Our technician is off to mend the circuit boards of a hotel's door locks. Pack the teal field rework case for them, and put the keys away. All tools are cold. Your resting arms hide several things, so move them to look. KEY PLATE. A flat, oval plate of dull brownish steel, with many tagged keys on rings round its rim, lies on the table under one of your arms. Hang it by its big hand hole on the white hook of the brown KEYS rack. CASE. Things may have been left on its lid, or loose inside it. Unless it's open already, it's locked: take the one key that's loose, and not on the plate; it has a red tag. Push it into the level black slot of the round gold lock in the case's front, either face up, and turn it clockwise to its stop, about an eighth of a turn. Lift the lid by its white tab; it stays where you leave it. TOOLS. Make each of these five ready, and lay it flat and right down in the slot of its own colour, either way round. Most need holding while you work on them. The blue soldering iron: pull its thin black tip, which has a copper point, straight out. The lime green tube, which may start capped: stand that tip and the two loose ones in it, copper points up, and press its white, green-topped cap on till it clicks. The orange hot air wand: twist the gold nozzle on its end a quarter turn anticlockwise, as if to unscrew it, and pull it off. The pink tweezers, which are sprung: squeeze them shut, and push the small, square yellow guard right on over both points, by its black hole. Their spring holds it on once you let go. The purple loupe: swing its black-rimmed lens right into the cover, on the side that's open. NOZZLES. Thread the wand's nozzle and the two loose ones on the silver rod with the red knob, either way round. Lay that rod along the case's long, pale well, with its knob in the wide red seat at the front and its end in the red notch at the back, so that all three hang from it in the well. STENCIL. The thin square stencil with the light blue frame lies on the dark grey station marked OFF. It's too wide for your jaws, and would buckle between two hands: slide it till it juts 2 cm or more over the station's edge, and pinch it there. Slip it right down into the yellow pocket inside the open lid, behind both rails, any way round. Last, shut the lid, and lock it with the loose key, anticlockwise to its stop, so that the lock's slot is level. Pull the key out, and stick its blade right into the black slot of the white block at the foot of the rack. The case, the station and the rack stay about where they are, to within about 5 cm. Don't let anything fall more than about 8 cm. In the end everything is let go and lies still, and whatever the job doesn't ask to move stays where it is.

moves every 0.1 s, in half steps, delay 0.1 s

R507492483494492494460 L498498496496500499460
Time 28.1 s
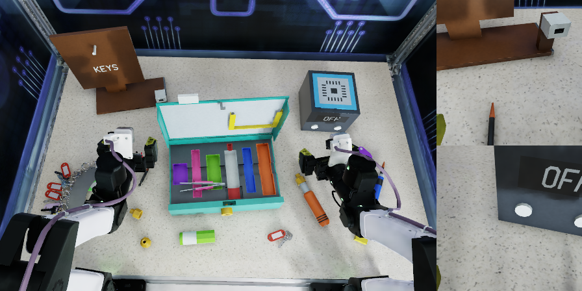C566 R576699339487547587598496517093 L443696344501538593600500499093

R513482466490482489460 L495496490493500500460
R521478442482472484463 L487500472477502502465
R524478427475464479483 L479500460466502501483
R520498415468456476492 L472504448456502502492
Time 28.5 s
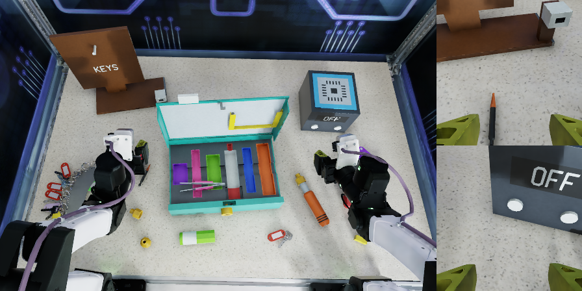C566 R580695335485551585597492522041 L442697341501544590600500499043

R515510412462452475500 L472512444447504504500
R513512408462450475500 L474520438440504504500
R509510403460450476500 L474524430437506504500
R508508400462448478500 L476524424436506503500
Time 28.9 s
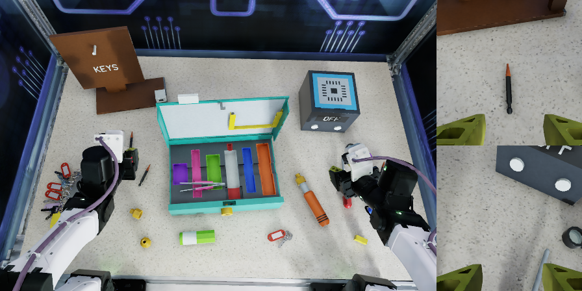C566 R587696323480566573591484539037 L438696335500562579600501498038

R509506398462448478500 L474520419436506503500
R511506400464448479500 L475516417437506502500
R509506398464448479500 L475510417438506503500
R511506400465450480500 L477510415440506501500
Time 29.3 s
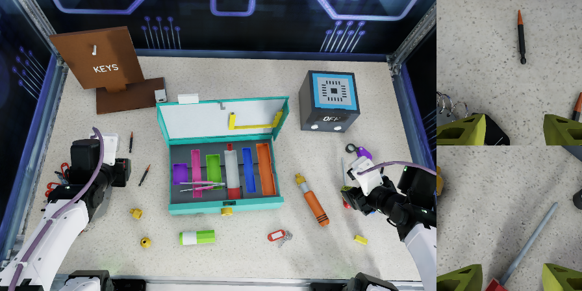C566 R592697311478580555579482558037 L433699326500582558600502497038

R512506398464450481500 L476512413438506503500
R517510394463452480500 L475516414437506502500
R520512393459452478500 L475514417440506501500
R511512414467462485500 L483508434454506501500
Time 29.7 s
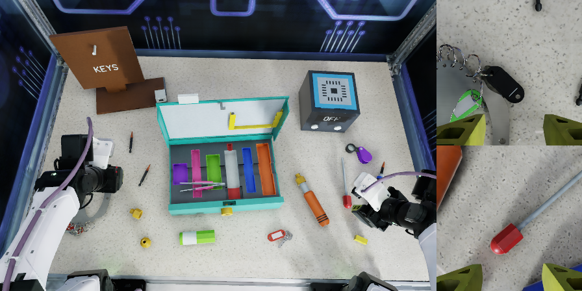C566 R597699299478589539564482575037 L429700317499594535600503494038

R505512420467466488500 L487504436457506500500
R503508426469470492500 L487502439460504500500
R504506428471474493500 L485500442461502501500
R502504435473478497500 L486498448466502501500
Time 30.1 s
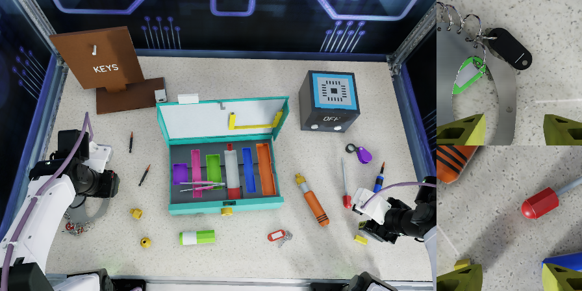C566 R599701290481595526551487585037 L427702310500598518600502492038

R501504443476480496500 L491496456471502500500
R499504447478484497500 L490494465477500502500
R498504451479486499500 L491494470482500502500
R496504452480488501500 L491492473483500501500
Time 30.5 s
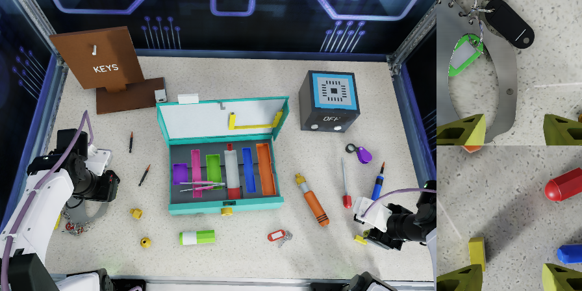C566 R601703286484597518543490590037 L426702307501600509600500491038

R496504452480488501500 L489492476484500502500
R494506451480488501500 L489492476483500503500
R491508451479490503500 L489492476484500502500
R487506454481492504500 L491492477484500502500
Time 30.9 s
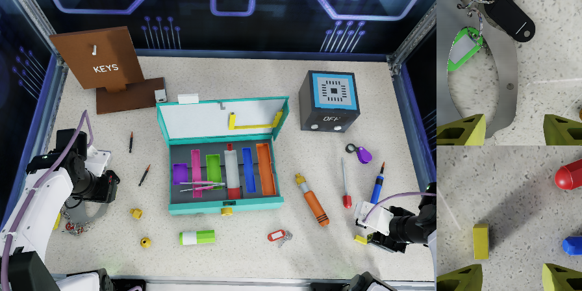C566 R603703284487598516539491592037 L426702305501600507600500490038

R482506457481494507500 L490492479486498503500
R481506459481496507500 L492492480488498504500
R480506461483498508500 L493492481489498502500
R480506461482498510500 L493492481489498502500
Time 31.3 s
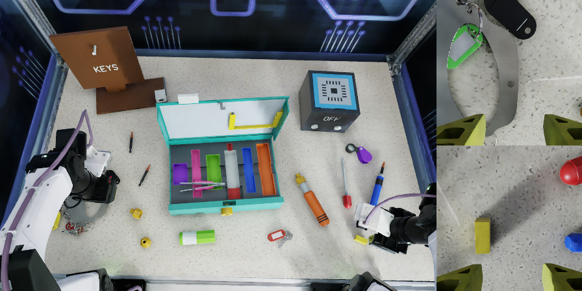C566 R604703283488598515537491592037 L426702305501600506600500490038

R480504461482498510500 L494494484489498502500
R483504465485498509500 L495498485492500502500
R485504471488500507500 L496500488494500501500
R489502481491500506500 L498500492
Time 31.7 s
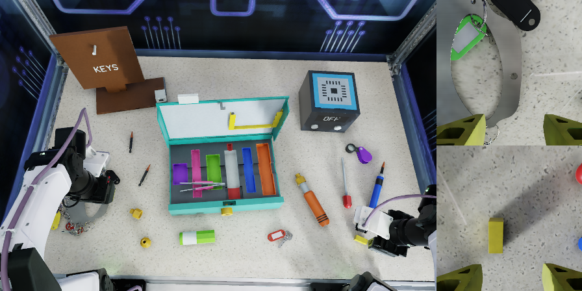C566 R602704280486598510536496593037 L425701304500600502600500491038

R493500488495500504500 L501500496
R498498496
hold
hold
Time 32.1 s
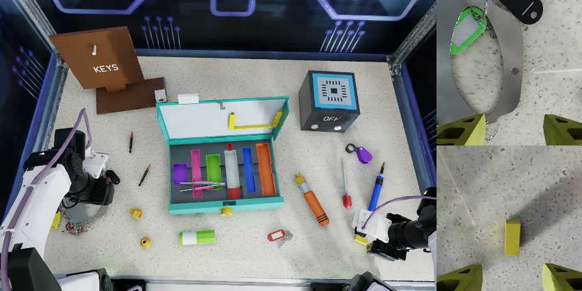C566 R601704278483598506536500593037 L425701303500600501600500491038

R502498504
R502498504
R502498504
R502498504
R502498504
R501498506
R499498504
R499498504
R501498506
R502498504
R502498504
R501498506
R501498503
R501498503
R502498504
R502498504
R499514504501504498500 L498516499
R499528504501508498500 L498532496500502500500
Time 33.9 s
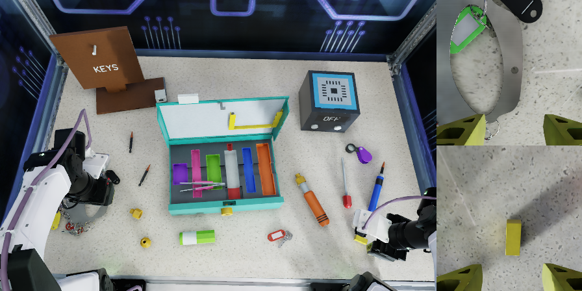C566 R601704278483598506536500593037 L425702302500600501600500491038

R499542504501508498500 L497546498
R496550502500508500500 L497546505
R496548502501506498500 L495542511
R498540506502506497500 L494538513
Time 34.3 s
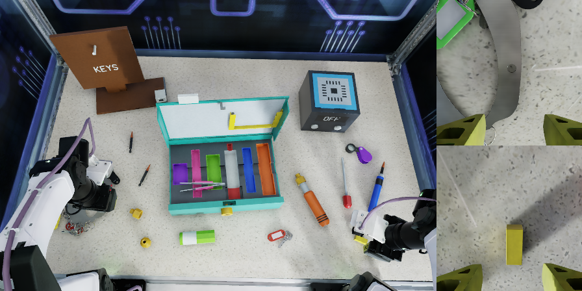C566 R601708278483598506539501592037 L425707300500600500599500490038

R498530506504504498500 L494528513
R499526504 L492526512
R499526502 L493526510
R496528499 L496530507
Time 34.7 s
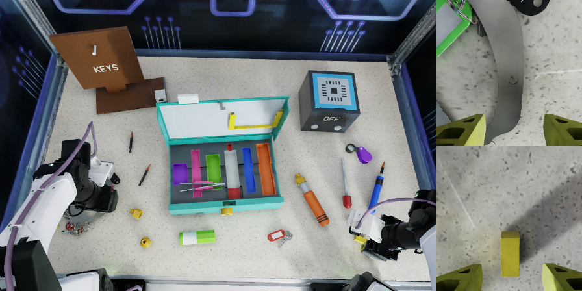C566 R601711278484598508540499592037 L425710301500600501599500489038

R494530498 L494530506
R493528500 L496530507
R494526501 L496526507
R496522499 L496520507
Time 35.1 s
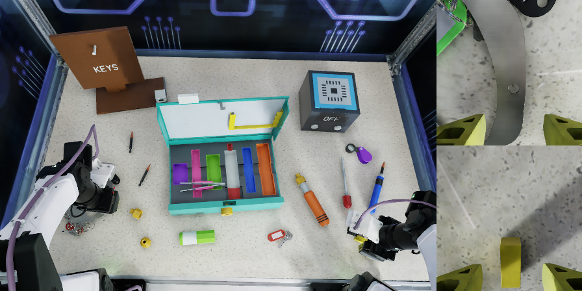C566 R601713278484598508541500591037 L425713301500600501599500489038

R496518499 L496516507
R495516497 L494512506
R495514497 L496512502
R493514496 L496512502
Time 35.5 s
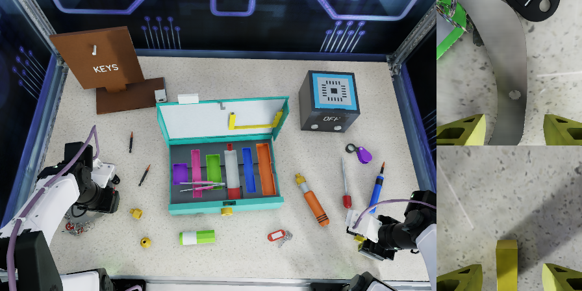C566 R601714279485598508541499591037 L425714301500600502599501489038

R493514496 L496512502
R495512497 L496510502
R498506499 L496506502
hold
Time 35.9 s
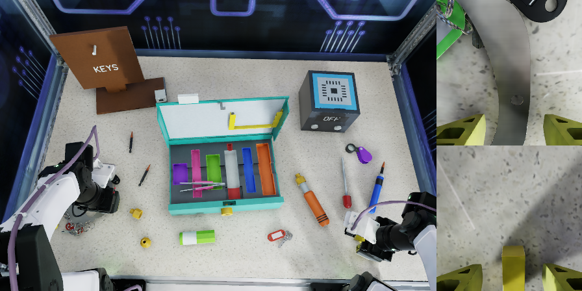C566 R600715278484598508541499591037 L424716301500600501599500489038

hold
hold
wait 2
R500500500500500500494 L500500500500502500494
R500500500500500500494 L500500500500502500494
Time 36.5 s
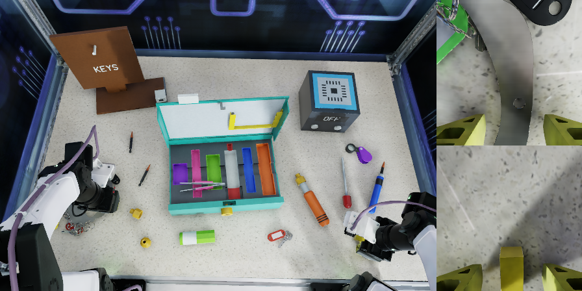C566 R600716278485598508541499591036 L424716301500600501599500490037

R500500500500500500488 L500500500500502500488
R500500500500500500488 L500500500500500500488
R500500500500500500488 L500500500500500500488
R500500500500500500488 L500500500500500500488
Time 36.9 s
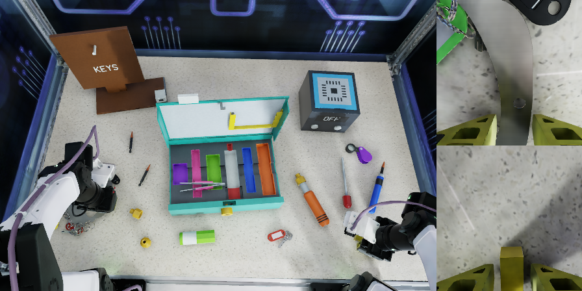C566 R600716278485598508541499591020 L424716301500600501599500489022

R500500500500500500490 L501500498500500500488
R500500500500500500492 L501500498500500500489
R500500500500500500493 L501500498500500500494
R500500500500500500495 L501500498500500500494
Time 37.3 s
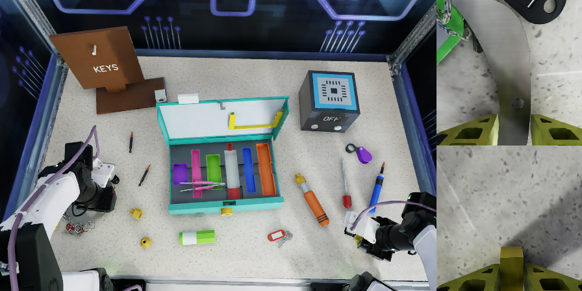C566 R600716278485598508541499591012 L424716301500600501599500489021

R500500500500500500504 L501500498500500500494
R499474504501500498500 L499486504502500501504
R501448510504500498500 L499474509504500501500
R473442504 L498454511
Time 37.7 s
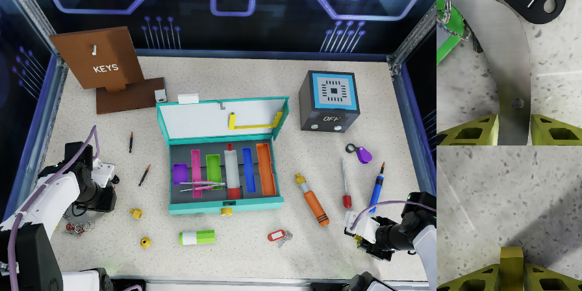C566 R600715279485598508541499591012 L424716301500600501599500489021

R446442495500498500500 L498434513506500502500
R419454478492498505500 L497416515508500503500
R437468473488504507500 L498426513509500501500
R438476474490510505500 L498426506
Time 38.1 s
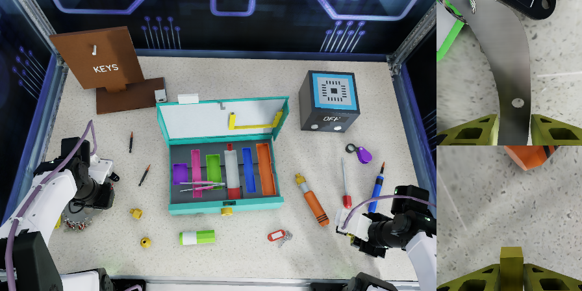C566 R591708280485598511534495594012 L424710303499600503599501489021

R431478481493510503500 L501424498
R417478484494506501500 L501412498
R442484483494512501500 L501422503
R447488482491516499500 L502422494500500500500
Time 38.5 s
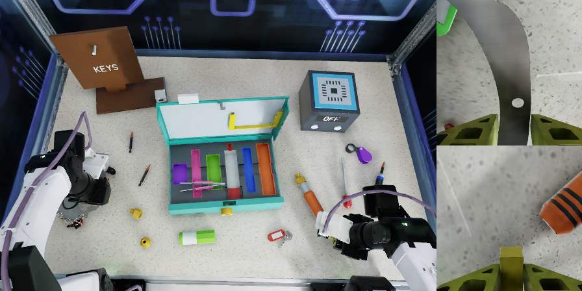C566 R578706278482598509530497595012 L424702304499600503599501489021

R443490484492516497500 L503422488
R427490483495510497500 L503412485497500498500
R449488493498516496500 L503424488
R448488507502518497500 L506434494504496493500
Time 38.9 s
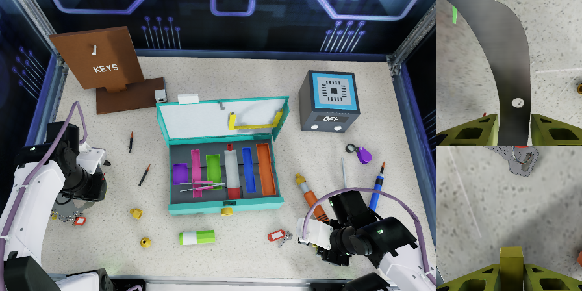C566 R567706273482598503527503596012 L424694304500600501599501489021

R437488519507516497500 L511442502509492489500
R416486522510510499500 L511440512514488485500
R431482532513512502500 L511444517515490488500
R427480536517514504500 L511448524519486486500
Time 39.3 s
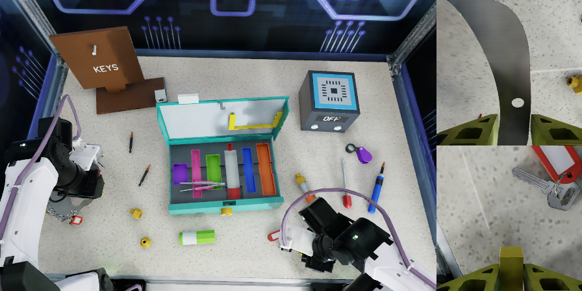C566 R558708269486599497527507596012 L424690304503600502600497492021

R417480536517512507500 L512450529520482484500
R401484531517508507500 L510448535522478481500
R418484535516510508500 L510452535523480484500
R415486535515510510500 L511452538525480483500
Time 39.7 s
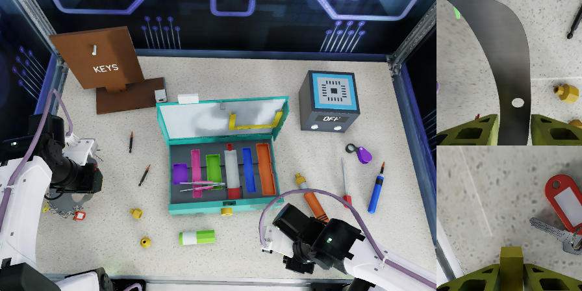C566 R548708268488599498527506596012 L425687307510599507600490499021

R407488532513508509500 L511452545528478483500
R393492525514504507500 L509448556531476482500
R413488527513504509500 L507450552530482486500
R415492528515506510500 L506446557533482486500
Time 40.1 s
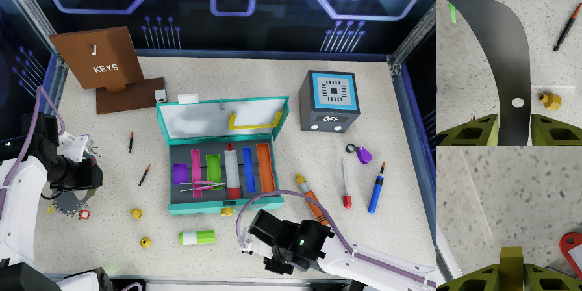C566 R536709268488599498527505596012 L426686309517598512598482509021

R409496529515506510500 L505444561534480484500
R394504524513502509500 L507442567537476484500
R411498526512502510500 L504444560535482487500
R435502529513504513500 L504438570539476485500
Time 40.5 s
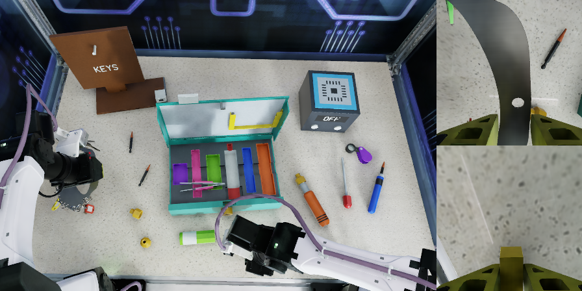C566 R526712268489599498526505596012 L427684313522596520595475517021

R453510531513506513500 L503432579544472481500
R464516529512504510500 L503426590551466476500
R472522525512502508500 L504422596555464474500
R481514521510502507500 L506420597556464472500
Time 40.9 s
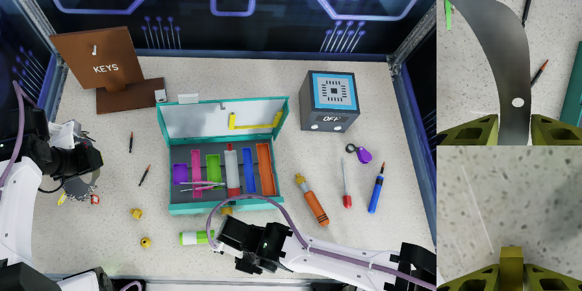C566 R521714269485599500527504596012 L426681321525591533590465527021

R488508518509502504500 L509422596555464471500
R488502518509502504500 L509420596556464470500
R489502517509502504500 L509416596556464470500
R492502516509502501500 L510408598557466471500
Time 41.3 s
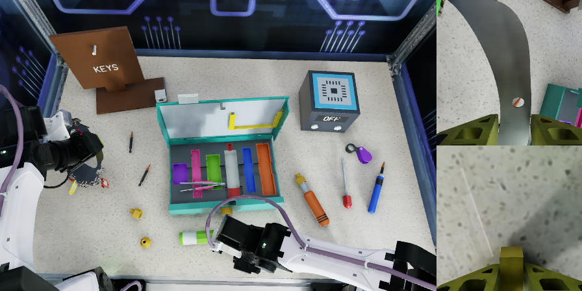C566 R520715269484599501528504596012 L427679330527581551578450538021

R492502516509502501500 L509402599562466471500
R493502514507502500500 L512398599564466472500
R495502511 L515392598564468472500
R497502508 L511384600565466473500
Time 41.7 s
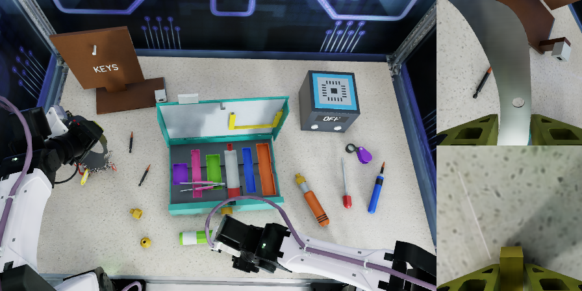C566 R519716270483598503528502596012 L427677340525570567561435545021

R498502506 L504378600569464476500
R498502506 L499380600567462477500
R498502506 L497382599566460476500
R498502506 L496384598564460475500
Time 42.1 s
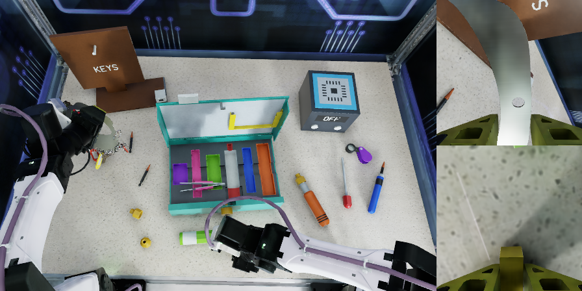C566 R519716271483598504528501596012 L429672350520554582544421542021

R499502504 L494390594562458474500
R498502506 L491390590562456474500
R498502506 L489386586564454475500
R499502504 L488380583567454474500
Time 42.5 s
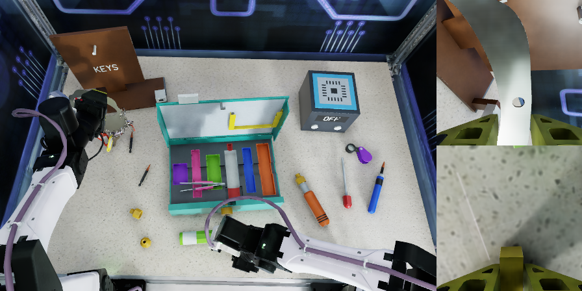C566 R519716271483598504528501596012 L429669361508541591527411538021

R499502504 L486376577567456474500
R499502504 L487372561563464481500
R499502504 L491362554561472483500
R499502504 L494356542557482490500
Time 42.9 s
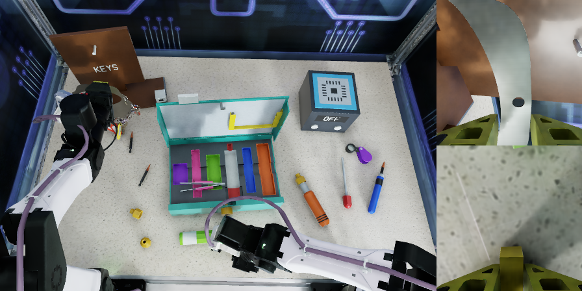C566 R519716271483598504528501596012 L428670369494532595512406532021

R499502504 L500354543557486490500
R499502504 L505362539556488491500
R499502504 L510370540553490492500
R499502504 L510376535552492491500
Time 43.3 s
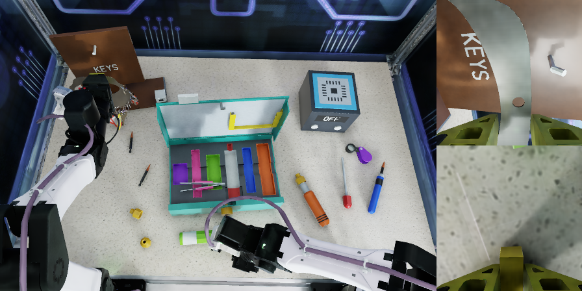C566 R519716271483598504528501596012 L427666372488524596507403524021

R499502504 L510374533549492491500
R499502504 L508372532552490491500
R499502504 L508372532552490491500
R499502504 L507378529549492491500
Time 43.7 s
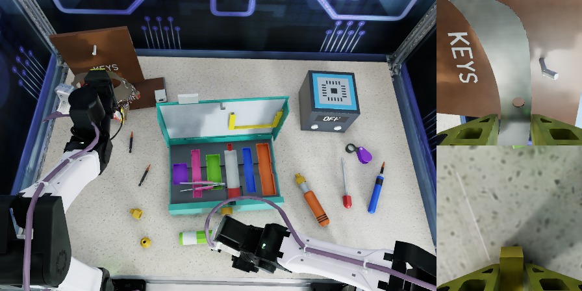C566 R519716271483598504528501596012 L428664375485519597503402520021

R499502504 L505384522545494494500
R499502504 L505384518542496494500
R499502504 L507386514541498496500
R499502504 L509388515540498497500
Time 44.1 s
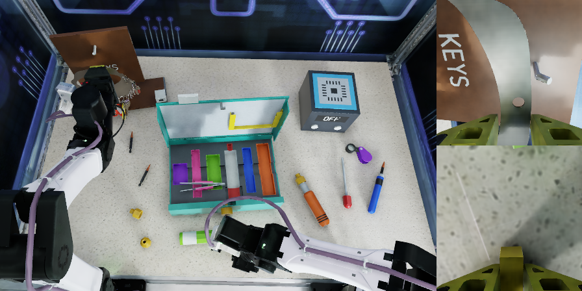C566 R519716271483598504528501596012 L427663377482516597501401517021

R499502504 L510390514540498497500
R499502504 L510398511537500498500
R499502504 L506422506530500498500
R499502504 L500448500520500499500
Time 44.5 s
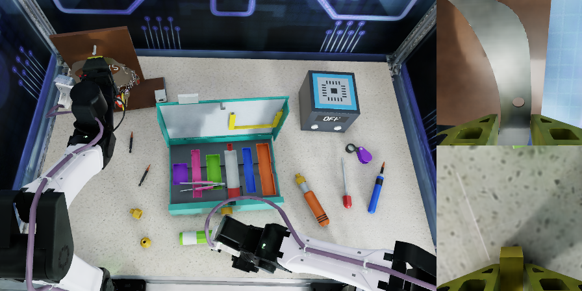C566 R519716271483598504528501596012 L429655379482507598500400507021

R499502504 L498466499514500500500
R499502504 L501476498510500499500
R499502504 L501482498506500499500
R499502504 L501490498
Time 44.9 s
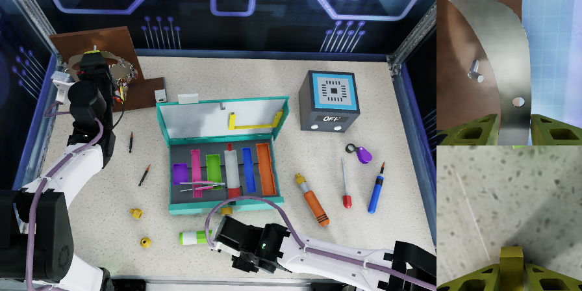C566 R519716271483598504528501596012 L428650379481501598500400500021

R499502504 L501494498
R499502504 L501496498
R499502504 L501496498
R499502504
R499502504
R499502504
R499502504
R499502504
R499502504
R499502504
R499502504
R499502504
R499502504
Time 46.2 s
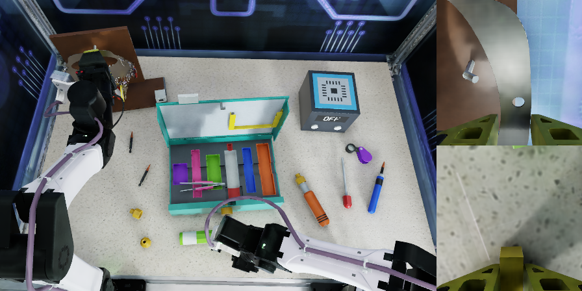C566 R519716271483598504528501596013 L428650379481500598499400500021

R499502504
R499502504 L502504501
R499502504 L502506501
R499502504 L502504501
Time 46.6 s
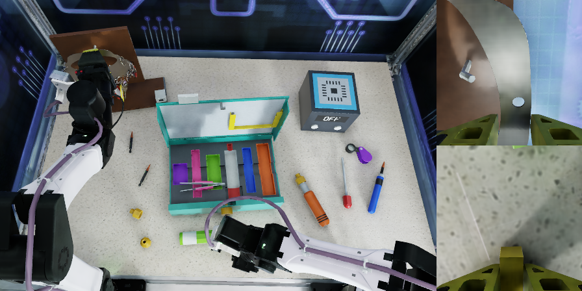C566 R519716271483598504528501596013 L428649379481499598499400499021

R499500504 L502504501
R499502504
R499502504
R499502504
R499502504
R499502504
R499502504
R499502504
R499502504
R499502504
R499502504
R499502504
R499502504
R499502504
R499502504
R499502504
R499502504
R499502504
R499502504
R499502504
R499502504
R499502504
R499502504
R499502504
R499502504
R499502504
R499502504
R499502504
R499502504
R499502504
R499502504
R499502504
R499502504
R499502504
R499502504
R499502504
R499502504
R499502504
R499502504
R499502504
R499502504
R499502504
R499502504
R499502504
R499502504501500498517 L496502517
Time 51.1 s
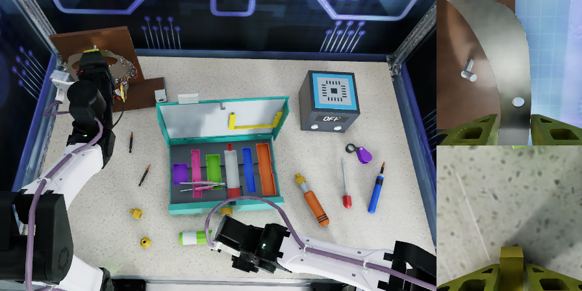C566 R519716271483598504528501596013 L429649379481500598499400500021

R499502504501500498517 L493502533
R499500502500500500512 L490504551
R501500503 L487512561
R497478505501500503500 L488520554
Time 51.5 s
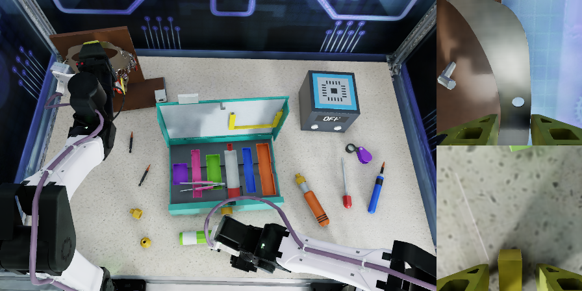C566 R518716271483598505528500596029 L429647384482497598499400497021

R491454506502500504500 L485522548494500501500
R487426513501498506500 L484526528492500502500
R482400520499496509500 L483526515492500502500
R490408515496494509500 L484526506492500502500
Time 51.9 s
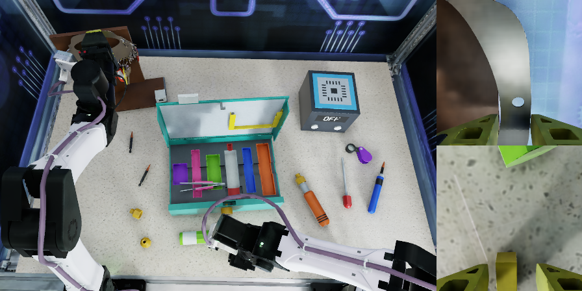C566 R516712273482598506528499596029 L429646391482496598499400496021

R494414524493490510509 L484530506492498502500
R493420529488484511509 L485536505492498502500
R486422532484480513505 L485540505492498502500
R476428537482476517500 L484550506492498502500
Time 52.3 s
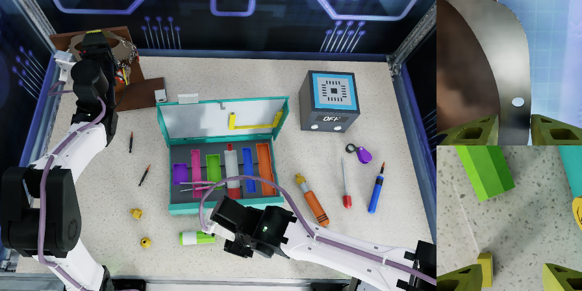C566 R513701281477597508528499596037 L429647391482497598499400496021

R473442535480472516500 L483558503493498500500
R474454533478470515500 L483562503494498501500
R470458538481468518500 L483556501
R465458542480468523500 L483550496
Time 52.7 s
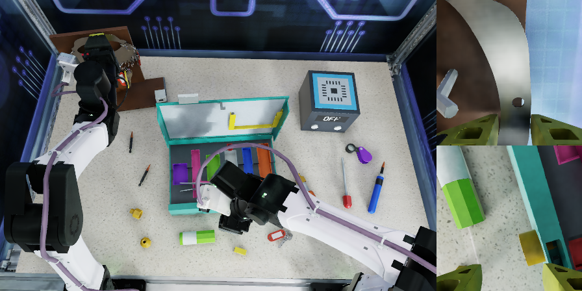C566 R508694292469595502521504598038 L429651392483499599499400499021

R463460542482468524500 L483544493
R462470544482468524500 L483536493
R464478541483470522500 L483532493
R469482537484472521500 L483532493
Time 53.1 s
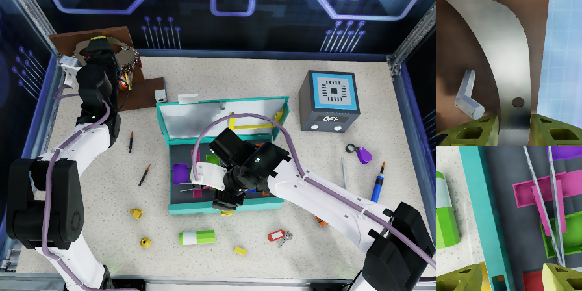C566 R502692304462592496511509599038 L429653392483498599499400498021

R476482522485476519500 L483532493
R480484513486478517500 L483532493
R483486503486480517500 L485530497
R484490502486482517500 L491518499
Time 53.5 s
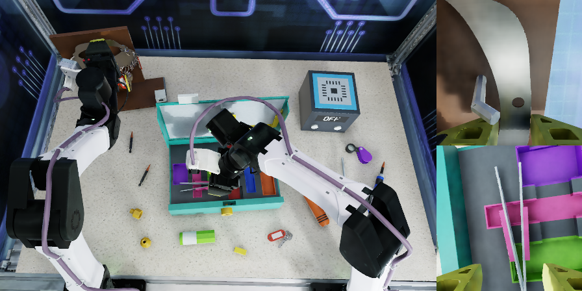C566 R498693312458590491503511599038 L428656392482499598499400499021

R487490498486486515500 L498504499
R487486498486488515500 L501504498
R487482498488488514500 L501504498
R491484499488490514500
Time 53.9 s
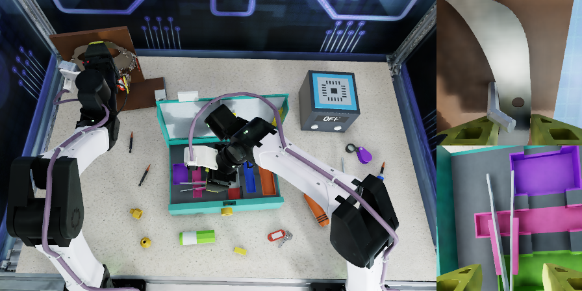C566 R496695315456589488498513599038 L427656391481499598499400498021

R491486499487490513500
R491488499487490513500
R495486497488492511500
R498482489488492511500
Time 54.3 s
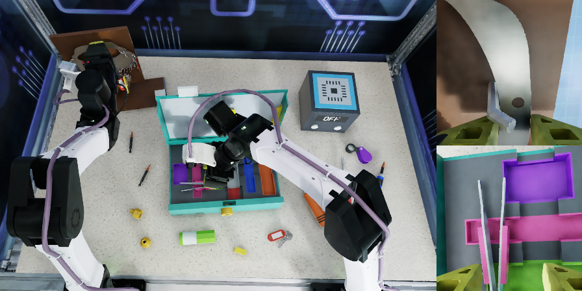C566 R495697317454588486496513599038 L427657391481498598500400498021

R499476487488494511500
R499474487489494510500
R499476487489494510500
R499476487489496510500
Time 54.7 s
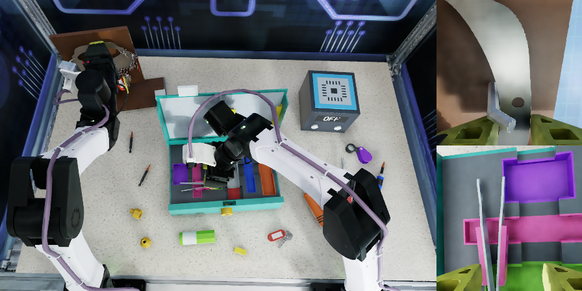C566 R495697317454588485495514599038 L427657391482498598500400498021

R497478491491496511500
R497484493493498507500
R496486495497498505500
R498492496
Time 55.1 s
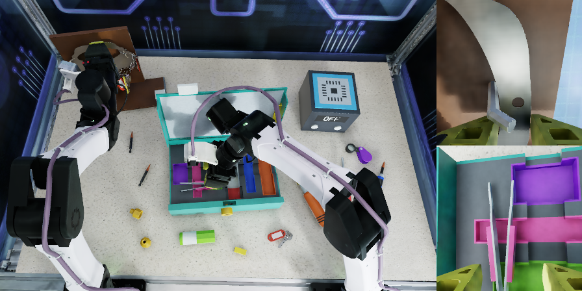C566 R495695316452585481493518598038 L427657391482498598500400498021

R496496495
R498498496
hold
hold
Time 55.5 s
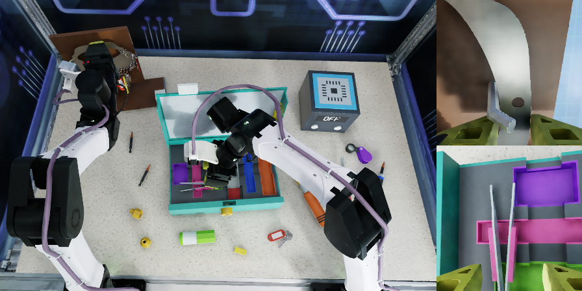C566 R495694316451585480493518598038 L427657391482498598500400498021

R495512492 L500502500498500499517
R492526487 L500500500500500500517
R485544483 L500500500500500500511
R478558476
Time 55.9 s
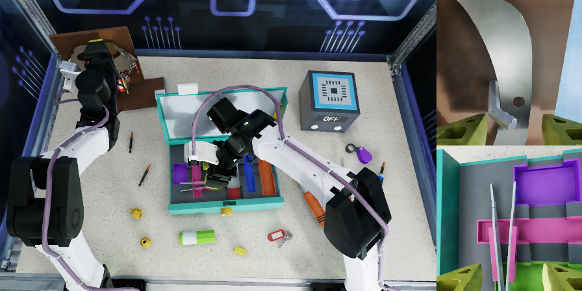C566 R495696315451585480492519598038 L427657391482499598500400499036

R472556481
R469552492
R477542502 L502500487
R488536504 L503500473
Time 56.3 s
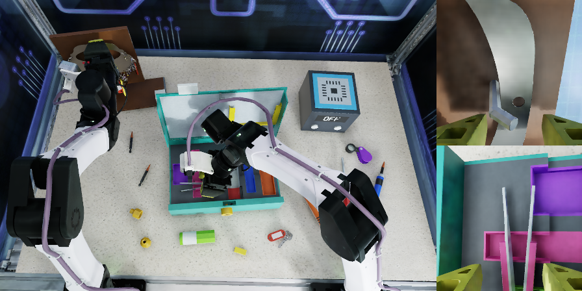C566 R492701311451585479490519598038 L427657391482499598500400499036

R494530501 L506496458
R497528501 L509484453
R498528499 L510474459507500500500
R498528499 L510464466510498499500
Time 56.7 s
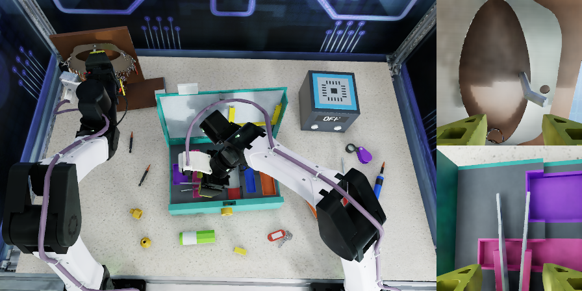C566 R491701312450584480491518598038 L427662386482503598500400503036

R498524499 L509462472510498499500
R499516502 L508464474510498499500
R501510503 L508466477510498499500
R502510501 L510470478510498499500
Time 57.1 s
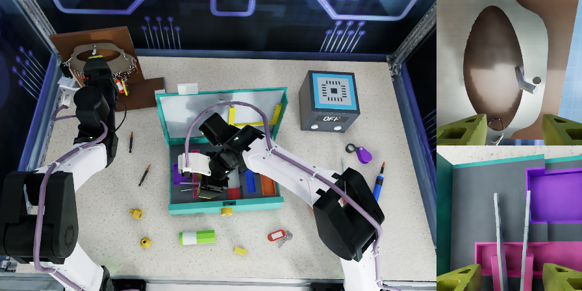C566 R491703312450584480492519598038 L427661381482503598500400503036

R504510501 L510470478510498499500
R504510501 L510470481510498499500
R504510501 L507468486510498499500
R504510501 L505466492510496499500
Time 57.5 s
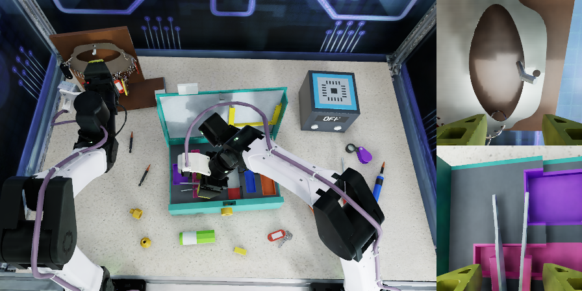C566 R490703312450584480492518598038 L428661379483503598500400503036

R504510501 L504468493510496499500
R506510499 L504470493510496499500
R504510501 L504470493510496499500
R504510501 L503474495507498500500
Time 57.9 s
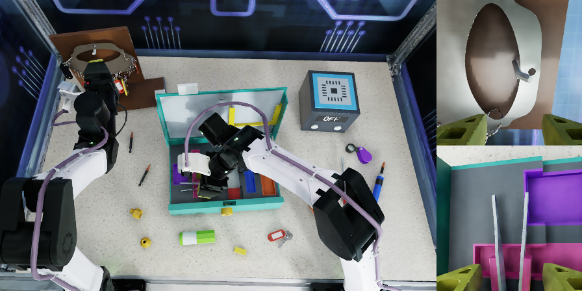C566 R490703312450584480492518598038 L428660378483502598500400502036

R506508499 L499482497
R506510499 L498492499
R506510499
R506510499
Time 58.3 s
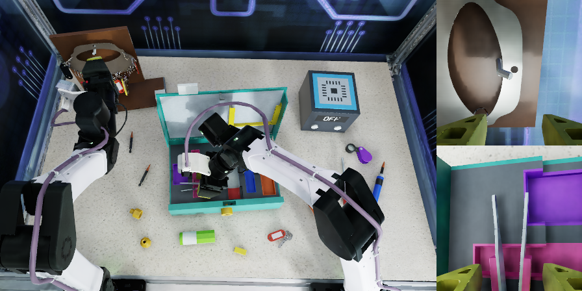C566 R490703312450584480492518598038 L429657378482499598500400499036

R506510499
R506510499
R504510501
R504510501
R506510499
R506510499
R506510499
R506510499
R506510499
R506510499
R504510501
R506510499
R506510499
R506510499
R506510499
R504510501
R506510499
R506508499
R504508501
R504510501
R506510499
R504510501
R504508501
R506510499
R506510499
R504510501
R506510499
R506510499
R506510499
R504510501
R506510499
R506510499
R504510501
R506510499
R506508499
R504508501
R504510501
R506510499
R504510501
R506510499
R506508499
R506510499
R504510501
R506510499
R504508501
R506510499
R506510499
R506510499
R506510499
R506510499
R506510499
R504510501
R504510501
R506510499
R506508499
R503506499499500497500 L510502485496504507500
R500504500500500500500 L518502469494508513500
R500504500500500500462 L532504444487516523500
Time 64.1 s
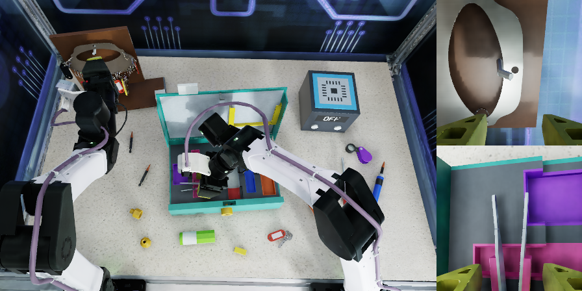C566 R490703312450584480492518598038 L429656377482499598501400499037

R500504500500500500462 L545514424481522533500
R501500498498500499484 L554530418475528538500
R501500498498500499487 L554544421470530542500
R501500498498500499487 L554558425469530544500
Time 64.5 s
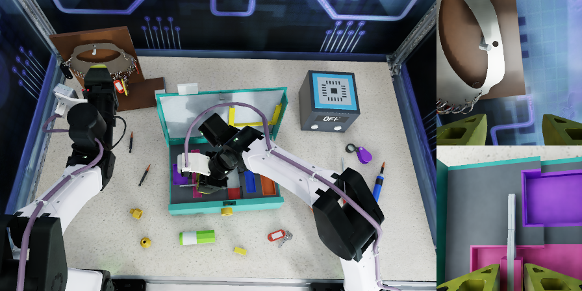C566 R490704312450584481493518598013 L434652367491501600515401502037

R501500498498500499487 L554566428466530545500
R505484496501500498490 L556568429468532546500
R509468494506500499490 L554568428469532544500
R517442492507502500490 L553570430470534545500
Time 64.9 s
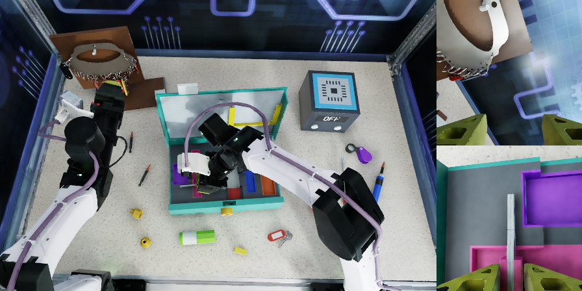C566 R490704312450584481493518598013 L441654356504510599536407508037

R524418489510504499490 L552572429470534545500
R541404489504516505490 L552574429470536545500
R553392489497526512490 L552576429473536545500
R564396489489536517490 L552574429476536544500
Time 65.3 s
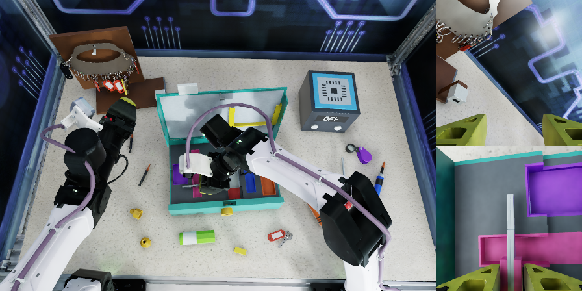C566 R493701310451586484496516599013 L449657347516520597556418508037

R566404498483542522490 L552576429476536544500
R563416498479544525490 L549574429476538544500
R553420499479544529490 L546574430477538542500
R546420499482542531490 L544576429479538543500
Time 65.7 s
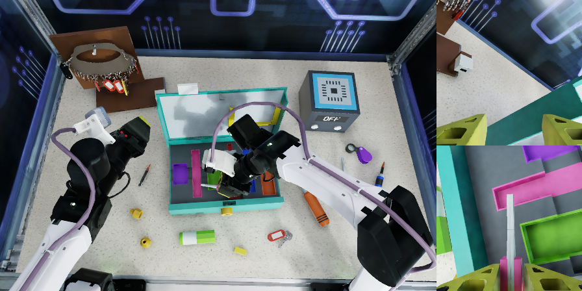C566 R506695308447584487517526595013 L457660337528530591573431500037

R543418500484542535490 L547578428479540543500
R544420502486542536490 L545578427480540542500
R543424504487542534490 L543578428480540542500
R543430504487542534490 L542576429483542541500
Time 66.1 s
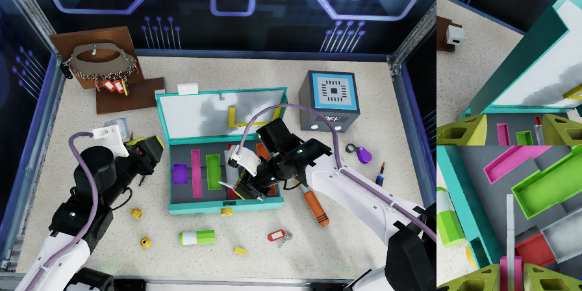C566 R517693307439579491537538585013 L464665328538541583583446488037

R543434504487542534490 L542572429483542541500
R546442504487542534490 L542570429485542541500
R544446505488542533490 L539564430488544537500
R539450506491536532490 L537556433490544537500
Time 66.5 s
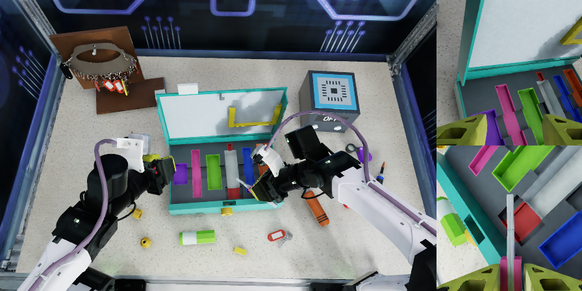C566 R527692306432574498553550568013 L472672319546552572588462471037

R532452506495532530490 L536552435491544535500
R513448509501520527490 L538550434493546533500
R498444511507510522490 L539546437494546532500
R490442512511502519490 L539542440494546532500
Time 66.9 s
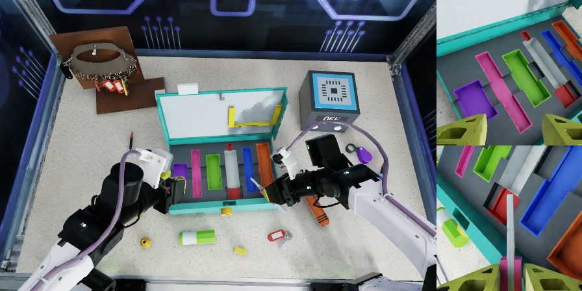C566 R533693305429570504561559553013 L478678309552562559584476452037

R490444512514498519490 L541540441495546530500
R491444511514498519490 L540544443495546530500
R492446509513498516490 L537548443495546530500
R492452509513498513490 L536548445495546530500
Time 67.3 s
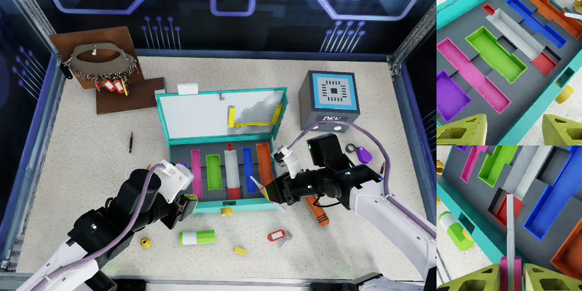C566 R533691306427568506560560553013 L486681301556569546572487432037

R493466507508498510490 L535546446496546528500
R496482507506498506490 L535544446497546527500
R497488508 L535544446497548527500
R497492508 L536544445498548525500
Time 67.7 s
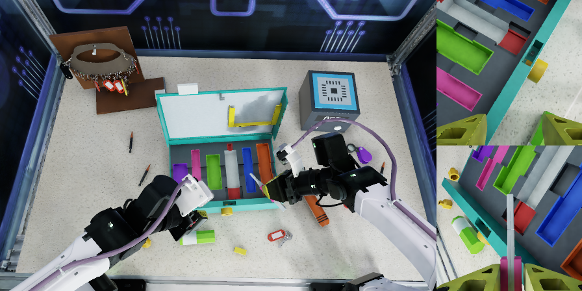C566 R532687306423564507556561556013 L492686293556576533555495417037

R498492506 L536544445496550524500
R499496504 L535546446496550524500
L535546446496550524500
L535548446495550523500
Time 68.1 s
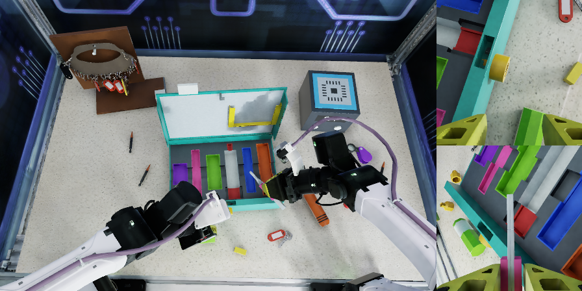C566 R532686306423563508556561556012 L500690286555581520533502405037

L533548445496552521500
L532550447496552521500
L528548449494550520500
L516540460493538517500
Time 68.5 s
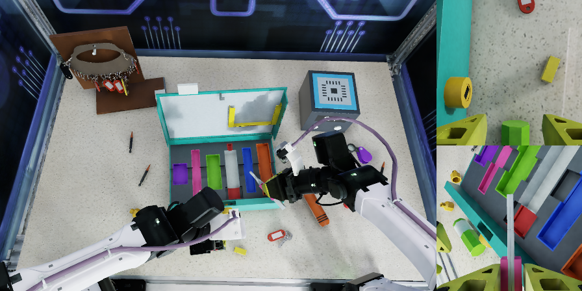C566 R532686306423563508556561556012 L507695280552585508507505400037

L510538466493532514500
L506538468493530514500
L507540467490528515500
L505540467490526515500
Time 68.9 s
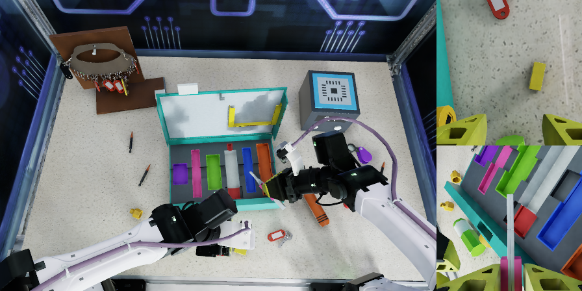C566 R532686306423563508556561556012 L511697277549587501490506401037

L500534471491520513500
L497532472491518513500
L497532472490516512500
L497536472488518514500
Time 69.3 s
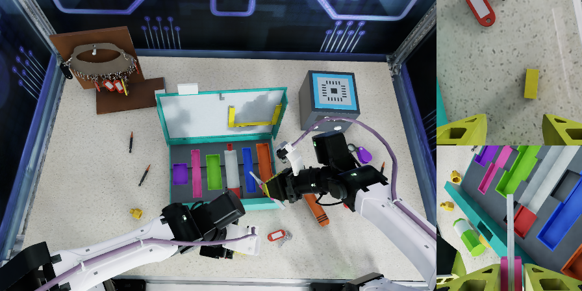C566 R532686306423563508556561556012 L513699276547588497481507402037

L497536472488516514500
L493532474488512514500
L488528475490508512500
L484526477490504512500
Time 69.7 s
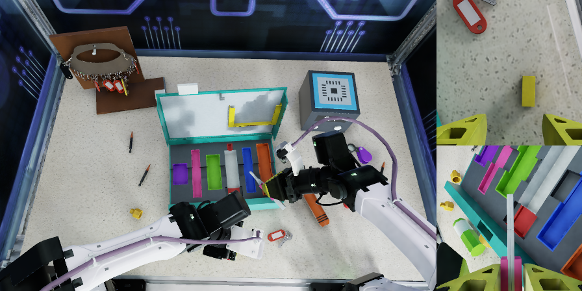C566 R532686307423563508556561557012 L515701275546589494474507404037

L483526479490504512500
L483526479490502512500
L483526479487502513500
L486524481488502511500
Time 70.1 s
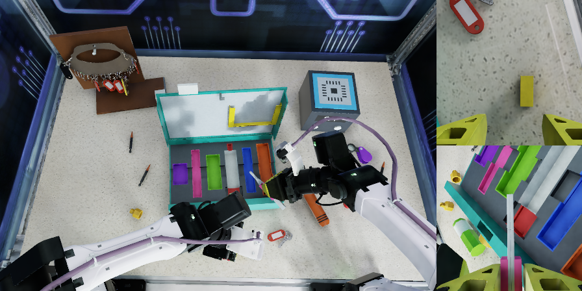C566 R532686307423563508556561557012 L515701274545589493473506404037

L489518488492502509500
L493508493
hold
hold
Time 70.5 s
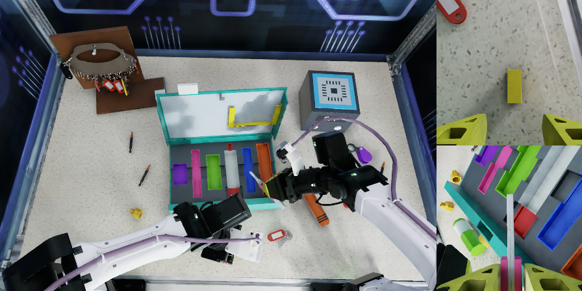C566 R532686307423563508556561557012 L513704273541590489472501404037

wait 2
L506512499
L511528498
L515538495
L517542499
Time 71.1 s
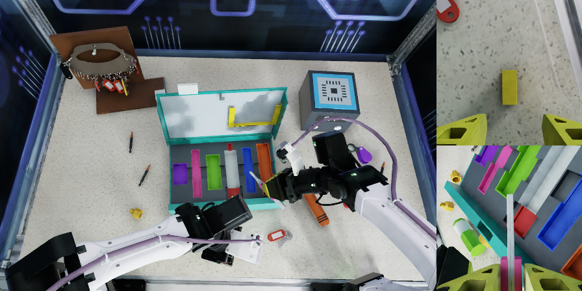C566 R532686307423563508556561557012 L514706271539591487471499404037

L516536501503498495500
L514532504503496495500
L509524504503496495500
L509524504503494495500
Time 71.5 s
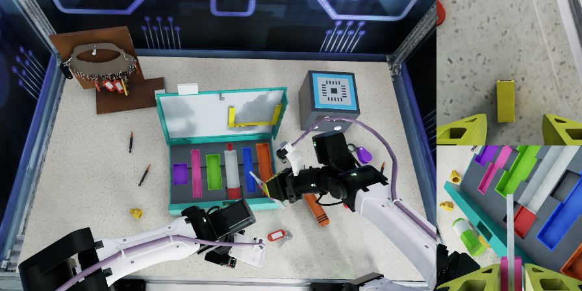C566 R532686307423563508556561557012 L515710270539591487469499405037

L509524504502494497500
L508528503502494497500
L508530505502494497500
L507524504502494497500
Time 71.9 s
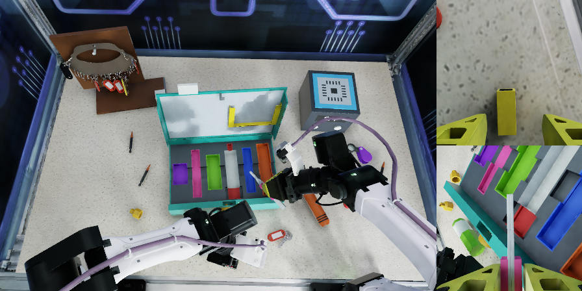C566 R532686307423563508556561557012 L517712270540591487469500405037

L506518506502494497500
L504514505502494497500
L501512506503494499500
L499514504503494499500
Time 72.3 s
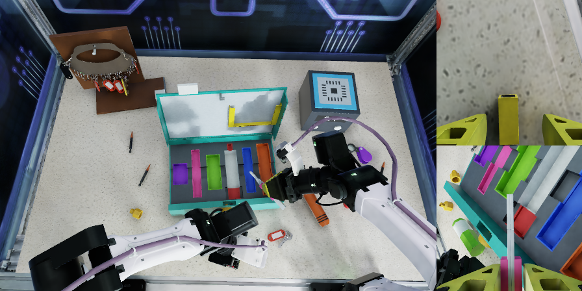C566 R532686307423563508556561557012 L518713270541590487469500405037

L498514503503494499500
L497512505
L498506506
L502502508
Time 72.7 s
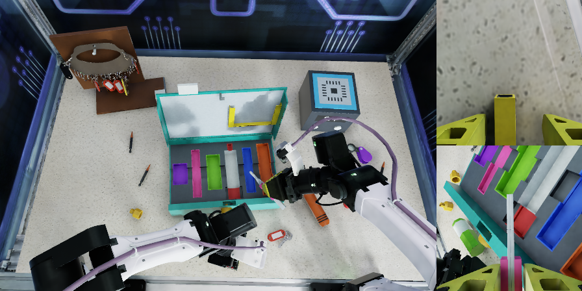C566 R532686307423563508556561557012 L517715270541590487471500404037

L501500506
hold
hold
hold
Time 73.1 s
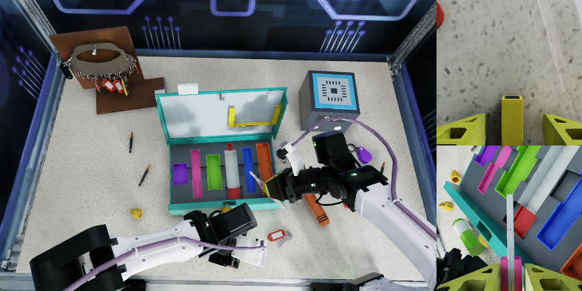C566 R532686307423563508556561557012 L518715271542590489472502404037

hold
L498500499499500502463
L498500499499500502463
L498500499499500502486
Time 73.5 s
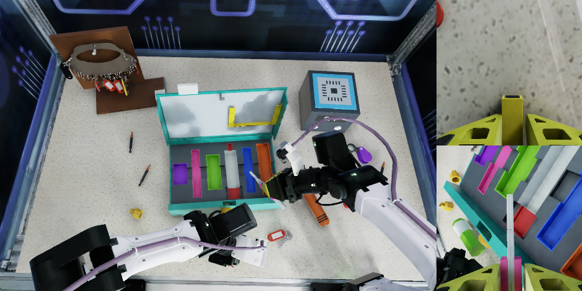C566 R532686307423563508556561557012 L518715271542590489472502404013

L498500499499500502488
L498500499499500502488
L498500499499500502488
L502472501501500498490
L504444505502502497490
L486414529513508492490
L470386552523514486490
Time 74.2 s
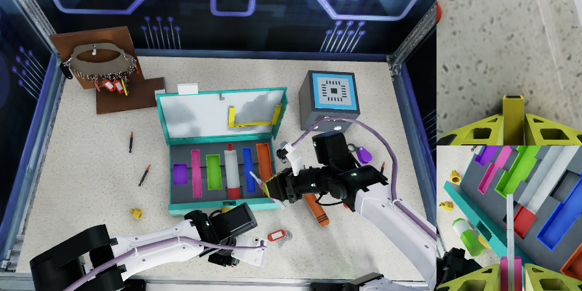C566 R532686307423563508556561557012 L517714271540591489471501404012

L461378575535522480490
L459388588539526480490
L465408587543532482490
L473418585544536481490
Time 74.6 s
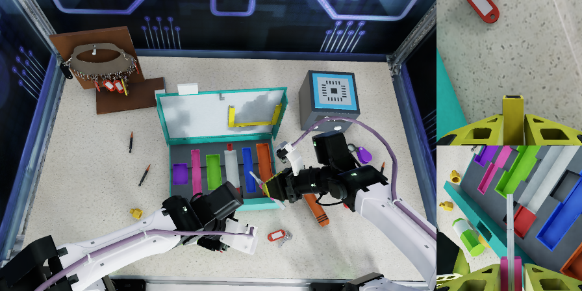C566 R532686307423563508556561557012 L512699282548588499467517407012

L482422582545538479490
L491420580545540475490
L504430553536534478490
L512430555538534475490
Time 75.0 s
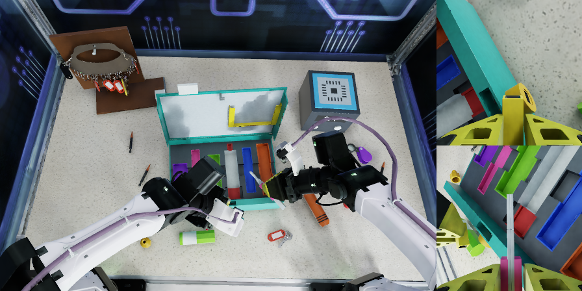C566 R532686307423563508556561557012 L507693295552585508457534416012

L517426566543536471490
L521422588549536465490
L528424600553536463490
L537438593552540465490
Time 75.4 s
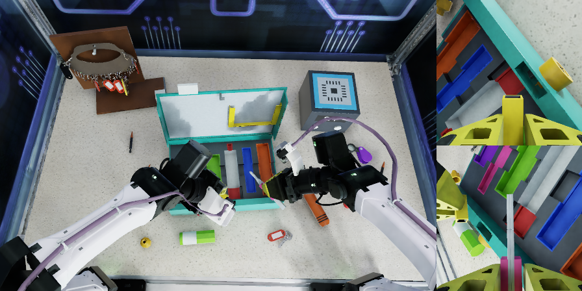C566 R532686307423563508556561557012 L505689304559580513450549428012

L539456590550540468490
L546464583549538470490
L550464573546532470490
L551460564543528471490
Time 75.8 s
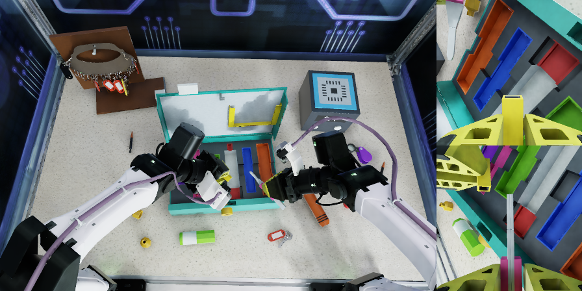C566 R532686307423563508556561557012 L508690316568571516446564445012

L544454553536522474490
L541450536531516478490
L538448522525510480490
L536452511521508483490
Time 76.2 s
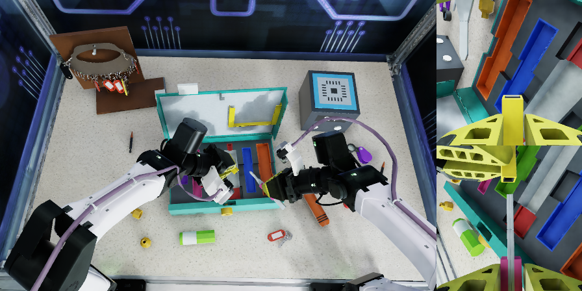C566 R532686307423563508556561557012 L512690321574565518446573457012

L533458507517506485490
L528462504516506487490
L525466502512504489490
L522470500509502489490
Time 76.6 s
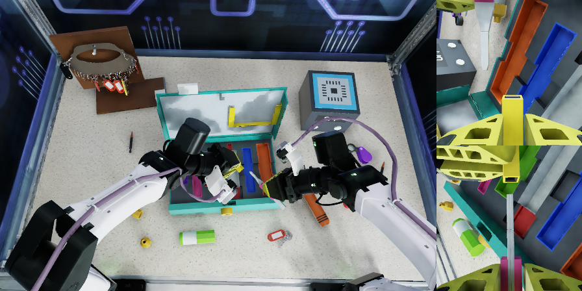C566 R532686307423563508556561557013 L515688321576562519448576461012

L522474495508502491490
L517474499508500491490
L512476503508500491490
L507478507507498493490
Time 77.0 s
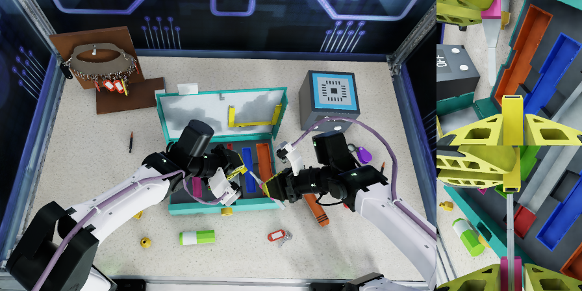C566 R532686307423563508556561557013 L518687320577561518448577463012

L506478506507500493490
L506480506507500493490
L506478506507500493490
L505480503506500494490
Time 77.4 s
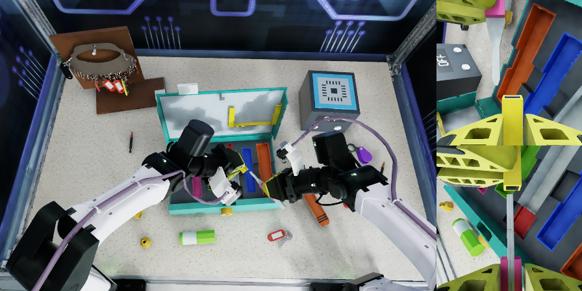C566 R532686307423563508556561557013 L518687320578560519449578463012

L503484502505500496490
L502486501
L501488498
L501488498
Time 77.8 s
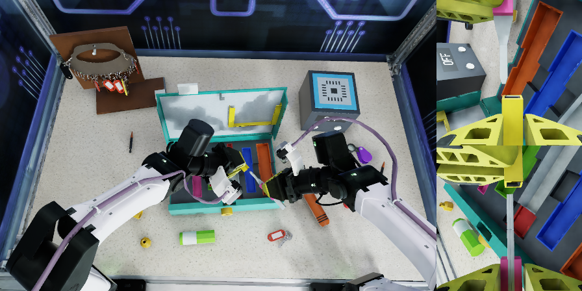C566 R532686307423563508556561557013 L518686321578559520450579464012

L501490498
L500494500
hold
hold
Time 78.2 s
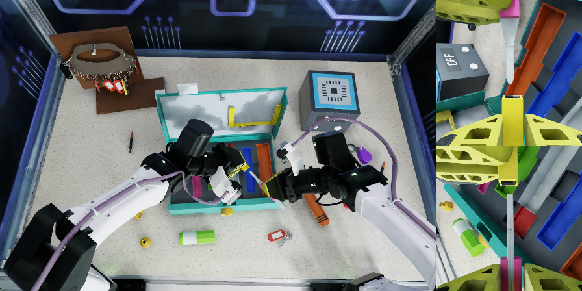C566 R532686307423563508556561557013 L519685321579558521451580465012

hold
L504500498
L507498497
L511500490
L515500488500502500490
L517500485
L518502483
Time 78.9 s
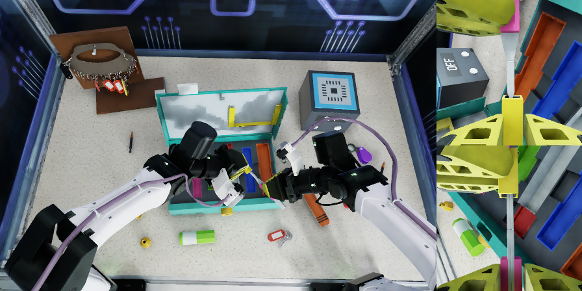C566 R532686307423563508556561557013 L520685319579558519450579465012

L518502483
L514502485
L511502490
L509502494
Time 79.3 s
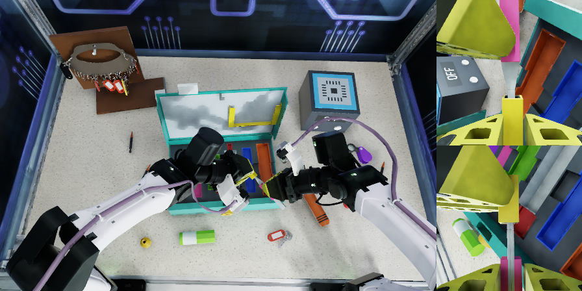C566 R532686307423563508556561557013 L524685315579558518449579466012

L510502492
L508500491
L510500488
L512500486
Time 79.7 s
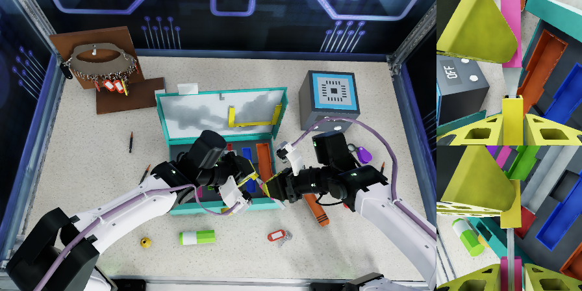C566 R532686307423563508556561557013 L524685315578559521450579465012

L512500486
L510500485
L510500485498504496490
L510500485498506496490
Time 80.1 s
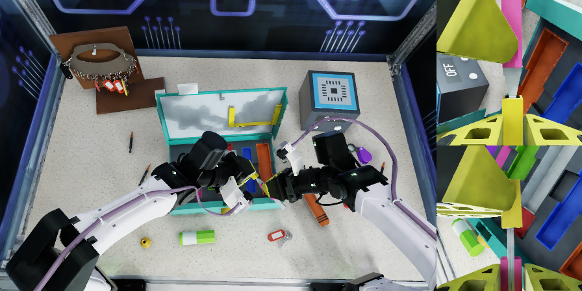C566 R532686307423564508556560557013 L524685315578559522450579465012

L510500485498506496490
L509498487498506499490
L508498488498506499490
R499496502 L508498488498506499490
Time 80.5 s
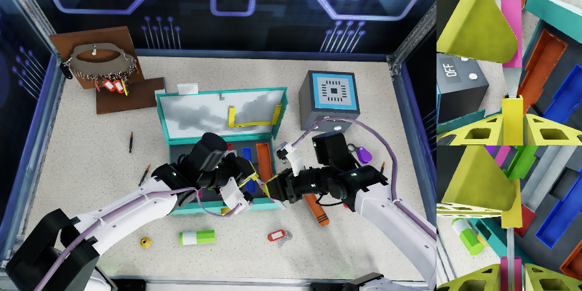C566 R532687306423564508556561556013 L524686315578559523450579465012

R498496503 L507498490498506499490
R498496503 L507498490
R498496503 L507498490
R498496503 L505498492
R498496503 L504498493498502499516
R497496505 L502500497500500500516
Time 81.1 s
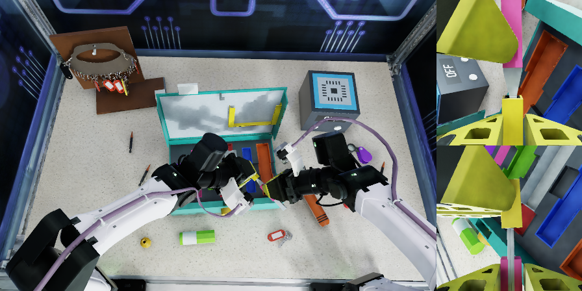C566 R532687306424564507556561556013 L525686315578559522450579465013

R498496503 L501500498500500500513
L485504523502490504500
L456492538504484505500
L435478541507482504500
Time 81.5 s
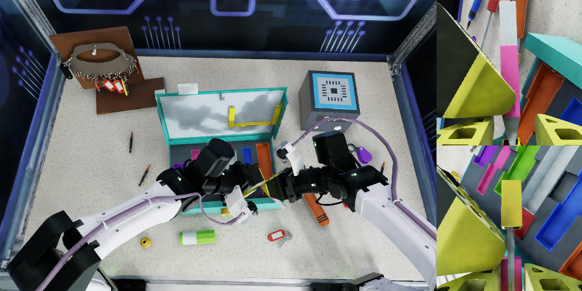C566 R532686307423563509556560557013 L529685308581557514449580467027

L410474532501476506500
L388484522495468508500
L407510518492472512500
R482498512499510487490 L406530508481462511500
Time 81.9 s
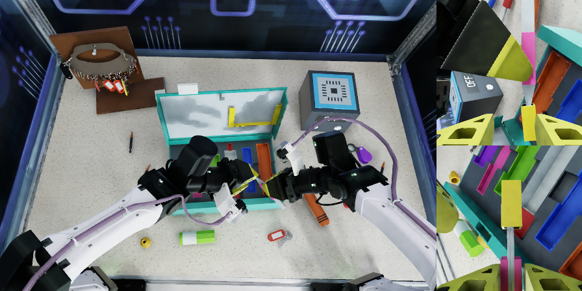C566 R532686307423563509556560557013 L521676308583552518455583468027

R466498523500520474490 L402540500475452510500
R470498528500520474490 L409540507476454511500
R462500540507530471490 L406526512478446507500
R457512548509540468490 L401526516477438506500
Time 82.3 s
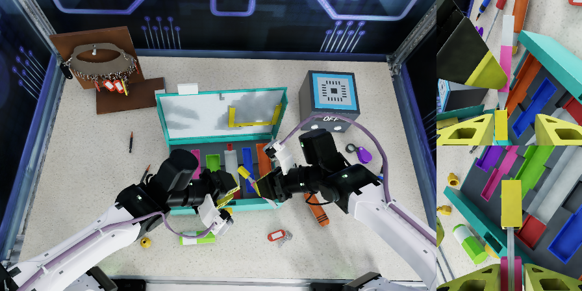C566 R526684307427568511561556557013 L513676302583553520459580457027

R464516544509536472490 L409534519479444510500
R462514551512540474490 L404530519478442507500
R461512560518548473490 L400530518475436505500
R449512563521550468490 L382536504470430506500
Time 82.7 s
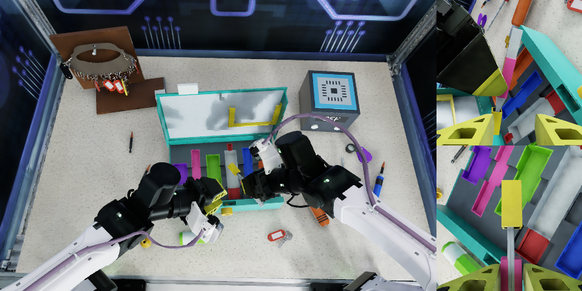C566 R519685309438576520573546551013 L504675297581551528470578445027

R443510561524550468490 L379532499468428505500
R472508558521544475490 L402536515473440509500
R478510560521546475490 L400548511470440514500
R473512556520548473490 L394554505465438513500
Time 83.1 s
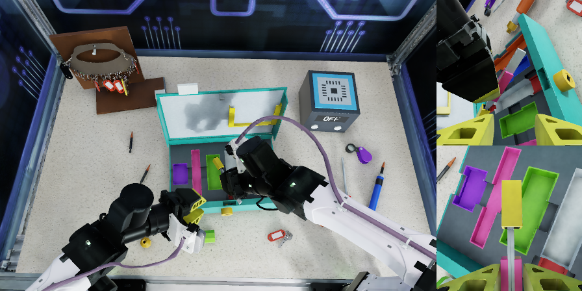C566 R508686312451581533584533543013 L494673292579549537486573433027

R473510549518540476490 L401552505471442515500
R466518540515540474490 L397540504472440510500
R469526540513544470490 L394540505470436509500
R458538542506546468490 L383550495463434512500
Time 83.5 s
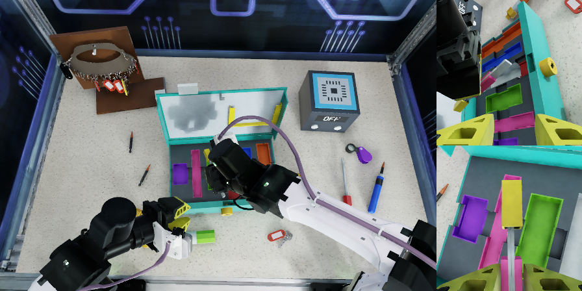C566 R499686317461581544591525534013 L485673288574551543499565424027

R461544530502542468490 L386558488464436515500
R482546524499538468490 L396562487465442517500
R505552518494534465490 L412560495468450520500
R518556512491530463490 L423552505474456519500
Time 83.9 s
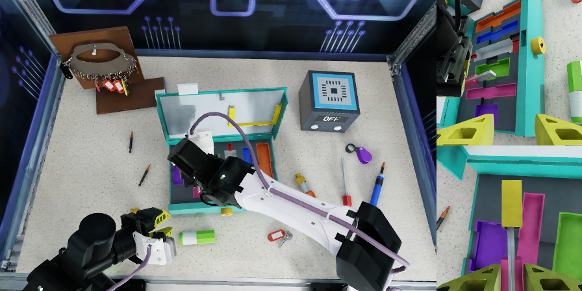C566 R487689321473584547596519521013 L475675283568555548514555418027

R526558508489526462490 L433540511481462518500
R531558501489522462490 L441530514487466516500
R534548496493516467490 L450522515493470514500
R535542497497514472490 L457516518496472514500
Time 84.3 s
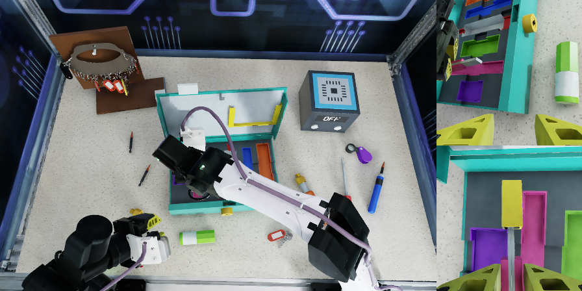C566 R485693323484589543598512513013 L470679281563561549519548415027

R534540499502510475490 L461514520497474512500
R529542503504510479490 L461514523498474513500
R527546506504508479490 L461514523500476514500
R527552506504508479490 L461514523500476514500
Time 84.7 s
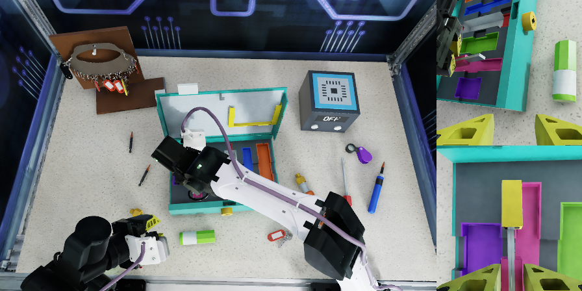C566 R486695322486590541599510511013 L470679281562562548521547414027

R527552506504508479490 L465512520500478514500
R526550505506508480490 L472508517501482510500
R526546505506508480490 L481502514502488508500
R524544506506508480490 L488498511502492504500
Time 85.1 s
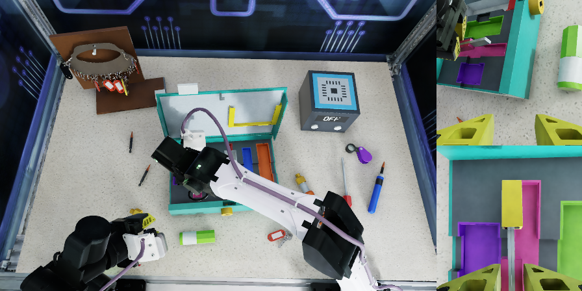C566 R486696322487591540599509511013 L467681282556565552525547415027

R524540506508508481490 L496496507
R523540508508508481490 L499496504
R522534507507508483490 L502496501
R517520507506506487490 L503496499
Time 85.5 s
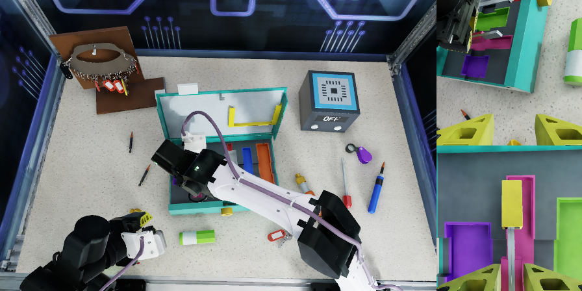C566 R487699321492591541599505509013 L465681283553565554526548416027

R513506506504504493490 L503498499
R509498504
R506496502
R504496501
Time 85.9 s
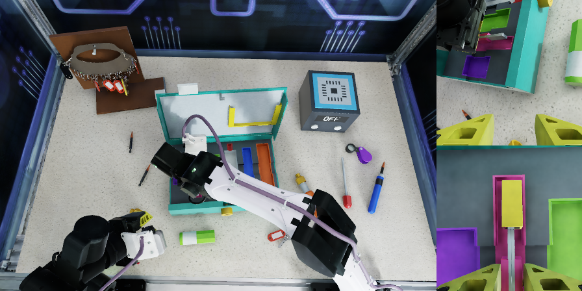C566 R489702322496590543600501507013 L465681283553565554527548417027

R503496499
R501496498
R501496498
R501496498
hold
R501496498
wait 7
R500496500
R497502498
R495506497
R497510498
R497514501
R497514505
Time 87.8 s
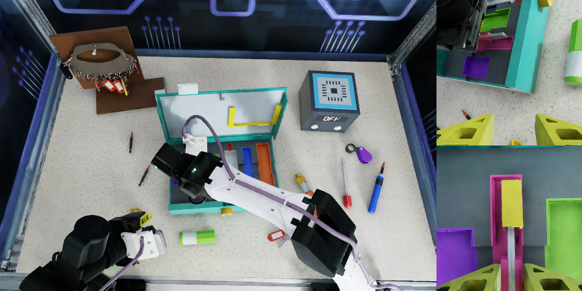C566 R489702322497590543600500507013 L465681283553565554526548417027

R493510510
R492514509503500502490
R491518506509498504490
R490522505514500504490
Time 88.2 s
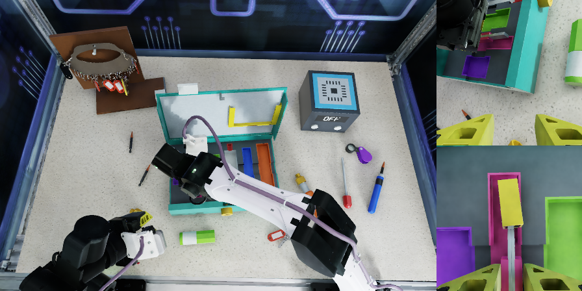C566 R490703322497590543600500507013 L465681283553565554527548417027

R493518507518500505490
R495506508515500503490
R496504507512500500490
R496506507508500498490
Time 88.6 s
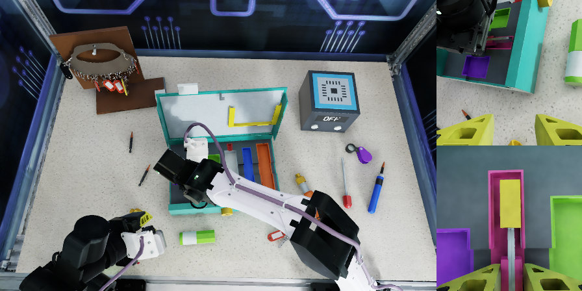C566 R489705322495588547600502508013 L465681283553565554526548417027

R496506507508500498490
R496506507507500500490
R496506507507500500490
R496506507
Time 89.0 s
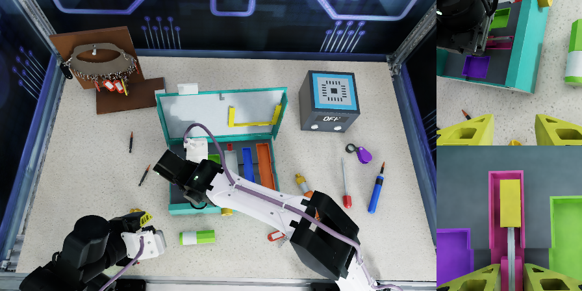C566 R489705322495588548600501508013 L465681283553565554526548417027

R496508507
R496508507
R496508507
R496508507
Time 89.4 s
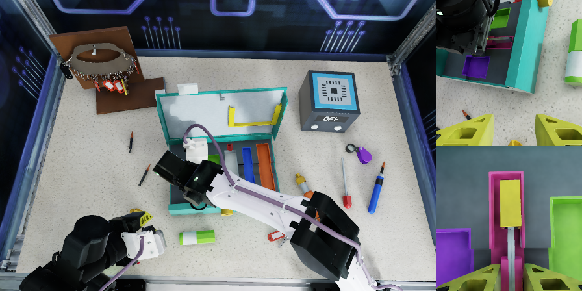C566 R489705322496587549600501508013 L465681283553565554526548417027

R496508507
R496504507500500500490
R495498508496500499490
R492498512
R491496513494500498490
R493504510496498499490
R500516507
R502522504498498496490
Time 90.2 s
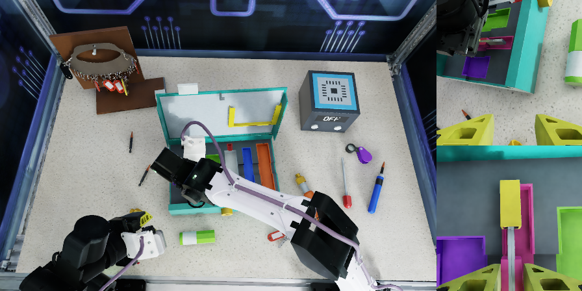C566 R487702323494586550600503508013 L465681283553565554526548417027

R504526501
R504526501
R501522503
R497516505
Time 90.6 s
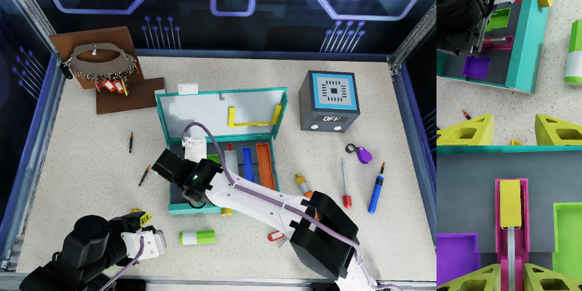C566 R488704323495587549600502508013 L465681283553565554527548417027

R497516505
R497516505
R497516505
R497516505
R498514503
R499506504
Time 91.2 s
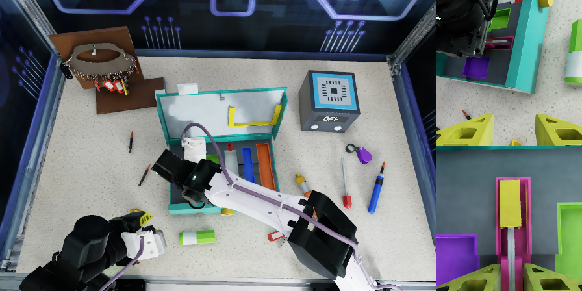C566 R488705323495587549600501508013 L465681283553565554527548417027

hold
hold
hold
hold
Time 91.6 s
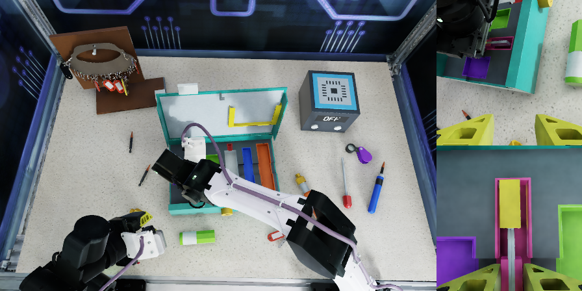C566 R488705324495587549600501509013 L465681283553565554527548417027

hold
R498500499500502500514
R498500499500500500508
R498500499500500500506
R497496501
R497492501
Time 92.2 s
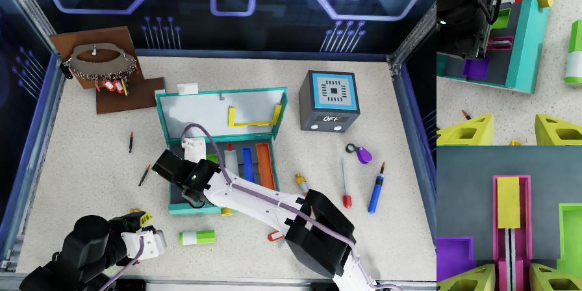C566 R488706324496587549600500509021 L465681283553565554527548417027

R497494501
R497494501
R497494501
R497494501
R499472494
R499452487
R505432474501494498500
R515420462502486497500
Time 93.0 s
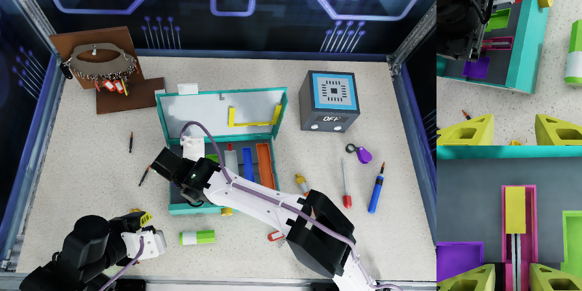C566 R487704324494587550600502509021 L465681283553565554527548417027

R522418448503472495525
R526418435505458492525
R529440430505450489513
R526464431503446488500
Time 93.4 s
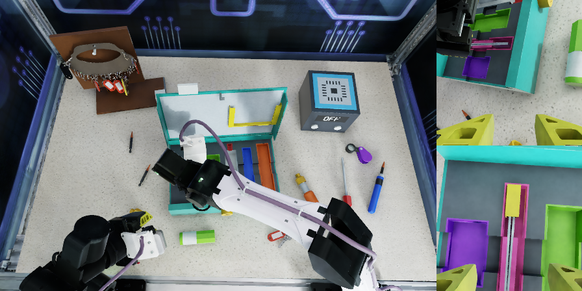C566 R489694319491586551598499520045 L465681283553565554527548417027

R518478436505442489500
R510480437506442494500
R503476440510440499500
R498472441511440502500
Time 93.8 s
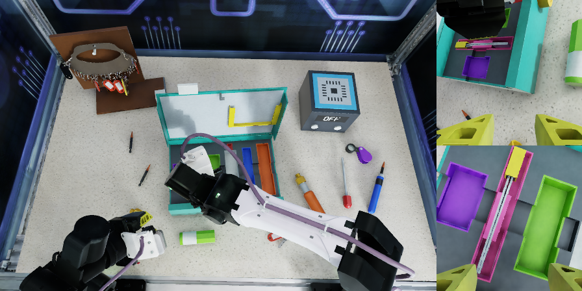C566 R495693311486587548590491543045 L465681283553565554526548417027

R497474443511440502500
R495478442511438502500
R499486440511438502500
R500490438508438503500
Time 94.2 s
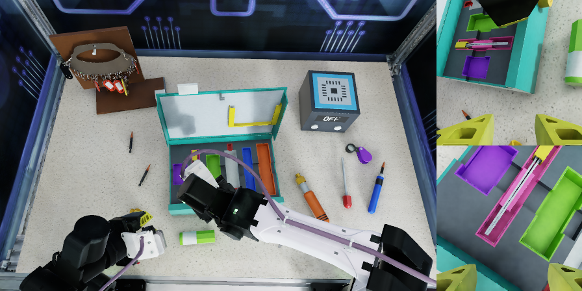C566 R497692303476586545575487565045 L465681283553565554526548417027

R497492438508438503500
R495492439509438504500
R497498436509438504500
R499502435509438504500
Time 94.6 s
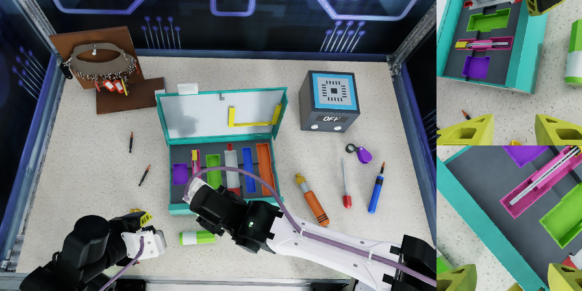C566 R499694296467586539554483583045 L465681283553565554526548417027

R501506433508438503500
R499510435508438503500
R497512438508442505500
R497512446507448507500
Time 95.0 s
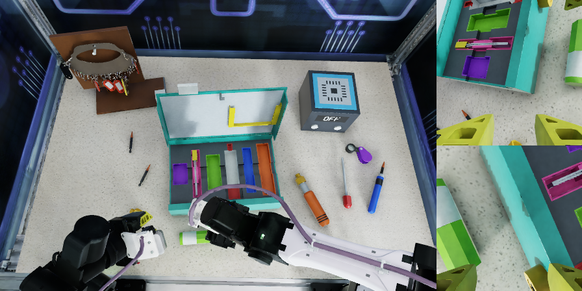C566 R501698288462587532529479593045 L465681283553565554526548417027

R496508452506456509500
R491500463505464510500
R489496466505470510500
R489496469503474509500
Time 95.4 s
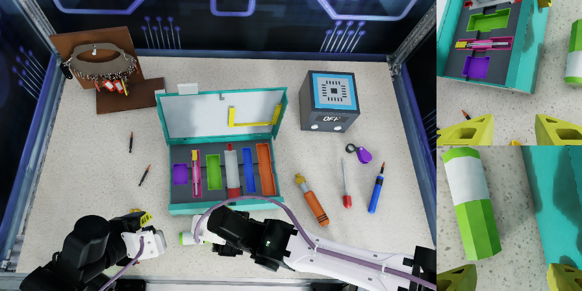C566 R503701284458587526512477597045 L465681283553565554526548417027

R495498468502476508500
R496500469501478510500
R498502467501480510500
R496502469501480510500
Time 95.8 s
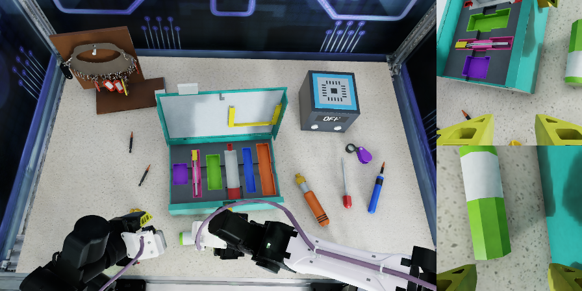C566 R503703282457587523504476597045 L465681283553565554526548417027

R494496472501484510500
R491490477501486510500
R493488478501488510500
R494488480498490511500
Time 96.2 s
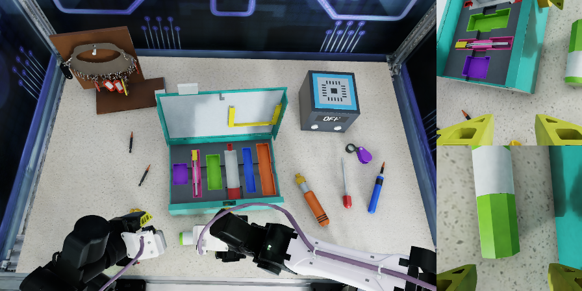C566 R503705281456587522500475597045 L465681283553565554526548417027

R494488480498492511500
R494488480498492511500
R495490485499494509500
R495492490498496506500
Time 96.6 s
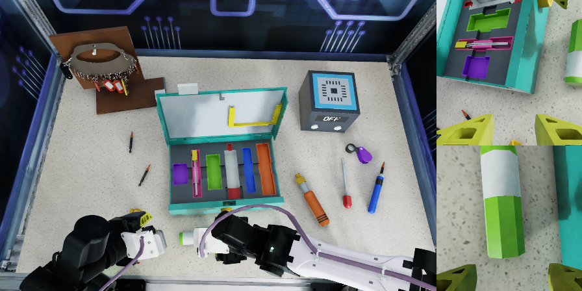C566 R502704279453586521498476597045 L465681283553565554526548417027

R498498496
hold
hold
hold
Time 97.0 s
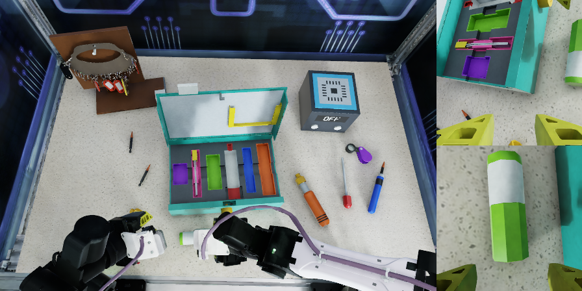C566 R502703278451585519497476597045 L465681283553565554526548417027

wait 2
R495512504501496498500
R487526506502494497500
R483538508502492497500
R483548508501494496500
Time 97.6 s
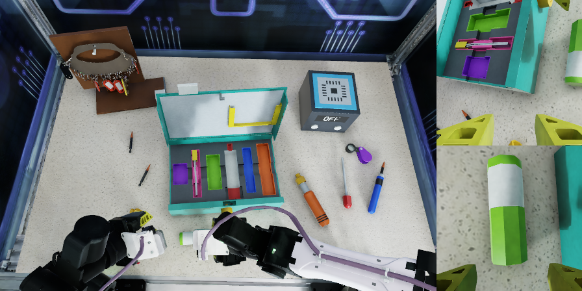C566 R501703278450584520496475597045 L465681283553565554526548417027

R486548507499494494500
R486540507
R490532508
R491530506
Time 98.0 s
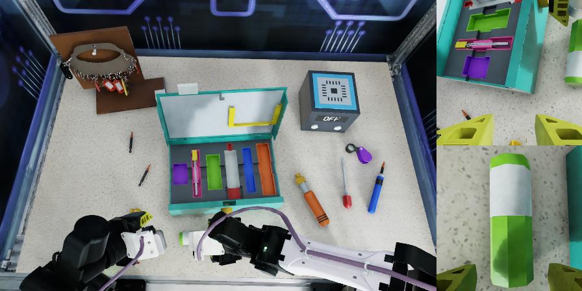C566 R499708279450585518492475596045 L465681283553565554526548417027

R492528509
R490532508
R490534508
R492530509
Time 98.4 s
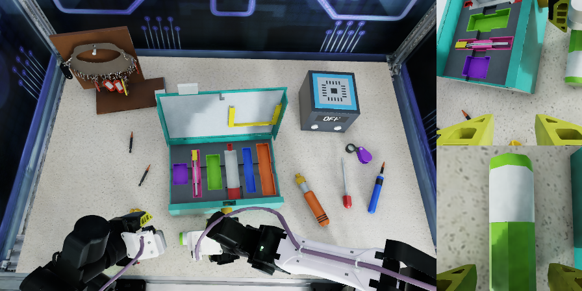C566 R497710279450585518492475596045 L465681283553565554526548417027

R493524507
R496518507
R496516507
R498516506
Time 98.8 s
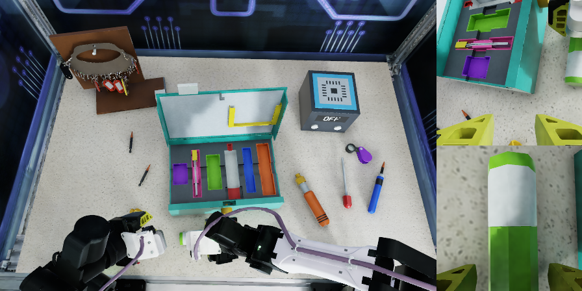C566 R497711279450584518492474596045 L465681283553565554526548417027

R498516506
R497512505
R495504504
R494498506
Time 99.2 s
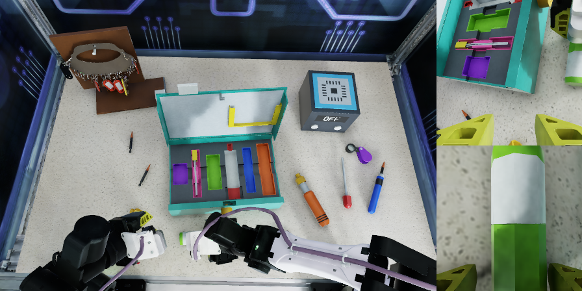C566 R497714279451586517491476597045 L465681283553565554526548417027

R495498504
R495498504
R498498503
R498498503
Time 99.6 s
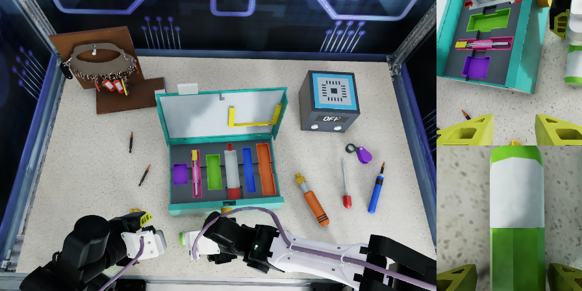C566 R496714279451586517491476597045 L465681283553565554526548417027

hold
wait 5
R500500500500500500460
R500500500500500500460
R501500498500500500468
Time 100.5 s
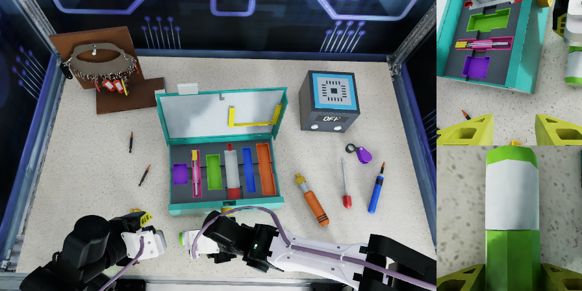C566 R496714280451585518492475597032 L465681283553565554526548417027

R501500498500500500468
R501500498500500500468
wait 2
R501476498 L503498499497498498525
R502450501 L507498500493498496525
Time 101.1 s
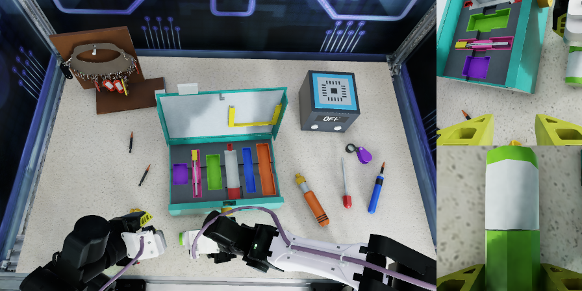C566 R496714280451585518492475597033 L465681283553565554526548417033

R512424503505500510490 L513496499483492489512
R524400506511498524490 L520492499474488481500
R526418505510498521490 L520488499479488481500
R538438504512496525490 L524478499478486476500
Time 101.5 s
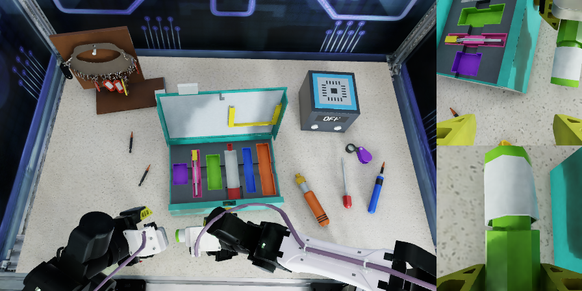C566 R496703282445581521494471596033 L466683283553569550530540413051

R542456501513494528490 L530470498474484471500
R550456504517494535490 L536466500470482466500
R536436511523492549490 L539464499466480464500
R523436515528492556490 L542462499465480463500
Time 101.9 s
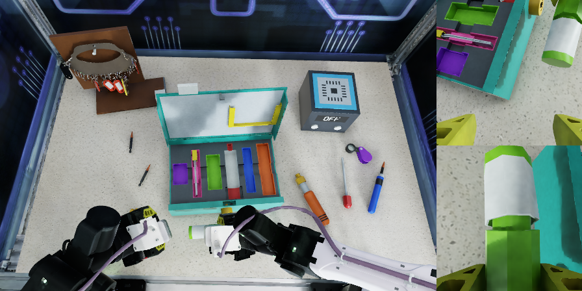C566 R505698282437573524497466594033 L469683282556570543540523411051

R521444516528490556490 L542460499465480463500
R515450514529490555490 L542460499465480463500
R507444514530490556490 L540460497465480463500
R493442507527490546490 L540462497463478461500
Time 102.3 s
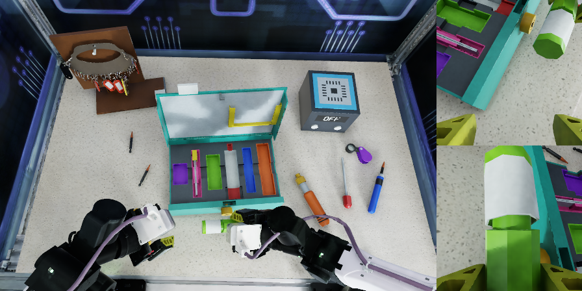C566 R512696285423557529504458591033 L474682282562570536550500414051

R485440505522492536490 L542460499463478461500
R483442501519492526490 L542460499463478461500
R488456500514494519490 L543462497462480463500
R494468498510496514490 L541466496462480463500
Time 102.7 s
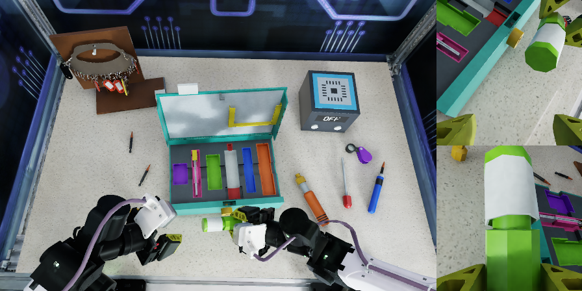C566 R511692286416545531507453588033 L479681281569566530557475422051

R497472498508498513490 L539468495461480465500
R498478499505500510490 L538472496461480465500
R501488498503500507490 L534478496461482468500
R500496500 L527486496469486475500
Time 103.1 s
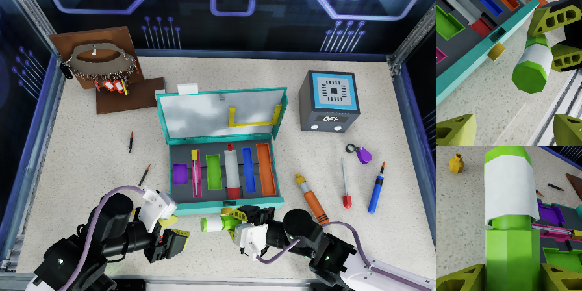C566 R510689286414540531508450586033 L484677281576559526559453434051

L525486495472488477500
L524486496475490479500
L525486498478490479500
R503504499 L520488499482492484500
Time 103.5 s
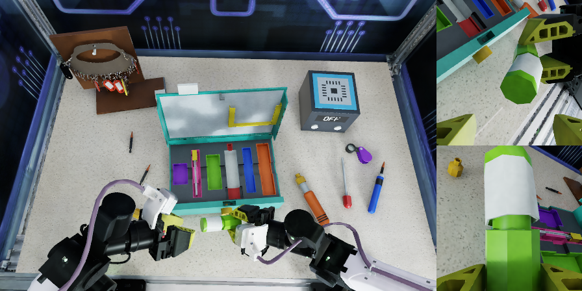C566 R510688286413539531508450586033 L487676280580555523557439445051

R503504499 L517488499485494486500
L514486500487494487500
L513490499490496489500
L509494497493498493500
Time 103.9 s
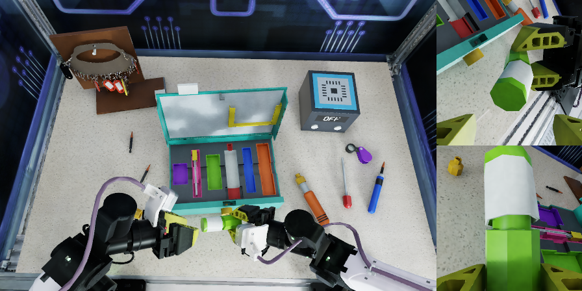C566 R510689286413539531509450586033 L489675280583551523555433451051

L507494497496498495500
L504494498
L504496498
L503496499
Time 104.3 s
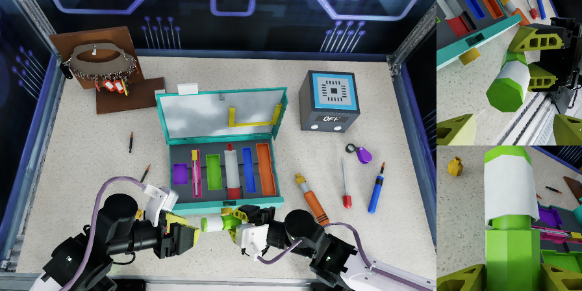C566 R510688286413539531509450586033 L489675280583551522555431453051

L503496499
L502496501
hold
hold
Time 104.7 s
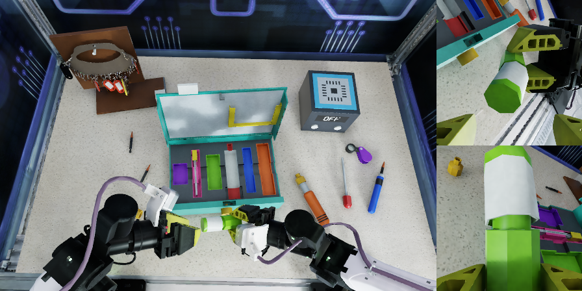C566 R510688286413539531509450586033 L490675280584550522554430454051

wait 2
L501504498497502498500
L499506497493502496500
L501510496486502488500
L503514495480502482500
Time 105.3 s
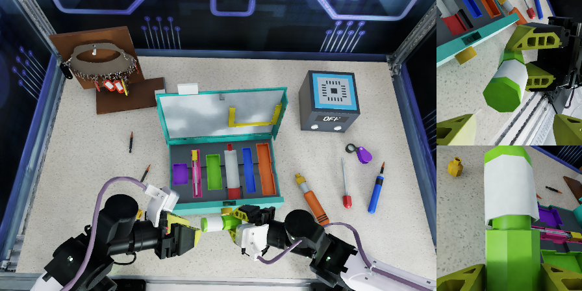C566 R510688286413539531509450586033 L490676279585549520553428454051

L504514498477500477500
L507510500476502475500
L509506504477500473500
L509506508476500470500
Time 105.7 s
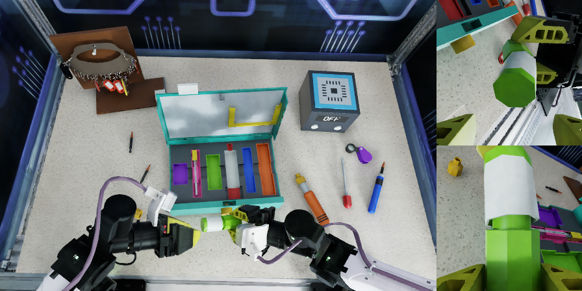C566 R510688286413539531509450586033 L490680279589544516546419463051

L512504510478498471500
L516500513483498472500
L527488513494500477500
L531480515502500482500
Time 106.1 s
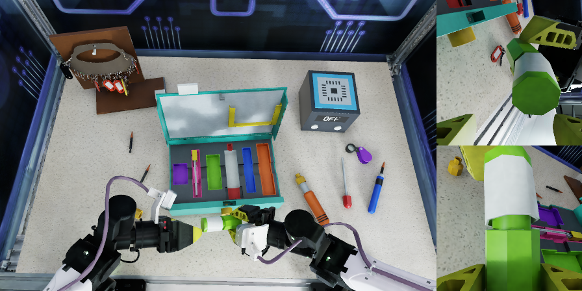C566 R510689286413539531509450586033 L491684280593535512537411475051

L531474518507500486500
L526478515509498489500
L518486516509496494500
L515494517507494497500
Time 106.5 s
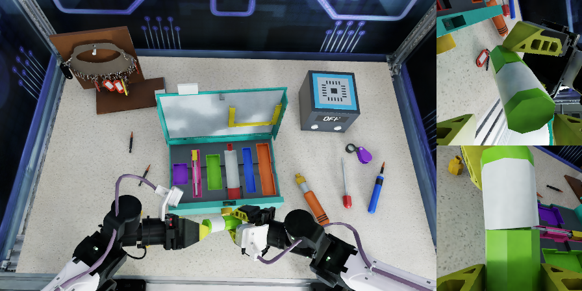C566 R510689286414540531508451586033 L496682280595529510531408474051

R497496501 L515500517504494498500
R497496501 L516502515503494499500
L513502516503494499500
L507498514504494501500
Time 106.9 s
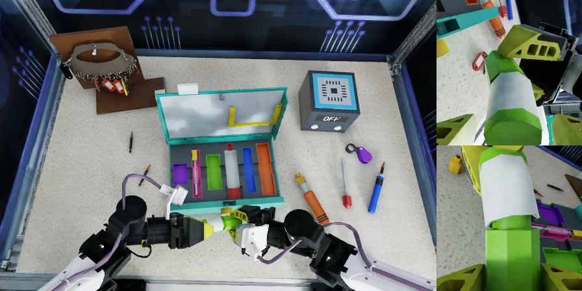C566 R511689286414540531508451587033 L499682281596528510529408473051

R497496501 L503498514503492499500
L501498513503494499500
L501500510502494501500
L501502510
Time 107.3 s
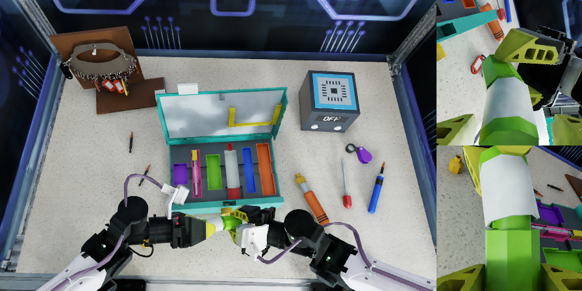C566 R511689286414540531508451587033 L499682281596527511529408472051

L499504509
L500502507
L499502504
hold
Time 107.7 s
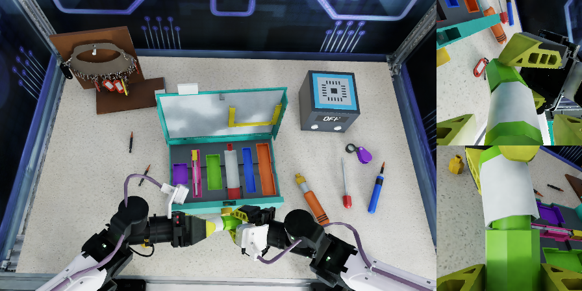C566 R511689286414540531508451587033 L499682282595528513530409473051

hold
hold
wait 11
L502498501501500498460
L502498501501500498460
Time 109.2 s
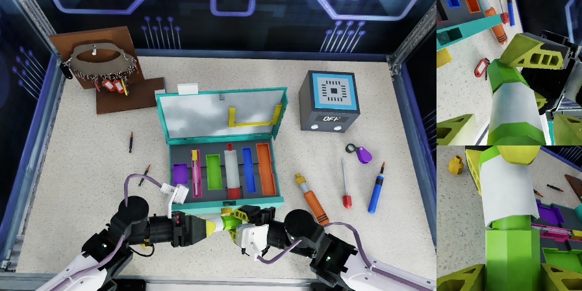C566 R510689286414540531509451587033 L499683282595528513530409473042

L502498501503500499468
L500498500500500500470
L500498500500500500470
L500498500500500500469
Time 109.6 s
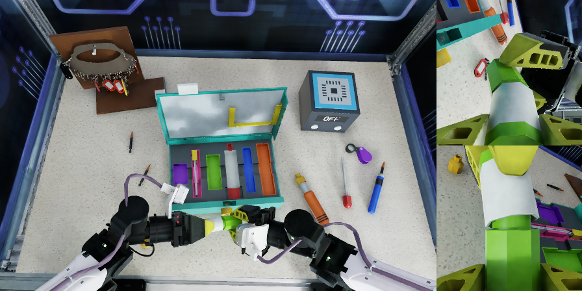C566 R511689286414540531509451587033 L499682282595528513530409473031

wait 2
R501500503 L497496501
R503502502501500498490 L494492498503500499490
R502502501 L487488498
L479482496504500498490
R502504501 L473482494
R504512498 L471488490
R511520498497502493490 L472496491
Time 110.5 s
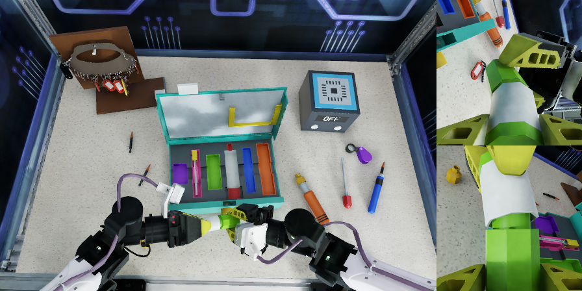C566 R509686286412536530509449586033 L497679282596526514529409470031

R516530498495504492490 L475504491495502504490
R521538501493506488490 L474510492494500506490
R524544504493508486490 L472516491490500508490
R526550505491510485490 L472522491487498508490
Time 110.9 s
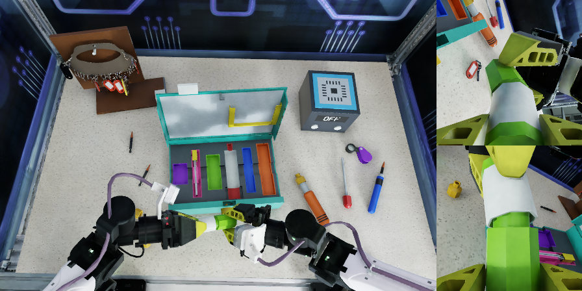C566 R507682285409531528508447585033 L495676281596523513526409467031

R531554508490512482490 L474524492487496508490
R531560511490514479490 L474528495486496510490
R532560509490512479490 L480528494487496508490
R524554496489506483490 L489522491488500507490
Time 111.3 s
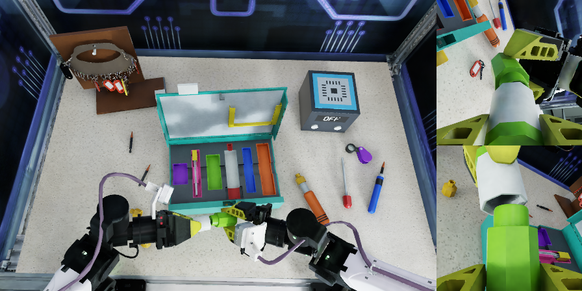C566 R508683287410532531510447584032 L492677282596525515529409469031

R515540491492502487490 L495514490493504503490
R507522493495500492490 L497510491494504501490
R501506496 L497508491
R498500496 L497508491
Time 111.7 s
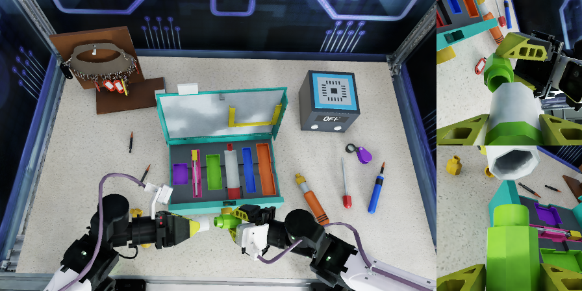C566 R511689286414539532509450586032 L491678282595527515530409471031

R495496497 L497508491
R497494498 L498508492
R497494498 L500506493
R496494499 L499506494
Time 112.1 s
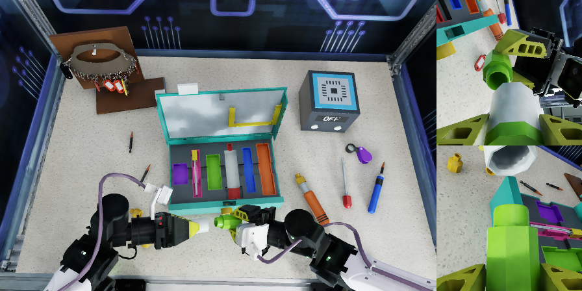C566 R511689286414540532509450586032 L491678281595527513530409472031

R497494501 L499506497
R497494501 L499504497
R497494501 L498504499
R497496501 L498504499
R497496501 L498504499
R497494501 L500504500
R497496501
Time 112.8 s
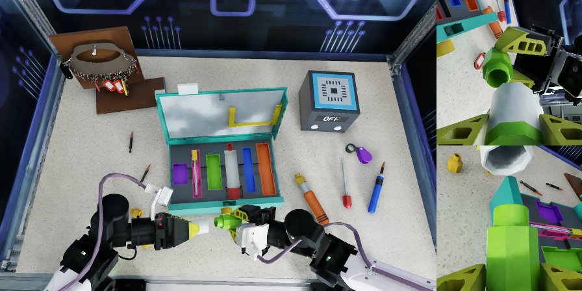C566 R511689286414540532509450586032 L491679280595527512530409472031

R497496501
R497496501
R497496501
R497496501
R497496501
R497496501
R497496501
R499496502
R499496502 L493496529503488509490
R499496502 L485490555506480516490
R499496502 L473492581506470528490
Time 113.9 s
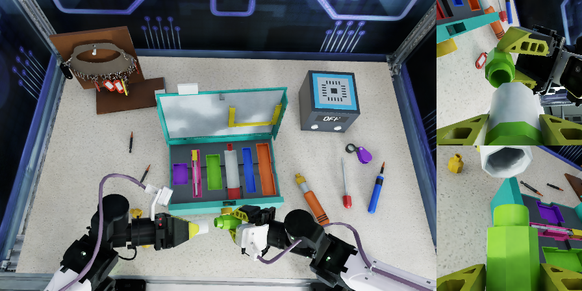C566 R511689286414540531509450586032 L491679281595529514531409473031

R499496502 L466494595506466535490
R499496502 L474502569504474531490
R499496502 L464516562499476535490
R499496502 L454526563495476540490
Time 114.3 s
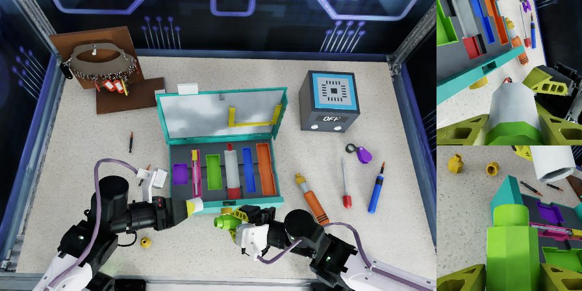C566 R511689286414540531509450586032 L487679293587541526547415478031

R499496502 L441522576496474546490
L435526574496476550490
L450520546496484538490
L446526539493486541490
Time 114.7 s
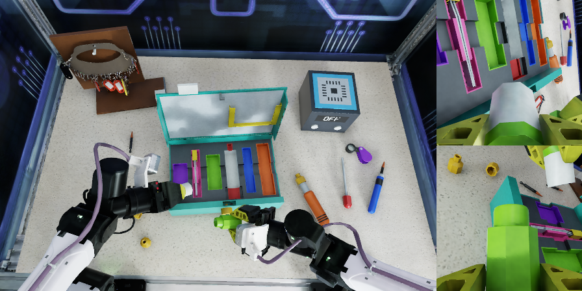C566 R511689286414540532509450586032 L480683303574558535565425488031

L437530538490486544490
L448520535491488535490
L439524532489490538490
L431528529486492543490
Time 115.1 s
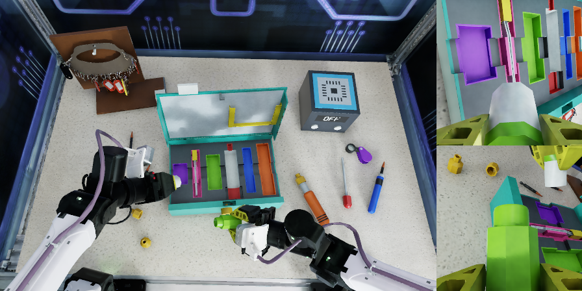C566 R511689286414540532509450586032 L472688309560572536578437496031

L441520524489494536490
L435524519486496539490
L426528514481498543490
L439522513484498535490
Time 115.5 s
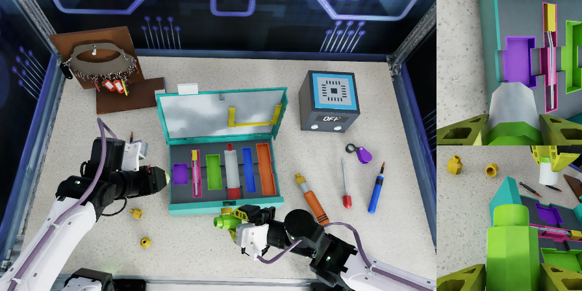C566 R510689286414539532509450586032 L464692313546583533587451502031

L431524507480500537490
L422528502475502541490
L436520503478502533490
L428524496474504536490
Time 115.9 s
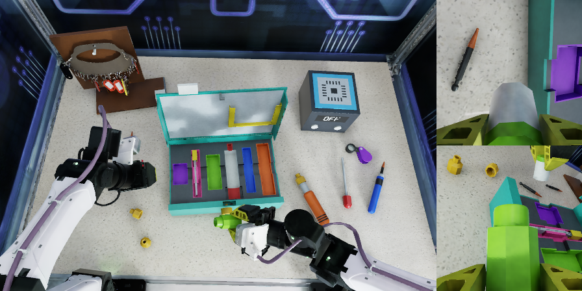C566 R510689286414539532509450586032 L455696316532591526594466506031

L421524486470506538490
L407530482463508542490
L406532476458510542490
L428522472464510534490
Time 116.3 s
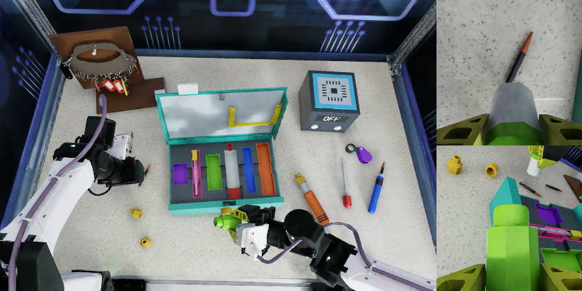C566 R510689286414539532509450586032 L444701317517597514598481507031

L440518468467512529490
L448514466469510522490
L450516470470508521490
L458512473473506516490
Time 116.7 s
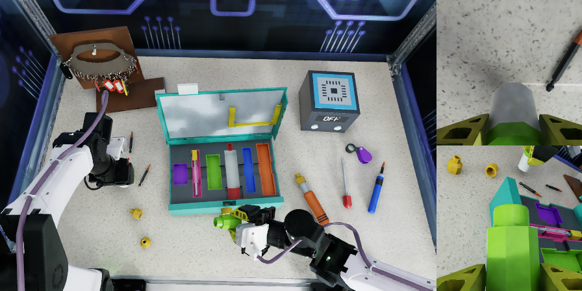C566 R510689286414539532509450586032 L436705315506600502600493505031

L470512476480506513490
L480510480485504509490
L485512483486502507490
L486516481486502507490
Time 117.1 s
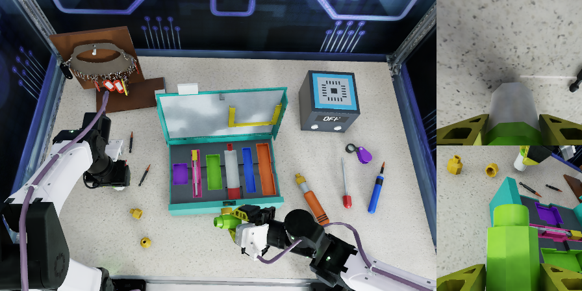C566 R510689286414539532509450586032 L434707314503600497600497502031

L488520482488500507490
L487522484488500507490
L488522485491500506490
L488518485491500506490
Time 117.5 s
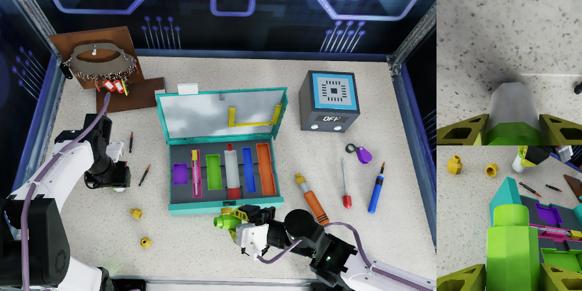C566 R510689286414539532509450586032 L433709314503600496600497502031

L488512485491500506490
L487510487491500506490
L487508487491500506490
L488508485491500506490
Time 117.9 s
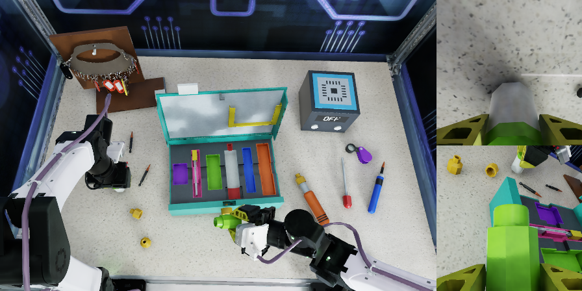C566 R510689286414539532509450586032 L433710314502600496600498502031

L490508486491500506490
L492504487492500505490
L493504488493500503490
L493504488493500503490
L497502493496500502517
L500500500500500500517
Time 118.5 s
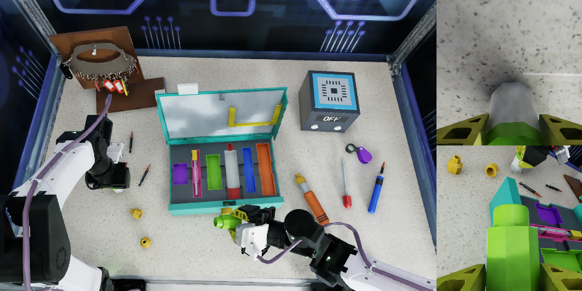C566 R510689286414539532509450586032 L433710314501600495600499502032

L500500500500500500516
L504496501
L506472506504500498500
L506450513507500497500
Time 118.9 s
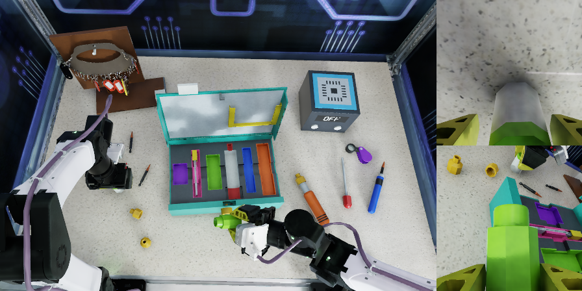C566 R510689286414539532509450586032 L432711313500600494600500502047

L523422498506500487500
L539398487507502478500
L564398468509504468500
L582408458511506457500
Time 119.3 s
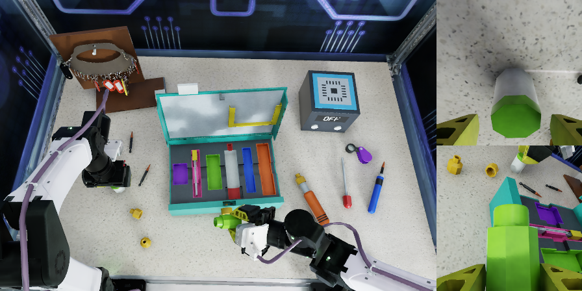C566 R510689286414539532509450586032 L433704313502600494600498502047

L586428456510506456500
L594442454512508453500
L603448448512510448500
L592454458511508454500
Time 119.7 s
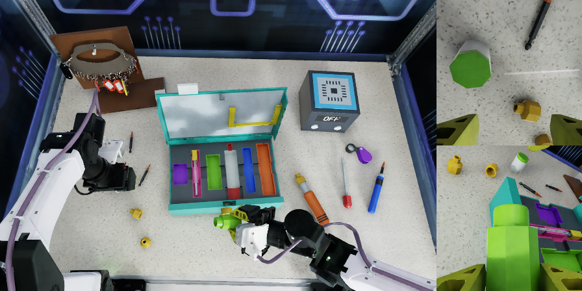C566 R510689286414539532509450586032 L441696308517599500599483499047

L595450462513506451500
L600450460512506448500
L592454462513506451500
L595450464517504449500
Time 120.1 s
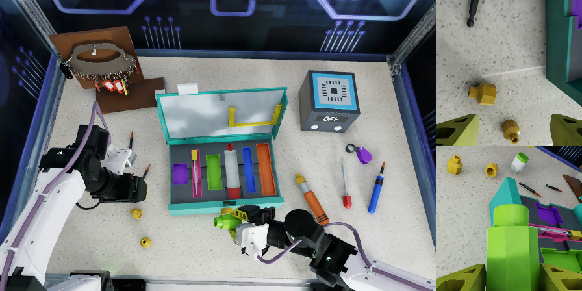C566 R510689286414539532509450586032 L452692301534594502594466495047

L600450465518504447500
L587454473517504452500
L592452479521504449500
L599450484526504445500
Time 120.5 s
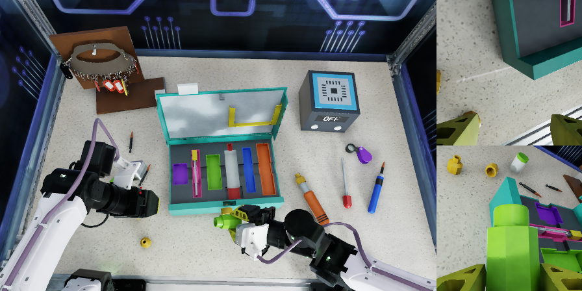C566 R510689286414539532509450586032 L461689293549587504587452491047

L612448478531506439500
L616438483533506435500
L594438499527504444500
L586442497522504448500
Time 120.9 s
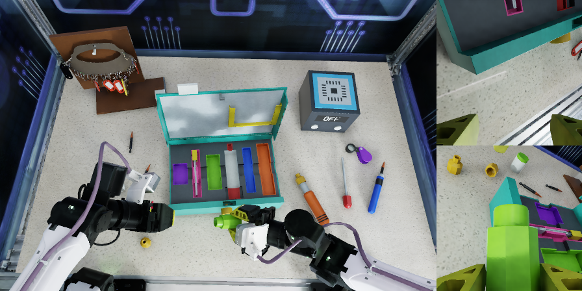C566 R510689286414539532509450586032 L473688287564576510576437484047

L579448492518504450500
L577452481517506452500
L566448486517506456500
L562440497520506458500
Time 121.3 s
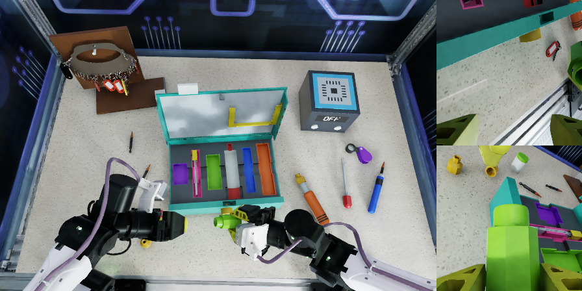C566 R510689286414539532509450586032 L481689284574566512567428482047

L558440502522506459500
L554440502522508462500
L549440501521508464500
L547438502522508467500
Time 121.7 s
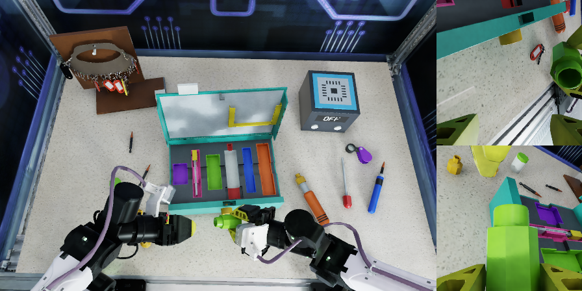C566 R510689286414539532509450586032 L487688283580559514560423480047

L543440500522508467500
L542442499524508468500
L538444501522506469500
L532444502520506473500
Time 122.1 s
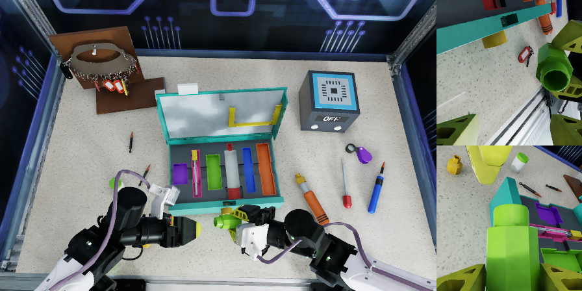C566 R510689286414539532509450586032 L490688282584553515555419478047

L526442505520506477500
L521444504519506479500
L521448501518506480500
L521448501518506480500
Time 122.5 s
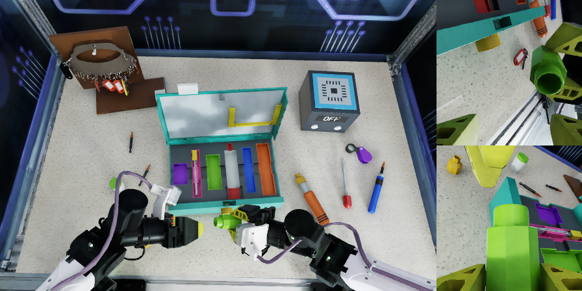C566 R510689286414539532509450586032 L491687282585551516553419477047

L519448500518506480500
L516454501515506484500
L512468500510506488500
L510480499505506492500
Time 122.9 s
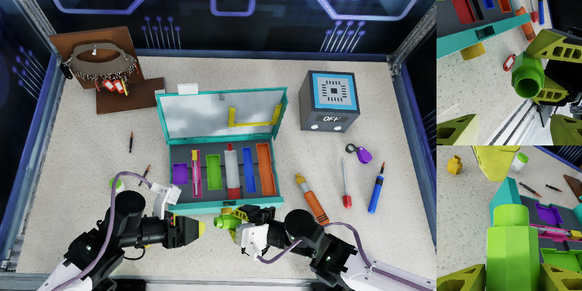C566 R510689286414539532509450586032 L493683283587545518549417472047

L507486497504504493500
L504492498
L502496497
hold
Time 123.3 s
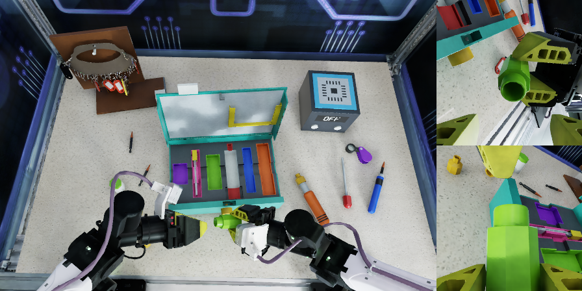C566 R510689286414539532509450586032 L494680283589542518545416469047

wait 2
L498504499
L498504499
L498504499
L498504499
L500504500
L500506500
L500504500
L499504502
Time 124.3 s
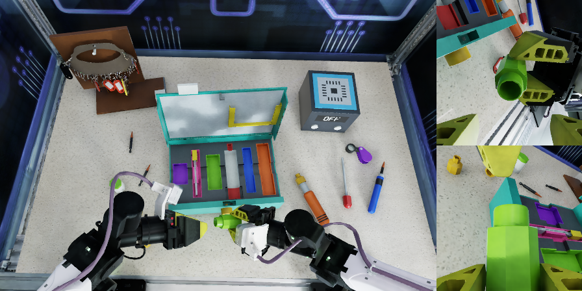C566 R510689286414539532509450586032 L494680282589541517545416469047

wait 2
L508516503494502501500
L518528502490506501500
L532530506491508496500
L541526507494510494500
L537504510502508489500
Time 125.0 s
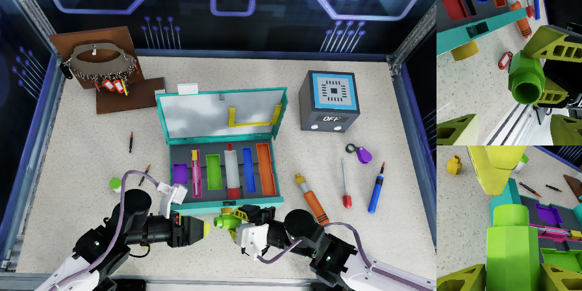C566 R510689286414539532509450586032 L496686282589545513546416473047

L536484511509504487500
L534476513512502486500
L533484512509500489500
L526490515510498492500
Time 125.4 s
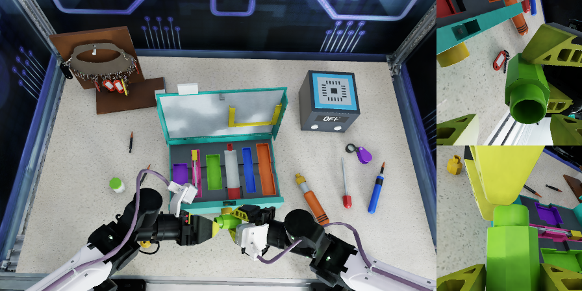C566 R510689286414539532509450586032 L501687282591541509542414471047

L520490518509496494500
L518492519508496495500
L518496516507496497500
L521498516507496497500
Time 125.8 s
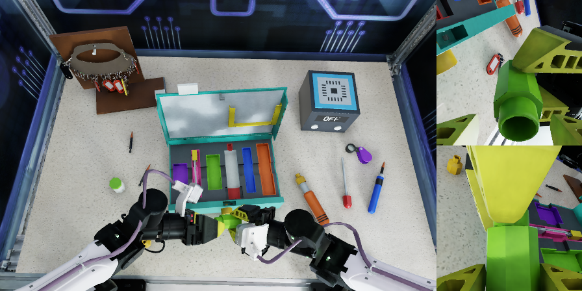C566 R510689286414539532509450586032 L504687283592539509540414470047

L516494515507494497500
L511490517505494496500
L506490516505494496500
L505492515504496498500
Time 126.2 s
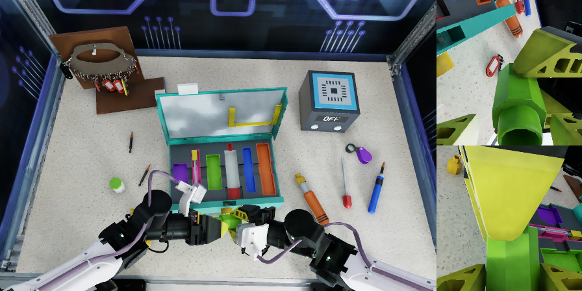C566 R510689286414539532509450586032 L506687283592539509540413469047

L504494512506496499500
L504496512504496501500
L502494511
L503494509
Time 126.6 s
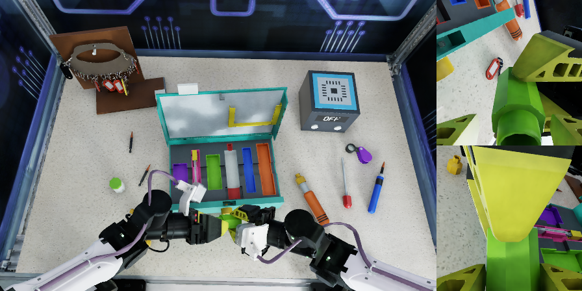C566 R510689286414539532509450586032 L506687284592539510540414469047

L503492507
L504492505
L504490505
L503492502
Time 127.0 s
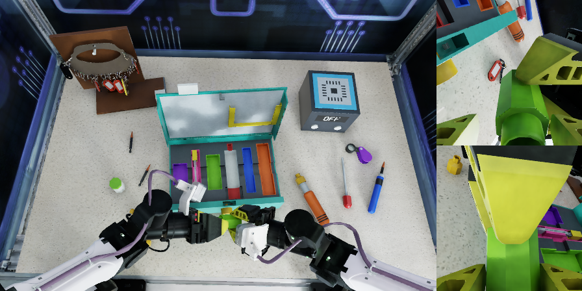C566 R510689286414539532509450586032 L506687284591539511541414469047

L503494502
hold
hold
hold
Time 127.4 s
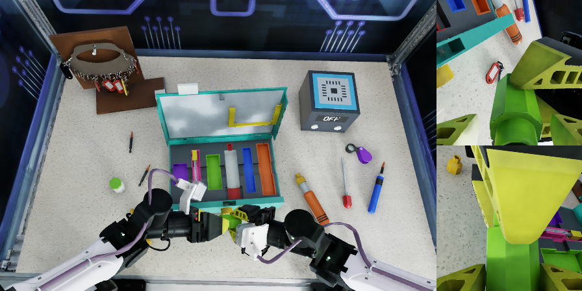C566 R510689286414539532509450586032 L507686285592538512540414469047

hold
hold
L498500499500500500460
L498500499501500498460
L498502499500500500470
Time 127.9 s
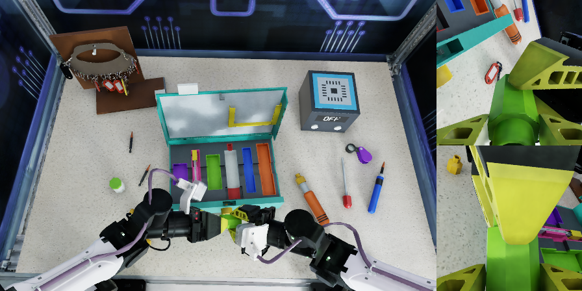C566 R510689286414539532509450586032 L507686285592538512540414468031

L498502499500500500470
L498502499500500500470
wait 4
R500500500500500500518
R500500500500500500518
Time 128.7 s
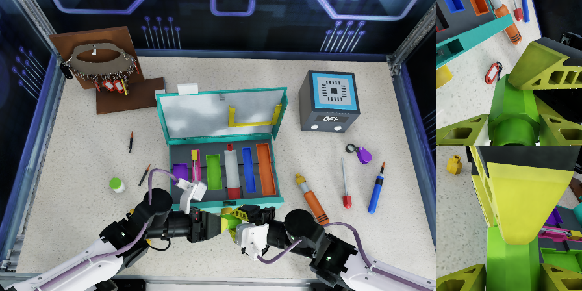C566 R510689286414539532509450586033 L507686285592538512540414468031

R500500500500500500516
hold
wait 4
R518484495502500504500
R533466490506500506500
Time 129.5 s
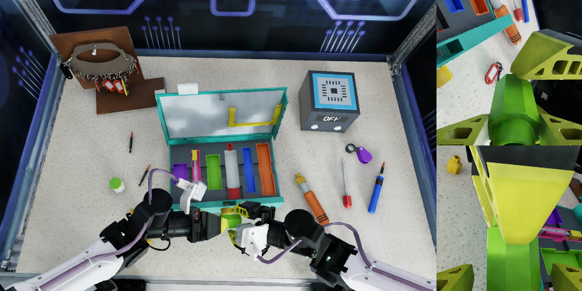C566 R510688286414539532509450586049 L507686285592538512540414468031

R554474490499504502500 L481486500502500497490
R569506490487508491500 L462472496503502495490
R562552500470514480540 L440468511499500504490
R548582507459516475540 L429472521492500516490
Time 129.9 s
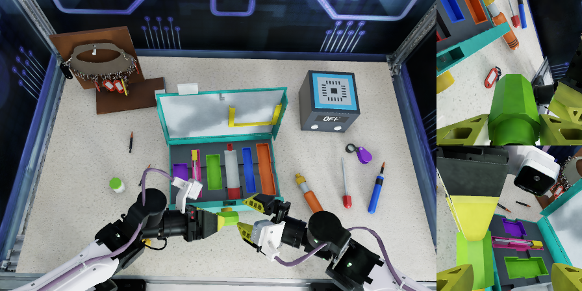C566 R517675289412527540519444580059 L504683287592535516538414466031

R535588516456518476521 L429486525482500527490
R532570524457522481500 L430490523479502529490
R528550530463526488500 L429500518478504531490
R527536535465528491500 L424510514475504531490
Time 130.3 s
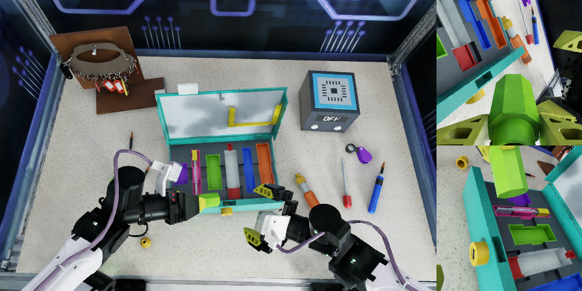C566 R522682292418539543523454586089 L492678296587544523549419469031

R523534527471522493500 L446516498475506524490
R527538528471524493500 L446514495475506524490
R529540529471526493500 L442512500475504524490
R532538535469530492500 L429508521476498525490
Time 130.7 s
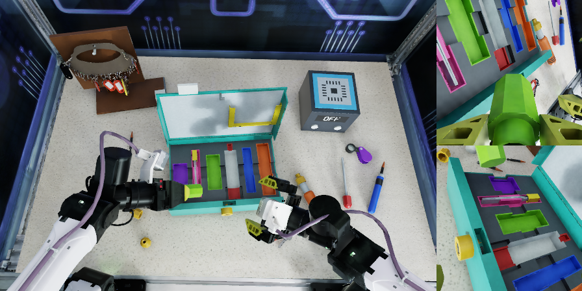C566 R524683297423542548532461586089 L482680302579557522561425475031

R527534528474526492500 L444506509480500520490
R530534527473528494500 L443512503476500522490
R535538530471530493500 L436516503472498525490
R541540536468534494500 L422516516471494529490
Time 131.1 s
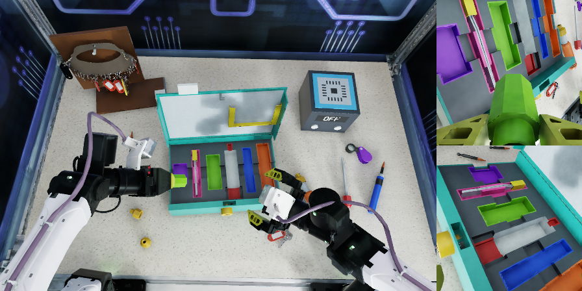C566 R527683303429546554543467584089 L473681309571567522570431481031

R533536526473526494500 L442512500474496521490
R533538522473526494500 L445514497474496521490
R535540523473526494500 L441516499473494523490
R541540529470532495500 L426518514472492527490
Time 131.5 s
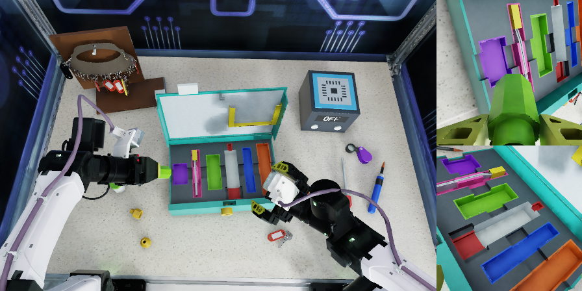C566 R531684308436550558553473581089 L463683315561576521579440488031

R533538522474526495500 L442514505476494522490
R536538521474528495500 L441514502474494521490
R541540522473530497500 L437516502473492523490
R548540529472534496500 L425520513471488526490
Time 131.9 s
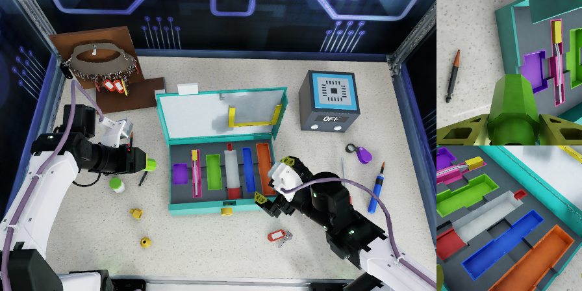C566 R535685313443553562562479575089 L453685321550584520586450494031

R537536520474526495500 L442516500474492519490
R537536517474526495500 L443516499472492520490
R541538517473528497500 L438518500471490522490
R550542523473534497500 L427520509471488526490
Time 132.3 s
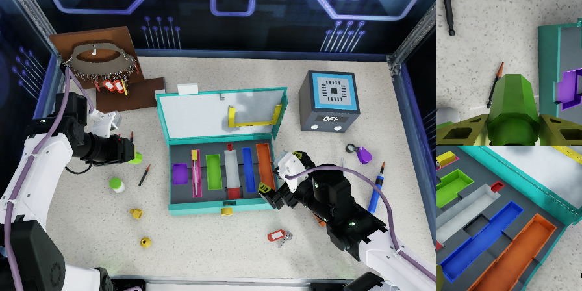C566 R539686318450556566571484568089 L443688328539590519592461500031

R542542513476528496500 L441518499472490520490
R542540513475528498500 L440518497471490522490
R546540513473530497500 L436520499470490524490
R553540521472534499500 L426524507471488526490
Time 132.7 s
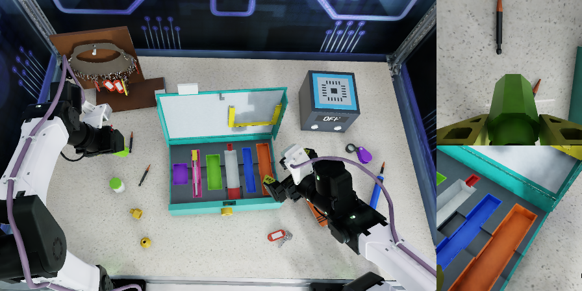C566 R544687322457559568579488560089 L433691334526595516596472507031

R543538511475528498500 L439520494472490520490
R544542510475530498500 L441520492471488519490
R547542509475532498500 L437520497470488521490
R557544516472536499500 L427526509470486524490
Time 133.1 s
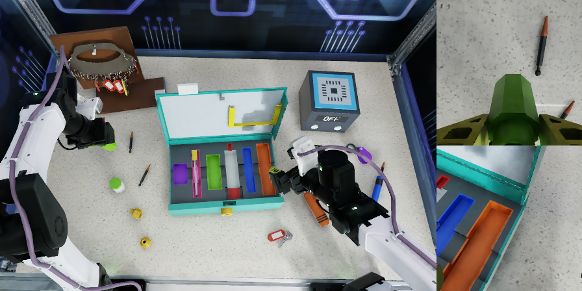C566 R550688326465562570587493550089 L424694341514598514598484512031

R569544519472544499500 L424536510469484522490
R578546520471550500500 L427540505467484521490
R586548518468554501500 L453538488470488514490
R590550516468556501500 L474536471474490507490
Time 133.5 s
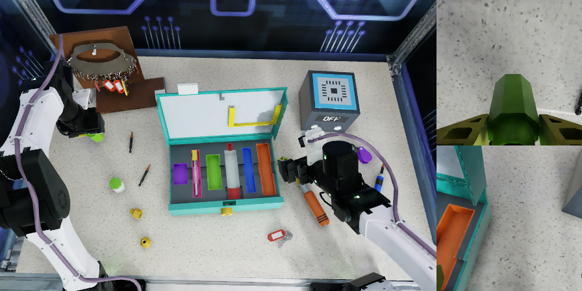C566 R558690332478566571595497532089 L413699350502599510598496517031

R592550513470556502500 L491532458477492502490
R591552507470556502500 L495534461478492500490
R593554504470556502500 L496536462479492499490
R594552499470558502500 L496534466481492500490
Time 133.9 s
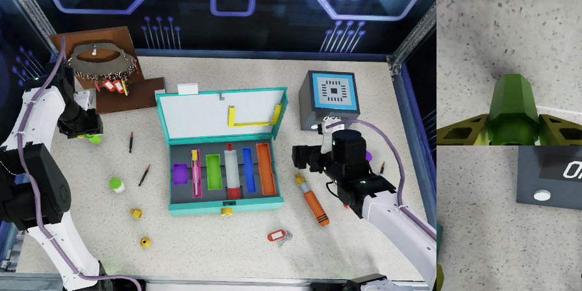C566 R571692337494571570600502507089 L412702349500600507598499518031

R594552495472558503500 L496528466482492498490
R595552490472558503500 L496526466482492498490
R596552484472558503500 L496522466482492498490
R594552480473556501500 L496522466482492498490
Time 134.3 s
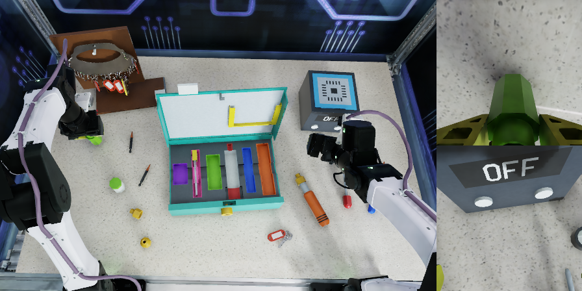C566 R584695341509575565598505480089 L412704349500600507598499518031

R570548477476544501500 L496520466482492498490
R561546473477538499500 L496520466479492499490
R556546470477536499500 L496518469482492498490
R557544471477536499500 L500512471484494499490
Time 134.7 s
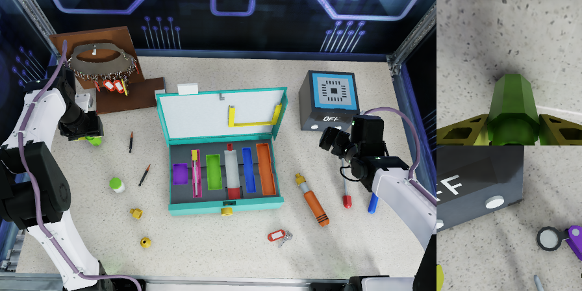C566 R594697342520578560592506461089 L411705348500600505598500520031

R553542470477532499500 L503500478488498500490
R544542469477528499500 L503498478491500499490
R538540468479524499500 L502498482491500499490
R534542467479520499500 L502498494
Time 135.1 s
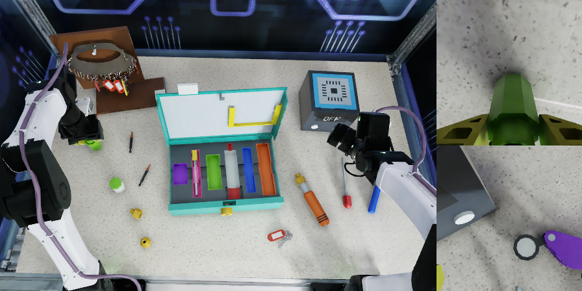C566 R600698343526579555586507450089 L411706345500600500598500521031

R532540466478520497500
R532540466478520497500 L500498507
R531540468478520497500 L500498507
R526538467479516499500 L500498507
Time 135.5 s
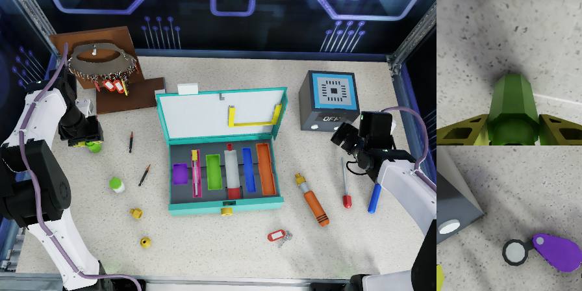C566 R603699343529579553583507444089 L411707344500600498598500522031

R522538467479512499500 L500498507
R517538466479510499500 L500498507
R514536468479508499500 L500498507
R512536467479508499500 L501498506
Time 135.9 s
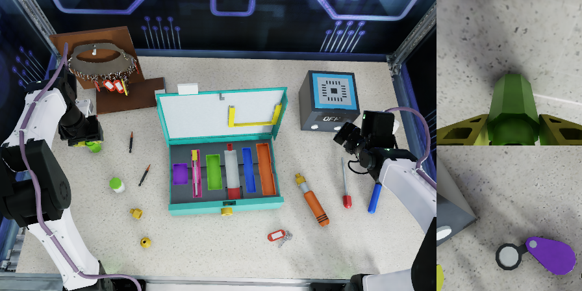C566 R604699342531580552581507442089 L411707344500600498598500522031

R512536467479508499500 L499498504
R510532471482508498500 L501498503
R508522477487504498500 L501498503
R504512486491502499500 L501498503
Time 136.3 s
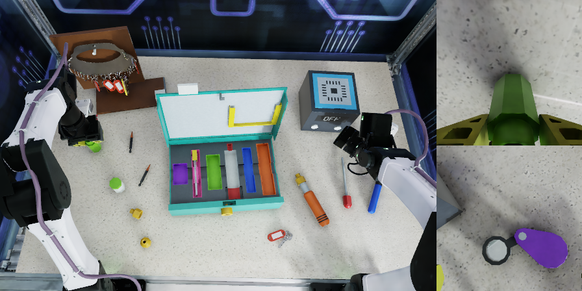C566 R605702340532583546579503439089 L411706345500600498598500522031

R502504494
L501498503
hold
hold
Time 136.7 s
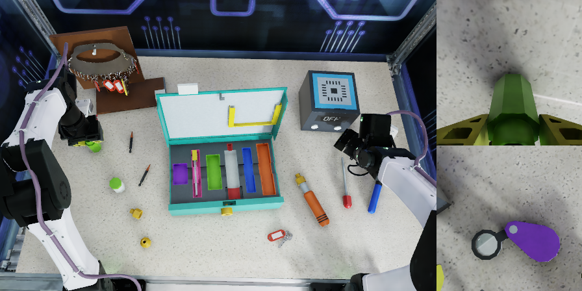C566 R606703338533584543579500439089 L411706345500600498598500522031

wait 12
R506514506 L499500502500500500518
R513526513 L500502500500500500518
R521542523 L500502500500500500515
R527548535
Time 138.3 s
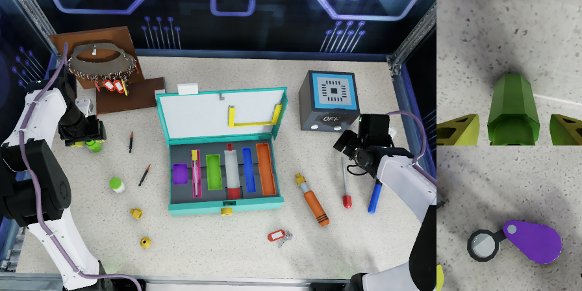C566 R607707338533585541578499438089 L411706345500600498598500522047

R524542540508496498500 L499484504
R518534543510494499500 L497464508504500501500
R509512537512494500500 L507438504
R504498531513494502500 L518424490496502499500
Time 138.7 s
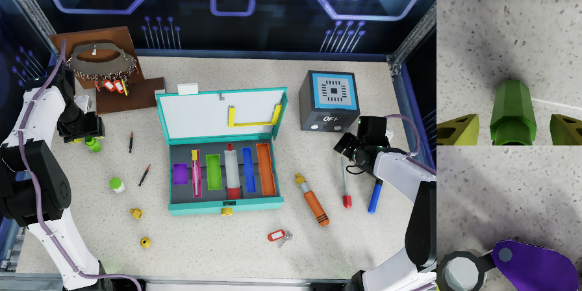C566 R611715341535585539578497437089 L410704348499600502598500522047

R500496519511494502500 L549434484489506498479
R497498515508494503500 L573450483488508497479
R497500512505494503500 L584474478485510497488
R498500511505494503500 L585500484485512497500
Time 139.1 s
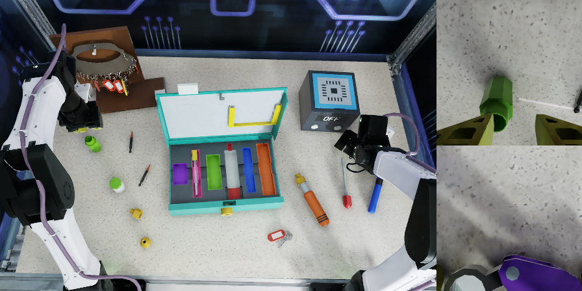C566 R611715343535584541578498437089 L416695350499600503598500518027

R497500508503496502500 L569516493487510498500
R498502503 L560528499487510498500
R497504501 L547534497487508498500
R499504497 L538538496487506498500
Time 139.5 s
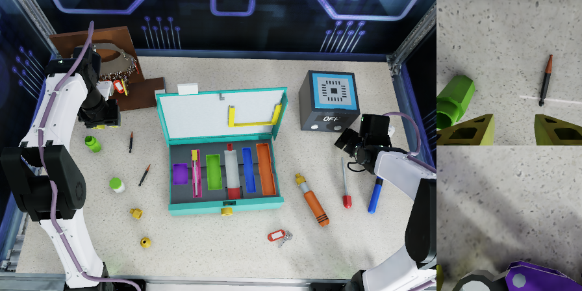C566 R611714344533583544579501439089 L427695352499600502599500510026

R499504494 L532536495487506498500
R499504494 L528532497488506500500
R499504494 L527528499491506499500
R499504494 L524526496491506499500
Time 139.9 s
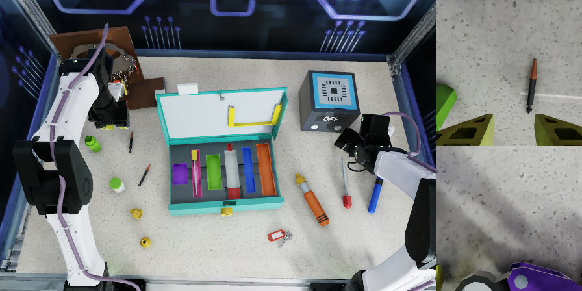C566 R611714345533583544579501439089 L432699353500600500600500506026

R499504494 L521524497491504499500
R501504496 L520524499493504500500
R501504496 L520526499491506499500
R501504496 L520524499491506499500
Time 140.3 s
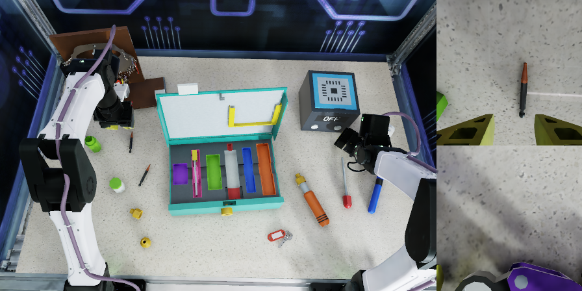C566 R611714345533583544579501439089 L434700354500600499600500504026

R501504496 L514522497493504500500
R501504496 L510520492493502500500
R499502497 L509518489493502500500
L508518488493502500500
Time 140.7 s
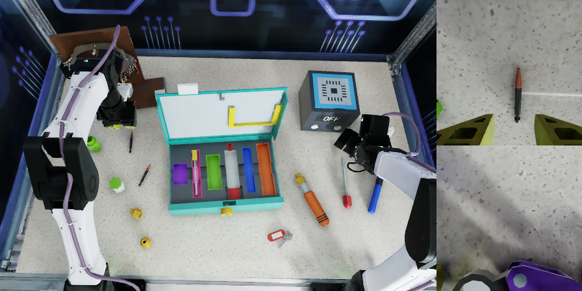C566 R611714344533584544579501439089 L435701355500600499600500503026

L507518490493502500500
L507518490493502500500
L507516490493502500500
L504516491493502500500
L501512491494500498500
L498506492
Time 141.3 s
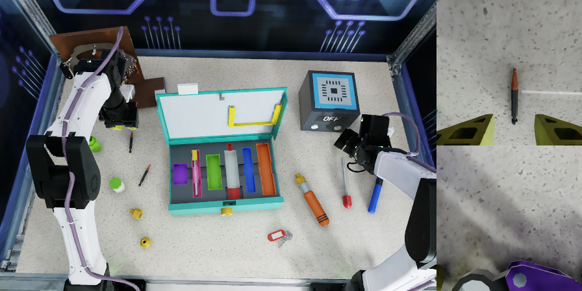C566 R611715344533584544579501439089 L436703355500600497600500502026

L498502492
L498502492
L498500492
L499500494
L501498496
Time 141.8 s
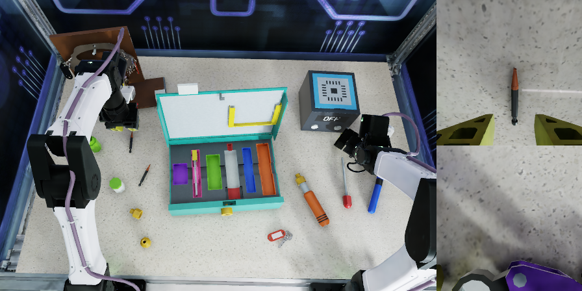C566 R611715344533584544579501439089 L436703354500600497600500502026

L501498496
L501498496
L501498496
hold
hold
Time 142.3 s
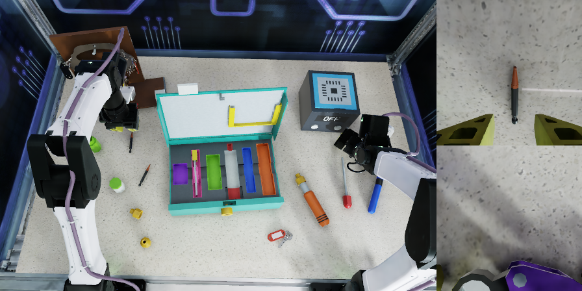C566 R611715344533584544579501439089 L436703354500600496600500502026

hold
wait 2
R501500498500500500494 L501514498
R501500498500500500494 L501528496
R501500498500500500488 L502546497
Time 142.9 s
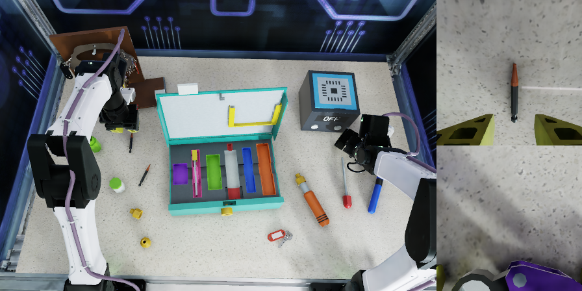C566 R611715344533584544579501439086 L436705352500600493600500502026

R501502498500500500488 L502552511509498501500
R500500500500500500488 L502546525514498500500
R500500500500500500488 L502540533516498501500
R501500498500500500488 L500526536516498501500
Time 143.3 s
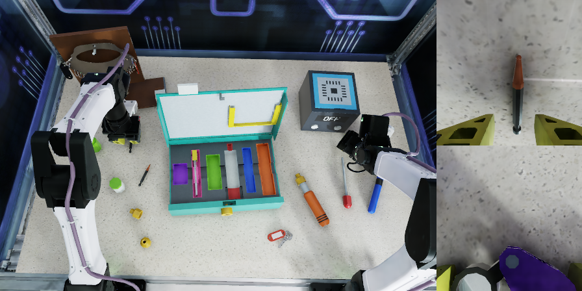C566 R611715344533584544579501439069 L436713348500599489600501502026

R500500500500500500488 L502516533514498500500
R500500500500500500488 L502512530512498500500
R500500500500500500488 L501512524511498502500
R501500498500500500488 L500510522509498501500
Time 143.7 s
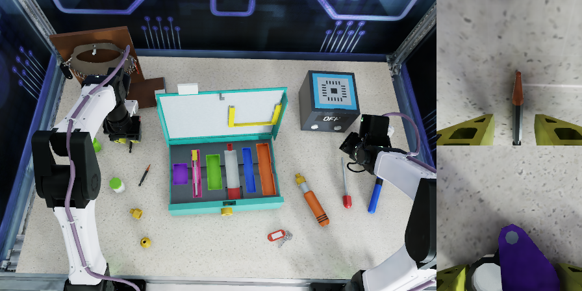C566 R611715344533584544579500439051 L436714349500600492600500502026

R500500500500500500488 L501510520509498501500
R500500500500500500488 L502508518507498500500
R500500500500500500488 L501506513
R500500500500500500488 L500504507
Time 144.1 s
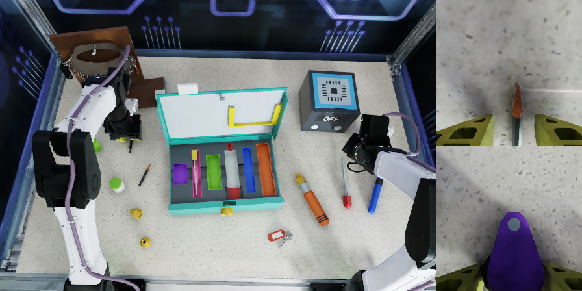C566 R611715344533584544579500439033 L436715351500600495600500503026

R500500500500500500488
R500488500500500500494
R501480498500500500494
R501472498500500500494
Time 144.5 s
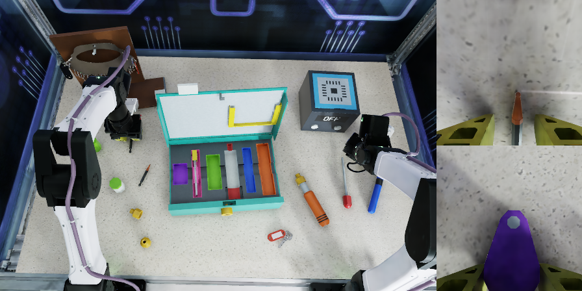C566 R611715344533584544579500439030 L436716352500600495600500503026

R501472498500500500504
R500464500
R501460503
R502454504
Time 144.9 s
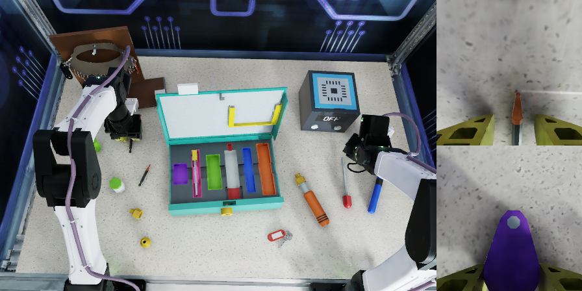C566 R611714343533584543579500439030 L436716352500600495600500503026

R502448508
R502444511507500500500
R502446516510500499500
R503446521513500499500
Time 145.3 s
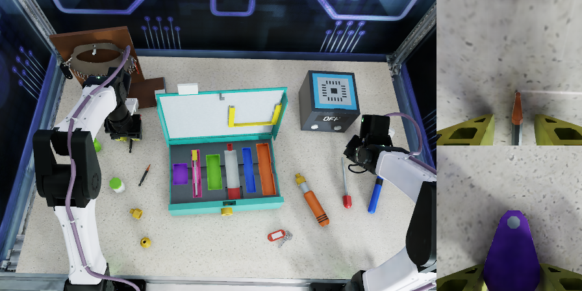C566 R611714341533586539579498439030 L436716352500600495600500503026

R504448524513500499500
R504448527513500499500
R504448527514500500500
R504454527514500500500
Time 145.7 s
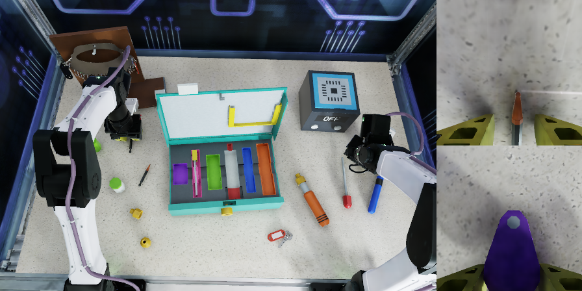C566 R611712341533586539579498439030 L436716352500600495600500503026

R502472516510500499500
R500492507
hold
hold
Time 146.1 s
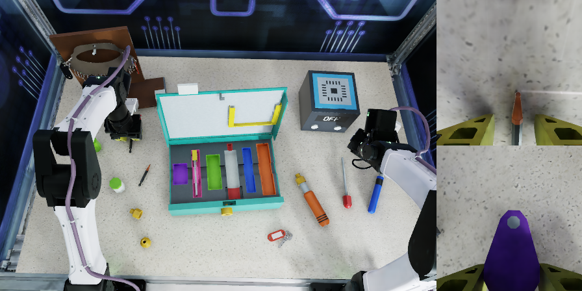C566 R611707344533584544579501439030 L436716352500600495600500503026

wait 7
R474494488500496500500 L500498500500500500494
R448488473499492502500 L500498500500500500494
R450486470497492501500 L500500500500500500488
R435486457497490501500 L500500500500500500489
R431492448493492500500 L500500500500500500491
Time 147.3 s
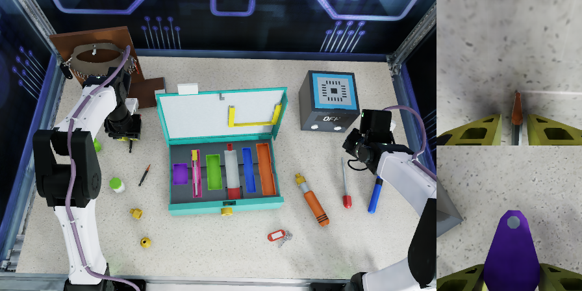C566 R606704344531582548582503443030 L436716352500600495600500503014

R422498437488490500500 L500500500500500500493
R419498437488490500500 L500500500500500500495
R426498437488492497500 L500500500500500500495
R430500435486494496500 L500500500500500500495
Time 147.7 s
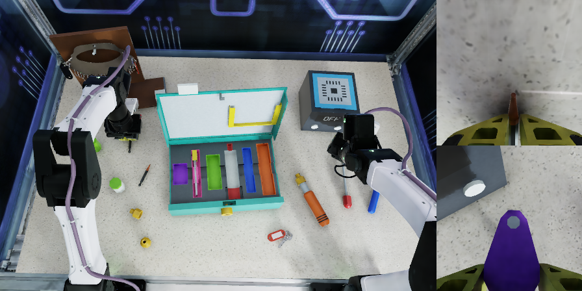C566 R591701339524583550587505451030 L436716352500600495600500503006

R460506445487500494500 L500500500500500500495
R461508446487500494500 L500500500500500500504
R457506445488498492500
R439502443488494492500
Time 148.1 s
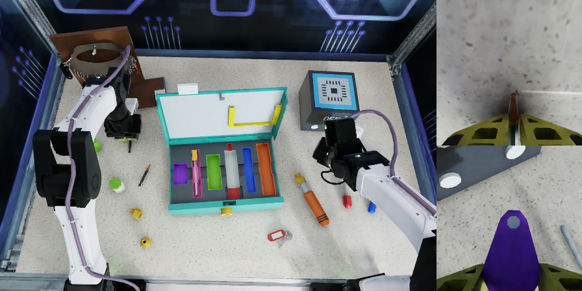C566 R580699335520585549589505456030 L436716352500600495600500503006

R459500454490498493500
R462498456491500492500
R457492460493498493500
R438486459494494491500
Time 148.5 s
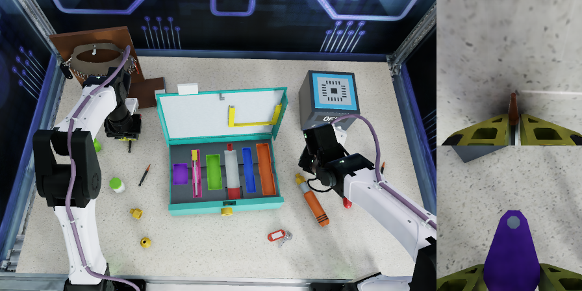C566 R570700330517587547592504461030 L436716352500600495600500503007

R456484472497496493500
R460486474497498493500 L501482498
R456490472494498491500 L501466498
R440488468494494491500 L499450497
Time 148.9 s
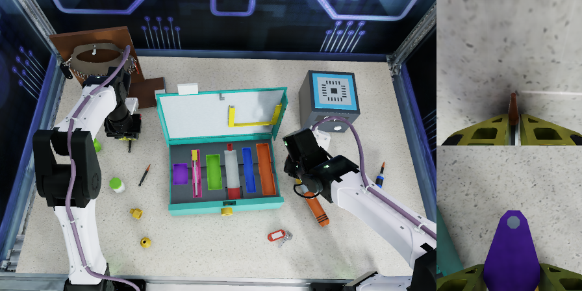C566 R559698326512587547594505467030 L436715353500600496600500503007

R428492467494492491500 L494438484508500503500
R434504466490494489500 L486430470514498504500
R439510465488494485500 L483420460521496504500
R440508468490492486500 L477416473533496505500
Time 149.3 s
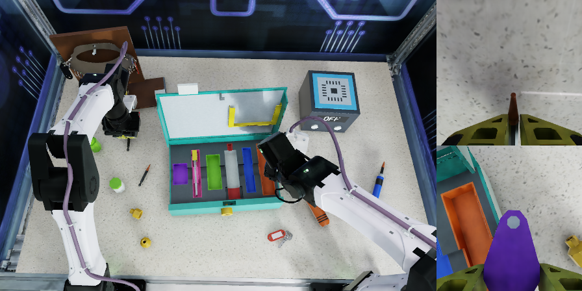C566 R543694323506588548597507475030 L436710351500600498600500503007

R440506471490492486500 L474422488543494507500
R439506472493492486500 L468436494545494508500
R438508474493492486500 L462446496547492509500
R438510474491492485500 L458448501547490509500
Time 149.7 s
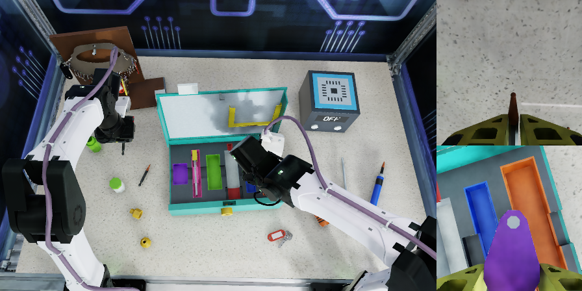C566 R529693321501589547598508483030 L435700344499599512600500503007

R440510475491492485500 L458448501548490510500
R439510477493490486500 L460448503551490510500
R437512476493490486500 L460450503551490510500
R437516476493488486500 L459450504551490510500
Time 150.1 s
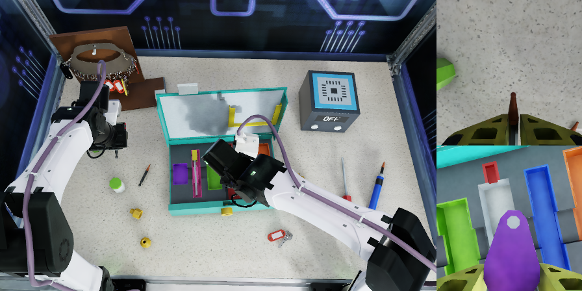C566 R514691319497589545599508490030 L432696340497596528600501507007

R433518478493488486500 L458452506553490511500
R435520479491488485500 L459454504553490511500
R432520479490488486500 L459452504553490511500
R463522480490492486500 L467456514544492510500
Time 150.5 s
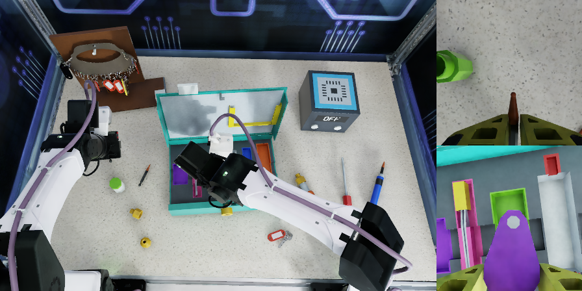C566 R499690319494589545600508498030 L428694337494590544599502510007

R463526480490490486500 L465456513544492510500
R457528481489488483500 L465458510547492509500
R433528485488484485500 L461460498550492511500
R432538484488482485500 L459456497554492512500
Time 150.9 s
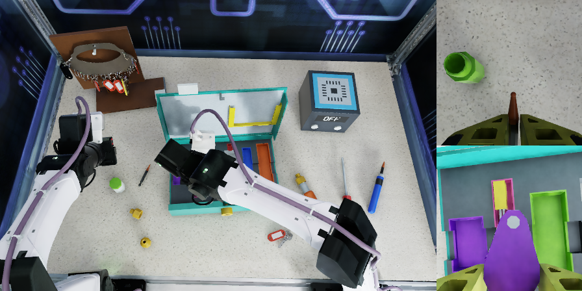C566 R489689320491589544600509502030 L425692334491583556599501513007

R447546482486482481500 L460452503559492512500
R463550483488484478500 L462452506557492511500
R486546481488488478500 L471452515547494509500
R505550477490490479500 L474456514544494510500
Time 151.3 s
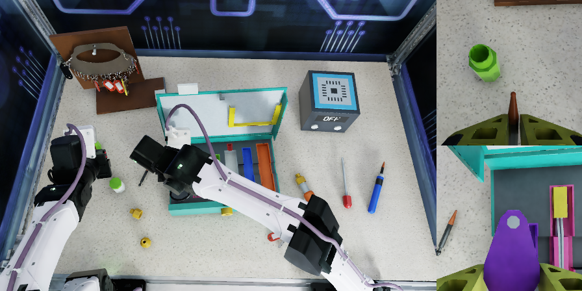C566 R476691321487590542599511508030 L422693330487572568599502517007

R518552476490492479500 L476464508542494509500
R517554478493494481500 L473472497541494507500
R519558479493494481500 L474470500539494506500
R519562479493494481500 L477462506539496506500
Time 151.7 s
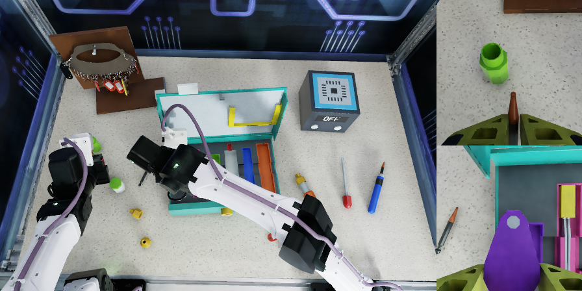C566 R476692321488591540599509510030 L419694328484565574598502520007

R515552481494494484500 L485458512535498509500
R508542484496496488500 L483456511539498509500
R504538486495496490500 L482458510544498510500
R504538486495496490500 L478460505549498508500
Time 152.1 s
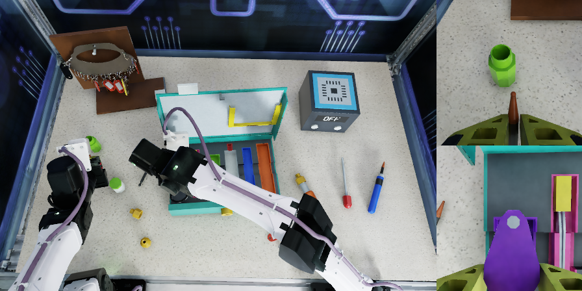C566 R477695320491592539599506510030 L417695327482559579598502521007

R504536486497496491500 L478454507547498509500
R506536487498496489500 L486444515542500509500
R506536487498496489500 L490440519535500509500
R504528491498496492500 L492448516529500507500
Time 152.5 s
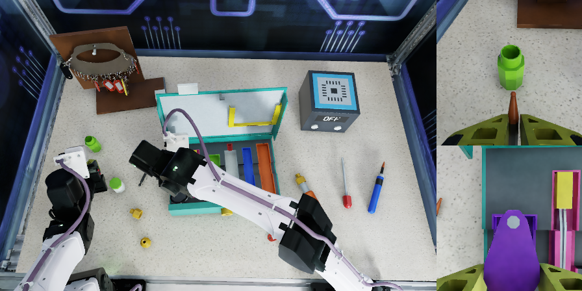C566 R477696319491592538599505511030 L416695327480550584597500522007

R505518496499498494500 L492460509523500505500
R504506501 L494466506520500506500
R502498504 L492468505518500505500
R502498504 L494470506517500504500
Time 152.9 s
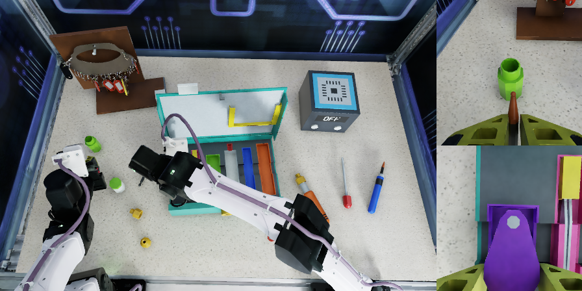C566 R478700317494593537599502512030 L415693327480547586598500522007

R502498504 L496468507514500504500
R502498504 L498472506512500503500
R502498504 L499484504508500503500
R502498504 L499496502
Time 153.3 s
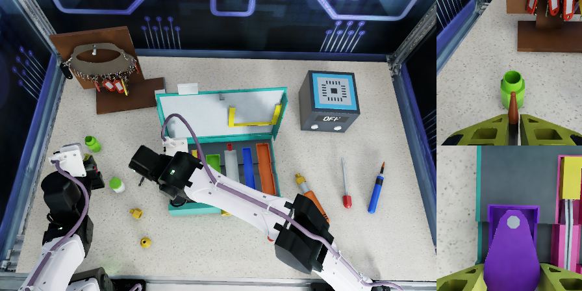C566 R478700317493593537599502512030 L415690328479541589597501522007

R502498504
R502498504 L501506498
L501506498
L501506498
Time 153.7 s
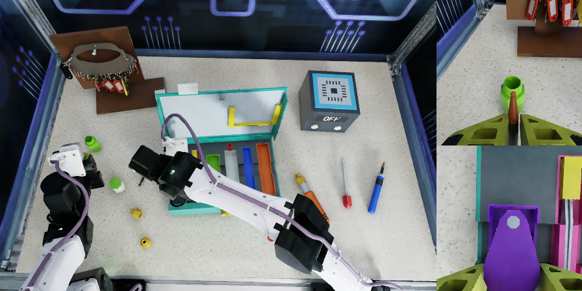C566 R478700318494593537599502512030 L414689328479539590598501522007

L501506498
L501506498
L501506498
L501506498
L501506498
L501504498
L500504500
L500504500
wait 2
R499504497 L498502511503500499500
R498508496 L494502520508500503500
R499518497 L487498542518500505500
R501524498 L482482560531500508500
R499520502 L480456571543500511500
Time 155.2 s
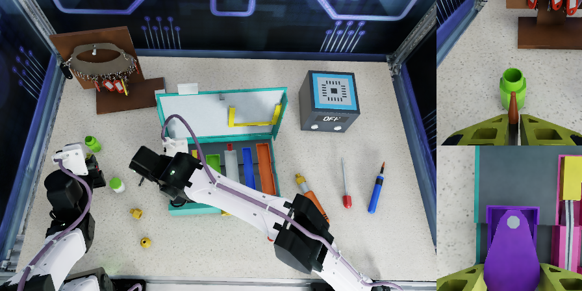C566 R478701318494593537599502512030 L414695331480542588598501522007

R497512508 L477424576555500515500
R495506511 L479402572555500515500
R496506509 L479398565551500514500
R496508507 L483408556541500510500
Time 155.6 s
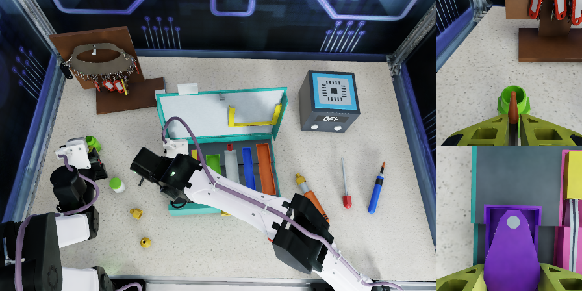C566 R478702318494593537599502512030 L412696338479531593598501522007

R496510507 L484434547531498508500
R496508507 L487454534520498506500
R496504507 L489464528517498504500
R497502505 L491464521514500504500
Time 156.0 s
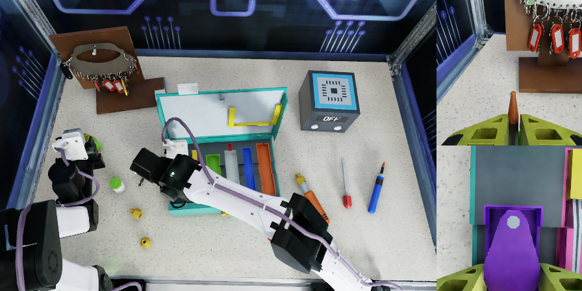C566 R478703318494593537599501513030 L411690344478522595598501522007

R497504505 L492466519514500504500
R498504506 L492470516512500503500
R498504506 L492474516512498503500
R499502504 L492484516512498503500
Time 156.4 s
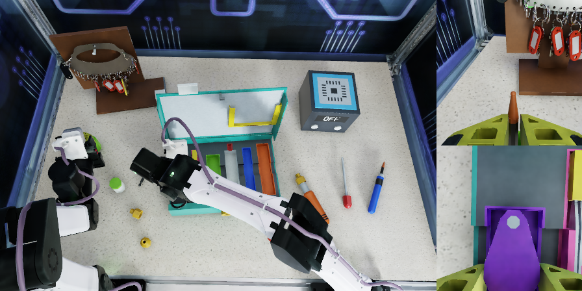C566 R477704318494593537599502513030 L411690344478521595598501522007

L492494516511498502500
L493498514511500502500
R497496501 L494496513511500502500
R497496501 L493496510508500503500
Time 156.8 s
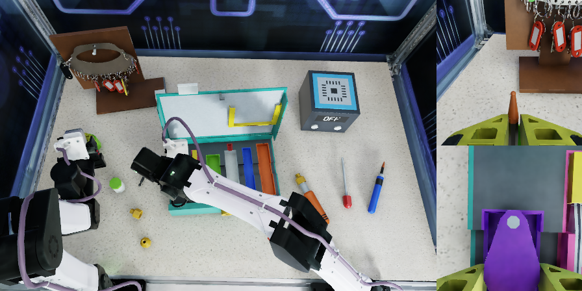C566 R478704318494593537599501512030 L411693345478521595598501522007

R497496501 L493502507508498503500
R497496501 L494508506506498502500
R498496499 L494512506506498502500
L496518502
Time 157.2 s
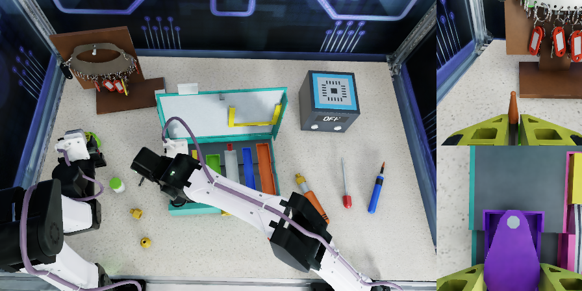C566 R477704319494593537599502512030 L410693346478516596598501522007

L497524501
L496504502
L496488502508500503500
L495480504511500502500
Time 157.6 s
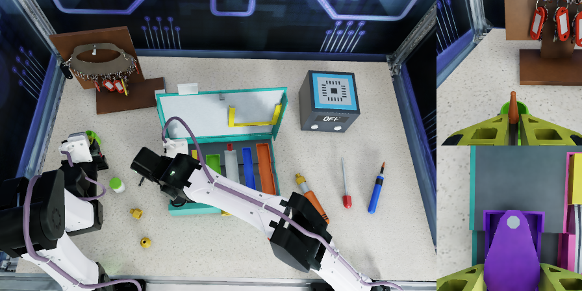C566 R477704319494593537599502512030 L410698345478520596598501522007

L496482502508500503500
L496484502508498503500
L494486501506498502500
L496488502506498502500
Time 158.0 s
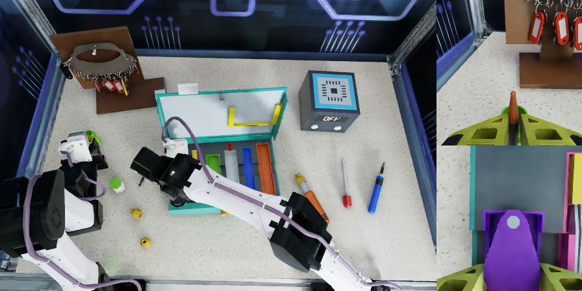C566 R477704319494593537599502512030 L410697346478518596598501522007

L496492502
L497496501
hold
hold
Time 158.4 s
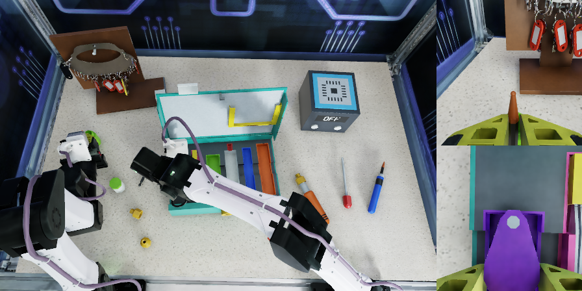C566 R477704319494593537599502512030 L410695346478516596598502522007

hold
hold
R498500499500500500514 L497502501500500500516
R498500499500500500511 L497502501500500500516
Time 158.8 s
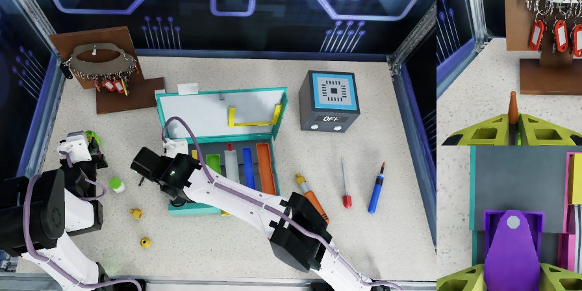C566 R477704319494593537599502512032 L410695346478516596598502522009

R498500499500500500507 L500500500500500500511
hold
hold
hold
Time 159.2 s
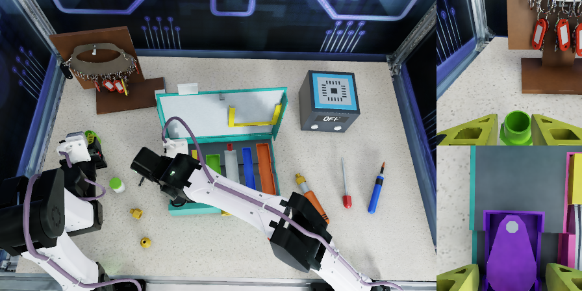C566 R477704319494593537599502512042 L410696346477516596597501523021

hold
hold
R500478500
R502456501
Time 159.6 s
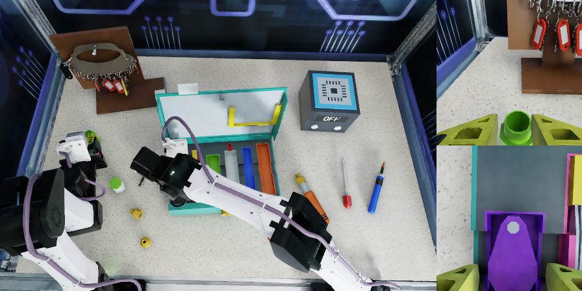C566 R477703319493592538599502512042 L410696346477516596597502523021

R524442496498502499500 L504472486504500501500
R555448488495504492500 L509444472506500502500
R594470478493508486500 L515442467497502501500
R612468478493510488500 L521460471482504498500
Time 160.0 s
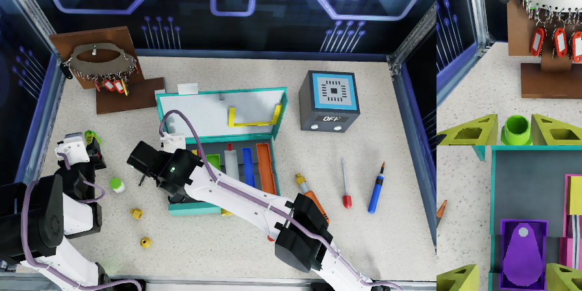C566 R477697319491592539599504512042 L410690344477512597597502523021

R617466481495512492500 L524500475464504496500
R586468489499510497500 L521540478458504494500
R579476492502510501500 L525550483451504494500
R578484494504512505500 L526544486448504495500
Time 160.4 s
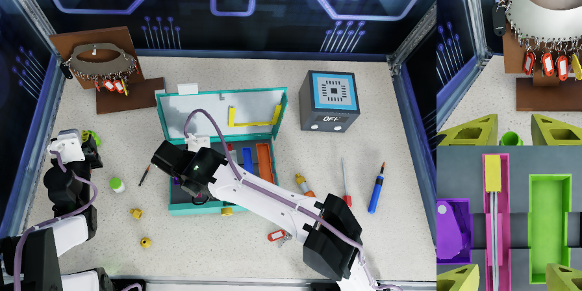C566 R493695317499593536600498508042 L413682340479516597598503520021

R591486493504514505500 L529522488450506496500
R591478500506514506500 L529514485452504497500
R588476500508514510500 L529530481446504498500
R589480499507514507500 L531540475443504499500
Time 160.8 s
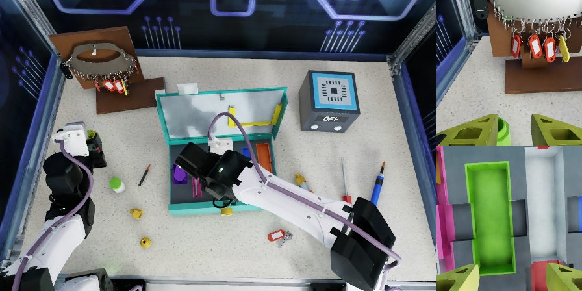C566 R507695315502594535600497502042 L418680341484532593599505515021

R591488495506514506500 L528540473445504500500
R589490496506512506500 L527532470448504499500
R591492495507512504500 L527526470450504500500
R593492494505510503500 L528522468452504500500
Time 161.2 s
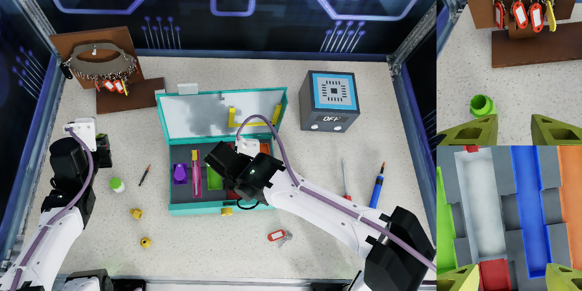C566 R521694315503593536600499494042 L423684340488552585599507510021

R591494493505508503500 L528522468452504500500
R592496491503508502500 L527528465451504502500
R563498491 L516530468460500503500
R561500490503504502500 L516536468458500501500
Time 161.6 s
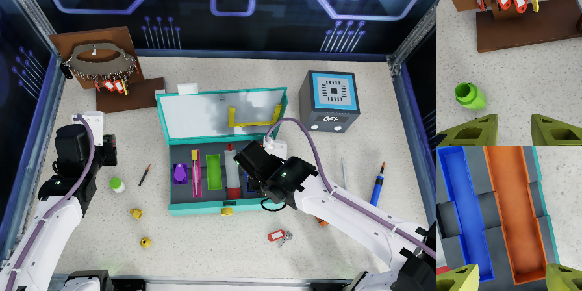C566 R536694314506593537599499486042 L428683339492565576600508504021

R568504487502504504500 L517534466456500502500
R590506483501506503500 L524528470454502501500
R565500488 L518520473464500500500
R558500488502502504500 L516526468462500499500
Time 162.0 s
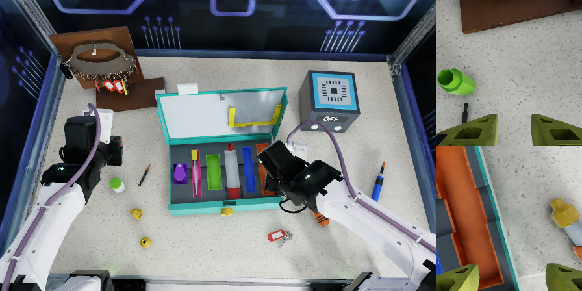C566 R548694313508592537598499481042 L432685337494575565600509499021

R564506487501502503500 L517530463458500499500
R584512481499504502500 L526530464454502501500
R563508484 L519524467462500499500
R558508485502500501500 L520526463461500501500
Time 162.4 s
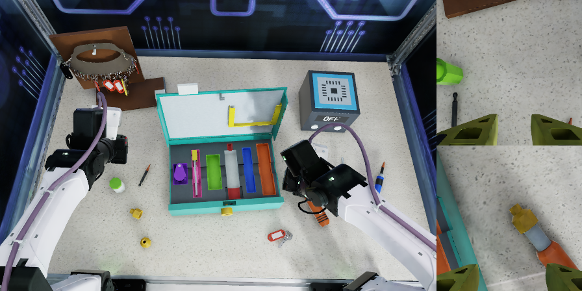C566 R559695313510592537597499476042 L436688337496584555600508495021

R560510485501500503500 L520530458457500500500
R580514483501504503500 L526530460454502501500
R558508485 L518526462462500499500
R553510485502498504500 L519528457460500500500
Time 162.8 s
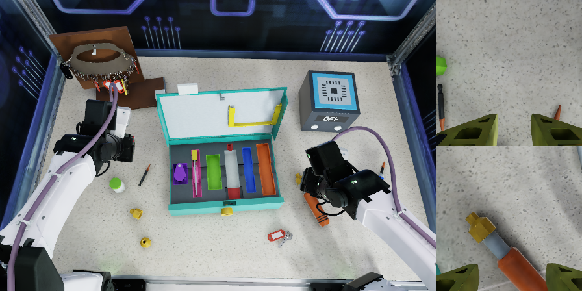C566 R571696312512592536596499470042 L439690336497590543599508491021

R558512485502498504500 L522530455455500499500
R579516482501502503500 L530532458451502499500
R582516484501502503500 L533538453449504498500
R576518486502500504500 L532540447448504499500
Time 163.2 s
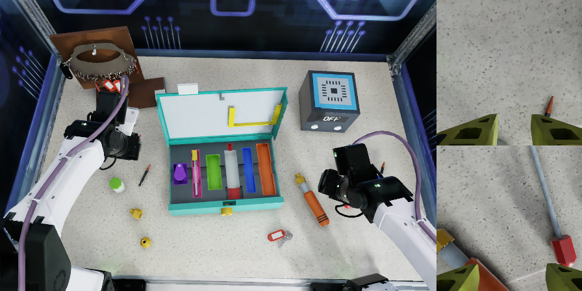C566 R583697310514592535594499465042 L443694335497595531599507487021

R574520486502498504500 L533542443446504498500
R544514488503494502500 L523530446456500498500
R543512492506494502500 L518528447458500499500
R547514495506494502500 L516526446460500500500
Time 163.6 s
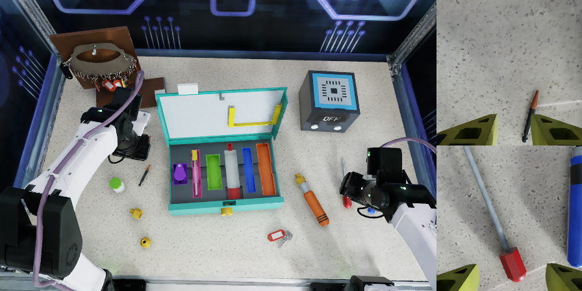C566 R596699309516593533592498460042 L447699334498599516598504483021

R560516492506498502500 L520528451460500500500
R550514492506498502500 L517528449461500501500
R535516497506494502500 L511516450467498500500
R524518496503494502500 L505506453473498501500
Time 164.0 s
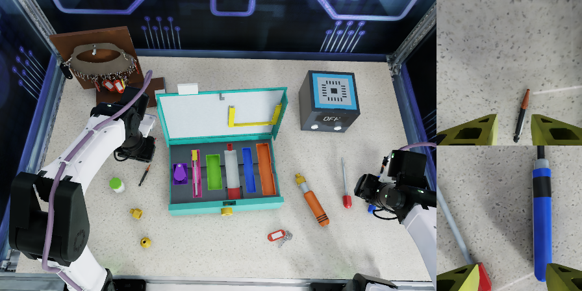C566 R607700307519592534590498456042 L450703333499600507598502480021

R519520496502494504500 L502502456476496501500
R515522495502494504500 L501502458477496502500
R510520495502494504500 L501502458477496502500
R507520497502494504500 L501502458477496502500
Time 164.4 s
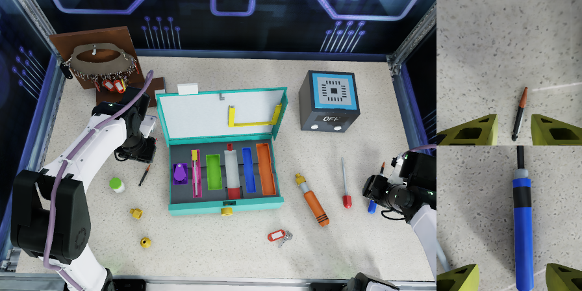C566 R612701307519592535590498456042 L450703332499600505598502480021

R505520496501496506500 L500502460480498501500
R506520494 L497502465483498501500
R506518494 L495500471484498502500
R499516497502496504500 L497500479489500502500
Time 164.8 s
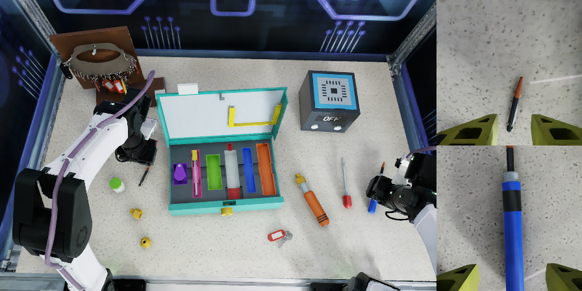C566 R615702307519592534589498455042 L451704329499600499598501481021

R494514498502494504500 L497500486494500501500
R491514499502494504500 L497500493
R491514496502496504500
R491514496
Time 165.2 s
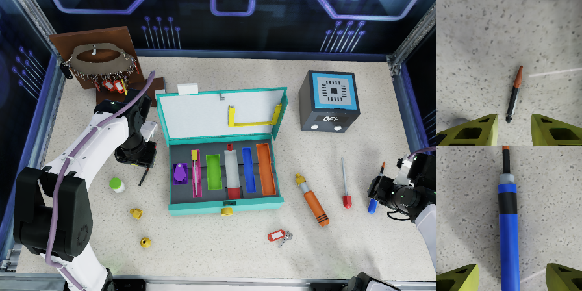C566 R615702307519592535590498456042 L450704327499600495598501482021

R491514496
R492512497
R496504499
hold
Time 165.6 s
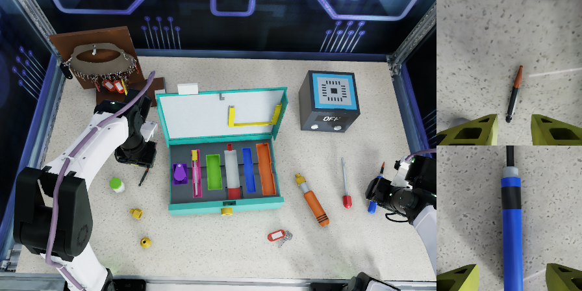C566 R614704307517592535590499457042 L450704327499600495598501482021

hold
hold
hold
hold
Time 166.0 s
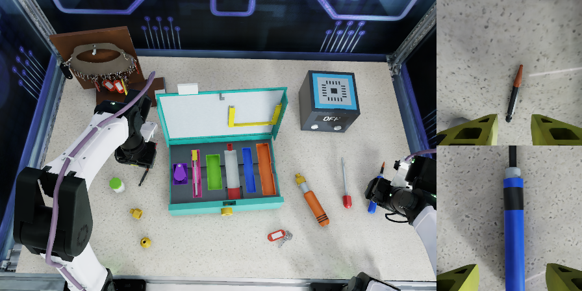C566 R614704307517592536590500457042 L450704327499600495598501482021

hold
L501498503
L501496503
R504512505 L502512501
R508526510 L504526498
R509538515 L504538498
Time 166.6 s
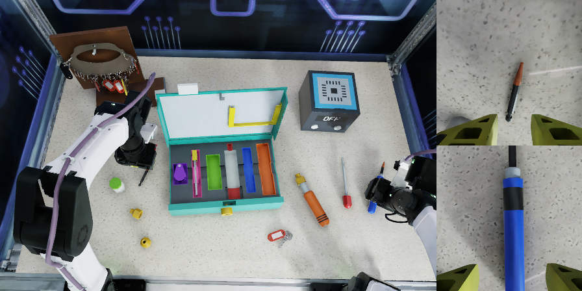C566 R614704307517592536590500457042 L450705326498600494598501482021

R510542518 L507538507
R510538518 L509532515508500498500
R510530518 L510530518508500498500
R507520514 L509524515
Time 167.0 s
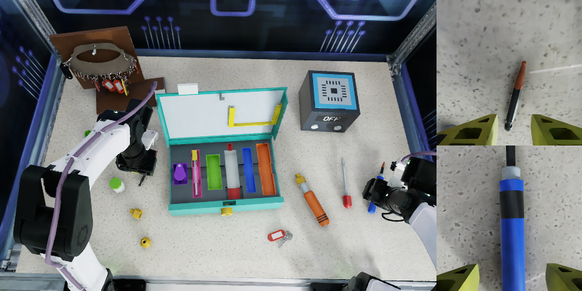C566 R615710308517592535590500457042 L450710324498600493598501482021

R505520510 L508524513
R503522509 L507526512
R503526509 L506530509
R503528507 L506534509
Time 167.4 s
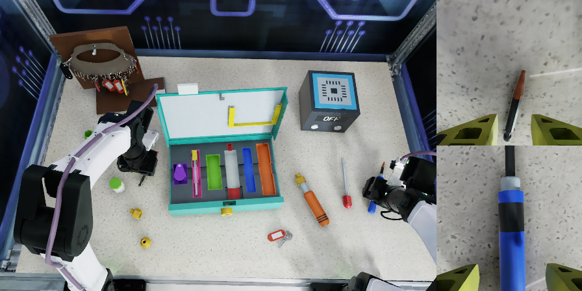C566 R616711310518591537590500457042 L450712324499600495598500481021

R503524507 L506534509
R501520506 L506530509
R501514503 L506526506
R499512502 L506522506
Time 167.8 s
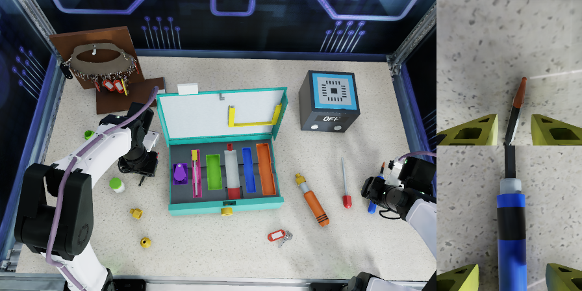C566 R617713311518591537590500457042 L450713325499600496598500481021

R500512500 L506520506
R498512499 L506520506
R498510499 L506520506
R498506499 L504516505
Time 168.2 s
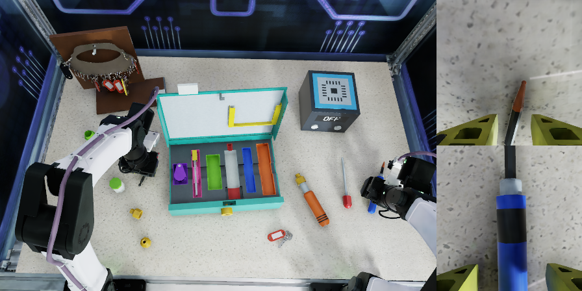C566 R617714311517592536590500457042 L450714325499600496598500481021

L502508504
L502502504
L501502503
R500502500500498500460 L501502503500500500478
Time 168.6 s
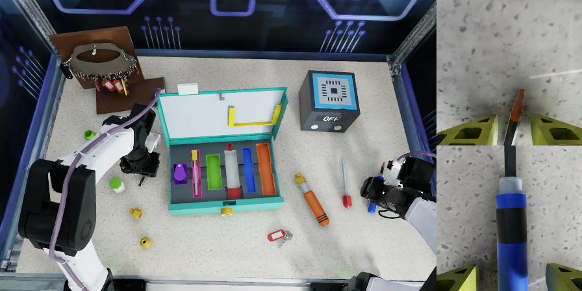C566 R617715311517592536590500457042 L451716325499600495598500482021

R500500500500498500460 L502502504500500500478
R500500500500498500481 L501502503500500500493
R500500500500500500483 L501502503500500500494
R500500500500500500483 L502502501500500500494
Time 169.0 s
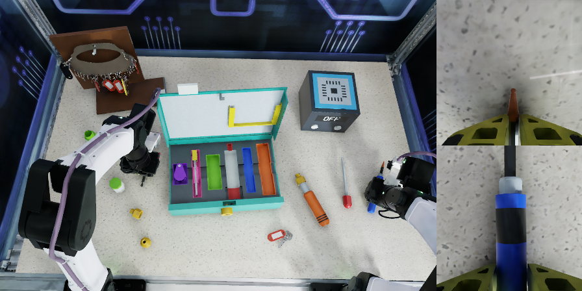C566 R617715311517592536591500458017 L450716325498600496598501482006

R500500500500500500483 L502502501500500500494
R500486500 L501478503
R500472500 L501454503
R499460497 L490428505512496500494
R498446499 L476406501522492500494
R501448503 L458396491532488502494
R503456507 L447394487541486503494
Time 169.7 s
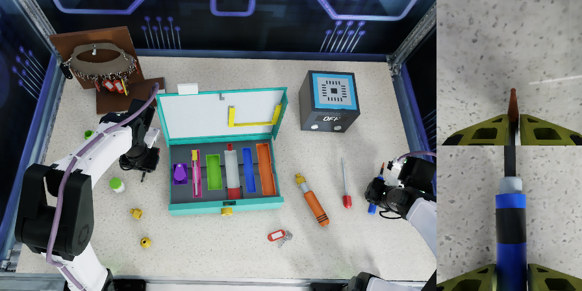C566 R616713310516592535591500458017 L451710327500600502598501482006

R502468504 L434414488544484505494
R502472501 L431430503549482506494
R503474507 L434438514553482506494
R504482505 L435438522558482507494
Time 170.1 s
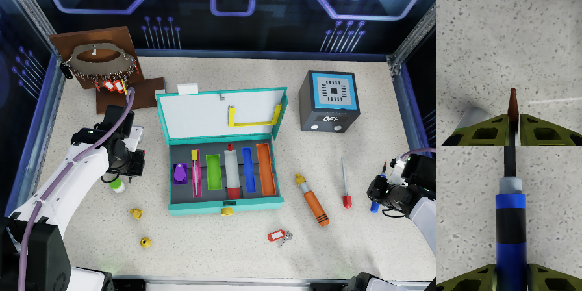C566 R616710311517592535591500458017 L444699323500598519599502489006

R502494501 L436438525562482507494
L435438529562482507494
L434438531565482507494
L434438535567484508494
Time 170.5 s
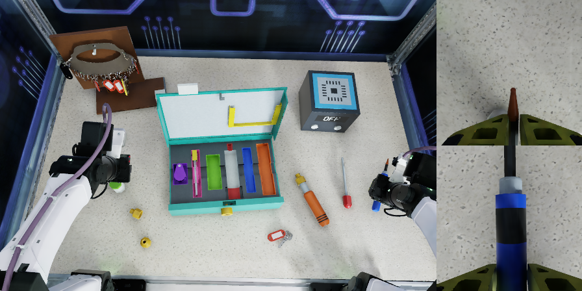C566 R617708311517592536591500458017 L436696323497592540600503499006

L435440534568484509494
L435438537570484510494
L438440536570484510494
L437440538570484510495
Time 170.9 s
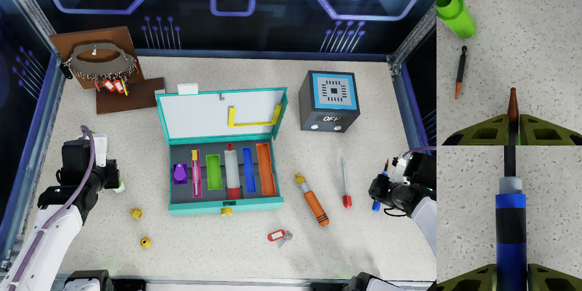C566 R617708311517592535591500458017 L428695323492580560600503509006

L453438536558490510495
L460440536554492509494
L466442533551494510494
L465452525548494510494
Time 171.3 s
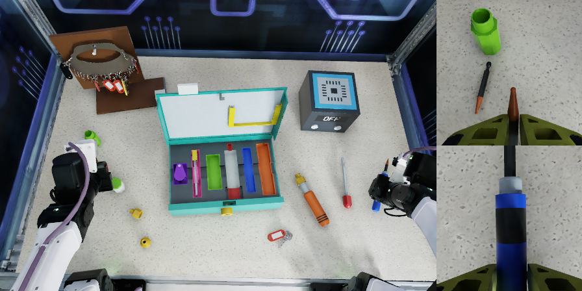C566 R617708311517592535591500458017 L422695324486568572599502516006

L466452523545494508494
L474442526539496509494
L476436530542498509494
L474440529544496510494
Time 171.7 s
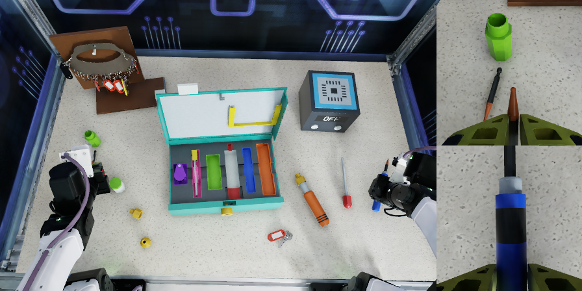C566 R617708311517592535591500458018 L419697325484561578598501520006

L470448524544496510494
L470450524544494510494
L476446522538496511494
L481440521534498510494
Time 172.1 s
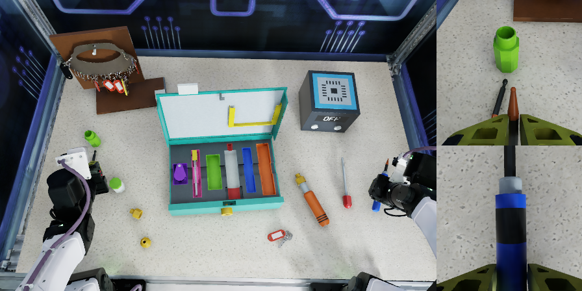C566 R617708311517592535591500458018 L417697325482553583598500522006

L484438521529498510494
L485446516525498509494
L485454512522498507494
L486458510519498508494
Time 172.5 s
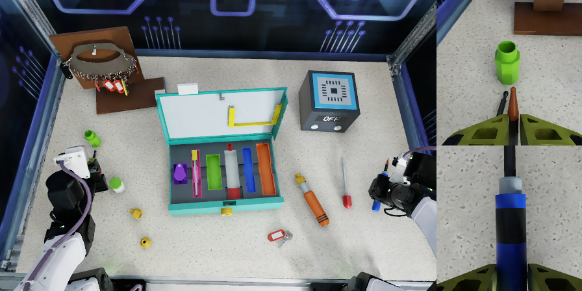C566 R617708311517592535591500458018 L416695327481548586598499522006

L490462508516498505494
L494468506513500506494
L495476504509500504494
L496488502
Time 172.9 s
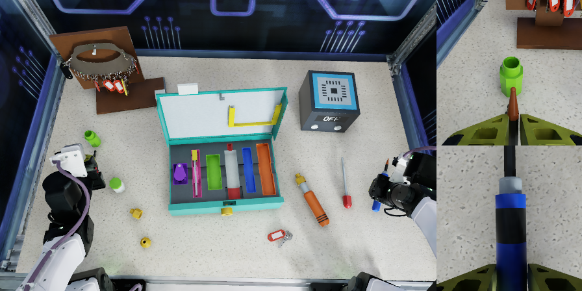C566 R617708311517592536591500458018 L415691328480542589597500522006

hold
hold
hold
hold
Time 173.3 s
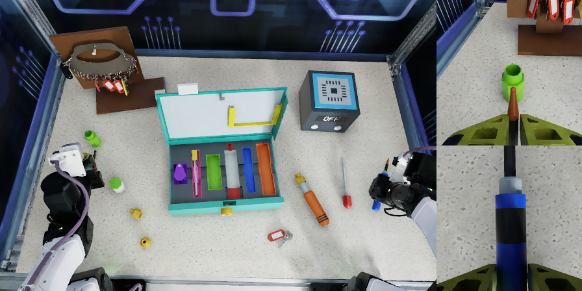C566 R617708311517592536591500458018 L414689328479540589597501522006

hold
L499504502
L498506506
L494502520503500502495
L490498534508500503495
L487486549516500505494
L484464561526500508494
L481438573537500510494
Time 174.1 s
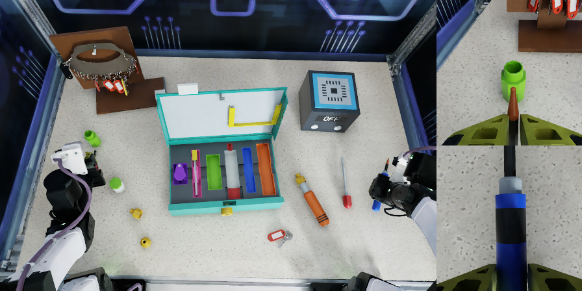C566 R617708311517592536591500458018 L414693331479540589597501522006

L480420582543500511494
L480418578543500511494
L482426567538500511494
L485444555531500508494
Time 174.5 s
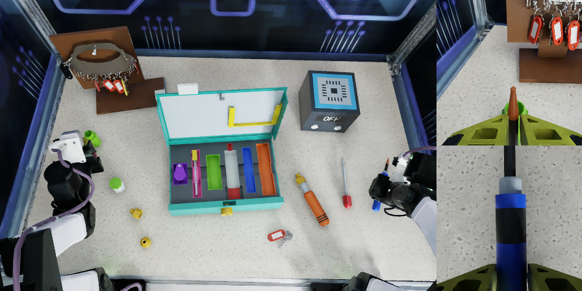C566 R617708311517592536591500458018 L411688341478527594597501522006

L487458549524500506494
L489470543518500505494
L490478541516500505494
L491480535512500503494
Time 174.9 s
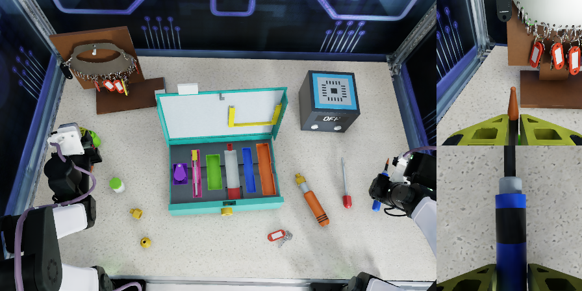C566 R617708311517592536591500458018 L410685346478518596597502522006

L493484529511500502494
L495484523508500503494
L495486518508500503494
L496492517
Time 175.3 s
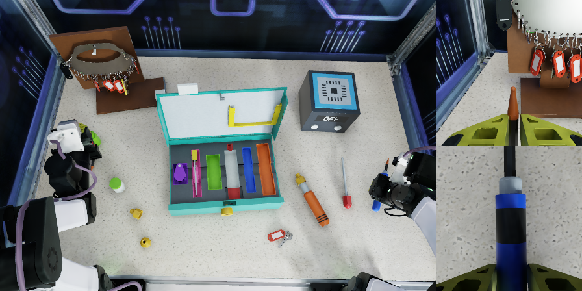C566 R617708311517592536591500458018 L409684348478515596597502522006

L496496517
L497508515
L496516514502500501495
L497522512
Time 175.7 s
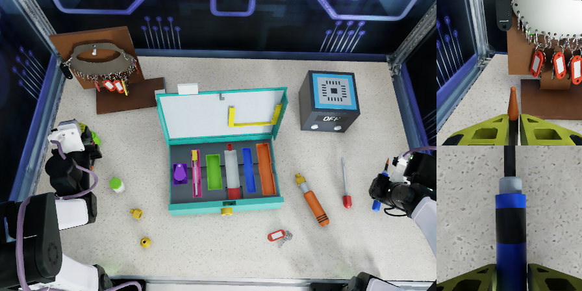C566 R617708311517592536591500458018 L409685349478514596597502522006

L498522511
L498524511
L497526508503500499494
L498518506
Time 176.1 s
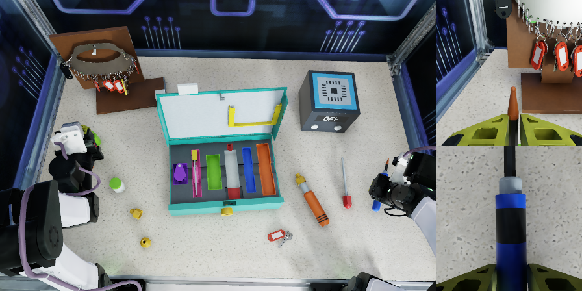C566 R617708311517592536591500458018 L409690349478514596597502522006

L498514506
L499516504
L498524503
L498522503500498500494
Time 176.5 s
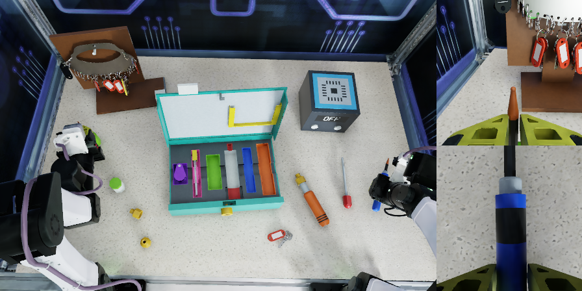C566 R617708311517592536591500458018 L409691350478513597598502522006

L499518502
L499518502
L501524503
L502522501
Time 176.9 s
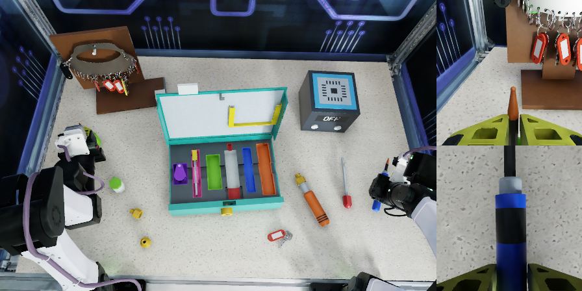C566 R617708311517592536591500458018 L409693350478512597598502522006

L502516501
L501510503
L502512501
L502514501
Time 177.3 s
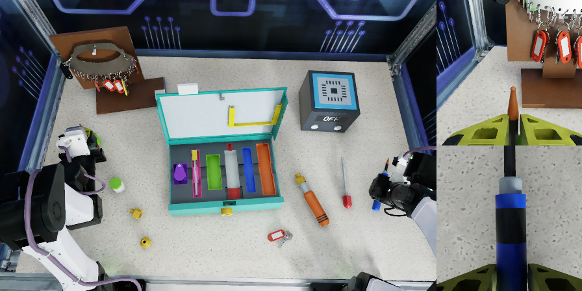C566 R617708311517592536591500458018 L409694350478512597598502522006

L502516501
L502514501
L499506502
hold
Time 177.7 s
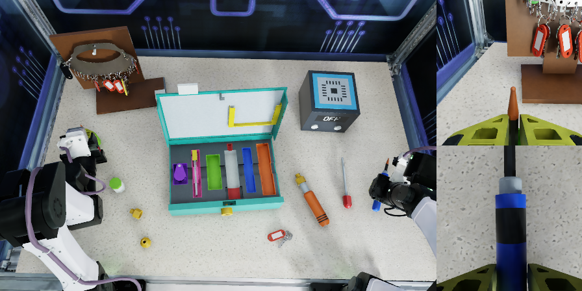C566 R617708311517592536591500458018 L409696350478513597598502522006

hold
hold
hold
hold
hold
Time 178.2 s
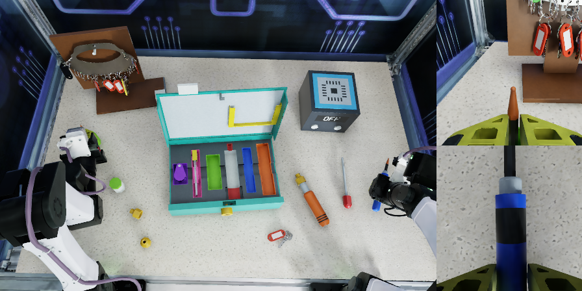C566 R617708311517592536591500458018 L409696350477513596597502523006

hold
L499498502503500499517
L499498502503500499517
L501498503503500499512
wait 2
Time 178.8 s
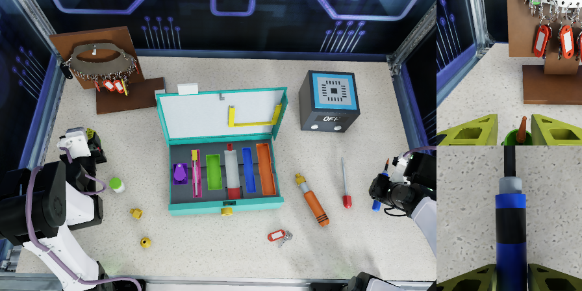C566 R617708311517592536591500458018 L409696350477512597597502523021

hold
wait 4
L503472485504500501500
L507440471511500502500
L508450451493504500500
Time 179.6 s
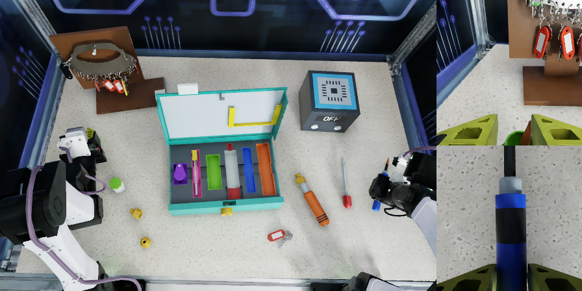C566 R617708311517592536591500458018 L409695350477511597597502523021

L510472437474508495500
L511518433452514493500
L510566430437520490500
L515604426426524490500
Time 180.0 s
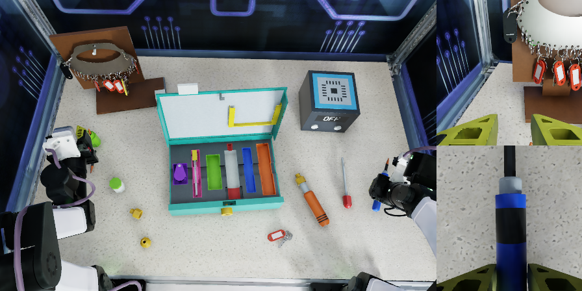C566 R617708311517592536591500458018 L408681343478510597597503522021

L522622423422526487500
L528624425427528488500
L529612430437526487500
L527592441449524490500
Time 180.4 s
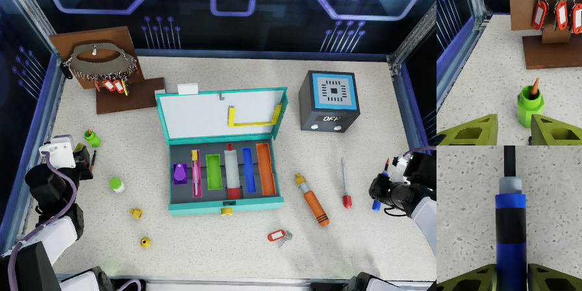C566 R617708311517592536591500458018 L407692334485539591599505514021

L524560456465520491500
L522538467476516494500
L518528473480514494500
L515522477483514496500
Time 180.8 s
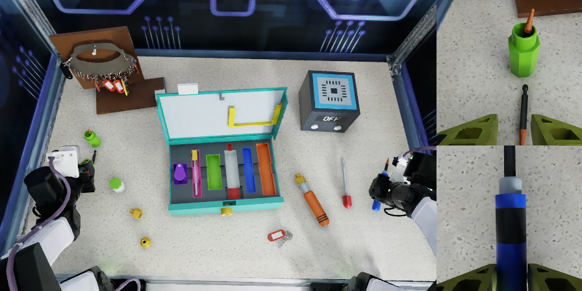C566 R617708311517592536591500458018 L409702329492555583600503508021

L513520477486512496500
L514520478486512496500
L514522478486510496500
L514522478486510493500
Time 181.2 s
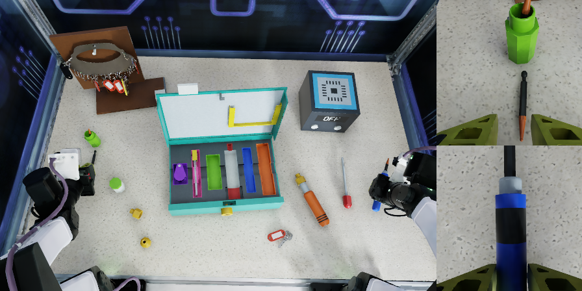C566 R617708311517592536591500458018 L409705327494559581600503505021

L513522480487510494500
L514518483488510492500
L514516485490508493500
L514512485490508493500
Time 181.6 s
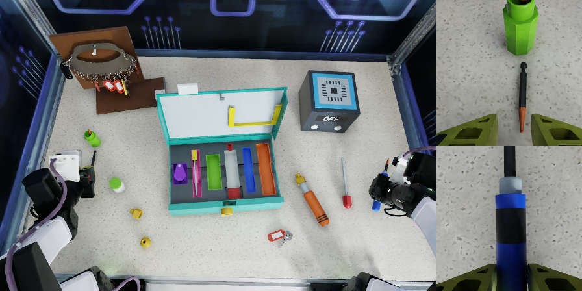C566 R617708311517592536591500458018 L409706326495561579600504504021

L513512487492508495500
L513512487492508495500
L512510489494506494500
L512508489494506494500
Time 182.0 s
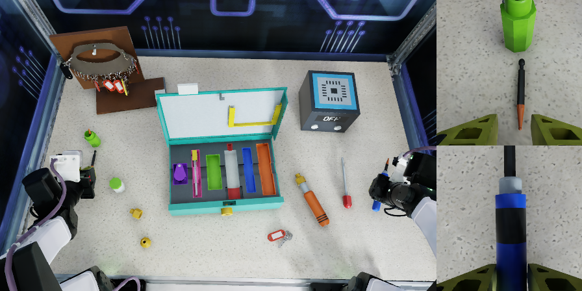C566 R617708311517592536591500458018 L409707325496562578600503503021

L510506492496504495500
L506502494
hold
L499496502
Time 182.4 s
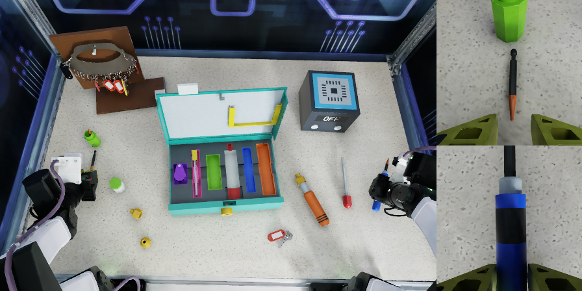C566 R617708311517592536591500458018 L411708324500564576600500500021

L498494503
L498494503
L498494503
L498494503
L499494502
L499496502
hold
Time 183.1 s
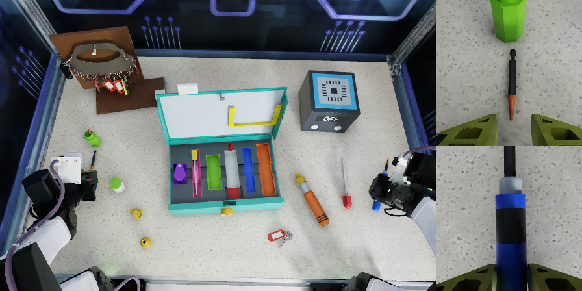C566 R617708311517592536591500458018 L411708324500564577600500500021

hold
hold
L497512515500502500500
L497520527499504502500
L497526534501506503500
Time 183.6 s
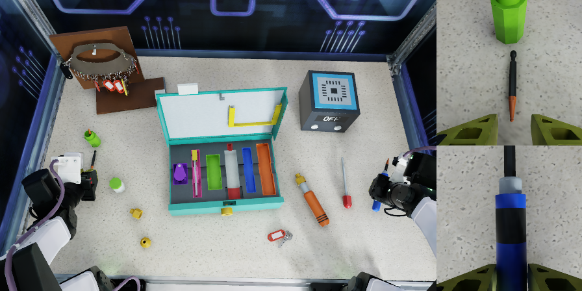C566 R617708311517592536591500458018 L411709324500564577600500500021

L497520529503506502500
L500514529505504503500
L503510528505504503500
L503510528505504503500
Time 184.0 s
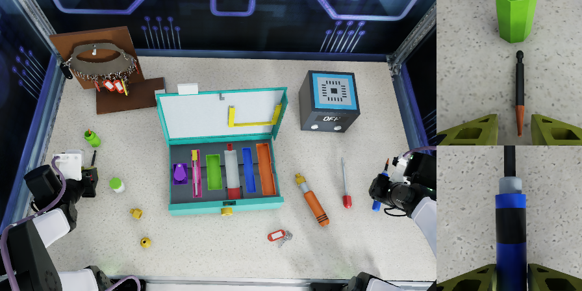C566 R617708311517592536591500458018 L409712327501565576600500500021

L502512525
L502514523
L503514521
L500514519
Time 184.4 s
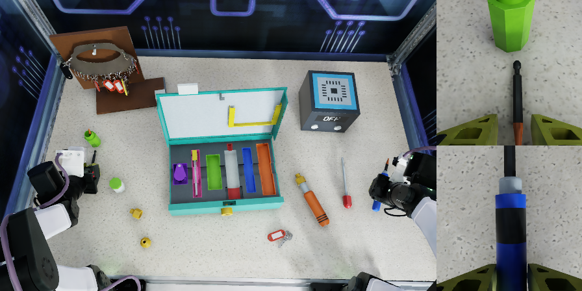C566 R617708311517592536591500458018 L410713330502564576600500498021

L498510513
L498508511
L500506507
L501508506
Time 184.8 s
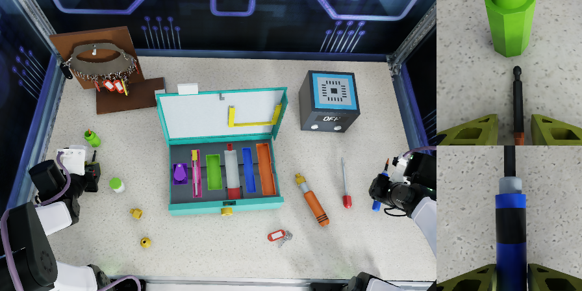C566 R617708311517592536591500458018 L410714332502564577600501497021

L501510506
L499510504
L501508503
L499504502
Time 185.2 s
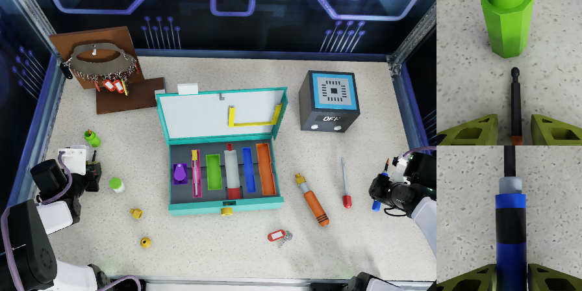C566 R617708311517592536591500458018 L410715332502564577600501497021

hold
hold
hold
hold
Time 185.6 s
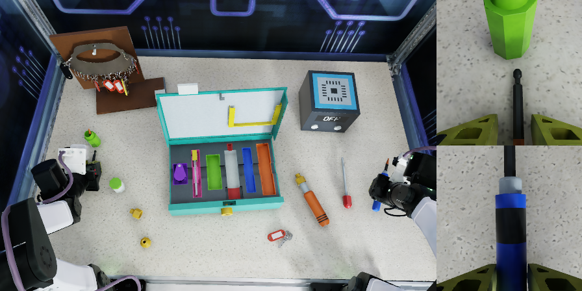C566 R617708311517592536591500458018 L410715333501563577600501498021

hold
L501502498498502499478
L501502498498502499478
L501502498498500499494
L499502497498500499494
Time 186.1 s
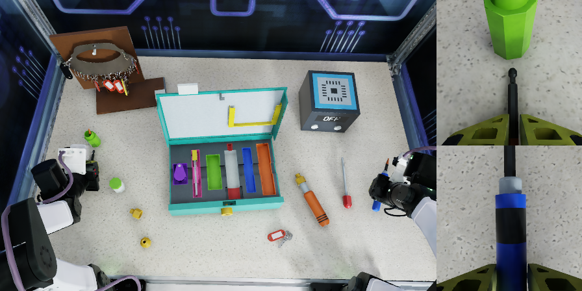C566 R617708311517592536591500458018 L410715333501563577600501498006

L499502497498500499494
L495472492503500502494
L493444486508500505494
L498436470499506509494
L502442456487512513494
L506466454471520519494
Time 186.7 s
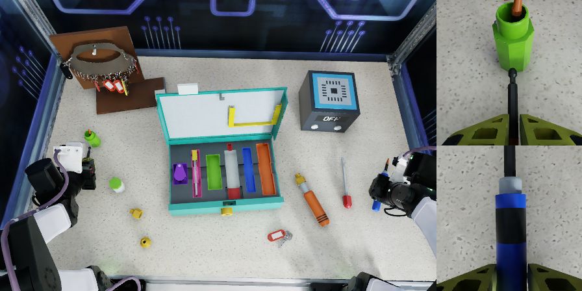C566 R617708311517592536591500458018 L409707332499561580600505498006

L509480458462524525494
L506490461457526529494
L507492459455528533494
L509490465455530535494
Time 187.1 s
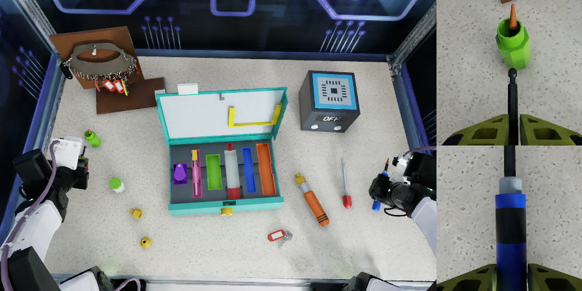C566 R617708311517592536591500458018 L408700330498570572598516487006

L508486469459530538494
L506484473459530538494
L504484472457528536494
L502486475456528538494
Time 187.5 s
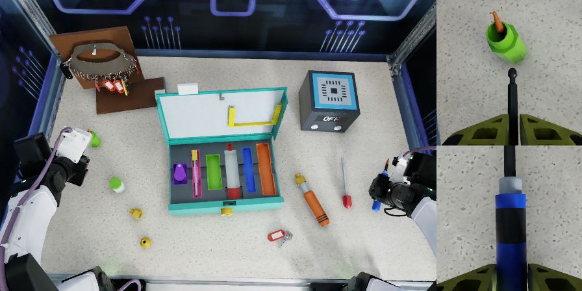C566 R617708311517592536591500458018 L409695330494579561590530470006

L499492476454526537494
L500496474451526538494
L499494473451526538494
L498490475451526538494
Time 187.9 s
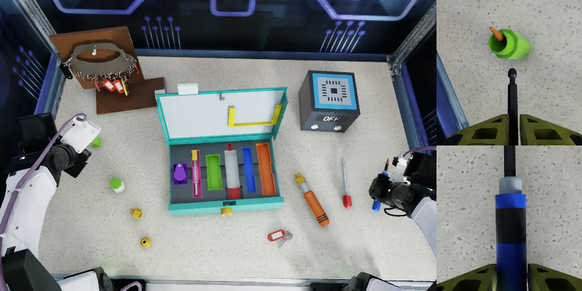C566 R617708311517592536591500458018 L410690332486586549579540453006

L495488475451526538494
L495488478451526538494
L495488478450528539494
L495486478450528539494
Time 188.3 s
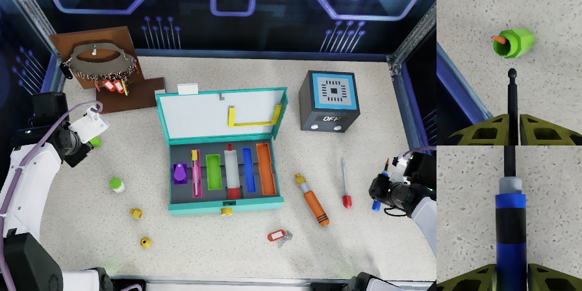C566 R617708311517592536591500458018 L410686336476590538564544436006

L493484478450528539494
L490484482450526539494
L490484482449526541494
L489484483449528541494
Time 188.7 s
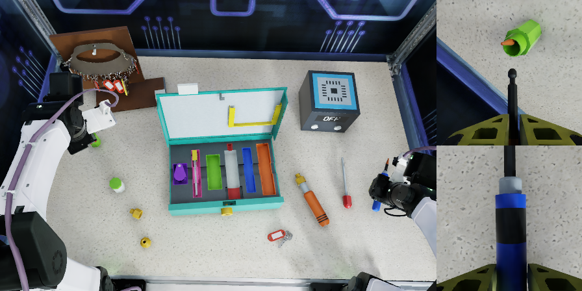C566 R617708311517592536591500458018 L411682340465589528546543422006

L489484483448528543494
L487484487448528543494
L487486491447528544494
L487494494445528543494
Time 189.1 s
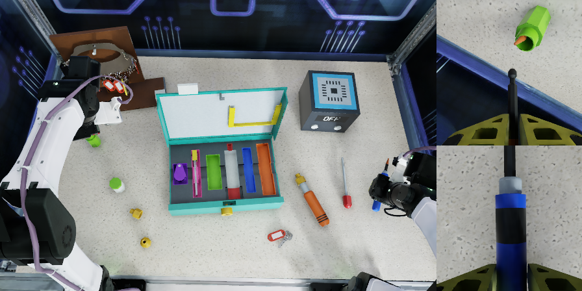C566 R617708311517592536591500458018 L411679345452586520528536411006

L487500494447526541494
L485502483454520534494
L485508476461516527494
L486508474467512521494
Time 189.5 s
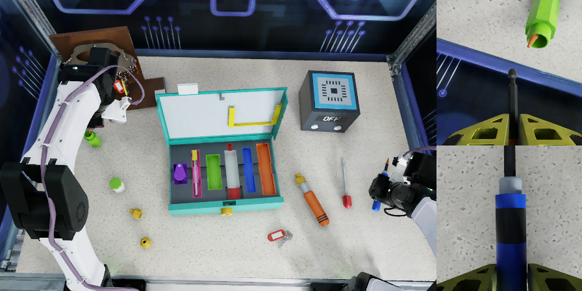C566 R617708311517592536591500458018 L412680350442580514513526404006

L487510480471510519494
L492512483472510517494
L492512480474508514494
L491510477477506514494
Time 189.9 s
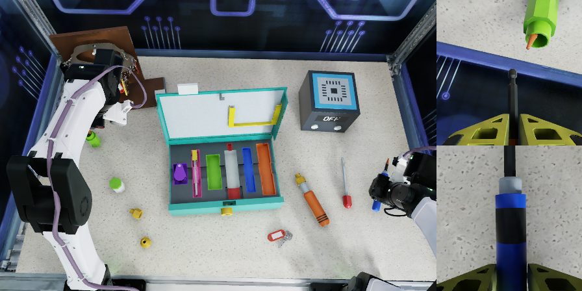C566 R617708311517592536591500458018 L411682351438578511508520402006

L490512475479504510494
L490514475481504511494
L492512476482504510494
L493512474482504510494
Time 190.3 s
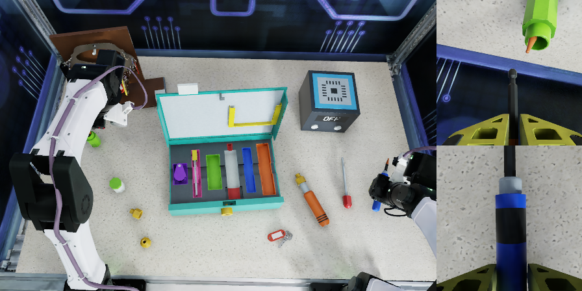C566 R617708311517592536591500458018 L411683351437577511507519402006

L493512474482502510494
L493512474482502510494
L493512474482502510494
L493512474482502510494
L493512474483502508494
L493510474484502506494
L494506480488502504494
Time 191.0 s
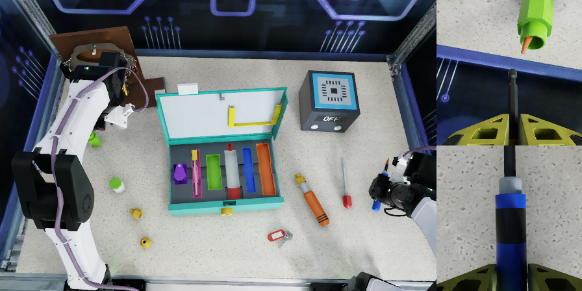C566 R617708311517592536591500458018 L411684350435576508505516401006

L496502488492500502494
L499500494
hold
hold
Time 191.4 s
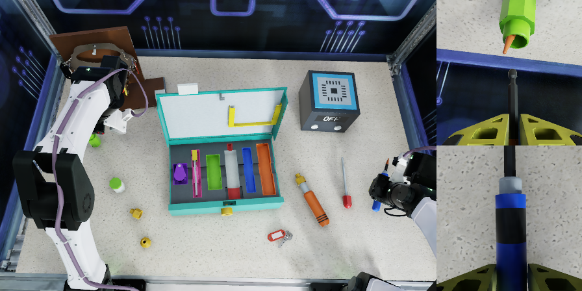C566 R617708311517592536591500458018 L410685348434575505505510401006

L499494504
L501494506
L501494506
L501496506
L501496506
L501498503
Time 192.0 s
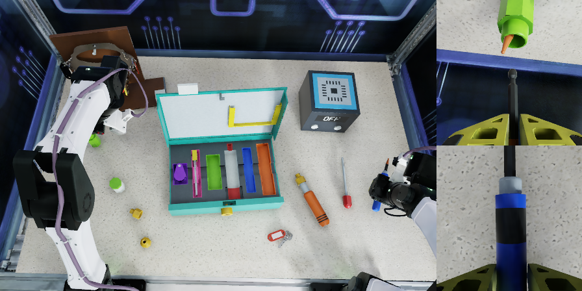C566 R617708311517592536591500458018 L410684348434575504505510401006

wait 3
L500502500
L499504497503500499494
L499504497
L499504497
L499508497
L498510499
L499512502
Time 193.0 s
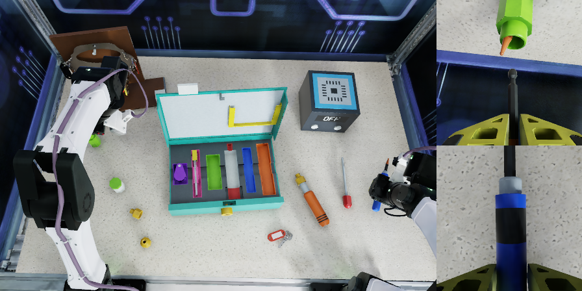C566 R617708311517592536591500458018 L410685347434575504505509401006

L501512506506502499494
L501518506
L501520506506500499494
L500520507507500497494
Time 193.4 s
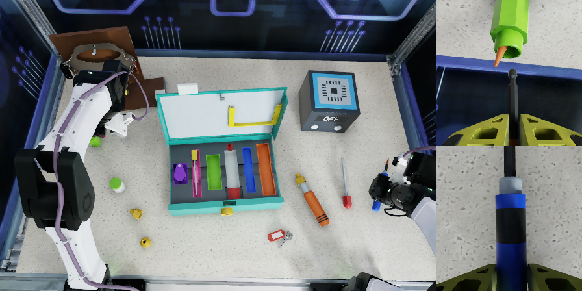C566 R617708311517592536591500458018 L410688347434575504505509400006

L502522508507500497494
L502526508
L502526508
L502524508
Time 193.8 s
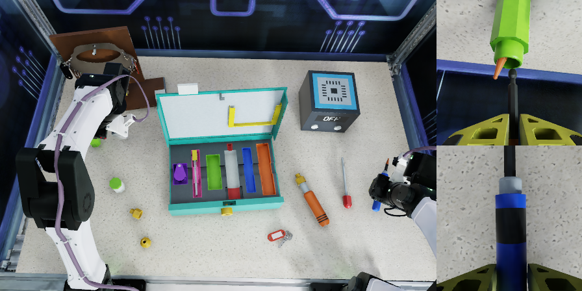C566 R617708311517592536591500458018 L410690347434575504505510401006

L502526508
L502528508
L503530507
L503526507
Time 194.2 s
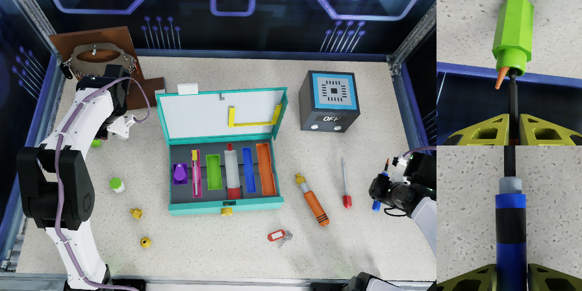C566 R617708311517592536591500458018 L410692348434575505505511401006

L503522507
L502520504
L502518504
L502518504
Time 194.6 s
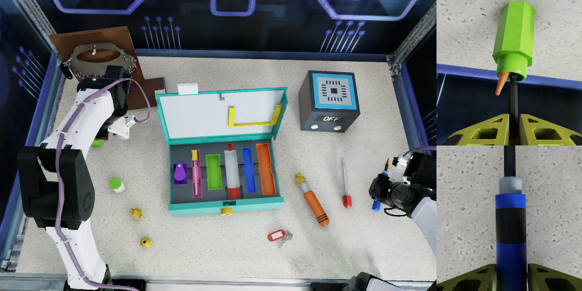C566 R617708311517592536591500458018 L410693348434575506505511401006

L502514504
L502510504
L503506502
L503504502
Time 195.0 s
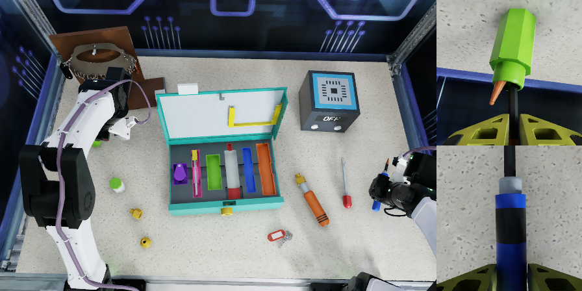C566 R617708311517592536591500458018 L410694348434575506505512401006

hold
hold
hold
hold
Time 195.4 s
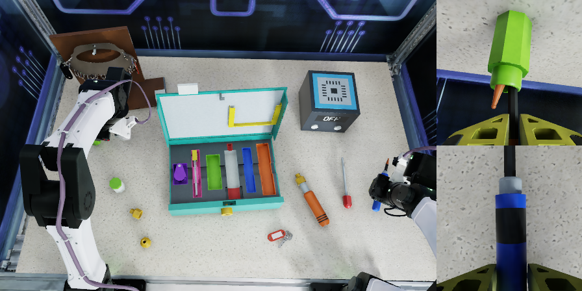C566 R617708311517592536591500458018 L410695348435576506504512401006

hold
R477480495507492497490 L501500498499500502517
R456460488513486494490 L499498497499500502517
R452458485514484493490 L498500499499500502513
R439462479514482493490
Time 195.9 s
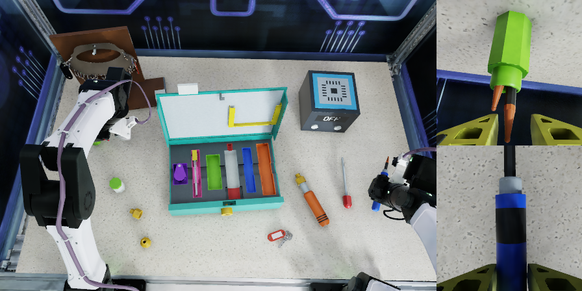C566 R614704311518589542592500461018 L410695348435576506504512401021

R432476472512480493490
R428482467509480494490
R429478466512484489490
R434476466514486485490
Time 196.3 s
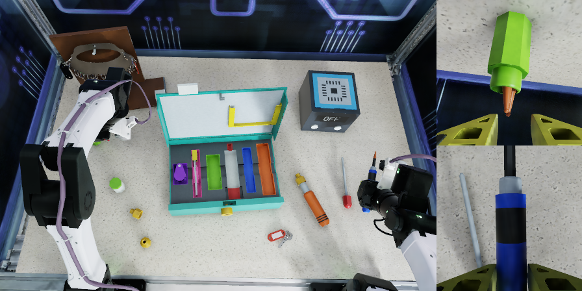C566 R602697309514582555597500474018 L410695348435576506504512401021

R442484464513490487490
R445486467512492489490 L504484501502500501500
R444490468512494489490 L509470504
R439492469514492490490 L511456505504500501500
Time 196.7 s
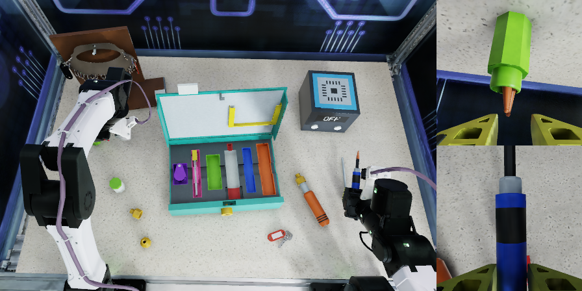C566 R589692305510575566599497487018 L410695348435576506504512401021

R440492468518494488490 L518442495502500497500
R445490471519496486490 L523436479500498493500
R450488474520500487490 L525430466499496490500
R455486478523502486490 L526432450503492481506
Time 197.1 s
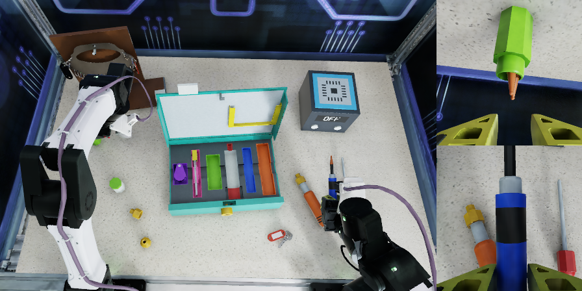C566 R573690300501568574600494503018 L412691348435576506504510401021

R455486478525504488490 L527434437510490471506
R453486481526502486490 L528434425513488466500
R481490492521510490490 L520452437509490472500
R480490494522510488490 L529466440505488470500
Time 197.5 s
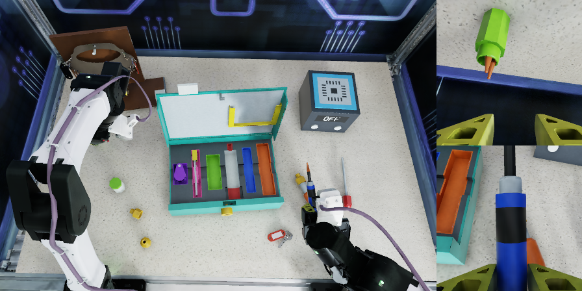C566 R560688295494560580598490514018 L416685342444582506507512401027

R467482493528504490490 L535476439505486467500
R445482485531496489490 L539476430505484463500
R436480489533494490490 L547468428506482461500
R431476493537494495490 L555464431506480458500
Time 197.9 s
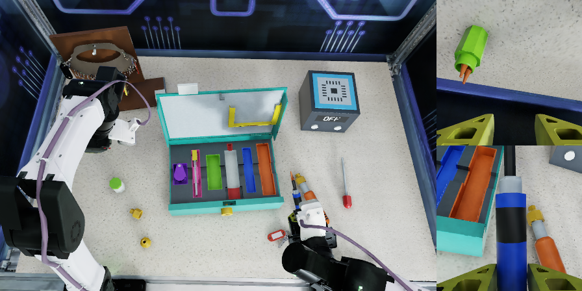C566 R553690291494556583596480521018 L420684335455589505513512402027

R427472495537492498490 L557470432503480459500
R421472493537490498490 L566476428499480458500
R416472493537488498490 L572478427496480459500
R416474493535488497490 L572476430496480459500
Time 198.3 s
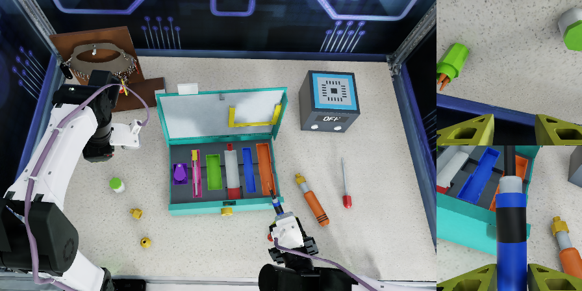C566 R542693288489548587591469528018 L427682327470595503523510403027

R411476494536486500490 L578476432493480460500
R406478494537484502490 L581476431493480460500
R403484491536482504490 L584474431490478460500
R405492492537482510490 L589474427487478458500
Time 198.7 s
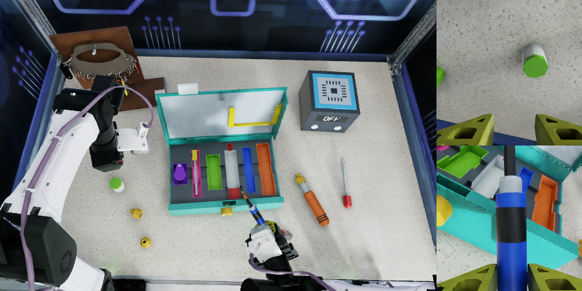C566 R529695286481539590585461535018 L437681321486599499531503405027

R411500494535484516490 L593472427485476457500
R427502495531488518490 L585474432486476460500
R452484497524494518490 L590474432483476460500
R474466500517500521490 L594472433480476461500
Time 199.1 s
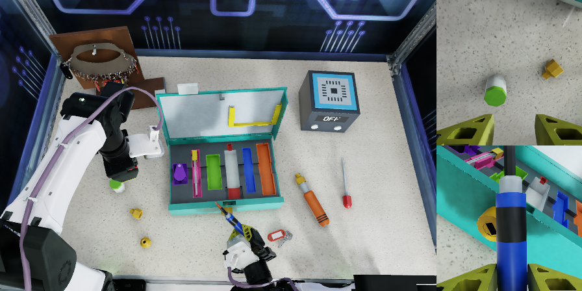C566 R516701284469528591580456541018 L448681314502600492538492408027

R492464502512504518490 L589470437482478462500
R503480502509506508490 L592470436479476462500
R509490501508506503490 L594468437476474463500
R510494499507508500490 L592466440475476465500
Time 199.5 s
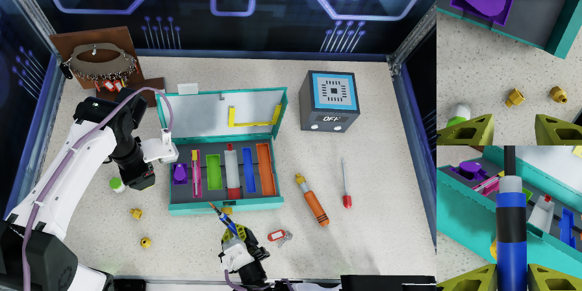C566 R513697284466522591583461540018 L461680308517598485543479412027

R510498499504506501490 L593466442474476464500
R506502499 L595468443471476464500
R504504501 L590470447470478466500
R503504499 L593470453469478468500
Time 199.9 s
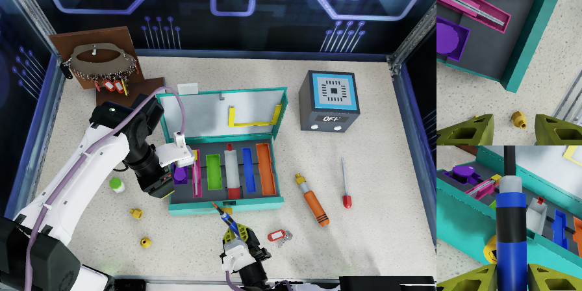C566 R514696284468519593584460537018 L473679302530593477546465419027

R500504500 L589472463469478470500
L585476469473480472500
L571480479478484476500
L563478488482486476500
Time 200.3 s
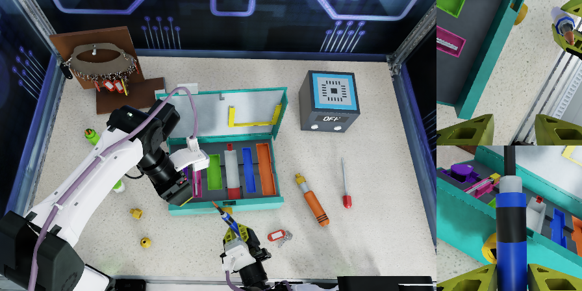C566 R514696284469519593584460536018 L484677297540586468548451427027

L555478493483486479500
L553478496484488480500
L549476498489490481500
L546472499492492480500
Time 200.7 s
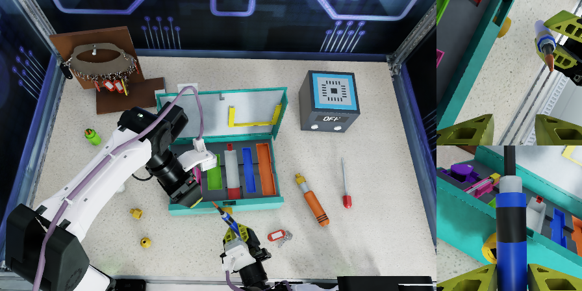C566 R514696284469519593584460536018 L489678296544582463550444434027

L545470501494492480500
L544468502494494480500
L546470504493494481500
L540470505495494482500
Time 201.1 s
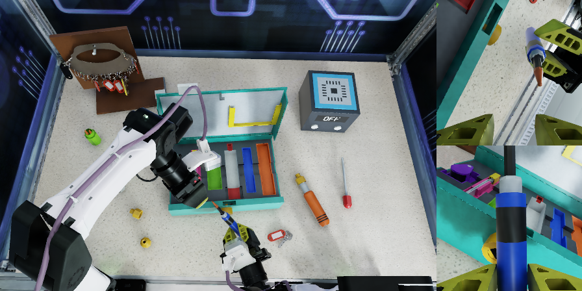C566 R514696284469519593584460536018 L492678295547579461550440437027

L533470505497494483500
L527470503499496483500
L524470504501496484500
L524470504501498484500
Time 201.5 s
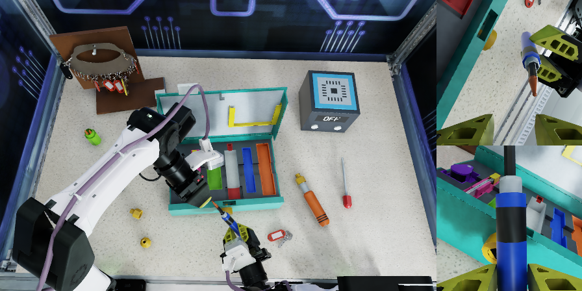C566 R514696284469519593584460536018 L494678295549578460550438439027

L522470503500498486500
L519474503502498487500
L513482502501498491500
L508490498
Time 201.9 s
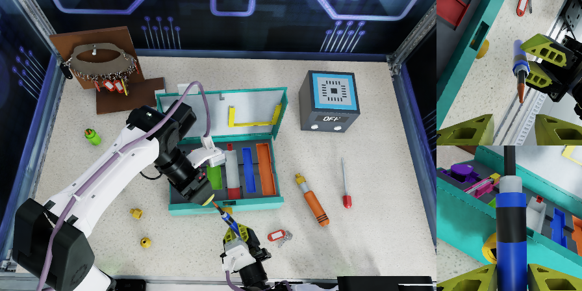C566 R514696284469519593584460537018 L496675296553576461547436440027

L503492499
L500494500
L497494501
L497496501
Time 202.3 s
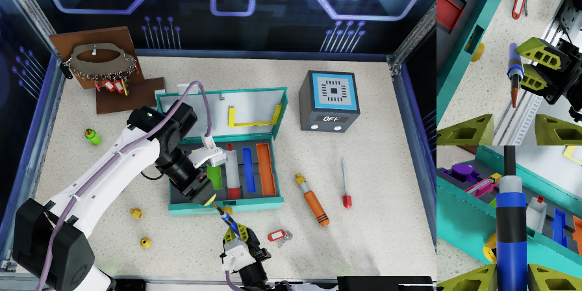C566 R514696284468519593584460537018 L497675295554574461547435440027

L497494501
L497496501
L497496501
L497496501
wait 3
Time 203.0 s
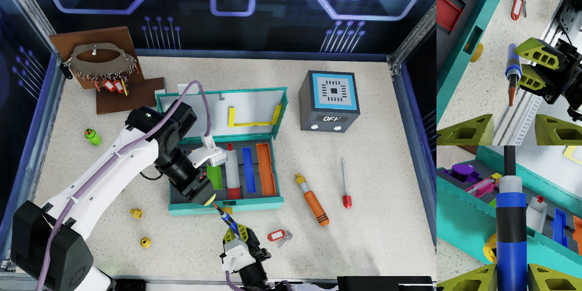C566 R514696284468519593584460537018 L497674295554575461546435440027

hold
L509514494497502501500
L519528489494502498500
L525538483494502498500
L527546477491502499500
L523544479488500500500
L521538483491500499500
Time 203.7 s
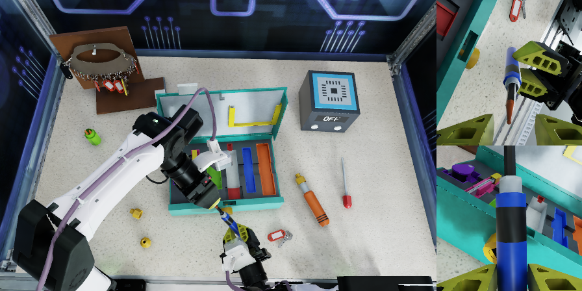C566 R514696284468519593584460537018 L500677294554574461544435438027

L515532488491498499500
L512532486490500501500
L512532486490500501500
L512534482490500501500
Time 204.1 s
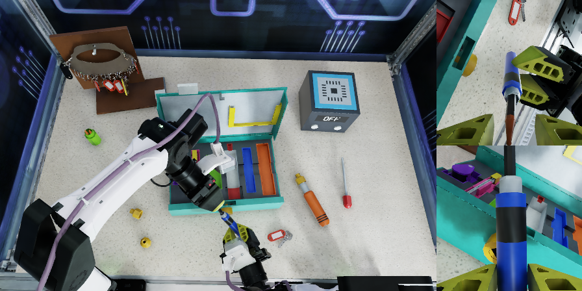C566 R514696284468519593584460537018 L502679293555574461544435438027

L513536480489500502500
L512534482491500503500
L509528487492498502500
L503526488492498502500
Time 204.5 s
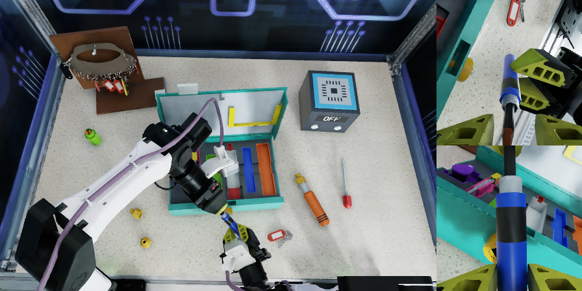C566 R514696284468519593584460537018 L504681292555573461543434438027

L500524488492498502500
L500520488492500502500
L500520488492500502500
L499518487492500502500
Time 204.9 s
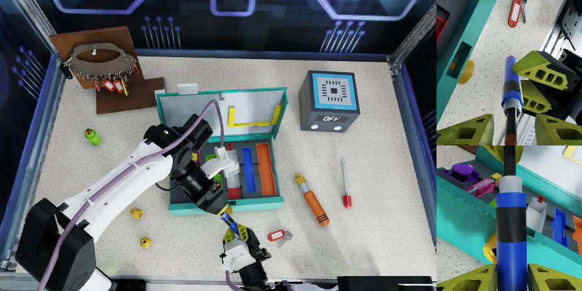C566 R514696284468519593584460537018 L504682292556573461544434439027

L499516490492500502500
L500512493494500501500
L502508497
L499508497
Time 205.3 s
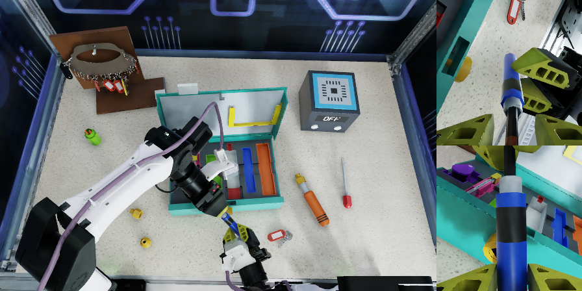C566 R514696284468519593584460537018 L504683291556573459544433440027

L500506500
L500506500
L500506500
L500504500
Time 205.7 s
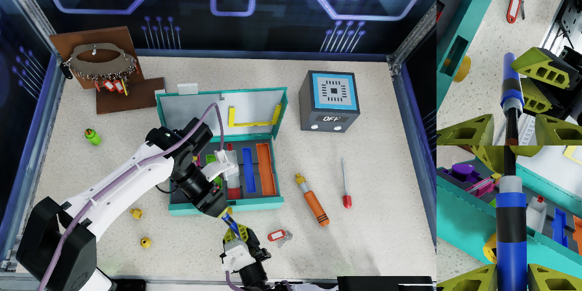C566 R514696284468520593584460537018 L504684290555572459544432441027

hold
hold
L500502500500500500473
L500500500500502500473
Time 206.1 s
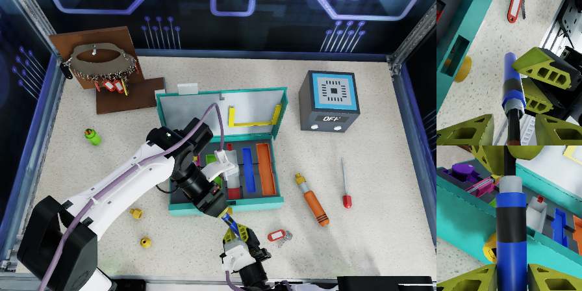C566 R514696284468520593584460537018 L504684290555572459544432441018

L500500500500500500491
L497500501500500500494
L497500501500500500494
L497500501500500500494
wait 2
R501500498 L496496502
R503502499501500498490 L493494503
R500500500 L489484510
R500498500502500501490 L484476513
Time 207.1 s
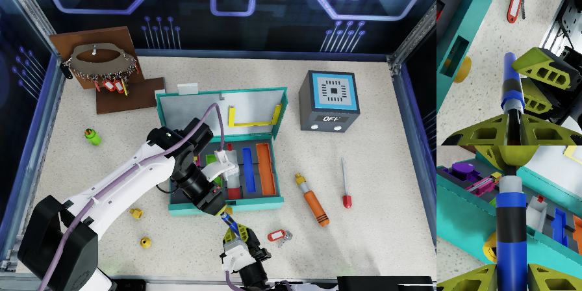C566 R514696284468520593584460537018 L504684290555572458544432441007

L476468518
L474462521
L474464519
L477470514
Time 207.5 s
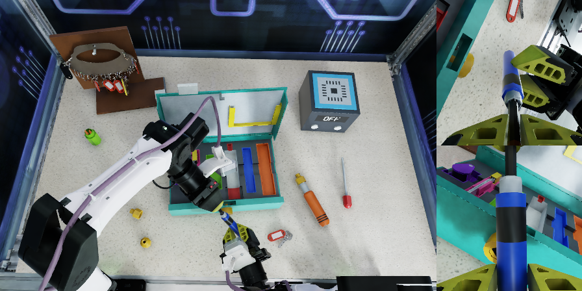C566 R514696284468520593584460537018 L502681292556571458544431442007

L481474511
L482474510
L480474508
L483480503
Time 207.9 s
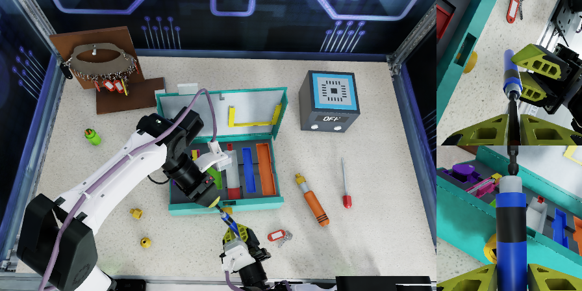C566 R513696284468519593584460537018 L501678294556571458543432441007

L483482503
L483482503
L485482505
L487484506
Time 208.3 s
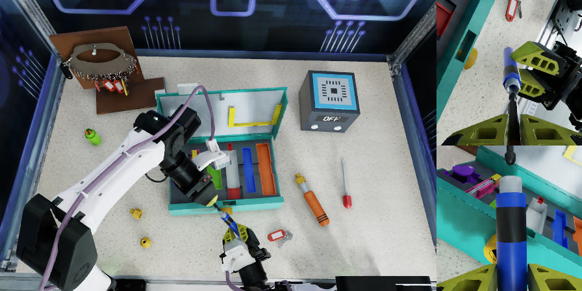C566 R514696284468519593584460537018 L499677294556571458543431441007

L489488502
L491488503
L491488503
L491488503
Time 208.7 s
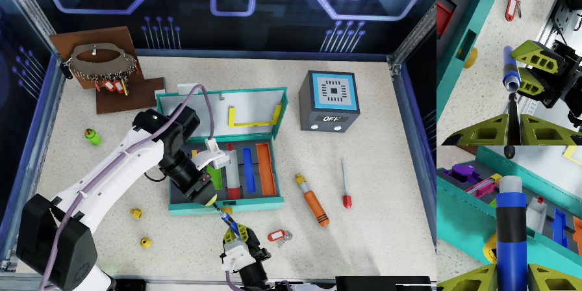C566 R514696284468519593584460537018 L499677295556571458543431441007

L491492503
L493498500
L496500499
hold
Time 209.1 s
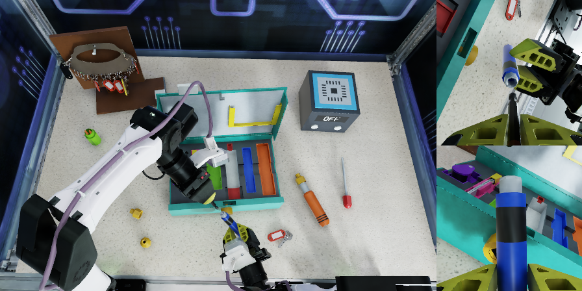C566 R514696284468519593584460537018 L498675295556572458544432441007

hold
hold
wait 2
R495478508490504508490 L472496503501492510494
R491454518481508518490 L442492505502482518494
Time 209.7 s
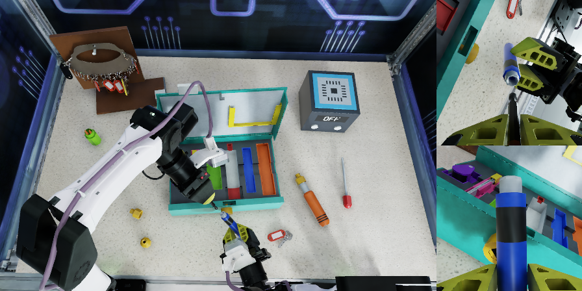C566 R514696284468519593584460537018 L498675295555572458544432441007

R488450518481506518490 L440492504502482518494
R486450525474508519490 L430488504504478519494
R495472530466506504490 L422488502505476522494
R497480529465506499490 L420492502502474523494
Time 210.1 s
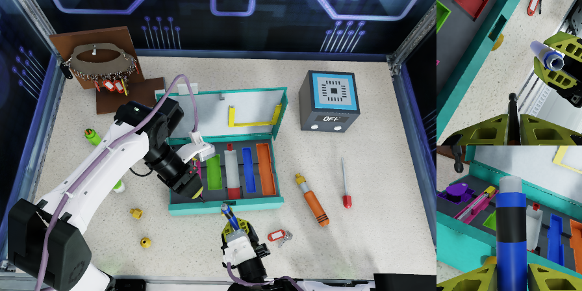C566 R513689287471523593589471535018 L489675299553577464554437444007

R501482532461506501490 L415494506501472524494
R504490531458506499490 L414498511500472526494
R506494530458506499490 L420500510500472526494
R507490533457508500490 L418498516501472524494
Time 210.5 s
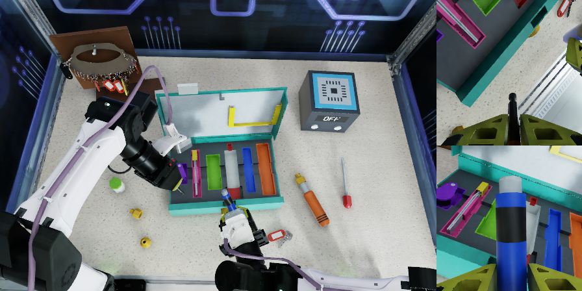C566 R512686293476537590591477533018 L477675303548583472568444452007

R510490533457508500490 L418494520502472525494
R511488531458508501490 L419492521504472524494
R511492531459508504490 L421492529505472525494
R511496531457508503490 L421494532505472525494
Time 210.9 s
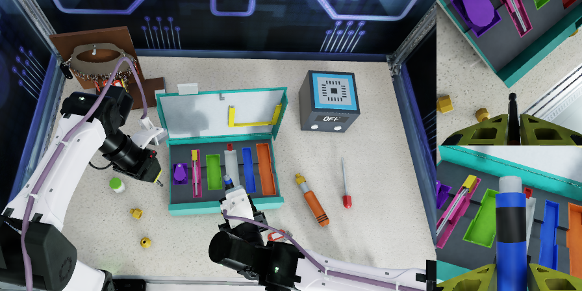C566 R513684300482551584593482531018 L464676308542588479580453463007

R511498531460510503490 L422496535505474525494
R508504532460510503490 L422502539502472525494
R510512528458510501490 L420510541500472526494
R512514529457510503490 L421512544500472526494
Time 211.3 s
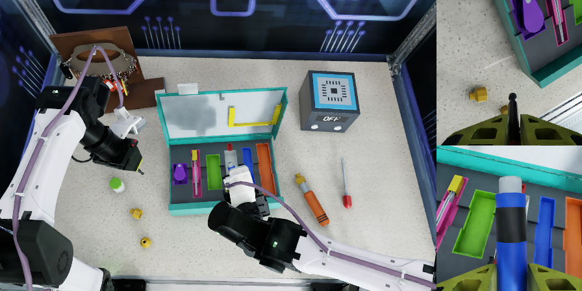C566 R515683307487563576596488526018 L452675315535593488589463473007

R514514530457510503490 L420512546501470524494
R514516530456510505490 L421512548502470525494
R515518529456512505490 L420512553502470525494
R519526526458512506490 L421514558504470527494
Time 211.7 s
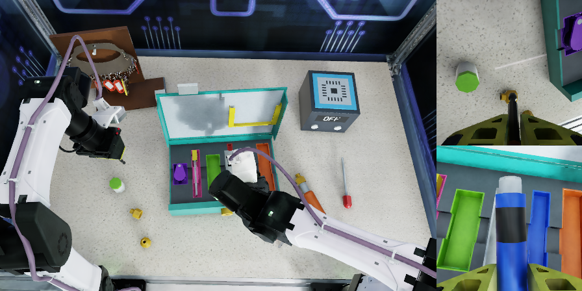C566 R517686315492575565598493521018 L440676322527596492595472485007

R522532524458512506490 L421514563505470525494
R525536524458512506490 L420516564507470526494
R524538525462512506490 L421516570507470526494
R521538523467512507490 L420516574509470527494
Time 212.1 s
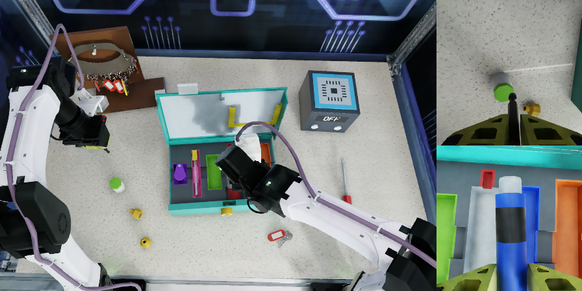C566 R522692321496585553599496514018 L429678330518598494598482498007

R518540519470510506490 L424516577510472525494
R511524509477506506490 L442514555508478520494
R502514501484504506490 L449512553510480518494
R496506495488500507490 L455512550508482517494
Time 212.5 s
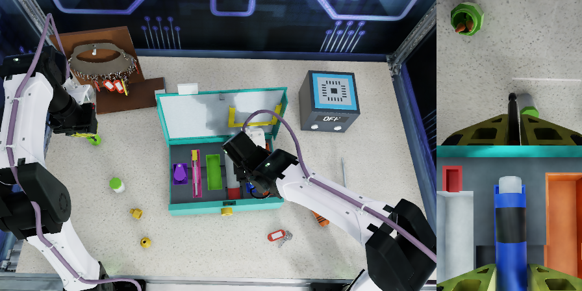C566 R525699325499590544600497508018 L420681339510599497599490508007

R494506494491500506490 L456512557509482515494
R496510495491500506490 L458514549507482514494
R496512495491500506490 L464512541506484513494
R495512497491500506490 L469508532506486513494
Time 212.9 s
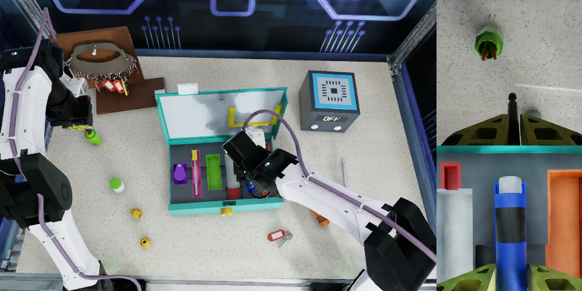C566 R525700325499590543600498509018 L415682345506600499599494514007

R495512497492500505490 L473506530507488512494
R498512496492500505490 L477506521505488510494
R498508496494502506490 L478510519503490509494
R497506498494502506490 L478514519503490509494
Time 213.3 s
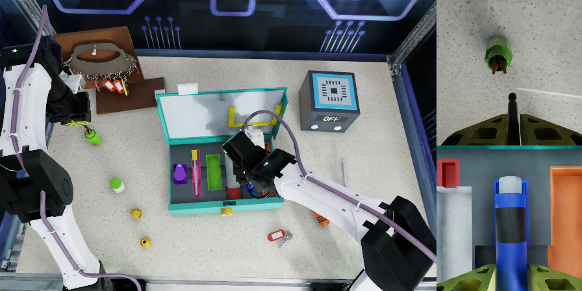C566 R525701325499591542600497509018 L413683348504600500599496517007

R498506496494502506490 L480518520505492508494
R498506496494502506490 L481518518505492508494
R498504496494502506490 L482514520506492509494
R498504496494502506490 L482512520506492509494
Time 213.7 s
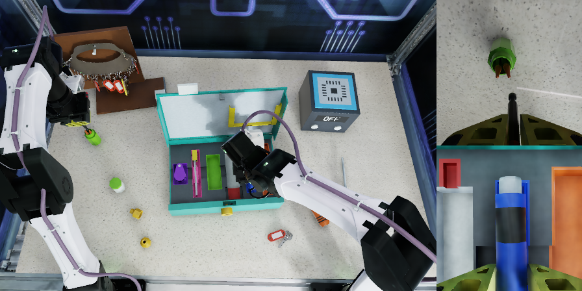C566 R525701325498591542600498509018 L413684348503600499598497518007

R499504497495502504490 L485512519506492509494
L485512519506494506494
L486512517506494506494
L486512517506494506494
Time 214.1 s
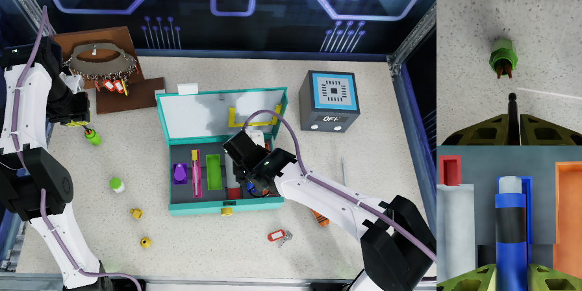C566 R524702325497592540600500508018 L412684349503600499598498518007

L487508516506494506494
L491508511504496505494
L495508504
L498506499
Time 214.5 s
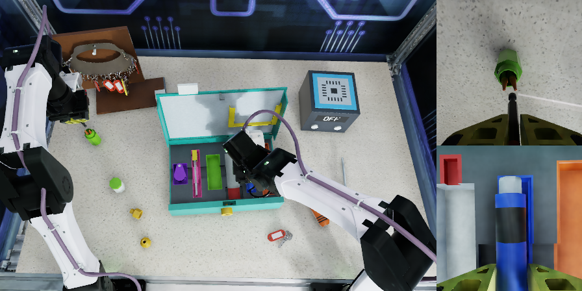C566 R524702325496592540600501508018 L411685351500600502598500521007

L499502497
hold
hold
R504504501 L501502496
R507508500500502500490 L499504494497500501494
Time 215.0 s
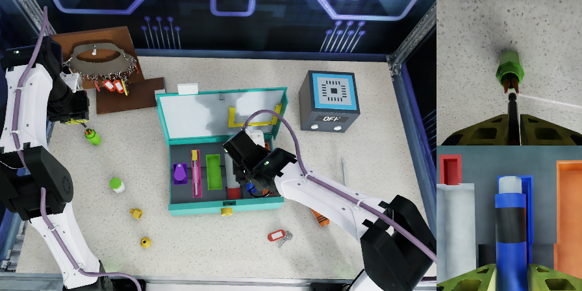C566 R524702325496592540600501508018 L410686351499600502598500521007

R506516499 L499502494
R504524498 L498498499
R500524500 L499500497
R495522504 L499502497
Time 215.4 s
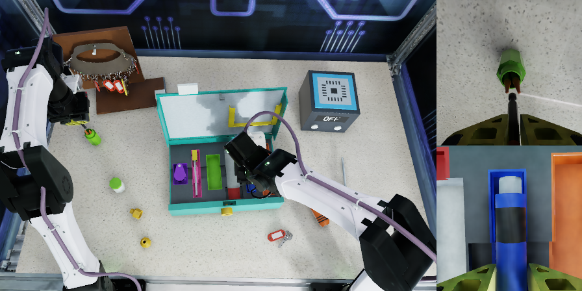C566 R526704324498592539600499507018 L410686350499600501598501521007

R494514506 L499508497
R495512504 L500512500
R497508501 L499516502
R497506501 L501516503
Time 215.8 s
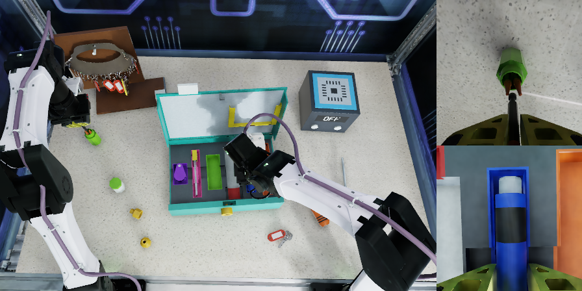C566 R525706325497592539600500507018 L410689350499600500598501521007

R497504501 L499516504
L499514504
L498510506
L498508506
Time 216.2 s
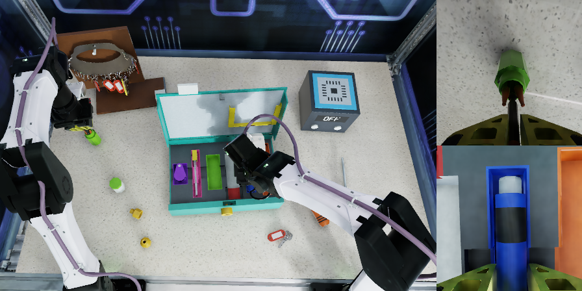C566 R525706325497592539600500507018 L410693349500600499598501521007

L498504506506500502494
L499504504
L499504504
L499502504
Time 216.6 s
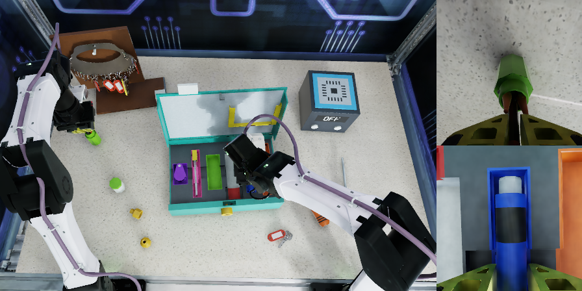C566 R525706325497592540600501507018 L410697349499600499598501521007

L501494506507500500494
L501494503
L501494503
L501494503
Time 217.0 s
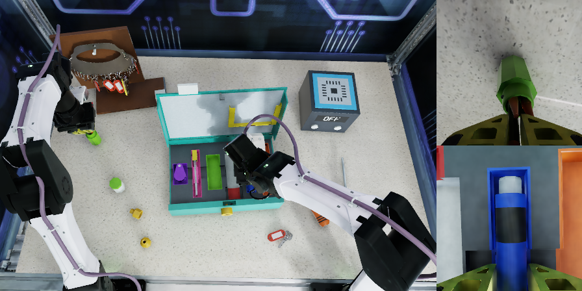C566 R525706325497592540600501507018 L410698349499600499598501521007

L501494503
L501494503
L501492503
L501494503
R502500501500500500514 L502490504503500499516
R502500501500500500511 L501488503503500499516
R500500500500500500509 L501486503503500499512
L502484504
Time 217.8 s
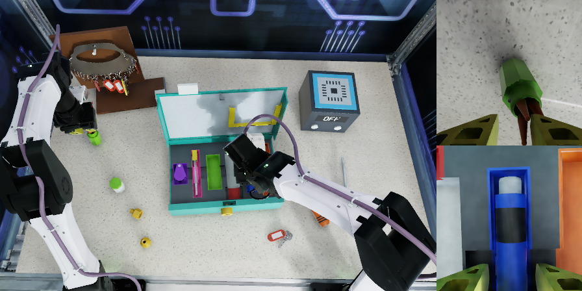C566 R525706325497592540600501507029 L410698350499600500598501521021

R499480497 L502484504
R499458494 L502484504
R515438488 L503464507506500499500
R531418482500496500500 L501446510507500500500
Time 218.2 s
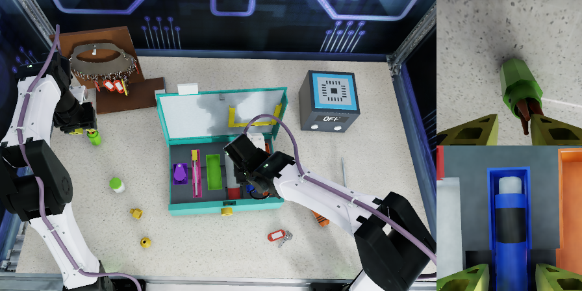C566 R525706325497592539600500507029 L410698350499600500598501522021

R556418480501492503523 L503430502
R576430476499486504523 L510428485498502499500
R588460472494482501512 L513434470492502497500
R585484462492478497500 L527456444491506496534
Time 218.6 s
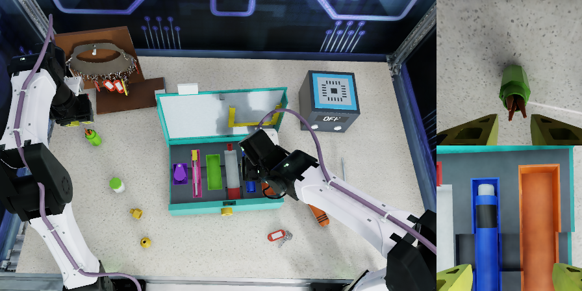C566 R533696323494591542600503507051 L409690353498600504598501522021

R575490456494474498500 L539482423488508497534
R572488456496472502500 L552496403488512497517
R547480469499476504500 L540480435498510499500
R543482471504476505500 L543478456510514499500
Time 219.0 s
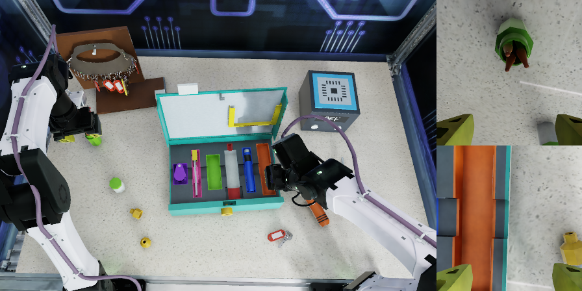C566 R548697318494592538599501513051 L413692340501600493598501521054

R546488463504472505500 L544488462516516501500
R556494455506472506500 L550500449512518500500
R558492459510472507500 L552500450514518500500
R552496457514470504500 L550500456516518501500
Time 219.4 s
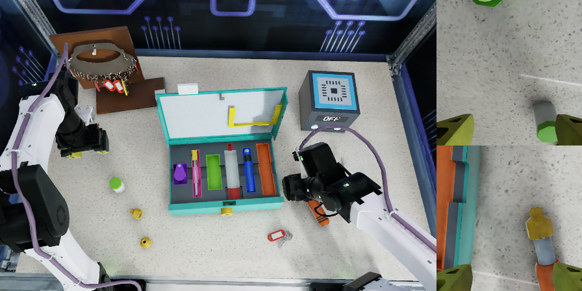C566 R559698311491593537598502520051 L419694330500600492599501517054

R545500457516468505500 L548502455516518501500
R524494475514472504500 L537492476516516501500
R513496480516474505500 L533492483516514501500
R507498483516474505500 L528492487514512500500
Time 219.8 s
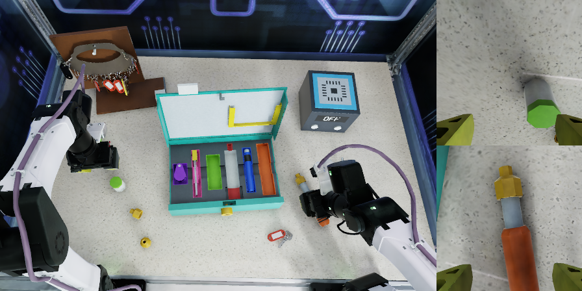C566 R568701304488591539596501529051 L425697321500600494599501511054

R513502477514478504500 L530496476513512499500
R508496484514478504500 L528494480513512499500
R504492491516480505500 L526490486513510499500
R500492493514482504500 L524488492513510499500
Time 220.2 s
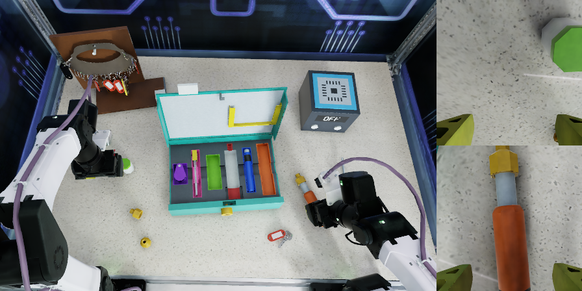C566 R572703300485590540594500535051 L428700317499600496600501507054

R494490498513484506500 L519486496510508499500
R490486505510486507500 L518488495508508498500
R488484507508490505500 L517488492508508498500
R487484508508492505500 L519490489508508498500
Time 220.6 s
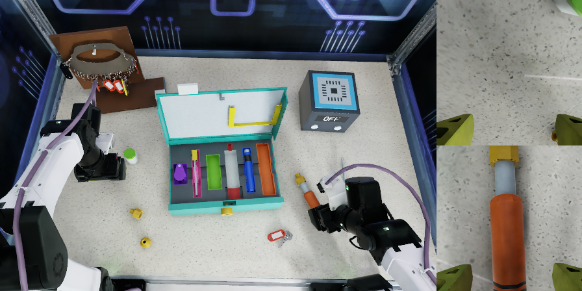C566 R573704298484590542592499538051 L429700316499600497600501506054

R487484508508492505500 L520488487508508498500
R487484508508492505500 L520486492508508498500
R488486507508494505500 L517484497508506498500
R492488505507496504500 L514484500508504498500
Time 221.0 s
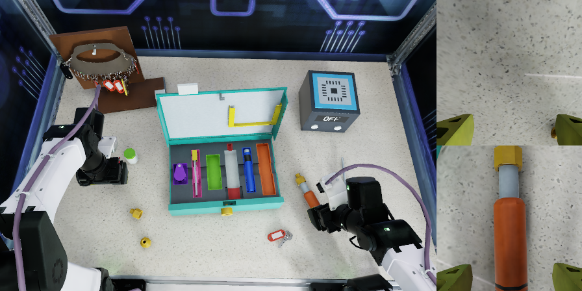C566 R572703298482589543592499540051 L430701314499600497600501504054

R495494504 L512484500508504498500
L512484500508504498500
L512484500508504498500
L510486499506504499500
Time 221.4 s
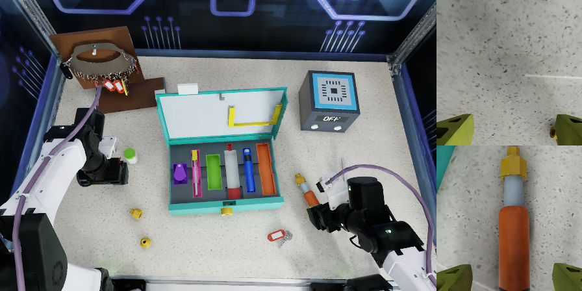C566 R571702299480587545591500542051 L431700314499600498600501503054

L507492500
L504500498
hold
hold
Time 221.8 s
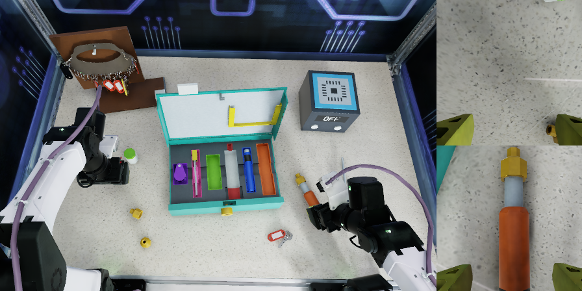C566 R571702299480587545591500542051 L432699314499600501600501502054

hold
R501516506 L506500513
R500528512 L508500524
R495542518 L517500554500502500500
R495544523 L522500576500502500500
R492532526 L519502573
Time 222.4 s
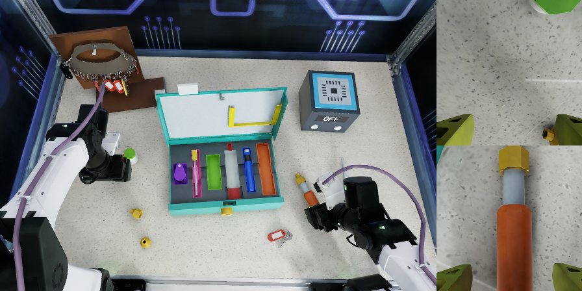C566 R571707300480588542591501542051 L433699318499600501600501500054

R492520526506502499500 L517502561498500499500
R494512524507504500500 L512502551
R494510520506504499500 L513502546
R498512513 L512504537493500500500
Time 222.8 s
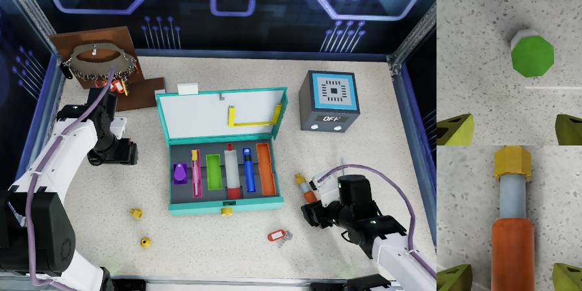C566 R570711303479588543591501542051 L436698328499600504600501499054

R501512510 L511506527491500499500
R500510507 L508508517491500499500
R501508506 L505508510490498501500
R501504503 L506508509490498501500
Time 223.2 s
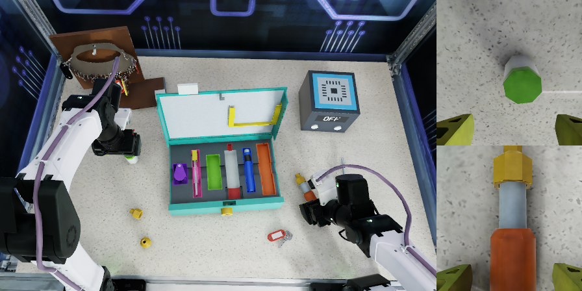C566 R569713304479587544591501542051 L438698334500600505600501498054

R502504501 L507508512490500501500
R503504499 L506508513490500501500
R503504499 L503508509490498501500
R506504499 L502508504490498501500
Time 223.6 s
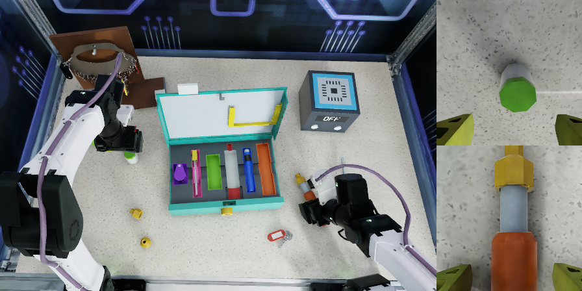C566 R569713304479587545591501542051 L439698337500600505600501497054

R506504499 L501510498490498501500
R504502501 L499510497490498501500
R503502499 L499510497490498501500
L499510497491498499500
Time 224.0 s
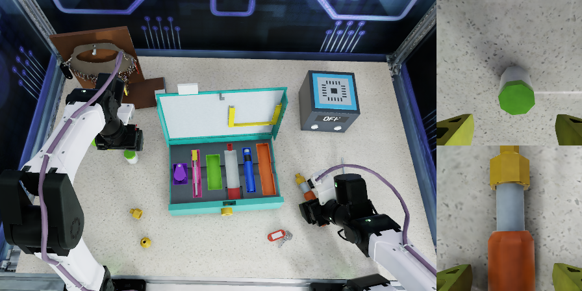C566 R570713304480587545592500540051 L439698337500600505600501497054

L501508496493498500500
L501506496
hold
hold
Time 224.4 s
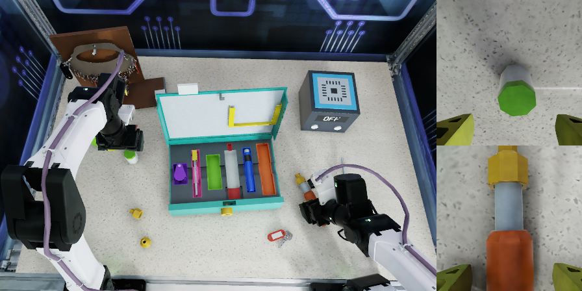C566 R570713304481587545592500540051 L439699337499600501600501498054

hold
hold
R498500499499498502460 L501514498500492500500
R498500499499498502460 L503530495500484500500
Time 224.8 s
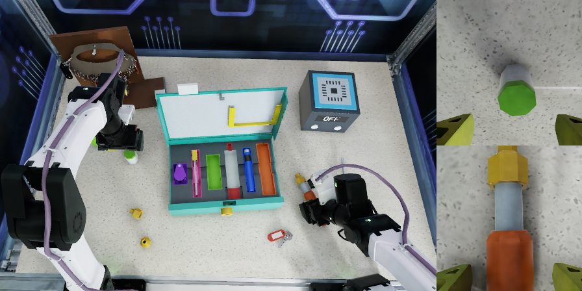C566 R570713304481587545592500540041 L439699337499600501600501499054

R498500499499498502468 L504550493500480500500
R500500500500500500473 L506570494501478498500
R500500500500500500473 L503556502503484499500
R500500500500500500473 L502548511506488499500
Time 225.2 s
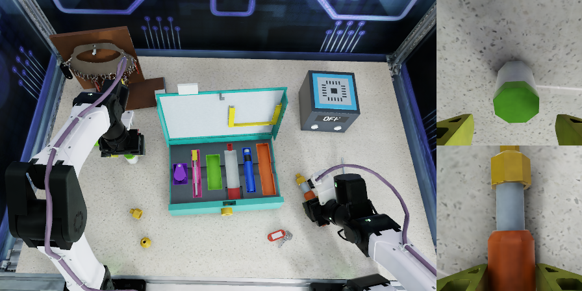C566 R570713304481587545592500540028 L439705334499600497600501507054

L503544517510494499500
R500488500 L502536511508498498500
R500480500 L502528508506500499500
R500472500 L502518508507500500500
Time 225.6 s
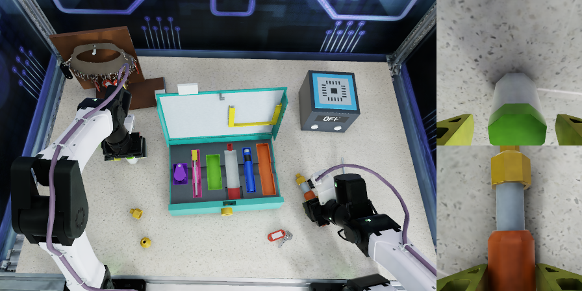C566 R570713304481587545592500540028 L439709334499600498599501511054

R500472500 L502514508507500500500
R499468504 L501512506
R499462509 L499512504
R497456512 L499508504
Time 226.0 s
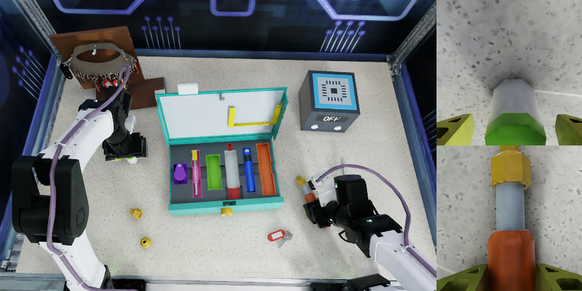C566 R570713303481589542592500540028 L440711335500600499599500511054

R497452512506500502490 L499504504
R497456512
R498464511
R499470509
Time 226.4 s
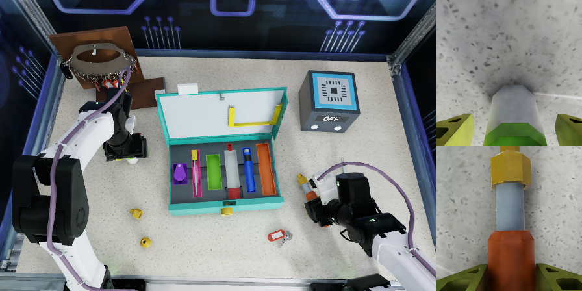C566 R570710303481588543592500540028 L440712336500600501599500511054

R499472509
R497470512
R496470514506500502490
R496470514506500502490
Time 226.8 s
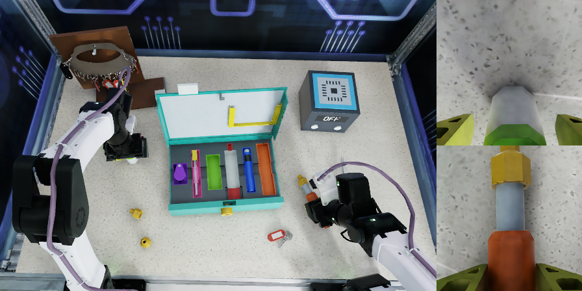C566 R570710303481589542592500540028 L440712336500600501599500511054

R497474512506500502490
R498486506
hold
hold
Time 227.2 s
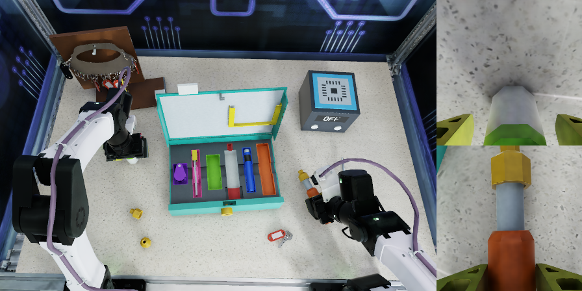C566 R570706304481587545592500540028 L440712336500600501599500511054

hold
hold
hold
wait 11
L500498500500500500460
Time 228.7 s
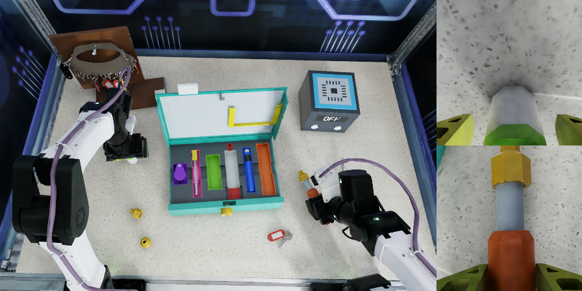C566 R570706304481588544592500540028 L440712336500600501599500511054

L501498498500500500460
L501498498500500500465
L501498498500500500470
L500498500500500500470
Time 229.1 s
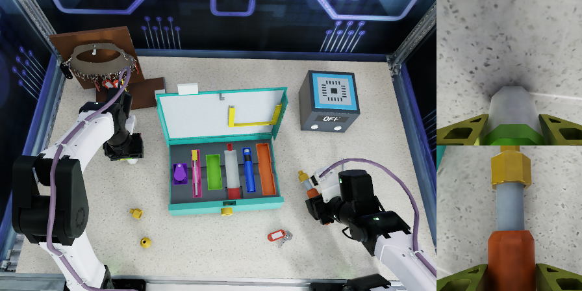C566 R570706304481588544592500540028 L440712336500600501599500511031

L500500500498500499470
L501480503500500500490
L500458507503500499490
L483434522504506501490
L465416542507512500490
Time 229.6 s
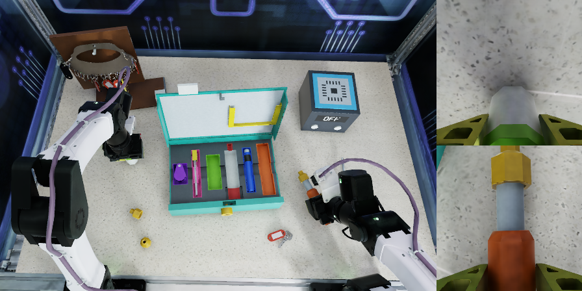C566 R570707304481588544592500540028 L440710335500600500599500511031

L441412554506520502490
L418420552501526503490
L411436537492530502490
L415458523482534502490
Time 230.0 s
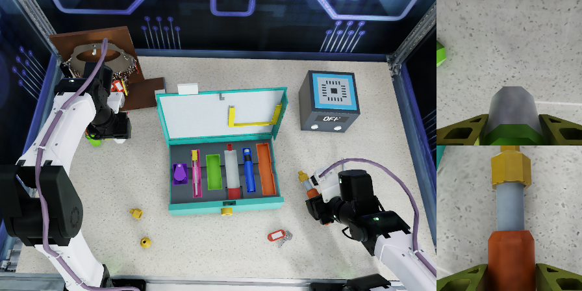C566 R570707304481588544592500540028 L432692346500599510600500503031

L435486508477530502490
L452500500478526500490
L474512492481518500490
L486518493484512499490
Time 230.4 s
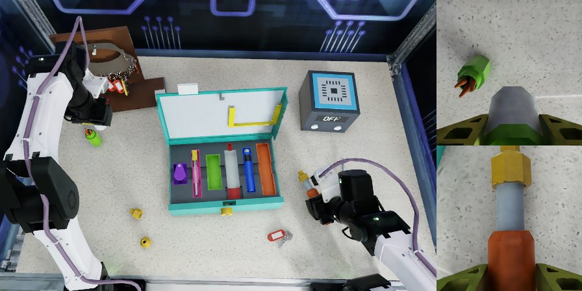C566 R570707304481588544592500540028 L422685349499600507600502491031

L489524495487506498490
L490524501488504500490
L490524505491502499490
L488524507493502500490
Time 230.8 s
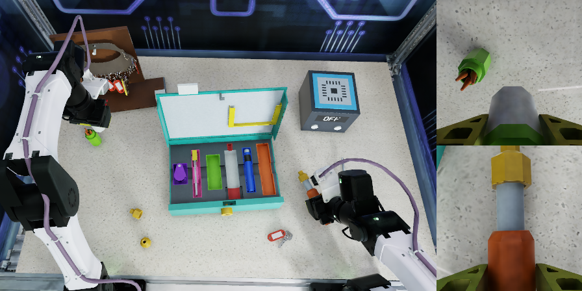C566 R570707304481588544592500540028 L422685348499600504599501487031

L490522505
L492512502
L496502502
hold
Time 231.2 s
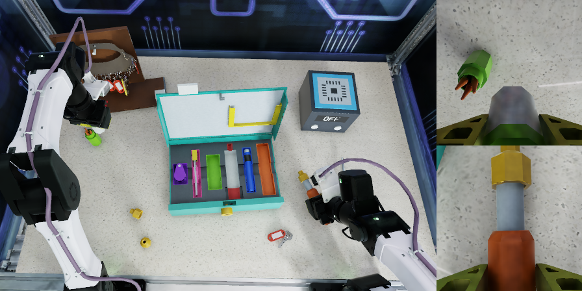C566 R570706304481588544592500540028 L421688349500600500599500487031

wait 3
L493500500500496500490
L484500502500494500490
L467500502500488500490
L459502504500486500490
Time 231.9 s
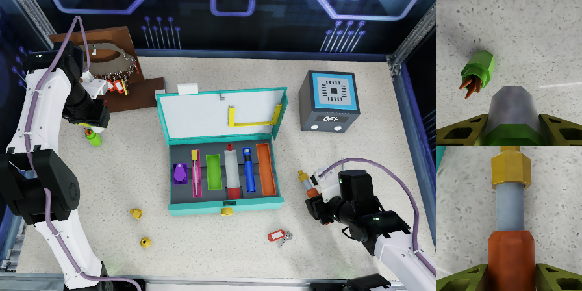C566 R570706304481588544592500540028 L420687349500600501599501488031

L463504502500486500490
L471506500498488499490
L478506500498490499490
L482506502498490499490
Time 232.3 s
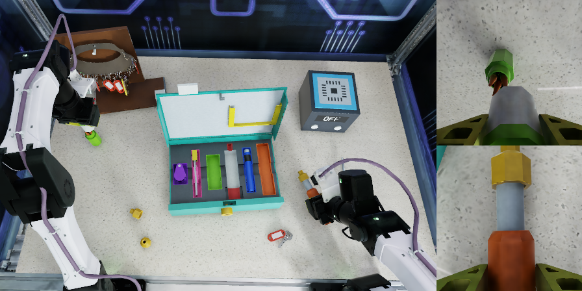C566 R570706304481588544592500540028 L413687349499600501600501494031

L482506502498490499490
L484506502498490499490
L490510501500492500490
L494516498500492500490
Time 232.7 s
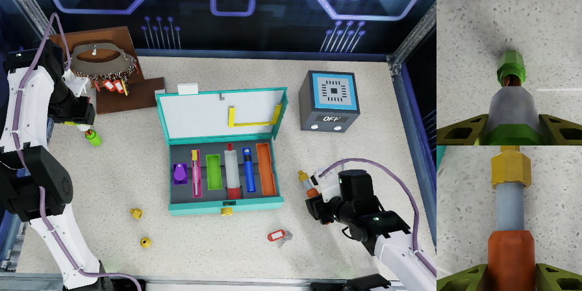C566 R570706304481588544592500540028 L410687350499600501600501496031

L498518499500494500490
L498518499
L499514502
L498510506503494499490
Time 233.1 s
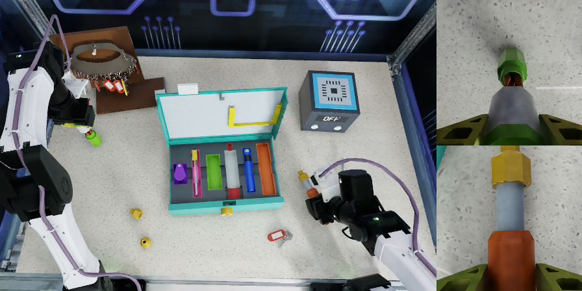C566 R570706304481588544592500540028 L410688349500600500600500497031

L498508506503494499490
L497508508504494501490
L497508508
L498506506
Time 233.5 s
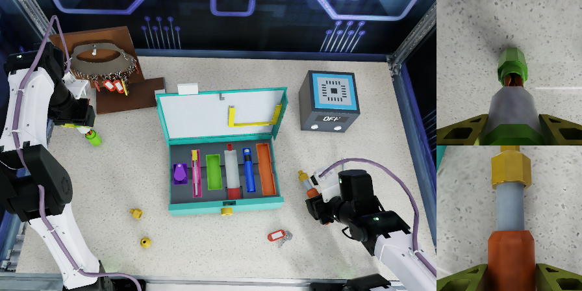C566 R570706304481588544592500540028 L410689349500600500600500498031

L498500506
L499496504
L500494500
L501496498
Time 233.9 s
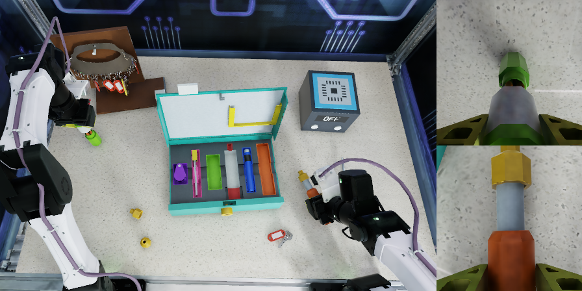C566 R570706304481588544592500540028 L410690350500600501600500500031

L501494498
L501494498
L500494500
L500494500
L501494498
L501494498
L500494500
L500494500
L500494500
L500494500
L501494498
L500494500
L500494500
L501496498
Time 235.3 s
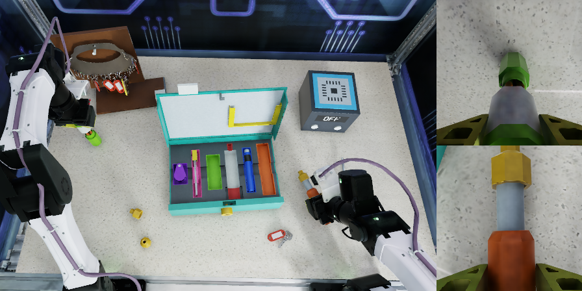C566 R570706304481588544592500540028 L410690350500600501600500500031

hold
hold
hold
hold
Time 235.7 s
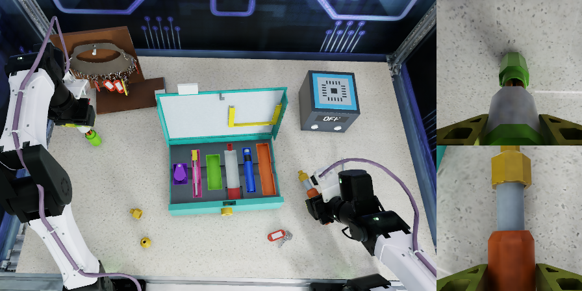C566 R570706304481588544592500540028 L410690350499600502600501500031

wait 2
L501506498500500500490
L504512498504498501490
L504516498
L504518505504498501490
L499518516507498500490
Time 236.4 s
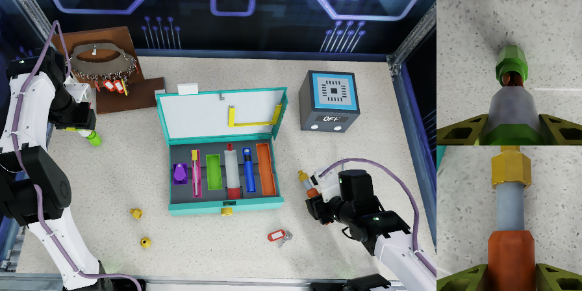C566 R570706304481588544592500540028 L410691348500600500600500500031

L499516516506498502490
L501520513
L501520513
L501516510
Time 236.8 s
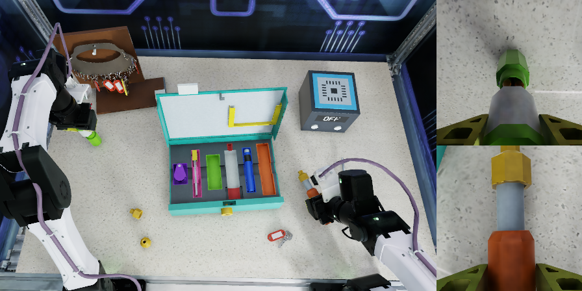C566 R570706304481588544592500540028 L410693348499600502600501500031

L501512510
L502508511
L501506510
L502506508
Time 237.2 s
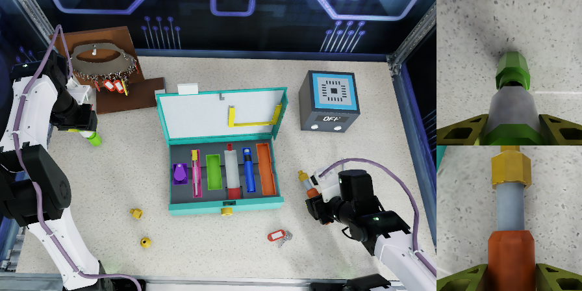C566 R570706304481588544592500540028 L410694348499600502600501500031

L502506508
L503504507
L503502507
L502502504
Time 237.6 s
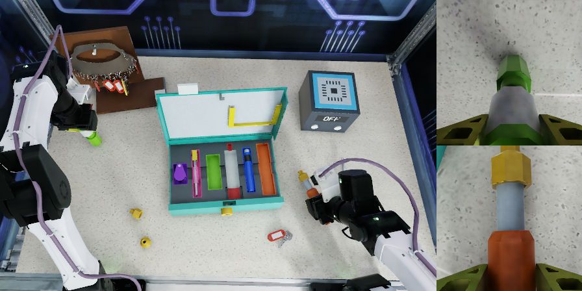C566 R570706304481588544592500540028 L410694349499600503600501501031

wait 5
L501502498
L503502499
L504504501
L503506502
L502512501
L502514501
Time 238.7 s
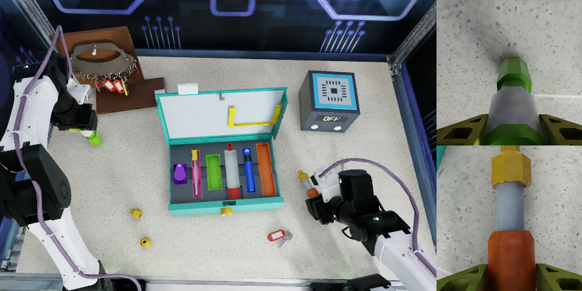C566 R570706304481588544592500540028 L410695349499600503600501502031

L503516502
L502512504
L501510506
L502506504
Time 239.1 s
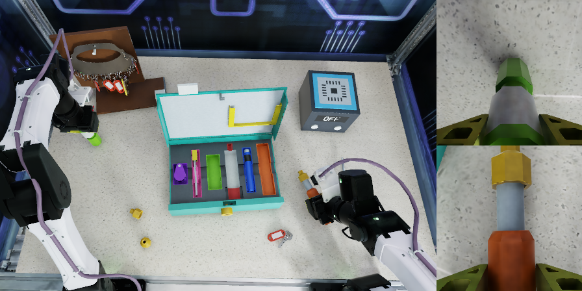C566 R570706304481588544592500540028 L410697349499600503600501502031

L503504502
L503504502
L503504502
L503504502
L502504501
L502504501
L503504499
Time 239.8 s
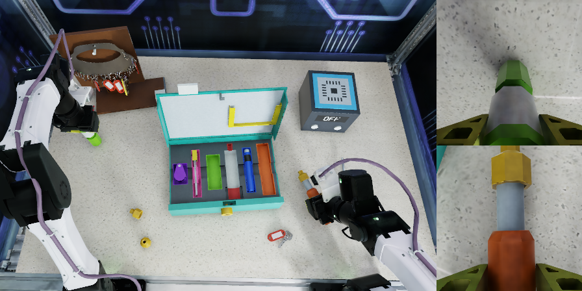C566 R570706304481588544592500540028 L410697350499600504600501501031

hold
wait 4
L500508500
L497514501
L497516501
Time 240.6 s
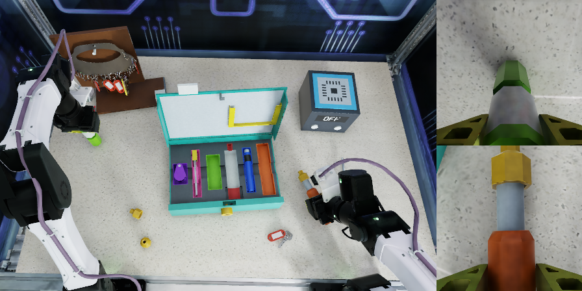C566 R570706304481588544592500540028 L410698350499600504600501501031

L499518502
L499520502
L498522499
L497518501
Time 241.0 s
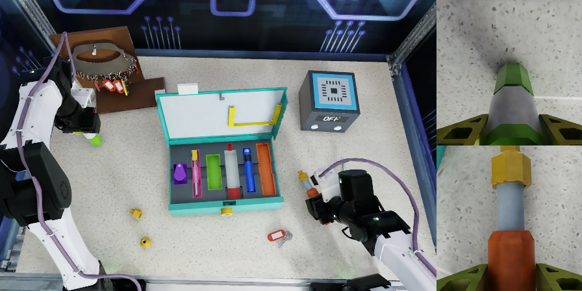C566 R570706304481588544592500540028 L410699350499600504600501501031

L499512502
L498512499
L498512499
L498512499
L498512499
L498512499
L498512499
R491472506506498502490 L500506500498500499520
R482444510511498502490 L500502500500500500520
R481442511511498502490 L500500500500500500518
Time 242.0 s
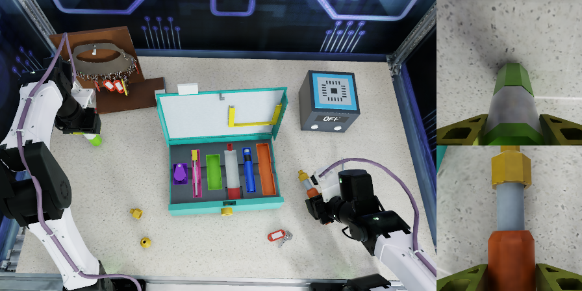C566 R569705305480587545591500541028 L410700350499600504600501501040

R478430500509498501490
R482432484504500498490
R483436475
R471434464510502495490 L498474506
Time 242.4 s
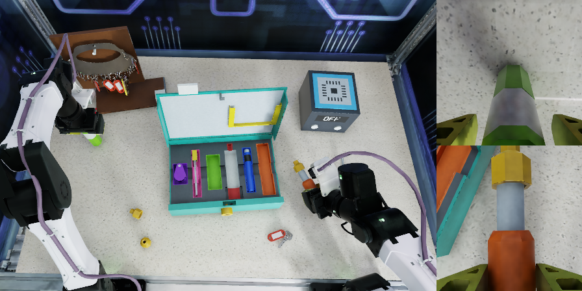C566 R563693307475582551589499545028 L410700350499600504600501501049

R460438452519502493490 L498454511504500501500
R452464438524500496490 L502432501503502499500
R457484441527504499490 L509424482497502498500
R477508454523510498490 L514428468492504495500
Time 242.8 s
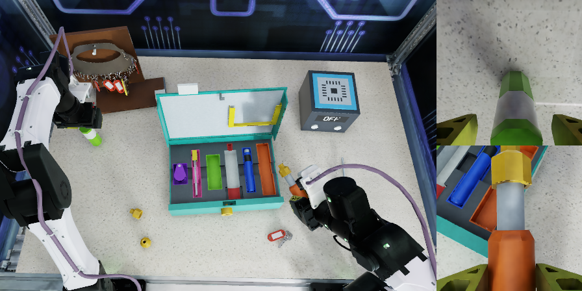C566 R551683300468575558584495554028 L410695352498600508600502501049

R483526465521512497490 L532436447490508489500
R479520477528512501490 L552444429491514485500
R468512479533510507490 L566446414492520480500
R478502493529512510490 L559452424493520481500
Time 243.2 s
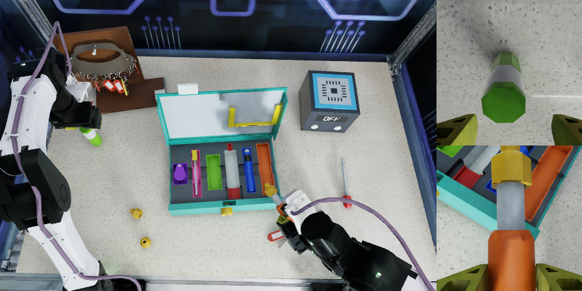C566 R543687289465571560580489559028 L413690347502600505600498499049

R478498497531514511490 L562456431494522480500
R472500496534512513490 L566462428494522480500
R462510485536508511490 L575464418492526476500
R479506496529510510490 L561464432494522480500
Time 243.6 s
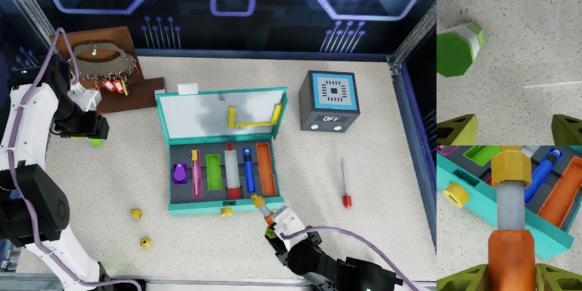C566 R536688284458562566577486562028 L422686338510599502599490491049

R476504501531512511490 L562462435494522480500
R469500496533510512490 L567466431494524477500
R455502485536504514490 L580466418490526475500
R470496495531508515490 L565466433493522478500
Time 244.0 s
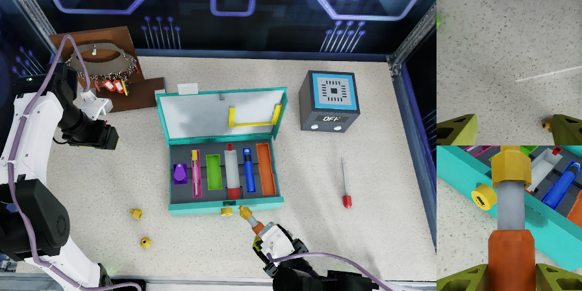C566 R529692279454555570574480564028 L430684331519598499597481482049

R471490500528510519490 L565464433494522477500
R466478501530510524490 L569466431494524477500
R454480494530506524490 L580466418491528473500
R469482499526508519490 L565466433493522478500
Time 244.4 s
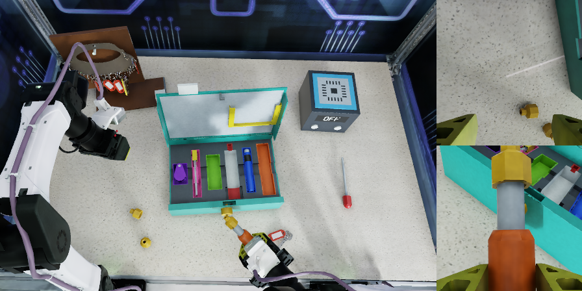C566 R520694275449546573572477565028 L440682324527596495592473473049

R492478509519510515490 L565466433492522476500
R507476514516512513490 L569468431490522475500
R516484515513512506490 L581468419488526471500
R520492513512512503490 L563468433491522477500
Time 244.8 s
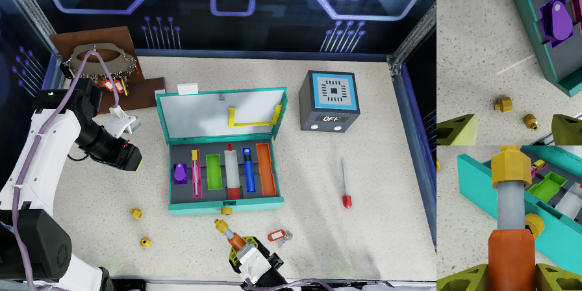C566 R515692274446539574573479565028 L449680317535593490586464464049

R523496513510510499490 L563468433490522475500
R523498513510510499490 L568468432491522473500
R519500510508510498490 L579468423488526471500
R513496509507508500490 L588464421489528469500
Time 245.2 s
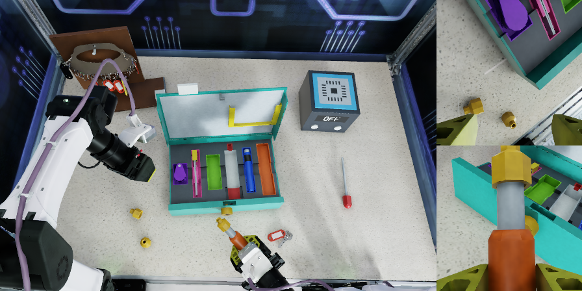C566 R517692275447537577575477562028 L459679310542589484578456455049

R507496504504504501490 L585464424489528466500
R505498503 L582466427488526468500
L582466429489526466500
L585466432489528466500
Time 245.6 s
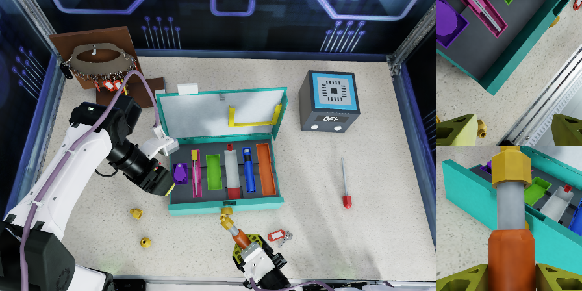C566 R518692276449535579576476560028 L472677302549583474565445447049

L581466438490526467500
L580470447493526467500
L575478456494524470500
L569484464494522472500
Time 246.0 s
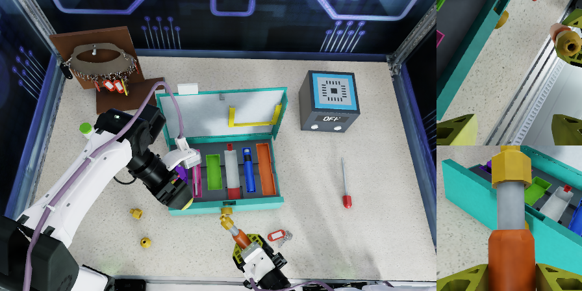C566 R518692276449535579576476560028 L484675294554576464550436441049

L555486474495518475500
L548492486493514478500
L542494491494512480500
L540494493495512482500
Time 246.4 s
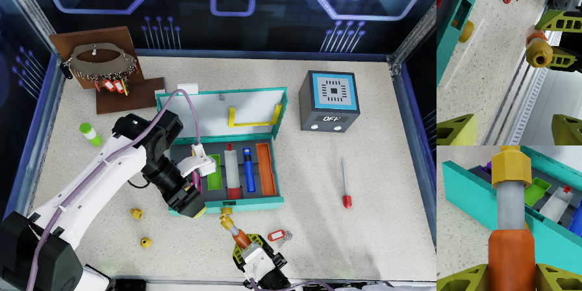C566 R518691276449534579577476560028 L492675290556571458539432438049

L537488495496510481500
L535486497498510482500
L533484500498508482500
L533484500499510483500
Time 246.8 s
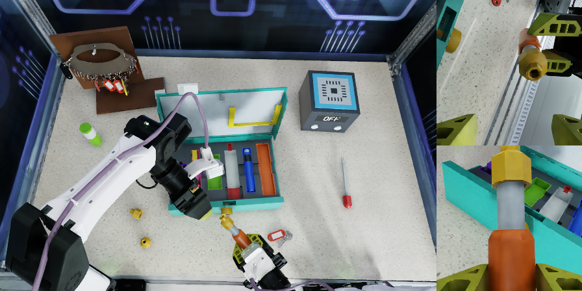C566 R518691276449534579577476560028 L496676289557568454534429438049

L533482500499508483500
L529482503499508483500
L522480503500506486500
L517480504499504487500
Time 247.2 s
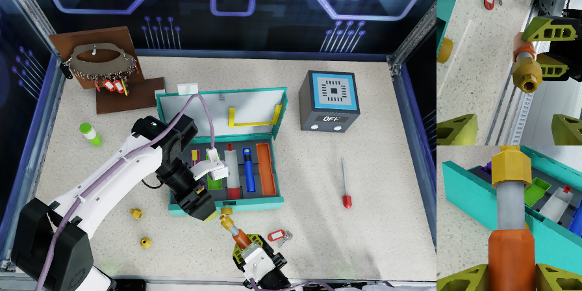C566 R518691276449534579577476560028 L498676288557566452530428437049

L515480503499504487500
L515480503499502487500
L513480502499502490500
L510484499498502492500
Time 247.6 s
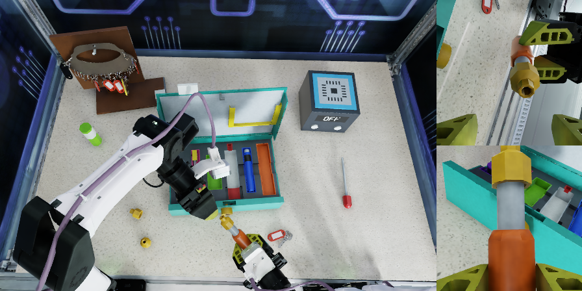C566 R518691276449534579576476560028 L499676289559565452528428437049

L507490497
L503496495
L499500494
L498498496
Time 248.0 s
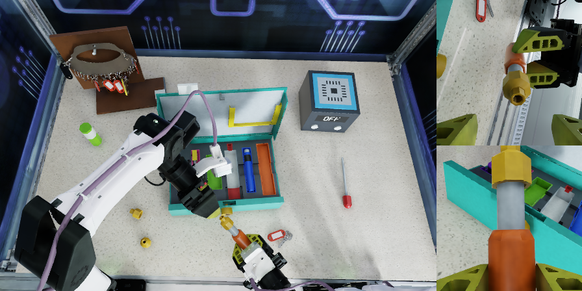C566 R518691276449534579576476560028 L501674289561563451525427436049

L498498496
L497500498
L495500497
L497502498
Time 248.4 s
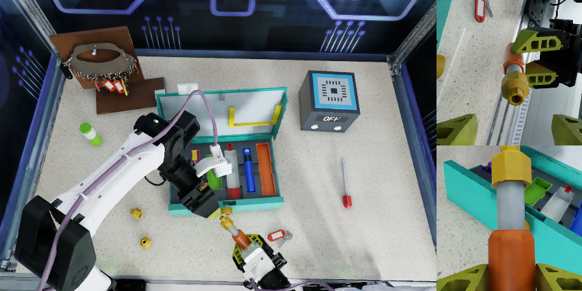C566 R518691276449535579576476560028 L501674289561563451525427437049

L497500498
hold
hold
hold
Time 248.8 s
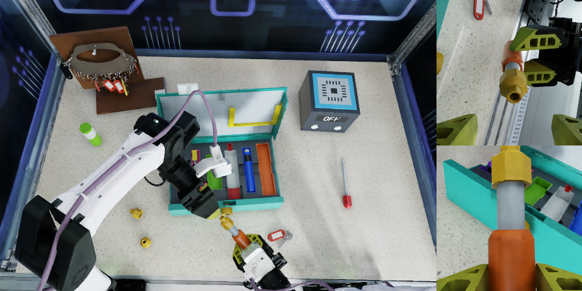C566 R518691276449535579576476560028 L501674289560563450525426437049

hold
L510512492
L521522483499500502500
L529530478
L529534481499498502500
L528530490
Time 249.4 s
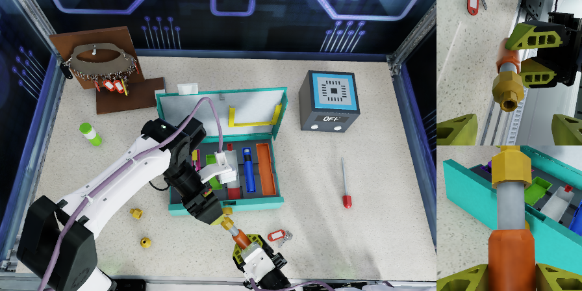C566 R518691276449535579576476560028 L503676285558563448525425438049

L527524496
L520518499504496498500
L519514500505496496500
L517514499505496496500
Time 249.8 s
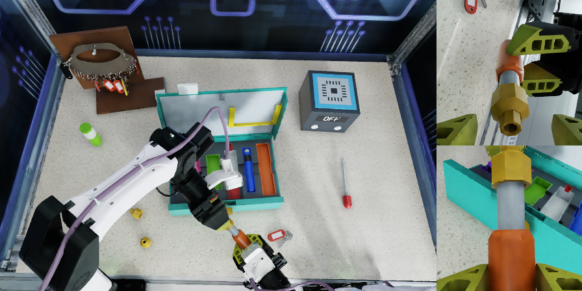C566 R518691276449535579576476560028 L506679283557563447526425439049

L517518497505496496500
L518518495503496495500
L517514497505496496500
L513508502506498494500
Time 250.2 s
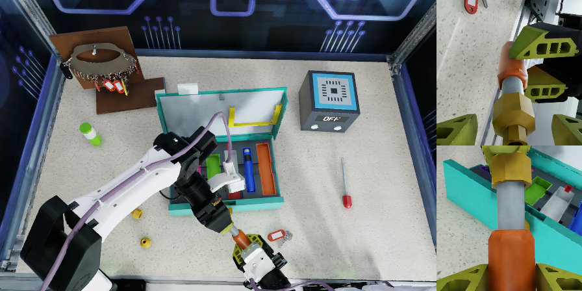C566 R518691276449535579576476560028 L507682282557563447527425440049

L511502502506498494500
L507502504506498494500
L507502504506498494500
L508502503506498494500
L506502502503498495500
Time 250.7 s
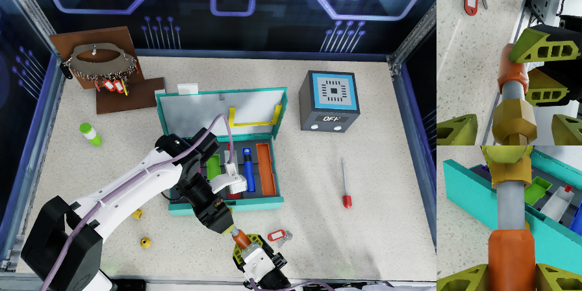C566 R518691276449535579576476560028 L508682282557563448527425439049

L506500502503498495500
L503496502503498495500
L503494502
L502492501
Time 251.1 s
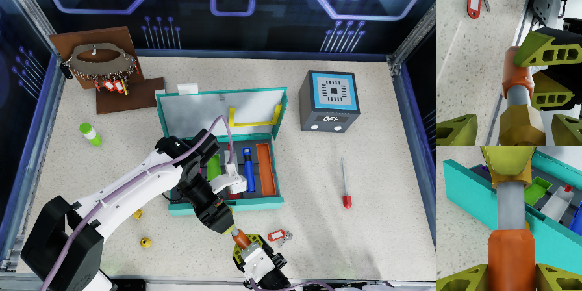C566 R518691276449535579576476560028 L509683282558563449527426439049

L500492500
L498496499
hold
hold
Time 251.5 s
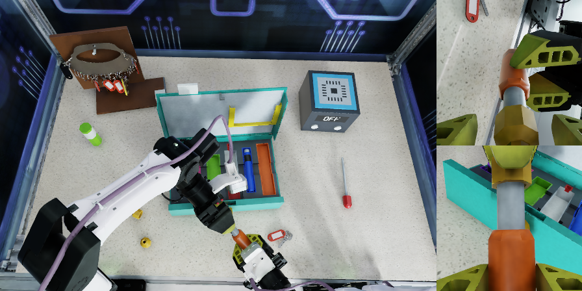C566 R518691276449535579576476560028 L509682282559563450526426438049

hold
L498500499500500500460
L498500499499500502460
L498500499499500502470
L498502499501500503475
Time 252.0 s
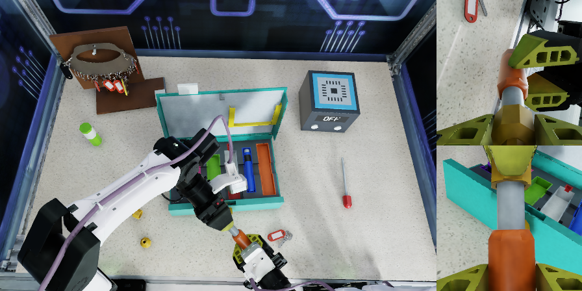C566 R518692276449535579576476560028 L509682282560562449526426438026

L498502499501500503475
L498502499501500503475
L498502499476476522490
L498502499453450543490
L499502502433430559490
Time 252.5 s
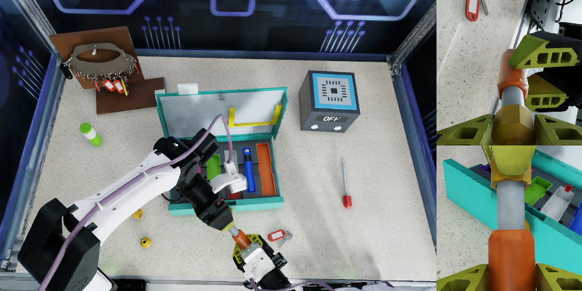C566 R518692276449535579576476560028 L509682282559562449532424444026

L500502500423420567490
L498502499418416571490
L498502499416412574490
L500502500413410574490
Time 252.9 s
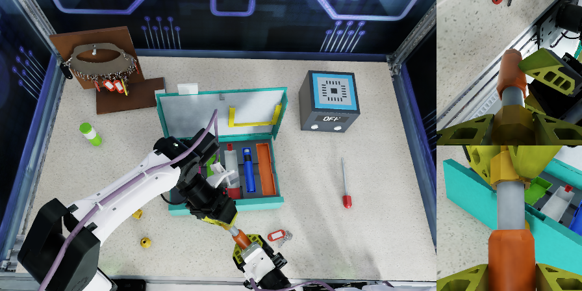C566 R518691275449535579576476560028 L509682282559563449568427490026

L498502499413410574490
L498500499436434554490
L500500500461460534490
R500502500 L496498502479478517490
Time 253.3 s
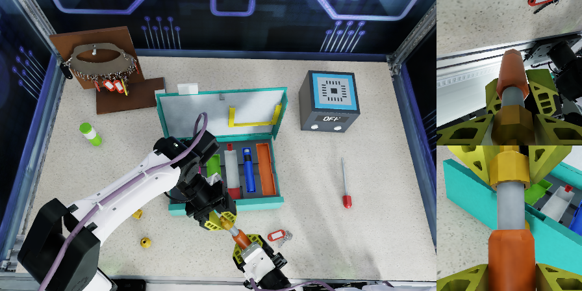C566 R518691275449535579576476560028 L509682282559563449581457540026

R501506498499500497490 L494494506489488510490
R500502500 L487488513494494506490
R500500500500500500490 L483482515
L483480515
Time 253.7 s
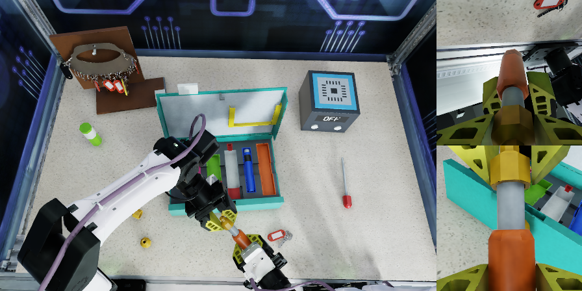C566 R518691275449535579576476560028 L509682282559563449580463547026

L483480515
L482482512
L482482512
L482482512
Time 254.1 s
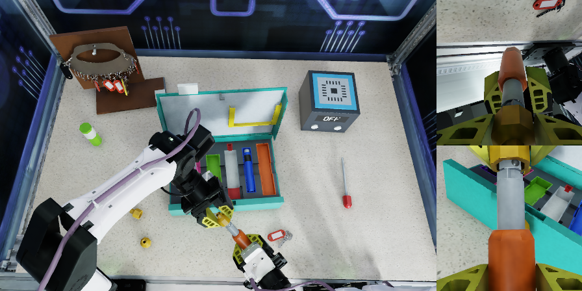C566 R518691276449535579576476560028 L507680284559563449580463548026

L483484511
L483486511
L487490508
L491492506
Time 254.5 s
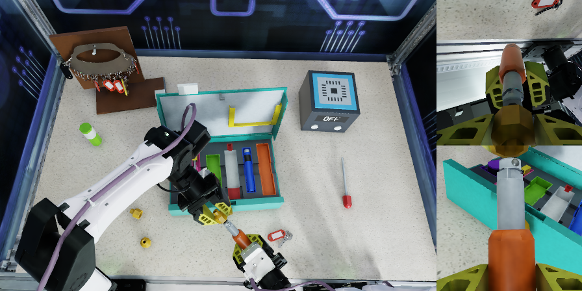C566 R518691276449535579576476560028 L505678285559563450580463548026

L494496506
L494498506
L496496507
L496498507
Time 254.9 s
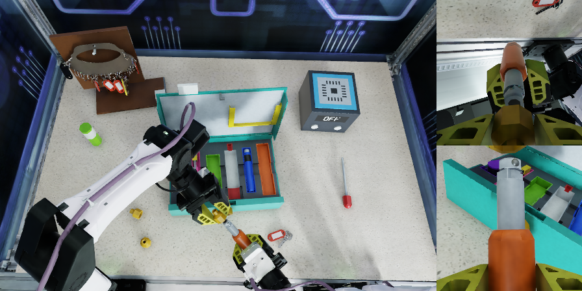C566 R518691276449535579576476560028 L505677285559563449580463548025

L496500507
L496506502
L497508501495500504490
L499508502
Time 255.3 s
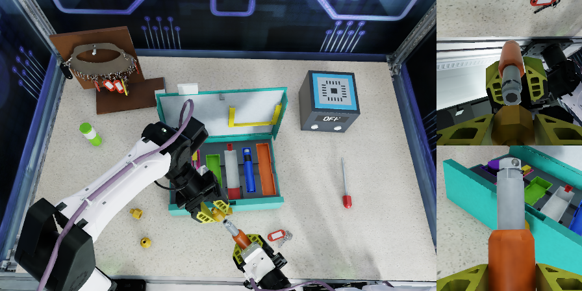C566 R518691276449535579576476560028 L504676286559562449580463548025

L501504503
hold
hold
hold
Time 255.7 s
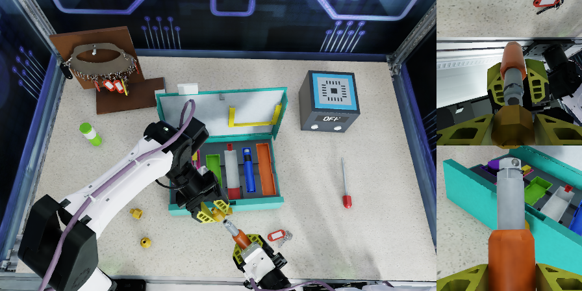C566 R518691276449535579576476560028 L504677286559562448580465548025

hold
R499490521490506505490
R498480539479512510490
R507472562470520509490
R509466570467522507490
R504476548472514503490
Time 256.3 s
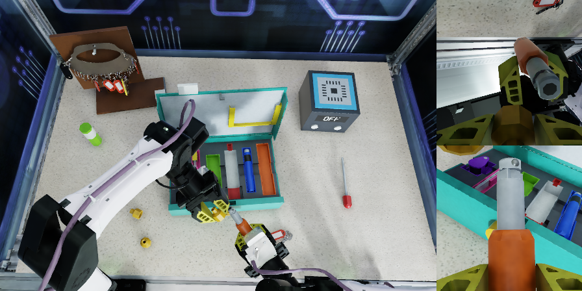C566 R520689283456540580582482554028 L504677286559562448580465548025

R511488545468514498490
R515490550464516496490
R512486544471514500490
R510484550470516502490
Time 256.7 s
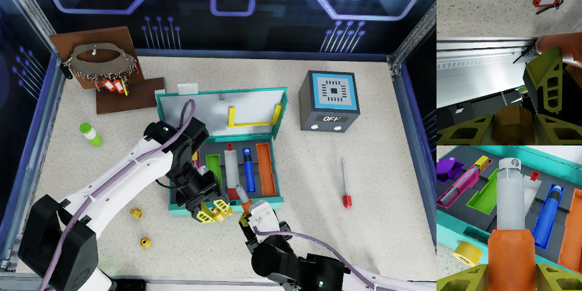C566 R524686294466551579588489546028 L504677286559562448580465548025

R511494553464516500490
R505494544471514500490
R507494548470516502490
R513504549465516499490
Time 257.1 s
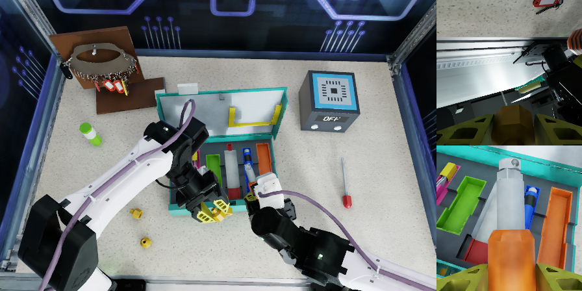C566 R527684303474561575593494537028 L504677286559562448580465548025

R510504543469514499490
R514506548468518501490
R516514549464520500490
R523530563461526498490
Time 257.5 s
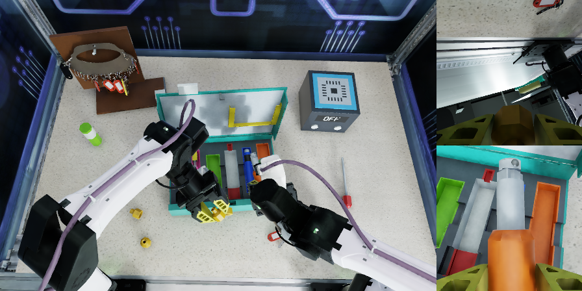C566 R530684311483571568596497528028 L504677286559562448580465548025

R527538561462526499490
R520538539467518500490
R513540528473514501490
R505536522479512503490
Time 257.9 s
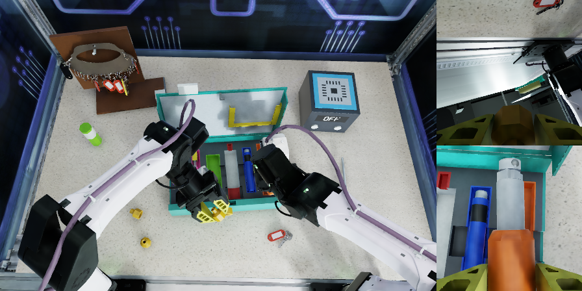C566 R536690321494582557599498514028 L504677286559562448580465548025

R500534522483510503490
R500530522485508505490
R499520521488508504490
R495510516492506505490
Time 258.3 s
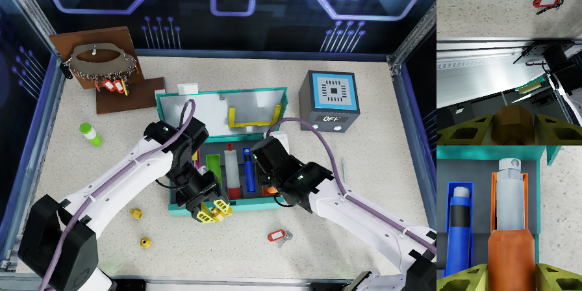C566 R538696324497586551599498510028 L504677286559562448580465548025

R491510511494504506490
R491514506495502504490
R491518506495502504490
R493522507497502505490
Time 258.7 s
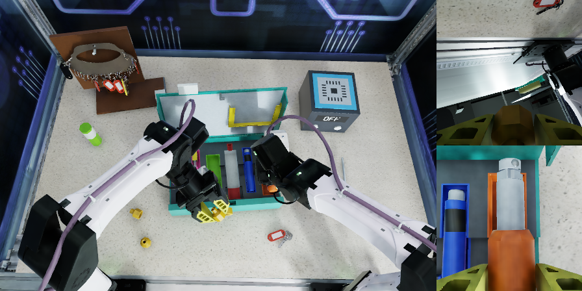C566 R538697325497587549600498509028 L504677286559562448580465548025

R492524509497502505490
R492522509
R493522507
R494518506
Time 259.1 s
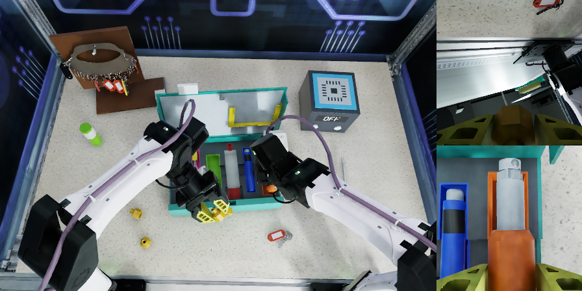C566 R538698325497587549600498509028 L504677286558562448580465548025

R495516504
R495516504
R496514502
R496508502
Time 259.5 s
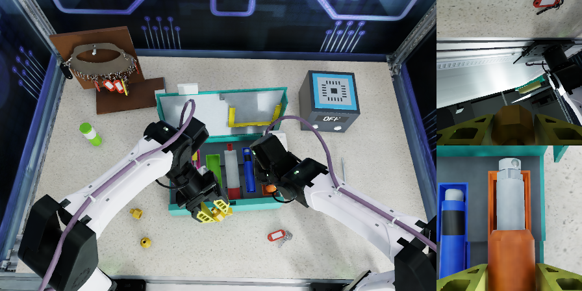C566 R537699325496588548600499508028 L504677286558562448580465548025

R496502502
hold
hold
hold
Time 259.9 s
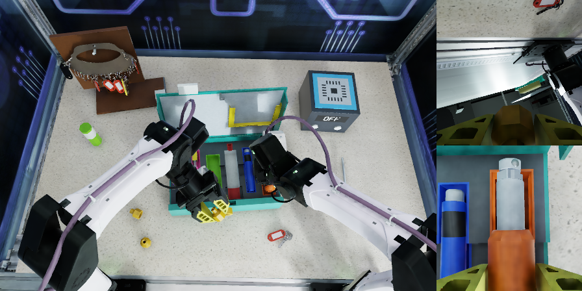C566 R537700326496588548600501508028 L504677286558562448580465548025

hold
R502504501503500499490
R502508501506500499490
R503514499
R503516499
R501510503
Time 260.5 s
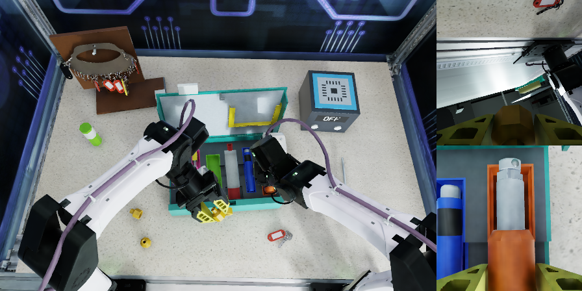C566 R537702325495588548600501508028 L504677286558562448580465548025

R499510504
R499512504
R501512503
R502512501
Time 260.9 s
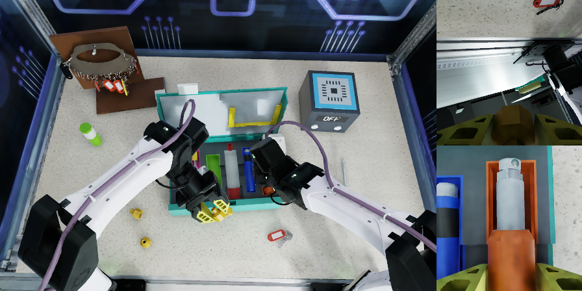C566 R537704325495587549600501508028 L504677286558562448580465548025

R502510501
R501506503
hold
hold
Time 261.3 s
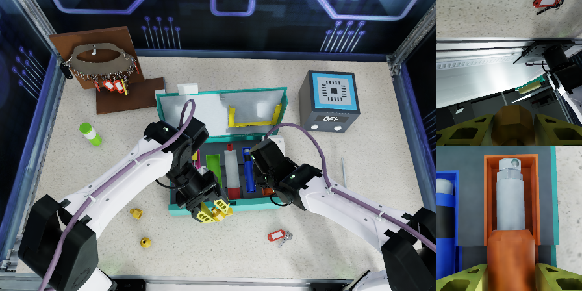C566 R537706325495587549600501508028 L504677286558562448580465548025

hold
hold
R504498501
R504498501
R504498501
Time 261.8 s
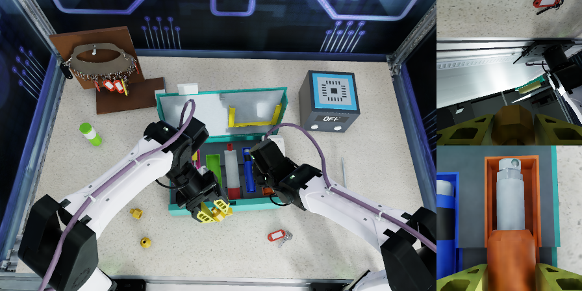C566 R537706326495587549600501508028 L504677286558562448580465548025

R504498501
hold
hold
hold
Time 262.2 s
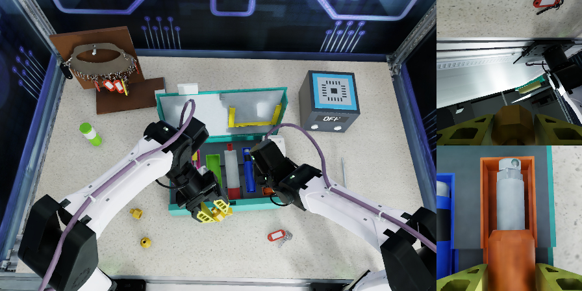C566 R537706326496587549600500507028 L504677286558562448580465548025

R500498500502500501514
R500498500502500501508
R500498500502500501507
hold
hold
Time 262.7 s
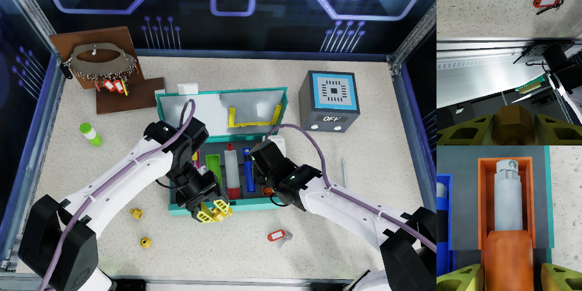C566 R538706326496586550600500507036 L504677286558562448580465548025

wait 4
R495472497
R493448496504500505500
R515428481498500503500
R538418468493502500500
R563438462484504499509
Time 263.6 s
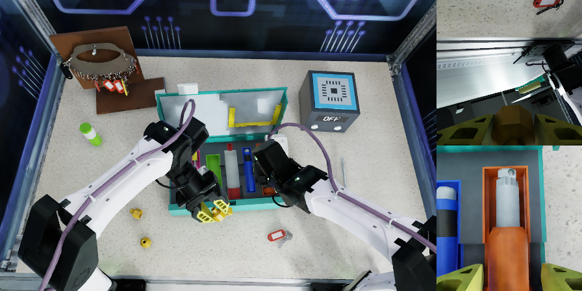C566 R539700325495585552600502507036 L504677286558562448580465548025

R580466459477504499509
R589490455471502497505
R589506448467498495500
R587516440466496497500
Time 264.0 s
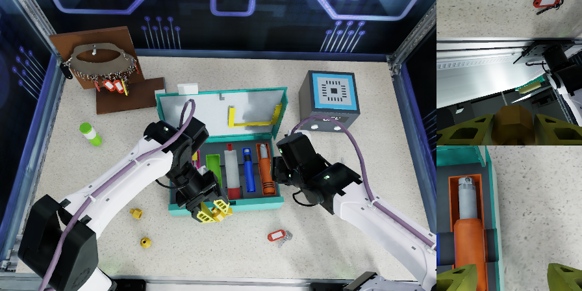C566 R551692323497587549600503501044 L504677286558562448580465548025

R585522436466494497500
R558520445471492497500
R554518447472492499500
R559520446471494500500
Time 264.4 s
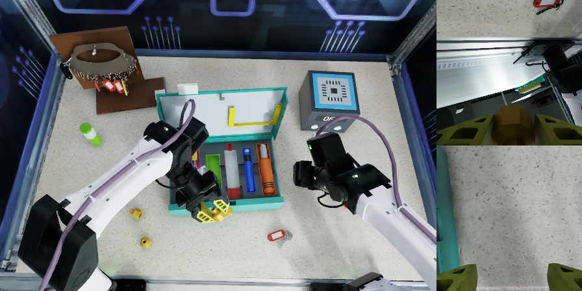C566 R564693318500591541600501498044 L504677286558562448580465548025

R576524442468496501500
R558520447471496500500
R552522446473492501500
R553526444472492503500
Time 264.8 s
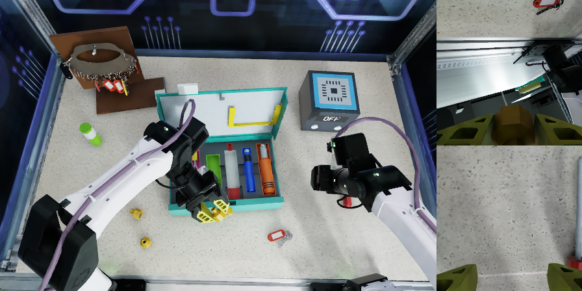C566 R576695314503594534600499495044 L504677286558562448580465548025

R560526441472494503500
R549522446473494504500
R533522453477492506500
R523520458478492507500
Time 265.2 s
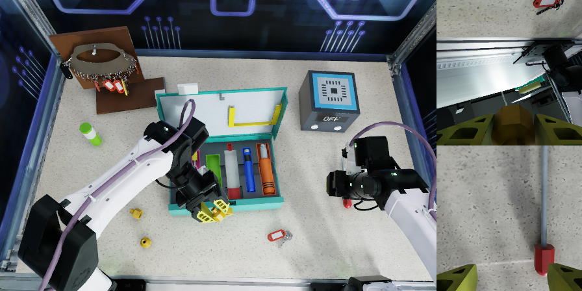C566 R586698310505596527600497493044 L504677286558562448580465548025

R517522459480492508500
R514520461480492508500
R508520462480494508500
R503520466483494508500
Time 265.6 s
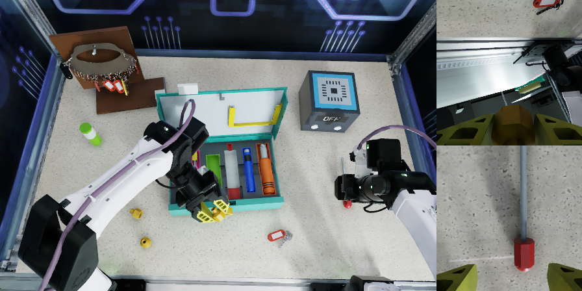C566 R592699308505597524600497494044 L504677286558562448580465548025

R501520465482494510500
R503522466482496510500
R504520469482496510500
R498520470482496510500
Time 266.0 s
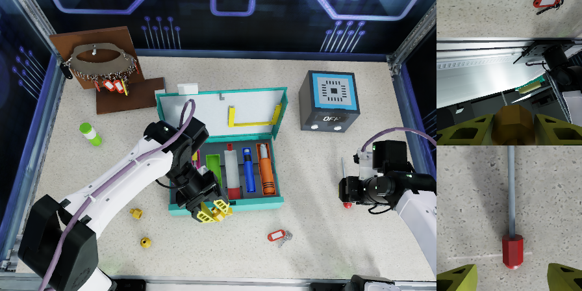C566 R594700307505597522600496494044 L504677286558562448580465548025

R493518471482496510500
R487518472483496511500
R487516472483496511500
R487516472483498511500
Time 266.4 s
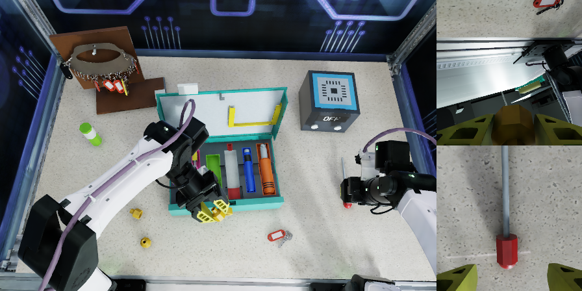C566 R595700306505597522600496495044 L504677286558562448580465548025

R487516472483498511500
R489514476486498507500
R490508482490498505500
R495504490495500504500
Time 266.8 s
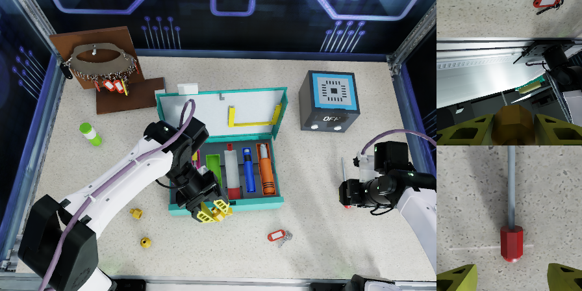C566 R594702304502599517600499496044 L504677286558562448580465548025

R496502495
hold
hold
hold
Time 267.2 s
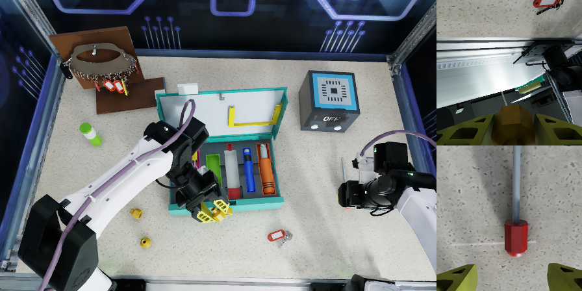C566 R594702303500599515600500496044 L504677286558562448580465548025

R504516501
R506530502
R506540506
R507536519507500497500
R506528530512500496500
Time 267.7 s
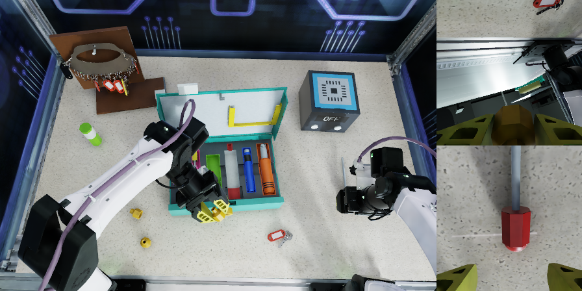C566 R594708299500600508600501495044 L504677286558562448580465548025

R509520534514500497500
R507512533514500497500
R508508532514500497500
R506510530514500497500
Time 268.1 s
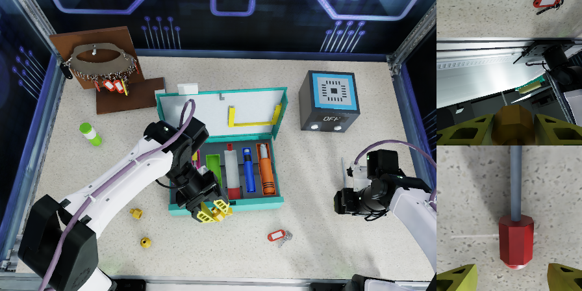C566 R594712300500600509600501495044 L504677286558562448580465548025

R506514528512500496500
R506516528511500498500
R506512528511500498500
R506504528512500496500
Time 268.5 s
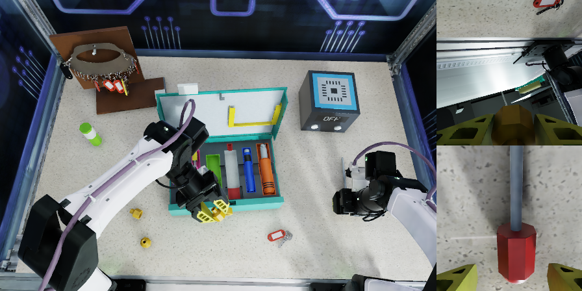C566 R594715300500600509600501495044 L504677286558562448580465548025

R506500528512500496500
R507498526511500498500
R505498525511500498500
R505496522511500498500
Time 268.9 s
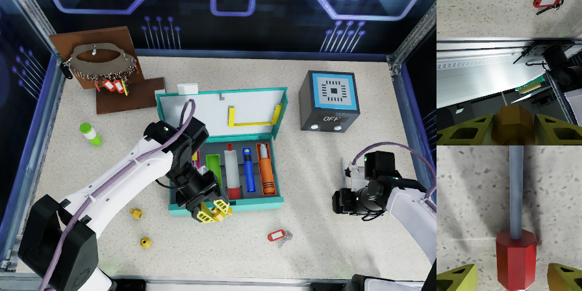C566 R594715301500600510600501495044 L504677286558562448580465548025

R505496522511500498500
R504496519508500498500
R503496514507500497500
R503498509
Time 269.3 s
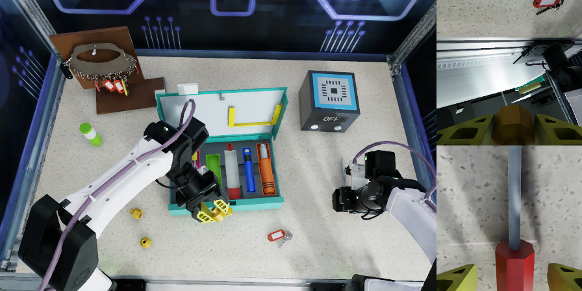C566 R594715303500599513600500495044 L504677286558562448580465548025

R502498504
hold
hold
hold
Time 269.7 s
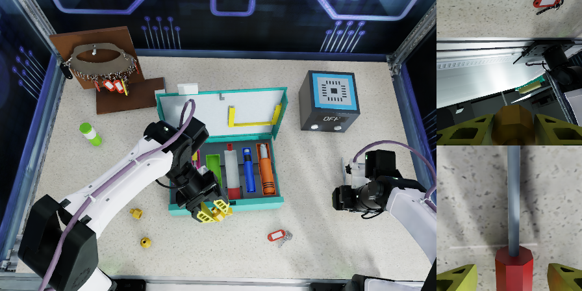C566 R594715304500599515600500495044 L504677286558562448580465548025

R501500498500500500460 L503500499502502497490
R501500498500500500460 L506498499504504493490
R500500500500500500477 L514496500512512486490
R500498500500500500480 L524492499518518476490
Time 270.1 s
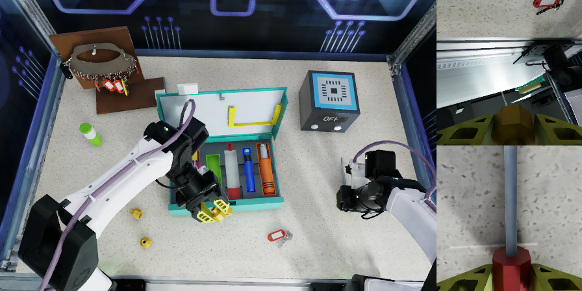C566 R594715304500599514600500495021 L504677286558562448580464548025

R500498500500500500480 L533490500524526468490
R500498500500500500480 L541486503528530461490
R501474506503500499490 L547484502528532456490
R500448512506500499490 L547482502531532453490
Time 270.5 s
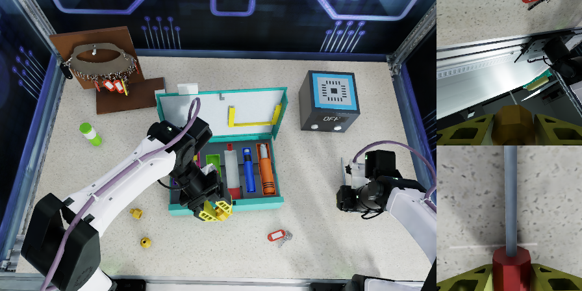C566 R594715304500599514600500495020 L507676286560561448580453536025

R484432495505492492490 L545480501530532455490
R468422476502484482490 L545480501528530456490
R465436463498482482490 L539482502525526462490
R463450447494484480490 L536484500522524462490
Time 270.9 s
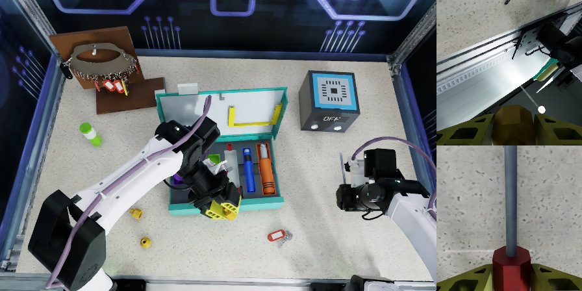C566 R591707303503598520600497502020 L511675287562557446575437519025

R464458438496486476490 L536484500522524462490
R465464441498486477490 L536484500521524464490
R465470434501486477490 L538484496520522465490
R468480424502486475490 L539486492520522465490
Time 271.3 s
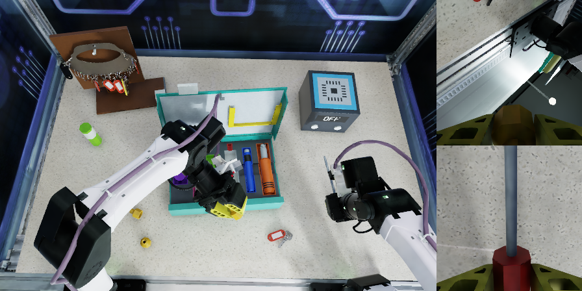C566 R581700298508597524598488517020 L515674287563554445568427507025

R477486433503490478490 L534488491517518470490
R480482436509490479490 L537494491514514475490
R477482437516490479490 L541500489511510479490
R483486449514492483490 L538502489509508482490
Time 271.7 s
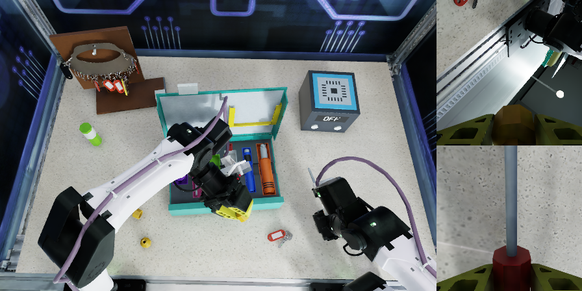C566 R572698288510595530593480530020 L518674285564553444562422498025

R486486448519494486490 L532506488505506484490
R485484450524494489490 L526510486500502488490
R491488458519494489490 L520510487498502492490
R492486464522496495490 L517504489498502492490
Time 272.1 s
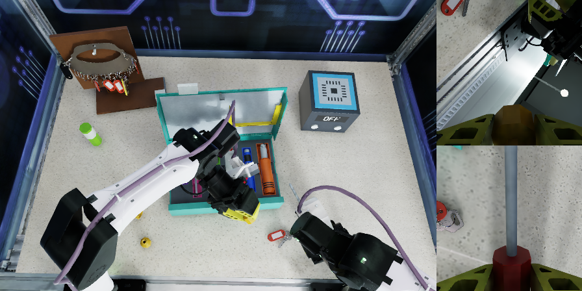C566 R563696279507592540586475543020 L522675284565552444559420494025

R490486465528496497490 L513498492501502491490
R471486453531482504490 L510498492500502493490
R472486458532486509490 L508500491500502493490
R495488482527500506490 L508500491500502493490
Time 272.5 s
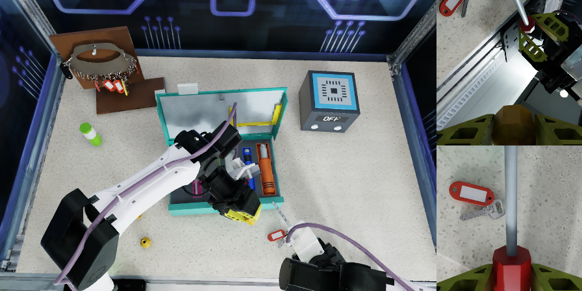C566 R556695270497587549580473554020 L522675284565552444559420494025

R498490492525502509490 L507498493500502493490
R499492494523500508490 L505494496500502493490
R494494491522494507490 L504492498
R493492496520496506490 L501494498
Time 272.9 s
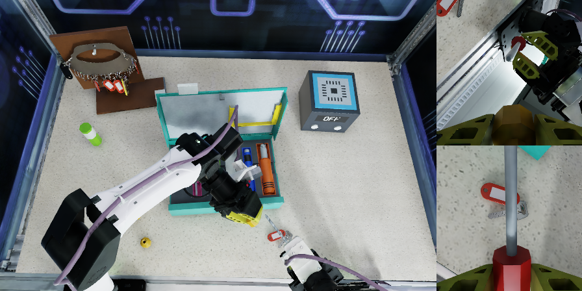C566 R552695265488583554577474558020 L523676283566550443557418494025

R499492504517502504490
R498492506516502505490
R497492505517500507490
R493494503517498507490
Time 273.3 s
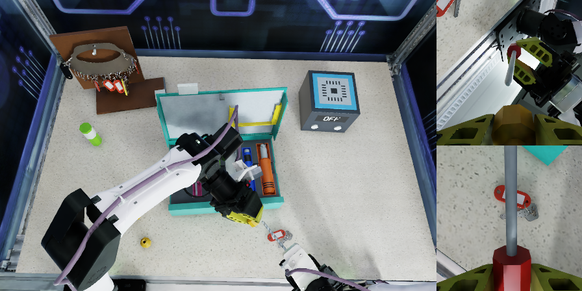C566 R550695262483581556576475560020 L524676283566549443556418494025

R491494503516496508490
R488494504515498510490
R485492505515498510490
R488490507513500509490
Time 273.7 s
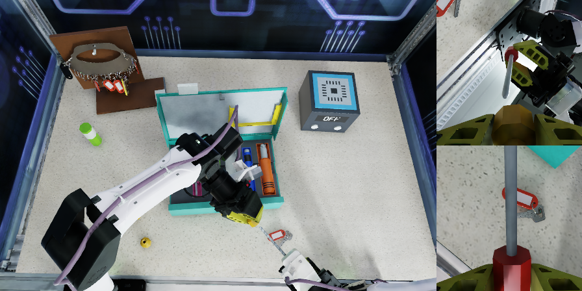C566 R549696261479579557574475562020 L524676283566549443556418494025

R493490510513502506490
R497490512511502505490
R498490513511502505490
R498490513512502503490
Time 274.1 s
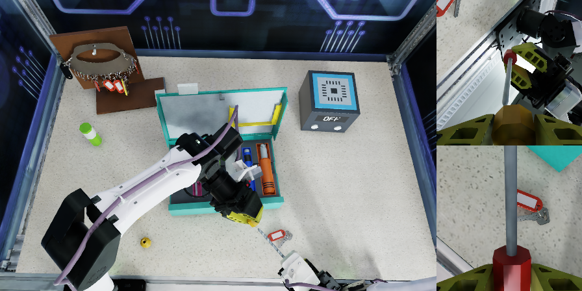C566 R548696260477578558574476563020 L524676283566549443556418494025

R498492513512502503490
R498492511511502502490
R500494507506502502490
R499496504
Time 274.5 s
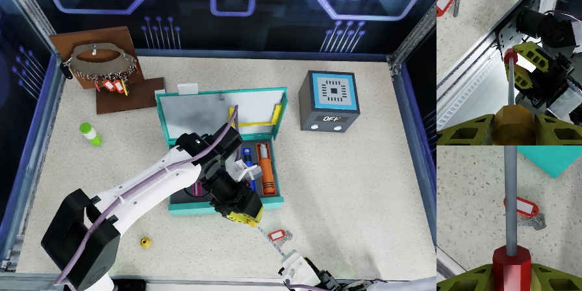C566 R548695261476576561575474561020 L523675283566549443556418494025

hold
hold
hold
hold
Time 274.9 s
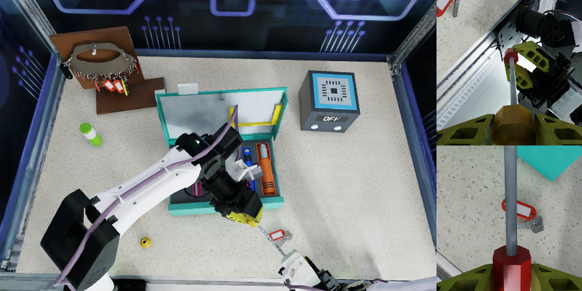C566 R548695262476575562575474561020 L523675283566549443556417494025

L502502494
L504502491502498501490
L509504487
L512504489
L515508495
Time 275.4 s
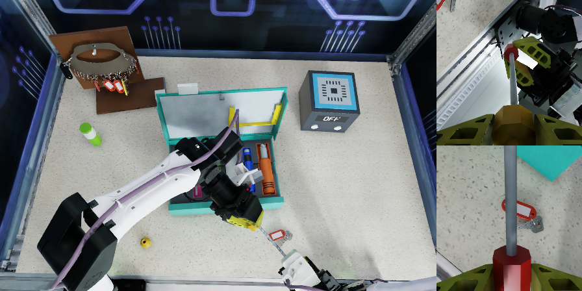C566 R548695262476575562575474561021 L524675280566549443555417493025

L512508500502494504490
L512510500502496504490
L517514497
L517514497
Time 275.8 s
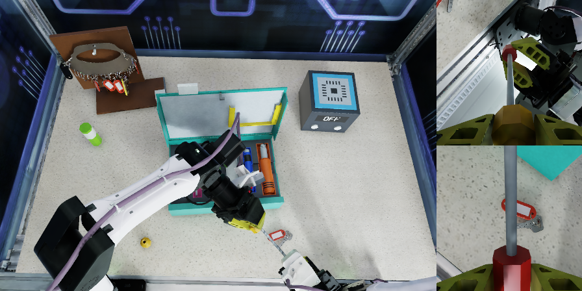C566 R548695262477575562575474560021 L525676280566549444556417493025

L515512495
R496496499 L512508496
R493496500 L510508495
R493496500 L510508495
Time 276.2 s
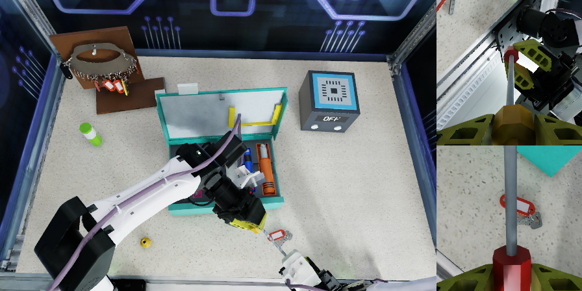C566 R549695262478576561575473561021 L525676280566550445556418493025

R494496501 L510508495
R494496501 L509506497
R494496501 L508506495
R494496501 L508506495
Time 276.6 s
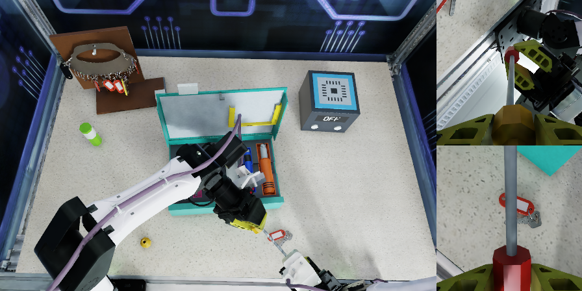C566 R549695262478576561575473561021 L525677280566551445557418493025

R494496501 L510506495
R494496501 L512508493
R494496501 L513510492
R494496501 L515510491
R492496502 L517512489
R492494502504500505490 L519512486
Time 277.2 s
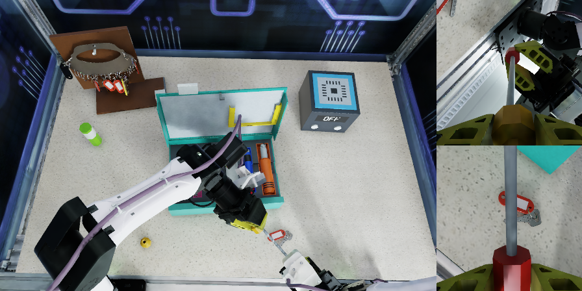C566 R549696262479577561575473561021 L526677280567551445557418493025

R489494502504500505490 L520512484
R488492504505500508490 L519512482
R486490503505498508490 L525516473497504501490
R485490505506498509490 L530518465
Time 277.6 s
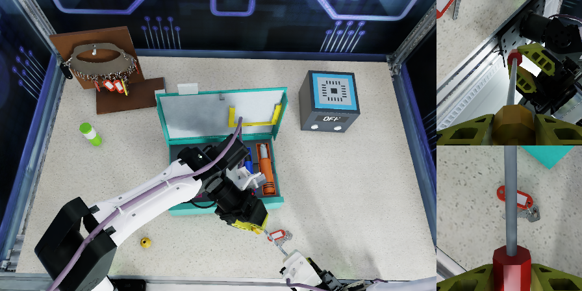C566 R550696261481578560574472561021 L527679279567552447558419493025

R484488506508498510490 L529514466496504499490
R478486507508498513490 L533512464495506497490
R473482511512498515490 L537508462494508494490
R473482511512500515490 L535508461494508494490
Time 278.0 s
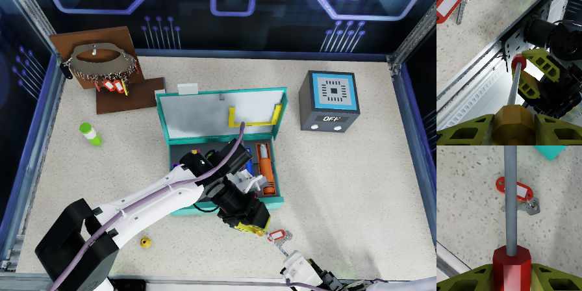C566 R551697261482579559573471561021 L529681278566554448559420493025

R485486509510500511490 L528510475493504496490
R483486508510500511490 L529508474494506494490
R482486510510500511490 L531510468494508494490
R480486508508500513490 L531512463494508494490
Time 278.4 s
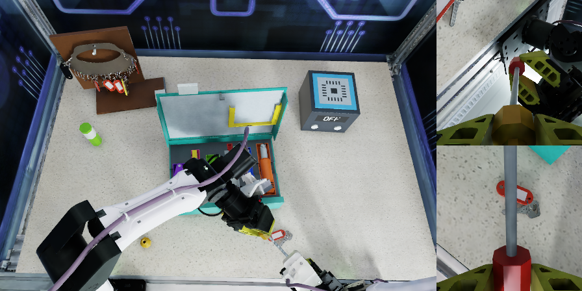C566 R551697261482579559573471561021 L531682277567553449559419493025

R477486509508500513490 L531510463493510496490
R475484510511500517490 L529506464494510494490
R472482510512500518490 L527502463494512494490
R471482512512498518490 L526502464493512493490
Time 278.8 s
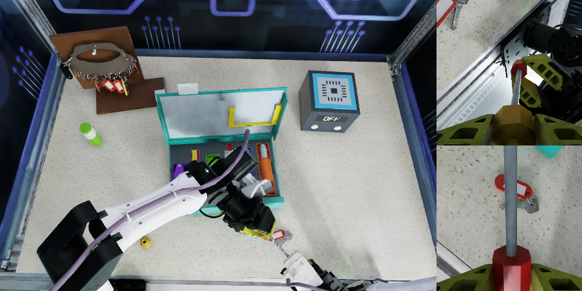C566 R552697260484580558573470561021 L531683277568554450559420494025

R471482512512498518490 L524502463493512493490
R471482512512498518490 L524502463493512493490
R471482512512498518490 L524502463493512493490
R471480512512498518490 L524500463493512493490
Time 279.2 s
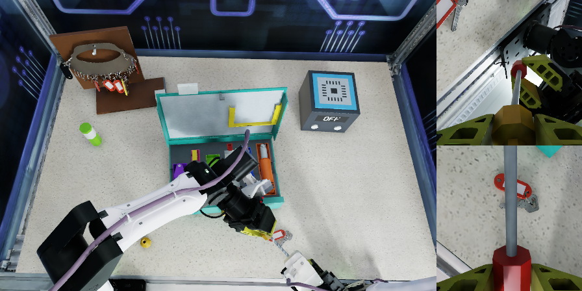C566 R552697260484580558573470561021 L532683277568554450560420494025

R469480511512498518490 L524500463493514493490
R469480511512498518490 L521500464493514493490
R469480511512498518490 L519498467493514493490
R469480511512498518490 L515492474493514493490
R469480511512498518490 L510488481494514491490
R469480511512498518490 L503482488494514491490
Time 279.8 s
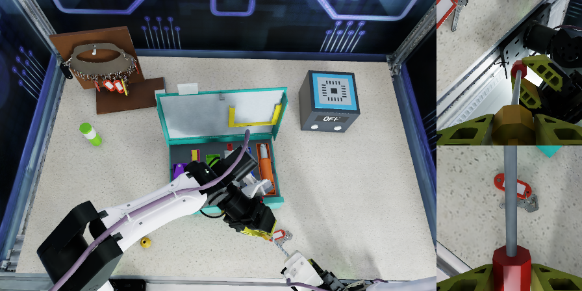C566 R552697260484580558573470561021 L532683277568554450559420493025

R469480511512498518490 L496476495491514492490
R471480512512498518490 L490474501490512493490
R475484510510498514490 L491476503489510495490
R480488506507498512490 L490482505488508497490
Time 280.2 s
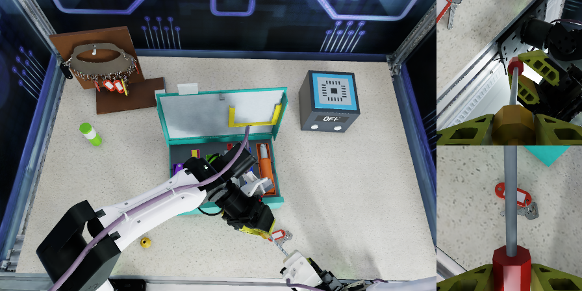C566 R551696261481577560574471560021 L530681278567553448557418490025

R486492503505498508490 L488488507488506500490
R493496500 L487492508487504501490
L488496511489502502490
L490500512490502505490
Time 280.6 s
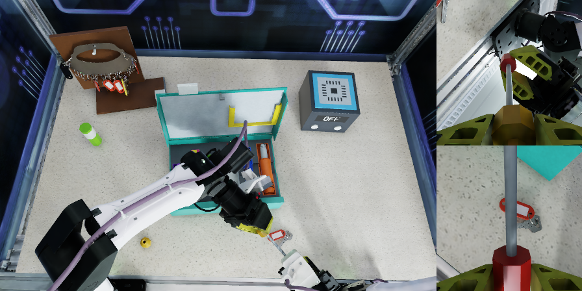C566 R548695262477574563575473560021 L529678278567550446554417490025

R507502497 L492502512490502505490
R507504497 L494502513490500505490
R509504497496500495490 L494506513490500505490
R508506495496500495490 L496508514490498505490
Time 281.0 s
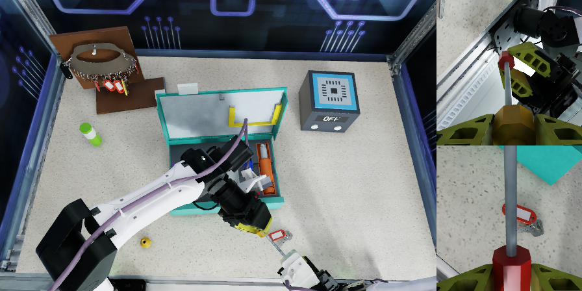C566 R547694262475573563575474560021 L528677278566550444554417489025

R509506497496502495490 L496508514491498503490
R509506497496502495490 L497508515491498503490
R509506497496502495490 L497510515491498506490
R508506498496502495490 L497508512492498505490
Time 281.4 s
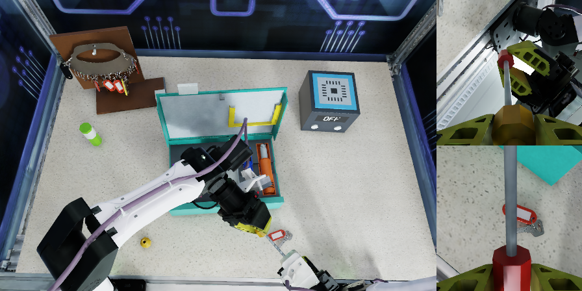C566 R547694262475573563575474560021 L528677278566549443554416490025

R508504498496502495490 L497506505
R508504498 L497500501
R507502500
R504502501
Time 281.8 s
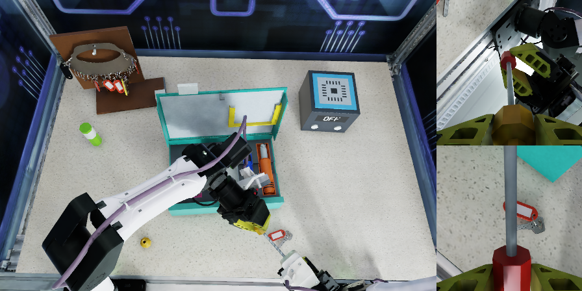C566 R547695262476575562575474561021 L527677279566549442555417493025

hold
hold
hold
L502502501
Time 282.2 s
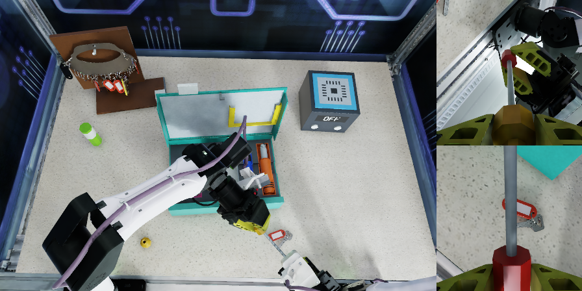C566 R548695262477575562575474560021 L527677279566549442556417493025

L503502499
L506504499
L508506495
L510508495
L513510492
L514512490
L515514488
L518520480501500503490
L519526472
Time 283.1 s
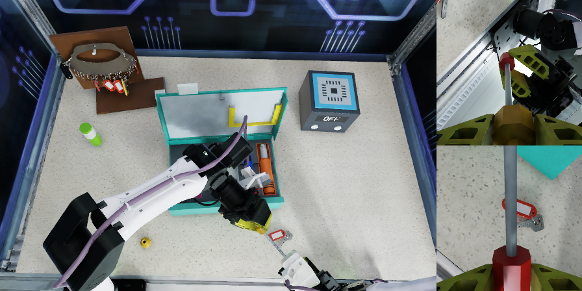C566 R548695262477575562575474560021 L529677279566548443555417494025

L523530472
L526530474
R496496502 L528526475
R496498502 L526522481504500498490
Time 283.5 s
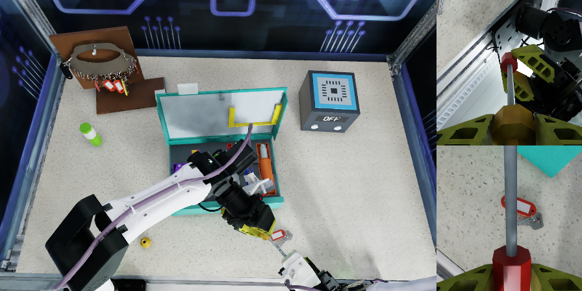C566 R548695261477576561575474560021 L531680276565549442557418495025

L522520485
L520518487
L522520485
L522520485
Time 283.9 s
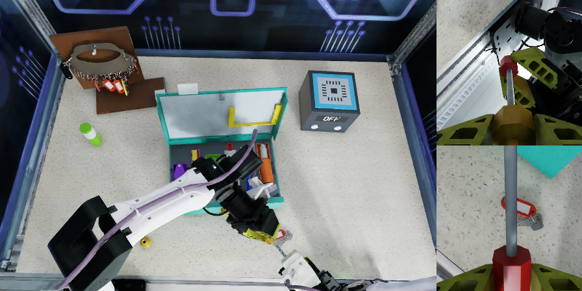C566 R548695262477575562575474560021 L533681274565548442557418495025

L518518488507498497490
L515514491507498497490
L510512495507498497490
L509510497506498499490
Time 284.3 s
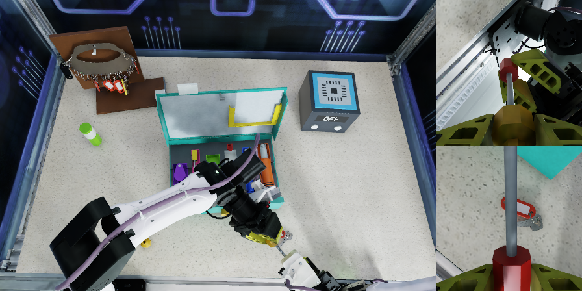C566 R548695262477575562575473560021 L534682273565548441557418496025

L509510497507500497490
L508510495507500497490
L507510497506500499490
L504506501
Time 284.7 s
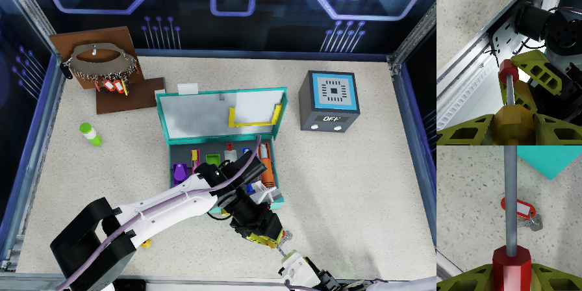C566 R548695262477575562575473560021 L535683272565548441556417495025

L502502504
L501502506
L501502506
L499502504
L499502504
L499502504
L501502503
hold
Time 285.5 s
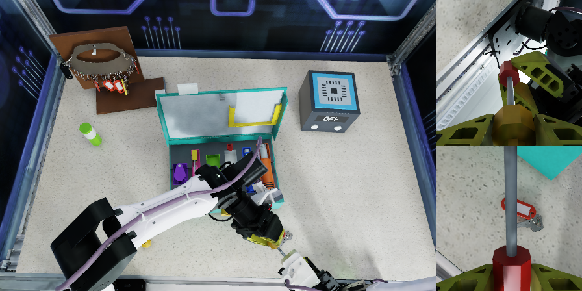C566 R548695262477575562575473560021 L536683272565548442556417494025

hold
hold
hold
L500500500501500498515
L500500500501500498515
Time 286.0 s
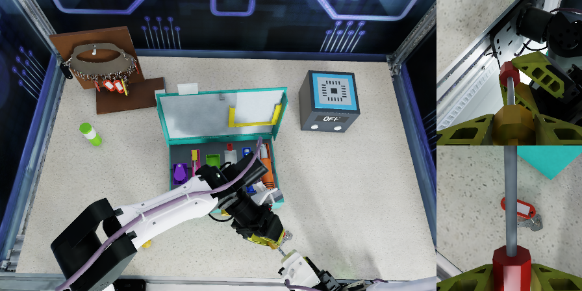C566 R548695262477575562575473560021 L536684272565549442556417494025

L500500500500500500513
L498496496
L497494493
L497494493
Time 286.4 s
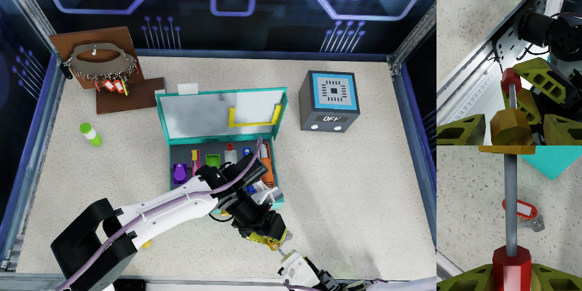C566 R548695262477575562575474560021 L536684273566550444556418492038

L497494493
L497494493
L492486505498500496500
L486478517500500493500
L471464534503502492500
L454452551504502493500
L462452540504502493500
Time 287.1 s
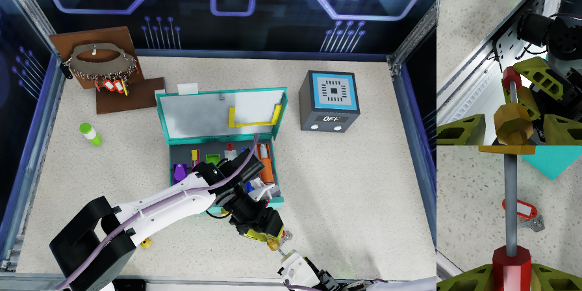C566 R548695262477575562575474560021 L534683276567549444555417493038

L446460527504504501500
L428472515502504511500
L441472509502504508500
L433486504509498515510
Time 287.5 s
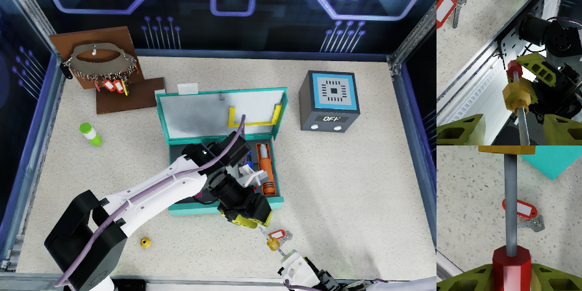C566 R548695262477575562575474560021 L527680282567551445557418493038

L424504488515496524510
L420510483517496528506
L409522489519492534500
L405534495521490538500
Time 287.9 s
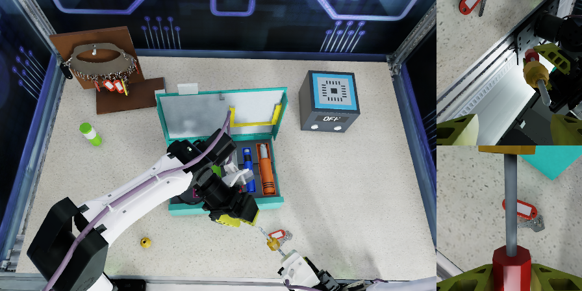C566 R548695262477575562575474560021 L518679282563559449563423491048

L412536495519490536500
L410534496521490538500
L405534495523490539500
L413532493517490535500
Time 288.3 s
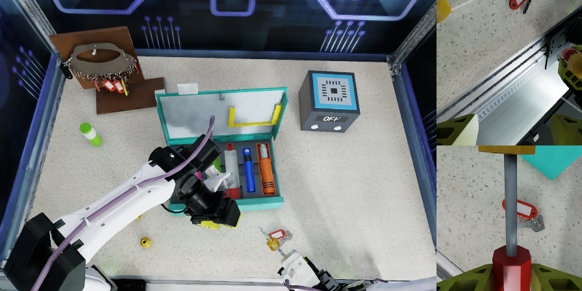C566 R548695262477575562575474560021 L507684281556572458575434488048

L408532495519490536500
L403536494520488539500
L412532495516490537500
L408532495518488538500
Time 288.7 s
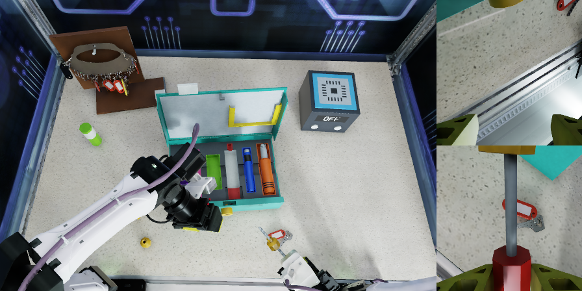C566 R548695262477575562575474560021 L496688280547582468583447486048

L402534496519486541500
L409532493516486537500
L405530495518486538500
L400532496520486542500
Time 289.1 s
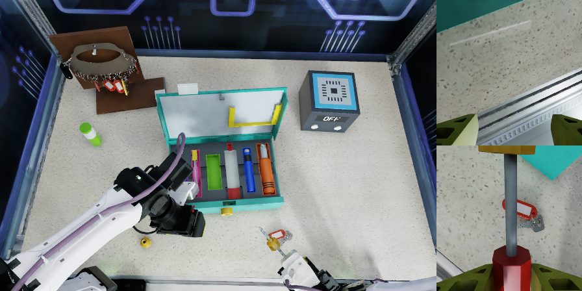C566 R548695262477575562575474560021 L485693279537590478591460486048

L408530495517486540500
L403530494517486540500
L405530495517486540500
L405528495517486540500
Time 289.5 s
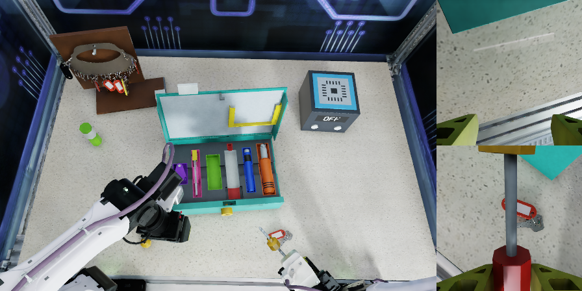C566 R548695262477575562575474560021 L475697278525596487596473489048

L415524495515488536500
L424520496512488532500
L431518493510490528500
L438516493508490524500
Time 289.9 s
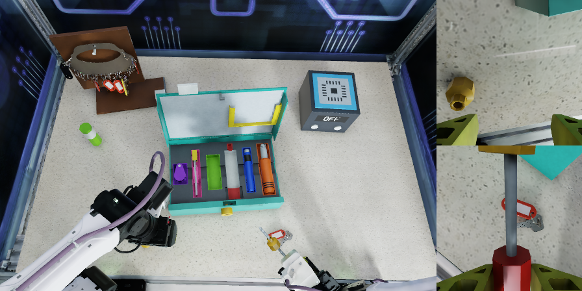C566 R548695262477575562575473560021 L466700278515599494599485492048

L445512493506492523500
L452510493506492520500
L454508494504494519500
L454508494504494519500
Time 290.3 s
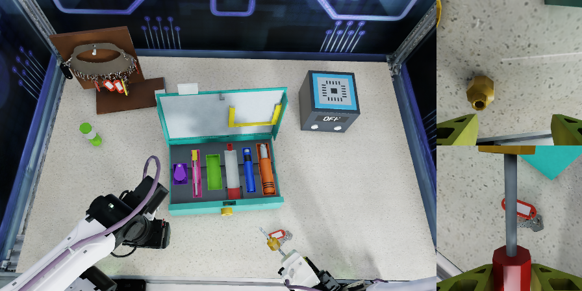C566 R548695262477575562575473560021 L462702277510599497599490494048

L454508494506494520500
L455508492504494519500
L461506494503494517500
L466504494502496516500
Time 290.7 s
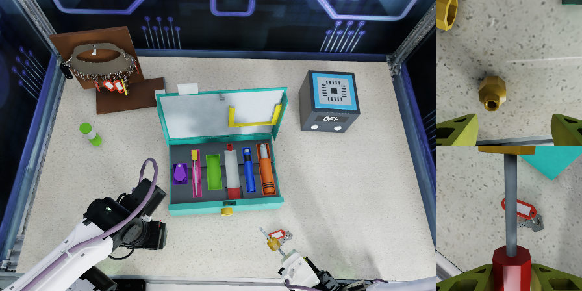C566 R548695262477575562575473560021 L459703277507600499600493495048

L468504494502496516500
L470504495502496516500
L470504495500496514500
L471502493501496513500
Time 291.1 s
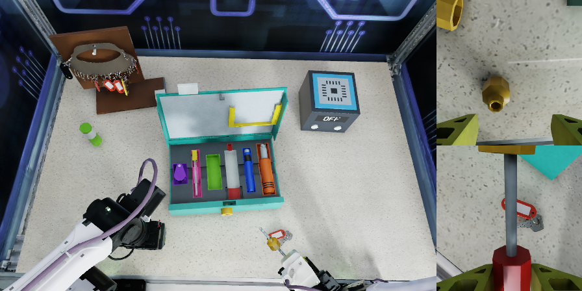C566 R548695262477575562575473560021 L459703277506600500600494495048

L476502494500498512500
L482500495500498507500
L489500498
L496500499
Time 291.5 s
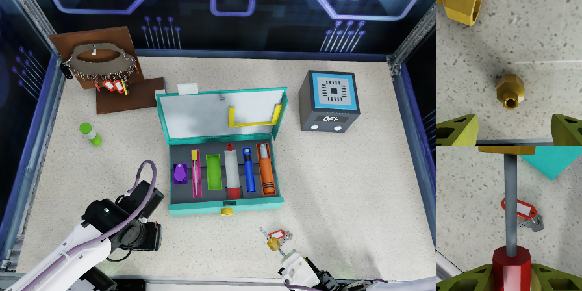C566 R548695262477575562575473560021 L456703277501600500600499497048

hold
hold
hold
L501516498500504500500
L502530497
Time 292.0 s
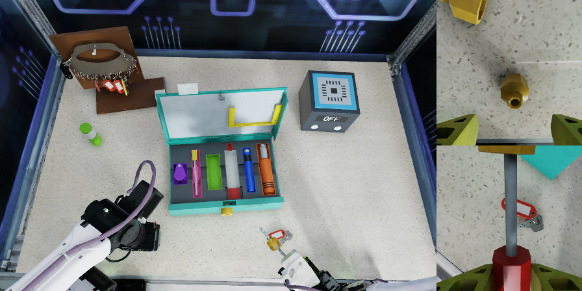C566 R548695262477575562575473560021 L455703276500600500600500497048

L504542498501508498500
L512540510505508496500
L517534518509508494500
L520530520509508494500
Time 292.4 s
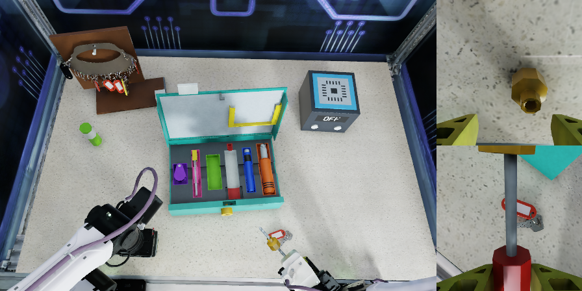C566 R548695262477575562575473560021 L453709273497600496600502497048

L519520522509508494500
L519518522509508494500
L517518521509508494500
L517522518506508494500
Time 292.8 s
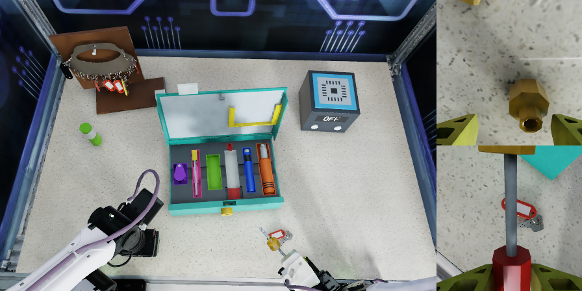C566 R548695262477575562575473560021 L453712274498600498600502497048

L515522517505508496500
L517520518505508496500
L517514518508506495500
L517508518508506495500
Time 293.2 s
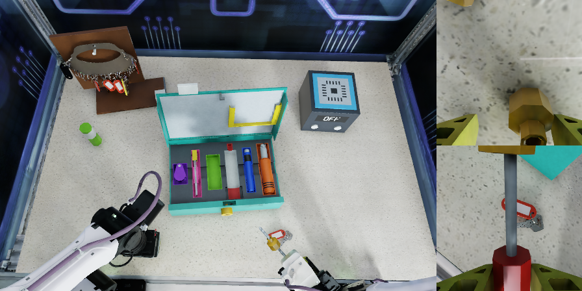C566 R548695262477575562575473560021 L453715274498600497600502496048

L515506517508506495500
L516504515506506494500
L515504514505506496500
L515504514505506496500
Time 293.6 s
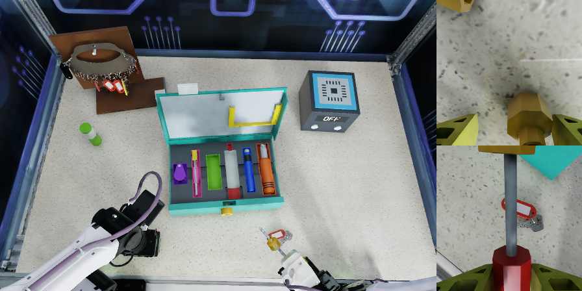C566 R548695262477575562575473560021 L453715274498600498600501496048

L512504510505506496500
L509502508504506498500
L507500504
hold
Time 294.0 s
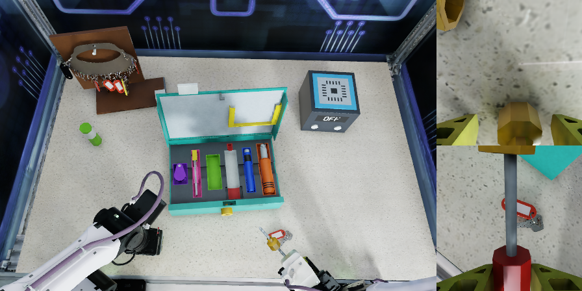C566 R548695262477575562575473560021 L455716276500600500600500494048

hold
hold
hold
L499500502500498500460
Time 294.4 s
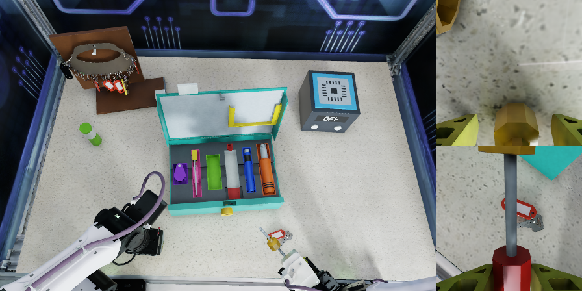C566 R548695262477575562575473560021 L455716276500600501600500493048

L500500500500498500460
L499500502500500500471
L499498502500498500476
L500500500500500500476
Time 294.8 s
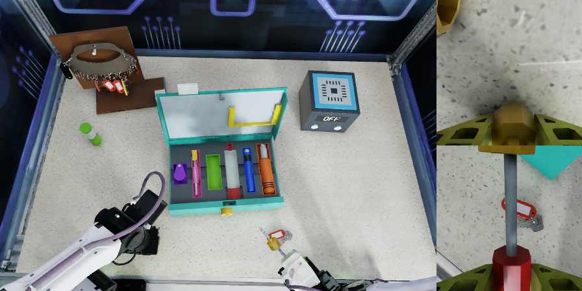C566 R548695262477575562575473560021 L455716276500600501600500493025

L500498500500498500476
L504474505502498497490
L510448511503500495490
L538418508493504481490
L565398502483508472490
L582400492469512463490
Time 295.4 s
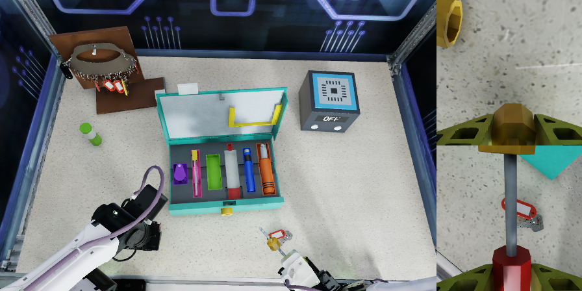C566 R548695262477575562575473560021 L459709279504600503600496492025

L587410480460514459490
L590420475455518459490
L594420478455518456490
L599420484457516453490
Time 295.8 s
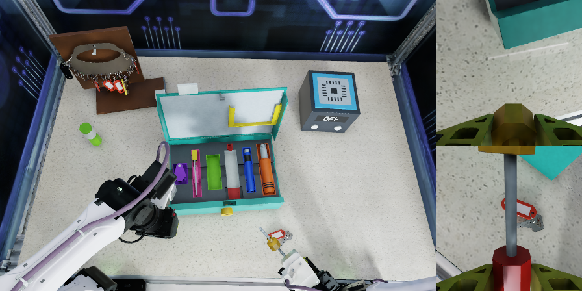C566 R548695262477575562575473560021 L472696282522597490596477486025

L600420486458516451490
L601420488459516449490
L603418489459516449490
L599422488461516450490
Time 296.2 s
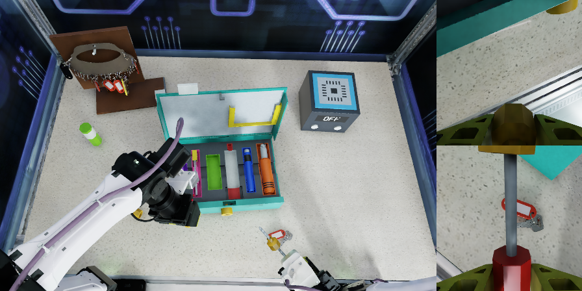C566 R548695262477575562575473560021 L487686285540588474588456484025

L594424488462516451490
L573436483467512459490
L576436483467512459490
L579436485465514458490
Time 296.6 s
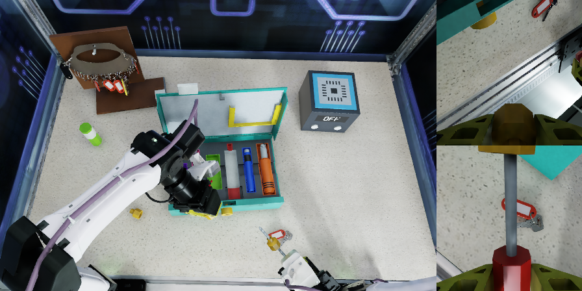C566 R548695262477575562575473560021 L500679287553576462577438486025

L571442487469512463490
L567450489471512464490
L559454486471510467490
L559456491473510468490
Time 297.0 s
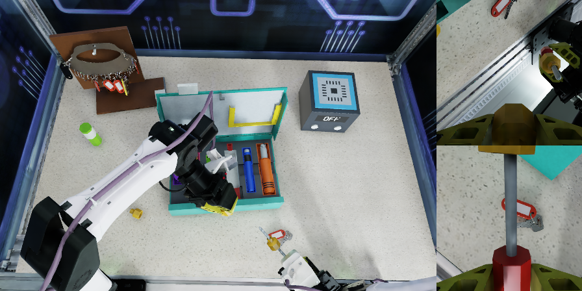C566 R548695262477575562575473560021 L510675289560564452567427488025

L546460487476508475490
L538468482480506480490
L531474475484504485490
L529480474485504486490
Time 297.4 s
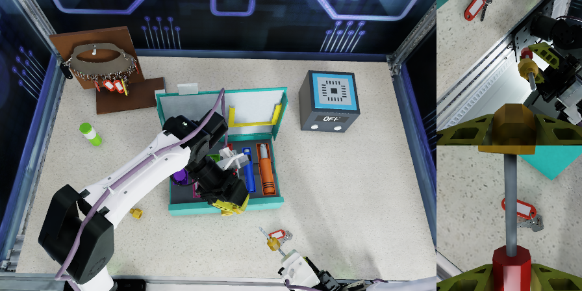C566 R548695262477575562575473560021 L516674289563556447561422489025

L528486480487502487490
L523486486488500490490
L522490485488498490490
L521494483487498491490
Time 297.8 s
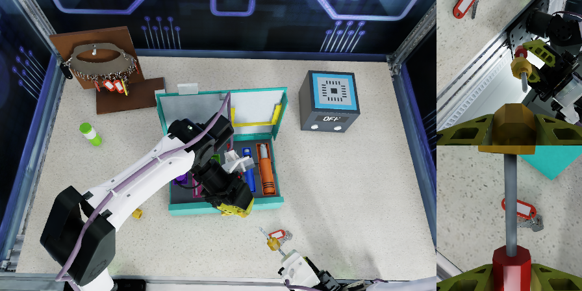C566 R548695262477575562575473560021 L518673287563555445559420488025

L523496479487500491490
L521490483488500490490
L516486487488500490490
L512484489488498490490
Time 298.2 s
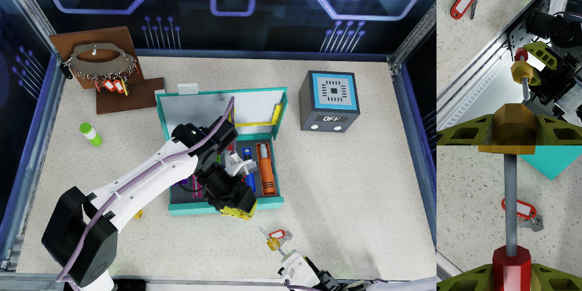C566 R548695262477575562575473560021 L520675286563555445560420489025

L510484488488500490490
L510484488488500490490
L510482488488500490490
L509484489489500491490
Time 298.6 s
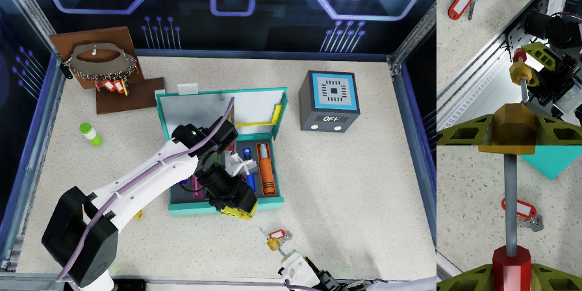C566 R548695262477575562575473560021 L520675286564553445559420490025

L507488490492500495490
L503492495
L501494498
hold
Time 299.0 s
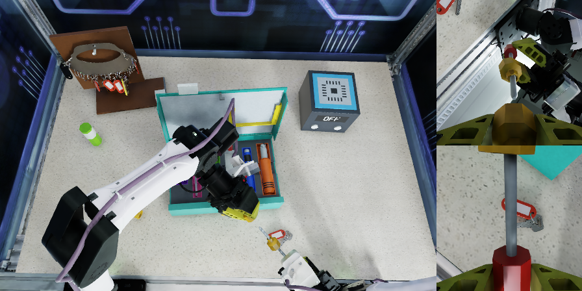C566 R548695262477575562575473560021 L521673285566549443556418494025

hold
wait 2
L502502494
L505506489502500504490
L510510481
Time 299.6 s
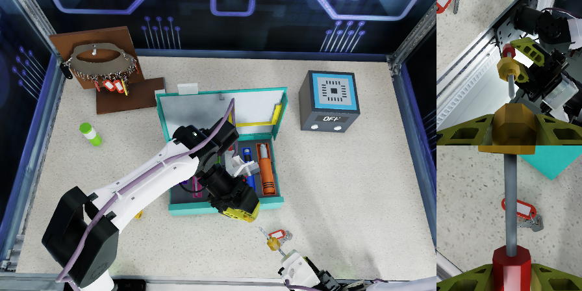C566 R548695262477575562575473560021 L522673284566549442556418494025

L514512478502500504490
L510508488
L513502494508498498490
L513500499509498497490
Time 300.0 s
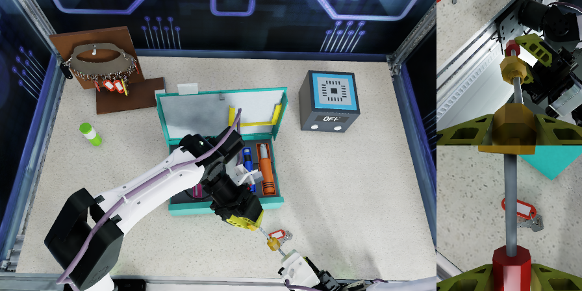C566 R548695262477575562575473560021 L523676280564549440558419496025

L514500497509498497490
L515498495510498495490
L512496500512498496490
L510494499512498496490
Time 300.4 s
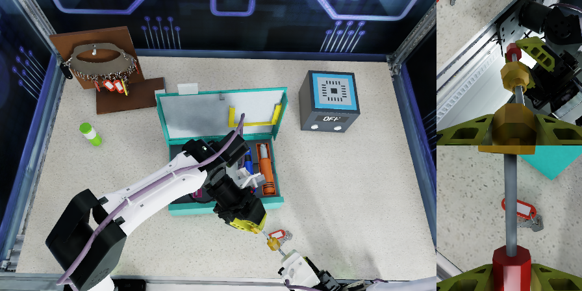C566 R548695262477575562575473560021 L525678279564548440559419497025

L510494499512498496490
L507494500511498498490
L503492502511500498490
L501490506512498496490
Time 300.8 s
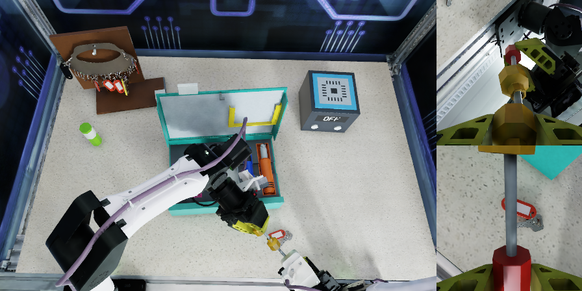C566 R548695262477575562575473560021 L527678278564548440558419497025

L500490507511498498490
L501490506511498498490
L498490506511498498490
L499490504509500497490
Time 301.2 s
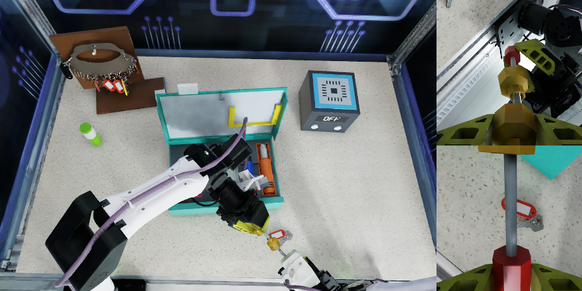C566 R548695262477575562575473560021 L527678278564549441558419496025

L501496503507500497490
hold
L499504502
hold
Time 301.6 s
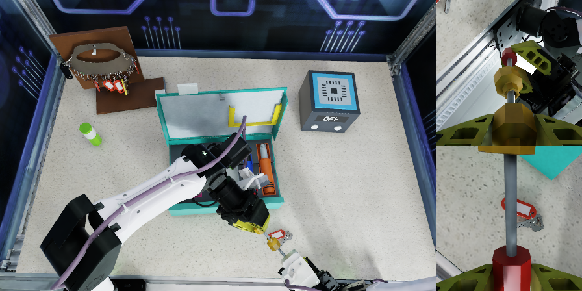C566 R548695262477575562575473560021 L527677279565550443557418494025

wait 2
L501500498
L502502497
L505504496
L506504494
L509504494
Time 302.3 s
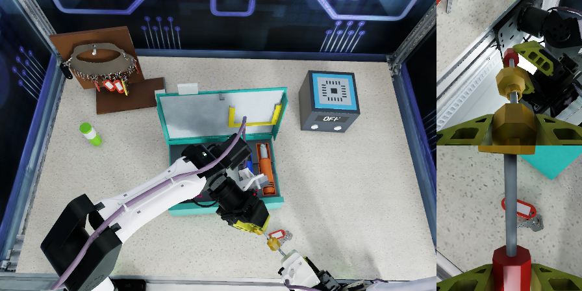C566 R548695262477575562575473560021 L527678278565550443557418493025

L509504494
L510504495
L510504495
L512506493
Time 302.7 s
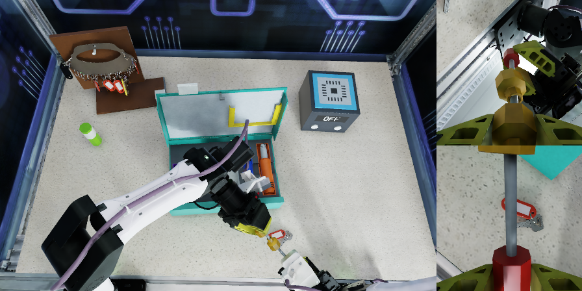C566 R548695262477575562575473560021 L528678277565550442557418493025

L510506492
L514512485498498503490
L518516480
L516514482
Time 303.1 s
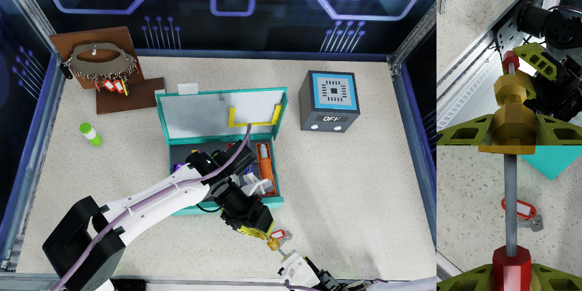C566 R548695262477575562575473561021 L530680276565550442556418493025

L517512485
L515510488
L517510489
L517510489500498500490
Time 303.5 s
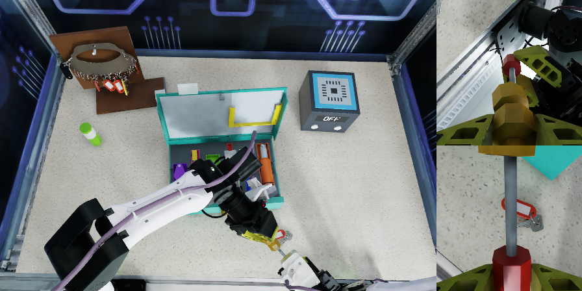C566 R548695262477575562575473561021 L532682274565550443557418493025

L515508491
L514508490
L514508490
L513506492
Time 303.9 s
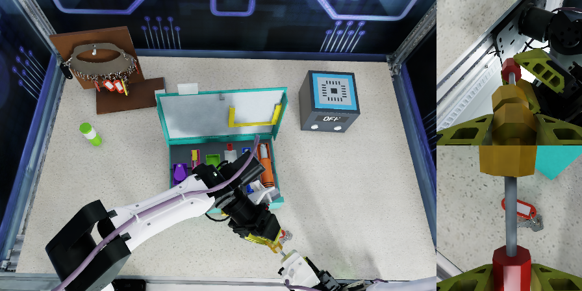C566 R548695262477575562575473560021 L534683272565551444557418492025

L509504494
L505502496
L504502498
L504502498
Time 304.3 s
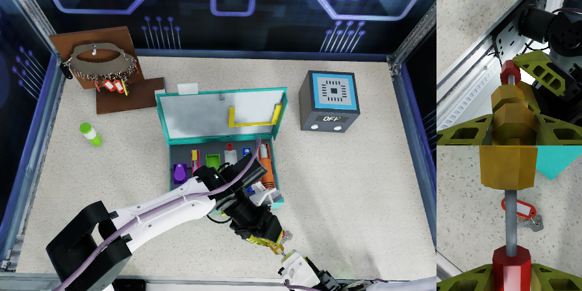C566 R548695262477575562575473560021 L535683272565551444557418492025

L504502498
L504502498
L504502498
L502502497
L502502497
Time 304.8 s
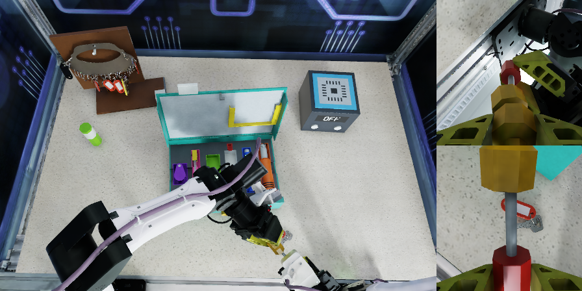C566 R548695262477575562575473560021 L535683272565551444557418493025

hold
hold
L501502498498502499515
L501502498498502499515
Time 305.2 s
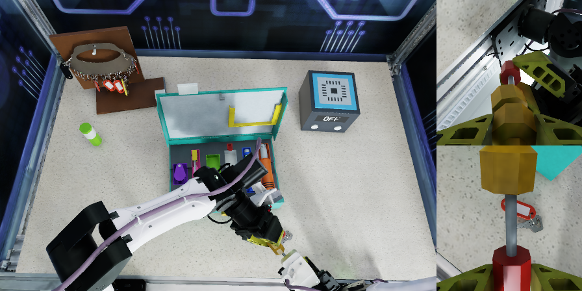C566 R548695262477575562575473560021 L535683272565551444557418493025

L501502498497502501513
hold
L499504504
L498504506
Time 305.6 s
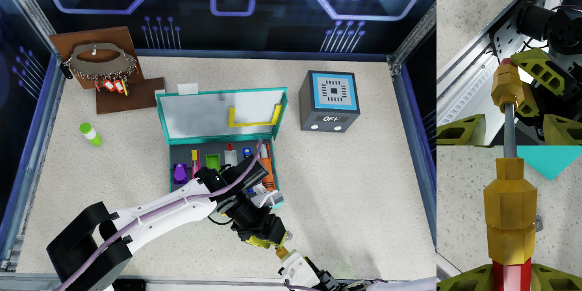C566 R548695262477575562575473560021 L535683271565550443557418493038

L498504506
L499500504
L495488516503500495500
L490478527507500493500
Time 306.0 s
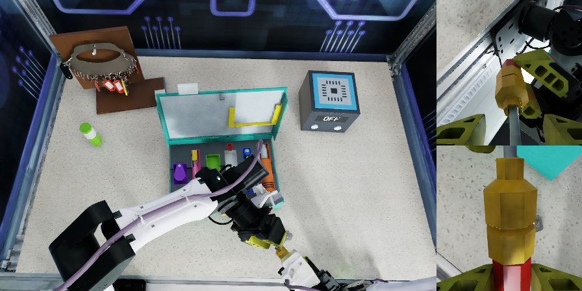C566 R548695262477575562575473560021 L535684271565550442557418493038

L473464545507500493500
L457454558507500493500
L457462544
L444470530504504501500
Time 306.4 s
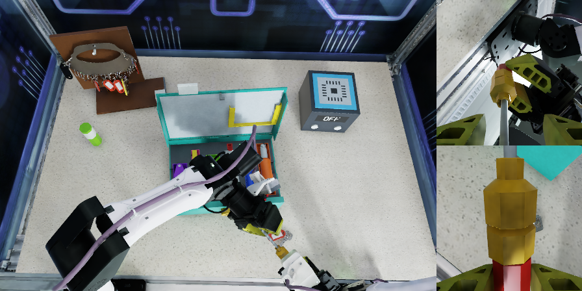C566 R548695262477575562575473560021 L533679279568549445553416490038

L429474521506510506500
L412482517514518507511
L400494511523524508511
L391516495528532511506
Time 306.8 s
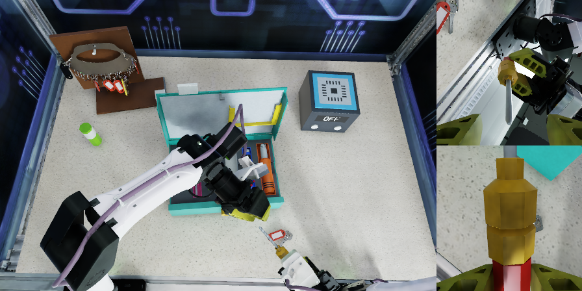C566 R548695262477575562575473560021 L525674285567551446551416482046

L385526489532536514500
L386524492536538511500
L385520494537540510500
L385518494541540507500
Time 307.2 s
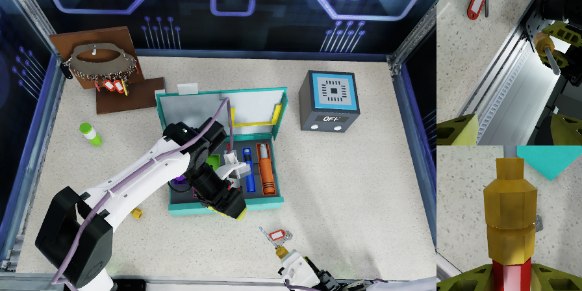C566 R548695262477575562575473560021 L511678286558561446548421463048

L386518492542542506500
L383518488542542506500
L385518489542542506500
L385520489540540505500
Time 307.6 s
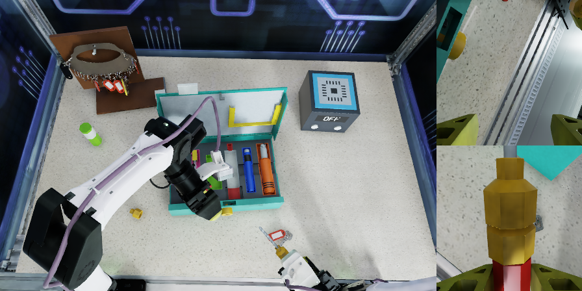C566 R548695262477575562575473560021 L498682289550571451539431439048

L386522492539540506500
L388524491539542506500
L390526493539542506500
L392528494540542505500
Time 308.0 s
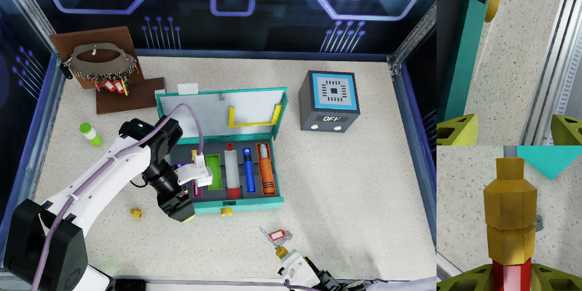C566 R548695262477575562575473560021 L484686291544580459526445421048

L392528496541542503500
L397530500544542502500
L400534504545544501500
L403536506545544501500
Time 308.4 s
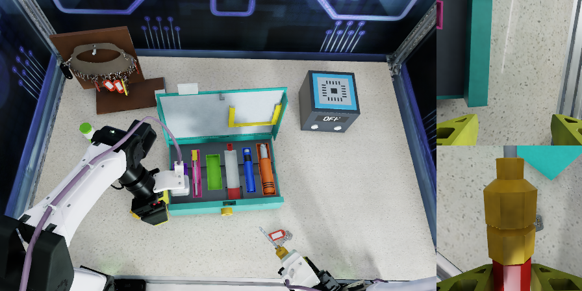C566 R548695262477575562575473560021 L470691292539586467511460409048

L405538507544544502500
L430526502533534505500
L438526503533532505500
L443524503530528505500
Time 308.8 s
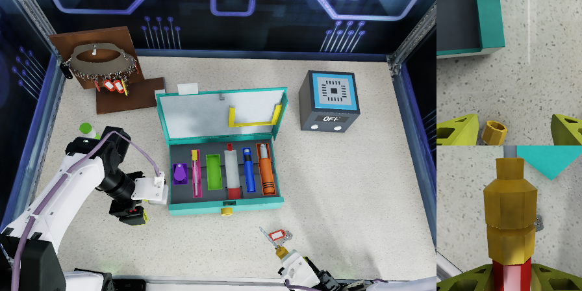C566 R548695262477575562575473560021 L458696294537590477495477403048

L441526502528524504500
L450520500524520506500
L458518499520518506500
L463516495517516507500
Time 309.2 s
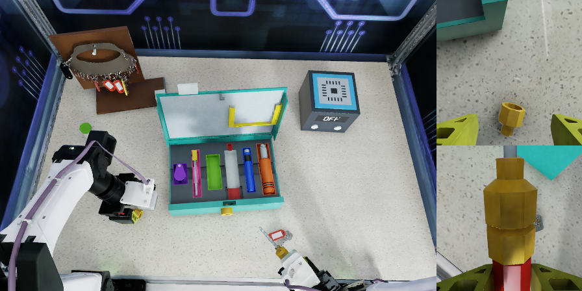C566 R548695262477575562575473560021 L452699296537592485486490402048

L464516493514514507500
L468514491512512508500
L469512489509510508500
L469510489509508508500
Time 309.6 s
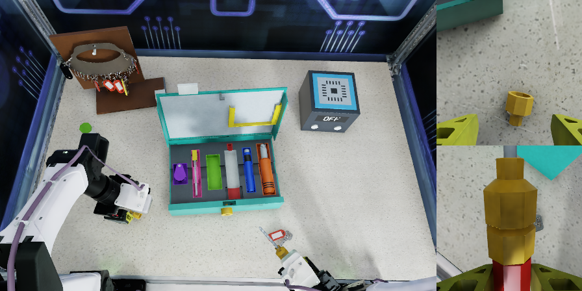C566 R548695262477575562575473560021 L449702297537592489479497402048

L470512487507508507500
L474508485506506509500
L479506484505504508500
L484504485502502508500
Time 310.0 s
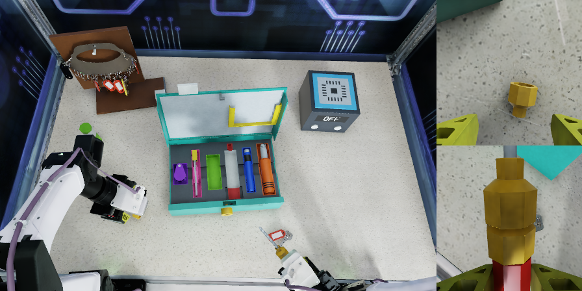C566 R548695262477575562575473560021 L446703298537593492476501403048

L484502485500500507500
L485502483499498509500
L486502481497498508500
L489502483498498506500
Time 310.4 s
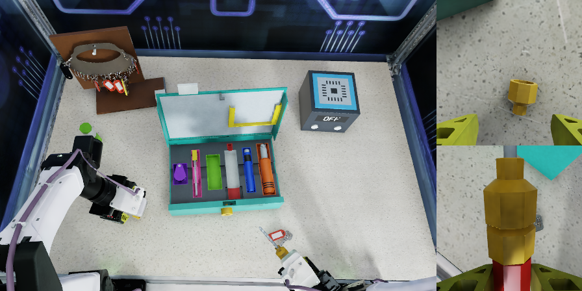C566 R548695262477575562575473560021 L446703297536593493475502403048

L490500489
L494500491
L497500493
L502500494
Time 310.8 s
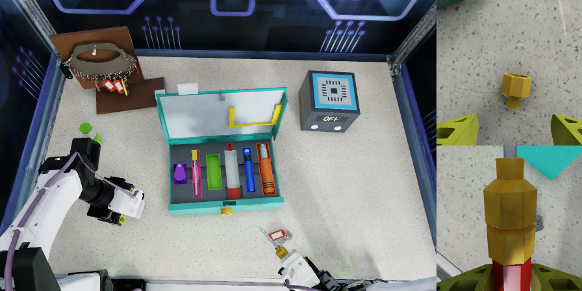C566 R548695262477575562575473560021 L444703296533594494476502403048

L502500494
L502500494
L502498494
L502498494
L502498494
L503500495
L502500497
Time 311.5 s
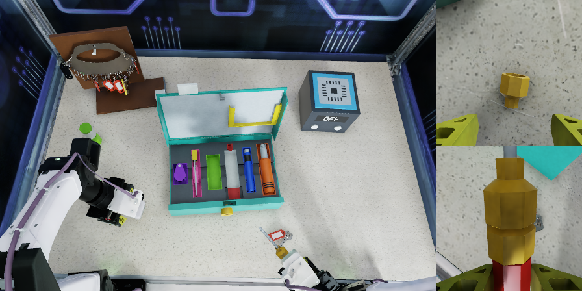C566 R548695262477575562575473560021 L444703296533594493476502403048

hold
hold
hold
hold
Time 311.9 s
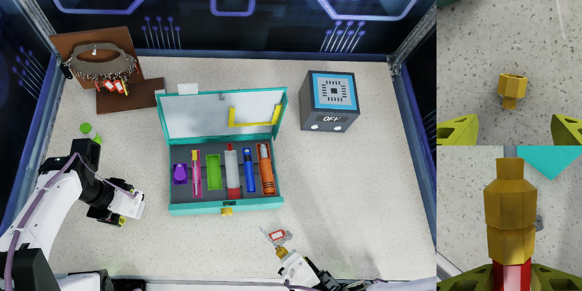C566 R548695262477575562575473560021 L444703296533594493476501403048

L507512500500510500500
L513526499500518500500
L514538500500522500500
L517546504500524500500
L513544513504522501500
L510538521509518501500
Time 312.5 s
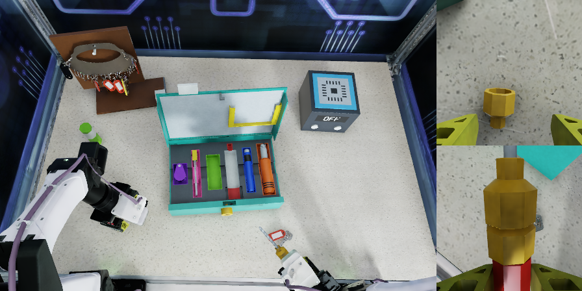C566 R548695262477575562575473560021 L446707293533593486468497405048

L507532522509512501500
L506530520509508501500
L505530518508506503500
L506530516508506503500
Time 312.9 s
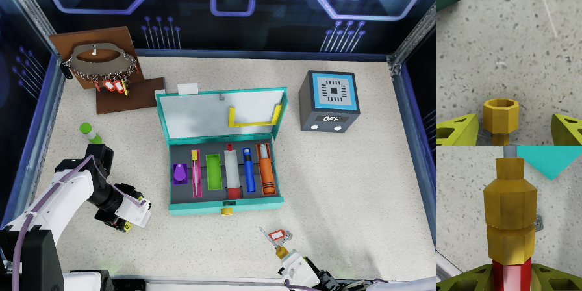C566 R548695262477575562575473560021 L447711293533593485463498407048

L506532516506504502500
L505526518506502502500
L502522518506502502500
L501516520506502502500
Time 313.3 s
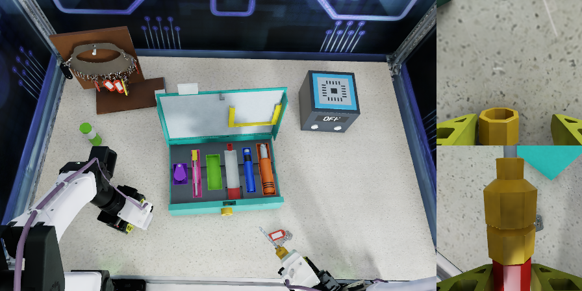C566 R548695262477575562575473560021 L448713292533593485462498408048

L502514518
L502514516
L502512516
L500510514
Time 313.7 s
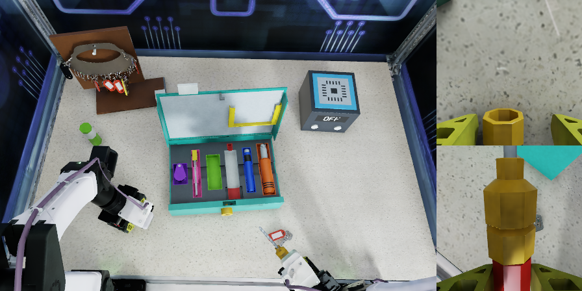C566 R548695262477575562575473560021 L448714293533593486461499408048

L500506512
L498504506
hold
hold
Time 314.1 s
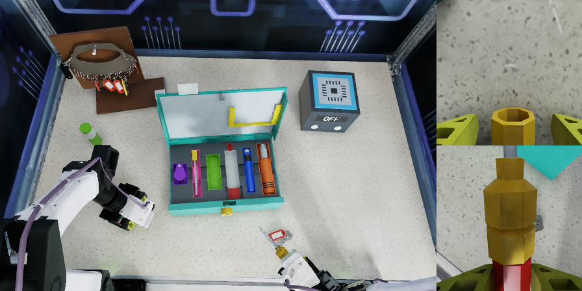C566 R548695262477575562575473560021 L448715295532594487461501408048

hold
hold
R499502509494490491490 L501498498500500500460
R499506521489480481490 L501498498500500500460
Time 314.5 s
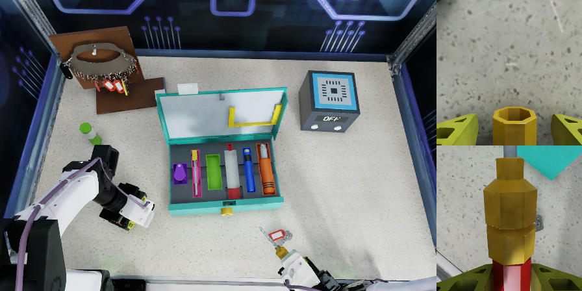C566 R548695262477575562575473560021 L448715295532594487461501408038

R487504530485466478490 L501500498500500500471
R472504532486448481490 L501500498500500500476
R458500532492436487490 L501498498500500500476
R448500533498428492490 L501498498500500500476
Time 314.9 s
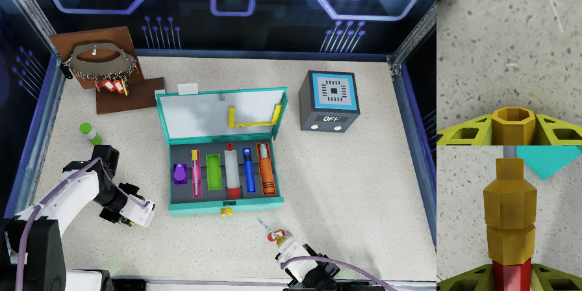C566 R550695269482581555567469567021 L448715295532594487461501408025

R445500533506426494490 L501474506503498499490
R444498535513424499490 L502450511504498501490
R442492534519430503490 L518428498496490502490
R442486534526436508490 L534414484487482506490
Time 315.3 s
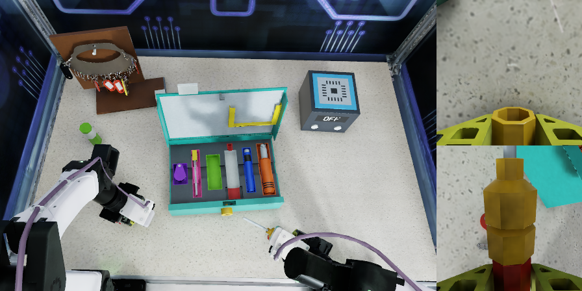C566 R547696276474583549545465582021 L449713295532594488462501408025

R445484526526446512490 L536424471480480506490
R447482530530452513490 L542432458471470507490
R446476534534454513490 L548434455466464509490
R450476529529462514490 L540442464473468509490
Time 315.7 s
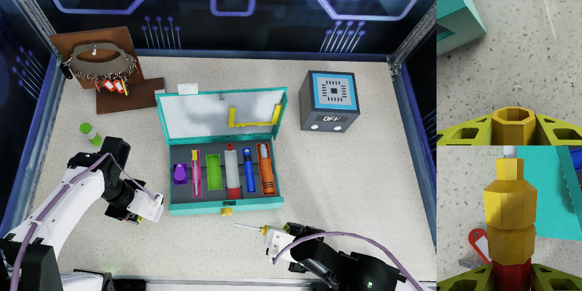C566 R544697281465579550524456586021 L456704293529594484469494405025

R451474530533462515490 L545438465473464509490
R450472532539460514490 L552436460470458509490
R456476526532468514490 L544444466475466505490
R454468530536468514490 L550442464472462506490
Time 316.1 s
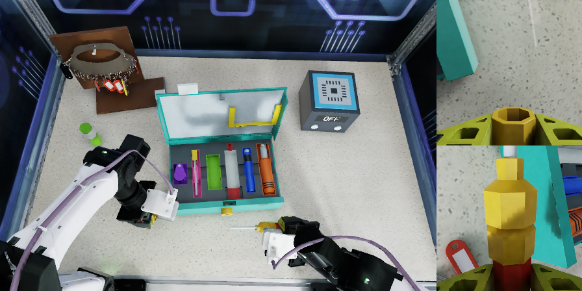C566 R542697285459574554510445583021 L463698289526594477482481403025

R449462534543466514490 L555440457468458505490
R455466528536472514490 L546446466473468504490
R459466523533474515490 L553446463469464504490
R459464523533476515490 L558448459465460506490
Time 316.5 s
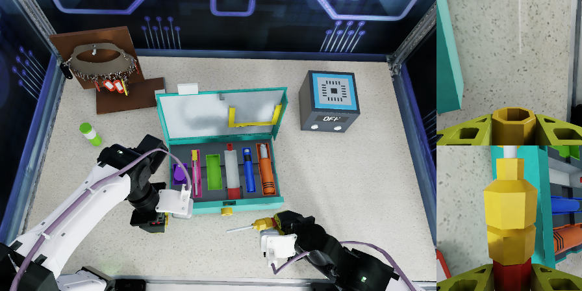C566 R539696288453566559499433575021 L471692285526592471497471404025

R465470517526482515490 L570446455460456507490
R468472512519486515490 L578446451457452508490
R472470510512490518490 L576450454455450511490
R474474507510492518490 L575452456456450512490
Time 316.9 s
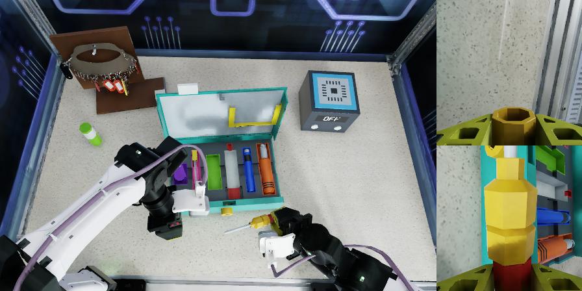C566 R537694290450561561495427568021 L481686280527589463515458411025

R475476505508492517490 L554462466466460509490
R476478504506492516490 L547470471470464506490
R479480503507494514490 L547474476472468506490
R482480505506496513490 L550476478473472504490
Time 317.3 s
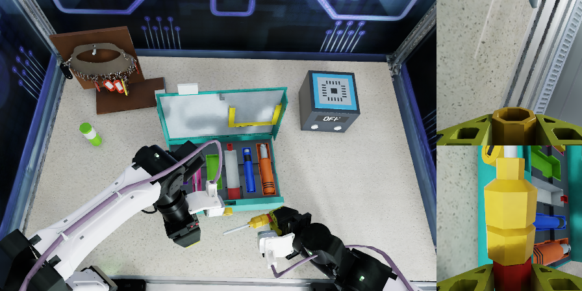C566 R536694290447559561495426567021 L488684275529585456534448422025

R488484504505498510490 L548480489480478501490
R492488505503500507490 L543484500488484497490
R496492502 L541484510493490493490
L540486512497494491490
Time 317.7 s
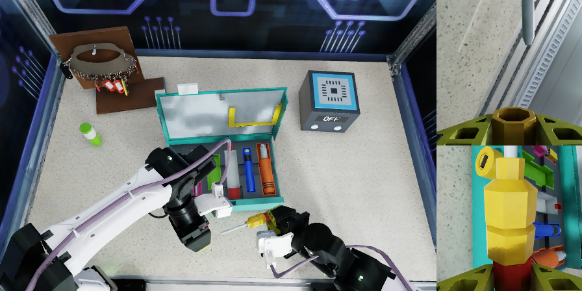C566 R534692291444556561497425566021 L493683272529582451544443430025

L536486514498496489490
L537488512500498488490
L538488515500498488490
L541488515500498488490
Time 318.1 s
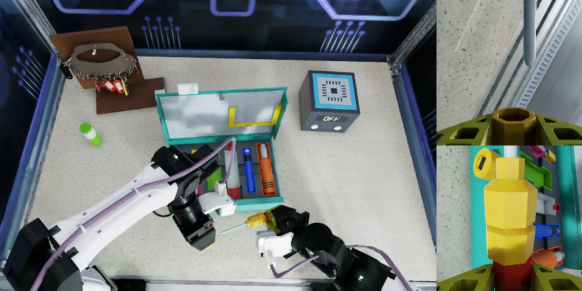C566 R534692291443555561497425566021 L495684272529582451545443432025

L536488514500498488490
L530486513500498488490
L524484511502500487490
L524484511502500487490
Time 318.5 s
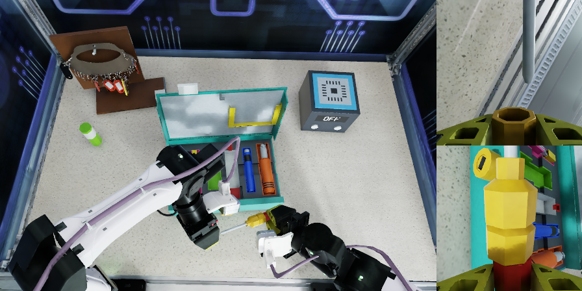C566 R534692291443555561497425566021 L497684273529582451546443432025

L524484511502500487490
L524484511502500487490
L521488509500500488490
L511494505500500493490
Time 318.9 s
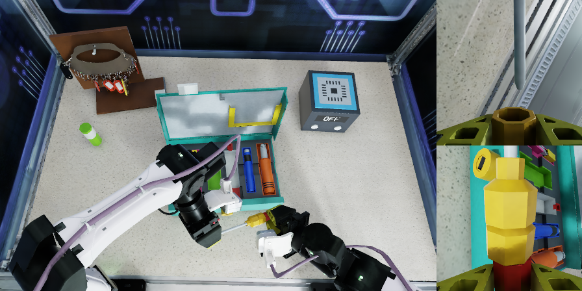C566 R534692291443555561498425566021 L499683274532581451544442432025

L506498502
hold
hold
hold
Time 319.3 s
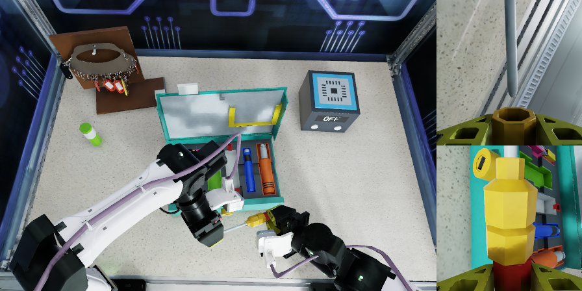C566 R534692291444555561498425566021 L500682274534580451543440432025

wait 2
L504500505501500503490
L509502508499498504490
L513504509
L511506505
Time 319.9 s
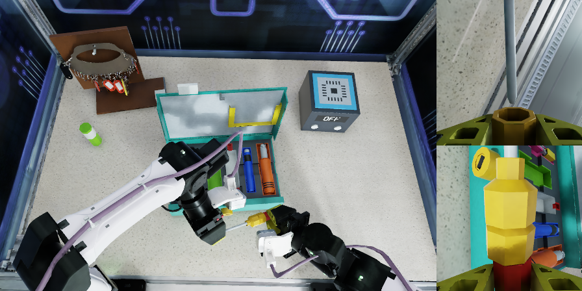C566 R534692291444555562498425566021 L501682276534580451543440432025

L513506502
L511504502
L511504502
L512506503
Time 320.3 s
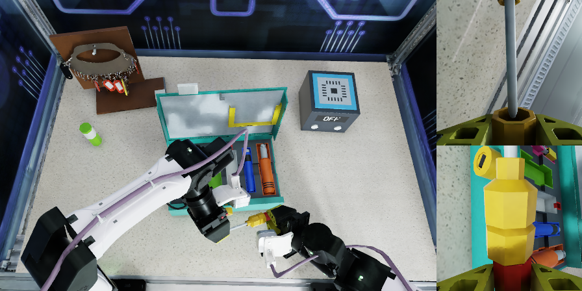C566 R534692291444556561498425566021 L503683276534580451543440432025

L511506502
L507506500
L503504499
hold
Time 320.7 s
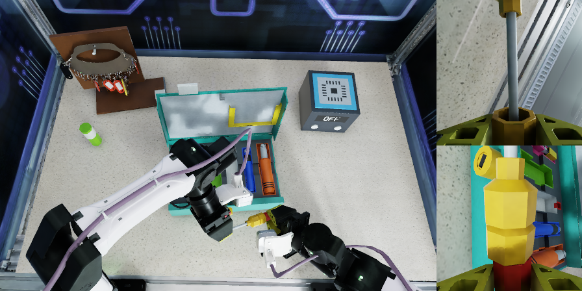C566 R534692291444556561498425566021 L505683277534580451543440432025

hold
hold
L501502498
L503504499
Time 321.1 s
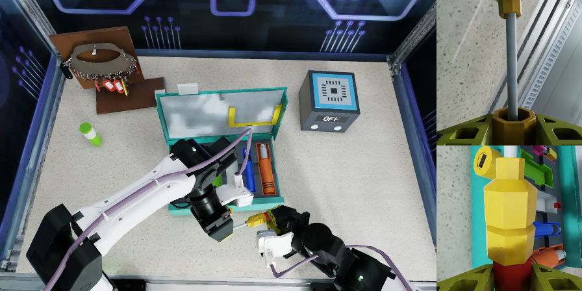C566 R534692291444556561498425566021 L505683277534580451544440433025

L504504501
L506506502
L508506503
L507506504
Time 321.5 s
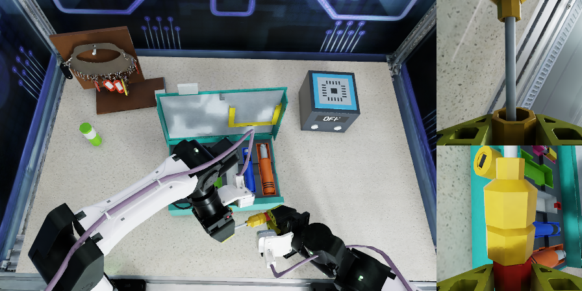C566 R534692291444556561498425566021 L506684277533580451544440433025

L508506505
L510504507
L513504506
L514506507
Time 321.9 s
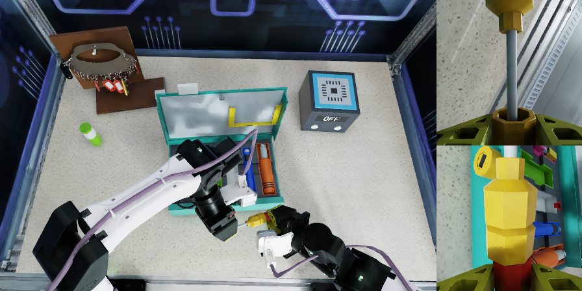C566 R534692291444556561498425566021 L508684277533580451545441433025

L518508509
L524508511
L522508510
L519506508
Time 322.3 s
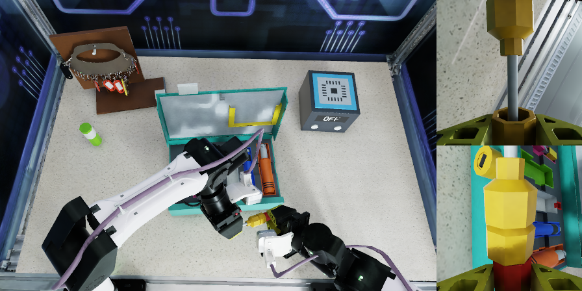C566 R534692291444556561498425566021 L511686279533581451545441433025

L513504506
L513504506
L513506506
L514506507
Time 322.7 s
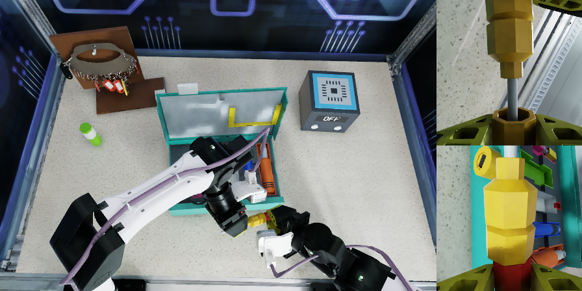C566 R534692291444556561498425566021 L513686280533581451545441433025

L511506505
L506504502
L502502501
hold
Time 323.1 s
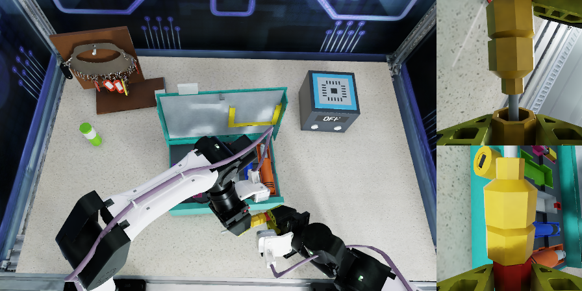C566 R534692291444556561498425566021 L515687281533581451545441433025

hold
L500500500501500498515
L500500500501500498515
L500500500501500498513
hold
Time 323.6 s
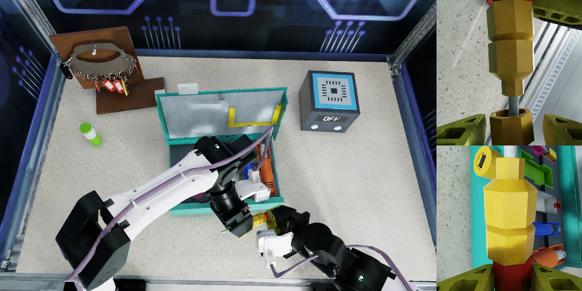C566 R534692291444556561498425566021 L515687281533581451544441433038

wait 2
L497500498
L497500498
L489482510
L483464522
L463450528504494501500
L441442531511490502500
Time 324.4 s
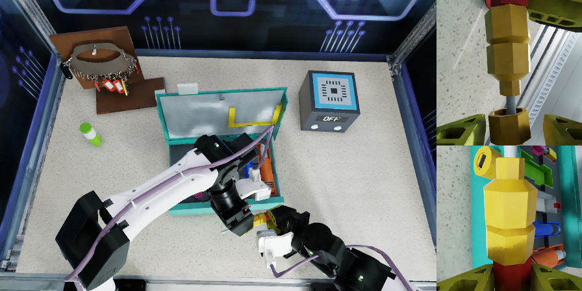C566 R534692291444556561498425566021 L516685282535581452544441432038

R497496505493506503490 L412462521518482505512
R492492509486512507490 L395472510528476504512
R493494507484512506490 L414484503524482506506
R493498510477518506490 L427496524531478504500
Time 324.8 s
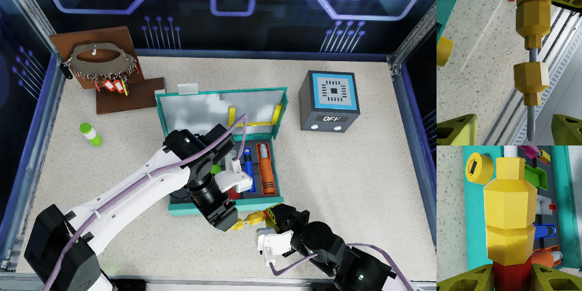C566 R533690292443554562502426567021 L504680284538584461550446432049

R497510508466524504490 L432508542535472501500
R498512506469522504490 L437514538529476503500
R498510506468524505490 L434506545536474500500
R500514507465528506490 L433506552542472499500
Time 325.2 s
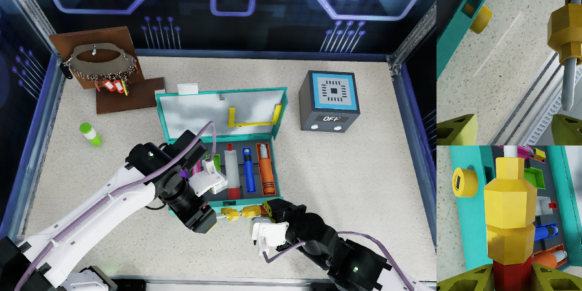C566 R531687294446559560511434574021 L494681286541588476558454432049

R501518506467524502490 L440508544533476500500
R503518507467528502490 L437504549536474500500
R503520507465532503490 L436506558540472500500
R504522505468528501490 L439508549535474501500
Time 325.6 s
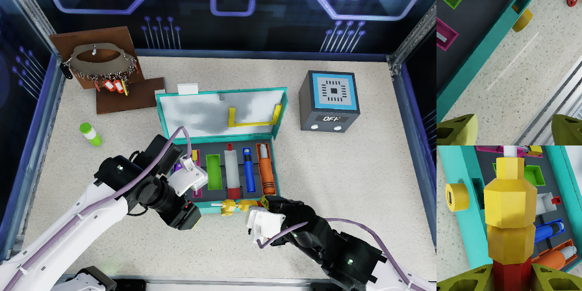C566 R528686296449563558523445580021 L484682290544589493566463434049

R503520507468530501490 L436504554538474501500
R504522505466532501490 L433504562543474500500
R504522505469528499490 L437506557538476501500
R504522505469530499490 L434504557541478503500
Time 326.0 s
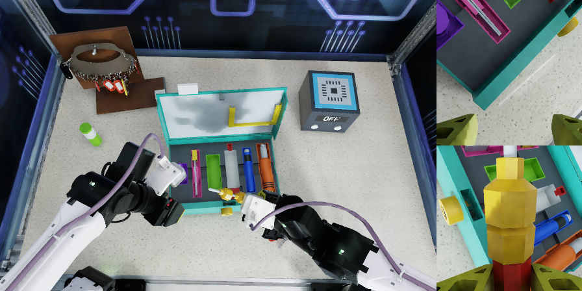C566 R526685298453569556535457583021 L474685294544589511575470441049

R506526506468532498490 L431502565544478502500
R507526504471530497490 L436504558539480502500
R507526504471532497490 L433502562543478504500
R507528504469534496490 L432498568546478504500
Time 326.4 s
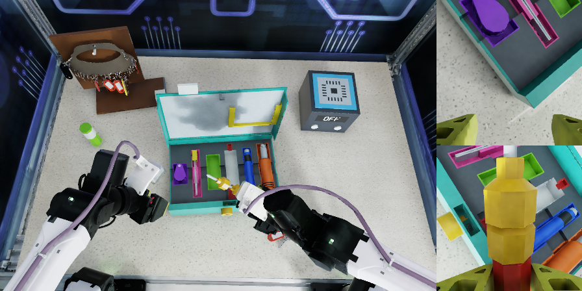C566 R524685300457573553547468582021 L464688300542586528582477447049

R507528504472532496490 L436498565543480504500
R507528504472534496490 L431496569546480504500
R509530504470536495490 L428494573547480505500
R508530503473532494490 L436492565544480505500
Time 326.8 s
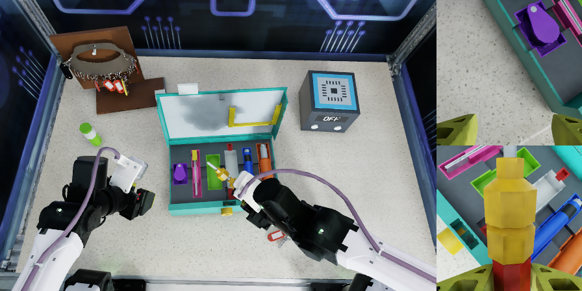C566 R522685302462577551560479577021 L454692306537581545588484456049

R508532503473534494490 L436488568547482505500
R511534502471536493490 L435486574550482504500
R511532502474534492490 L435484570547482505500
R511534502474536492490 L435482574547482505500
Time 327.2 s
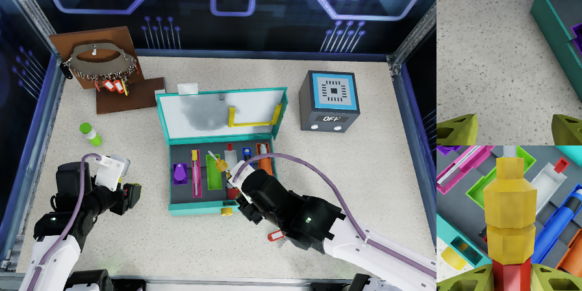C566 R519685304467581548571488569021 L444695312530575560594490466049

R513534502472538491490 L432484578549480506500
R514536500473534490490 L433486573544480505500
R514538500474536488490 L429484575549480506500
R517540499474538488490 L425476582552478505500
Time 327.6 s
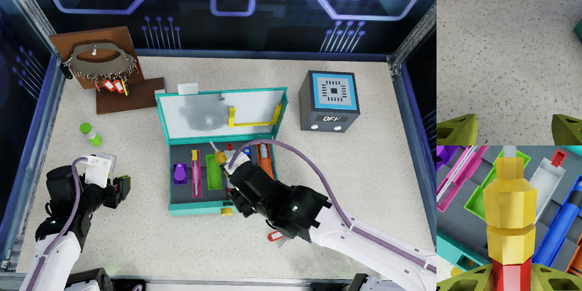C566 R517685306472585545581497558021 L435699319522566571597494475049

R517540499475536486490 L427474579552478505500
R518540498477536487490 L427476579549476506500
R519540496477538487490 L425474582549476506500
R519540496477538485490 L424478579547474505500
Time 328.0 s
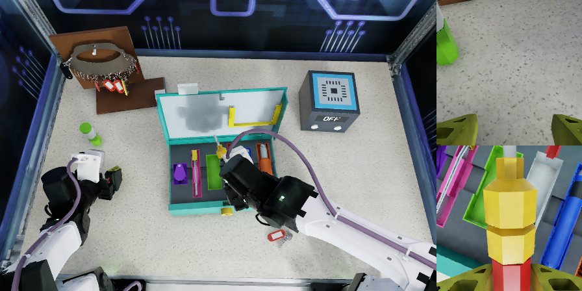C566 R515686308477588542590503544021 L426705327515557580599495485049

R519542496477538485490 L424468579551474507500
R520542494478536483490 L427452579553476511500
R525542490479532481490 L429442575553476513500
R528542490482528481490 L432432570551478514500
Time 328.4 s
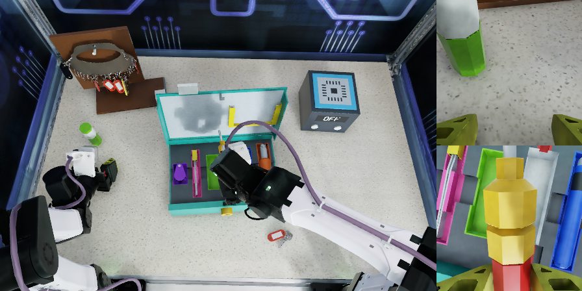C566 R512688310482590538596507529021 L419711335509549587600494493049

R528548490480530480490 L443428558543482514500
R525552490480534480490 L453432543534484513500
R527550489483528479490 L461442530528486511500
R531550485484520480490 L466454523521488509500
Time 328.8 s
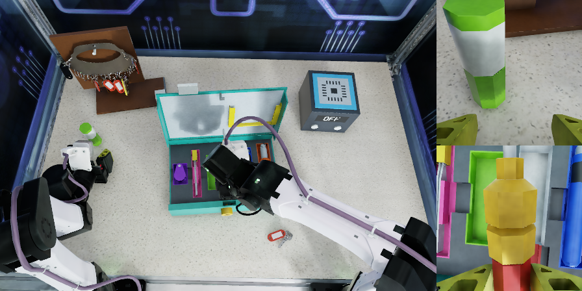C566 R511690311487593536599509515021 L415707340505538592600497496049

R535548483487512480490 L468462520519488508500
R534550484490506479490 L469466518516488508500
R534554484490504479490 L473470516514490507500
R534558484490504479490 L482478510509494504500
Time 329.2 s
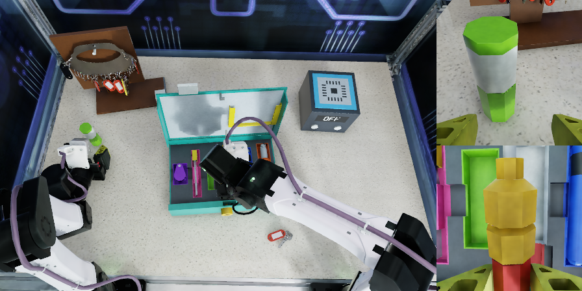C566 R511692311488593534599509509021 L413704342501534594600499499049

R534558484490504479490 L490486505506496502500
R534556484490502479490 L496496502
R534554484490502479490
R533552486492502480490
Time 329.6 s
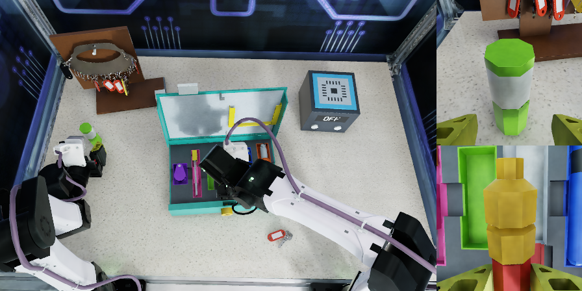C566 R511693311489593534599508509021 L411702343498530595600501502049

R533550486492502480490 L503504499
R533550486492502480490
R530544486492502483490
R521524490496502488490
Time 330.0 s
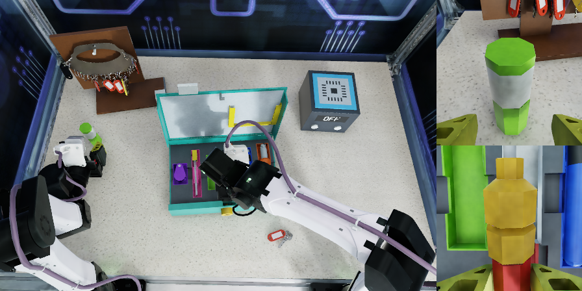C566 R513697310493595532600504508021 L411702343498530595600501502049

R513508494497500493490
R509500497
R507500497
R505500496
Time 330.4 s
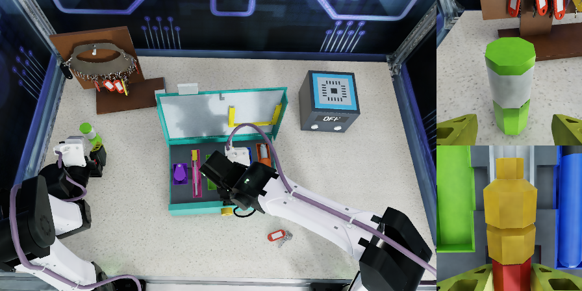C566 R514699310496595531600502508021 L411702343498530595600501502049

R505500496
R504500498
R504500498
hold
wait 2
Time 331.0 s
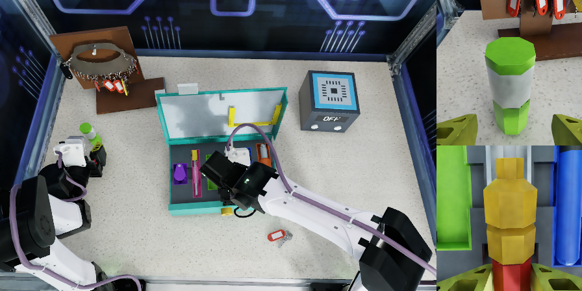C566 R515699309497595531600501508021 L411702343498530595600501502049

hold
R498506499491500499490 L500506512
R498512496481500500490 L496510524
R496518495478500500490 L493510536500498500500
R492514497481498504490 L495506537
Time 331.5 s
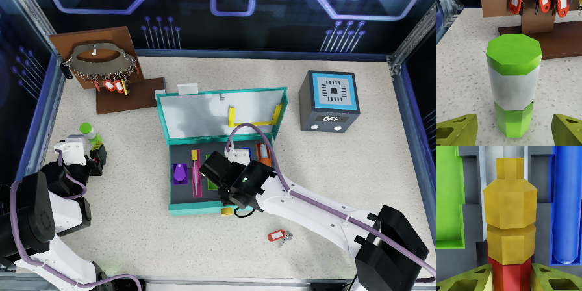C566 R516701309500596527600498507021 L410704345498531595600500502049

R489508498485498505490 L498504532
R485506497488498507490 L498506525
R484506499490498508490 L499506521
R486508500491498506490 L498506518
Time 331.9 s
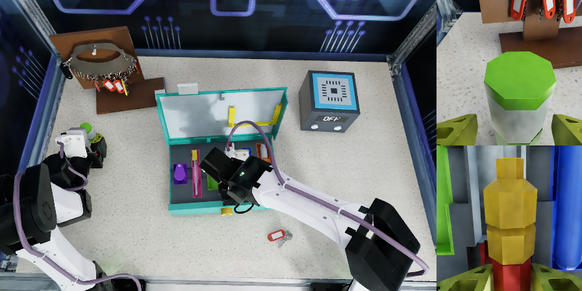C566 R516703308501598521600497507021 L410704350498529596600501502049

R487506501491498506490 L500506512
R486508500491498506490 L499508504
R484508502493498507490 L500512500
R484506502493498507490 L501512498
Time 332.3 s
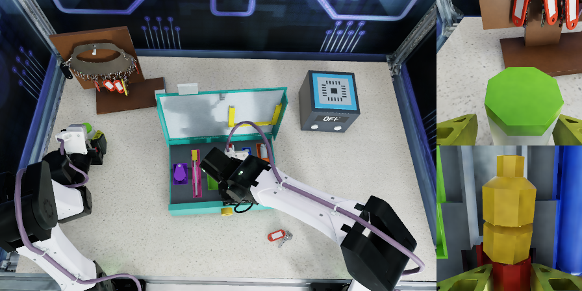C566 R517705308502598519600497508021 L409703352497528596600501502049

R484508502493500507490 L501512498
R484510502493500507490 L501510498
R486508503493500507490 L501510498
R486508503493500507490 L501510498
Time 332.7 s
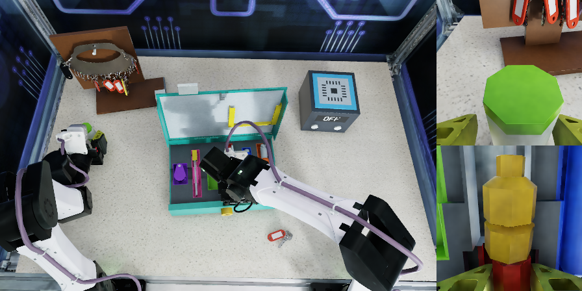C566 R516706308501598518600497508021 L409704352497528596600501503049

R487508501493500507490 L501508498
R487508501496500507490 L500506500
R487506501496500507490
R489506502497500505490
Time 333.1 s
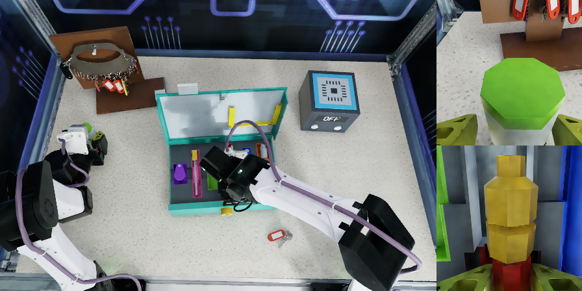C566 R516706308500599517600498508021 L409705352497530595600501503049

R492504502
R494502501
hold
hold
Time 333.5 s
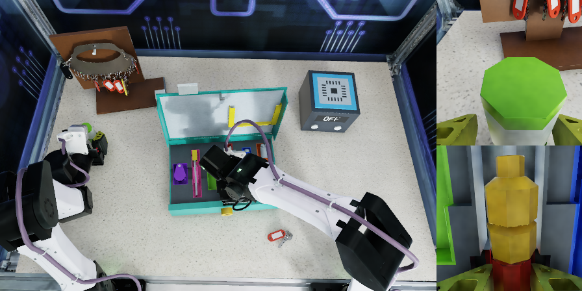C566 R515707308499599515600500508021 L409705352497530595600501503049

hold
hold
R499498502500500500514 L500500500500500500460
R499498502500500500510 L500498500500500500460
R499498502500500500508 L500500500500500500470
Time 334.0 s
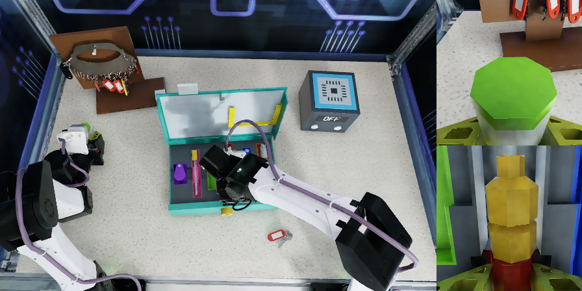C566 R515706308498599515600500508025 L410705352497530595600500503031

R502506497 L500500500500500500470
R502506497 L500500500500500500470
R502506497
R502506497
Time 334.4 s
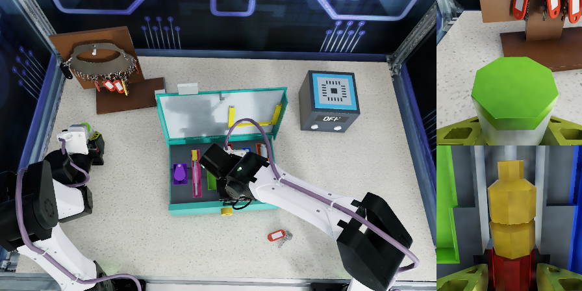C566 R515706308498599515600501508030 L409705352497530595600501503031

R502506497
R501482498500500500500
R500458500
R521438501502500501500 L498470503505500503490
R546420499504500501500 L498440506511500505490
R580430498506500499520 L503438502502500504490
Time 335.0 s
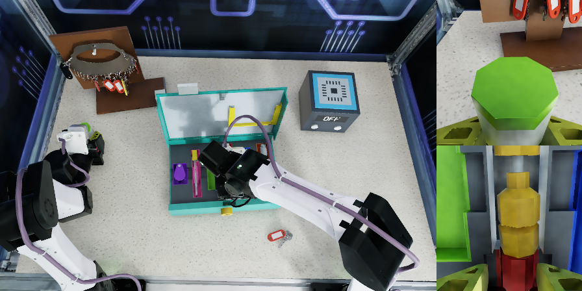C566 R514703310497599516600502508030 L409705352497531595600500503031

R598434497507500500520 L508438498493500503490
R608450496508500498510 L512446496484500502490
R583468494505498496500 L512462496486500500490
R574472503509498497500 L514474493480500501490
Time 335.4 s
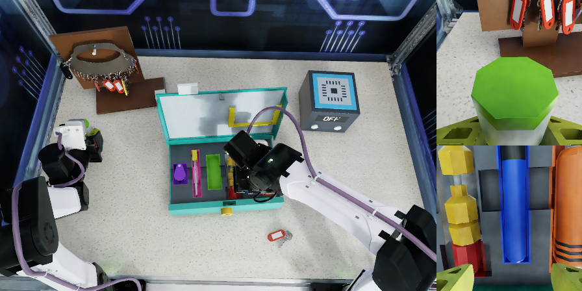C566 R527696312496598520600503505049 L411699352497536593600500503031

R574468515514498497500 L517478489475500502490
R586464525517500497500 L520468492473500504490
R567462525517498499500 L515460495482500505490
R561460535520498499500 L514468493482500505490
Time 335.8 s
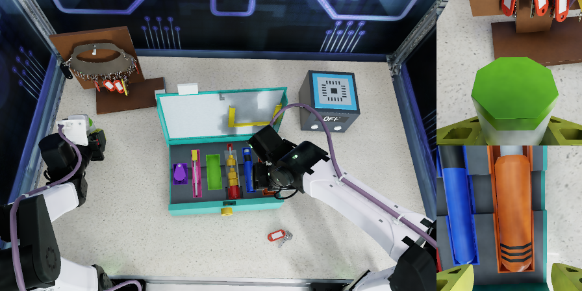C566 R539694314498598521600501503049 L414698351498549587600498504031

R561462542523498498500 L516480487476500504490
R571460552524498496500 L519478486473502504490
R558464543522500495500 L514468493482502505490
R553460547522498495500 L513468492482502505490
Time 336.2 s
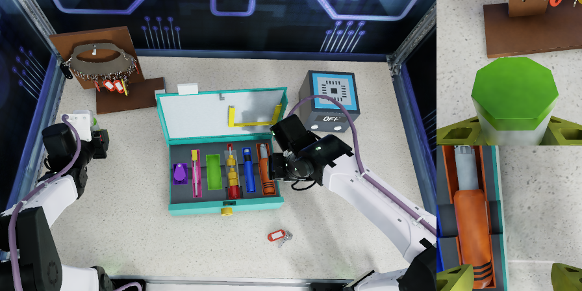C566 R549692320499597526600501502049 L417698350498561579600498504031

R553458554525498495500 L515474488478500505490
R559452567528500494500 L520472487475502505490
R547452560525500495500 L517470489482502505490
R537448567525498495500 L514474485481500504490
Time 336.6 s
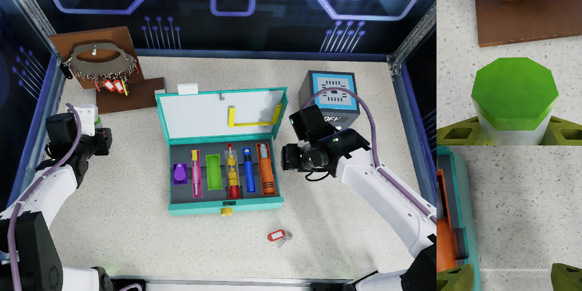C566 R558691327502595530600498500049 L420697349499571570600499503031

R537444579526498493500 L514480483476500504490
R545448592526502493500 L519478486475500502490
R537460575522502493500 L515482488480500501490
R533464574520502492500 L515498484476498501490
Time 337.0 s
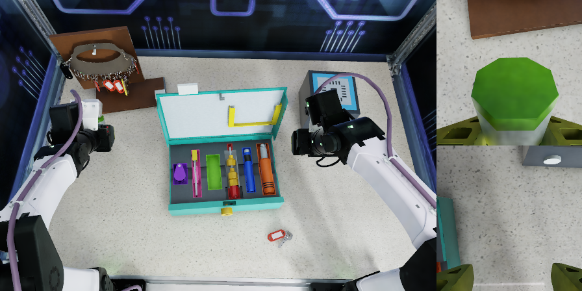C566 R564686336504593537600496499049 L422694348499578562600500502031

R531460580520500492500 L517512478469498499490
R536456595521502490500 L521512478465498499490
R532460579520502492500 L515504481474498500490
R528460578518502490500 L513504480473498501490
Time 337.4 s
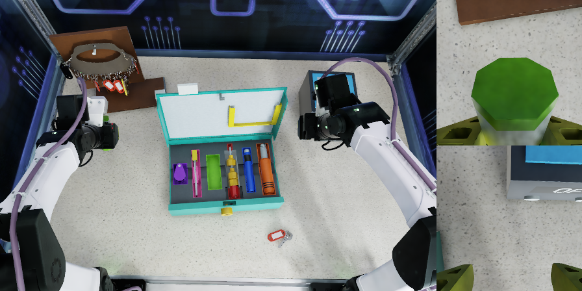C566 R569684347506591540600494498049 L425694347499586551600500502031

R526458581518502490500 L515506477470498502490
R529454595518504490500 L519508479466498501490
R528462574515504491500 L517506478471498500490
R526466570511504490500 L515510474469498499490
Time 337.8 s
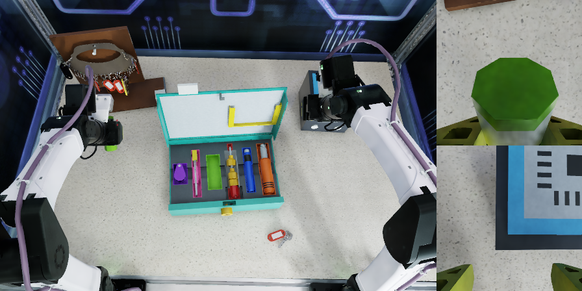C566 R572680360509588546600492497049 L428695347499591540600500502031

R523470570507502490500 L517512470467498500490
R523468585507504490500 L520512473464498500490
R520476554504504491500 L516508475471498500490
R519494534499504490500 L519514467464498500490
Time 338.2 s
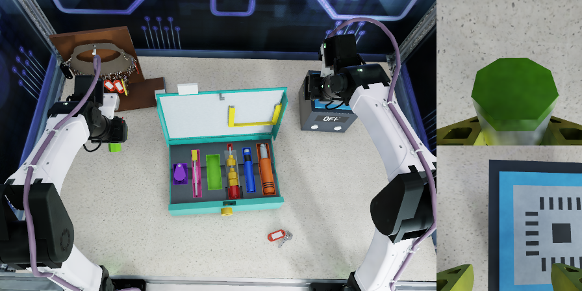C566 R574677374510586551599491495049 L431697346500596528600500502031

R515508522498502492500 L524518460454498501490
R513504520500502493500 L530528458445500500490
R512500510500502493500 L534532448438500500490
R512488503502502494500 L534538441435498501490
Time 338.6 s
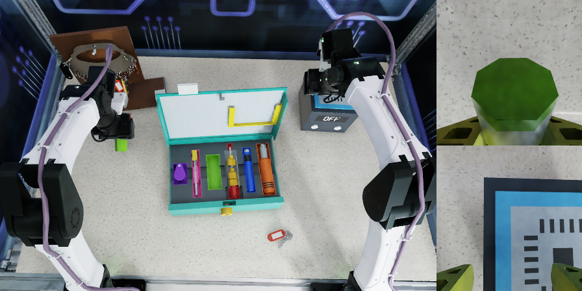C566 R575680378512586549599489496049 L435700347500599512600499502031

R511478502503502495500 L532540440436498499490
R511480502503502495500 L524526442451498499490
R511480502503504495500 L519520434451498499490
R509484501503504495500 L518512433453498498490
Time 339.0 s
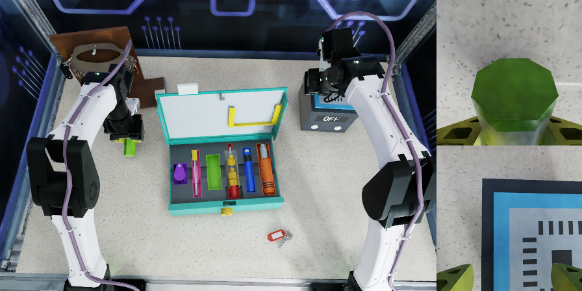C566 R575680378513586549599488496049 L440707345500600491600501502031

R506492499 L519512438453498498490
R504496498 L515508441461498498490
R501496498 L511498443468498498490
L507494449476498496490
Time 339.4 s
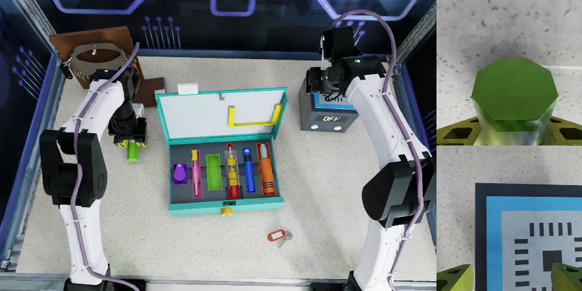C566 R576679378515586550599486494049 L441710343499598479600502502031

L505496456479498496490
R497496501 L506502458481498497490
R497496501 L506508458481498497490
R498496499 L504514457481500497490
R498496499 L504516457481500497490
L506520458481500497490
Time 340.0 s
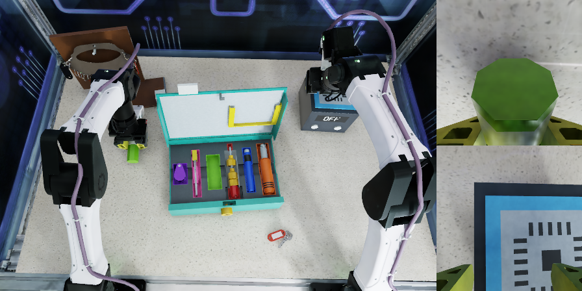C566 R576679378515586549599486494049 L441711342499597477600501503031

R498496499 L505522463482500498490
L504520464483500496490
L504518464483500496490
L504514464483500496490
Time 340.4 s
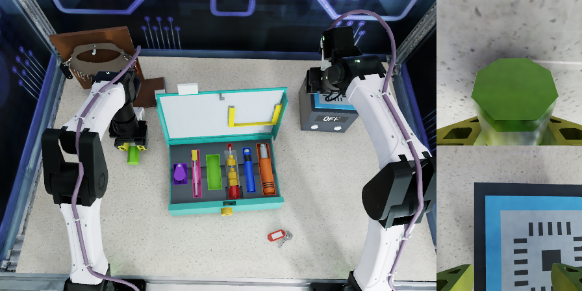C566 R576679378515586549599486494049 L441712342499597476600502503031

L506510466483500496490
L505510463483500496490
L504510464483500496490
L505508467485500497490
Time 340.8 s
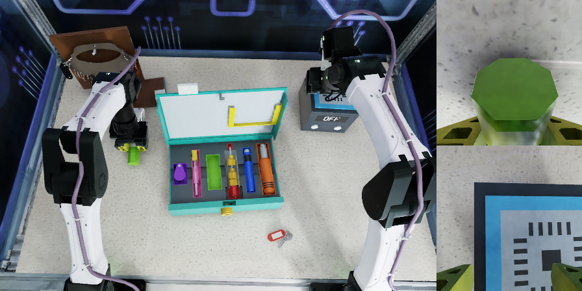C566 R576679378515586549599486494049 L442713341500597475600501503031

L503502473488500500490
L501498479491500499490
L500496481493500500490
L502496487494500501490
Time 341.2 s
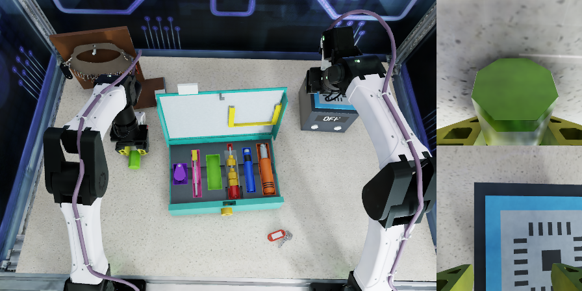C566 R576679378515586549599486494049 L442714339501596471600500503031

L500496493
L499496497
L500496500
L499496502
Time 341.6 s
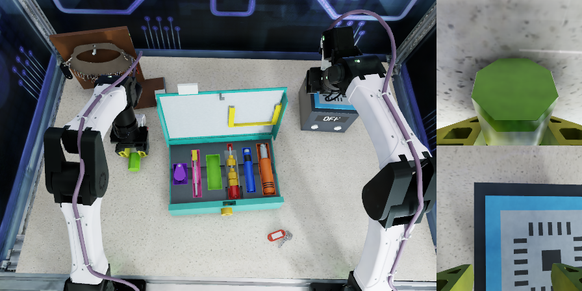C566 R576679378515586549599486494049 L442714337501595469600500503031

L499496502
L499498504
L499498504
L499496504
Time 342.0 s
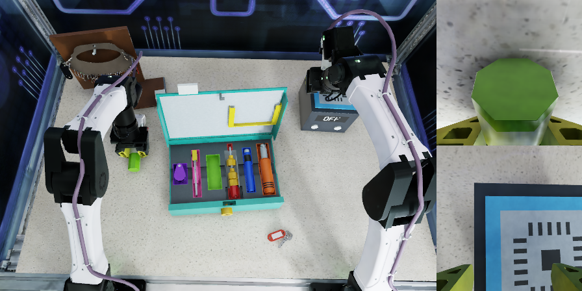C566 R576678378515585550599486494049 L442714337501595469600500503031

L501498503
L501498503
L501498503
L499498504
L499498504
L499498504
R501512503 L499498502500500500514
R502524504499498502500 L500500500500500500513
R502532508 L500500500500500500511
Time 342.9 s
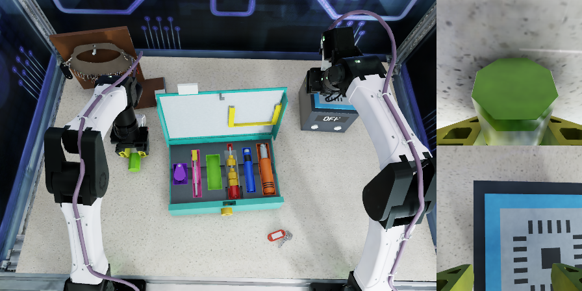C566 R576679378515586549599485494049 L442714337501595469600501503037

R500532514
R500524519508498503500 L502480501
R500520519508498503500 L502460501
R500508519508498503500 L499452497507500500500
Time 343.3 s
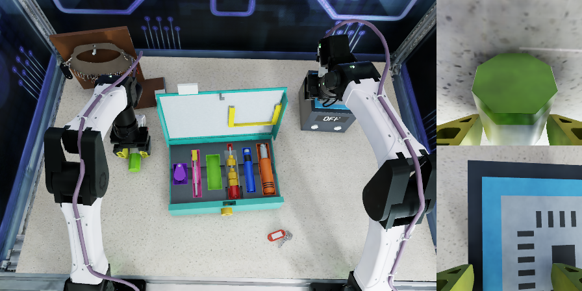C566 R576685377516587547599485495049 L442713336500595468600501503042

R501504517506498502500 L499450490512500500500
R501504513 L500460486521500501500
R501504513 L499470487531500501500
R505504510 L499486504542502501500
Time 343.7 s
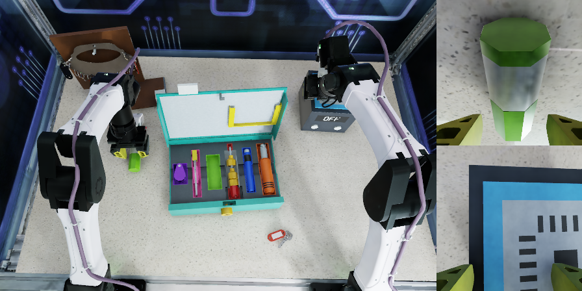C566 R576685378515586548599485494049 L442708333501595470600501504042

R510504511 L500498526551502502500
R521504509 L499502542558502502500
R527504506 L499502549560500503500
R536504504 L497498553563500503500
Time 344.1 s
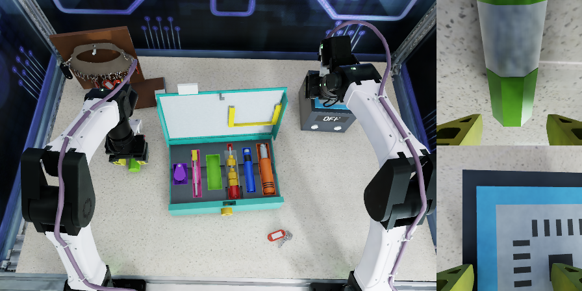C566 R578685378515586549599486493049 L443707329501599483600500503042

R539502502 L497496555564500504500
R542502501 L497494555564500504500
R542502501 L498490558564500504500
R538502501 L497486563567500503500
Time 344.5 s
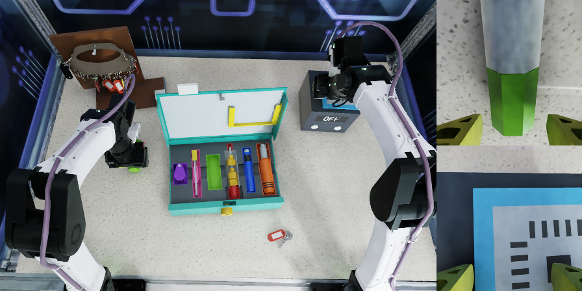C566 R584685378515586549599487492049 L443709329500600502600500503042

R536502500500494500500 L498482565569500504500
R528502501500494500500 L498486568563500503500
R521502501501494498500 L499488574558498502500
R511502502501494498500 L498492573547498502500
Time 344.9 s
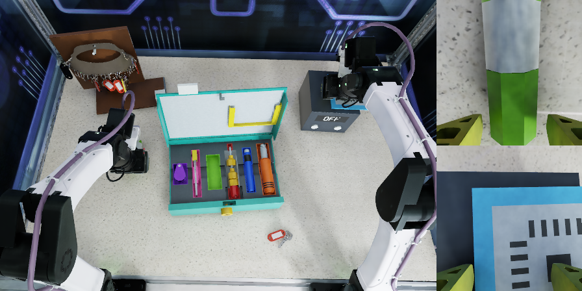C566 R590685378515586549599487492049 L443711329499598520600500502042

R505502503 L499494564539498502500
R502502504 L498492558535498501500
R502502504 L497498548529498503500
R503502502 L497502541525498502500
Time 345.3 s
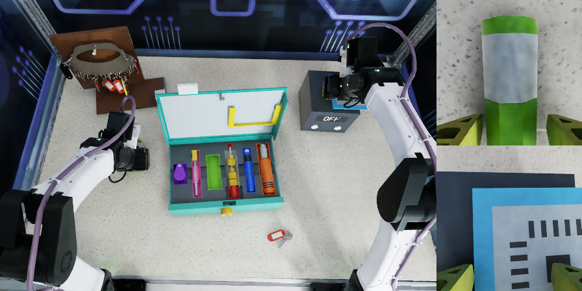C566 R590685378515585550599487493049 L443713333500596529600500502042

R503502502 L496506538522498503500
R503502502 L498506537521498501500
L497504534519498503500
L496502531518498502500
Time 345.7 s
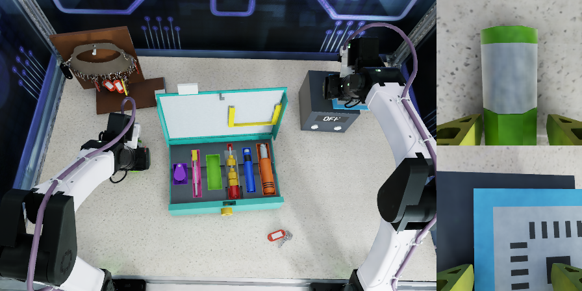C566 R590685378514585550599486495049 L443713334500595532600499503042

L496502528517498504500
L496502528517498504500
L496502528517500504500
L497500527515500503500
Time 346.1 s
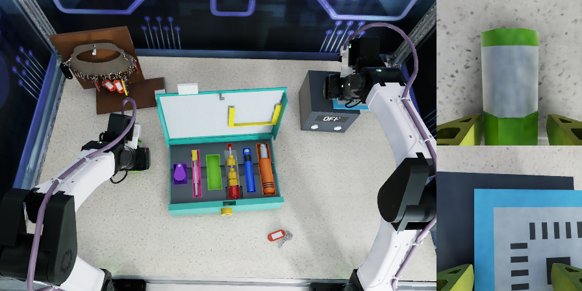C566 R591685378514585550599486495049 L443714335499594533600500503042

L499494528514500500500
L500492526513500499500
L501492520510500499500
L500496512
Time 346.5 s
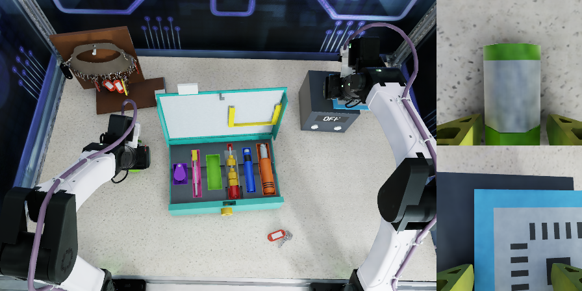C566 R591685378514585550599486495049 L442714337499593538600500503042

L499498504
hold
hold
hold
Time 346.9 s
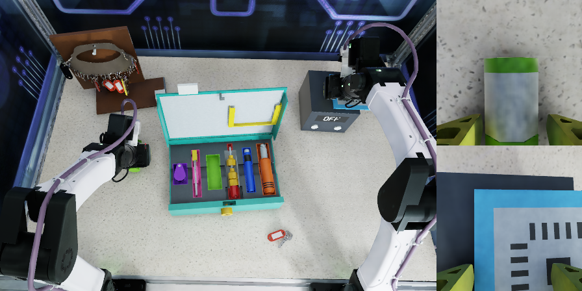C566 R591685378514585550599486495049 L442713338499592540600500503042

R493482503 L499502497499500502460
R490460505502500501500 L499502497499500502460
R487442508503500509500 L499502497497500501470
R485430509503500517500 L499500497498500499470
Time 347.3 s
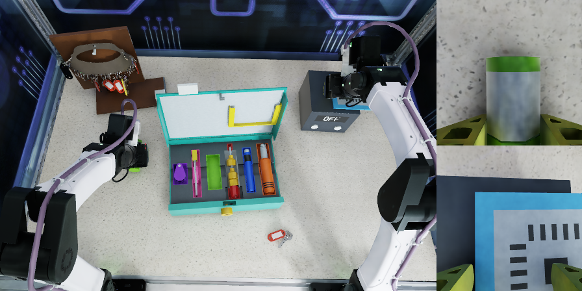C566 R591683379514585551599486495049 L442713338498592540600500503031

R482442510501502532490 L500478500500500500470
R485460509499504545490 L501456506503500499490
R488484507496504550495 L511440483
R488506504495504552500 L522422462
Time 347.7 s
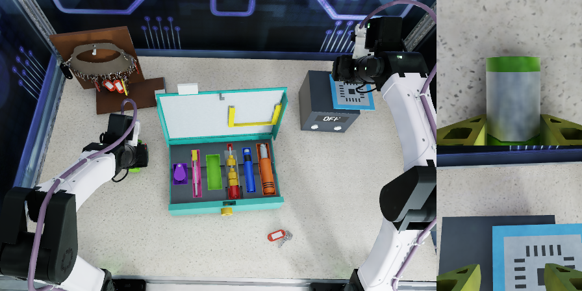C566 R590668383504580559600500494040 L442713338498592539600501503031

R482520502491502542500 L525420462
R478520497493502541500 L531428449506498499490
R479518496494502539500 L532448433
R484516495495502540500 L536458416496494499490
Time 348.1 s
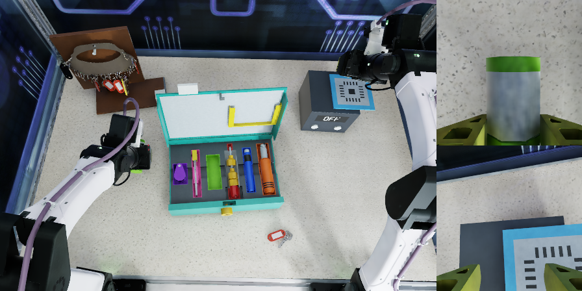C566 R590667383490579560598519491040 L447704333499591542600501501031

R491510492498504539500 L546458423498492499490
R493496493504504541500 L554456432498490499490
R492478495510504540500 L558462440498488499490
R490460493514504540500 L563468455498486499490
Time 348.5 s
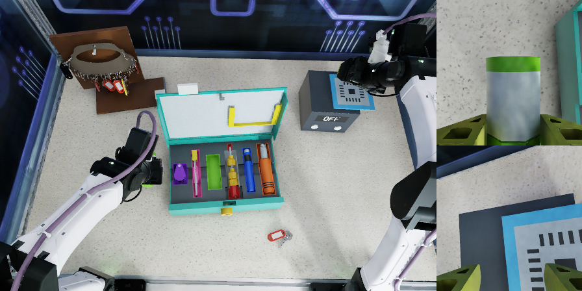C566 R591673380478580556593535486040 L457700322499592540600501499031

R489446495520504539500 L567468474501484498490
R490448493520502539500 L575462492504484498490
R491454492520502539500 L580466509505484496490
R494460491517502540500 L580474517504484498490
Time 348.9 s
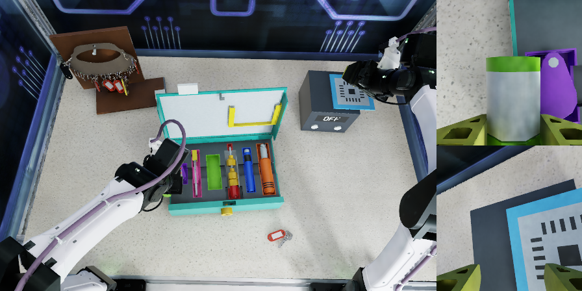C566 R592672377468573560585551484040 L471699317499592538600501500031

R495460490517502540500 L577476522503484499490
R492458497516500530500 L548476517503486499490
R492458495516500530500 L550474518504488498490
R492458490517502533500 L555472519503488499490
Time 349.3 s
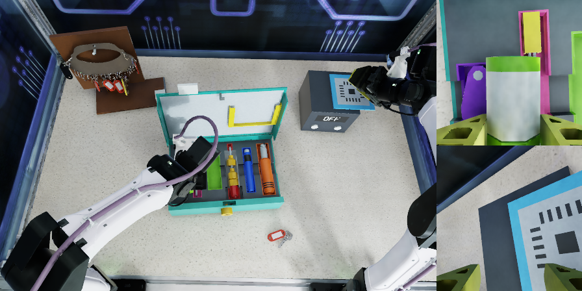C566 R594672375459565564575564483040 L483699319499592538600500503031

R496462481515502536500 L575472525503490499490
R505464474518504543500 L583478526503492499490
R508464469520504546500 L577484524503492499490
R499462480517502535500 L545488515503492502490
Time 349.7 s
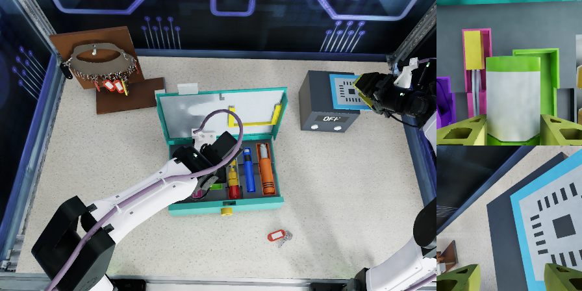C566 R595672370452556567562576481040 L496698323500592539600498504031

R501460479518502538500 L517500507502492504490
R503460473522502543500 L496510502502492504490
R511476454519504551500 L493506503502494504490
R522482452517506554500 L492502502
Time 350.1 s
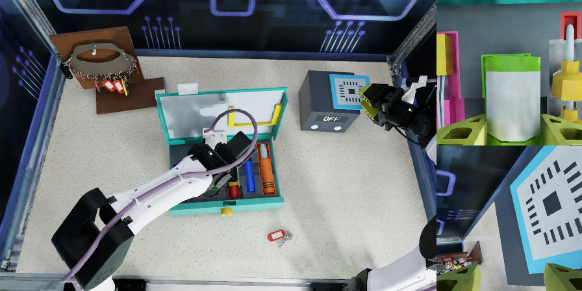C566 R598674363446544572545587480040 L501700324498592539600499506031

R527482455520506554500 L494498501
R527482458523504553500 L496496502
R534490467526504548500 L496496502
R536496481528504542500 L496496502
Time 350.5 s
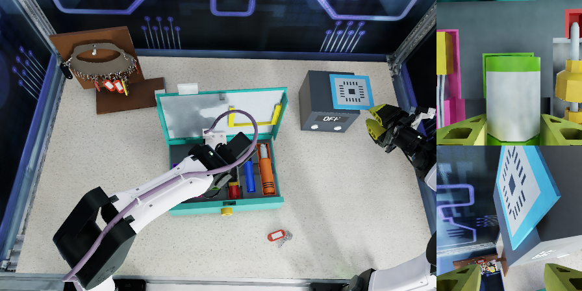C566 R604680354444527579517596479040 L501701324498592539600500506031

R530500494524502533500 L496496502
R520508513525498521500 L497496501
R514502526528496509500
R510498533528494501500
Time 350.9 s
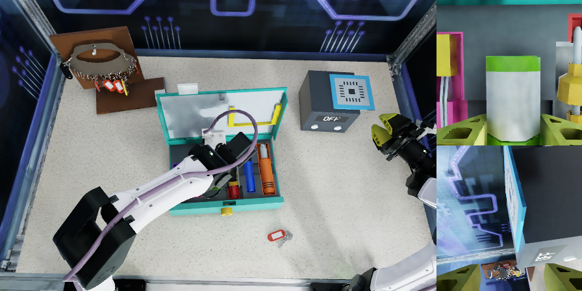C566 R610683353446511583500599487040 L500701325497592540600500508031

R508498532525496498500
R507488529522496495500
R505484529518496495500
R502488530512496496500
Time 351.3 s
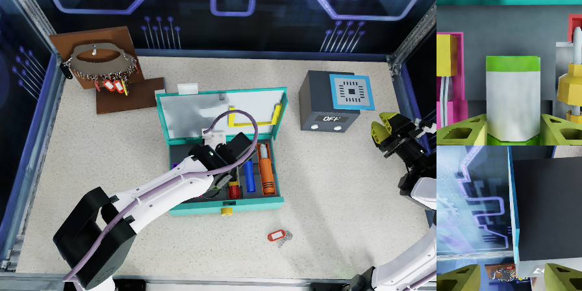C566 R612684356446503584499600496040 L500701324497592540600500508031

R501494532508496498500
R498504532
R496508531
R494508527
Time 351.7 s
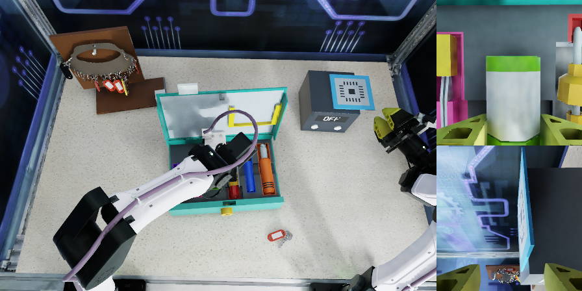C566 R613683358446500584501600500040 L500701324497592540600500508031

R495506523
R497508519
R498508518
R498508518
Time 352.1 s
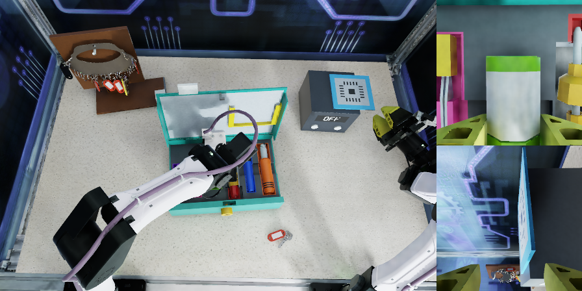C566 R612683359445500583501600500040 L500701324497592540600500508031

R496506514
R497504508
hold
hold
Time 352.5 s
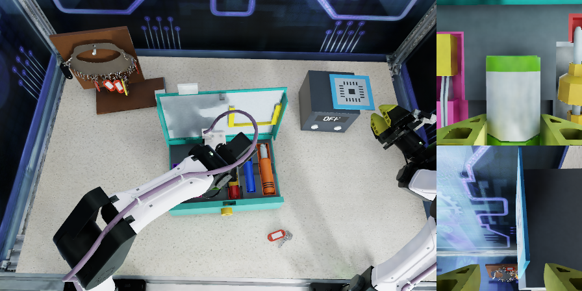C566 R612684361444500583500600500040 L500701324496592540600500508031

hold
hold
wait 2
R503504514500504500500 L502502501
R506508528 L502506501
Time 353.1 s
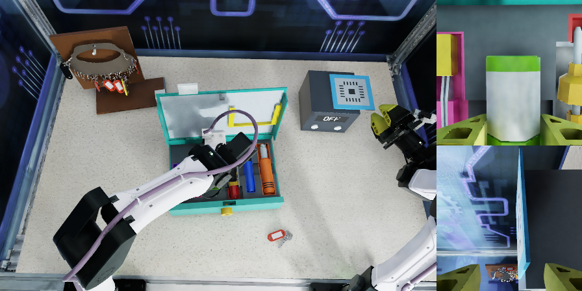C566 R612684361444500583500600501040 L500701324496592540600500508031

R501510539500506500500 L500512500
R496510538499506502500 L500516500
R493510533497506501500 L500520500
R496510524496506502500 L498522499
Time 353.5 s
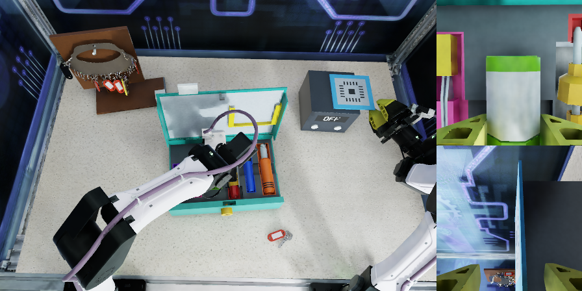C566 R611685366444499583501600502040 L500701324496592540600500508031

R499510521496506502500 L498524499
R498514518493504503500 L498528499
R495514518493504503500 L498530499
R492512519493502503500 L498534499
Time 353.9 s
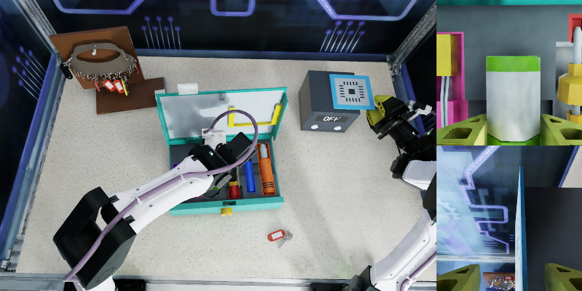C566 R611684369445498584502600503040 L500701324496592540600500508031

R493514517493504503500 L500532500
R498516511493504503500 L500534500
R503518507492504505500 L500536500
R504516505492502505500 L498534499
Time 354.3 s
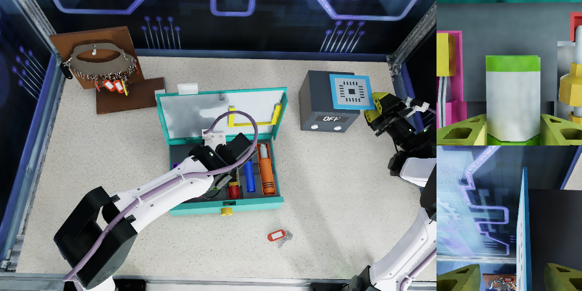C566 R609684371445498584502600504040 L500702324496592540600500508031

R502514504493502503500 L498530499
R502512504493502503500 L500528500
R503510502493502503500 L500526500
R502508501494502501500 L500526500
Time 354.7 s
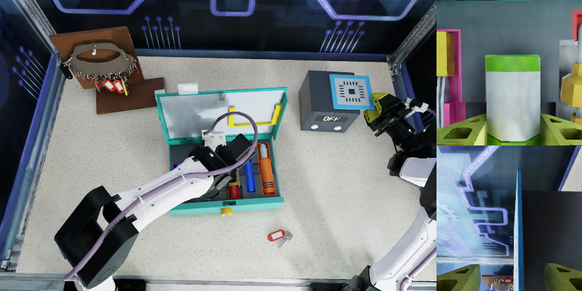C566 R609685372446498584501600503040 L500703324497592540600500508031

R500506500 L498522499
L500512500
L502504501
hold
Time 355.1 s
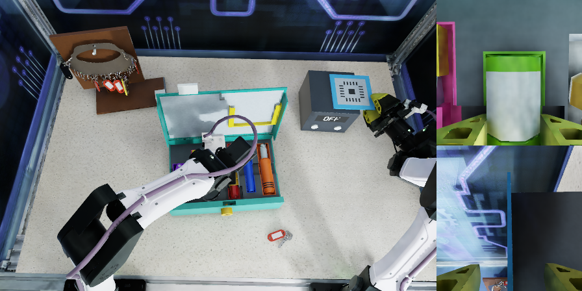C566 R610687372447500585500600500040 L500706324496592539600501508031

R498496499
R498496499
R498496499
R498496499
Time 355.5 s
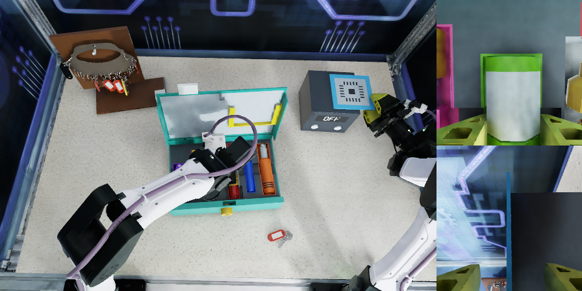C566 R610687372447500585500600500040 L500706325497592540600500508031

R498496499
R498496499
R498496499
R498496499
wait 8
R500498500500500500460 L498500499498500499514
R501496498500500500460 L498500499498500499511
R501498498500500500484 L498500499498500499510
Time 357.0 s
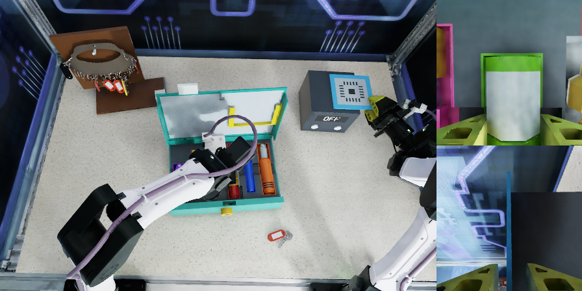C566 R610687372447500585501600500009 L500706324496592540600500508036

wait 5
L505478496499500497500
L509458494501500496500
L503430488505500496500
L499400483509500497500
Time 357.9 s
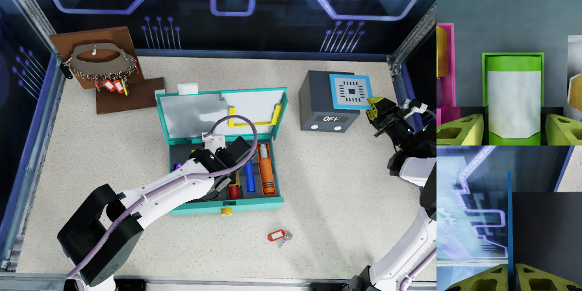C566 R610686372447500585501600500003 L500706324496592539600501508041

L500394486512500496500
R500486500 L493384488520498499525
R498472499 L478386490527494503525
R500460500 L467386488529492507512
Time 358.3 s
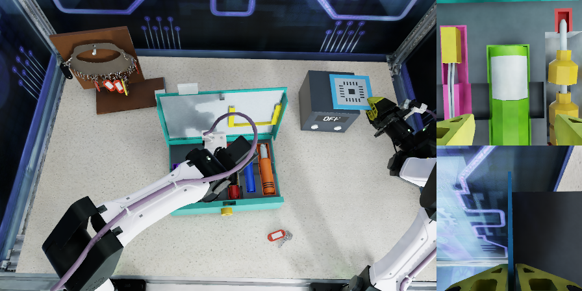C566 R610686372447500585500600500003 L501695321499591542600499505059

R500450500 L465378499534492506500
R502448501 L462374506539492506500
R502452501 L464376515540492505500
R502466501 L464372522543492504500
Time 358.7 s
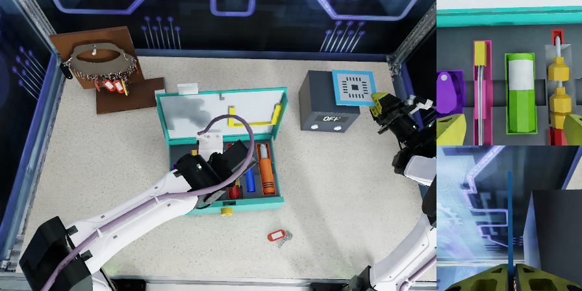C566 R609680371447500585500600500003 L497682319497585553600500506065

R502478504 L464370529543494504500
R502488504 L466372530543496504500
R502490504 L463374535543496507500
R502488504 L458374539542496509500
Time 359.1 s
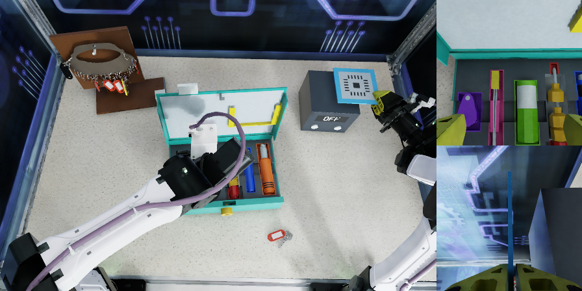C566 R609678371447501585500600499003 L494669322495576565600500507065

R502488504 L461382541541496507500
R502488504 L465380554543496504500
R502488504 L468380563546496499500
R502488504 L475380567547496495500
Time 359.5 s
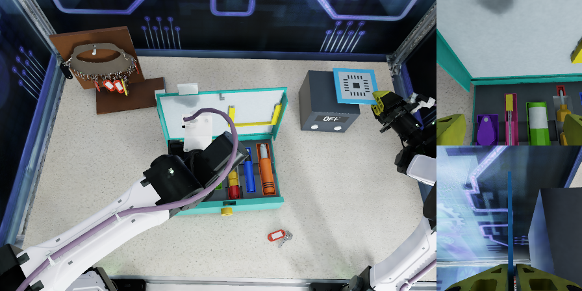C566 R609678371447501585500600498003 L489659326492567574600505505065

R502488504 L482388557543496492500
R502488504 L485398552539496492500
R501490503 L487408549534494491500
R499494502 L487414546533494490500
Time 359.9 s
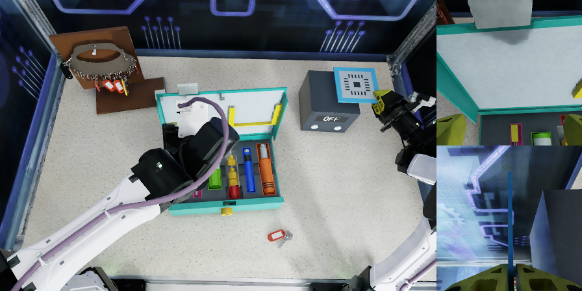C566 R609677372447501585500600499003 L487652333493558581600505505065

R500496500 L487418542531494489500
L490422537530494491500
L491426532528494490500
L489428531525494490500
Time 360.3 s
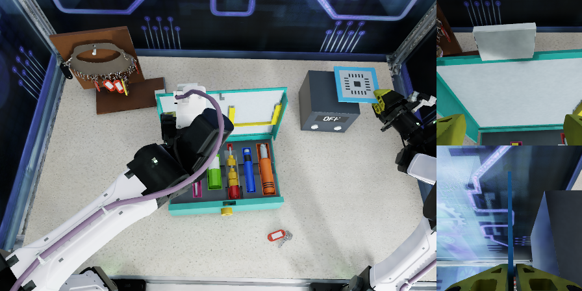C566 R609677372447501585500600500003 L487649337494553585600504505065

L487432530525492490500
L486434529524492492500
L489438524523492491500
L490442519520492492500
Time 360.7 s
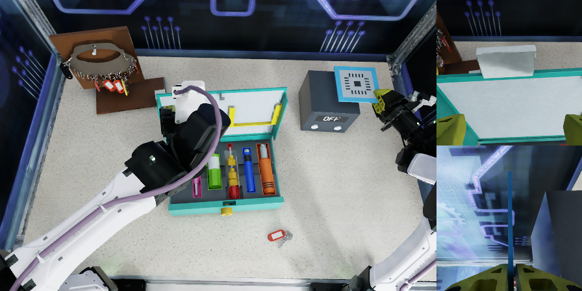C566 R609677372447500585500600500003 L487647340494549587600504505065

L489446517517492492500
L490448515517492492500
L490448515517492492500
L490448515517492492500
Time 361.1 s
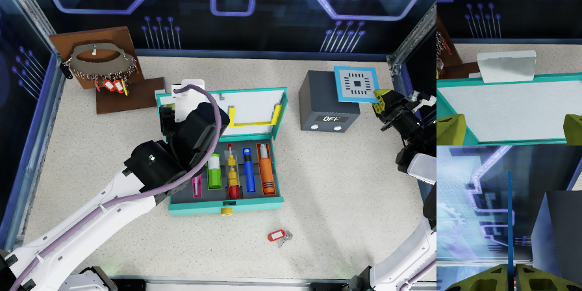C566 R609677372447500585500600500003 L487646340494548587600504505065

L492452512515494491500
L493462507512496493500
L496476502508498495500
L497486498
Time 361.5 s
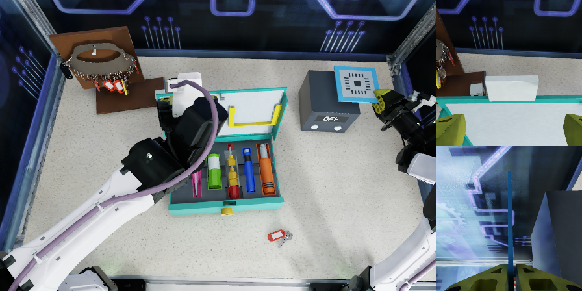C566 R609677372447500585500600500003 L486641342493544590600501508065

L498490496
L498492496
hold
hold
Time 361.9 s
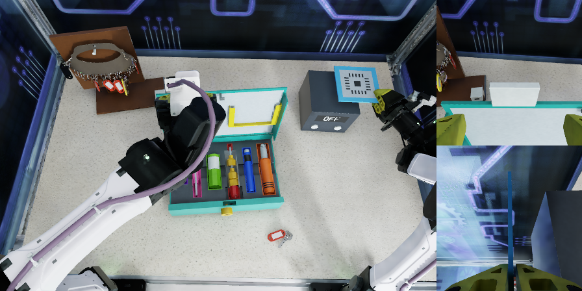C566 R609677372447500585500600500003 L485639342493542591600499508065

L500506500
L500504500
L500504500
L500504500
L503504499
L503504499
L503504499
L503504499
L503504499
L503504499
L503504499
L501510517
L500516529
L501520539
L508522536
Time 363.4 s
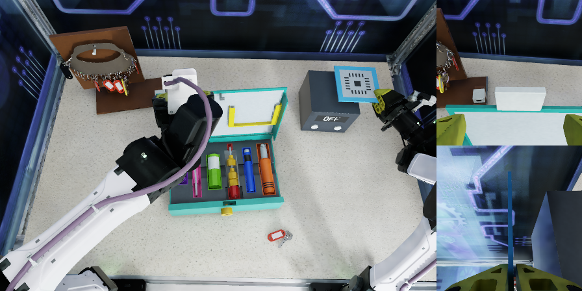C566 R609677372447500585501600500003 L484639344492541591600499509065

L514526533
L515522531
L514520530
L514520530
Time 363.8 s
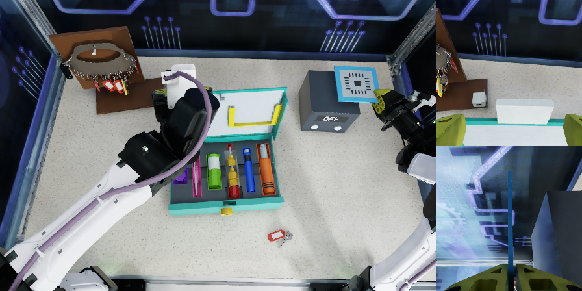C566 R609677372447500585501600500003 L483641347492542591600500509065

L513520528
L512518529
L511516527
L513516520
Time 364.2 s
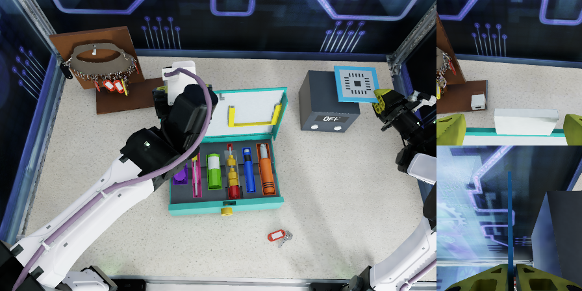C566 R609677372447500585501600500003 L483642350492542590600500509065

L515514517
L515512514
L513512513
L513512513
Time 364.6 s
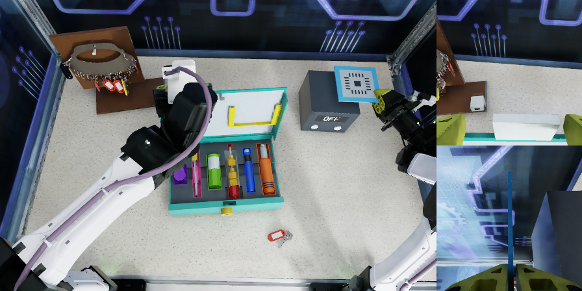C566 R609677372447500585501600500003 L483642351492542591600499509065

L513512513
L510512511
L506508506
hold
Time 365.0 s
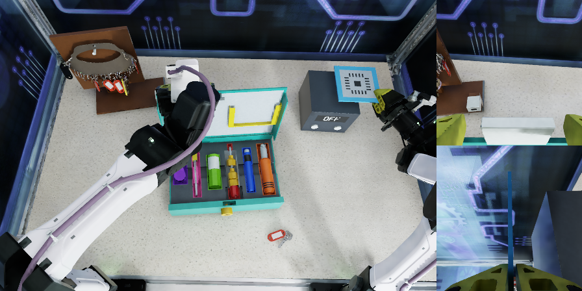C566 R609677372447500585501600500003 L484644352493542590600500508065

hold
hold
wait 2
R494470498507498490498 L500500500499500502495
R487442494516496479498 L500502500499500502495
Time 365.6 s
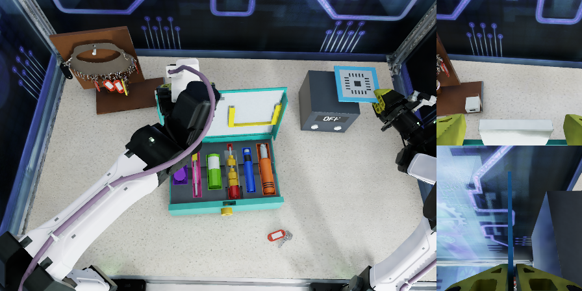C566 R609676372447500585501600500003 L485644352493542590600499508064

R487434494515494477498 L500500500499500502494
R479430491514492471498 L498502499499500502494
R472442491509490468498 L498504499499500502494
R469462489503490471498 L498504499499500502494
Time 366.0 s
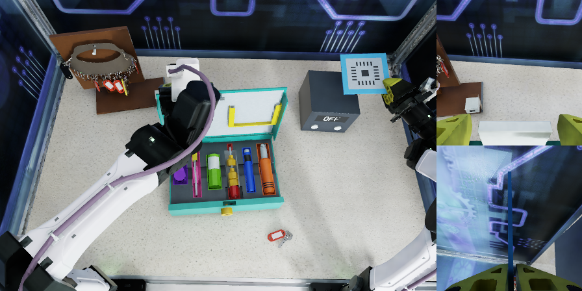C566 R609662371446496584514598513003 L485644353493542591600499508056

R458466487500486467498 L498502499499500502494
R450470482498484463498 L498504499499498502494
R458490484494486472498 L498504499500498500494
R454488479495484471498 L498502499500498500494
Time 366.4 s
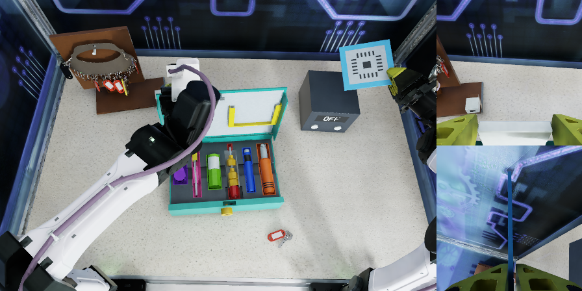C566 R604649369442500581531593522003 L485644353493542591600500507048

R450492477495484468498 L498502499500498500494
R460504481492486476498 L498502499500498500494
R450494474497482472498 L497502498499498502495
R446490469500480467498 L497502498499498502495
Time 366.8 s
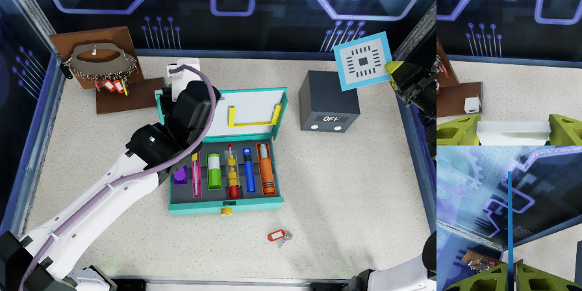C566 R598642366438506578544586528003 L485644353494542591600499507044

R435484464502476463498 L499500483497498501507
R428476457505474460498 L502496468
R425478453505472460498 L502500446493498500500
R426484452504472462498 L499504425487498501500
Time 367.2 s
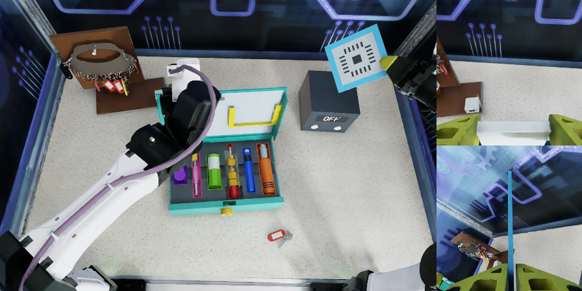C566 R590633362434513574557573539003 L485644352493542591600500508044

R426494452504472462498 L498506415486500500500
R427502450501472462498 L498508415484500499500
R427504450502470463498 L497508436488502500500
R430504450502472463498 L496508452491502499500
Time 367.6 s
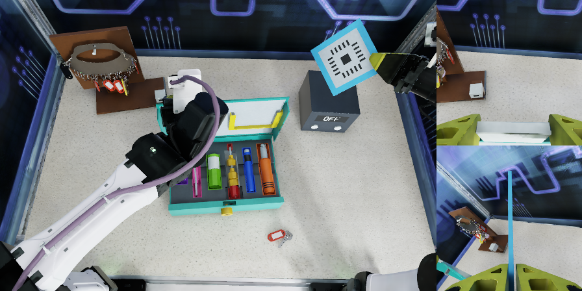C566 R578624357427520566564555554003 L486644344491545589600500510044

R431506448504470464498 L496506466493502500500
R431508448504470464498 L495506471493502500500
R432510446504470464498 L495506471494502501500
R431516448504468464498 L495506471494504501500
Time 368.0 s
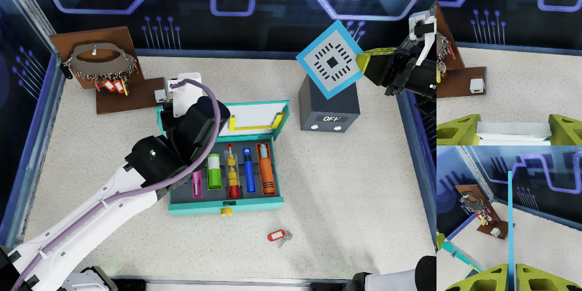C566 R567616350423526558563536569003 L486644343491546588600500510044

R435526450503468466498 L495506475
R437534454500468467498 L494504484
R438544459499466468498 L494504494
R438550464498466467498 L494502498
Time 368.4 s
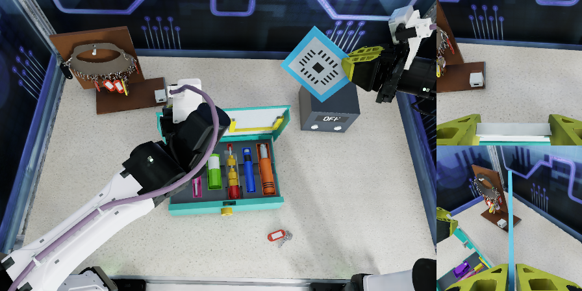C566 R556609341419532550556514582003 L486644339493548587600500508044

R439560465496464469498 L494502501
R441564466496464469498 L494502501
R444568466496462469498 L496502499
R445570464498462470498
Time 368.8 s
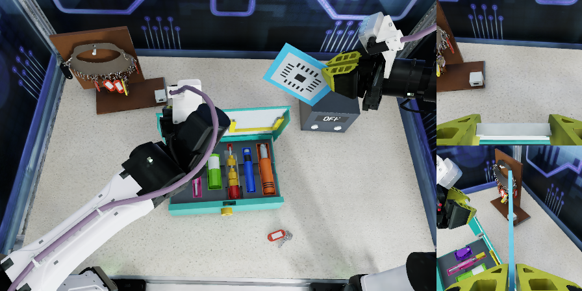C566 R546608335417539540541496591003 L486644339493548587600500508044

R446578465500460471498
R448584466500460471498
R454594472503458473498
R459606475505458474498
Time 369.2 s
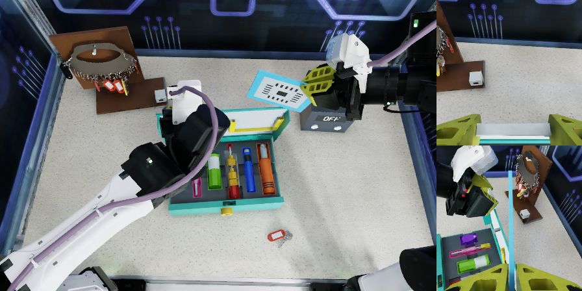C566 R537612329416546528522481596003 L486644339493548587600500508044

R470622483501460477498
R482626488500466478498
R489608491501470484498
R491582492502476489498
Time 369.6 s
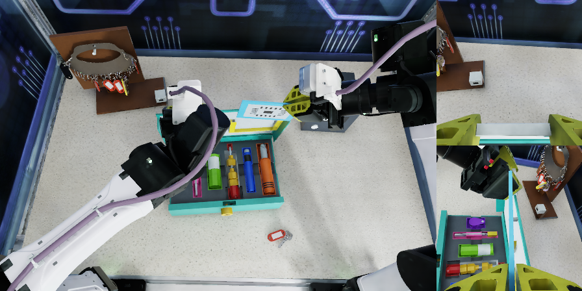C566 R532625327417553517503475597003 L486644339494548587600500507044

R489554502502482494498
R489540510498488496498
R490536515494490498498
R490538519489492498498
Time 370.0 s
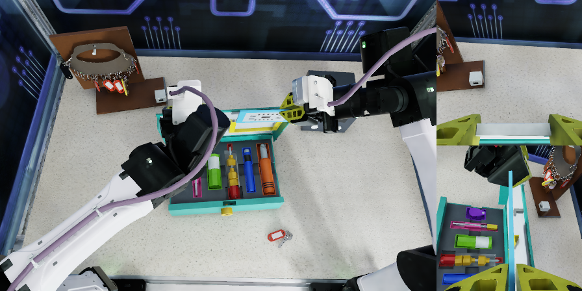C566 R532629327417554515497469595003 L486644339494548587600500507044

R490540519488494497498
R492542519485494497498
R492542519485496497498
R493540522485496497498
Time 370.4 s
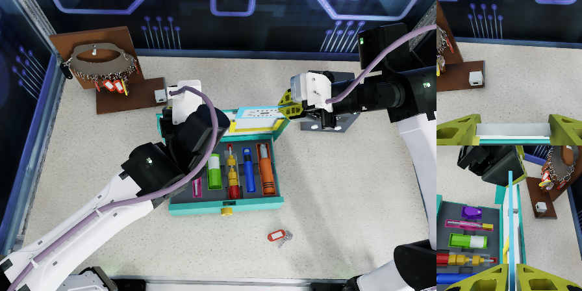C566 R532629330417554515495467594003 L486644339494548587600500507044

R494542520482496498498
R495542516482496498498
R495544508482496498498
R496542507482496498498
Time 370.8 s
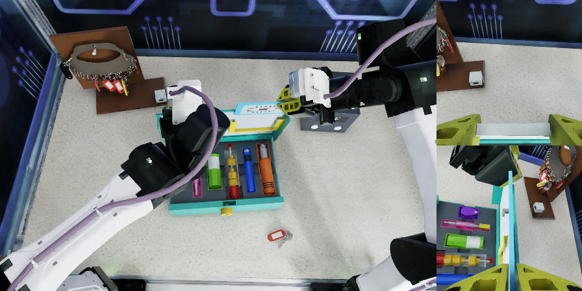C566 R531629332417554515495466594003 L486644339494548587600500507044

R496542507482496498498
R496542507482496498498
R494542506482496498498
R495538504485496497498
R498522496489496498498
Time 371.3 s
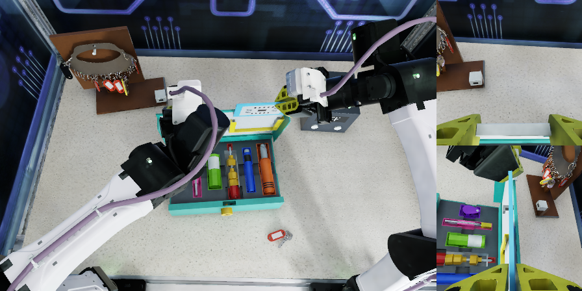C566 R531633333418555513494470595003 L486644339494548587600500507044

R501508491493498500498
R500502488
R499500490
R498498492
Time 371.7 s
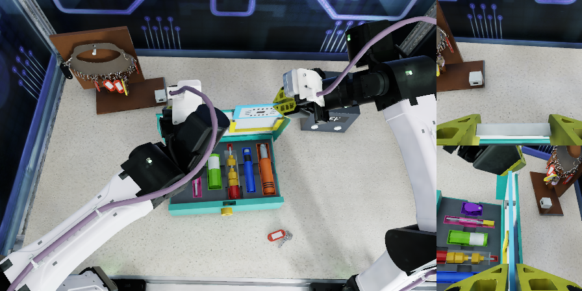C566 R531635334418556511493471596003 L486644339494548587600500507044

R500498493
R499498494
R499498494
R499496497
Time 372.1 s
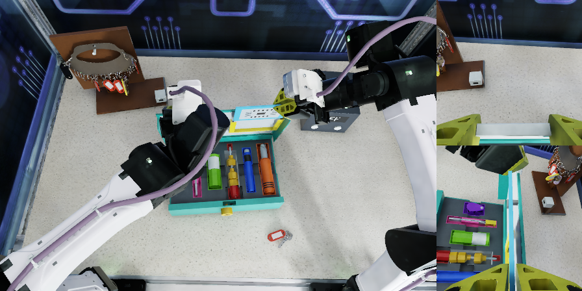C566 R531635333418557510493473596003 L486644339494548587600500507044

R499498497
hold
hold
hold
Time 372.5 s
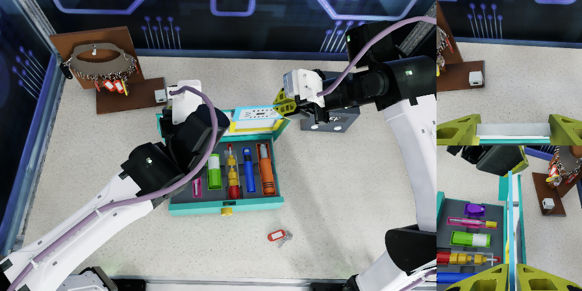C566 R530635333418556510493473596003 L486644339494548587600500507044

R503500502
R506500509499500502498
R508502513
R511504519499498504498
R511514524
R506524523499498502498
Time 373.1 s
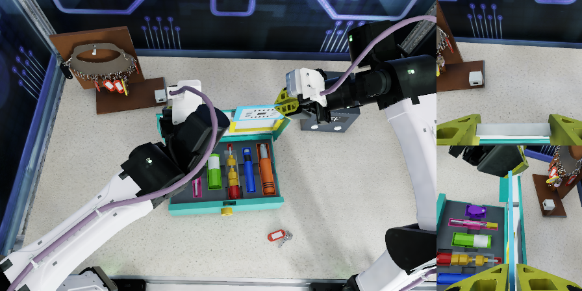C566 R531634333417555509493474596003 L486644339494548587600500507044

R501530520
R500538519
R500548522494500498498
R500548526496500499498
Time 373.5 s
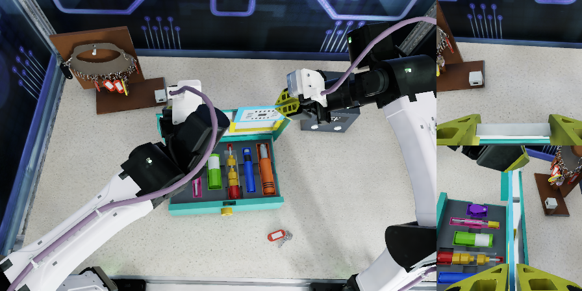C566 R532637334417555507493476597003 L486644339494548587600500507044

R499536531
R499536531
R499534531502500501498
R499534531
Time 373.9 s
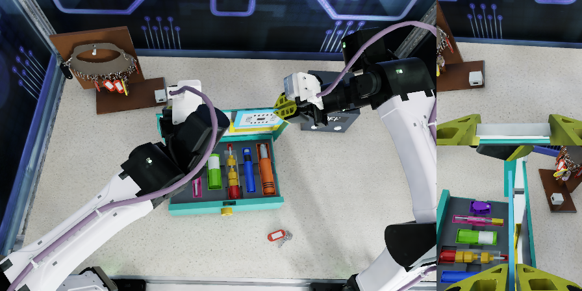C566 R532641334417555505493479598003 L486644339494548587600500507044

R499532531502500501498
R500530529
R501532527500500500498
R501532527
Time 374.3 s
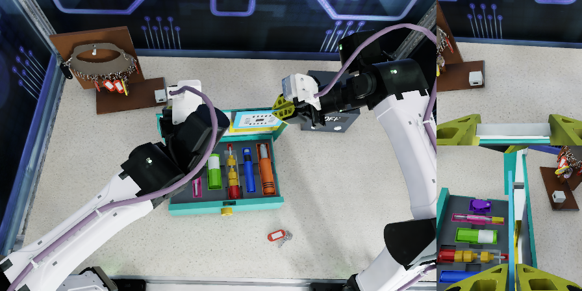C566 R532644335417555505493481598003 L486644339494548587600500507044

R500528526
R501524524
R501520524
R500520522
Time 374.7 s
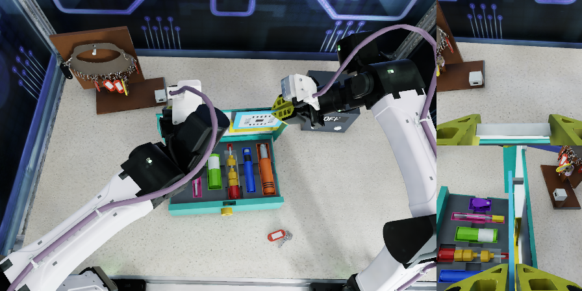C566 R532645336417555504493481598003 L486644339494548587600500507044

R500518522
R500520522
R501516520
R501510513
R501502510
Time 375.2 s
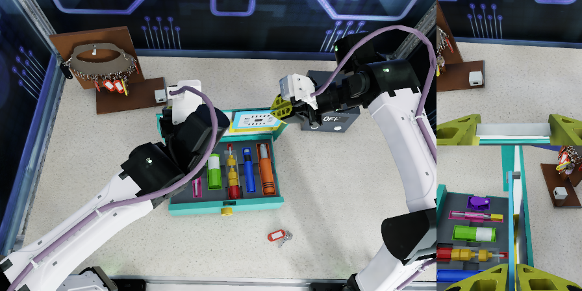C566 R531648337417555504492482598003 L486644339494548587600500507044

R502498508
R503498507
R503498507
R503498507
R503498507
R503498507
R503498507
R501498506
R501498506
R501498506
R501498506
R501498506
R501498506
R501498506
R501498506
R501498506
R502494504
R502490501
R502476497507500500498
R503464492508500498498
R503450488510500499498
R503436481513500499498
R504424476514500500498
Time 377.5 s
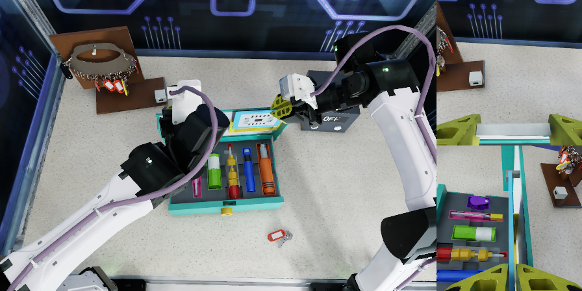C566 R532647337417555504492482598003 L486644339494548587600500507044

R503416471516500501498
R501418477515500503498
R499422483515500503498
R498430489514500504498
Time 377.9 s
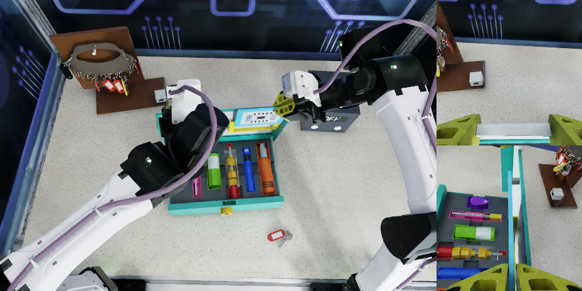C566 R532643337418556505493480598003 L486644339494548587600500507044

R496442495511498505498
R494454498511498505498
R496462499509498504498
R494472501507500504498 L504500498
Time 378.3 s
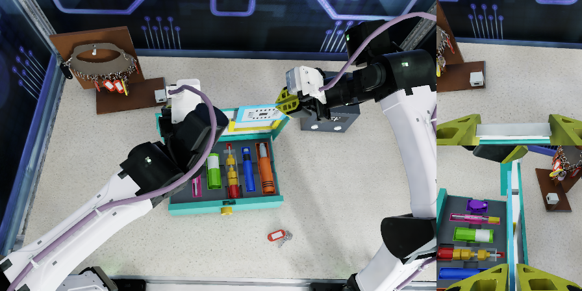C566 R533638336418556507493478597003 L486644339493548587600500507044

R493472503507500504498 L504500498
R493474503507500504498 L504500498
R493472503507500504498
R493476503507500504498
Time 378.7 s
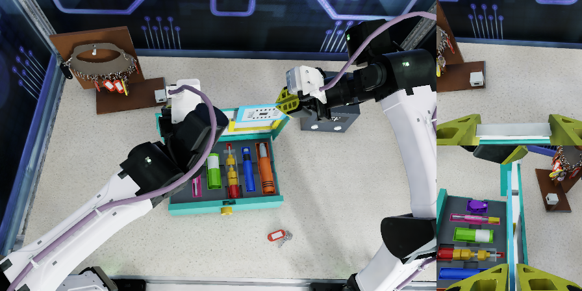C566 R533638336418556507493477597003 L486644339493548587600500507044

R493476503507500504498
R493478503507498504498
R493478503507500504498
R494482501
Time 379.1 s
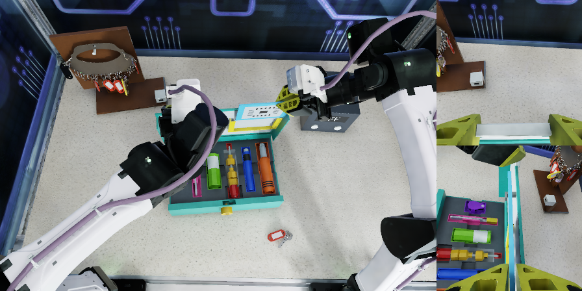C566 R532636336417555508493475596003 L486644339493548587600500507044

R495496497
R495496497
R495498497
R492500497
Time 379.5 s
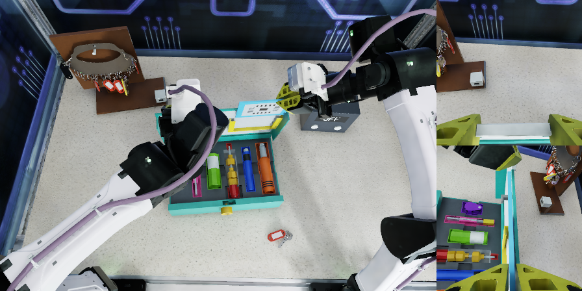C566 R532635336417555509493474596003 L486644339493548587600500508044

R491502496499498504498
R489502495
R491502496
R491504496
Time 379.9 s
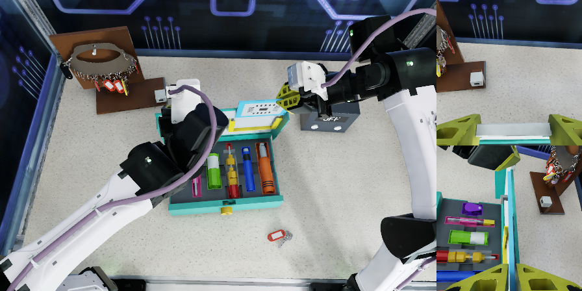C566 R532635337417555509494475597003 L485644339493548587600500508044

R493502496
R493502496
R493502496
R496502495
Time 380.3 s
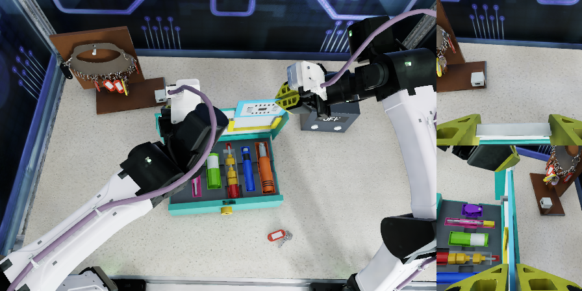C566 R532635337416554509494475597003 L485644339493548587600500508044

R499498494
R501496496
R502496494
R502496494
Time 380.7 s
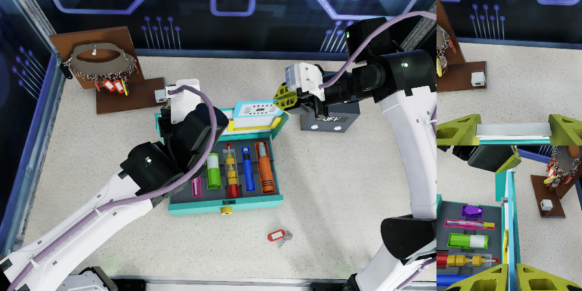C566 R531636337416553508494475597003 L485644339493548587600500508044

R502502497
R501506498
R502516501498498499498
R501524503
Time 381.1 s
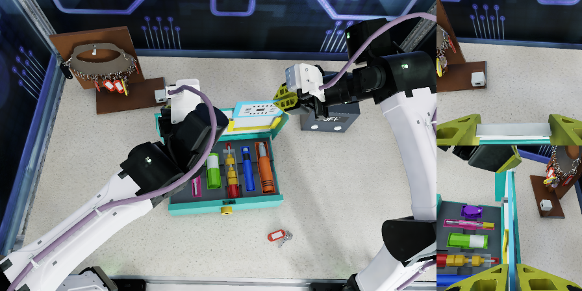C566 R531636337416553509494474596003 L485644339493548587600500508044

R500536507494498498498
R501542510492500497498
R502538508492500495498
R503540509490500493498
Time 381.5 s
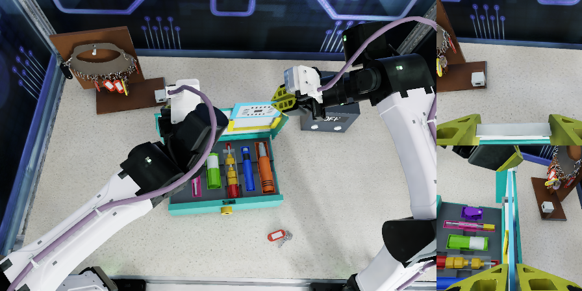C566 R530638337415552507493474596003 L485644339493548587600500508044

R504546512490502493498
R503552514488502492498
R503556514487502494498
R505556515487502491498
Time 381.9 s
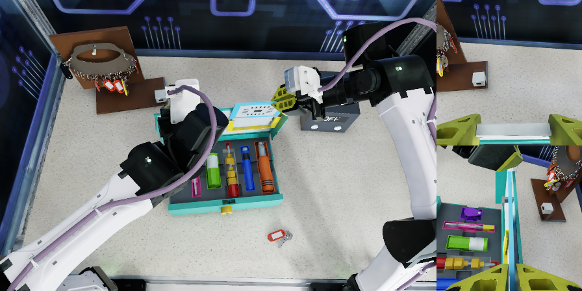C566 R530638337414550507493474596003 L485644339492548587600500509044

R505560515485502490498 L504500501
R505564518484502487498 L504500501
R506564516484502487498 L504500501
R506564516484502487498 L504500501
R505564515484502487498 L504500501
R505564515484502487498 L504500501
R505564515484502487498 L504500501
R506564516484502487498 L504500501
R506564516484502487498 L504500501
R505564515484502487498 L504500501
R505564515484502487498 L504500501
R505564515484502487498 L504500501
R506564516484502487498 L504500501
R506564516484502487498 L504500501
R506564516484502487498
R505562515484502487498
R505558515486502488498
R504550512486502488498
R503542509489502488498
R505534508489502488498
R506524506490504489498
R504516505493504488498
R503508502493504488498
R503506502493504488498
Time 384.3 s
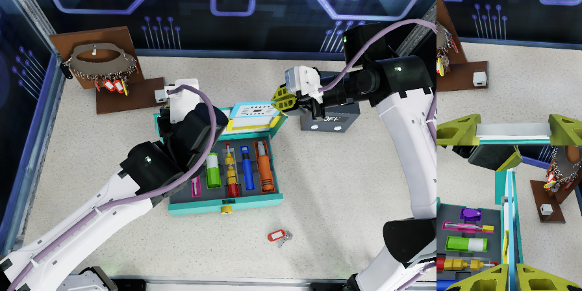C566 R530638337414550507493473596003 L485644339492548587600500509044

R504506501492504490498
R506510502490502493498
R508512503490502493498
R508512503490502493498
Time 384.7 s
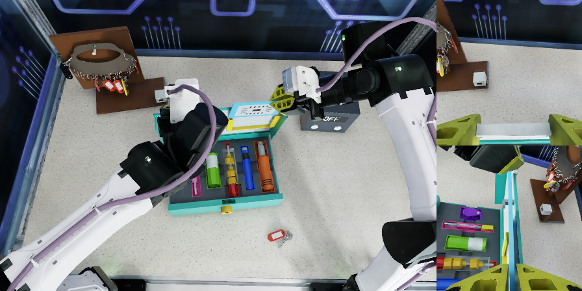C566 R529637337415551508492472596003 L485644339492548587600500509044

R507516504490502493498
R507520504490504493498
R508520505490504493498
R507520504490504493498
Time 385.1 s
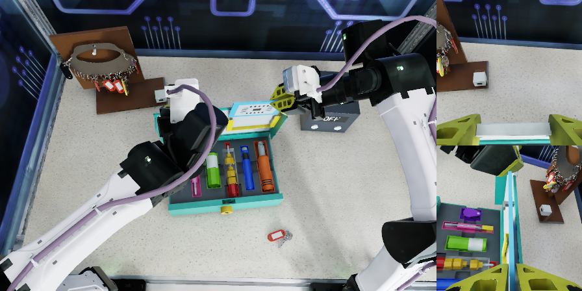C566 R529636337415551508492472596003 L485644339492548587600500509044

R507520504490502493498
R507520504492502495498
R508520503492502495498
R506518502493502496498
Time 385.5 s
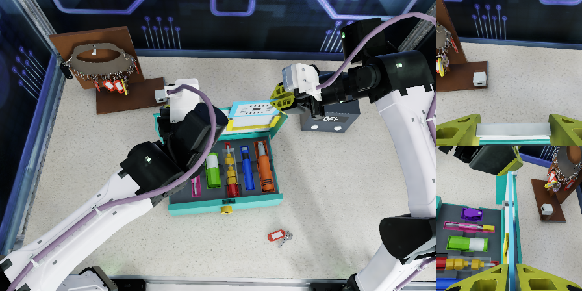C566 R529637337415552507492474596003 L485644339492548587600500509044

R507512500495502497498
R507508497
R507508497
R507508497
R507508497
R507508497
R504508498
R504506498
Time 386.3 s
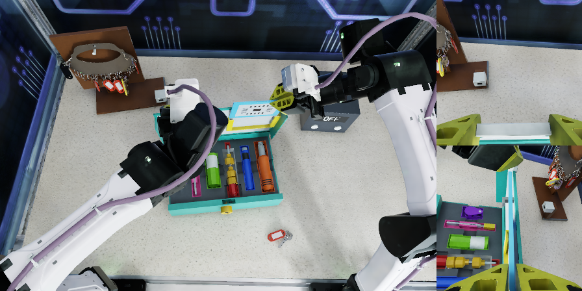C566 R530638338415553507492475597003 L485644339492548587600501509044

R498502496
R496500495
R496500495
R496500495
R496500495
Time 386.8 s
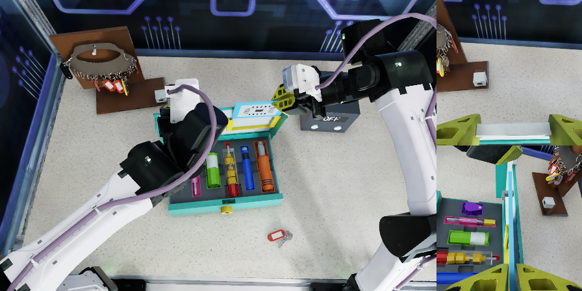C566 R531639338416554507493476597003 L485644339492548587600501509044

R496498495
R496498495
R496498495
R496498495
R495502497
R495504497
R494510498
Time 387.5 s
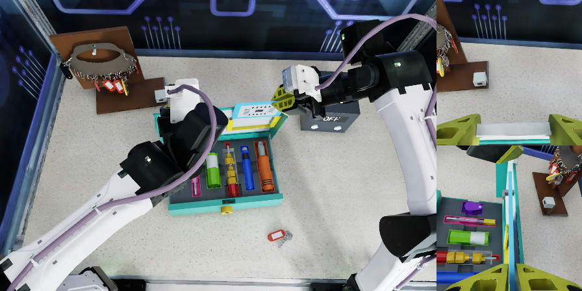C566 R531639338416554507492475597003 L485644339492548587600501509044

R494514498494502501498
R494516498493502500498
R496514499493502500498
R497512498493502500498
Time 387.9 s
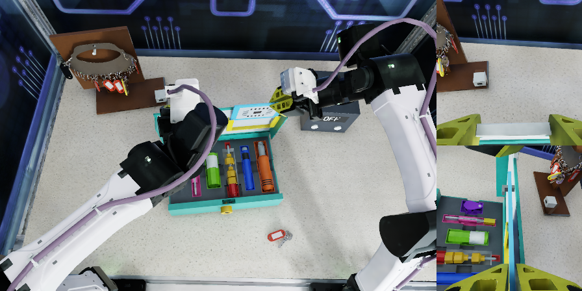C566 R530642339416553506492476597003 L485644339492548587600501509044

R496516499491502499498
R497520501491502499498
R497522501489502498498
R497522501489502498498
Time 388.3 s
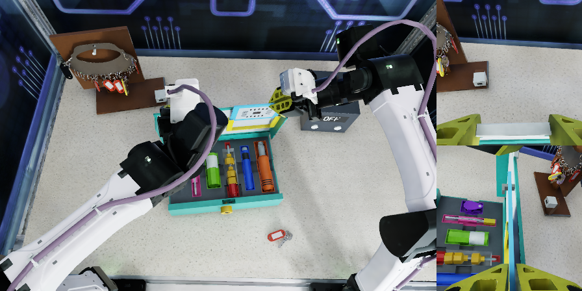C566 R530643339415553506492476597003 L485644339492548587600501509044

R496526502489502498498
R496528502489502498498
R496528502489502498498
R496524502489502498498
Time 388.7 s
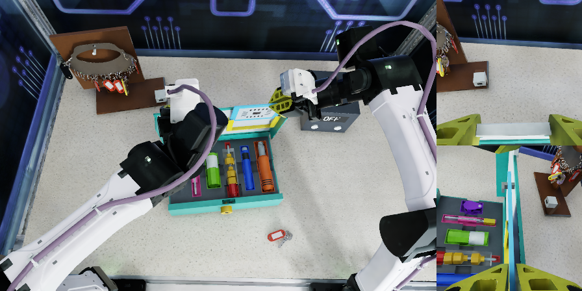C566 R530644339415552506491476597003 L485644339492548587600501509044

R497520501491504496498
R496520499491504496498
R497520501491504496498
R497520501488504497498
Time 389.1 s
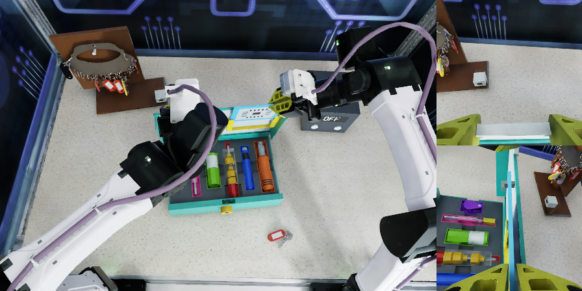C566 R530644339415552506491476597003 L485644339492548587600501509044

R496518502488504497498
R496518502488504497498
R497514501489502495498
R497510501489500495498
R499510502489498495498
R499508502489498495498
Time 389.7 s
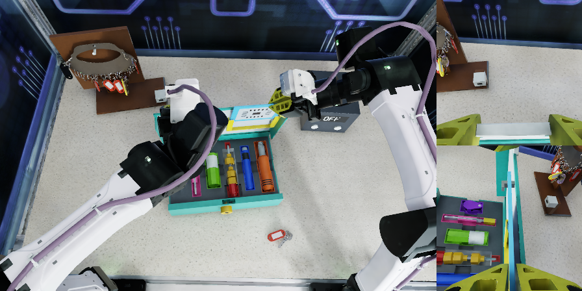C566 R530644339415553505491477597003 L485644339492548587600501509044

R500512500493498496498
R498512499495498497498
R499508497
R499508497
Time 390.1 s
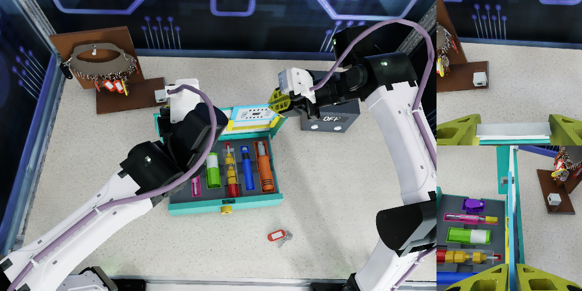C566 R530646340416553504491479597003 L485644339492548587600501509044

R499508497
R499508497
R499508497
R499508497
R499506497
R498498496
R497490493
R497490493
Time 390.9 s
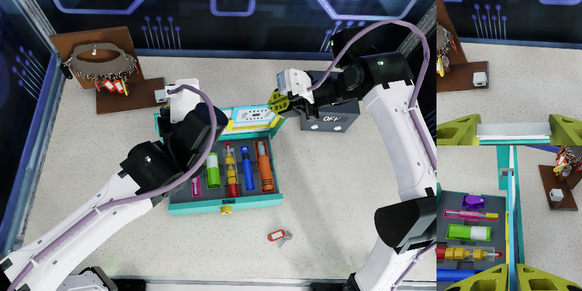C566 R530648341416555503491480598003 L485644339492548587600501509044

R497490493
R499492494
R499494494
R498496496
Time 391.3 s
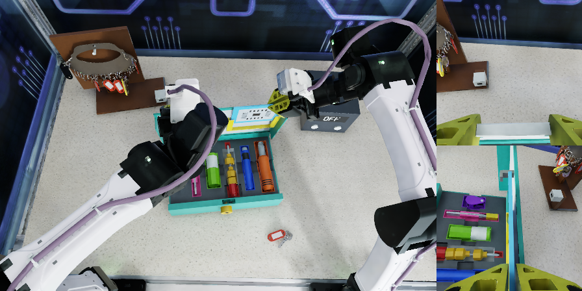C566 R530647341416555503490480597003 L485644339492548587600501509044

R498496496
R499496497
R499496497
R499496497
R499496497
R499496497
R499496497
R499496497
R499496497
R499496497
R499496497
R499498497499500502514
R499498497499500502514
R499498497499500502510
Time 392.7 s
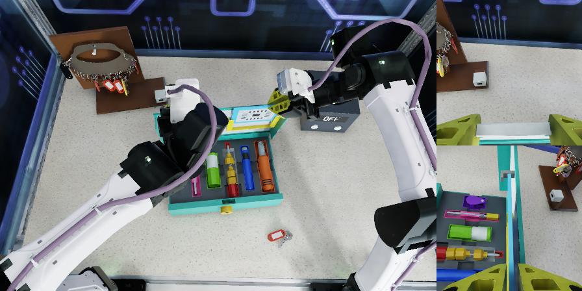C566 R530647340416555503490480598010 L485644339492548587600501509044

hold
hold
hold
hold
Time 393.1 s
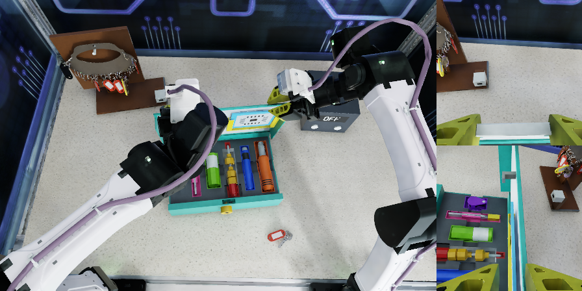C566 R530647340416555502490481598015 L485644339492548587600501509044

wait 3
R507484500503502499500
R517468499503506499500
R529452485503510499500
R541442474500512500500
R544466447498510499514
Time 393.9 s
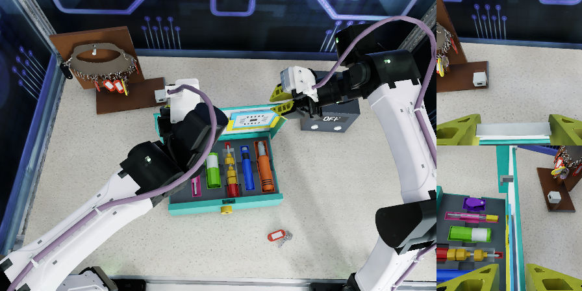C566 R532644340416554504492480598015 L485644339492548587600501509044

R540492428496508495514
R532518423493504496508
R526542438497500491509
R527562455500496486509
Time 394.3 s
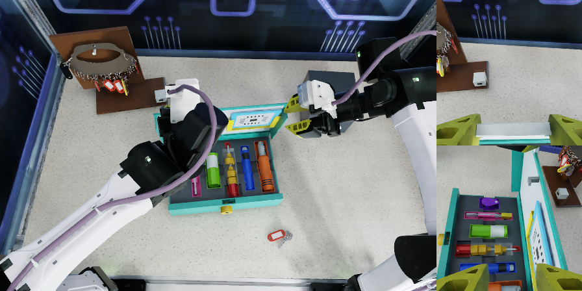C566 R538641328417555505495483598031 L485644339492548587600501509044

R526574464504494483500
R528580468507494478500
R531582468510492478500
R531580468511492476500
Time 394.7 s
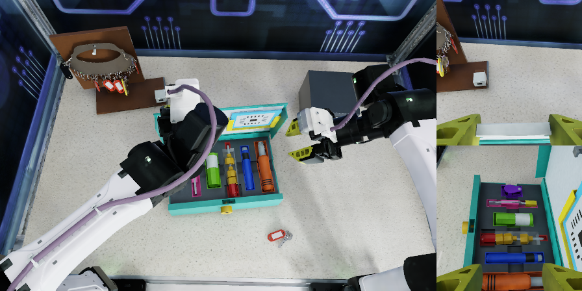C566 R540652318419559499491489599037 L485644339492548587600501509044

R531582468511492476500
R532584466509490475500
R532584466508490474500
R526560481510492478500
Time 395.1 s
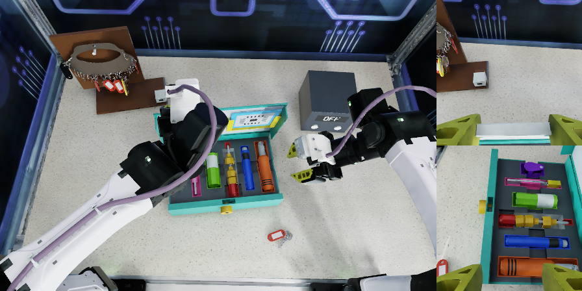C566 R543663310424565495486491599037 L485644339492548587600501509044

R526562479509492479500
R526568474509492479500
R531582460505490477500
R525562476506492480500
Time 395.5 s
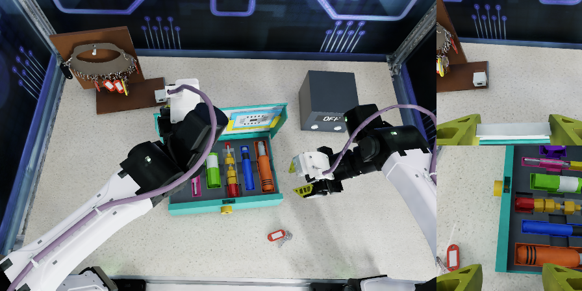C566 R546672304429570492482492598037 L485644339492548587600501509044

R524562478507490478500
R525566473507490478500
R530582458504488476500
R526562471504490479500
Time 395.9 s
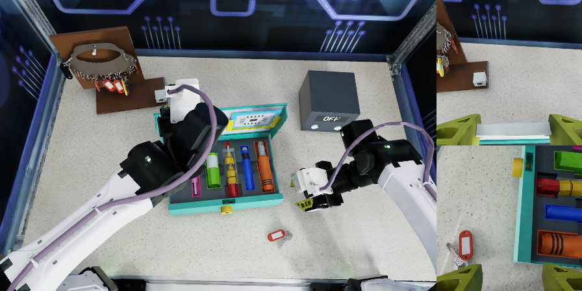C566 R549681298433574489479495598037 L485644339492548587600501509044

R525562473505490477500
R524568470507488478500
R526580457504486476500
R524562470504488479500
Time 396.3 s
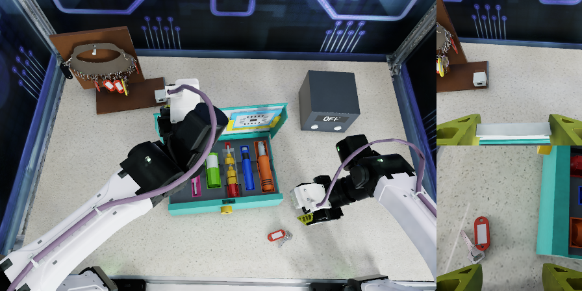C566 R551690292439578486475498597037 L485644339492548587600501509044

R522556481508490481500
R520552487509490482500
R520554480507490483500
R518550483505490484500
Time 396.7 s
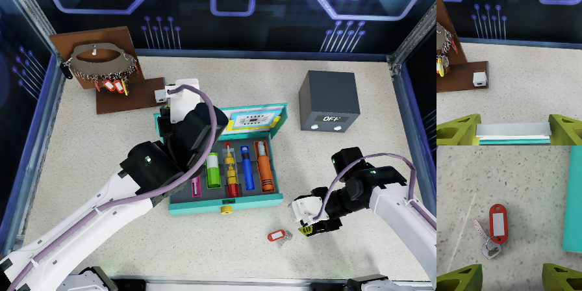C566 R553697287443581484472500596037 L485644339492548587600501509044

R518542488507492486500
R515534491507492486500
R515530491506492487500
R515530491504492486500
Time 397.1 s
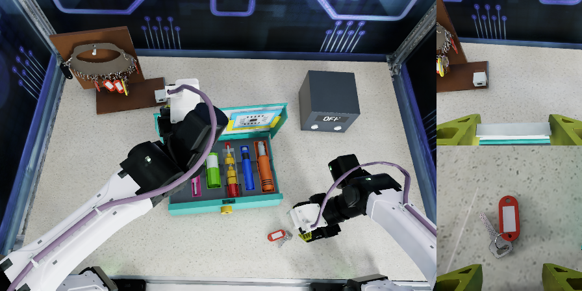C566 R554702285446583483470500595037 L485644339492548587600501509044

R517530489504494486500
R517530489503494485500
R517528489503494488500
R514522493503494488500
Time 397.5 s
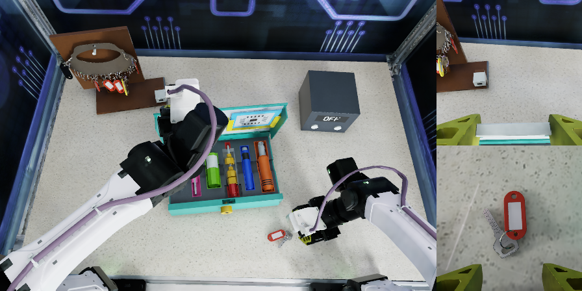C566 R554704283448584483469500595037 L485644339492548587600501509044

R513518494502494489500
R512516496502496489500
R512514496502496489500
R512514496502496489500
R512514496502496489500
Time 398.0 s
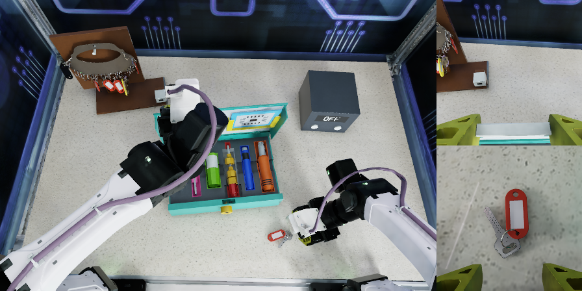C566 R554705283449584483468499595037 L485644339492548587600501509044

R512512496501496491500
R508508498502498494500
R506506499
R501504498
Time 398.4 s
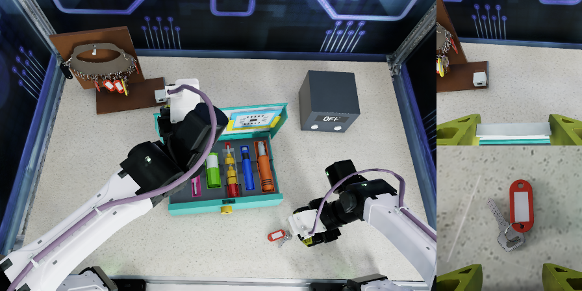C566 R556707283452586483467500594037 L485644339492548587600501509044

hold
hold
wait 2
R494506494497500501500 L500504474498496496500
R489514491 L501508448497494493500
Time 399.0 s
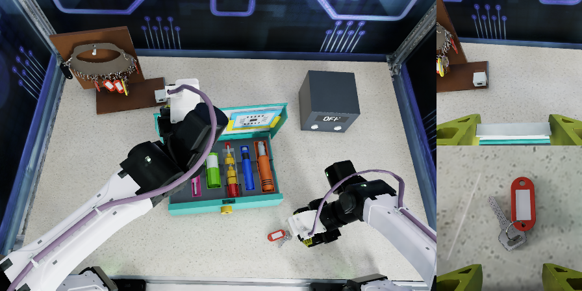C566 R556707283453587483467500594037 L485644339492548587600501509044

R482526488 L502520425494494494500
R478532490 L499530406490494493500
R481530497497506501500 L493530416490494493500
R484528506499508502500 L487538417487494494500
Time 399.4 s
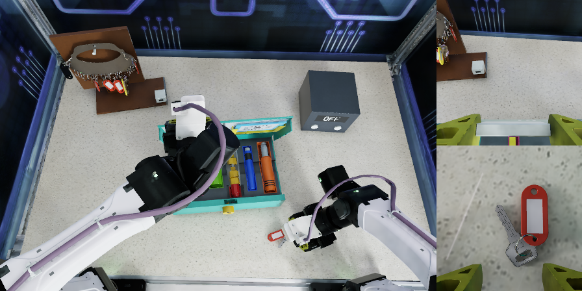C566 R554711280453587482464500593037 L488647330491549587600501509044

R488526511499508502500 L487544417486494496500
R489524510497508501500 L486544424486496496500
R491522506496506502500 L484552425487494498500
R493520503496506502500 L483560424487494498500
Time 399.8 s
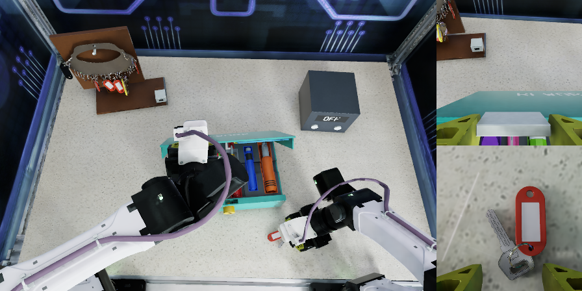C566 R552714281453587484465498594037 L489652319492553584600500509044

R494518501494506501500 L480558432487494498500
R496512499494506501500 L481566435485494497500
R496508499494506501500 L481572437485492497500
R497506498493504500500 L480568446487492498500
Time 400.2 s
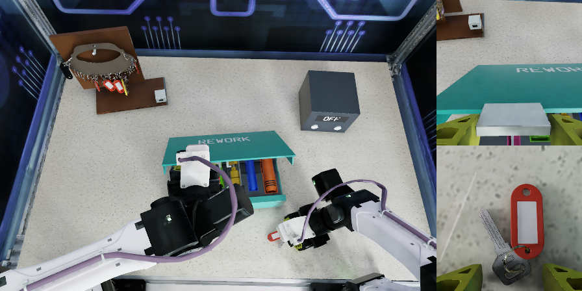C566 R552715282453587485465497594037 L490659309493557582600501507044

R498506496493504500500 L481572452488490497500
R498506496493504500500 L481576456488488492500
R497506498493504500500 L479572462488486492500
R498504499 L479578467488484492500
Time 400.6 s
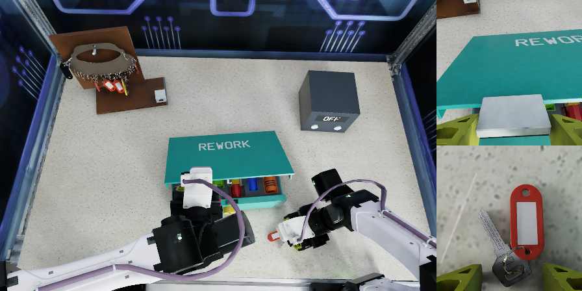C566 R552715281452587485466498594037 L491670300494562579600504504045

R498504499 L475582472490484493500
R501504498 L475578476492482495500
R501504498 L473580482492482495500
R503504499 L473574490492482495500
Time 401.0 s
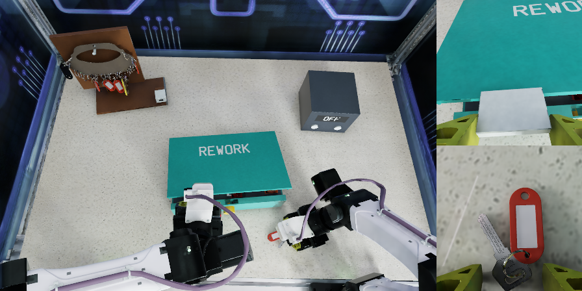C566 R551715281451586484467499594037 L491681295495566575600504503045

R503504499 L472572491493482496500
R503504499 L472552499496482495500
R503504499 L473544504499482494500
R503504499 L474538507499484494500
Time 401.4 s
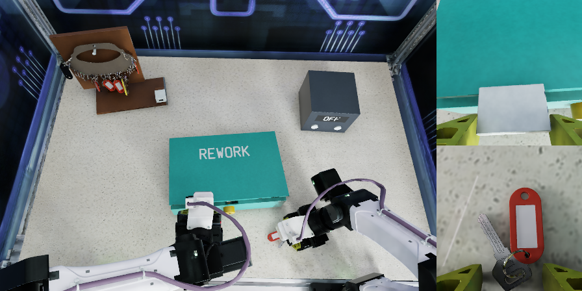C566 R551715281451586484467499594037 L491690292495569572600504504045

R503504499 L476538508499484494500
R503504499 L477534509502484494500
R503504499 L478528512502484494500
R503504499 L478524512502484494500
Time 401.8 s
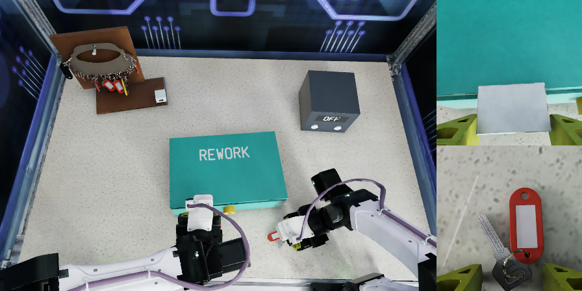C566 R551715281451586484467499594037 L491695292495571570600503504045

R501504498 L478522512502484494500
R503504499 L478524512501484496500
R503504499 L478526512501484496500
R503504499 L478520512501484496500
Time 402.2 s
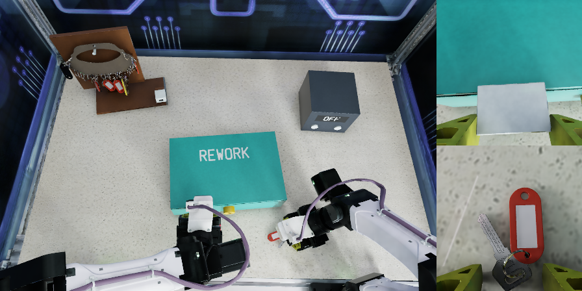C566 R551715281451586484467499594037 L491698291495571570600503504045

R503504499 L478514512502484494500
R503504499 L478510512502484494500
R503504499 L477508514502484494500
R503504499 L477508514502484494500
R503504499 L478508512502484494500
R503504499 L478508512502486494500
R503504499 L478508512502486494500
R503504499 L477508514502484494500
R503504499498500499494 L486504507501492498522
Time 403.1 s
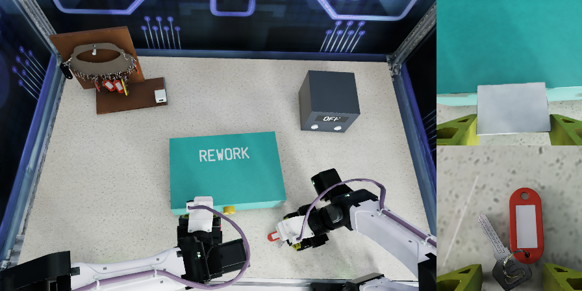C566 R551715281451586484467499594037 L491699291495571570600503504045

R503504499498500499494 L494500501500500500522
R503504499499500497488 L490498505502498504513
R502504501501500498488 L478494512506494506500
R503504502501500498488 L479476503508490503500
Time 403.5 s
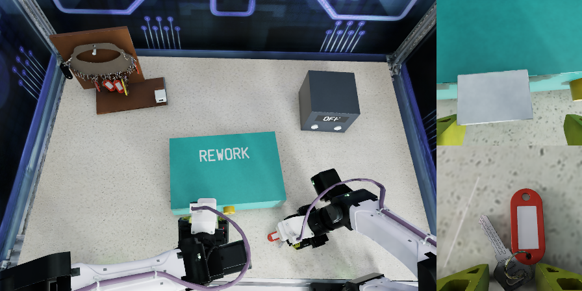C566 R551715281451586483467500595027 L494700290500574567600500500066

R503504502501500498488 L484458492508490498500
R503504502501500498494 L475436476509494501500
R503504502501500498494 L462416470509494501500
R503504502501500498494 L429418487511504505494
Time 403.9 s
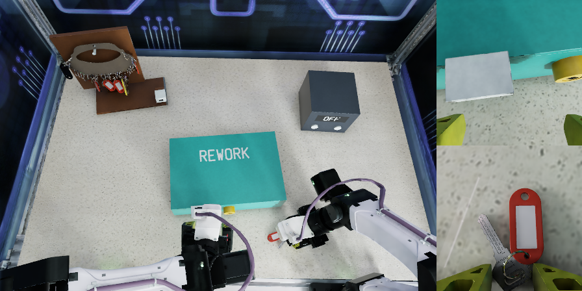C566 R551715281451586483467500595025 L497697285504575566600499495066

R503504502501500498504 L404432504511514509494
R502488508504500498500 L392448515512526510488
R500474514507500500500 L391466517512536515488
R501444513506500499500 L400472521513538516491
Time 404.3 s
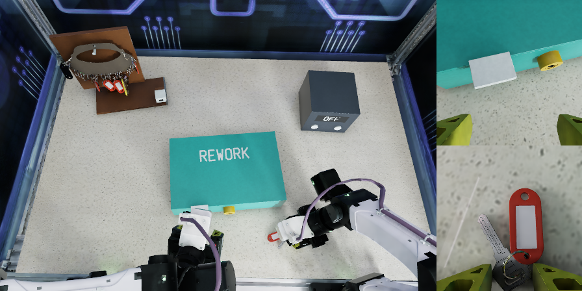C566 R551715281451586483467500595025 L492686280520573565597492479054

R501416510 L411474523513538516500
R497404501497510501500 L431482522513528513500
R495412482487518501500 L445492519510520514500
R489432469476532501500 L459504516507508514500
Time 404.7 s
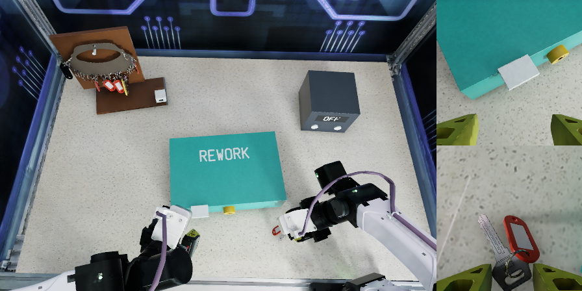C566 R550706285450586489469495595025 L482680281534571562590494458048

R481442471473542504500 L464510515507498512500
R473448480473548509500 L466510516505490508500
R468450486473552511500 L465510517504486505500
R466454487472554513500 L465506520505484503500
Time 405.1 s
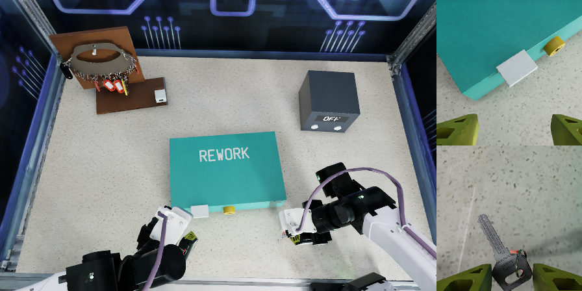C566 R548701282449585489487504599025 L482680281536572559586498449048

R463458488474556514500 L464506522505482503500
R461462491477556514500 L469504518505484503500
R461468494478556515500 L477502514505486503500
R462472499480558516500 L482502510504490505500
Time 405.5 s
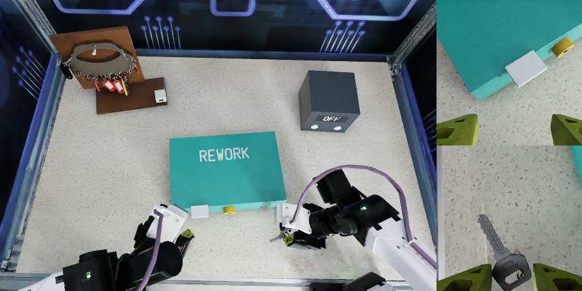C566 R544697279445583492512517598025 L480681282535571561588498452048

R462472504480558516500 L484504506502492504500
R462474506483558515500 L489504502
R463476512486560515500 L493504500
R466478519488562511500
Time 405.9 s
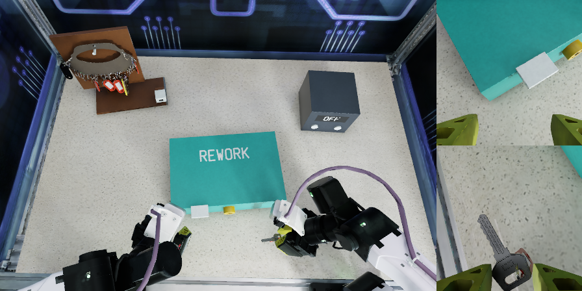C566 R539695276441581497535529589025 L478681283531571564590501456048

R466478523491562511500
R465478527492562512500
R467480529492564512500
R467478529493566514500
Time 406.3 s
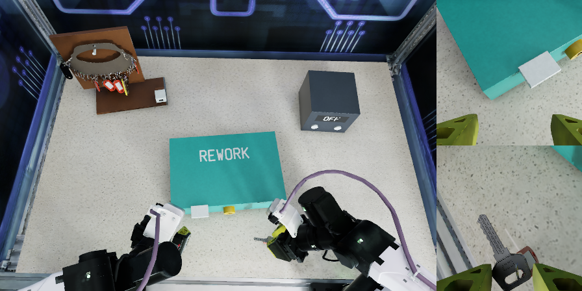C566 R535696275441581504556537574025 L477681283530571564590501456048

R466476530495566516500
R465474532496566517500
R464472534496566517500
R463474535495566518500
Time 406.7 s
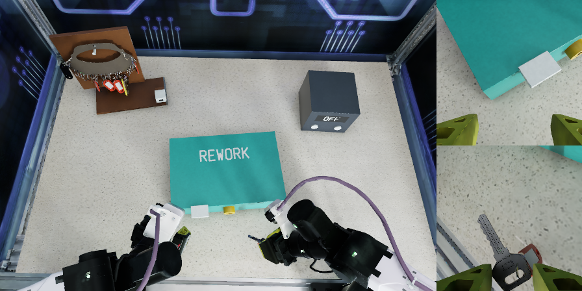C566 R531696274443581512573543554025 L477681283530571564590501456048

R464476534495566518500
R464482534493568517500
R463484531492566519500
R463482531494568520500
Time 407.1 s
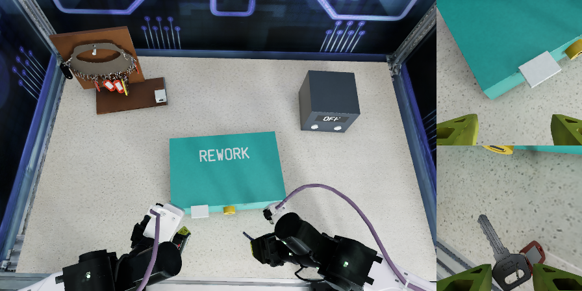C566 R527697274447582520583547529025 L477681283530571564590501456048

R462480532494568520500
R459478530495566523500
R455476533495566523500
R450472532495566526500
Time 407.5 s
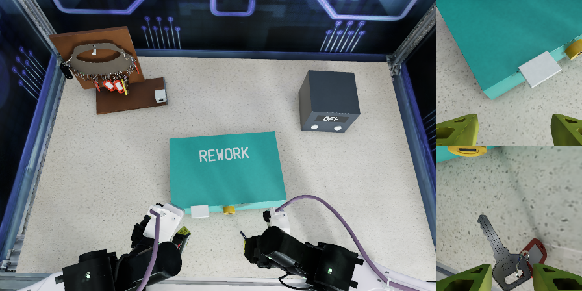C566 R524701273454585526588548502025 L477681283530571564590501456048

R448470533495566526500
R447474530495566526500
R451484528495562523500
R458478528499548523500
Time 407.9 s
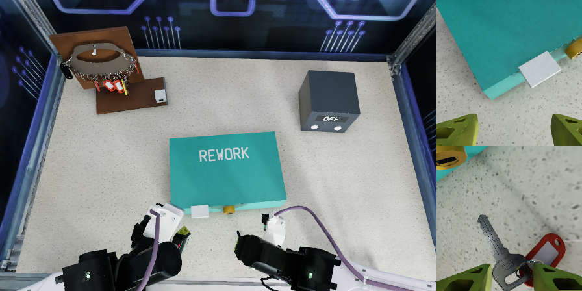C566 R520704272460586531584548475025 L477681283530571564590501456048

R460474536504540524500
R459468540507532522500
R458470542508526520500
R460468539510520518500
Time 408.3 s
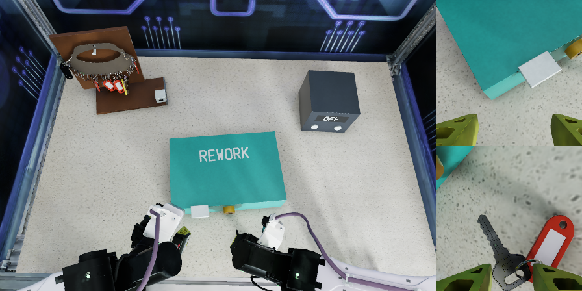C566 R518707273464587534577548459025 L477681283530571564590501456048

R464466541511516517500
R465464542511512517500
R466466545512510515500
R468466546512508515500
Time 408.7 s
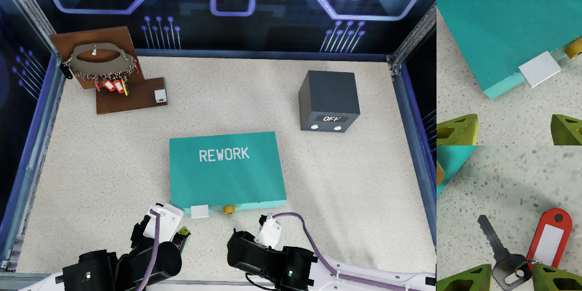C566 R516708275464587534575549455025 L477681283530571564590501456048

R469466540512506515500
R470464535512504515500
R471462529513502513500
R471464526511502512500
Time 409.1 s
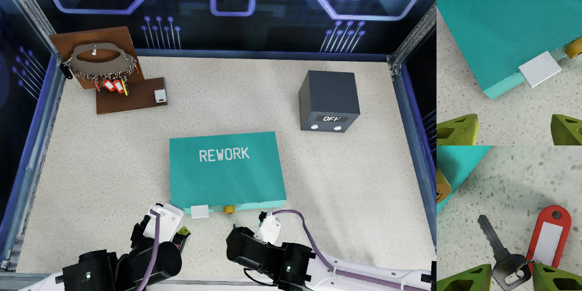C566 R515708277464586536573550453025 L477681283530571564590501456048

R474464526511502512500
R474464526511502512500
R477470523511502509500
R486478517510502507500
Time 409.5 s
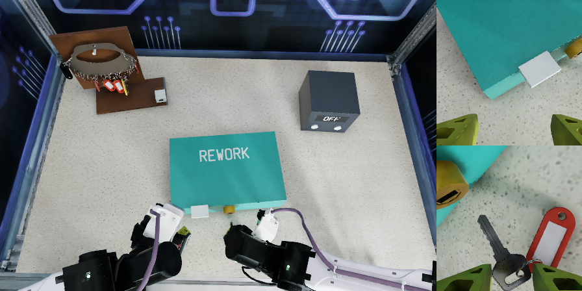C566 R513706278462585537572553454025 L477681283530571564590501456048

R495488511507502504500
R500494507
R502498504
hold
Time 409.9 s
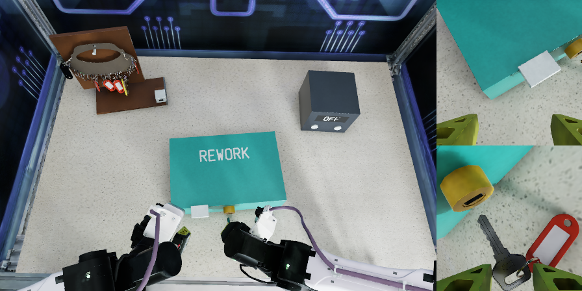C566 R512704280460582540570556456025 L477681283530571564590501456048

hold
hold
hold
hold
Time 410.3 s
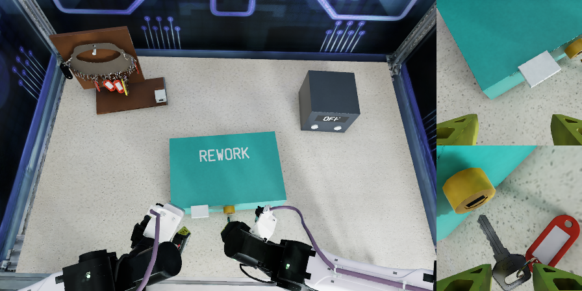C566 R512704280460582540570556456025 L477681283530571564590501456048

hold
hold
hold
hold
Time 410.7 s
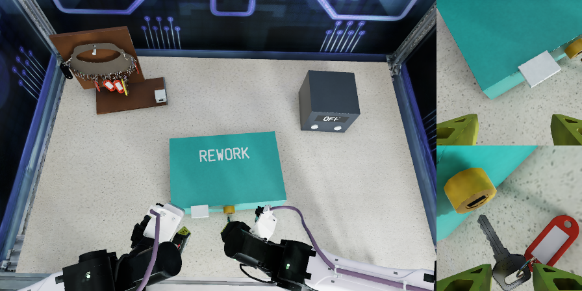C566 R512704281460582540570556456025 L477681283530571564590501456048

R502502497
R502504497
R504504498
R504504498
R502504497
R502502497
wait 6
R503504502
R505504503500498500500
R507506504
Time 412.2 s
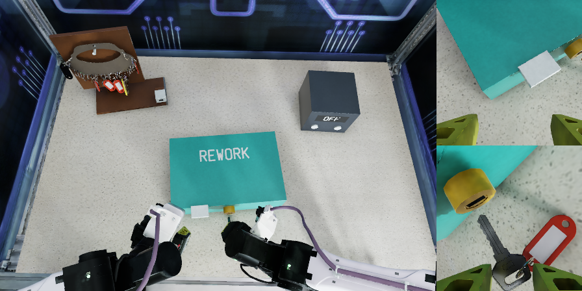C566 R512704280460582540570556456025 L477681283530571564590501456048

R505504508501496503500
R498500506501494506500
R493496503501494506500
R488494500499494504500
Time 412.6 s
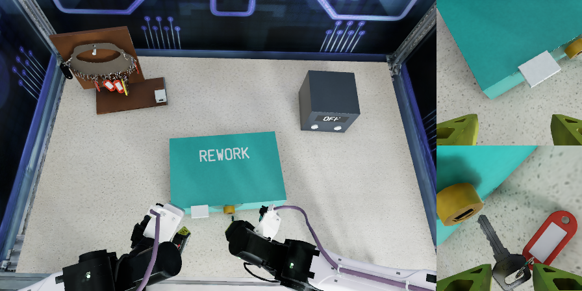C566 R514706281461582541570556455025 L477681283530571564590501456048

R487494501499494504500
R488496504499494504500
R488496507498494503500
R489496510
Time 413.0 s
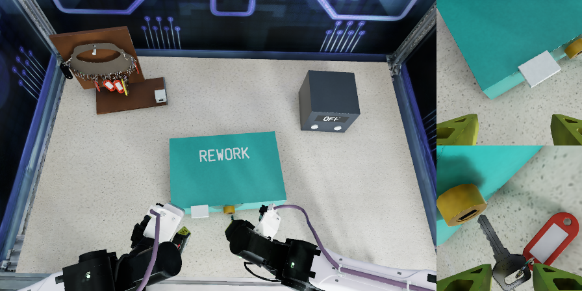C566 R514705282460582541570557456025 L477681283530571564590501456048

R489498510
R486498510
R485496512
R485496512
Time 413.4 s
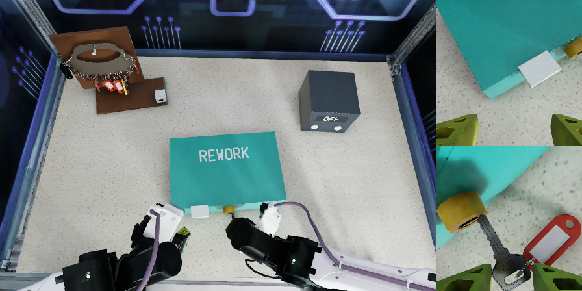C566 R514705283459582540570556456025 L477681283530571564590501456048

R484496513
R484494513
R484494513
R484494513
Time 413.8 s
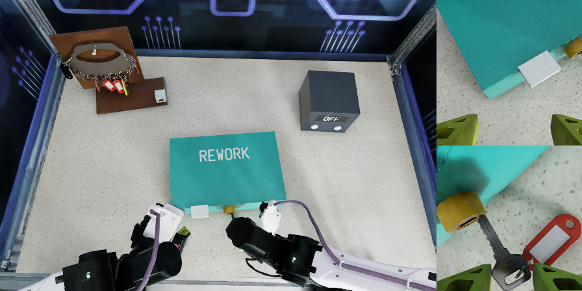C566 R515706283459582539571556456025 L477681283530571564590501456048

R484494513
R484492513
R487490513505502503500
R490488512507502504500
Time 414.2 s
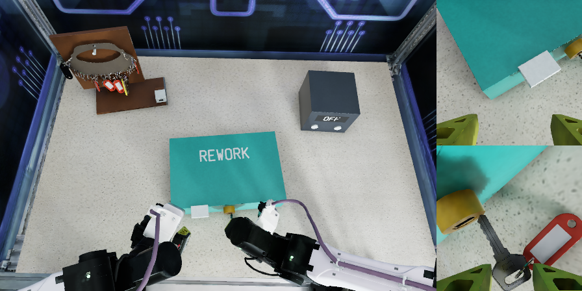C566 R514706283459583537572555456025 L477681283530571564590501456048

R491486513507502504500
R491488513507502504500
R491488506507504504500
R493488500507504504500
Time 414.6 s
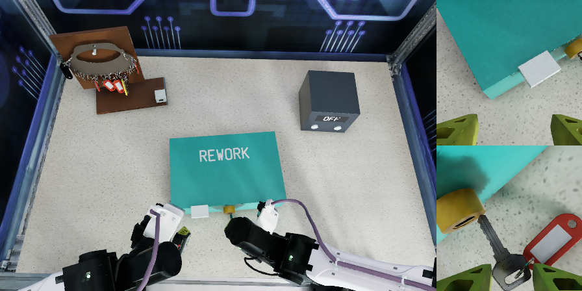C566 R514706283459583537572554457025 L477681283530571564590501456048

R492488497507504504500
R493486493505504503500
R494484491504504505500
R497486491504504505500
R501490491
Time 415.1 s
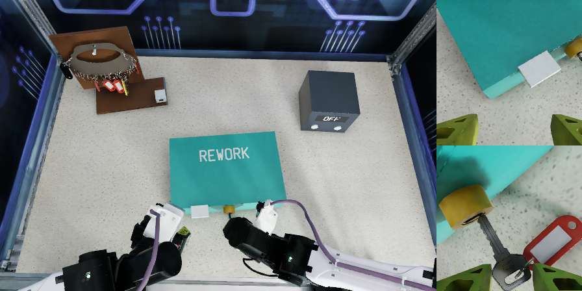C566 R513705283458582538571556458025 L477681283530571564590501456048

R502492489
R504494491
R504494491
R504494491
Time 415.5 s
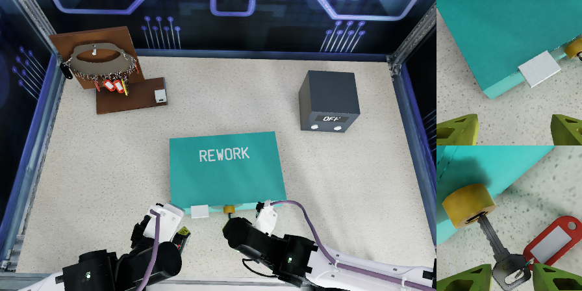C566 R512705283458582539571556458025 L477681283530571564590501456048

R504496491
R508504488
R509508489
R509508489496498495500
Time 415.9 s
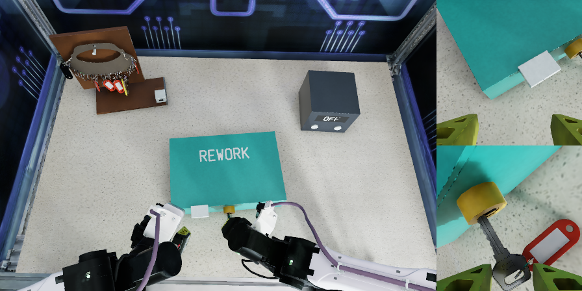C566 R512703283457580541568559457025 L477681283530571564590501456048

R509510489496498495500
R510510492496498495500
R510512492496498495500
R512514493496498495500
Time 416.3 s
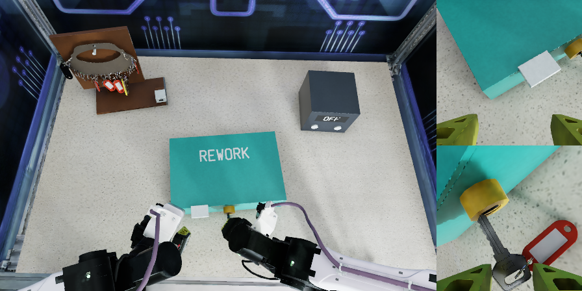C566 R512703283456580541568559457025 L477681283530571564590501456048

R510514495496498495500
R509512494496500495500
R506510494
R505508496
R505508496
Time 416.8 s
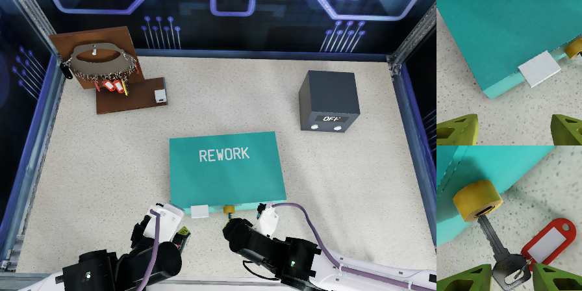C566 R512703282457580541569559457025 L477681283530571564590501456048

R502506497
R501504498
R499504497
hold
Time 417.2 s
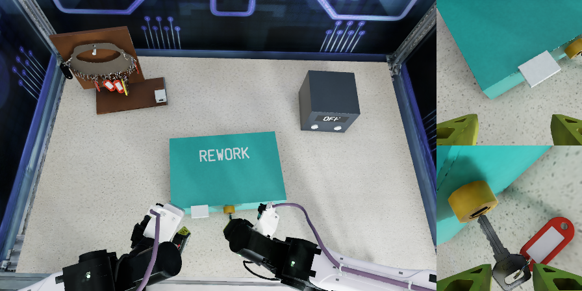C566 R513704282458581541569558457025 L477681283530571564590501456048

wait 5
R499502502
hold
R498500506
R497498508
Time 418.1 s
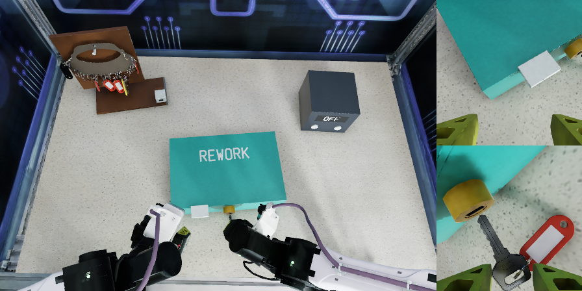C566 R513704282458582540570557456025 L477681283530571564590501456048

R497498512
R496496514
R495494516
R492492516
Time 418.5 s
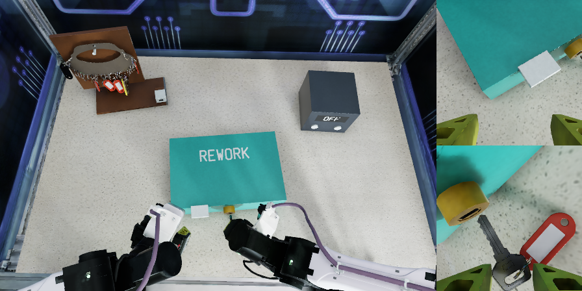C566 R513705282459582539570556455025 L477681283530571564590501456048

R490490515503496502500
R490488515505496503500
R488484514505496503500
R487484513507498504500
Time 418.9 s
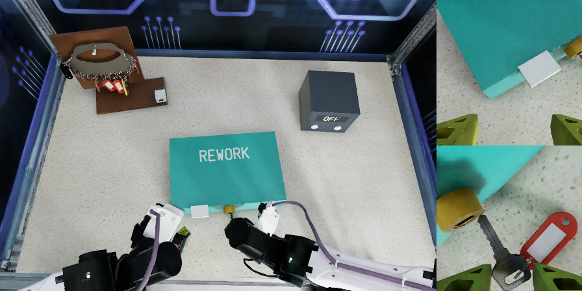C566 R514706283460583538570555455025 L477681283530571564590501456048

R487484513507498504500
R487484513507498504500
R487484513504498505500
R488486511504500505500
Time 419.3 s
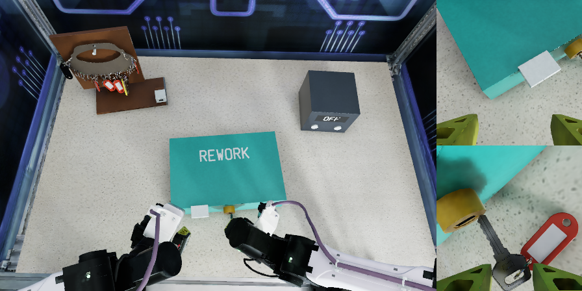C566 R514706283460583538571555456025 L477681283530571564590501456048

R489486510504500505500
R491488511504502505500
R493490510
R495490508
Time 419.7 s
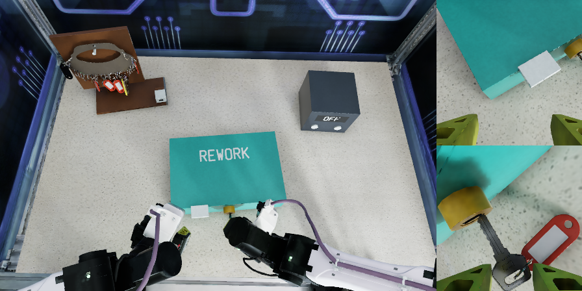C566 R513705283459583538571555457025 L477681283530571564590501456048

R495490508
R495492508
R495492508
R495492508
R495492508
R495492508
R495492508
R493492507
R493490507
R494488506
R494488506
R496488507
R495486504
R497486505
R497486505
R497488505
R498488506
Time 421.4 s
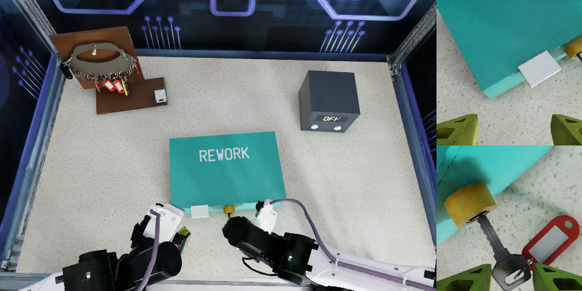C566 R512705283458583537571556457025 L477681283530571564590501456048

R499488504
R499488504
R499488504
R499488504
R499488504
R499488504
R499490504
R499490504
R499490504
R499492502
R500494500
R501498498
R502500497
R504502493
R506506487
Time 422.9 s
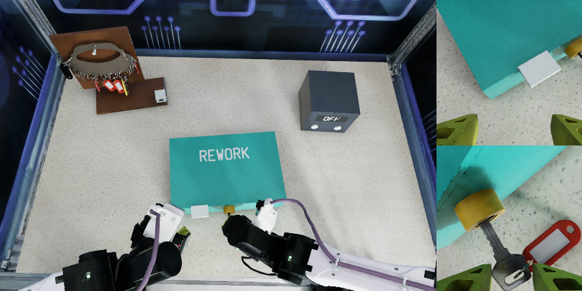C566 R512704284458582540570557457025 L477681283530571564590501456048

R506506487
R505506489
R505506489
R505506489
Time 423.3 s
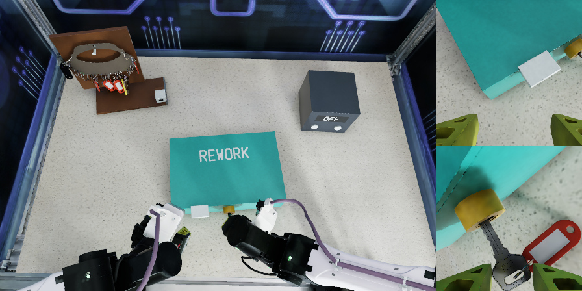C566 R512704284458581540569557456025 L477681283530571564590501456048

R507506490
R507506490
R505506492
R507506493
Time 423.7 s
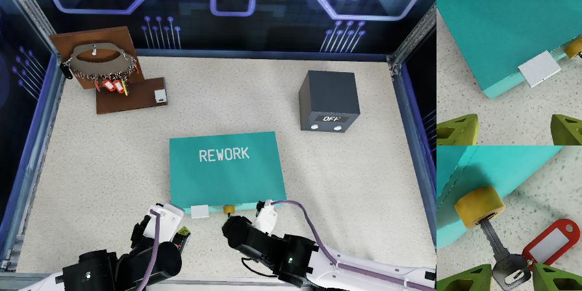C566 R512704284457581541569558457025 L477681283531571564590501456048

R508508495
R508510495
R508510495
R508510495
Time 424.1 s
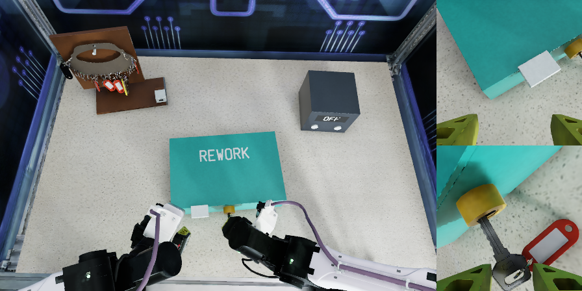C566 R512703283457580541569559457025 L477681283531571564590501456048

R508508495
R508508495
R505508496
R505508496
R505508496
R505508496
R505508496
R503508495
R503508495
R503508495
R505506496
R503506495
R502506497
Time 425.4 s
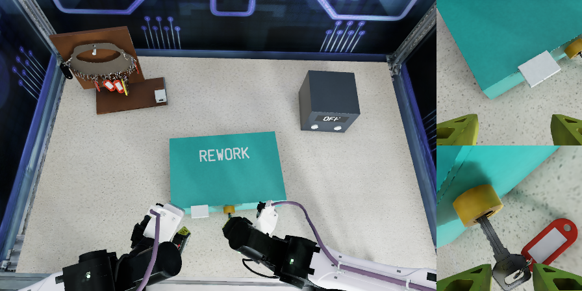C566 R512704283457581541569558457025 L477681283531571564590501456048

R501504498
hold
hold
hold
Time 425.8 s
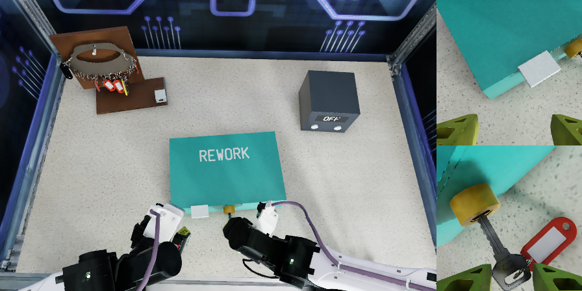C566 R512704283458581540569558457025 L477681283531571564590501456048

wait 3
R501500503
R499500504
R500500507
R499500509
R500498512
R497496512
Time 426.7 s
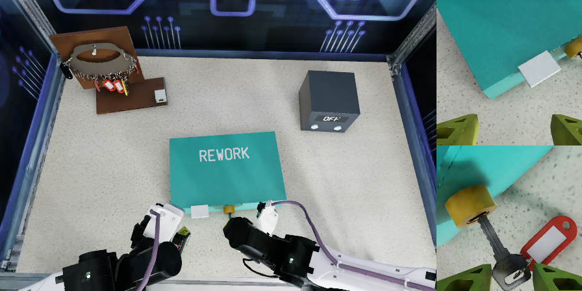C566 R513705283458582539570557456025 L477681283531571564590501456048

R495494511
R496492509
R496492509
R495490511
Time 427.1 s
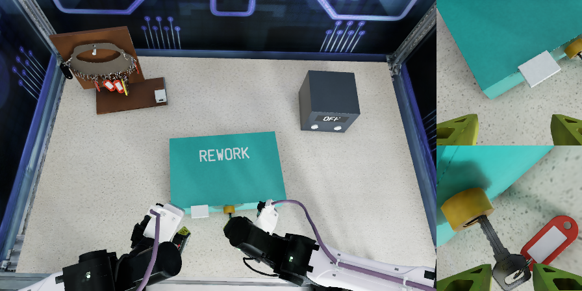C566 R513705283458582539570556456025 L477681283531571564590501456048

R495490511
R495490511
R495490511
R496490509
R496490509
R496490509
R496490509
R493490510506502502500
R493488510508504503500
R493486510508504503500
R493486510511504502500
R493484510511506502500
R493484510511506502500
R496486514511506502500
R496486514509506504500
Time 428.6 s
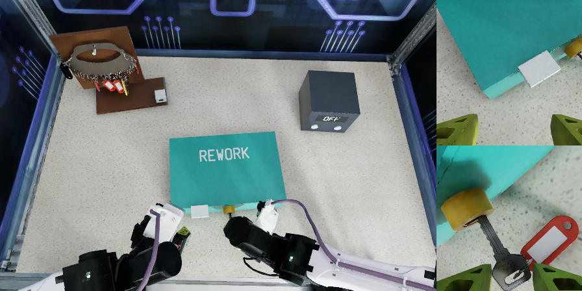C566 R513705283458582538571556457025 L477681283531571564590501456048

R494486513509506504500
R494486513509506504500
R494486513508506503500
R496488514505504503500
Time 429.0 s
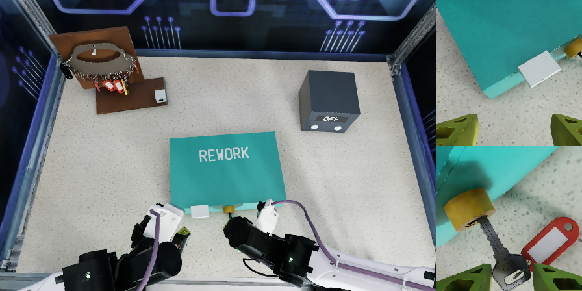C566 R513705284459582541571557458025 L477681283531571564590501456048

R495490511
R495492511
R494492513
R493492514
R495492516
R495492516
R495492516
R495492516
R495492516
R496492514
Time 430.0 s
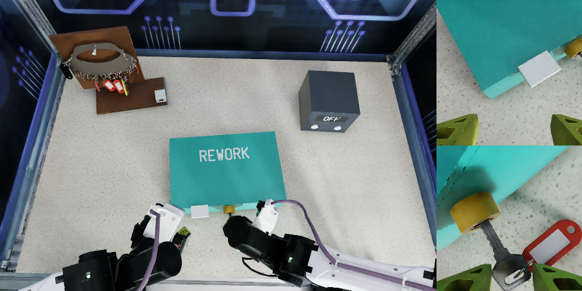C566 R513705284459581541570557458025 L477681283531571564590501456048

R496494509
R496494507
R497494505
R498494503
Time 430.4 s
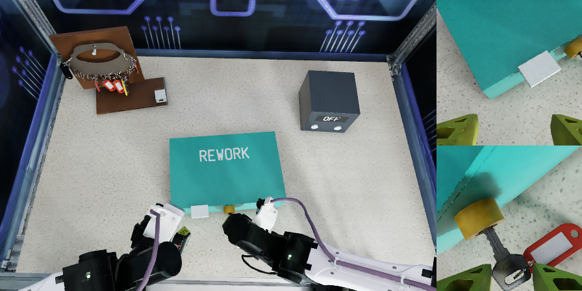C566 R512705286459581542570557458025 L477681283531571564590501456048

R498494503
R498494503
R497494505
R497496508
R496496509
R497496512
R496498514
R496498514
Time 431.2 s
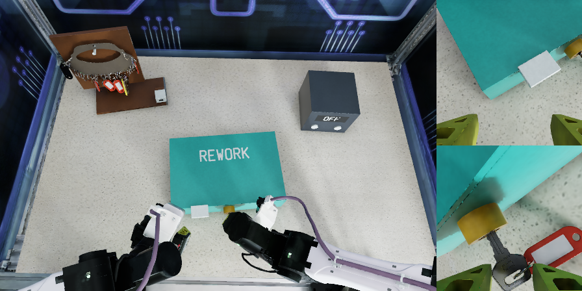C566 R512704287459581542570557458025 L477681283531571564590501456048

R496498514
R495498511
R496498509
R496498507
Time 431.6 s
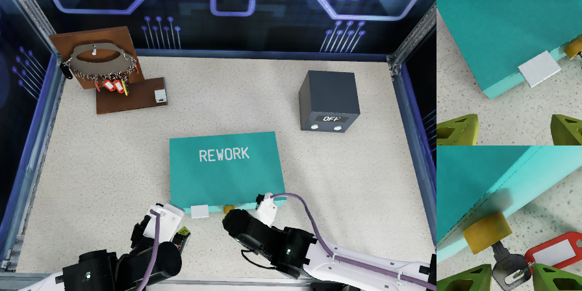C566 R512704288459581542570558458025 L477681283531571564590501456048

R497498505
R497498505
R495498504
R495498504
R495498504
R497498505
R498498503
R492496505501498496500 L488498507497506501500
R488494507501498491500 L475496512494510501500
R488494507501498484500 L453492524494518501500
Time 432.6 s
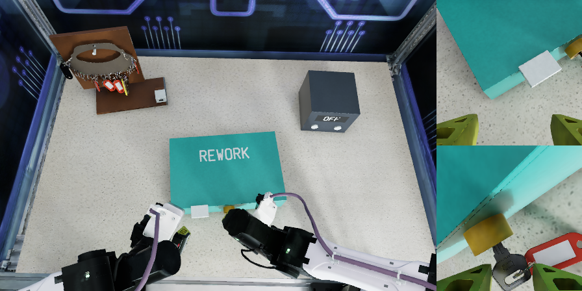C566 R512704288460582541571556457025 L476681284531571563590500456048

R490496508503498481500 L441492528492528505500
R492498505505498477500 L439496524493538507500
R495498504508498474500 L447502515491550511500
R496498502508498474500 L461502505489558510500
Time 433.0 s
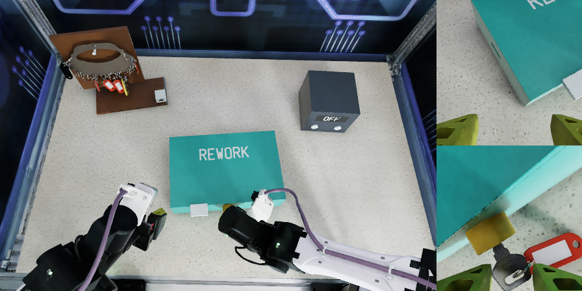C566 R511704289468586540576549457025 L462677293530571564591499459048

R496500502508498477500 L477494499491558503500
R496500502508498481500 L495486497494556498500
R496500502508498481500 L504486493495550497500
R494500501506498480500 L504486491497540498500
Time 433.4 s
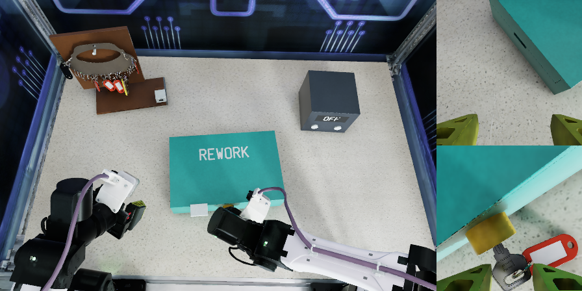C566 R511704289477588541581540457025 L452678298533575557585502448048

R496500499508498481500 L503488492498530499500
R496500499507500483500 L504490491498524499500
R496500499507500486500 L501492491497520498500
R496500499507500490500 L504492491496514495500
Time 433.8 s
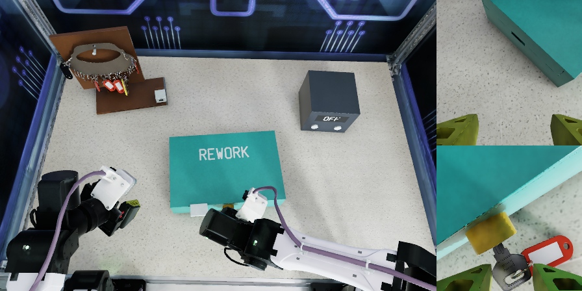C566 R511704289485590542585533458025 L450677298537576553579505439048

R496502499507500483500 L509492489494512494500
R496502499506500473500 L516492487495510492500
R496502499507500464500 L515492488495508492500
R497504498509500461500 L515492488495508492500
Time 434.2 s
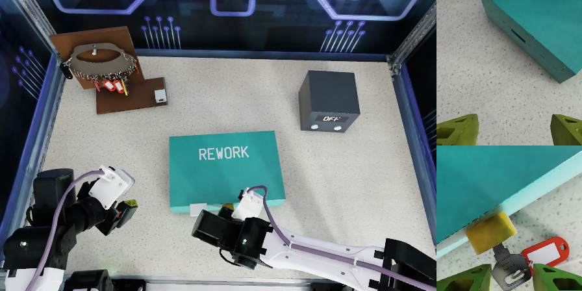C566 R511704290494590542588525459025 L449677299538576553577506437048

R502504494507500459500 L515492488495508492500
R507504493507500457500 L511494490494506494500
R517504489505500453500 L507498493496502495500
R525502488505500448500 L503500495
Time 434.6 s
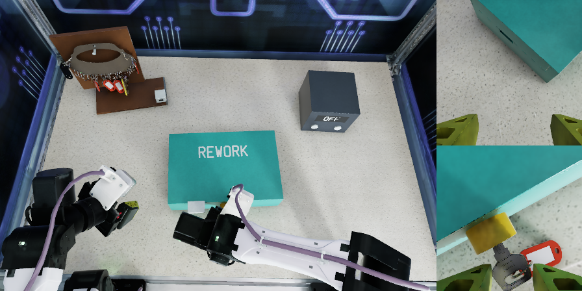C566 R509704291511589544591509459025 L451676298541576550575503434048

R527502484504500450500
R529502485505498453500
R529502485504498464500
R529502485503498473500
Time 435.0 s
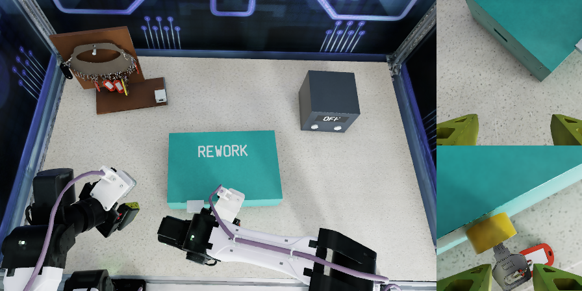C566 R509704291526585546591495458025 L451676297542576549575501434048

R530500484500498478500
R528500483500496478500
R528500483500496478500
R528500483500496478500
R529500485499498480500
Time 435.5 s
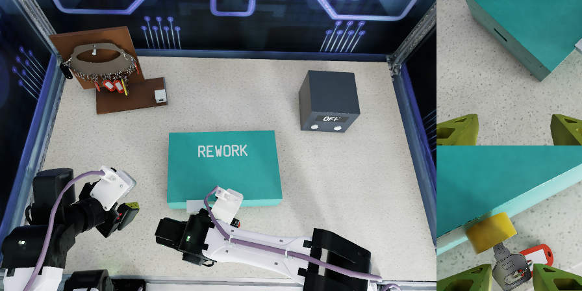C566 R509704291528584547591494458025 L451676297542576549575501434048

R529500485497498483500
R529500485495500485500
R527500484494500487500
R526500486494500487500
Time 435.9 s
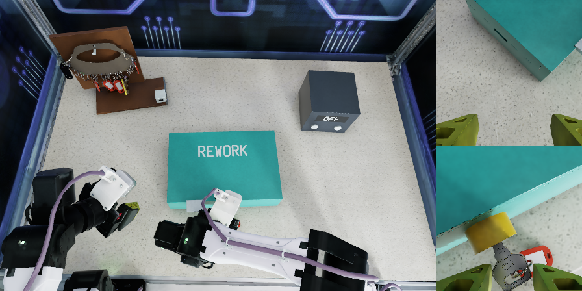C566 R509704291529582549591492459025 L451676297542576549575501434048

R525500488494500487500
R524500489495500490500
R524500489495502490500
R524500489495502490500
R518500490495500492500
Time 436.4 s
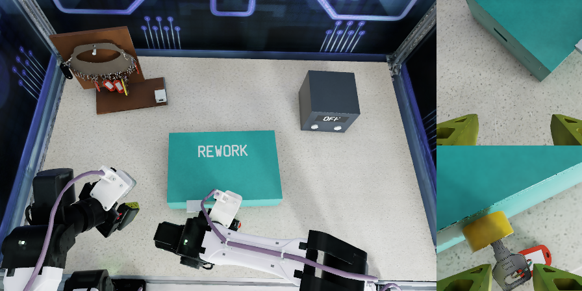C566 R509704290530582549591491459025 L451676297542576549575501434048

R513500494496500495500
R504502498497500498519
R497502501500498500519
R489504502499500504512
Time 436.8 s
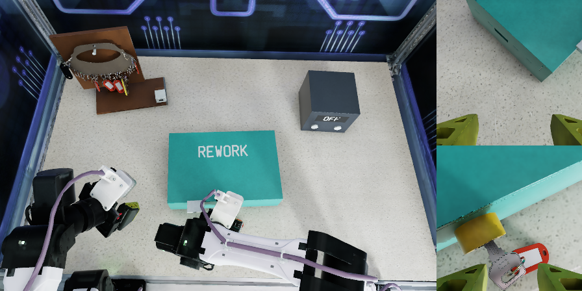C566 R512703290534581548590487459037 L451676297542576549575501434048

R471510505502500516500
R465512506501500520500
R461514505500500522500
R457500489499500523500
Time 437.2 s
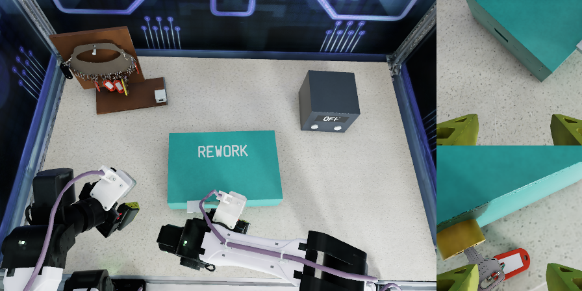C566 R514703289537579549590483460042 L451676297542576549575501434048

R455486470501500524500
R471470464500498526500 L503510499498492506500
R489456469499496528500 L504520498495484511500
R519454496497496529500 L529524495495478508500
R545464515495494526500 L548522493498474503500
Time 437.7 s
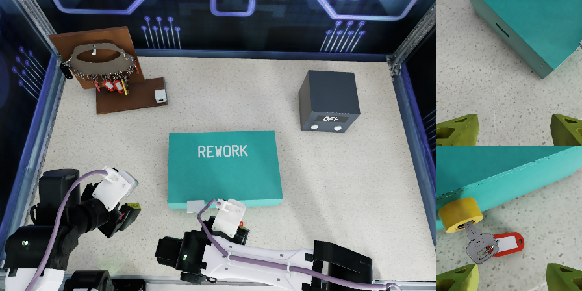C566 R514698285534579551591485462042 L452678296538579548577502436048

R553480528493490522500 L557516497501468498500
R522494531495490523500 L535508509504466498500
R510496535497488527500 L537508512504458498500
R508496539497484529500 L546510513503454495500
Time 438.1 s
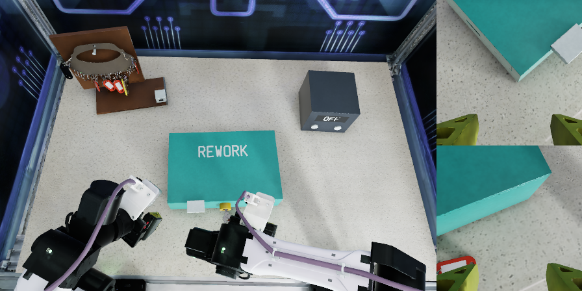C566 R529692286534580549592483464042 L462681292535581548580501440048

R524492544499482531500 L566516505503456495500
R505492539501486532500 L543516511502458497500
R500490540501484532500 L542516513504454498500
R502492544501482532500 L549512513505454496500
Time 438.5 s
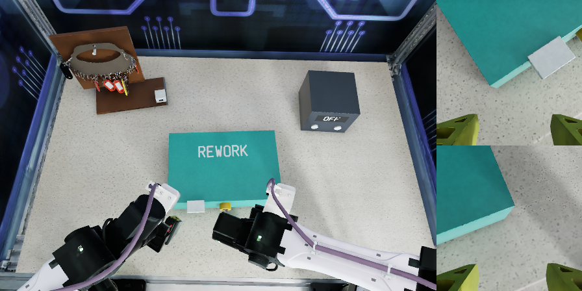C566 R540690290531582549593483468042 L472684290527583549587500451048

R519490551501480532500 L570510506506456494500
R496490543502482533500 L553494513508464491500
R489488543504480534500 L559488512509462489500
R491490547504476534500 L566488505508462488500
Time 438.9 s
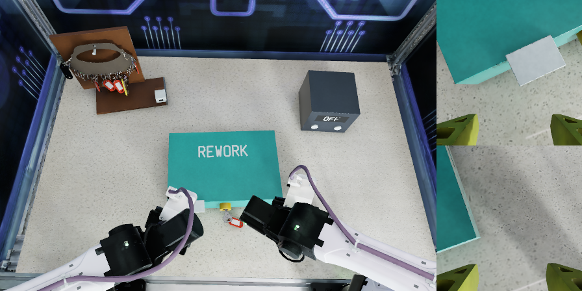C566 R550687294528583548595484472042 L480690288517585549594502465048

R510488554503478535500 L584498495504464491500
R492484549506480535500 L560502496503470492500
R488480554510476533500 L554502497503468492500
R494478561512474529500 L560502496503466495500
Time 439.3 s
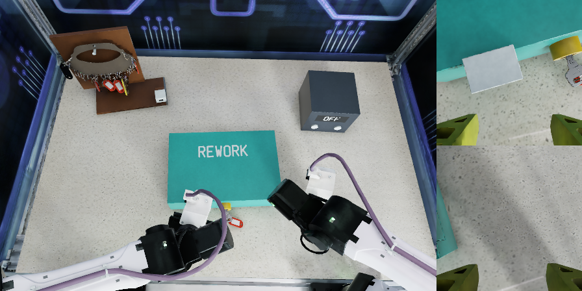C566 R560686297524586545596485476042 L491692286512586549598499478048

R508476565514476530500 L570508491501468498500
R493472562519476529500 L549510491501472503500
R474476557519476529500 L529512495501474506500
R463478557520476528500 L518514498502478508500
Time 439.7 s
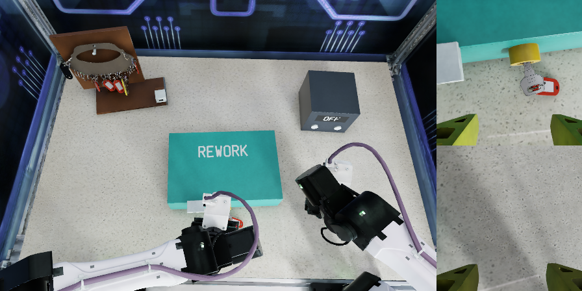C566 R569684300521588543597486480042 L504694285510587549599493492048

R463480557522480529500 L517516497502482511500
R464476558524484530500 L512516496504486512500
R461476556526486529500 L505512496504488512500
R457476555526486529500 L497510501506492513500
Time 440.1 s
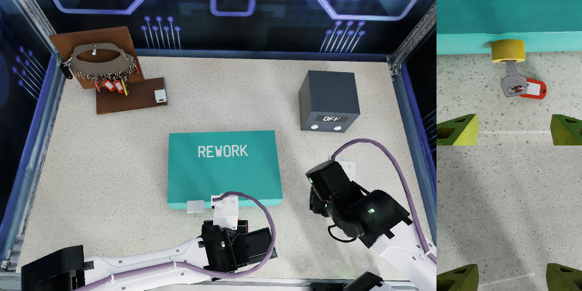C566 R571684301519589542598486485042 L509697285506588548600492501048

R452476555527488528500 L490512505506496513500
R452476555527490528500 L486514507506498513500
R452476555527492528500 L486516510506500513500
R452476555527492528500 L486520510507500512500
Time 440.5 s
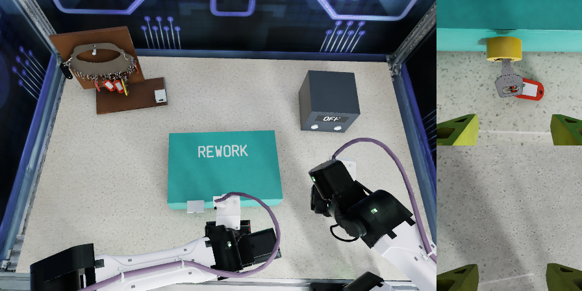C566 R571684301518589542598487487042 L510698285505588547600493504048

R456476553527492528500 L487518508507502512500
R462476551525494524500 L486514507507502512500
R465476549526496519500 L486514507506502513500
R470478545522498514500 L484514506506502513500
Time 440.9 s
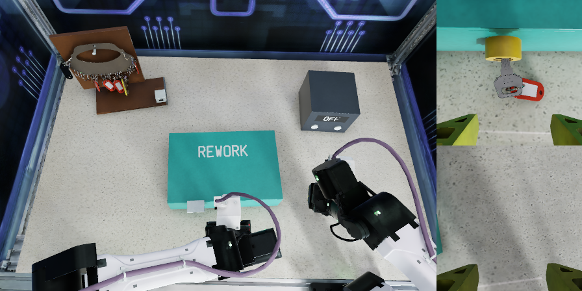C566 R569684302511589544599493490042 L510698285504588547600493504048

R476480540518500512500 L484514506506502513500
R482484531516500508500 L484514506506502513500
R485486526513502506500 L484512506505502510500
R490490519509502504500 L488508504503502509500
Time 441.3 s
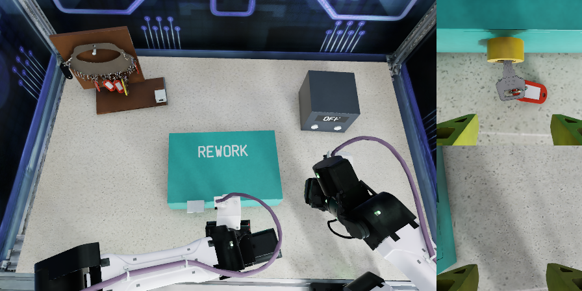C566 R567682306507587549599498490042 L509699286502588548600495504048

R495494511506502502500 L493502503504502505500
R500496507
hold
hold
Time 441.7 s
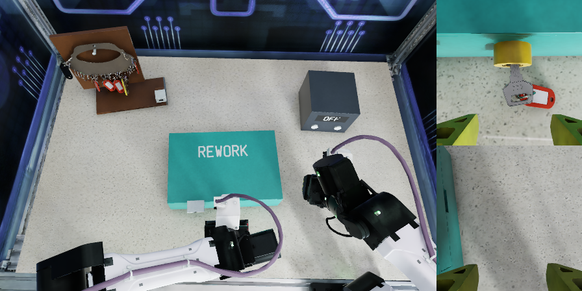C566 R566681308505585552600500490042 L508700286500587550600498503048

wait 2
L502506508499498502500
L504510519
L504510519
L507510522
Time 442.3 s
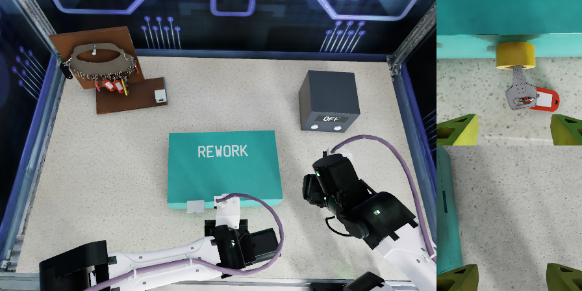C566 R566682308506585552599500490042 L507702287498587550600500504048

L511506519499500497500
L511510519
L511512519
L511512517
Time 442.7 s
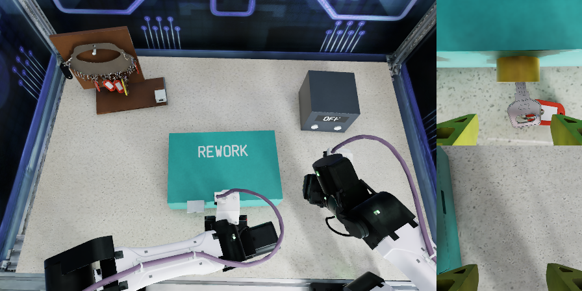C566 R566682308506585552599500489042 L507703290497587550600501504048

L510512514
L508514513
L506514509
L504510505
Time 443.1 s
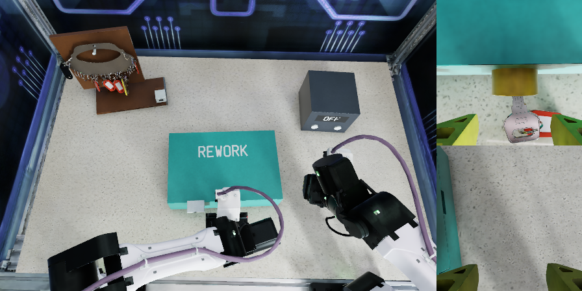C566 R566682308506585552599500489042 L508705292497586550600501504048

L505506503
L506504502
L504504501
L503504502
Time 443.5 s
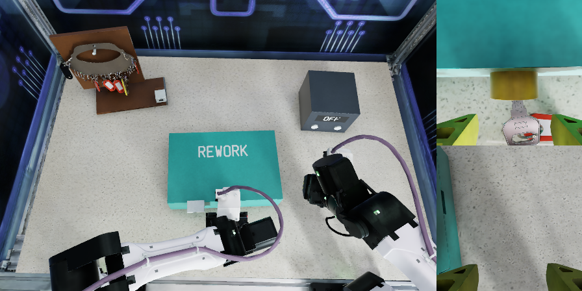C566 R566682308506585552599500489042 L508706292497586550600501503048

L502504501
L503504499
L502504497
L502502497
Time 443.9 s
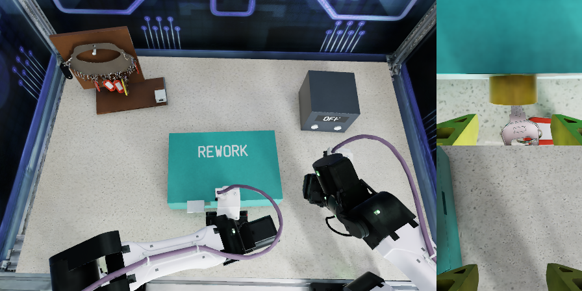C566 R566681308506585553599500489042 L508706293498586550600500504048

hold
hold
hold
hold
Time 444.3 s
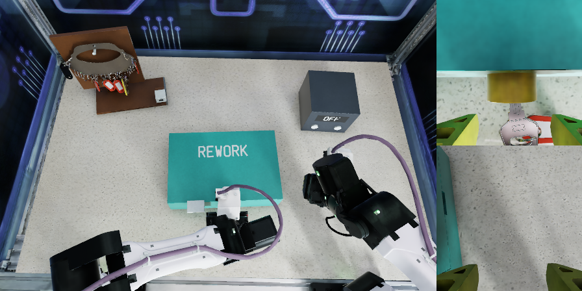C566 R566681308506585553599500489042 L508706292498587549600500504048

hold
L500498500500500500494
L500500500500500500494
L500498500500500500488
L500498500500500500488
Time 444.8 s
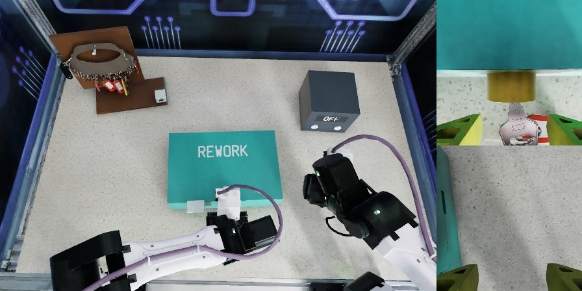C566 R566681308506585552599500489042 L508706292498587549600500504040

L500498500500500500488
L500498500500500500488
L502498501500500500488
L502498501500500500488
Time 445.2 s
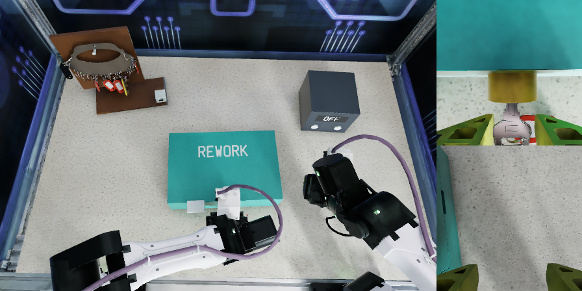C566 R566681308506585552599499489042 L508706292498587550600500504025

L503500499498500499488
L503500499498500499494
L503500499498500499494
L504500493498500499494
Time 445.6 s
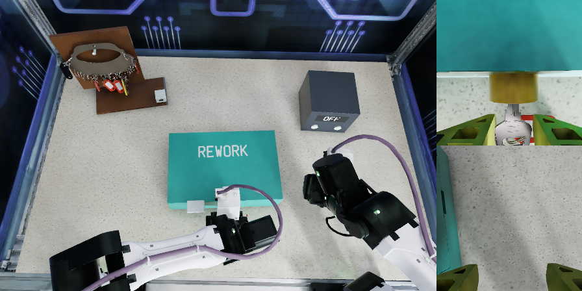C566 R566681308506585552599499489042 L508706292498587550600500504024

L505500489498500499504
L506500476
L506500466
L503500466
L504500462
L502498468
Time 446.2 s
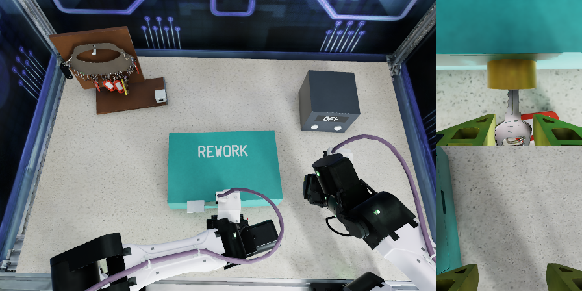C566 R566681308506585552599499489042 L508706290498587549600500504024

L502498468
L502498468
L498498475
L494498477
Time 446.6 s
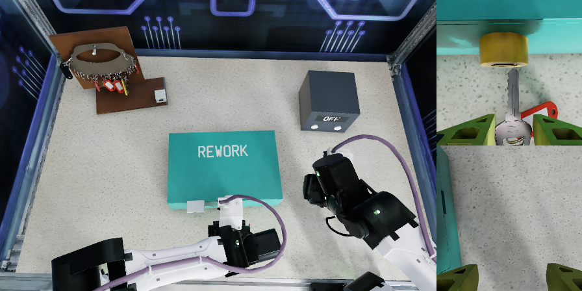C566 R566681308506585552599499489042 L510706287499587549600499503024

L492498476
L490498479
L488498482
L486498488
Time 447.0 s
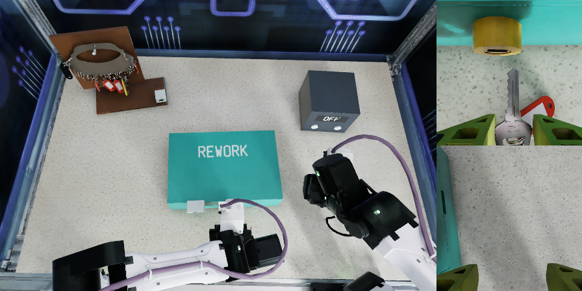C566 R566681308506585552599499489042 L511706285500587549600497504024

L485498490
L485498490
L483498489
L487498491
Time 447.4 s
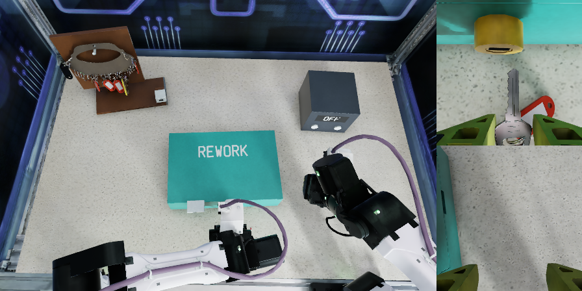C566 R566681308506585552599499489042 L511706284500587549600498504024

L490498493
L492496497
L496496499
L499496502
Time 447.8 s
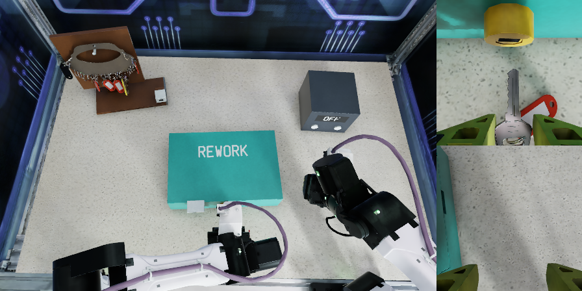C566 R566681308506585552599499489042 L509707283498587548600500505024

L502494501
L503494502
L503494502
L503494502
L503494502
L502494501
L502496501
hold
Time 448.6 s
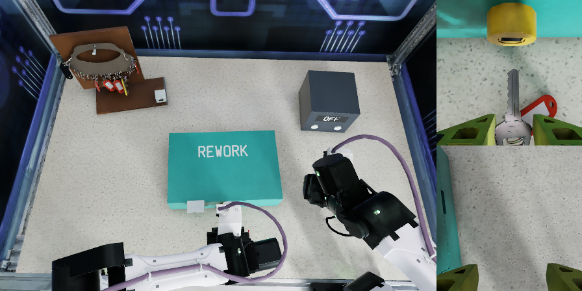C566 R566681308506585552599499489042 L509706283498587549600500505024

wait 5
L499500504
L500500507
L498498513497502498500
L497496519495504497500
L500496519494504498500
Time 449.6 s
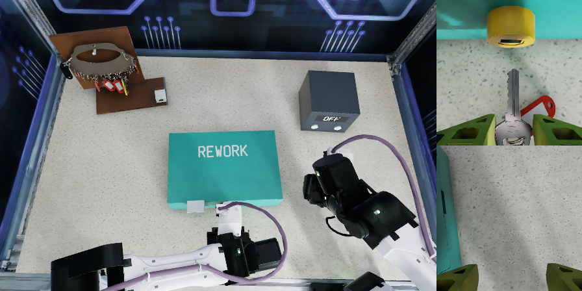C566 R566681308506585552599499489042 L509706283498587549600500504024

L501500517492504497500
L506504509492504497500
L509504504493504496500
L511504502494504494500
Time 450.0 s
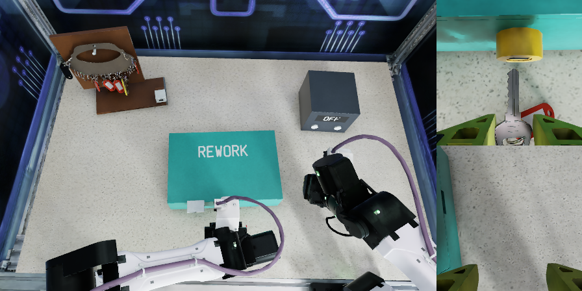C566 R566681308506585552599499489042 L507705286497587549600501504024

L509504504494502494500
L510504507494502494500
L511504509496502495500
L510502511
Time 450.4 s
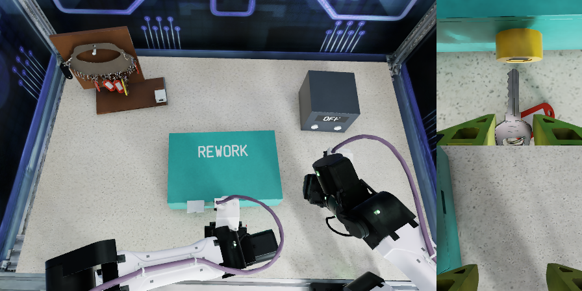C566 R566681308506585552599499489042 L507705286497588548600501503024

L510502511
L511502512
L510500514
L511500512
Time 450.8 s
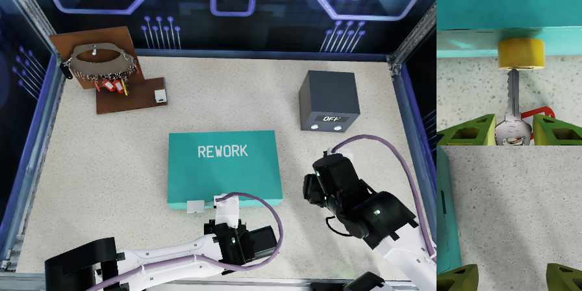C566 R566681308506585552599499489042 L507705287497588548600502503024

L512500515499500494500
L512500515
L512500515
L510498514
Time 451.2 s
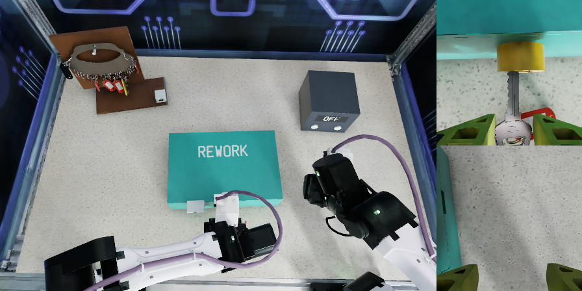C566 R566681308506585552599499489042 L507705288498588547600501503024

L510498514
L510498514
L510498514
L508498513
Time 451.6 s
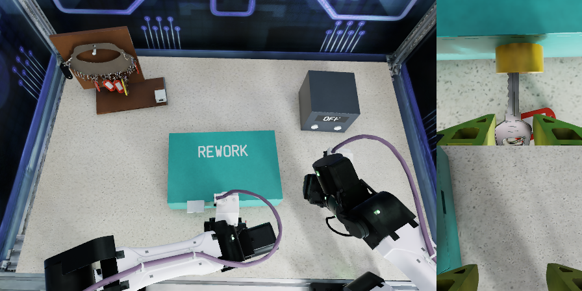C566 R566681308506585552599499489042 L507705288498588547600501502024

L508498510
L506498509
L505498508
L505498508
L505498508
L505496508
L505498508
L505496508
L503498507
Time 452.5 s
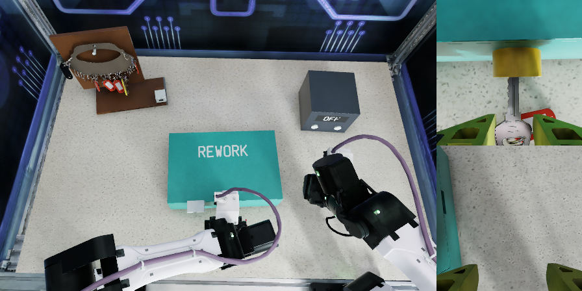C566 R566681308506585552599499489042 L508706289499589546600500503024

L502496504
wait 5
L501498503
L499498504
L500498507
L501498513504500498500
L502498516
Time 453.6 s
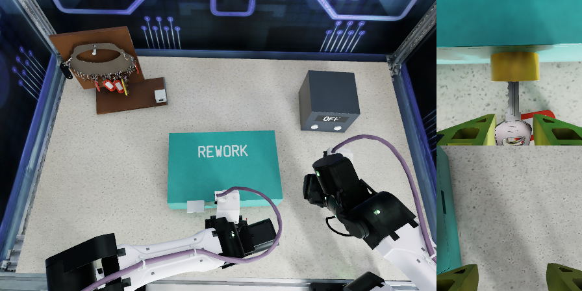C566 R566681308506585552599499489043 L508706289499589546600500503024

L501498520503500495500
L501498520
L501500517502500494500
L501500513500500493500
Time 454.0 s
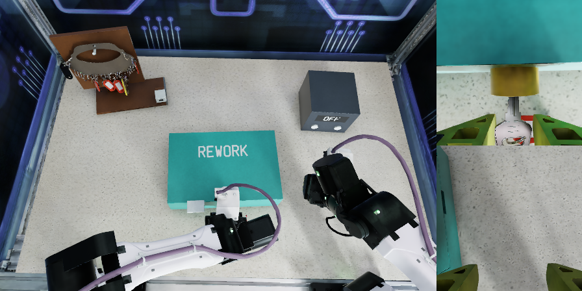C566 R566681308506585552599499489043 L508705292499588547600500502024

L501500510499500494500
L501500506
hold
L502502501500500493500
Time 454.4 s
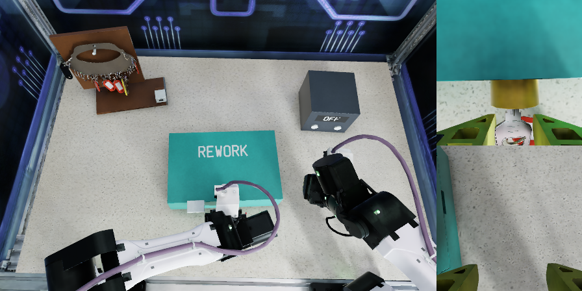C566 R566681308506585552599499489043 L508705293499588547600499502024

L502502501499500490500
L500502500500500486500
L498502499499500480500
L498502499498500477500
L501502498498500475500
L501502498496498473500
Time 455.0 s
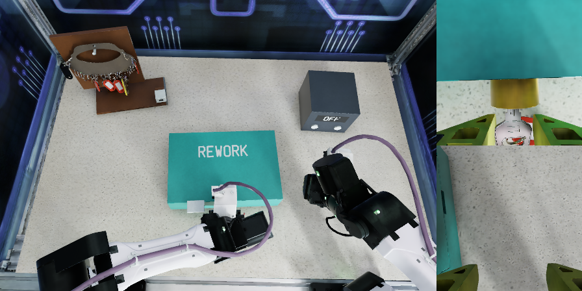C566 R566681308506585552599499489043 L508705293505587549600493501024

L501502498496498473500
L501502498496498473500
L501502498496500473500
L503500499495500471500
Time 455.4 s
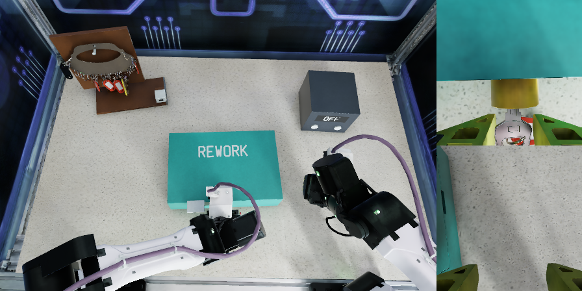C566 R566681308506585552599499489043 L508705293513586549599484502024

L504500501495500471500
L504500501498500475500
L506500499497500479500
L504500501497500483500
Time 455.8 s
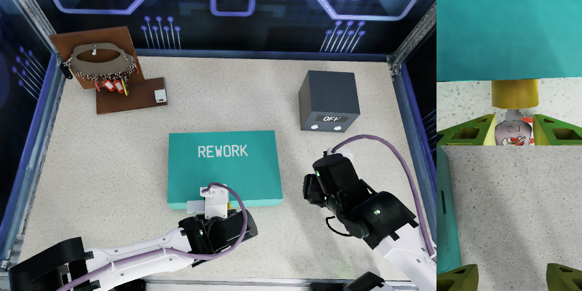C566 R566681308506585552599499489043 L508705293521585549597475502024

L504500501497500486500
L504500501496500488500
L504500501496500488500
L504500501496500488500
L504500501498500489500
L504500501498500489500
L504500501498500489500
L504500501497500491500
L506500499497500493500
L506500499497500501500
L504500498497500505500
L504500498496500509500
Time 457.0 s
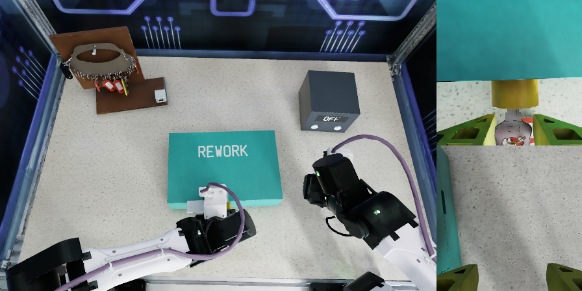C566 R566681308506585552599499489043 L508705293522585548596474502024

L501500498496500509500
L501502498498500506500
hold
L502502494
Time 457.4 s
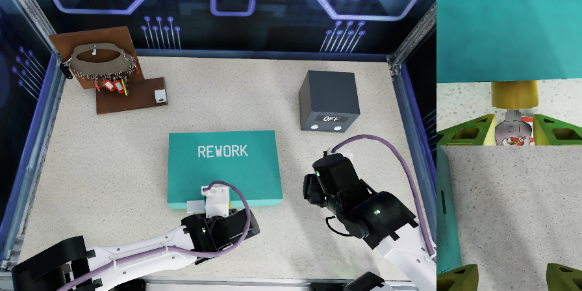C566 R566681308506585552599499489043 L508705293519586547597477502024

L502502489
L503502478
L503502466
L502502456
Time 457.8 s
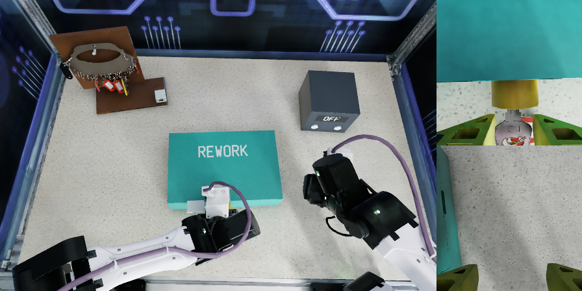C566 R566681308506585552599499489043 L508705293518586548598478502024

L501502451
L501504448493502500500
L501504451491502499500
L502504453491502499500
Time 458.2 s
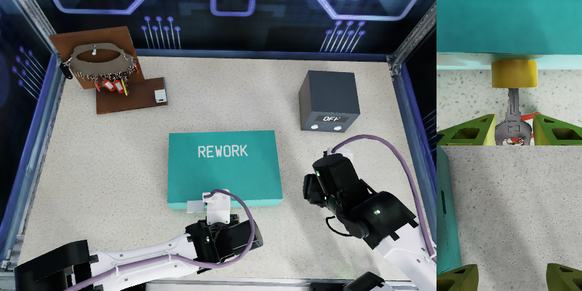C566 R566681308506585552599499489043 L508705290516585551598480503024

L500504452489502498500
L500504452489502498500
L500504452489502498500
L497506453487504498500
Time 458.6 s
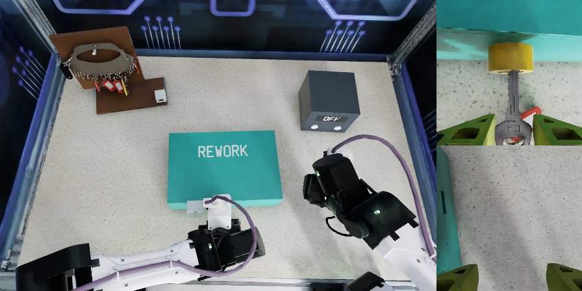C566 R566681308506585552599499489043 L509705288516583553598479503024

L495508456486504500500
L493508460484504499500
L492510461483504501500
L492510461483506501500
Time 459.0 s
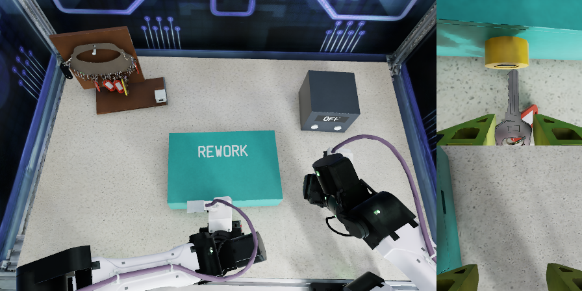C566 R566681308506585552599499489043 L509704287517583554598478503024

L492510461483506501500
L492510461483506501500
L492512464483506501500
L491516470483504503500
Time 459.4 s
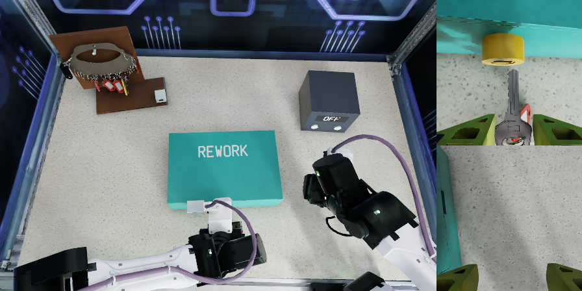C566 R566681308506585552599499489043 L510703286518583553597476503024

L489520476485504505500
L492516483491502503500
L495512490493502503500
L494510494
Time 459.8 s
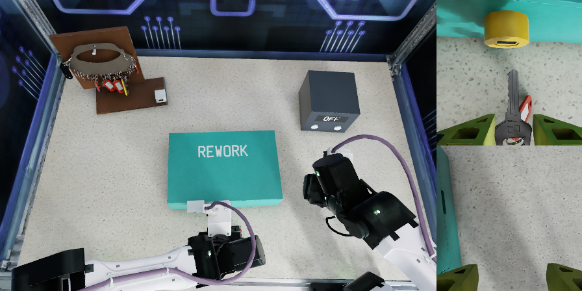C566 R566681308506585552599499489043 L509704283519586548597477503024

L494508498
L494506501
hold
hold
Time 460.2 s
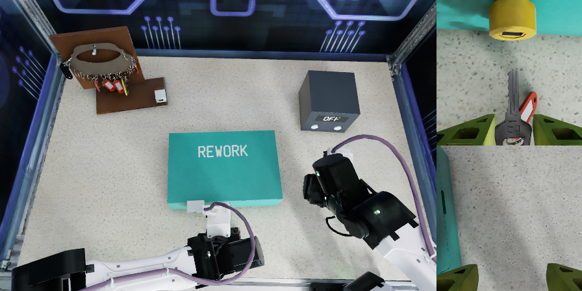C566 R566681308506585552599499489043 L509705282518587547598478503024

hold
L505462508502500497500
L507426514503498492500
L499386528503496492500
L493356541502496494500
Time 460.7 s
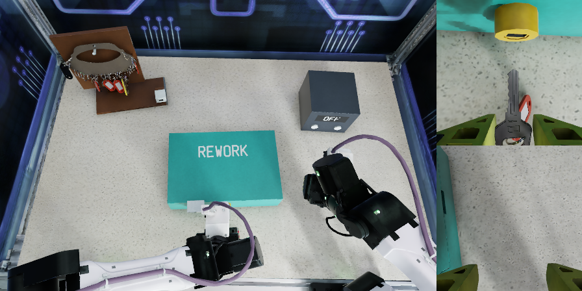C566 R566681308506585552599499489043 L508701282518587547597478503024

L468358556501496503500
L446374560498498511500
L431394565496500517500
L425400568493502517500
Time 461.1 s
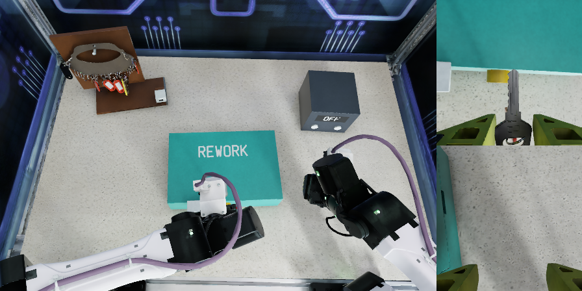C566 R566681308506585552599499489043 L505679292519585549596474509024

L424406572495504516500
L423410574494506513500
L432430568495508511500
L441444562495508508500
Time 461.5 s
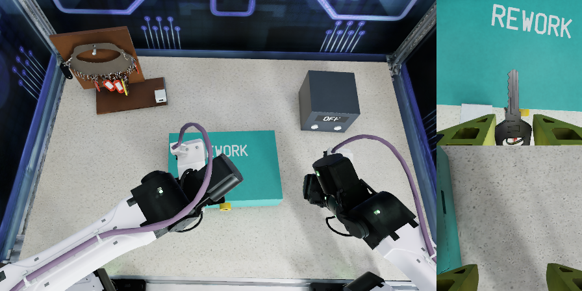C566 R566681308506585552599499489043 L493665306511587548597480514024

L453460558496510507500
L474476540497510505500
L478486548497510505500
L474490557498510503500
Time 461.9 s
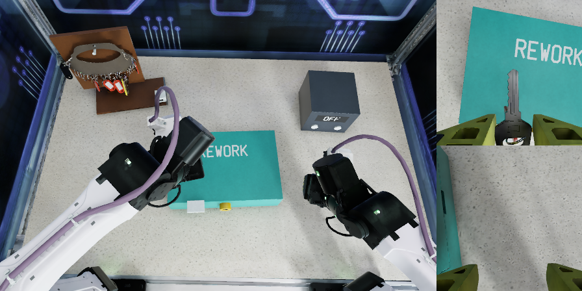C566 R566681308506585552599499489043 L483659313509588547597483515024

L461486577501506503500
L477486561502506501500
L481496559502508501500
L477506564502508501500
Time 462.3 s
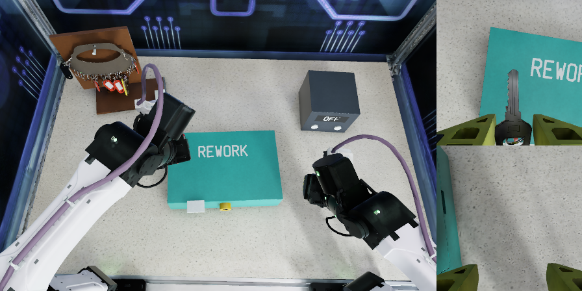C566 R566681308506585552599499489043 L476658322506589545598485516024

L465514580
L466522588504504501500
L479528591508506498500
L485534593509508497500
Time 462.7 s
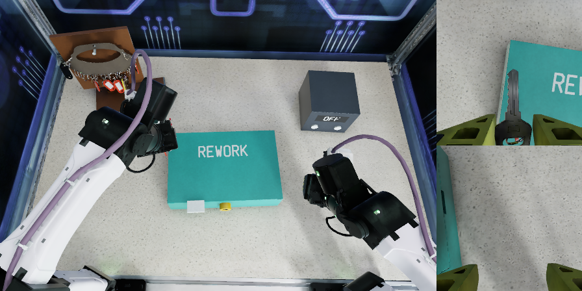C566 R566681308506585552599499489043 L468663329502591541598490519024

L487546592510508495500
L488562588509506497500
L491570587509506497500
L499572585510506495500
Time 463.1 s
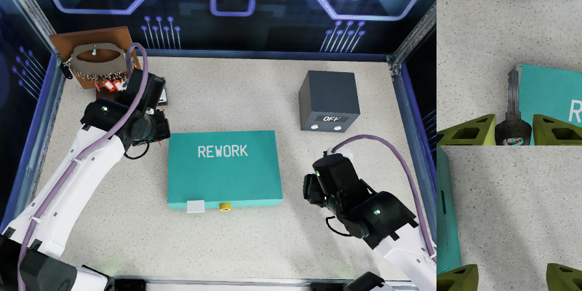C566 R566681308506585552599499489043 L463671338501591541598491519024

L503572586513506494500
L506574583513506494500
L510574583516504494500
L512574584518504495500
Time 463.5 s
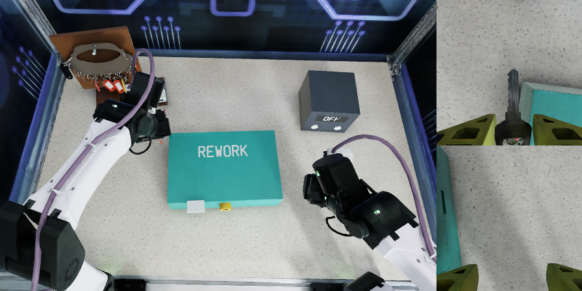C566 R566681308506585552599499489043 L461684345501592540598491518024

L514568581518504495500
L513550571518504495500
L509536570518502495500
L506526568518502495500
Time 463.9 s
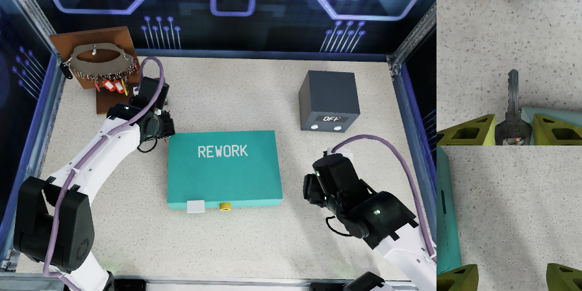C566 R566681308506585552599499489043 L462694352501591542598490518024

L504526567516502494500
L504524560515502495500
L506518557515502495500
L508510550513504494500
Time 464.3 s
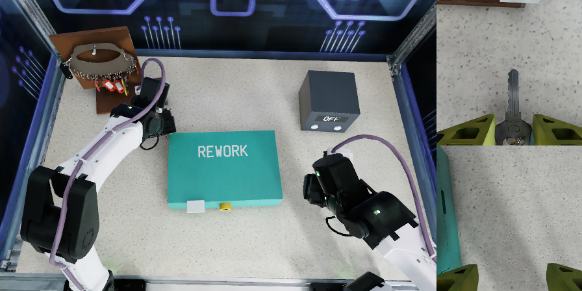C566 R566681308506585552599499489043 L462699356502590544598489518024

L503508550512504496500
L502506552510502495500
L503504554512502496500
L505500558513502494500
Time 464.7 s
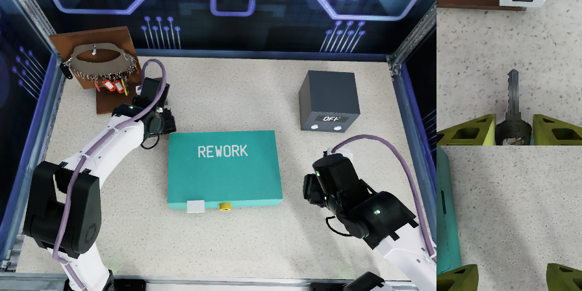C566 R566681308506585552599499489043 L462701358502590544598489518024

L507496552513504494500
L504492548513504494500
L505492544512504496500
L508490543512504496500
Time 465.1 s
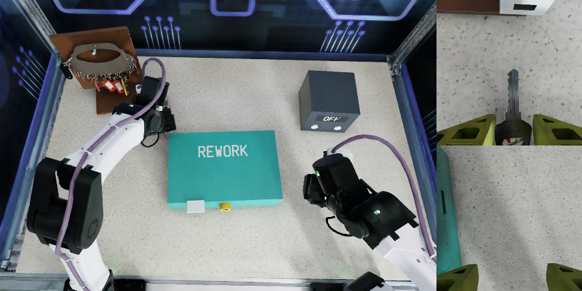C566 R566681308506585552599499489043 L462702359502589545598489518024

L508492543512502496500
L507492540512502496500
L506494535510502495500
L504494524508502495500
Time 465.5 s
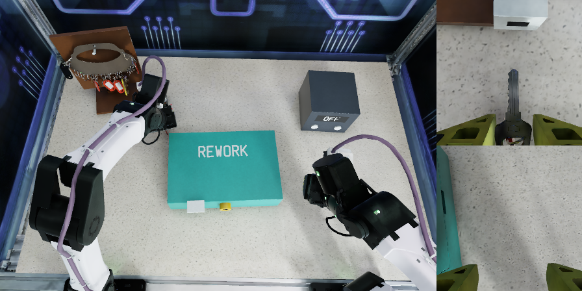C566 R566681308506585552599499489043 L462702362503588547598488517024

L503494514
L503496507
hold
hold
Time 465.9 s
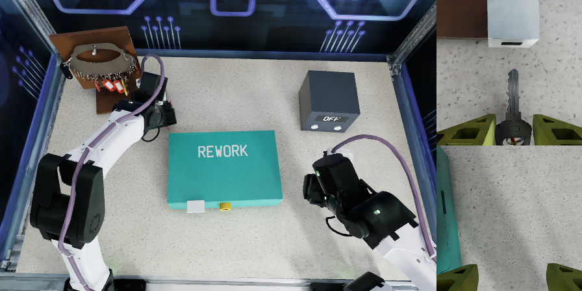C566 R566681308506585552599499489043 L462701365505587549598486516024

hold
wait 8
L499500502
L498500503
L496498509497500501500
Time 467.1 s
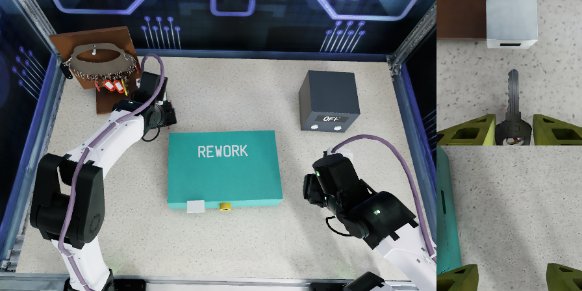C566 R566681308506585552599499489043 L463701365505587550598486516024

L494500513
L492502509494498501500
L489508498492500502500
L490512489489500502500
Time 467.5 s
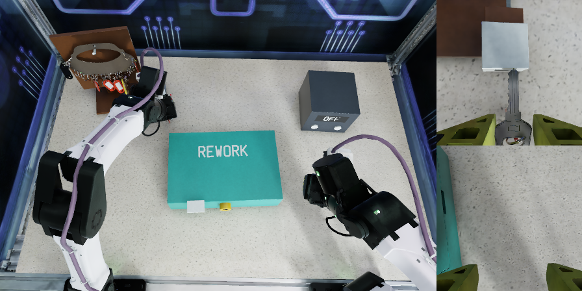C566 R566681308506585552599499489043 L463699369505585552598484516024

L490512489491500503500
L492510490492500502500
L491510492493500503500
L492510495493500503500
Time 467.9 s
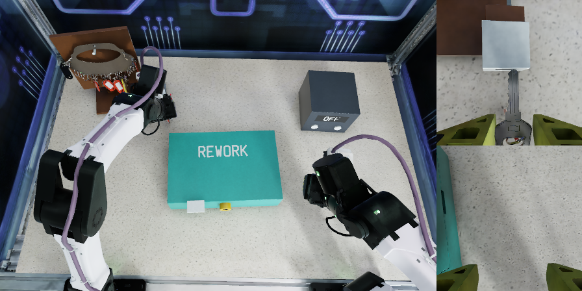C566 R566681308506585552599499489043 L463699369506586550598485516024

L489510498493498503500
L491508503
L491506506
L494504506
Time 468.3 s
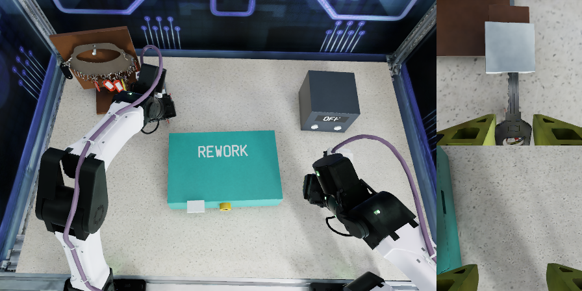C566 R566681308506585552599499489043 L462700370505587549598485516024

L495502504
L496502502
L497502501
hold
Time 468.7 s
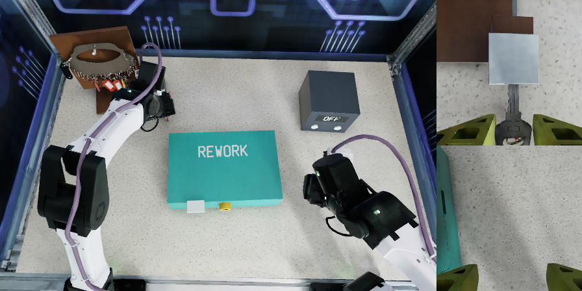C566 R566681308506585552599499489043 L461700371505587549597485517024

L498502496
L498502496
L498502496
L498502496
L498502496
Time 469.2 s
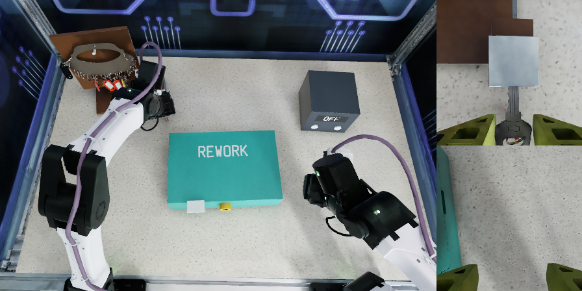C566 R566681308506585552599499489043 L461700372505587549598486517024

L498502496
L498502496
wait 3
L500502500
L498502503
L497502508
L496502514
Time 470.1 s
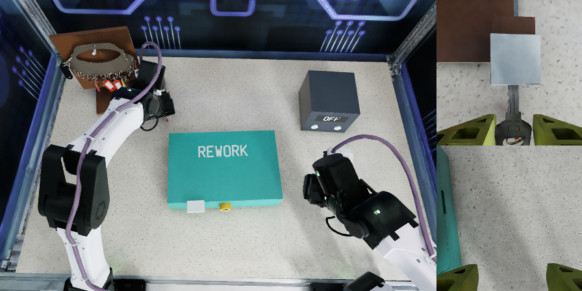C566 R566681308506585552599499489043 L461700371504588548598486517024

L498502518
L498502518
L498502513
L498502511
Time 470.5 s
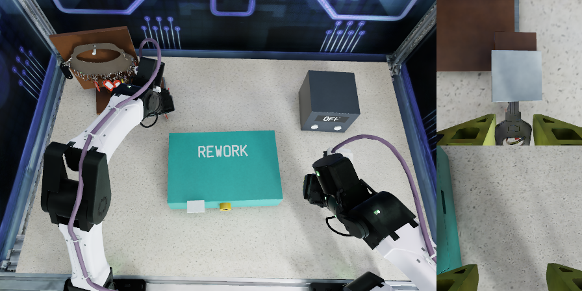C566 R566681308506585552599499489043 L460700374504588548598486517024

L498502506
L500502507
L498502506
L498502506
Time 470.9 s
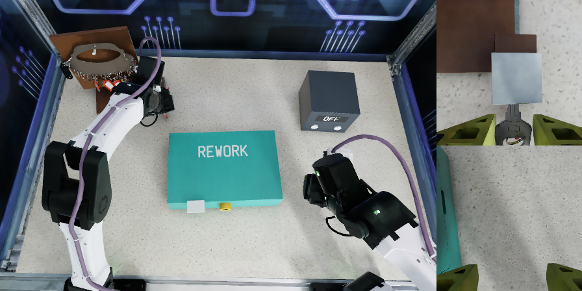C566 R566681308506585552599499489043 L460700374504588547598486517024

L498502506
L500502507
L500502507
L498502506
L498502506
L498502506
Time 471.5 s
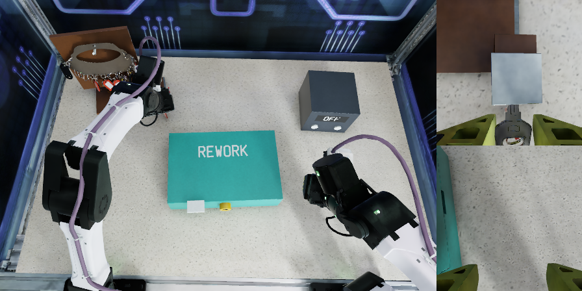C566 R566681308506585552599499489043 L460700374504588547598486517024

L499502504
L499502504
L499502504
L499502504
L499502504
hold
L499500504
L498500506
L498500506
L499500504
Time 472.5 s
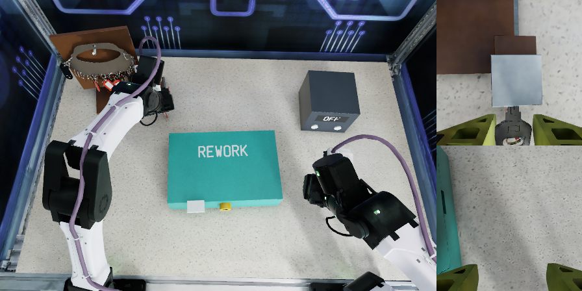C566 R566681308506585552599499489043 L460700375504588547598486516024

hold
hold
hold
L499500502500500500523
L498502499500500500523
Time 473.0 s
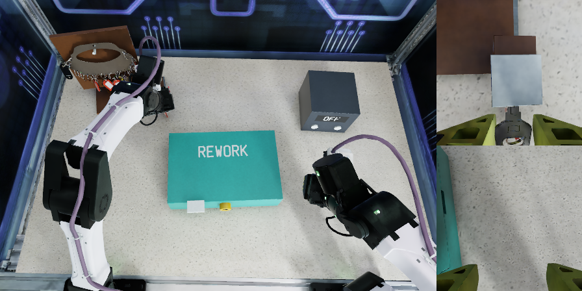C566 R566681308506585552599499489043 L460701375505588547598486516028

L501498496500500500514
L505488492
L508486491
L508488488
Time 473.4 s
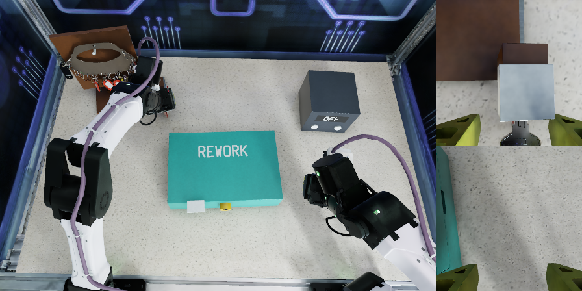C566 R566681308506585552599499489043 L459702376504588548597486517045

L510480478
L509470468
L511456450
L513440432
L517418423
L522406416
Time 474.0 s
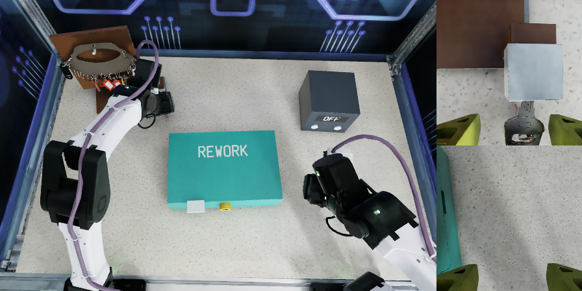C566 R566681308506585552599499489043 L459701373504588547598486517045

L524418415
L520438418494500501500
L511464433490498501500
L504480443489498502500
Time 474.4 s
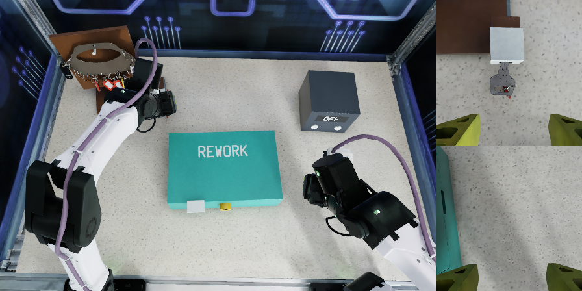C566 R566681308506585552599499489043 L462690366505586551598485516045

L500488452489498502500
L502486456492498502500
L503484459493500503500
L503484459493500503500
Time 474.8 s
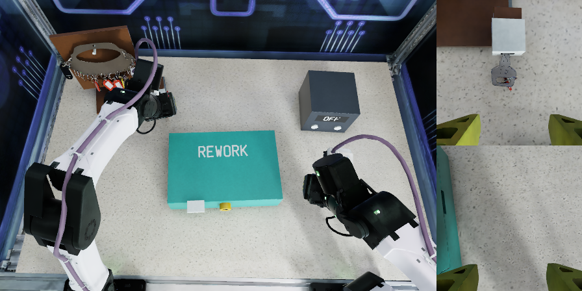C566 R566681308506585552599499489043 L462690365505587549597485517045

L503482466
L501486477
L499494487
L499504494
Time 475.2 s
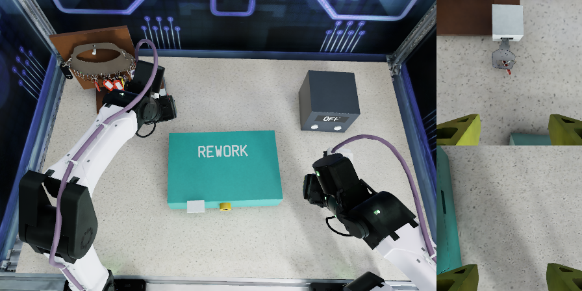C566 R566681308506585552599499489043 L462687361504588548598486517045

L499506497
L502504501
L502504501
L502504501
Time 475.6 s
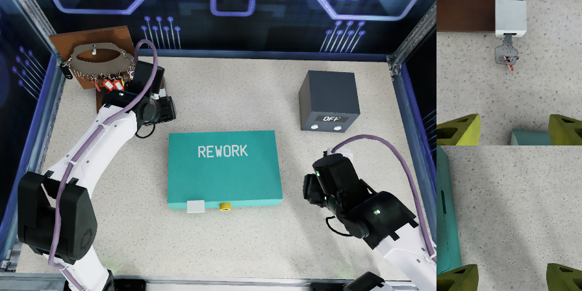C566 R566681308506585552599499489043 L462687360504588547598487517045

L501504503
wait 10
L500510507501500503494
L498522513501498506494
L496544524501498513488
L495560533501496517488
L496556528499498516488
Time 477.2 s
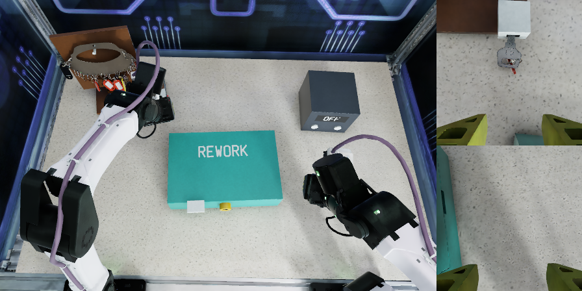C566 R566681308506585552599499489043 L462690361501588547598490518033

L496546528500498514488
L497530529504498512488
L500524533507500512488
L502520533506500509490
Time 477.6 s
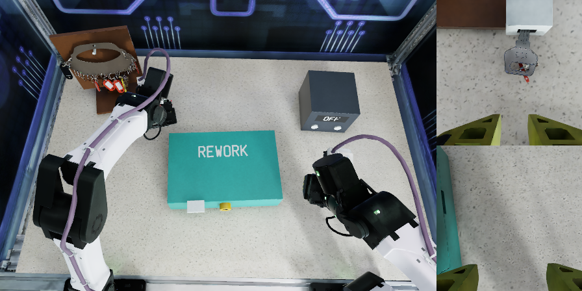C566 R566681308506585552599499489043 L460699363494590544598497520015

L504510531507500507492
L502502533507502504495
L502500533508502503500
L502500533506502502500
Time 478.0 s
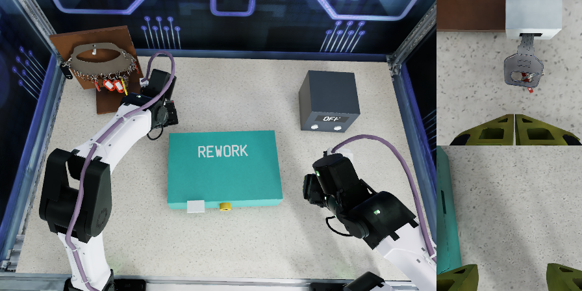C566 R566681308506585552599499489043 L460702364491589544598500520000

L501500532
L498498532
L499498528
L499498523
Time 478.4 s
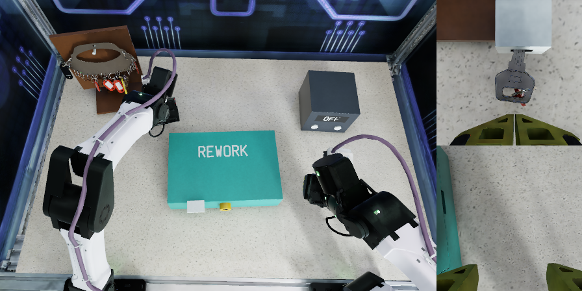C566 R566681308506585552599499489043 L461702367492589545598499520000

L500500519
L499500516
L498502513
L497502512
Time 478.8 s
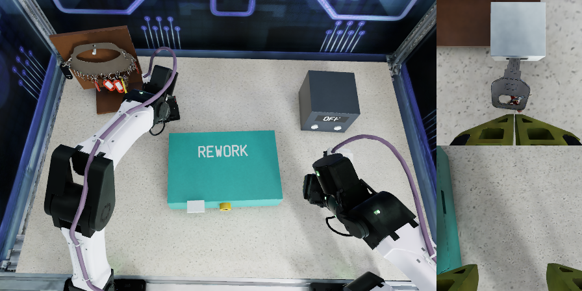C566 R566681308506585552599499489043 L461702368492588546598499519000

L497502512
L496502509
L496500507
L496498507
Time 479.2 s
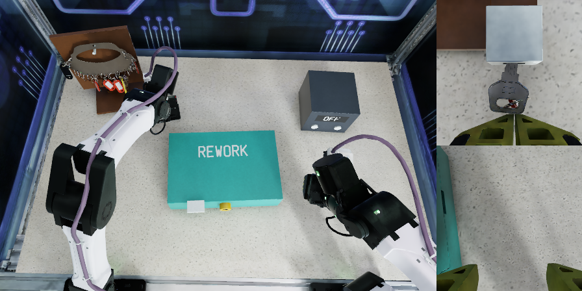C566 R566681308506585552599499489043 L462702369492588546598500518000

L496496507
L497496505
L497496505
L497496505
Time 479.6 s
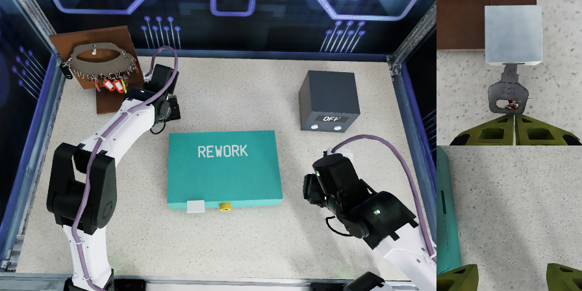C566 R566681308506585552599499489043 L462702369492589545598500518000

L497498505
L497496505
L497496505
L497498505
L497498505
L497498505
L497498505
L497498505
L497498505
L498498503
L498498503
L499498504
L499498504
L501498503
L502498494
L504498483
L507484471
L509468458503500499500
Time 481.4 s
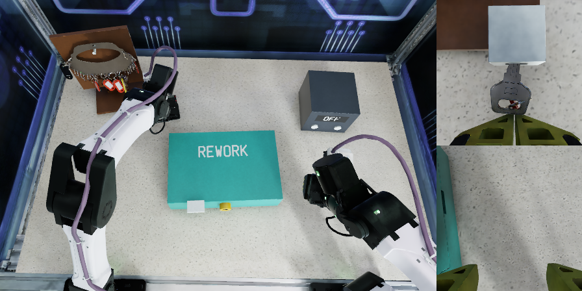C566 R566681308506585552599499489043 L461703369491588546598500519000

L514438442501500498540
L520410429499502497540
L522412426495502497540
L520436418487504498531
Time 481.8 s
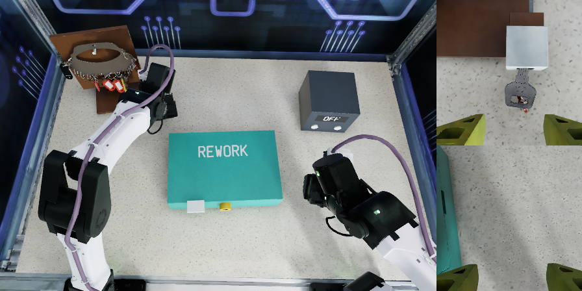C566 R566681308506585552599499489043 L460694369489585552598499521043

L522472423481506500522
L518492433481506500507
L517494442484506499500
L519492445485506497500
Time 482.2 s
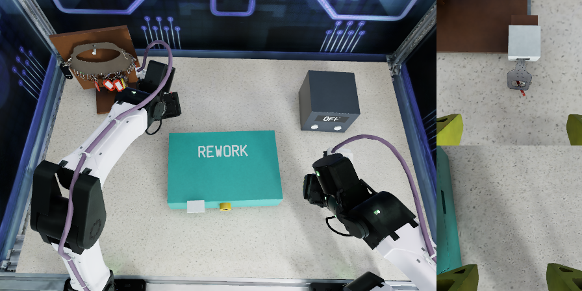C566 R566681308506585552599499489043 L460690365489585552598500522069

L519492445485506497500
L519492445485506497500
L516494451487504498500
L510504459487504498500
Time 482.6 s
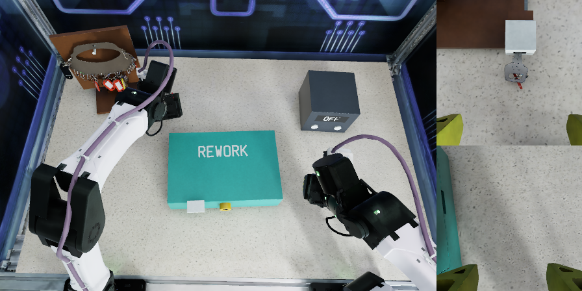C566 R566681308506585552599499489043 L462687363490585551598500521069

L504518469486502500500
L498524477486502500500
L500520486490502501500
L501514496
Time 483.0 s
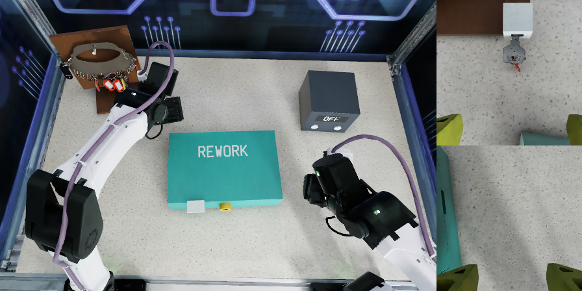C566 R566681308506585552599499489043 L462687359490587548598500520069

L500510500
L501508503
L499506504
L499506504
L499506504
L499506504
L499506504
L499506504
L499504504
L499504504
L501504503
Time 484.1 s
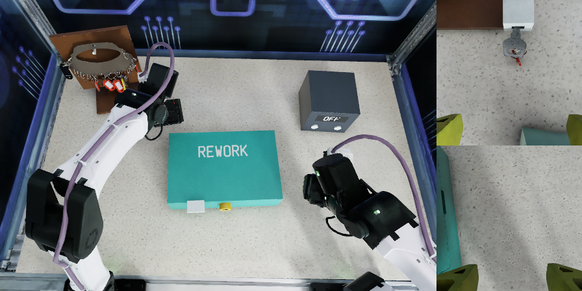C566 R566681308506585552599499489043 L462688358491588546598500519069

hold
hold
L499498504
hold
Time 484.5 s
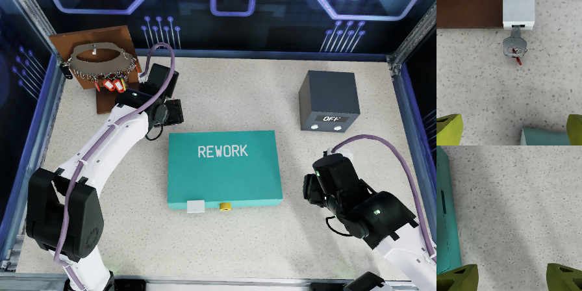C566 R566681308506585552599499489043 L462688358491588546598500519069

hold
L502498504
hold
hold
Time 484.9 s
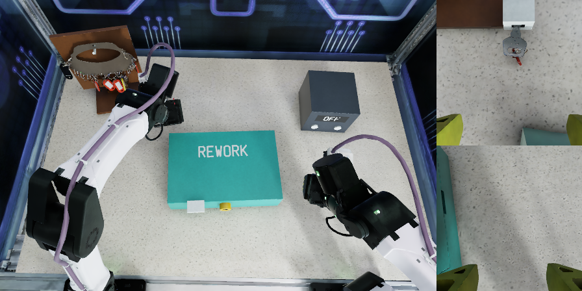C566 R566681308506585552599499489043 L462688358491588546598501519069

hold
hold
hold
hold
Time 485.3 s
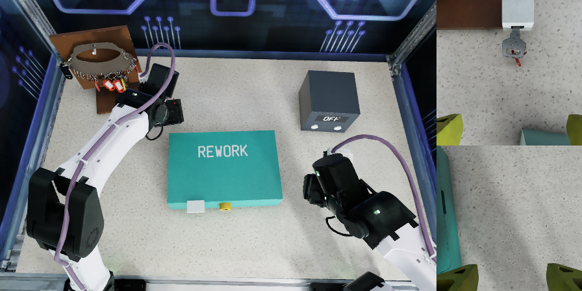C566 R566681308506585552599499489043 L462688358491588546598500519069

hold
hold
hold
hold
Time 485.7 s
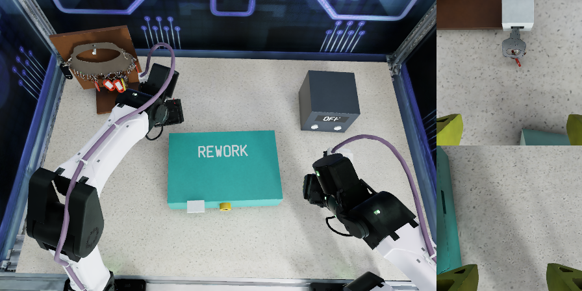C566 R566681308506585552599499489043 L462688359491588546598500519069

done
